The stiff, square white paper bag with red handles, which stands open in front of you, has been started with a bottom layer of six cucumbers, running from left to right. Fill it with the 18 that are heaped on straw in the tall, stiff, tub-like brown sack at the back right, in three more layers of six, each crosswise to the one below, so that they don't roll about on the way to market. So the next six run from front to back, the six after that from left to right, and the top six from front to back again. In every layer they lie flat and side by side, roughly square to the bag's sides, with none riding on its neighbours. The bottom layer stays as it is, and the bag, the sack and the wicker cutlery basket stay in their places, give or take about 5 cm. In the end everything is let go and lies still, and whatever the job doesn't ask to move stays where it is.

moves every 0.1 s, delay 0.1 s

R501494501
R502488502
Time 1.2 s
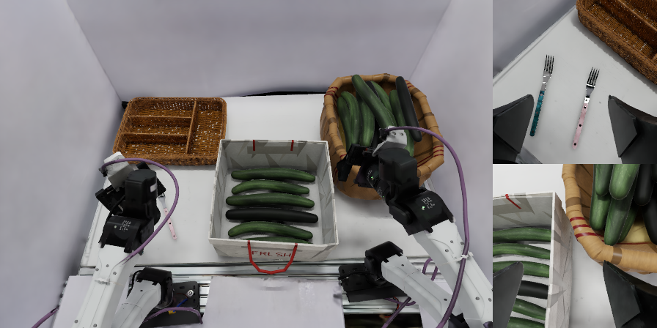C557 R567683367488546588597525500085 L417686351445544571577492564085

R503477503
R504464505501499499500
R507452507
R508449508503499499500
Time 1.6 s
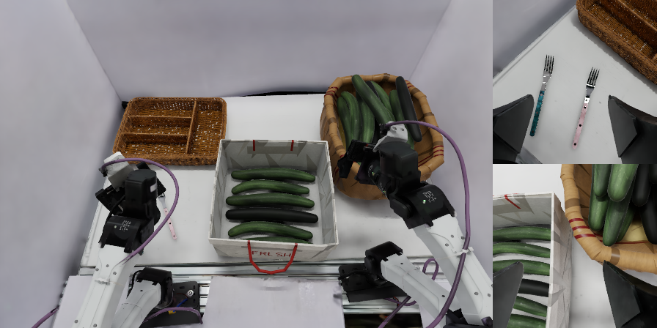C557 R567677368489548587597524499085 L417686351445544571577492564085

R511453508501498498500
R511456509500497497500
R514460510499496496500
R514462511499496495500
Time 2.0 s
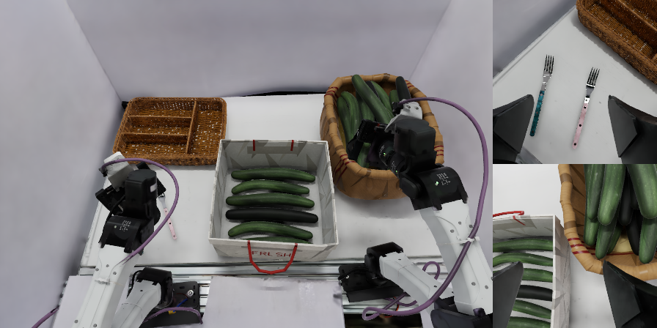C557 R572665373492549587597523497085 L417686351445544571577492564085

R516464513499495495500
R518466515499495495500
R521469518499495494500
R522470519500494494500
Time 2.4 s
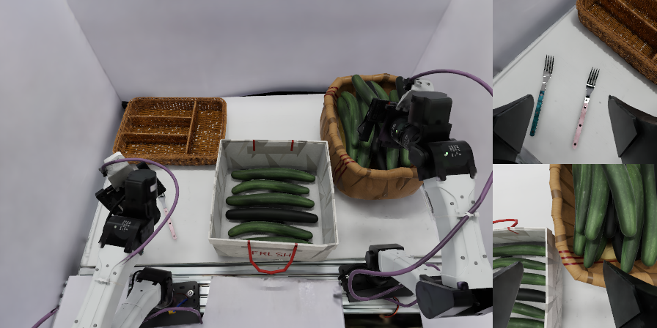C557 R579657380494554584598518495085 L417686351445544571577492564085

R524473522500493493500
R526476524499493493500
R517482515500494494500
R516483515500494494500
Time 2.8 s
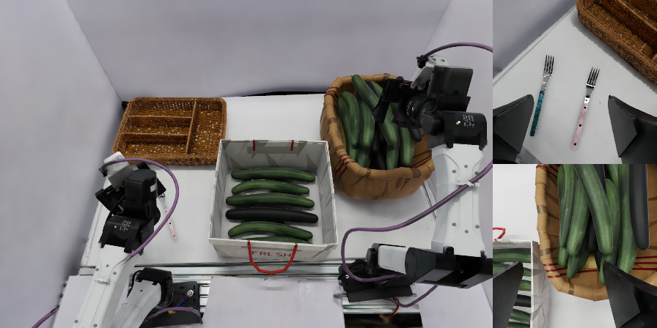C557 R588652389496557582599513496085 L417686351445544571577492564085

R517483515500494494500
R524478521501495493500
R526480524501496493500
R516487514500496495500
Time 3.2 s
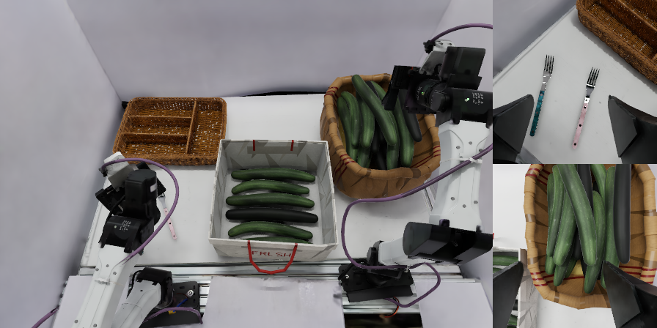C557 R595649396497559581600508498085 L417686351445544571577492564085

R513487510500496495500
R512485508501496495500
R512482508502497496500
R512486508502498496500
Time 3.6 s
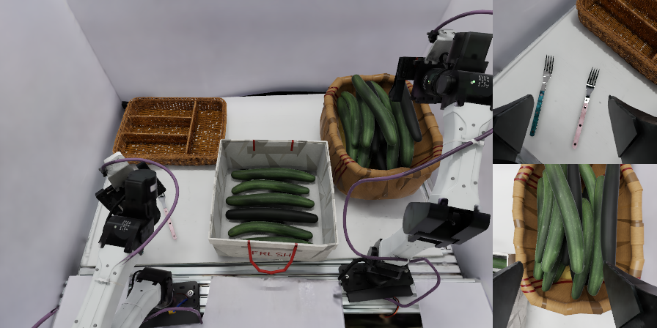C557 R599648400498560580600504499085 L417686351445544571577492564085

R509489506501498497500
R508488505501498497500
R508487504502498497500
R507488503502498498500
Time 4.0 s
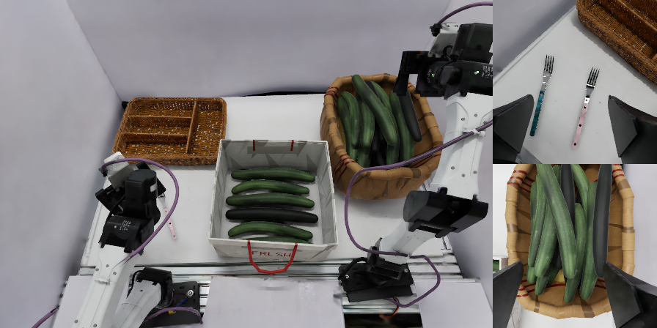C557 R602647403499562579600502500085 L417686351445544571577492564085

R506490501502498498500
R506488502502498498500
R506488503502498498500
R505488502502498498500
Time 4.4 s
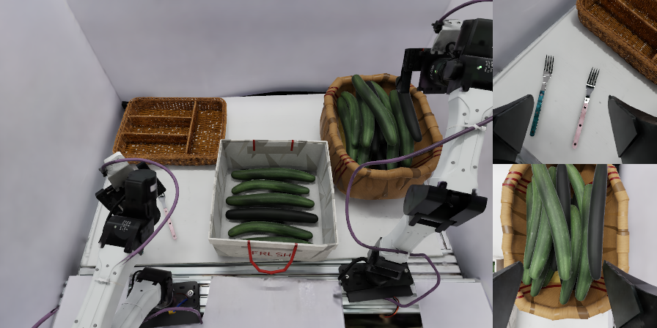C557 R604646405500562578600501500085 L417686351445544571577492564085

R503490500502498499500
R501492498502498499500
R500491497503498499500
R500490498504498499500
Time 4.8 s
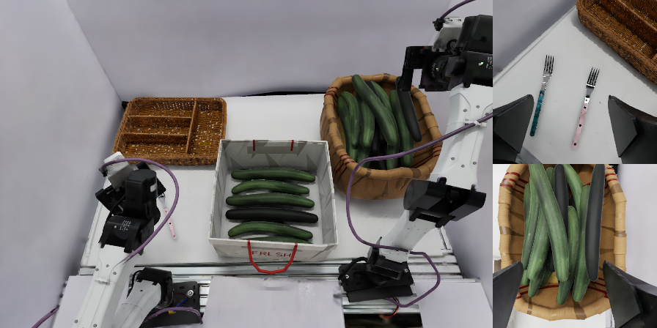C557 R605646405500563577600500500085 L417686351445544571577492564085

R500490498504499500500
R500490498503499500500
R499490498503499499500
R499491498503499499500
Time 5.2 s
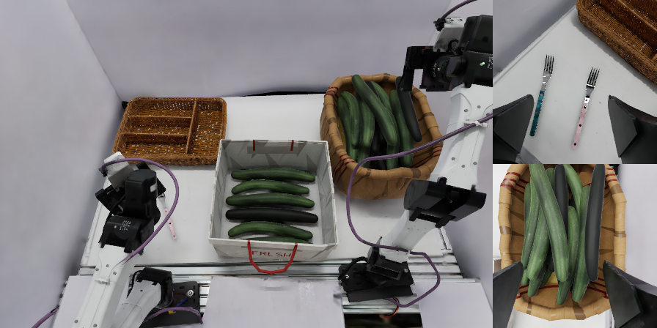C557 R605645405499562579600500501085 L417686351445544571577492564085

R499496499
hold
hold
hold
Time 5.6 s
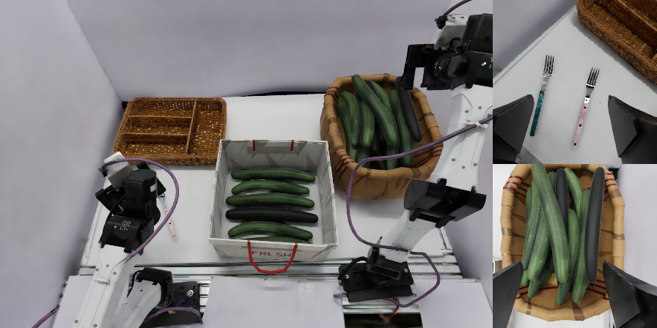C557 R605644405499561579600500502085 L417686351445544571577492564085

hold
hold
hold
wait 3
R501502501
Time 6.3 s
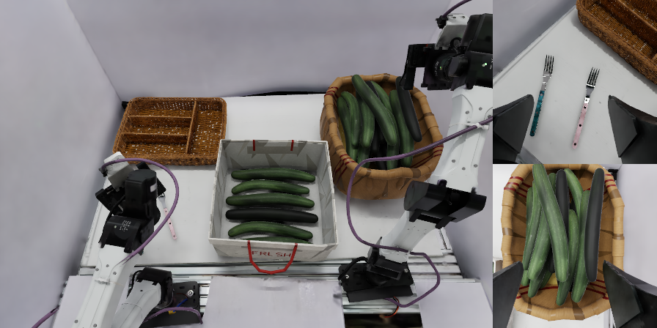C557 R604643405499561580600500502085 L417686351445544571577492564085

R501502501
R498510507497498500476
R495518512495496500476
R490529521493492500483
R486540529490489500500
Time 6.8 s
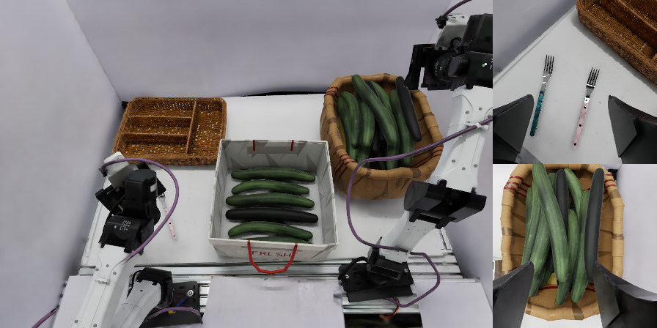C557 R605644405498561579600499503061 L417686351445544571577492564085

R486542531489489500500
R484544533489487500500
R483543532490487499500
R481542532491486499500
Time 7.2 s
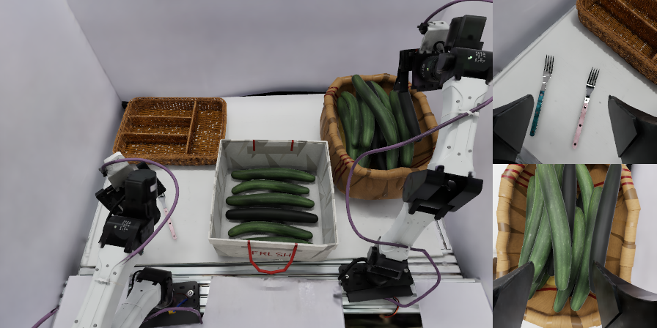C557 R602656412491569572599500512061 L417686351445544571577492564085

R483531525493488499500
R485534524493489499500
R486535524494490499500
R485537524494490498500
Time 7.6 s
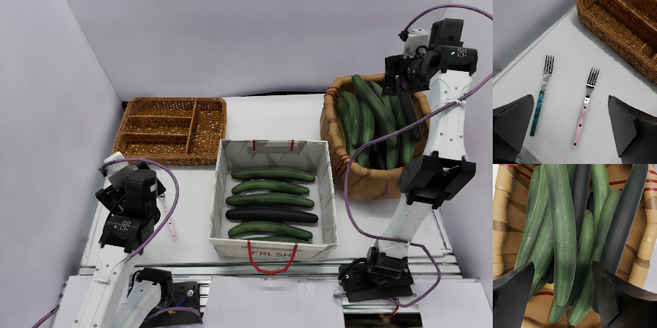C557 R599666418486575565598500521061 L417686351445544571577492564085

R485541523495492499500
R487546520495494500500
R491545516496496500500
R493536515499497500500
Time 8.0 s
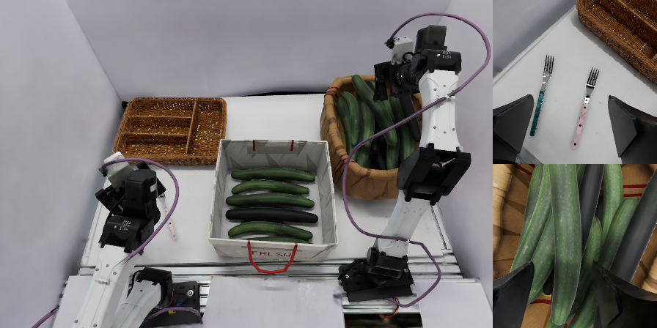C557 R596678422483579559596501526061 L417686351445544571577492564085

R493525514502497499500
R493513512503497499500
R492507510503497499500
R492503508504498499500
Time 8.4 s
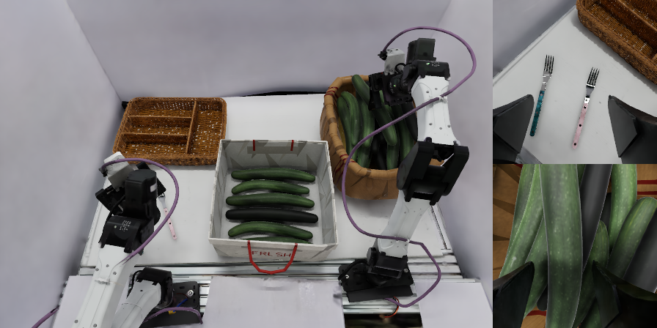C557 R596686425483579559596501527061 L417686351445544571577492564085

R492507506502498500500
R492509503
R492504503
R492504504
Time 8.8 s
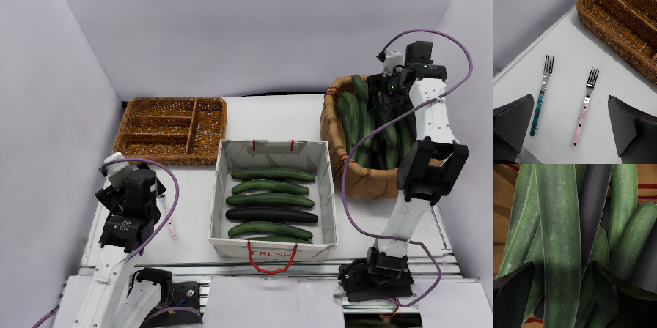C557 R596689426483579559596500527061 L417686351445544571577492564085

R491505503
R491504502
R491502502
R491501500
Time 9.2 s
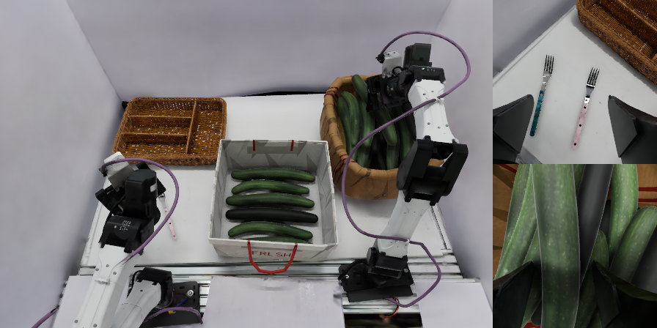C557 R597690427483578560596500527061 L417686351445544571577492564085

R491501500
R491501499
R491501499
R492501499
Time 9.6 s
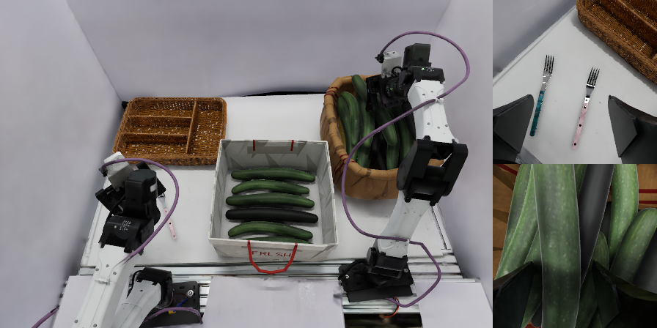C557 R595690427482578560596500528061 L417686351445544571577492564085

R495500499
hold
hold
R501499499
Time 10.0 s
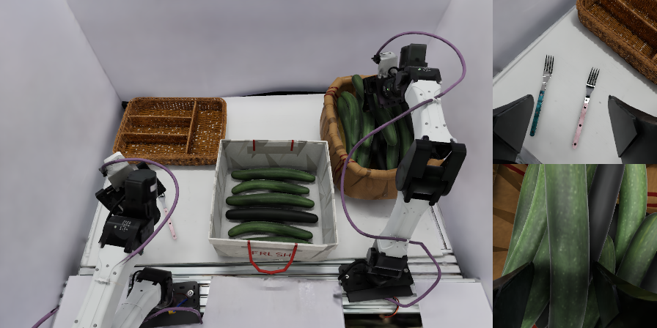C557 R594690427482578560596500529061 L417686351445544571577492564085

R501499499
hold
R501499499
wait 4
R503499500500500500460
R506500500500500500460
R505501501500500500468
R501505500499499501482
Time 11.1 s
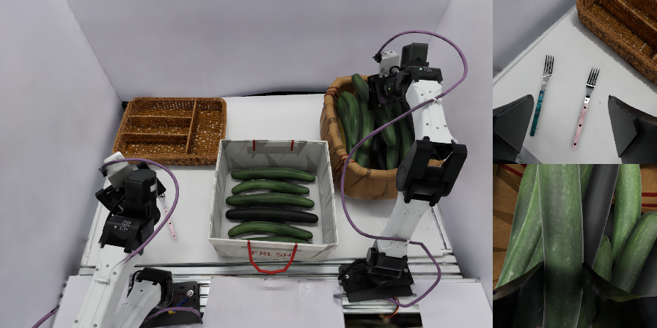C557 R595690427482578560596500529037 L417686351445544571577492564085

R501502503500499500482
R501502502500499500482
R500497502
R498492501
R499483500
R500474499
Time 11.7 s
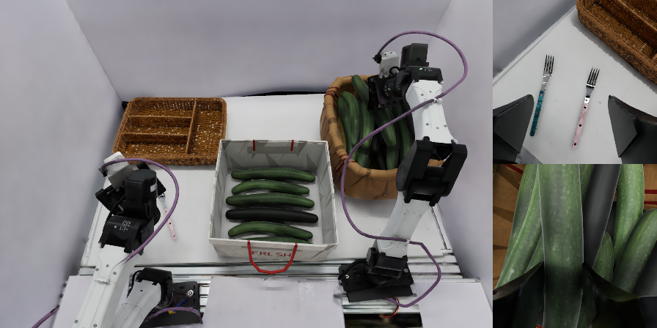C557 R594689426482579559596500528037 L417686351445544571577492564085

R501465501
R501463502
R495466496
R489468489
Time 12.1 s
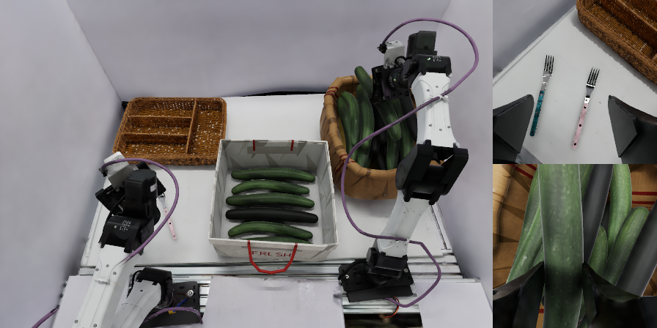C557 R594676425483577561596499528037 L417686351445544571577492564085

R477479482498501501490
R468488480498503501490
R469496484498503500490
R467494481500504500490
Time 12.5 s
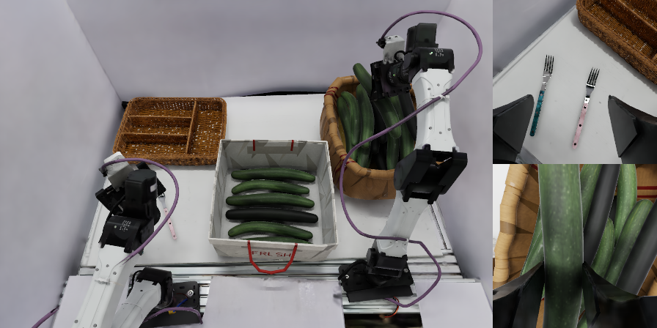C557 R587674418482580557596501529037 L417686351445544571577492564085

R469490483504505499490
R478491488505506499490
R474490491507506499490
R471490495508506500490
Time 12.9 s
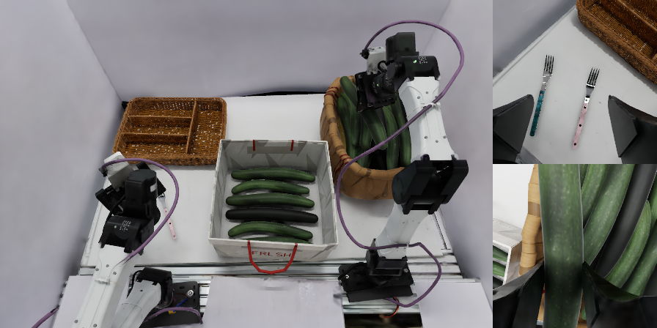C557 R577674410483582554596502527037 L417686351445544571577492564085

R467493494507507499490
R462494492507507500490
R462492492508507500490
R465493492508508500490
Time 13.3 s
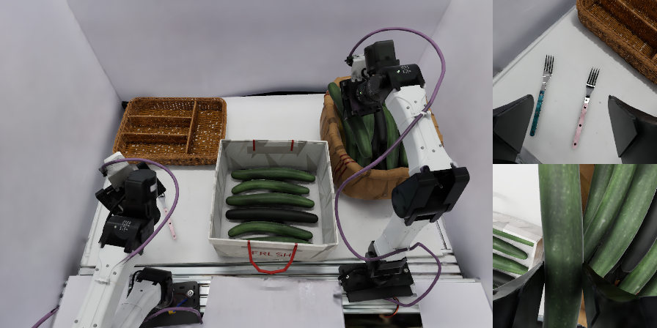C557 R565676403486583554597501525037 L417686351445544571577492564085

R466493492508509500490
R465493493508510500490
R468494494507510500490
R468495494507510501490
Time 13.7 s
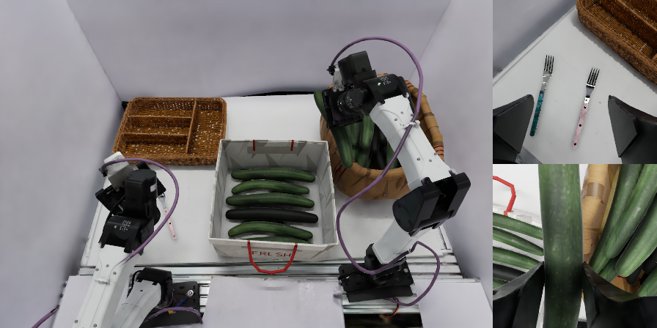C557 R553677396488583555598499522037 L417686351445544571577492564085

R468495493507510501490
R471496493507510500490
R468495492507510501490
R468496490506510501490
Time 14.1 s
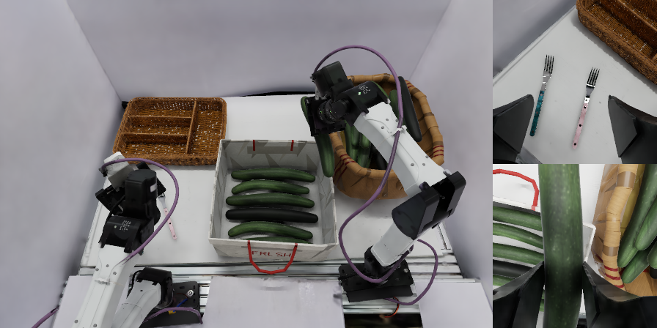C557 R542677391490582556598499519037 L417686351445544571577492564085

R472497491505510500490
R471499489504510499490
R470501489504511499490
R472501493504510499490
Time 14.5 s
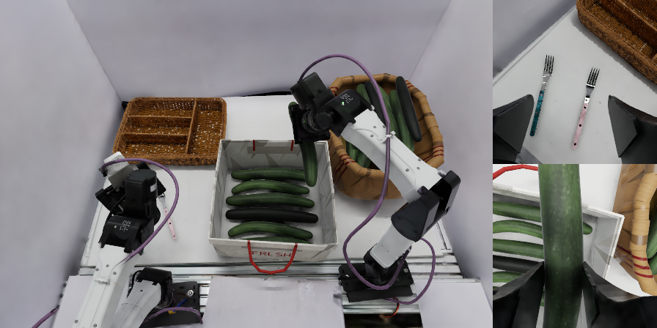C557 R532678384492582557599499515037 L417686351445544571577492564085

R468501494504510499490
R467500494504511499490
R470499496505510499490
R468500493505510499490
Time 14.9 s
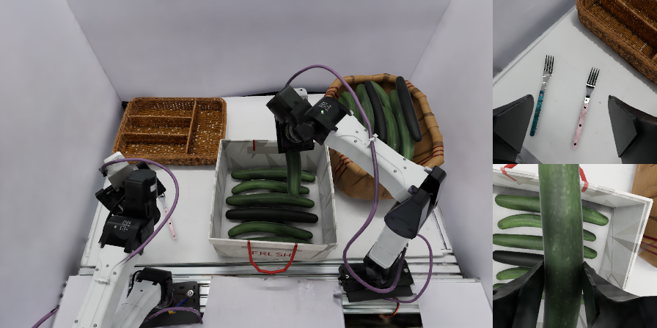C557 R521679378494582557599499511037 L417686351445544571577492564085

R468501492504510498490
R471500494505510498490
R468501492505509498490
R471503491505509497490
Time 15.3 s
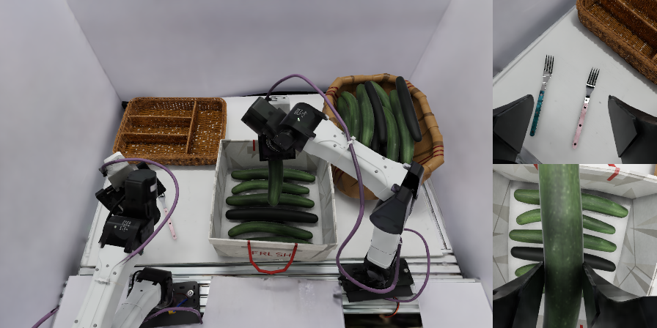C557 R510681372496582557600500508037 L417686351445544571577492564085

R475501493505509497490
R477501495505508497490
R483502497505507497490
R487501500505506496490
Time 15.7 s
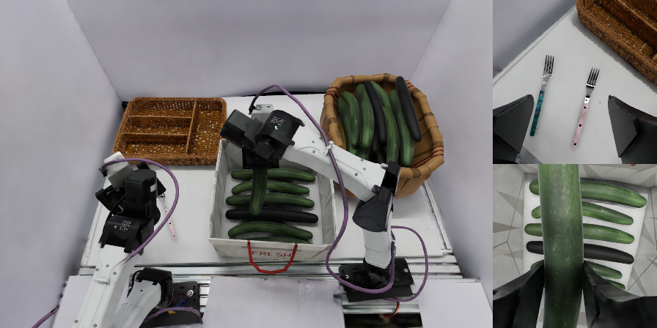C557 R501681367497582557600500504037 L417686351445544571577492564085

R490501501505505496490
R492500502506505496490
R496500504506504496490
R497500504506504496490
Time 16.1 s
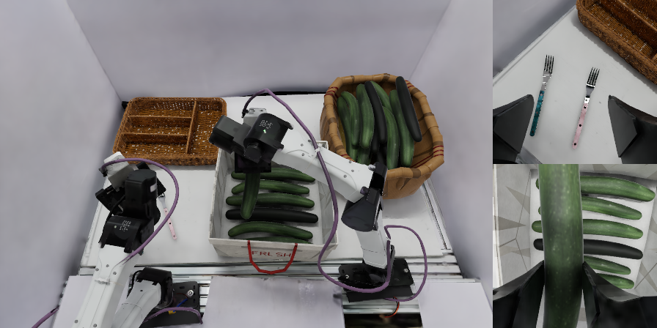C557 R497682365499582557600500502037 L417686351445544571577492564085

R496500505506503496490
R494500505506503496490
R492501504505503496490
R493501504505503496490
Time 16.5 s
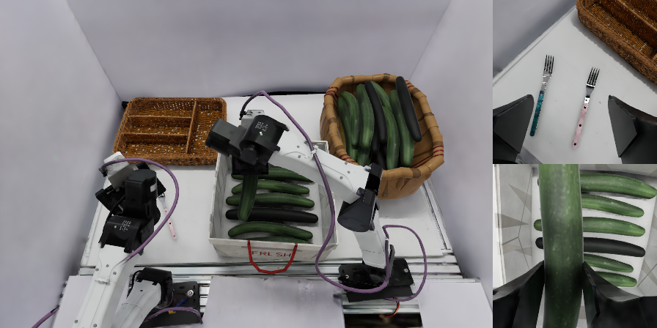C557 R495682364499582557600500501037 L417686351445544571577492564085

R497501505505502496490
R501501506506502496490
R503500507506502496490
R503500508506502496490
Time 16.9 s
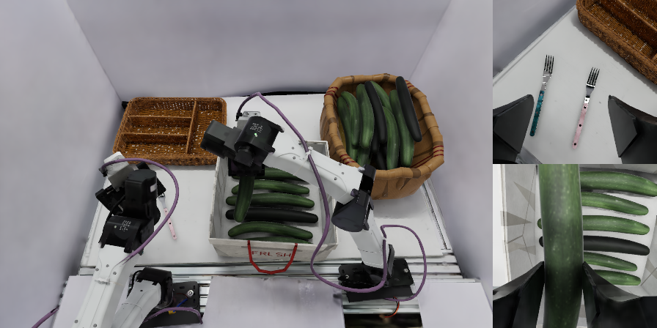C557 R494682363499582557600500501037 L417686351445544571577492564085

R503500508506502496490
R503501507505502496490
R502501505504501497490
R501502504502501497490
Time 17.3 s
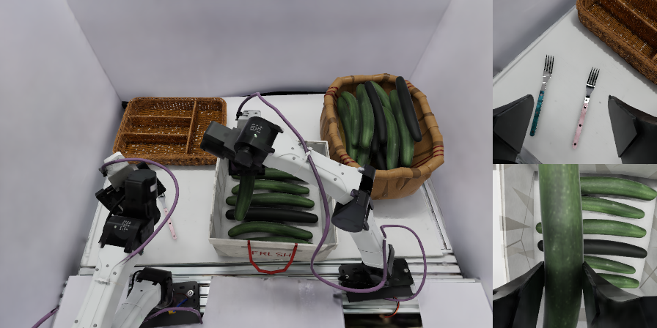C557 R495682365502580560600498500037 L417686351445544571577492564085

R500502502
hold
hold
R500496500
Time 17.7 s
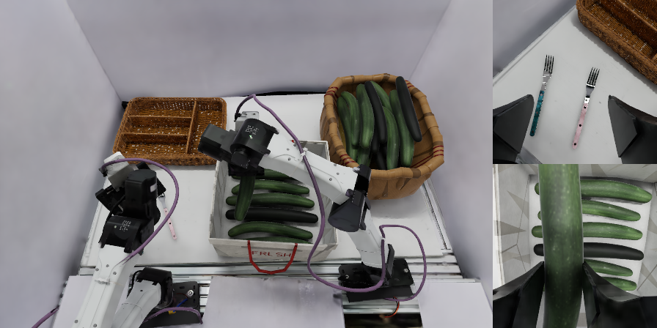C557 R495683365504580560600495499037 L417686351445544571577492564085

R500495500
R500496500
hold
hold
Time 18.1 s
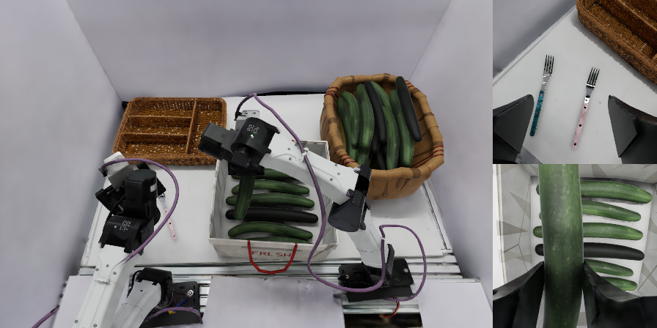C557 R495682365504579561600496499037 L417686351445544571577492564085

hold
R495505499501500502490
R489509498
R479520497500500504490
R469526496500500506490
R468530497499500506490
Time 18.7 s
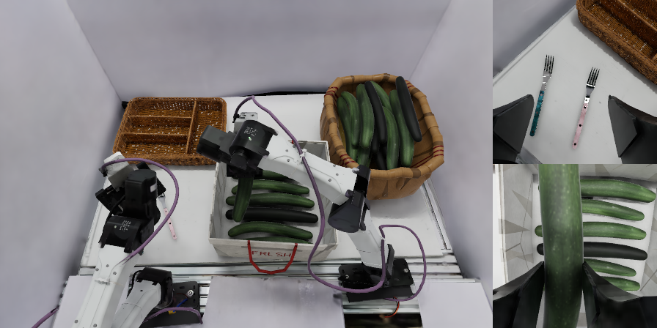C557 R492685364502579561600498499037 L417686351445544571577492564085

R469537498499500506490
R471543499499500506490
R478546499498500505490
R483541499499500505490
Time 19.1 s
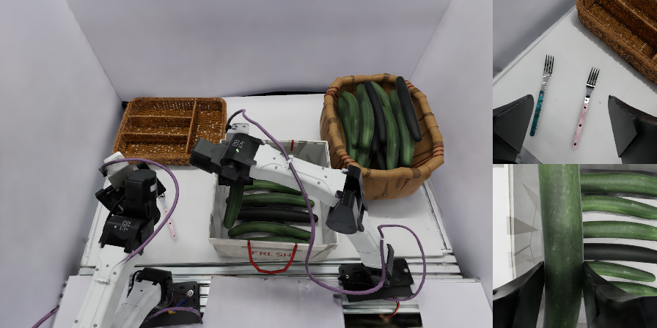C557 R486697364502580560600498499037 L417686351445544571577492564085

R486538499500500507490
R488537499500500507490
R489537499500500508490
R489532499501500509490
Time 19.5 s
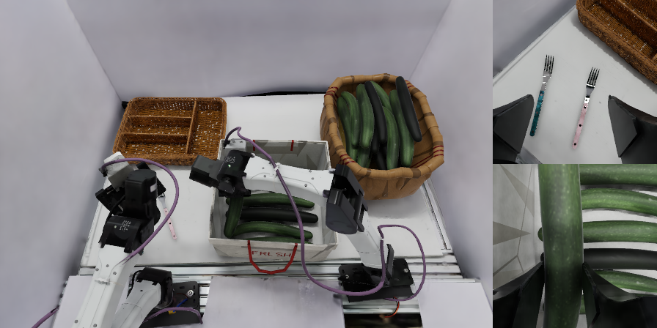C557 R486713364505580559600495499037 L417686351445544571577492564085

R488520499501499510490
R489517499501499510490
R489513499501499510490
R490513498501499509490
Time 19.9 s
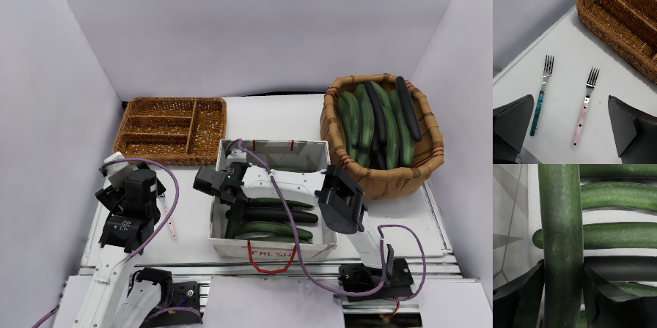C557 R485723364503580560600497498037 L417686351445544571577492564085

R492511498500499507490
R492507498500499507490
R493506498500499506490
R496508497499499505490
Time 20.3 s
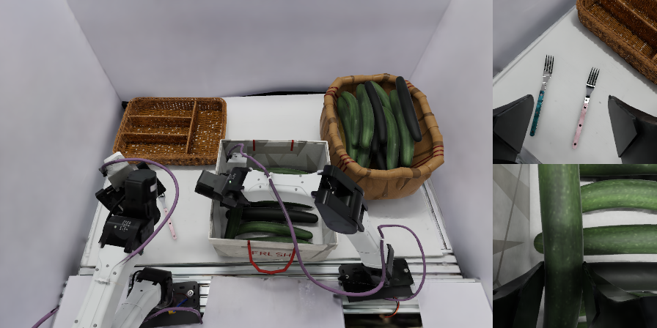C557 R484727365501579561600500498037 L417686351445544571577492564085

R497509496499499504490
R497509496499499504490
R497510496499499504490
R497510496499499503490
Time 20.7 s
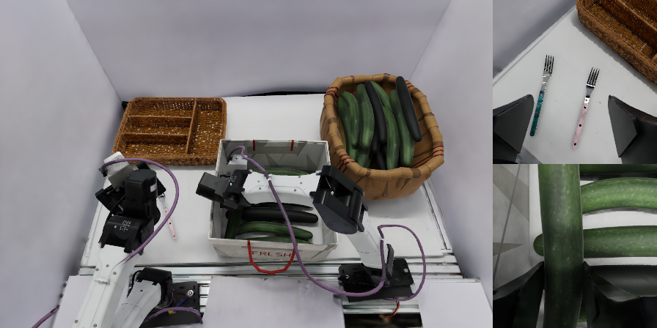C557 R484729365500579561600501498037 L417686351445544571577492564085

R497508496499499503490
R498507496499499503490
R497507496499499503490
R497507496499499503490
R497507496499499503490
R498507496499499503490
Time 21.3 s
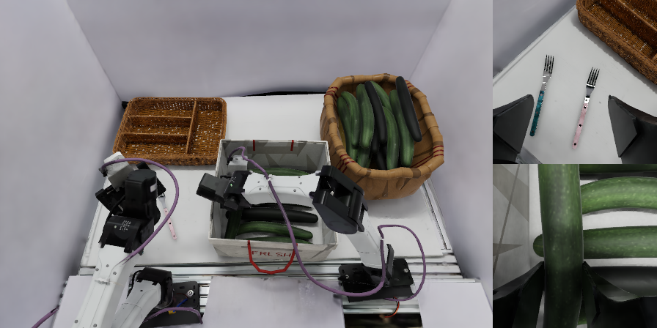C557 R484729365500579561600501498037 L417686351445544571577492564085

R497507496498499503490
R497507496
R497507496
R498506496
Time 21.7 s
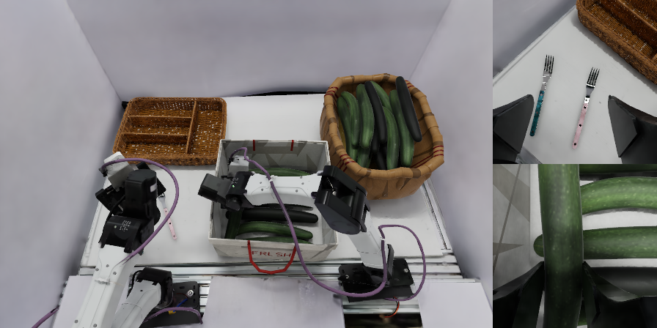C557 R484729365498579562600503498037 L417686351445544571577492564085

R498506496
R498506496
R497506496
R498506496498499500514
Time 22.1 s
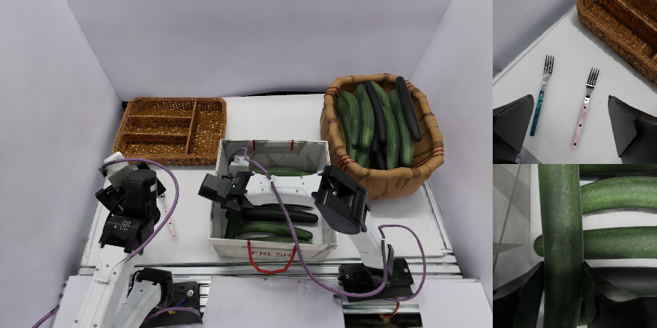C557 R484729365498579562600504498037 L417686351445544571577492564085

R498505496498499500509
R498505496498499500508
R502502497
R503494498
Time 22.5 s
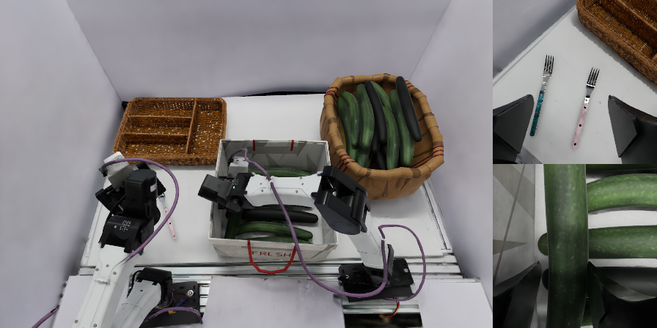C557 R483730364496579562600506499046 L417686351445544571577492564085

R504486498
R505471498
R506455499
R508439500
R511429501
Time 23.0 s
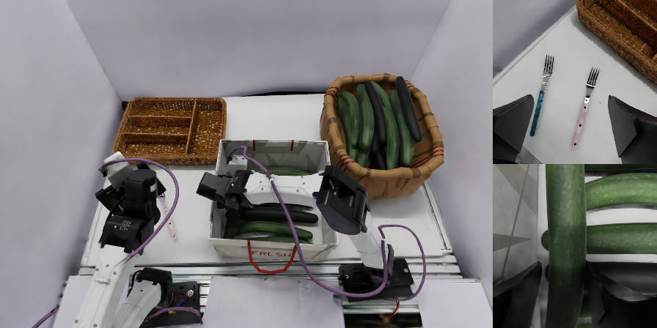C557 R481724364495580560600506500046 L417686351445544571577492564085

R516427500
R517424500
R523421501
R530421502
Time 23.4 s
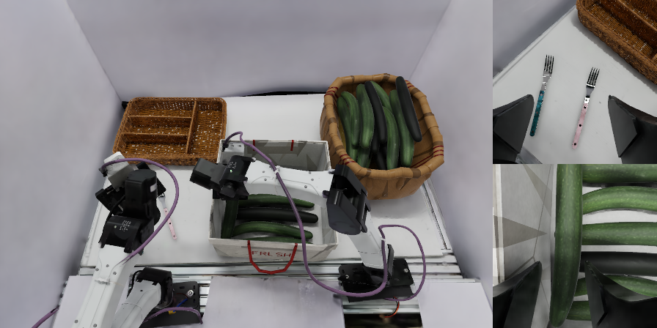C557 R480707364494580560600507500045 L417686351445544571577492564085

R549424506502502496500
R548444504501501494500
R561445510502501493500
R562453515503501494500
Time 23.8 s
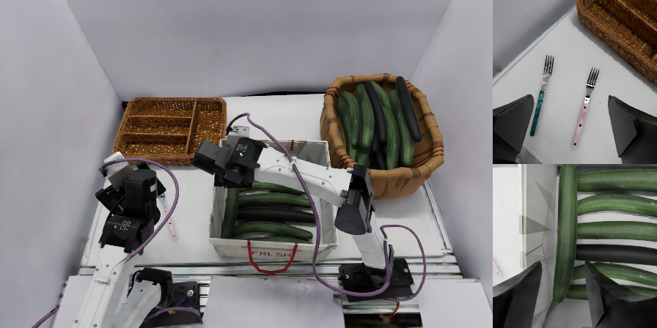C557 R486692364494579561600508500045 L417686351445544571577492564085

R564457517504501494500
R564461516505501495500
R564469514505500494500
R562475514504500494500
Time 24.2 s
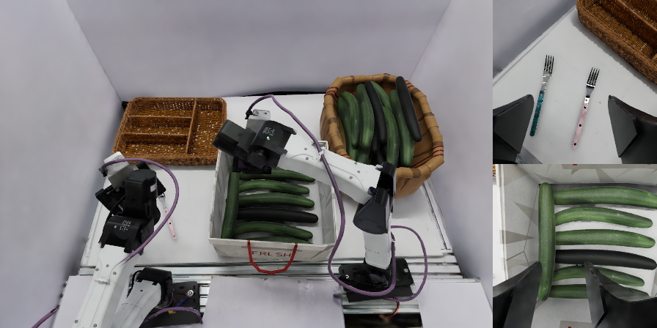C557 R500682369496577563600507498045 L417686351445544571577492564085

R559477517505500494500
R546479515505499496500
R544479514505499497500
R545479513505498497500
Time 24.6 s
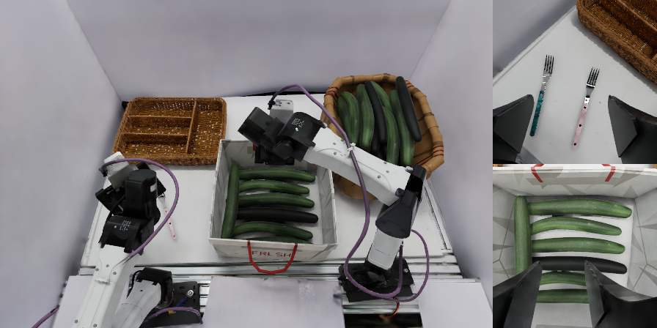C557 R513679373498576565600505498045 L417686351445544571577492564085

R551478515505499497500
R545479513504499497500
R545477512505499497500
R545479512504498497500
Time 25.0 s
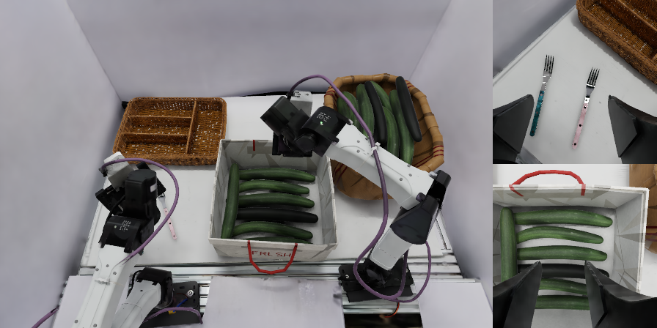C557 R524674377498574568600505497045 L417686351445544571577492564085

R551481513504499496500
R542483510504499497500
R541481509504498497500
R541481509504498497500
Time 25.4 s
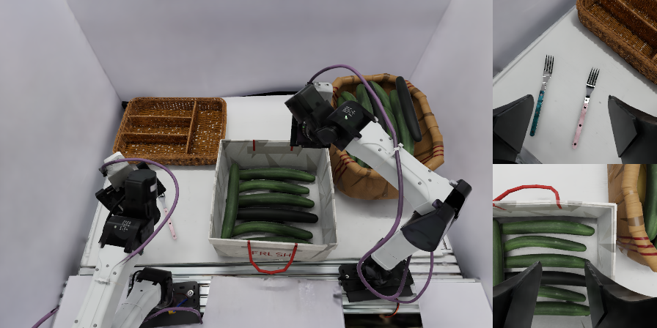C557 R535671381499572570600504497045 L417686351445544571577492564085

R546482511504499496500
R551481512505499496500
R550479510505498497500
R543480509505497497500
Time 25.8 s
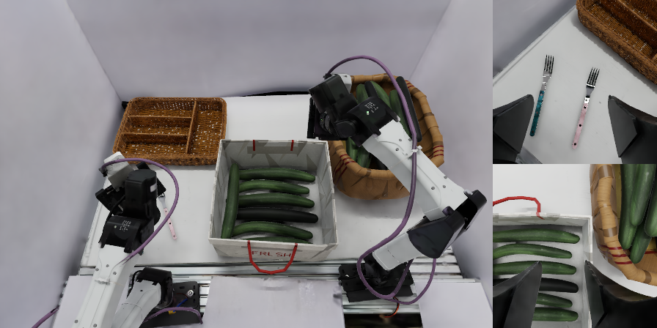C557 R548667386501570571600503495045 L417686351445544571577492564085

R543480510505497497500
R542481510504496497500
R537483508504497497500
R539481508504497497500
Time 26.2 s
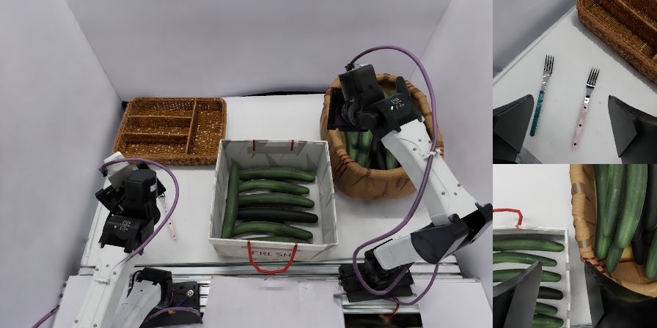C557 R561664390502569573600503494045 L417686351445544571577492564085

R538477508506496497500
R535477506506497498500
R537472508508497498500
R537468508509496498500
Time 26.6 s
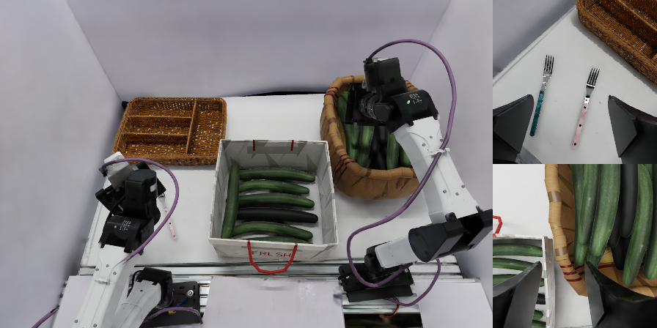C557 R571664393503569572600501494045 L417686351445544571577492564085

R533468508509496498500
R536467509509497498500
R536470511508496497500
R533473510507496498500
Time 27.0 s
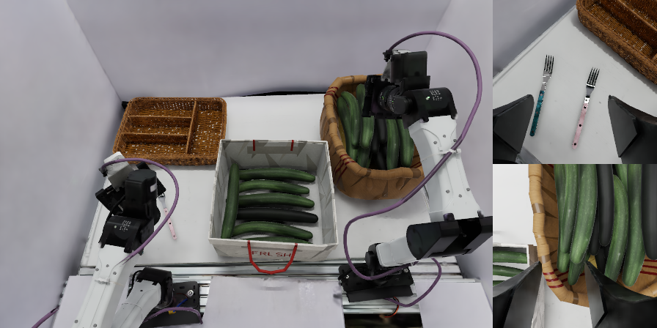C557 R581658396503565576600502494045 L417686351445544571577492564085

R537476512506497497500
R536477513506496497500
R536476512506496497500
R539476512506496497500
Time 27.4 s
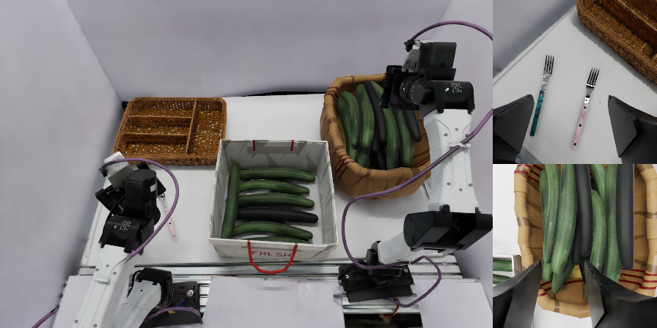C557 R593654401504563578600502493045 L417686351445544571577492564085

R539475511506496497500
R538476510506496497500
R534479508505496497500
R528483505503496497500
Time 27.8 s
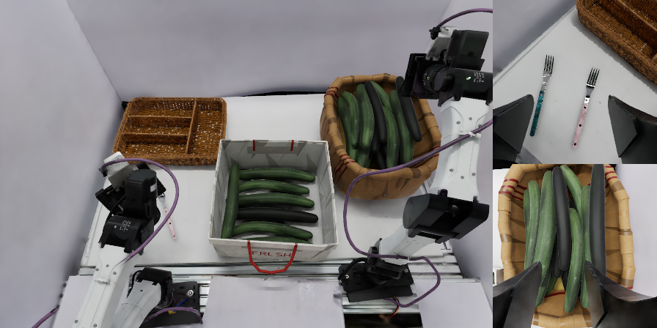C557 R606650406504558581600502493045 L417686351445544571577492564085

R522484502503496497500
R518486500502497498500
R516488497501497498500
R511490496501498498500
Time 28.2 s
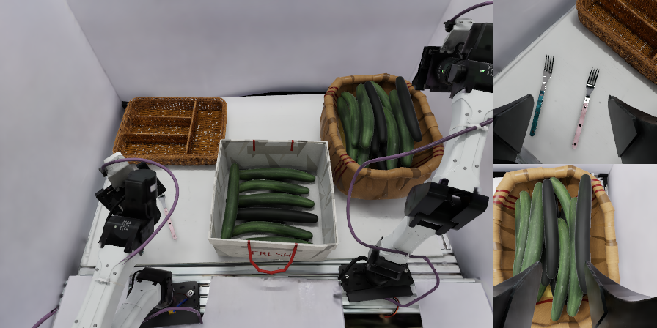C557 R611647409503556583600501495045 L417686351445544571577492564085

R510491495
R509492494
R511491495
R513491496
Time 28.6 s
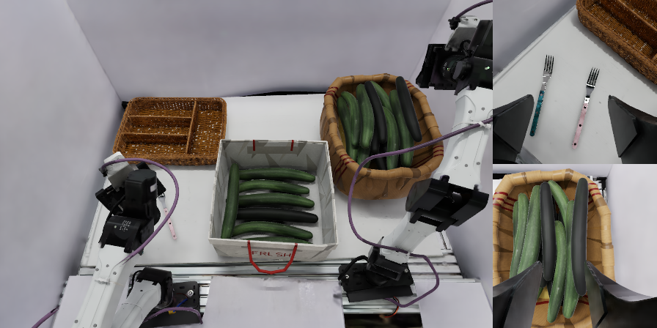C557 R613646410503556583600501496045 L417686351445544571577492564085

R512492496
R510492495501499499500
R507493493
R505493492
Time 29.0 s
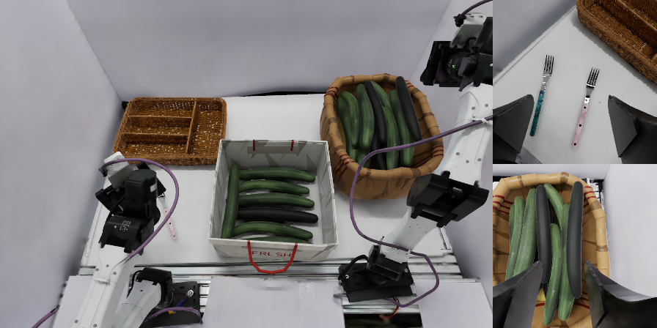C557 R616646411503556583600502496045 L417686351445544571577492564085

R504493493
R504493493
R504493493
R503493493
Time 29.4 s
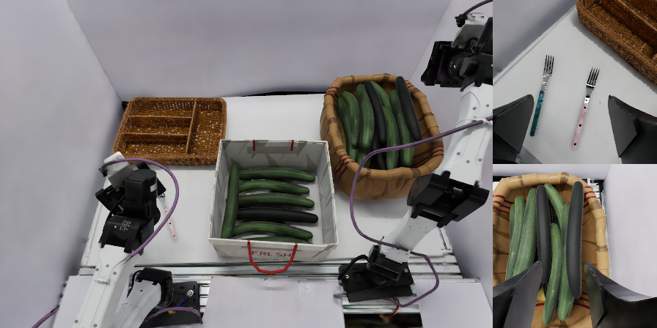C557 R617645410503556583600501496045 L417686351445544571577492564085

R501494495
R499496496
R499498498
R499498498
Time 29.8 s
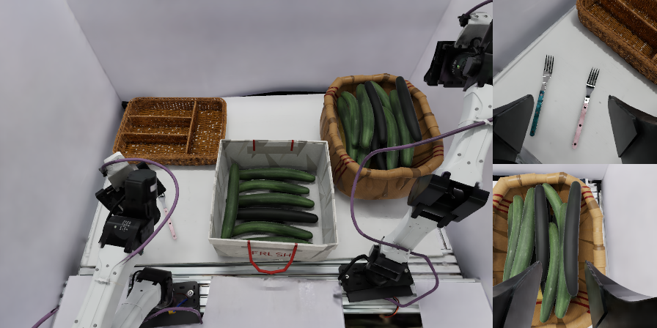C557 R617644409502555583600501497045 L417686351445544571577492564085

R500498499
hold
hold
hold
R501508505497501500511
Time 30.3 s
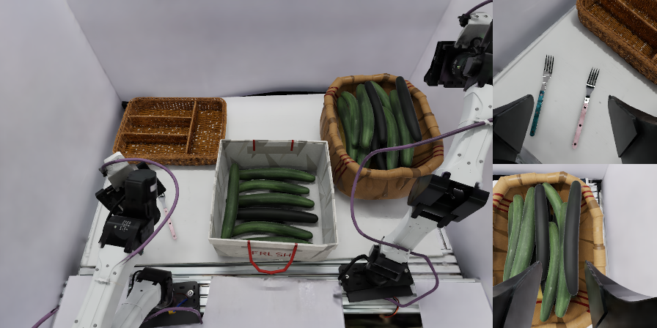C557 R617644409503555583600500497045 L417686351445544571577492564085

R503517511495501502511
R504529519491502503508
R506541528488503504500
R506546529487503505500
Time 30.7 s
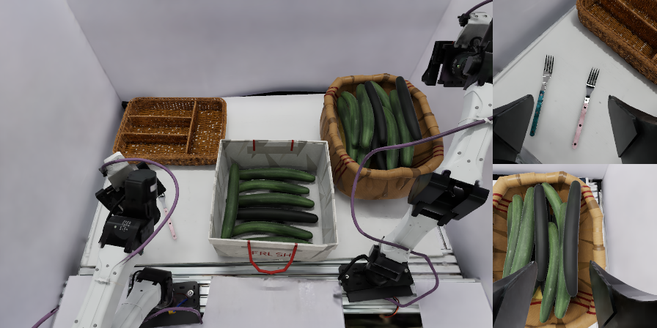C557 R618647412502558582600501496055 L417686351445544571577492564085

R505549528487503505500
R503546526489504505500
R502544526490504505500
R501536523492504504500
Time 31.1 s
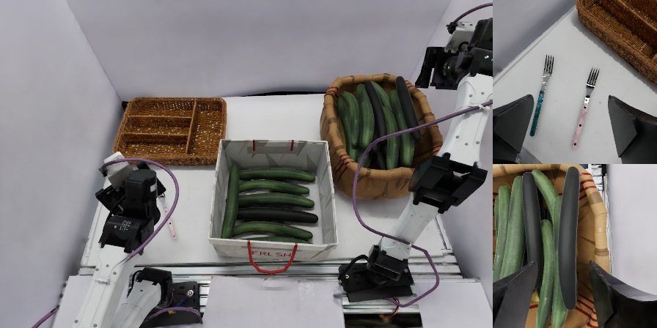C557 R620660419500567574600505495055 L417686351445544571577492564085

R500541522491503503500
R499543520490503502500
R497544518489502502500
R497542517489502502500
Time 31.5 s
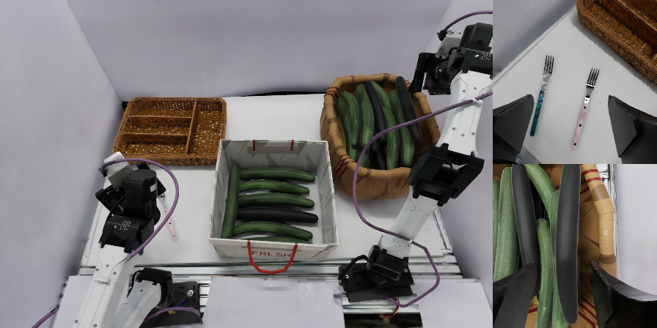C557 R620670423499573568599508494055 L417686351445544571577492564085

R497542514489502501500
R497536510490502501500
R496529506492502500500
R495526504492502500500
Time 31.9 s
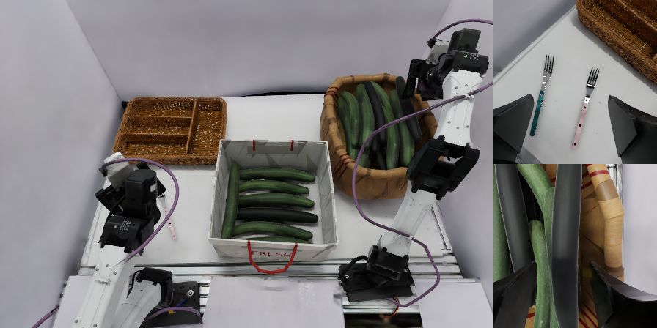C557 R620679426498578563599508493055 L417686351445544571577492564085

R495527504492502501500
R495528504492502501500
R495529503492502501500
R495528503492502501500
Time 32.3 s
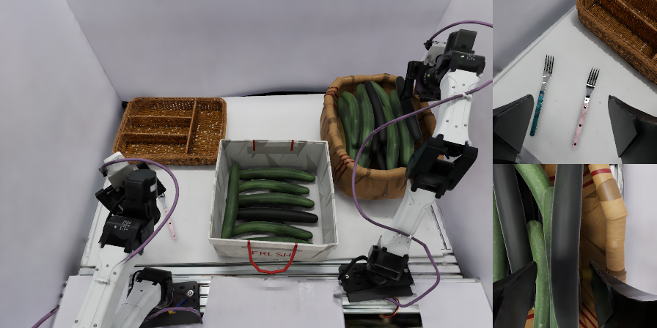C557 R620681426498579561599508493055 L417686351445544571577492564085

R495528502492502501500
R495530503492502501500
R495528503493502501500
R496526503493502501500
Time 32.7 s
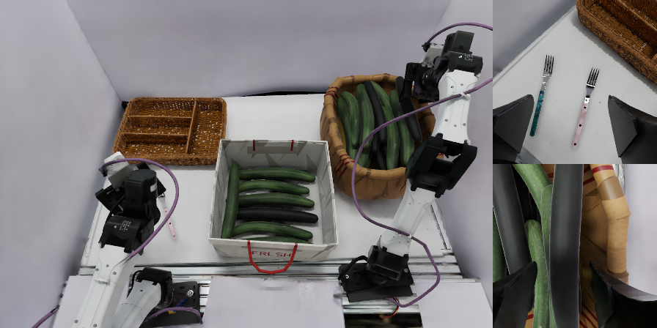C557 R620683426498581559599508493055 L417686351445544571577492564085

R496523504495501501500
R496520504495502501500
R496519504496502501500
R496518504496501501500
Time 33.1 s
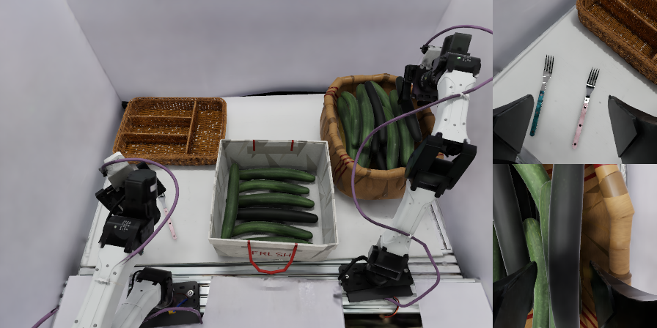C557 R620685426498581558599508492055 L417686351445544571577492564085

R497517504496501501500
R498512503497501500500
R500506501
hold
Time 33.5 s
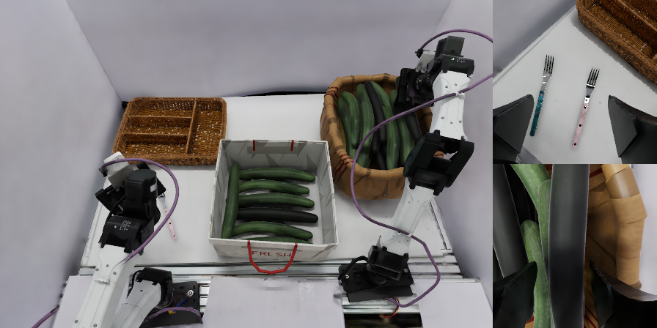C557 R618690427498584555599508491055 L417686351445544571577492564085

R501496499
R501496499
R500496499
R500496499
R500496499
R500497499
R500497499
R500497499
R500497499
R501497499501500500460
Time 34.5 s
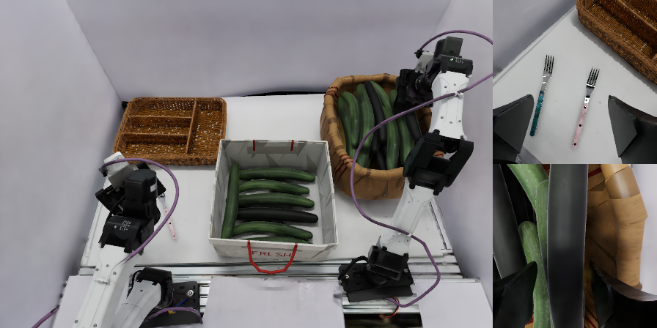C557 R619690427498584555599508491055 L417686351445544571577492564085

R502497499501500500460
R502498499501500500468
R499498499500499501481
R498498499500499501481
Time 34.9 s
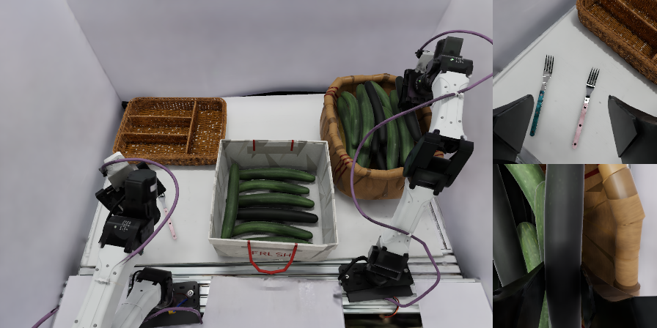C557 R619690427499584555599507491032 L417686351445544571577492564085

R498497499500499501481
R498490499502499501490
R498482499504499500490
R499467498508500499490
R500451496513500499490
R490436484513500497490
R481423474514500495490
R483431477512500495490
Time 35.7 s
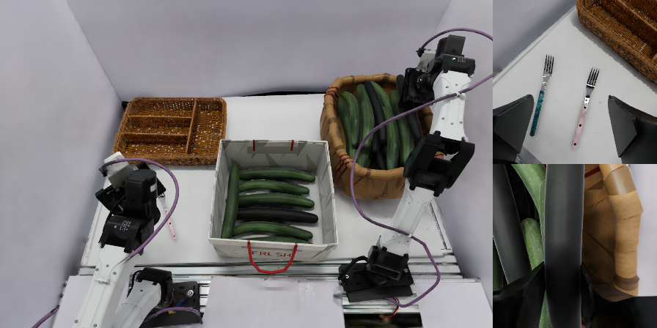C557 R618683424500582558599507491032 L417686351445544571577492564085

R477449475506500496490
R471472476498500497490
R475490482494500498490
R473495479494501498490
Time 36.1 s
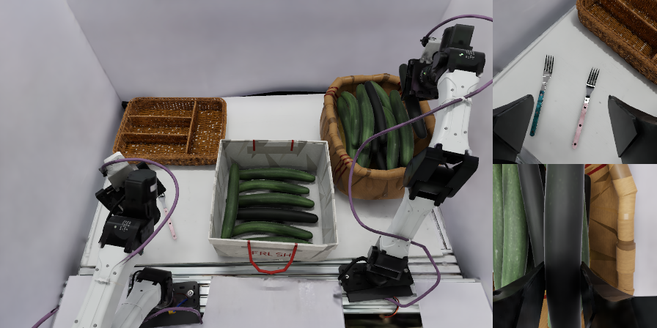C557 R610673417500581558600504493032 L417686351445544571577492564085

R475492477497502497490
R475490475500503497490
R473489474502502497490
R472489475504502497490
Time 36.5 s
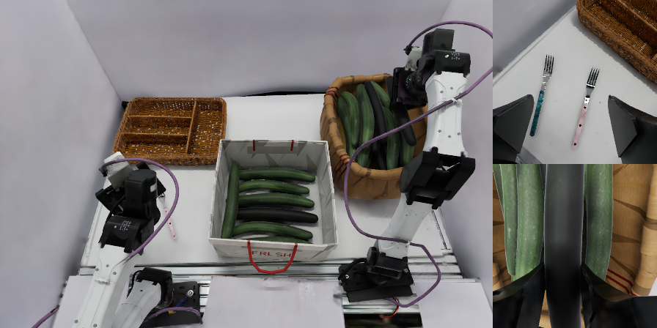C557 R601675409500585552600504494032 L417686351445544571577492564085

R472492478505502496490
R471494480506503496490
R469495482507503496490
R477493488507504496490
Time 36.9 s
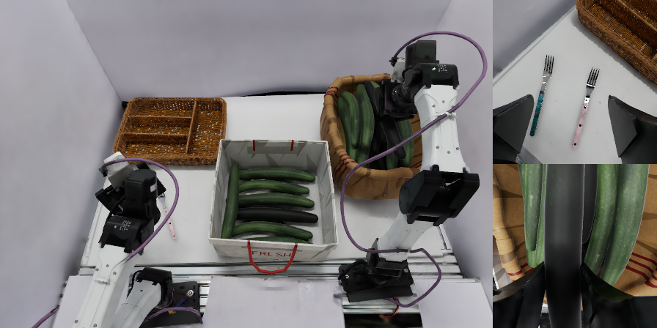C557 R590676398501586550600501496032 L417686351445544571577492564085

R477494488507504496490
R477494488507504496490
R475498486506504497490
R472497483506504497490
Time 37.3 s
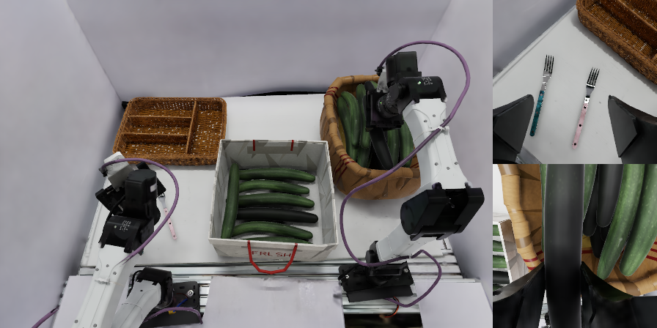C557 R580677391502586551600499498032 L417686351445544571577492564085

R472496483507505497490
R478496487507506497490
R477498487506506497490
R477499486506506497490
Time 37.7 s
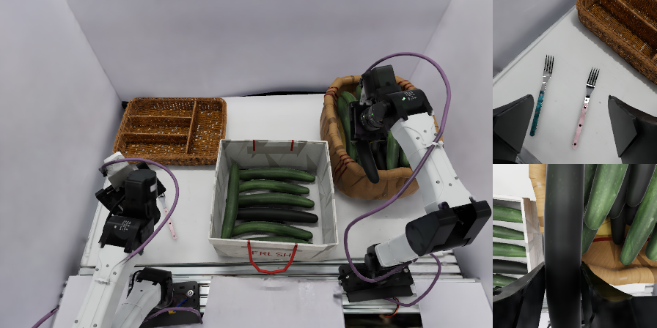C557 R570678383503585552600497499032 L417686351445544571577492564085

R483499490505506497490
R480500487505506497490
R480499485505507497490
R488500489504507496490
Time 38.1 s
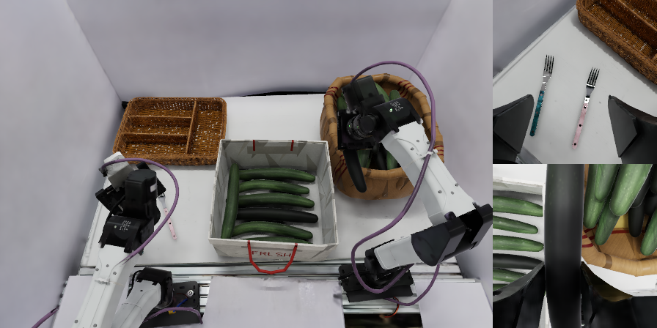C557 R562679378504584554600496499032 L417686351445544571577492564085

R483501484503506496490
R484503483503507496490
R480507479503508495490
R475510475502506496490
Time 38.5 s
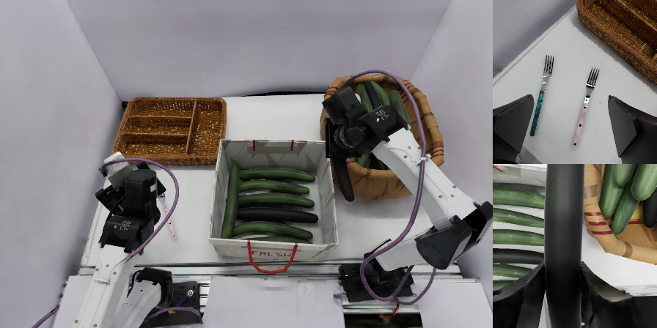C557 R552680371504584554600495501032 L417686351445544571577492564085

R487507485503507496490
R492508489503508495490
R495510492504508495490
R494511492504507494490
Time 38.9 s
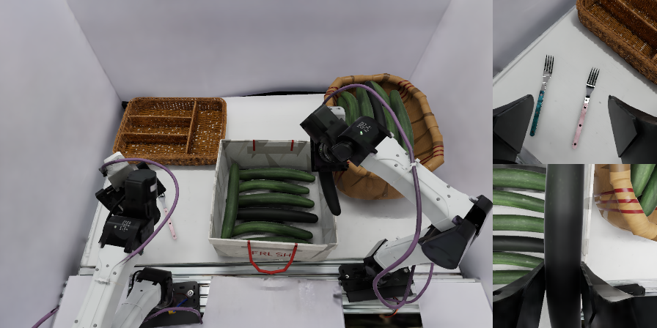C557 R545683365504584555600495499032 L417686351445544571577492564085

R493512492503506495490
R496510497503506495490
R499510500503506495490
R501510502503506494490
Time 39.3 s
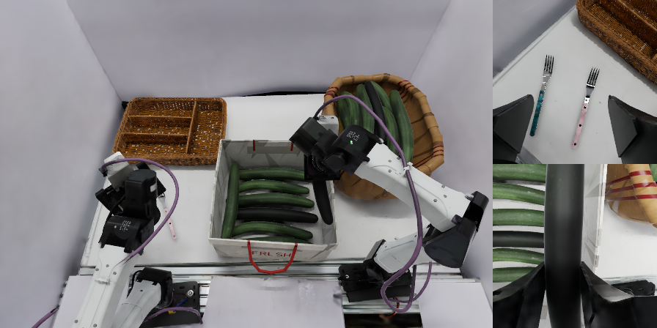C557 R541686360504584554600496498032 L417686351445544571577492564085

R501510502503505494490
R500509503503504494490
R500509503503504494490
R500509504504503494490
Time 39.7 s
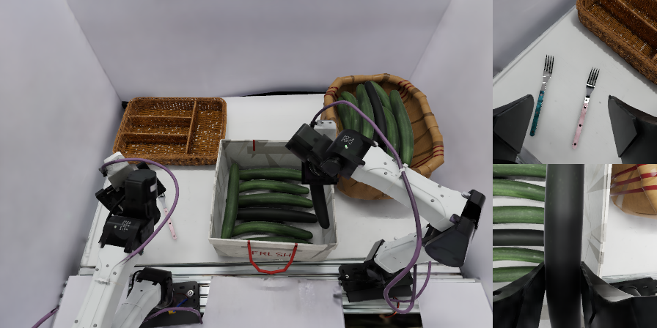C557 R540688358505584554600496497032 L417686351445544571577492564085

R501508505504503494490
R502505507504503494490
R502502509505503495490
R503501510505503495490
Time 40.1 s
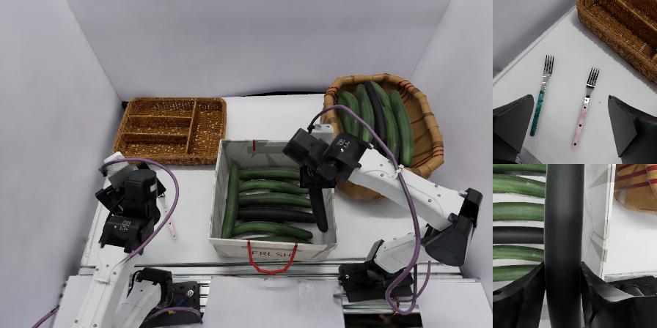C557 R539689357506584553600494497032 L417686351445544571577492564085

R503501510505503495490
R503501509504503495490
R502501509504502496490
R502500506503502497490
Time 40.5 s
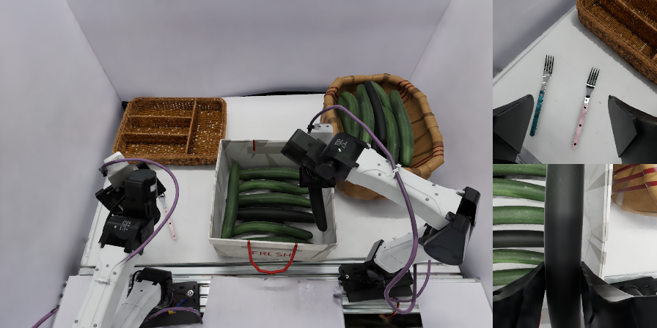C557 R540690359510583555600491495032 L417686351445544571577492564085

R502498504503501498490
R502498502
hold
hold
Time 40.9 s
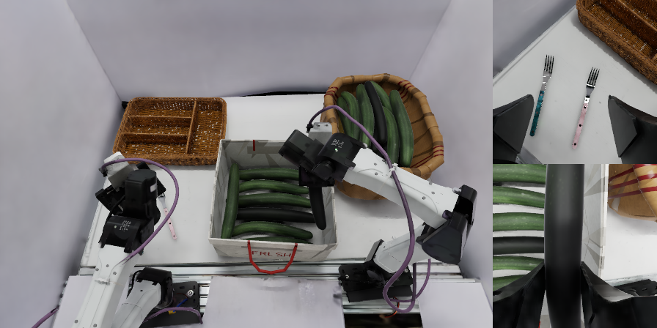C557 R540690360512581557599490494032 L417686351445544571577492564085

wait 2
R500506499
R500512499
R500523499
R500531499
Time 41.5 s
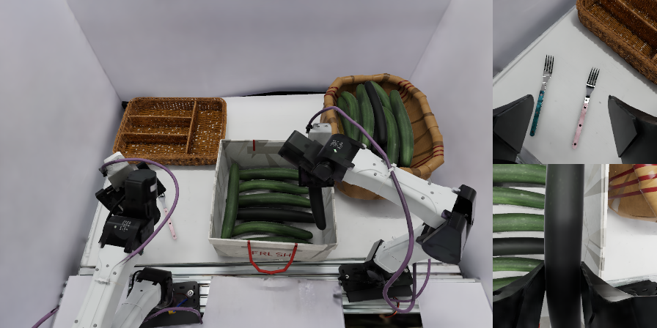C557 R540693360513582556599489494032 L417686351445544571577492564085

R499537500
R497539501501500504490
R496525502502500505490
R495524503503500506490
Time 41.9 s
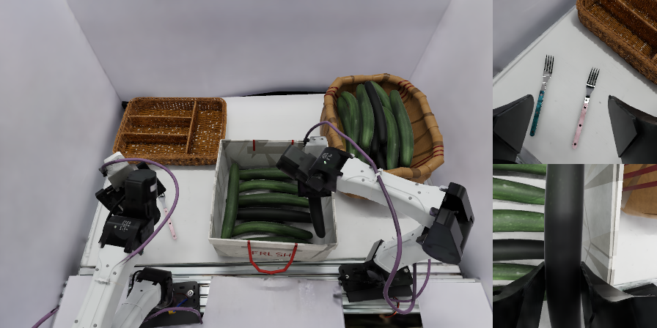C557 R542707359516583554599484494032 L417686351445544571577492564085

R494526504503500506490
R496524502503500505490
R497529501502500504490
R495528503502500505490
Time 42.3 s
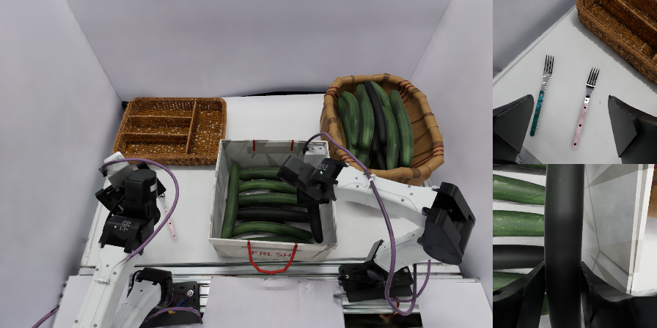C557 R542715359515582555599486494032 L417686351445544571577492564085

R495525503502500505490
R496524503502500504490
R495522503501500504490
R495522503501500503490
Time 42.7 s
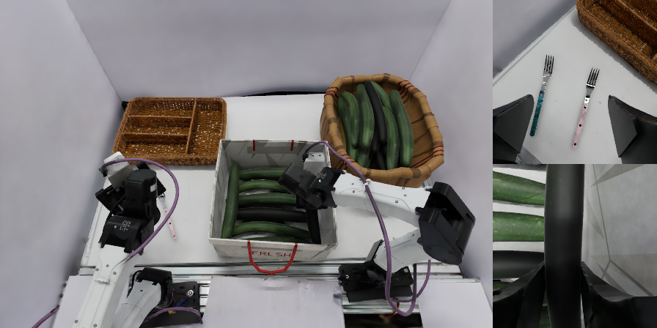C557 R541723359512582556599489494032 L417686351445544571577492564085

R497521502
R497517502
R498511501
R498509501
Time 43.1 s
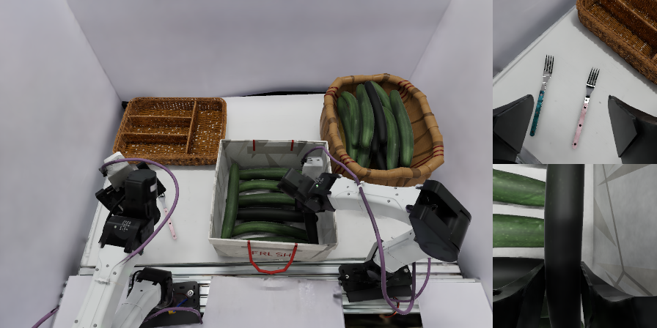C557 R541728360512582557599490494032 L417686351445544571577492564085

R499510500
R500512500
R501514499
R501512499
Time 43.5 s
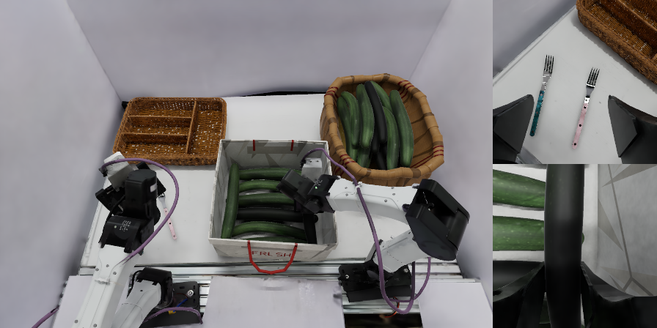C557 R540730360512581557599490494032 L417686351445544571577492564085

R501509499
R501506499
R501506499
R501506499
R501506499
R501506499
R501506499
R500506499
R500506498
R500506498
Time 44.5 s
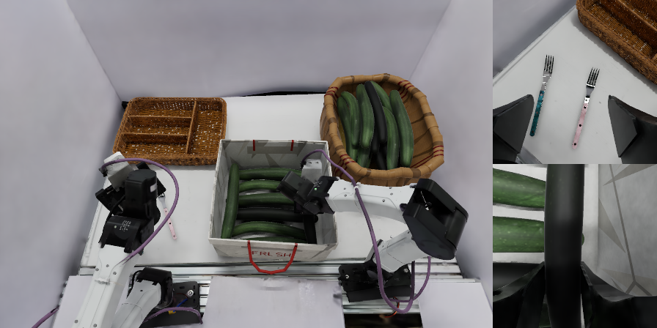C557 R541731360512581557599490494032 L417686351445544571577492564085

R500506498
R500506499
R500506499
R500505499499500501514
R500505498499500501509
R500504498499500501508
R501501497
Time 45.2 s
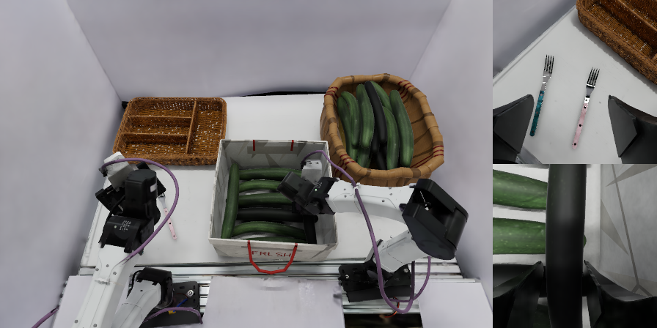C557 R540732360510581558599492494041 L417686351445544571577492564085

R501495497
R501489496497500499500
R501478496497500498500
R500466497497500498500
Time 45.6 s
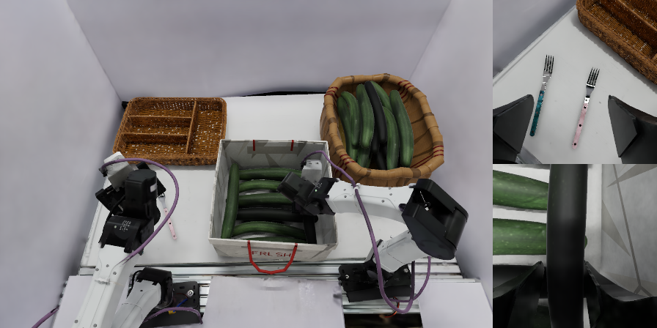C557 R540731360511581558599491494041 L417686351445544571577492564085

R497453498
R499446497
R502442494
R504441492
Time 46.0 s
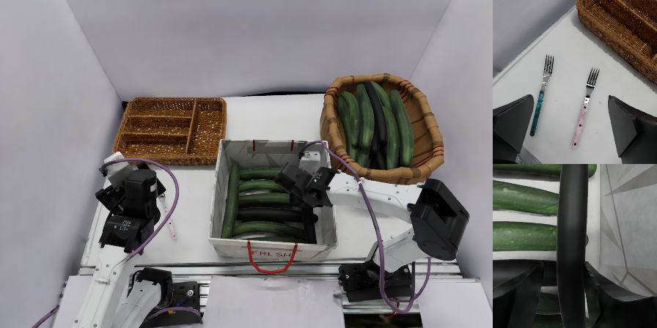C557 R537718362510580559599493493041 L417686351445544571577492564085

R506442490497500498500
R508443489497499497500
R513443491497499497500
R517442494497499496500
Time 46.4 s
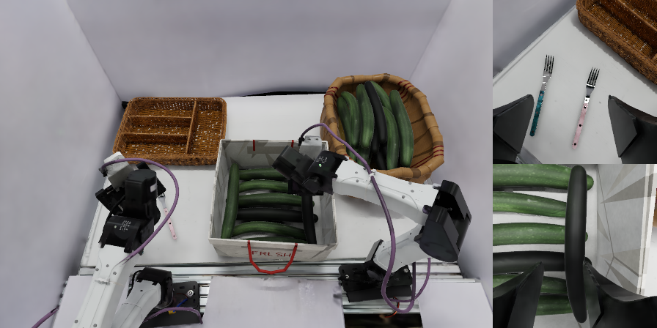C557 R535702363509580559600494493041 L417686351445544571577492564085

R527444501498498496500
R536448507498496496500
R545460512498496495500
R545467512498493496500
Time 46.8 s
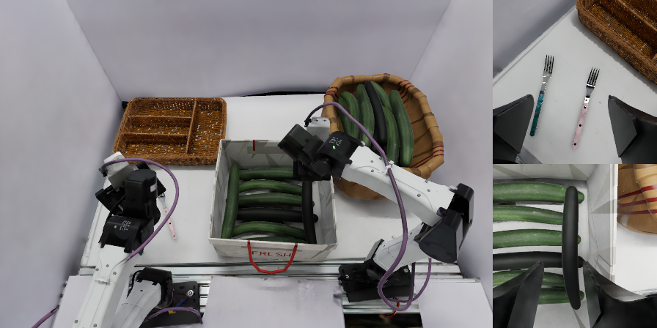C557 R541688369511578561599494491041 L417686351445544571577492564085

R540473511499491498500
R535476512500490499500
R531477515501489501500
R529478519502488502500
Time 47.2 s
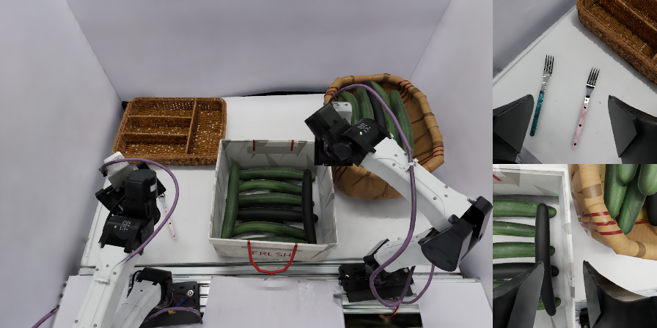C557 R555683375513578562599490491041 L417686351445544571577492564085

R528478521503488503500
R528477523504487504500
R526475523505487504500
R526473525506486504500
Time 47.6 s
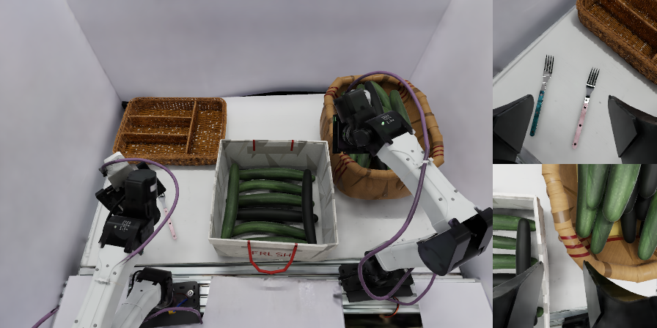C557 R567681382512578562599491493041 L417686351445544571577492564085

R513474518506487504500
R512474520507487504500
R514476522506487504500
R512479520505488504500
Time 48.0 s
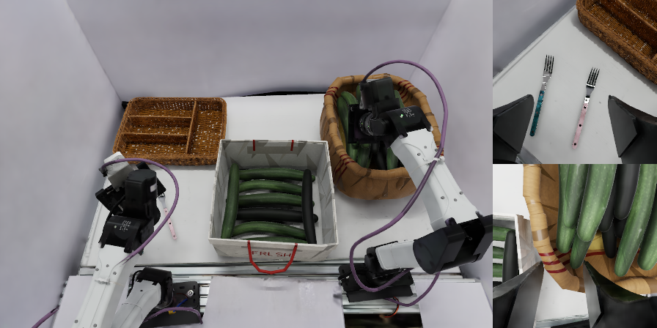C557 R575677388507576565600492498041 L417686351445544571577492564085

R518478524506489504500
R516477525507487504500
R515476524507488504500
R520474526508489503500
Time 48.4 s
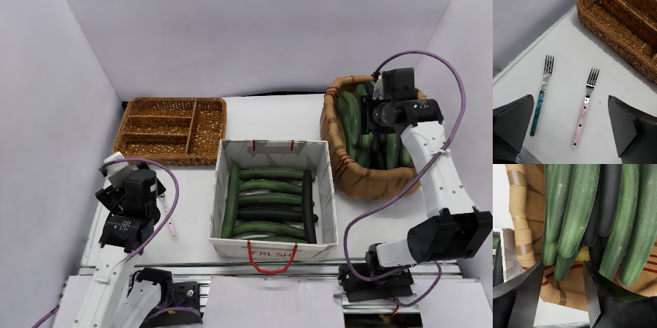C557 R585675395505574567600494499041 L417686351445544571577492564085

R518474527508488503500
R520473528508487504500
R523473530508488504500
R523473530508487504500
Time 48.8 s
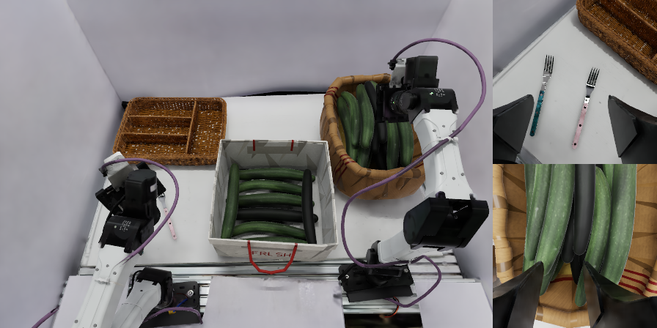C557 R595672403502572569600495502041 L417686351445544571577492564085

R518475526508487503500
R519475525508487503500
R519475523508487503500
R512477518507488503500
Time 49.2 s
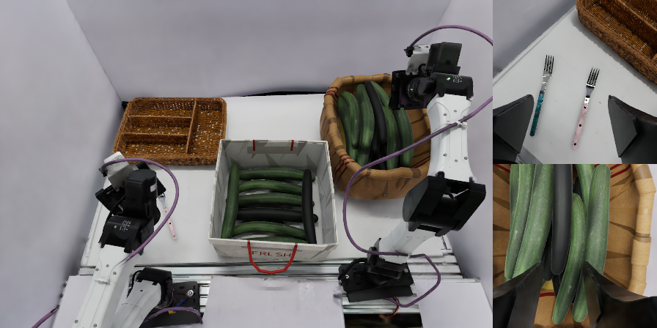C557 R605668412499569573600496506041 L417686351445544571577492564085

R510480514506489504500
R506483511504489504500
R505481510504490504500
R506483509504491504500
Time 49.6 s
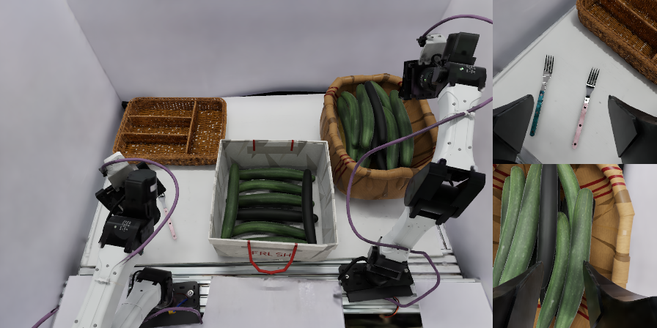C557 R611665419496566575600497509041 L417686351445544571577492564085

R502486505503491504500
R500487503503491504500
R499486502503491503500
R497487500503492503500
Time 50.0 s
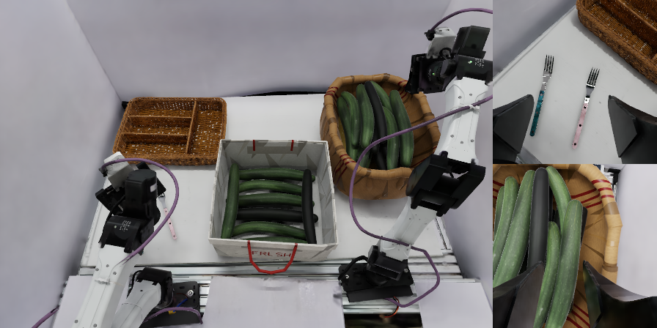C557 R615664422494565576599498510041 L417686351445544571577492564085

R497487500503492503500
R497487500502492503500
R498487501503493503500
R497488500502493503500
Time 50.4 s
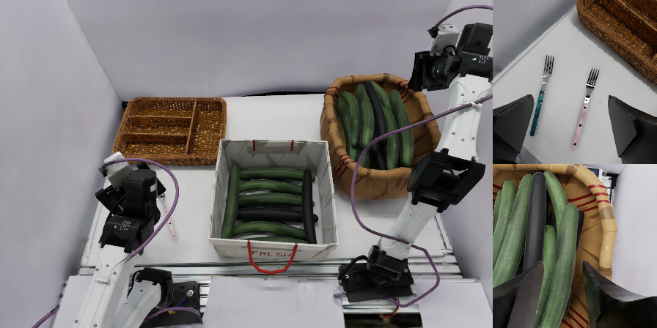C557 R617663424493564577599497512041 L417686351445544571577492564085

R494491496502493504500
R492489496502493503500
R491490495502493503500
R491490495502494503500
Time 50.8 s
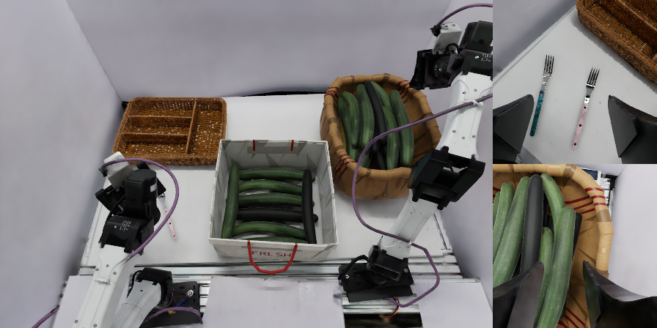C557 R618663424492564576599498512041 L417686351445544571577492564085

R491489496502494503500
R492490496502494503500
R493493497502496502500
R495499498501497502500
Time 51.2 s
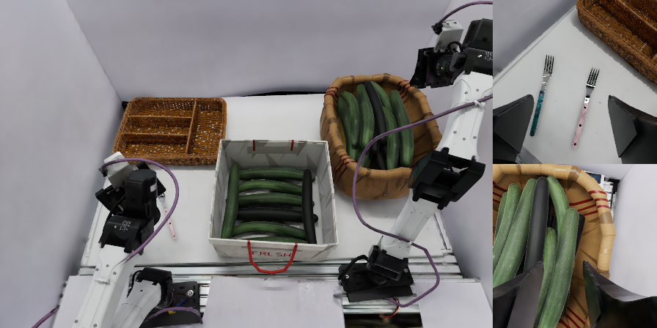C557 R616660423488562577599499516041 L417686351445544571577492564085

R496502499
R498502499
R500503499
R500502499
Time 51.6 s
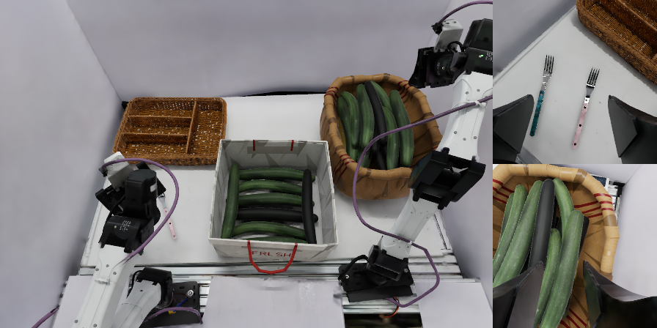C557 R615660423486562577598501518041 L417686351445544571577492564085

hold
R501496500
R501494500
R501494500
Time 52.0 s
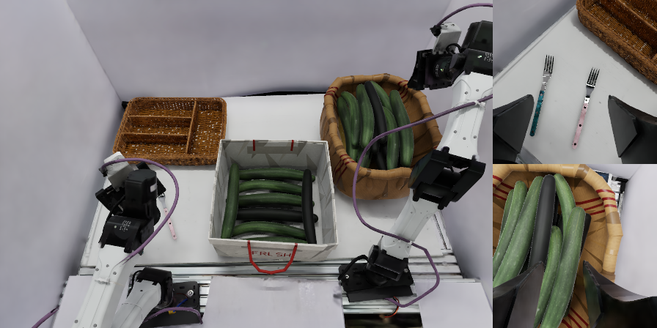C557 R615662423485563576598502518041 L417686351445544571577492564085

R501494500
R502498497500502501515
R503502494499503502515
R505510489497505505511
R507518485495507508500
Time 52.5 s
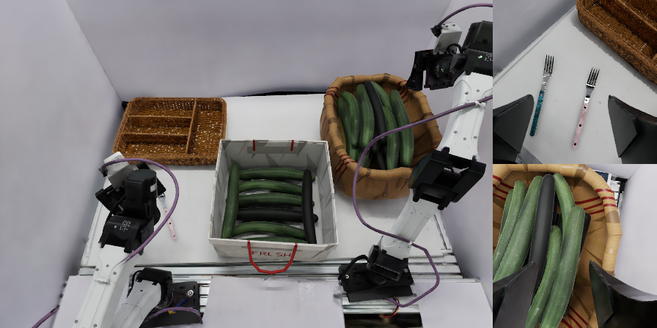C557 R616663422486564575599502517055 L417686351445544571577492564085

R508524482494509512500
R508527482494510515500
R505529484495510515500
R502529488496509515500
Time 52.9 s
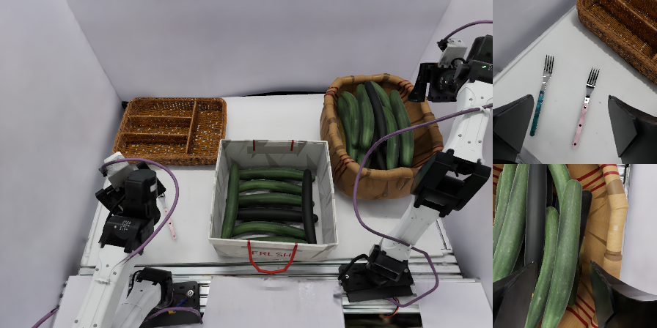C557 R620672415486569571599514506055 L417686351445544571577492564085

R497530495498506512500
R494530501500504509500
R492530507502503506500
R491526510503502504500
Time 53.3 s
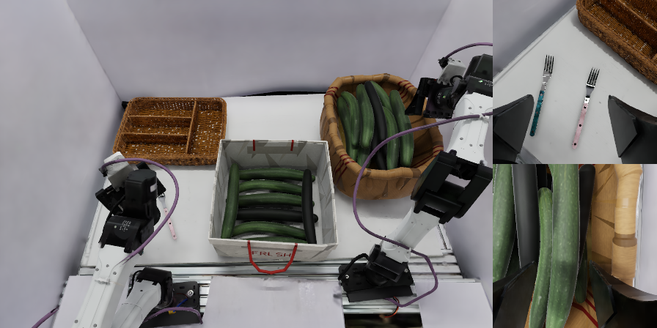C557 R619684411483571568597523500055 L417686351445544571577492564085

R491519513504501502500
R493509512504500501500
R492507512503500501500
R491507510
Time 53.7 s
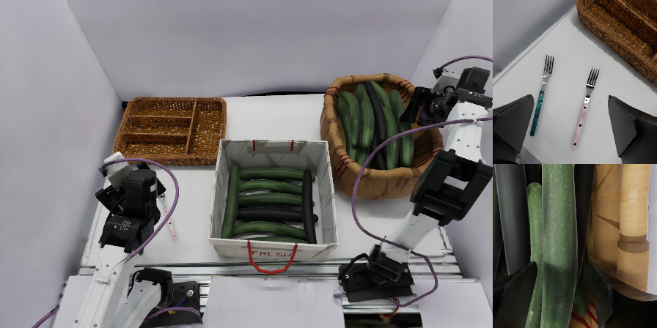C557 R619690413484570570597524499055 L417686351445544571577492564085

R491510508
R491510506
R492508505
R493508505
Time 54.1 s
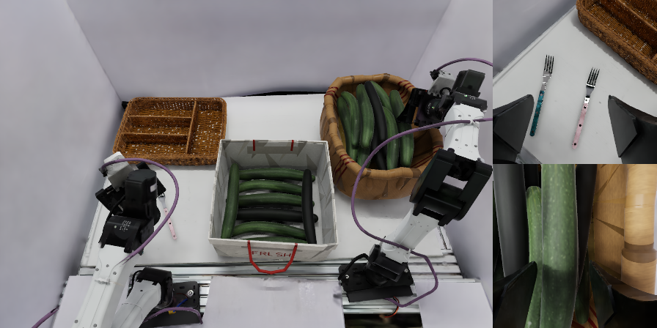C557 R618693414484569571597524499055 L417686351445544571577492564085

R492509505
R493509505
R493506504
R494504504
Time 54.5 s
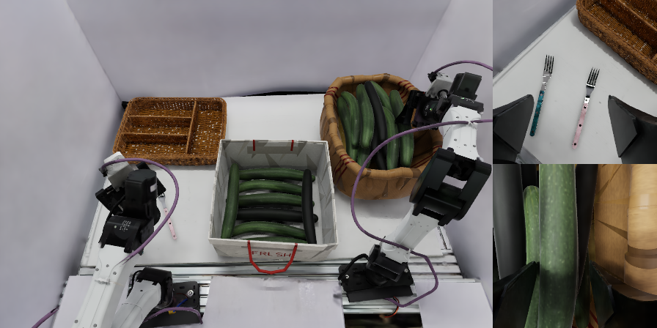C557 R618695415483569571597524500055 L417686351445544571577492564085

R494502503
R494502503
R493503502
R494502502
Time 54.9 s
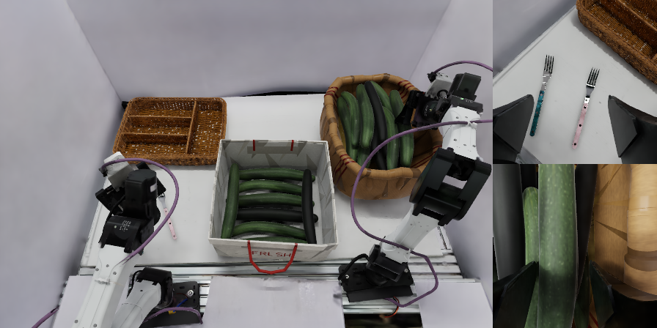C557 R618695415483568571597524500055 L417686351445544571577492564085

R494503502
R498502500
R500503500
R501502499
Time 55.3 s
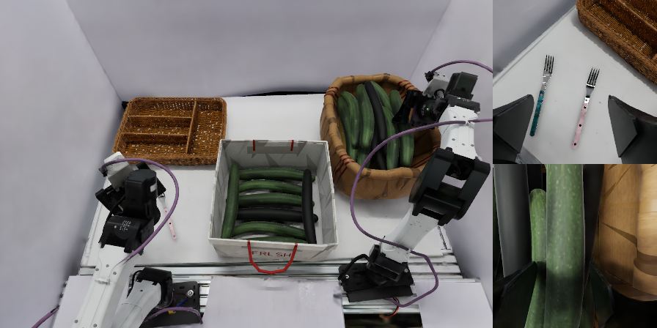C557 R616695416483568571597525500055 L417686351445544571577492564085

R501502499
hold
hold
R502500500500500499463
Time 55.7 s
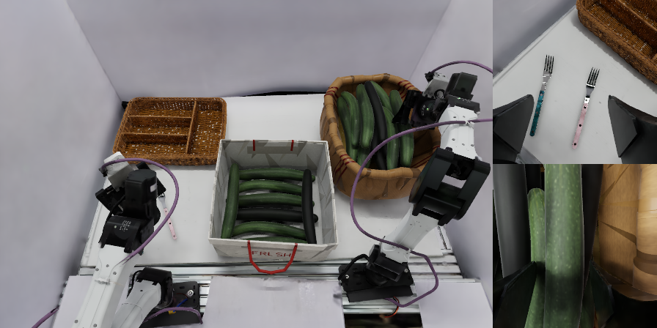C557 R616695416483569571597525499055 L417686351445544571577492564085

R502498500500500499463
R503499500500500499472
R501500499500499500484
R501500499500499500484
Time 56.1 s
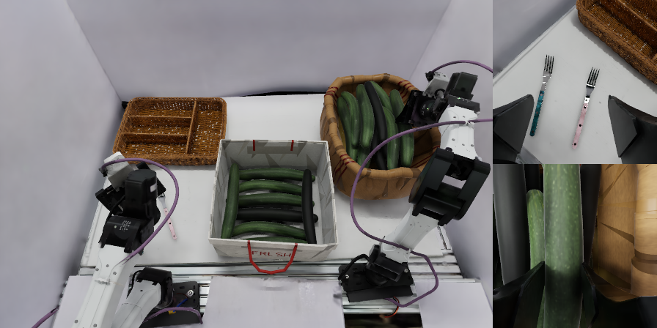C557 R616695416484568571597525498036 L417686351445544571577492564085

R501499499500499500484
R502494499
R503489498
R504478498
R506467498500499499490
R505453500501499496490
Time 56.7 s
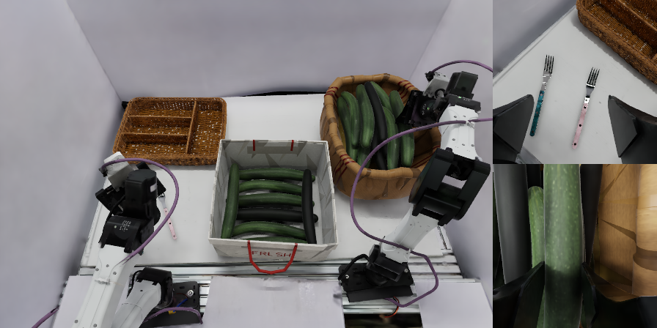C557 R616693415483570570597525498036 L417686351445544571577492564085

R505447501502499493490
R487450494501499491490
R467457487500499490490
R454473482499498492490
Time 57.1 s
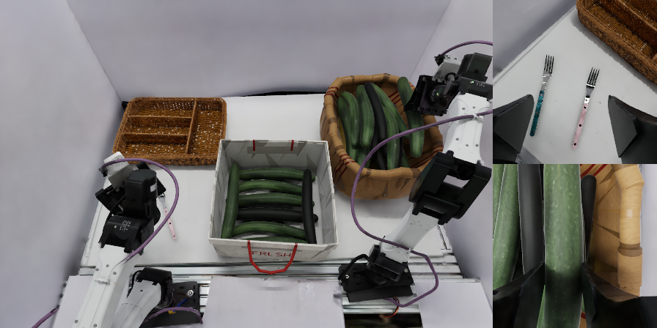C557 R615680415489570570598518498036 L417686351445544571577492564085

R447476479501499494490
R453479478503501496490
R473485484503504498490
R476490488503504499490
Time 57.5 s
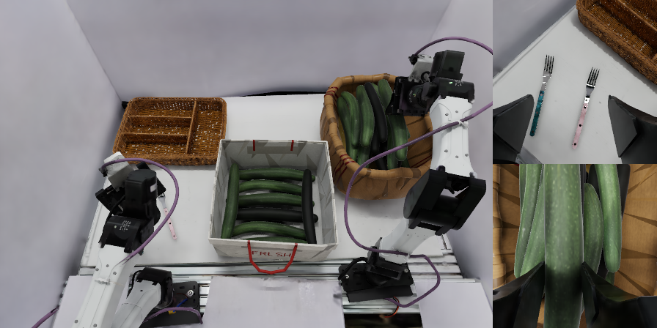C557 R598676408489572568599513503036 L417686351445544571577492564085

R473493490502504499490
R464494488502503499490
R470487493505502499490
R470484493506503499490
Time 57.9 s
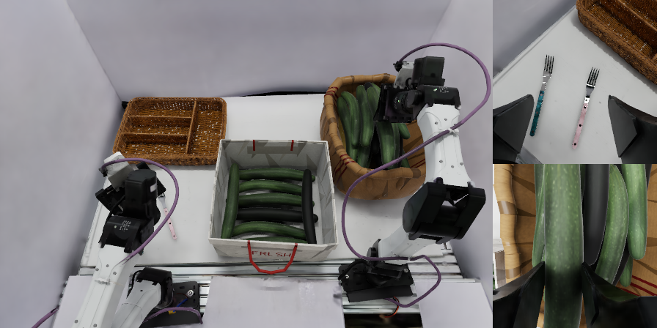C557 R587678403489575565599512504036 L417686351445544571577492564085

R472485492506504499490
R471489492506505499490
R463489491506503500490
R463488491506504500490
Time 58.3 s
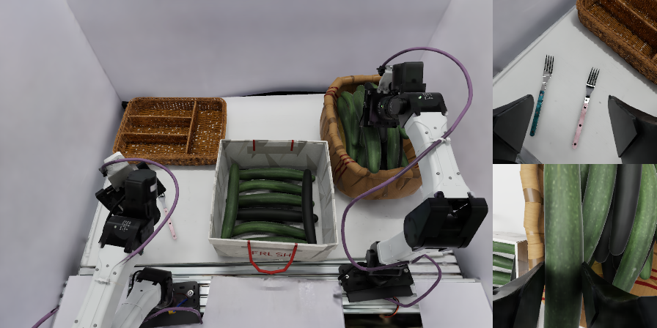C557 R577678398489575565599511504036 L417686351445544571577492564085

R471486496507505500490
R470487495506505500490
R469489494506506500490
R475489495506506499490
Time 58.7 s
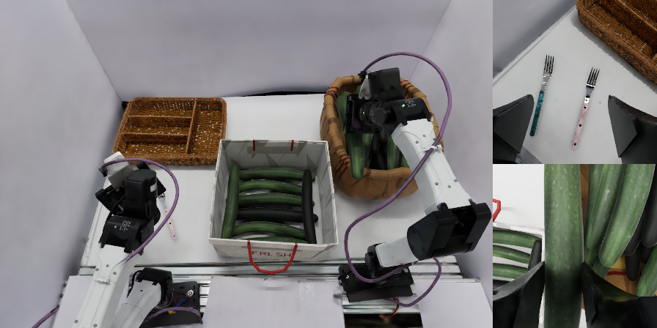C557 R566678394490575566599509505036 L417686351445544571577492564085

R471490493505506500490
R471489492505507500490
R477490494505507500490
R472490492504506500490
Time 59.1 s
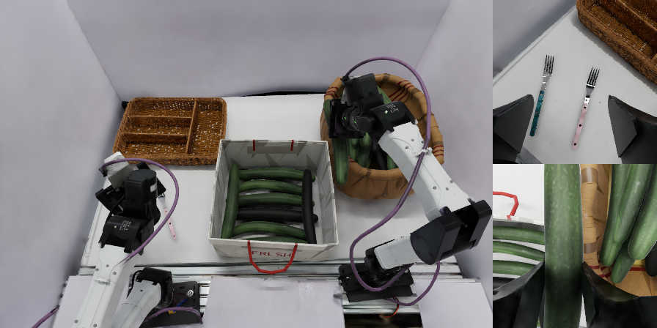C557 R554678390490575566600508506036 L417686351445544571577492564085

R472490492504507500490
R477490495504507500490
R471490495505506500490
R469489497505507500490
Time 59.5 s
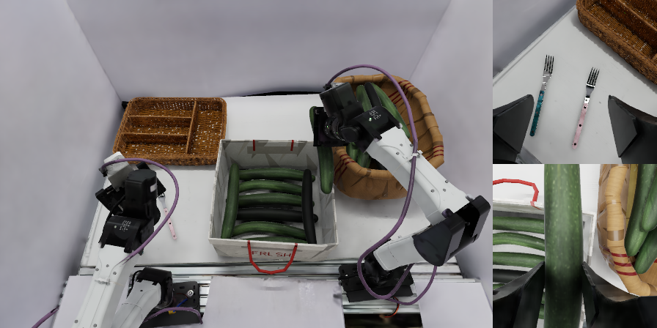C557 R544679384490575565600507507036 L417686351445544571577492564085

R471487499505507500490
R466487498505506500490
R466487497505507501490
R468488497505508500490
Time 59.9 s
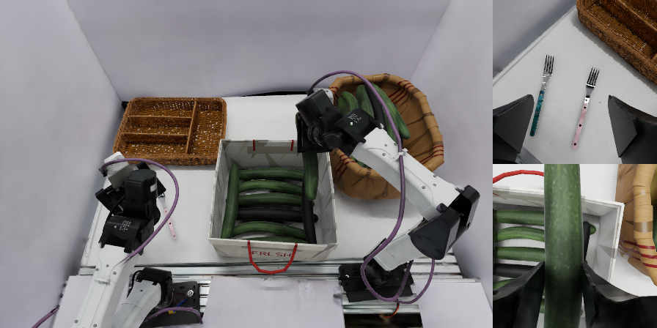C557 R533679380492575565600505507036 L417686351445544571577492564085

R464489495505507500490
R464489495505507500490
R463489494505508500490
R475489498505507500490
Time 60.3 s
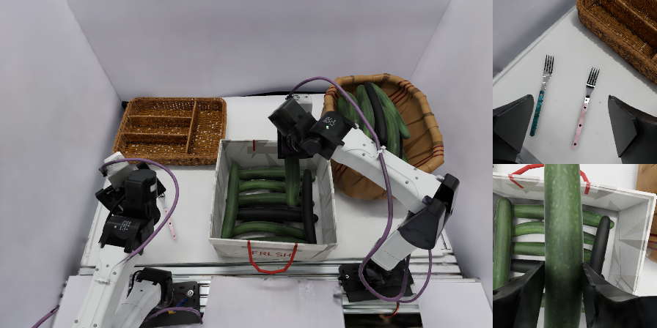C557 R520679376492575565600505507036 L417686351445544571577492564085

R476492498505508500490
R475494497505508499490
R467495495505507499490
R471495497505505499490
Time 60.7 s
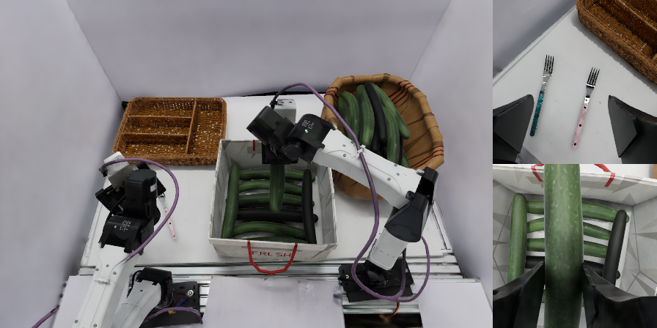C557 R510680372493575565600504506036 L417686351445544571577492564085

R473501496505505499490
R479503498505507499490
R477503499506507499490
R476503499506506499490
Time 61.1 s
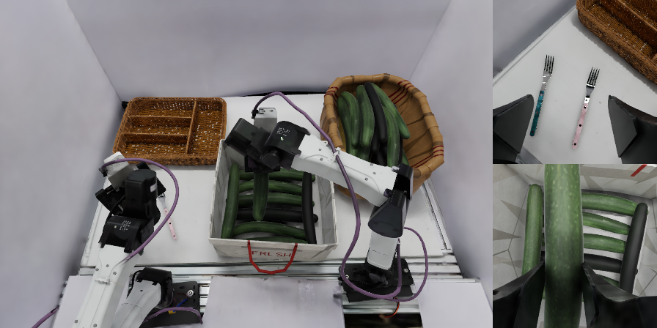C557 R501684368494576565600503505036 L417686351445544571577492564085

R483501501506505499490
R489499503506505500490
R494497505507505500490
R494496506507505500490
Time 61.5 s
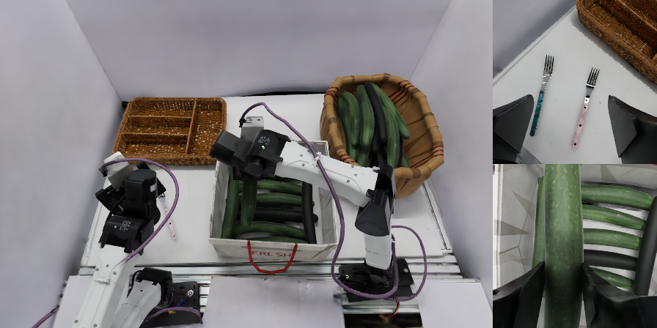C557 R495687366495576564600503504036 L417686351445544571577492564085

R493498506507504500490
R492500506506504499490
R492499507506504500490
R492498507507504500490
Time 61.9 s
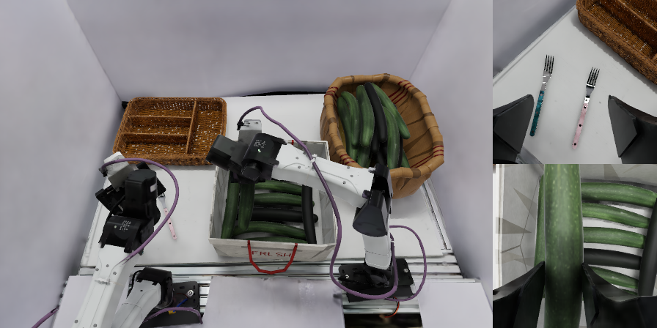C557 R493690365496577564600502504036 L417686351445544571577492564085

R492497507507503501490
R493494508507503501490
R495492509507503501490
R497493510507503500490
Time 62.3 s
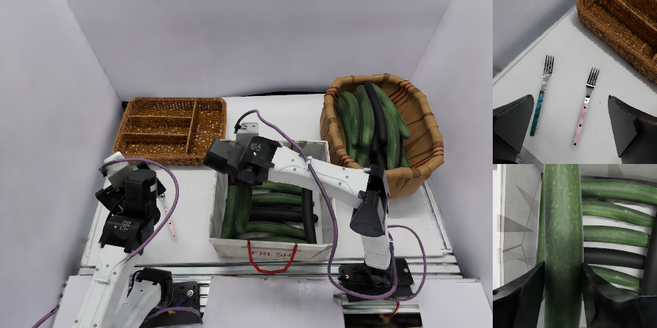C557 R492691364496576564600502504036 L417686351445544571577492564085

R497492510507503500490
R497492510507503500490
R497492510507503500490
R497492509506503501490
R499492506505502501490
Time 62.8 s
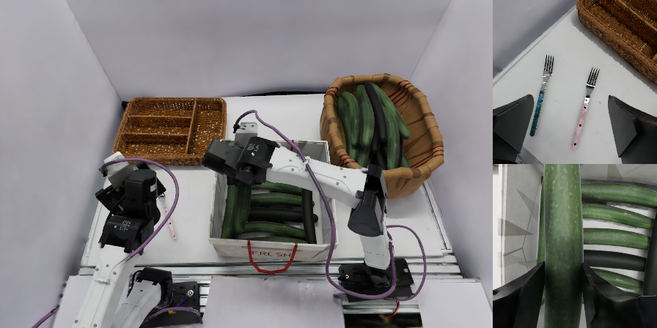C557 R491690365497574567600502503036 L417686351445544571577492564085

R500494504503502501490
R500496502
R500497501
hold
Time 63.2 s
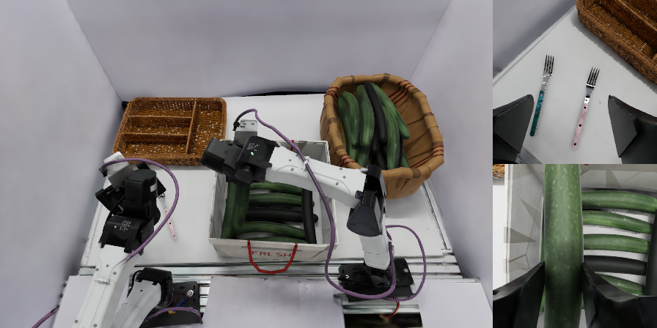C557 R491688367497572569600503501036 L417686351445544571577492564085

R501502499
R501503498
R501503498
R501503498
R501503499
R501502499
R501502498
R502501499
R501501499
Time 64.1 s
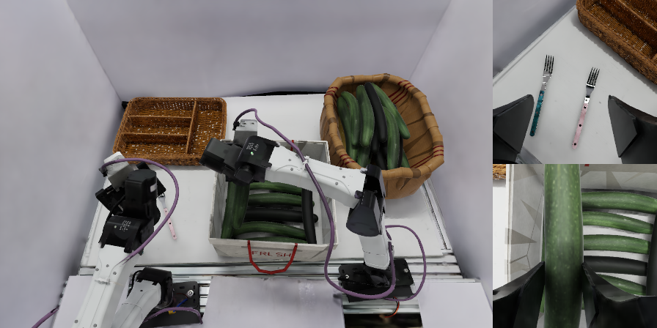C557 R491689367498572569600503501036 L417686351445544571577492564085

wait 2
R500505499
R500509499
R500518499
R500526499
R499532499
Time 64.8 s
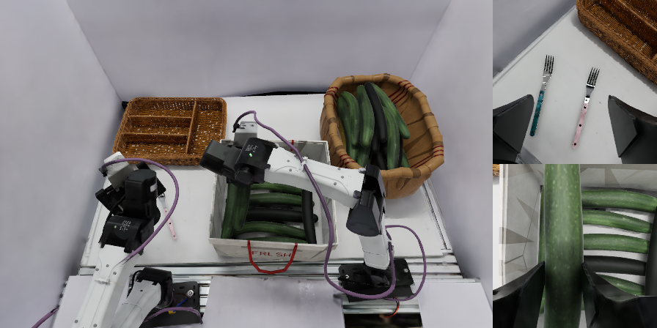C557 R492694366500573568600499501036 L417686351445544571577492564085

R497532500501499504490
R495532501501500506490
R494531501502500508490
R492529502502500509490
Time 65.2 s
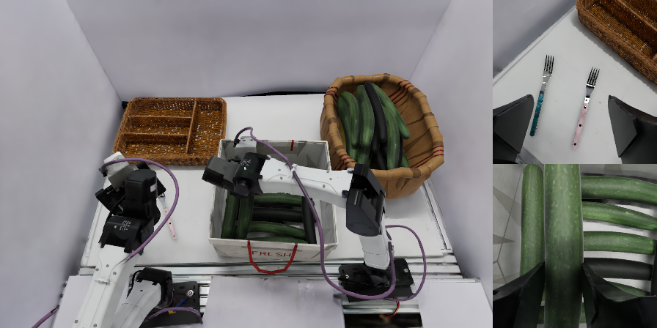C557 R494709366504574567600494501036 L417686351445544571577492564085

R492528502502500510490
R491517502502500510490
R491514502502500510490
R491512502502500509490
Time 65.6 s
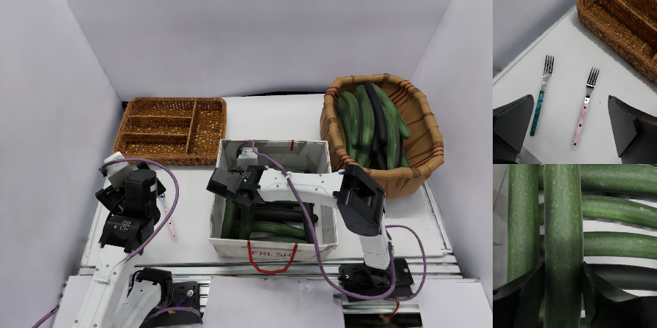C557 R493719366502574567600496501036 L417686351445544571577492564085

R493514501501500507490
R495514500500500506490
R495512500500500505490
R496512500500500505490
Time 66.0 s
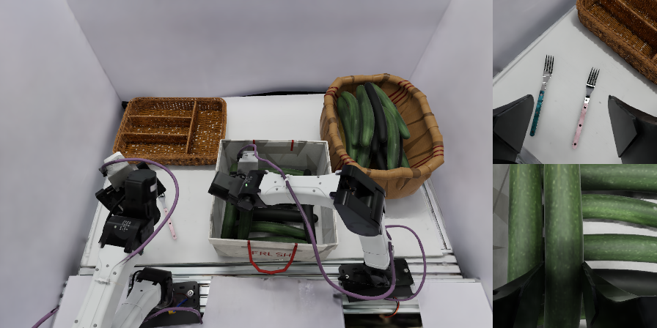C557 R492723366500573568600500501036 L417686351445544571577492564085

R497513499500499504490
R498514499499499503490
R499514499
R498513499
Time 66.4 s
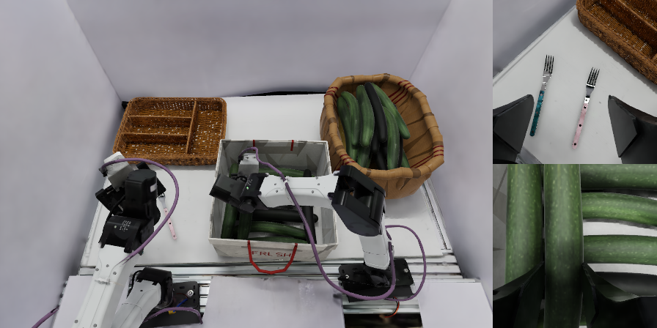C557 R492725366498573569600502501036 L417686351445544571577492564085

R498513499
R500513499
R500511499
R500511498
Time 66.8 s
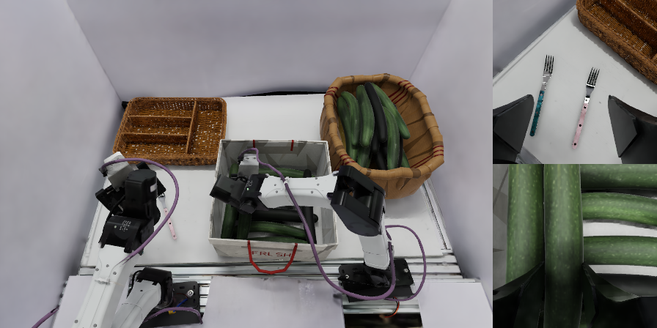C557 R492726366498572569600503501036 L417686351445544571577492564085

R500511498
R500511498
R500510498
R500507498
R501505499
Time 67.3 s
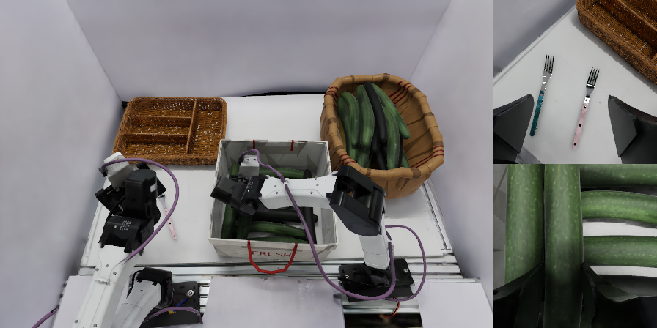C557 R491728366496572569600504501036 L417686351445544571577492564085

R501504499
R501504499
R501503498
R501504498
R501503498
R501503498
R501503498
R501503498
R501503498
R501503498
R501503498499500499514
R501502498499500499510
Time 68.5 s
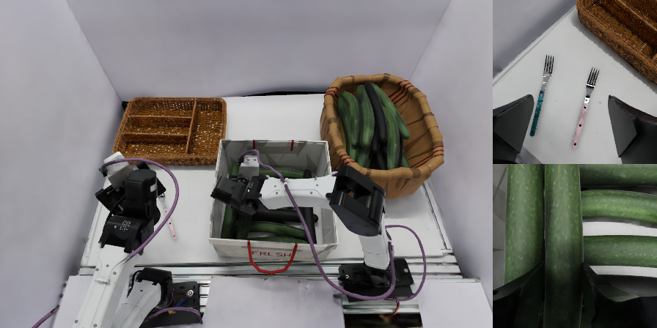C557 R491728366496572569600504501036 L417686351445544571577492564085

R501502498499500499508
R501497501
R502485503
R503478503
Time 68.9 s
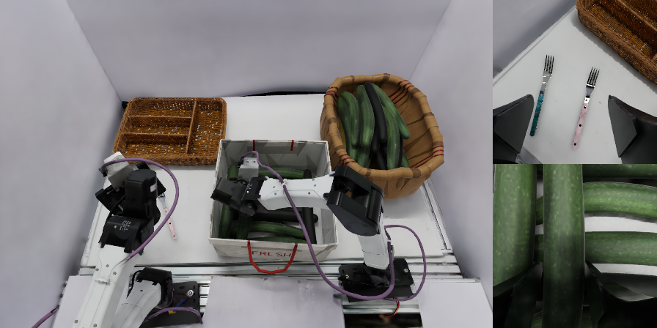C557 R491730365496575566600504502045 L417686351445544571577492564085

R503464503
R503449503
R502433504503501502500
R504423503503501502500
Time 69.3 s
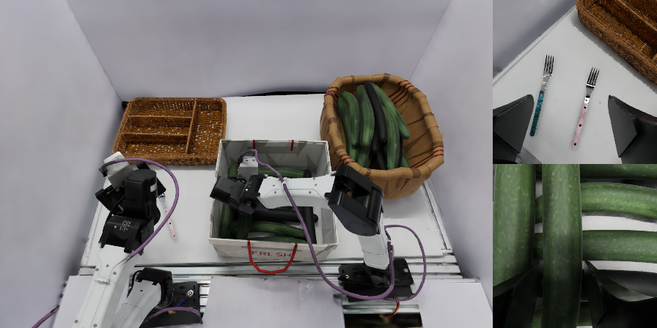C557 R491725365497575566600502502045 L417686351445544571577492564085

R508418502503501502500
R512417502503501501500
R521418504503501500500
R530419505503501498500
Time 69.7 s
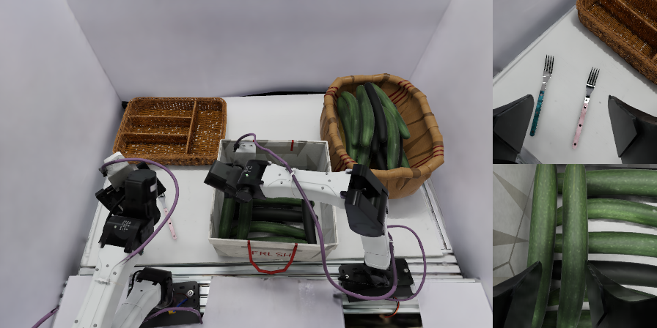C557 R489707366494574567600505502045 L417686351445544571577492564085

R545422512503502497500
R542439512503502498500
R551442515504503497500
R552452516504502497500
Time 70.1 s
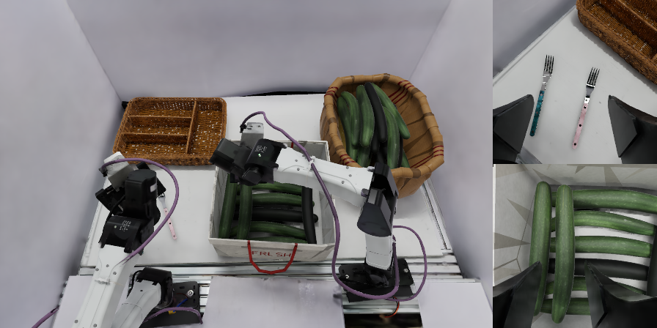C557 R497692369496574567600504501045 L417686351445544571577492564085

R553455518504502498500
R554457520505502499500
R543466513504501499500
R542473511504500498500
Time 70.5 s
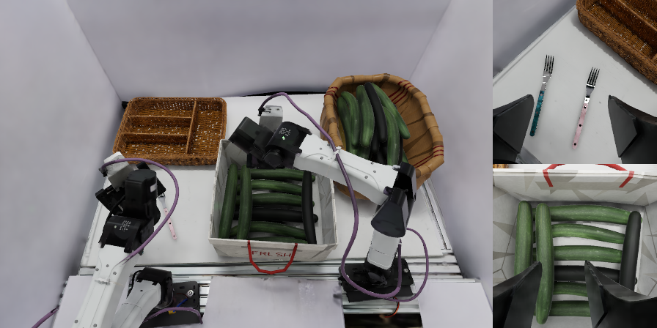C557 R509683376499572569600504498045 L417686351445544571577492564085

R542477511503500498500
R548477515503500498500
R538474514505501500500
R536470514506500501500
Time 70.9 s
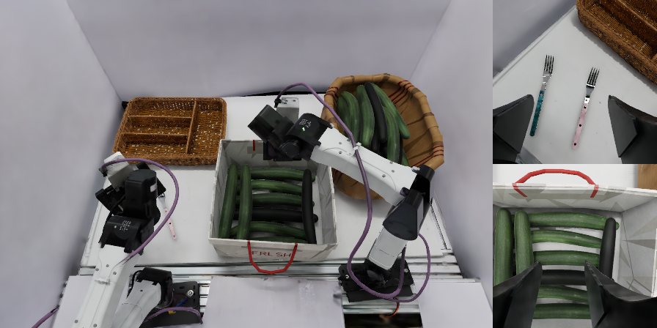C557 R521681380502573568600500497045 L417686351445544571577492564085

R536471514506500501500
R542473517506500500500
R537475515505501500500
R535473513506500501500
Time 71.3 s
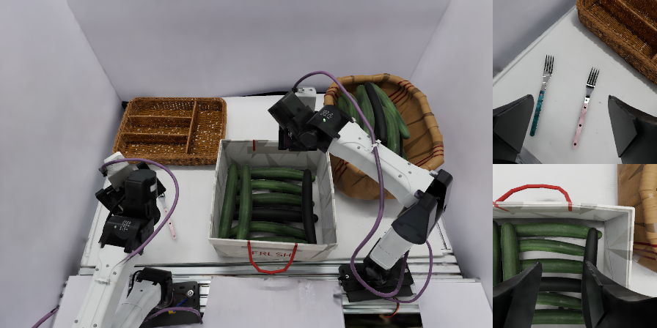C557 R531677385503572569600500496045 L417686351445544571577492564085

R534472513506499501500
R539472516506500501500
R545470518507501500500
R545469517507500500500
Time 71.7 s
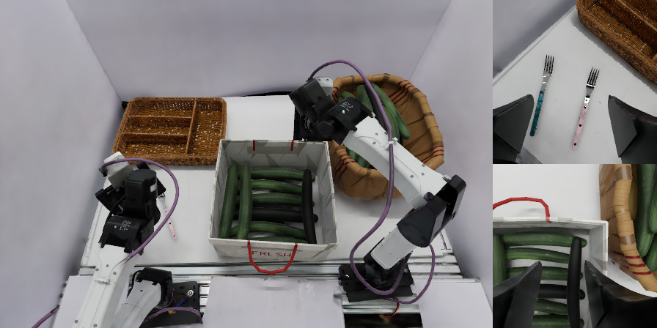C557 R541674390504571570600500495045 L417686351445544571577492564085

R539471515507499500500
R539470516507499500500
R539467516508499501500
R536466515508499501500
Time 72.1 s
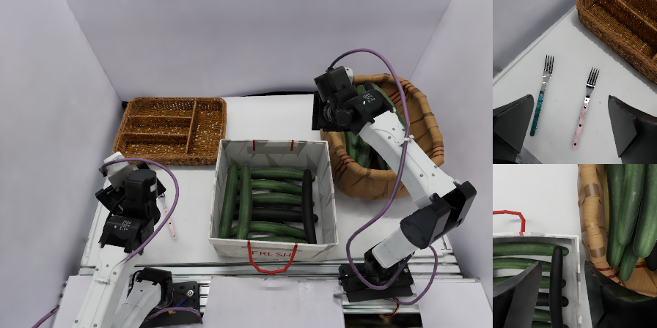C557 R553672396506572569600498494045 L417686351445544571577492564085

R537461516509499501500
R537457517511499501500
R534459517510499501500
R536463518509499500500
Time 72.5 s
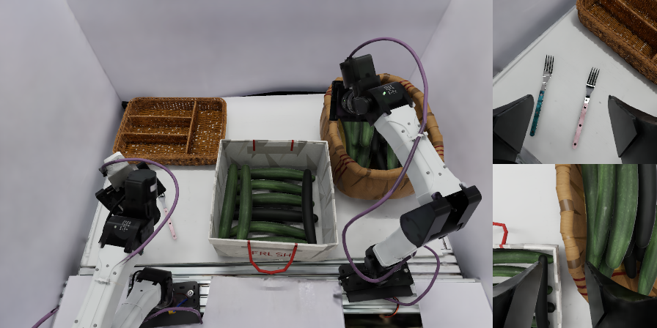C557 R565667401507570571600499492045 L417686351445544571577492564085

R536465519508499499500
R535469519507499499500
R536472518507499499500
R532474515506498499500
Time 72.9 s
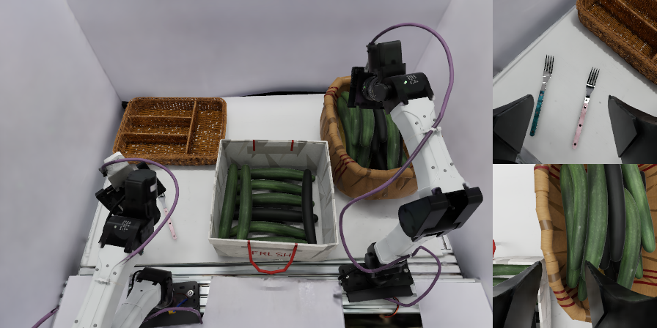C557 R576662407507568573600499491045 L417686351445544571577492564085

R528474513506498499500
R523473511506498498500
R518476508505499498500
R515479504505499499500
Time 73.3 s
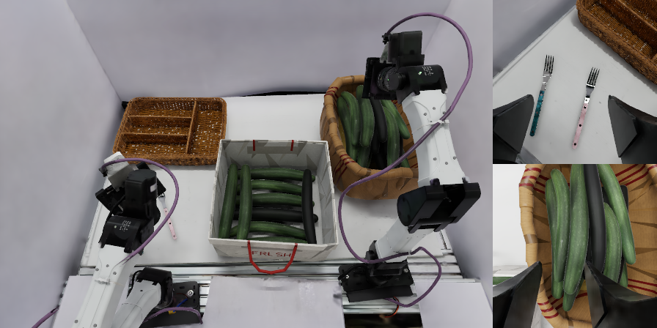C557 R584659412507566575600499491045 L417686351445544571577492564085

R514481502504500499500
R513481501504500499500
R513480501504500499500
R512481501504500499500
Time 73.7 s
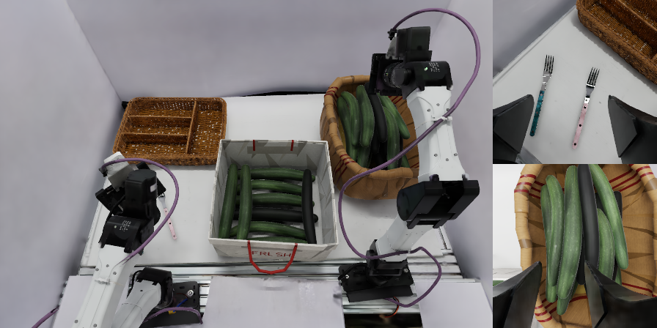C557 R587658414507565575600499492045 L417686351445544571577492564085

R512482500504501499500
R511482500504501499500
R508482499504501499500
R506483498504501499500
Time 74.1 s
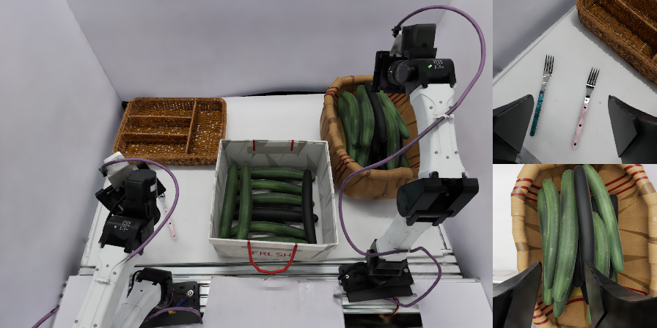C557 R589657415507565575600499492045 L417686351445544571577492564085

R505483497504501499500
R505484496504501499500
R505484496504501499500
R505484496504501499500
R504485496504501499500
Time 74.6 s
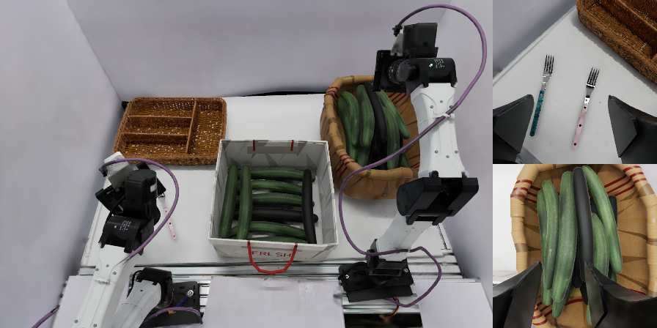C557 R590656415507565576600499492045 L417686351445544571577492564085

R503487497503501499500
R501492497
R501494497
R501497498
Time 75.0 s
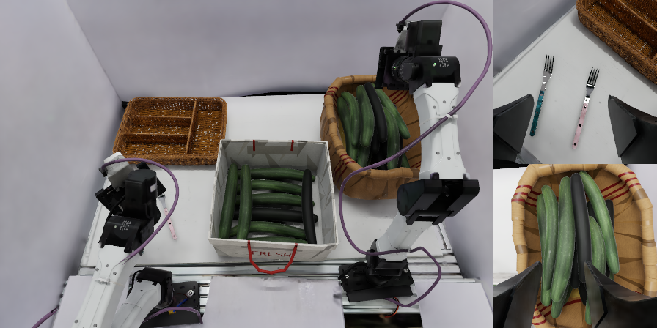C557 R590654415508563577600499491045 L417686351445544571577492564085

R500499498
R500499498
R500498498
R500498499
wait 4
R500507503497500499509
R499514507494500498509
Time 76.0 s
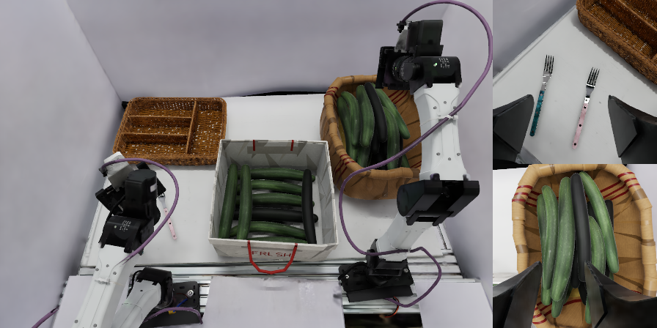C557 R590653414508563577600499491046 L417686351445544571577492564085

R499525513489500496508
R498536520485500494500
R498552525480500493500
R495561525477500492500
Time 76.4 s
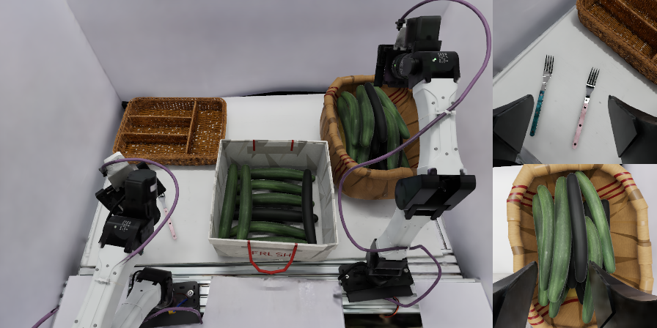C557 R591657418511568573599494491054 L417686351445544571577492564085

R496549517481500494500
R498545513484501494500
R500545510485501494500
R500548512485501493500
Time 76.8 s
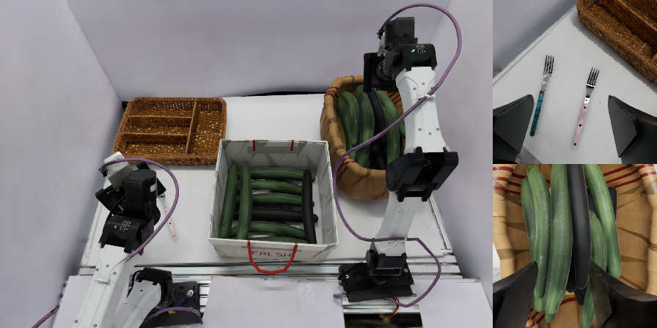C557 R590669422515578561599488492054 L417686351445544571577492564085

R500555512484501495500
R500557508484501496500
R501551503485501498500
R501546500487501498500
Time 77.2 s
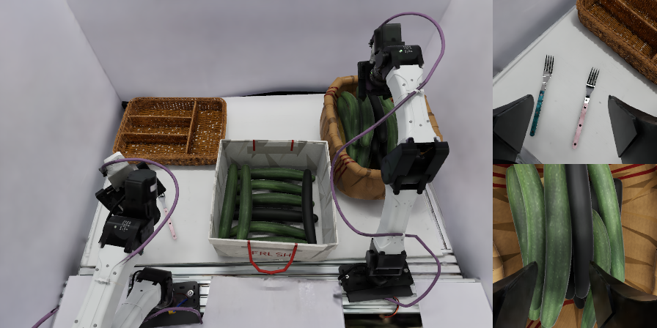C557 R591680425518583552598484492054 L417686351445544571577492564085

R501542501489501499500
R501542500489501499500
R501538502491501499500
R499535504493501499500
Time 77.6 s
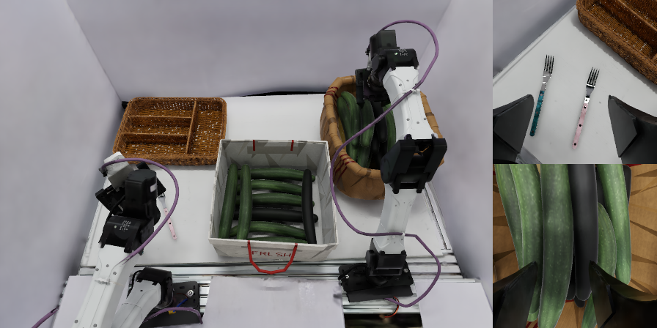C557 R591686424518586547598483493054 L417686351445544571577492564085

R499533505494501499500
R499532505494501499500
R500529505495501499500
R500530505495501499500
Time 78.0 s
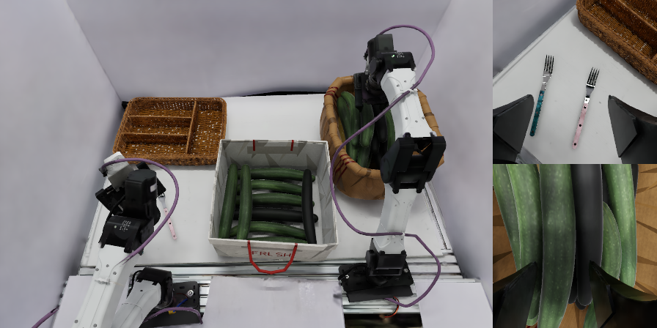C557 R591689424518587546598483493054 L417686351445544571577492564085

R499528504495501499500
R499525503495501499500
R499521504496501499500
R499521503495501499500
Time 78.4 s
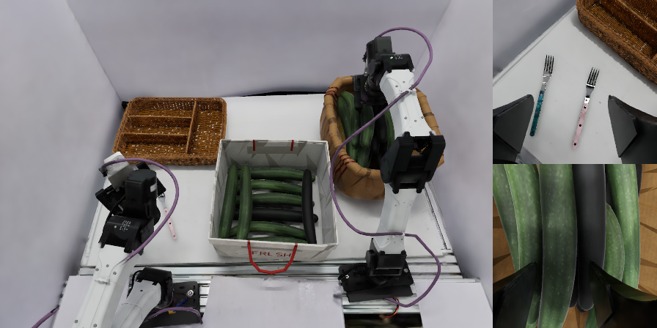C557 R591691424518588545598483494054 L417686351445544571577492564085

R499521503495501499500
R499521503495501499500
R500519502496501499500
R500513501
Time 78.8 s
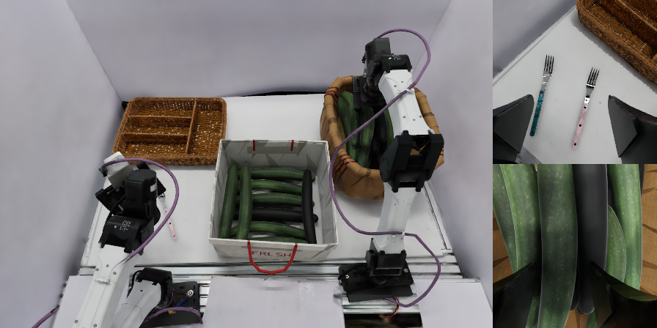C557 R592694425519588543598482494054 L417686351445544571577492564085

R500510501
R499510501
R498510501
R498509500
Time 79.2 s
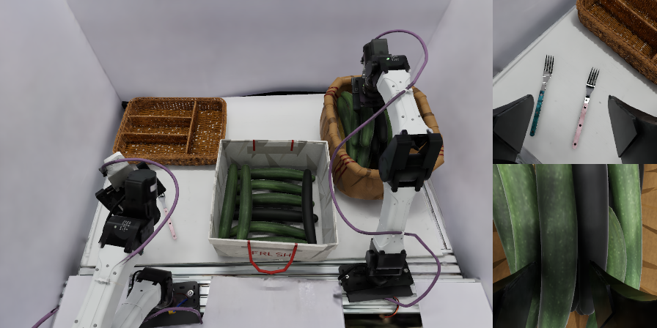C557 R591694425521588543598480493054 L417686351445544571577492564085

R498509500
R498509500498500503500
R498509501498500503500
R498509501498500503500
R498509500498500503500
R498508500498500503500
R498508500498500503500
R498509500498500502500
R498508500
R496507501498500502463
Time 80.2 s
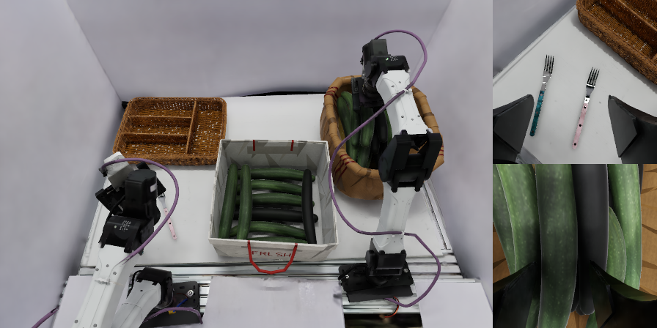C557 R592694425521588543598480493054 L417686351445544571577492564085

R493506502498500503463
R493505501498500503473
R495503500499500502484
R496502500499500502484
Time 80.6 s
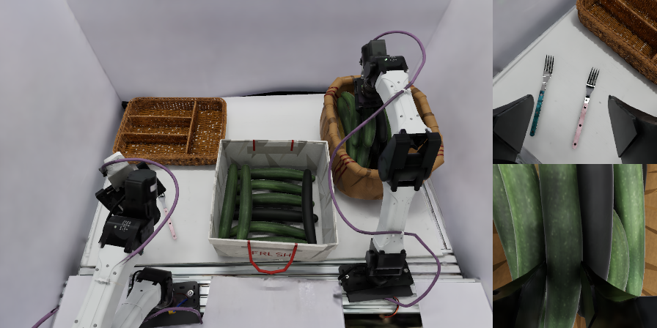C557 R591695425521588542598480494035 L417686351445544571577492564085

R497502500499500502484
R498500500
R500498500
R497491501
R494483502501500502490
R489462497507499504490
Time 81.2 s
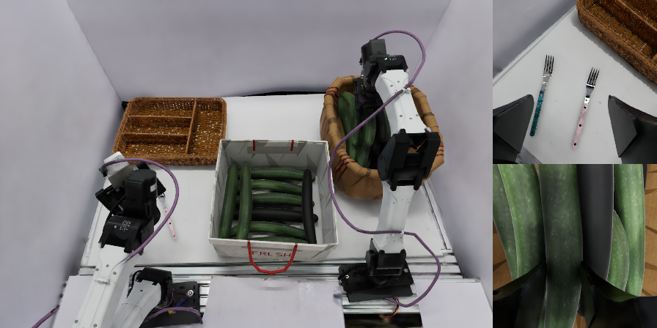C557 R591695425521589540598480494035 L417686351445544571577492564085

R485440492514498505490
R481434484517498506490
R477428476520497507490
R480432477519497506490
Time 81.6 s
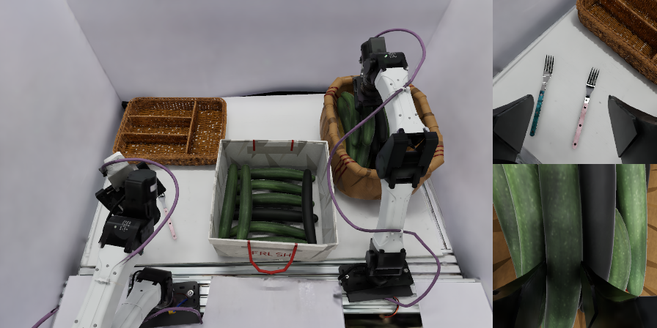C557 R589692424518589542598483493035 L417686351445544571577492564085

R478439474518497505490
R477449478517498504490
R471465472513499504490
R466469468512498504490
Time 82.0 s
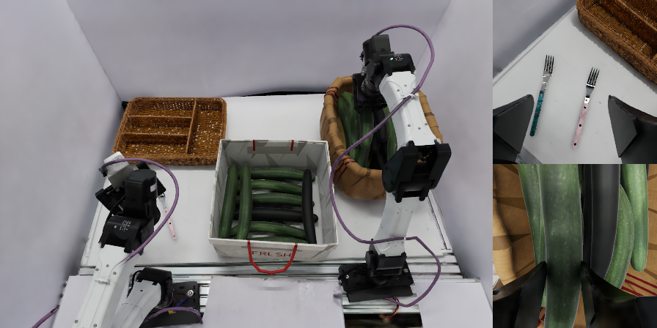C557 R582685415514587547599487495035 L417686351445544571577492564085

R474465477514499503490
R477462477515500503490
R478463477516502503490
R476468473514502502490
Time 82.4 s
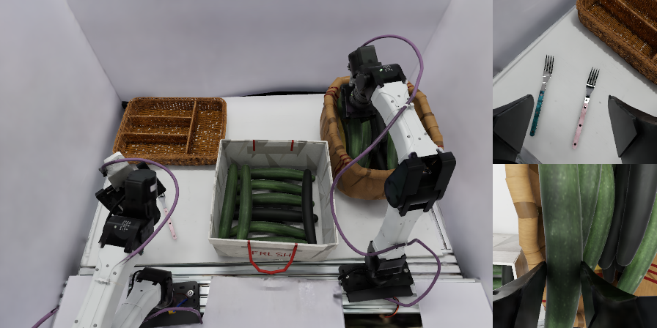C557 R573685407511587548599489497035 L417686351445544571577492564085

R472470468513501502490
R471469469513501503490
R473471468513503503490
R484471478512504503490
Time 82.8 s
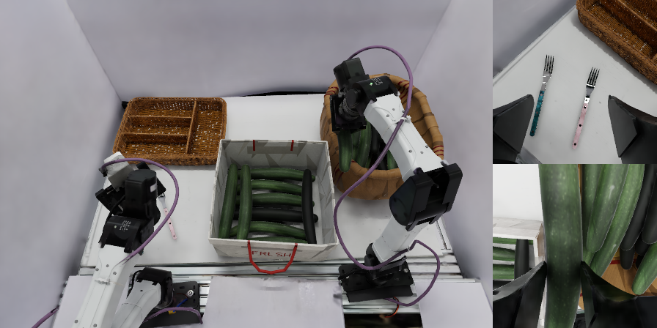C557 R563685396508587549600490500035 L417686351445544571577492564085

R484473477512504503490
R484475475511504503490
R482477470510503502490
R476476466510502504490
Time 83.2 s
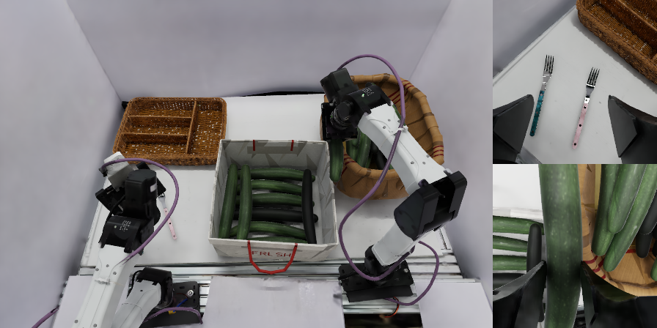C557 R555685389508586551600491500035 L417686351445544571577492564085

R477476465510503504490
R485479468509504503490
R485480467508504503490
R485482467508505503490
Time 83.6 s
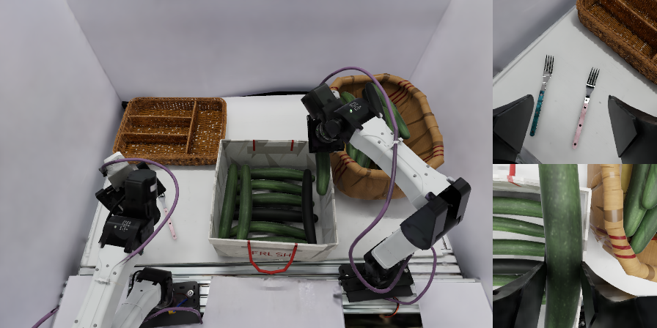C557 R545685379504585553600493502035 L417686351445544571577492564085

R489481472508505503490
R488484470507504503490
R488486470507505503490
R493486475508505503490
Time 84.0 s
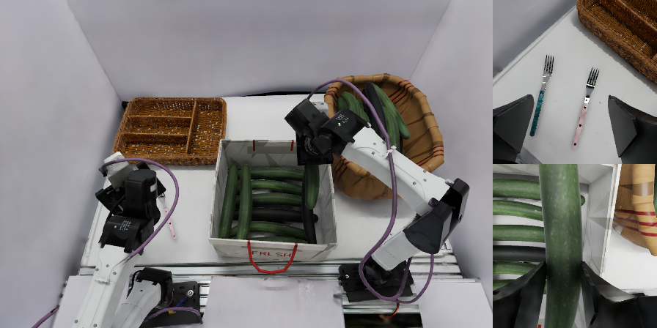C557 R537686370504584553600494502035 L417686351445544571577492564085

R492489475507504503490
R496490479508505503490
R497490482508505503490
R498489484508504503490
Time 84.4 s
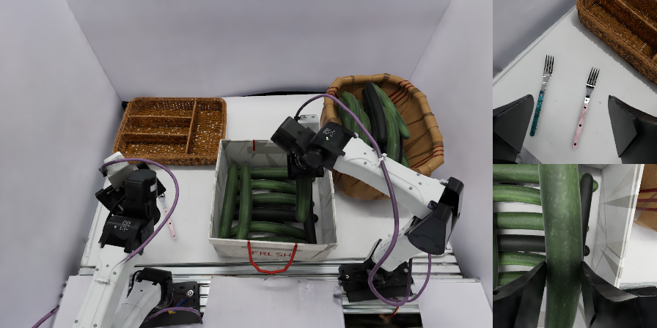C557 R531689362503584553600495503035 L417686351445544571577492564085

R501489488507504503490
R505488493508505502490
R506488496508504502490
R506488497508504502490
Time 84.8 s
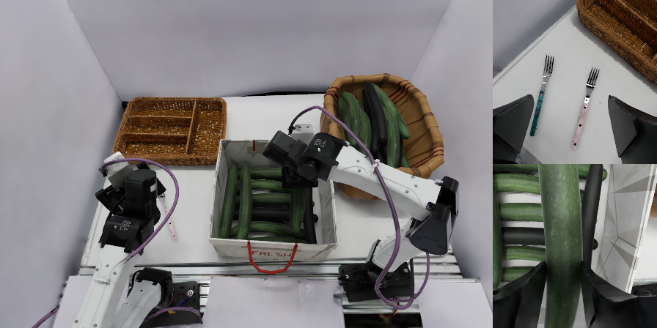C557 R528692358503584554600495501035 L417686351445544571577492564085

R505488498507503502490
R504487499508503503490
R503487499508502503490
R504486500508502503490
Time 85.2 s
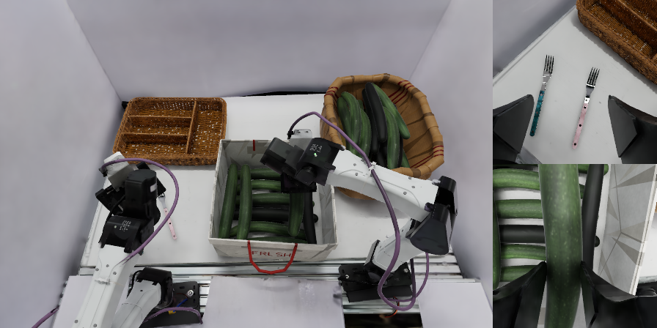C557 R527694356505584553600494500035 L417686351445544571577492564085

R504483502508502503490
R505481504508502503490
R506480505508502503490
R506480505508501503490
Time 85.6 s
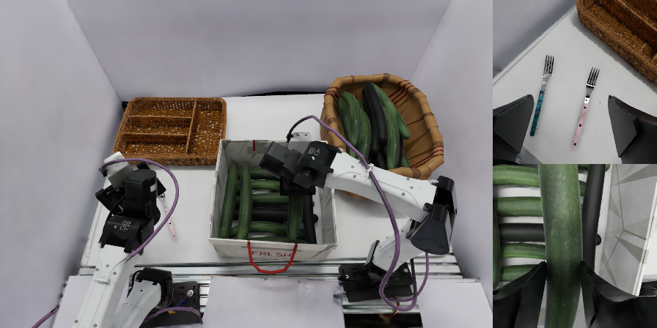C557 R527695355505584554600494500035 L417686351445544571577492564085

R506481505508501503490
R505481504507501503490
R504485503505500503490
R502491502503500501490
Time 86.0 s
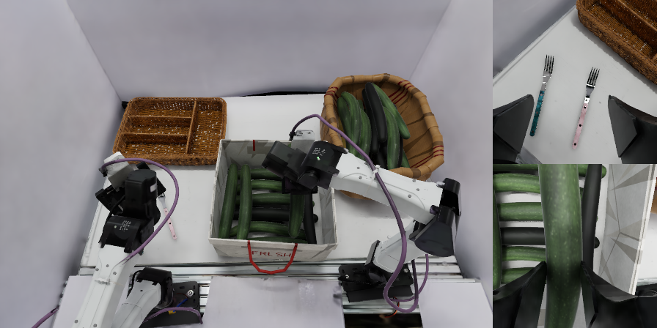C557 R529691356503581558600497499035 L417686351445544571577492564085

R500496502
R498499501
R498499500
R498499500
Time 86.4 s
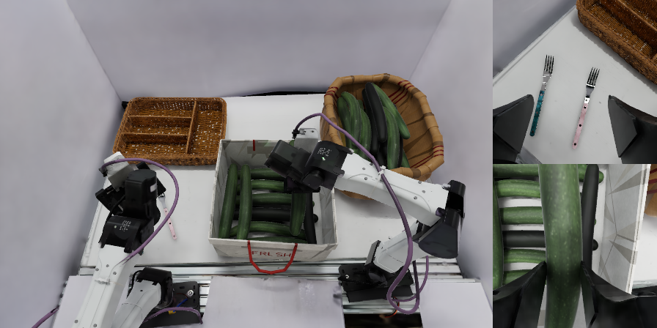C557 R529690357503580559600497498035 L417686351445544571577492564085

hold
hold
R500503499
R500503499
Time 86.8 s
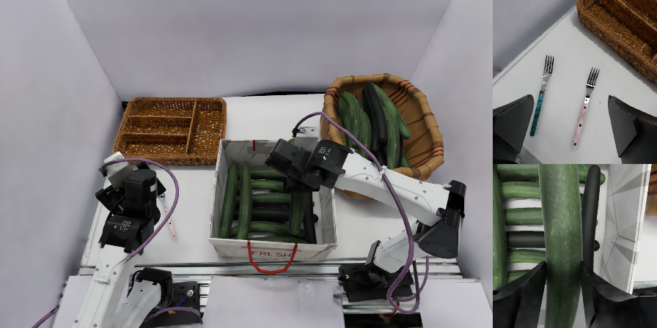C557 R528689357503580560600498498035 L417686351445544571577492564085

R500503499
R500502499
hold
hold
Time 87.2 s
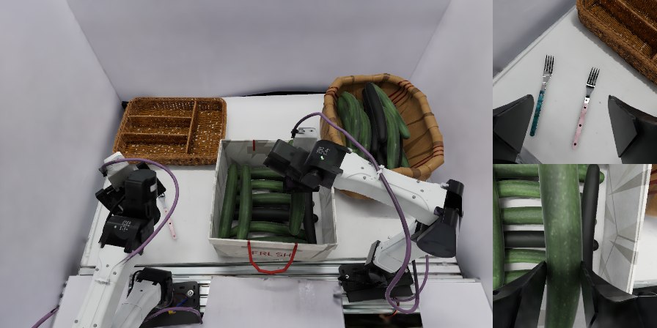C557 R529690357504580559600497498035 L417686351445544571577492564085

hold
R500506500
R500512500
R499524500
R499535500
R500545500500501501490
R498546501501501503490
R496532502502501505490
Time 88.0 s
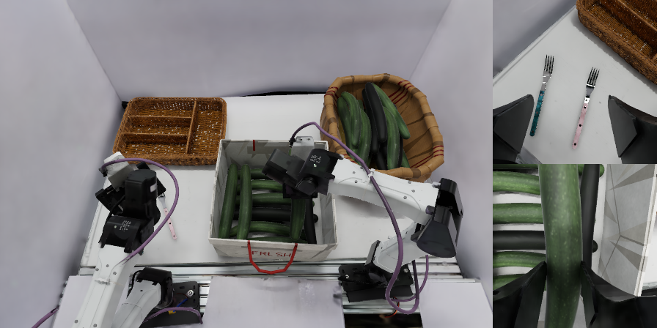C557 R530703356508582557600492499035 L417686351445544571577492564085

R494531503502501506490
R493530504503501507490
R495530503502501506490
R497530502501501505490
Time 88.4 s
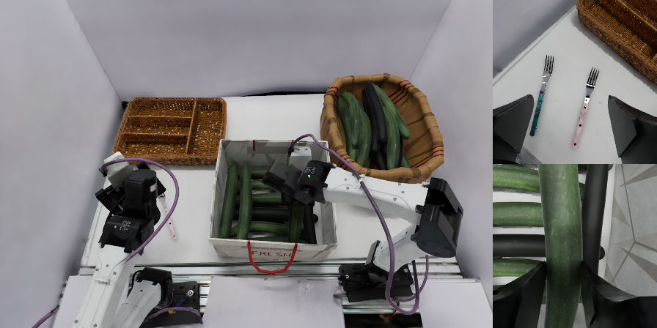C557 R530713356507581558600493499035 L417686351445544571577492564085

R496525503502501505490
R495525503501502505490
R498524501501502503490
R498522501500502503490
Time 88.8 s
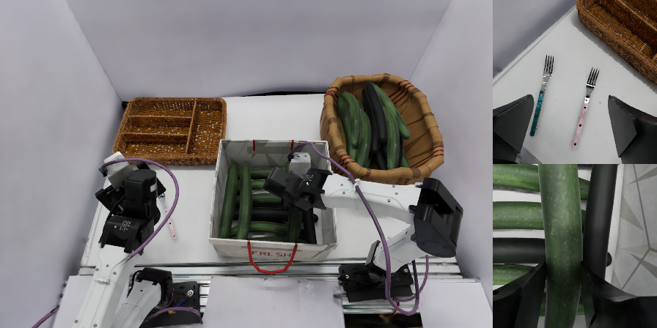C557 R529718357505581559600495499035 L417686351445544571577492564085

R499518501
R500517500
R501516500
R502518499
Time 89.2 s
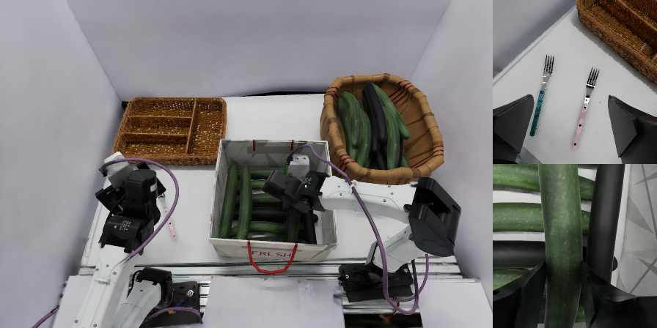C557 R528720357504581559600497499035 L417686351445544571577492564085

R503520499
R503520499
R502517499
R502513499
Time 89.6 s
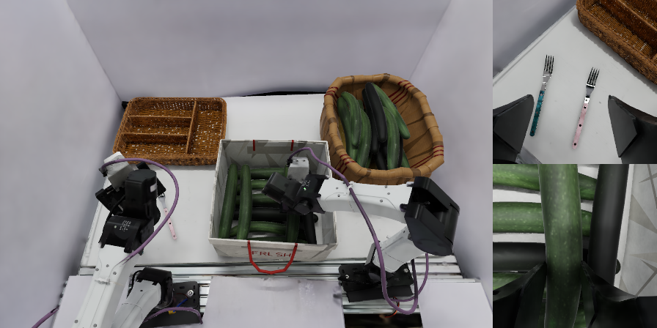C557 R528724357504581559600496499035 L417686351445544571577492564085

R502511499
R503510499
R503510499
R504510498
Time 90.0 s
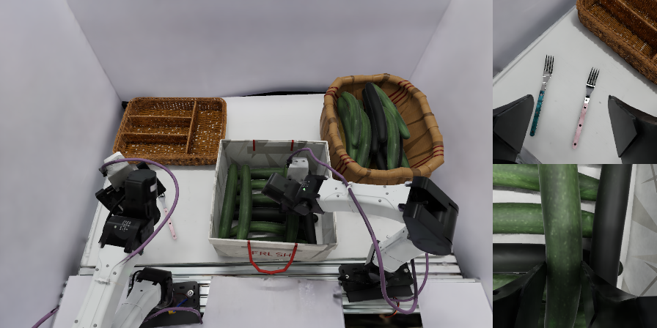C557 R528724357503580559600497498035 L417686351445544571577492564085

R504509498
R502506499
R502504498
R502504498
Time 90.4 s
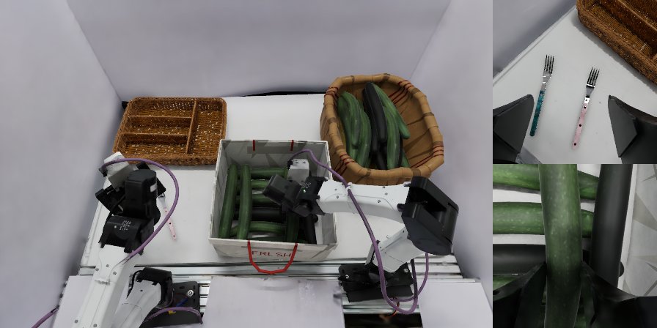C557 R528725357503580559600498498035 L417686351445544571577492564085

R502504498
R502504498
R501504498
R502504498
R501504498
R501504498
R502504498
R501504498
R501504498499500499514
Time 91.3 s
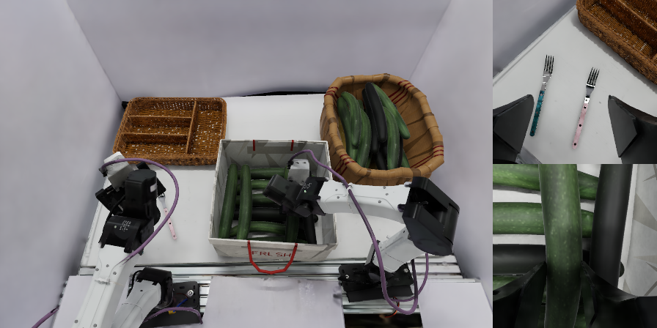C557 R528725357503580560600498498035 L417686351445544571577492564085

R501503498499500499510
R501503498499500499508
R501499499
R500490499
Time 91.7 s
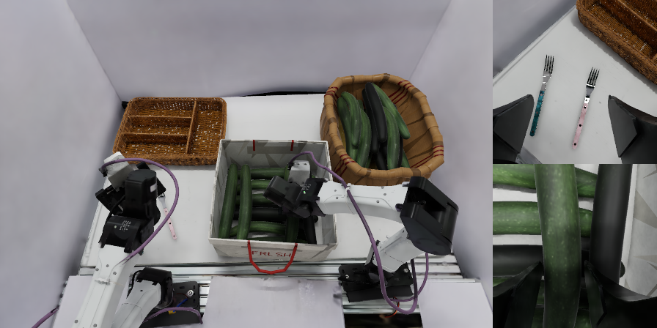C557 R528727357504581559600498496044 L417686351445544571577492564085

R499484499
R498471500
R497458500
R495444501
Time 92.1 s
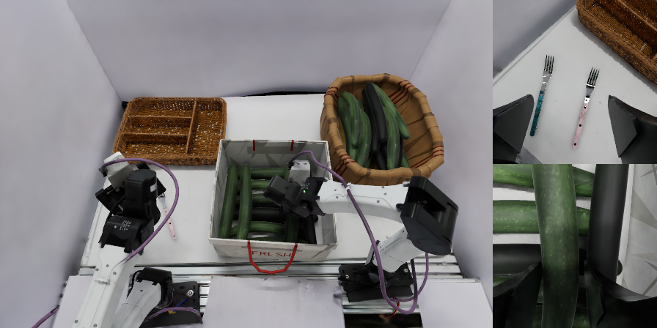C557 R528723357505581559600497496044 L417686351445544571577492564085

R498438499
R503436497
R506435496
R513435498
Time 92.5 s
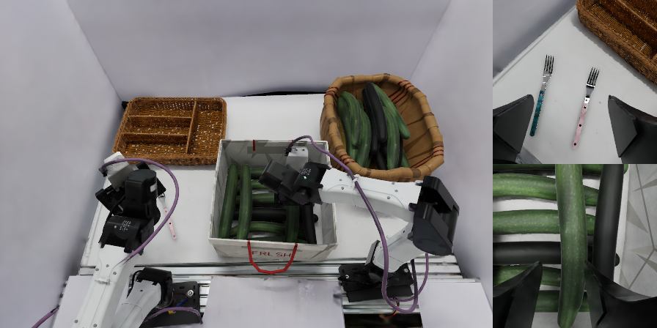C557 R525707359503580560600500496044 L417686351445544571577492564085

R518435501499499497500
R531438509500498496500
R543441517501498495500
R550453520502497495500
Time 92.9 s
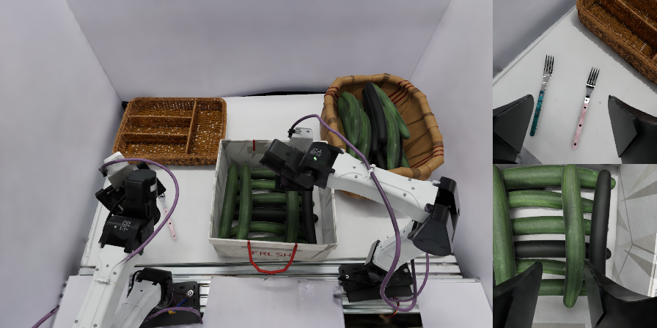C557 R528691363503579561600501493044 L417686351445544571577492564085

R549460519502495496500
R537470512502493497500
R533473513502492497500
R531474517503492498500
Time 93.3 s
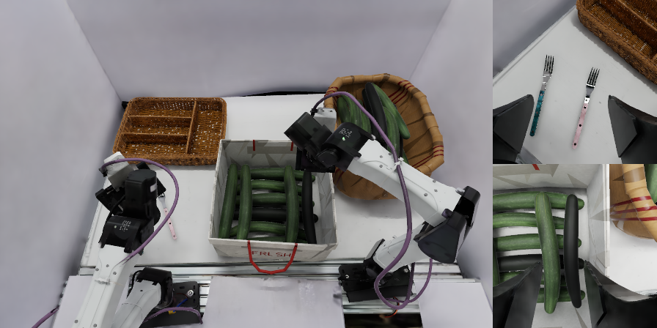C557 R541684370507578562600498492044 L417686351445544571577492564085

R525475515504492499500
R526472519506493501500
R526469520507492501500
R523471519507492502500
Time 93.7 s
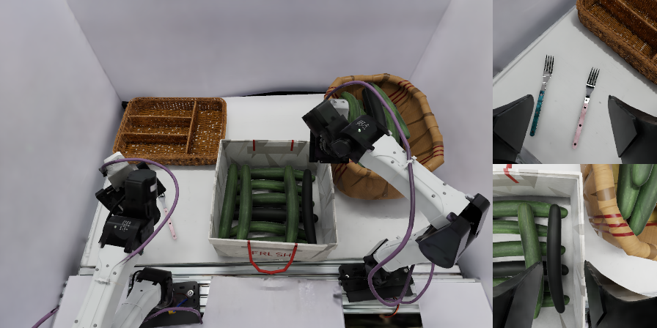C557 R550682375508578562600496492044 L417686351445544571577492564085

R525470522507493501500
R524467523508491502500
R520468521508492502500
R523467524509492502500
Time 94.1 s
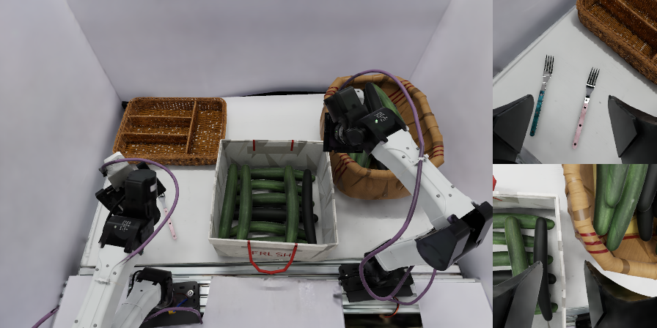C557 R560678382508577563600496491044 L417686351445544571577492564085

R522467524510491501500
R520468523509491501500
R523468526510492501500
R523468528509491500500
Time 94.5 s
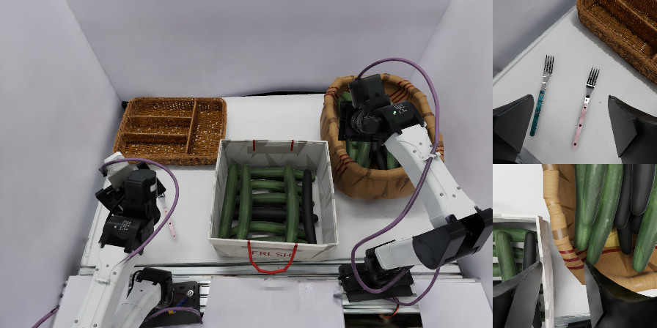C557 R568674388506575566600498493044 L417686351445544571577492564085

R522471528509492500500
R524470529509492499500
R524469530510491499500
R525467530510491500500
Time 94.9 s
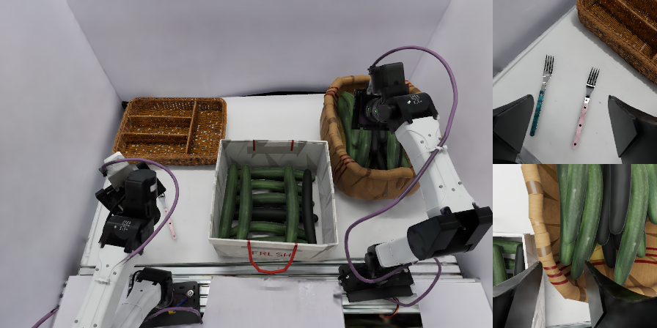C557 R577671395506574567600499493044 L417686351445544571577492564085

R528467532511491499500
R528467532510491499500
R528467532511491499500
R519470525510491499500
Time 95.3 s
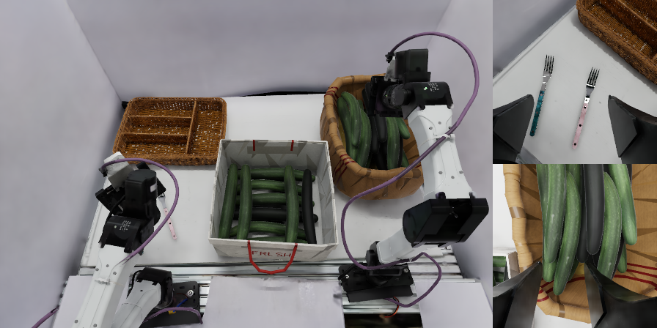C557 R589667404505571570600500493044 L417686351445544571577492564085

R516472522509491498500
R513472519509491498500
R514470520509492498500
R515474516508494498500
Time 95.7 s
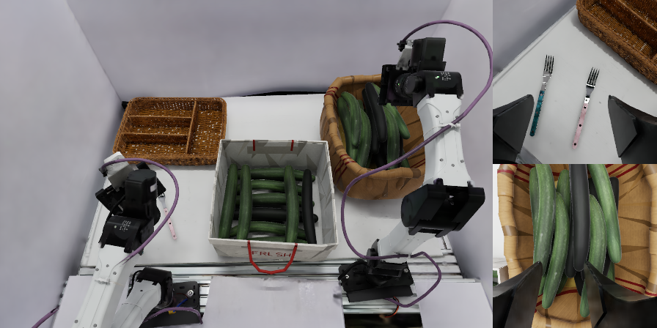C557 R595664410503568573600501495044 L417686351445544571577492564085

R511477513507494498500
R507479510506494498500
R506479508506494498500
R506479507506494498500
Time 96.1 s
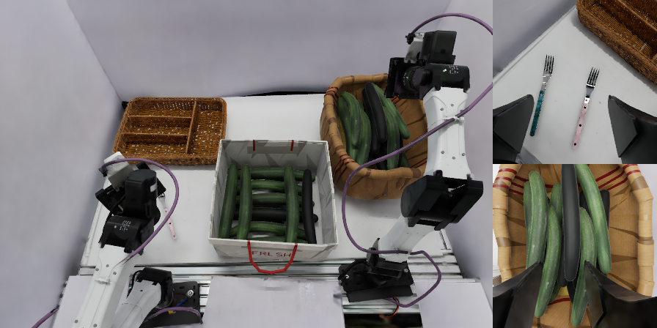C557 R598662414503566575600501495044 L417686351445544571577492564085

R506481505505494498500
R506481505505494498500
R505482505505494498500
R502483503504495498500
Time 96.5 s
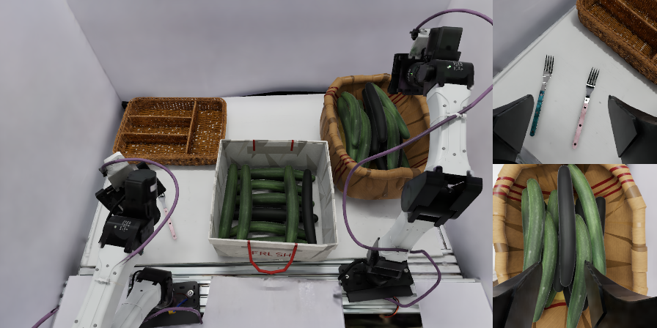C557 R601660416502565576600501496044 L417686351445544571577492564085

R500484500504495498500
R498484499504495498500
R498484499504495498500
R498484499504495498500
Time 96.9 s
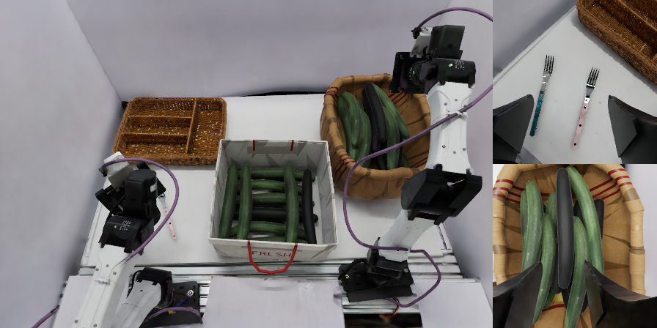C557 R601660417502565576600501496044 L417686351445544571577492564085

R498484499504495498500
R499486499504496498500
R500492499502497499500
R500497498
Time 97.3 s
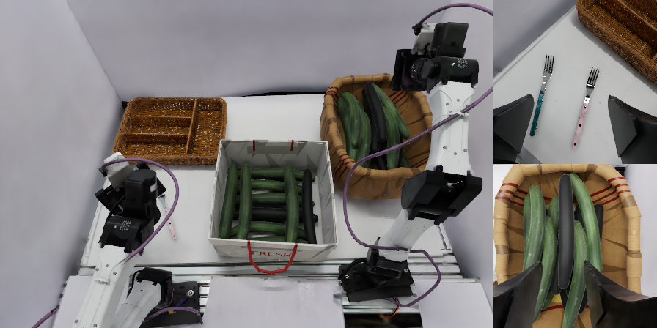C557 R601657417500563578600500500044 L417686351445544571577492564085

R500497499
R500498499
hold
hold
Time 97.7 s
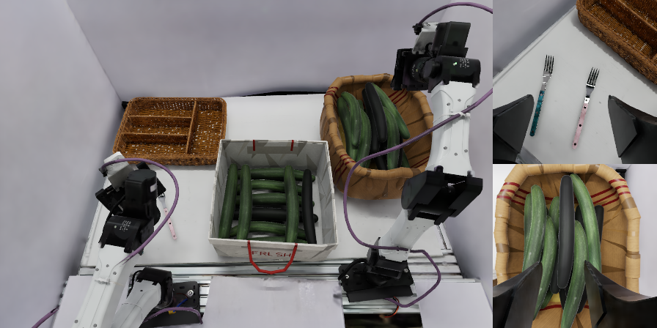C557 R601656417499563578600500501044 L417686351445544571577492564085

hold
R500507505498501500513
R500514509496501500513
R499524517492501500510
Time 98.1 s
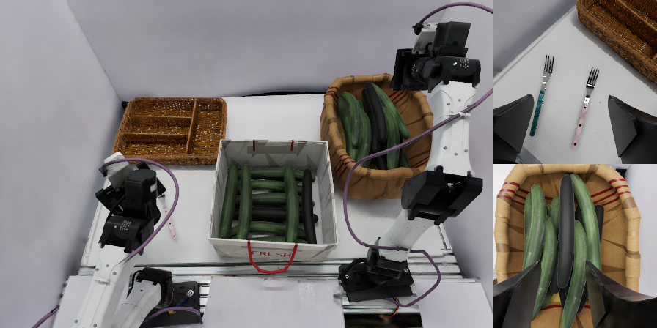C557 R601657417499563578600500501056 L417686351445544571577492564085

R499534522488500500500
R498542526485500499500
R496547526484500499500
R495535516487500499500
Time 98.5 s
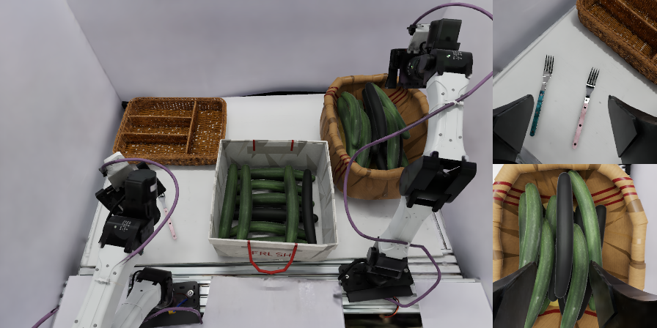C557 R602667425498571570600501501056 L417686351445544571577492564085

R495534513489500498500
R496534512491501498500
R496536516491500497500
R495545517491500498500
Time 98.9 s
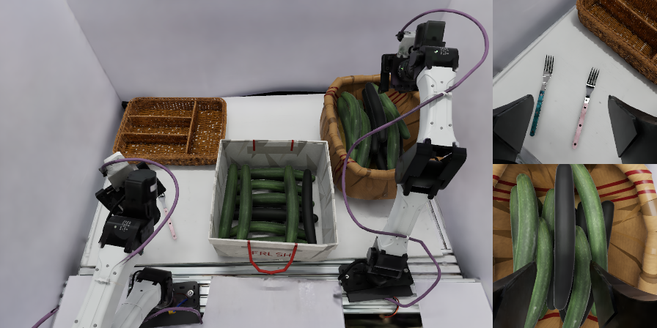C557 R601676429498577563600502502056 L417686351445544571577492564085

R496547515492500498500
R497538509494500498500
R497533508497501497500
R497529510
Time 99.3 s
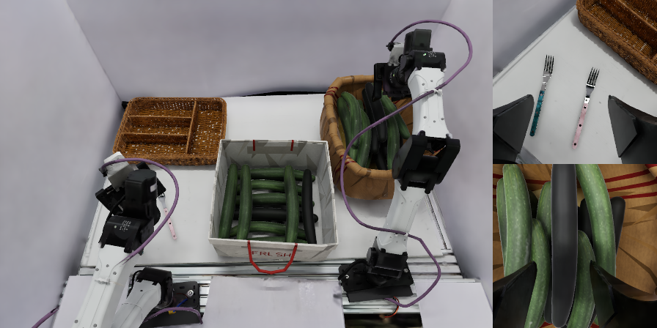C557 R601687432497582557600502502056 L417686351445544571577492564085

R496530509
R496518507
R497511508502500498500
R497508507503500498500
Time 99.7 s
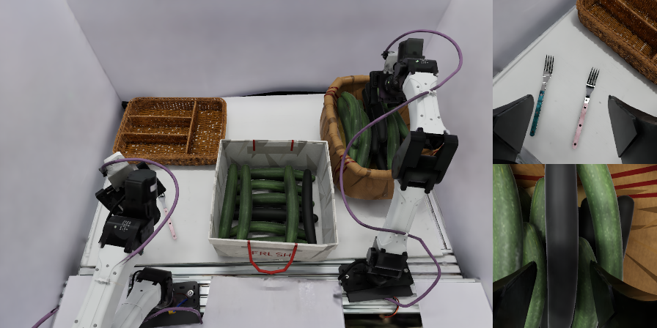C557 R601694433498583556600502502056 L417686351445544571577492564085

R496511505
R496514503
R496508502
R496506503
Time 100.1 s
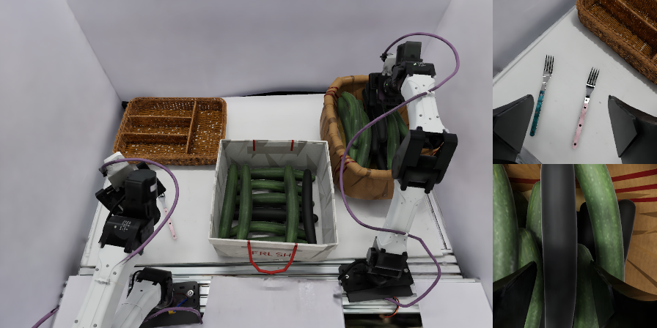C557 R602697434498583556600501502056 L417686351445544571577492564085

R495508501
R495508500
R494505499
R494502498
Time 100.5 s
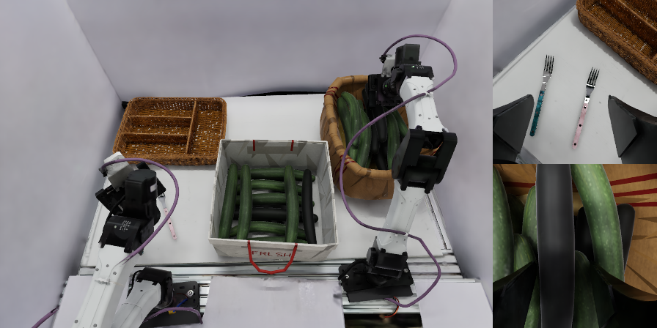C557 R602699435499582557600500502056 L417686351445544571577492564085

R493501498
R493501498
R493501498
R493500498
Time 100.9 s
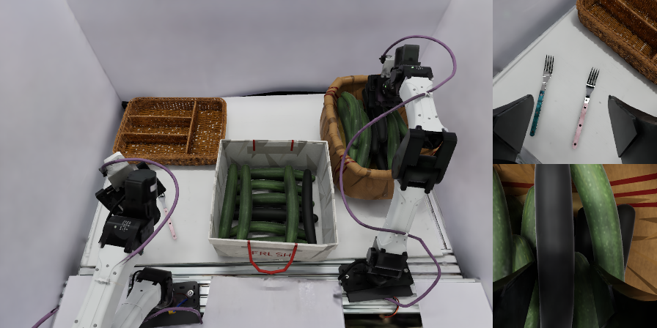C557 R602700435500582557600499501056 L417686351445544571577492564085

R493497497
R494497497
R494497497
R495497497
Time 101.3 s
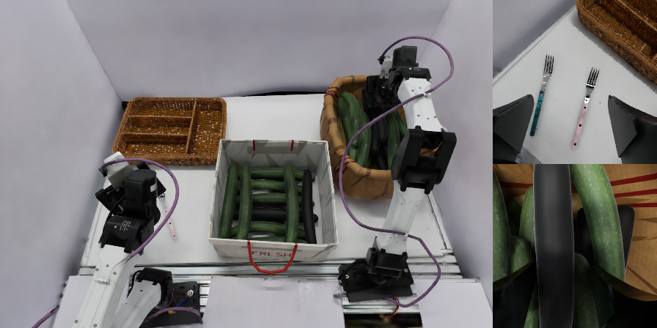C557 R602701435501582557600498501057 L417686351445544571577492564085

R495497497
R495498497
R496500498
R498502498
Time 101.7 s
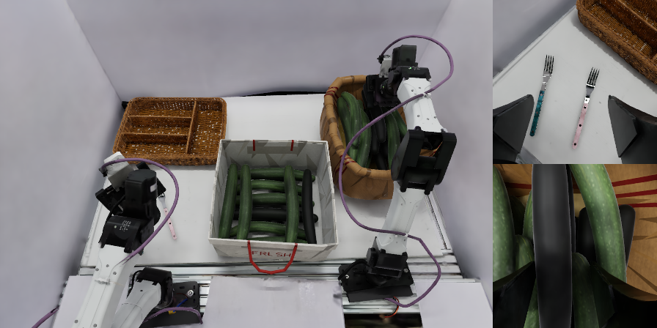C557 R601699435501581558600498501057 L417686351445544571577492564085

R499503498
R500503498
R500503498
R500503498
R500503498
R500503498
R500503498
R500503498
R500503499
R495503499498500501460
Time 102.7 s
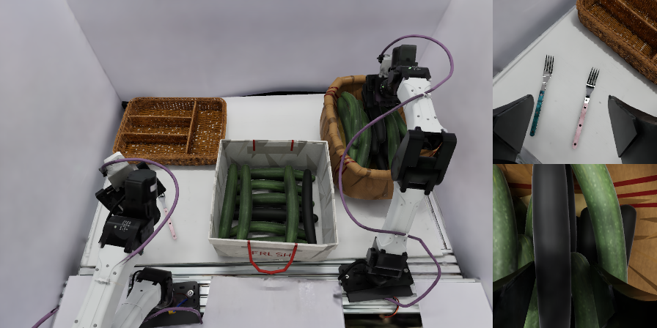C557 R601699435500581558600498502057 L417686351445544571577492564085

R491503499498500500460
R491503499499500500461
R491503500499500500461
R491503499499500500461
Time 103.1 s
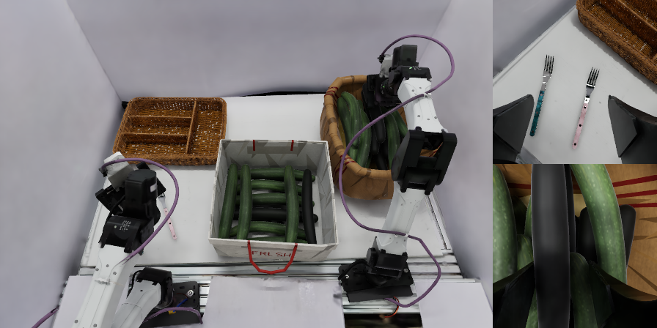C557 R601699435500581558600498501054 L417686351445544571577492564085

R491503499
R494498498
R497492498
R495482498
R493473498
R492463497
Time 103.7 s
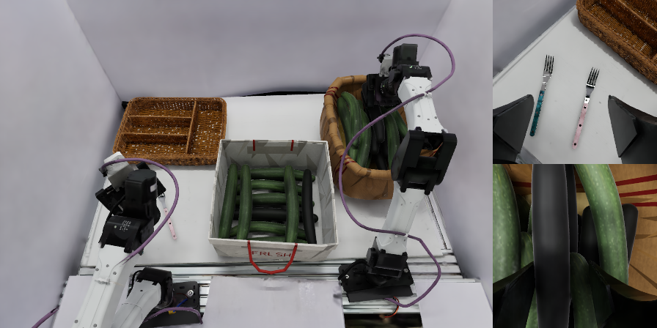C557 R598696434497582557600501504053 L417686351445544571577492564085

R497458494500503498490
R494454484501505497464
R486453474502506496465
R480466470502506496466
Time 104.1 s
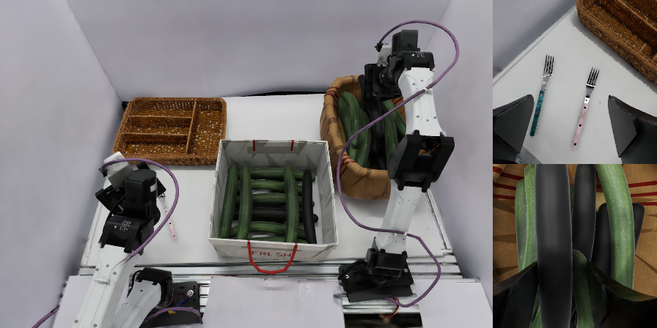C557 R592686432494582557600503506048 L417686351445544571577492564085

R477469464502507495467
R480475461502508495478
R484476475508507493484
R485481485511508492484
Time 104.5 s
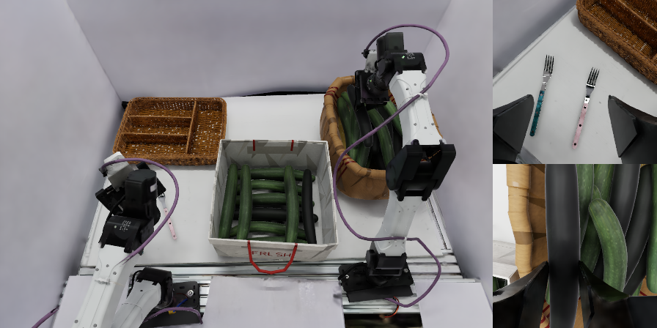C557 R578682416491587549600506506030 L417686351445544571577492564085

R484485490512508492484
R486483498514508493490
R486481502516508493490
R486479503516508493490
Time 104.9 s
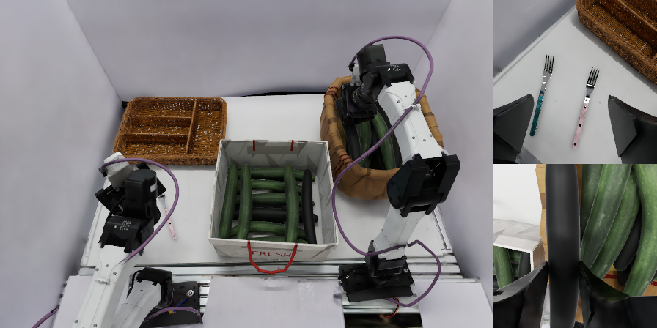C557 R568684405493589546600505506030 L417686351445544571577492564085

R484480501516508493490
R492480508516507494490
R491481506516508494490
R490482505516509494490
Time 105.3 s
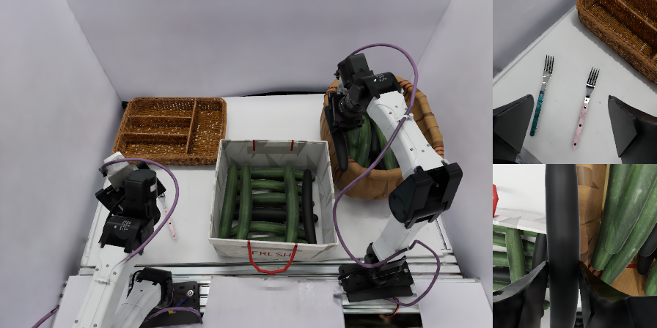C557 R559684397494588546600504506030 L417686351445544571577492564085

R486483503516509494490
R479483500516508495490
R478483499515508496490
R483483502515509496490
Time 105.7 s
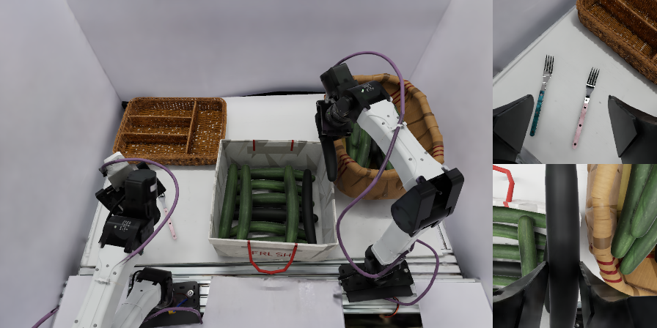C557 R549684389496588548600502506030 L417686351445544571577492564085

R483485500514509496490
R483486498514510495490
R486487499513510495490
R483487498513509496490
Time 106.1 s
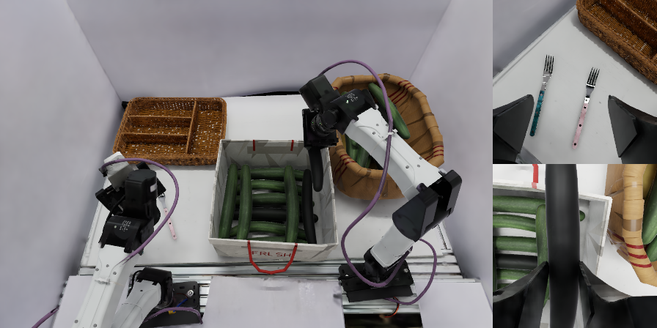C557 R539684382497587549600501505030 L417686351445544571577492564085

R483487498513510496490
R485486502514510496490
R481488501514509497490
R478489502514509497490
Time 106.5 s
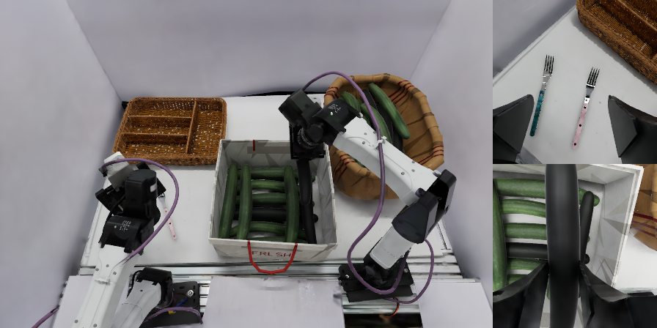C557 R531684373498588548600500504030 L417686351445544571577492564085

R480490507515509498490
R477494508514509498490
R478497511514509498490
R479498513514508498490
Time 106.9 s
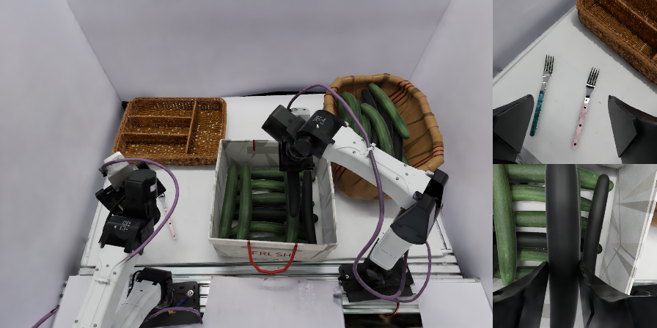C557 R524686365500588548600499502030 L417686351445544571577492564085

R480497514515507498490
R487492520515507499490
R490493523515507499490
R492494524515506499490
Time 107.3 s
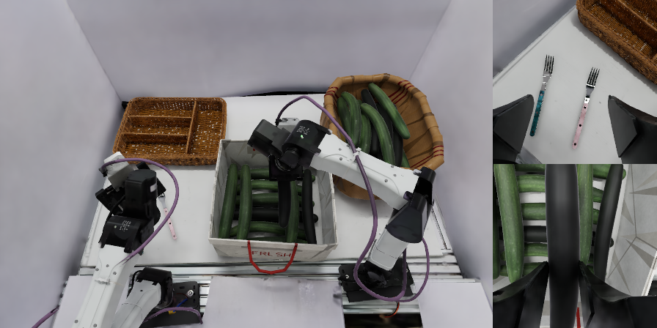C557 R519689361501588548600498500030 L417686351445544571577492564085

R491496524515505498490
R491497523514504498490
R491499524514504498490
R492500524514504498490
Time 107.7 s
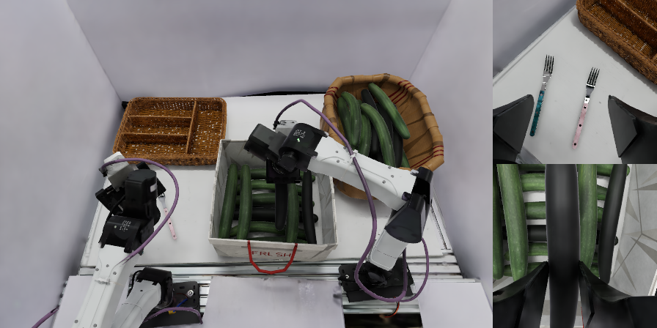C557 R517689360501587549600499499030 L417686351445544571577492564085

R492501524514504498490
R491501524514504498490
R492499526514504498490
R493498528514503498490
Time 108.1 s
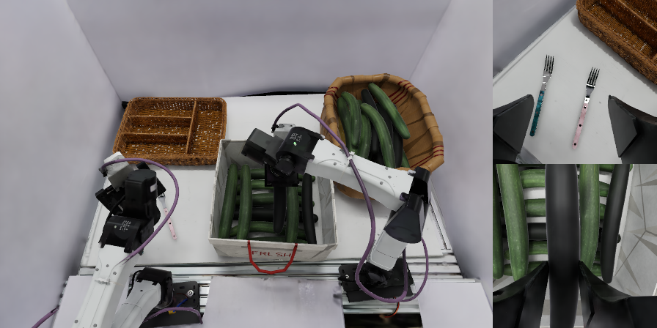C557 R516691358502587549600498499030 L417686351445544571577492564085

R495497529514503498490
R495496529514503498490
R496495529514503498490
R496495529514503498490
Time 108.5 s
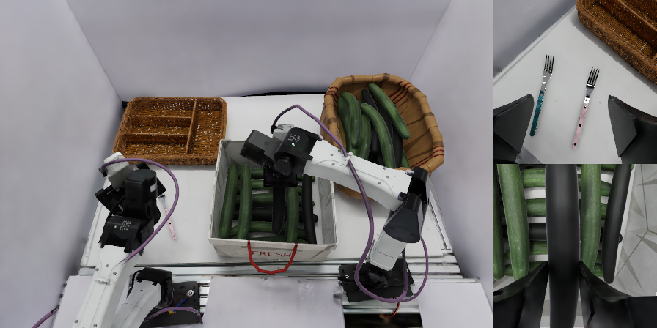C557 R515691358502587549600498498030 L417686351445544571577492564085

R496495527513503498490
R498493524512502499490
R500492518510502499490
R502491513508501499490
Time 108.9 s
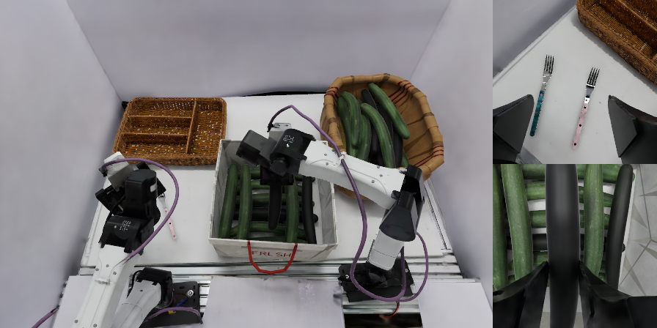C557 R513692363503583555600498497030 L417686351445544571577492564085

R504493509506501499490
R504494505503500499490
R503496502
R502497500
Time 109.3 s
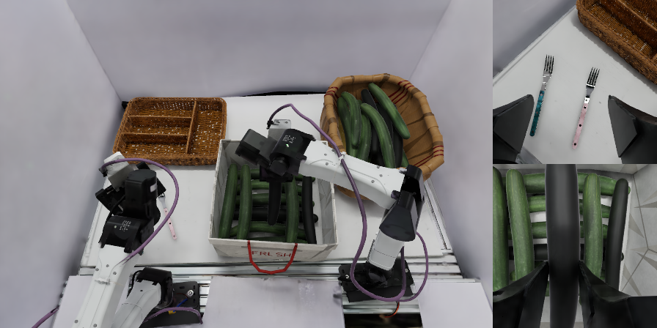C557 R514691365505580559600497497030 L417686351445544571577492564085

R502497500
R501497500
R501497499
R501497499
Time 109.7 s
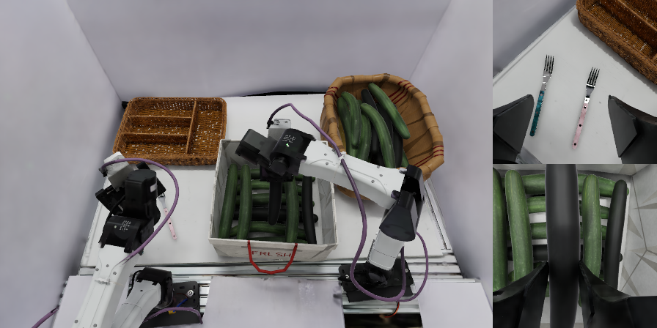C557 R514691365505580559600496497030 L417686351445544571577492564085

R500498499
R500497499
R500498499
R500498498
R501499498
R501499498
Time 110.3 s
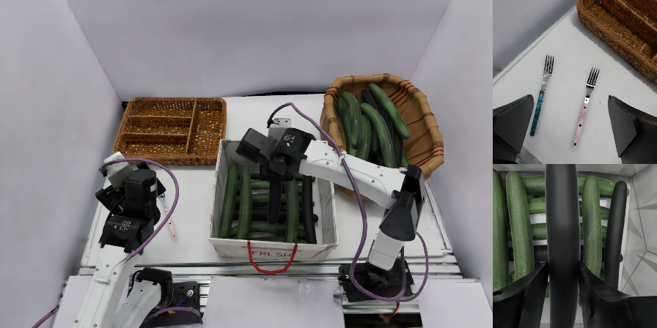C557 R514691365505580559600497497030 L417686351445544571577492564085

R501499498
hold
hold
hold
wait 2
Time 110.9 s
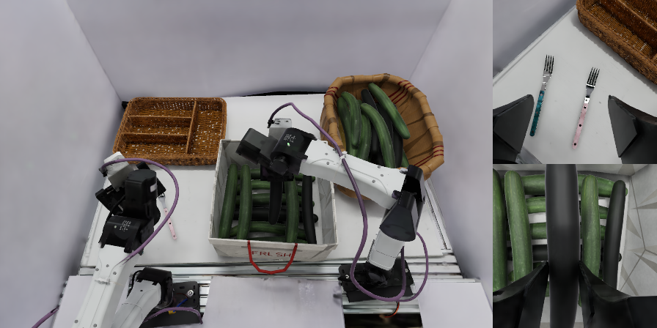C557 R514690365505580559600497497030 L417686351445544571577492564085

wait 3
R499507500
R499513500
R499524500
R500535500
R500547500
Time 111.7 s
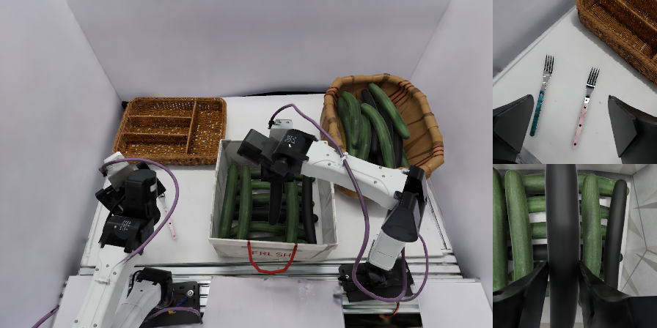C557 R515693365505581559600497497030 L417686351445544571577492564085

R497552502
R495540503501499502490
R493539504501499503490
R493539504501499504490
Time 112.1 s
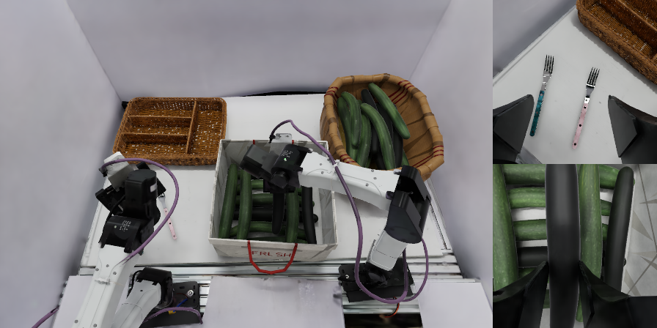C557 R516706364506581558600495497030 L417686351445544571577492564085

R495537504501499503490
R497538502
R496533503
R496532503
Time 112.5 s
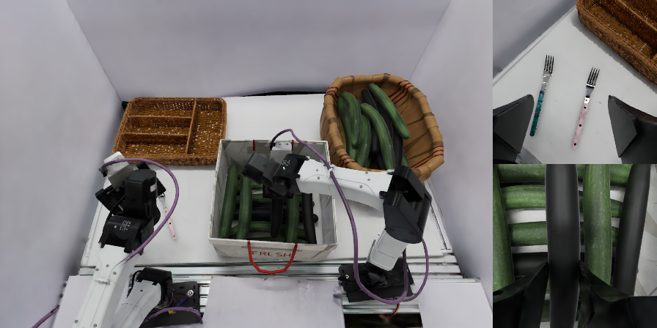C557 R515715364504581558600498497030 L417686351445544571577492564085

R497531502500498500490
R498529501
R499528501
R501528500499498497490
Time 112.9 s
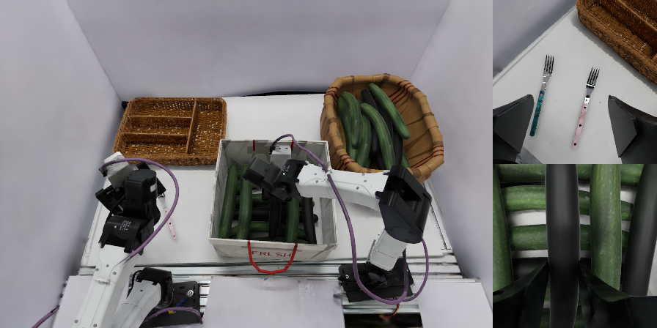C557 R514719365502581559600500497030 L417686351445544571577492564085

R502529500499498497490
R502529500499498496490
R503531499498499496490
R503529499498499496490
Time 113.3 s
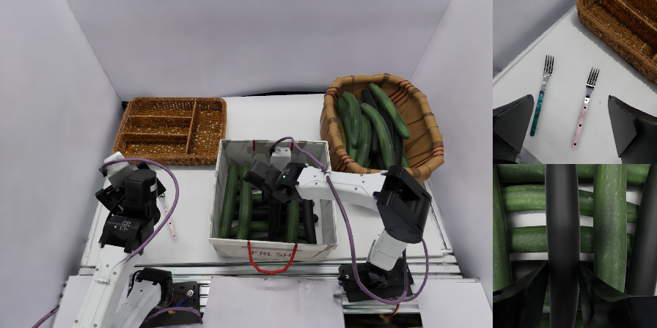C557 R514721365500580560600501498030 L417686351445544571577492564085

R503526499498499496490
R504523498498499496490
R504522499498499496490
R504522498498499496490
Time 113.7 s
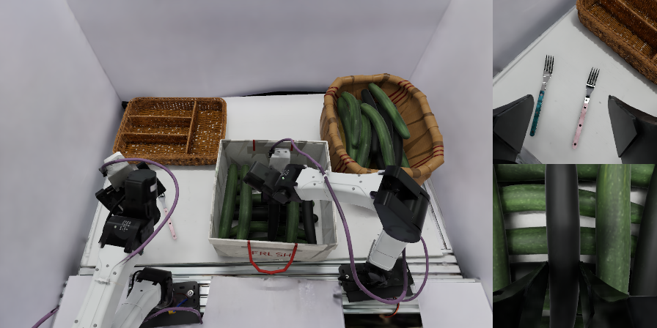C557 R514722365500580560600501498030 L417686351445544571577492564085

R505522498498499495490
R505519498498499495490
R504512498498499497490
R504510497498499497490
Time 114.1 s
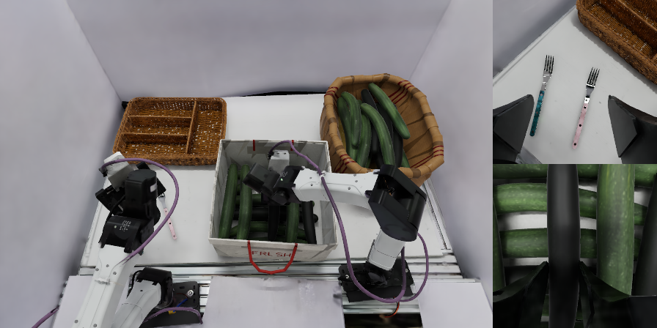C557 R514725365501580559600500499030 L417686351445544571577492564085

R504509497498500497490
R504509497498500497490
R504509497498500497490
R504509497
R504509497
R504509497
R504509497
R504509497
R504509497
R504508497499500497514
R504508497499500497510
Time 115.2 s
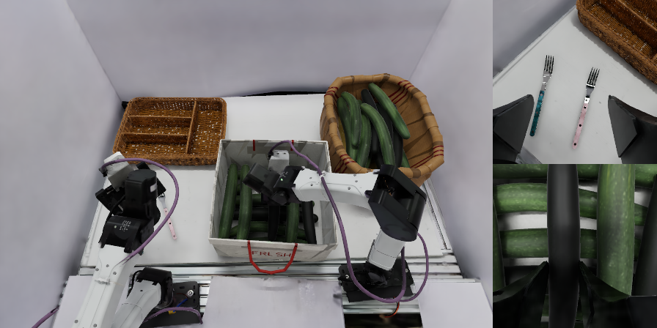C557 R514725365501580560600500499031 L417686351445544571577492564085

R504507497498500498509
R502499498
R499485500
R499478500
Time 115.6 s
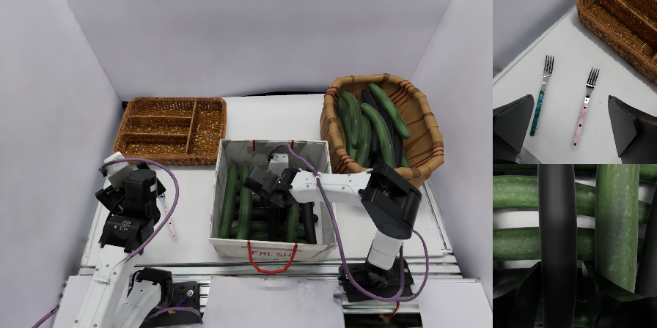C557 R515729365504581558600496499040 L417686351445544571577492564085

R499465500
R499452500
R498438500
R498429500502500503500
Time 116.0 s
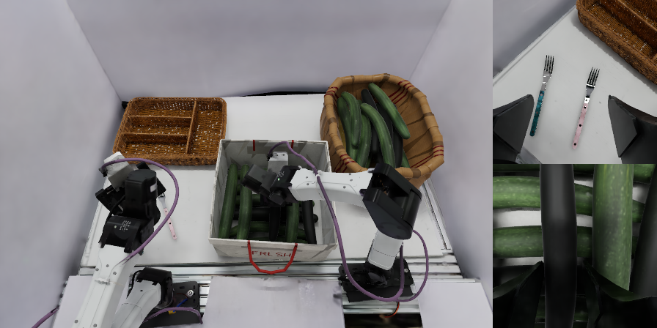C557 R515724365505582557600495499040 L417686351445544571577492564085

R501424499502500503500
R504424497
R510425498
R516425498
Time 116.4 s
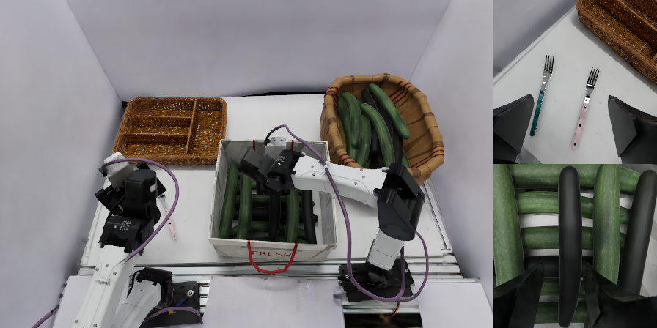C557 R512708366503581558600497499040 L417686351445544571577492564085

R529424505502500500500
R541423511504500500500
R538441507
R539451507504499501500
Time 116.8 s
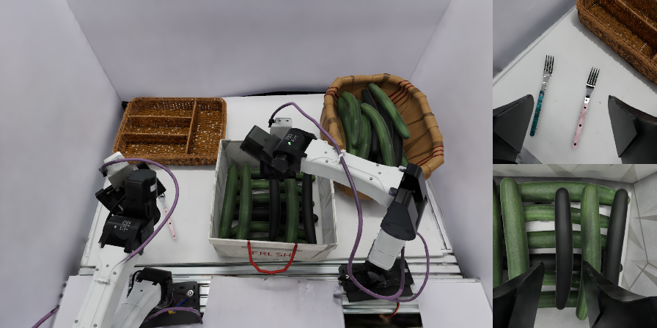C557 R518691372505580560600497497040 L417686351445544571577492564085

R538459508504498501500
R540461513505498501500
R544461516506499502500
R542461516506498503500
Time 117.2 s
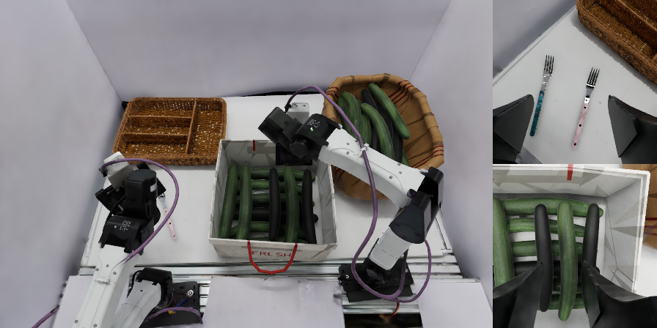C557 R529685377507578562600494495040 L417686351445544571577492564085

R537465514506497503500
R535467515507496503500
R533468516507496503500
R531469515507496504500
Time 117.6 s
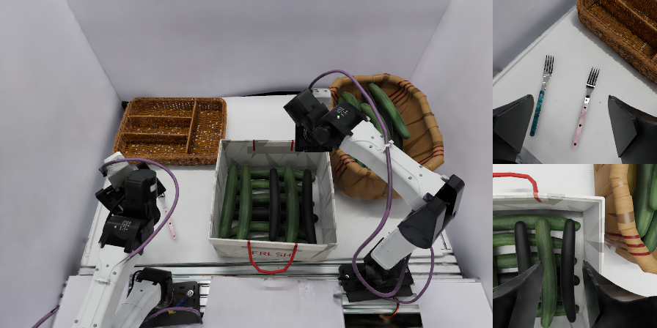C557 R542679383509577564600494494040 L417686351445544571577492564085

R532468516508496504500
R531466517509496504500
R527466515510495505500
R528465516510495505500
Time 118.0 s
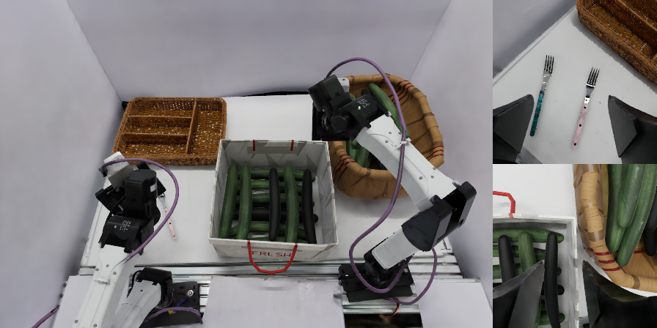C557 R553676390510575565600493493040 L417686351445544571577492564085

R529463517511495505500
R526463516511495504500
R526460518512495504500
R525456519513495504500
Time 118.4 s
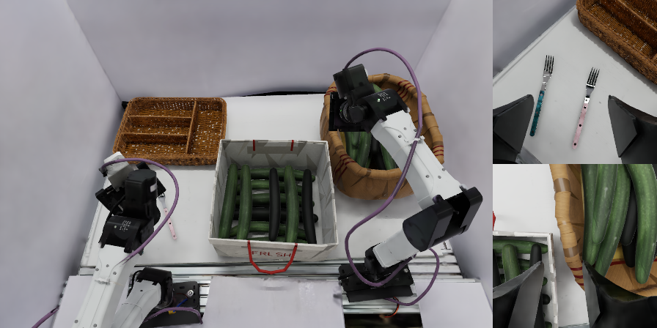C557 R564674395510575566600493493040 L417686351445544571577492564085

R523454519514495505500
R524455521514495504500
R521460520513495503500
R518463520512495503500
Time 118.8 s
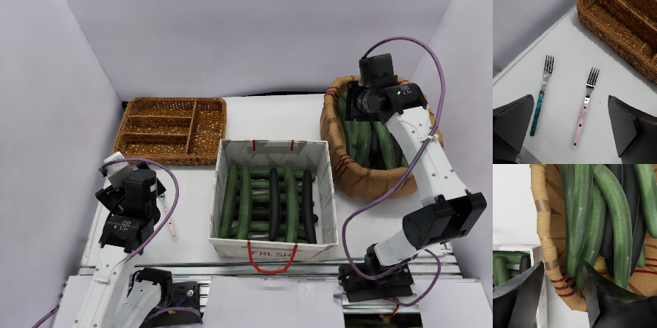C557 R574668401509571570600496492040 L417686351445544571577492564085

R515465518511495503500
R507467513510495503500
R504467511510495503500
R502467509511496502500
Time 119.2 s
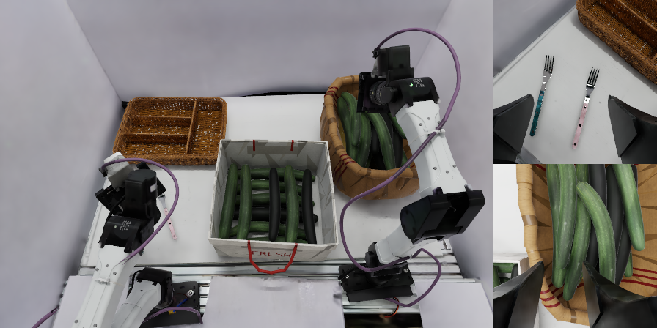C557 R580666405508570571600496493040 L417686351445544571577492564085

R504468509511496502500
R504468508510497502500
R504468508510497502500
R503468508510497502500
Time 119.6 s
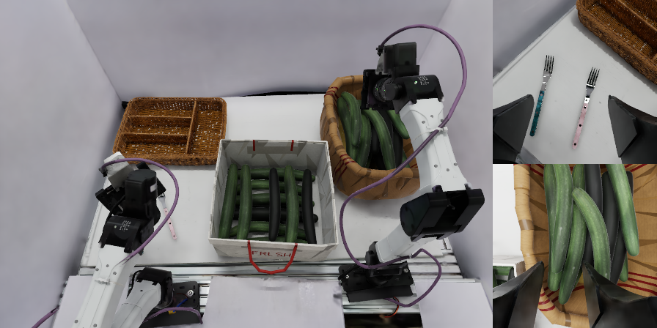C557 R582665407507569572600496494040 L417686351445544571577492564085

R503470506510497502500
R502470506510498502500
R500471505510498502500
R497470505510498502500
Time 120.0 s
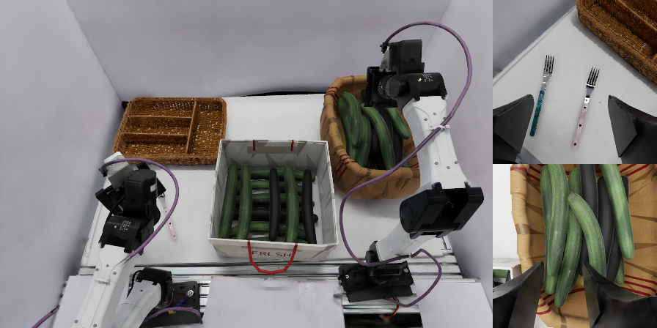C557 R584664408507569572600496494040 L417686351445544571577492564085

R496471503510498502500
R496471503509498502500
R496472503509498502500
R496472503509498502500
R497476501508498502500
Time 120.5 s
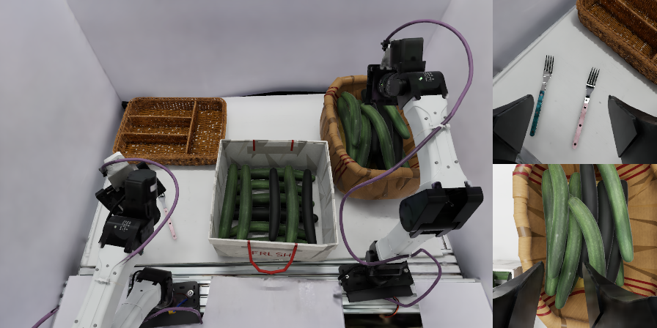C557 R584661409506566575600497494040 L417686351445544571577492564085

R498483500506499501500
R499489498504499501500
R500491497
R500492497
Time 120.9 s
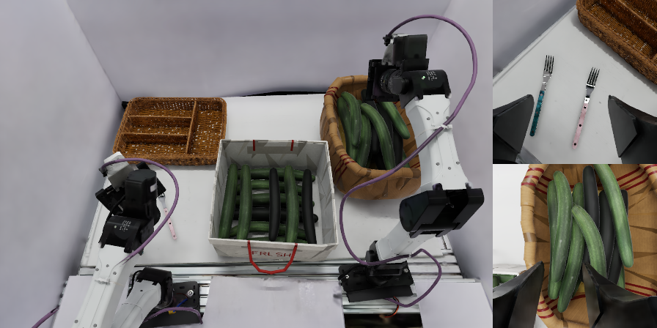C557 R583659410504564577600499496040 L417686351445544571577492564085

R500493497
R500497498
R500500500
R500502501
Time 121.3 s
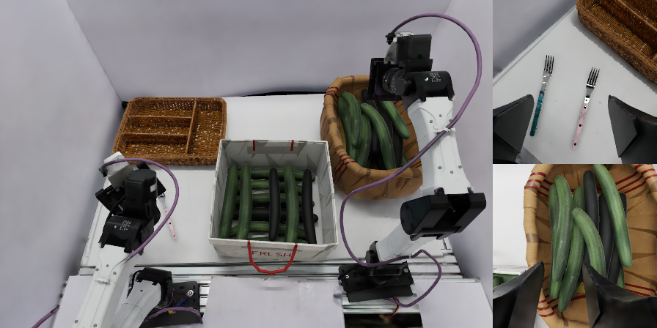C557 R583657409504562579600499496040 L417686351445544571577492564085

R500503501
R500503501
R500503501
R500503501
R501503501
R500503501
R500503501
R506508505498499500515
R511512509497498501515
R520520517495497501511
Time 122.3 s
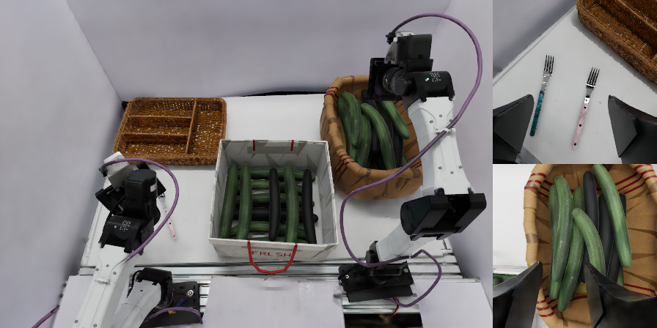C557 R585657409504562579600499496054 L417686351445544571577492564085

R526528523493495502500
R520526522493494502500
R519525522494492503500
R518522522495491503500
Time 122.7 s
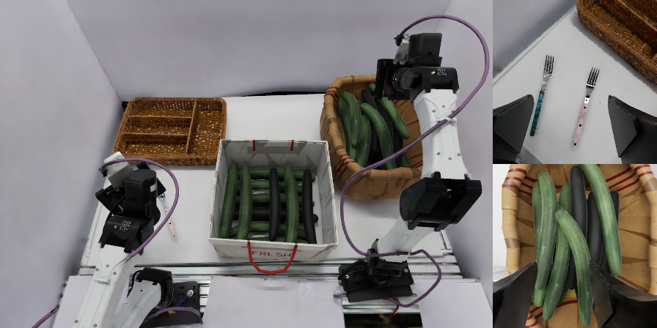C557 R594665416502568573600500497055 L417686351445544571577492564085

R520521522495491503500
R523526524493491503500
R523530523492490504500
R515527516492491504500
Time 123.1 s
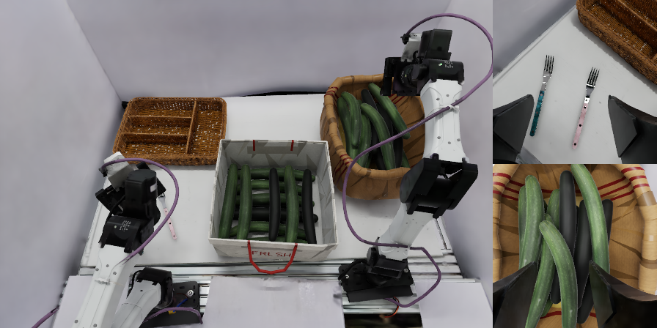C557 R602671424497570572600502503055 L417686351445544571577492564085

R514527512491491504500
R514527510491492504500
R516529513492491504500
R519538513492492505500
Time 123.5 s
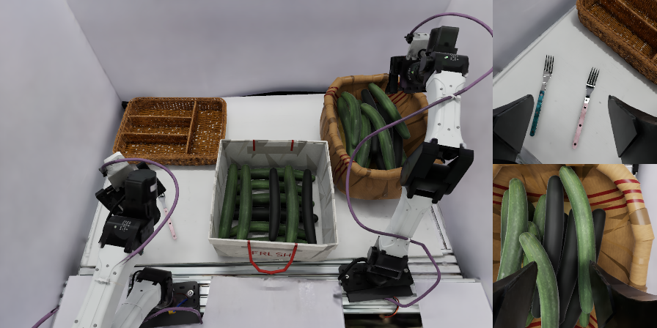C557 R609676431492572569600503508055 L417686351445544571577492564085

R515538508492493505500
R506542505490494504500
R498541503490494503500
R494540503490495503500
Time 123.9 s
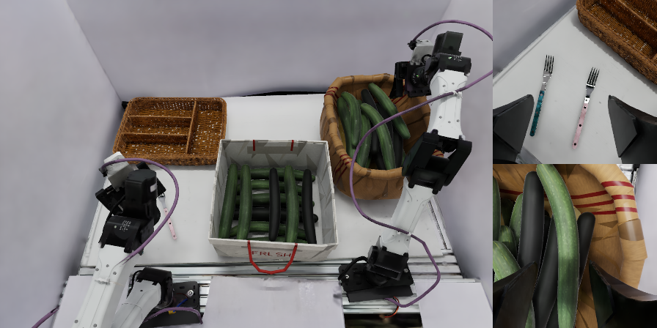C557 R615687435489576564599505511055 L417686351445544571577492564085

R493538502491495503500
R491535501492496503500
R491531500493497503500
R490528499494498503500
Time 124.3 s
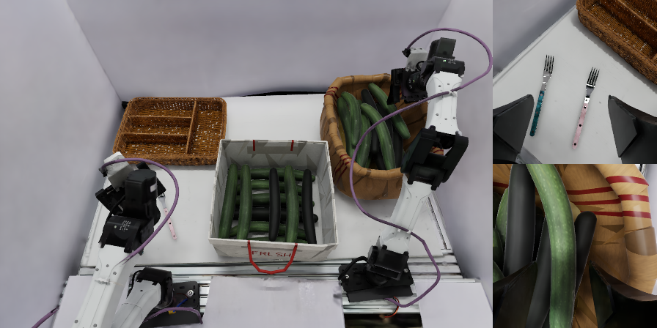C557 R616694436488579560599506513055 L417686351445544571577492564085

R491529498494498502500
R490530498493498502500
R490524498494498502500
R490522499495498502500
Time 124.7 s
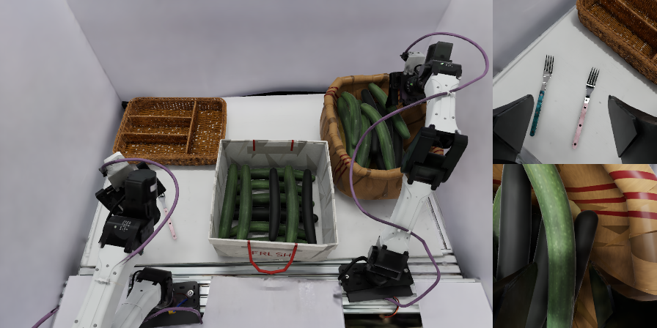C557 R616698436487580558599506513055 L417686351445544571577492564085

R491524499494498502500
R491527498494498502500
R490527497494498502500
R490525497494498502500
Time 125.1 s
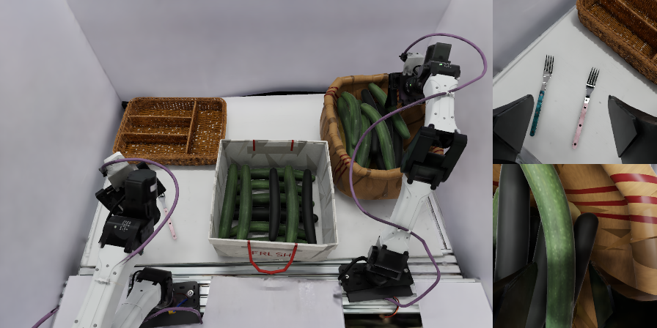C557 R616700437487580558599507513055 L417686351445544571577492564085

R490520497494498502500
R491516497495498501500
R491516497495498501500
R491515497495498501500
R491515497495499502500
R492514497495499502500
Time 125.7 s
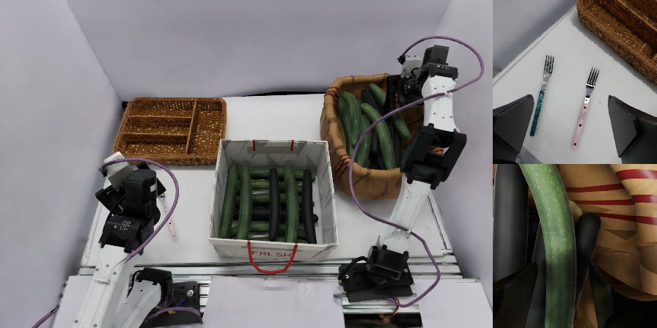C557 R615702437486581557599507514055 L417686351445544571577492564085

R495512496496500501500
R497508495497500501500
R499504495
R500499497
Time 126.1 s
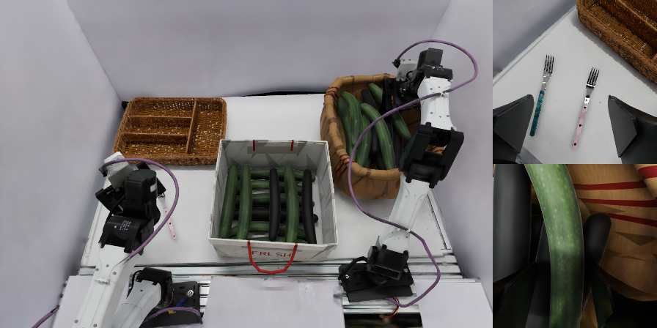C557 R614706437485583554599508515055 L417686351445544571577492564085

R500498498
R500498498
R500498498
R500498498
R500498498
R500498498
R500498498
R500498498
R500498498
R502499498500500500460
R504499499500500500460
R504500499500500500468
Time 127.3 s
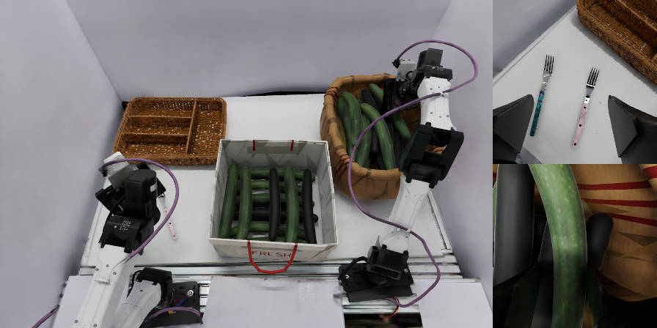C557 R613705437484582555598509515032 L417686351445544571577492564085

R500500500500500500482
R500500500500500500482
R498500500500500500482
hold
R501496500
R501492500
R501476498502500500490
R502460496505500500490
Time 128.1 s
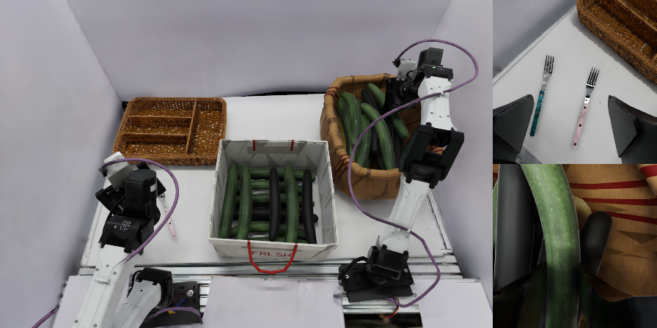C557 R613704435484583553599509515032 L417686351445544571577492564085

R498441488508500500490
R495426483512500498490
R487423475513500497490
R490428482514500497490
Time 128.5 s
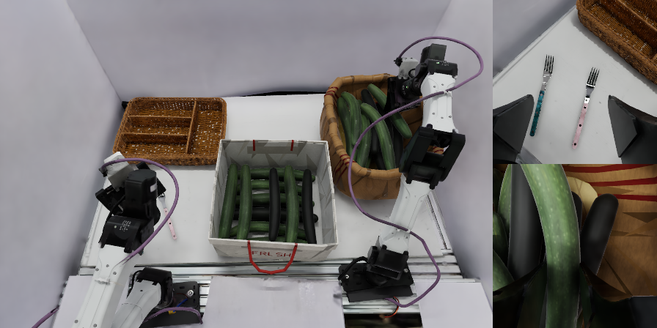C557 R611697429484585551598511514032 L417686351445544571577492564085

R485432480515501496490
R480452483512502497490
R474469483508503498490
R467475487509503498490
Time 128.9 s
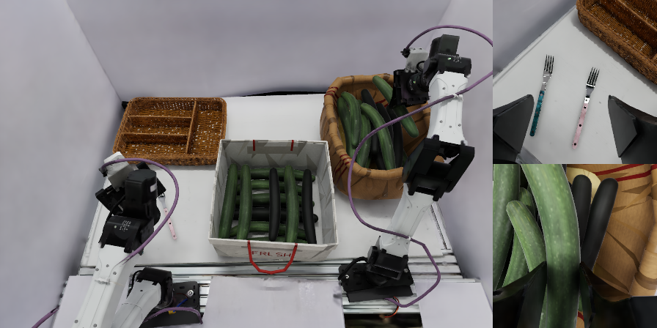C557 R606684419486583554599507514032 L417686351445544571577492564085

R465475493511504497490
R465474493513505497490
R465472495514506496490
R474472501515506497490
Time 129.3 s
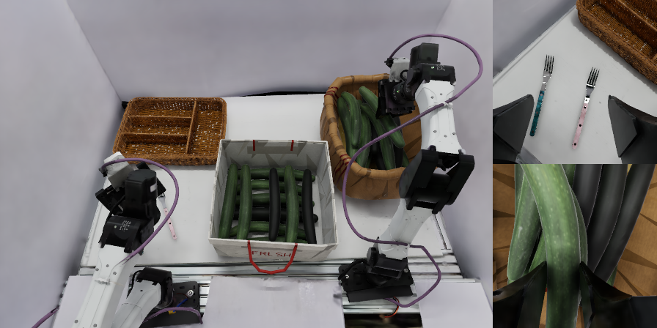C557 R593685411488585552599506513032 L417686351445544571577492564085

R474474501515507497490
R473476501514507498490
R469479498513508498490
R463477496513507499490
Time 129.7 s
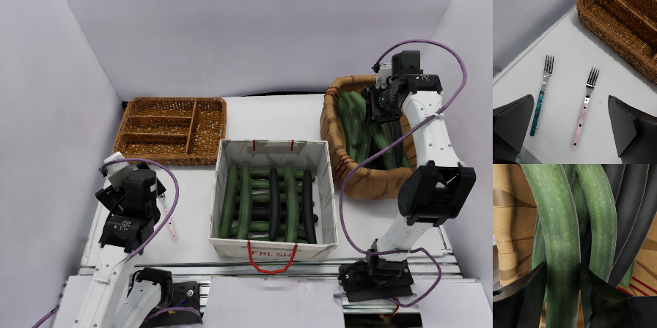C557 R584685405493585553599502510032 L417686351445544571577492564085

R463476496514508499490
R468477498514508499490
R469478498514509499490
R468479497513509500490
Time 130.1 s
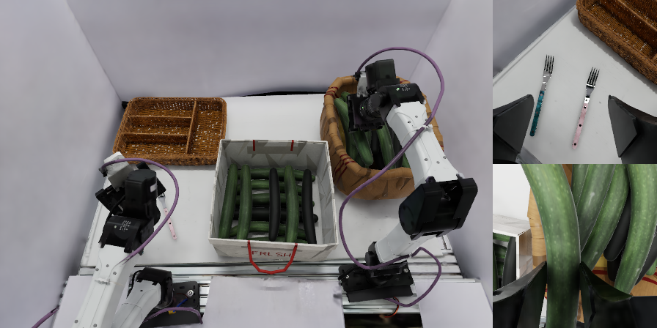C557 R571684397496584554600499509032 L417686351445544571577492564085

R472480500513509500490
R470480499512509501490
R470481496512510501490
R475482498511510501490
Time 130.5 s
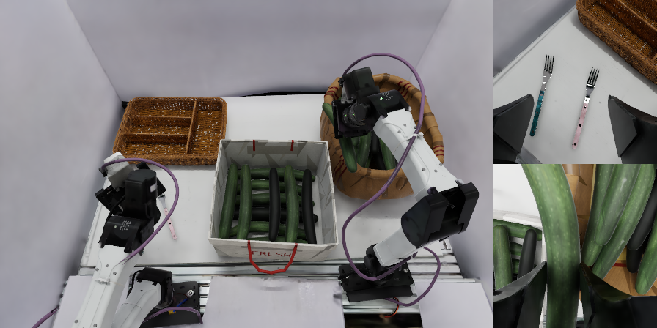C557 R561683393499582557600496507032 L417686351445544571577492564085

R473484494510510501490
R472485492509510501490
R478485495509510501490
R472485492509509501490
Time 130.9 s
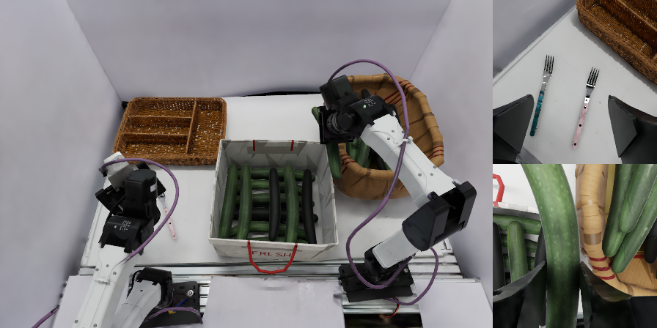C557 R551684387502582557600494505032 L417686351445544571577492564085

R471485493509510501490
R477484497509510501490
R471484496509510502490
R469484498509511502490
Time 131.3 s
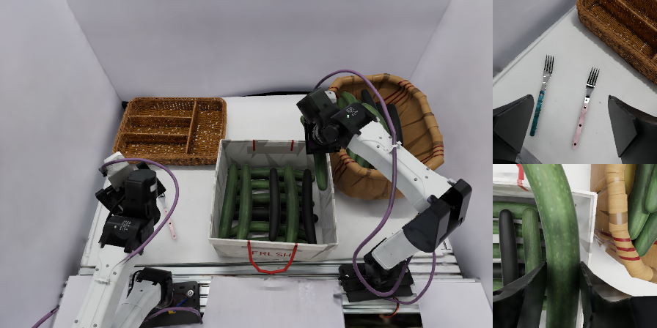C557 R542684380505582557600492502032 L417686351445544571577492564085

R475484502509510502490
R469485499509509502490
R469486497509510502490
R476485501509510501490
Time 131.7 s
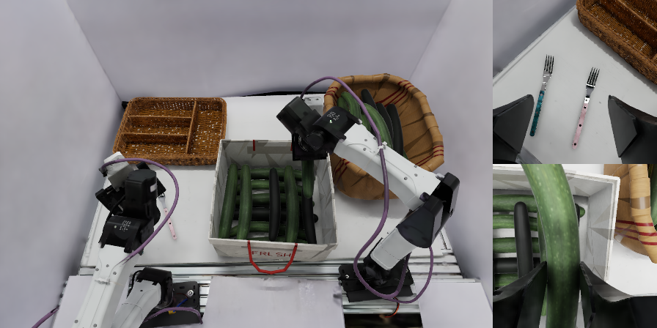C557 R534684375509581558600491498032 L417686351445544571577492564085

R470487498508509502490
R470488496508510501490
R477487500508509501490
R471490496508508501490
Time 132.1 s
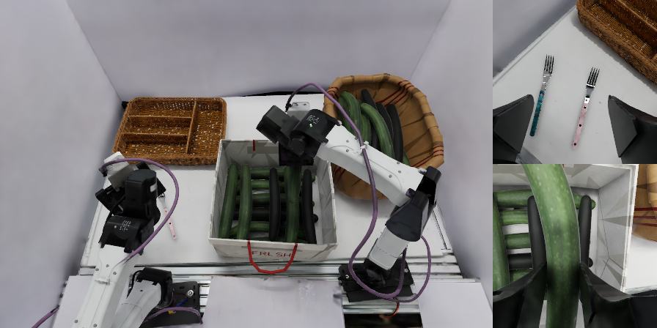C557 R524684371511580558599490495032 L417686351445544571577492564085

R471494493508509501490
R475492497508509501490
R471497495508507501490
R474499496508507501490
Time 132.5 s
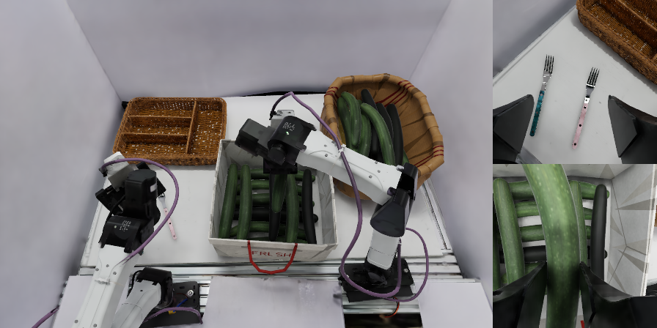C557 R516685365513581558599489493032 L417686351445544571577492564085

R476499497508507501490
R477498498508506501490
R481498501508505501490
R486497504508505501490
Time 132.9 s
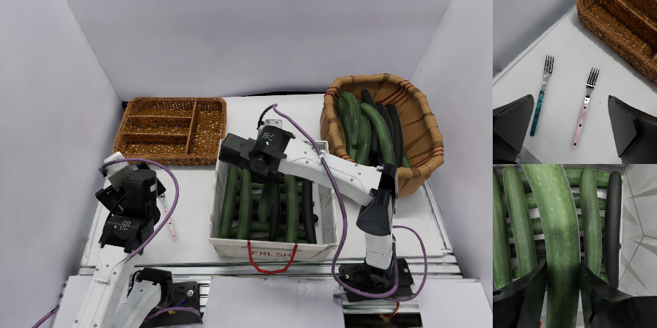C557 R509689361515580558599489490032 L417686351445544571577492564085

R489496505509504501490
R490495506508504502490
R489495507508503502490
R489495507508503501490
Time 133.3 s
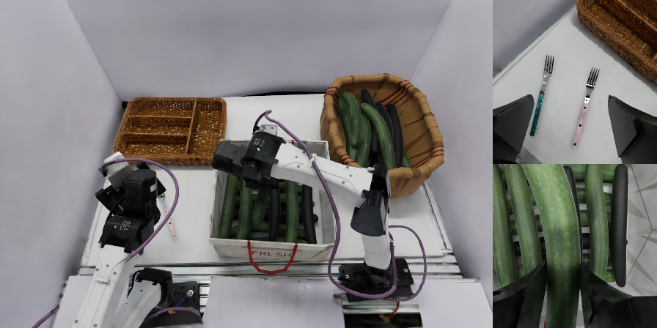C557 R507691360516580558599489488032 L417686351445544571577492564085

R489496507508503501490
R489496507508502501490
R492493508508502501490
R494491510508502501490
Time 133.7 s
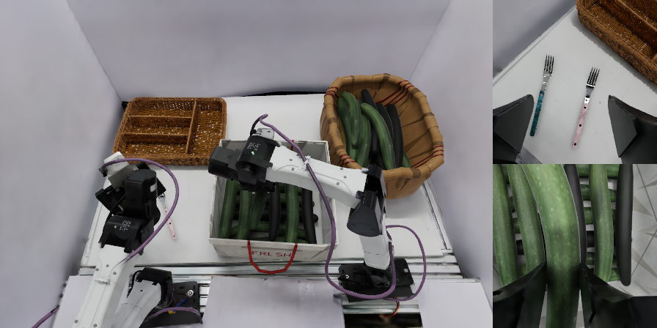C557 R505692358516580558599489487032 L417686351445544571577492564085

R495491511508502501490
R495491511508502501490
R495490511508501501490
R495490511508501501490
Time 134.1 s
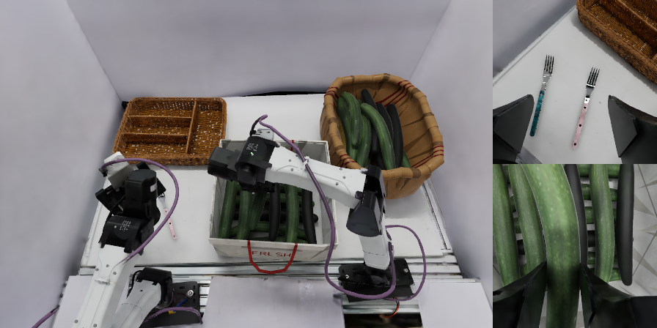C557 R504692359517579558599489487032 L417686351445544571577492564085

R496491509507501501490
R498494507505501501490
R499497504503501500490
R500499502
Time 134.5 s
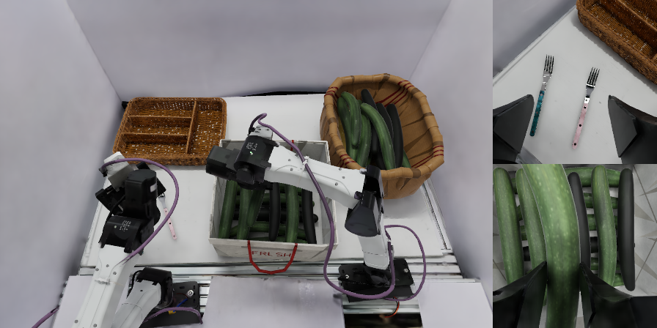C557 R504690361517576563598491485032 L417686351445544571577492564085

hold
hold
hold
hold
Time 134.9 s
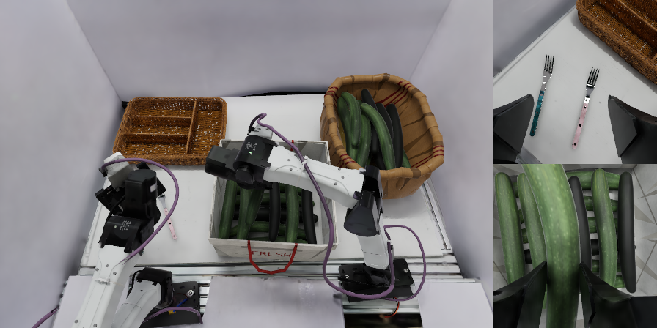C557 R503690361517576563598491485032 L417686351445544571577492564085

R500503497499500502490
R499506496499500503490
R499512493498500505490
R498517491498501507490
R498522491498501509490
R496524493498501510490
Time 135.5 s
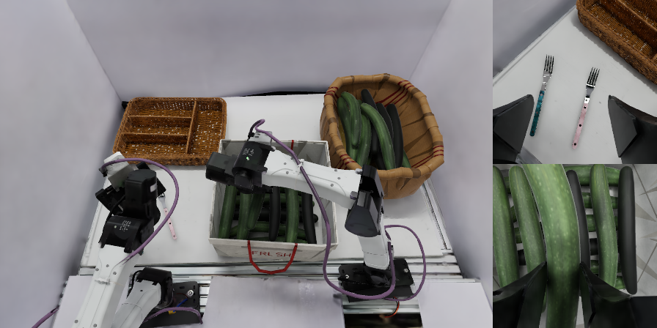C557 R504697360519576562598488484032 L417686351445544571577492564085

R495530494499500510490
R493536496498500510490
R492526496498500509490
R490527497498499510490
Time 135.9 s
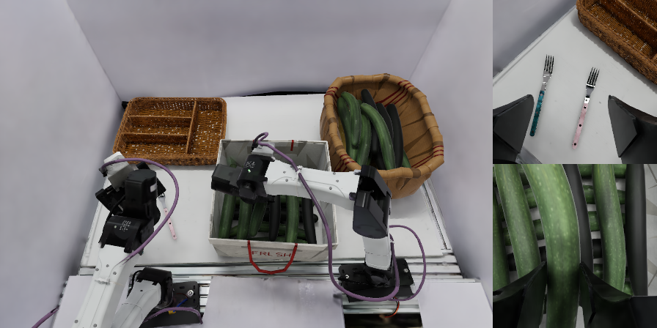C557 R506709359519576562598489484032 L417686351445544571577492564085

R489528497499500510490
R493528496498499508490
R494527496498499507490
R492524497498499508490
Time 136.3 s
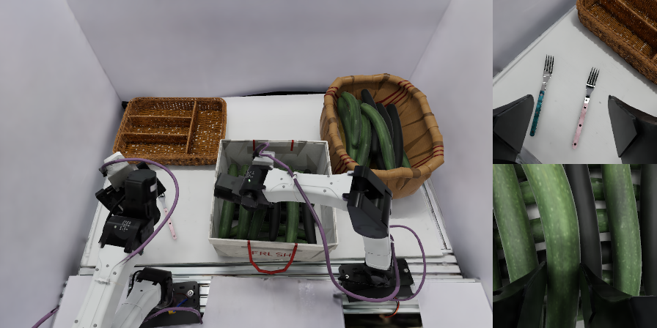C557 R505717360517576563598491483032 L417686351445544571577492564085

R492524496498499507490
R494522496497499506490
R494519496497499505490
R495518496497499505490
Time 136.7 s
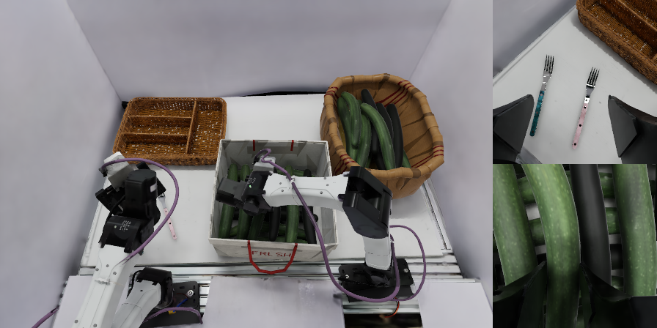C557 R504722360515576564598495483032 L417686351445544571577492564085

R497518495497499503490
R498519495496499503490
R498518494496499502490
R498520494496499502490
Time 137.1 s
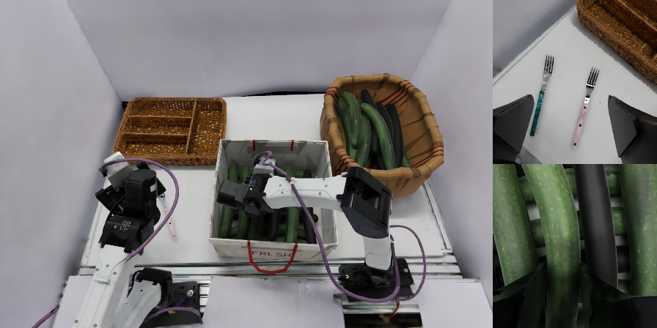C557 R504724360513576564599497483032 L417686351445544571577492564085

R499520494496499501490
R499517494496499501490
R499514494496499501490
R499512494496499501490
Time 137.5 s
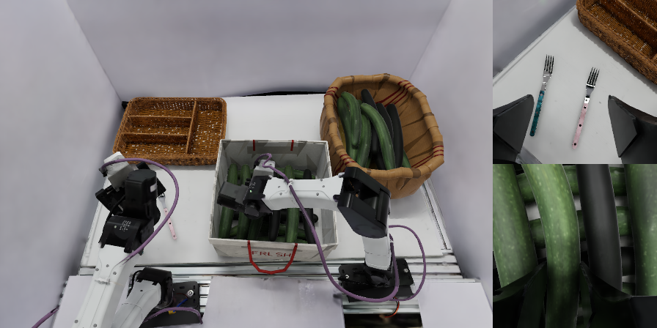C557 R504727360513576564599497483032 L417686351445544571577492564085

R500511494496499501490
R500511494496499501490
R500510494496499501490
R500507495497499501490
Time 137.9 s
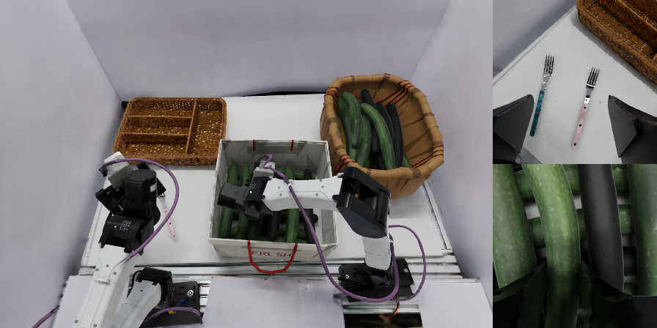C557 R504728359513577563599497484032 L417686351445544571577492564085

R499503497
R499503497
R499503497
R499503497
R499503497
R499503498
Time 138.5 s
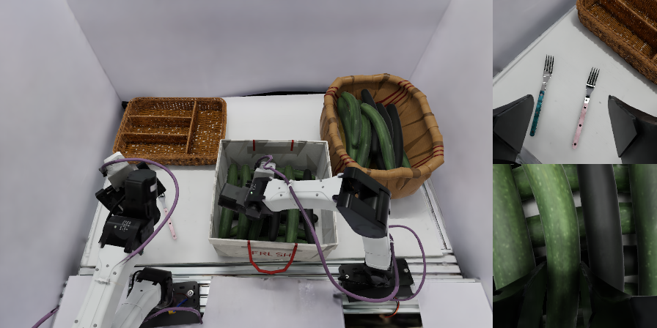C557 R504728359512577563599497484032 L417686351445544571577492564085

R499503498
R499503498
R499503498
R500503498
R499503498
R499502499
R499502498
R499503499
R499503498
R499502498
R500503498
R499502499498500500514
R500502499498500500509
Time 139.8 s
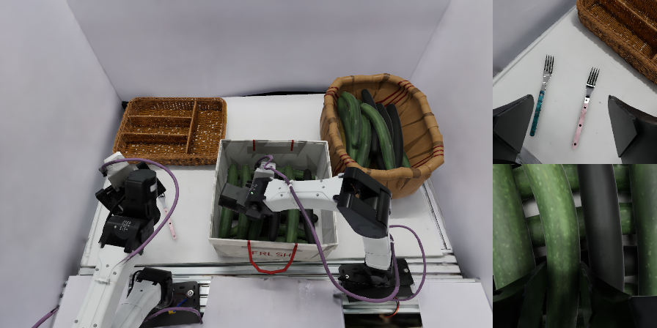C557 R504728359512577563599497484032 L417686351445544571577492564085

R499501499498500500508
R500498501
R500491502
R501484503
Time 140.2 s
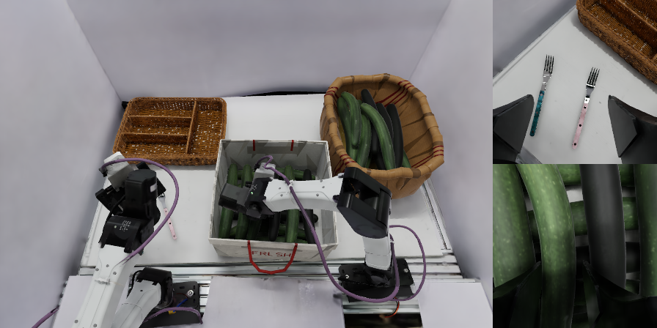C557 R503729358511579561599498485040 L417686351445544571577492564085

R501470503
R502456503
R502440504
R505430505504501499500
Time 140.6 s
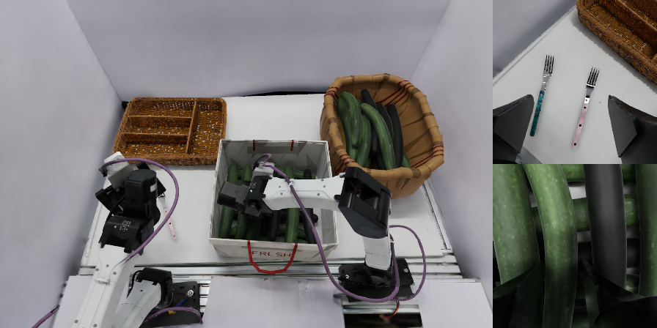C557 R502725357511580558599498485040 L417686351445544571577492564085

R509424505505502499500
R514422505505502498500
R522422505504501496500
R529422507504501495500
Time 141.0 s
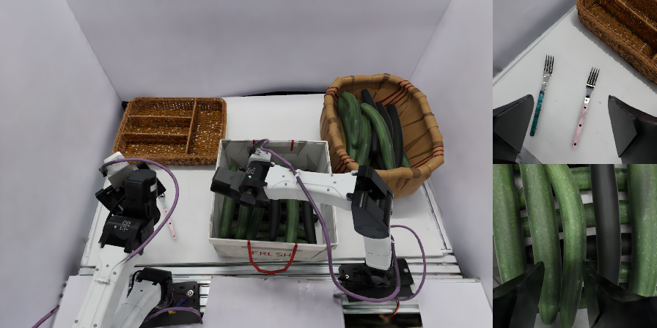C557 R498708358507580559599502485040 L417686351445544571577492564085

R544423513505500495500
R543440511505499494500
R554441517506499494500
R556449521506498494500
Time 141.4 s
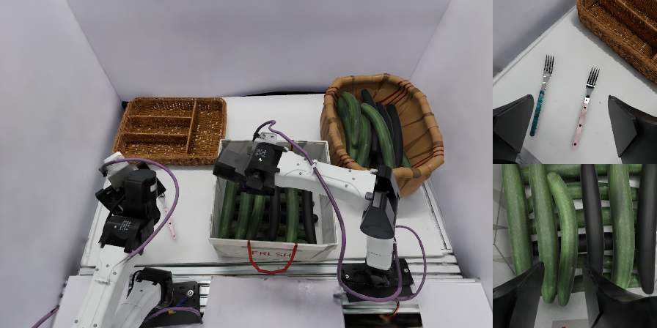C557 R504693360507580560599501487040 L417686351445544571577492564085

R557453525507497495500
R552460522507498496500
R553467521507497495500
R550473521507496495500
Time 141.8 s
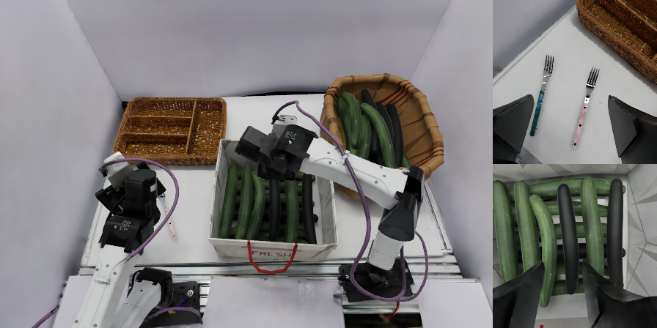C557 R517684365506578562599501489040 L417686351445544571577492564085

R541480519506497495500
R543477521507497496500
R543475521507496497500
R537478518507497497500
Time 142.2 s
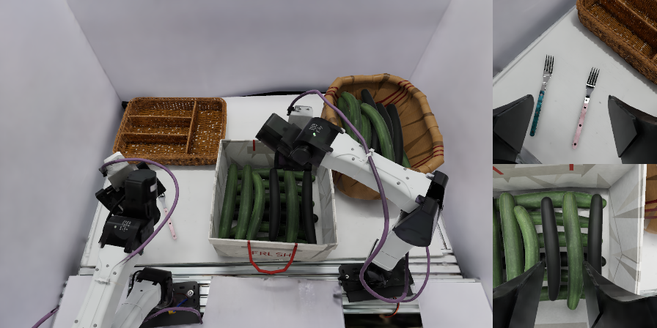C557 R527682370505577563600499492040 L417686351445544571577492564085

R540476519507498497500
R540475520508497498500
R535480517506498497500
R540478518507498497500
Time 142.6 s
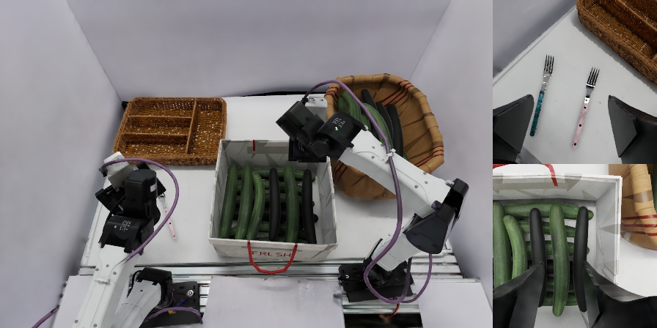C557 R537679375504576565600499494040 L417686351445544571577492564085

R540475518507496497500
R534479515507497498500
R540477517507498498500
R539477517507496498500
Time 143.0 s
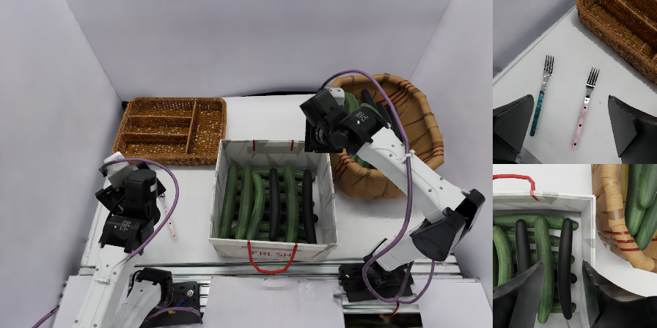C557 R545675380502574567600500497040 L417686351445544571577492564085

R533480514506497497500
R538479517507498497500
R538477516507496497500
R532479514507497498500
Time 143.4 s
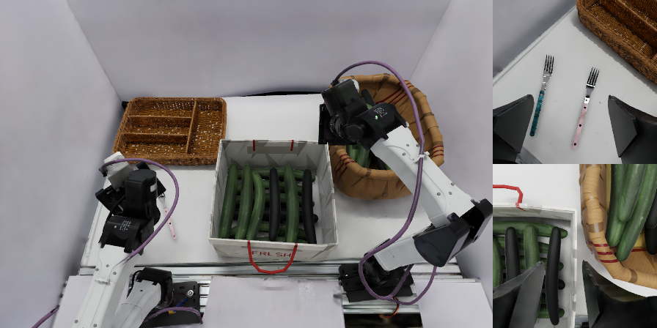C557 R553673385500574568600500500040 L417686351445544571577492564085

R539477515508497498500
R537475515508496498500
R531477512507496498500
R536475515508497497500
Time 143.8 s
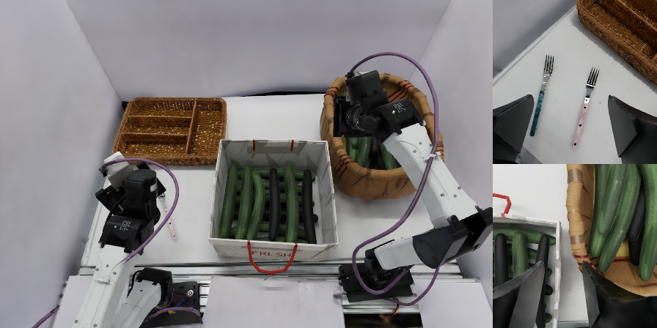C557 R564671389499573569600501501040 L417686351445544571577492564085

R535472516508495497500
R529472514509496498500
R535469518510497498500
R535469520509496498500
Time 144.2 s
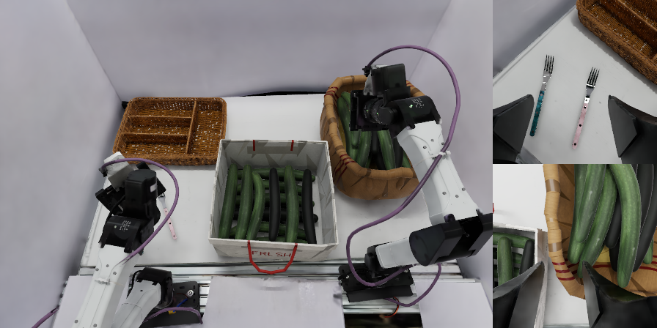C557 R572669392497571570600501504040 L417686351445544571577492564085

R530471518509496498500
R536470521509497497500
R535472519508496497500
R533471518508496497500
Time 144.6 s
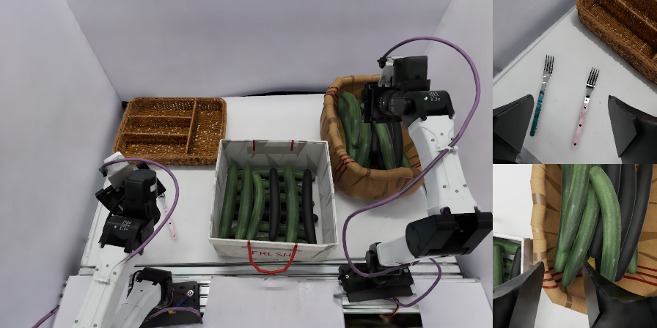C557 R581665398493569572600502507040 L417686351445544571577492564085

R537473517508497497500
R531475513507496497500
R528475512507496497500
R526476510506497497500
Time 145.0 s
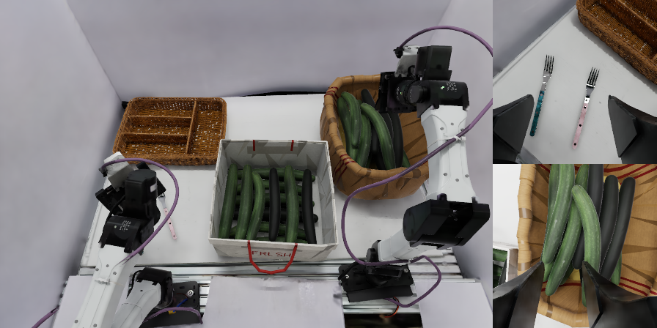C557 R590662404491566575600503509040 L417686351445544571577492564085

R521480506505498497500
R518481504504498497500
R517483502503499497500
R516483501503500497500
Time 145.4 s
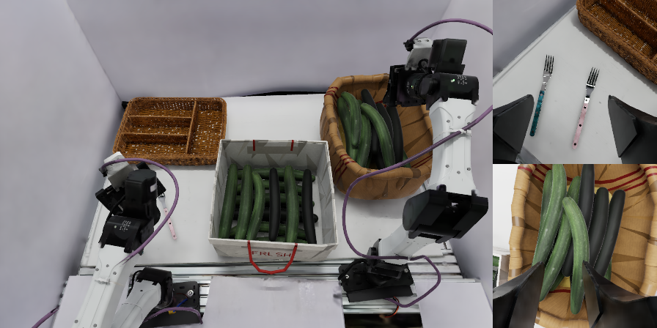C557 R594660407489564576599503512040 L417686351445544571577492564085

R516484500503500497500
R516485499503500497500
R516485500503501497500
R515485499503501497500
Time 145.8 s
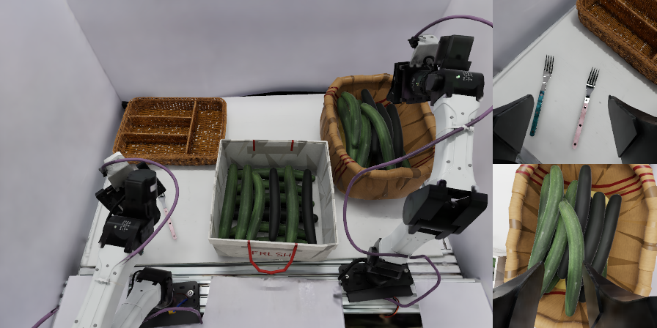C557 R597659408488563576599503514040 L417686351445544571577492564085

R512486498502501497500
R510487497502501497500
R509487496502502497500
R509488496502502497500
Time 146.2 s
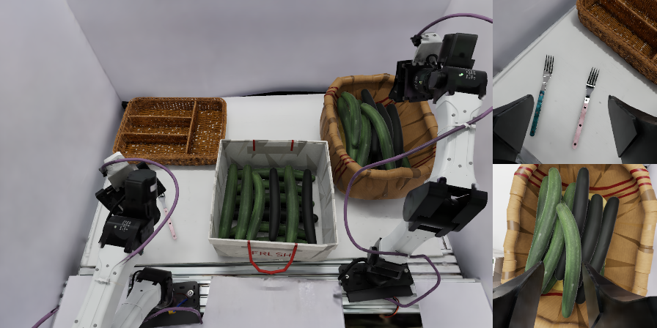C557 R598658409487563576599503515040 L417686351445544571577492564085

R509488496502502497500
R509489496502502497500
R506493497501502498500
R503498498
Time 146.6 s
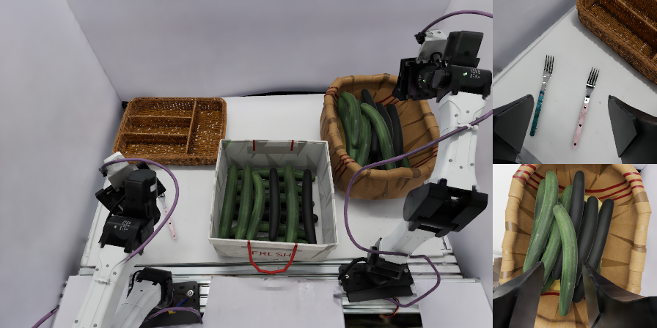C557 R599655408489562578599501514040 L417686351445544571577492564085

R502500499
R502499500
R502499500
hold
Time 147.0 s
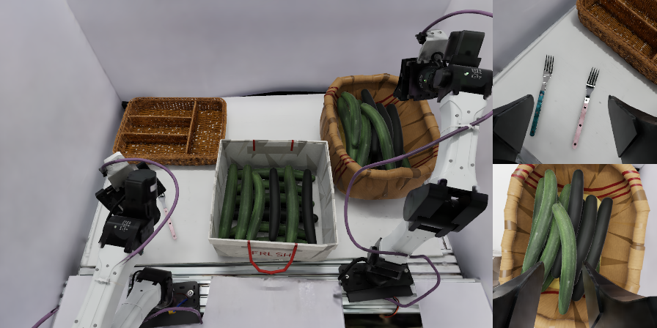C557 R600655408489562577599501513040 L417686351445544571577492564085

hold
hold
hold
hold
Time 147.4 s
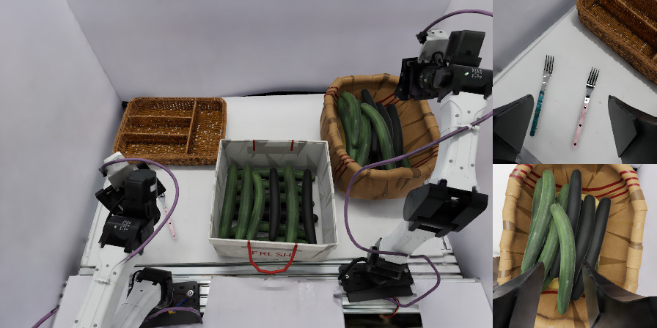C557 R600655408490562577599500513040 L417686351445544571577492564085

R500506500500500500516
R500511499499500500516
R500521497497500499512
R500528495496500499500
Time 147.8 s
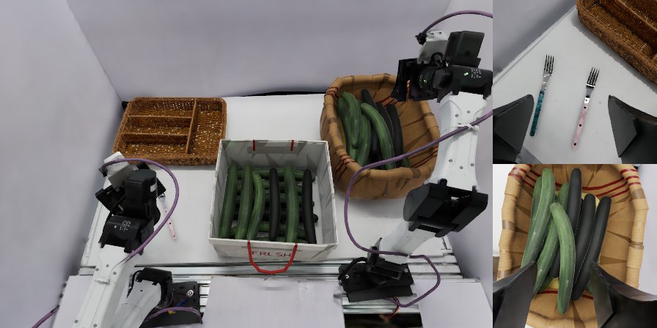C557 R600659408490565576599501512055 L417686351445544571577492564085

R500532493497499498500
R499533492498499498500
R499535493499499497500
R500536495499499497500
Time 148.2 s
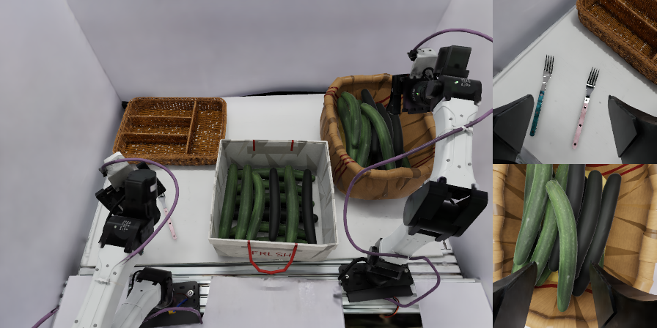C557 R600672404490571570599502512055 L417686351445544571577492564085

R500524499501499497500
R499525503502499498500
R498528506503498498500
R497525505502498498500
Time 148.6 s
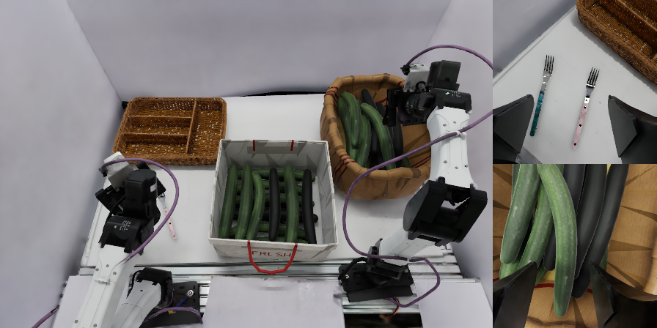C557 R601682404491574567599502512055 L417686351445544571577492564085

R497526508503499498500
R497521512504499498500
R496524513504499498500
R495520510503498499500
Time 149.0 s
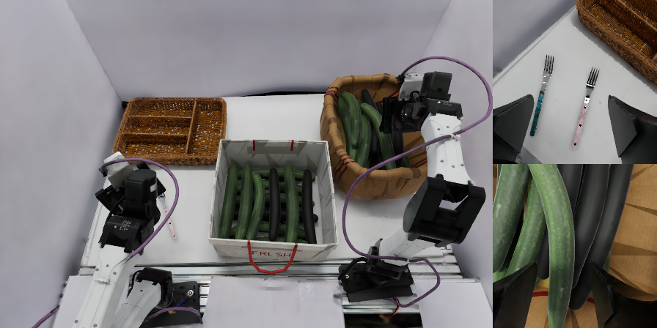C557 R601690405492574567599501511055 L417686351445544571577492564085

R495518510503499499500
R495517509
R494519508
R494518507
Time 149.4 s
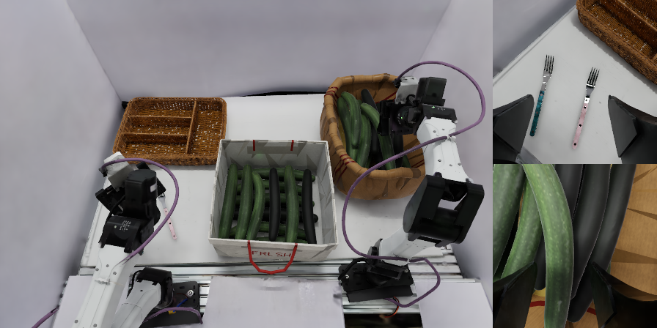C557 R602694407493572569599499512055 L417686351445544571577492564085

R494519506
R494515504
R494516504
R493516504
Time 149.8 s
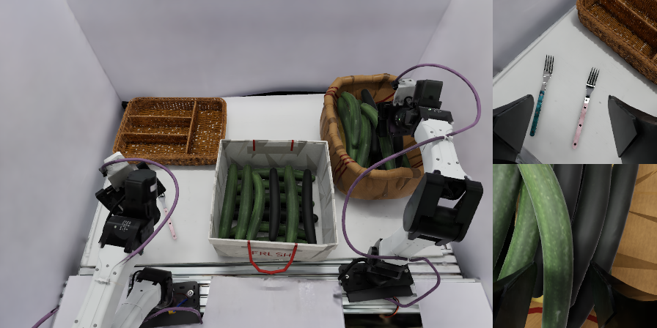C557 R602696408493572569599498512055 L417686351445544571577492564085

R493518504
R493517502
R493514501
R494510501
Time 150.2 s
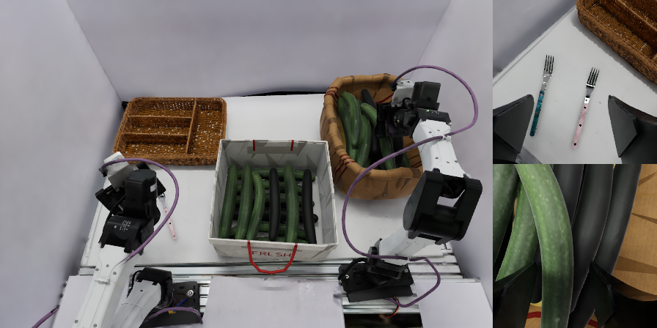C557 R602698409493572569599498512055 L417686351445544571577492564085

R494509501
R493510500
R494509500
R496507500
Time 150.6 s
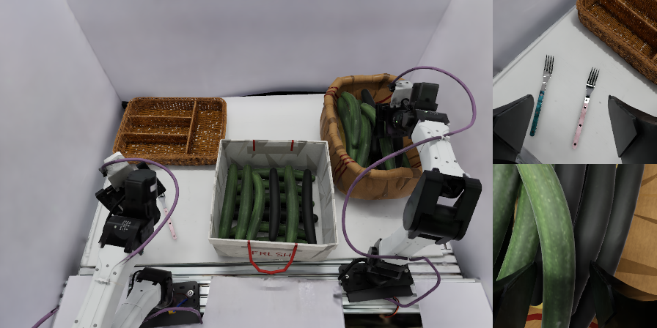C557 R600700409492572569599498513055 L417686351445544571577492564085

R499502501
hold
hold
hold
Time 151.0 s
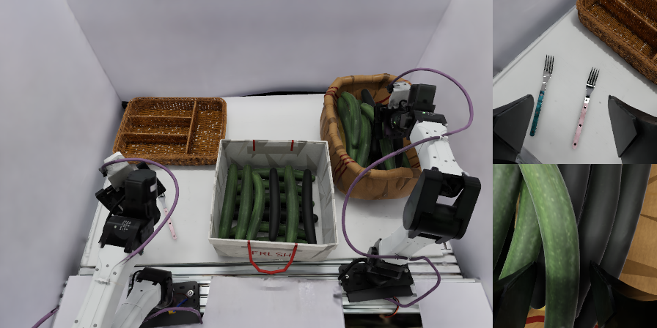C557 R600700409492572569599499512055 L417686351445544571577492564085

hold
R500500499500499500460
R499500499500499500460
R500500499500499500468
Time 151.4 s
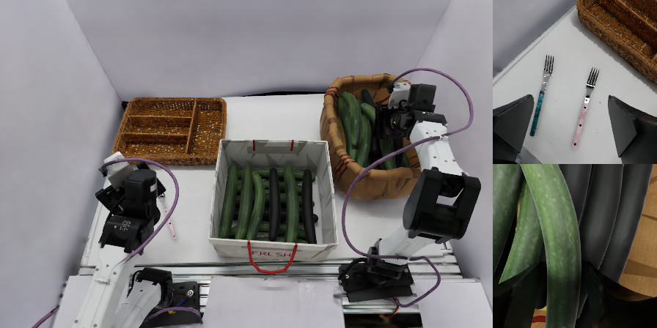C557 R599700409490572569599501513032 L417686351445544571577492564085

R502501499500500499481
R503501499500500499481
R502501499500500499481
R502493498
R501486497
R501473496
R500461496
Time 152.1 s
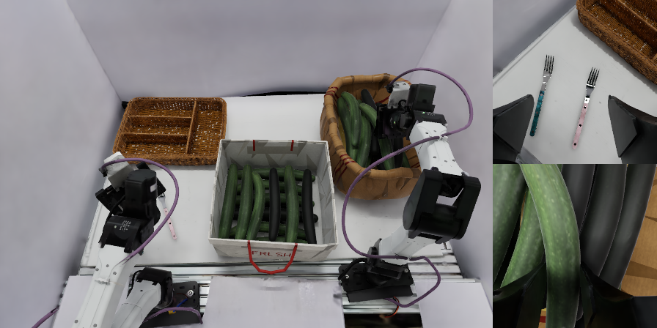C557 R599700409491572569599501513033 L417686351445544571577492564085

R498450499
R497444505
R493444509503498499490
R489447508502497500490
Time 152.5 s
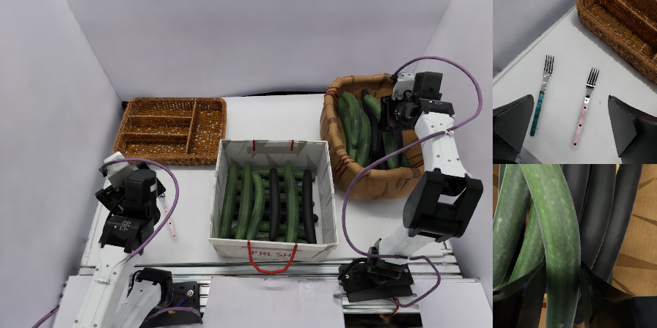C557 R600688410492573568599500512032 L417686351445544571577492564085

R474456500501491500490
R462464492500486500490
R460471488499485500490
R457477484499482500490
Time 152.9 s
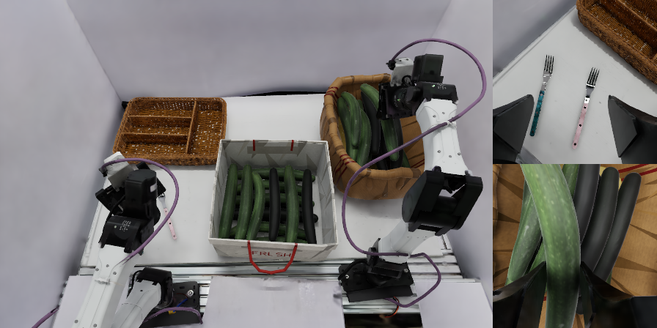C557 R592681409487575564598499521032 L417686351445544571577492564085

R456478483501480501490
R458481484502480501490
R454481481503478502490
R452479479504477502490
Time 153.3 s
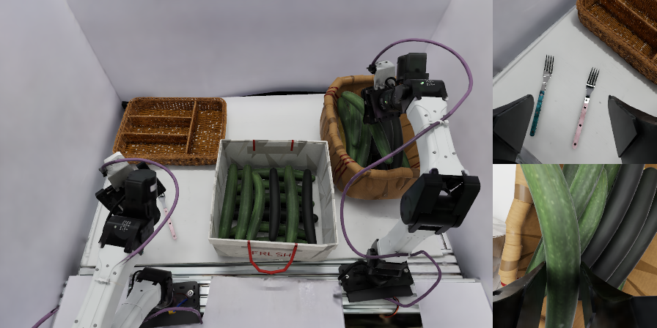C557 R581682405478579557593500536032 L417686351445544571577492564085

R454478478505478502490
R452478475505477502490
R452480473504477502490
R456483474503479502490
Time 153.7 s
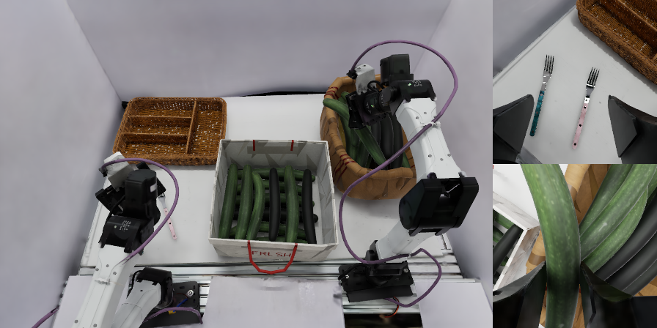C557 R569680401468579552585499553032 L417686351445544571577492564085

R454485474502478502490
R454486473501478502490
R457485474501479503490
R455485473501478503490
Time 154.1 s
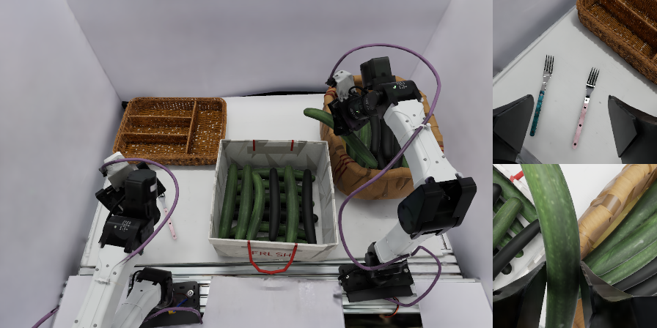C557 R556681395460581543573499569032 L417686351445544571577492564085

R455484474502478503490
R457483476502479503490
R455483476502478503490
R454483477502478503490
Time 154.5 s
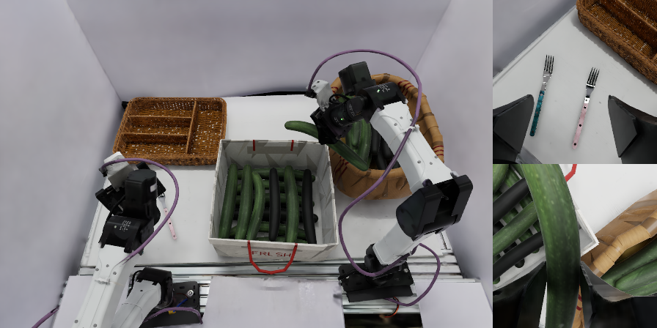C557 R545682388454583533558500581032 L417686351445544571577492564085

R457483481502479503490
R455485480501479503490
R455486479500478503490
R458486479500480503490
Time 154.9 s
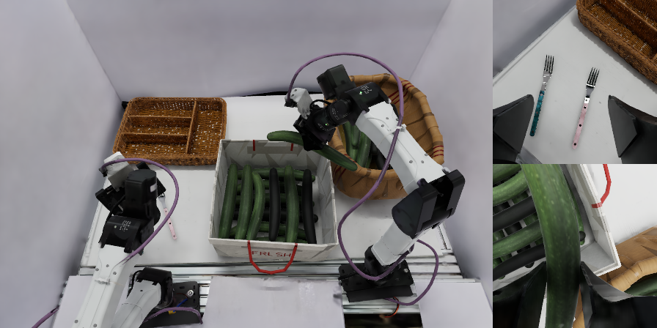C557 R533682383451584524542499591032 L417686351445544571577492564085

R456488477500479503490
R456490476500480503490
R455491475500480503490
R456496476500482504490
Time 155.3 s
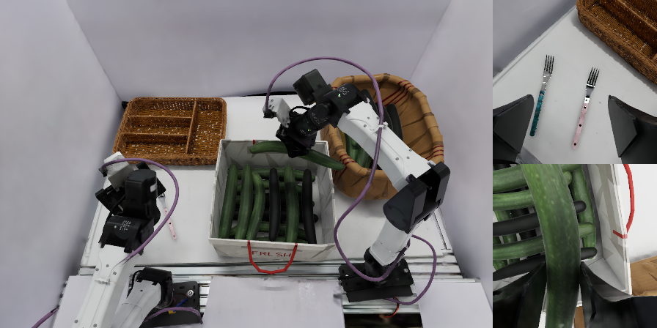C557 R520684377449585513524500597032 L417686351445544571577492564085

R461499479500485504490
R467500483500488505490
R471499488501491505490
R474500490501492505490
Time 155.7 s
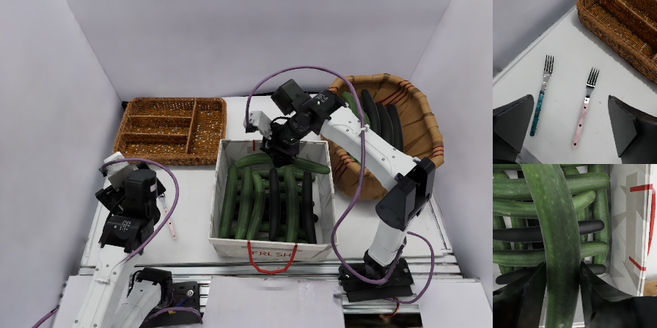C557 R511687372449586507513500599032 L417686351445544571577492564085

R480499492500494505490
R484500493500496504490
R486500495500497505490
R486500495500497504490
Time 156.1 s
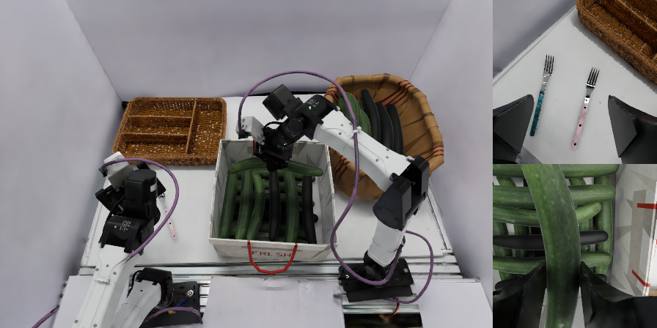C557 R508689371448586505509500600032 L417686351445544571577492564085

R486500494500497504490
R486498495500498505490
R487499495500498505490
R488499495500499504490
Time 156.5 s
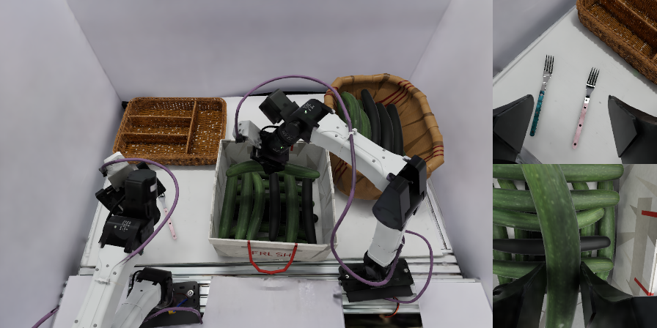C557 R506692370448586504507500600032 L417686351445544571577492564085

R490495496500499504490
R491492496500500504490
R493491497500500504490
R494492498500500504490
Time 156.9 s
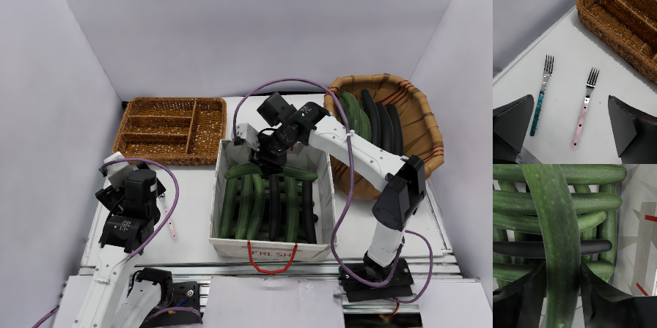C557 R505693369448585504507500600032 L417686351445544571577492564085

R494492497500500504490
R494492497499500504490
R495492497499500503490
R496492497499500503490
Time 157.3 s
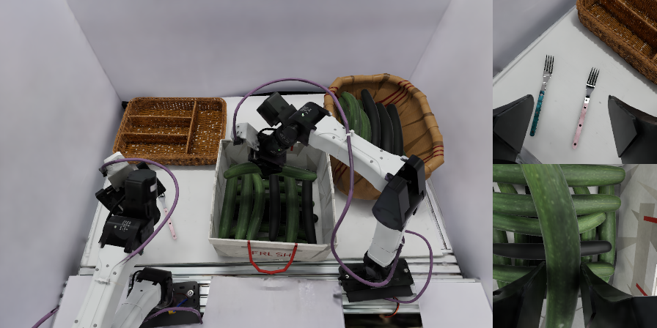C557 R504693370447585504507500600032 L417686351445544571577492564085

R496492497500499503490
R496493498
R497493498
R498493499
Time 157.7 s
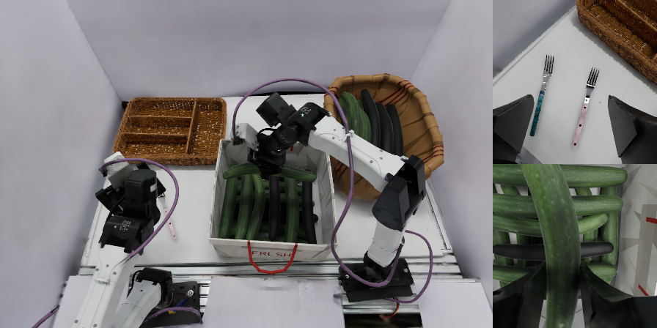C557 R504692369447585503507501600032 L417686351445544571577492564085

R499493500
R499494501
R499494501
R499494501
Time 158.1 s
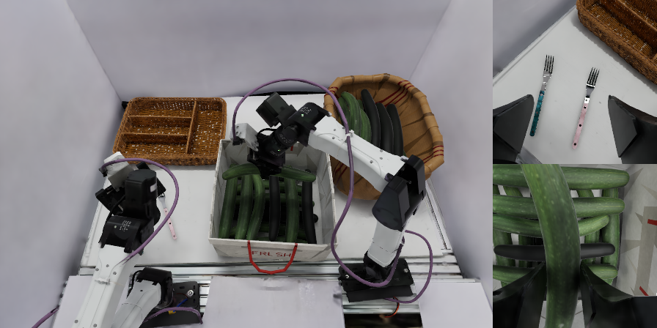C557 R503692368446584502507501600032 L417686351445544571577492564085

R500495501
R500496501
R501497500
R501498500
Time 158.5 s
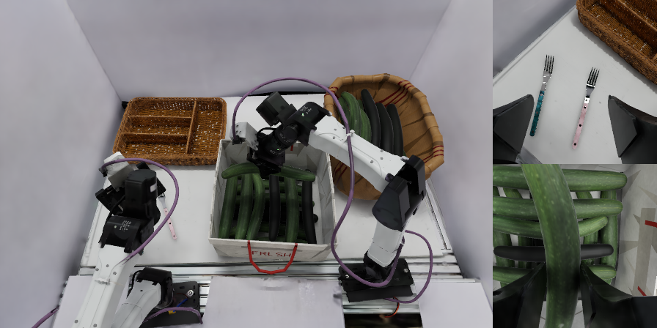C557 R503692369446584503507501600032 L417686351445544571577492564085

R501498500
hold
hold
hold
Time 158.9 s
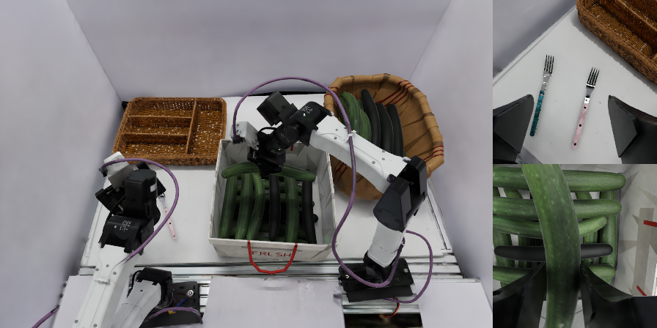C557 R503691369445583504507500600032 L417686351445544571577492564085

hold
R500507500
R500514500
R501526500
R502538499
R503549498498500497490
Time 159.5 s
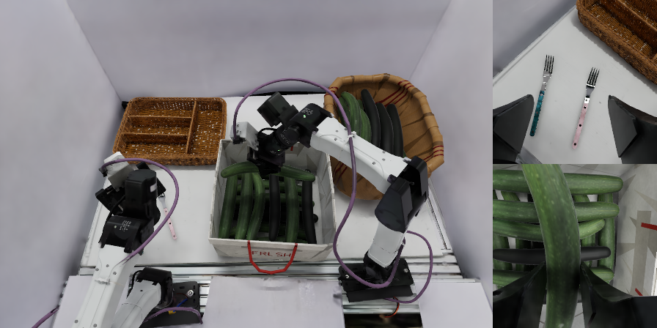C557 R503694369444583504507499600032 L417686351445544571577492564085

R501554500498500497490
R500544501
R499541502
R499537502
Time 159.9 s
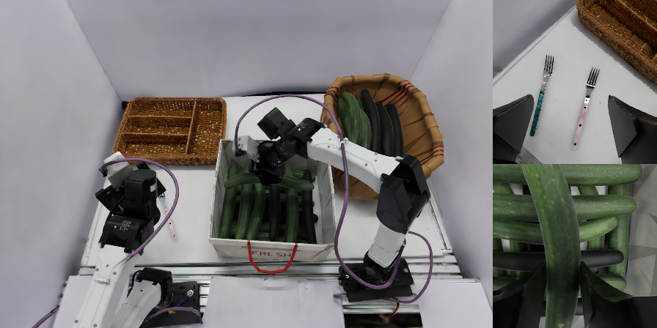C557 R503706368446584503507501600032 L417686351445544571577492564085

R500538501
R502536500
R502532500
R502529500499499497490
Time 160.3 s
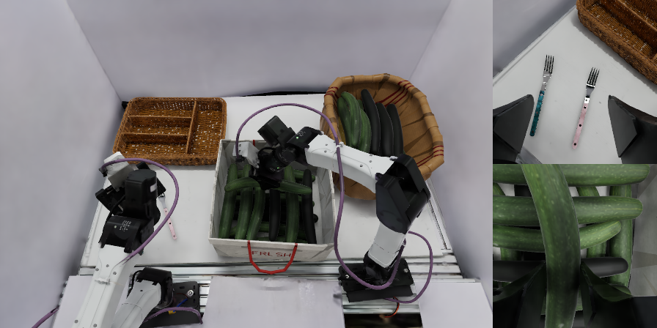C557 R503712369444583504507499600032 L417686351445544571577492564085

R503529499499499496490
R504530498498499496490
R505532497497499495490
R506534496497499495490
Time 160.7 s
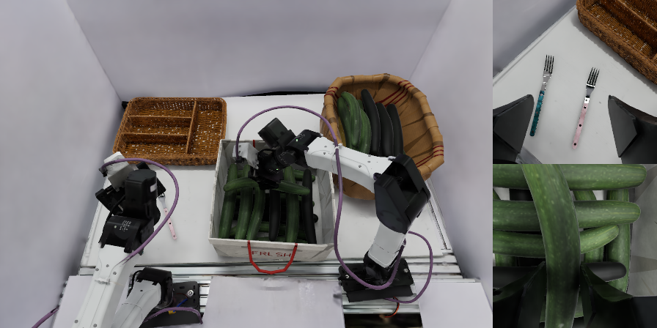C557 R502714369443582505507498600032 L417686351445544571577492564085

R506534496497499494490
R506533496497499494490
R506530496496499494490
R506528496497499494490
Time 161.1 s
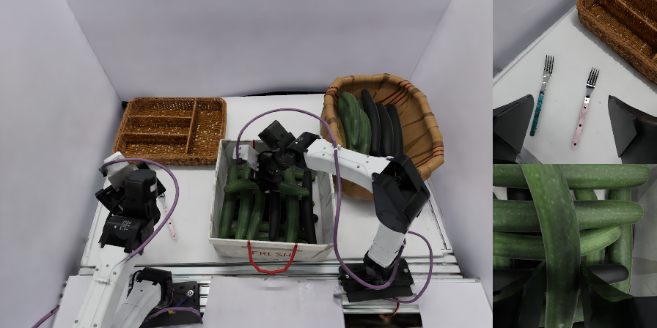C557 R502715370443582506507498600032 L417686351445544571577492564085

R507527495497499494490
R507527495496499494490
R508527495496499494490
R507524495496500494490
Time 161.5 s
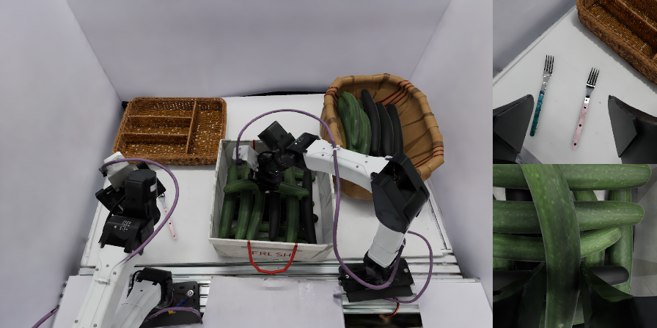C557 R502718369444583504506499600032 L417686351445544571577492564085

R506517496498500496490
R504508497
R504505497
R504505497
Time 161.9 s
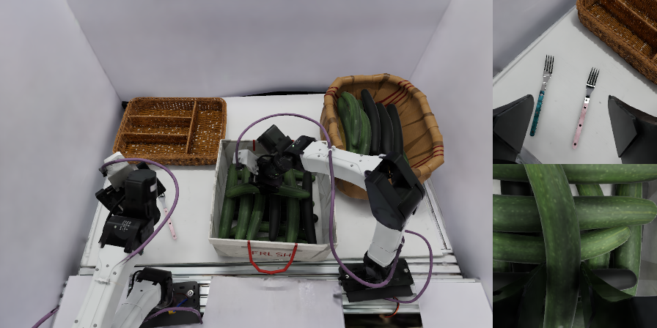C557 R503721369445583504505499600032 L417686351445544571577492564085

R504505497
R504505497
R504505497
R504505497498501498490
R504505497498501497490
R504505497498501497490
R504505497498501497490
R504505497498501498490
R504504497498501498514
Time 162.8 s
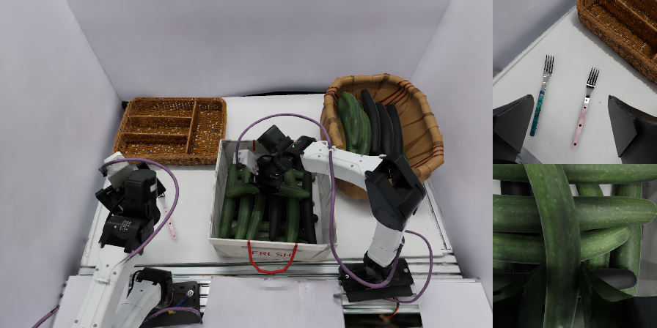C557 R503721369445583504505499600032 L417686351445544571577492564085

R504504497498501498509
R504503497498501498508
R501498501
R500489500
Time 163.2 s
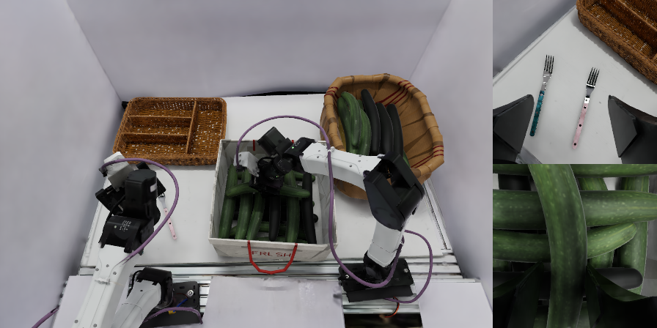C557 R504723368447585503506500600041 L417686351445544571577492564085

R499482500
R499469499
R498455499
R497442500
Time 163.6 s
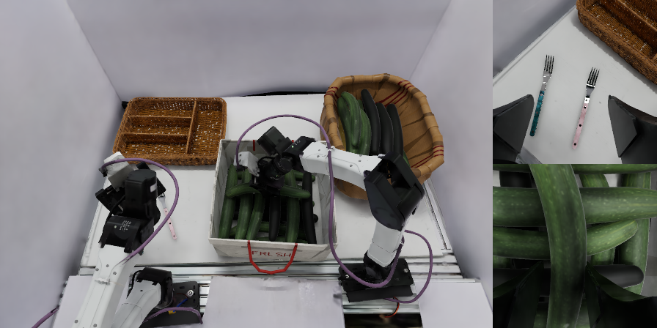C557 R505721368449586502506502600041 L417686351445544571577492564085

R496432501502499503500
R499427501502501504500
R504425501502503504500
R518425506502509505500
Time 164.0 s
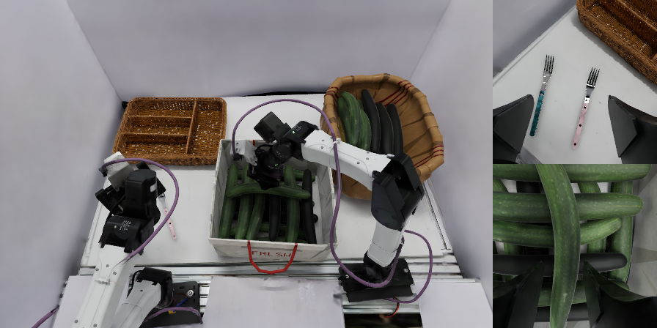C557 R503705369449586502507502600041 L417686351445544571577492564085

R529424511502515506500
R539432516503521507500
R545439521505524508500
R536451517505520508500
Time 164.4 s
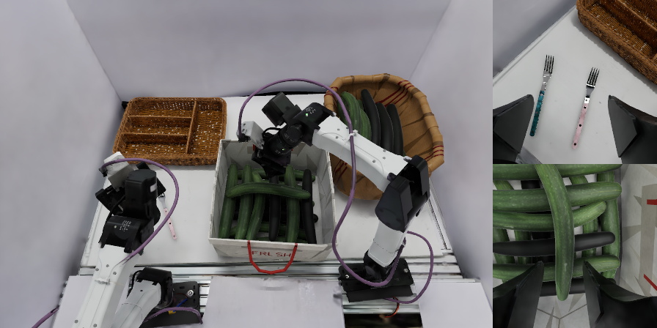C557 R511691372448585509522503598041 L417686351445544571577492564085

R535458518506520508500
R535463520506521508500
R529468518506518507500
R534468519507520508500
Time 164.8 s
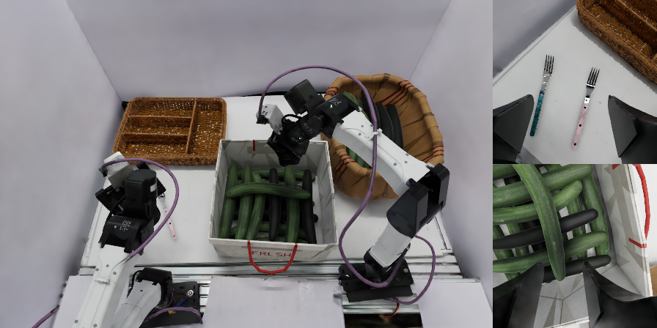C557 R521685377449583520540503592041 L417686351445544571577492564085

R535469520508521508500
R530473518508518507500
R532469523510520507500
R533467525511521508500
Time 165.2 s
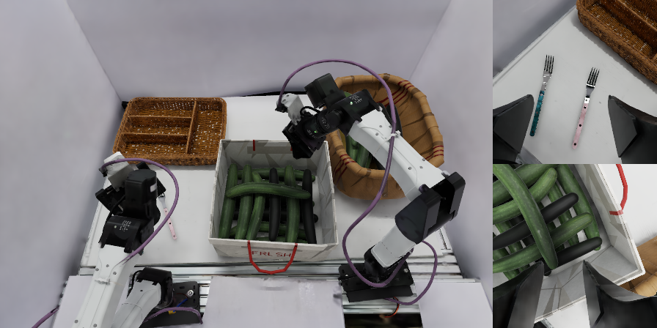C557 R530682380452582529555503583041 L417686351445544571577492564085

R527470522510518507500
R532468524511520507500
R534466525512521507500
R529468522512517506500
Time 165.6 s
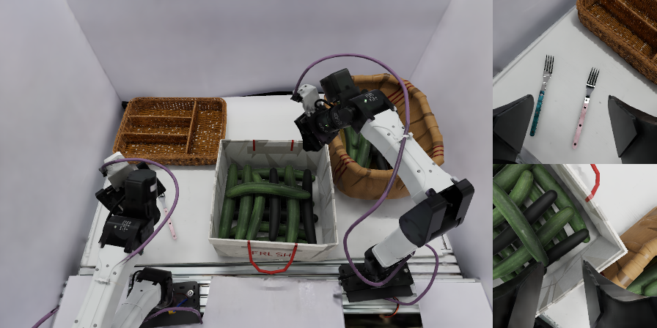C557 R539680385456581539569503572041 L417686351445544571577492564085

R534466524513520506500
R535465524513521506500
R529467521513518505500
R534465524514520505500
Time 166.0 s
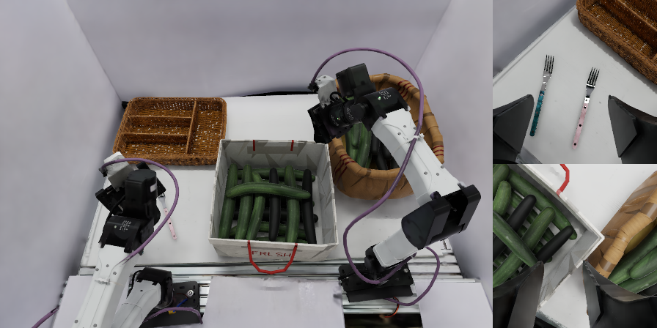C557 R548677390463579549582502558041 L417686351445544571577492564085

R536462525515521505500
R531463522514518505500
R536460524515520504500
R537457525516521503500
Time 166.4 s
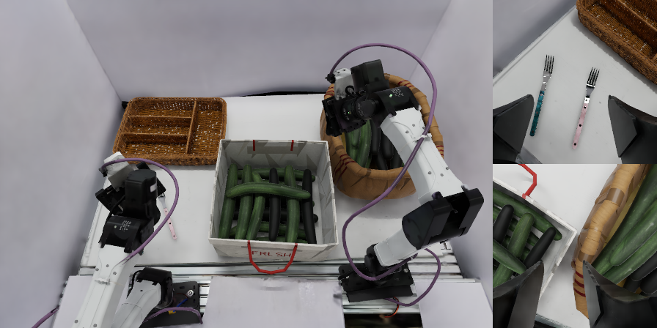C557 R557676394472578556590502543041 L417686351445544571577492564085

R531456523517518503500
R536454527518520503500
R537454527518521502500
R533456525517519502500
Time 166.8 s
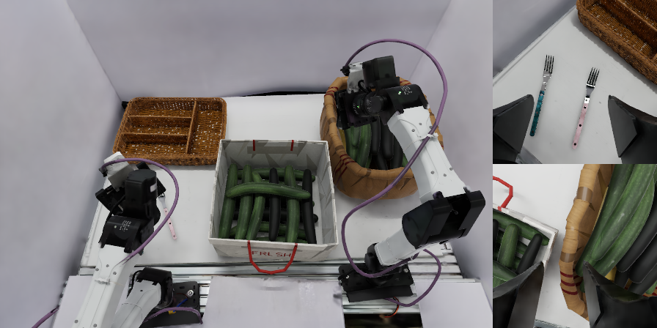C557 R565673398482576563596501527041 L417686351445544571577492564085

R533456526517519501500
R529461524515517501500
R529464524514516501500
R528465523514515501500
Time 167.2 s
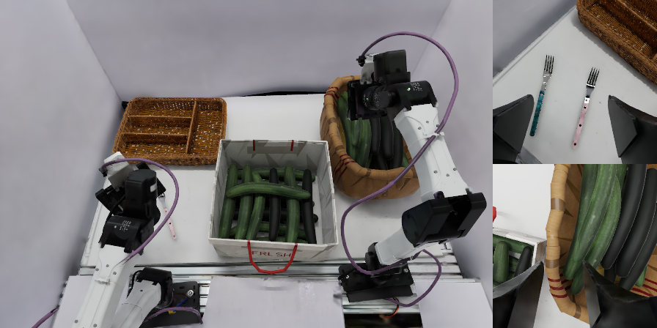C557 R572669402492573568599499512041 L417686351445544571577492564085

R523466519514512500500
R520466517514510500500
R518466516514509500500
R519465517514509500500
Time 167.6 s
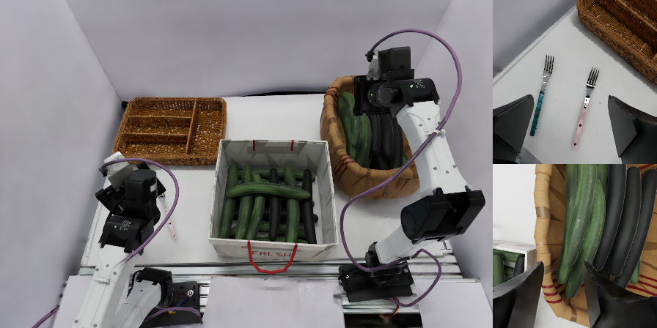C557 R576668404498572570600499504041 L417686351445544571577492564085

R519466517514509500500
R519466517513509500500
R519466516513508500500
R516467515513507500500
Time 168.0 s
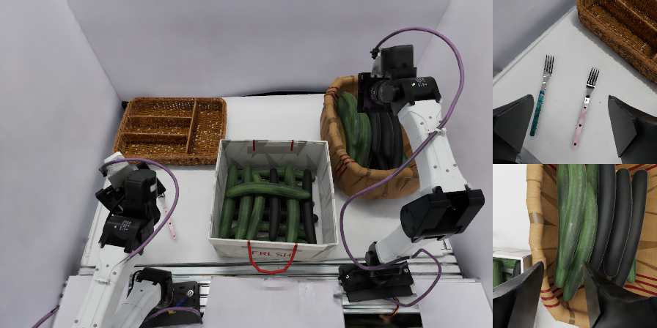C557 R579667406502570571600499499041 L417686351445544571577492564085

R514469512512506500500
R511470511512504499500
R510470511512504499500
R510470511512503499500
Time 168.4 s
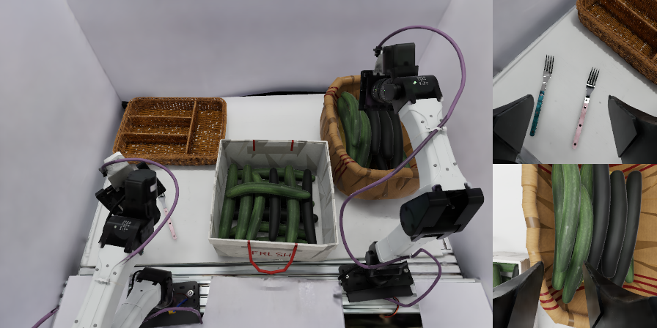C557 R580667406503570571600498497041 L417686351445544571577492564085

R510470511512503500500
R508472510511503500500
R506480506508502500500
R502489502504501500500
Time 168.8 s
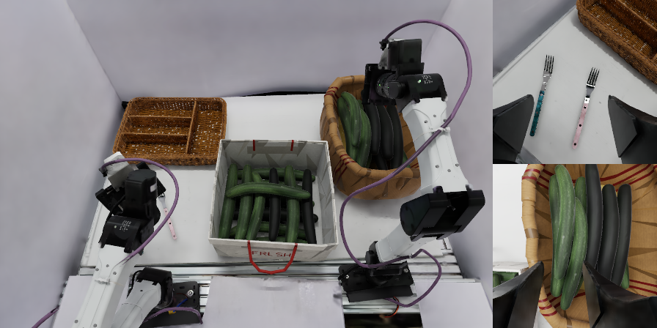C557 R582660409506563577600499494041 L417686351445544571577492564085

R500496499
R500498498
R500499498
R500499498
R500499498
R500499498
R500499498
R500500498
R500500498
R500501498
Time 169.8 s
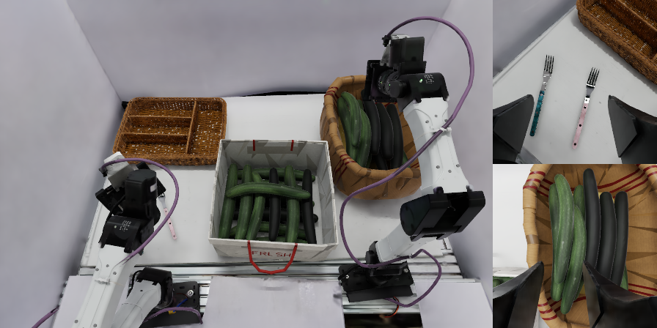C557 R582659410506562578600499493041 L417686351445544571577492564085

R500501498
R500505503498499499515
R500510508496500499515
R500518516492500498511
R500527524489500498500
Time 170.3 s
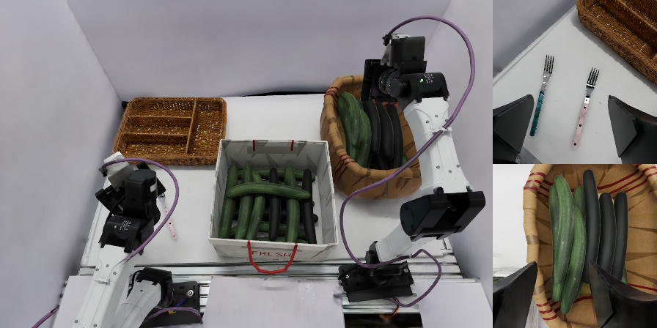C557 R582657411506561579600499493055 L417686351445544571577492564085

R501540530484500497500
R501548530482500497500
R501546527482500496500
R501541524483500496500
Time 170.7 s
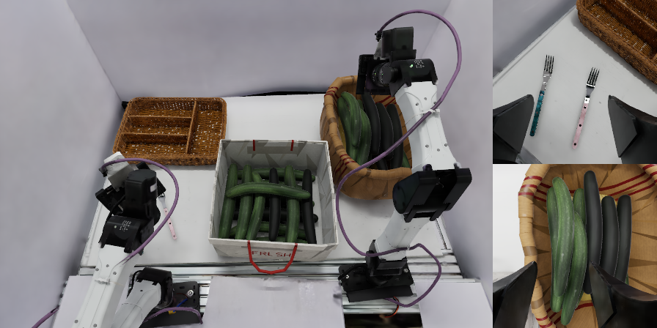C557 R582666421507570571600497493055 L417686351445544571577492564085

R501536520485500496500
R501535518485499497500
R501544516485499497500
R501551516485499496500
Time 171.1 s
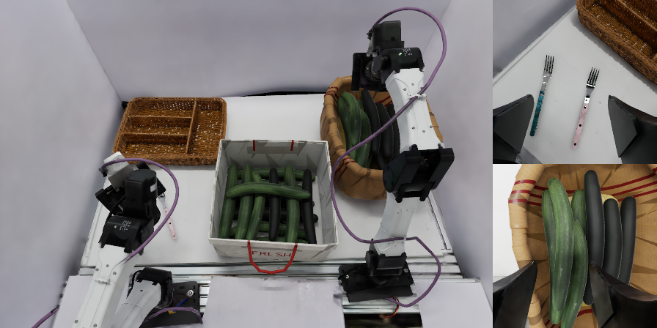C557 R583672429509575565600495492055 L417686351445544571577492564085

R501554514485499496500
R502554509486499497500
R501549506487499498500
R502545501489499498500
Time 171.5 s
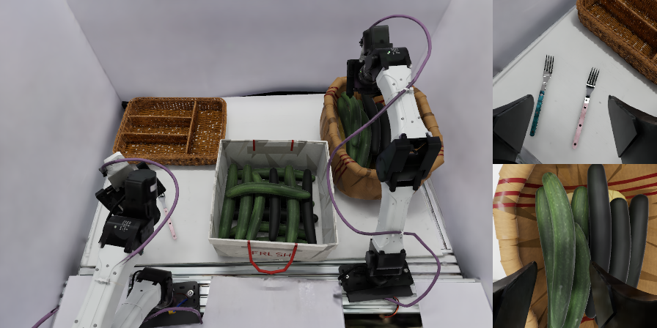C557 R583684433511581557599493492055 L417686351445544571577492564085

R502544500489499498500
R502546500490499498500
R502541502491499498500
R502538502493499499500
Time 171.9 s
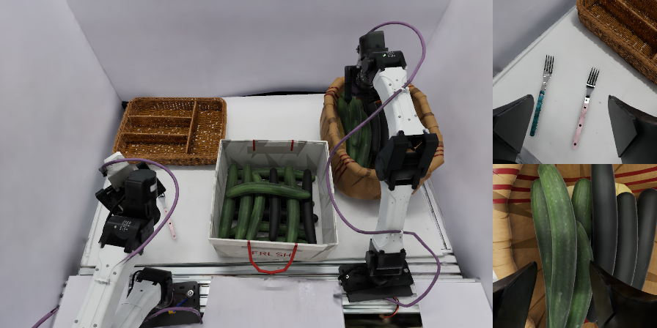C557 R583691432511584552599492492055 L417686351445544571577492564085

R502533502494499499500
R502532502494499499500
R501529501494499499500
R500528501495499499500
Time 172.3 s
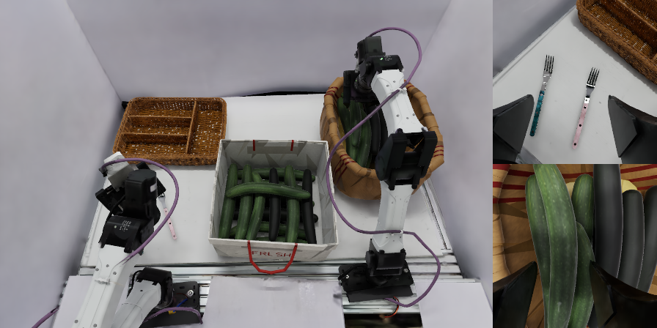C557 R583694433511585552599492492055 L417686351445544571577492564085

R500531500494498499500
R500531499493498499500
R500525499494498499500
R500522500495498499500
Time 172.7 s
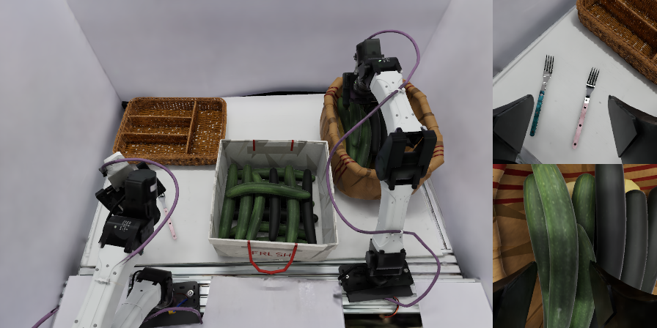C557 R583696433511585551599492492055 L417686351445544571577492564085

R500522500495498499500
R500522499495498499500
R500522499494498499500
R500521498494499499500
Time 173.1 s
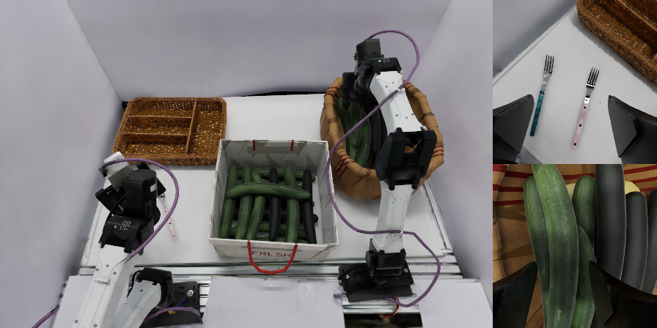C557 R583697433511586550599492492055 L417686351445544571577492564085

R500516499496499499500
R500509498
hold
hold
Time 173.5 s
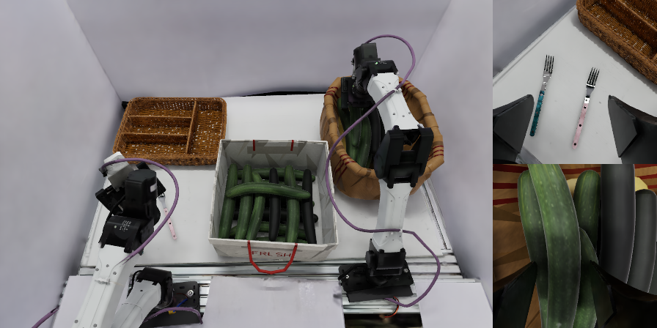C557 R584701433511587547599491493055 L417686351445544571577492564085

hold
hold
R499499497
R498498496
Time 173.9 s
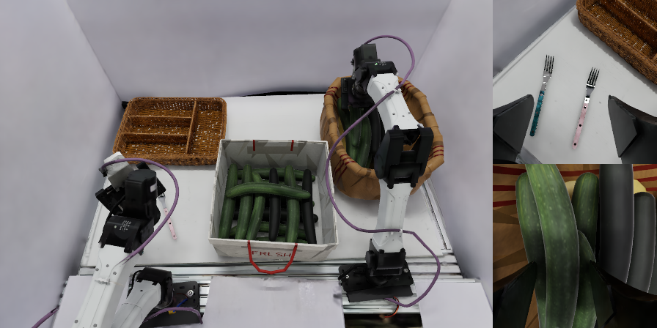C557 R584702434512587548599490494055 L417686351445544571577492564085

R498498496
R498498496
R498498496
R498498496
R498498497499500501460
R498498497499500501460
R495499497499499502468
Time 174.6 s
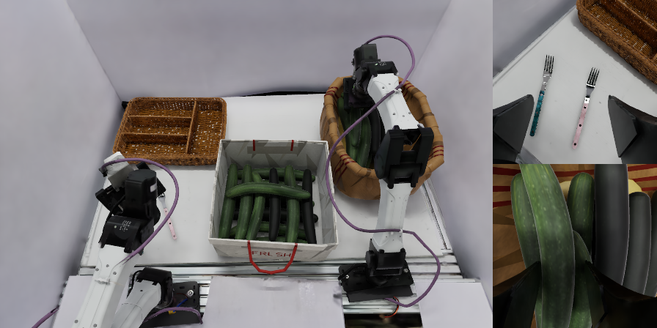C557 R585701434512586549599489494032 L417686351445544571577492564085

R497502497498500501482
R498502497498501501482
R498501497498501501482
R498497498
R499493499
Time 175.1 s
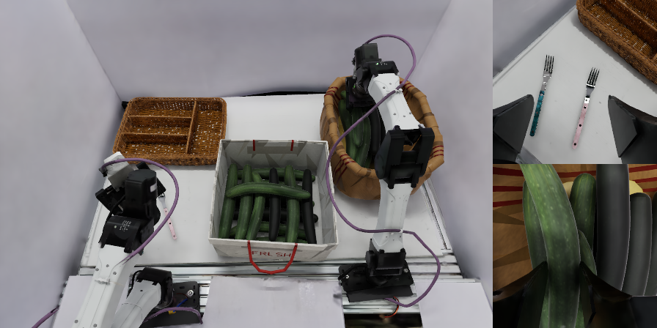C557 R585701433512587548599490493032 L417686351445544571577492564085

R498486501
R499479506502500499490
R497457508511499499490
R495436507519498499490
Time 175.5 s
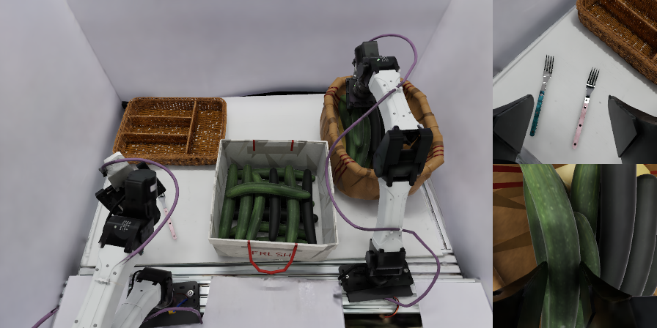C557 R584699429511591541599491493032 L417686351445544571577492564085

R484429496519492501490
R474419487520486503490
R477427491519487502490
R474442489517483502490
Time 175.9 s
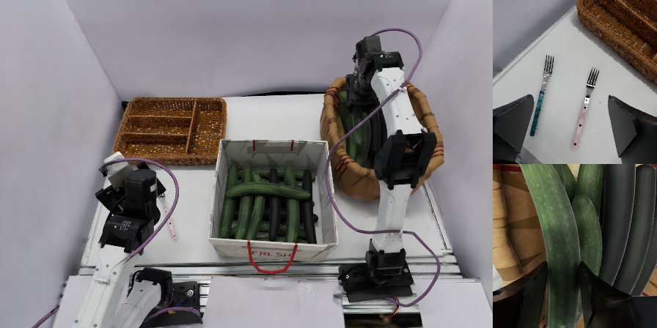C557 R579688423505589545600495498032 L417686351445544571577492564085

R473461489513480501490
R469475485511476501490
R464480483511473501490
R471478493513478501490
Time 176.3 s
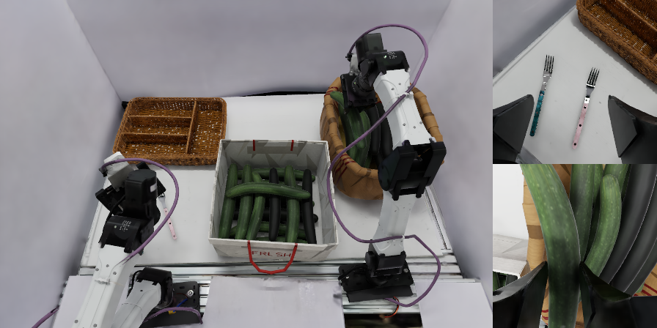C557 R571685413495590543599499515032 L417686351445544571577492564085

R471474497516477502490
R469473499518476503490
R474477501517479502490
R468477497516477503490
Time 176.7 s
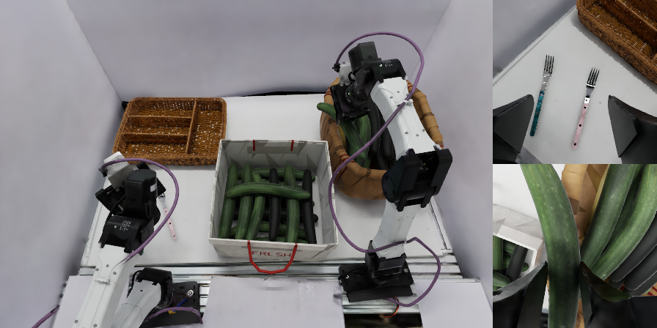C557 R563685405484590540595502532032 L417686351445544571577492564085

R465476496517475504490
R471478500516478503490
R468479495515477504490
R465479494515475504490
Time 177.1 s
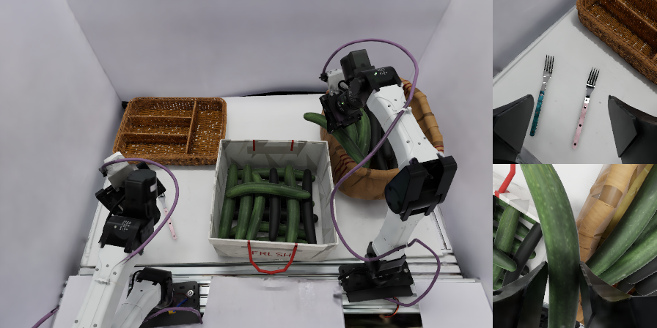C557 R556684399475589538587504548032 L417686351445544571577492564085

R470481496515479504490
R466481493514476505490
R464481491514475506490
R469482495514478505490
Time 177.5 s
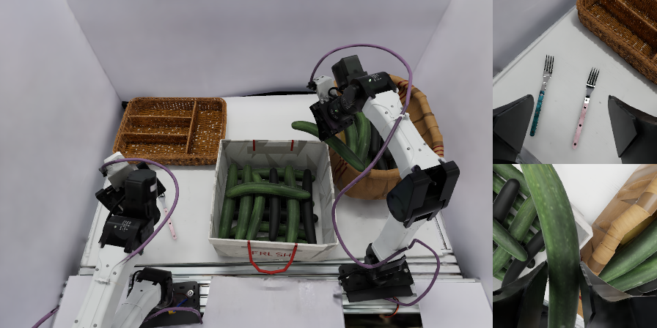C557 R548684392466588532577506564032 L417686351445544571577492564085

R466484490513477505490
R464484488512475506490
R469484492512479506490
R466484488511477506490
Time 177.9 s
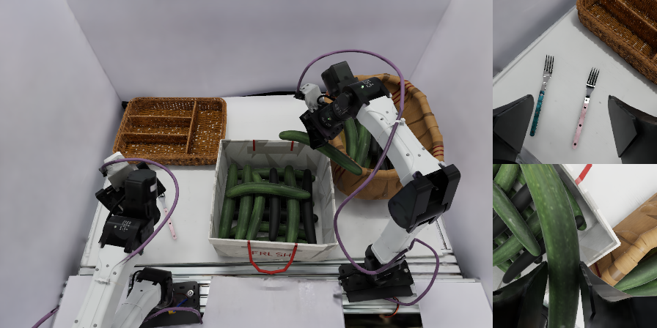C557 R539684385459588525563508577032 L417686351445544571577492564085

R464486484510476506490
R469486487510478506490
R466487483509476507490
R465487482509476507490
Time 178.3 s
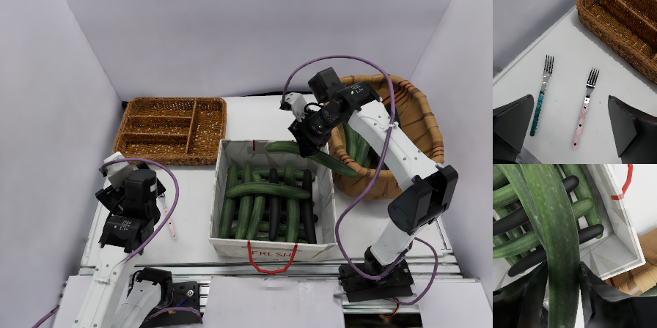C557 R532684378453587516548510587032 L417686351445544571577492564085

R469487486509479507490
R465489482508477508490
R463491481508477508490
R466492483508479508490
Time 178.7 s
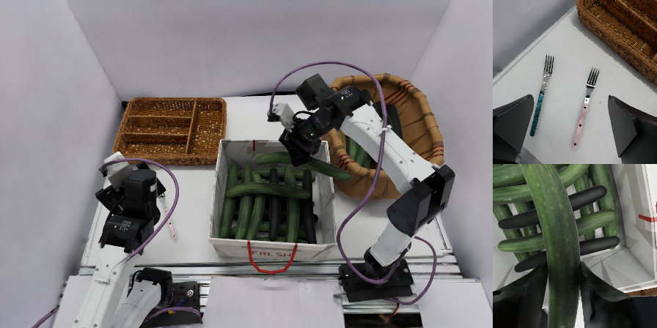C557 R524684370450587507532511594032 L417686351445544571577492564085

R463497481507480508490
R465500484507482508490
R467502488507485508490
R468499493509487509490
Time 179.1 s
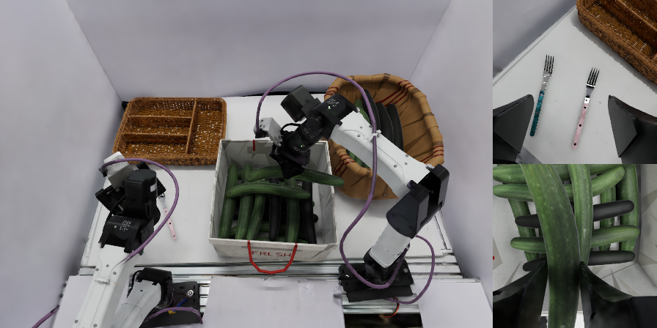C557 R518688361451587496518514597032 L417686351445544571577492564085

R469496498509489510490
R474492504510491511490
R476492506510493511490
R477493507509494511490
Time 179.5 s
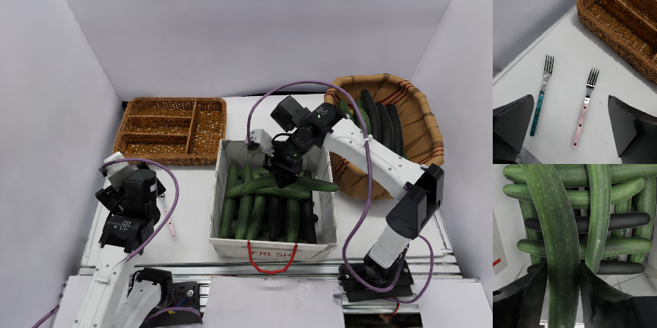C557 R514690357451587493512514598032 L417686351445544571577492564085

R477494506509494510490
R477492505509495511490
R477492506509495511490
R478493506509496511490
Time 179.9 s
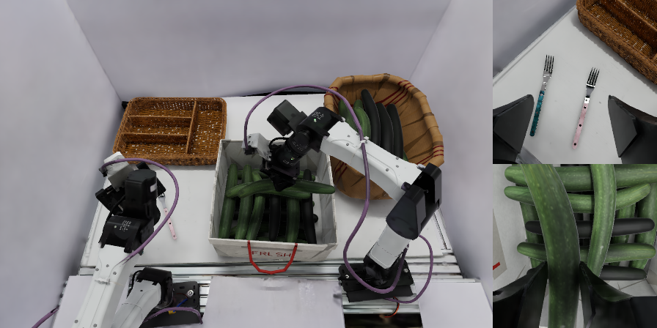C557 R513693356452587492509515598032 L417686351445544571577492564085

R478490506509497511490
R480488508509497511490
R481485509509497511490
R483484511510498511490
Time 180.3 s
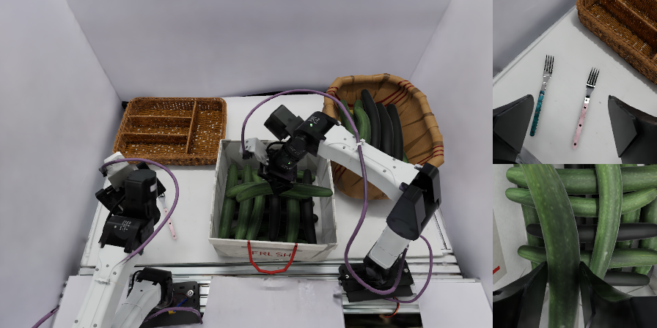C557 R511695355451587491508515599032 L417686351445544571577492564085

R484484511509498510490
R484484510509498510490
R484484510509498510490
R485485510509498510490
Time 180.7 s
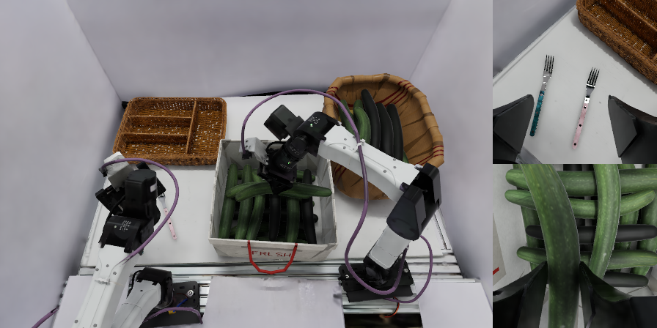C557 R510694355450586493508513599032 L417686351445544571577492564085

R487488509507498508490
R490493508505499506490
R493498505503499503490
R495500503
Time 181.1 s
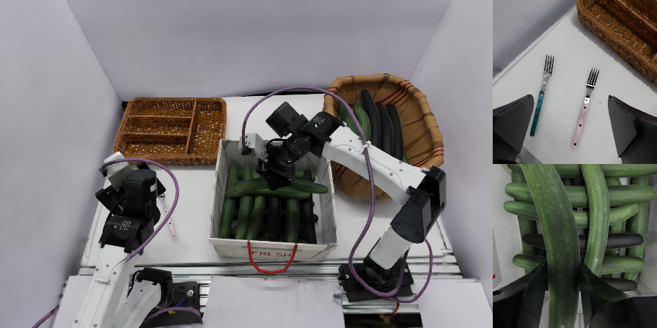C557 R508690357444583498507507599032 L417686351445544571577492564085

R497502501
R499502500
R500503500
R501503500
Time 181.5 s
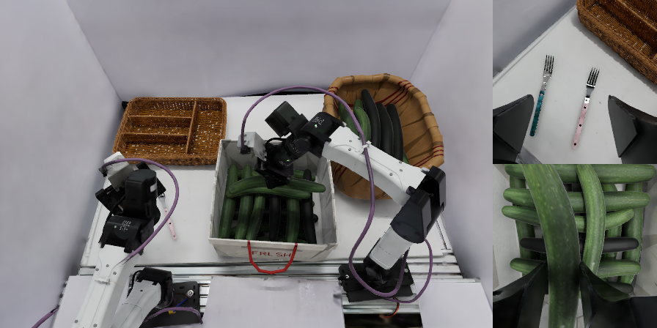C557 R507690358443582498506506600032 L417686351445544571577492564085

R501503500
R501503500
R501502500
R501502500
R501502499
R501502499
R501502499
R500508499
R500514499
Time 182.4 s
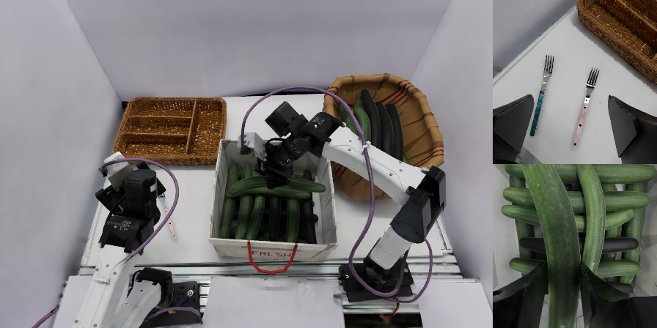C557 R507690357443582498506506600032 L417686351445544571577492564085

R500524500
R498528501500501501490
R496533503
R495532504503502503490
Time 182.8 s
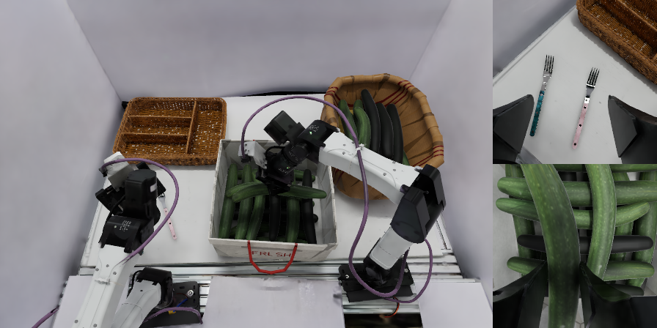C557 R509702356447585494506511599032 L417686351445544571577492564085

R493521505504502504490
R492515506505502505490
R490511507505502505490
R492512506504503504490
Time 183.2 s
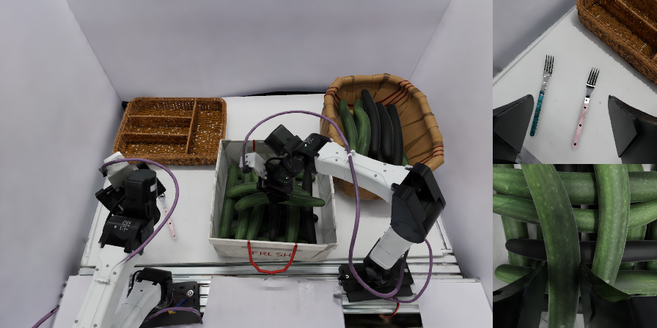C557 R509712356447585494506510599032 L417686351445544571577492564085

R494510505504503503490
R494508506503503503490
R495506506503503503490
R496505506503504502490
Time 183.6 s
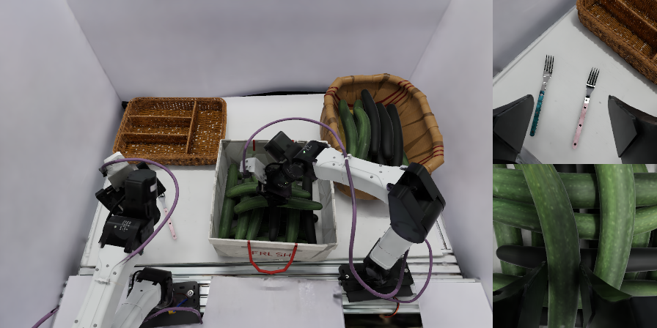C557 R508716355446584495505509599032 L417686351445544571577492564085

R496506505502504502490
R497506504502504501490
R497506504502504501490
R497504504502503501490
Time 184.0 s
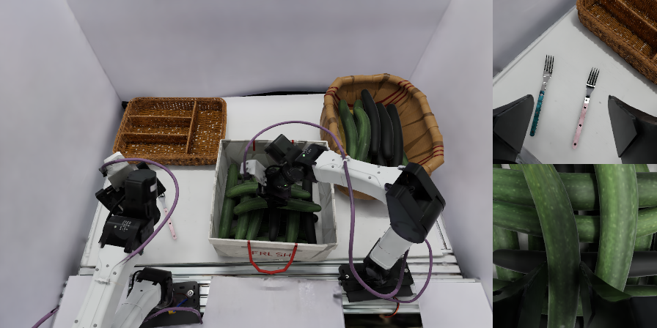C557 R508719355445583496506509599032 L417686351445544571577492564085

R497503505502503501490
R498502505502503500490
R498502505502503500490
R498502505502503500490
R498502505502503500490
R498502505502503500490
R498502505502503500490
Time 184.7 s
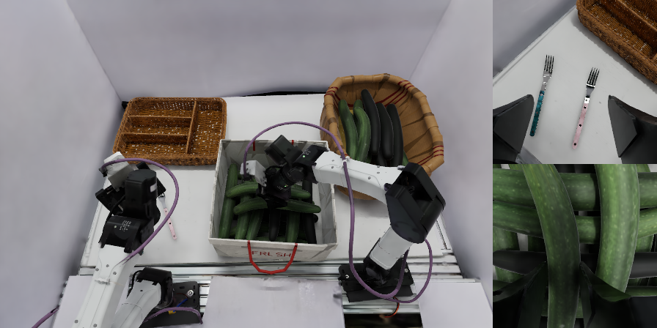C557 R508719355445583496506509599031 L417686351445544571577492564085

R498502504502503500490
R500502504
R500502504
R501502503
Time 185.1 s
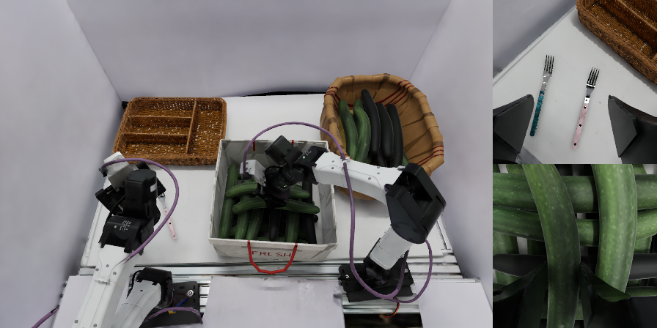C557 R507719356444583497508508599031 L417686351445544571577492564085

R501502503
R501502503
R501502502
R501502502
R501502502
R501502502
R501502502
R501502502
R501502502
R501502502
R501502502500500499514
R501501502500500499509
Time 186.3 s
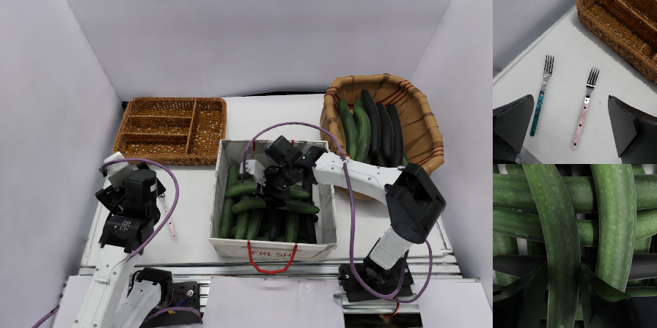C557 R507719356444583498508508599032 L417686351445544571577492564085

R501501502500500499508
R503500498
R504494496498499498500
R504487495497499498500
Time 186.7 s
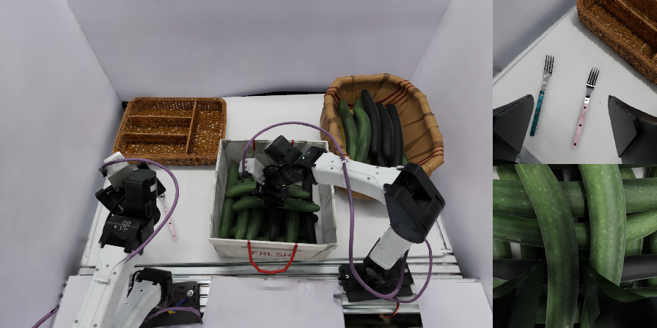C557 R506719358443582501509505599040 L417686351445544571577492564085

R504473495497499498500
R504460495497499499500
R503447497
R506441495
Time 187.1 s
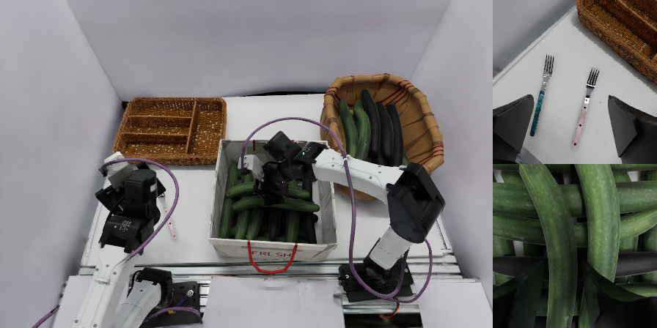C557 R505712359443582501509505599040 L417686351445544571577492564085

R515437496497502499500
R523435496496504498500
R539440504496511499500
R554442512496518500500
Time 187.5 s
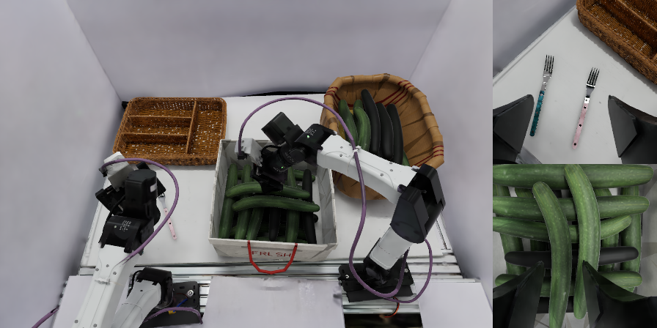C557 R505695362442581504512504599040 L417686351445544571577492564085

R560455515497521502500
R558464513498521502500
R548473508499518502500
R544479508499517502500
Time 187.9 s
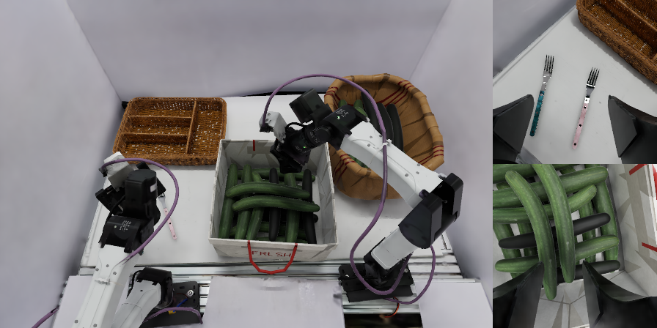C557 R521685371442579518534503594040 L417686351445544571577492564085

R545483510499517503500
R544485510499517503500
R545486510499517503500
R542486510499517503500
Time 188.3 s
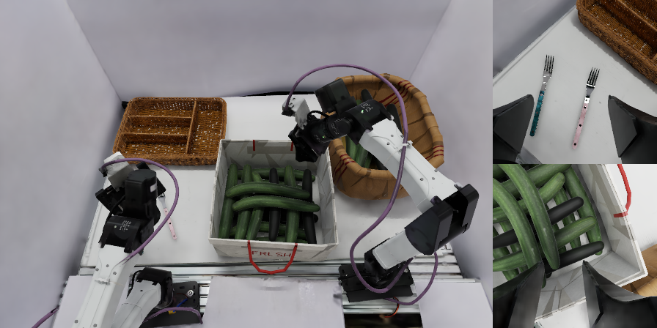C557 R532681378444577531551503586040 L417686351445544571577492564085

R539487509500516503500
R540486511500517503500
R541485512501517503500
R539484512502516503500
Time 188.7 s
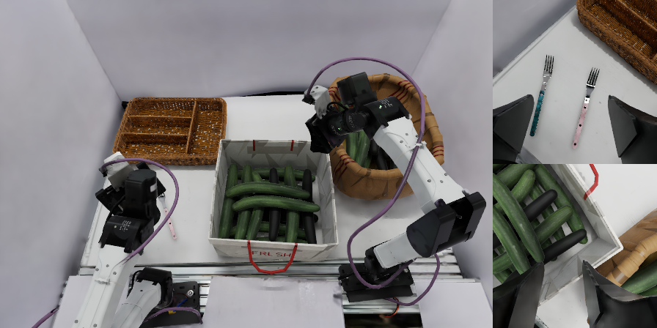C557 R544679384449576540566504575040 L417686351445544571577492564085

R540482514504517503500
R539479515505517503500
R537477515506517503500
R538475517506518503500
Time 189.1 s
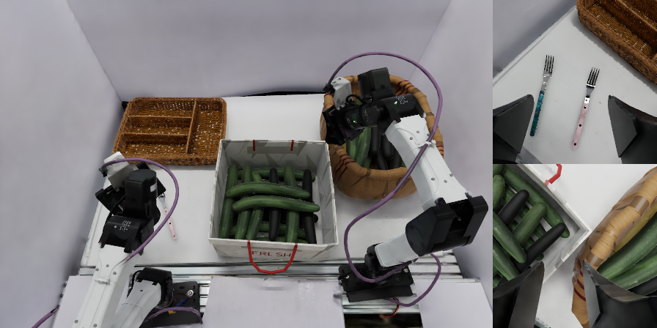C557 R556679390457575550579504562040 L417686351445544571577492564085

R538473519507518503500
R537472519508517502500
R539473521508518502500
R539476522507518501500
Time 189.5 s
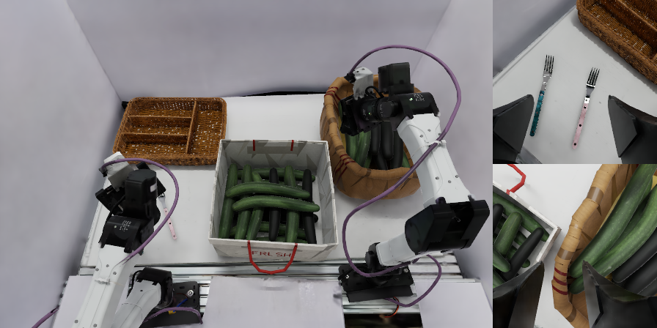C557 R567674396466572561588502547040 L417686351445544571577492564085

R538478522506517501500
R539479523506518501500
R540479523506518501500
R539478522506518501500
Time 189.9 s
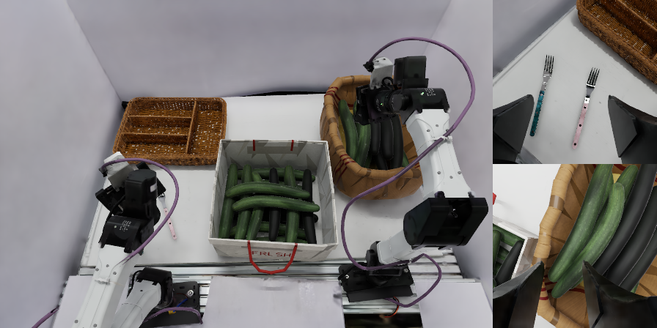C557 R578672403477569568595501530040 L417686351445544571577492564085

R539477522506518500500
R536478520506516500500
R532479517506515500500
R529481513505513500500
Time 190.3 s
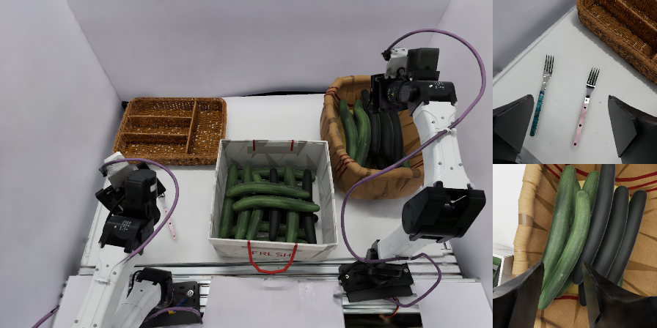C557 R588669410489567573599501515040 L417686351445544571577492564085

R522483509505510500500
R519483508504508500500
R517483506504507499500
R516483506504506499500
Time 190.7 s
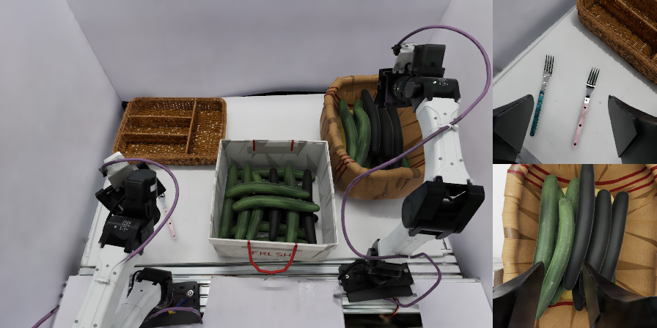C557 R593668413495566575600501506040 L417686351445544571577492564085

R516484505504506499500
R515485504504506499500
R515484504504506499500
R515484505504505499500
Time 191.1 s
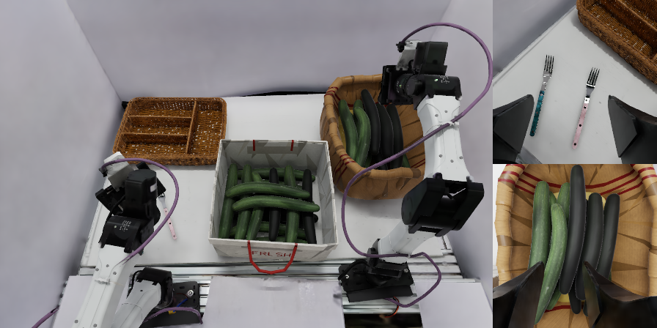C557 R595668415499565576600500501040 L417686351445544571577492564085

R513484504503504500500
R511485502503503500500
R508486500503502500500
R506488498
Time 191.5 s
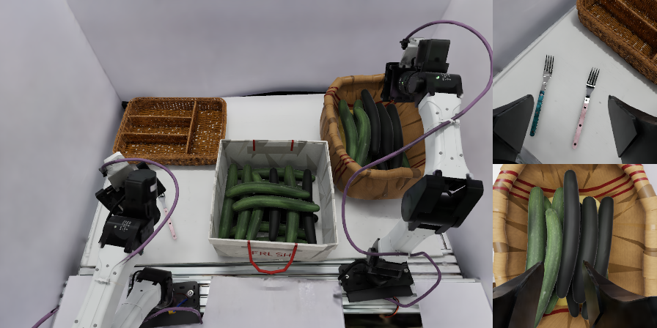C557 R597667416501564577600500499040 L417686351445544571577492564085

R506487498
R506488498
R505488498
R502492497
R500496497
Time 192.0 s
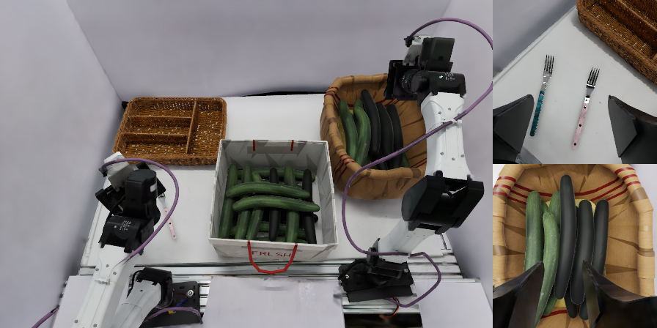C557 R599664417502562578600500497040 L417686351445544571577492564085

R499499497
R499499497
R499500497
R499500497
R500500497
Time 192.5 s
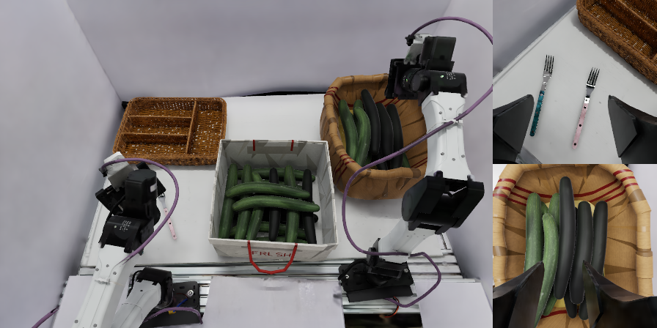C557 R599664416502562578600500497040 L417686351445544571577492564085

R500500498
hold
hold
hold
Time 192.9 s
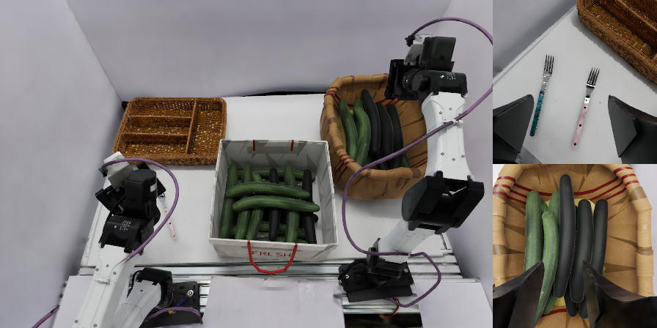C557 R599664416502563578600500497040 L417686351445544571577492564085

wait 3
R500504504498500501500
R501509508496500502500
R503518515493500504500
R504529523489499506500
R504543528485498508500
R502550529482497510500
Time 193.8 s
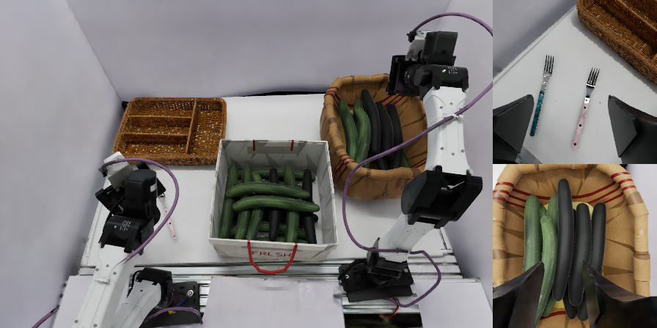C557 R601666421502566575600502497040 L417686351445544571577492564085

R500547525483497510500
R498541522485497510500
R497540520486497510500
R497540520487497510500
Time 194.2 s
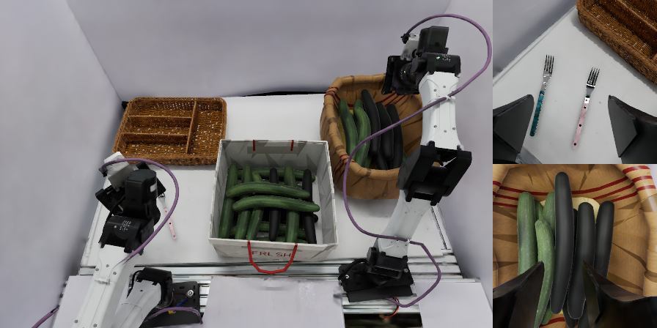C557 R603676429496575566600508498040 L417686351445544571577492564085

R495546518488497509500
R494550514488498508500
R492548510489498507500
R492541510491498506500
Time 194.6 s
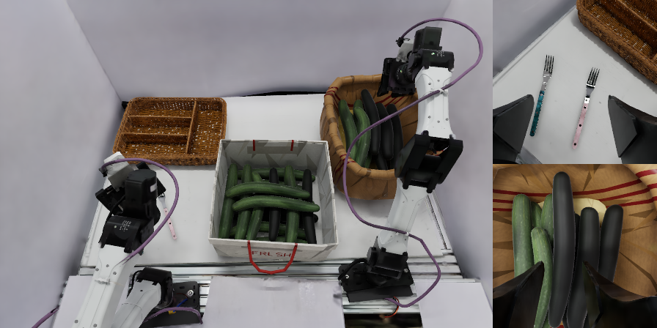C557 R603685434491579560599512498040 L417686351445544571577492564085

R492537509492498506500
R492529508494499505500
R492525507494499504500
R491521506495499504500
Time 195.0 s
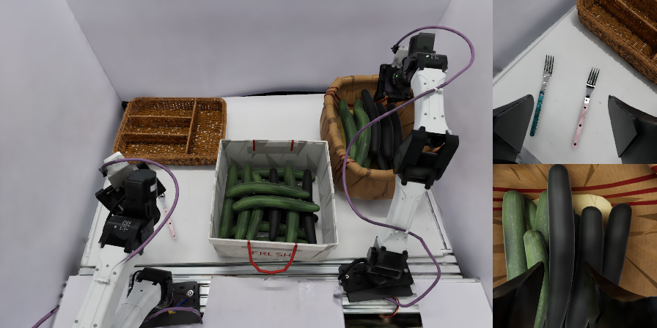C557 R603692435490582556599514498040 L417686351445544571577492564085

R491522506494498504500
R490526504493498504500
R489526504492498504500
R488526502492498504500
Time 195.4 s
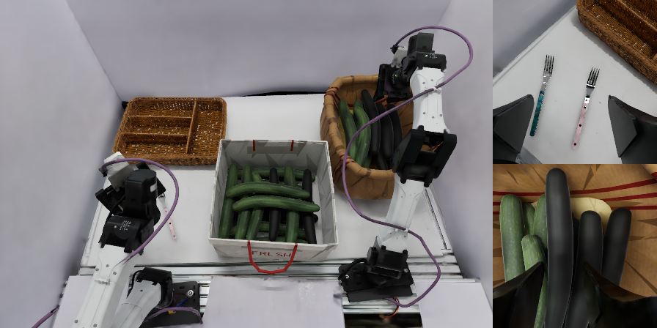C557 R603694437490583555599514498040 L417686351445544571577492564085

R489524502492498503500
R490522501493498503500
R490519500494498503500
R490518500494498503500
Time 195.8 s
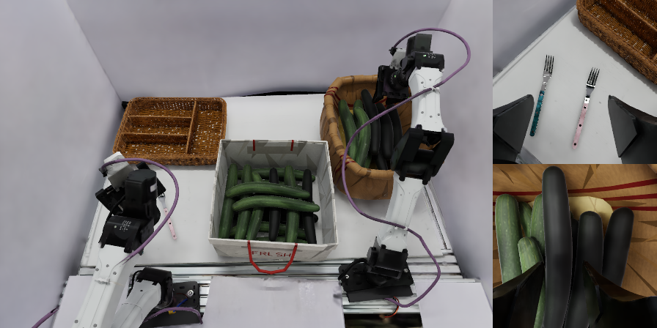C557 R603695438489584553599514498040 L417686351445544571577492564085

R490517500495499503500
R490517500495499503500
R490518500495499503500
R490518500495498503500
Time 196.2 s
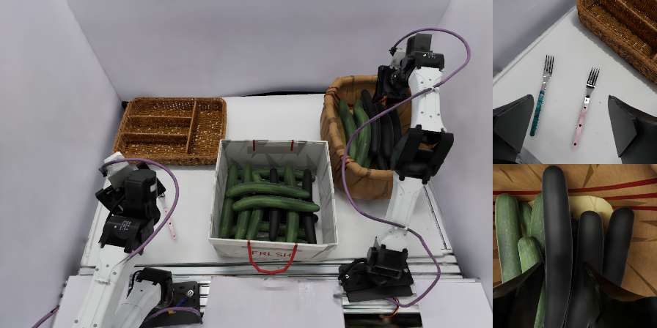C557 R603696438489584553599514498040 L417686351445544571577492564085

R491516500496499503500
R493510499497499502500
R497502498
hold
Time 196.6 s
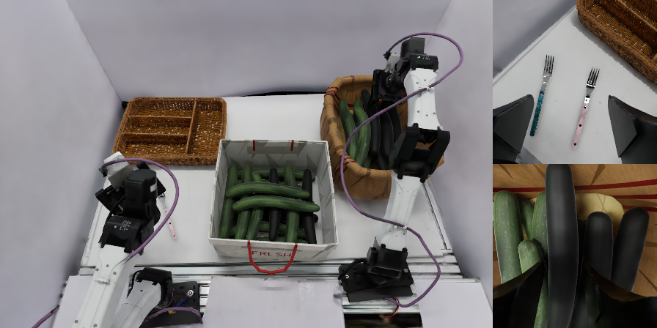C557 R601700438486586549599516499040 L417686351445544571577492564085

hold
hold
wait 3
R501498499
R501498499
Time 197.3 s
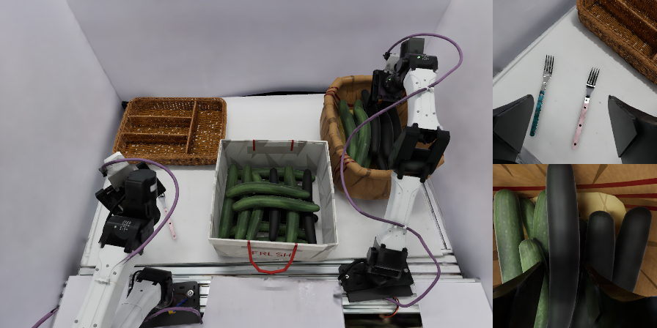C557 R601700437486586549599517498040 L417686351445544571577492564085

R501498500
R501497500
R500496501
R500496501
R500497501
R501497501
R501498501502501500500
R500499501503501500500
R499503501
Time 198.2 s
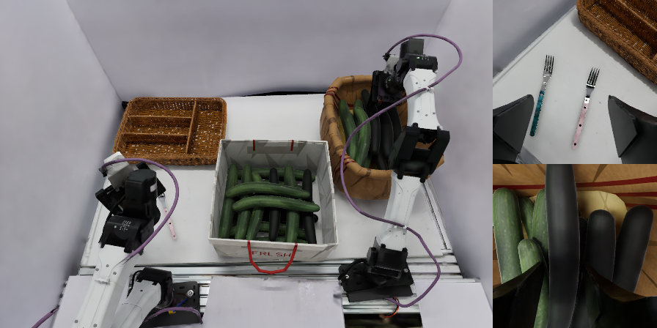C557 R600702437486587547598517498040 L417686351445544571577492564085

R499500504504500499500
R499496507505500499500
R500494508505500498500
R499496506504500499500
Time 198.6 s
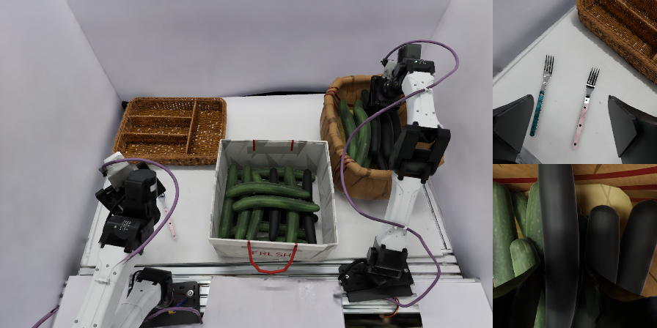C557 R600705436486587546598518497040 L417686351445544571577492564085

R498499505504500499500
R498499505504500499500
R498498505504500499500
R499495505504500498500
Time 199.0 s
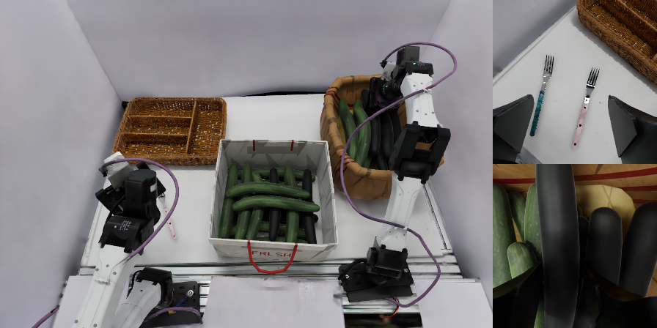C557 R600707436485588546598518498040 L417686351445544571577492564085

R500493505504500498500
R500493504504500498500
R500492504504500498500
R501492504504500498500
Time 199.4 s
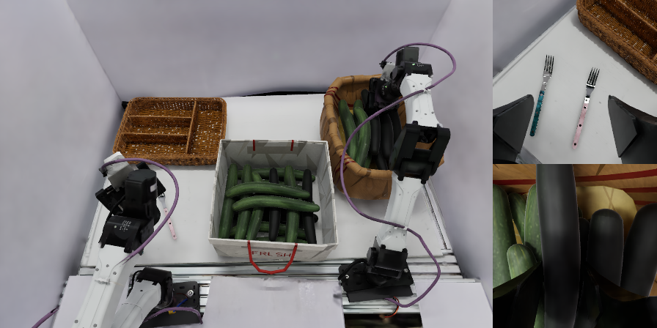C557 R600708436485587546598518498040 L417686351445544571577492564085

R501492504503500498500
R501493503503500498500
R501496502
R501498501
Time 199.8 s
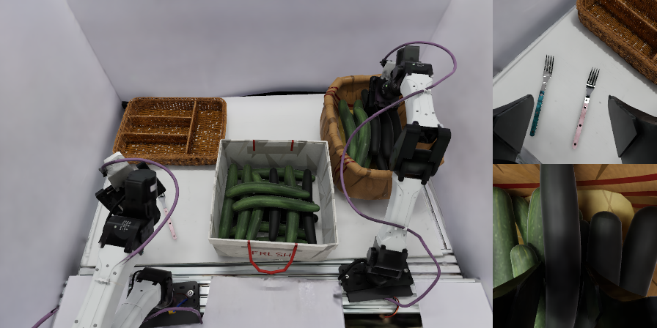C557 R600706437486586549598517498040 L417686351445544571577492564085

hold
hold
R500503499
R500503499
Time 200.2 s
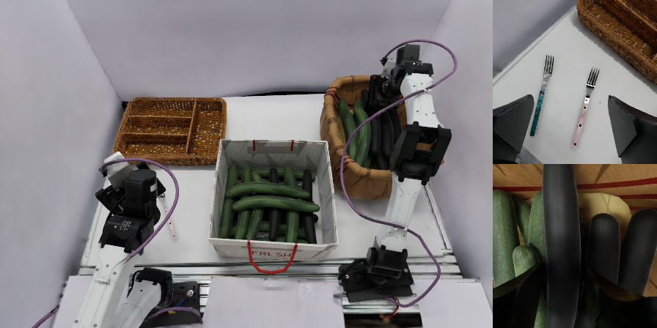C557 R600705437487586550599517498040 L417686351445544571577492564085

R500502499
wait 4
R500501500499500500474
R499501500499500500474
R499501500499500500481
R500502500499500500482
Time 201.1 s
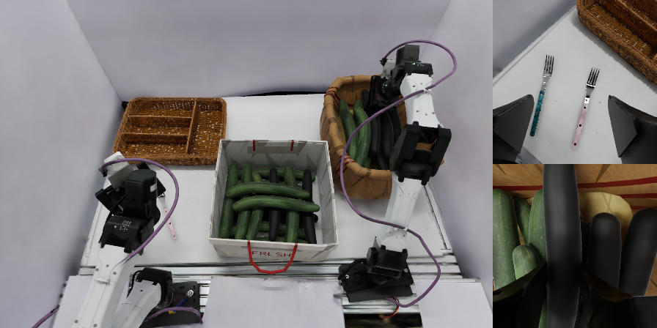C557 R600705437487586549599517498032 L417686351445544571577492564085

R500501500499500500482
R500500500499500500482
R501495500
R502491500
R504473501505501500490
R505458500510501499490
R503445495513501498490
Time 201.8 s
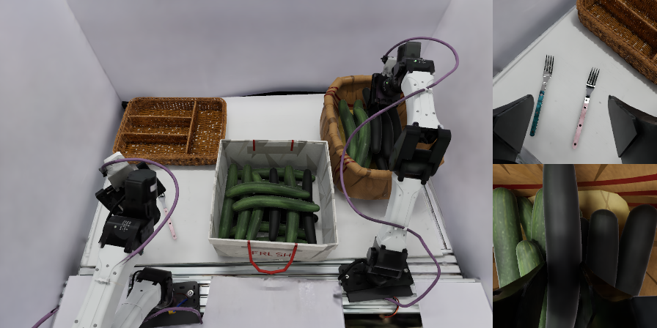C557 R600703437487586549599516498032 L417686351445544571577492564085

R500427490516501496490
R490415479516497495490
R490429481514497496490
R482435474511493496490
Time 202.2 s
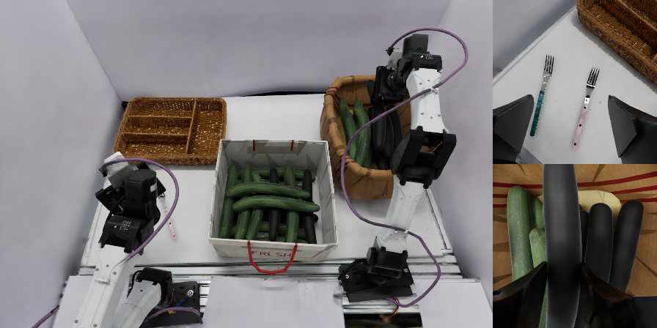C557 R599687433490582557599513499032 L417686351445544571577492564085

R474457472505488496490
R467473468500483497490
R467481468498482497490
R467486466496481498490
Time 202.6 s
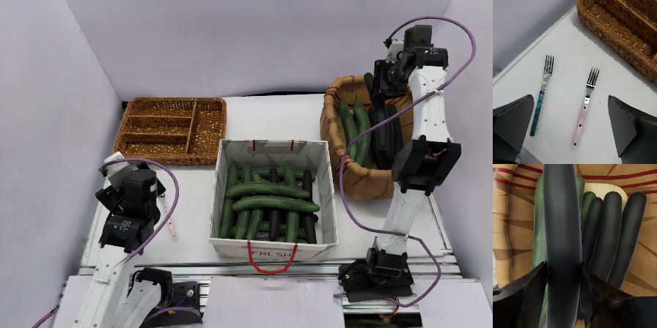C557 R591679425486582556599509510032 L417686351445544571577492564085

R466489463494480499490
R471491469495483500490
R468491467496482500490
R466490466497481500490
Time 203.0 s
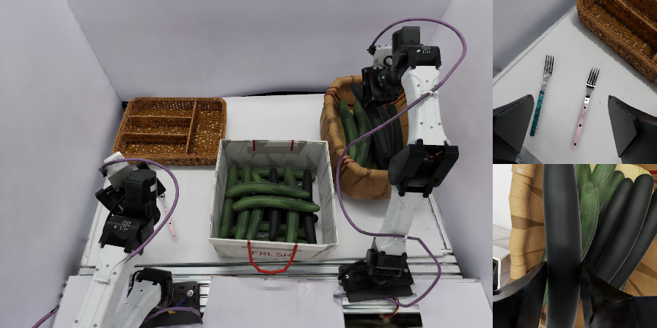C557 R583679416481587546597508524032 L417686351445544571577492564085

R470489469499483501490
R467490465500482502490
R466493465501482502490
R471495471501484502490
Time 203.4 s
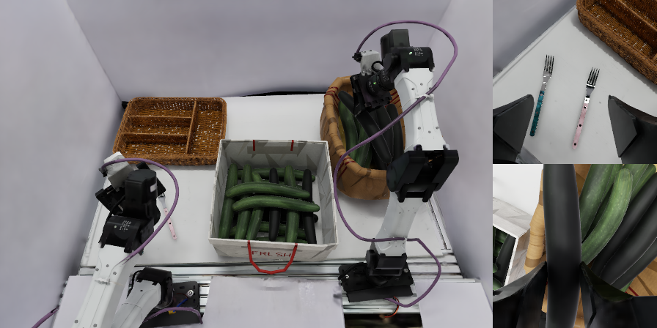C557 R575678407476589539592508538032 L417686351445544571577492564085

R468494472503483503490
R467494473503482503490
R465498468502481503490
R461495468503480504490
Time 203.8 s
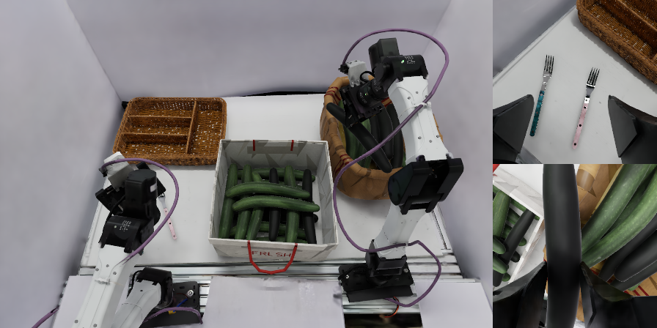C557 R566678397471589534585508552032 L417686351445544571577492564085

R460495467503480504490
R460495468504480504490
R471496479503485504490
R471497479503485504490
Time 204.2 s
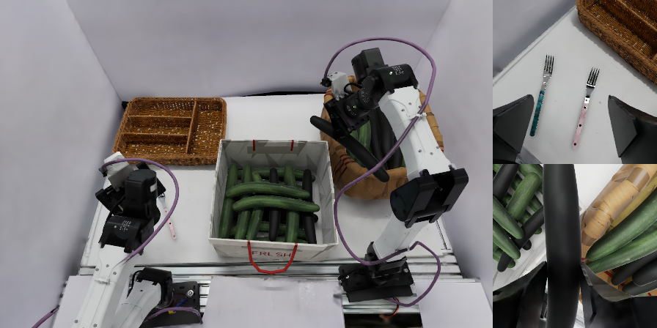C557 R555677386465589529574508567032 L417686351445544571577492564085

R470498478502485504490
R465501471502482504490
R470499477502485504490
R471497476502485504490
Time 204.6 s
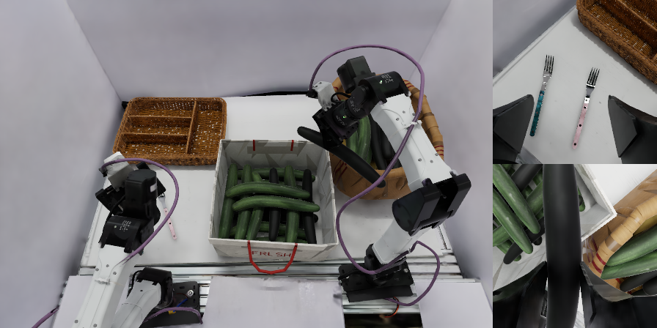C557 R547678378461589523563508577032 L417686351445544571577492564085

R470497477502485504490
R467500472501483504490
R462501468501481504490
R463500468501482504490
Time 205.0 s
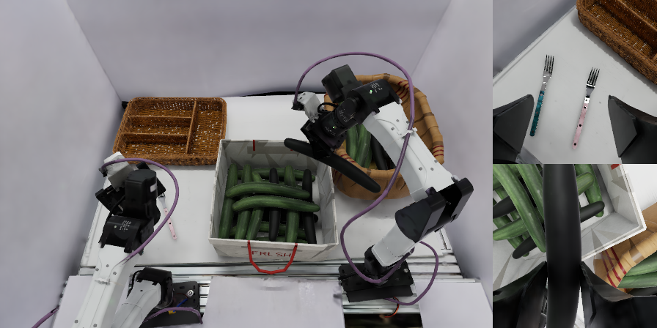C557 R539678370458589517551508585032 L417686351445544571577492564085

R466499471502484504490
R465499471501483504490
R465500471501484504490
R468500474501485503490
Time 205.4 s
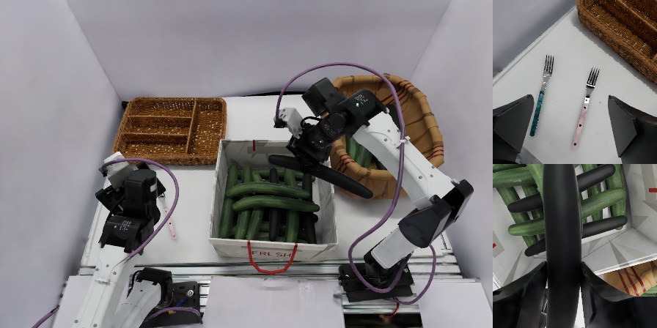C557 R529678360455589510535507593032 L417686351445544571577492564085

R467501472501485503490
R467501472500485503490
R468502474500486503490
R467505474500487503490
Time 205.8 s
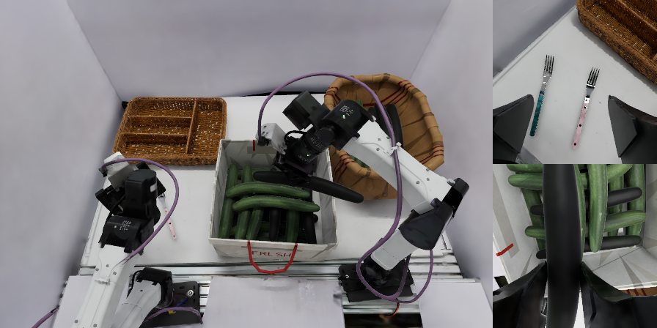C557 R519678350453588502518507598032 L417686351445544571577492564085

R465509475500488502490
R464512475500489502490
R464519477499492501490
R467524481498495500490
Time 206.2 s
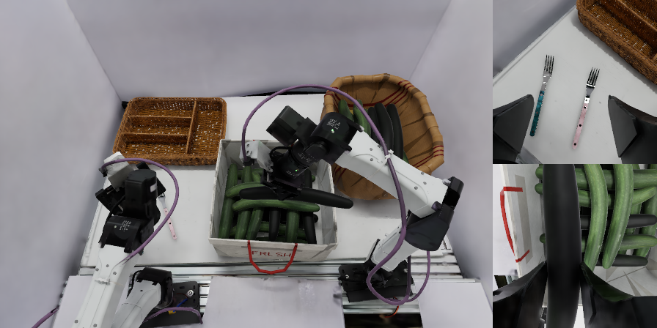C557 R511679340452588496503506600032 L417686351445544571577492564085

R470524485498497500490
R473521489
R476517492499500502490
R480516494
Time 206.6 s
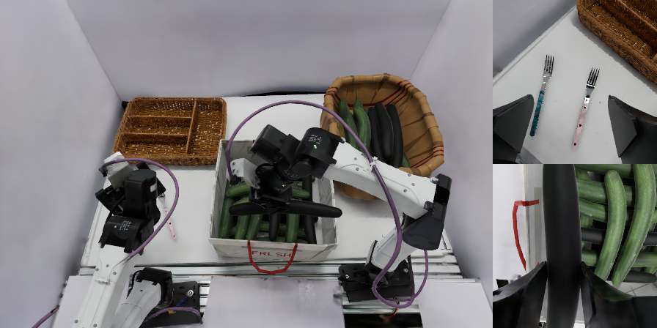C557 R505684334453588493498506600032 L417686351445544571577492564085

R482515496
R484514497
R485513498
R486513498
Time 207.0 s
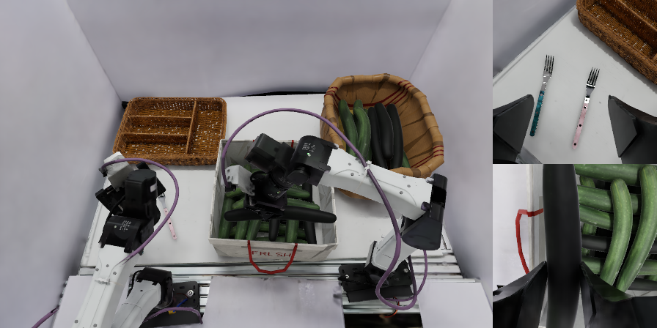C557 R502686332452588494498506600032 L417686351445544571577492564085

R486514498499501500490
R487514497
R488512499
R490510500
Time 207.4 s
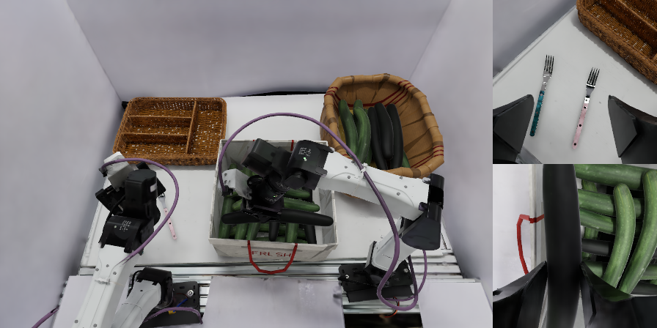C557 R501688331453588494497506600032 L417686351445544571577492564085

R491509502
R492508502
R492508501
R492508501
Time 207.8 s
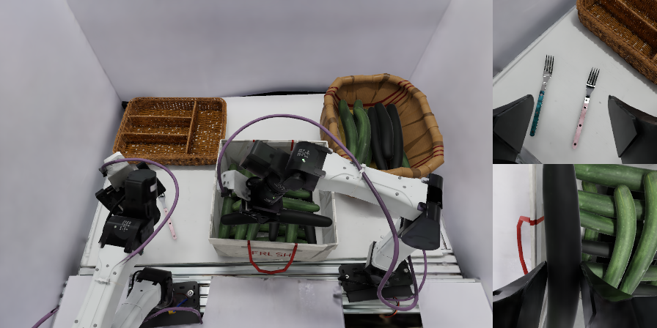C557 R500689331453588494498506600032 L417686351445544571577492564085

R493508501
R496505500
R498501499
hold
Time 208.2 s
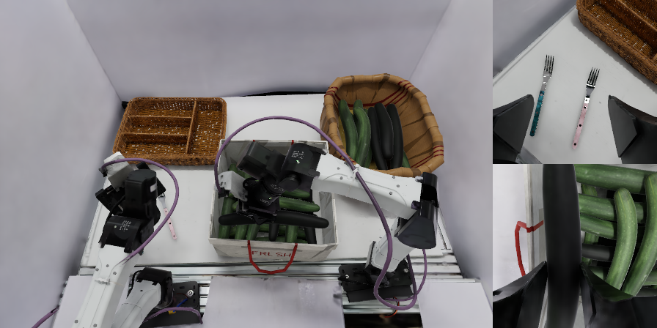C557 R499691332453588494499507600032 L417686351445544571577492564085

R500498499
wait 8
R501504499
R500509499
R500518499
R500523500
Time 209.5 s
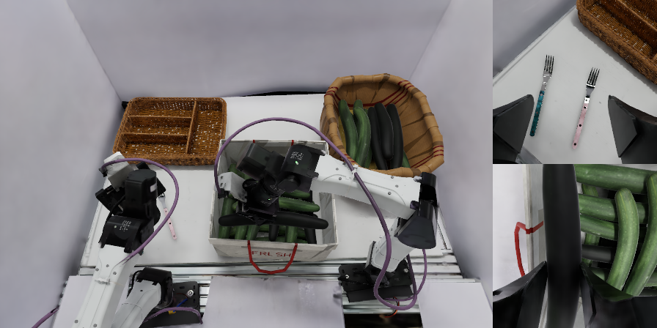C557 R499694331454589493499507600032 L417686351445544571577492564085

R498528500
R497529501501500504490
R495530501502499506490
R494528502502499507490
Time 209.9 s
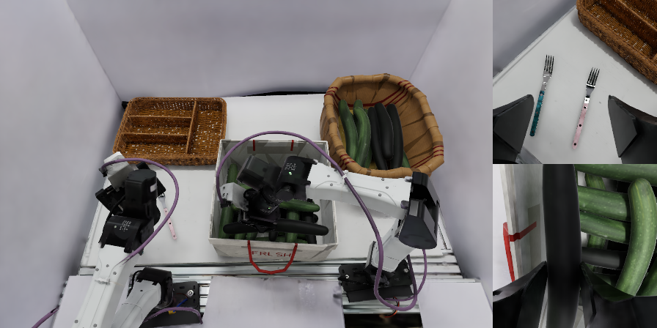C557 R501707331458590492499509600032 L417686351445544571577492564085

R492518503503500507490
R491513503503500507490
R490509504503500507490
R492511503502500506490
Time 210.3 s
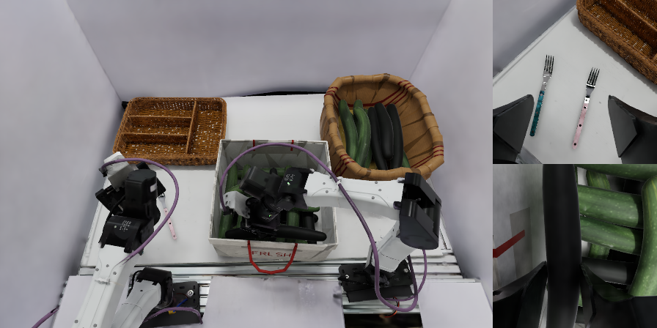C557 R500715331455589492499508600032 L417686351445544571577492564085

R495510502502500504490
R496508502502500504490
R496507502501500503490
R496507501501500503490
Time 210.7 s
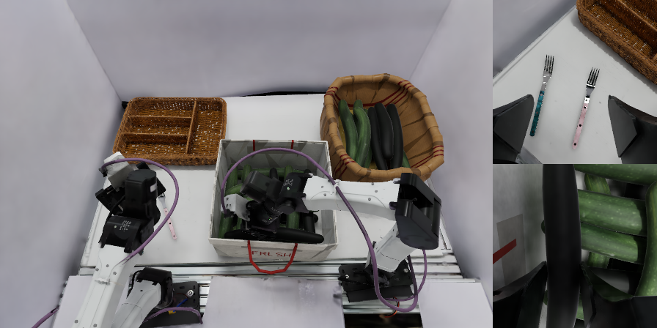C557 R500719331454588493499508600032 L417686351445544571577492564085

R497507501
R497508501
R498508501
R499505501
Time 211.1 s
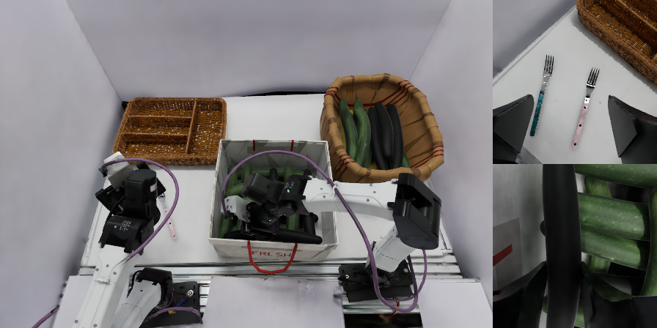C557 R499720331453588493499507600032 L417686351445544571577492564085

R499505501
R499505501
R499504501
R499504501
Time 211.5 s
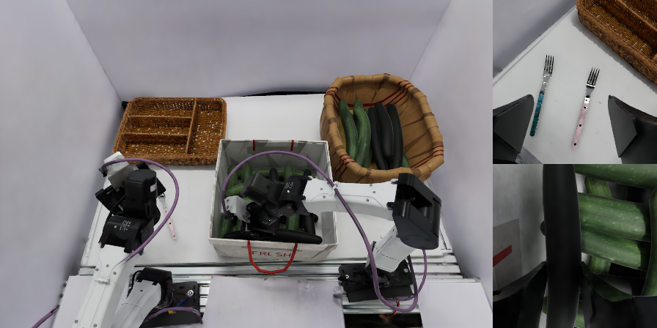C557 R499720331452588493499507600032 L417686351445544571577492564085

R499504501
R499504501
R499504501
R499504502
R499504502
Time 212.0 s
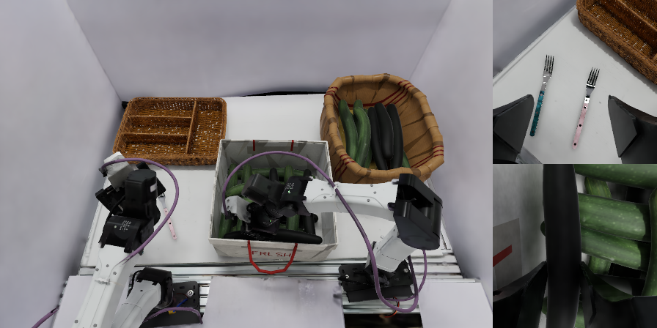C557 R499720331452587493499507600032 L417686351445544571577492564085

R499504501
R499504501
R499503501
R499503501501500499514
R499503501501500499509
R499502502501500499508
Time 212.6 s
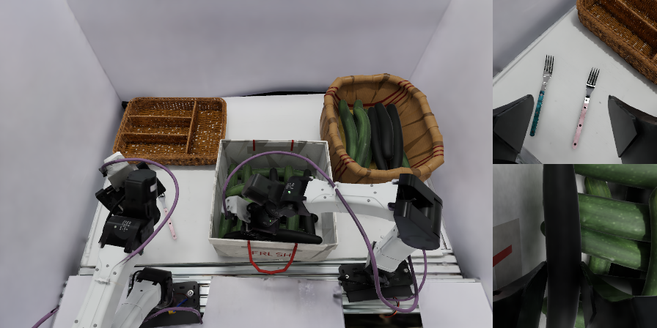C557 R498720331450587493498507600042 L417686351445544571577492564085

R503502501
R505496501500500497500
R505488502
R505475503
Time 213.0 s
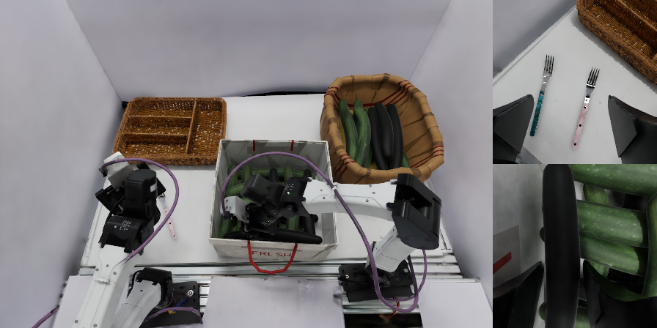C557 R498721331450587493498507600041 L417686351445544571577492564085

R504461505
R503447507
R505441507
R513439508500501498500
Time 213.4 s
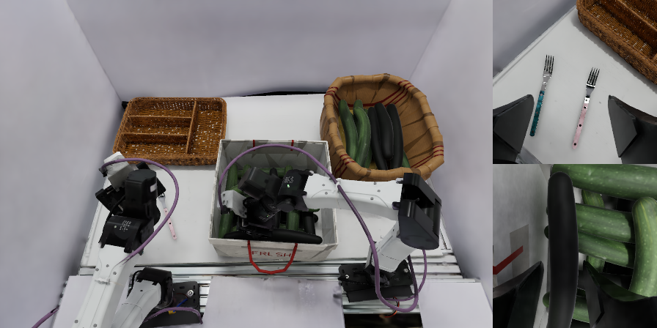C557 R496709332449586494498506600041 L417686351445544571577492564085

R519439511499503497500
R535442519499509498500
R548443525499513498500
R556457527499516499500
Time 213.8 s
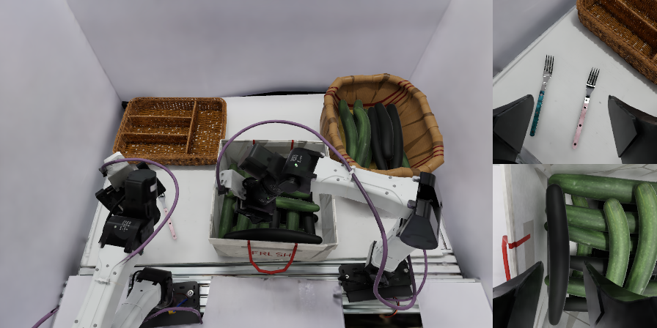C557 R499693338448585498505505600041 L417686351445544571577492564085

R557463524499517501500
R553471521500517503500
R539480511500512502500
R538488511499512501500
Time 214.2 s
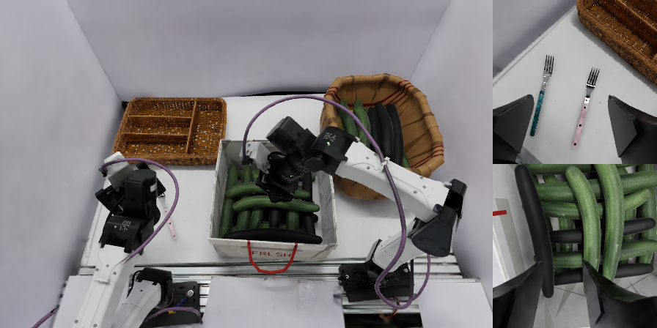C557 R512683348445583510523503597041 L417686351445544571577492564085

R539493512498513501500
R544494517498516501500
R546490519499517503500
R545487516500516504500
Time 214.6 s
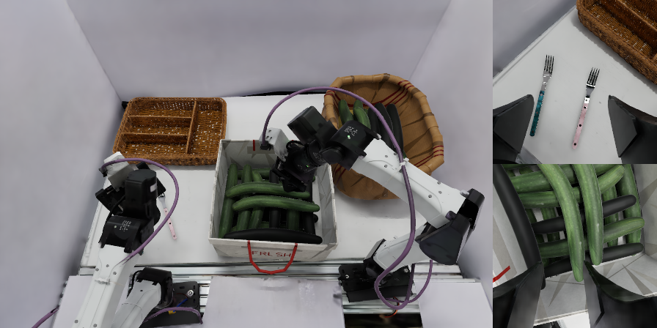C557 R522682355447582519537503593041 L417686351445544571577492564085

R539488512499514504500
R539490512499514503500
R539491513499514503500
R535493510499512503500
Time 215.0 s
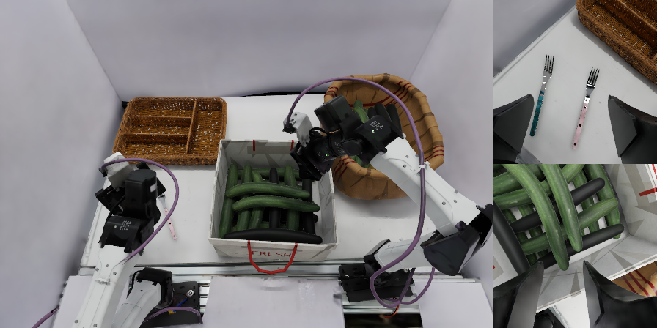C557 R533679363448580530553502585041 L417686351445544571577492564085

R537492511500513503500
R537490511501513503500
R534490510501511503500
R535490512502512503500
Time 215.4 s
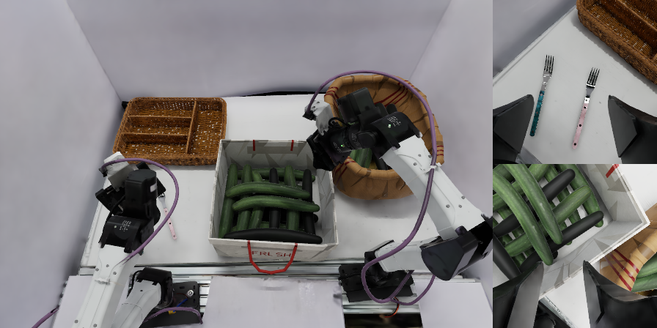C557 R544678370452578540567503575041 L417686351445544571577492564085

R535489513502512503500
R533488513503511503500
R534486515504512503500
R534483518506512503500
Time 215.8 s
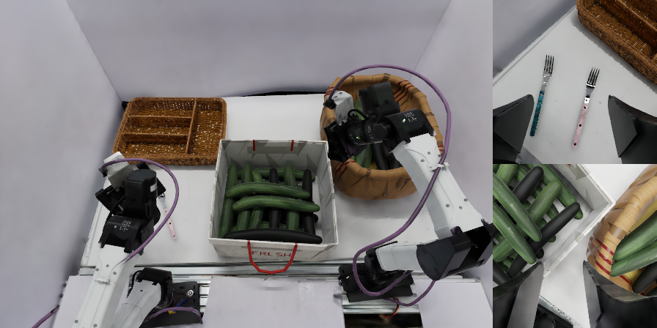C557 R555678376458578547577503563041 L417686351445544571577492564085

R534482520507512504500
R536479524508513503500
R535478526508513503500
R536477529509514503500
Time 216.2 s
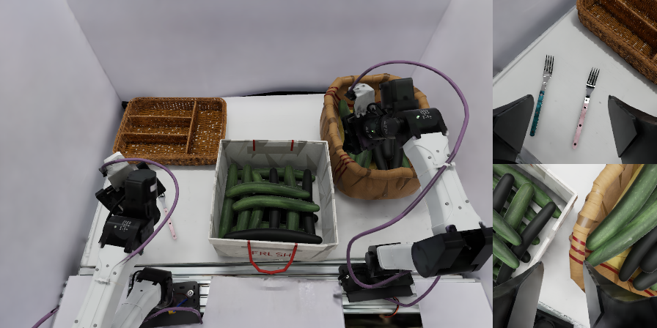C557 R567676382466576555587503550041 L417686351445544571577492564085

R524480521507509502500
R525481521507510502500
R527479522508512502500
R537478527509516502500
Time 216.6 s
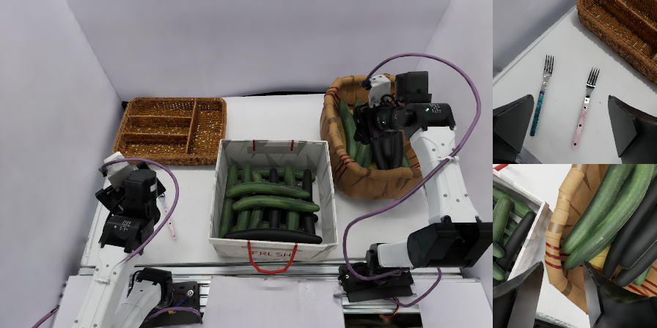C557 R575674388472574562592502540041 L417686351445544571577492564085

R530480522508513502500
R530479523508513501500
R533478524508515500500
R541476528508518500500
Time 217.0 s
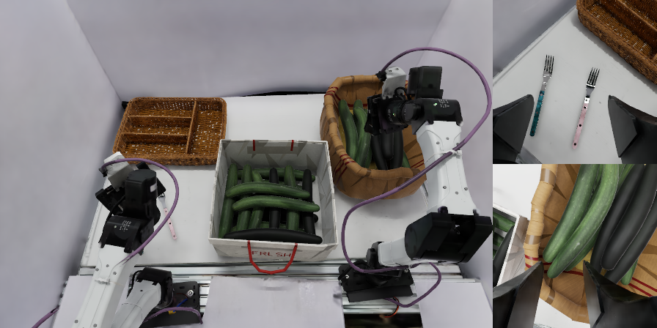C557 R583673395478571567596502528041 L417686351445544571577492564085

R534479522507515500500
R534480522507515499500
R532480520507515499500
R535478521508515499500
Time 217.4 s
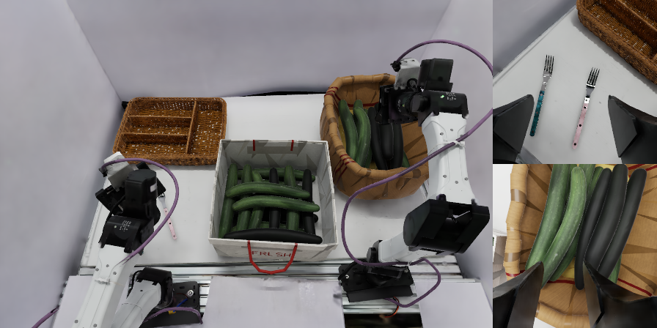C557 R592671401488569571599502515041 L417686351445544571577492564085

R534478520508515499500
R527480514507512499500
R523480512506510499500
R521481510506509498500
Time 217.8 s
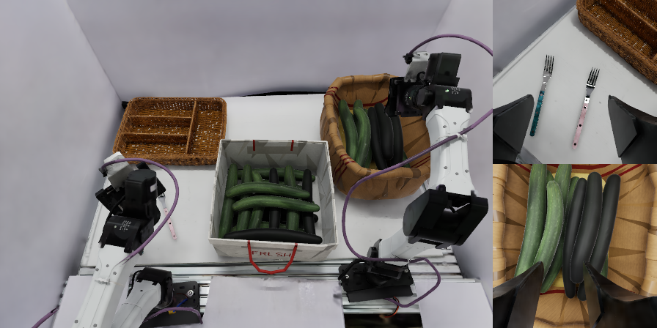C557 R599670406495567574600501505041 L417686351445544571577492564085

R521481510506509498500
R519483508505508498500
R518482508505508499500
R518482508505507499500
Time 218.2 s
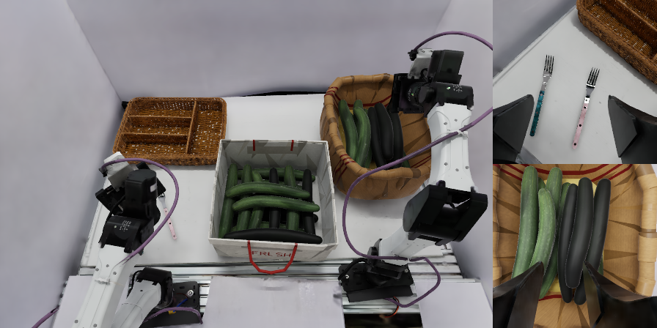C557 R602669408499566575600501500041 L417686351445544571577492564085

R518482507506507499500
R517483506505507498500
R514483504505506498500
R512483503505505498500
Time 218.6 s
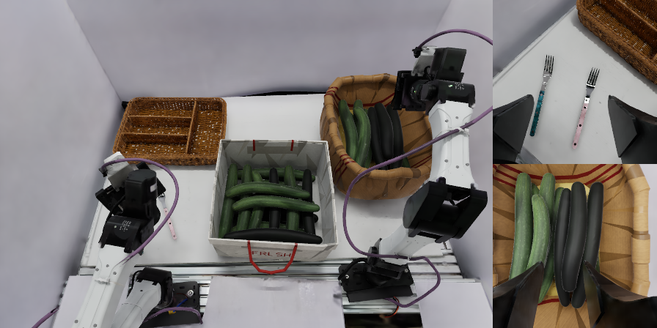C557 R604669410502565576600501497041 L417686351445544571577492564085

R510484502505504499500
R509484502505503499500
R509484501504503499500
R509485501504503499500
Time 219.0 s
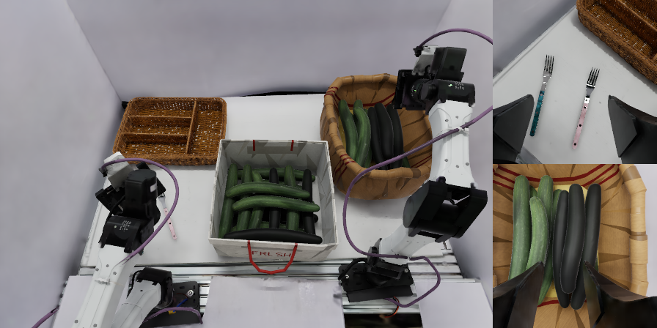C557 R604668410503565576600500496041 L417686351445544571577492564085

R508486501504503499500
R505492500
R502497500
R500498499
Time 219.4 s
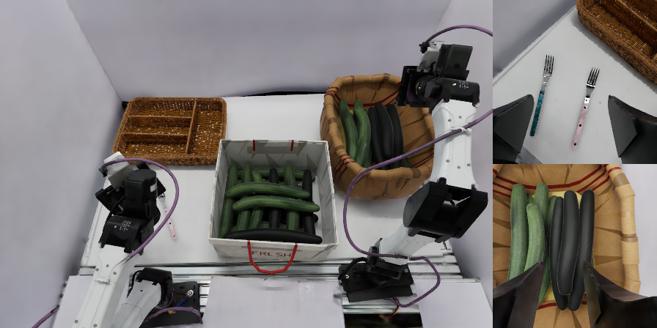C557 R606665411505562578600500493041 L417686351445544571577492564085

R500498500
R500498500
R500498500
R500498499
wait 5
R500507501497501501513
R501516503494502502513
R502530506489503504509
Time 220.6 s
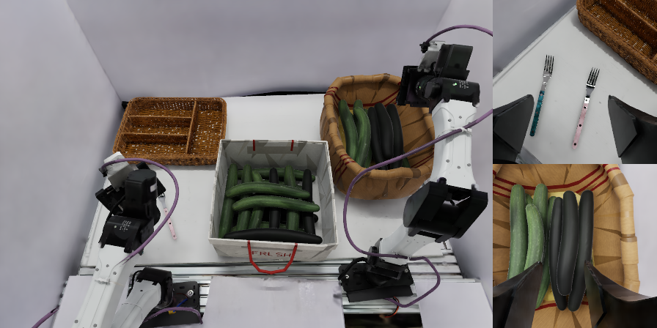C557 R607665411506562578600500493053 L417686351445544571577492564085

R503546508483505506500
R501545506484504506500
R500551504481504507500
R498551502481504507500
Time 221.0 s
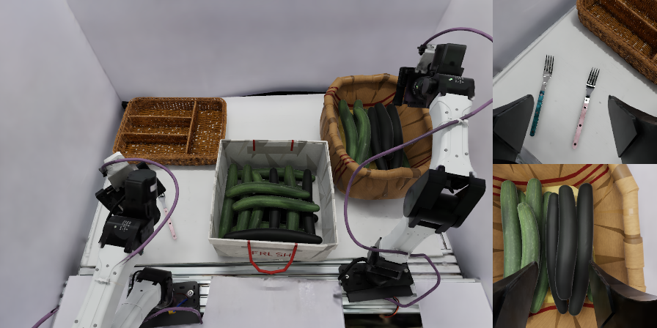C557 R609674414507570571599503488054 L417686351445544571577492564085

R498550502482504508500
R497555503483503507500
R495554501485502506500
R494548500488502505500
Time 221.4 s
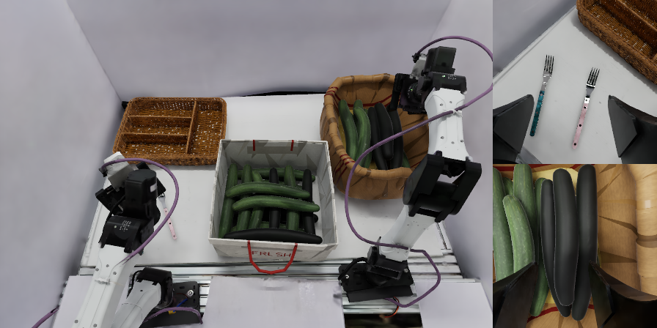C557 R610685417505578563599506484054 L417686351445544571577492564085

R493546499489501504500
R494540499491501503500
R494538500492500503500
R494535500493500502500
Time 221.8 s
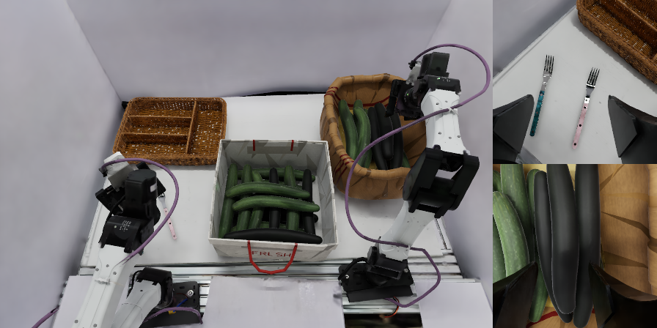C557 R610691417505580559598507482054 L417686351445544571577492564085

R493534500494499502500
R492534499494499502500
R492533498493499502500
R491531499494499502500
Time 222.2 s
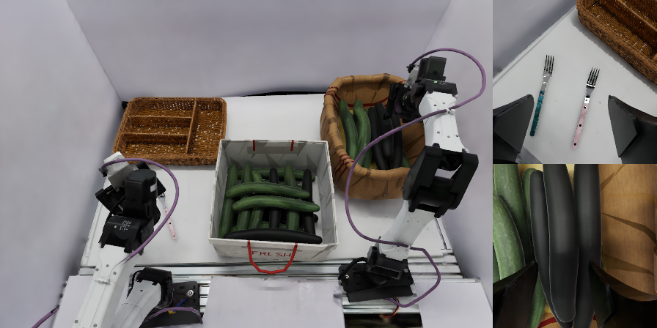C557 R610695418505580559598508481054 L417686351445544571577492564085

R491531499494499502500
R490532498494499502500
R490529497493499502500
R490525497493498501500
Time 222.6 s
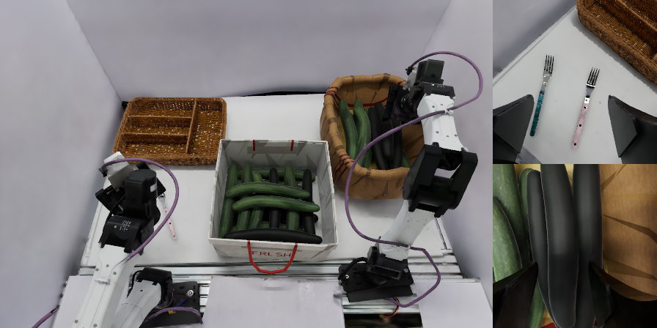C557 R610698419505580559598508481054 L417686351445544571577492564085

R491523497493498501500
R491522496493498501500
R491522496494498502500
R492520495494498502500
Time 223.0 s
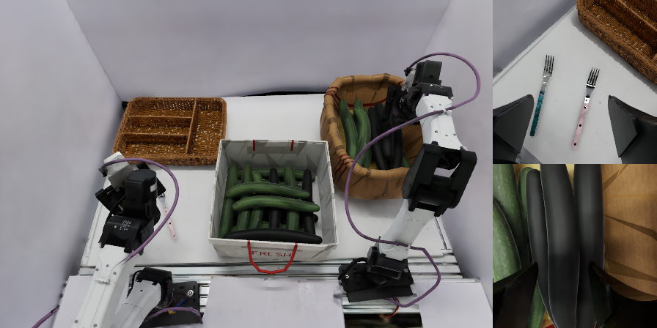C557 R609700419505581558598508481054 L417686351445544571577492564085

R495515495495499501500
R498507497
R498501498
R499500497
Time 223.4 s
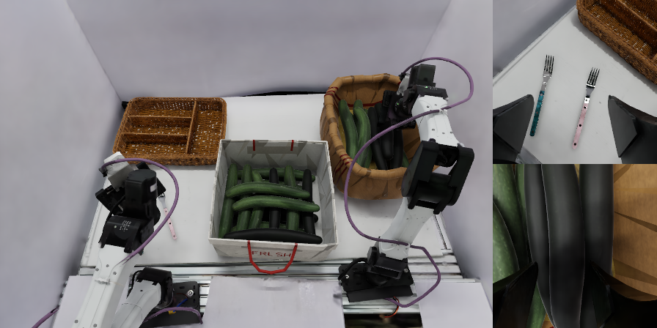C557 R608703418503583555598508482054 L417686351445544571577492564085

R499500497
R500500497
R500500497
R500500498
R500499498
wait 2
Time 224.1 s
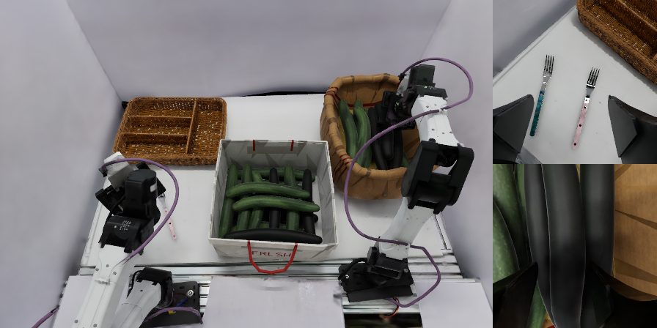C557 R608704418503584554598508482054 L417686351445544571577492564085

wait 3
R501502500
R502506500
R502507500
R502506502
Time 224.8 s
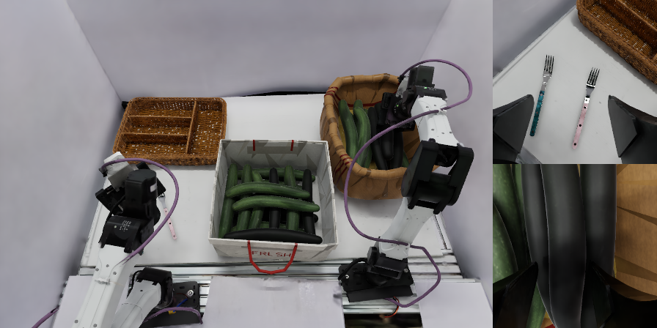C557 R608705417503585553598508482054 L417686351445544571577492564085

R502508503
R502510502
R502512502
R502515502
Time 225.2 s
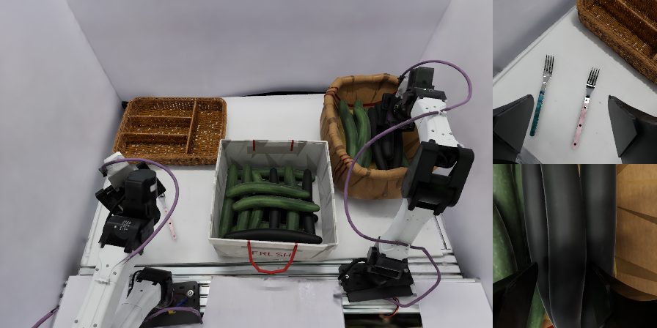C557 R608705417503584555598508482054 L417686351445544571577492564085

R502515502
R502514502
R502515503
R502514502
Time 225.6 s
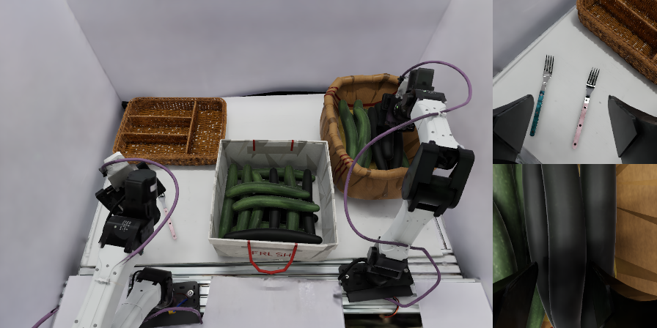C557 R608705417504583556598508482054 L417686351445544571577492564085

R502514502
R502515502
R502514502
R502514502
R502514502
R502514502
R502514502
R502514502
R502514502
R502514502498500499488
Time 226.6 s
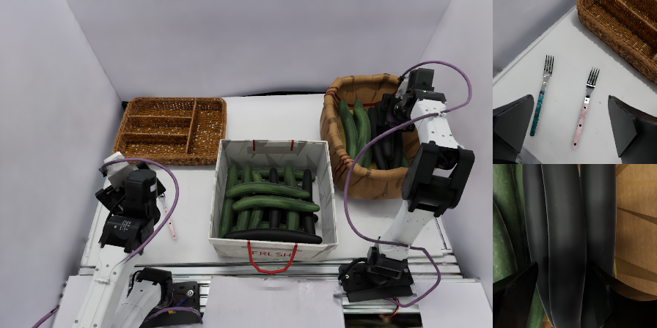C557 R608705417504583556598508482054 L417686351445544571577492564085

R502513502498500496488
R501512502497500493492
R500508502496499491500
R499507501495499488500
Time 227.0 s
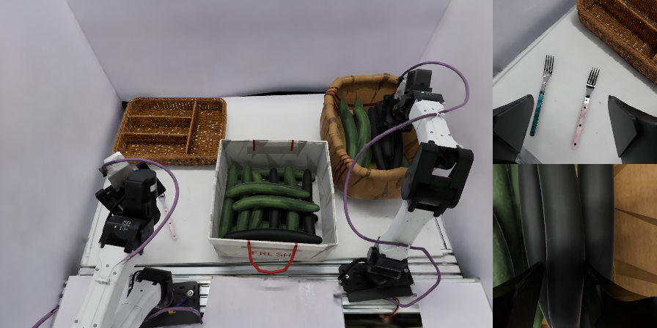C557 R608706417508583555598503481042 L417686351445544571577492564085

R499505501494498486500
R499503501494498485500
R500501501494498484500
R500500501494499484500
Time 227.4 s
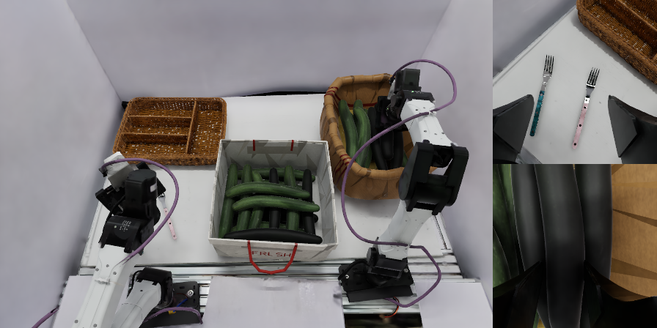C557 R608707417520583552598488482042 L417686351445544571577492564085

R500498500494499484500
R500500500494499487500
R501502500495499490500
R502506499496499493500
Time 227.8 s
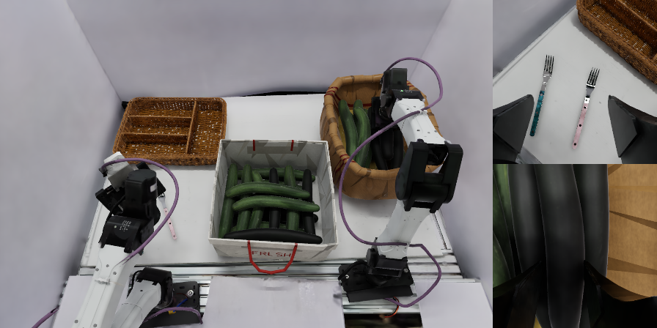C557 R607706417531581550595474483042 L417686351445544571577492564085

R503509499496499496500
R503509498496499497500
R503509498496499498500
R503509498497500498500
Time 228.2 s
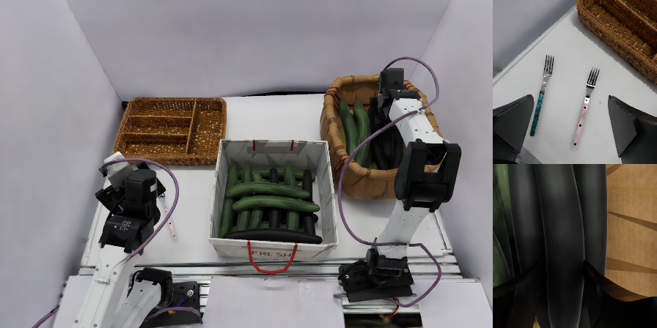C557 R607706418532581550595472484042 L417686351445544571577492564085

R503509498497500498500
R503509498497500498500
R502509498496500498500
R502509498496500499500
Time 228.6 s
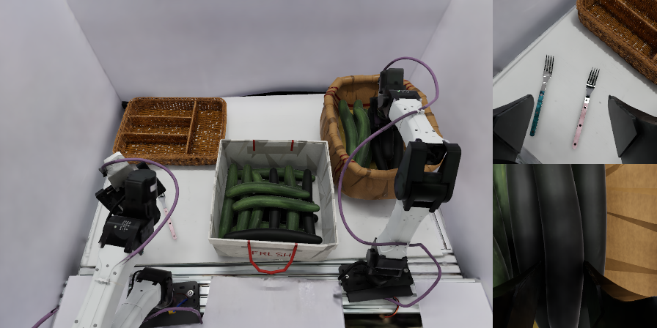C557 R608706418533580550594471484042 L417686351445544571577492564085

R502509498497500499500
R501509498497500500500
R501509498497500500500
R501509498497500500500
R501509497497500500500
R501509497497500500500
R501509497497500500500
R501509497497500500500
R500506498497500500479
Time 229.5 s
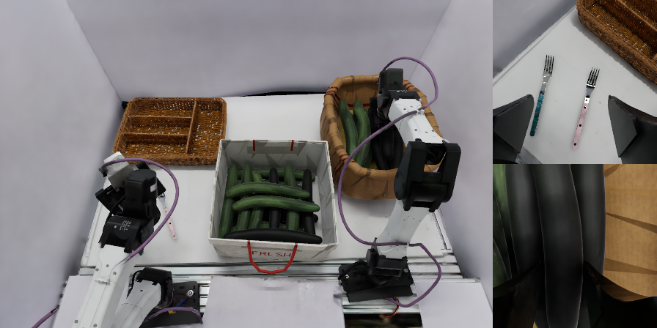C557 R608706418534580550594470484042 L417686351445544571577492564085

R499503498497500500479
R499502498497500500484
R499503498497500500485
R499502498497500500485
R499502498
R498498498
R497493499
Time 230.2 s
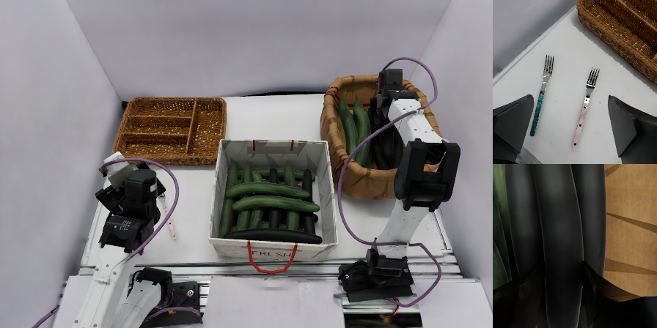C557 R608707418534580549594470484037 L417686351445544571577492564085

R494480499
R491468500499500502490
R489448497502499504490
R487429495506498506490
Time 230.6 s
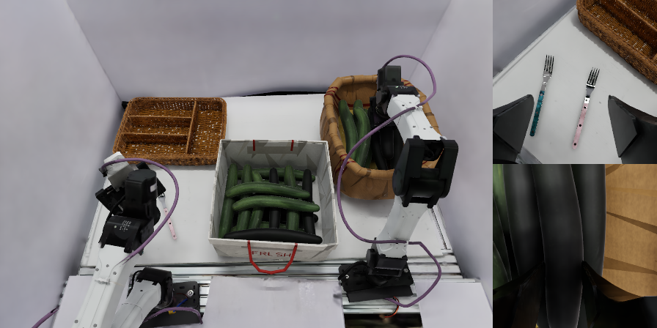C557 R608706418534583544594469486037 L417686351445544571577492564085

R485414492510497507490
R488426496512498506490
R488426492513498507490
R477430480512492508490
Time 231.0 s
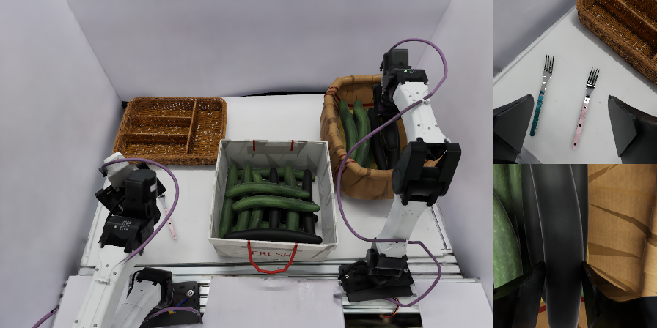C557 R605693417530584545596473488037 L417686351445544571577492564085

R479434482513493507490
R470428477516488508490
R476434482516489506490
R469441479516485506490
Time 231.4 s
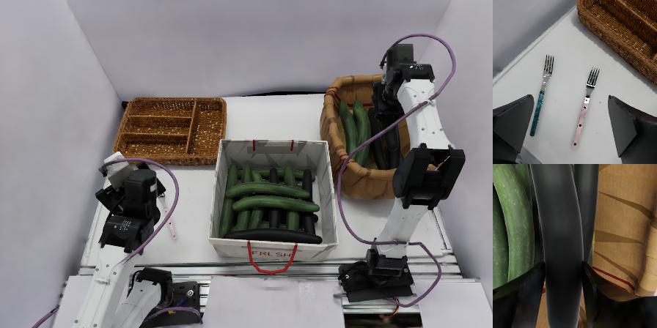C557 R600686411520586546598480494037 L417686351445544571577492564085

R465449476515481505490
R464457476514481504490
R460463474512478504490
R459466475512477505490
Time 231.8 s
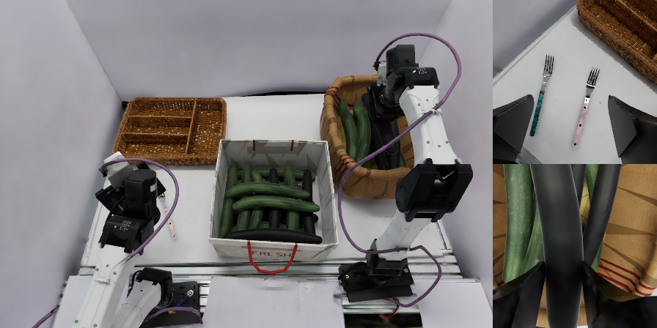C557 R591681404510586551598484509037 L417686351445544571577492564085

R463469477512479505490
R462469475512479505490
R460468475512478506490
R462468478512479506490
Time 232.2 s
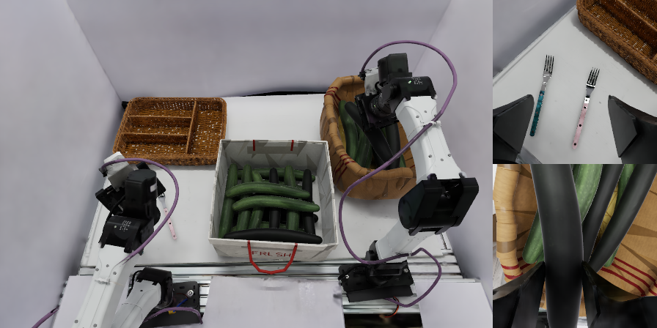C557 R581681396498586550595487527037 L417686351445544571577492564085

R460470475512478506490
R459472473511477507490
R463473474510479506490
R461472473510478507490
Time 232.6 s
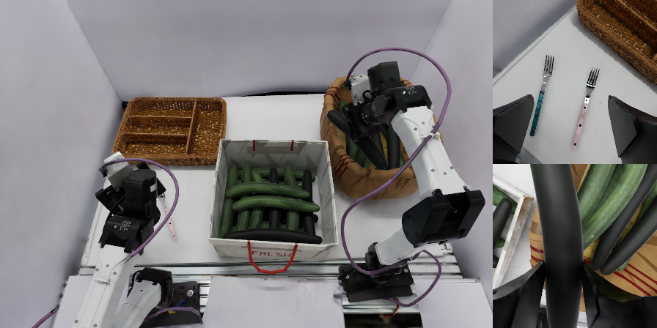C557 R571681389486586549589489545037 L417686351445544571577492564085

R460473472509478508490
R462476473509479508490
R460476470508478508490
R460476470508477508490
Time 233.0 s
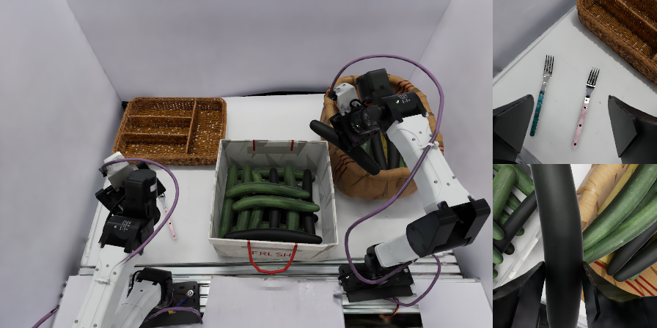C557 R561680382475586545579492560037 L417686351445544571577492564085

R463476472508479508490
R461476470507478509490
R461477468506478509490
R464477470506480509490
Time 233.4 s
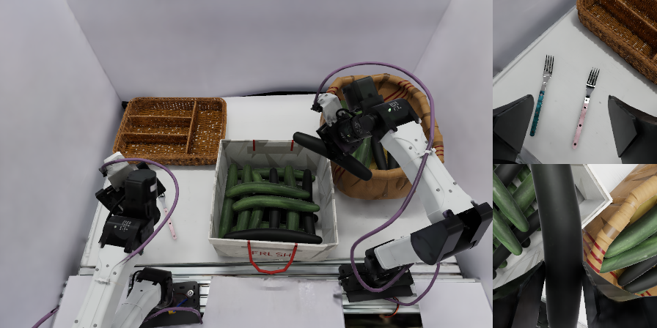C557 R550680374465586538566494575037 L417686351445544571577492564085

R462478468505479510490
R462478467505478510490
R464478470505480510490
R462478468504479511490
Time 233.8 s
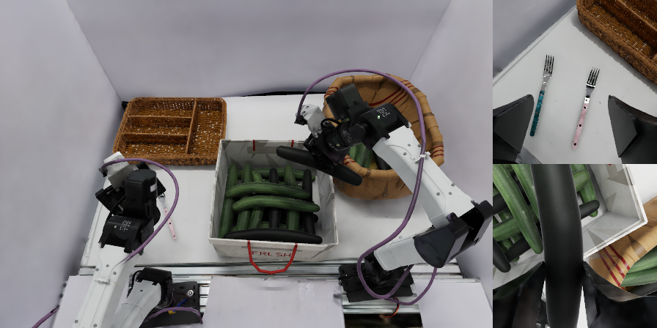C557 R540681366458586528550496586037 L417686351445544571577492564085

R462479467504479511490
R465479469503480510490
R463484467502480510490
R462488468502481510490
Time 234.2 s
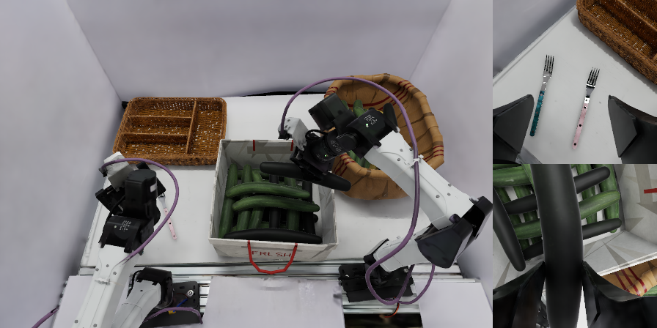C557 R530681358452586519534498594037 L417686351445544571577492564085

R460492468501481510490
R460498472501484511490
R463499479502488512490
R467498484503491512490
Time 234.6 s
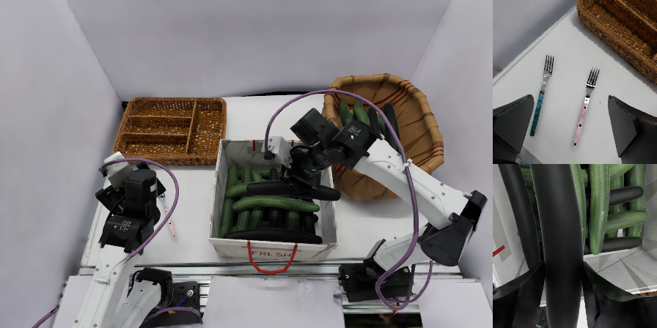C557 R522686348451587508518500598037 L417686351445544571577492564085

R469494488503494513490
R471489491503496513490
R475488495503498513490
R479487496503499512490
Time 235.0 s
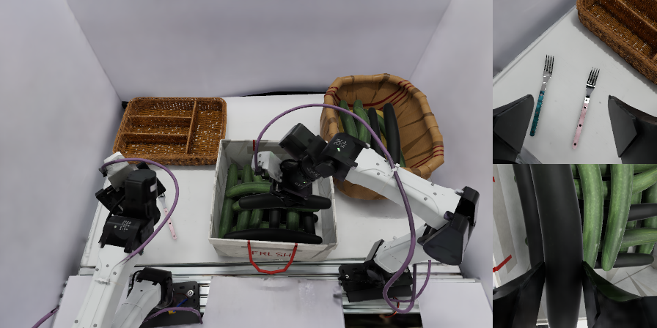C557 R517691344450586505511501599037 L417686351445544571577492564085

R481487498503500512490
R483486498503500511490
R483485498503501511490
R483485498503501511490
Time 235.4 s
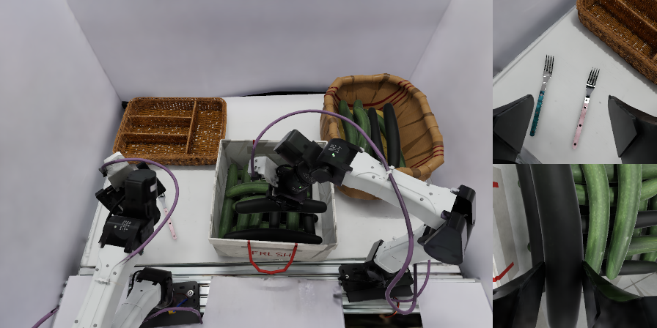C557 R516694343449586504510501599037 L417686351445544571577492564085

R484484499503501511490
R486482500503501511490
R487480502503501511490
R487478502503500511490
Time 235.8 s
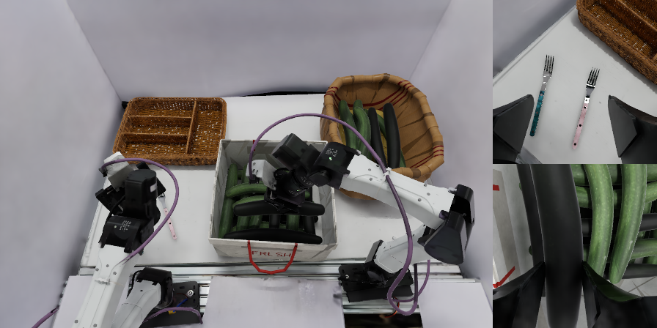C557 R515695342449586504511502599037 L417686351445544571577492564085

R488478501503500511490
R488479501503500511490
R489479501503500510490
R492481499502500509490
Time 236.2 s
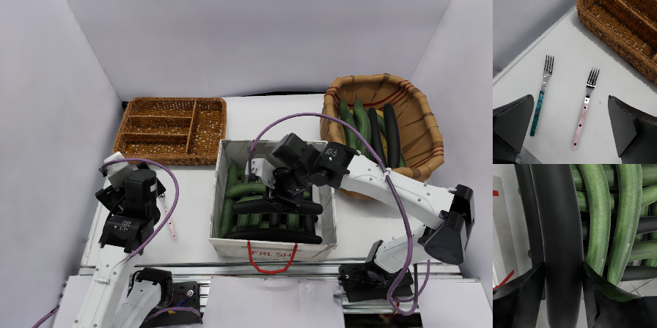C557 R513694343447584506512500599037 L417686351445544571577492564085

R495483498502499507490
R496487497501499505490
R497493498
R497497499
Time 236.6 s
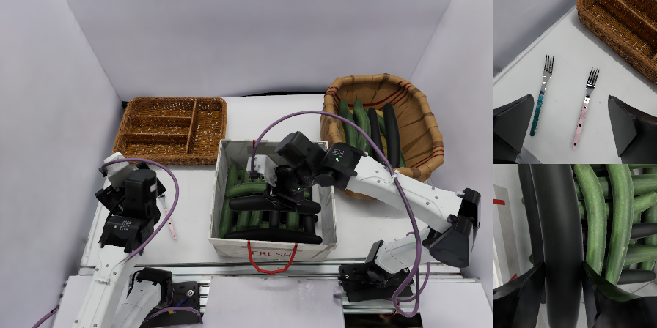C557 R512691342442581507511500599037 L417686351445544571577492564085

R498498501
R499498502
R499499502
hold
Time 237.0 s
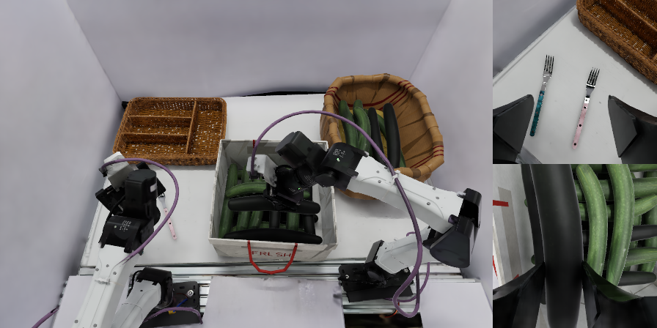C557 R511690342441580507511500599037 L417686351445544571577492564085

hold
R500502501
R500502501
R500502501
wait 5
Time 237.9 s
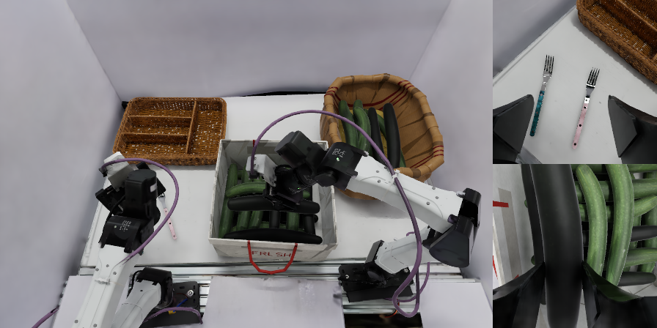C557 R511690342441581507511500599037 L417686351445544571577492564085

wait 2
R501506500
R501512500
R501523500
R502534500
R504546498
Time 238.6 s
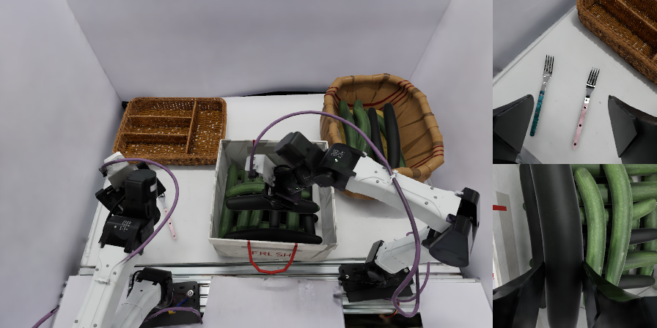C557 R510694343441581507511500599037 L417686351445544571577492564085

R504545499
R501533500
R500526501502500501490
R499521501502500502490
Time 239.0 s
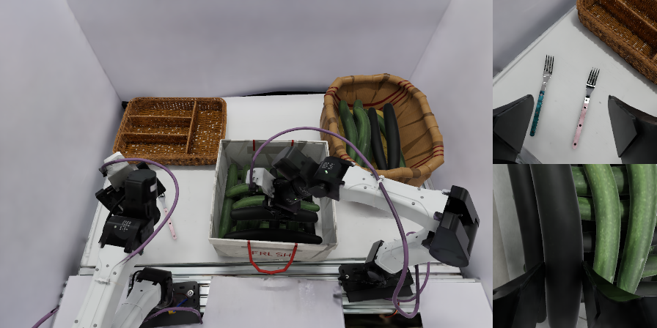C557 R511706342443582505511501599037 L417686351445544571577492564085

R501523500
R504525499
R504523499
R504517499
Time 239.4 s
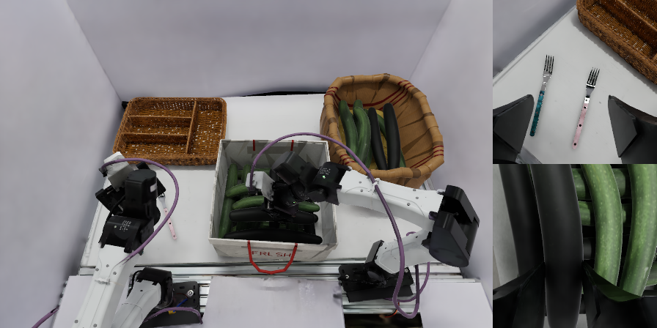C557 R511710343442581506511500599037 L417686351445544571577492564085

R504515499
R505517498
R506519497
R507521497
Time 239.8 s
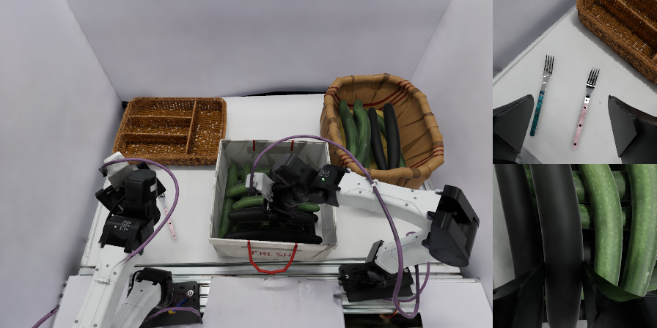C557 R510712343441580507511500599037 L417686351445544571577492564085

R506521497
R506518498
R506516498
R506514497
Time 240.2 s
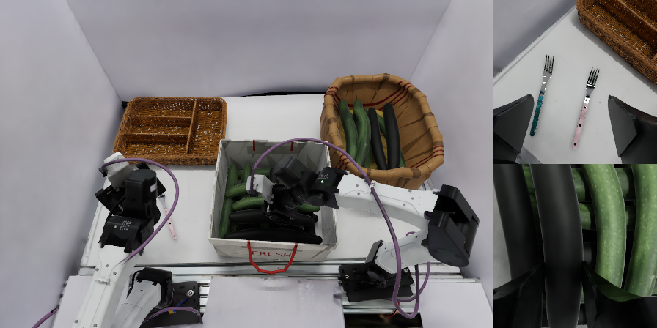C557 R510714343441580507511499599037 L417686351445544571577492564085

R507513497499500497490
R507513496499500497490
R508512497499500497490
R505508498
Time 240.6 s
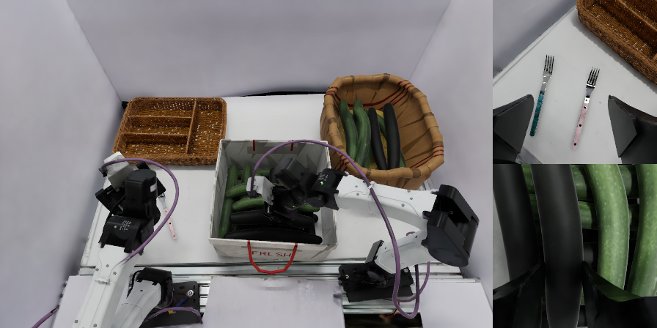C557 R511716343442581506511500599037 L417686351445544571577492564085

R503503500
R503503499
R503503499
R503503499
R503503499
R502503500
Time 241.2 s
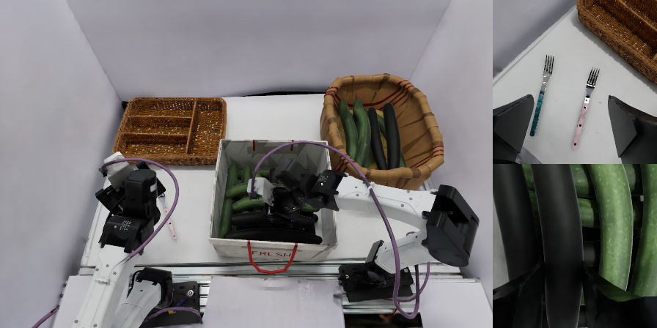C557 R511716342441581506511500599037 L417686351445544571577492564085

R502503499
R502502500
R502503500
R503502500
R502502500500500498514
R502502499500500498511
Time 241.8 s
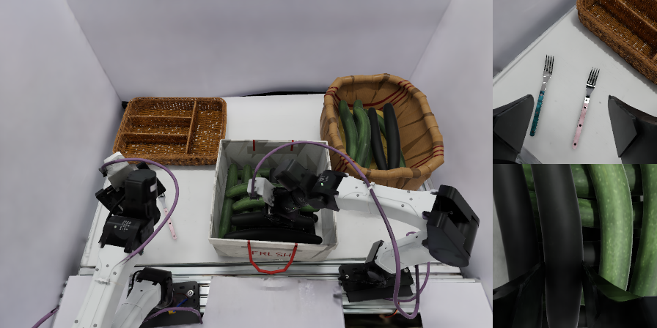C557 R511716342441581507511500599037 L417686351445544571577492564085

R502501499500500498509
R501499500
R501492500
R501485500
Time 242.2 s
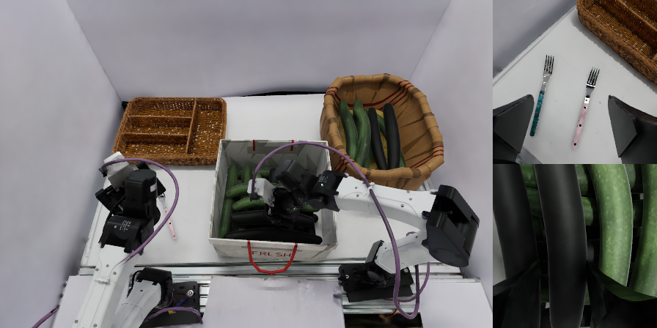C557 R512717343442581507511499599048 L417686351445544571577492564085

R500472502
R498458503
R498446504
R500442504
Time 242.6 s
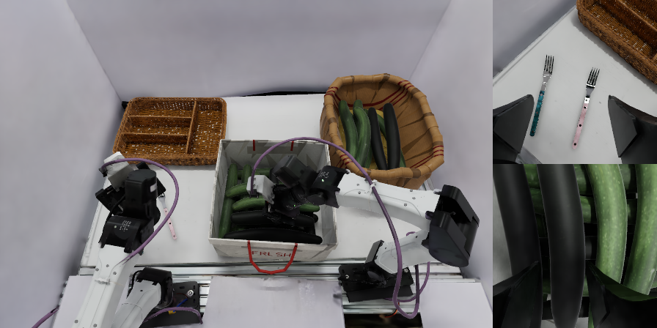C557 R511709343443582507510498599048 L417686351445544571577492564085

R510440507498504501500
R518440511498508501500
R532446519497515501500
R541451523497520502500
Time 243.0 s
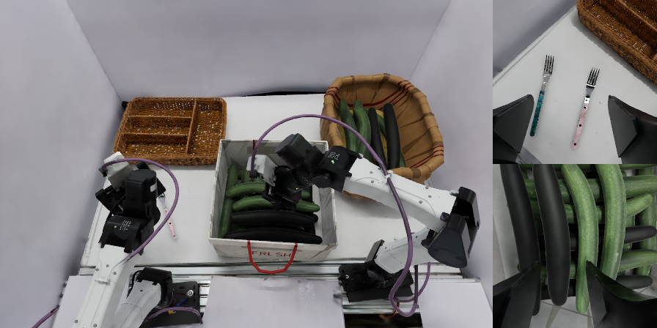C557 R513692349441580513517497599048 L417686351445544571577492564085

R545462524497523503500
R545467522498523505500
R535473516499519506500
R532474517500520506500
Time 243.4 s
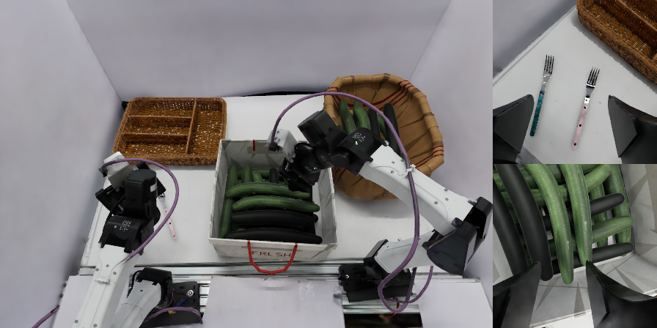C557 R526685358445580524538498593048 L417686351445544571577492564085

R531474519501520507500
R527475518502519507500
R530473521503520507500
R531472521504521507500
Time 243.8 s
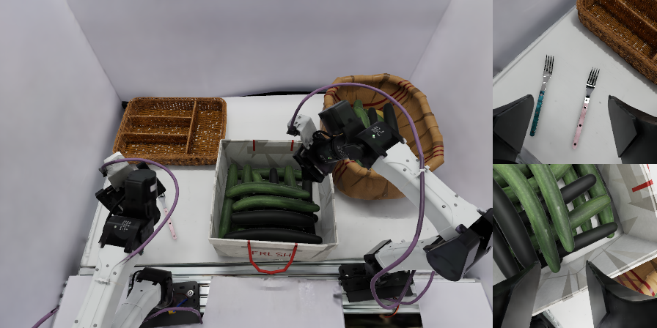C557 R535683365449579534554499584048 L417686351445544571577492564085

R529473520504519507500
R531473522505520507500
R531472523505521507500
R527472521506519506500
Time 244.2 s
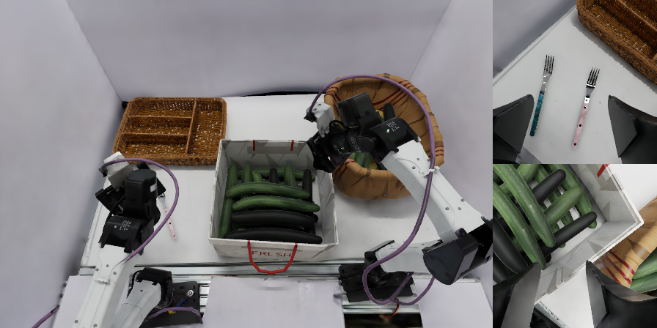C557 R545681372454577544569499573048 L417686351445544571577492564085

R529471524507520506500
R530471525507521506500
R528472525507520506500
R530471528508521506500
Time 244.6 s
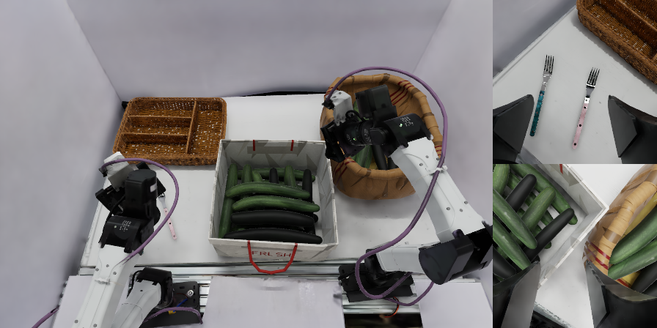C557 R555677378462575554581499558048 L417686351445544571577492564085

R530472530508521505500
R527475529507520505500
R529474531508521504500
R531473532509522504500
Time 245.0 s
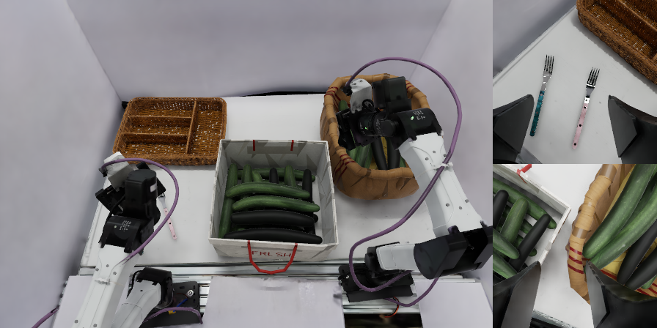C557 R564674385471574561590499544048 L417686351445544571577492564085

R529473530509520504500
R532472532510522504500
R533471533510523504500
R530472531510521503500
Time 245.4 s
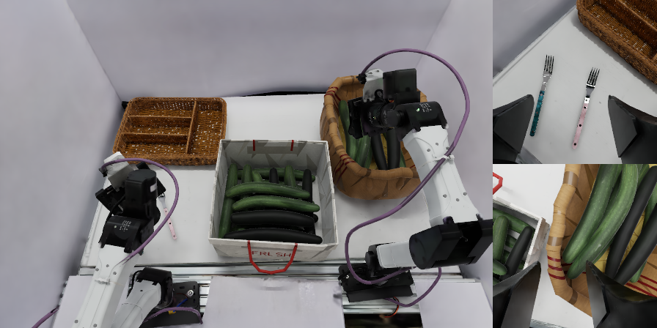C557 R573672392483572568596498527048 L417686351445544571577492564085

R531471530510521503500
R528473527510519503500
R527473525510518503500
R524474523510516502500
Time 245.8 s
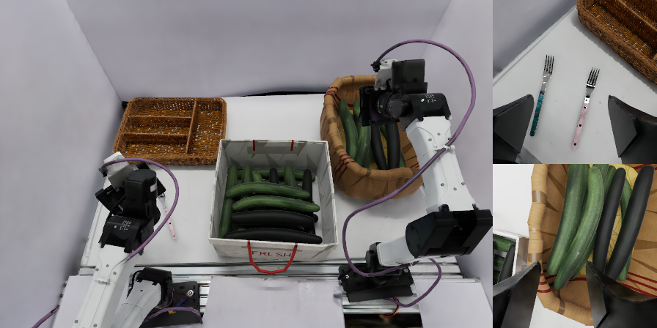C557 R581669399494569572599498510048 L417686351445544571577492564085

R518476518509513502500
R515476516509511502500
R514476514509510502500
R514476514509510502500
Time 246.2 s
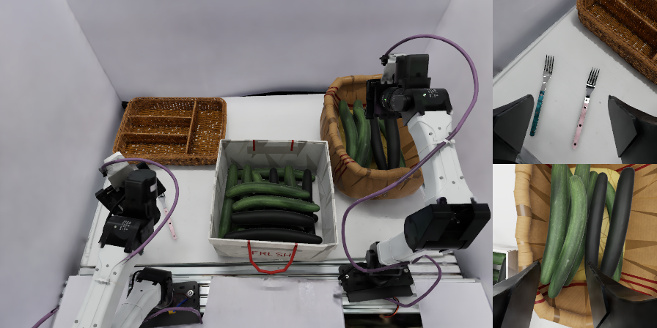C557 R585668402500568573600497502048 L417686351445544571577492564085

R513477514508510502500
R513477514508509502500
R513478513508509502500
R512479512508509502500
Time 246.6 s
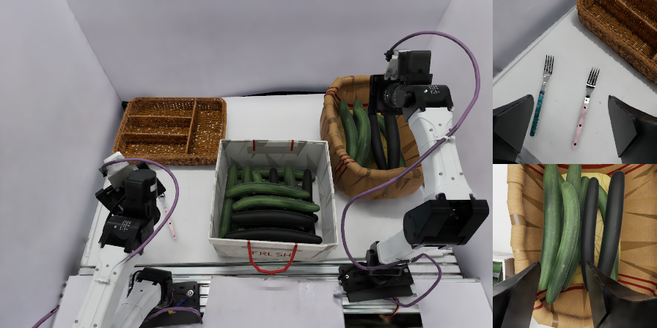C557 R587667405504567574600497497048 L417686351445544571577492564085

R509479509508507502500
R507479509508506501500
R506479508508505501500
R506479508508505501500
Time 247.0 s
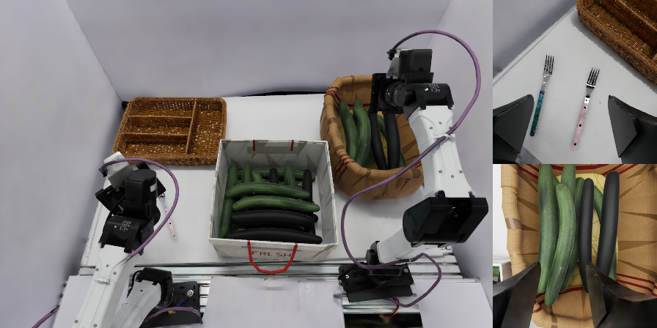C557 R588667405506567574600497495048 L417686351445544571577492564085

R505479508508505502500
R504480508508504502500
R504482506507504502500
R503489504504503501500
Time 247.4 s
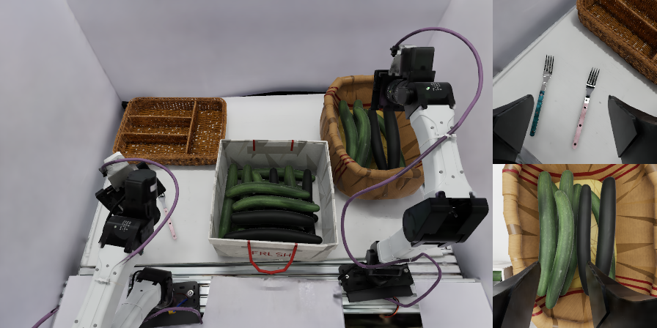C557 R589663407508564577600498492048 L417686351445544571577492564085

R502495501
hold
hold
R500502499
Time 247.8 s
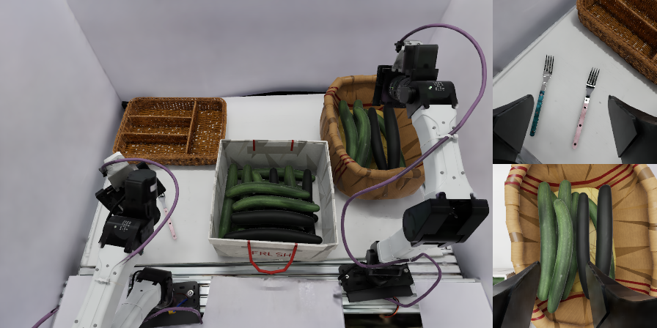C557 R590662407509562578599499490048 L417686351445544571577492564085

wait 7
R501509500497500502508
R502516501495501505508
R503529502491502510507
R501539503488502514500
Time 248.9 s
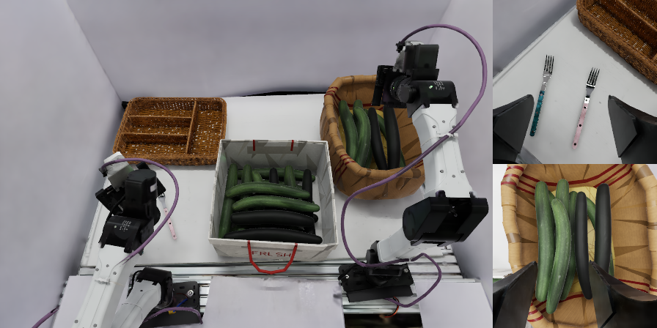C557 R592664408510564576599500487055 L417686351445544571577492564085

R499549502485502518500
R497556501482501520500
R494549498484500518500
R490550497486499516500
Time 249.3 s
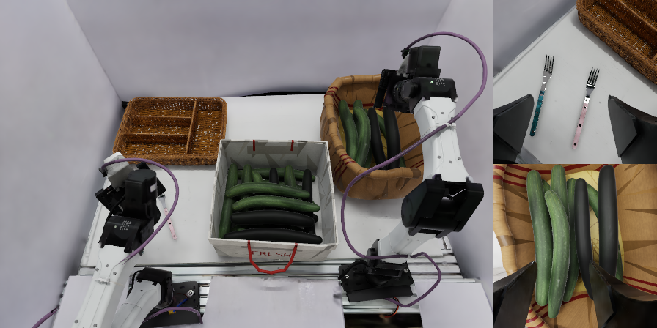C557 R595676411504573568598511481055 L417686351445544571577492564085

R486550496488498515500
R485551497490498515500
R485549503494499512500
R486543506497499509500
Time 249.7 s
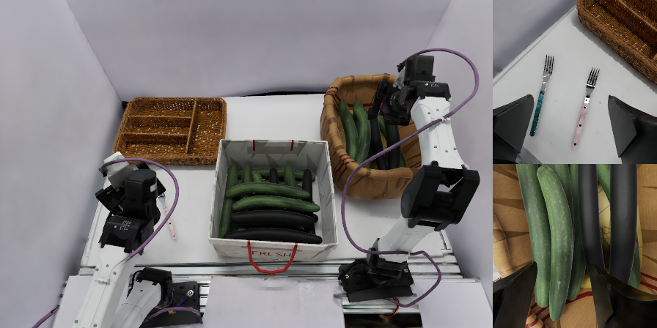C557 R594690410496581559596519479055 L417686351445544571577492564085

R485535507499498506500
R485524508501498504500
R485521507502498504500
R486520504501498504500
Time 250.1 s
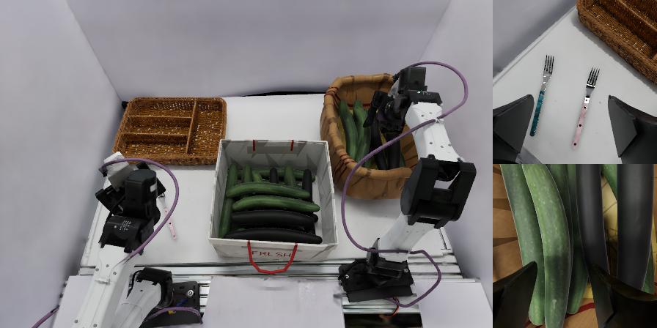C557 R593698412495581558595522477055 L417686351445544571577492564085

R485520502500497503500
R485517502500497503500
R485517502500497503500
R486515500499497503500
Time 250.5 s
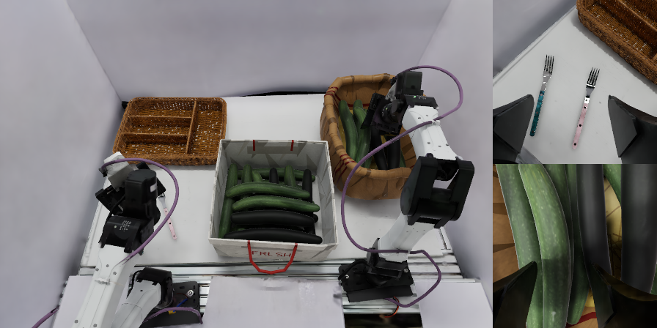C557 R593701413495580559595522478055 L417686351445544571577492564085

R487516499499497503500
R487516499499497503500
R486517498498497503500
R487515498498497503500
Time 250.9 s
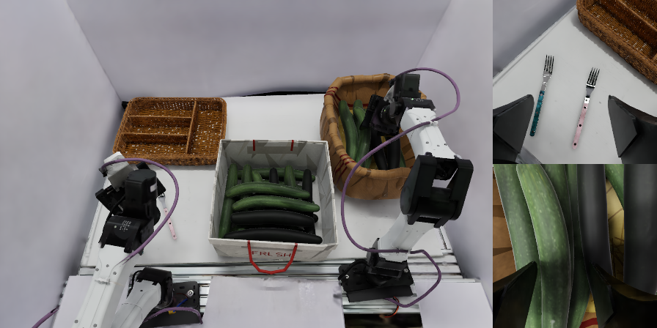C557 R592703413495580560595522478055 L417686351445544571577492564085

R487512498498497503500
R487510497498497503500
R487510496498497503500
R487510496498497503500
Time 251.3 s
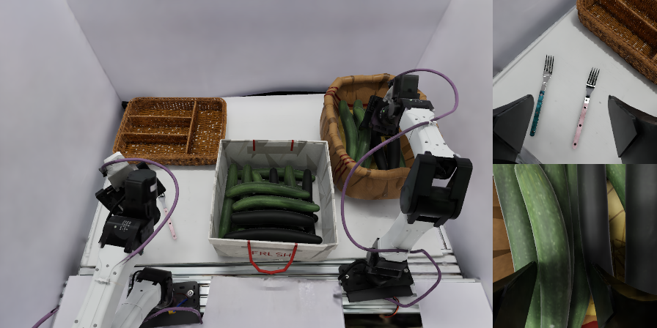C557 R592704414495580560595522478055 L417686351445544571577492564085

R487510495498497503500
R488508495498497503500
R492504497
R496500500
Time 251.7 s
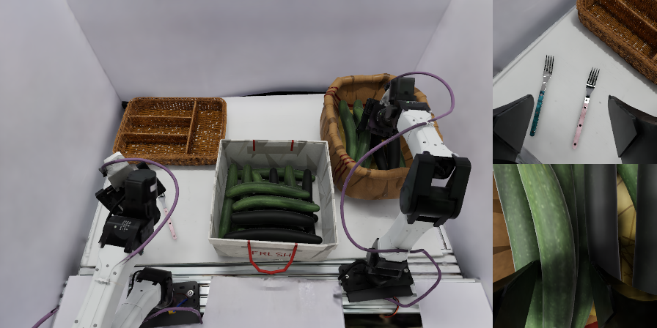C557 R590706413493581558595523479055 L417686351445544571577492564085

R496500500
R496500500
R496500500
R496500500
R496500500
R496500499
R497500499
R497500500
R497500500
R495500500500500501460
R493499500500500501460
R496500500500500499468
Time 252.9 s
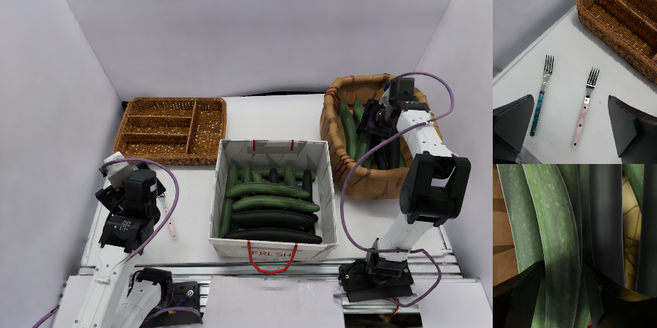C557 R588706413490581558595525481032 L417686351445544571577492564085

R501500500500502499482
R501499500500502499482
R501499500500502499482
R504492499
R507485499
R507473499500502498490
R508460499500502497490
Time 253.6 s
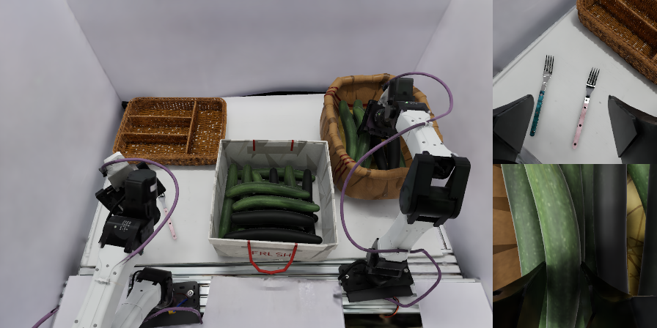C557 R588706413490581558595526481032 L417686351445544571577492564085

R508448500500502495490
R510442503501502493490
R510443502501503491490
R508446499500502490490
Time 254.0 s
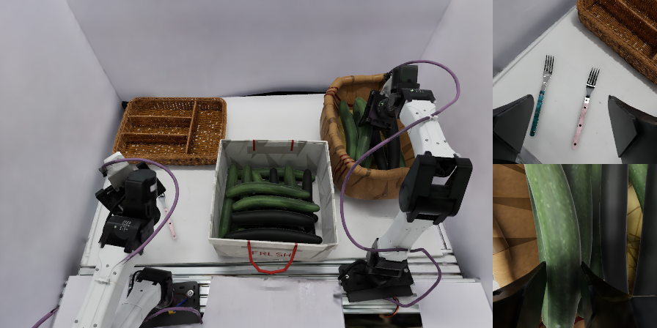C557 R586693414488581558595526483032 L417686351445544571577492564085

R502453492500497488490
R496457488499492487490
R488468484500486487490
R482475482501480487490
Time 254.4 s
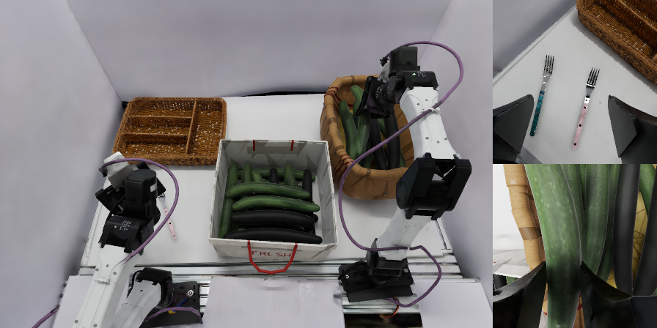C557 R579682413486581556597523492032 L417686351445544571577492564085

R479485481502477488490
R477486481503475490490
R476484482506474492490
R475484482507473493490
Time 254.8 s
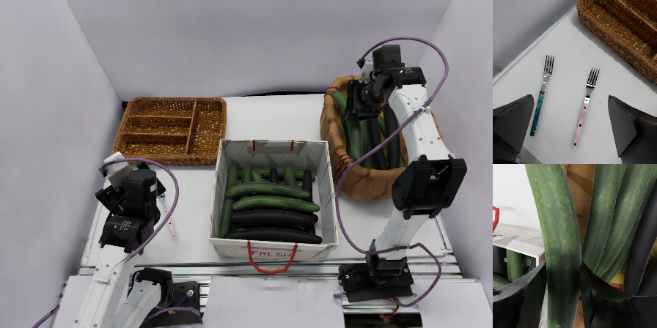C557 R568683408476584549597519516032 L417686351445544571577492564085

R474484481507473493490
R473483479508472494490
R473483479508472494490
R473483479509472495490
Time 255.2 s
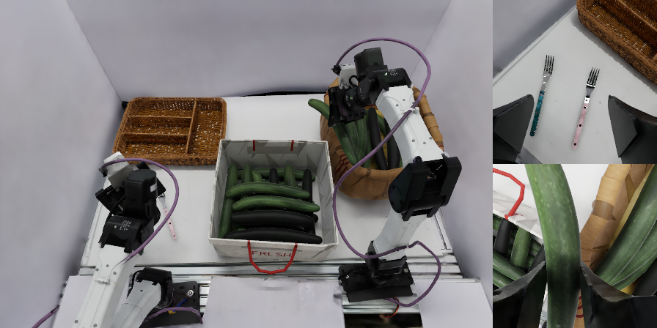C557 R555684403464584541589518542032 L417686351445544571577492564085

R474483479509472495490
R473484480509472495490
R473484480508472496490
R473485482508472496490
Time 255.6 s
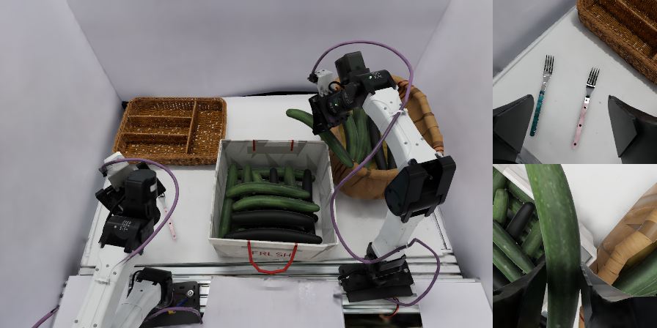C557 R542684397454583531574517566032 L417686351445544571577492564085

R473485484508472497490
R472486488509472497490
R470488490508471497490
R470490489508471497490
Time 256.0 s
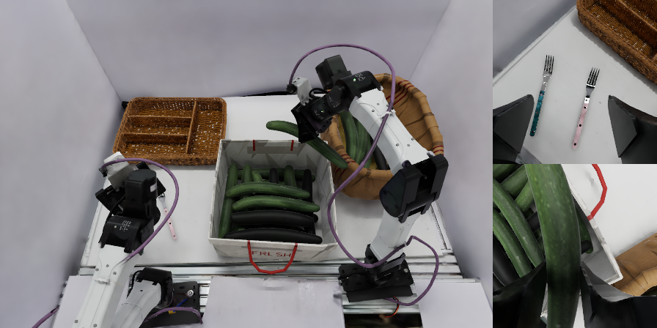C557 R530684391446582519552515584032 L417686351445544571577492564085

R469492489508471498490
R469494487508472498490
R481492491507480499490
R483494494507483499490
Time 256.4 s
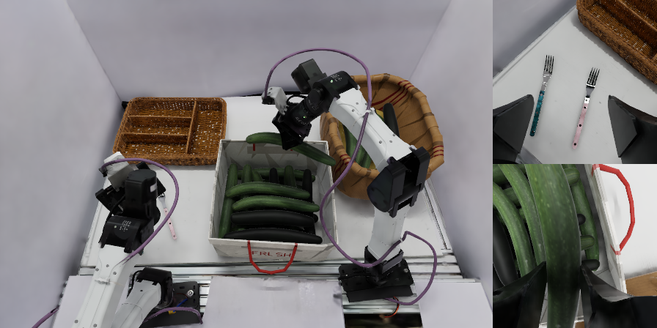C557 R517686385443582505527514595032 L417686351445544571577492564085

R487496496507486499490
R486498497507487499490
R486498498507489500490
R489496500507490500490
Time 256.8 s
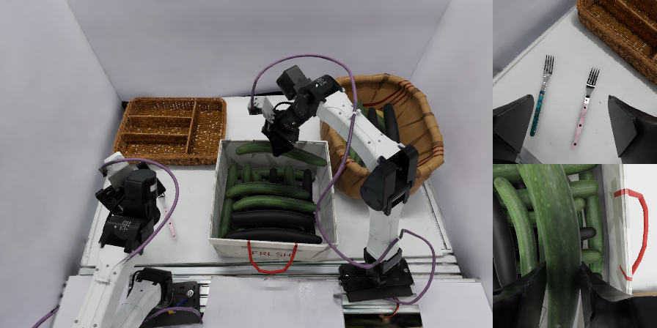C557 R511689381444583497515514598032 L417686351445544571577492564085

R493495504507494501490
R496496507507496501490
R498497509507497501490
R499499508506498500490
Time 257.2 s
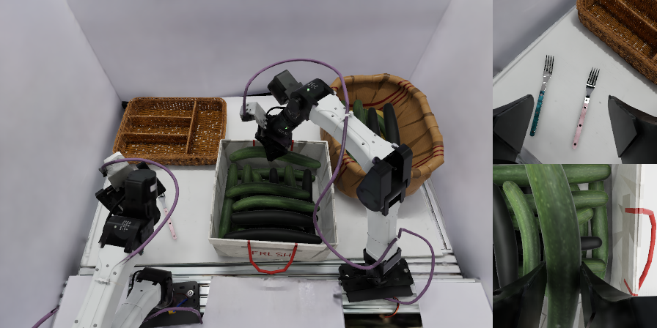C557 R507689380443582496510512599032 L417686351445544571577492564085

R499501506506498500490
R499501506505498500490
R500501507505499500490
R502496508506500500490
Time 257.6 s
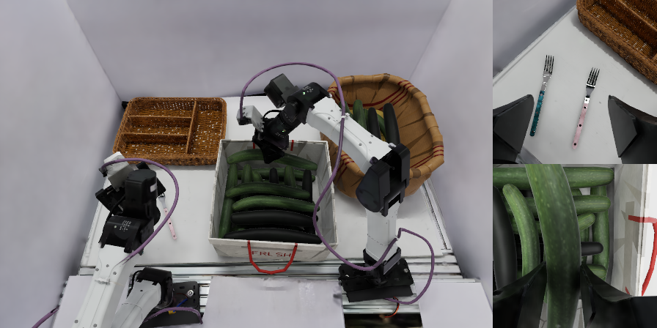C557 R505692379443582494508513599032 L417686351445544571577492564085

R504495509506500500490
R505494509505500499490
R506492509505500500490
R506492509505500500490
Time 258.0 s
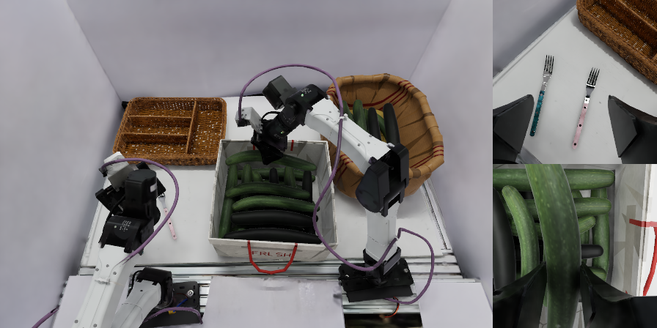C557 R505693379443582494508512599032 L417686351445544571577492564085

R506492509505501500490
R506492509505500500490
R505492508505500499490
R504492507505500499490
R504493506504501499490
R505496504
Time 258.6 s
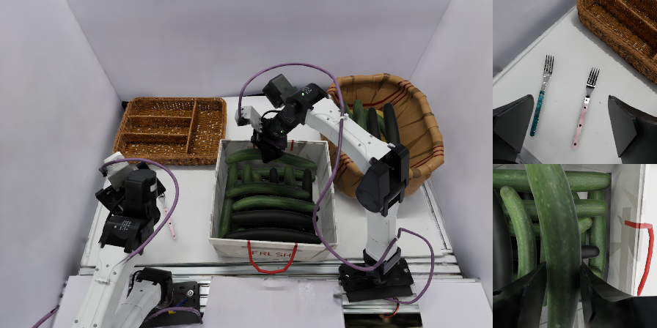C557 R504691380442582497506508599032 L417686351445544571577492564085

R505499502
R504499501
R503499500
R502499499
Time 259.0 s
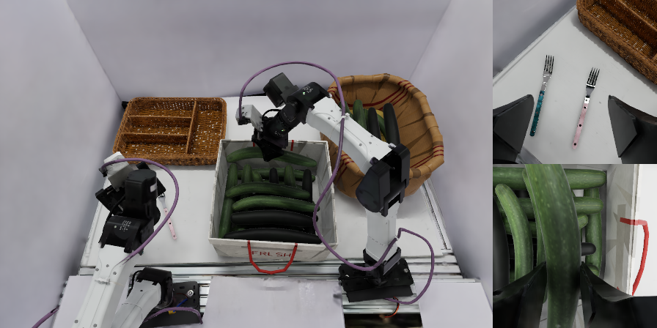C557 R506691381444583498507508599032 L417686351445544571577492564085

R501498499
R500498499
hold
hold
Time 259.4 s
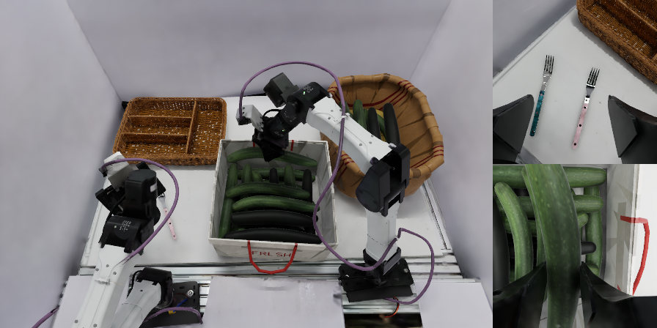C557 R506691381444583498508508599032 L417686351445544571577492564085

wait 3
R500503500
R500508500
R500517499
R500525499500499501490
R500534499
R498537501501498502490
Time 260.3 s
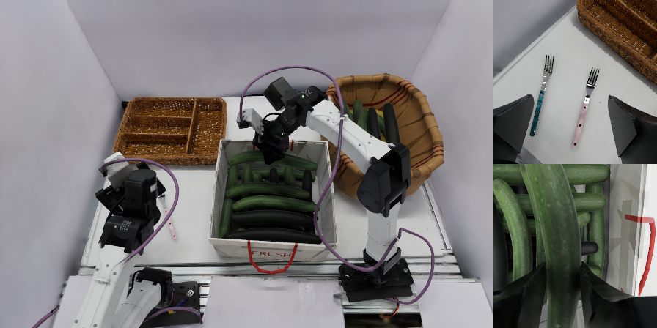C557 R507697380445584496508510599032 L417686351445544571577492564085

R497540503503498503490
R495540504503497503490
R495529504504497503490
R494524504504497504490
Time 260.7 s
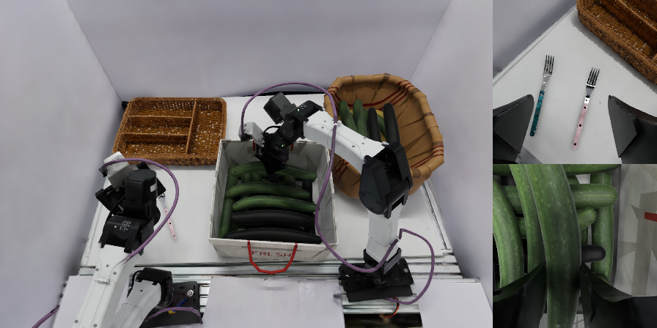C557 R507710379446584495507511599032 L417686351445544571577492564085

R495523504504497504490
R497526501502497503490
R498524500501498502490
R497519501501498502490
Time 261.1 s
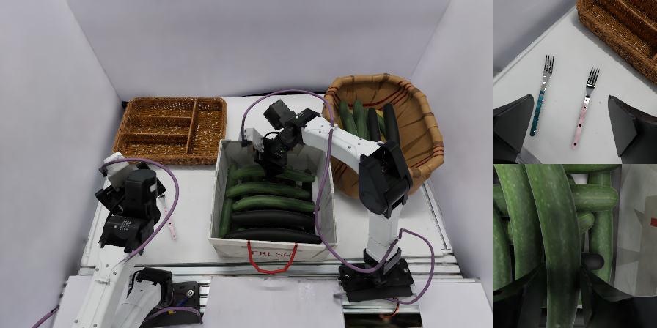C557 R507715380445584496506509599032 L417686351445544571577492564085

R497518500501498502490
R498519499
R499521497
R499522497
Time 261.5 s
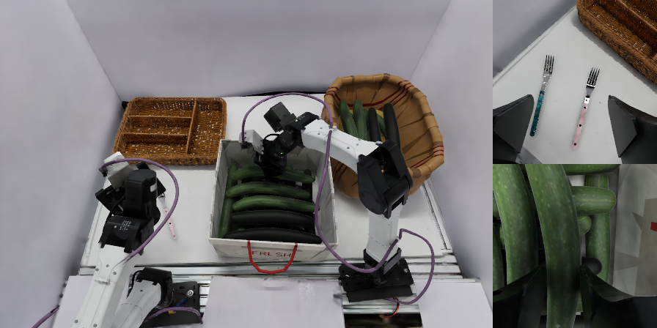C557 R506717381444583497505507600032 L417686351445544571577492564085

R499522497
R499520497
R499518496
R500516496
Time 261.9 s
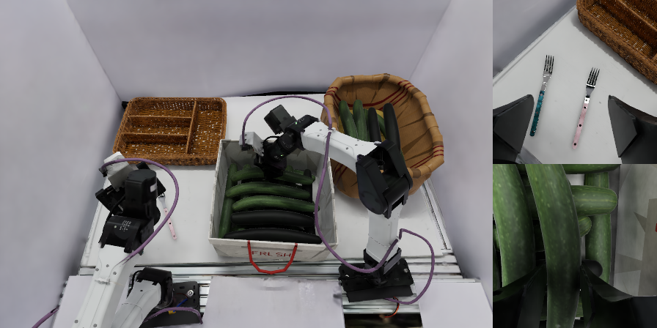C557 R506719381444583498505506600032 L417686351445544571577492564085

R500516496498498500490
R500516495498498500490
R500516495498498500490
R501514495497498500490
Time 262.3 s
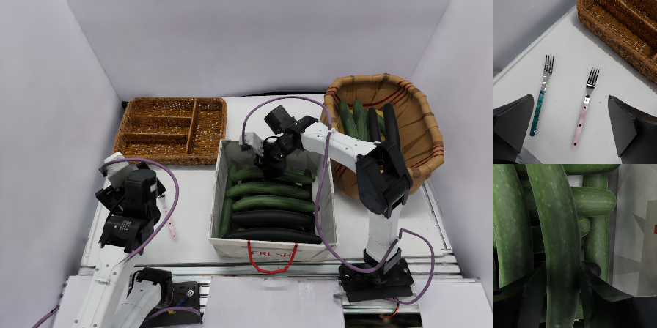C557 R506720382443582499505505600032 L417686351445544571577492564085

R501511494497499499490
R502509494496499499490
R502509494496500499490
R502508494496500499490
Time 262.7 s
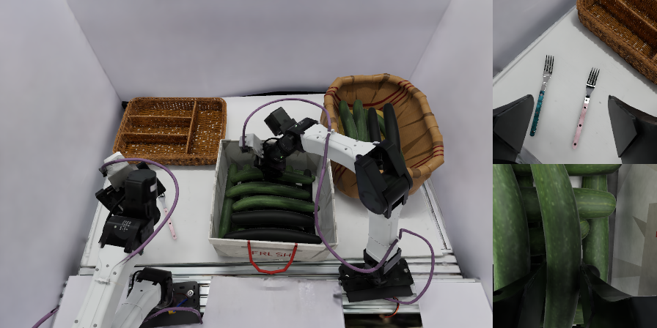C557 R506721382443582499503504600031 L417686351445544571577492564085

R502507494496500498490
R502506494496500498490
R502506494496500498490
R502505494496500498490
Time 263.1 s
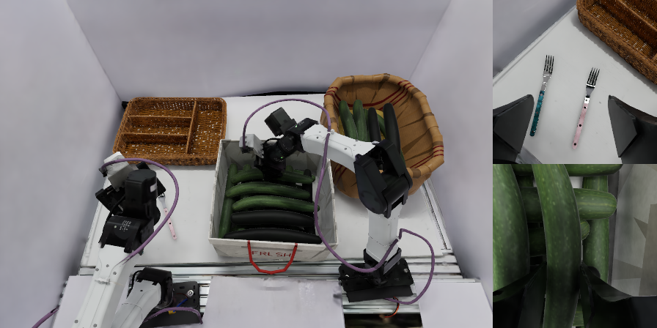C557 R506721382442581498503504600031 L417686351445544571577492564085

R502505494496500498490
R502505495497500498490
R502505495497500498490
R502504496498501498490
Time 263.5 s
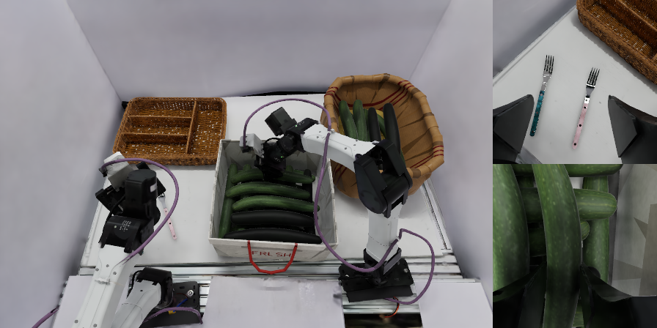C557 R506721382441581498503505600031 L417686351445544571577492564085

R503504496498501497490
R503505497498501497490
R503504497498501497490
R503504497498501497490
R503504497498501497490
R503504497498501498490
R503504497498501497490
R503504497498501497514
R503504497498501497509
R503503497498501498508
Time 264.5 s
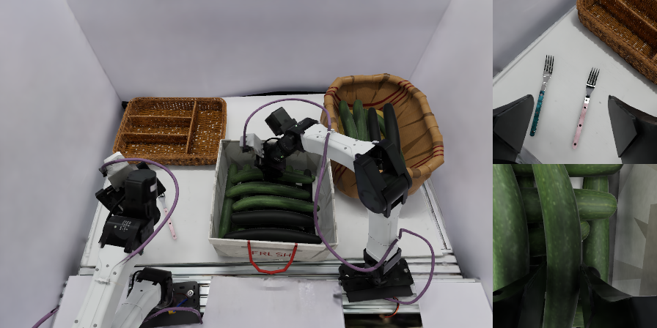C557 R507724380444582494503509600041 L417686351445544571577492564085

R499494502
R497479504505500502500
R497472503505500502500
R496458503505500503500
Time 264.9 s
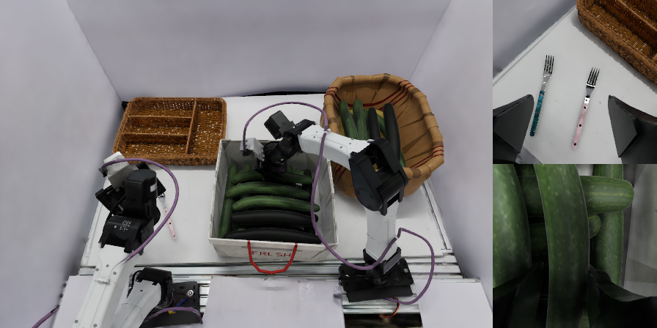C557 R507725380445583492504512599040 L417686351445544571577492564085

R496444503505500503500
R495431503507500504500
R495422503507499504500
R500417502508501505500
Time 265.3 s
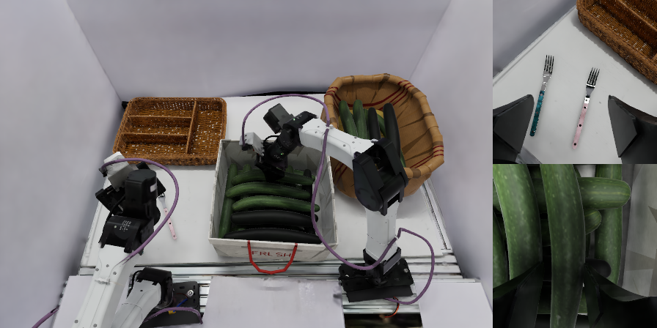C557 R507715379447584491505514599040 L417686351445544571577492564085

R505415501507503505500
R523422503507510505500
R539426508507517505500
R549441513507521506500
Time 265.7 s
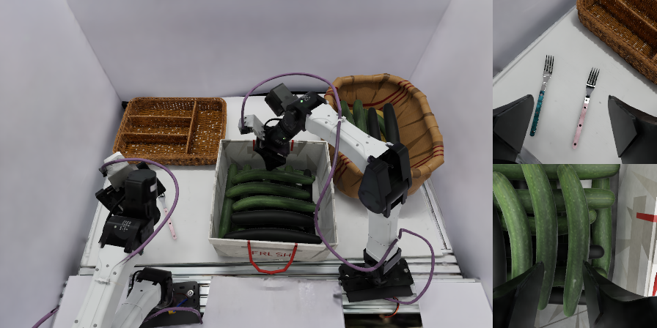C557 R510696378445583495510513599040 L417686351445544571577492564085

R552452520509524506500
R542464520510520506500
R540476518509520504500
R540481521510520504500
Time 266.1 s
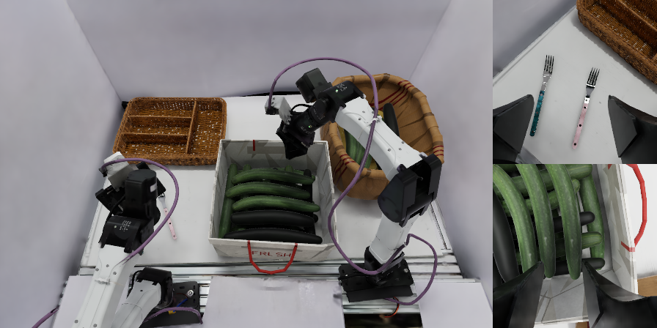C557 R524686381442581507530513594040 L417686351445544571577492564085

R537483524511519504500
R540479527513520504500
R541476529515521504500
R538477528515519503500
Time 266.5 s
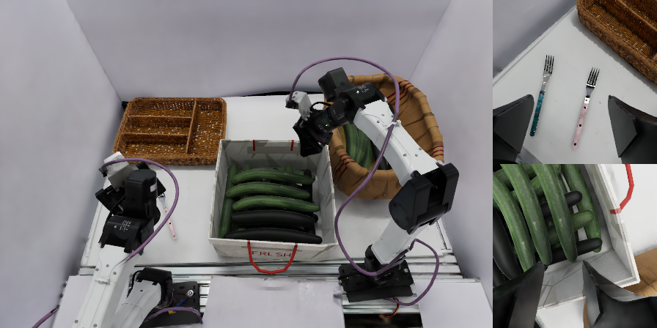C557 R536686384443580518547514587040 L417686351445544571577492564085

R541477528515520502500
R543477529515521502500
R540478527515519501500
R543478528515520501500
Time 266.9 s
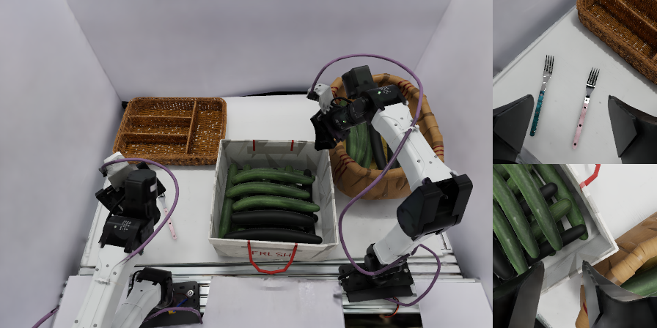C557 R548684387446579530563513576040 L417686351445544571577492564085

R545477528516521500500
R542478527515519500500
R546477527516520499500
R547476528516521498500
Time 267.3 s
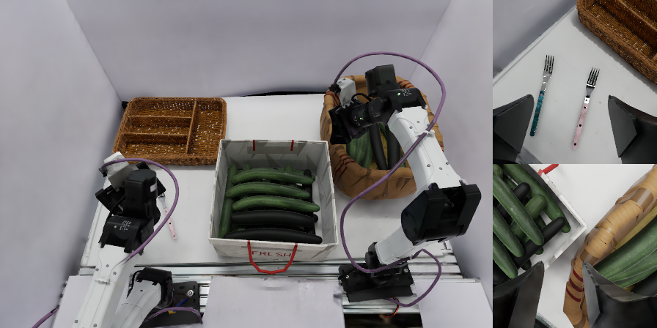C557 R559682391452577542576512564040 L417686351445544571577492564085

R544477526515519498500
R547476527516521497500
R549476527516521497500
R546476525516520496500
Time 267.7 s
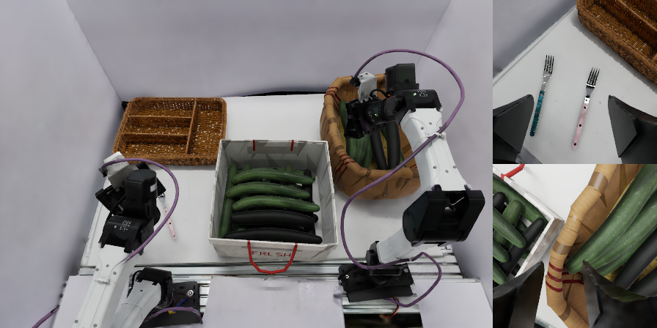C557 R571681395460576552586511550040 L417686351445544571577492564085

R549474525516521496500
R551473525516522495500
R548473524515520495500
R552472525516522494500
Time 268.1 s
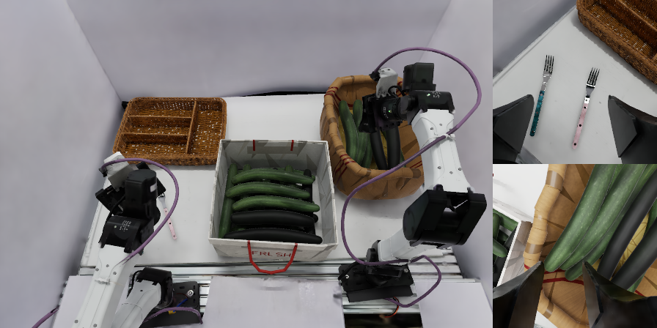C557 R583679399471574561594510533040 L417686351445544571577492564085

R553471526516522493500
R551471526516521493500
R552471526515521493500
R549470527515519492500
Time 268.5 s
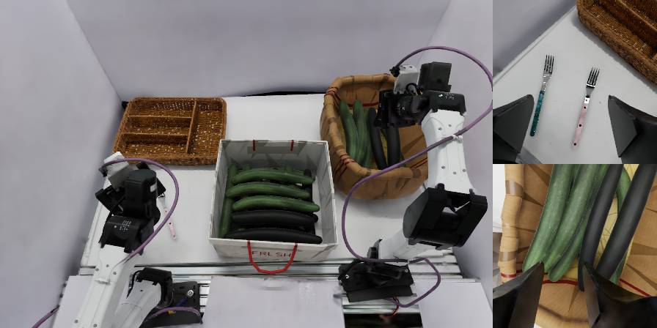C557 R593678401483572567598508516040 L417686351445544571577492564085

R547470527515518492500
R543470526515516492500
R536469523514513492500
R533468522514511492500
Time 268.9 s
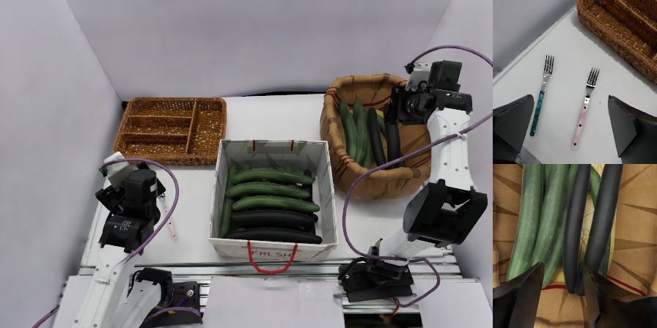C557 R602678404493572569600507504040 L417686351445544571577492564085

R531468521514510492500
R530470520514510492500
R530471519513510491500
R529470519513509491500
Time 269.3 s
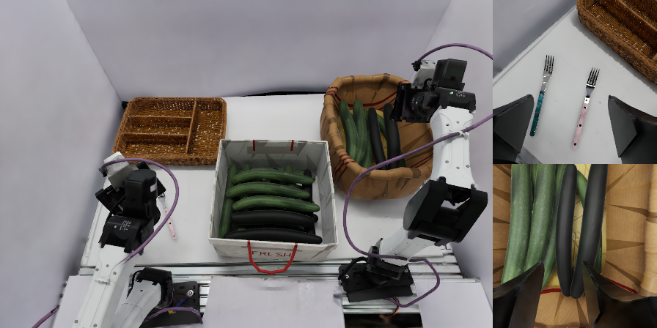C557 R605677405497571570600506498040 L417686351445544571577492564085

R529470519513509491500
R529469519513509492500
R526470518513508492500
R523470517513506492500
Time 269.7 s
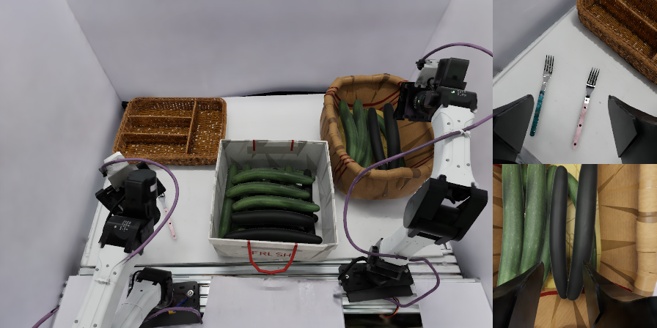C557 R608677406500571571600505494040 L417686351445544571577492564085

R521471516513505492500
R520471515513505492500
R520471515512505492500
R519471515512505492500
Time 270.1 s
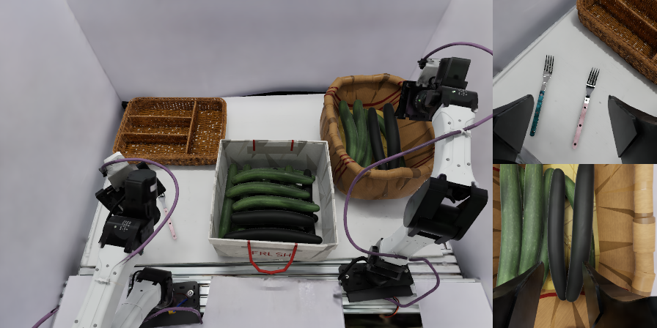C557 R608677407501570571600505493040 L417686351445544571577492564085

R517473514512504492500
R513479512510503494500
R507487508507501496500
R503491504504500497500
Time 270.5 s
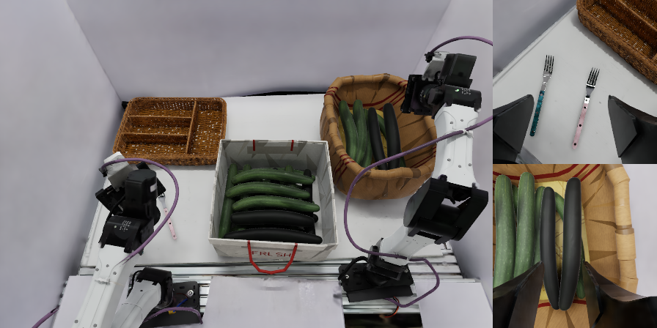C557 R612671410508564577599501490040 L417686351445544571577492564085

R500494502
R499496499
R498497499
R498498498
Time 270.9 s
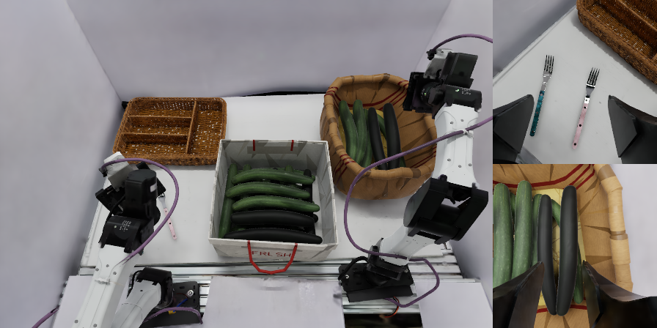C557 R613670411509562578599500489040 L417686351445544571577492564085

R498498498
R498498498
R498498498
R498498498
R498499499
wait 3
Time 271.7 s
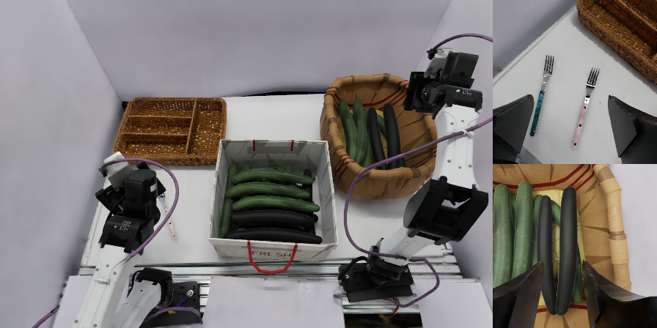C557 R613670410509562578599499489040 L417686351445544571577492564085

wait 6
R500509499496500501516
R500516500493501500516
R500529501488501500512
R501541502483501500500
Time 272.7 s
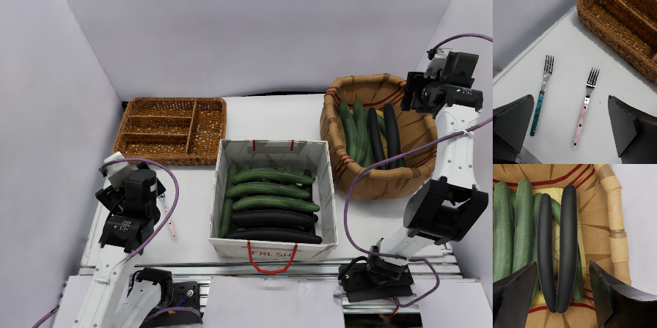C557 R613670410510563577599498489055 L417686351445544571577492564085

R500555504477502500500
R501563503474502500500
R500552500479502499500
R501550499482502499500
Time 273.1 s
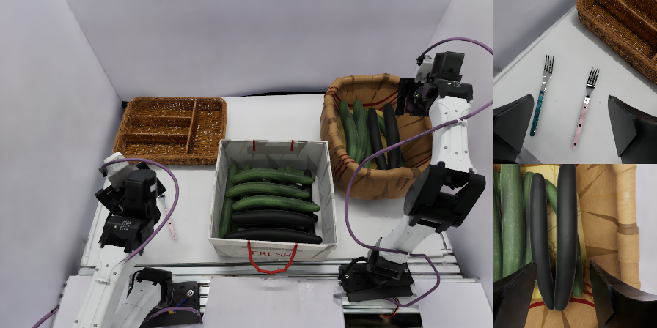C557 R613684411510577563599496489055 L417686351445544571577492564085

R502548499486502499500
R502551501487502499500
R502558503488501500500
R501558504490501500500
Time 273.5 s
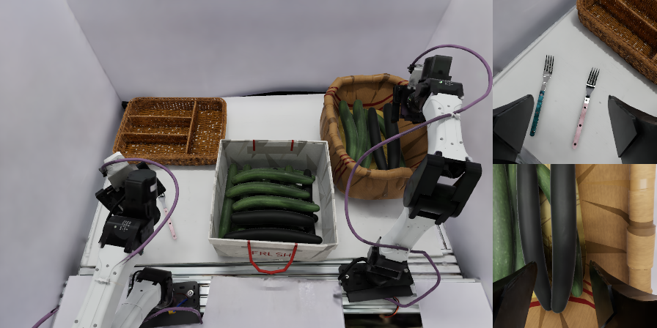C557 R614693411512583555599494488055 L417686351445544571577492564085

R501552505494501500500
R501541506496500500500
R501535507
R500532507
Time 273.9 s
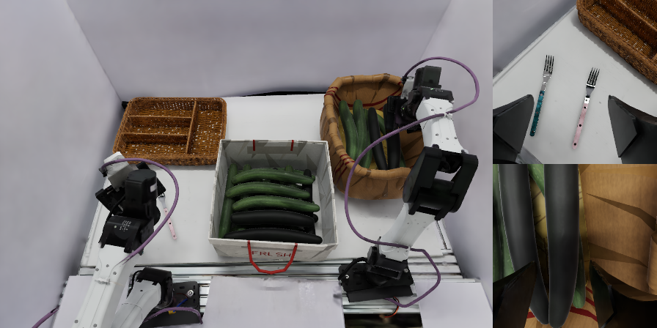C557 R614702412512584552599493488055 L417686351445544571577492564085

R500533504
R499533502497500500500
R499532502497500500500
R498531502497500500500
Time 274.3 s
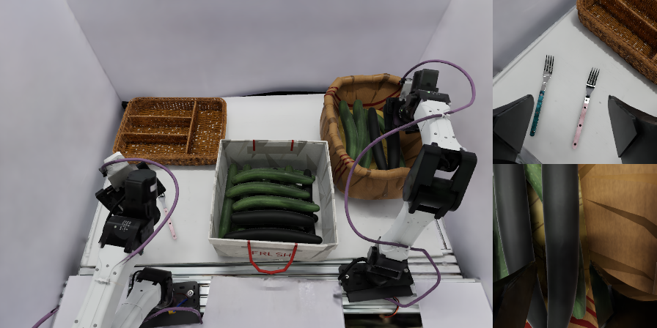C557 R614705413513584553599493487055 L417686351445544571577492564085

R498530502496500500500
R498530501496500500500
R498528500496500501500
R498526498496500501500
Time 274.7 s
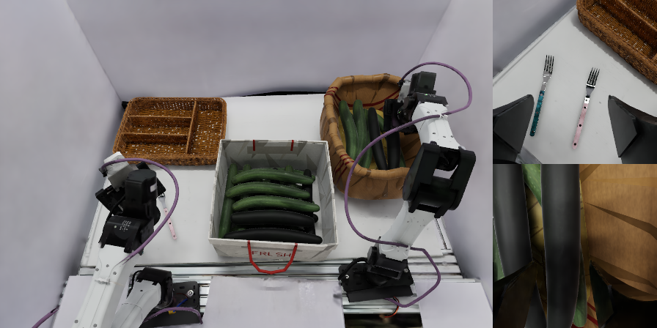C557 R614708414513584553599493488055 L417686351445544571577492564085

R498523498496500501500
R498523497495500501500
R498523497495500501500
R498523497495500501500
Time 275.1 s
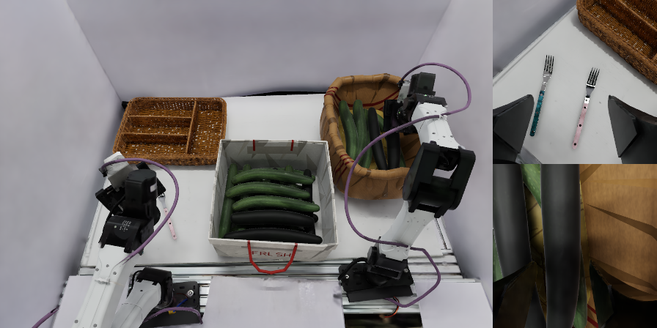C557 R615708415513583554599493488055 L417686351445544571577492564085

R498521496495500501500
R498513497497500500500
R499504499
R500498501
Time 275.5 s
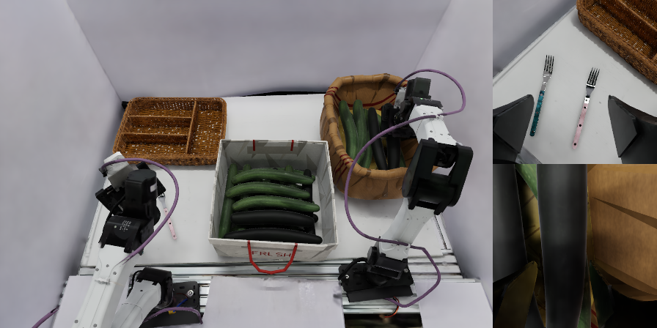C557 R614714413512586549599493488055 L417686351445544571577492564085

R501497501
R501496500
R500497500
R500497500
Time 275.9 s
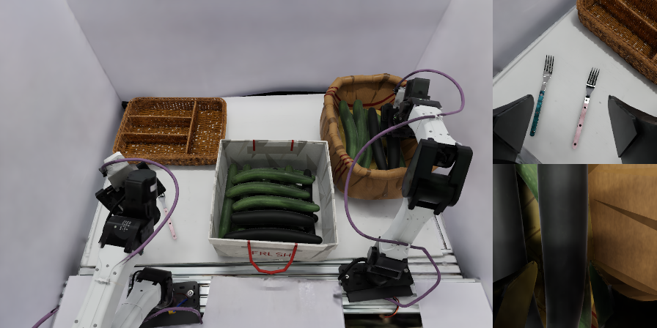C557 R614714414513586550599492488055 L417686351445544571577492564085

R500497500
R500497500
R500497500
R500497500
R501497500500500500464
R501497499500501500464
R501498499500500500473
R500498500500500501483
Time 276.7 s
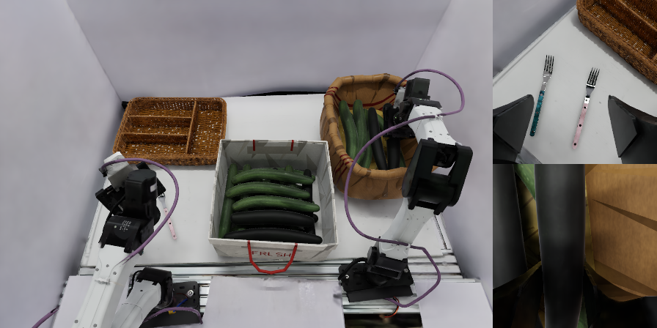C557 R614714414513586550599492488038 L417686351445544571577492564085

R500498500500500501482
R500497500500500501482
R499490499
R498482499
R497469499
R498457500
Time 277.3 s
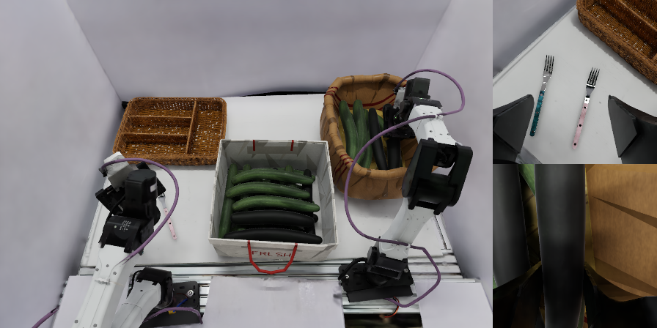C557 R614713412512587547599492488038 L417686351445544571577492564085

R498446503504500501490
R497441503504500501490
R495443500503500502490
R495446498
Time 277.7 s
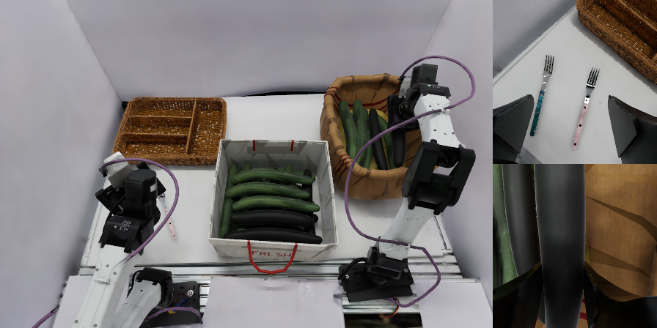C557 R614698413513586549599492488038 L417686351445544571577492564085

R492453497
R489460496499498503490
R477467494498492502490
R465471493497486501490
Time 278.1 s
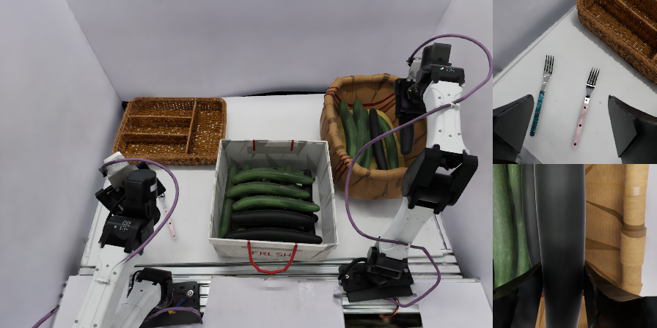C557 R613683413513585552599492489038 L417686351445544571577492564085

R454482491497479500490
R449488492497475499490
R462494495499480499490
R464493493501479498490
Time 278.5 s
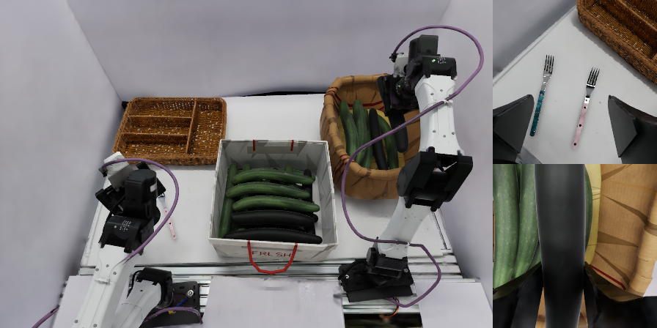C557 R599680411504588548599491509038 L417686351445544571577492564085

R463492492503478497490
R470491493503481498490
R463489494505479498490
R460489495506477498490
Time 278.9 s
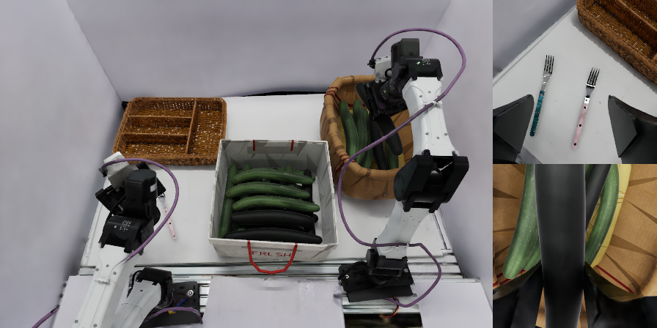C557 R589681408498588547596489526038 L417686351445544571577492564085

R468491495505481498490
R463490496506479498490
R460490498507478498490
R468491498506482498490
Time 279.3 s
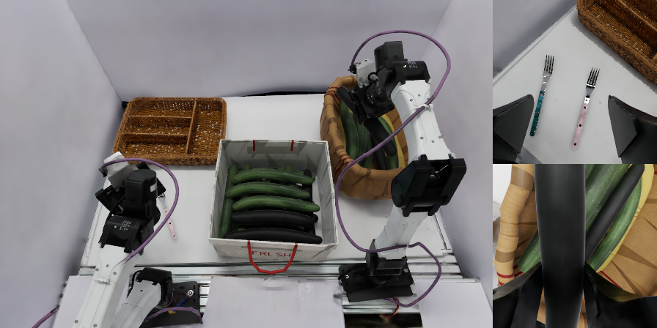C557 R580682405492589545589486543038 L417686351445544571577492564085

R463491498507479498490
R461490498507478499490
R469490499507482499490
R463490498507479500490
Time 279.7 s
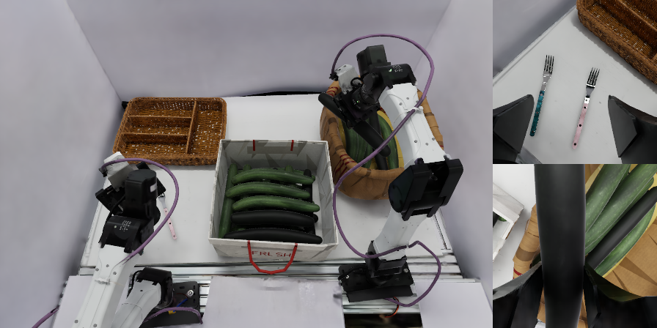C557 R569682403486589543578483560038 L417686351445544571577492564085

R460491498508477500490
R468491499507481500490
R462491498508479500490
R459490498508478500490
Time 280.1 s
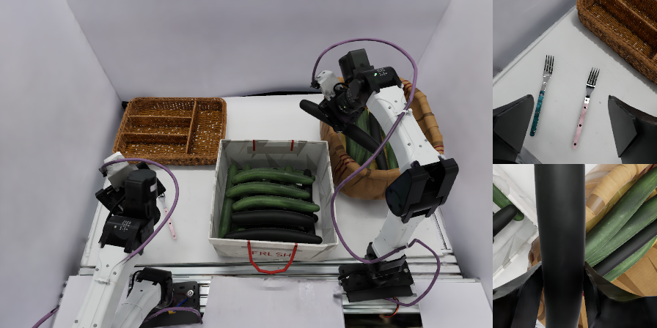C557 R559683401481589541566481573038 L417686351445544571577492564085

R467490500508482501490
R461490498508479501490
R459491498508478501490
R467492500507482501490
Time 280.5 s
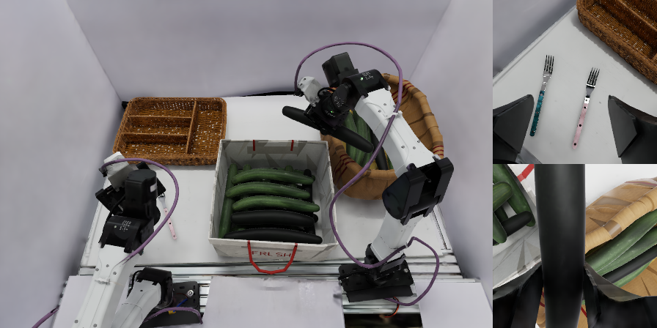C557 R549682399475589539551478583038 L417686351445544571577492564085

R461493499507479502490
R457494499507477502490
R464494502507481502490
R457497501507479502490
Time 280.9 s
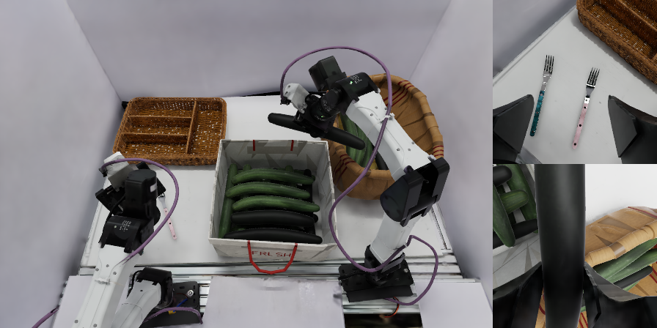C557 R539682396470588536534474590038 L417686351445544571577492564085

R454499502507479503490
R458500504506481502490
R454505503505482503490
R456508504505484503490
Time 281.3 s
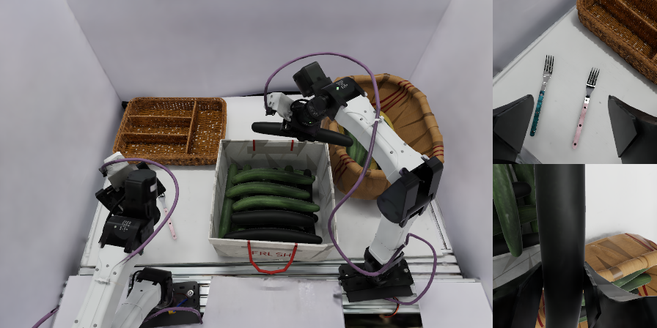C557 R529684394465588533518472594038 L417686351445544571577492564085

R457507505506485504490
R460506505506486504490
R469506505504489504490
R475509505503493503490
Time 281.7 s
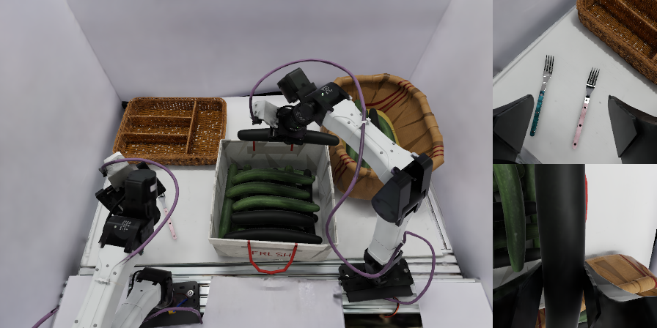C557 R520685393461586532506468595038 L417686351445544571577492564085

R478511505502495503490
R479512505501496503490
R480511505501496503490
R482510506502497503490
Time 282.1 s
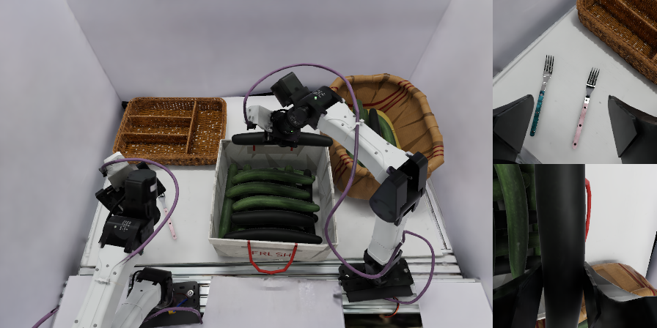C557 R517688392460586530503468595038 L417686351445544571577492564085

R483509505502497503490
R482509505502497503490
R483507505502498503490
R485506506502498503490
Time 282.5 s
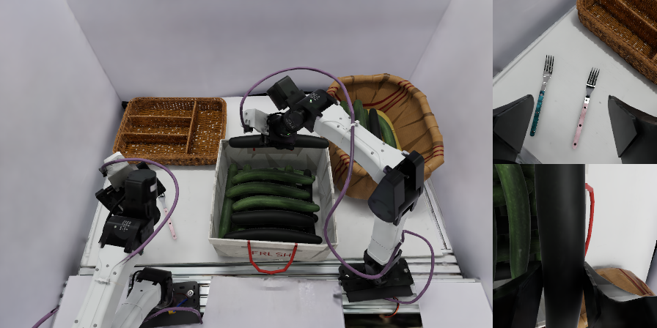C557 R514689392459586530502468595038 L417686351445544571577492564085

R489505506501499503490
R491504507501499503490
R491504507501499503490
R491504507501499503490
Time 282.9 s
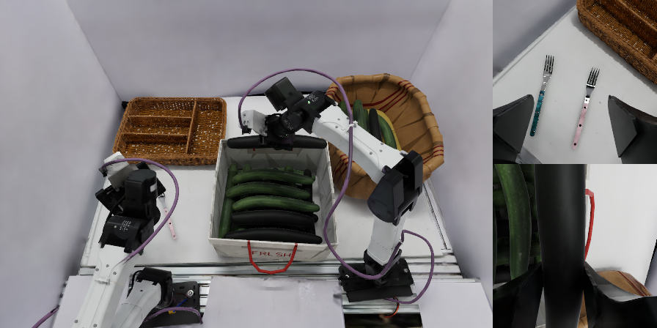C557 R513690392459586530501468595038 L417686351445544571577492564085

R492503506
R494502503
R496500501
R498499499
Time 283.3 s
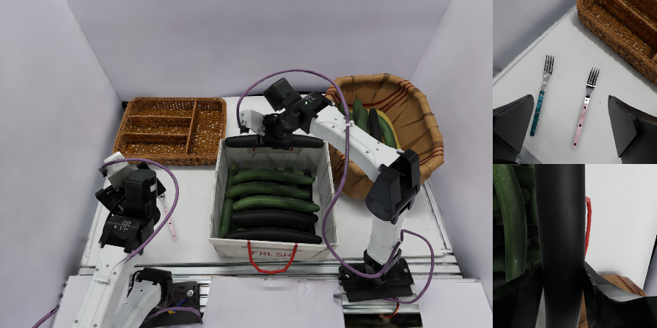C557 R511691394457585530502467594038 L417686351445544571577492564085

hold
hold
R501499499
R501498499
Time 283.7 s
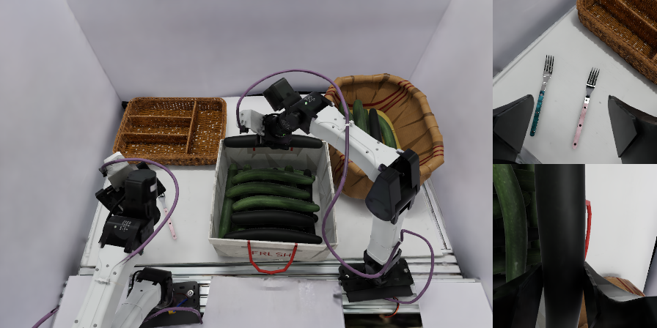C557 R511691393456585530501467595038 L417686351445544571577492564085

R501498499
R501498499
R501498500
R501498500
R501498500
R501503499
R501508499
R502517500
R502522501
R501526502
R499525504504500502490
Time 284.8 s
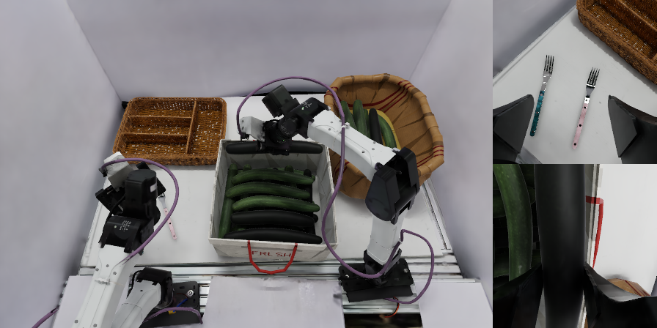C557 R512701392459588526500471596038 L417686351445544571577492564085

R498526505505499503490
R497522506506499504490
R497511508507499505490
R496506508507499505490
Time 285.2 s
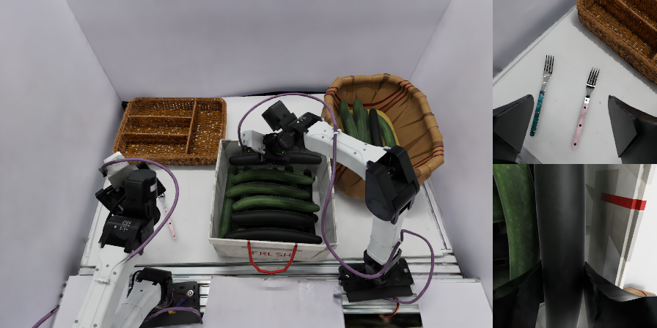C557 R513714391461589524500473596038 L417686351445544571577492564085

R496503509507499505490
R497503508507499505490
R498504506506499504490
R499501506505499503490
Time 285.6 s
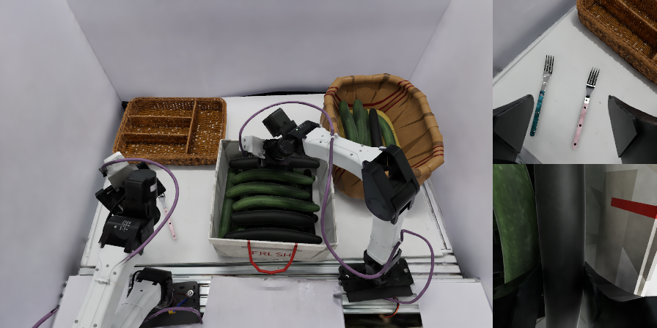C557 R513719392459587527500471596038 L417686351445544571577492564085

R500500505504499503490
R501501504503499502490
R501503503503499502490
R502504502
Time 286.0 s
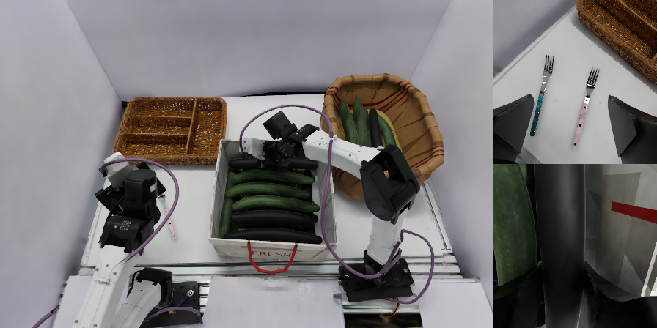C557 R512720393457586529500468595038 L417686351445544571577492564085

R503505501
R503504500
R504503499
R504502498
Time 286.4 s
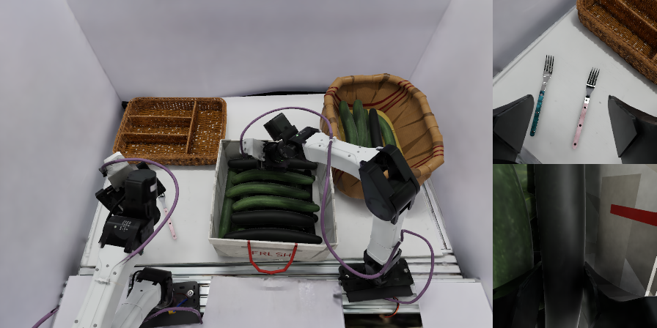C557 R512721394456585530501467594038 L417686351445544571577492564085

R504501498
R504501498
R504501498
R504501498
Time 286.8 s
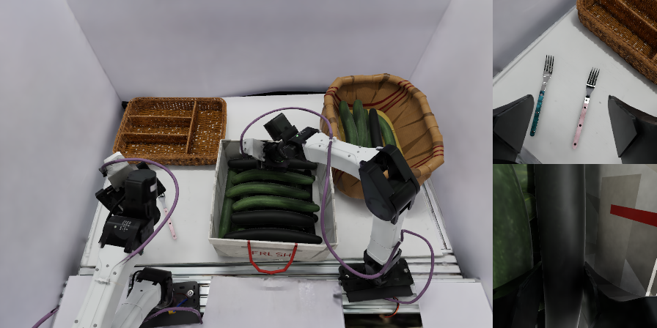C557 R512721394456584530500466594038 L417686351445544571577492564085

R504501497
R504500497
R504501497
R504501497
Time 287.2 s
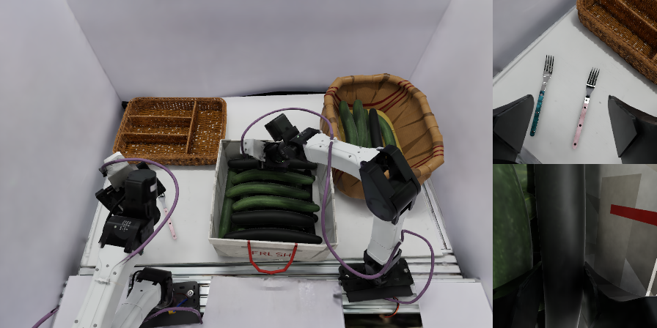C557 R512721394455584531500466594038 L417686351445544571577492564085

R503501497
R503501497
R503501498
R503501498
R502501498
R502501498
hold
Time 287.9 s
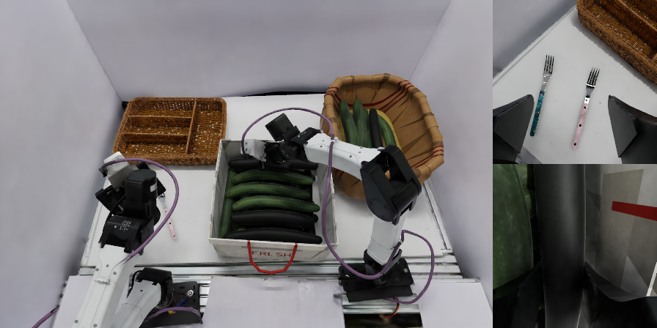C557 R512721393455584530500466594038 L417686351445544571577492564085

hold
R501500499499500499514
R501500499499500499509
R501499499499500499508
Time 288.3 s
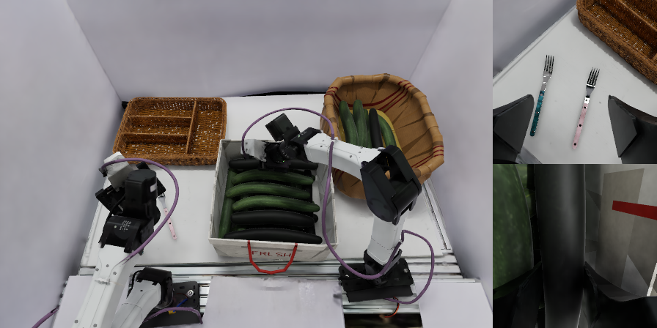C557 R512720394455584531501466594047 L417686351445544571577492564085

R499502498
R499496498
R498488497
R498474496
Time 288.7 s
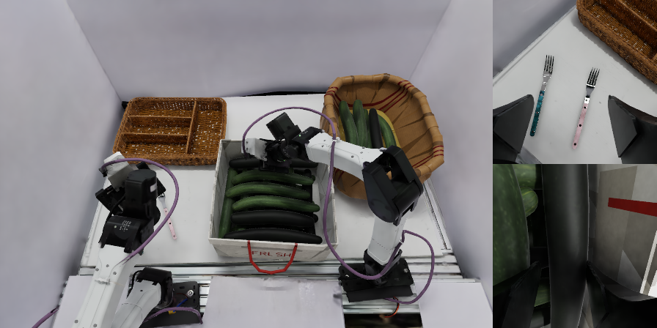C557 R513720393456585530500466594047 L417686351445544571577492564085

R498462495
R497448495
R495439497502501502500
R499435499502504504500
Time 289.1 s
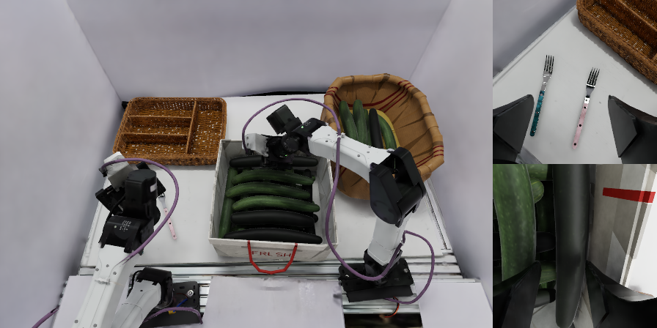C557 R514708391458586528499469595047 L417686351445544571577492564085

R505436498501506504500
R521443500498513505500
R534448503496520507500
R544462508496525508500
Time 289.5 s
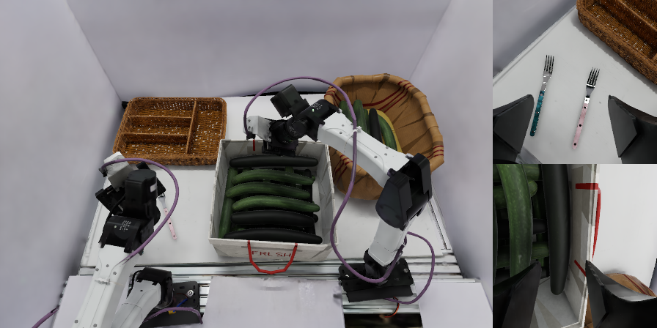C557 R519690390457585531506468595047 L417686351445544571577492564085

R546472511496526510500
R531483510497521509500
R527488511498520510500
R528492513498521510500
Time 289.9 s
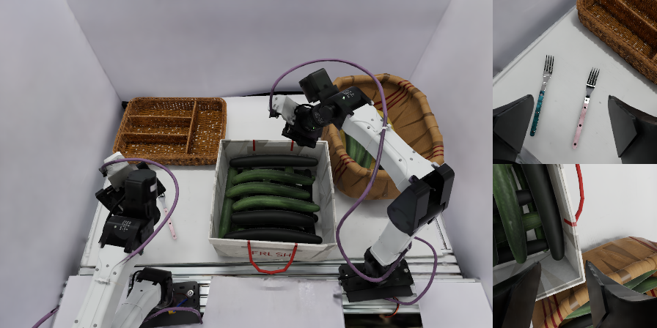C557 R533683392460583538530472591047 L417686351445544571577492564085

R523495513499518509500
R528493514500520510500
R529492514500520511500
R523494514501517510500
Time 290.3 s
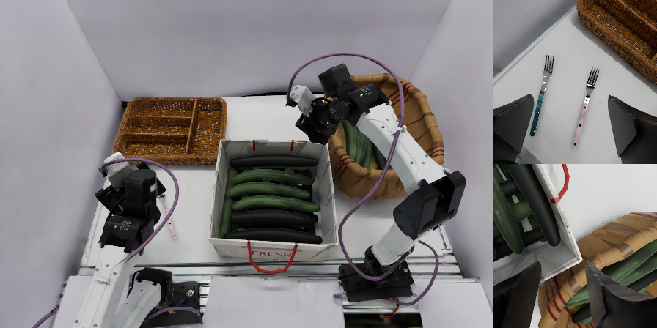C557 R544681394463582543548477585047 L417686351445544571577492564085

R527492517502519511500
R528492518503520511500
R523493519503517510500
R527490522505519510500
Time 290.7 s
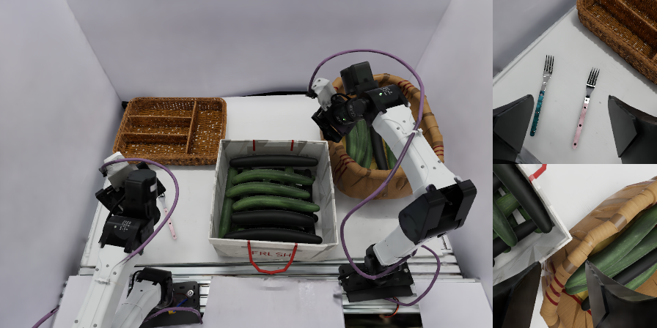C557 R556680395467581549565482574047 L417686351445544571577492564085

R528489523506520511500
R523490522506517510500
R528488523507520510500
R529487524508520510500
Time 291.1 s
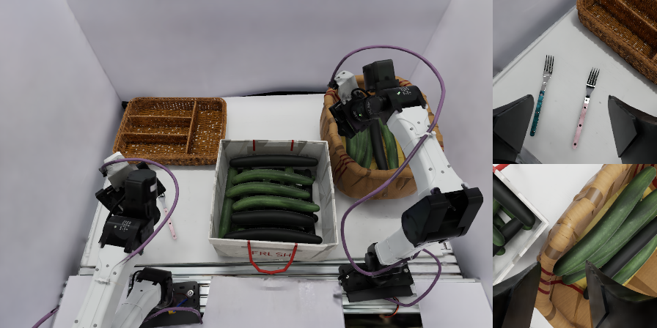C557 R566678397471579555578486561047 L417686351445544571577492564085

R524489524508517509500
R529489525509519509500
R531487525510520509500
R526489524509517508500
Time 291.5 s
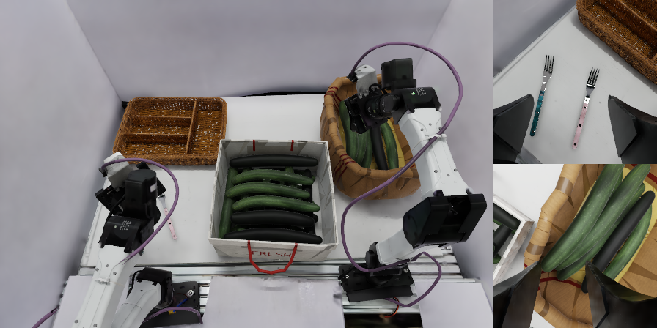C557 R575676399477576561589490545047 L417686351445544571577492564085

R531486525510520508500
R532486526511520508500
R529487525511518507500
R530487525511518506500
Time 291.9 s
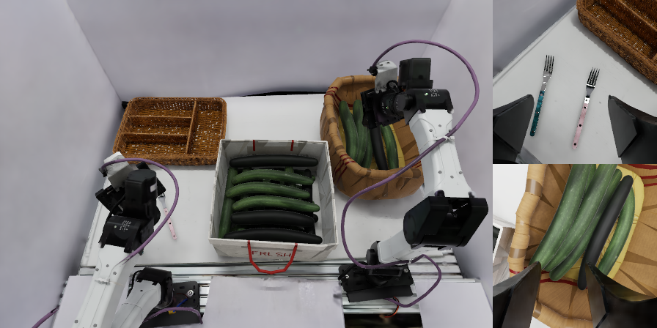C557 R586674401485573567596494528047 L417686351445544571577492564085

R526487524511516505500
R526487524511515504500
R525488523510515503500
R521489522509512502500
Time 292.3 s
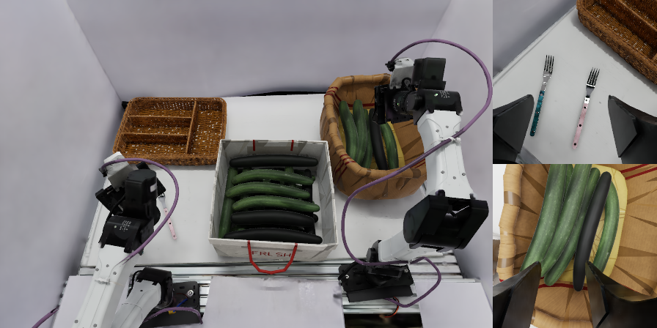C557 R592673403490570571599498515047 L417686351445544571577492564085

R518490521509511501500
R517490521509510500500
R518490521509510500500
R518491520508509500500
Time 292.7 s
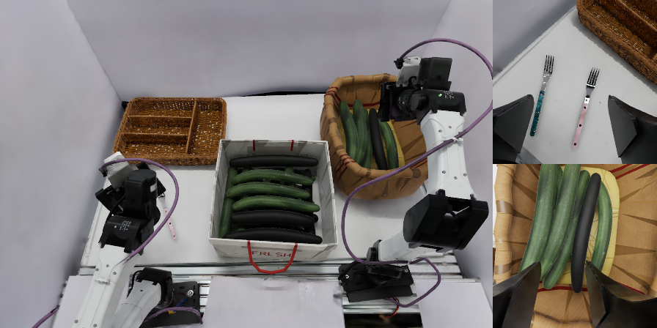C557 R594672404493568573600500509047 L417686351445544571577492564085

R519491520508509500500
R519491520508509500500
R516491520508508499500
R513492520508506499500
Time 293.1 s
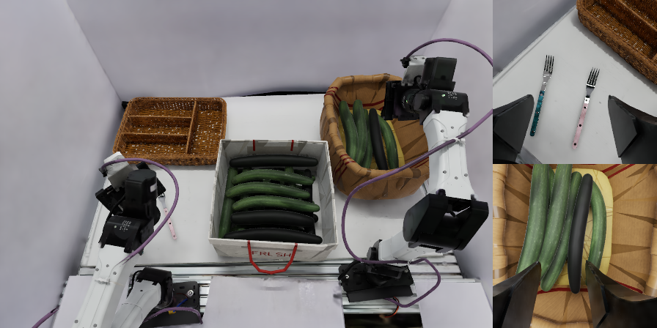C557 R597672404496567574600501504047 L417686351445544571577492564085

R510493520507505499500
R510493519507505499500
R510493519507505499500
R509493519507504498500
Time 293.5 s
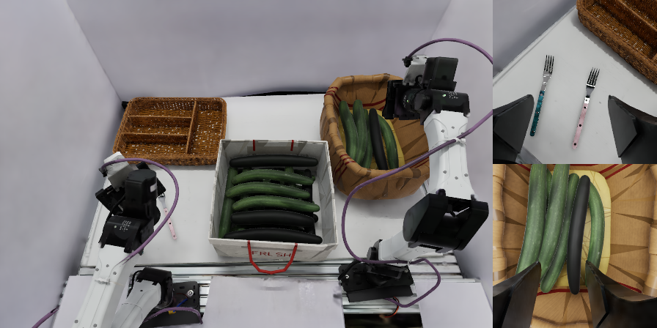C557 R598671404497567574600501503047 L417686351445544571577492564085

R509494518506504498500
R507496515505503499500
R505498512503501499500
R502499508
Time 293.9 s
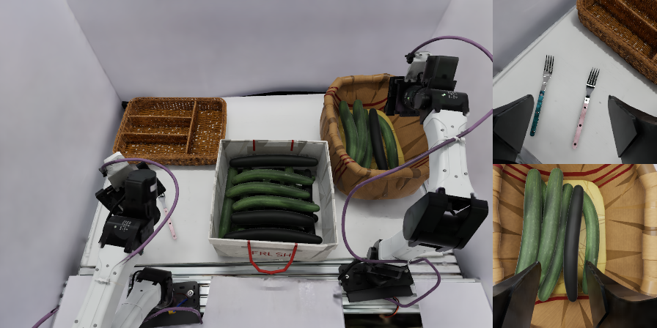C557 R600670408500563577600500499047 L417686351445544571577492564085

R501499503
R500498501
R499498499
R499499499
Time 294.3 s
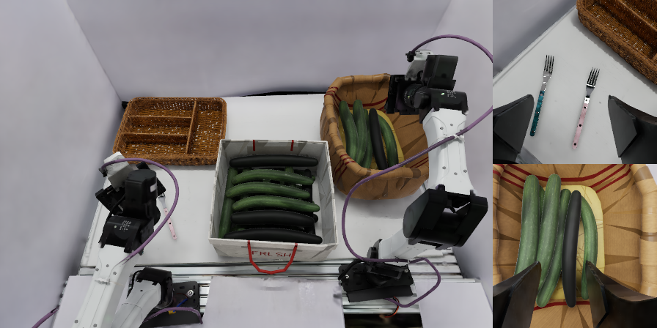C557 R600670409501563578600500499047 L417686351445544571577492564085

R499499498
R499499498
R499499498
R499499499
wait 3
R501508498498501502500
R502518498495501504500
R504533498491502506500
R505548498487502509500
R501550498486501509500
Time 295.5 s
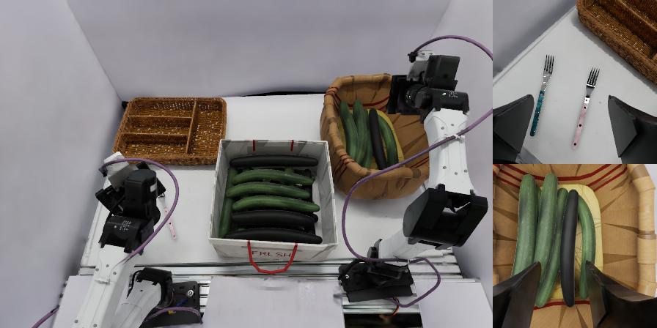C557 R602673409502565576600501497047 L417686351445544571577492564085

R500554498485501511500
R498553497486500512500
R498553496486500513500
R496558498487500512500
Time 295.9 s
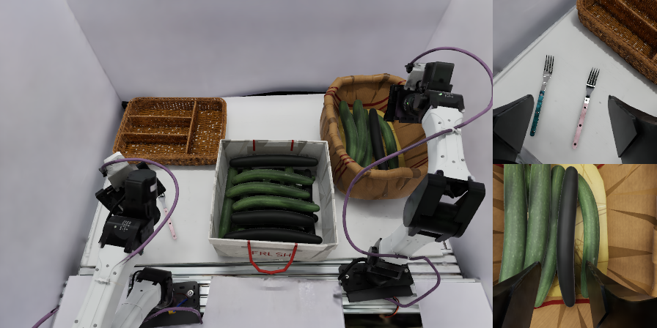C557 R604687409498574567600507495047 L417686351445544571577492564085

R492558500489500511500
R490552501492500509500
R489545505496500507500
R489538508499500506500
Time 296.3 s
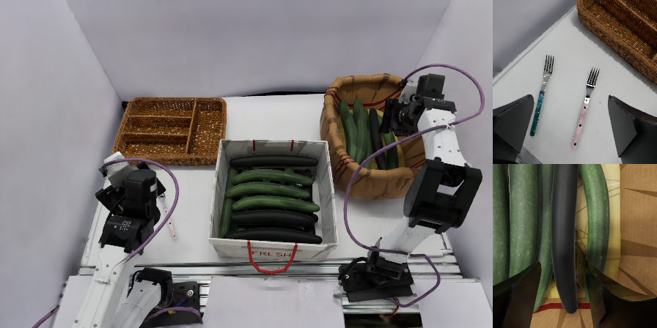C557 R604702408494581559599512494047 L417686351445544571577492564085

R489534508501500505500
R489527507501500504500
R489523507501499504500
R489520507500499503500
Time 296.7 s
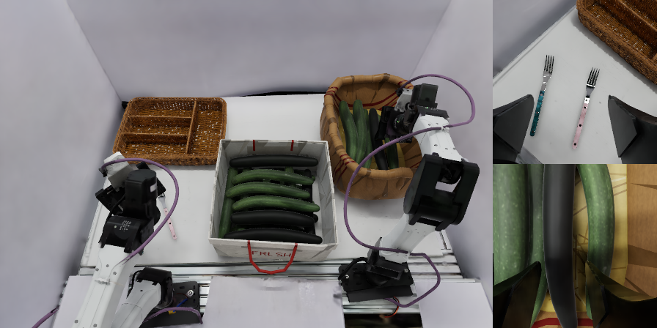C557 R604709409494580560599513492047 L417686351445544571577492564085

R488520506500499503500
R487522503499499504500
R488521501498499504500
R489520501498499504500
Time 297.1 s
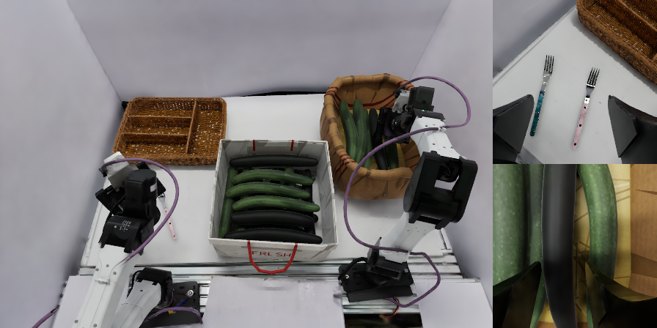C557 R604712411494579560599514492047 L417686351445544571577492564085

R489520501498499503500
R488520500498499503500
R489517499498499503500
R489515499498499503500
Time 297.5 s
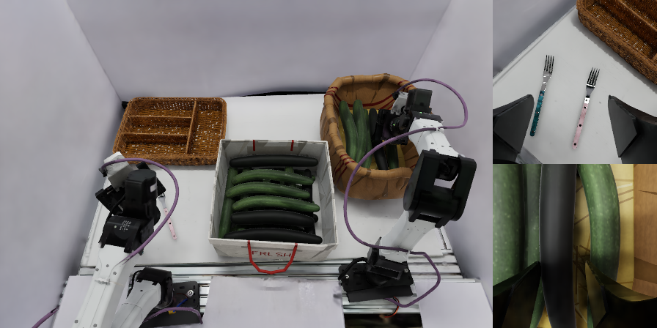C557 R603714411493579561599514493047 L417686351445544571577492564085

R490512499498499503500
R490512498498499503500
R490513497497499503500
R490513497497499503500
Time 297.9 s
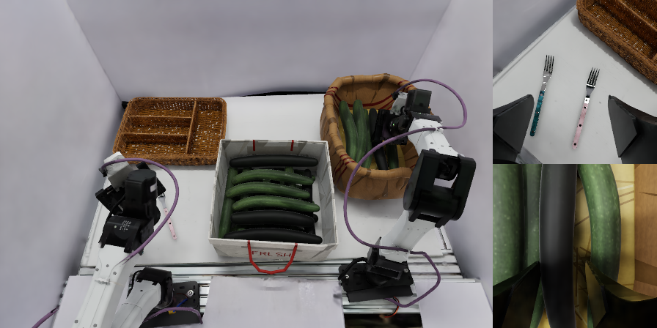C557 R603714412493579561599514493047 L417686351445544571577492564085

R490511497498499503500
R492510498498499503500
R492510498498499503500
R492510498498499503500
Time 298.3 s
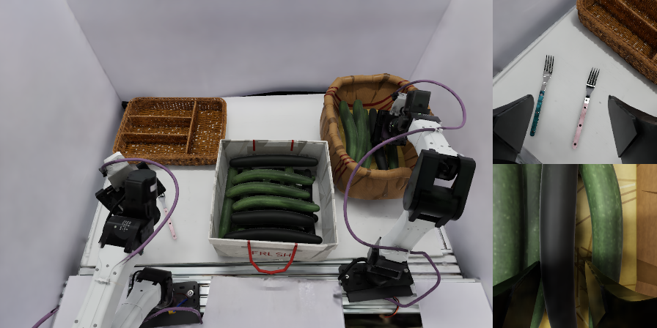C557 R603715411493579561599514493046 L417686351445544571577492564085

R492510498498499503500
R492510498498499503500
R492510498498499503500
R492510498498499503500
R492510498498499503500
R492510498498499503500
R492510498498499503500
R490505498498499503467
R488501498498499503467
R490501497497499502476
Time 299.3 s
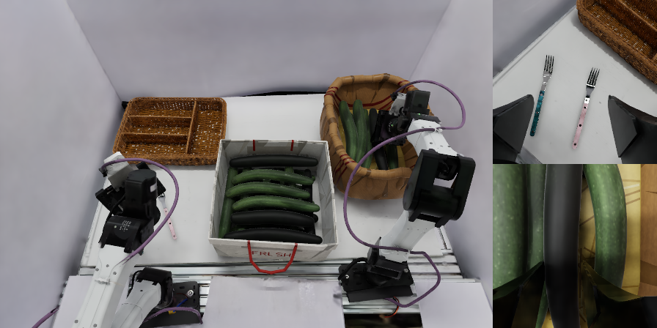C557 R602715412492579561599516493032 L417686351445544571577492564085

R493502497497500501482
R494502497497500501482
R494501497497500501482
R496498496
R498495496
R499482496
R499470495
R499454495498499500490
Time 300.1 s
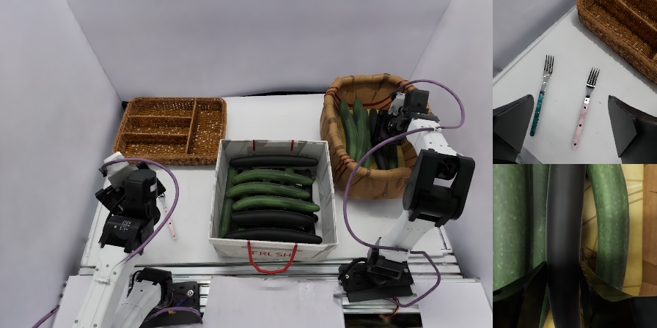C557 R601714411491580559598516493032 L417686351445544571577492564085

R500441496
R500432498503500497490
R500430498504500496490
R499432496504500495490
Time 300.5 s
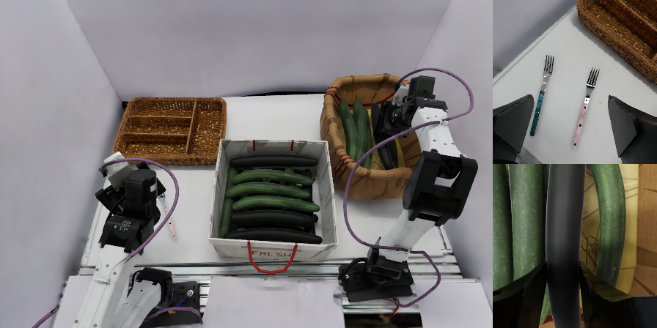C557 R600701411491582557598516493032 L417686351445544571577492564085

R500434494503500495490
R495436488503500494490
R490437482502501493490
R480453474501501493490
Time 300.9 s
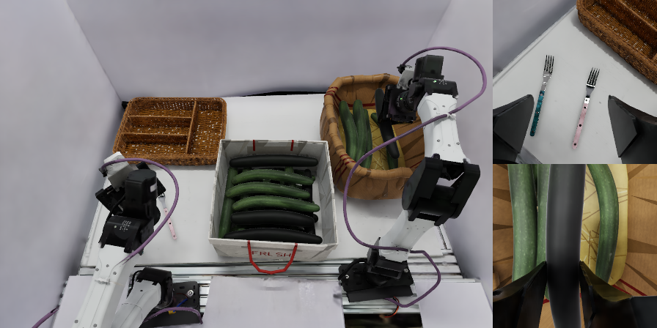C557 R598685410493582557599512494032 L417686351445544571577492564085

R474463466501501494490
R472470462502502494490
R472472460504503494490
R473476460505504494490
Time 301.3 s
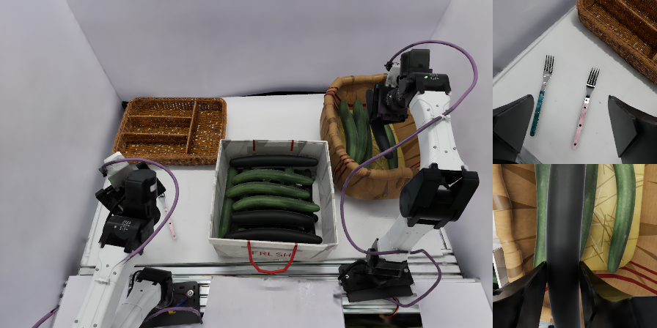C557 R586680401494584554600508497032 L417686351445544571577492564085

R477482465505504494490
R478486467505505494490
R479487469505505494490
R485486474505506495490
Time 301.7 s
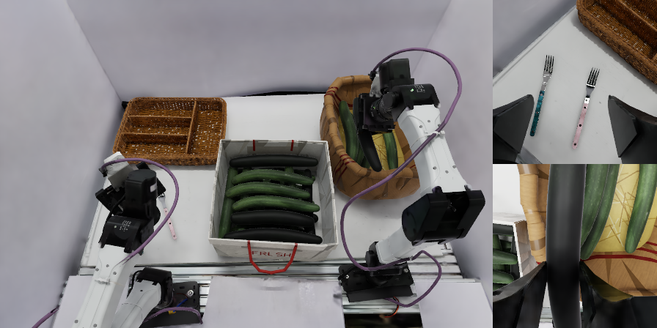C557 R575680391497585553600504499032 L417686351445544571577492564085

R484485474506506495490
R484486473506507495490
R491487478506506495490
R489487476505506496490
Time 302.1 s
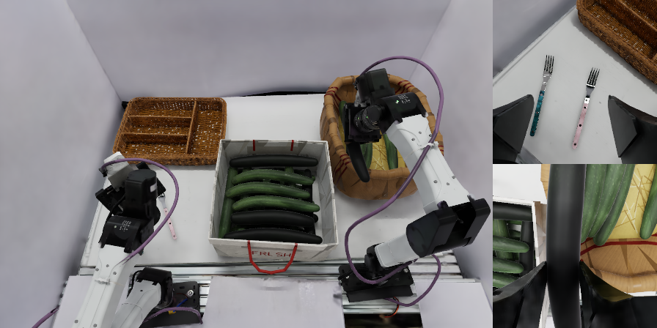C557 R565680383499585552600501501032 L417686351445544571577492564085

R490487477506507496490
R486489473506507495490
R481489470505506495490
R484490471505507495490
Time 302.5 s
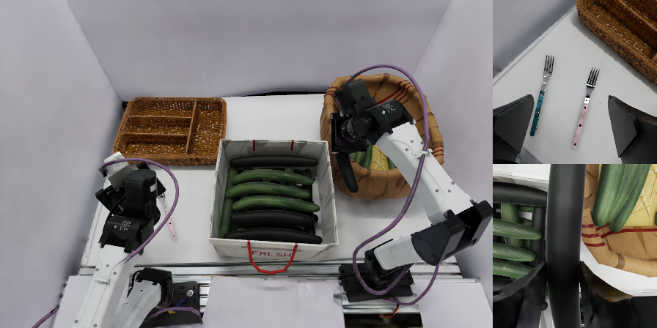C557 R556681375501585552600498502032 L417686351445544571577492564085

R487491473506509495490
R488494474506509495490
R488497475506509495490
R498496485506509496490
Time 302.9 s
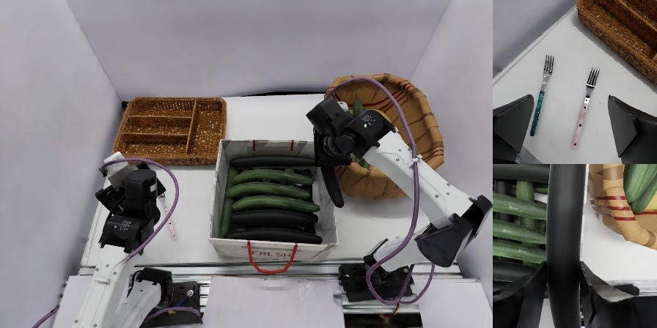C557 R546681365503585552600496502032 L417686351445544571577492564085

R501502489506509495490
R503506493505509495490
R502509493505508494490
R500507494505506495490
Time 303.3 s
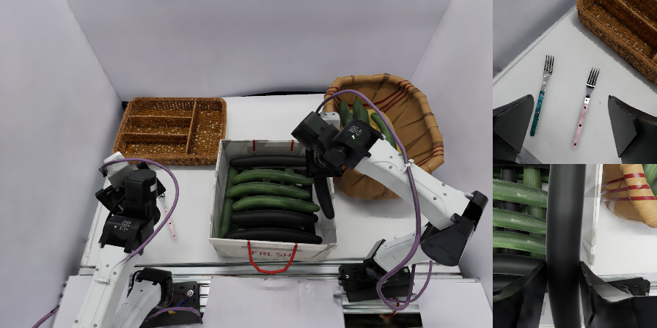C557 R541685360505585552600494500032 L417686351445544571577492564085

R506502500506506496490
R509500503506506496490
R510500505506505496490
R508500504507504497490
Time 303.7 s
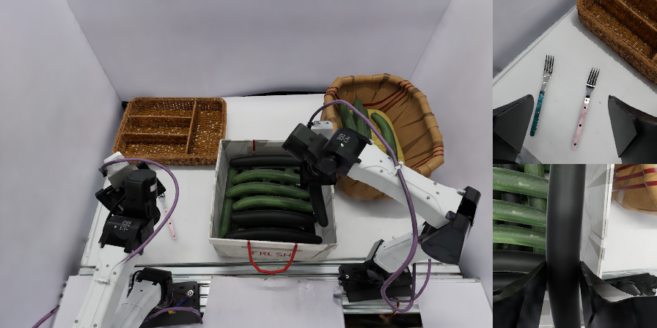C557 R539688357507585551600493497032 L417686351445544571577492564085

R507501504507503497490
R506499505507503497490
R505497507508503498490
R505496507508503498490
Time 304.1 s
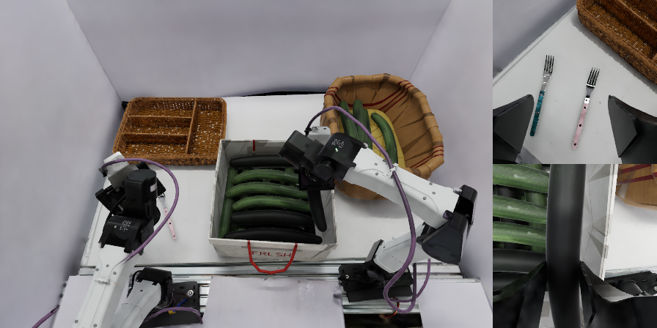C557 R539691356508586551600492498032 L417686351445544571577492564085

R506496508508503498490
R508493509507503498490
R509491510507503498490
R510490510507503498490
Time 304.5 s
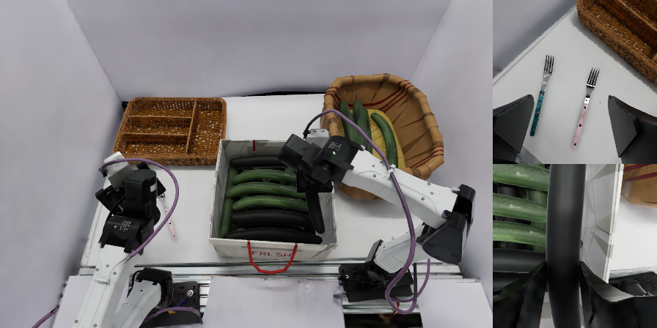C557 R538692355508586551600492498032 L417686351445544571577492564085

R510491510507503498490
R510490510507503498490
R509491509507503498490
R507492507506502499490
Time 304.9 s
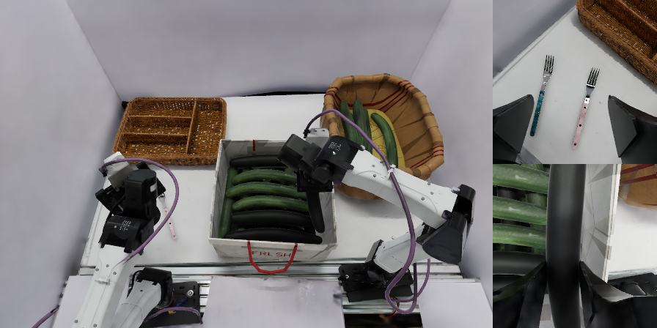C557 R539692356510584553599491497032 L417686351445544571577492564085

R505493505504502499490
R503494503
R502495501
R501496500
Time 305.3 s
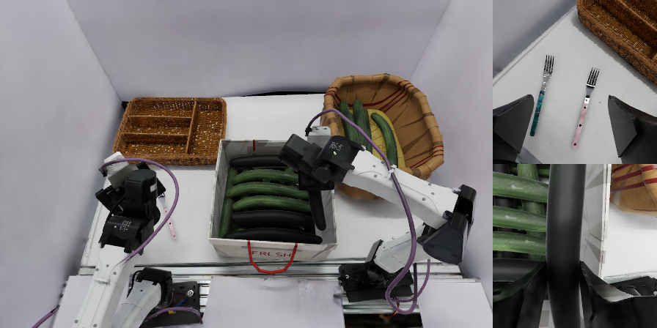C557 R540691358512582556599489495032 L417686351445544571577492564085

R500497500
R500497499
R500498500
R500498500
hold
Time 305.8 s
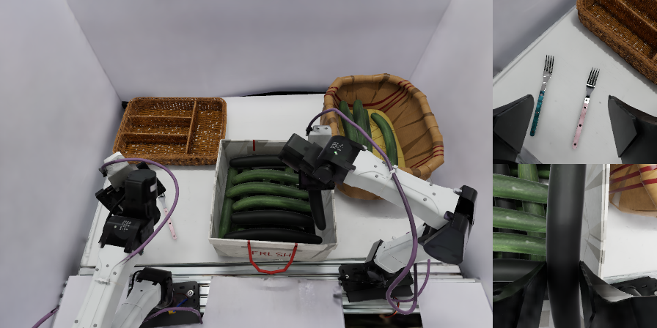C557 R540690358511582556599490495032 L417686351445544571577492564085

hold
hold
hold
hold
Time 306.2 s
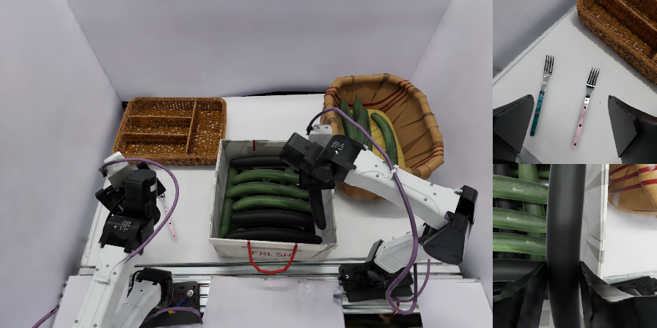C557 R540690358511582556599490494032 L417686351445544571577492564085

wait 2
R499506499
R499511499
R499520499500499500490
R500529499
R500538499500498501490
R497539501
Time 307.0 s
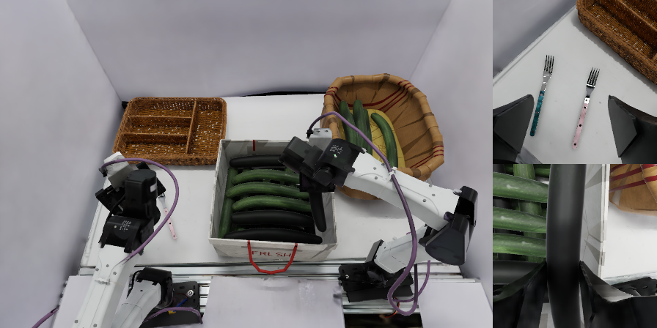C557 R541695357513582555599489494032 L417686351445544571577492564085

R495530502501498502490
R493527503501498502490
R493524503501498502490
R495526502
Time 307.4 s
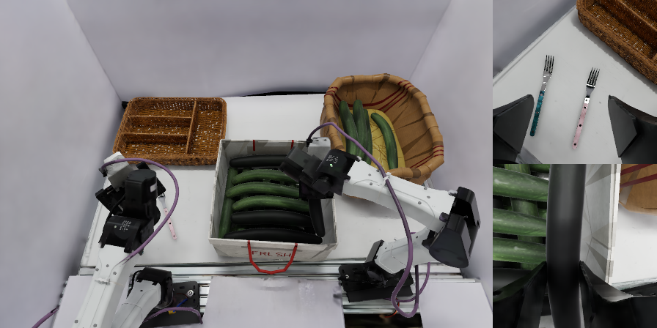C557 R541703357512582556599490494032 L417686351445544571577492564085

R497524500
R497521500
R498518500
R498518500
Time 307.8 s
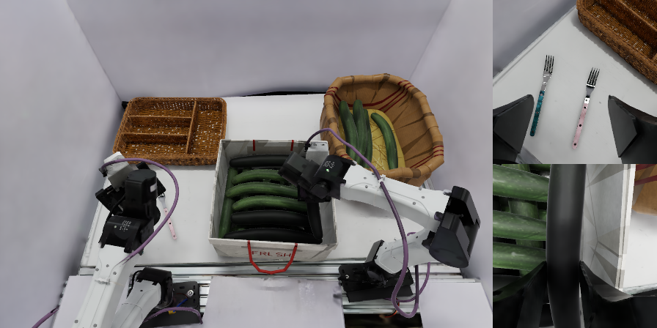C557 R541707358511582556599490494032 L417686351445544571577492564085

R499517499500497501490
R499518499499497500490
R500516499499497500490
R499512499
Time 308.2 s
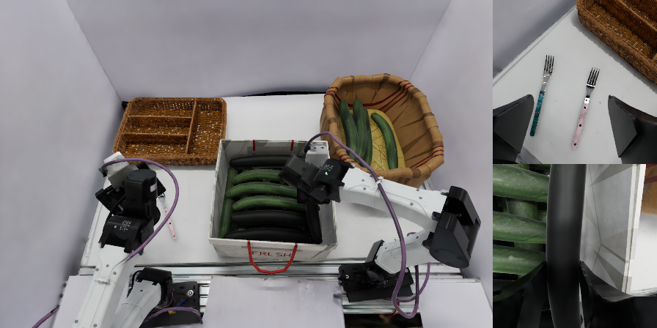C557 R541710358511582557599490494032 L417686351445544571577492564085

R499511498
R499510497
R500510497
R500510497499497499490
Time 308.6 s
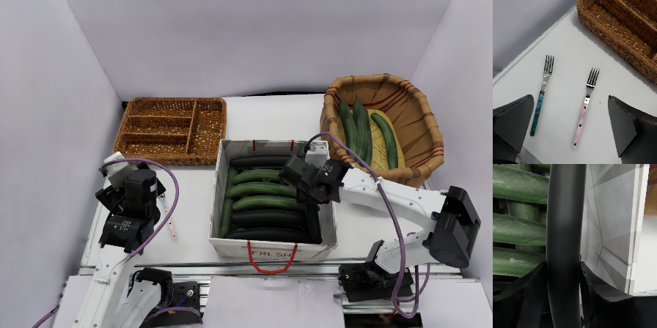C557 R540711358510582557599491495032 L417686351445544571577492564085

R500508497
R499505498
R499505498
R499505498
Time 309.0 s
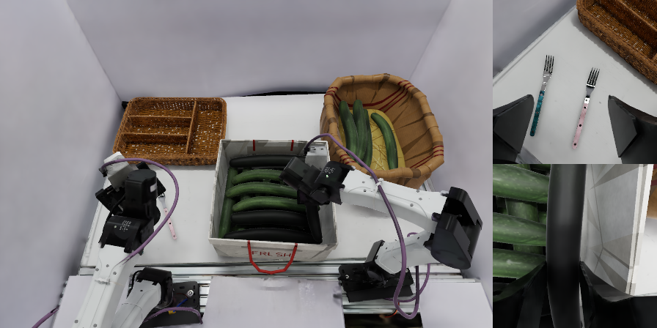C557 R541712358509581558600491497032 L417686351445544571577492564085

R499505497
R499505497
R499504498
R500504498
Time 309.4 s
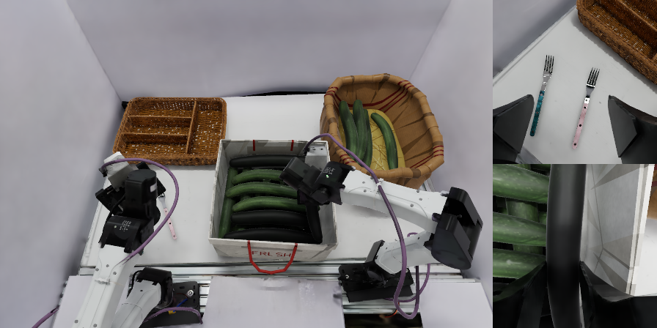C557 R541712358509581558600491497032 L417686351445544571577492564085

R500504498
R500503498
R500503499
R499502499
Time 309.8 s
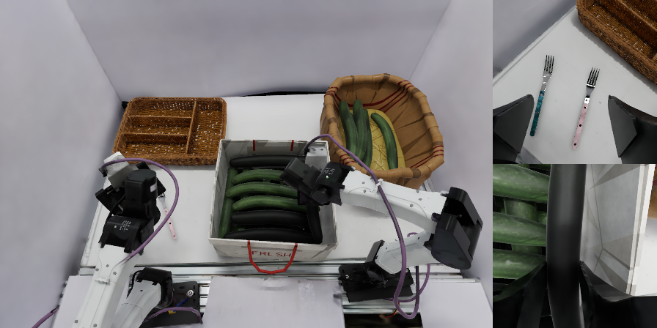C557 R541712358510581557599490497032 L417686351445544571577492564085

R499502499
R499502499
hold
hold
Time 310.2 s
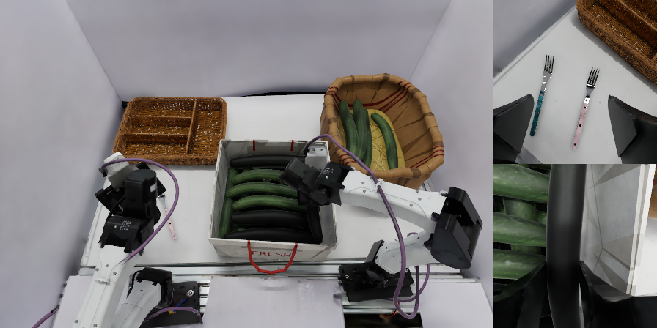C557 R541713358510581557599490497032 L417686351445544571577492564085

hold
hold
hold
R499499500499501501514
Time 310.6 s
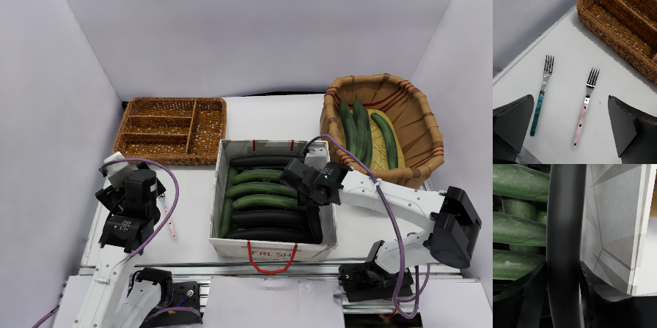C557 R541713358510582557599489497032 L417686351445544571577492564085

R499498500499501501509
R499498500499501501508
R500494501
R500488501
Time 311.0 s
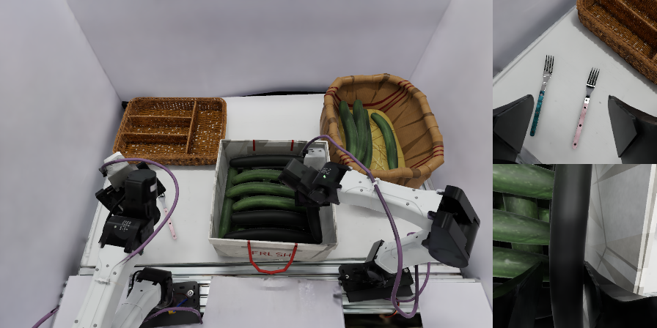C557 R540714357510583555599490497041 L417686351445544571577492564085

R499481501
R498470501
R498458502
R499447504503500500500
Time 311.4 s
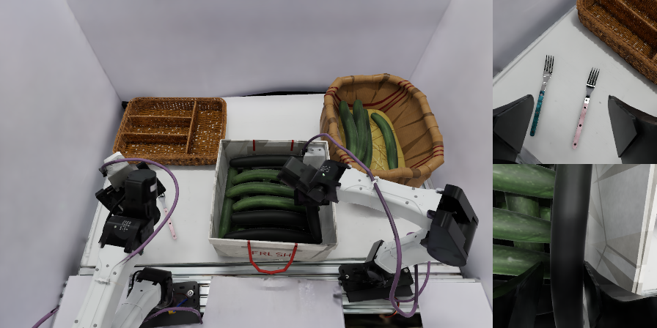C557 R539710357510584554599491496041 L417686351445544571577492564085

R502442504503500500500
R515441507503499498500
R527442510503499496500
R539451515504498495500
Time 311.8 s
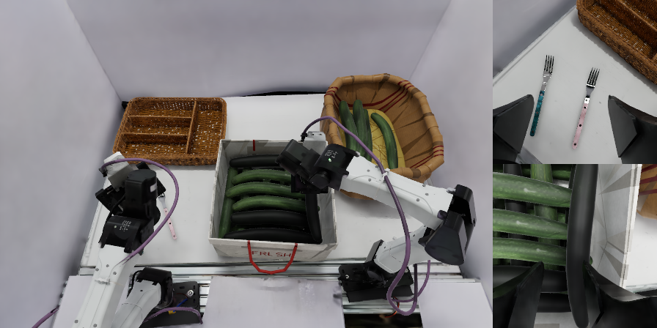C557 R536694360505582557600497496041 L417686351445544571577492564085

R547458519504498494500
R539470512504496494500
R538473512505495496500
R536474514506494497500
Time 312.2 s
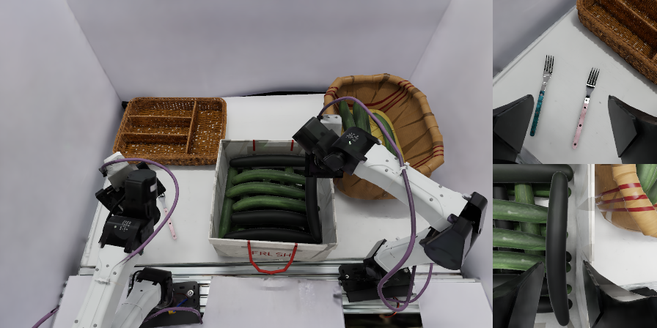C557 R546688366508582557600494495041 L417686351445544571577492564085

R542475520507495498500
R544476523509495499500
R541478523509493499500
R540481523508492498500
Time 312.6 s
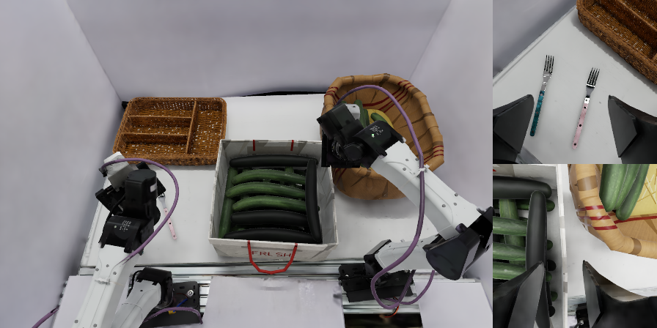C557 R558684373508580560600495493041 L417686351445544571577492564085

R538481524509492498500
R537481524509492498500
R537481524509492498500
R537479525510492498500
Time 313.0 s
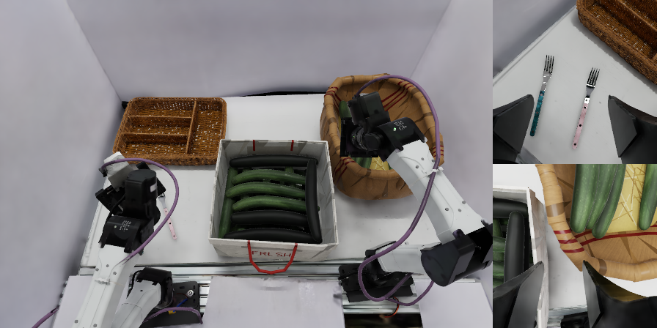C557 R570682380506578562600497494041 L417686351445544571577492564085

R537478526511492498500
R537477527511492498500
R526479522509492497500
R526478523509492497500
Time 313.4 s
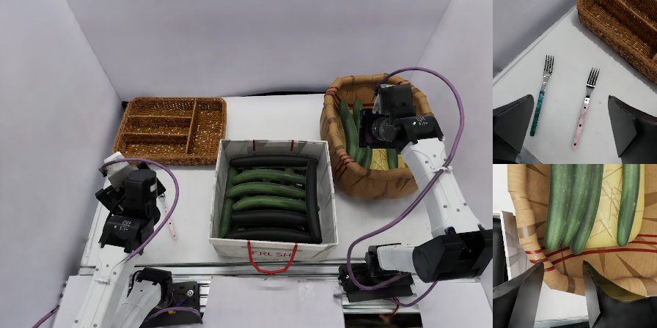C557 R583681386505576565600498495041 L417686351445544571577492564085

R527474526511492497500
R527471525512493498500
R533469527513495497500
R532469528512493497500
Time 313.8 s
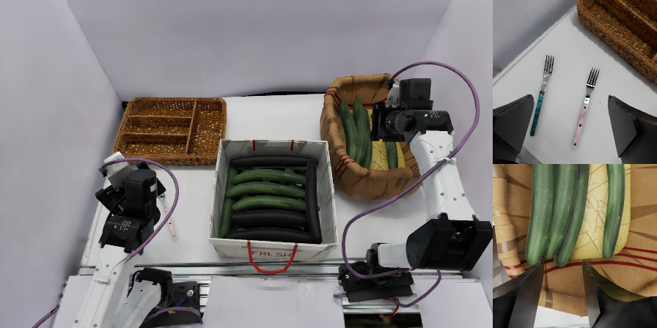C557 R590681392502575566600500497041 L417686351445544571577492564085

R534469529512494497500
R537469530513494497500
R534470527513494496500
R530469525512494496500
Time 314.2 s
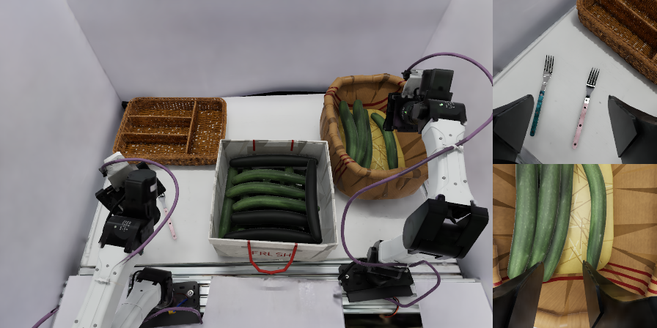C557 R601679399499572570600503498041 L417686351445544571577492564085

R526469523512494495500
R519470518511494495500
R517473514510495495500
R515473512509496495500
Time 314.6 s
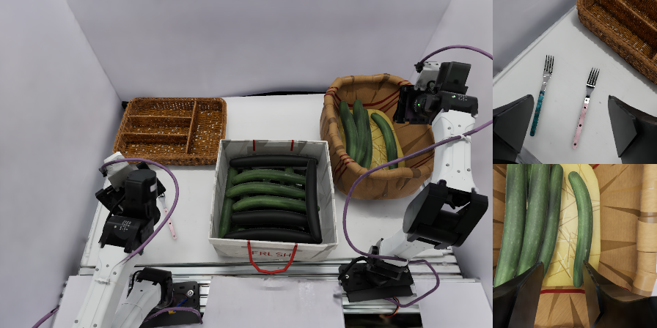C557 R607677404497569572600504501041 L417686351445544571577492564085

R515473511509497495500
R514474511509497495500
R514476509508497495500
R514475509508497495500
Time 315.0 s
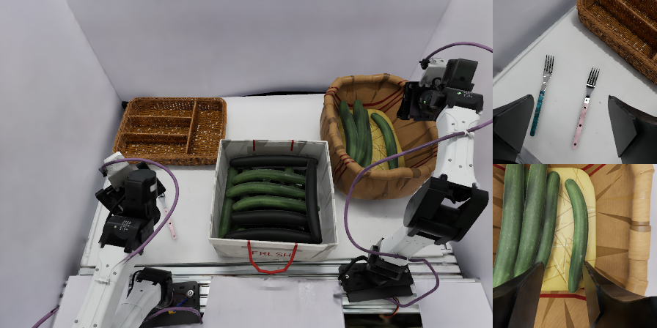C557 R610676407496568573600505502041 L417686351445544571577492564085

R514475509508498494500
R512476507508498494500
R509477505508498494500
R508476504508498495500
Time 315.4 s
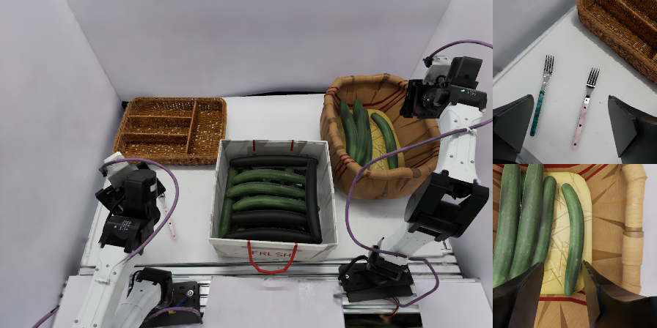C557 R612676408495567574600505502041 L417686351445544571577492564085

R507477504507498495500
R507477504507498495500
R507477504507498494500
R506478503507498494500
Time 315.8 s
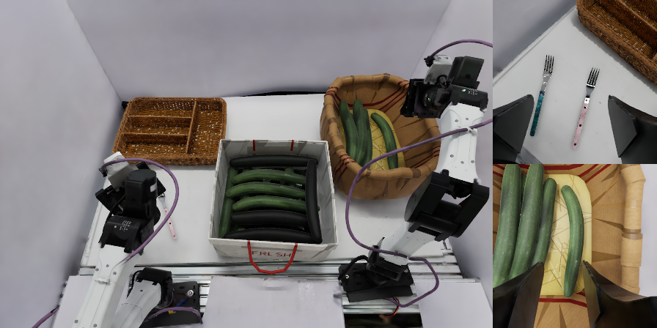C557 R612675409495566575600505503041 L417686351445544571577492564085

R506480502506499495500
R503486501504499496500
R501490499503500498500
R500494499
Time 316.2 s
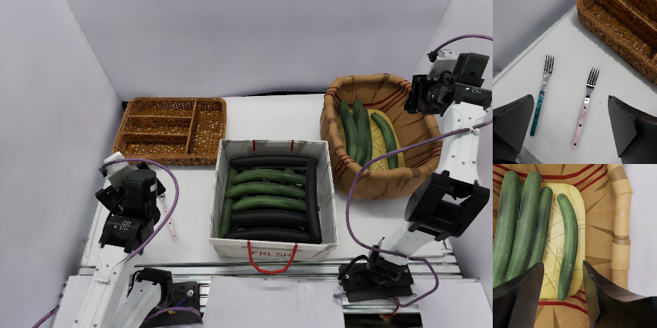C557 R614671410496563577600501504041 L417686351445544571577492564085

R499496498
R499497498
R499497498
R499498498
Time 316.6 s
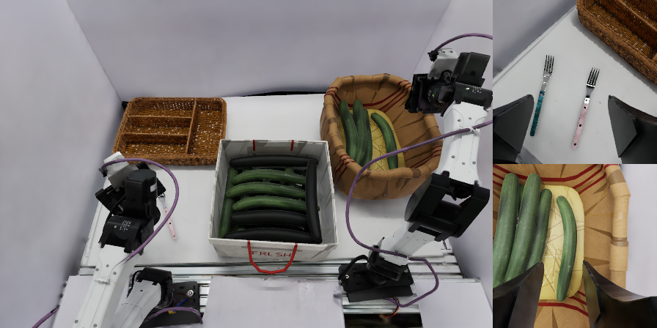C557 R614670410497562578600500504041 L417686351445544571577492564085

hold
R500502499
R500503500
R500503500
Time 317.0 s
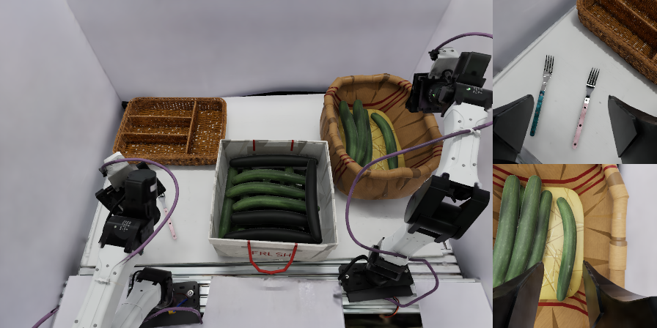C557 R614669410497562579600500504041 L417686351445544571577492564085

R500503500
R500503500
R500503500
R500503500
R500513501496501500514
R501523502494501500514
R501538504490503500511
R501552506487504500500
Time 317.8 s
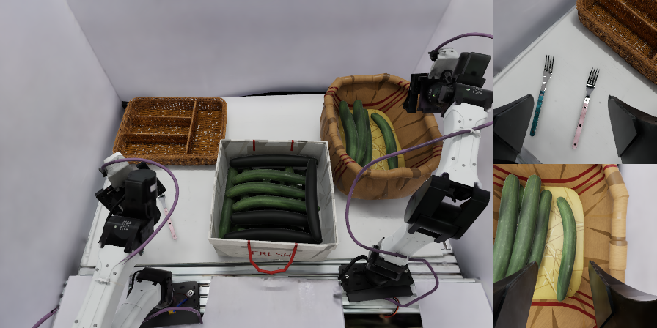C557 R614671409497563578600500503054 L417686351445544571577492564085

R502550507487504500500
R501554509486504500500
R501554509486504500500
R501557509485505500500
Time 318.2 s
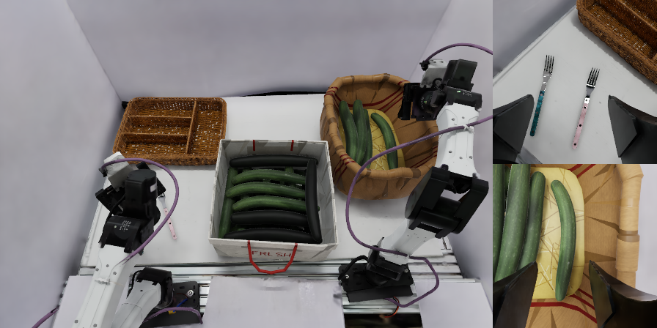C557 R615684411500571570600500501054 L417686351445544571577492564085

R500560509485504500500
R500561508487504500500
R500561507488504500500
R499557507491503499500
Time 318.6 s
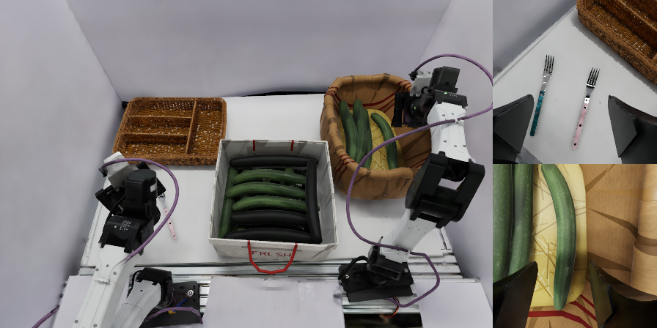C557 R615699412501579561600501498054 L417686351445544571577492564085

R499550508494502499500
R498544508497502499500
R498534507
R498529507
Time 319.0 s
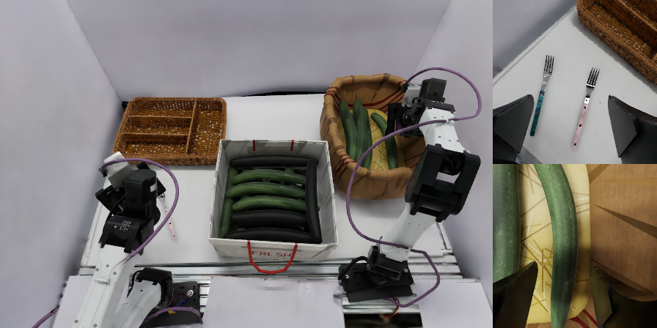C557 R615710414502581559600501496054 L417686351445544571577492564085

R498526506
R497527504497500499500
R496527503496500500500
R496526502496500500500
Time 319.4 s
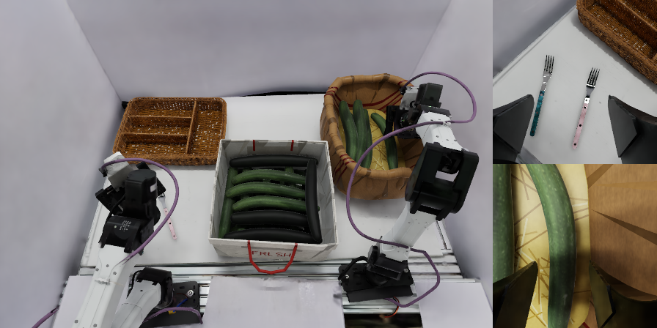C557 R615714415502580560600500496054 L417686351445544571577492564085

R495522500496500500500
R495522499496500500500
R495523499495500500500
R495524500495500500500
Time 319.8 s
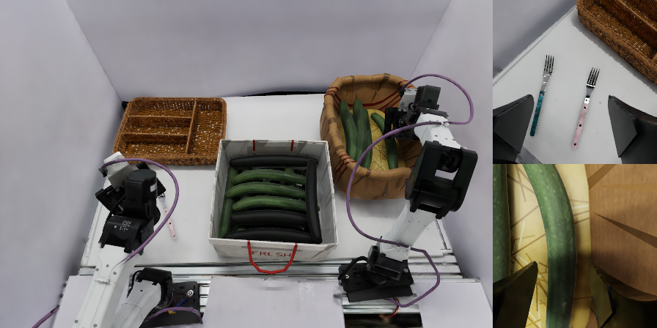C557 R616716416503579561600500496054 L417686351445544571577492564085

R495523499495500500500
R495521498495500500500
R495518497495500500500
R495516497495500500500
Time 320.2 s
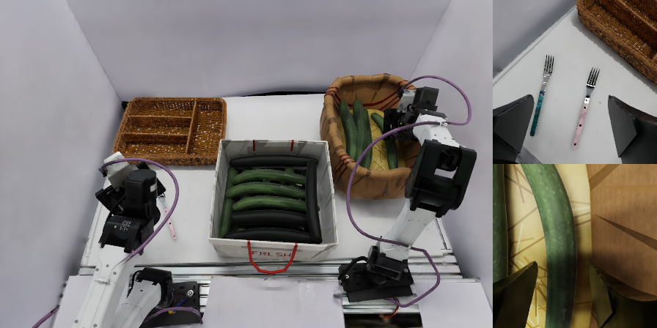C557 R615717417502579561600500496054 L417686351445544571577492564085

R495516497495500500500
R495517497495500500500
R495515497495500500500
R497511496497501500500
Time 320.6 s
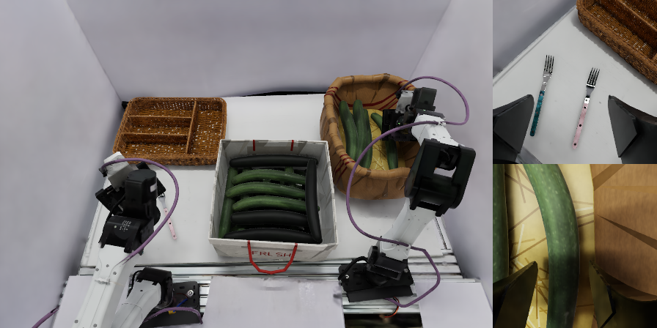C557 R614720417502581559600500497054 L417686351445544571577492564085

R500504497
R501500498
R501498499
R501498499
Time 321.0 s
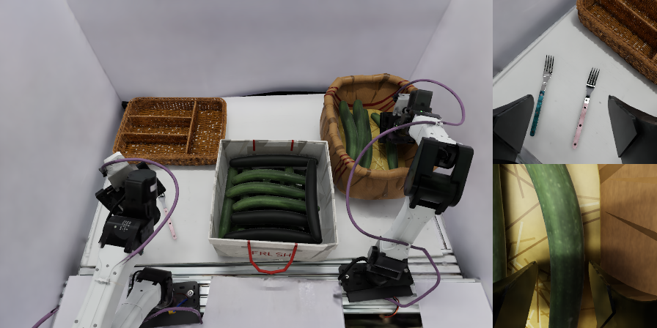C557 R614722416502582557600500496054 L417686351445544571577492564085

R501498499
hold
hold
hold
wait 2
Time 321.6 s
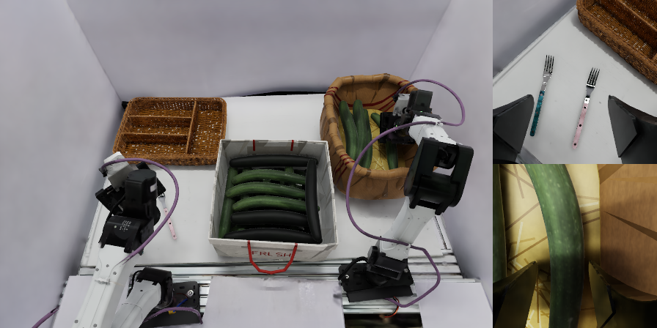C557 R614722416502582558600500496054 L417686351445544571577492564085

hold
R502499500500500500460
R503499500500500500460
R502499500500499500469
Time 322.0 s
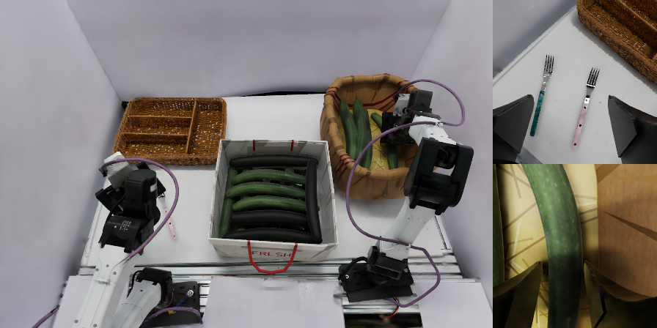C557 R615722416504582557600499495031 L417686351445544571577492564085

R500499500500499501482
R500499500500499501482
R500498500500499501482
R499491500
R498483500
R498470499
R499456498
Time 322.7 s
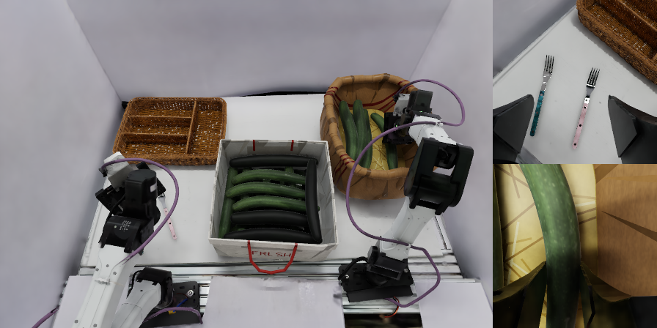C557 R614722415503583556600499495031 L417686351445544571577492564085

R499440499
R500427502504499499490
R500419502506499499490
R499417499507499499490
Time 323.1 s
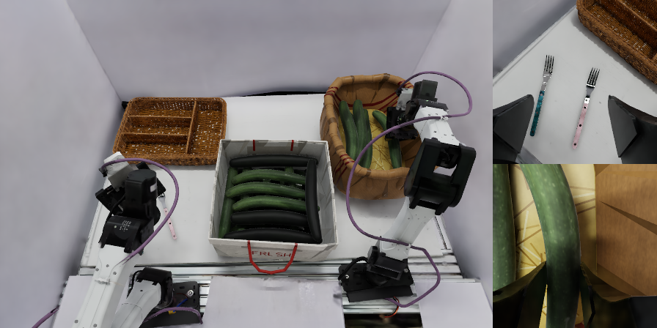C557 R614710414502585553600500495031 L417686351445544571577492564085

R498422496506499499490
R496427493505499499490
R486430488504499500490
R476431484504499500490
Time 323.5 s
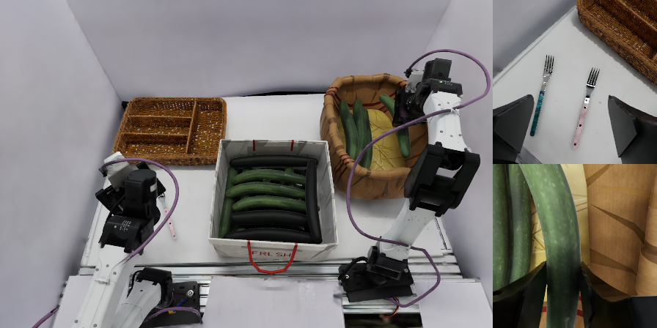C557 R614693414503584554600500495031 L417686351445544571577492564085

R464446481504499500490
R455458480504500500490
R449468480505500500490
R463477485504502500490
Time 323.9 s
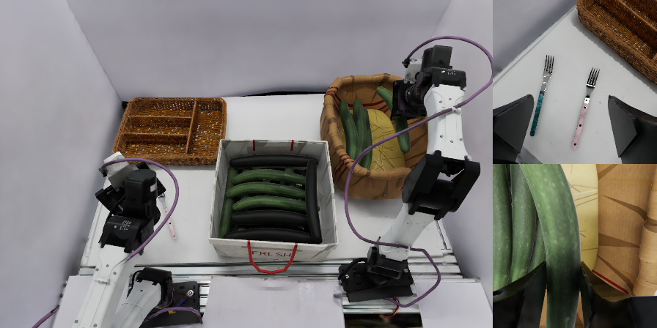C557 R602682408501584555600500498031 L417686351445544571577492564085

R466485486503503500490
R468489488503504500490
R462492486504504499490
R469488491505503500490
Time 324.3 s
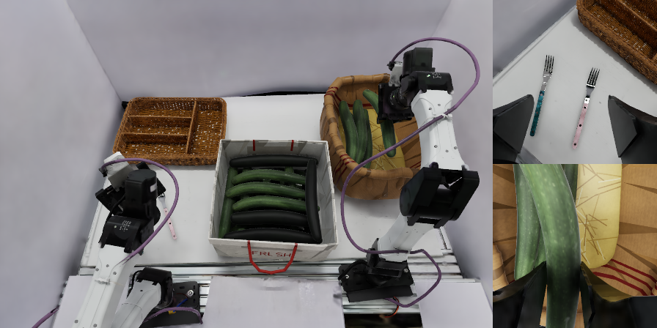C557 R592682403502585552600499497031 L417686351445544571577492564085

R468484492507503500490
R470482494508505500490
R468486492507505499490
R460487491507504500490
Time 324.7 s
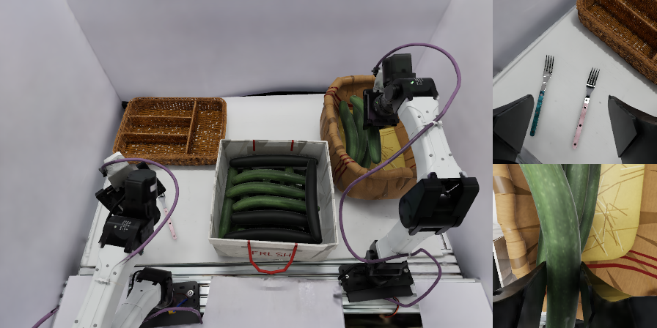C557 R581682398503585552600498497031 L417686351445544571577492564085

R459487490507504500490
R466487492507505500490
R466487491506506500490
R466488490506506501490
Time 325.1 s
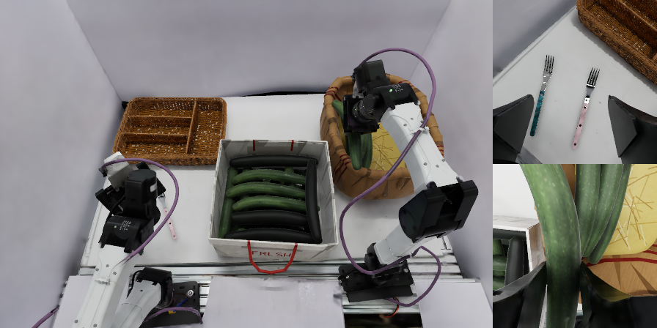C557 R567682395502584553600498499031 L417686351445544571577492564085

R471489490506506500490
R468489489506506501490
R467489488505506500490
R471489489505506500490
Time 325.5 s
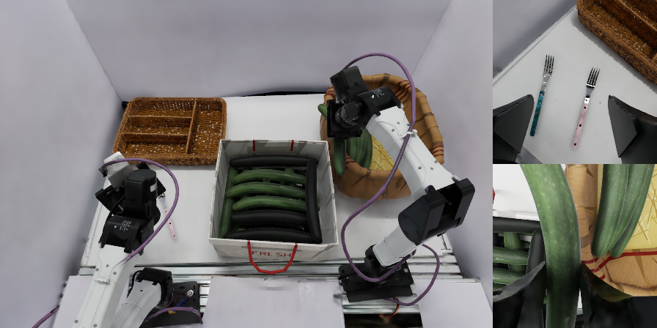C557 R556682390503584554600498498031 L417686351445544571577492564085

R468489489505506500490
R467488491506507501490
R468488494506507500490
R463488495506506501490
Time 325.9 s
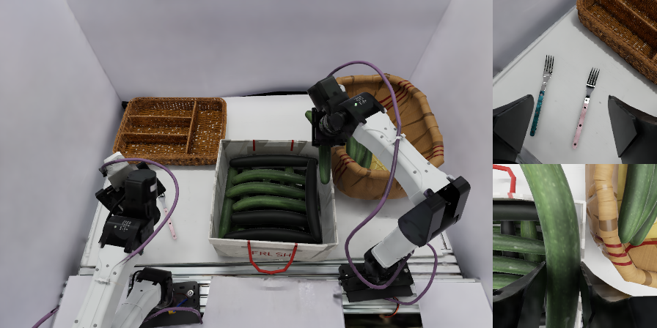C557 R545683384503584554600497498031 L417686351445544571577492564085

R462489496505507501490
R463489496505507500490
R462490494505506500490
R462490493506506500490
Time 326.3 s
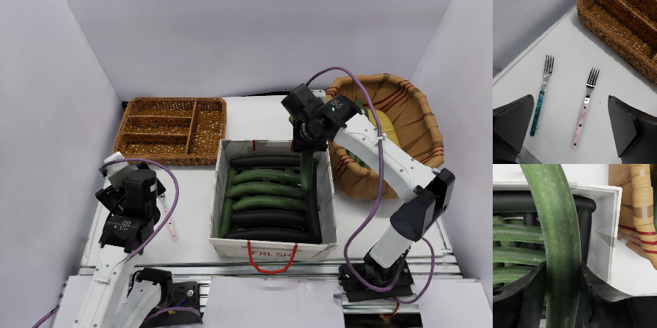C557 R532683380503584554600498498031 L417686351445544571577492564085

R463490492506507500490
R461490492506507500490
R460490492505507500490
R469491495505507500490
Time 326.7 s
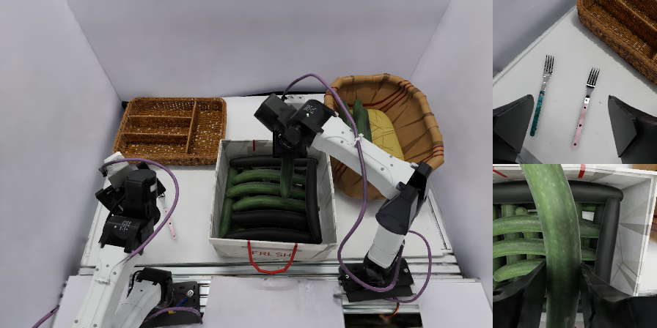C557 R519683375504584555600498497031 L417686351445544571577492564085

R470492494505506499490
R471493492505506499490
R466493491507505498490
R461496489508505498490
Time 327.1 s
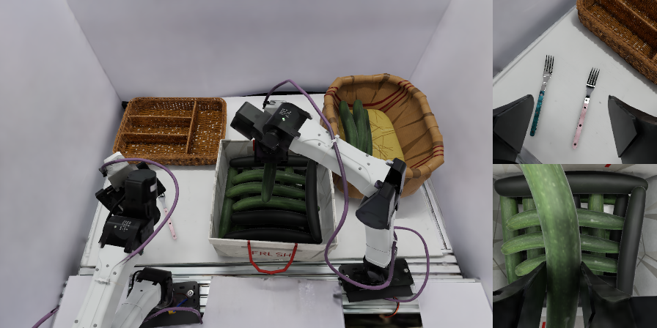C557 R507683372504584555600499495031 L417686351445544571577492564085

R475497493507505498490
R478500495511505497490
R482501496515505497490
R479498498519505497490
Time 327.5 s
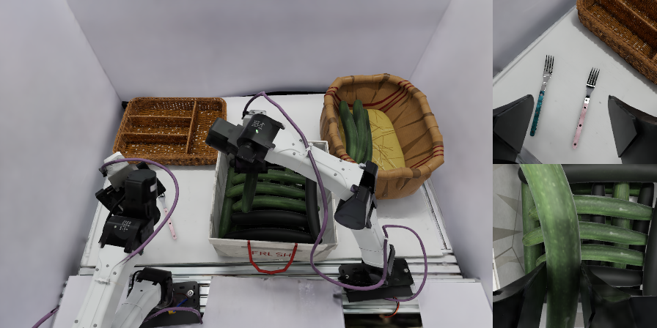C557 R497686367506582558600497494031 L417686351445544571577492564085

R481496500516504499490
R482497502514504500490
R486496507512505501490
R487494508512504501490
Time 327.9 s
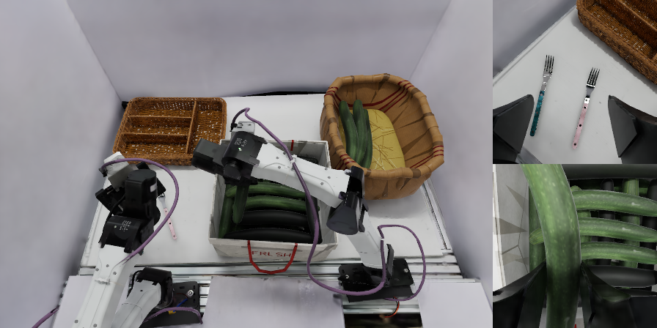C557 R491690363508577563600495494031 L417686351445544571577492564085

R488494508511504501490
R489495504510502500490
R490493504509502501490
R492493504507502500490
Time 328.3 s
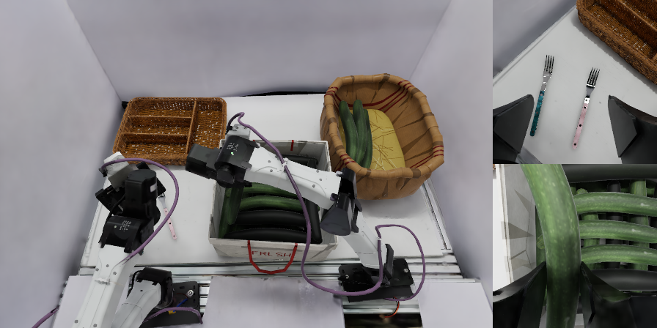C557 R488692363508576565600496492031 L417686351445544571577492564085

R492493505506502501490
R493494505504502500490
R497495503504502499490
R499494503504501499490
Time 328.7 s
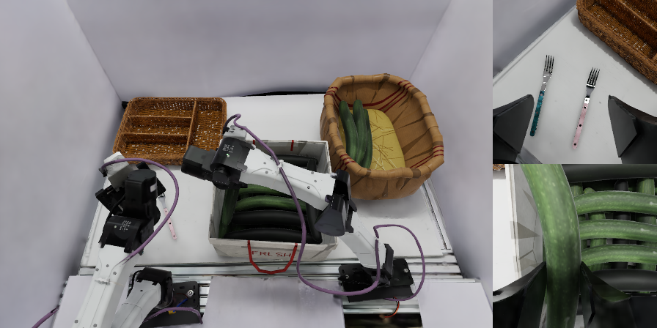C557 R485692364507575565600498491031 L417686351445544571577492564085

R501494502504501499490
R502492501504501499490
R502492501504501499490
R502492502504501499490
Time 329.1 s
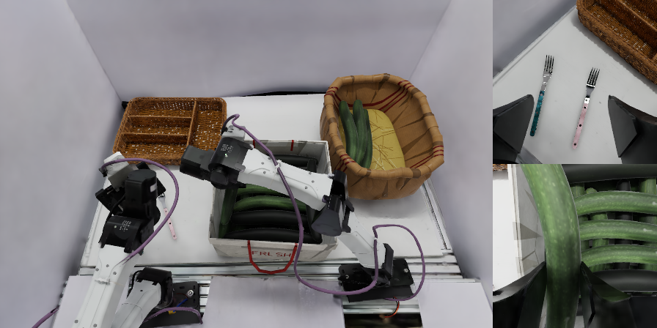C557 R485692364508575565600497491031 L417686351445544571577492564085

R502493502504501499490
R501495503504501499490
R502498503503501498490
R501499503
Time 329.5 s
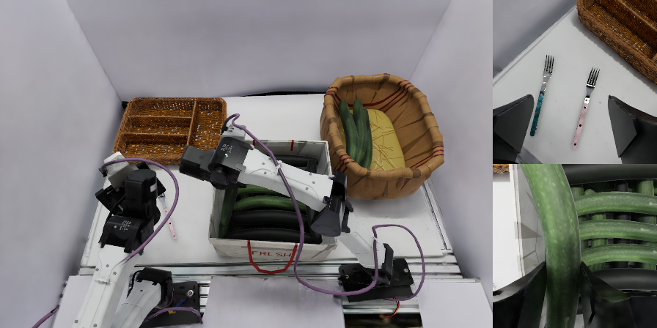C557 R485691364508574567600497490031 L417686351445544571577492564085

R501500502
hold
hold
hold
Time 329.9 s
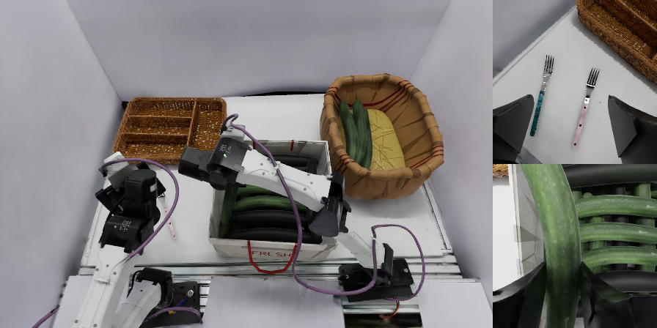C557 R485691364509573568599496490031 L417686351445544571577492564085

hold
R500501500501500500490
R500502500
R500505500503500500490
R499507500504500501490
R498513499499500503490
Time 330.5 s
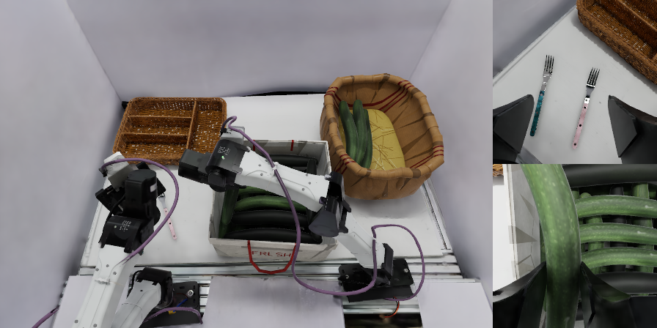C557 R486695364513572568599491490031 L417686351445544571577492564085

R497513499495500507490
R496514500493501509490
R496517498492501510490
R495510499493501510490
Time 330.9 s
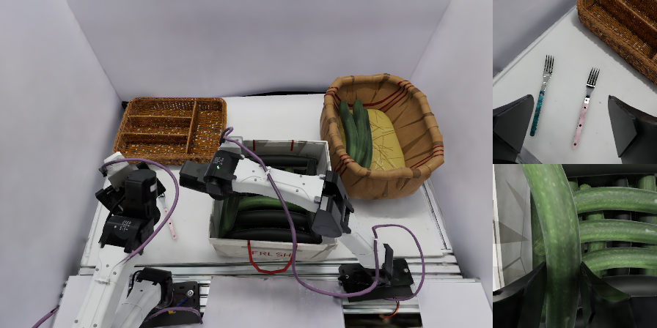C557 R486704363514574566599489491031 L417686351445544571577492564085

R496511500493501509490
R495508500493501510490
R496509499493501509490
R497508499493501508490
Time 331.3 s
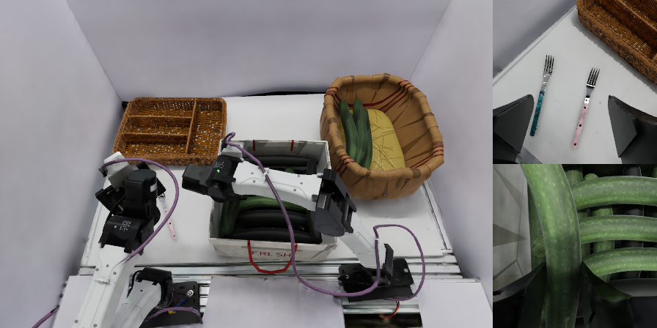C557 R486711363514576563599490490031 L417686351445544571577492564085

R497502499494501508490
R497500499495500508490
R498501499495500508490
R497504499495500507490
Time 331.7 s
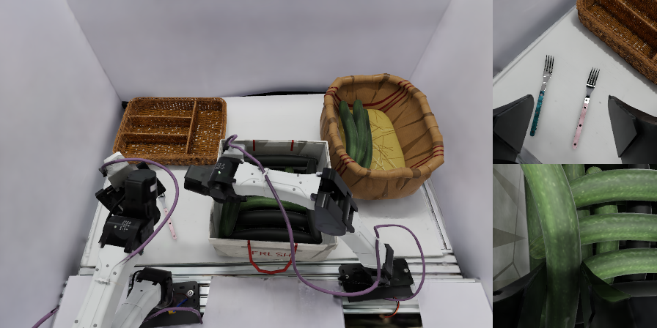C557 R486713363512577562599492490031 L417686351445544571577492564085

R497506499494500506490
R497509499494500505490
R497509498494500505490
R497507498494500505490
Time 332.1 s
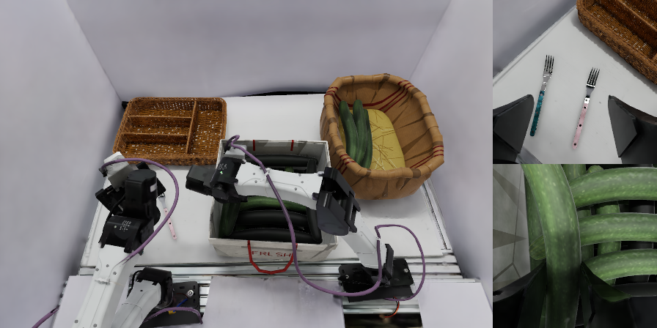C557 R486714363512578562599493489031 L417686351445544571577492564085

R497504498494500505490
R497502498494500505490
R497502497495500505490
R498502498495500504490
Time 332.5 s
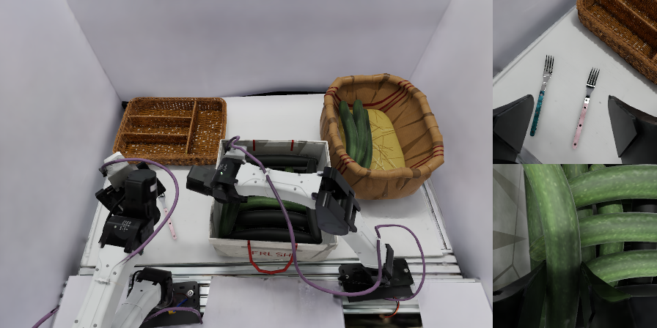C557 R485715363511579561599495489031 L417686351445544571577492564085

R499500498496500503490
R499500498496500502490
R499500498497500502490
R499500498
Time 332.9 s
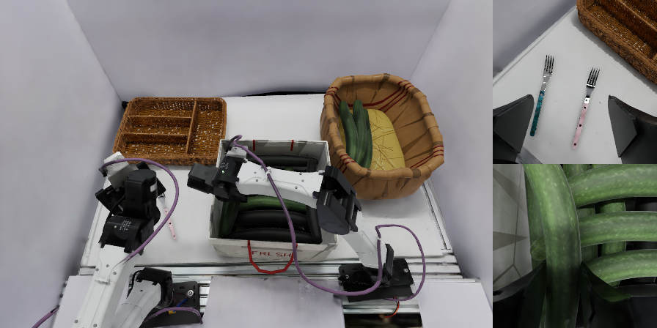C557 R485715363510581558599497488031 L417686351445544571577492564085

R500500498
R500500498
hold
R500500498
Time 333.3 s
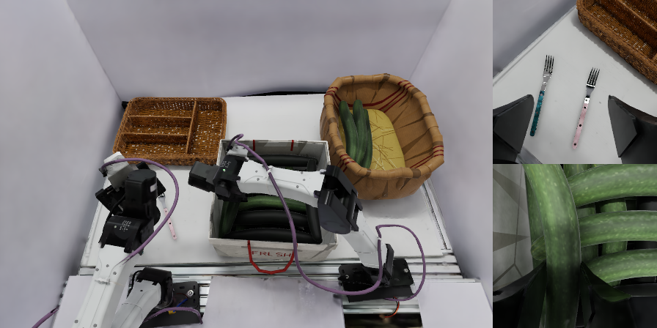C557 R485715363509581558599498488031 L417686351445544571577492564085

hold
R500500498500499499514
R500500498500499499509
R500499498500499500508
R501498500
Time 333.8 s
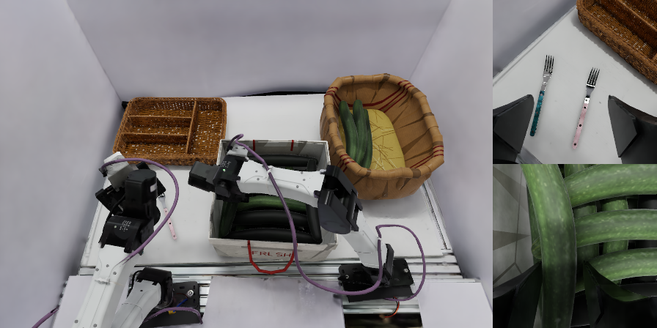C557 R484715363508582557599498488040 L417686351445544571577492564085

R503491500
R504485500
R506473500
R506462501
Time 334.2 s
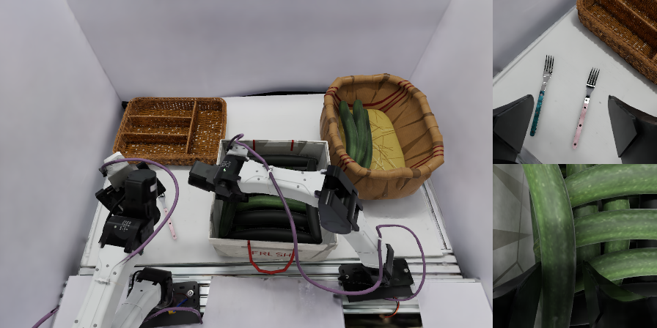C557 R484714363507582557599499489040 L417686351445544571577492564085

R509453501
R513451501
R525448504503500495500
R536445508505500494500
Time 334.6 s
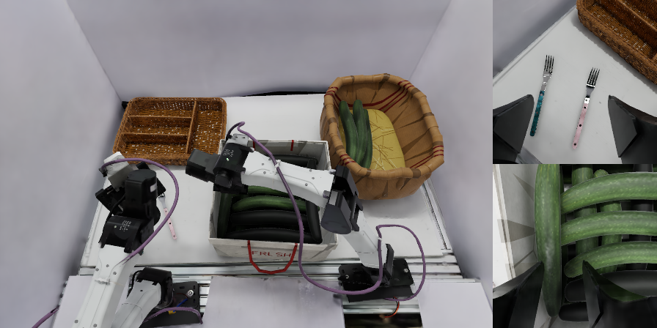C557 R484698363503581558599504490040 L417686351445544571577492564085

R546455514504500493500
R552461520503500493500
R549468523503501494500
R547481523503500494500
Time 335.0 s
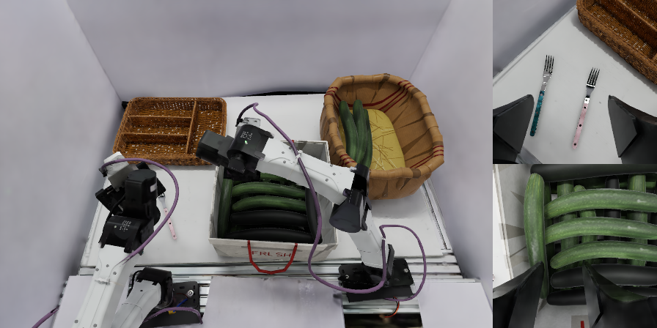C557 R496684367504580560599503489040 L417686351445544571577492564085

R544493520503499493500
R543499521504499493500
R540494526506499496500
R528492524506499499500
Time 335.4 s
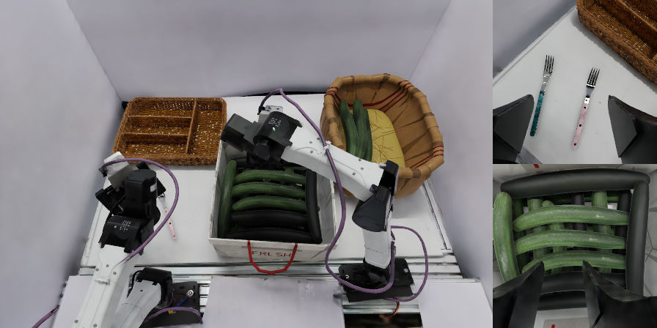C557 R510682371508580560599498490040 L417686351445544571577492564085

R528491525507499499500
R528492526507498499500
R531495526506498498500
R534493528506499498500
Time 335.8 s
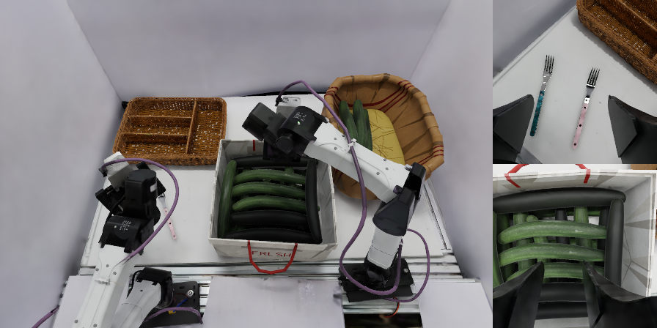C557 R521679376508577564599498490040 L417686351445544571577492564085

R534491528506498499500
R530493526505497499500
R531494526505497499500
R531494526505497499500
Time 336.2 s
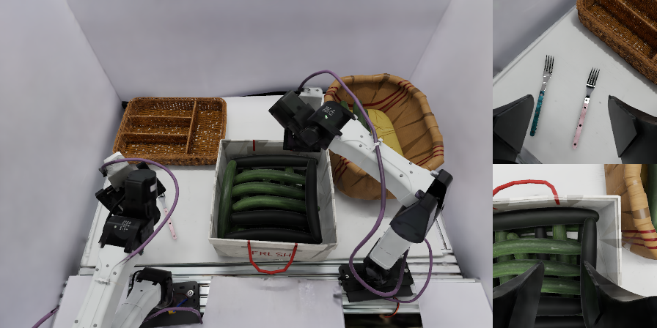C557 R534676382509574567599498490040 L417686351445544571577492564085

R528495525504497499500
R529494526504497499500
R529493527505496500500
R527495526505496500500
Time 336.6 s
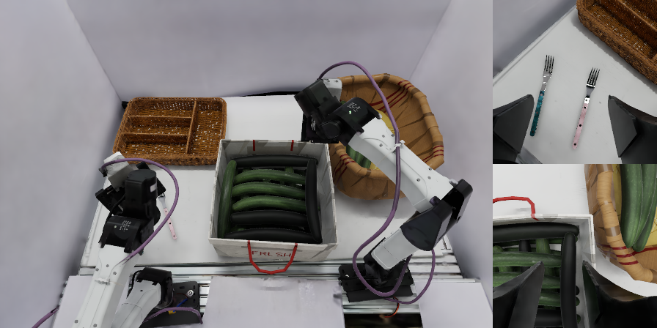C557 R546674388509571569599498490040 L417686351445544571577492564085

R529494527505496500500
R529492528505496500500
R526493528505496500500
R528494528505496499500
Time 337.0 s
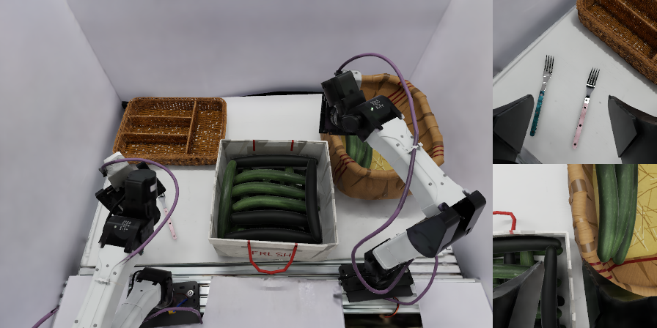C557 R558671393509569572599498489040 L417686351445544571577492564085

R529493528505495500500
R526493527505495500500
R526492527505495500500
R522493525505495500500
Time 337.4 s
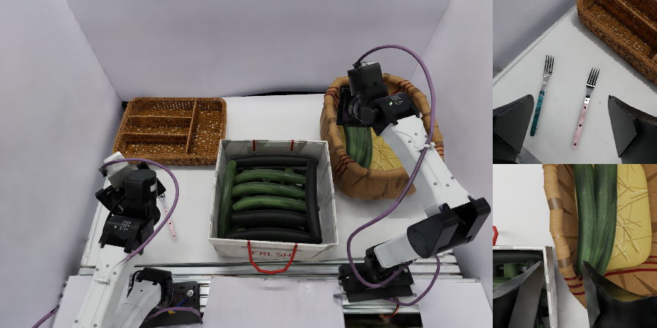C557 R568669398509567573600498490040 L417686351445544571577492564085

R520493525505495500500
R517493524505496501500
R510494521505496501500
R507494520505496501500
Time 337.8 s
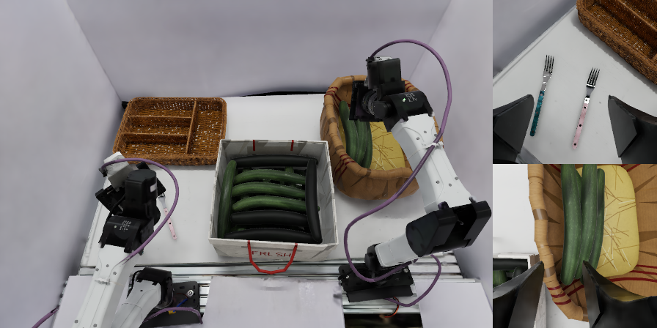C557 R575668401507566575600498492040 L417686351445544571577492564085

R506494520505497501500
R507495520504498500500
R507495520504499500500
R507495520504499500500
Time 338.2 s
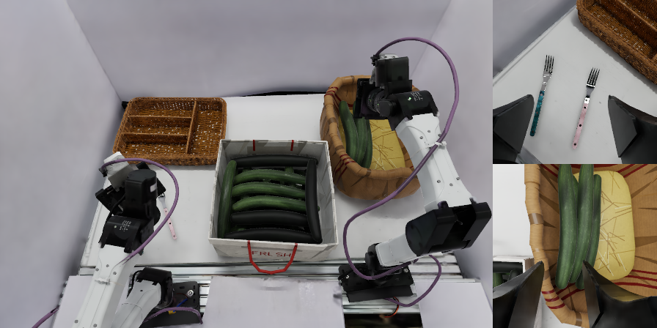C557 R578668402507565575600498493040 L417686351445544571577492564085

R507494521504499501500
R508494522504499501500
R505494521504499501500
R502494521504499501500
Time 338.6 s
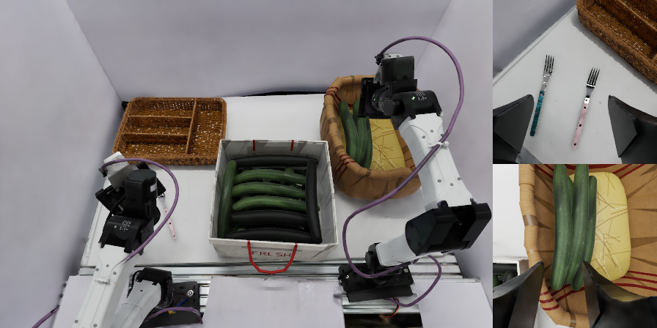C557 R580668403507565576600498493040 L417686351445544571577492564085

R500494520504499501500
R500494520504499501500
R500495519504499500500
R500495519504499500500
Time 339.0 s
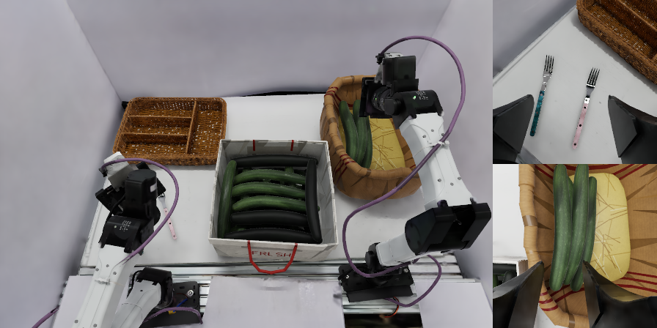C557 R580667404506565576600498494040 L417686351445544571577492564085

R500496517504500500500
R500497511
R501497505
R501497501
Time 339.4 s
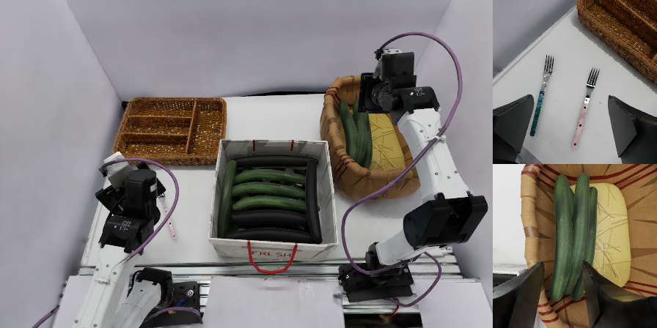C557 R580667408505563578600498494040 L417686351445544571577492564085

R500498500
hold
hold
R500501498
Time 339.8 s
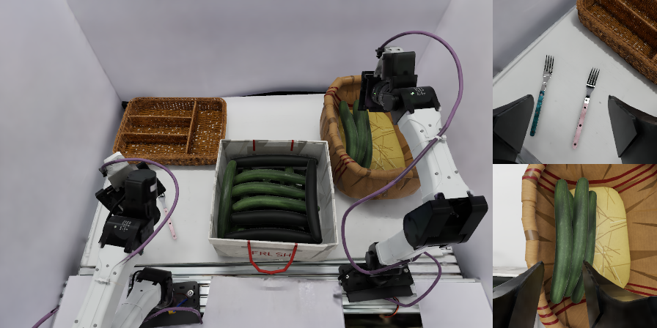C557 R580666408506562578600498494040 L417686351445544571577492564085

R500501498
R500501498
R500501498
R500501498
R500501498
R500501498
R490500494498500502508
R480500489498500504508
R468501483497500507506
R458503479497500509500
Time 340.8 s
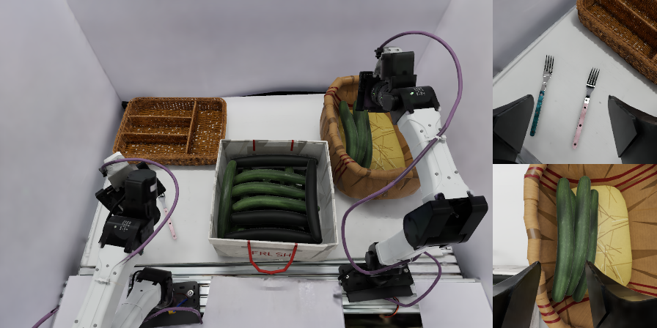C557 R576667407503563578600501496047 L417686351445544571577492564085

R465502479497502508500
R467503476497503508500
R468507475496505508500
R465511474496504508500
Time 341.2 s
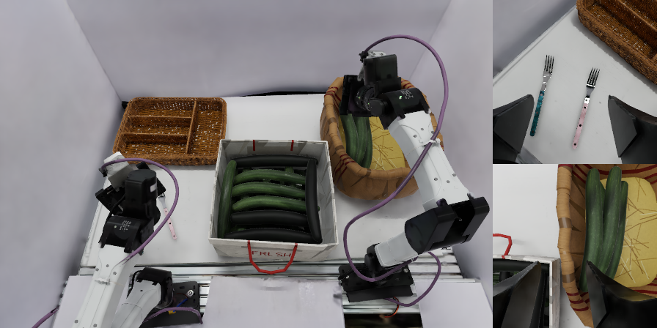C557 R564665403496563577600508499047 L417686351445544571577492564085

R463514473495504509500
R464517473494505509500
R467515476494506508500
R466515476494505508500
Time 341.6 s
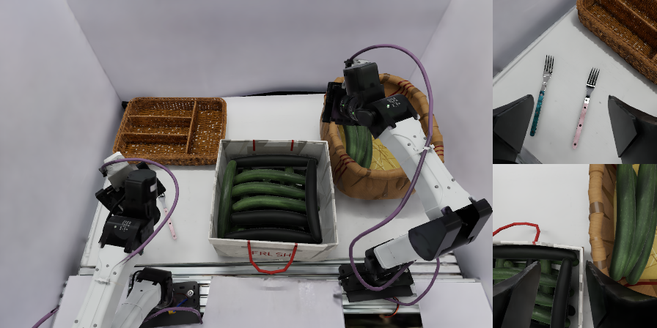C557 R550667396488565575598517500047 L417686351445544571577492564085

R466516475494505508500
R468517476494505507500
R467517475494505507500
R467515476495506507500
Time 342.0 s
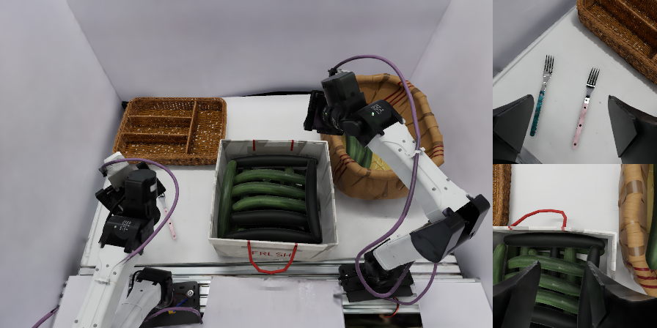C557 R537669390482566573597526501047 L417686351445544571577492564085

R467516477495506507500
R466518478495506507500
R466519479495505507500
R464520480495505507500
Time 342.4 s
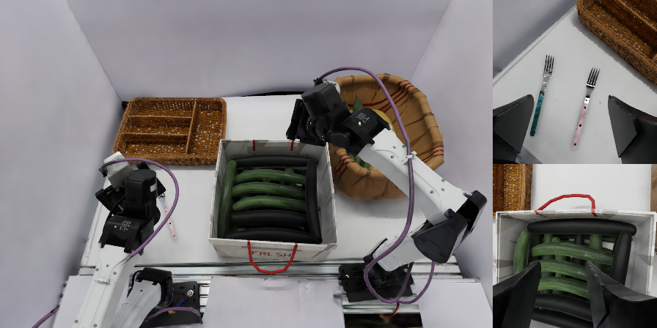C557 R525670382475566571594534500047 L417686351445544571577492564085

R475518488496505504500
R472518490496505504500
R470518490496505505500
R462517486497505506500
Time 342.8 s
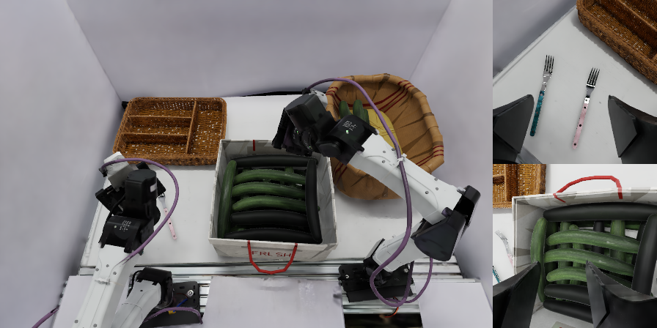C557 R516672377472567568592540499047 L417686351445544571577492564085

R468515488498504505500
R468514489498504506500
R468513490498505506500
R461515487498504507500
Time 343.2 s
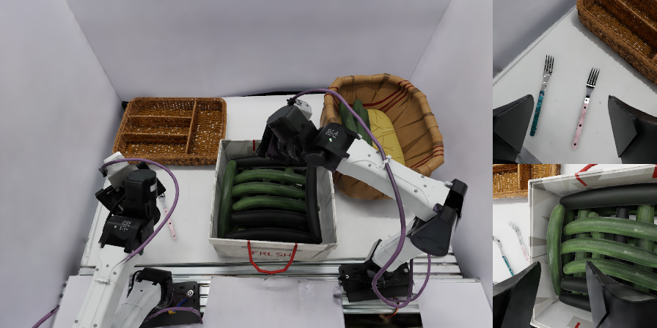C557 R505674372467567566589546498047 L417686351445544571577492564085

R467514488498503505500
R469519491499504506500
R470522494500505506500
R467527492500504506500
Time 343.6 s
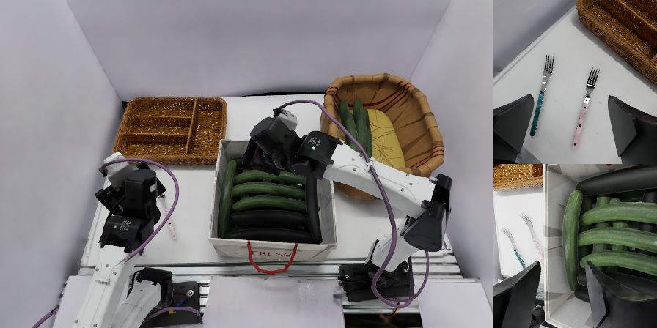C557 R495677367461566565585552498047 L416686351445544571577492564085

R470542493499503504500
R476551497499503502500
R485545501500504501500
R488540504501504501500
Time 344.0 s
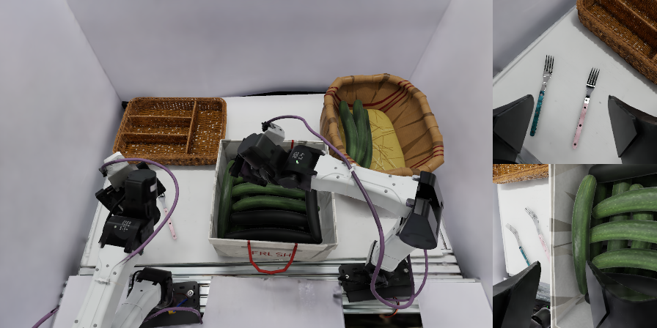C557 R487689364460567562584554497047 L416686351445544571577492564085

R489536504502504501500
R492536503502504501500
R494534502502503500500
R495530501501503499500
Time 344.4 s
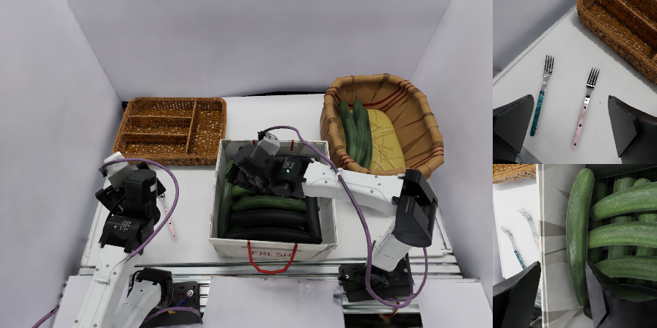C557 R485697365459566563583555497047 L416686351445544571577492564085

R496526502502503499500
R497524501501503499500
R500525500501503498500
R501522499501503498500
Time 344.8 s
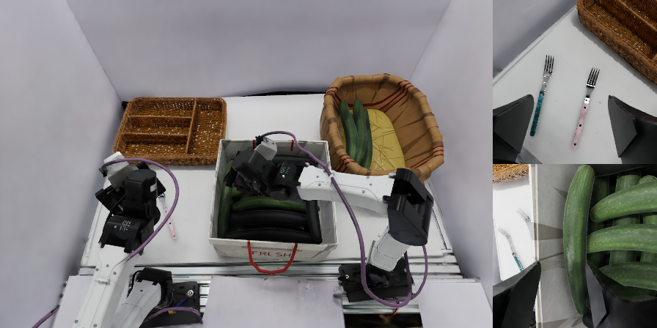C557 R483701365458565564582556497047 L416686351445544571577492564085

R501521499501503498500
R501522499501503498500
R502524499500503497500
R503524499500503497500
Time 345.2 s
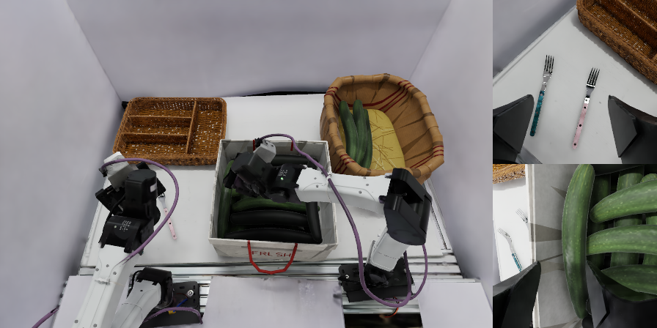C557 R482703366457564564582557497047 L416686351445544571577492564085

R503521499500502497500
R504518499500502497500
R504516499500502497500
R504516498500502496500
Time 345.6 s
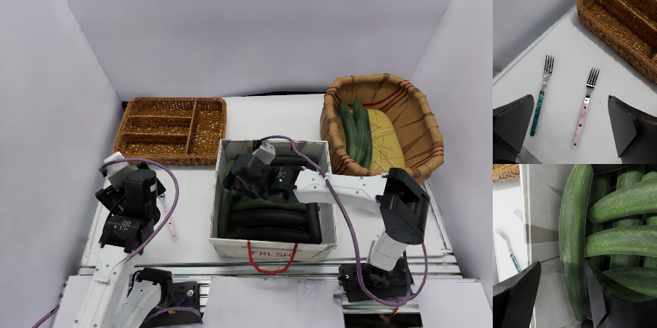C557 R482704366457564564582558497047 L416686351445544571577492564085

R505516498500502496500
R505517498500503496500
R505515498500502497500
R504510499500502498500
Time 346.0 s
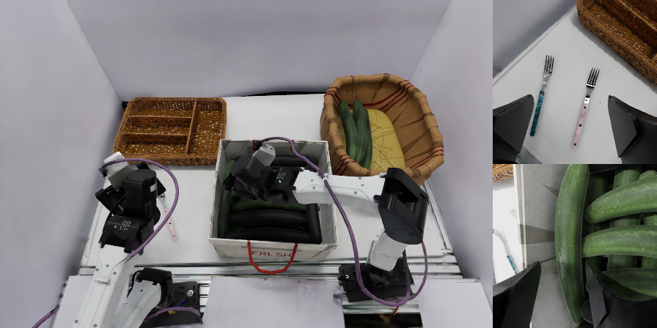C557 R483707365460565564583555496047 L416686351445544571577492564085

R502503500
R500498501
R499498501
hold
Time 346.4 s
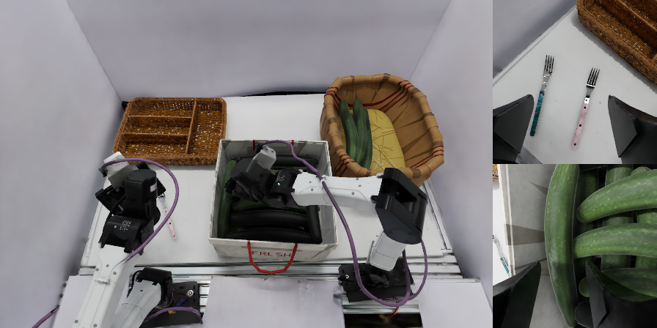C557 R483708365461565565583555495047 L416686351445544571577492564085

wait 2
R496503496502499500500
R493507491504497499500
R491511492504497499500
R492514495502498499500
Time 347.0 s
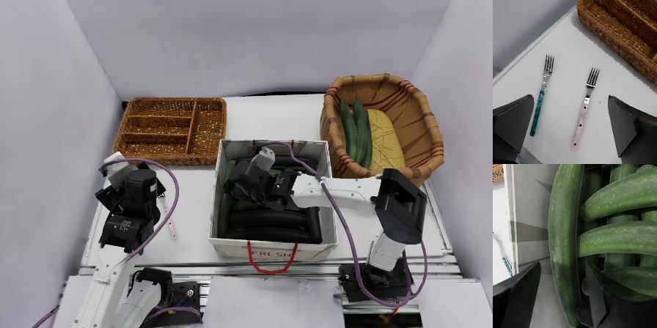C557 R481709363459563566583556498047 L416686351445544571577492564085

R494513501
R495511503
R495509502
R495509501
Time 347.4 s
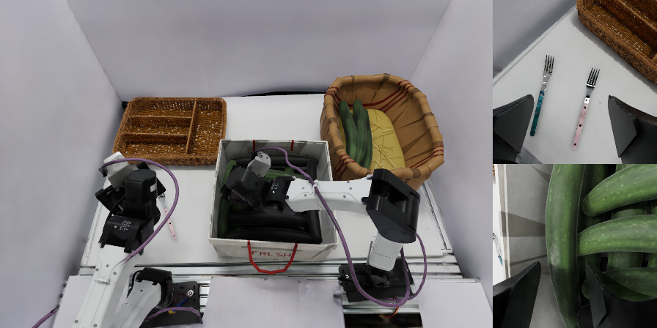C557 R479712363459563566583556498047 L416686351445544571577492564085

R495509501
R496508501
R497505501
R499502501
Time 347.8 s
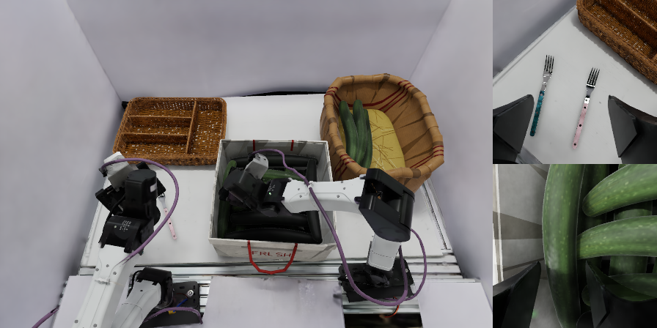C557 R478715363459563566583555498047 L416686351445544571577492564085

hold
hold
hold
R499500500501500499465
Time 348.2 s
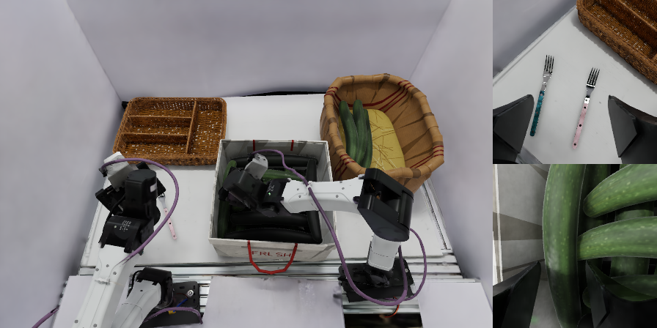C557 R478715363459563566583555498047 L416686351445544571577492564085

R499500500501500499465
R498500500501499499474
R500502501500500498483
R501501501500500498482
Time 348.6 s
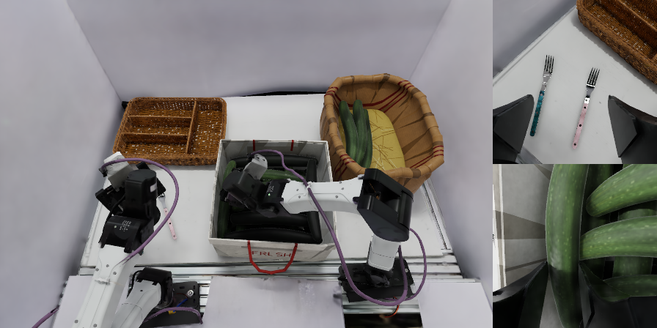C557 R477715363459562567583556499031 L416686351445544571577492564085

R501501501500500498482
R507493499
R513486498
R519480498500500496490
R526474497500499494490
R531473497499499490490
R533472498499499487490
R533473500499499484490
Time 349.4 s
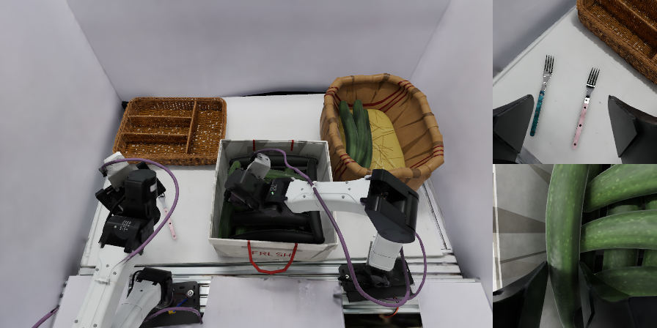C557 R481713361463566565586551498031 L416686351445544571577492564085

R535474501499499482490
R539476502499499480490
R544479503499499478490
R549482503499499476490
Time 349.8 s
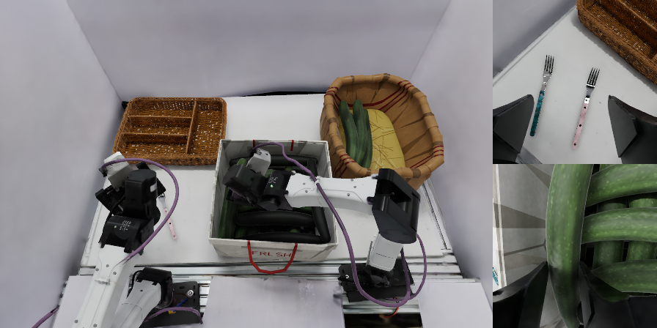C557 R484709361468571563591542498031 L416686351445544571577492564085

R553485504498500474490
R557489504498500471490
R562492503497500468490
R566497504496501465490
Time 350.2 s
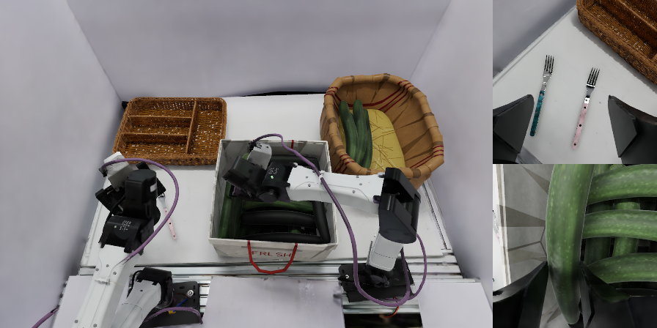C557 R489704361476575561595532498031 L416686351445544571577492564085

R565498503496501465490
R569501502496500462490
R577501500495500458490
R577502500496500460490
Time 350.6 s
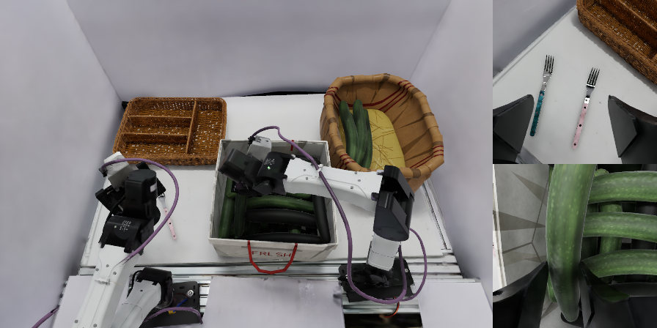C557 R490701362482578560597525496031 L416686351445544571577492564085

R576504499496499462490
R575507497497499464490
R575508496497498465490
R575508496496498465490
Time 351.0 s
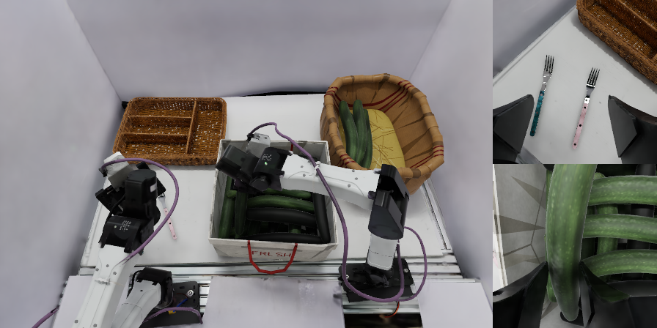C557 R491700363484579560597523495031 L416686351445544571577492564085

R575508496496498465490
R574508496497498465490
R574508496497498465490
R574508496496498465490
R575508496497498465490
R574508496497498465490
R574508496496498465490
R574508496497498465490
R500500500500500500490
hold
R502500501
R505499501
R506496501
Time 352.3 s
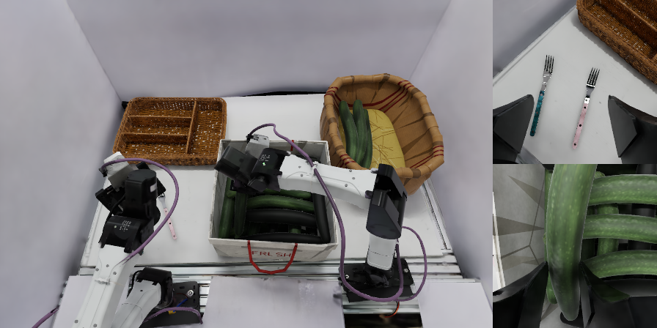C557 R490702363485579559597522494031 L416686351445544571577492564085

R506496501
R507491501499500499490
R506487501497499499490
R506480499494498499490
R506473499492497499490
R509473500490497498490
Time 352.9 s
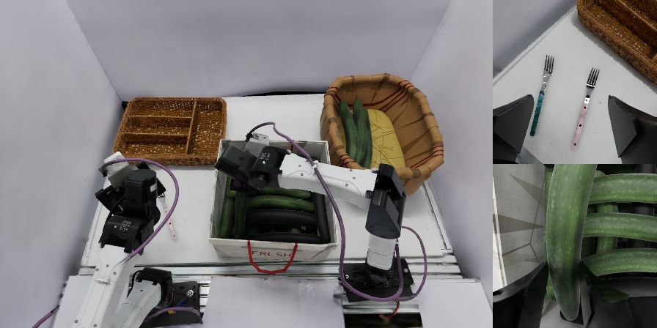C557 R491699363486581557598521495031 L416686351445544571577492564085

R511476499489497498490
R521486497488497493490
R531494496488497489490
R541500495488497485490
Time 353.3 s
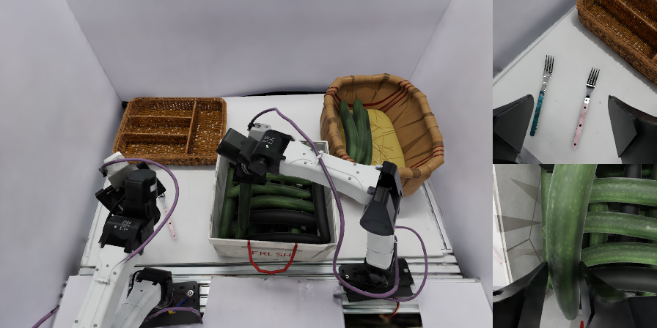C557 R495694364490586550599515494031 L416686351445544571577492564085

R546503495489497483490
R548503496489497482490
R548502496489497482490
R549503496489498481490
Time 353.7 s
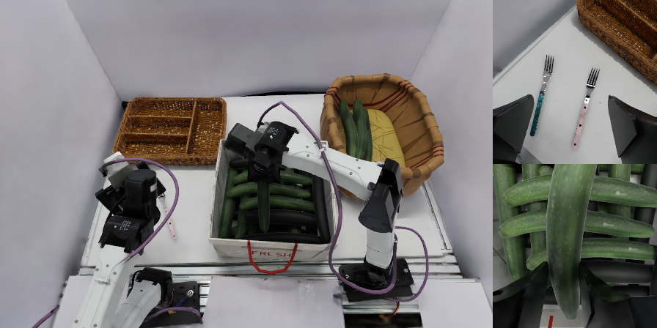C557 R508696364505590543600497495031 L416686351445544571577492564085

R548503495489498481490
R537502495491498486490
R535502495492499486490
R534502495493499487490
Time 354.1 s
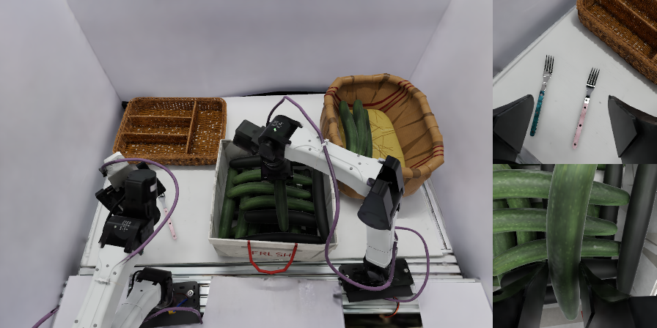C557 R518697364516592537599484497031 L416686351445544571577492564085

R535503495493500486490
R534504496494500486490
R532502496495500487490
R529502497495500488490
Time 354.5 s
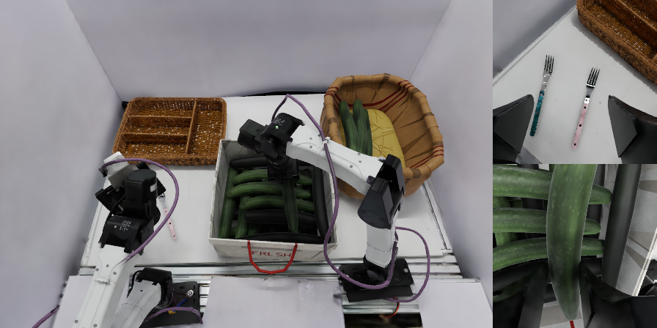C557 R524698364523591534597476498031 L416686351445544571577492564085

R527501496495500489490
R526501496495500489490
R526501496495501489490
R526501496495501489490
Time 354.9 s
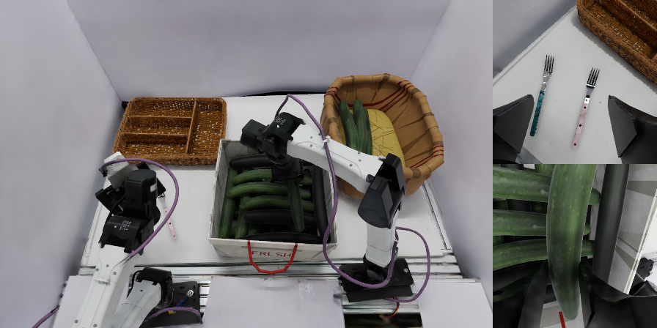C557 R527699364527591532596472498031 L416686351445544571577492564085

R525501496496501489490
R522501496496500490490
R520500495496500491490
R517499495496500493490
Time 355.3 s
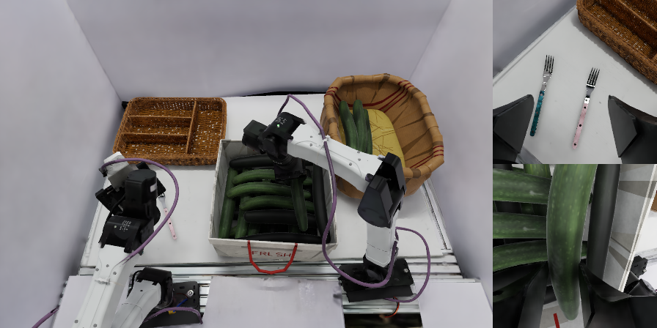C557 R529699364530590531595469498031 L416686351445544571577492564085

R517499495497500493490
R517499495497500493490
R517499495497501493490
R514498496497501494490
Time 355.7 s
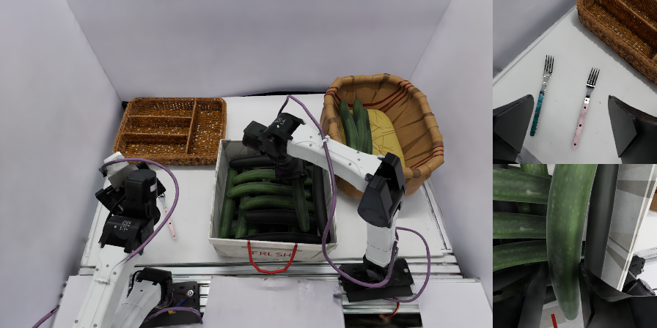C557 R530700364532590530594467499031 L416686351445544571577492564085

R511498497498500496490
R506498498499500497490
R502499499
hold
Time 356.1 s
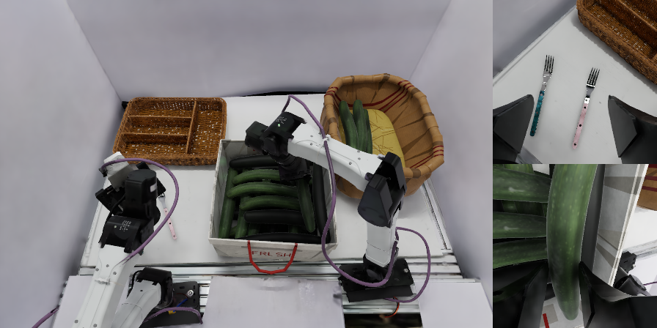C557 R533699363536589529593463499031 L416686351445544571577492564085

hold
hold
R498500500
R498500500
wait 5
R499506501
R499512501500500501490
R499519501500499502490
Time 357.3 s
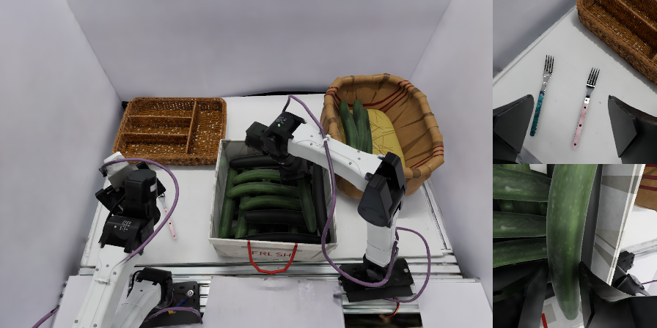C557 R534700363536589528593462499031 L416686351445544571577492564085

R498521501
R497518502500499504490
R496513503501499505490
R496507503501499505490
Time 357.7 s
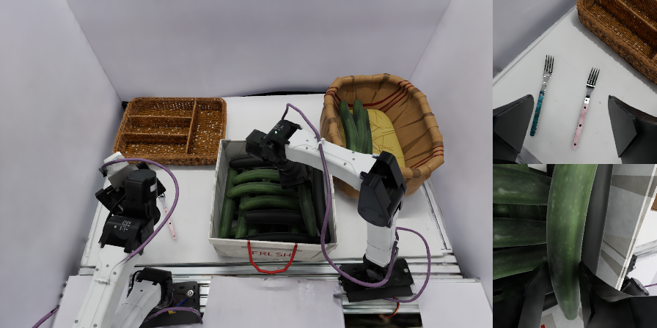C557 R534707363538589527592461500031 L416686351445544571577492564085

R497505502501499505490
R497504502501499505490
R498506501500499505490
R499506501500499505490
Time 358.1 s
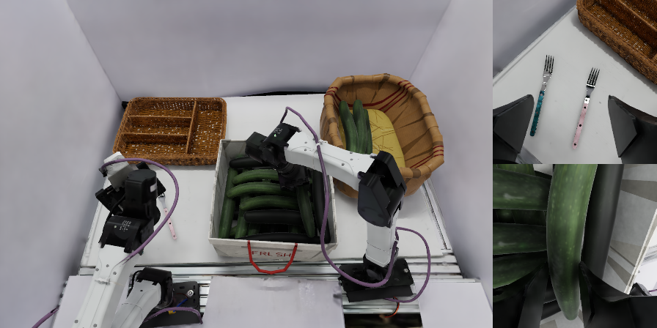C557 R534709363538589527592461501031 L416686351445544571577492564085

R498505501501500505490
R498503501501500505490
R497501501501500505490
R497500501501500505490
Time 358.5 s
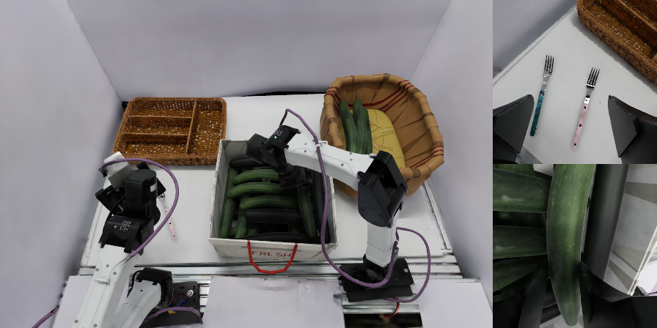C557 R534711363537589527592461502031 L416686351445544571577492564085

R497499501501501505490
R497499501501501505490
R497498501501501505490
R497499501500501504490
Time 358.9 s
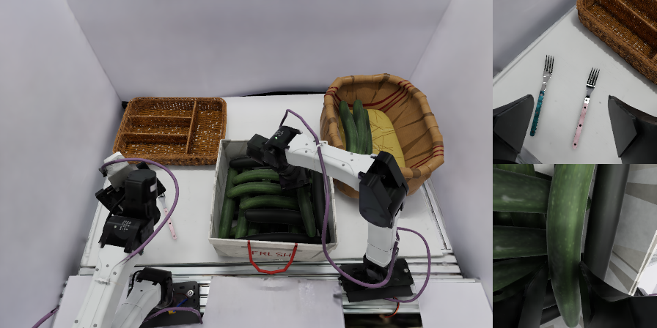C557 R534711363536589528592462502031 L416686351445544571577492564085

R497499500500501503490
R497500500
R497500499
R498499499
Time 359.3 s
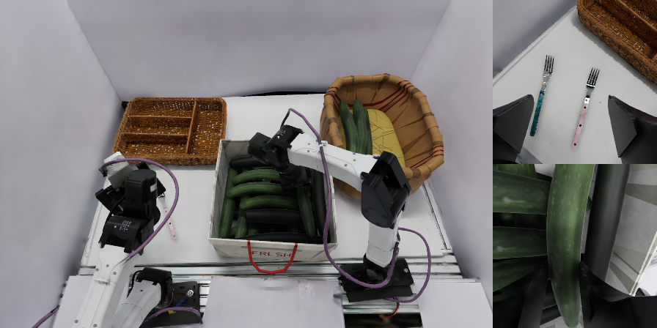C557 R534711363535590528593464501031 L416686351445544571577492564085

R498499499
R498499499
R498499499500500501514
R498499499500500501509
R498498500500500501508
R500498500
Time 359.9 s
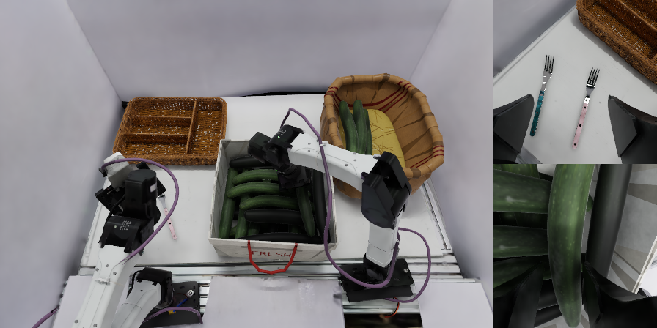C557 R534710363533590528594465501040 L416686351445544571577492564085

R499494500
R499489500
R498477500
R499469499500499498500
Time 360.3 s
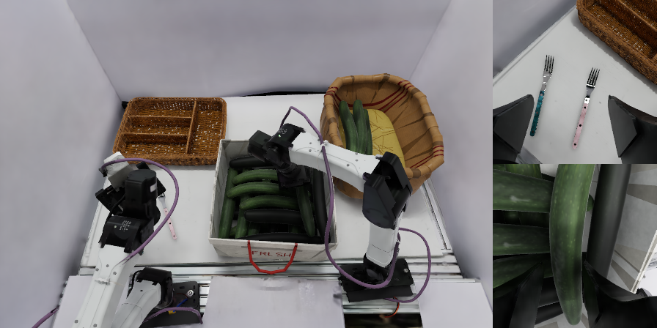C557 R532708364531590529594467501040 L416686351445544571577492564085

R504455502506497498500
R509446504512495497500
R523444513514495497500
R533441522515495499500
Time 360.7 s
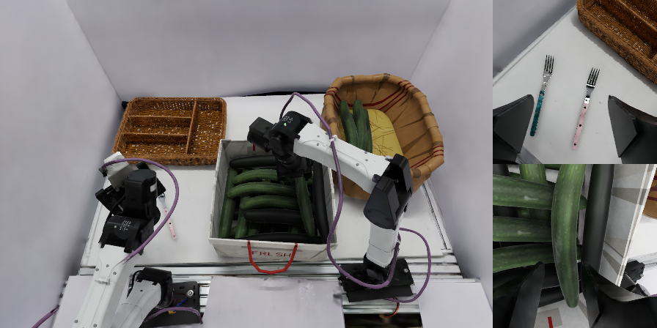C557 R531694366526589537596472499040 L416686351445544571577492564085

R541453529511497499500
R545466533506498499500
R537482529503498497500
R532488527503496497500
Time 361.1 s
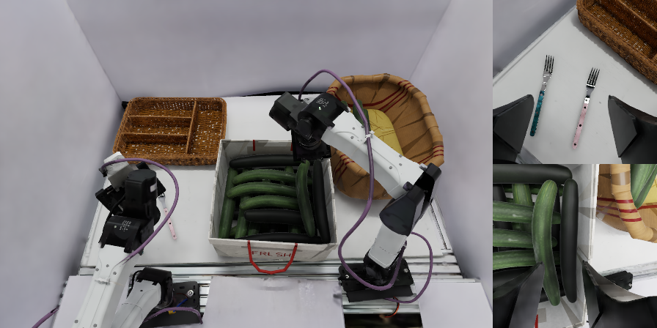C557 R544681374523587545597477495040 L416686351445544571577492564085

R527489529506495501500
R521489526507495502500
R524489528509495504500
R524491530510494503500
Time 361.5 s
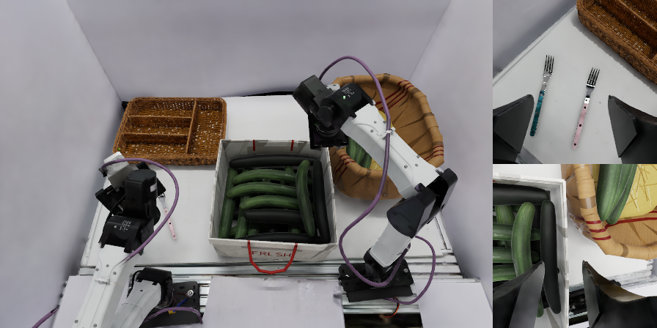C557 R552676380520584550598480495040 L416686351445544571577492564085

R517497527508494502500
R519495531509495503500
R519493534511494504500
R516495531510495503500
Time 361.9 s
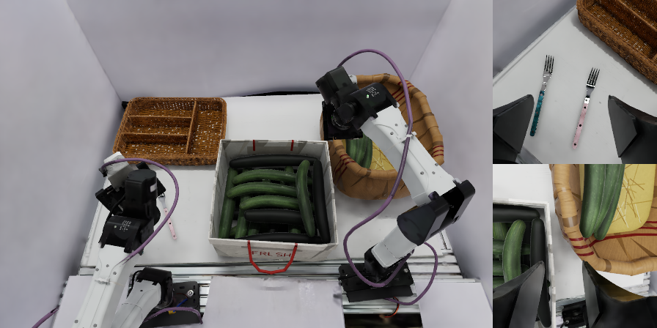C557 R560674386515581557599485495040 L416686351445544571577492564085

R521492534511496504500
R519490536513495504500
R517492534512495504500
R520492534512496504500
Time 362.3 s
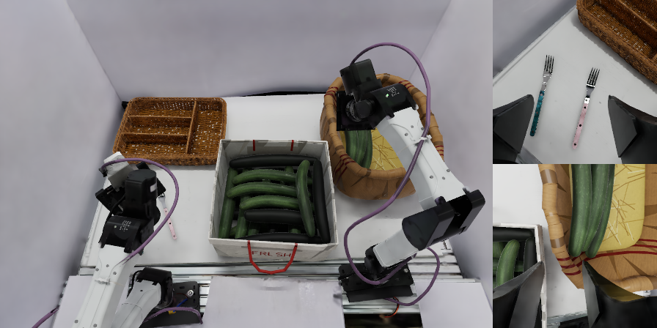C557 R569671393512576564599490493040 L416686351445544571577492564085

R515490533512495504500
R515491533512495504500
R513493530511496503500
R507495524508495502500
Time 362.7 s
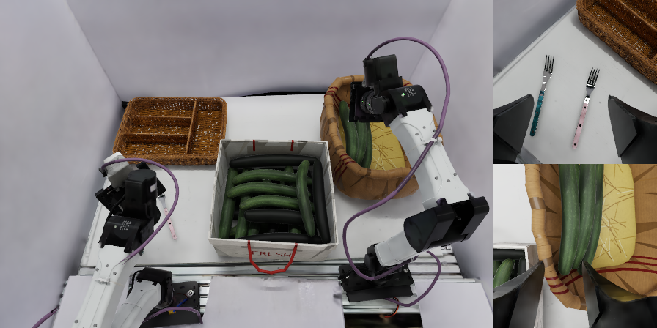C557 R575669400509570571600495492040 L416686351445544571577492564085

R504495522507496501500
R504495520507496501500
R506496520507497501500
R506497520506498501500
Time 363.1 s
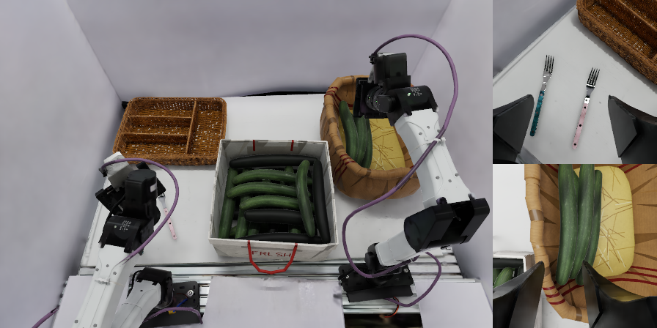C557 R577667403506567574600498494040 L416686351445544571577492564085

R506498518506498501500
R505498518506498501500
R506498518506498500500
R504499516505498500500
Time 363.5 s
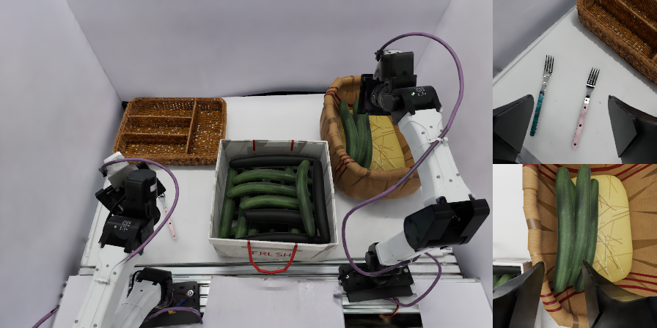C557 R580666405506565576600500493040 L416686351445544571577492564085

R502499514504498499500
R500501512503497499500
R500502511502498499500
R500502511502498499500
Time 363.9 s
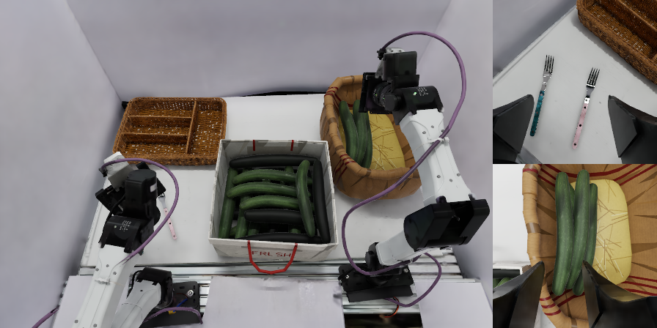C557 R580666406505564577600500494040 L416686351445544571577492564085

R501502511502498499500
R501502510
R501504509
R500505506
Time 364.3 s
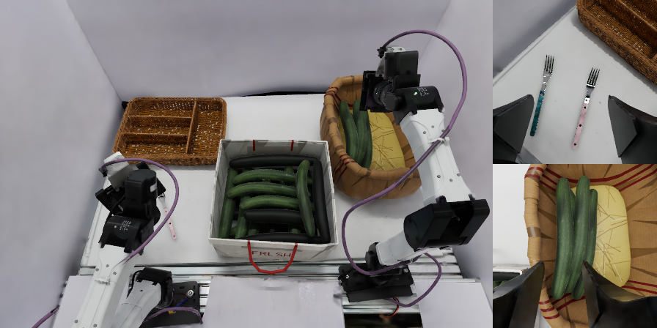C557 R580664407504561579600499495040 L416686351445544571577492564085

R499507504
R499506502
R500503500
hold
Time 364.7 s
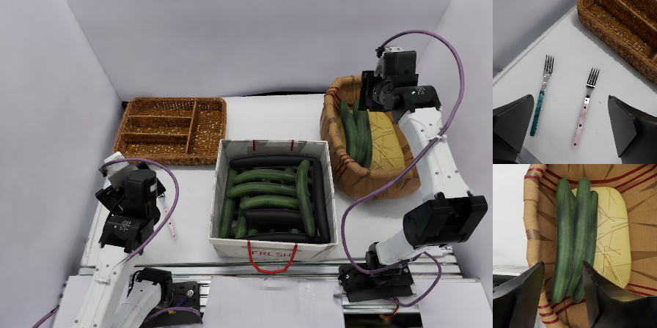C557 R580666409504562578600499495040 L416686351445544571577492564085

hold
hold
R499504501497500499511
R499509503494500498511
R498517506489500497509
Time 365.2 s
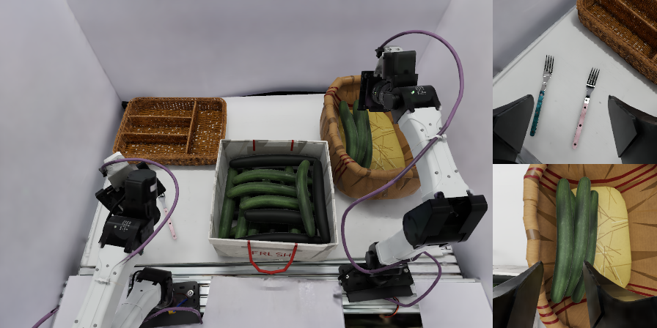C557 R580667409504563577600499495050 L416686351445544571577492564085

R496520507485500496500
R495521506483500494500
R496522504481501493500
R495524501480501492500
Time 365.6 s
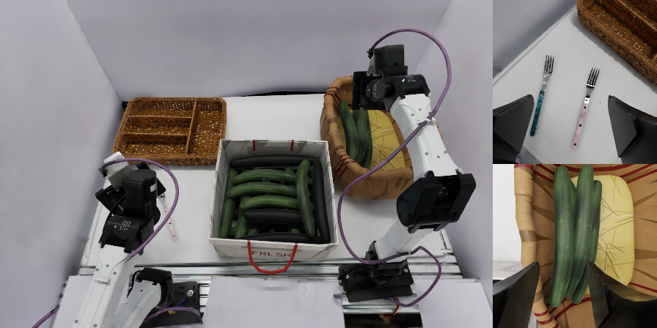C557 R579676414506574567600496496050 L416686351445544571577492564085

R496525500479501491500
R498529499479502491500
R499531498479502491500
R501532495483502492500
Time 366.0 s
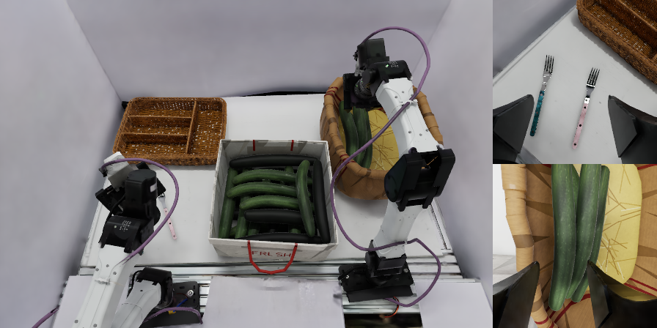C557 R578685419510585552599489498050 L416686351445544571577492564085

R502529493487502493500
R503522492491502494500
R502518493494502495500
R501516494495502496500
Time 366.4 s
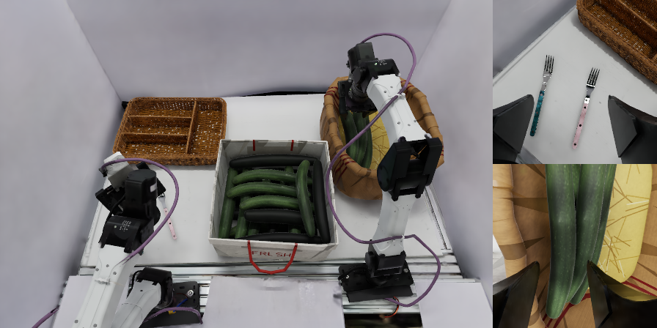C557 R578693419514589544599486498050 L416686351445544571577492564085

R500516495496501496500
R500514498497501497500
R500512499498501497500
R500511499499501497500
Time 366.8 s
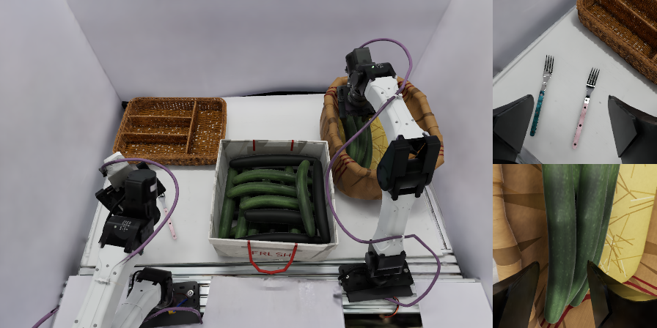C557 R579697418514590541599485498050 L416686351445544571577492564085

R500510499499501497500
R501510498499501497500
R501508499500501497500
R501506498500501497500
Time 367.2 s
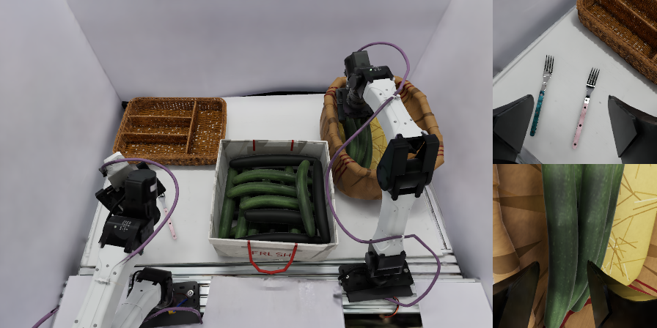C557 R579700419514590541599485498050 L416686351445544571577492564085

R501502498500501497500
R501498498500501497500
R501497497500501497500
R501497497500501497500
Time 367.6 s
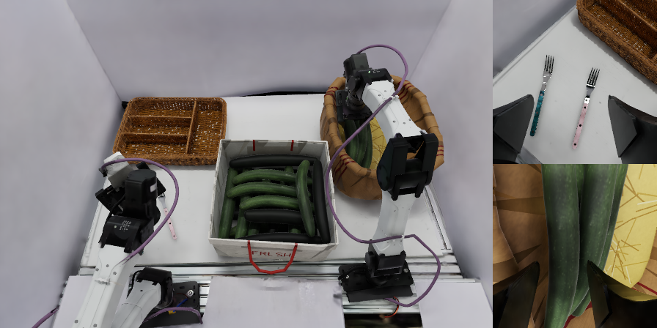C557 R579702419514590541599485498050 L416686351445544571577492564085

R501497497500501497500
R500497497
R499497497
R499498497
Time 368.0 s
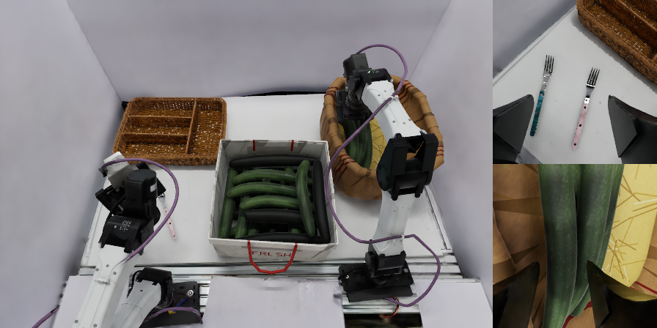C557 R579701419517590541598483498050 L416686351445544571577492564085

R500498497
R501498497
R500498497
R500498497
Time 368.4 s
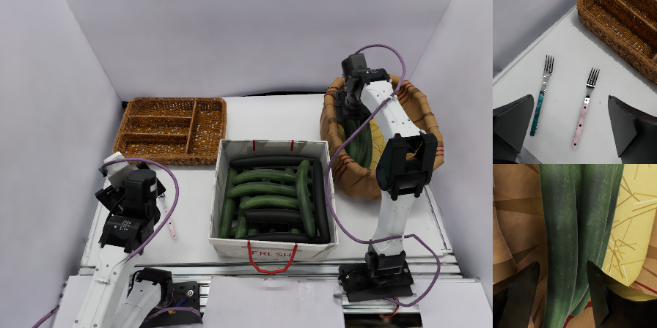C557 R579701419517590541598482498050 L416686351445544571577492564085

R500498497
R500498498
R500498499
R500498499
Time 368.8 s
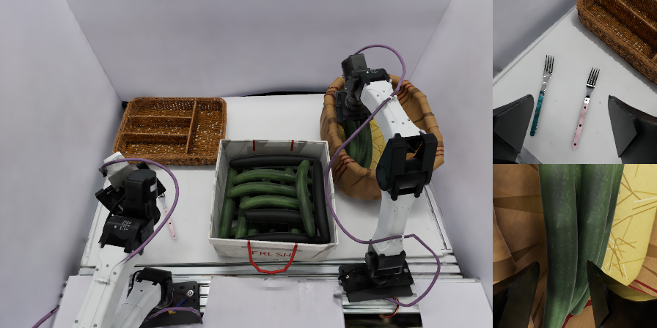C557 R579702418517590540598482498050 L416686351445544571577492564085

R500498500
R500498500
R500498500
R500498500
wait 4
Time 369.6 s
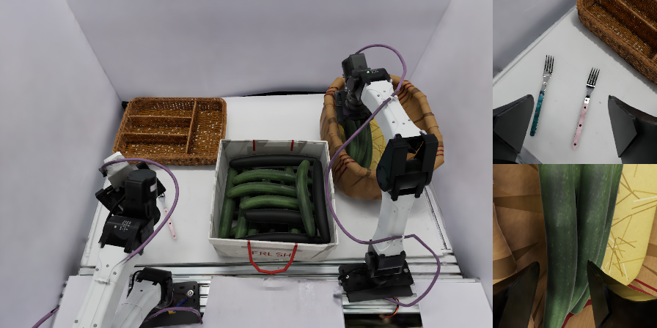C557 R579701418517590541598482498050 L416686351445544571577492564085

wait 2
R499505500500500500494
R497509499500500500494
R497514499500500500495
R497514502
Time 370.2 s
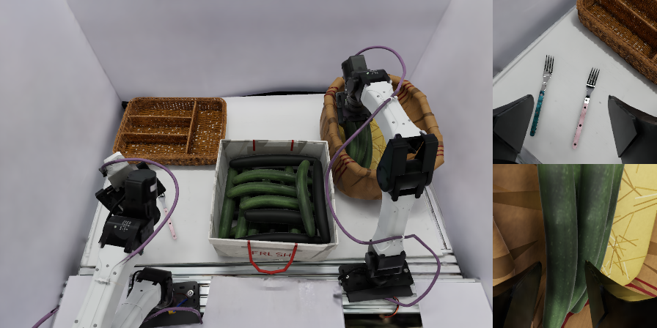C557 R579703416518591538598482498045 L416686351445544571577492564085

R497512506
R497506508504500500500
R497504508504500501500
R497503508504499501500
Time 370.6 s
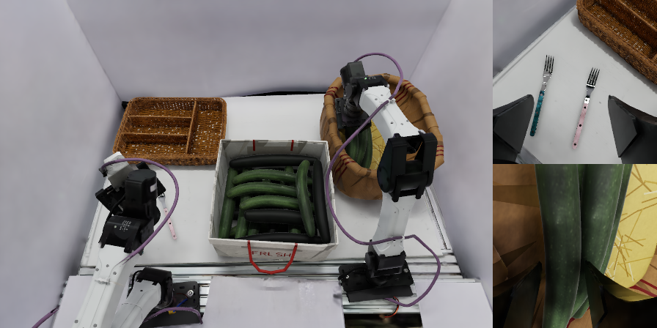C557 R579707416518591537598482498045 L416686351445544571577492564085

R498505506503499500500
R498506505503499500500
R499507506503499500500
R499505506503499500500
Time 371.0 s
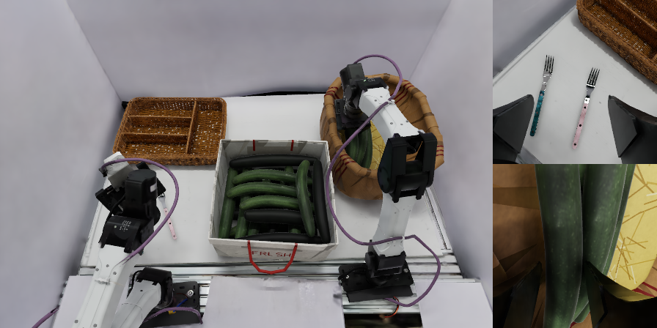C557 R579708416518591538598482497045 L416686351445544571577492564085

R499505506
R499505506
R499505506
R499505506
R499505506
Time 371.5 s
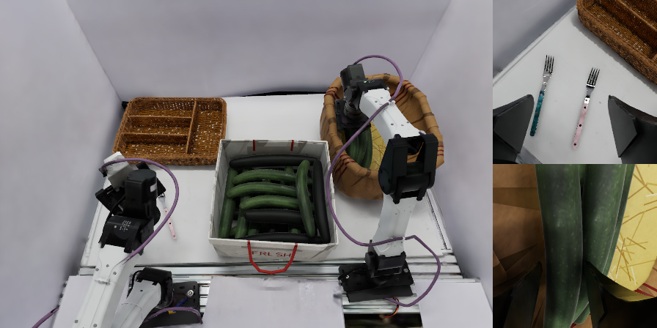C557 R579708416518590539598482497045 L416686351445544571577492564085

R499504505
R499504504
R499504502
R500503501
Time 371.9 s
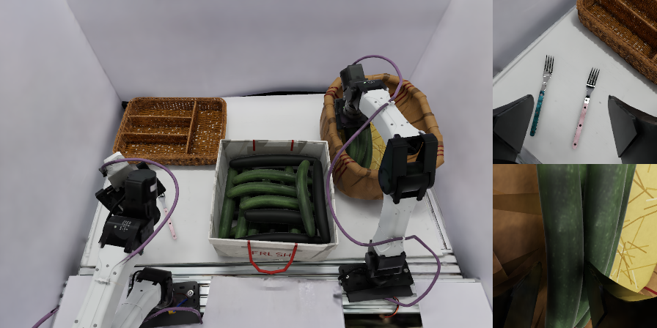C557 R579709417517589541598482497045 L416686351445544571577492564085

R500503499
R500503499
R500503499
R500503499
R500503499
R500503499
R500503499
R500502499
R500502499
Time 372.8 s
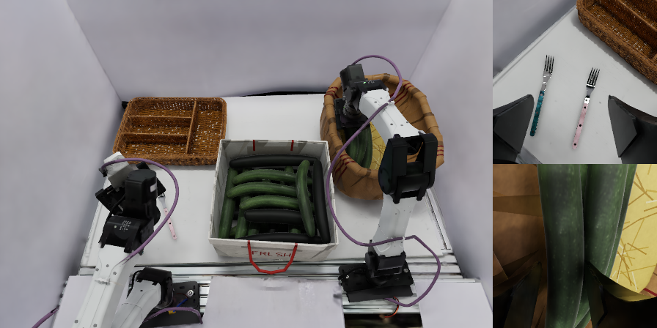C557 R579709417517589541598482498045 L416686351445544571577492564085

R500502499
R500502499
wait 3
R501501499499501500473
R502501499499501500473
R502500500500501501481
R501500500500500501482
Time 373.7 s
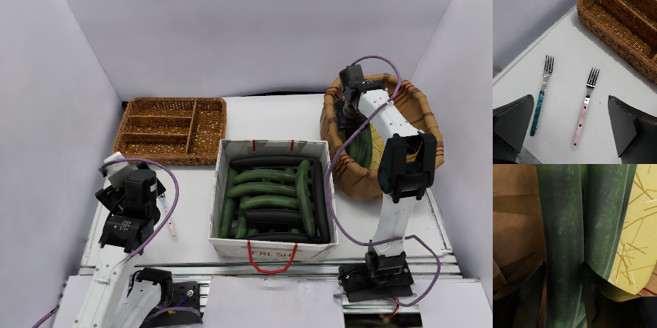C557 R579709417518590541598481498036 L416686351445544571577492564085

R500500500500500501482
R498499500500500501482
R497493500
R496488501
R496477502
R496466502502500502490
R498450502505499503490
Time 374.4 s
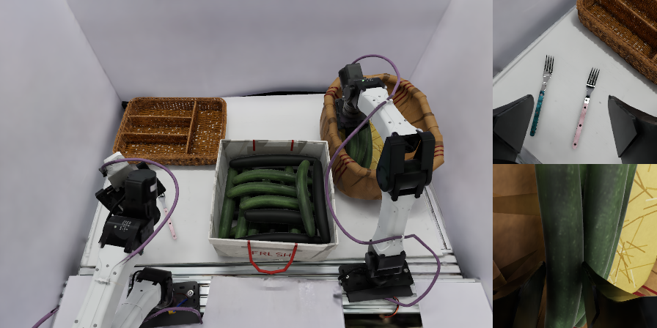C557 R579709417519591537598481498036 L416686351445544571577492564085

R500437502508499504490
R503428502511499505490
R505428501511499505490
R497433487510499505490
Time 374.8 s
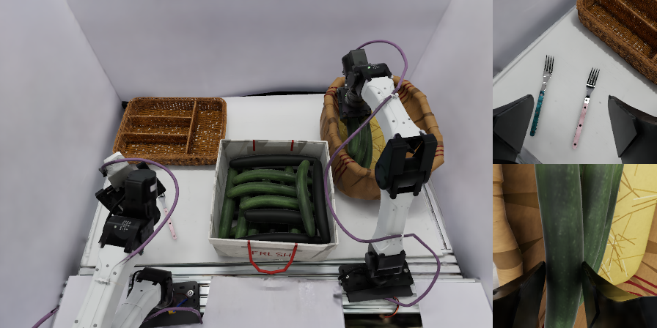C557 R578694418515590541599485498036 L416686351445544571577492564085

R489437474509499505490
R478454465507499504490
R470459460508499504490
R468460465511499504490
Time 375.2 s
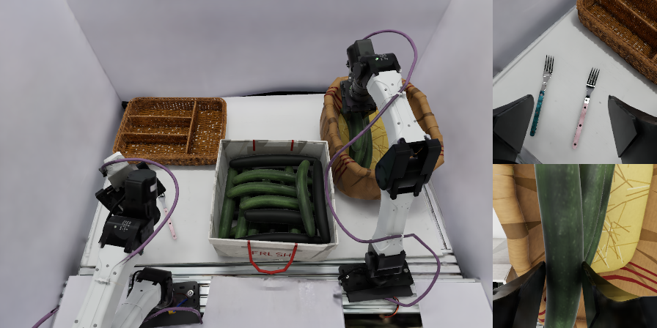C557 R574687412512591539599486500036 L416686351445544571577492564085

R469465465512501504490
R473472468511503503490
R473477468511504503490
R480477479511504502490
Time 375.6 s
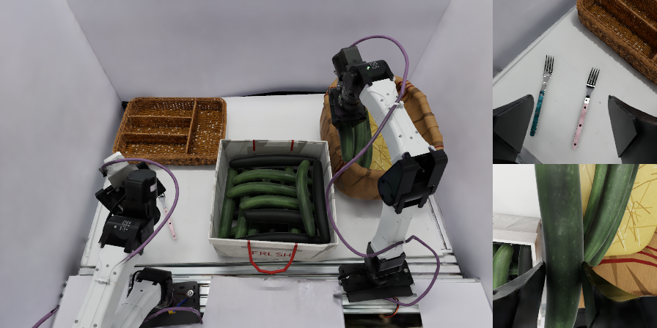C557 R563685400510591539599488504036 L416686351445544571577492564085

R480476479512504503490
R480475478513505503490
R476478472512505502490
R481476479512504503490
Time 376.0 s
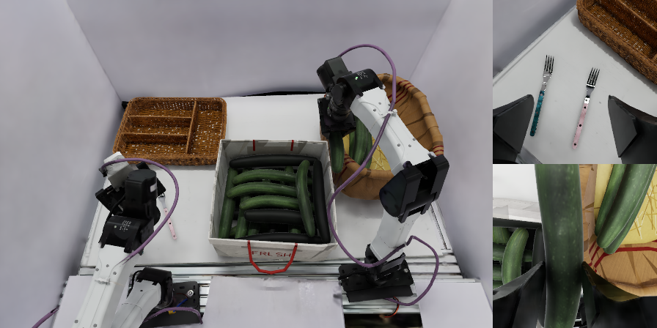C557 R555685392510591540599488504036 L416686351445544571577492564085

R481476479512504503490
R483479477511506503490
R482481474510506502490
R476481469510504503490
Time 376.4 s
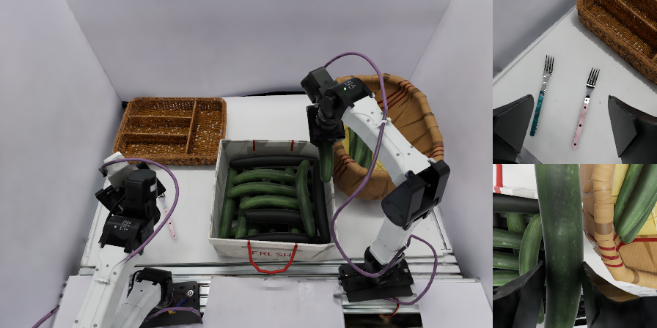C557 R546685385509590542599488505036 L416686351445544571577492564085

R475481468510505504490
R481482471510506503490
R482483471510506503490
R482485472509506504490
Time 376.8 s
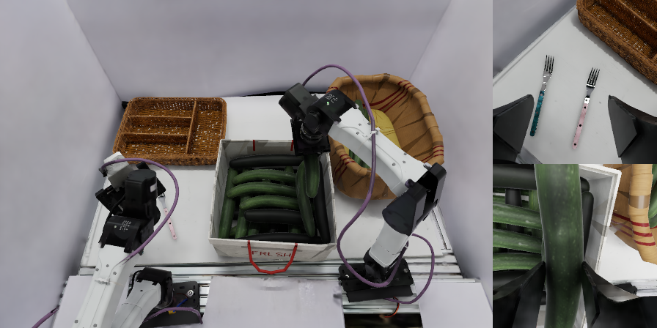C557 R536685375508590543599488507036 L416686351445544571577492564085

R485486475509506504490
R485489475509506504490
R487492478509507504490
R489494481509506503490
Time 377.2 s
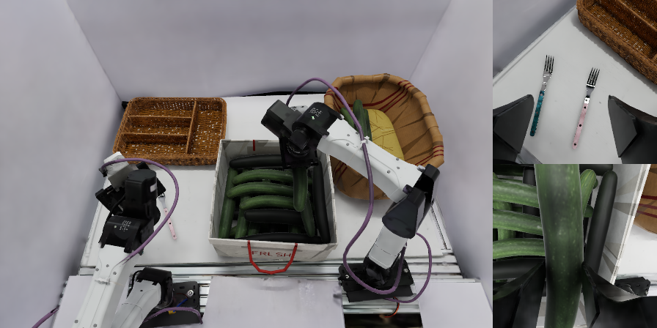C557 R528687366507590543599488507036 L416686351445544571577492564085

R492493485508506503490
R498490493508506503490
R501492497508506503490
R502495499508505502490
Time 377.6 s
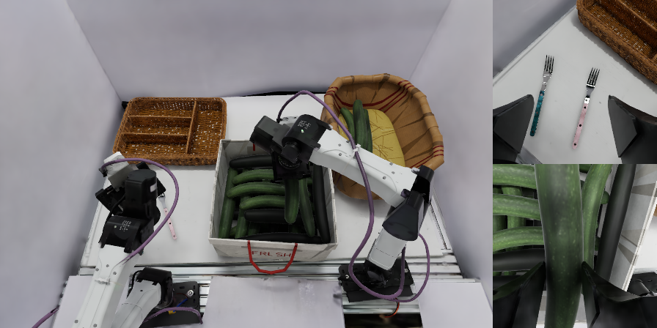C557 R523688361507589544599490505036 L416686351445544571577492564085

R502497498508504502490
R500495499508503503490
R498493501508503504490
R497491503509503505490
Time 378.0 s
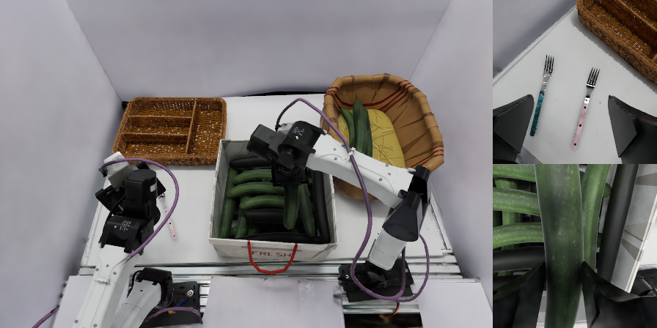C557 R523692358510590543599487504036 L416686351445544571577492564085

R497491503509503505490
R498492503509503504490
R499490504509503504490
R500488506509503504490
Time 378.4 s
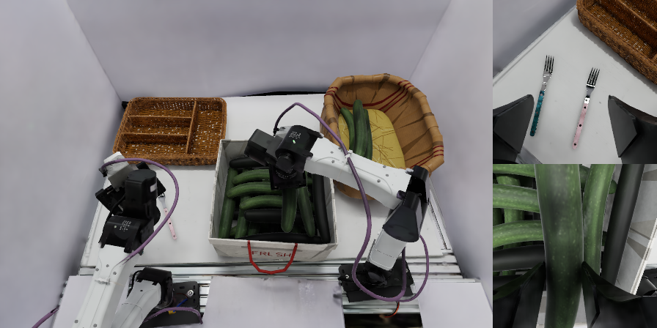C557 R522693356510590543599487504036 L416686351445544571577492564085

R501487508509503504490
R502487508508503504490
R502487508508502504490
R502487507508502504490
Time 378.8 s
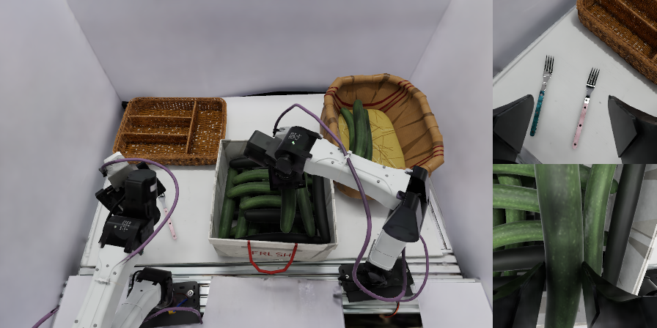C557 R522693357509589544599488503036 L416686351445544571577492564085

R502488506507502504490
R503488504506502503490
R502490502504501503490
R501494501
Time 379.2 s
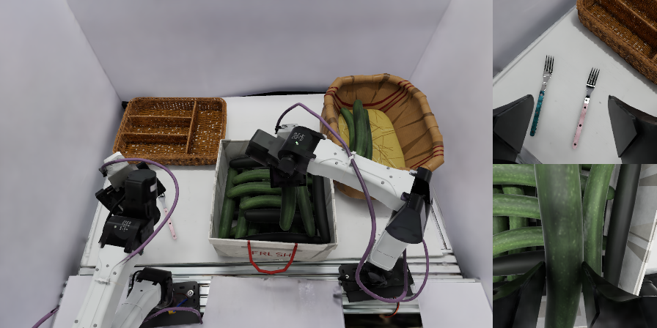C557 R522690358508587549600490501036 L416686351445544571577492564085

hold
R499502500
R499502500
R499502499
R499503499
R499503499
R499502499
R499502499
R499502499
hold
R499508499
R499513499
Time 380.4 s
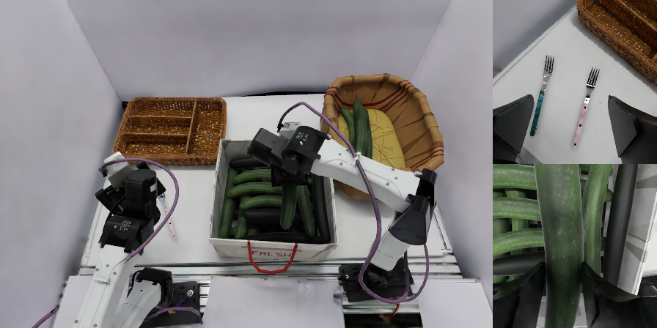C557 R522690359507586550600491500036 L416686351445544571577492564085

R500524499
R499529499499500500490
R498530500499501502490
R496524501500501504490
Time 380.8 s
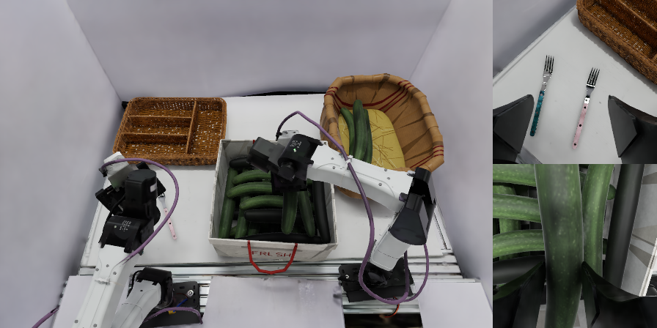C557 R524700358512587548599486501036 L416686351445544571577492564085

R494518501500501505490
R494513501500501506490
R495507501500501506490
R497505500500501505490
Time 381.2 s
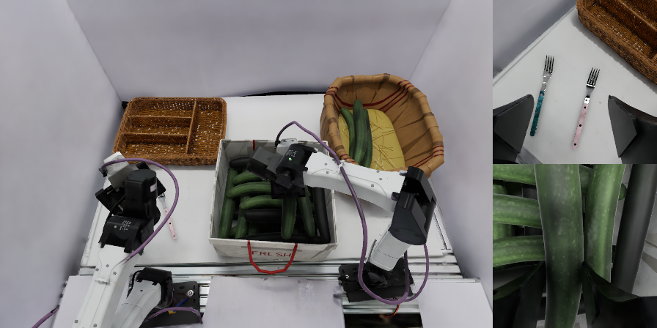C557 R523707358511587548599487501036 L416686351445544571577492564085

R499503499500501505490
R501503499499501504490
R502503499499501504490
R502501499499501504490
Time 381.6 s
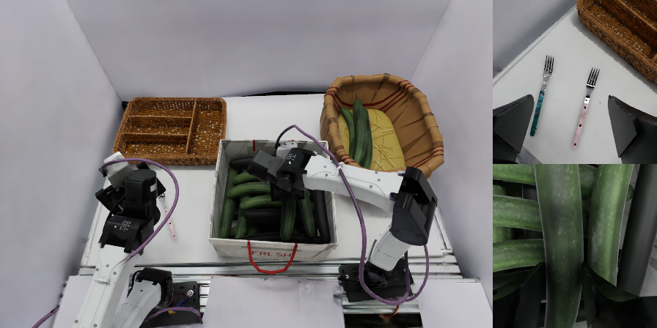C557 R523709358510587549599488501036 L416686351445544571577492564085

R504502498499501503490
R507503497
R507503497
R507503497
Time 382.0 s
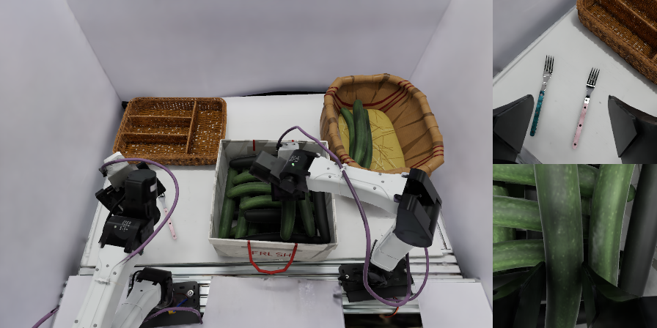C557 R523709358507586550600491501036 L416686351445544571577492564085

R507503497497501500490
R507503497496501499490
R506503497496500499490
R506502497497500498490
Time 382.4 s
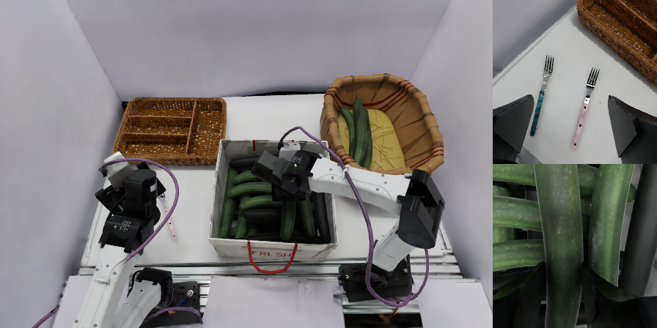C557 R523709358506587550600493500036 L416686351445544571577492564085

R505502497497500498490
R505502498
R504502498
R504502498
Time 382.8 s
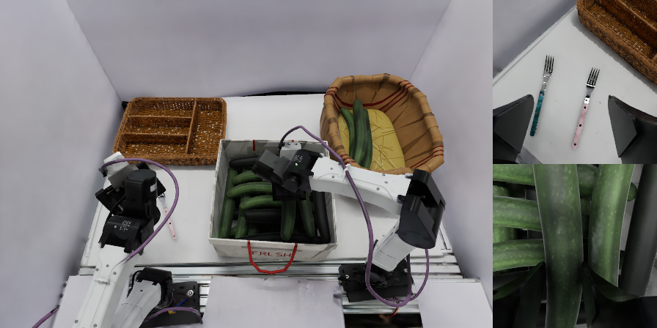C557 R523710358506587549600494500036 L416686351445544571577492564085

R504502498
R504502498
R504502498
R504501498
R504501498
R504501498
R504501498
R504501498
R504501498499500498514
R503501498499500498509
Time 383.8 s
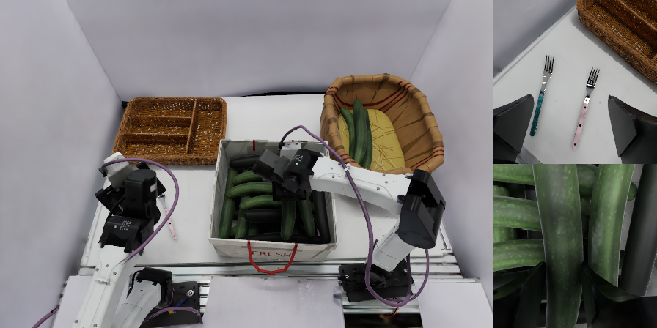C557 R523710358506587549600494500036 L416686351445544571577492564085

R503500498499500498508
R496498502
R494492503
R494486503
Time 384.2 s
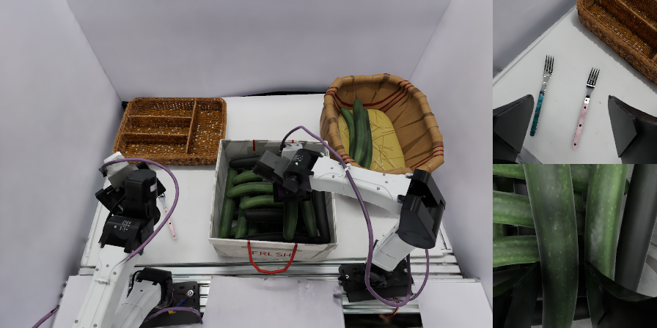C557 R526710357509588547599490500045 L416686351445544571577492564085

R493475503
R491465505502500503500
R490455509504501505500
R490450513505501506500
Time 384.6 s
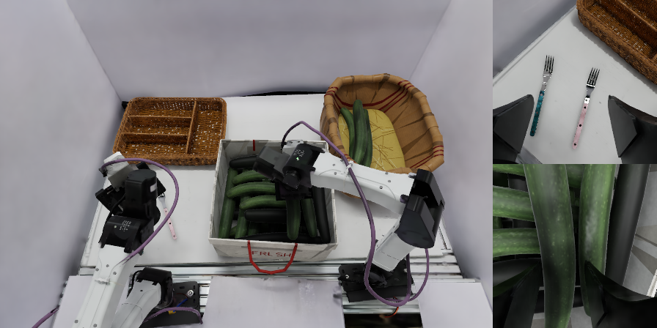C557 R527702356512589545599486501045 L416686351445544571577492564085

R501447522507502507500
R512446529509502506500
R520457534511502506500
R523464535512501507500
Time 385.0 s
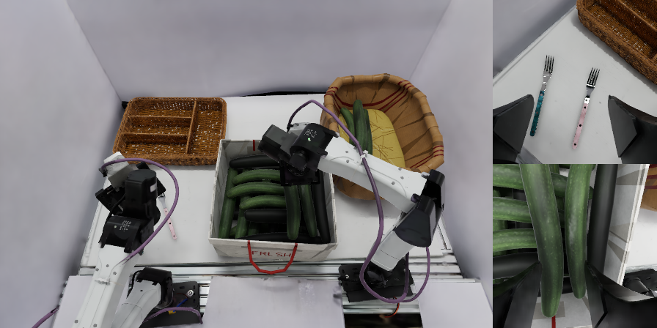C557 R533690361514588546599486498045 L416686351445544571577492564085

R520469534514500508500
R519470536515500509500
R518474539516499509500
R512479538516499508500
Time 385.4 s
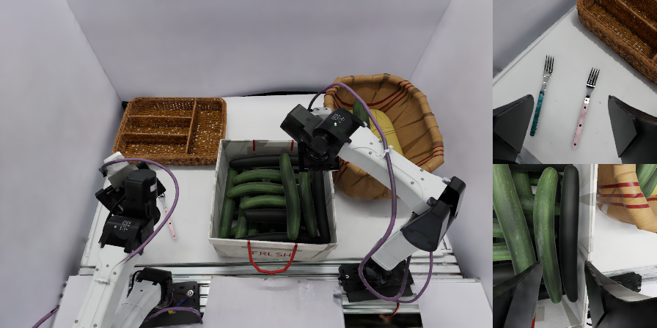C557 R545684368515586549599485495045 L416686351445544571577492564085

R512480541517499509500
R511479542517498510500
R508479541517498510500
R509476543518498510500
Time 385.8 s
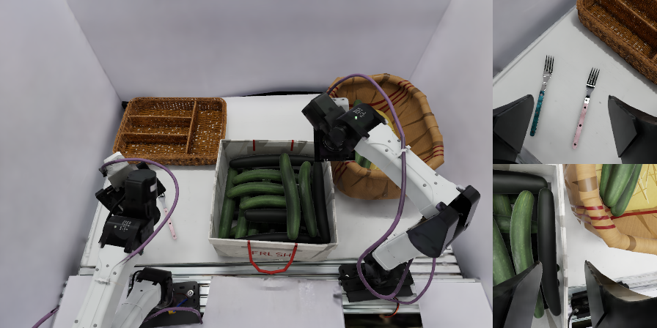C557 R556682374517584552599485492045 L416686351445544571577492564085

R509474545519497510500
R507476543519498510500
R510474545520498510500
R511473546520497510500
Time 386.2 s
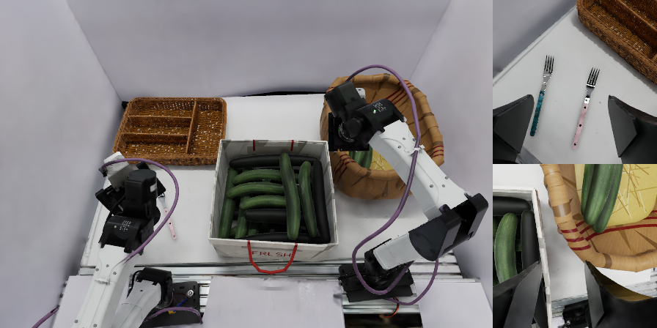C557 R564681381517582555599486491045 L416686351445544571577492564085

R508472545520497509500
R512471547521498508500
R512469548522497508500
R512469548522498508500
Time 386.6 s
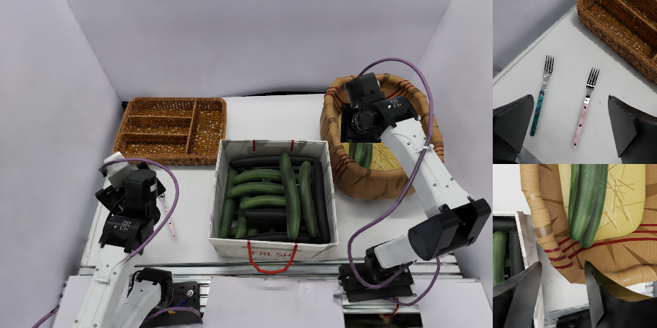C557 R573679388515579559599489489045 L416686351445544571577492564085

R515468550523498507500
R512467550522497506500
R511468550522497505500
R509468548521497505500
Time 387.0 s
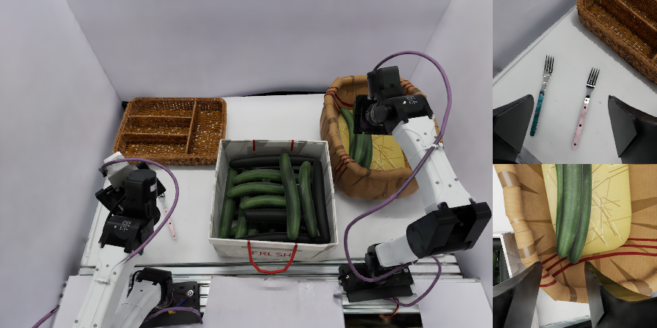C557 R582677393515577562599492486045 L416686351445544571577492564085

R501468544521497505500
R499465542521497505500
R499463541522497504500
R500463541522498504500
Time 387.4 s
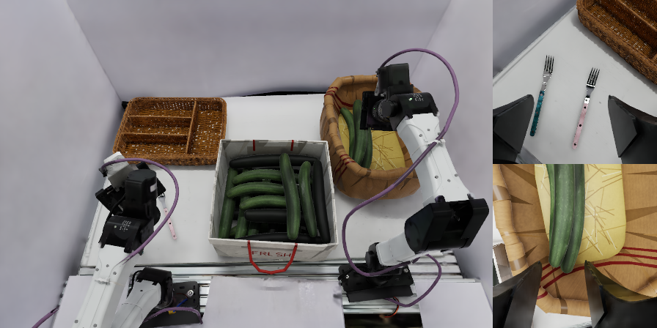C557 R585677397514576564599493487045 L416686351445544571577492564085

R501464540521498503500
R499464539521498503500
R499464538521498503500
R500463538521498503500
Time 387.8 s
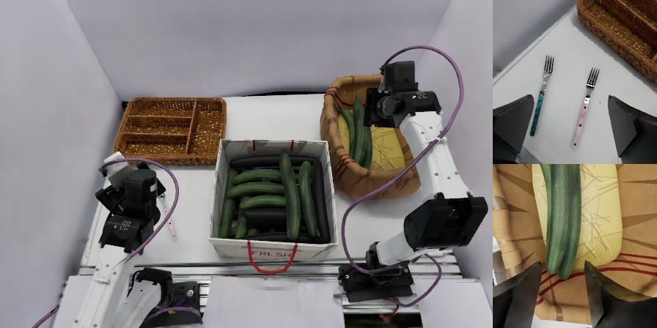C557 R587677399514575565599494487045 L416686351445544571577492564085

R499463537521499503500
R497464535520499503500
R495465534519498503500
R494465532519498503500
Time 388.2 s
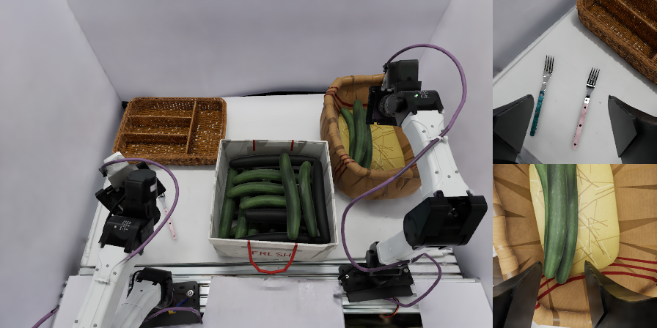C557 R589676401514574566599494486045 L416686351445544571577492564085

R494465532519499503500
R494466530519499503500
R494466530519499503500
R495468529518499503500
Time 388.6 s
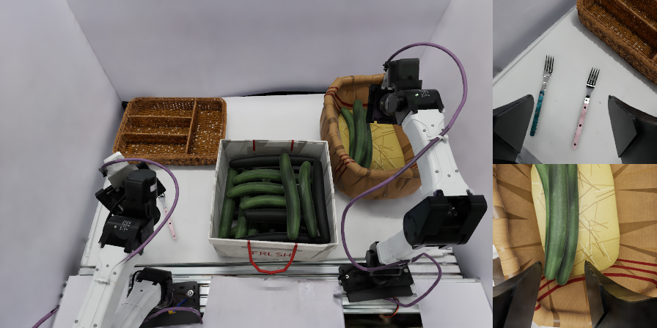C557 R588675402513572568599495487045 L416686351445544571577492564085

R496473525516499502500
R497480521513500501500
R498486516510500501500
R499490512507501501500
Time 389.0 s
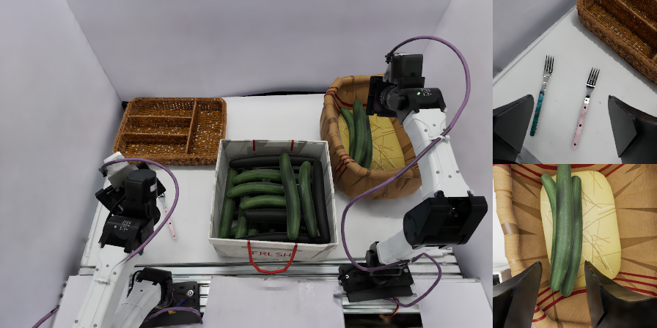C557 R588670407511565575599497487045 L416686351445544571577492564085

R499493508505501501500
R499497504
R499499502
hold
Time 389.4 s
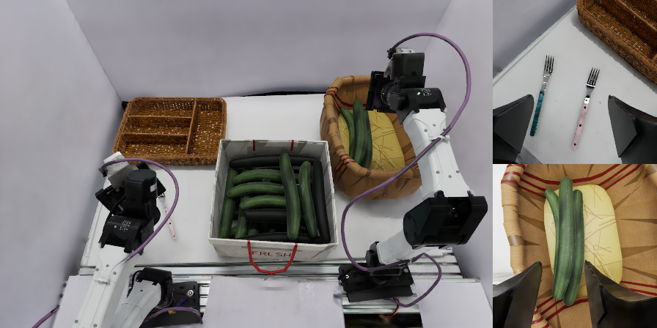C557 R588667409511561578599499486045 L416686351445544571577492564085

R500503499
R500503498
R500503498
R500503498
R500503498
R500503498
R500503498
R500503498
R500510502495500499514
R500517505492499498514
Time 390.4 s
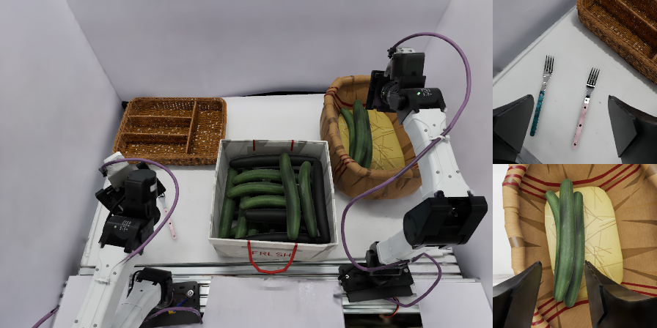C557 R587667409511561578599499486048 L416686351445544571577492564085

R500529511486500497510
R500535515483500496500
R500536517481500494500
R500537515480501493500
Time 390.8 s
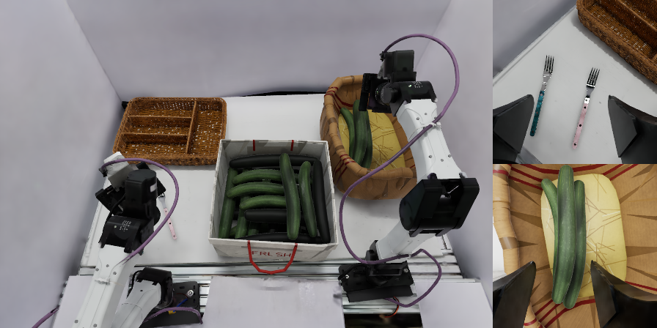C557 R587679415511573568599497487058 L416686351445544571577492564085

R501524508485501493500
R503526505487501493500
R505528503488501494500
R506530506489501494500
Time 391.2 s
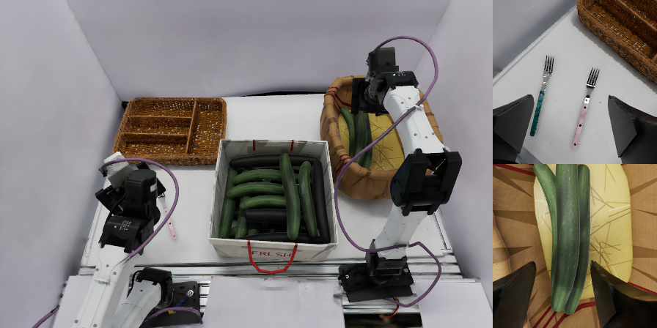C557 R586689418514581556599491487058 L416686351445544571577492564085

R506535507491501494500
R507534504494501495500
R507528502498500495500
R506522502499500496500
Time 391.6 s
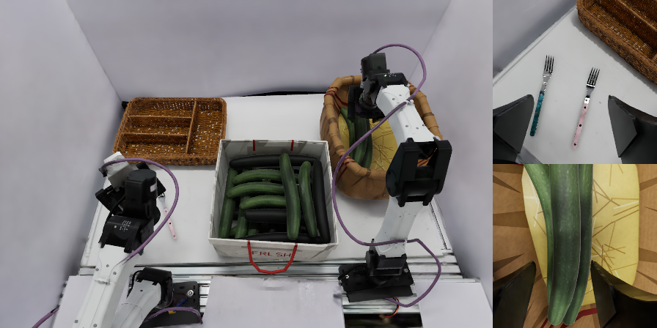C557 R587701420516586549598488487058 L416686351445544571577492564085

R506518504501500496500
R506514506502500496500
R506515505501500496500
R506513503500500496500
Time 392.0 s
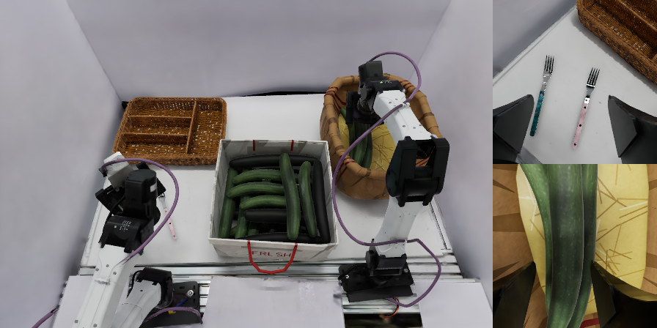C557 R587706420517586549598488487058 L416686351445544571577492564085

R506511503500499497500
R506510502500499497500
R505512501499499496500
R504513501499499497500
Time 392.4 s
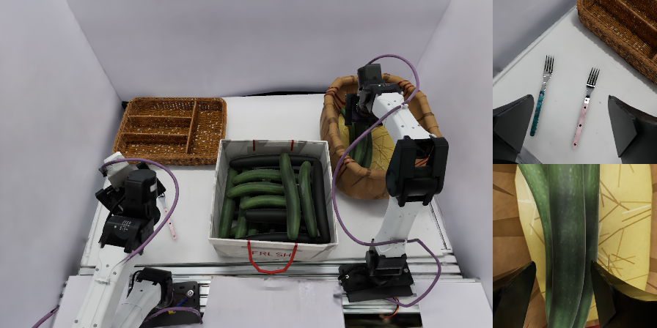C557 R587708421517585550598488487058 L416686351445544571577492564085

R504513501499499497500
R505512500498499497500
R504509499498499497500
R504507499498499497500
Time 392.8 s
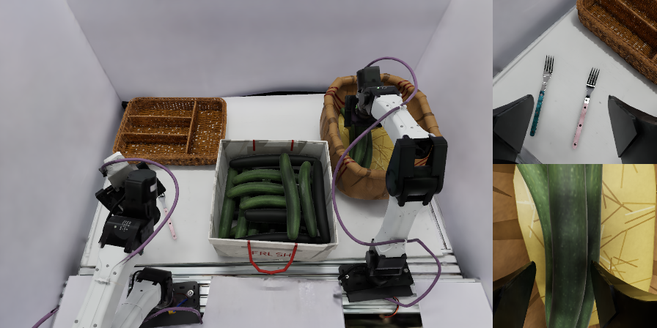C557 R587710422517585550598488487058 L416686351445544571577492564085

R504505499499499497500
R504505499499499497500
R504506498498499497500
R504504498498499497500
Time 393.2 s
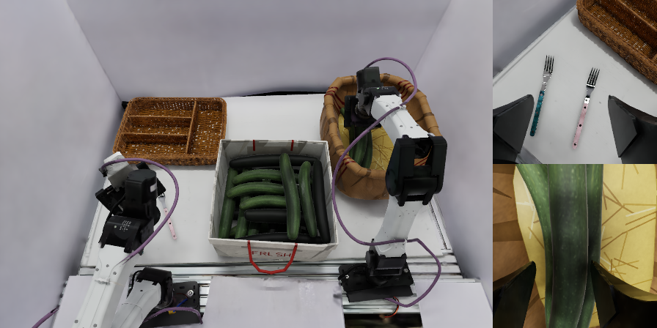C557 R588710422517585550598488488058 L416686351445544571577492564085

R504503499499500497500
R503502499
R502501499
hold
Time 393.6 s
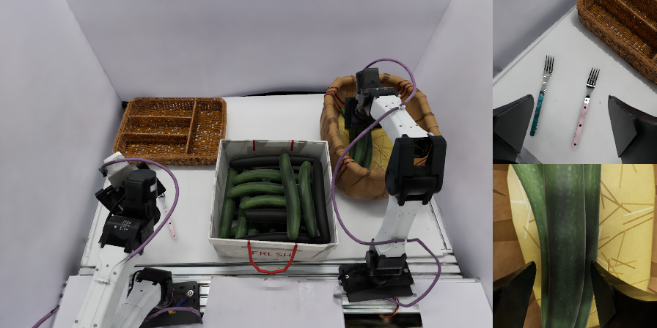C557 R589711421519585549598485488058 L416686351445544571577492564085

hold
hold
hold
R500500500500500500460
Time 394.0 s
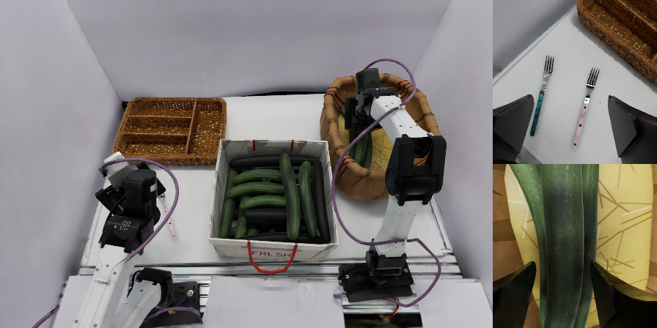C557 R589711421519585549598485488058 L416686351445544571577492564085

R500500500500500500460
R501500500500500500470
R500501500500500501483
R500500500500500501483
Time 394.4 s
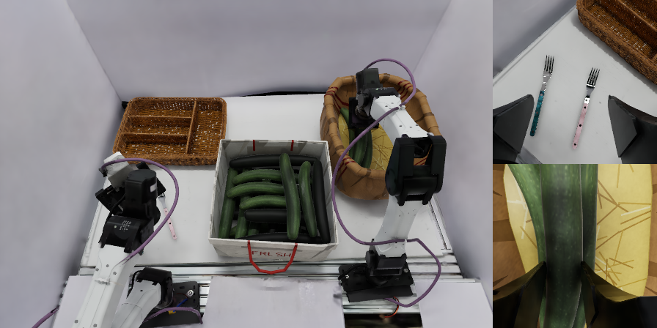C557 R589711421520585549598484488035 L416686351445544571577492564085

R499500500500500501483
R498493500
R497486501
R495473500
R495462500
R495448499501500502490
R494438499504500503490
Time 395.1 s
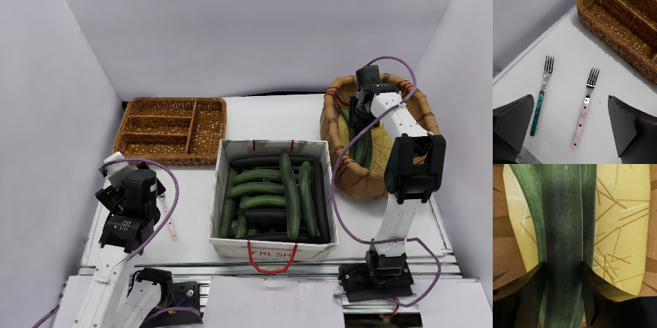C557 R589707421520586547598484488035 L416686351445544571577492564085

R493437497504500504490
R493442493502500504490
R488446486501500505490
R484449482500500505490
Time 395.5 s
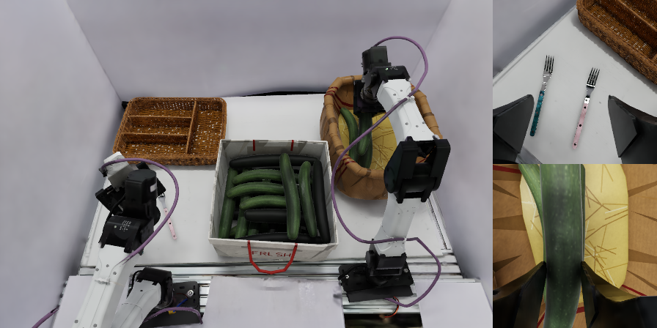C557 R588690422518585550598486488035 L416686351445544571577492564085

R474459473500499506490
R464466469500498506490
R459474466501498506490
R457474462503498505490
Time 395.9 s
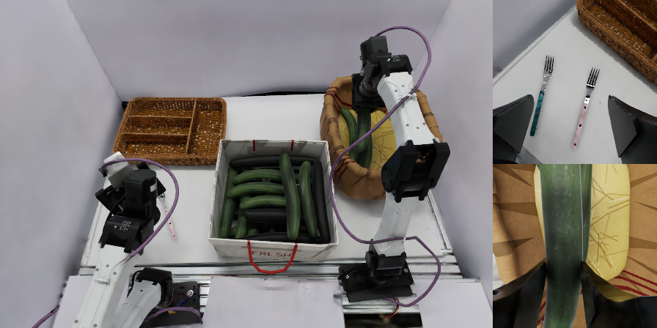C557 R580686417515587546599488491035 L416686351445544571577492564085

R460472460505499505490
R463473460506500504490
R465475463507501504490
R466479464507502503490
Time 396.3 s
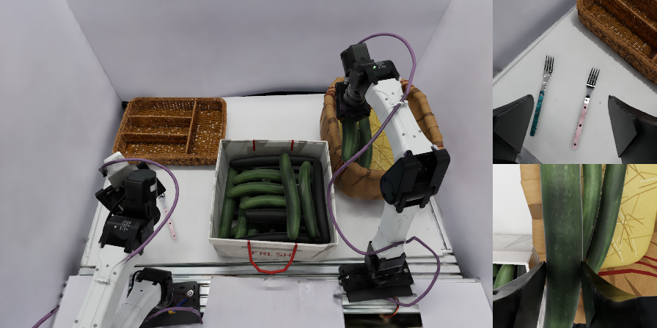C557 R567684406510588547600491497035 L416686351445544571577492564085

R466482466506502503490
R477481476507503503490
R478480476507504503490
R478481474507504503490
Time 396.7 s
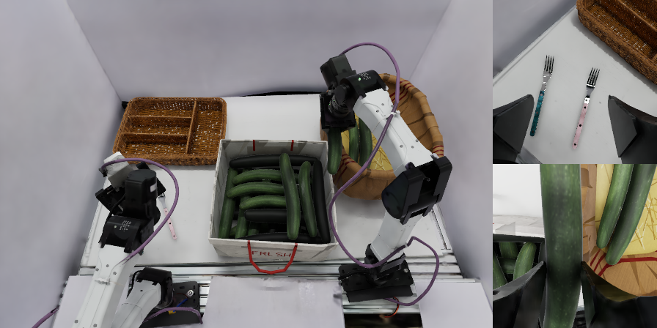C557 R556684398507588546600493500035 L416686351445544571577492564085

R474482470507503502490
R468482466506502503490
R468482466506502503490
R473483468506503503490
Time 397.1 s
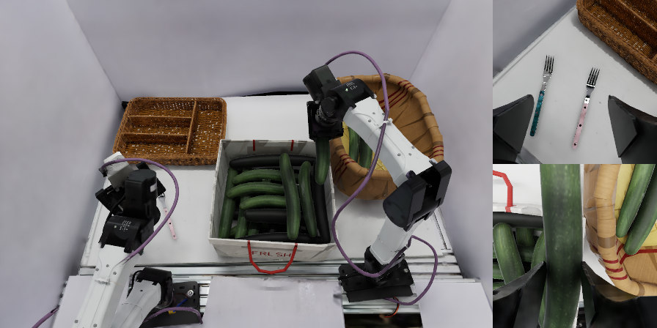C557 R545684390505588548600493503035 L416686351445544571577492564085

R475485468505504503490
R475485467505504503490
R477484470505504503490
R477486469505504503490
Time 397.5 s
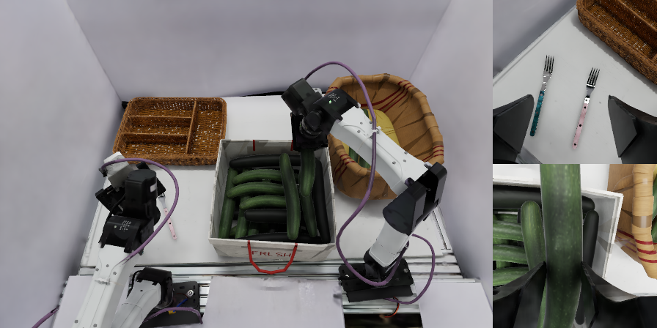C557 R533685381502587548600494505035 L416686351445544571577492564085

R477487470505504503490
R478488472505504503490
R477493472504504502490
R480497475504504502490
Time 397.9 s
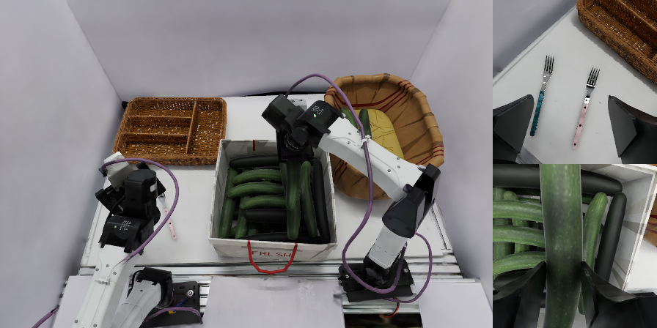C557 R523685371499587549600497508035 L416686351445544571577492564085

R483500479504505501490
R486503484503505501490
R492502491503505500490
R495503495503505500490
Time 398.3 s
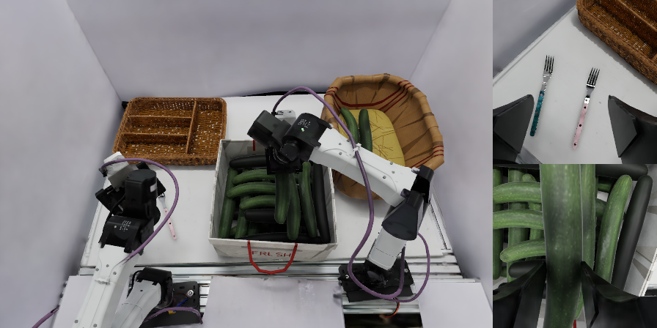C557 R516687364498587549600498508035 L416686351445544571577492564085

R497502497504505500490
R497502497504504500490
R495501498504504500490
R495500499505503501490
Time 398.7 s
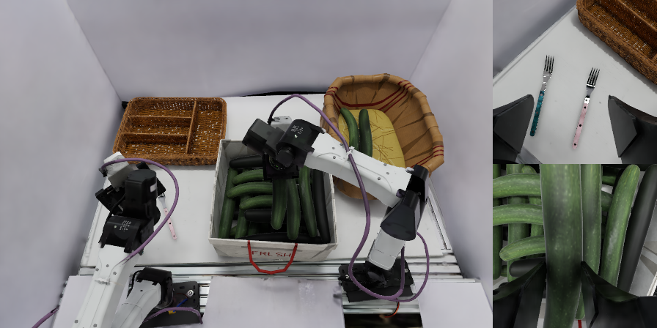C557 R515690362499587549600497507035 L416686351445544571577492564085

R495499500505503501490
R496499500505503501490
R496497500505503501490
R497496502505503501490
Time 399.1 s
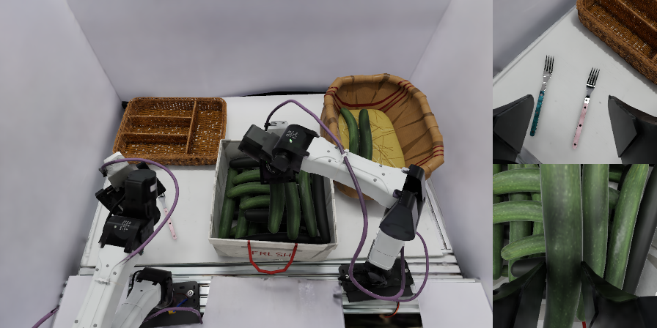C557 R513692361499587549600497507035 L416686351445544571577492564085

R499495503504503501490
R501494504504503501490
R502493504504503501490
R502493503504503501490
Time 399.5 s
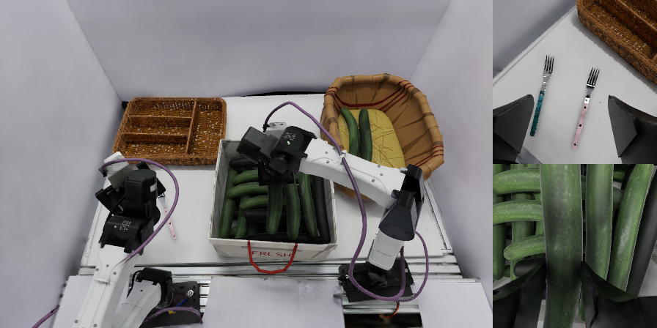C557 R512692361499587549600497507035 L416686351445544571577492564085

R502493503504503501490
R502493503504503500490
R502494502503502500490
R501495501
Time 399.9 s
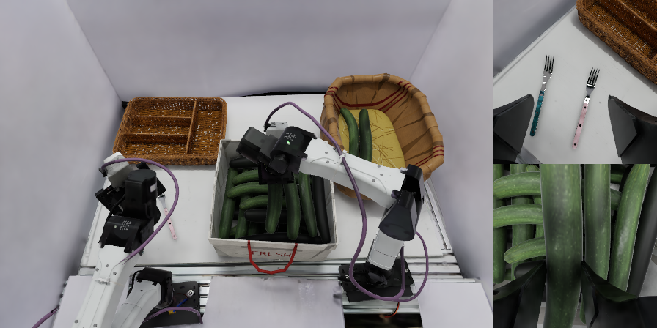C557 R513692362501586552600497504035 L416686351445544571577492564085

R501495500
R501496500
R501496499
R501496499
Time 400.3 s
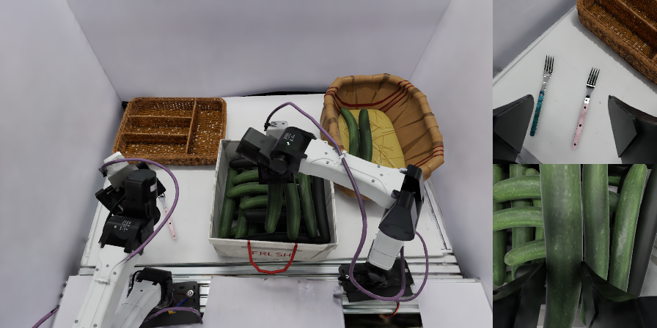C557 R513692362501585552600497503035 L416686351445544571577492564085

R500496499
R500496499
R500496499
R500497500
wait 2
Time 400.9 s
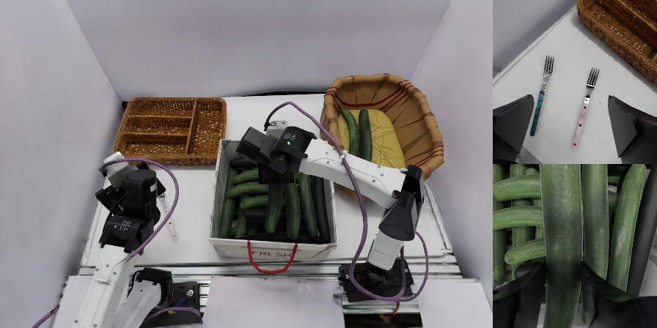C557 R513691362501585553600497503035 L416686351445544571577492564085

hold
R500504500
R500510500500499501490
R500520501500498501490
R500530501
R500536502499497500490
R497535503499497501490
R495530504500496502490
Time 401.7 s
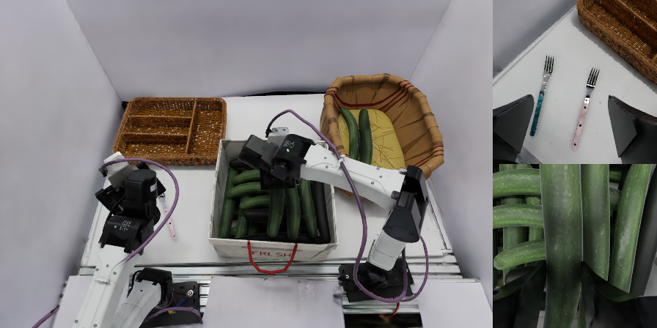C557 R514700361502585552600495504035 L416686351445544571577492564085

R494524503500496503490
R495517503500497503490
R497514502500497503490
R499513502499498503490
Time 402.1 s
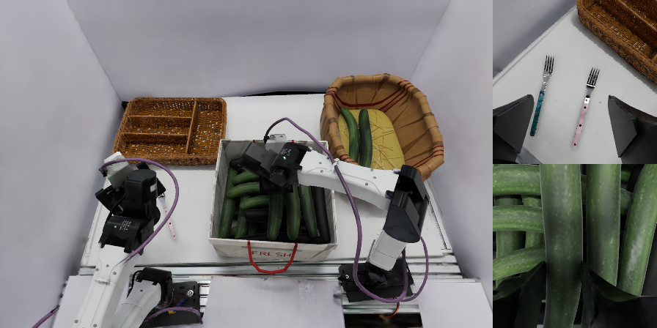C557 R513705362500585553600496506035 L416686351445544571577492564085

R501515501499498502490
R502516500498498502490
R501514501498498502490
R503513501498498501490
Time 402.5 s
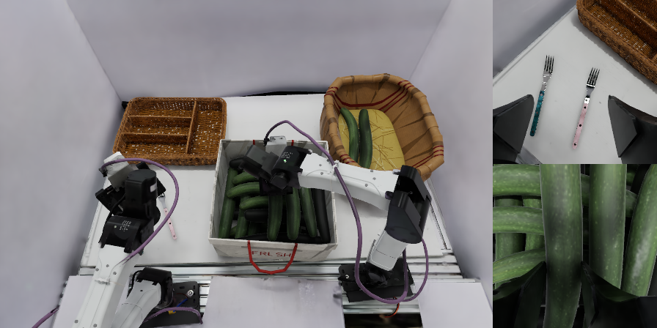C557 R513707362499585553600497507035 L416686351445544571577492564085

R506512500
R506512500
R506512500
R506511500497499499490
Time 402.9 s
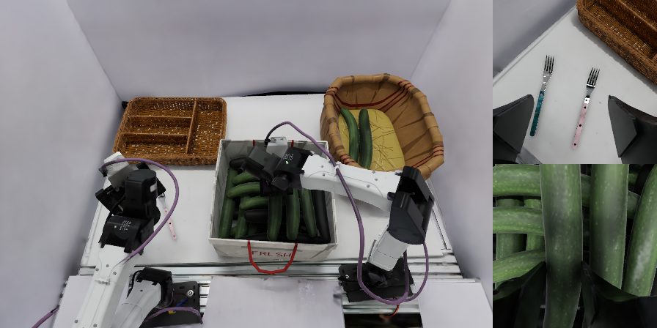C557 R513707362498584554600498507035 L416686351445544571577492564085

R505512500497499499490
R505510500497499499490
R505508499498499498490
R504505497
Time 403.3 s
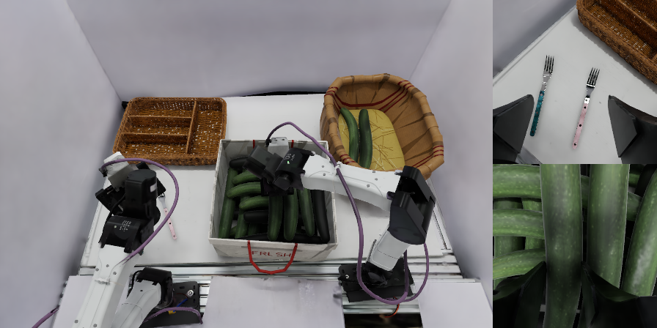C557 R514709363496585553600500508035 L416686351445544571577492564085

R504505497
R504505497
R504505497498499498490
R504504497498499498490
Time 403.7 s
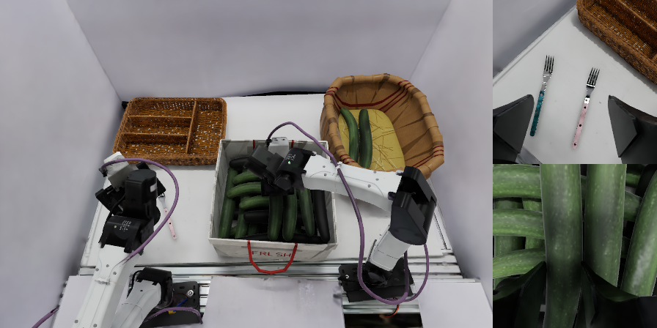C557 R514709363496585553600500508035 L416686351445544571577492564085

R504504497498499498490
R503504497498500497490
R503504497498500497490
R503504498
R502504498
R502504498
R502504498
R502503498
R502503498
R502503498
R502503498
R502503498
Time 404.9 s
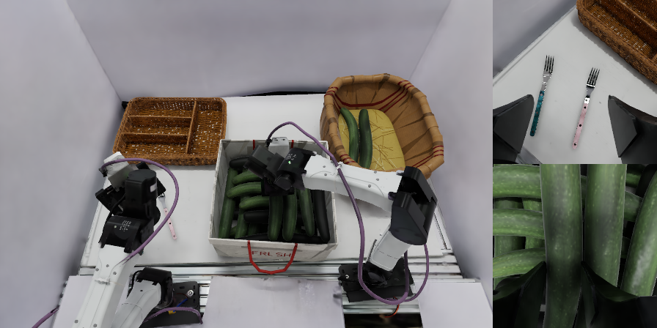C557 R514709363496585553600500508035 L416686351445544571577492564085

R502503498
R502503498
R502503498
R502503498499500499514
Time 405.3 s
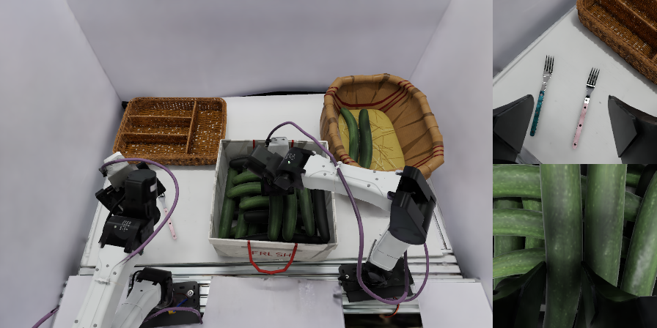C557 R514709363496585553600500508035 L416686351445544571577492564085

R502502498499500499509
R502501498499500499508
R501497500
R499487502502500502500
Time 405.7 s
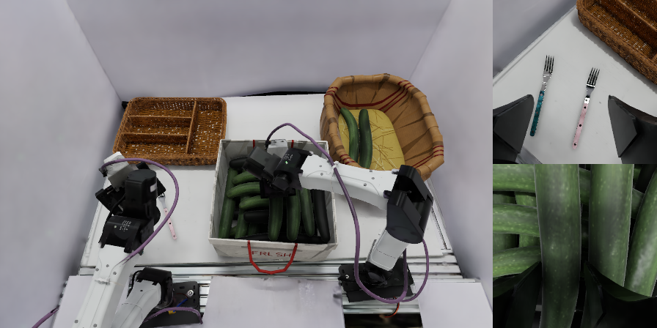C557 R514711362499587550600497509044 L416686351445544571577492564085

R499480502503500503500
R499468503503500503500
R498456504503501503500
R501440509505501505500
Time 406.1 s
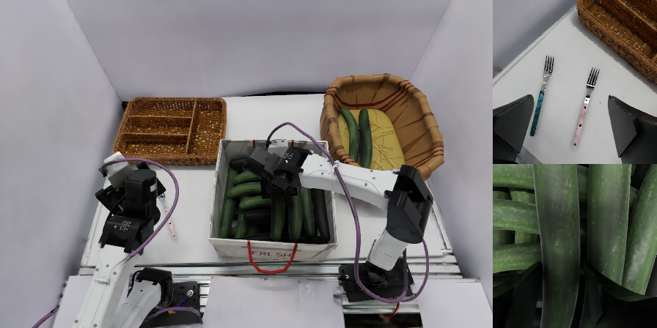C557 R516708360501588548599493509044 L416686351445544571577492564085

R505430515507502506500
R518430526510503509500
R530432535513504510500
R536445537515504510500
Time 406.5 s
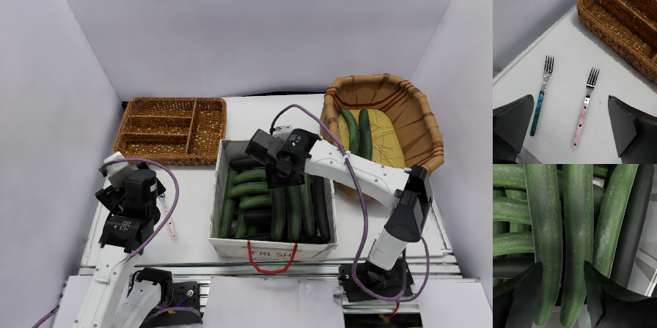C557 R524695364507588547599489507044 L416686351445544571577492564085

R534450536516503512500
R527454535518502513500
R514464529517501512500
R512470530517500512500
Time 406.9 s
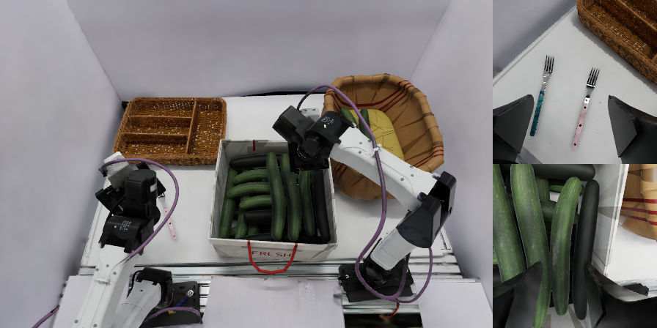C557 R539688370510586549599487502044 L416686351445544571577492564085

R512471534518500512500
R516468538519501513500
R520463542521502514500
R519461542522501514500
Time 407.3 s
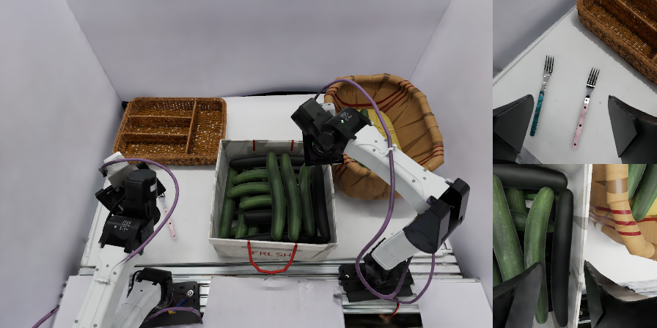C557 R549687374512586550599486500044 L416686351445544571577492564085

R516463540522500513500
R517463541522500512500
R518463543523500511500
R516463542523500511500
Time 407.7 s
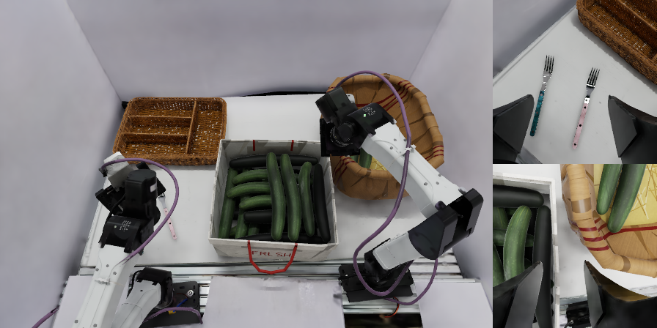C557 R560685380512584553599489496044 L416686351445544571577492564085

R519461543524500510500
R520459544525499509500
R518458543526499508500
R521457544527499507500
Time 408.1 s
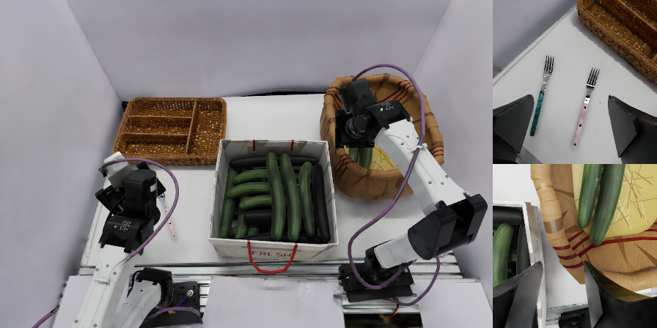C557 R570684386512583555599491492044 L416686351445544571577492564085

R523456545527499507500
R524455545527500506500
R526453546527500505500
R523453546527499504500
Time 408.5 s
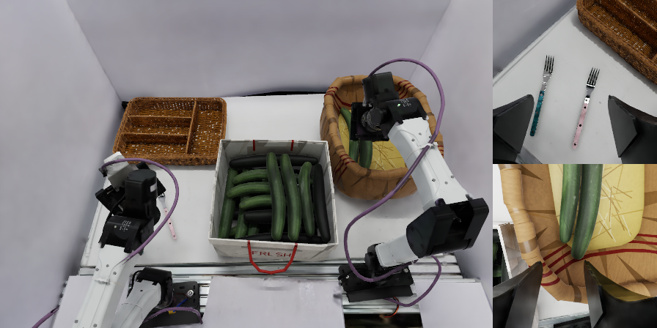C557 R580683391512581558599493489044 L416686351445544571577492564085

R521453547527499503500
R518452547527499503500
R510452543527499502500
R508449541527499502500
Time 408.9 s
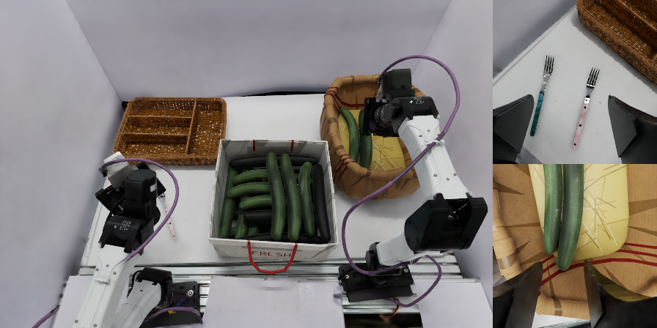C557 R588683396512580559599494487044 L416686351445544571577492564085

R507448540527499501500
R509448539527499501500
R509449539526500501500
R508449537526500501500
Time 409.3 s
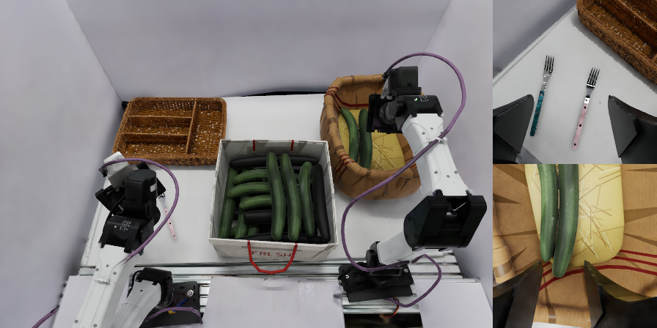C557 R590683398512578561599495487044 L416686351445544571577492564085

R507449537526500500500
R507449537526500500500
R507449536526500500500
R505449535525500500500
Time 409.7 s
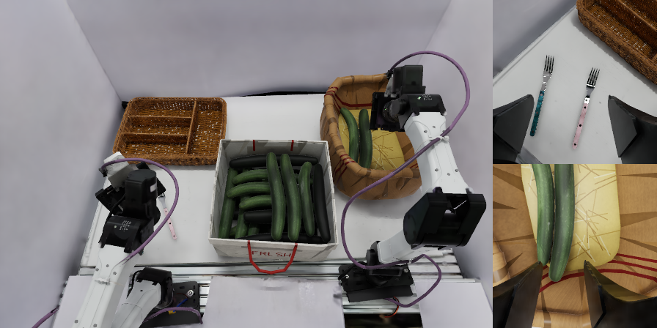C557 R592682399512578562599496487044 L416686351445544571577492564085

R503449533525500500500
R502450532525499500500
R501451531525499500500
R501451531524500500500
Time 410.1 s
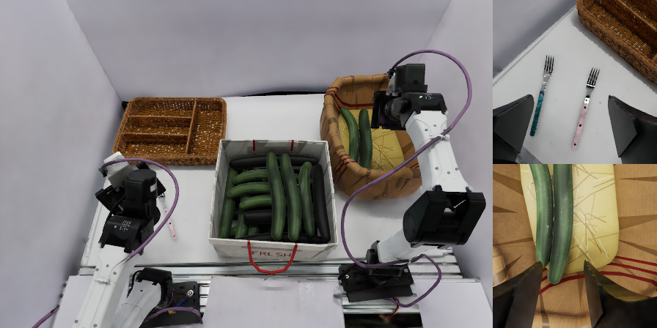C557 R593682400511577562599496487044 L416686351445544571577492564085

R501451530524500499500
R501453528523500499500
R501460525521500500500
R501469519517500500500
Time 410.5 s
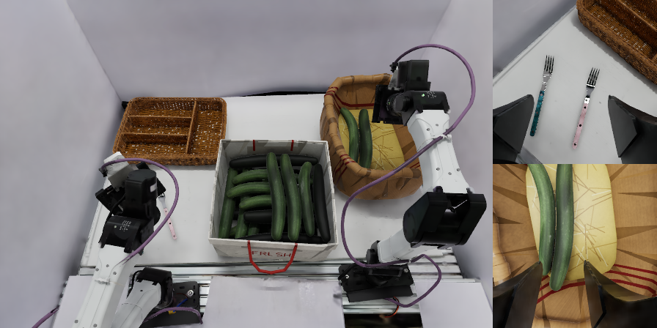C557 R593676404511571569599497487044 L416686351445544571577492564085

R501474516514500500500
R501481513510501500500
R501488511507501500500
R500494508504501500500
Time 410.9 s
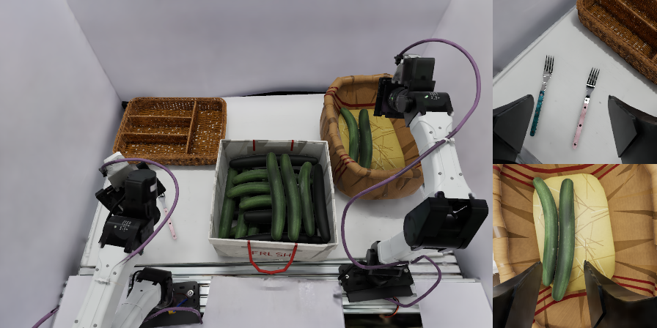C557 R593670407511564576599498487044 L416686351445544571577492564085

R500499504
R500501502
R500503500
R500504499
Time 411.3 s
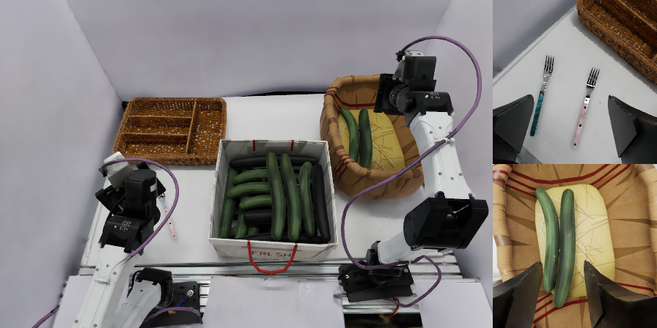C557 R593669408511562578599499487044 L416686351445544571577492564085

R500504499
R499504499
R499504499
R499504499
R499504499
R499503499
R500503499
R494503495497499501500
R489502491496499502500
R477504482493499504500
R467504475491499506500
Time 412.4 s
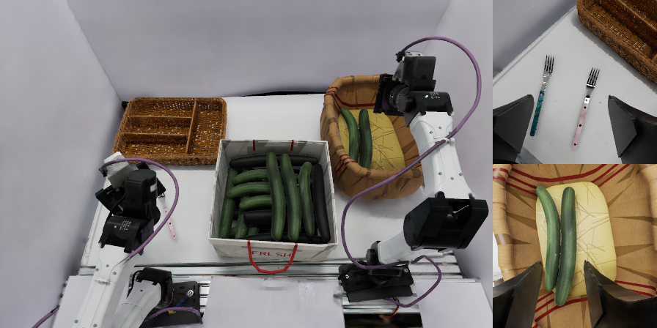C557 R591670407510564576599501487044 L416686351445544571577492564085

R469502476492500505500
R470501472492501505500
R471500469492502505500
R467501465491502506500
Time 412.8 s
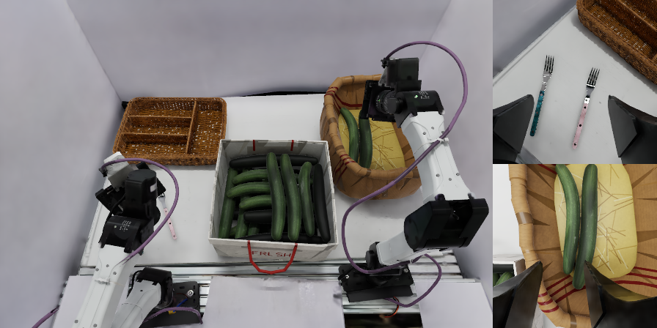C557 R580673401504571570599505489044 L416686351445544571577492564085

R464501464490501507500
R465502463490502507500
R466503463489502506500
R466504463489502506500
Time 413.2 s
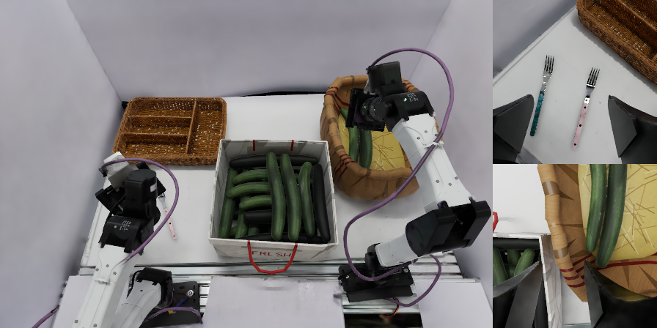C557 R567675393497577563599511491044 L416686351445544571577492564085

R467504463489502506500
R469504465490502506500
R469505465490502506500
R469505465490501506500
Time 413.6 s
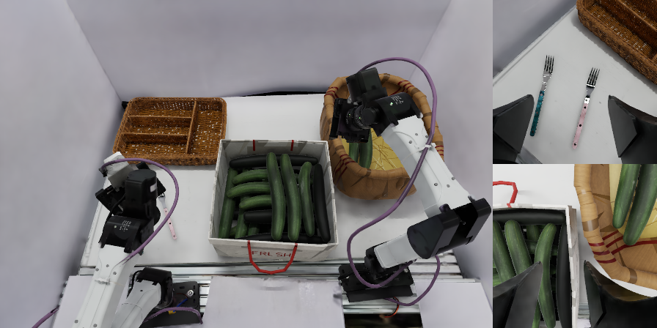C557 R555677384491583555598517491044 L416686351445544571577492564085

R469505465490501506500
R471513467490501505500
R473522469490501505500
R479525473491501504500
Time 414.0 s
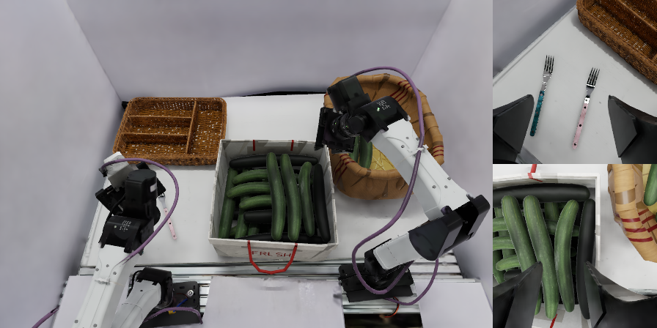C557 R545679376485586549597522491044 L416686351445544571577492564085

R485534479493501503500
R487535487496501503500
R490526492498501503500
R492523496
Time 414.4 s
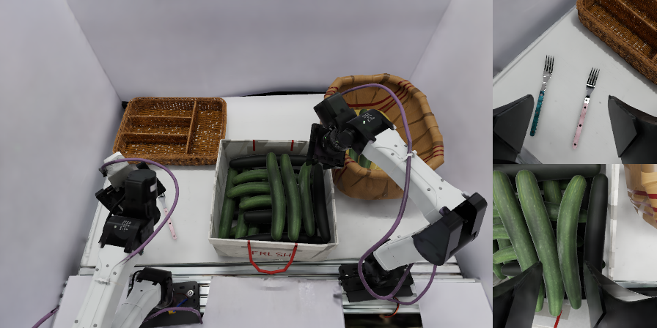C557 R541691370485590542597521488044 L416686351445544571577492564085

R493520499
R494524497
R495520496
R495516497
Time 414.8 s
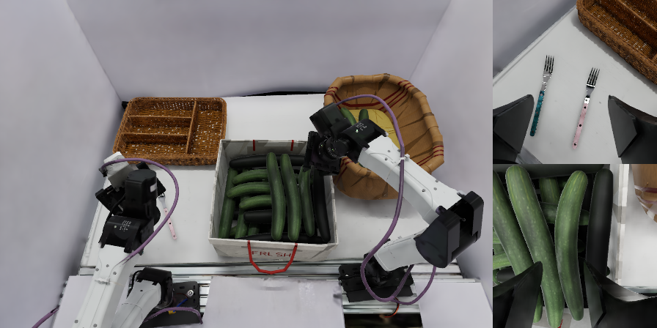C557 R540697370484590542597523487044 L416686351445544571577492564085

R497512498
R498513497
R499512496
R499509496
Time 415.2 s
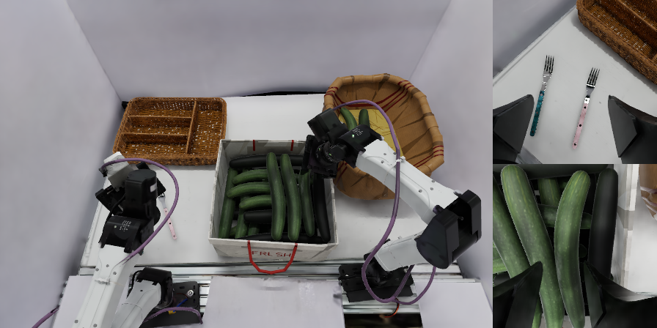C557 R539700371484589542596524487044 L416686351445544571577492564085

R499509495
R499509495
R500511495
R500510495
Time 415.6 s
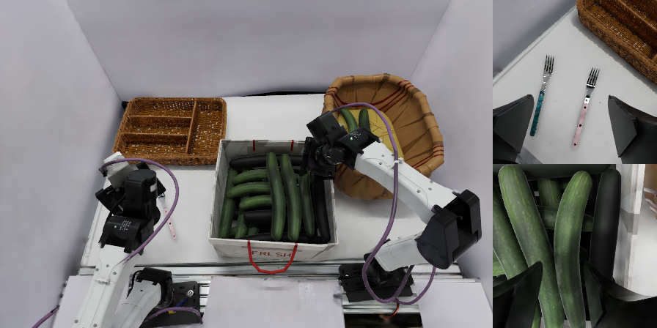C557 R539702371483589543596524488044 L416686351445544571577492564085

R501507495
R501505495
R501504494
R501504494
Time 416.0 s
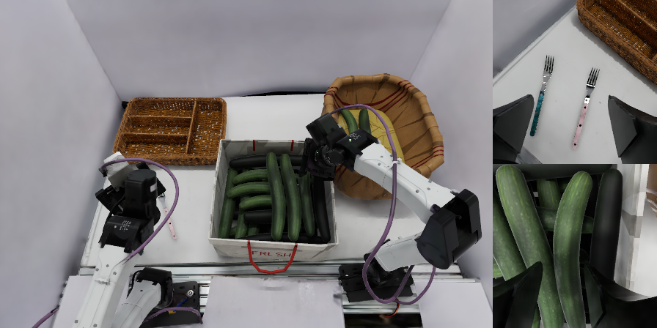C557 R538703371483589543596525488044 L416686351445544571577492564085

R502504494
R502503495
R502502497
R501501498
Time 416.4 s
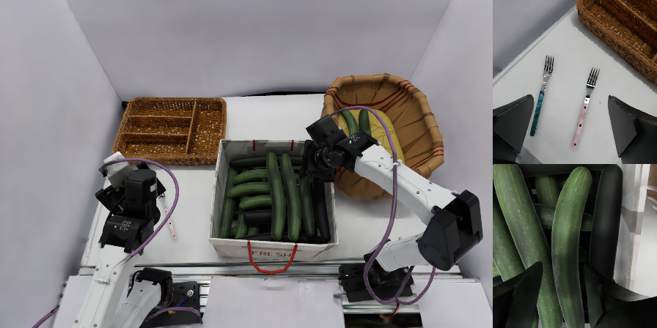C557 R539704370483589543596524488044 L416686351445544571577492564085

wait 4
R500502498501500500500
R499503497503500502500
R497507496504500503500
R495508498506501504500
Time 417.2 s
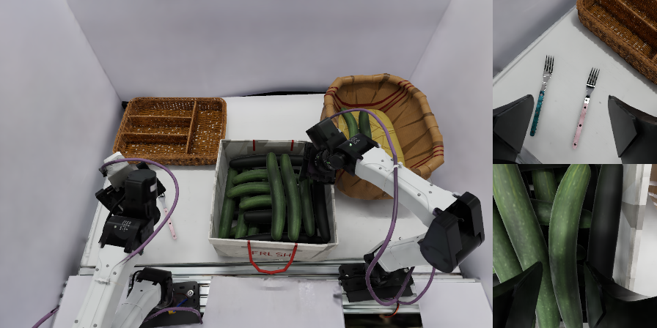C557 R539706367482589542596525489044 L416686351445544571577492564085

R493506502506501504500
R493506505505501503500
R494505508504502502500
R494505508503502501500
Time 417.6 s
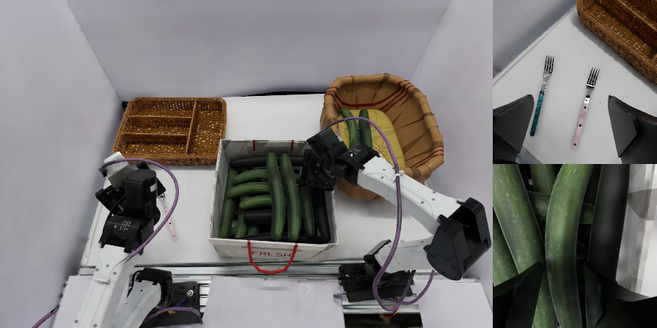C557 R538709366480587545596527490044 L416686351445544571577492564085

R495505506503502501500
R495506505
R496508505
R497507505
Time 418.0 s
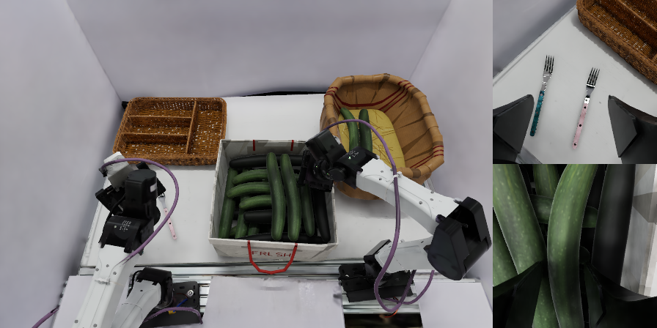C557 R537710367480586547595528490043 L416686351445544571577492564085

R496506504
R496505503
R495504502
R495503502
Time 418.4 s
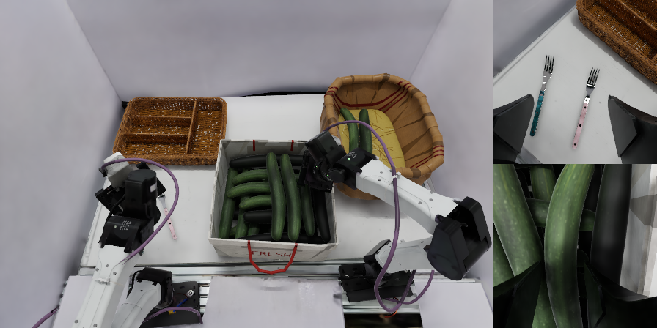C557 R537711367481586548596528489043 L416686351445544571577492564085

R495503502
R495503502
R495503502
R495503502
R495503502
R495503501
R495503501
R496502501
R497502501
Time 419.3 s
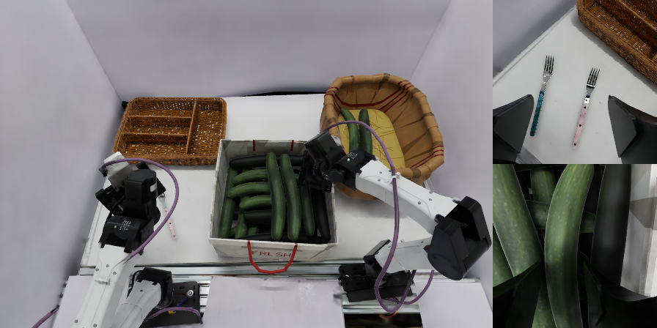C557 R537711368481585549595528489043 L416686351445544571577492564085

R497502500
R497502499
R498501499
R499501498
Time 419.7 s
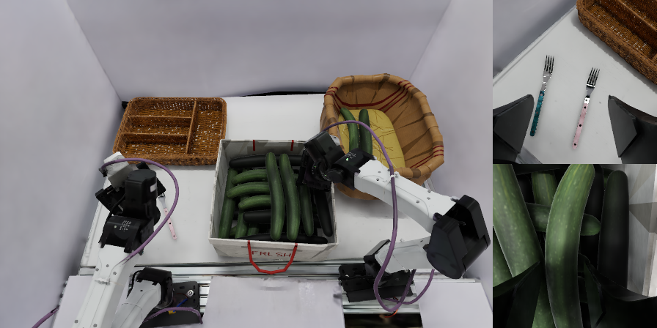C557 R536712368481585549595528489043 L416686351445544571577492564085

R501498497
R502496497
R502497497
R501496497499499500469
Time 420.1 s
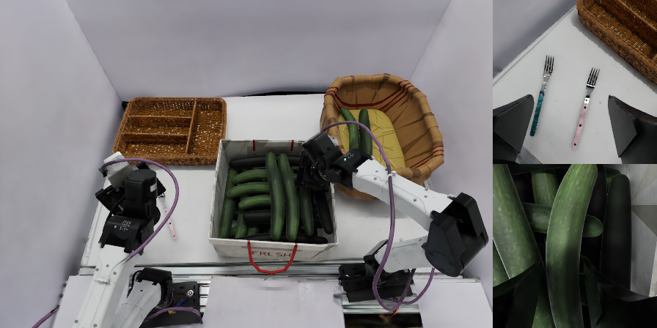C557 R536712368481585548595528489043 L416686351445544571577492564085

R501497497499499500469
R502497498500500500478
R502497499500500499483
R502497499500500499483
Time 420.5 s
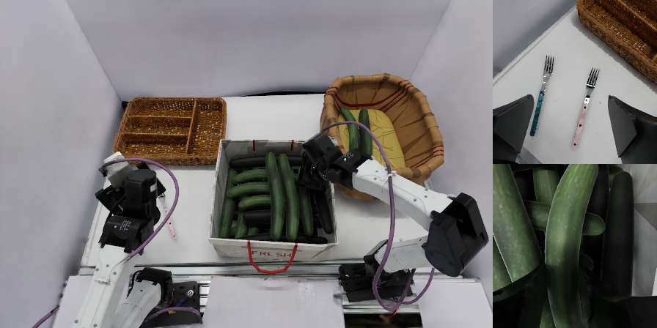C557 R535712368480586548595529489031 L416686351445544571577492564085

R503496499500500499483
R503496499
R502497499
R502490500
R502483502
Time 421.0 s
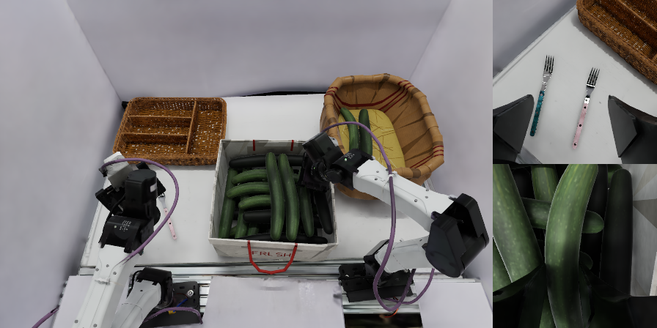C557 R536712367480586546595528489031 L416686351445544571577492564085

R500469503503500500490
R497456507506501501490
R494445510509502501490
R493441510511502499490
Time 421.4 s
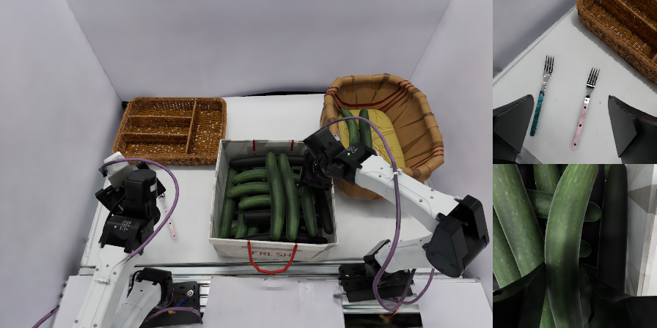C557 R536703366480587545596527490031 L416686351445544571577492564085

R487453510511502495490
R481467511509503491490
R474486513506503487490
R469498516503504485490
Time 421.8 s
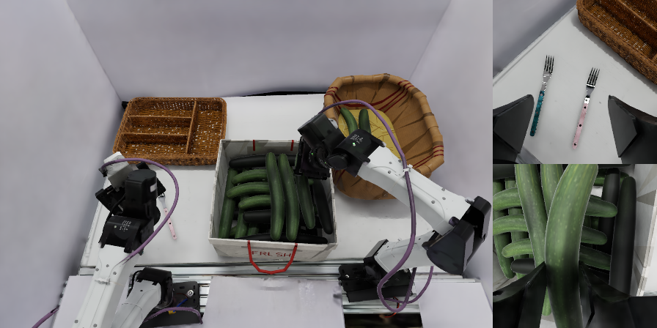C557 R529689365481584550597524497031 L416686351445544571577492564085

R470502518504504485490
R472500518505504486490
R474497518506504488490
R476496517506504488490
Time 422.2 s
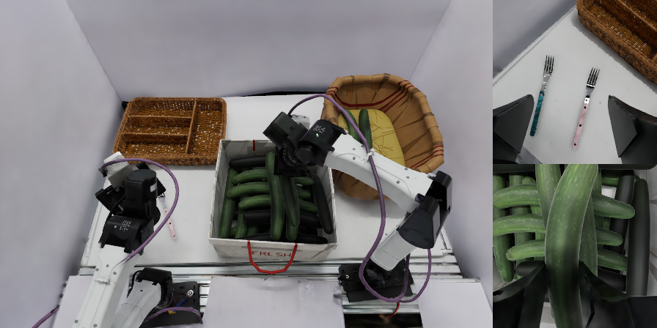C557 R518690366491587548599510500031 L416686351445544571577492564085

R478498517506504488490
R480500516506503488490
R482501514506503488490
R484500514506503488490
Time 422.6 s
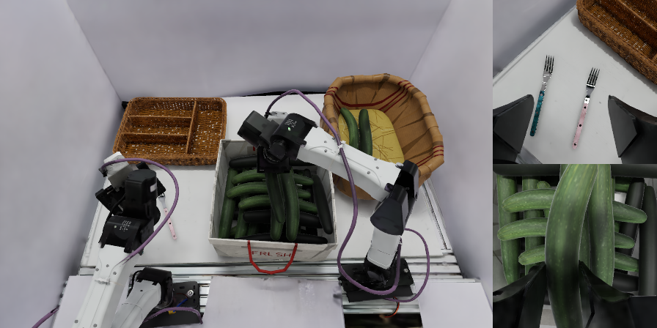C557 R509690368498588548600501502031 L416686351445544571577492564085

R486500514507503489490
R488500514507503489490
R491501513507503489490
R491501513506503489490
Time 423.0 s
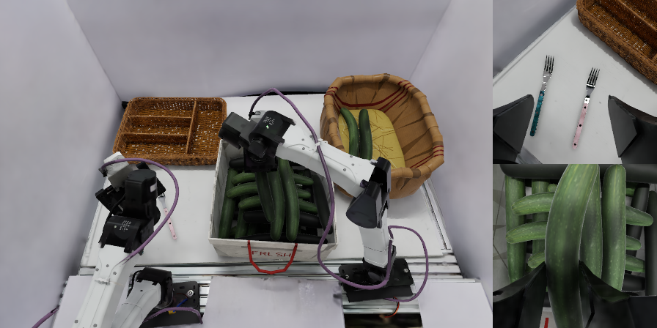C557 R502689369503587549600494503031 L416686351445544571577492564085

R489502513512502489490
R488502513518501488490
R490503513523500488490
R490500515527499490490
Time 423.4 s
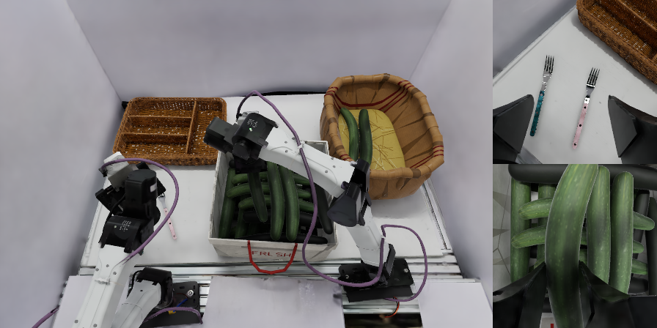C557 R497691368509583555599486506031 L416686351445544571577492564085

R489501519524500492490
R490503522519502493490
R489499522516502495490
R491500522513503496490
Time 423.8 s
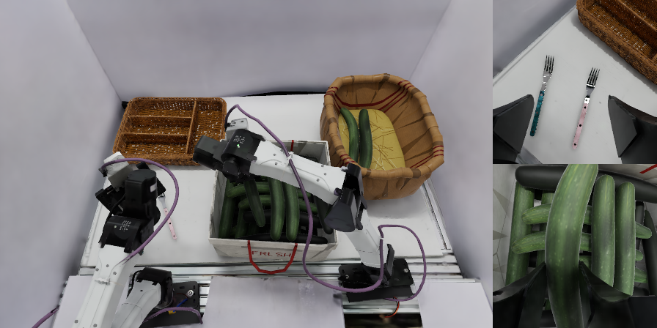C557 R493692369510576565598480507031 L416686351445544571577492564085

R494502518511503495490
R495501515509502494490
R495500514508502494490
R498500513508502494490
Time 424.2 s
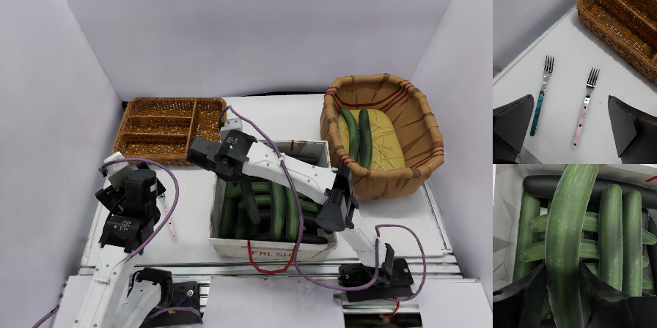C557 R490693371511575566598479507031 L416686351445544571577492564085

R500502512507502493490
R501503512507502493490
R501500512507502494490
R502501512507502495490
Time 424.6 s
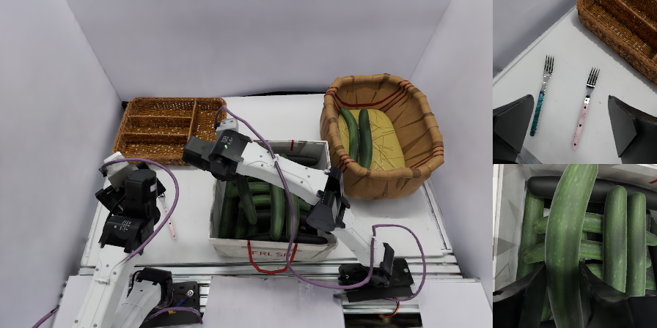C557 R488694371512575565597478507031 L416686351445544571577492564085

R504500511508502495490
R505499511508502495490
R504498511508502495490
R504499511508502495490
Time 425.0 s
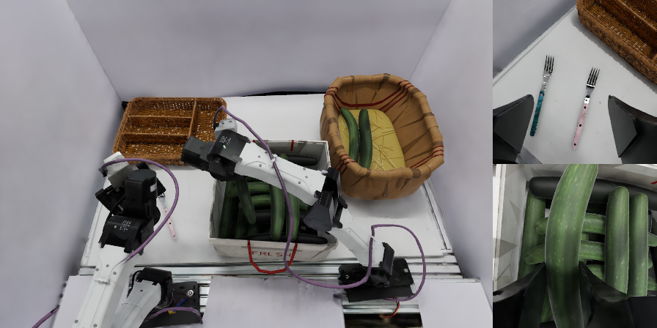C557 R488694371513575565597477507031 L416686351445544571577492564085

R504499510507502496490
R503498509506502497490
R502497507505502498490
R501498505504501499490
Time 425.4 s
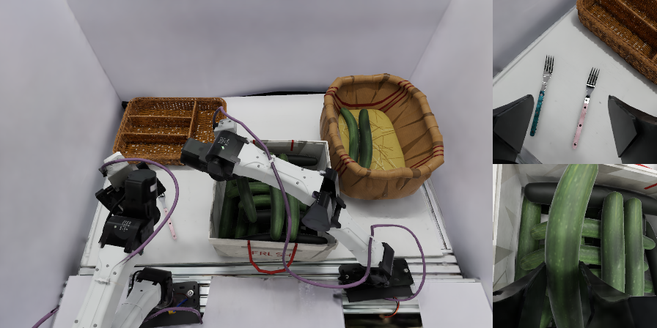C557 R489694373516571569596473505031 L416686351445544571577492564085

R501499503
hold
hold
R499496499
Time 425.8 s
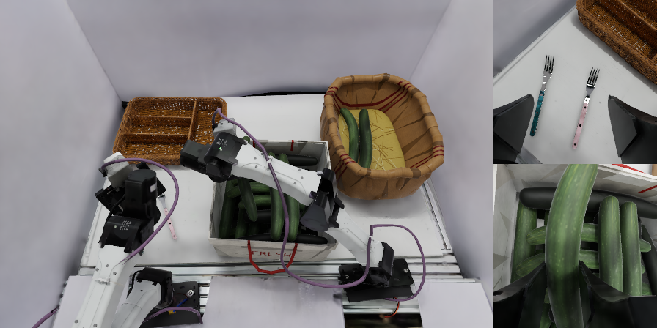C557 R489696374519569570595471504031 L416686351445544571577492564085

R499495499
R499495499
R500495499
R500493499
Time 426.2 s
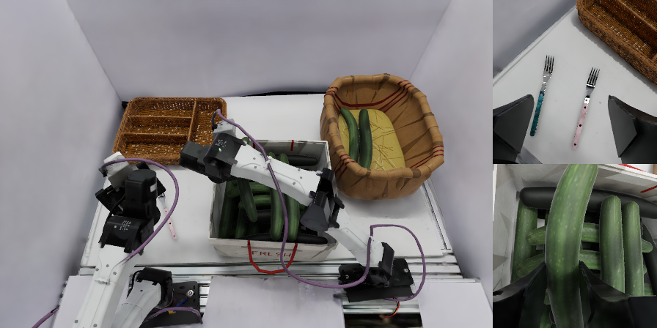C557 R489696374518569570596471504031 L416686351445544571577492564085

R501493499
R501494499
R501497499
hold
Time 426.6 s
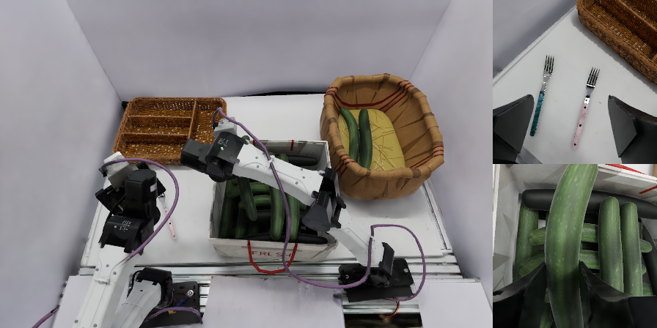C557 R489694374517569570596473504031 L416686351445544571577492564085

R500502499
R500503499
R500503500
R499504499
R499505499
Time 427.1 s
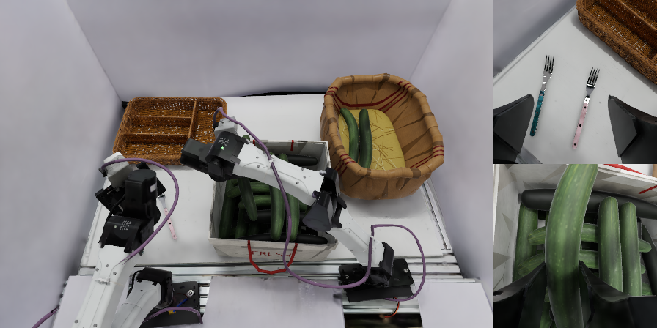C557 R489694374517569570596473504031 L416686351445544571577492564085

R499508499
R499511499
R499514499497501503490
R497516499496502505490
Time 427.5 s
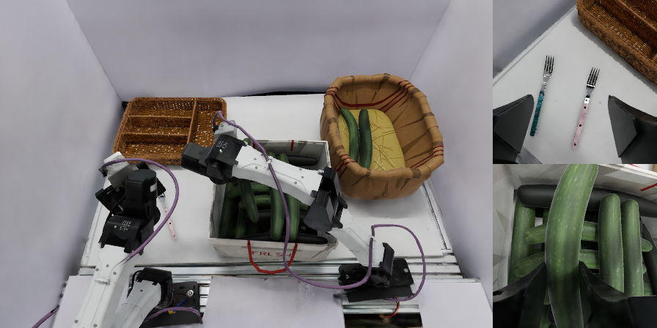C557 R490698374519570569595470504031 L416686351445544571577492564085

R496519499492503506490
R495521499490504507490
R496522498489503506490
R499523500489504505490
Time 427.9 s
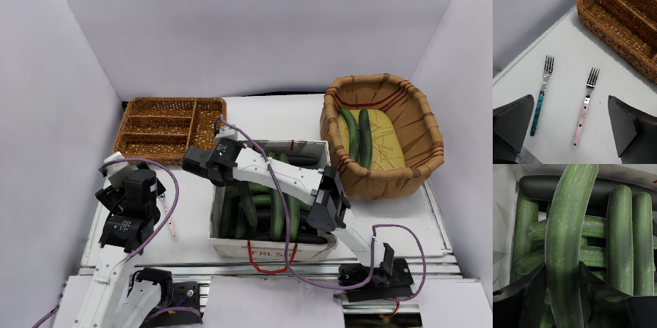C557 R489702372517573566596473505031 L416686351445544571577492564085

R501521501490504503490
R500514501492503504490
R499514501492503503490
R499516500492503503490
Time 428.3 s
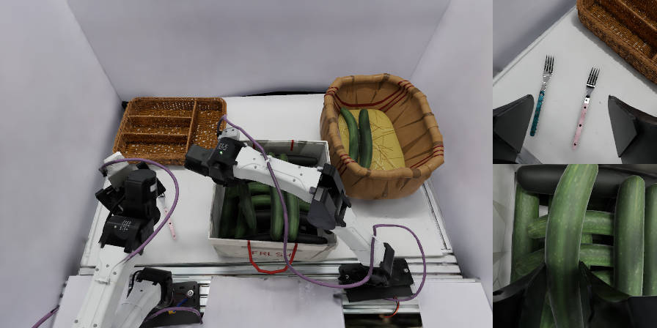C557 R489706372517577561597475505031 L416686351445544571577492564085

R500516500491503503490
R500518501491503502490
R501517501492503501490
R501515501493503501490
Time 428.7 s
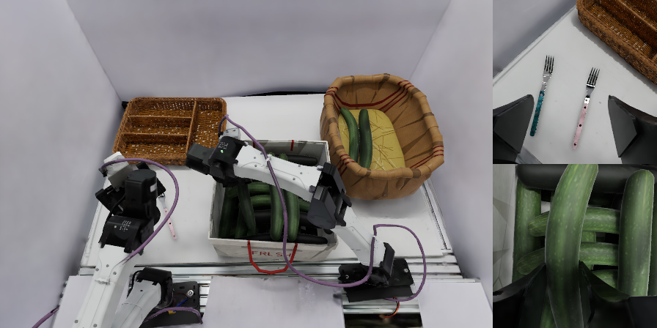C557 R489707372516580558597477504031 L416686351445544571577492564085

R500514500494502500490
R500514500495502500490
R500513501495502500490
R501514501495502500490
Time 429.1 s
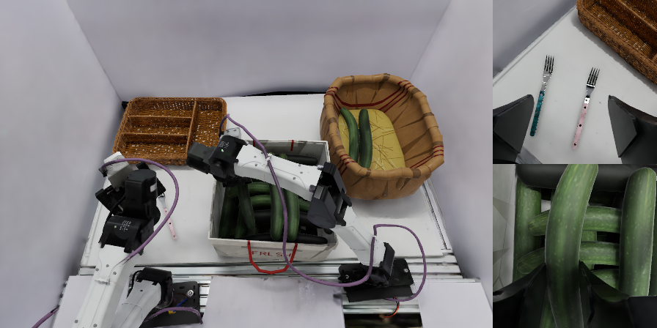C557 R489708371516581557597478504031 L416686351445544571577492564085

R501513501496502500490
R500512501497501499490
R500510500
R499508499
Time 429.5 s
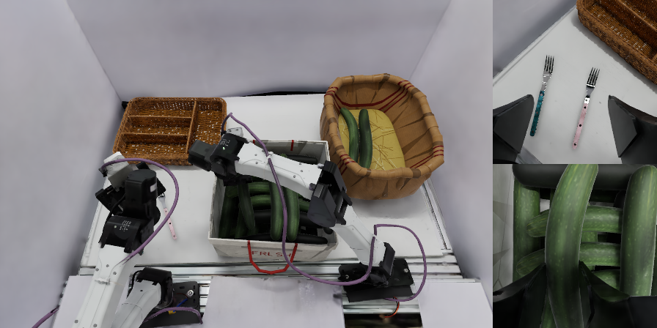C557 R490710372516583554598479503031 L416686351445544571577492564085

R499505499
hold
hold
hold
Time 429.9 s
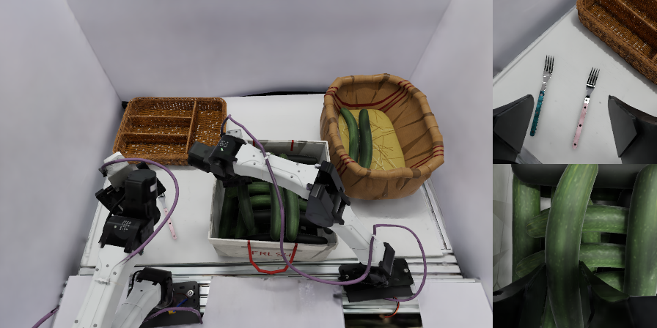C557 R489711372517583553598478503031 L416686351445544571577492564085

hold
R500499500500500500514
R500498500500500500513
R500497500500500500511
R500497500
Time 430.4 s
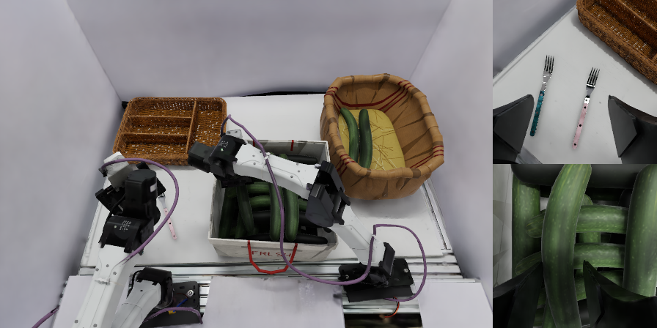C557 R489711372517583553597478504042 L416686351445544571577492564085

R501488500503500500500
R501479501505499500500
R502464501511498501500
R505450503516497501500
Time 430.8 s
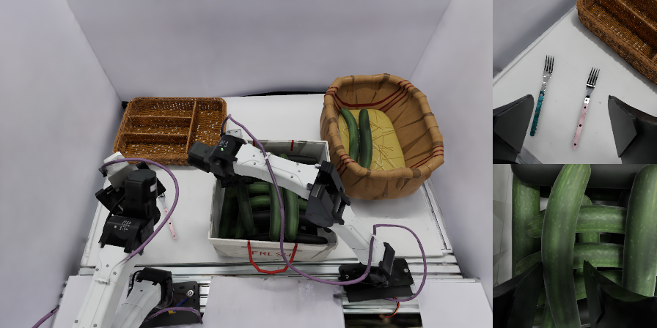C557 R489709373517582555598478503042 L416686351445544571577492564085

R517441497513496500500
R528431492509496500500
R540440488500497499500
R548456486493498497500
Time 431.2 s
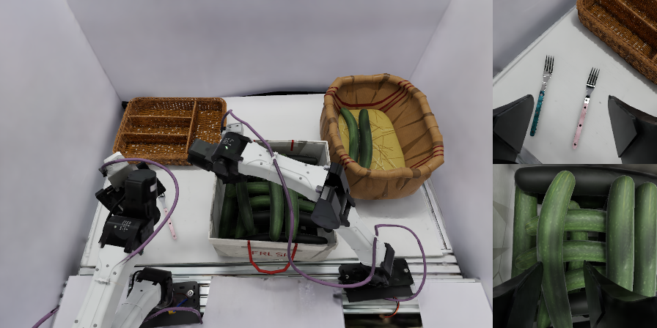C557 R493697371515578561598479504042 L416686351445544571577492564085

R551474483488498496500
R555490481483498494500
R541497484485498495500
R538497482486497496500
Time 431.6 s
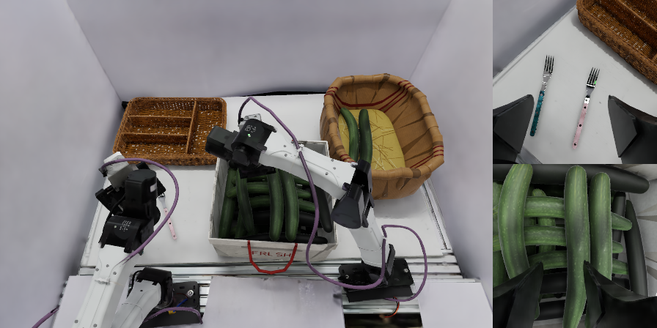C557 R508691368519583553597475505042 L416686351445544571577492564085

R537496480487496497500
R532497482489496498500
R535493483489497499500
R538492482489497499500
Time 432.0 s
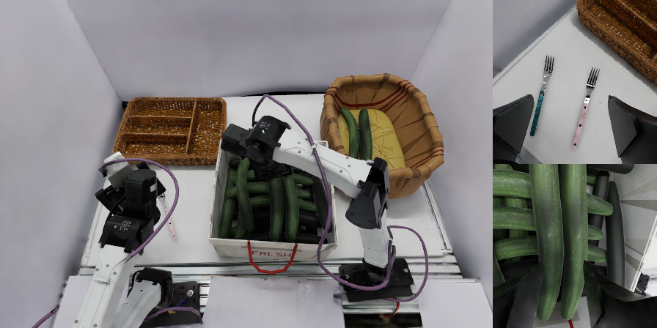C557 R517691364520587545596473509042 L416686351445544571577492564085

R536496482489497498500
R540496481489497498500
R541495480489496498500
R538497481490496497500
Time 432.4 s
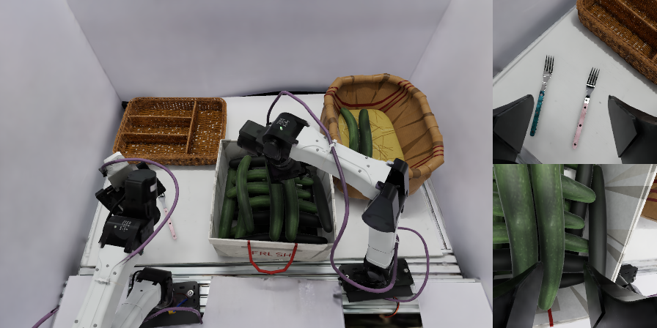C557 R528691360523590538595471512042 L416686351445544571577492564085

R535503483490497497500
R530509485489497496500
R528514486488498495500
R519510490491498497500
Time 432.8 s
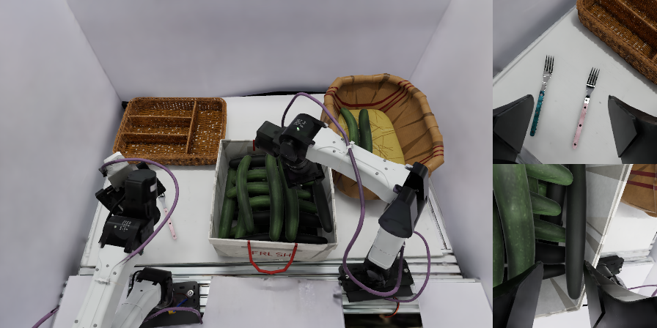C557 R538693357527591530593467515042 L416686351445544571577492564085

R512509492493499499500
R507509493495499500500
R506510495495499501500
R505509496496500501500
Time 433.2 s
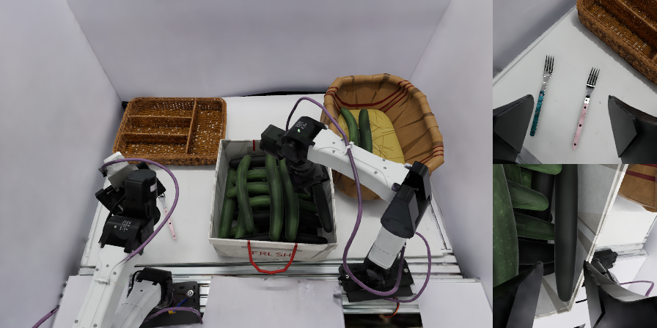C557 R541697355531592526592464517042 L416686351445544571577492564085

R503505497497500501500
R502504497497500501500
R502505497497500501500
R504508496496500501500
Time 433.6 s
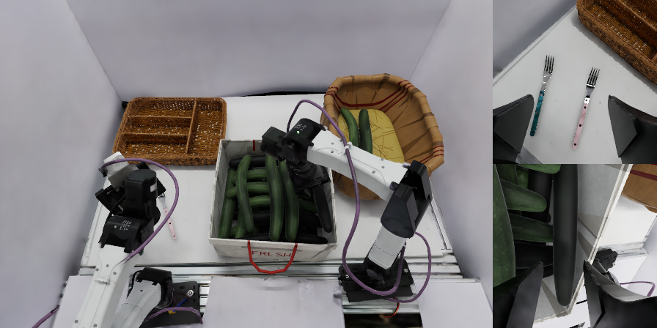C557 R542699356532592524592464517042 L416686351445544571577492564085

R504509496496500500500
R503506497496500501500
R501503497497499501500
R501501497497499501500
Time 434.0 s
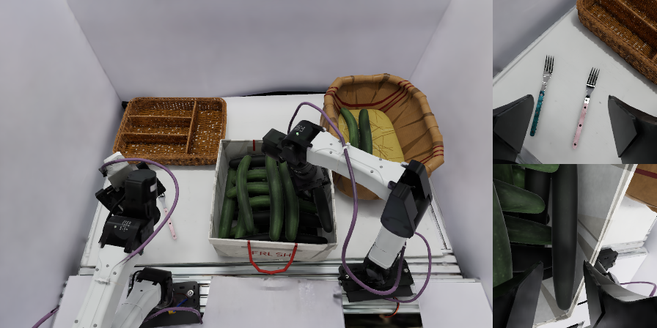C557 R543701355532592523592464516042 L416686351445544571577492564085

R501501497497499501500
R501501497497499501500
R501501496497499501500
R501501497
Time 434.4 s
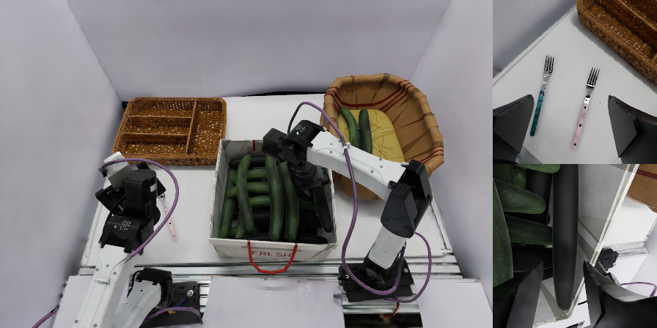C557 R543701355532592522592464517042 L416686351445544571577492564085

R501500497
hold
hold
hold
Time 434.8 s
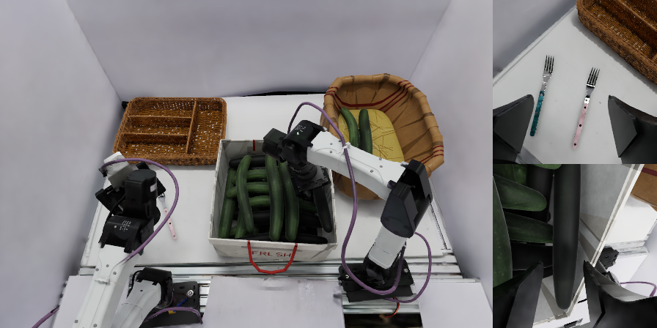C557 R543701355532593520592465519042 L416686351445544571577492564085

hold
hold
hold
hold
hold
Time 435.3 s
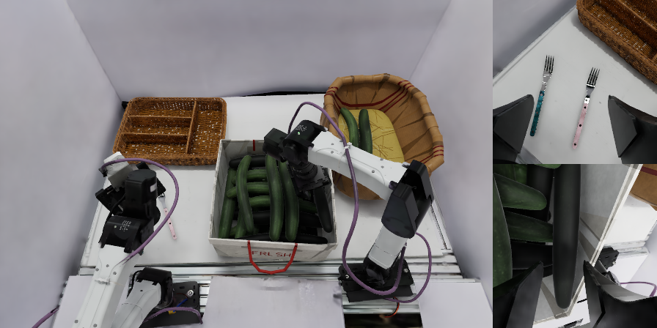C557 R543701354531593520592465518042 L416686351445544571577492564085

hold
R500508501501500496500
R500517501502499493500
R502522500502498492500
R502524500503498492500
R500522501504499494500
R499518502504499495500
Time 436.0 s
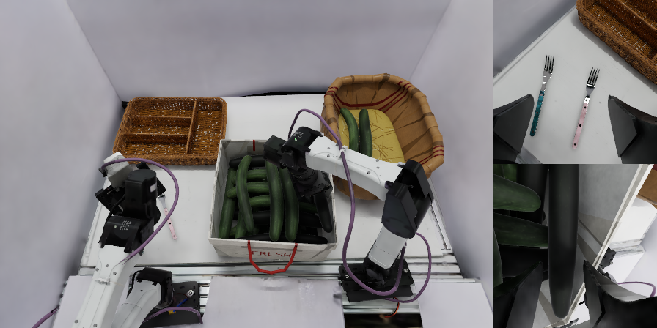C557 R546707353536591519589460521042 L416686351445544571577492564085

R499514503505500497500
R499512502504500497500
R500511501504500498500
R499507501504500498500
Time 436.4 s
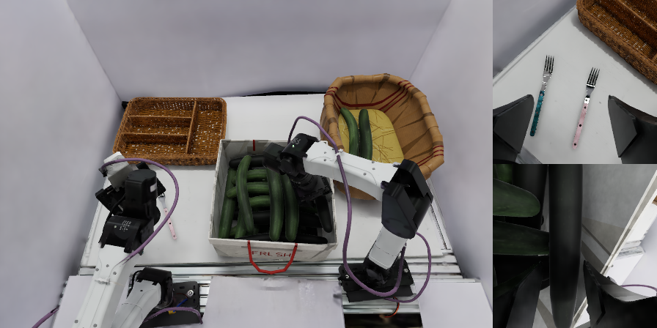C557 R546710352538590519588458521042 L416686351445544571577492564085

R499506501504500499500
R500505501505500499500
R500504501505499499500
R500501501504499499500
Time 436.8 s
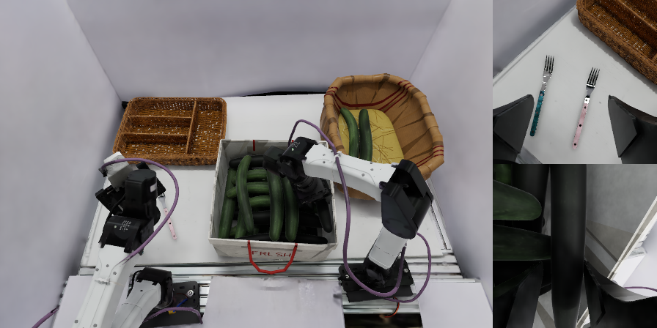C557 R547713351538590520589458520042 L416686351445544571577492564085

R500499501504500498500
R500499502503500498500
R500499502503500498500
R500499502503500498500
R502498502503500498470
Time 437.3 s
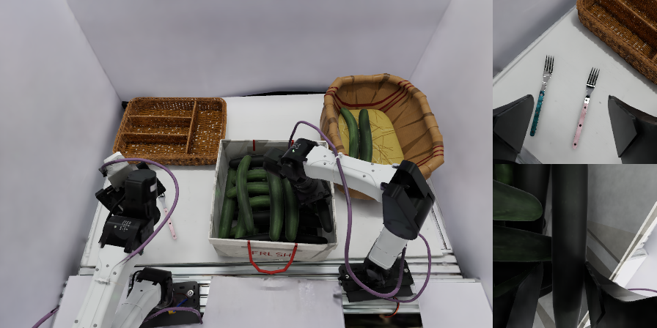C557 R547713352538590521589458520042 L416686351445544571577492564085

R504498502502500498470
R502499501501500500478
R500501500501500501482
R500500500501500501482
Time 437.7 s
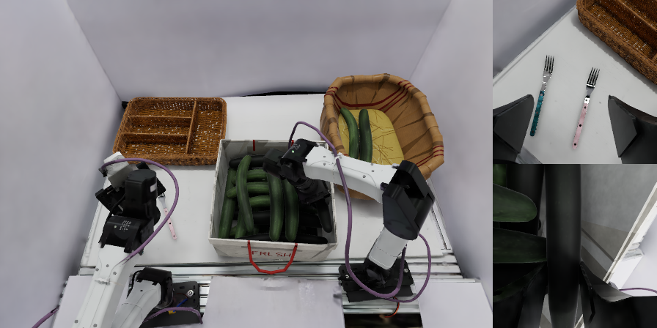C557 R548712352540589523588456520031 L416686351445544571577492564085

R499500500500500501482
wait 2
R498497496
R497494492
R497488486
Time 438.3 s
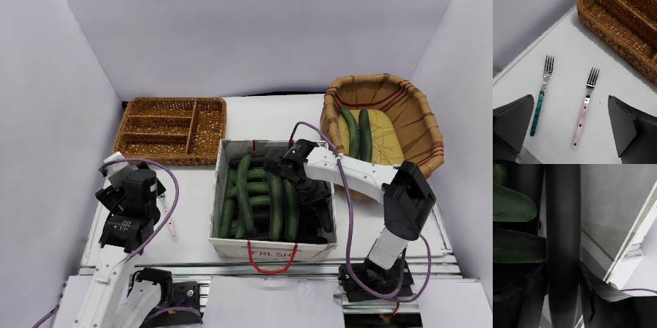C557 R548712352539589523588456520031 L416686351445544571577492564085

R498482481
R499475477501503505490
R500468474501505509490
R499462474503508515490
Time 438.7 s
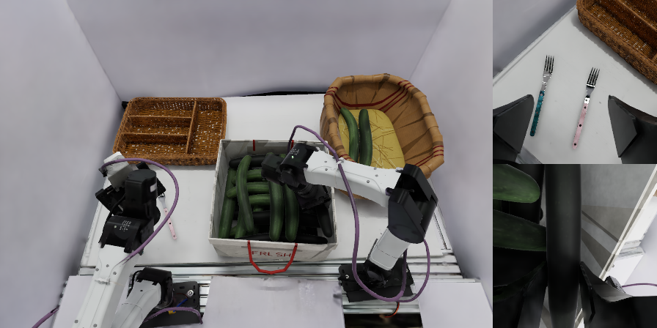C557 R547709347537589525589458519031 L416686351445544571577492564085

R498458476506510518490
R496459485511509518490
R494462493515507517490
R493467501518506516490
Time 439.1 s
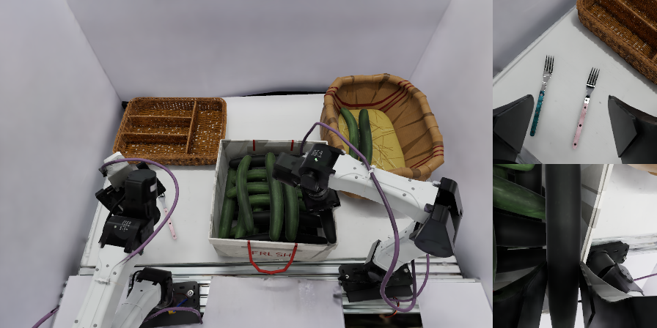C557 R546698341523592532596473509031 L416686351445544571577492564085

R493469509521507514490
R485469516523507513490
R476470521525507514490
R462476524521505513490
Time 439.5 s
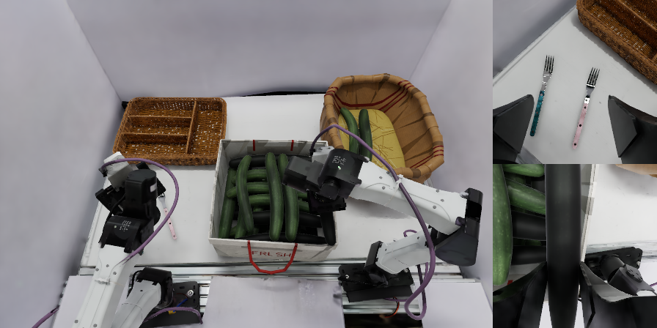C557 R544692341514588545599483502031 L416686351445544571577492564085

R453482525517503512490
R446486527513502511490
R455490523510501508490
R454491522509500508490
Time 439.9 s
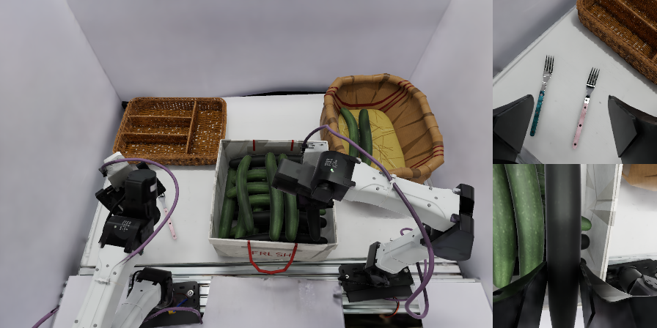C557 R533690345509584553599490500031 L416686351445544571577492564085

R453490521509499509490
R445488523510499510490
R454489520509499509490
R454492520509499509490
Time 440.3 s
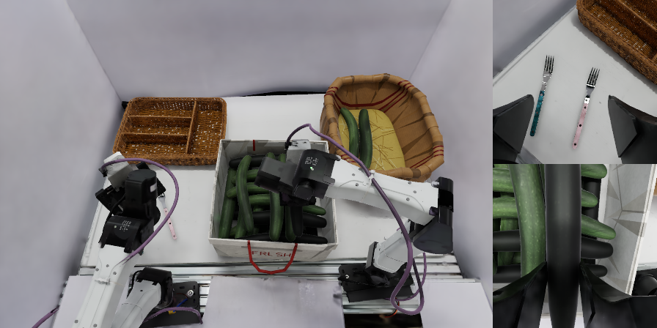C557 R523691348505583556600493501031 L416686351445544571577492564085

R457492519508499509490
R456492520509499509490
R456492519508499509490
R462492517508499508490
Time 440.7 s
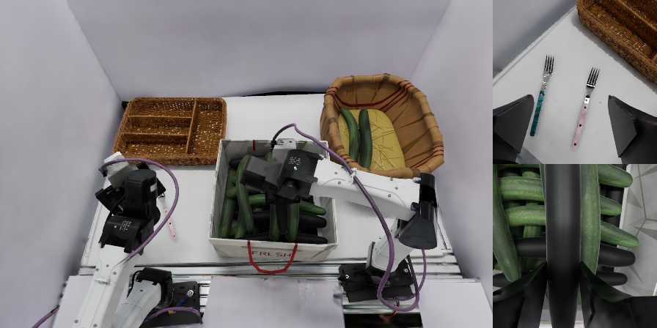C557 R514693350501582557600497502031 L416686351445544571577492564085

R467492516508500507490
R471492515508500507490
R474493514507500507490
R476493514507500507490
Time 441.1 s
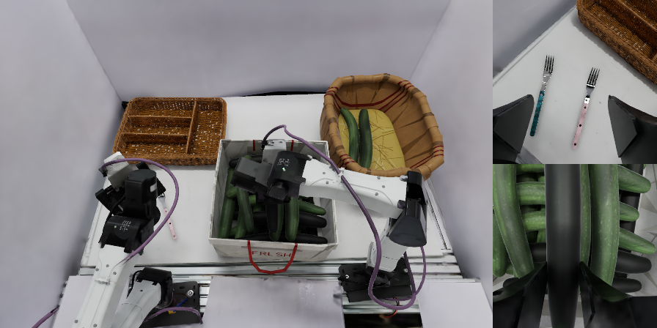C557 R509694351500581558600498503031 L416686351445544571577492564085

R476493514507500507490
R476494514507500506490
R477496513507500505490
R479494512506500505490
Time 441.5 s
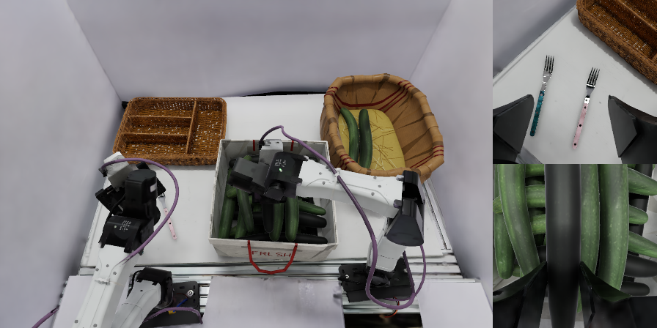C557 R507695352498581559600500503031 L416686351445544571577492564085

R482492512506500505490
R484489511506500505490
R484489511506500505490
R485489511506500505490
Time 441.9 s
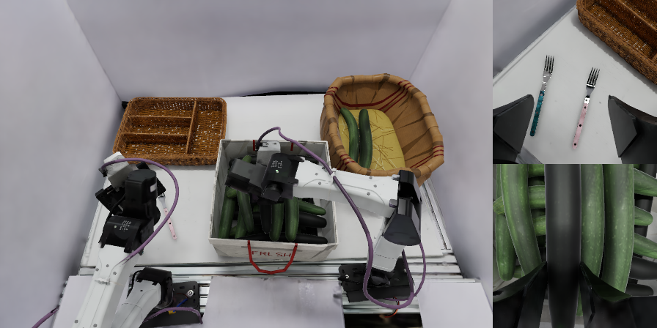C557 R506696352498581559600500503031 L416686351445544571577492564085

R485489511506500505490
R486490510506500505490
R490492508504500504490
R495496504503500502490
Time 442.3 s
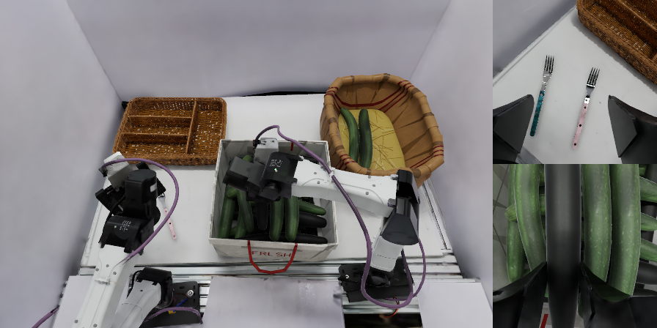C557 R503694354495578562600504503031 L416686351445544571577492564085

R498498501
R500500500
hold
hold
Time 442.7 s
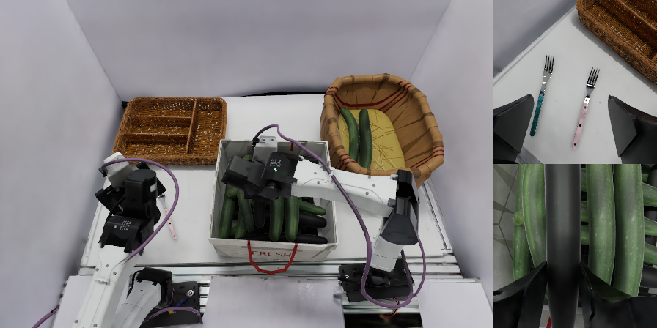C557 R502693355494577564600505503031 L416686351445544571577492564085

hold
R501506499
R501510499
R502520499
R504529499
R506535498
R505529498499501499490
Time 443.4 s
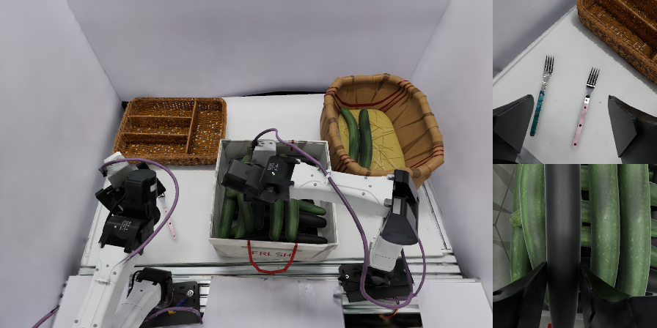C557 R502700355496577563600503503031 L416686351445544571577492564085

R503522499
R502517499
R503516499
R505515498
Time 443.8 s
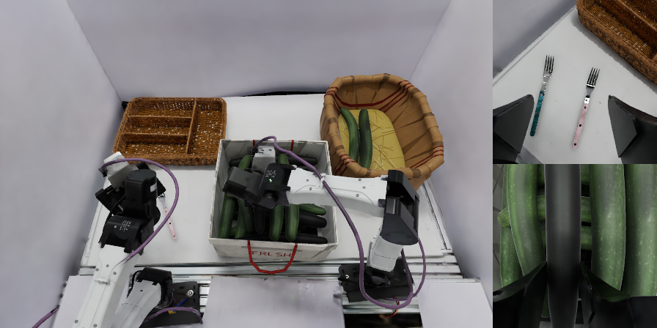C557 R502705355495577563600503503031 L416686351445544571577492564085

R505514498
R505514498
R506514498
R506513498
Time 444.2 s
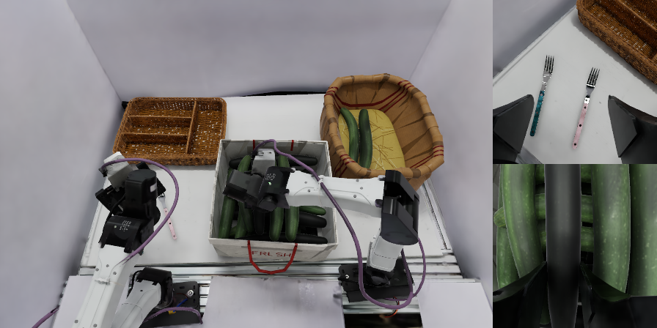C557 R501708355495577563600504503031 L416686351445544571577492564085

R506511498
R506508498
R506507498
R507507498
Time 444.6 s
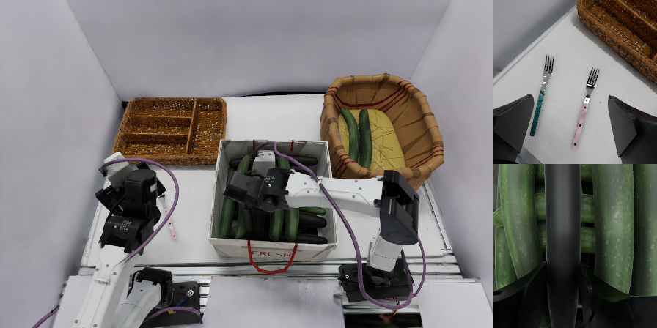C557 R501709355494577564600505503031 L416686351445544571577492564085

R507507497
R507505498
R505501498
R505501498
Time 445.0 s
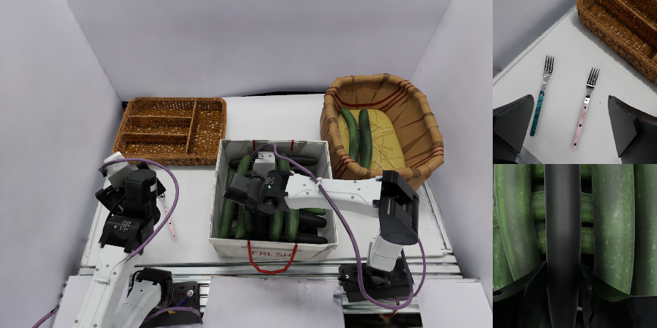C557 R502710355495577564600504503031 L416686351445544571577492564085

R505501498
R505501498
R504501498
R504501498
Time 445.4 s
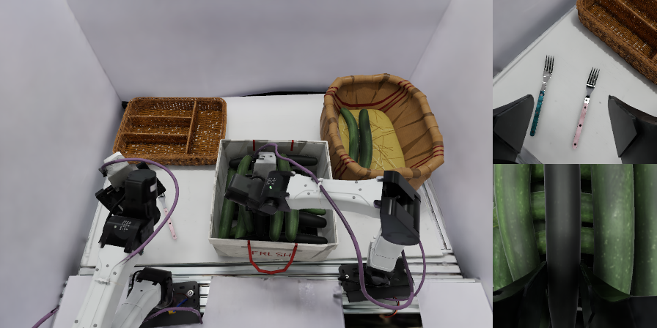C557 R502710355495577564600505503031 L416686351445544571577492564085

R503500497
R503500497
R502501498
R502501499
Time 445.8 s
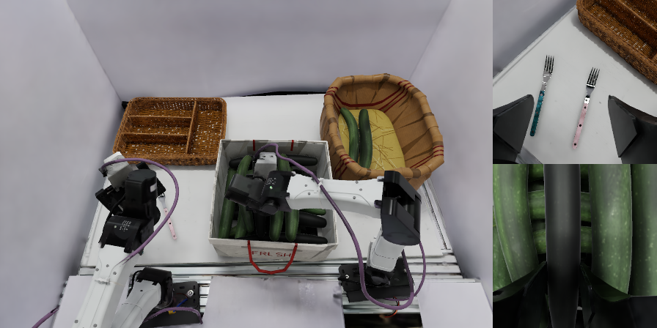C557 R503710355495577564600504502031 L416686351445544571577492564085

R500500499
hold
R499500499499500500514
R499499499499500500509
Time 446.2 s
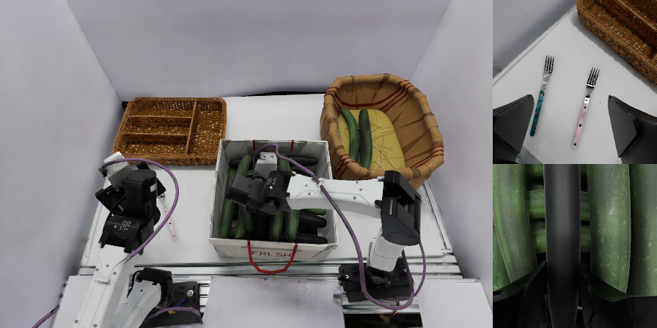C557 R503710355495577564600504502031 L416686351445544571577492564085

R499499499499500500508
R497498500
R497492500
R497485500
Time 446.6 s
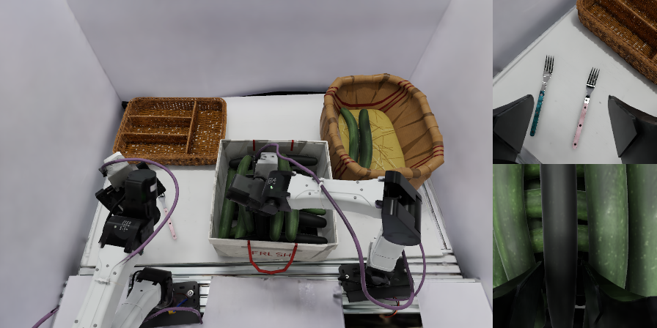C557 R503710354496577564600503502040 L416686351445544571577492564085

R498473500
R499463500
R505452504
R513445507
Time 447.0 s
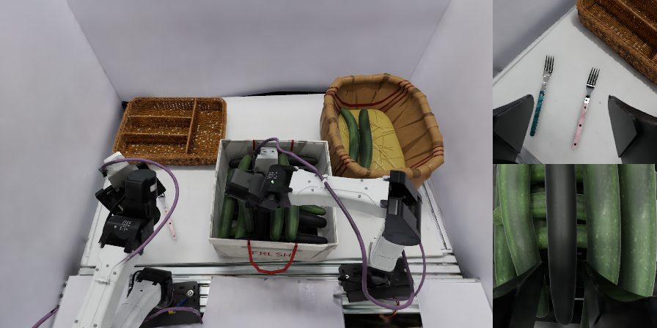C557 R503701354496577564600504502040 L416686351445544571577492564085

R531447516501501499500
R546453524502501497500
R552469526502501496500
R547480525502500495500
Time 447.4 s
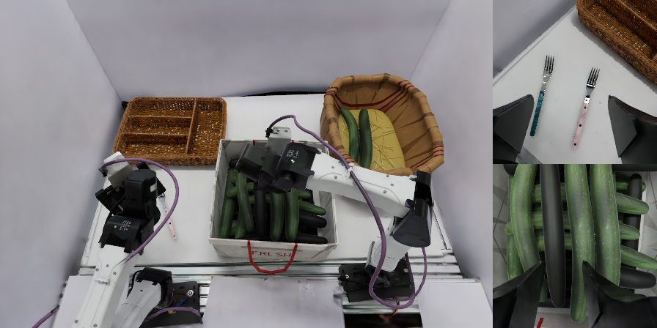C557 R514685361497575566600506497040 L416686351445544571577492564085

R540490523502498496500
R525502515500497495500
R523506517500497495500
R522502521501497497500
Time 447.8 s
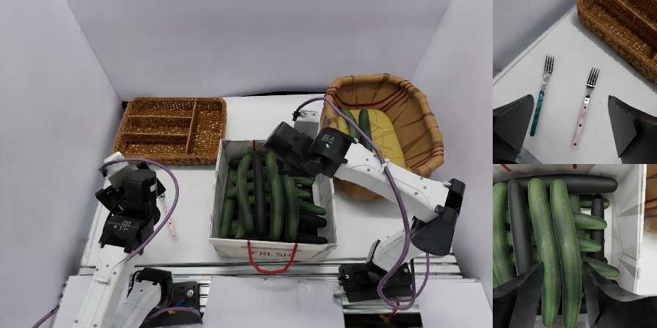C557 R527680366500574567600504495040 L416686351445544571577492564085

R526501525502498498500
R530497528503498499500
R528494528504497500500
R522496526504496499500
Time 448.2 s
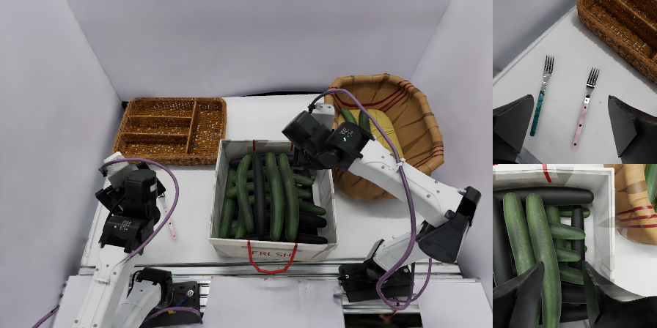C557 R539679372504573568600502492040 L416686351445544571577492564085

R522497527504496499500
R523498529504496499500
R519499527503496499500
R521497528504497499500
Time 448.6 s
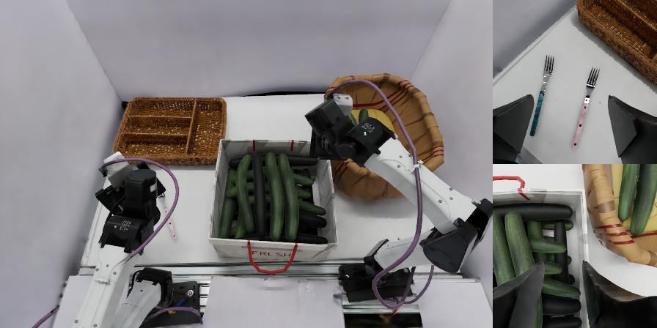C557 R550678378507572569599501489040 L416686351445544571577492564085

R521495529505496500500
R517497527504496500500
R521495529505496500500
R521494531505495500500
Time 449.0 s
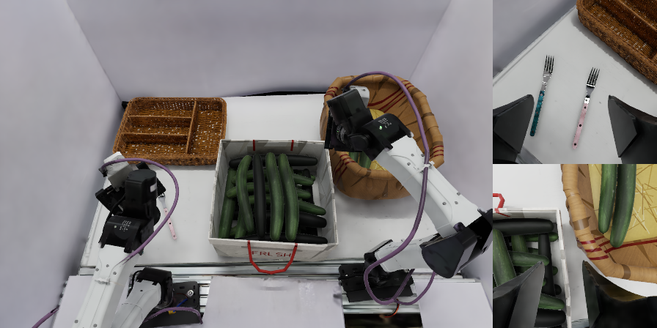C557 R559676383509571570599500488040 L416686351445544571577492564085

R517495529505495500500
R521494531505496500500
R521493532506495499500
R520494531506496500500
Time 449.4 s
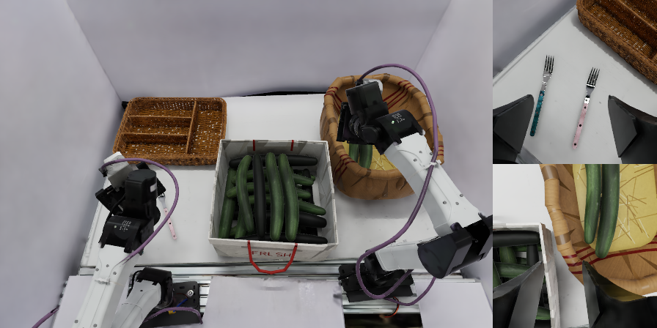C557 R568675388510570571599499486040 L416686351445544571577492564085

R523492534506496499500
R523491536507495499500
R522492537506495499500
R524489540507496499500
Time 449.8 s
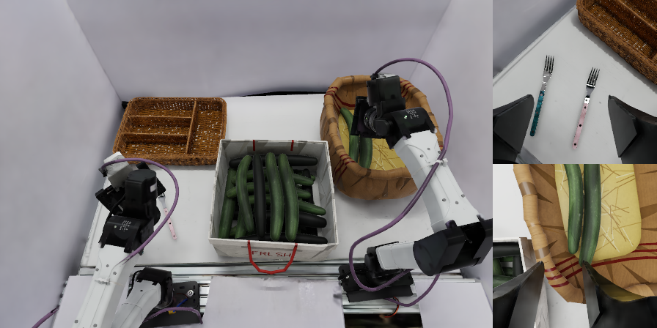C557 R579675392513569571599499484040 L416686351445544571577492564085

R522486540508495499500
R521485539509495499500
R519485537509495499500
R510487532508495500500
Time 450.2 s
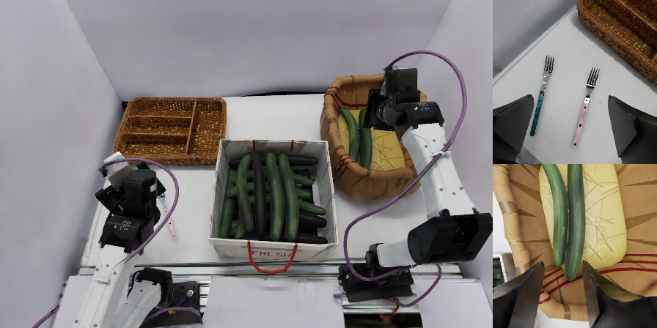C557 R587674398514568572598498482040 L416686351445544571577492564085

R508488530508495500500
R507489529508495499500
R509489528508496499500
R509488528507497499500
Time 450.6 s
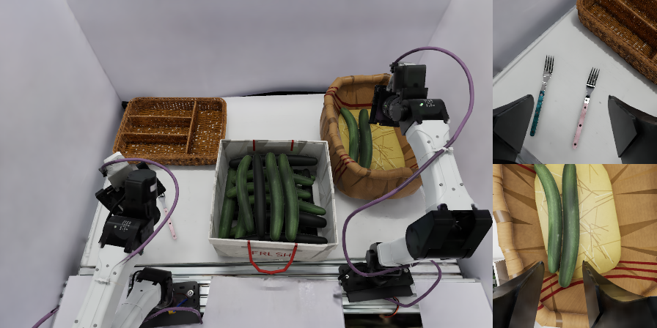C557 R590673400513567573599498483040 L416686351445544571577492564085

R508488528507497499500
R508488527507497499500
R508490526507497499500
R508491525507497499500
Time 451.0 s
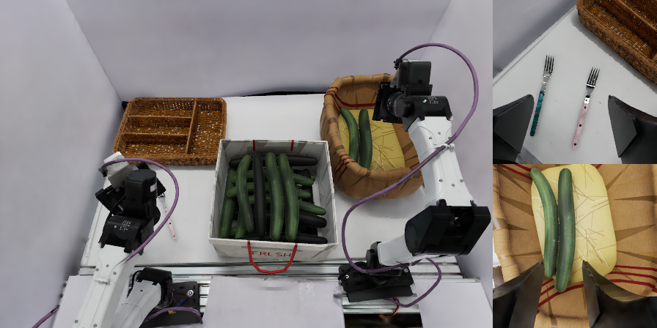C557 R592672402514567573598498483040 L416686351445544571577492564085

R505491525507496499500
R503490524507496499500
R501490523507496499500
R501490522507497499500
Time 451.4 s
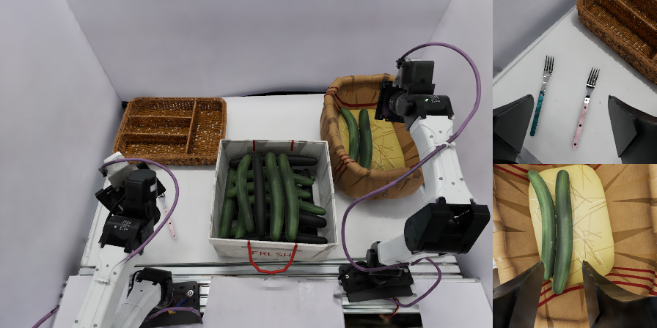C557 R593672403514567573599498483040 L416686351445544571577492564085

R501491522507497499500
R501491521507497499500
R501492519506497500500
R501492514505498500500
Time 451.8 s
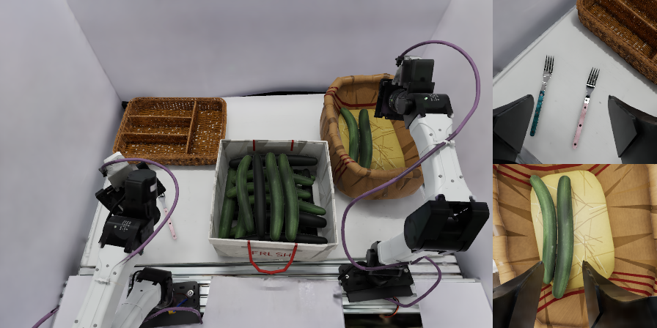C557 R593671406513565575599498485040 L416686351445544571577492564085

R501493509504499500500
R500495504
R500498501
hold
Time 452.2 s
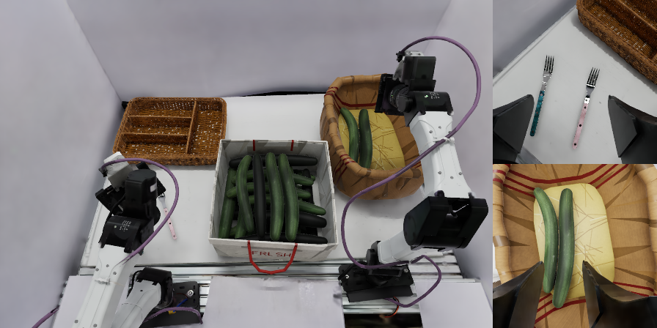C557 R594669409512562578599499486040 L416686351445544571577492564085

R500501498
R500502498
R500501498
R500501498
R500501498
R500501498
R500501498
R500501498
R502507499498500503516
R503512500497500506516
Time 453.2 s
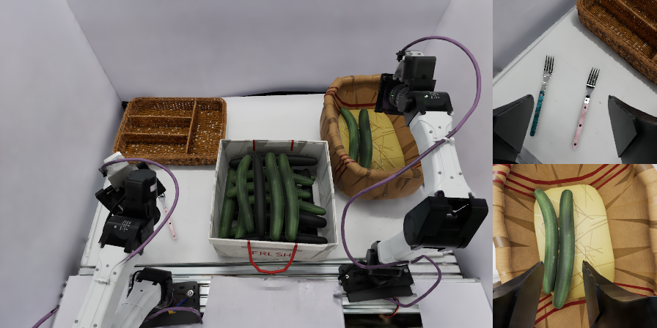C557 R594669409512562578599499486044 L416686351445544571577492564085

R506521501494500510512
R506530502492500514500
R505541503490499519500
R504546503488498522500
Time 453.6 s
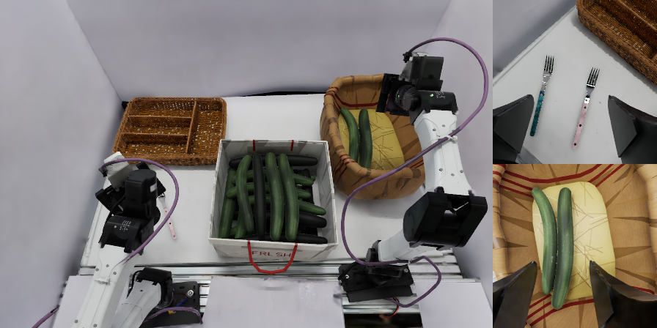C557 R598673410507565576599507485055 L416686351445544571577492564085

R502550502488496524500
R501552501487495525500
R499553500487494526500
R498551500488494527500
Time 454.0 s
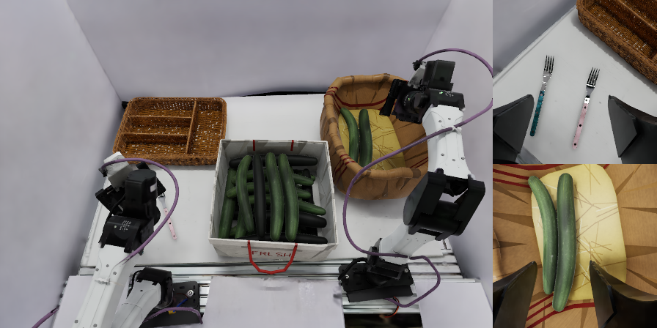C557 R603685412493572570596524484055 L416686351445544571577492564085

R495553499488493527500
R493555499488492528500
R489542497491493522500
R481541498493494516500
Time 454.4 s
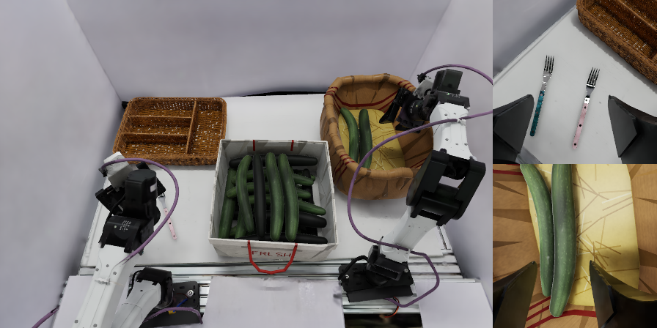C557 R605699413475575562589543484055 L416686351445544571577492564085

R474536499496495511500
R474530501498496508500
R476529503499497506500
R477526505499497505500
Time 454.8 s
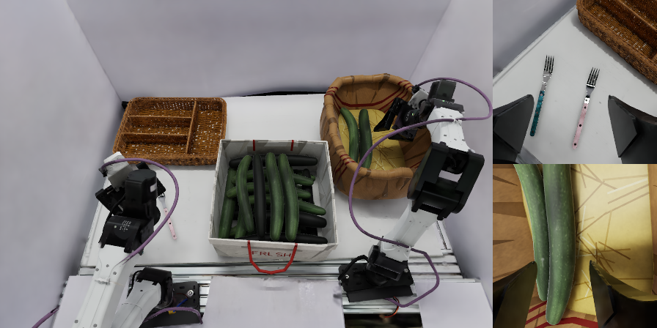C557 R602707413470575559587547484055 L416686351445544571577492564085

R478527504499498505500
R479526504499499505500
R482523502498499504500
R484521501498499504500
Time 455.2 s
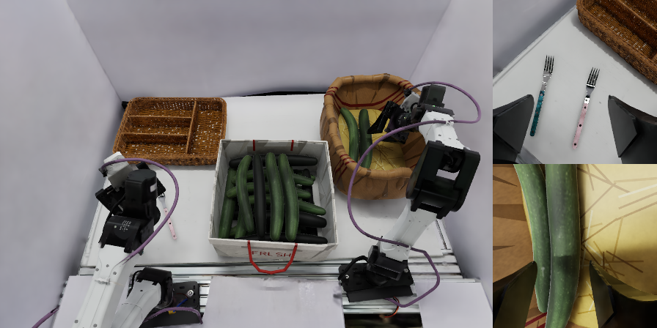C557 R598711415469574560586548486055 L416686351445544571577492564085

R486520501498499503500
R486522499497499503500
R486522497496499503500
R487522497496499503500
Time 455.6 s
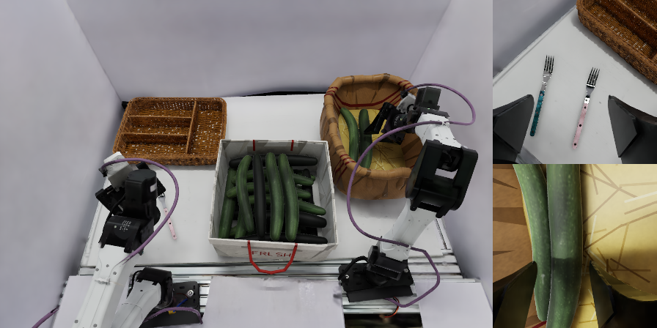C557 R597713416468573561586549487055 L416686351445544571577492564085

R488522497496500503500
R488521497496500503500
R489519496496500503500
R489516495496499502500
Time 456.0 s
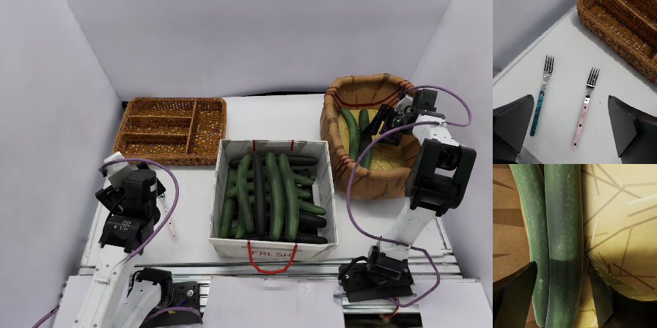C557 R596715417468573561586549487055 L416686351445544571577492564085

R490515495496499502500
R491515494496499502500
R491515494496499502500
R492514495496500502500
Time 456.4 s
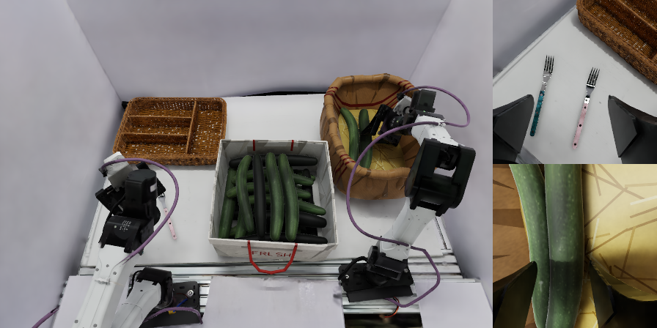C557 R595717416467573560586550487055 L416686351445544571577492564085

R495509497497500502500
R498503499
R498502499
R498502499
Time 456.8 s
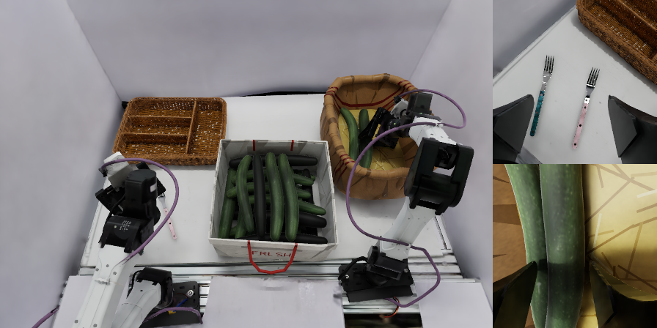C557 R594719416466574559585550485055 L416686351445544571577492564085

R499502499
R499502499
R499502498
R499502498
R499502499
R499502499
R499502499
R499502499
R500502498500500500462
R500503498500500500462
R501501499500500500473
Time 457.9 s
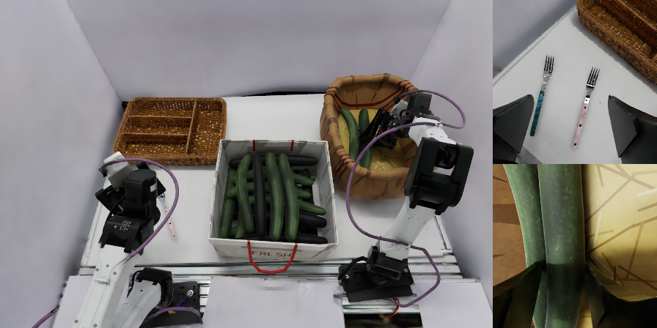C557 R594720415466574558585551485036 L416686351445544571577492564085

R501499500501500500483
R501498500501500500483
R501498500501500500483
R505492500
R508485499
R512474498501500499490
R515462497
R515447497500499496490
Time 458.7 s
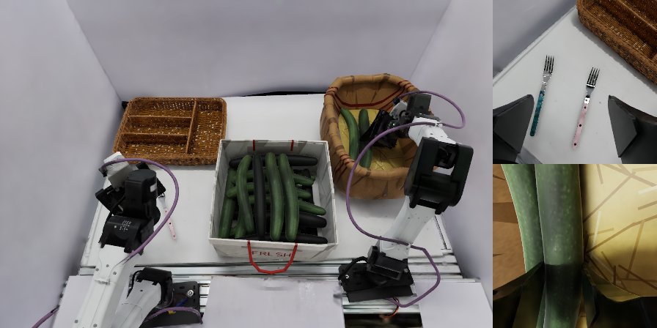C557 R594719414466575556585550484036 L416686351445544571577492564085

R514433498502500493490
R511425500504500490490
R508424497505500489490
R506425494504500489490
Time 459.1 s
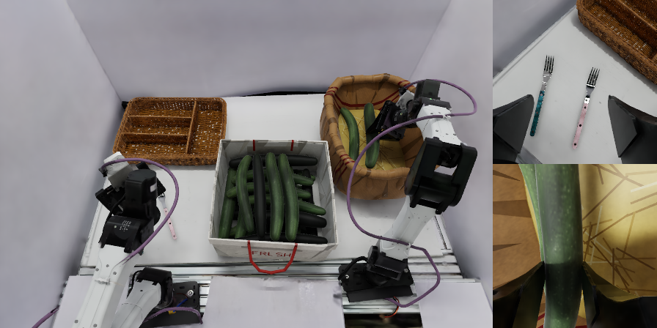C557 R597707414469579553587546482036 L416686351445544571577492564085

R503423492505499488490
R499423491505499488490
R497426488505498487490
R487433476503497484490
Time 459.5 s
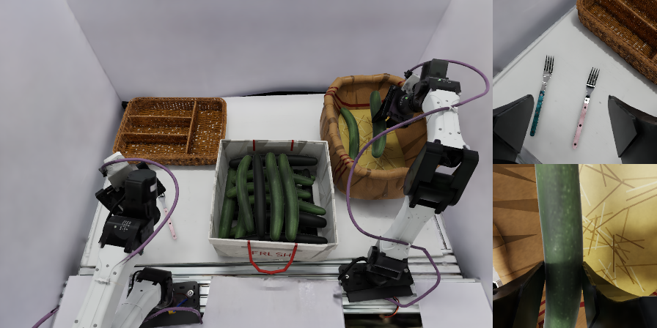C557 R597691414475581553591539483036 L416686351445544571577492564085

R478439466502496480490
R471453458502496480490
R470458454504496480490
R478461458507497482490
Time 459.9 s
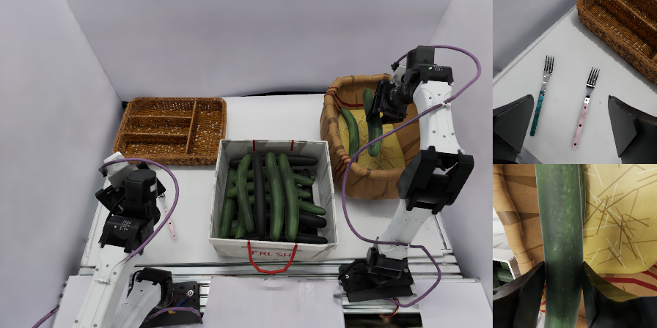C557 R586684406483587546596524489036 L416686351445544571577492564085

R482469460507499482490
R482477464506500483490
R486481470506501485490
R485481470507501486490
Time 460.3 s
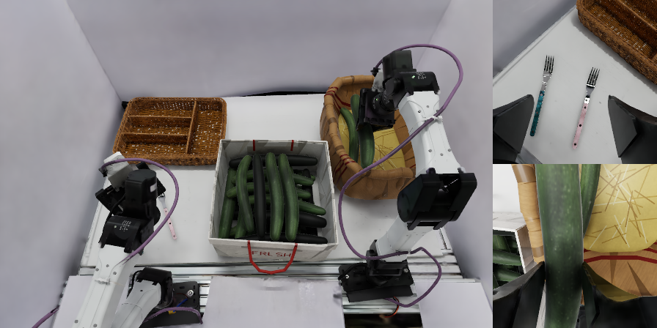C557 R575682395492589544599510498036 L416686351445544571577492564085

R486478470508502486490
R493477476509503488490
R489477475509503488490
R490479475509503488490
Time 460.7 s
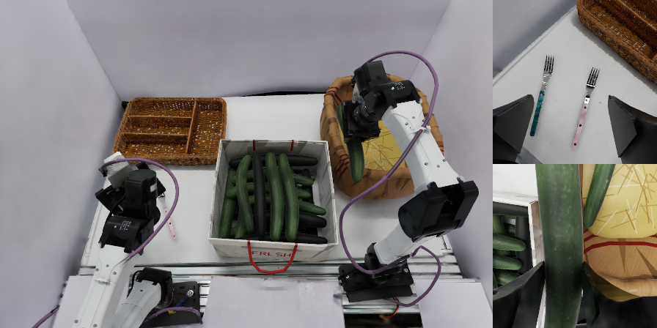C557 R567682387499590544600499504036 L416686351445544571577492564085

R488481471509503486490
R484481468508502486490
R487481469509503487490
R490481471509505487490
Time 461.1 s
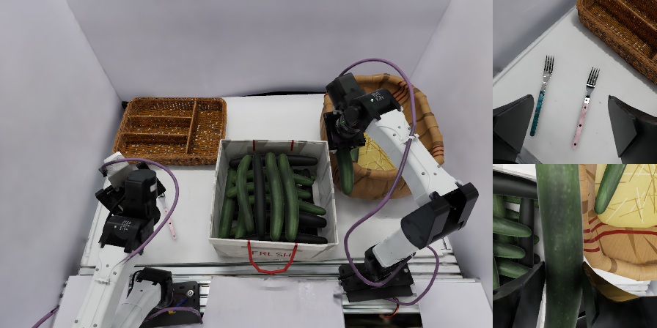C557 R557683378507590544599487511036 L416686351445544571577492564085

R492485471510505487490
R492488471510506487490
R494495475510506489490
R499498481509507490490
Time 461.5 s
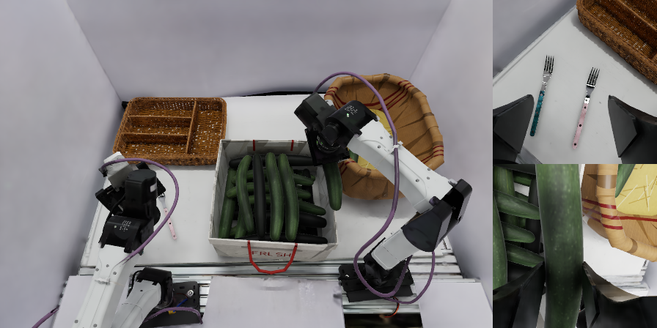C557 R547684367514587546596476515036 L416686351445544571577492564085

R503500488509507492490
R506498493509507493490
R508494498509507494490
R509494501509506495490
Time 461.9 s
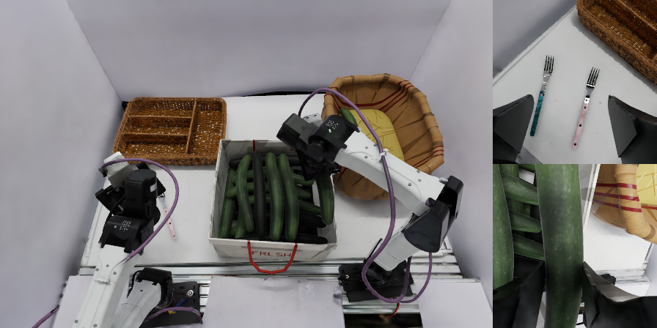C557 R544688362519586547595472514036 L416686351445544571577492564085

R510494503508505496490
R511495502508504496490
R509494503508504497490
R507493504509504498490
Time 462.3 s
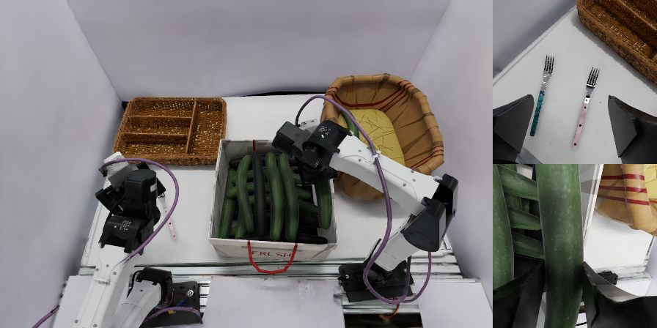C557 R544691360522586546594469512036 L416686351445544571577492564085

R506492506510503499490
R506492506510503499490
R507490508510503499490
R508486509510503499490
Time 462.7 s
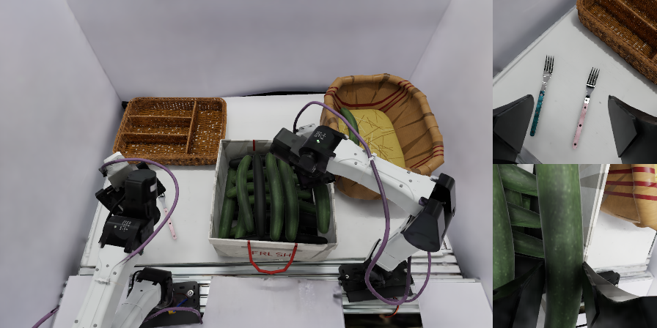C557 R543694359523586546594468512036 L416686351445544571577492564085

R509484510510503499490
R509484510509503499490
R510484509509503499490
R510484509509503499490
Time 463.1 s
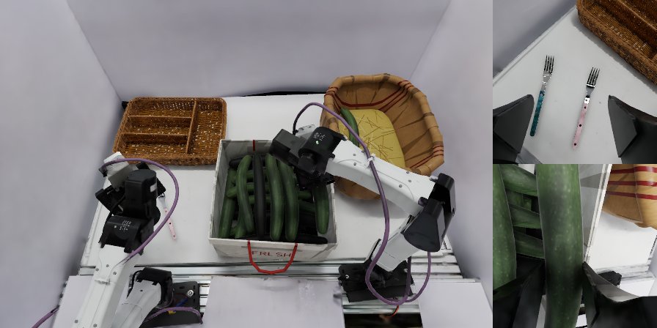C557 R543694359523586546594468511036 L416686351445544571577492564085

R509484508508502499490
R508485507507502499490
R506487505506501500490
R504489503504501501490
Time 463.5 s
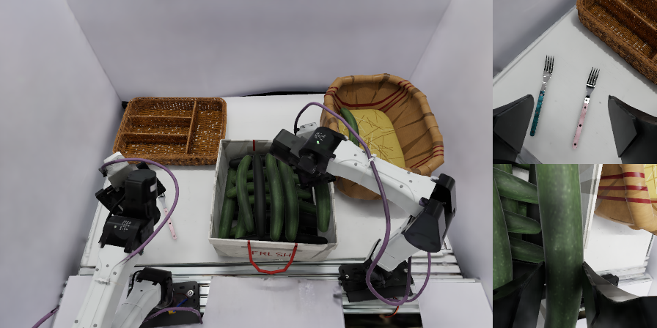C557 R544692361525582551594466508036 L416686351445544571577492564085

R501492502
R500495501
hold
R500502499
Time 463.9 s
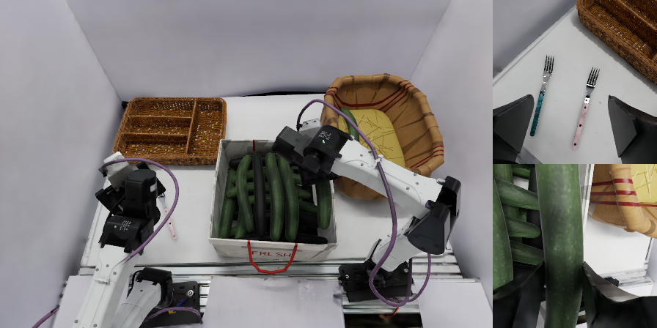C557 R544689362524581553594468507036 L416686351445544571577492564085

R500503499
R500503499
R499503499
R499503499
R499502499
R499502499
R499502499
R499502499
R499508499
R499514499499500499490
R500525499499501498490
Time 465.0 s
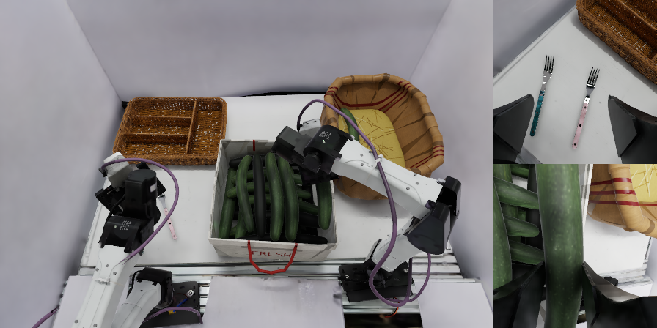C557 R545689361524581553594467507036 L416686351445544571577492564085

R500535499498501497490
R499539500499502498490
R497536502500502499490
R496532503
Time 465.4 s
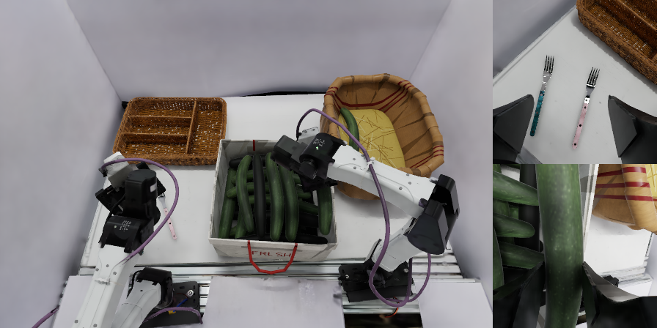C557 R546699360529582550593464507036 L416686351445544571577492564085

R496527503501501499490
R496521503
R497518503
R499517502
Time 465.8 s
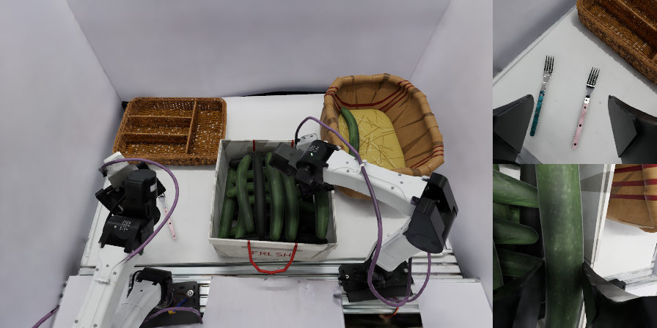C557 R546704361529582549593464505036 L416686351445544571577492564085

R501517501
R501517500501501498490
R501515501
R502513501
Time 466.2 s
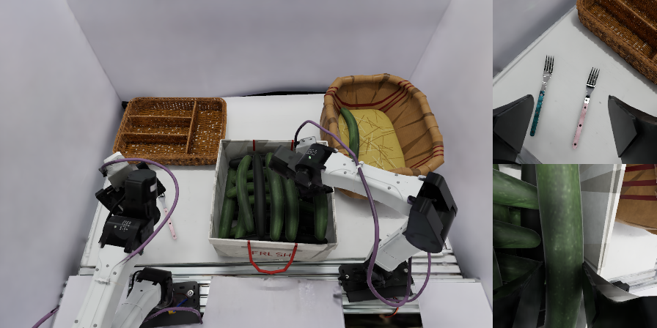C557 R546707360529582549593464505036 L416686351445544571577492564085

R504514501
R505511500
R504509501
R503506501
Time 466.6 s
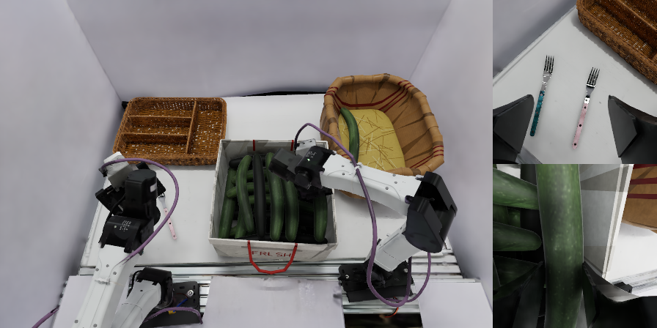C557 R546709360530582549593464505036 L416686351445544571577492564085

R503505501
R503505501
R504505501
R503504501
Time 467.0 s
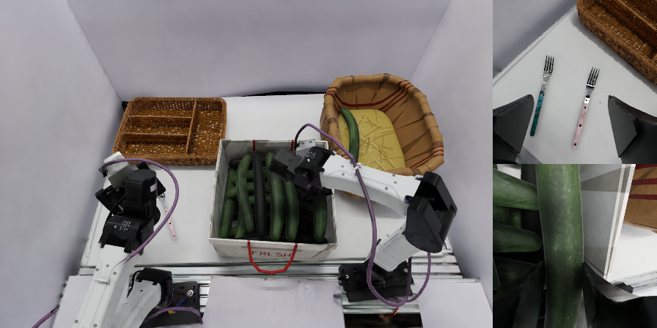C557 R546710360530582549593463504036 L416686351445544571577492564085

R502502501
hold
hold
hold
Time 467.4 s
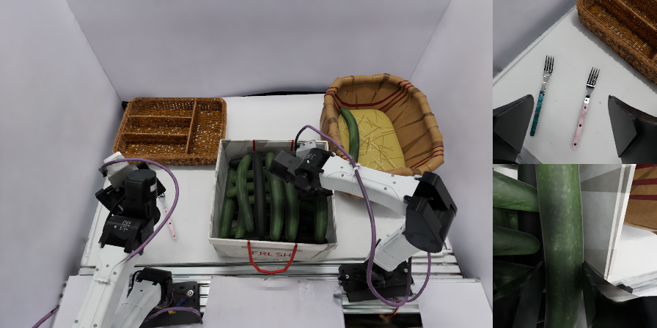C557 R547711361531581550593462504036 L416686351445544571577492564085

hold
hold
R500500499499499499514
R500499499499499499509
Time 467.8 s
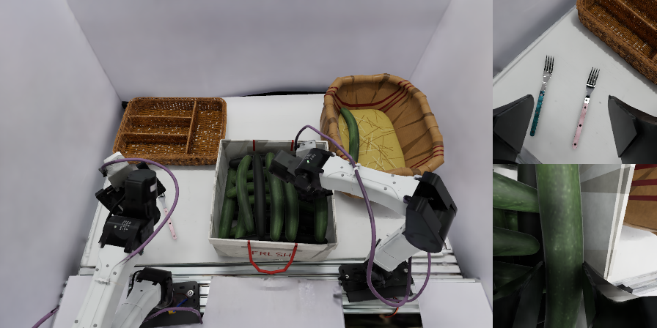C557 R547711361531581550593462504036 L416686351445544571577492564085

R500498499499500500507
R500498499
R498493498
R496488498
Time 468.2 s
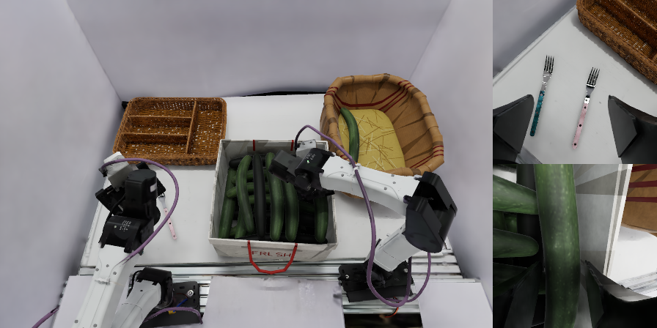C557 R547710361531580551592462503045 L416686351445544571577492564085

R494477498
R493467499
R494459500499499501500
R497457500
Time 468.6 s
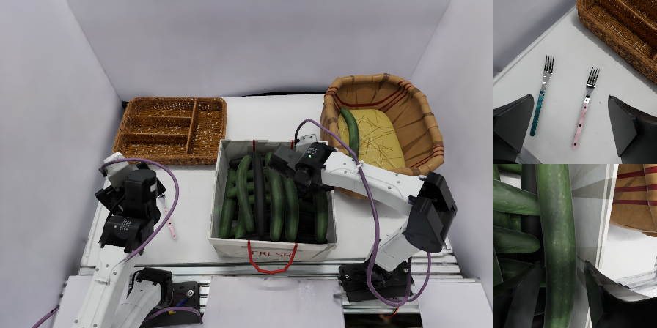C557 R545702363529580553593465503045 L416686351445544571577492564085

R506455506499499500500
R513453513500498501500
R523460519501498502500
R529466524502498503500
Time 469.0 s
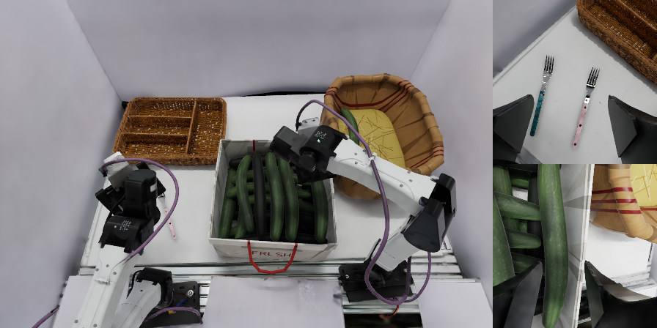C557 R546688367527579555594467501045 L416686351445544571577492564085

R531474525503496505500
R527477527505494508500
R522480531507493511500
R519485533507492512500
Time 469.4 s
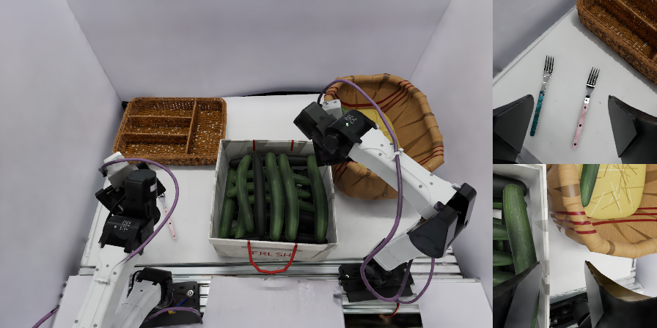C557 R559681375527576559595468497045 L416686351445544571577492564085

R517490534506491512500
R515491537507491513500
R504493528506490511500
R503491530507490512500
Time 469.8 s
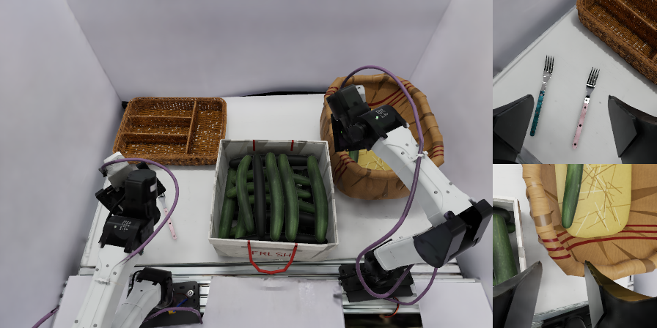C557 R570678384523575562597474495045 L416686351445544571577492564085

R504488532508490512500
R502489528507491511500
R507487531509492512500
R506486534510490512500
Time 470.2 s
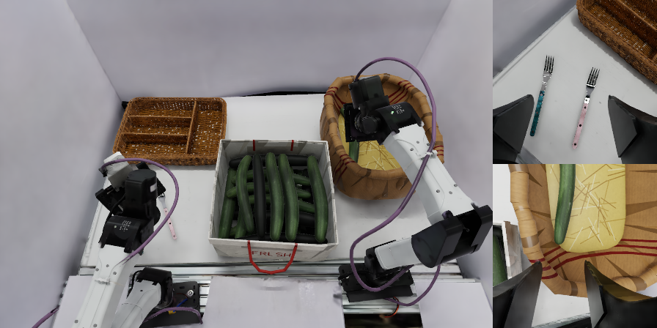C557 R576677390519573566598480495045 L416686351445544571577492564085

R504486531510491512500
R507485533510492511500
R502486534510490511500
R502486535510491510500
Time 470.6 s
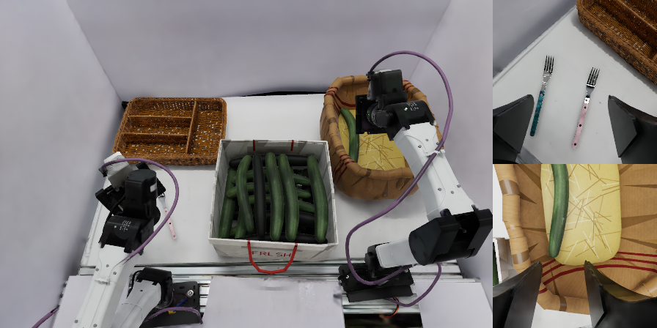C557 R582675395513571569599486495045 L416686351445544571577492564085

R502484534510492510500
R495482528510491508500
R494479526511491508500
R494479524511492507500
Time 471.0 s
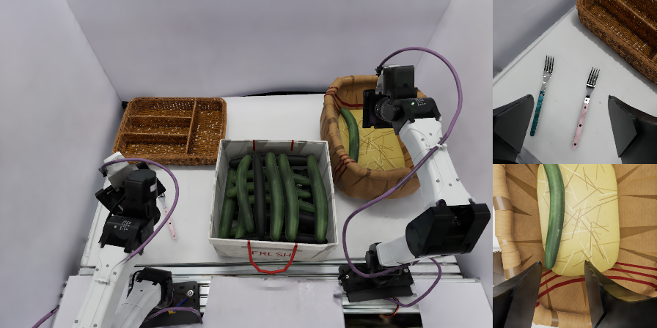C557 R586676400511570571599490495045 L416686351445544571577492564085

R496480524510493507500
R496481524510493507500
R496482523509493506500
R496481522509493506500
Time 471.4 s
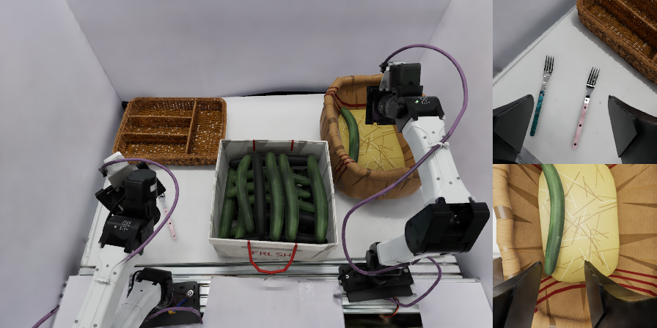C557 R588675403509568572600493494045 L416686351445544571577492564085

R496481522509493506500
R494481521509493506500
R493483518509493505500
R491483516508493504500
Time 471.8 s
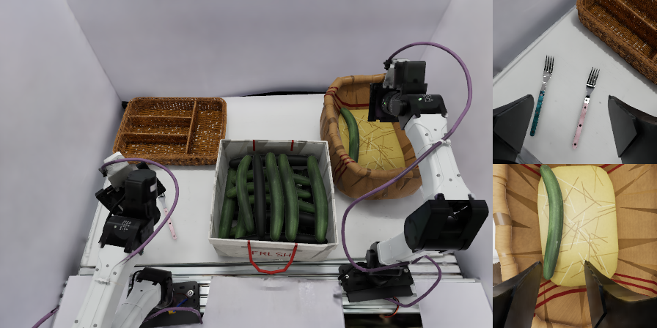C557 R589674404508568573600495494045 L416686351445544571577492564085

R491483515508493504500
R491484515508494504500
R491484515508494504500
R492485513507494504500
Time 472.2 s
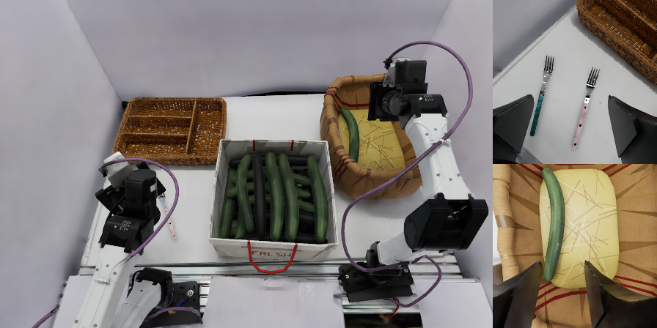C557 R588673406506566575600496496045 L416686351445544571577492564085

R494490510505495503500
R495495505503497502500
R496500501
R498502499
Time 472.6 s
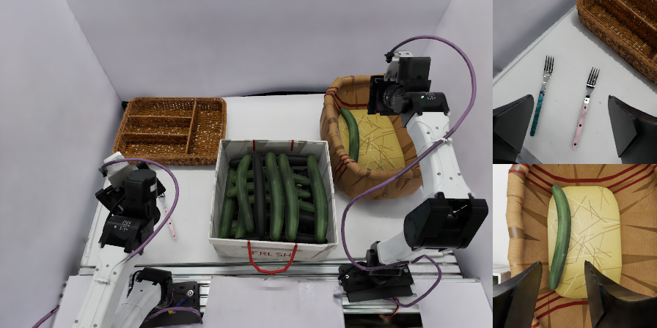C557 R587669409501562579600499500045 L416686351445544571577492564085

R499503498
R499503498
R500503498
R500503498
R500503498
R500503498
R500503498
R500503498
R501513502495501502508
R501522506492502503508
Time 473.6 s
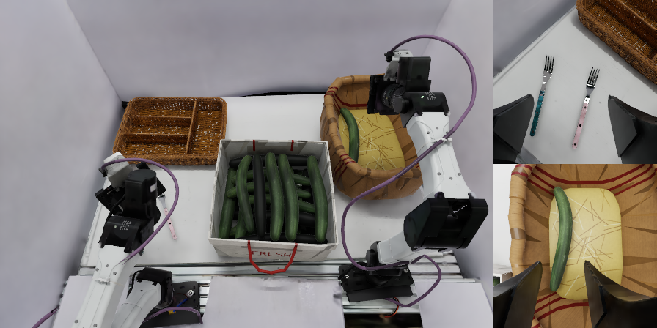C557 R587669409501561579600499500046 L416686351445544571577492564085

R501536512488503505506
R501545516485504507500
R501537513487504507500
R501534513488504508500
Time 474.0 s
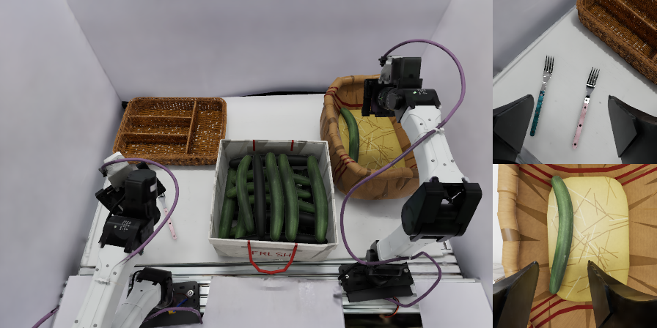C557 R587683413500572570600501498052 L416686351445544571577492564085

R502529514489505508500
R502525516490505508500
R501532516490504508500
R500536513490504508500
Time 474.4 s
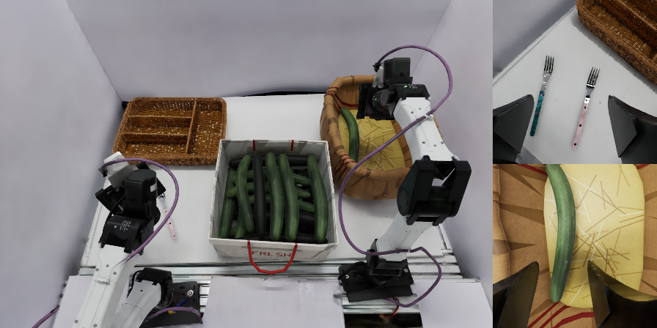C557 R587693418499579562600506495052 L416686351445544571577492564085

R499538512491504508500
R498537512494503507500
R497534512498503506500
R497530511500502504500
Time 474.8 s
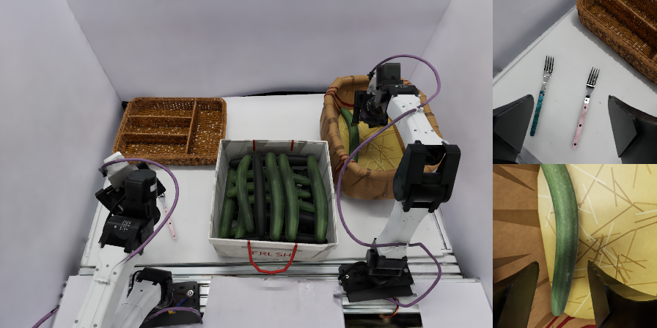C557 R586705421496584554599509493052 L416686351445544571577492564085

R497525508500502503500
R497522508501502503500
R497520507501502503500
R496519505
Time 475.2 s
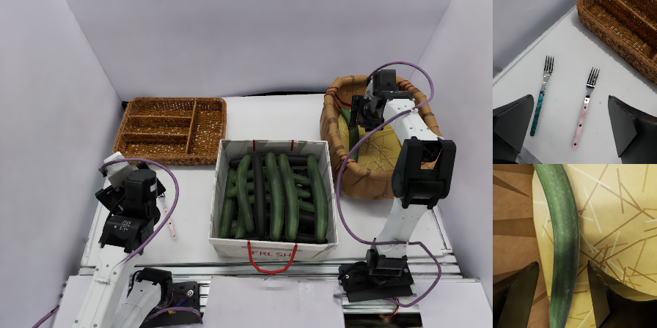C557 R586712422496584555599510492052 L416686351445544571577492564085

R496516505
R496515504
R497512503
R497513502
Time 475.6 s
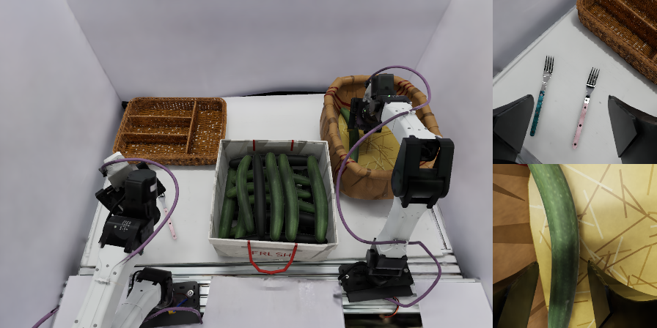C557 R586715423496583556599511491052 L416686351445544571577492564085

R497514502
R497516501
R497514500
R497511500
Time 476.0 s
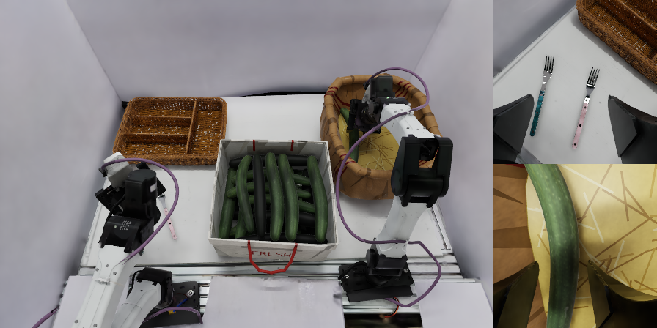C557 R586717424496583556599511491052 L416686351445544571577492564085

R497508500
R497507499
R497507499
R497507498
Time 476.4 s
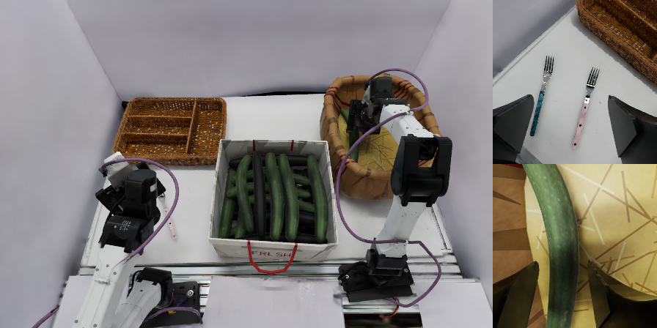C557 R586718424496583556599511490052 L416686351445544571577492564085

R497505499
R498502499
hold
hold
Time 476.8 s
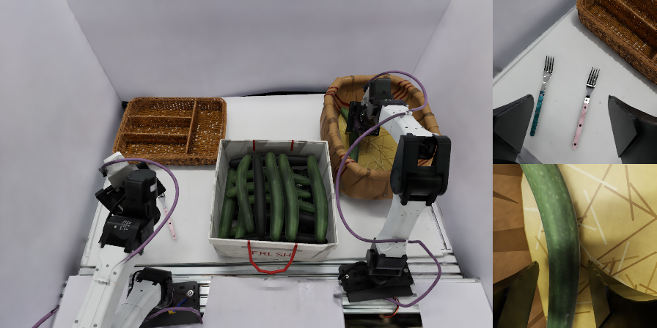C557 R586719424495583555599513489052 L416686351445544571577492564085

hold
hold
R500499500500499500460
R501499500500499499460
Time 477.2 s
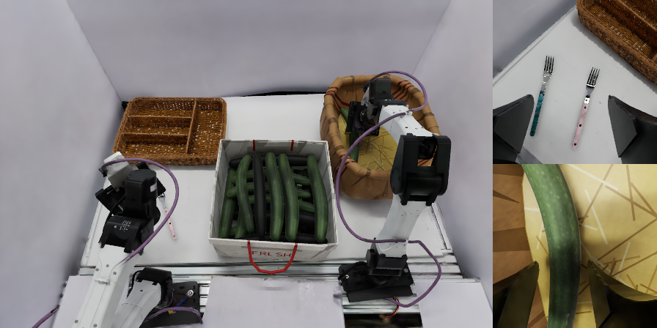C557 R586719424495583555599513490041 L416686351445544571577492564085

R501500500500499499471
R500500500500499500481
R500500500500499500481
R500499500500500500481
R501491500
R502483500
R503469499
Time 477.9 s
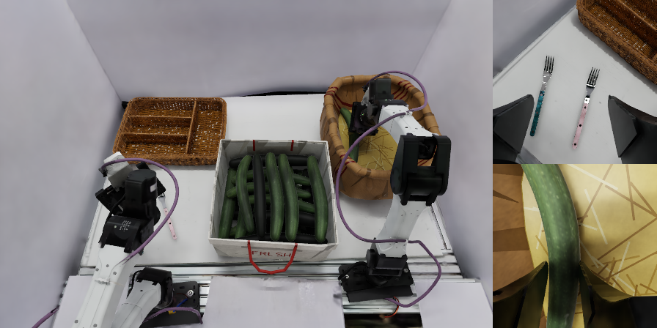C557 R586719423495584554599513489031 L416686351445544571577492564085

R504456498
R503440500502499498490
R502431500504499497490
R501428496503499496490
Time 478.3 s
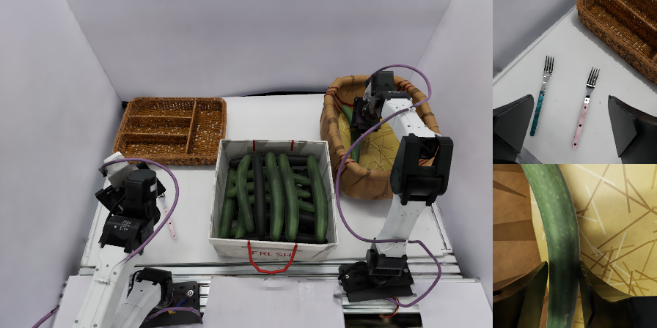C557 R586709423495585552599513490031 L416686351445544571577492564085

R502430492503500496490
R500434488502500496490
R499438485501500495490
R488442474500499494490
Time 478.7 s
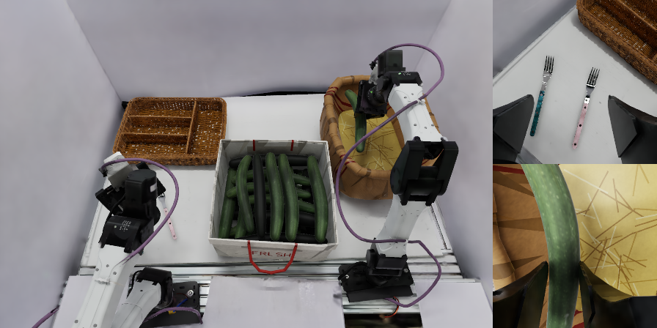C557 R585692422495584554599512491031 L416686351445544571577492564085

R479445464500499493490
R472463457499499493490
R471470453500499494490
R477470457504501495490
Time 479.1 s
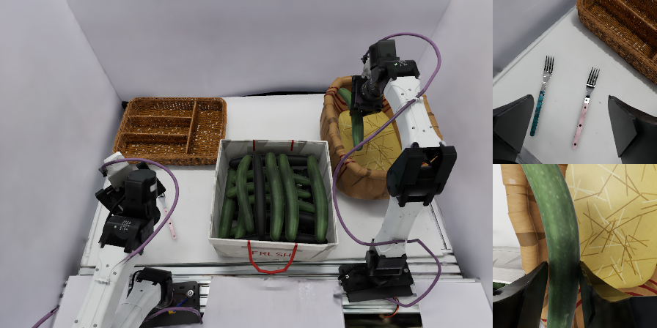C557 R575685414495587549600507497031 L416686351445544571577492564085

R481475458505503495490
R481481461505504495490
R479486462505504496490
R486486472505504497490
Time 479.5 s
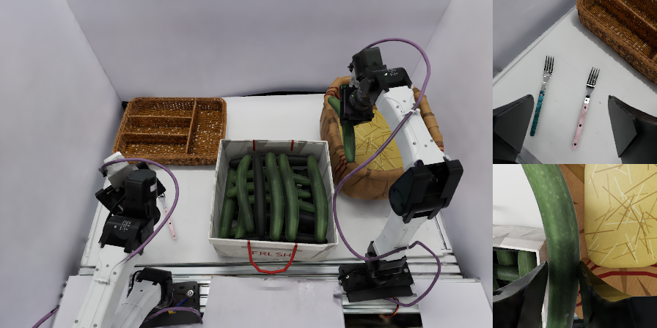C557 R565684402497587548600504500031 L416686351445544571577492564085

R487485473506505497490
R486484473506505496490
R483487469506505496490
R478486465506503496490
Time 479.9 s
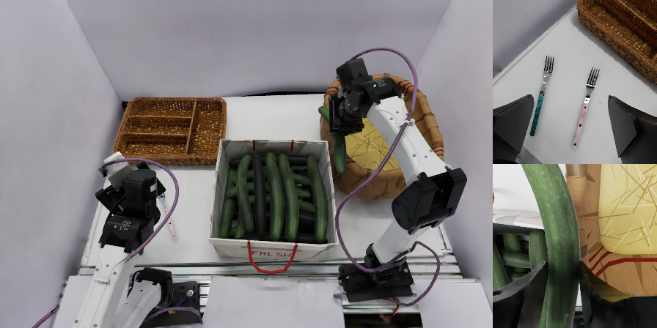C557 R557684393498588548600501502031 L416686351445544571577492564085

R479487464506504496490
R486487469505505496490
R487490470505506496490
R487493470505506496490
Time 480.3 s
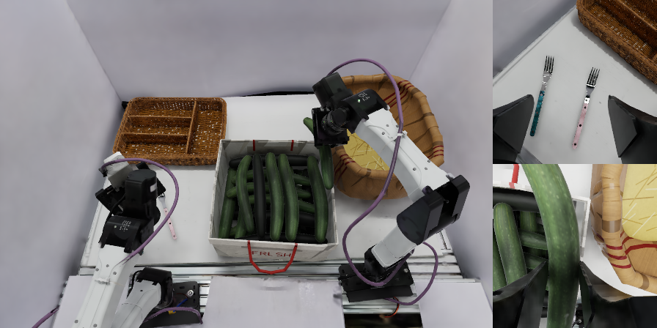C557 R547684383497588548600499507031 L416686351445544571577492564085

R491494473505507496490
R492496474505506497490
R496497478506507498490
R498498481506507497490
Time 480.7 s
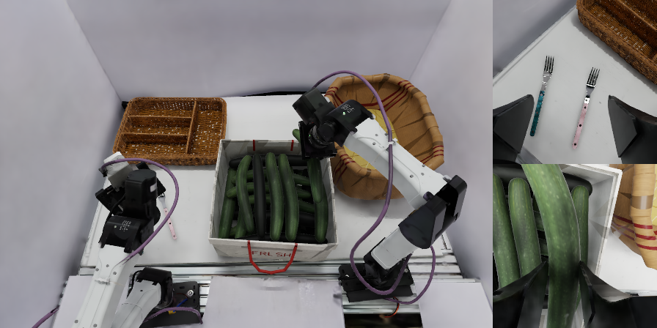C557 R539687374499588547600497508031 L416686351445544571577492564085

R498497484507507498490
R502493491507507498490
R506495495507507498490
R508494498507506499490
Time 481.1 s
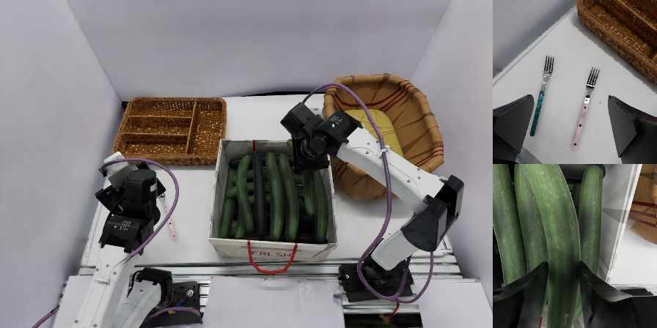C557 R535689369500588547600496507031 L416686351445544571577492564085

R508496498507506499490
R507494499508505499490
R505492501509505500490
R504491502509504500490
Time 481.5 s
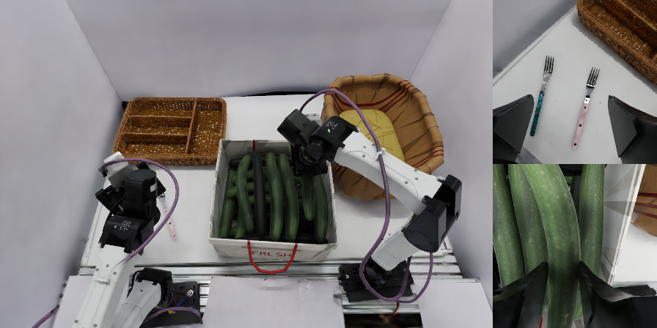C557 R535693366503589546600494506031 L416686351445544571577492564085

R504492503509504501490
R505490504509504501490
R506488505509504501490
R507485506509505501490
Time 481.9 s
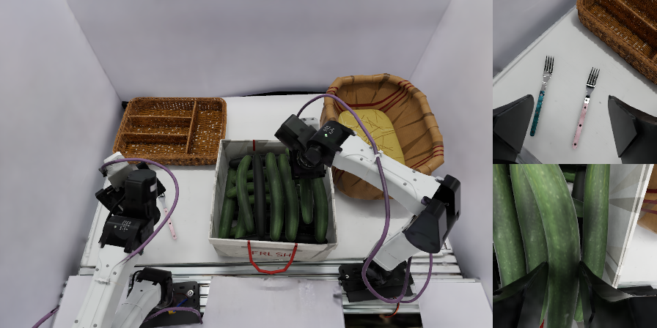C557 R534694365503589546600494506031 L416686351445544571577492564085

R508485507509504500490
R508485506508504500490
R508487506507504500490
R505490505505503500490
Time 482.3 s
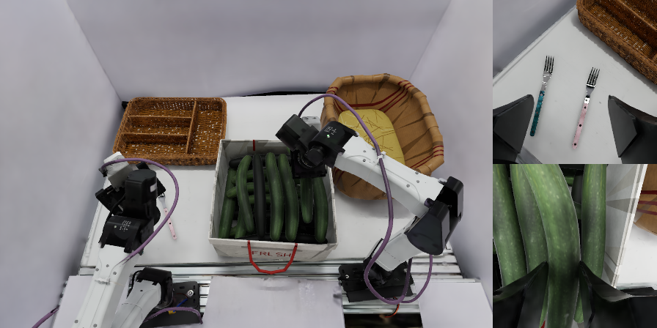C557 R535692366503587550600495504031 L416686351445544571577492564085

R503495504503502499490
R501498502
hold
hold
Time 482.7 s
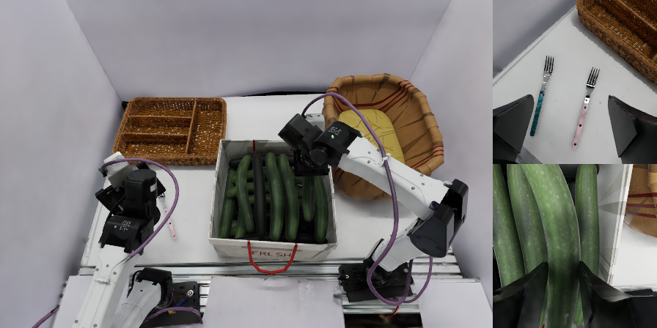C557 R536691367504585553600494501031 L416686351445544571577492564085

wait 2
R498507501499499498490
R498515501499499496490
R497527502499499492490
R497538503498499490490
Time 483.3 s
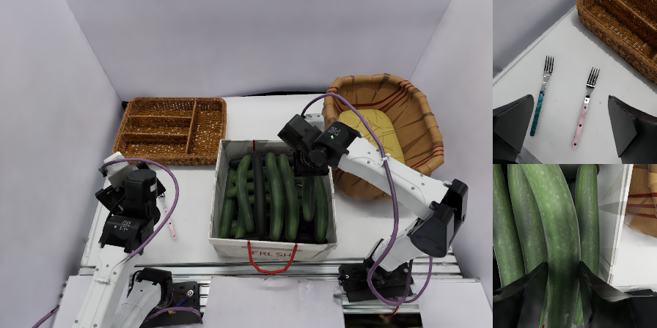C557 R536691367505584553600493502031 L416686351445544571577492564085

R499538502497500490490
R501537502498500493490
R501530502499501496490
R502528502
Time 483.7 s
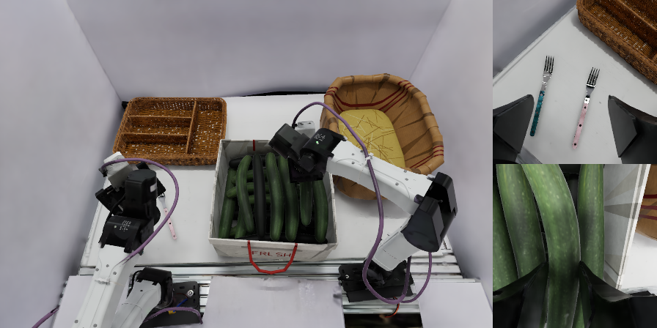C557 R535700367511585551599486503031 L416686351445544571577492564085

R501524501
R501522501
R502521501
R502521500
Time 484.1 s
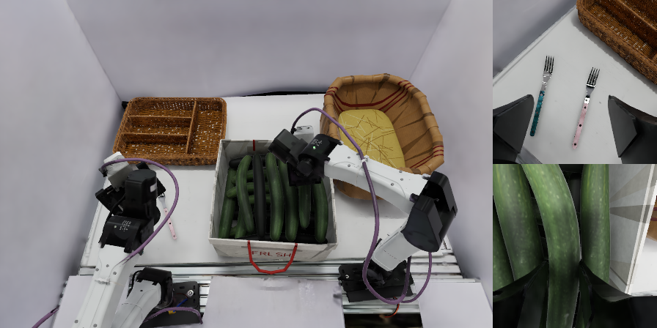C557 R535704367511585552599486503031 L416686351445544571577492564085

R503519499
R503518499
R503518499
R504517499
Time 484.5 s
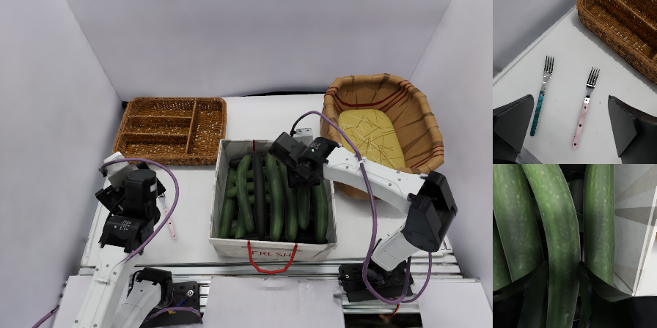C557 R535707368510585552599486503031 L416686351445544571577492564085

R504516498499500497490
R504514498499500497490
R504512498499500497490
R504512498499500497490
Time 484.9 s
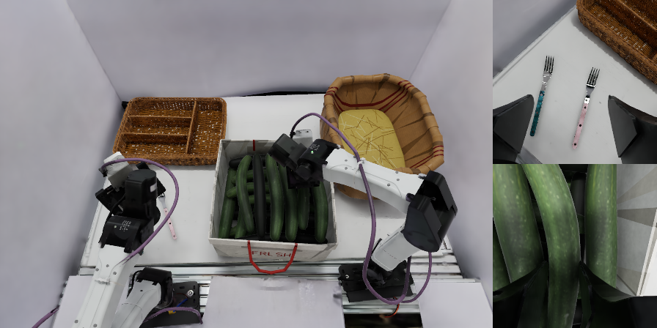C557 R534708368510585552599486503031 L416686351445544571577492564085

R504512498499500497490
R504510498498500497490
R503506499
R502504500
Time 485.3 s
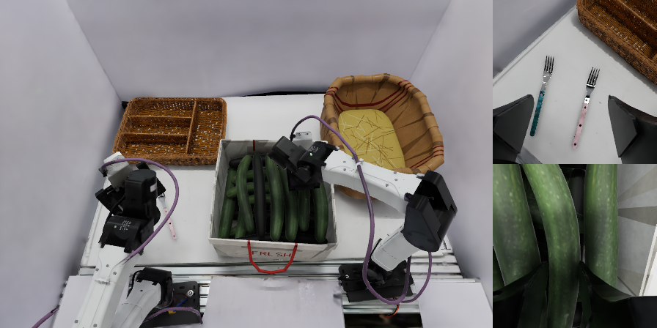C557 R535710367512585552599485503032 L416686351445544571577492564085

R502503500
R501503500
R501503500
R501502500
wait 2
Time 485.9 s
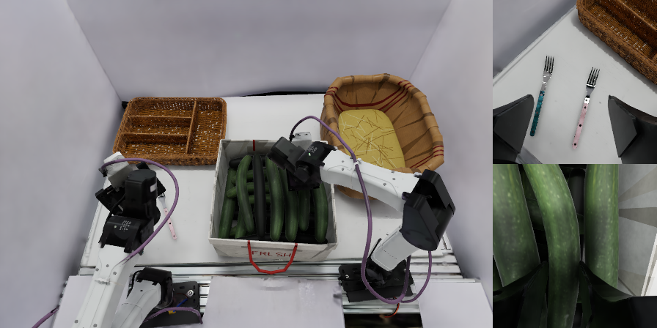C557 R535711367513585551599484503032 L416686351445544571577492564085

hold
R501500499500500500514
R500499499500499500509
R500499499500500500508
R498499498
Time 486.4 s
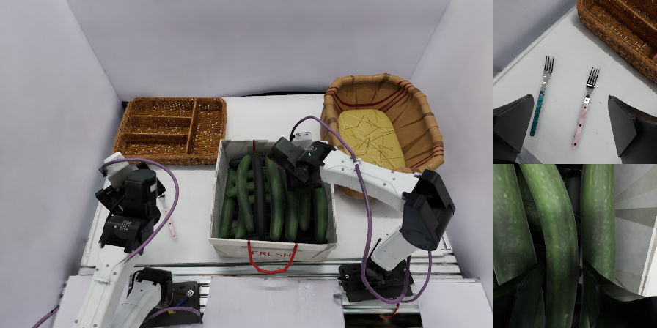C557 R536710368514584552598482503040 L416686351445544571577492564085

R498493498
R497487499
R495476499
R494464499
R499451497501499502500
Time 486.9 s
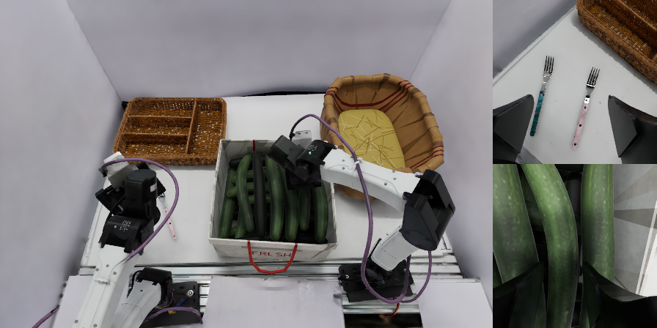C557 R535706369512584553599484502040 L416686351445544571577492564085

R507444493501499501500
R523448488503499501500
R536450486506498502500
R547459485509498503500
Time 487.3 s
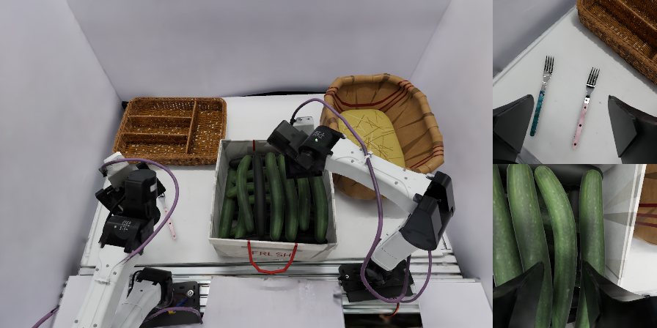C557 R535693368509582556599488503040 L416686351445544571577492564085

R551466487511498503500
R553477489510499501500
R546483493510498501500
R531488498508498501500
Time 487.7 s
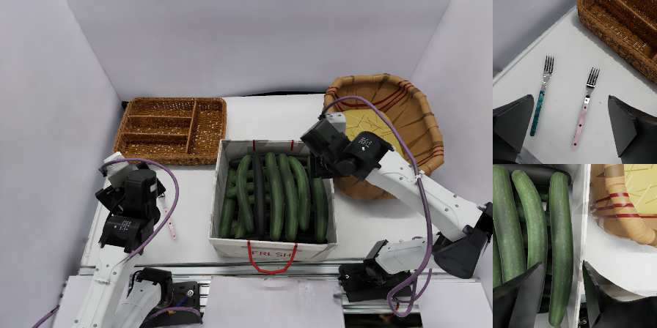C557 R550683364505576565600493501040 L416686351445544571577492564085

R524489499507497501500
R519489499507497502500
R518491499506497502500
R517491498505497503500
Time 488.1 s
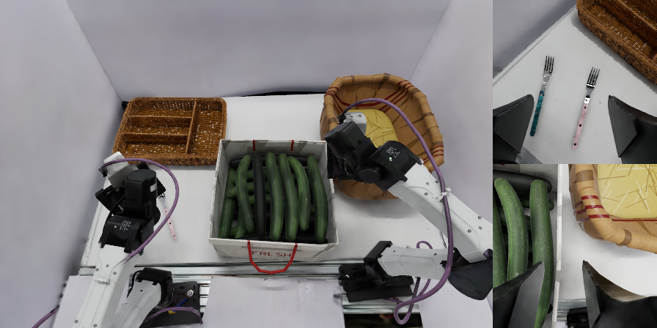C557 R559681364505571570600494500040 L416686351445544571577492564085

R510491498504496503500
R506494498503496503500
R503496498502496502500
R504496498502496502500
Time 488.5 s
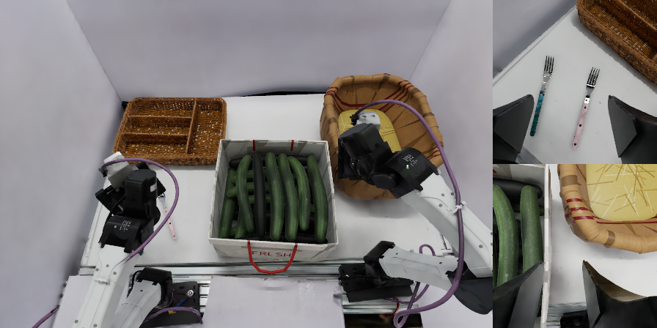C557 R563679363504568573600495500040 L416686351445544571577492564085

R505495499503496503500
R505495499503496503500
R504495498503496503500
R499495499502496503500
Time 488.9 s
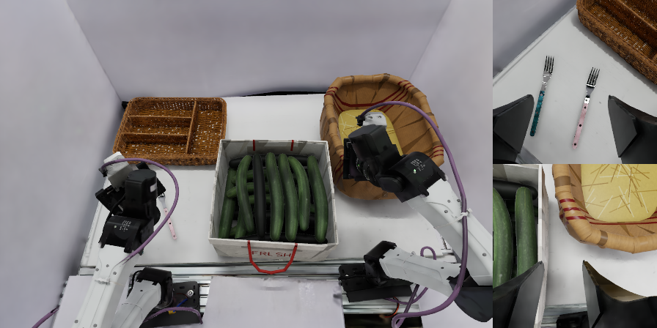C557 R566678363503567574600496500040 L416686351445544571577492564085

R497497500501496503500
R496498500500497503500
R496498500500497502500
R495498500501497502500
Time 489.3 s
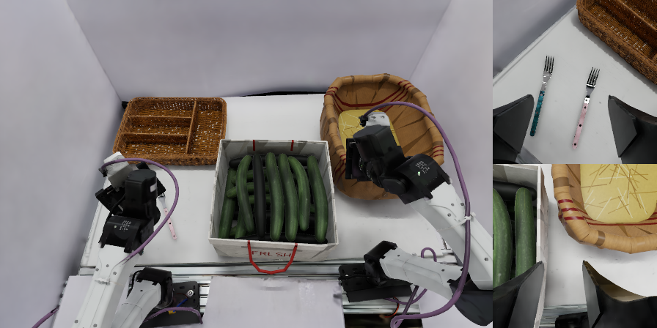C557 R566678363502566575600496500040 L416686351445544571577492564085

R495498500501497502500
R496498500501497502500
R497499500
hold
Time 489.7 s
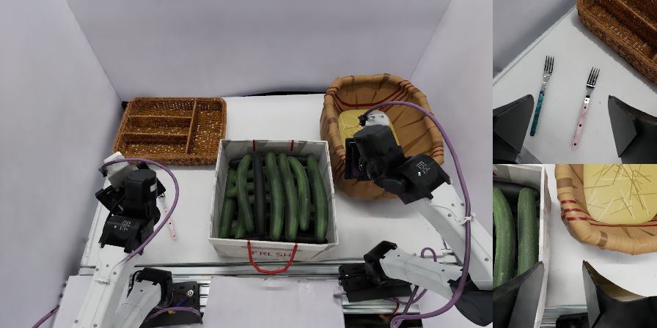C557 R565677363500566575600498503040 L416686351445544571577492564085

hold
hold
hold
hold
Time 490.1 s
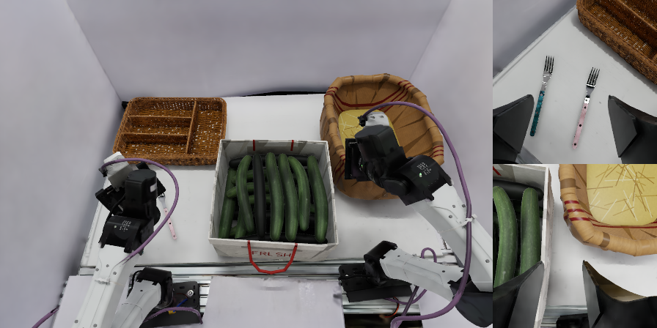C557 R565677363499566575600498503040 L416686351445544571577492564085

hold
hold
hold
hold
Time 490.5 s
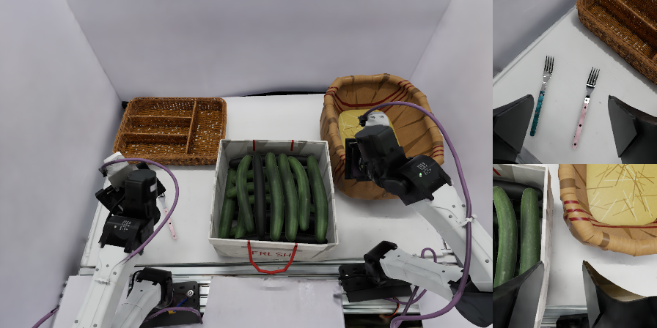C557 R565677363499566575600498503040 L416686351445544571577492564085

hold
hold
hold
hold
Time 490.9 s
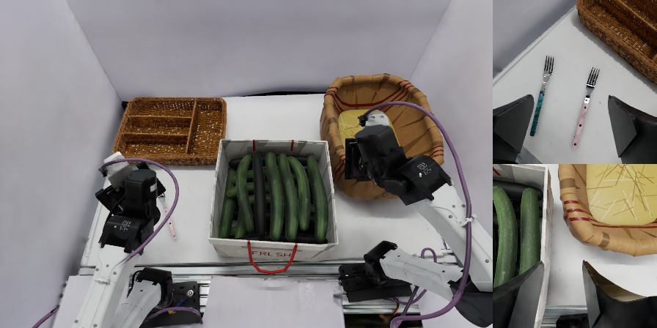C557 R565677363499566575600498503040 L416686351445544571577492564085

hold
hold
hold
hold
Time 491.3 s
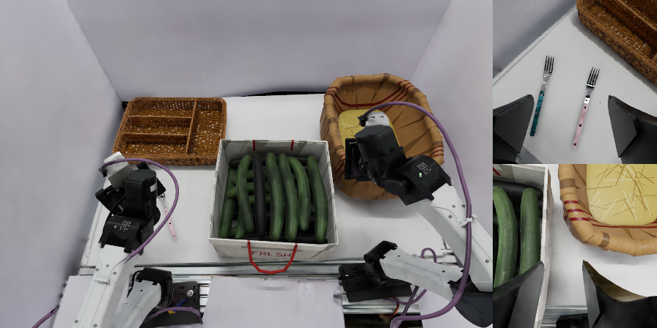C557 R565677363499566575600498503040 L416686351445544571577492564085

done
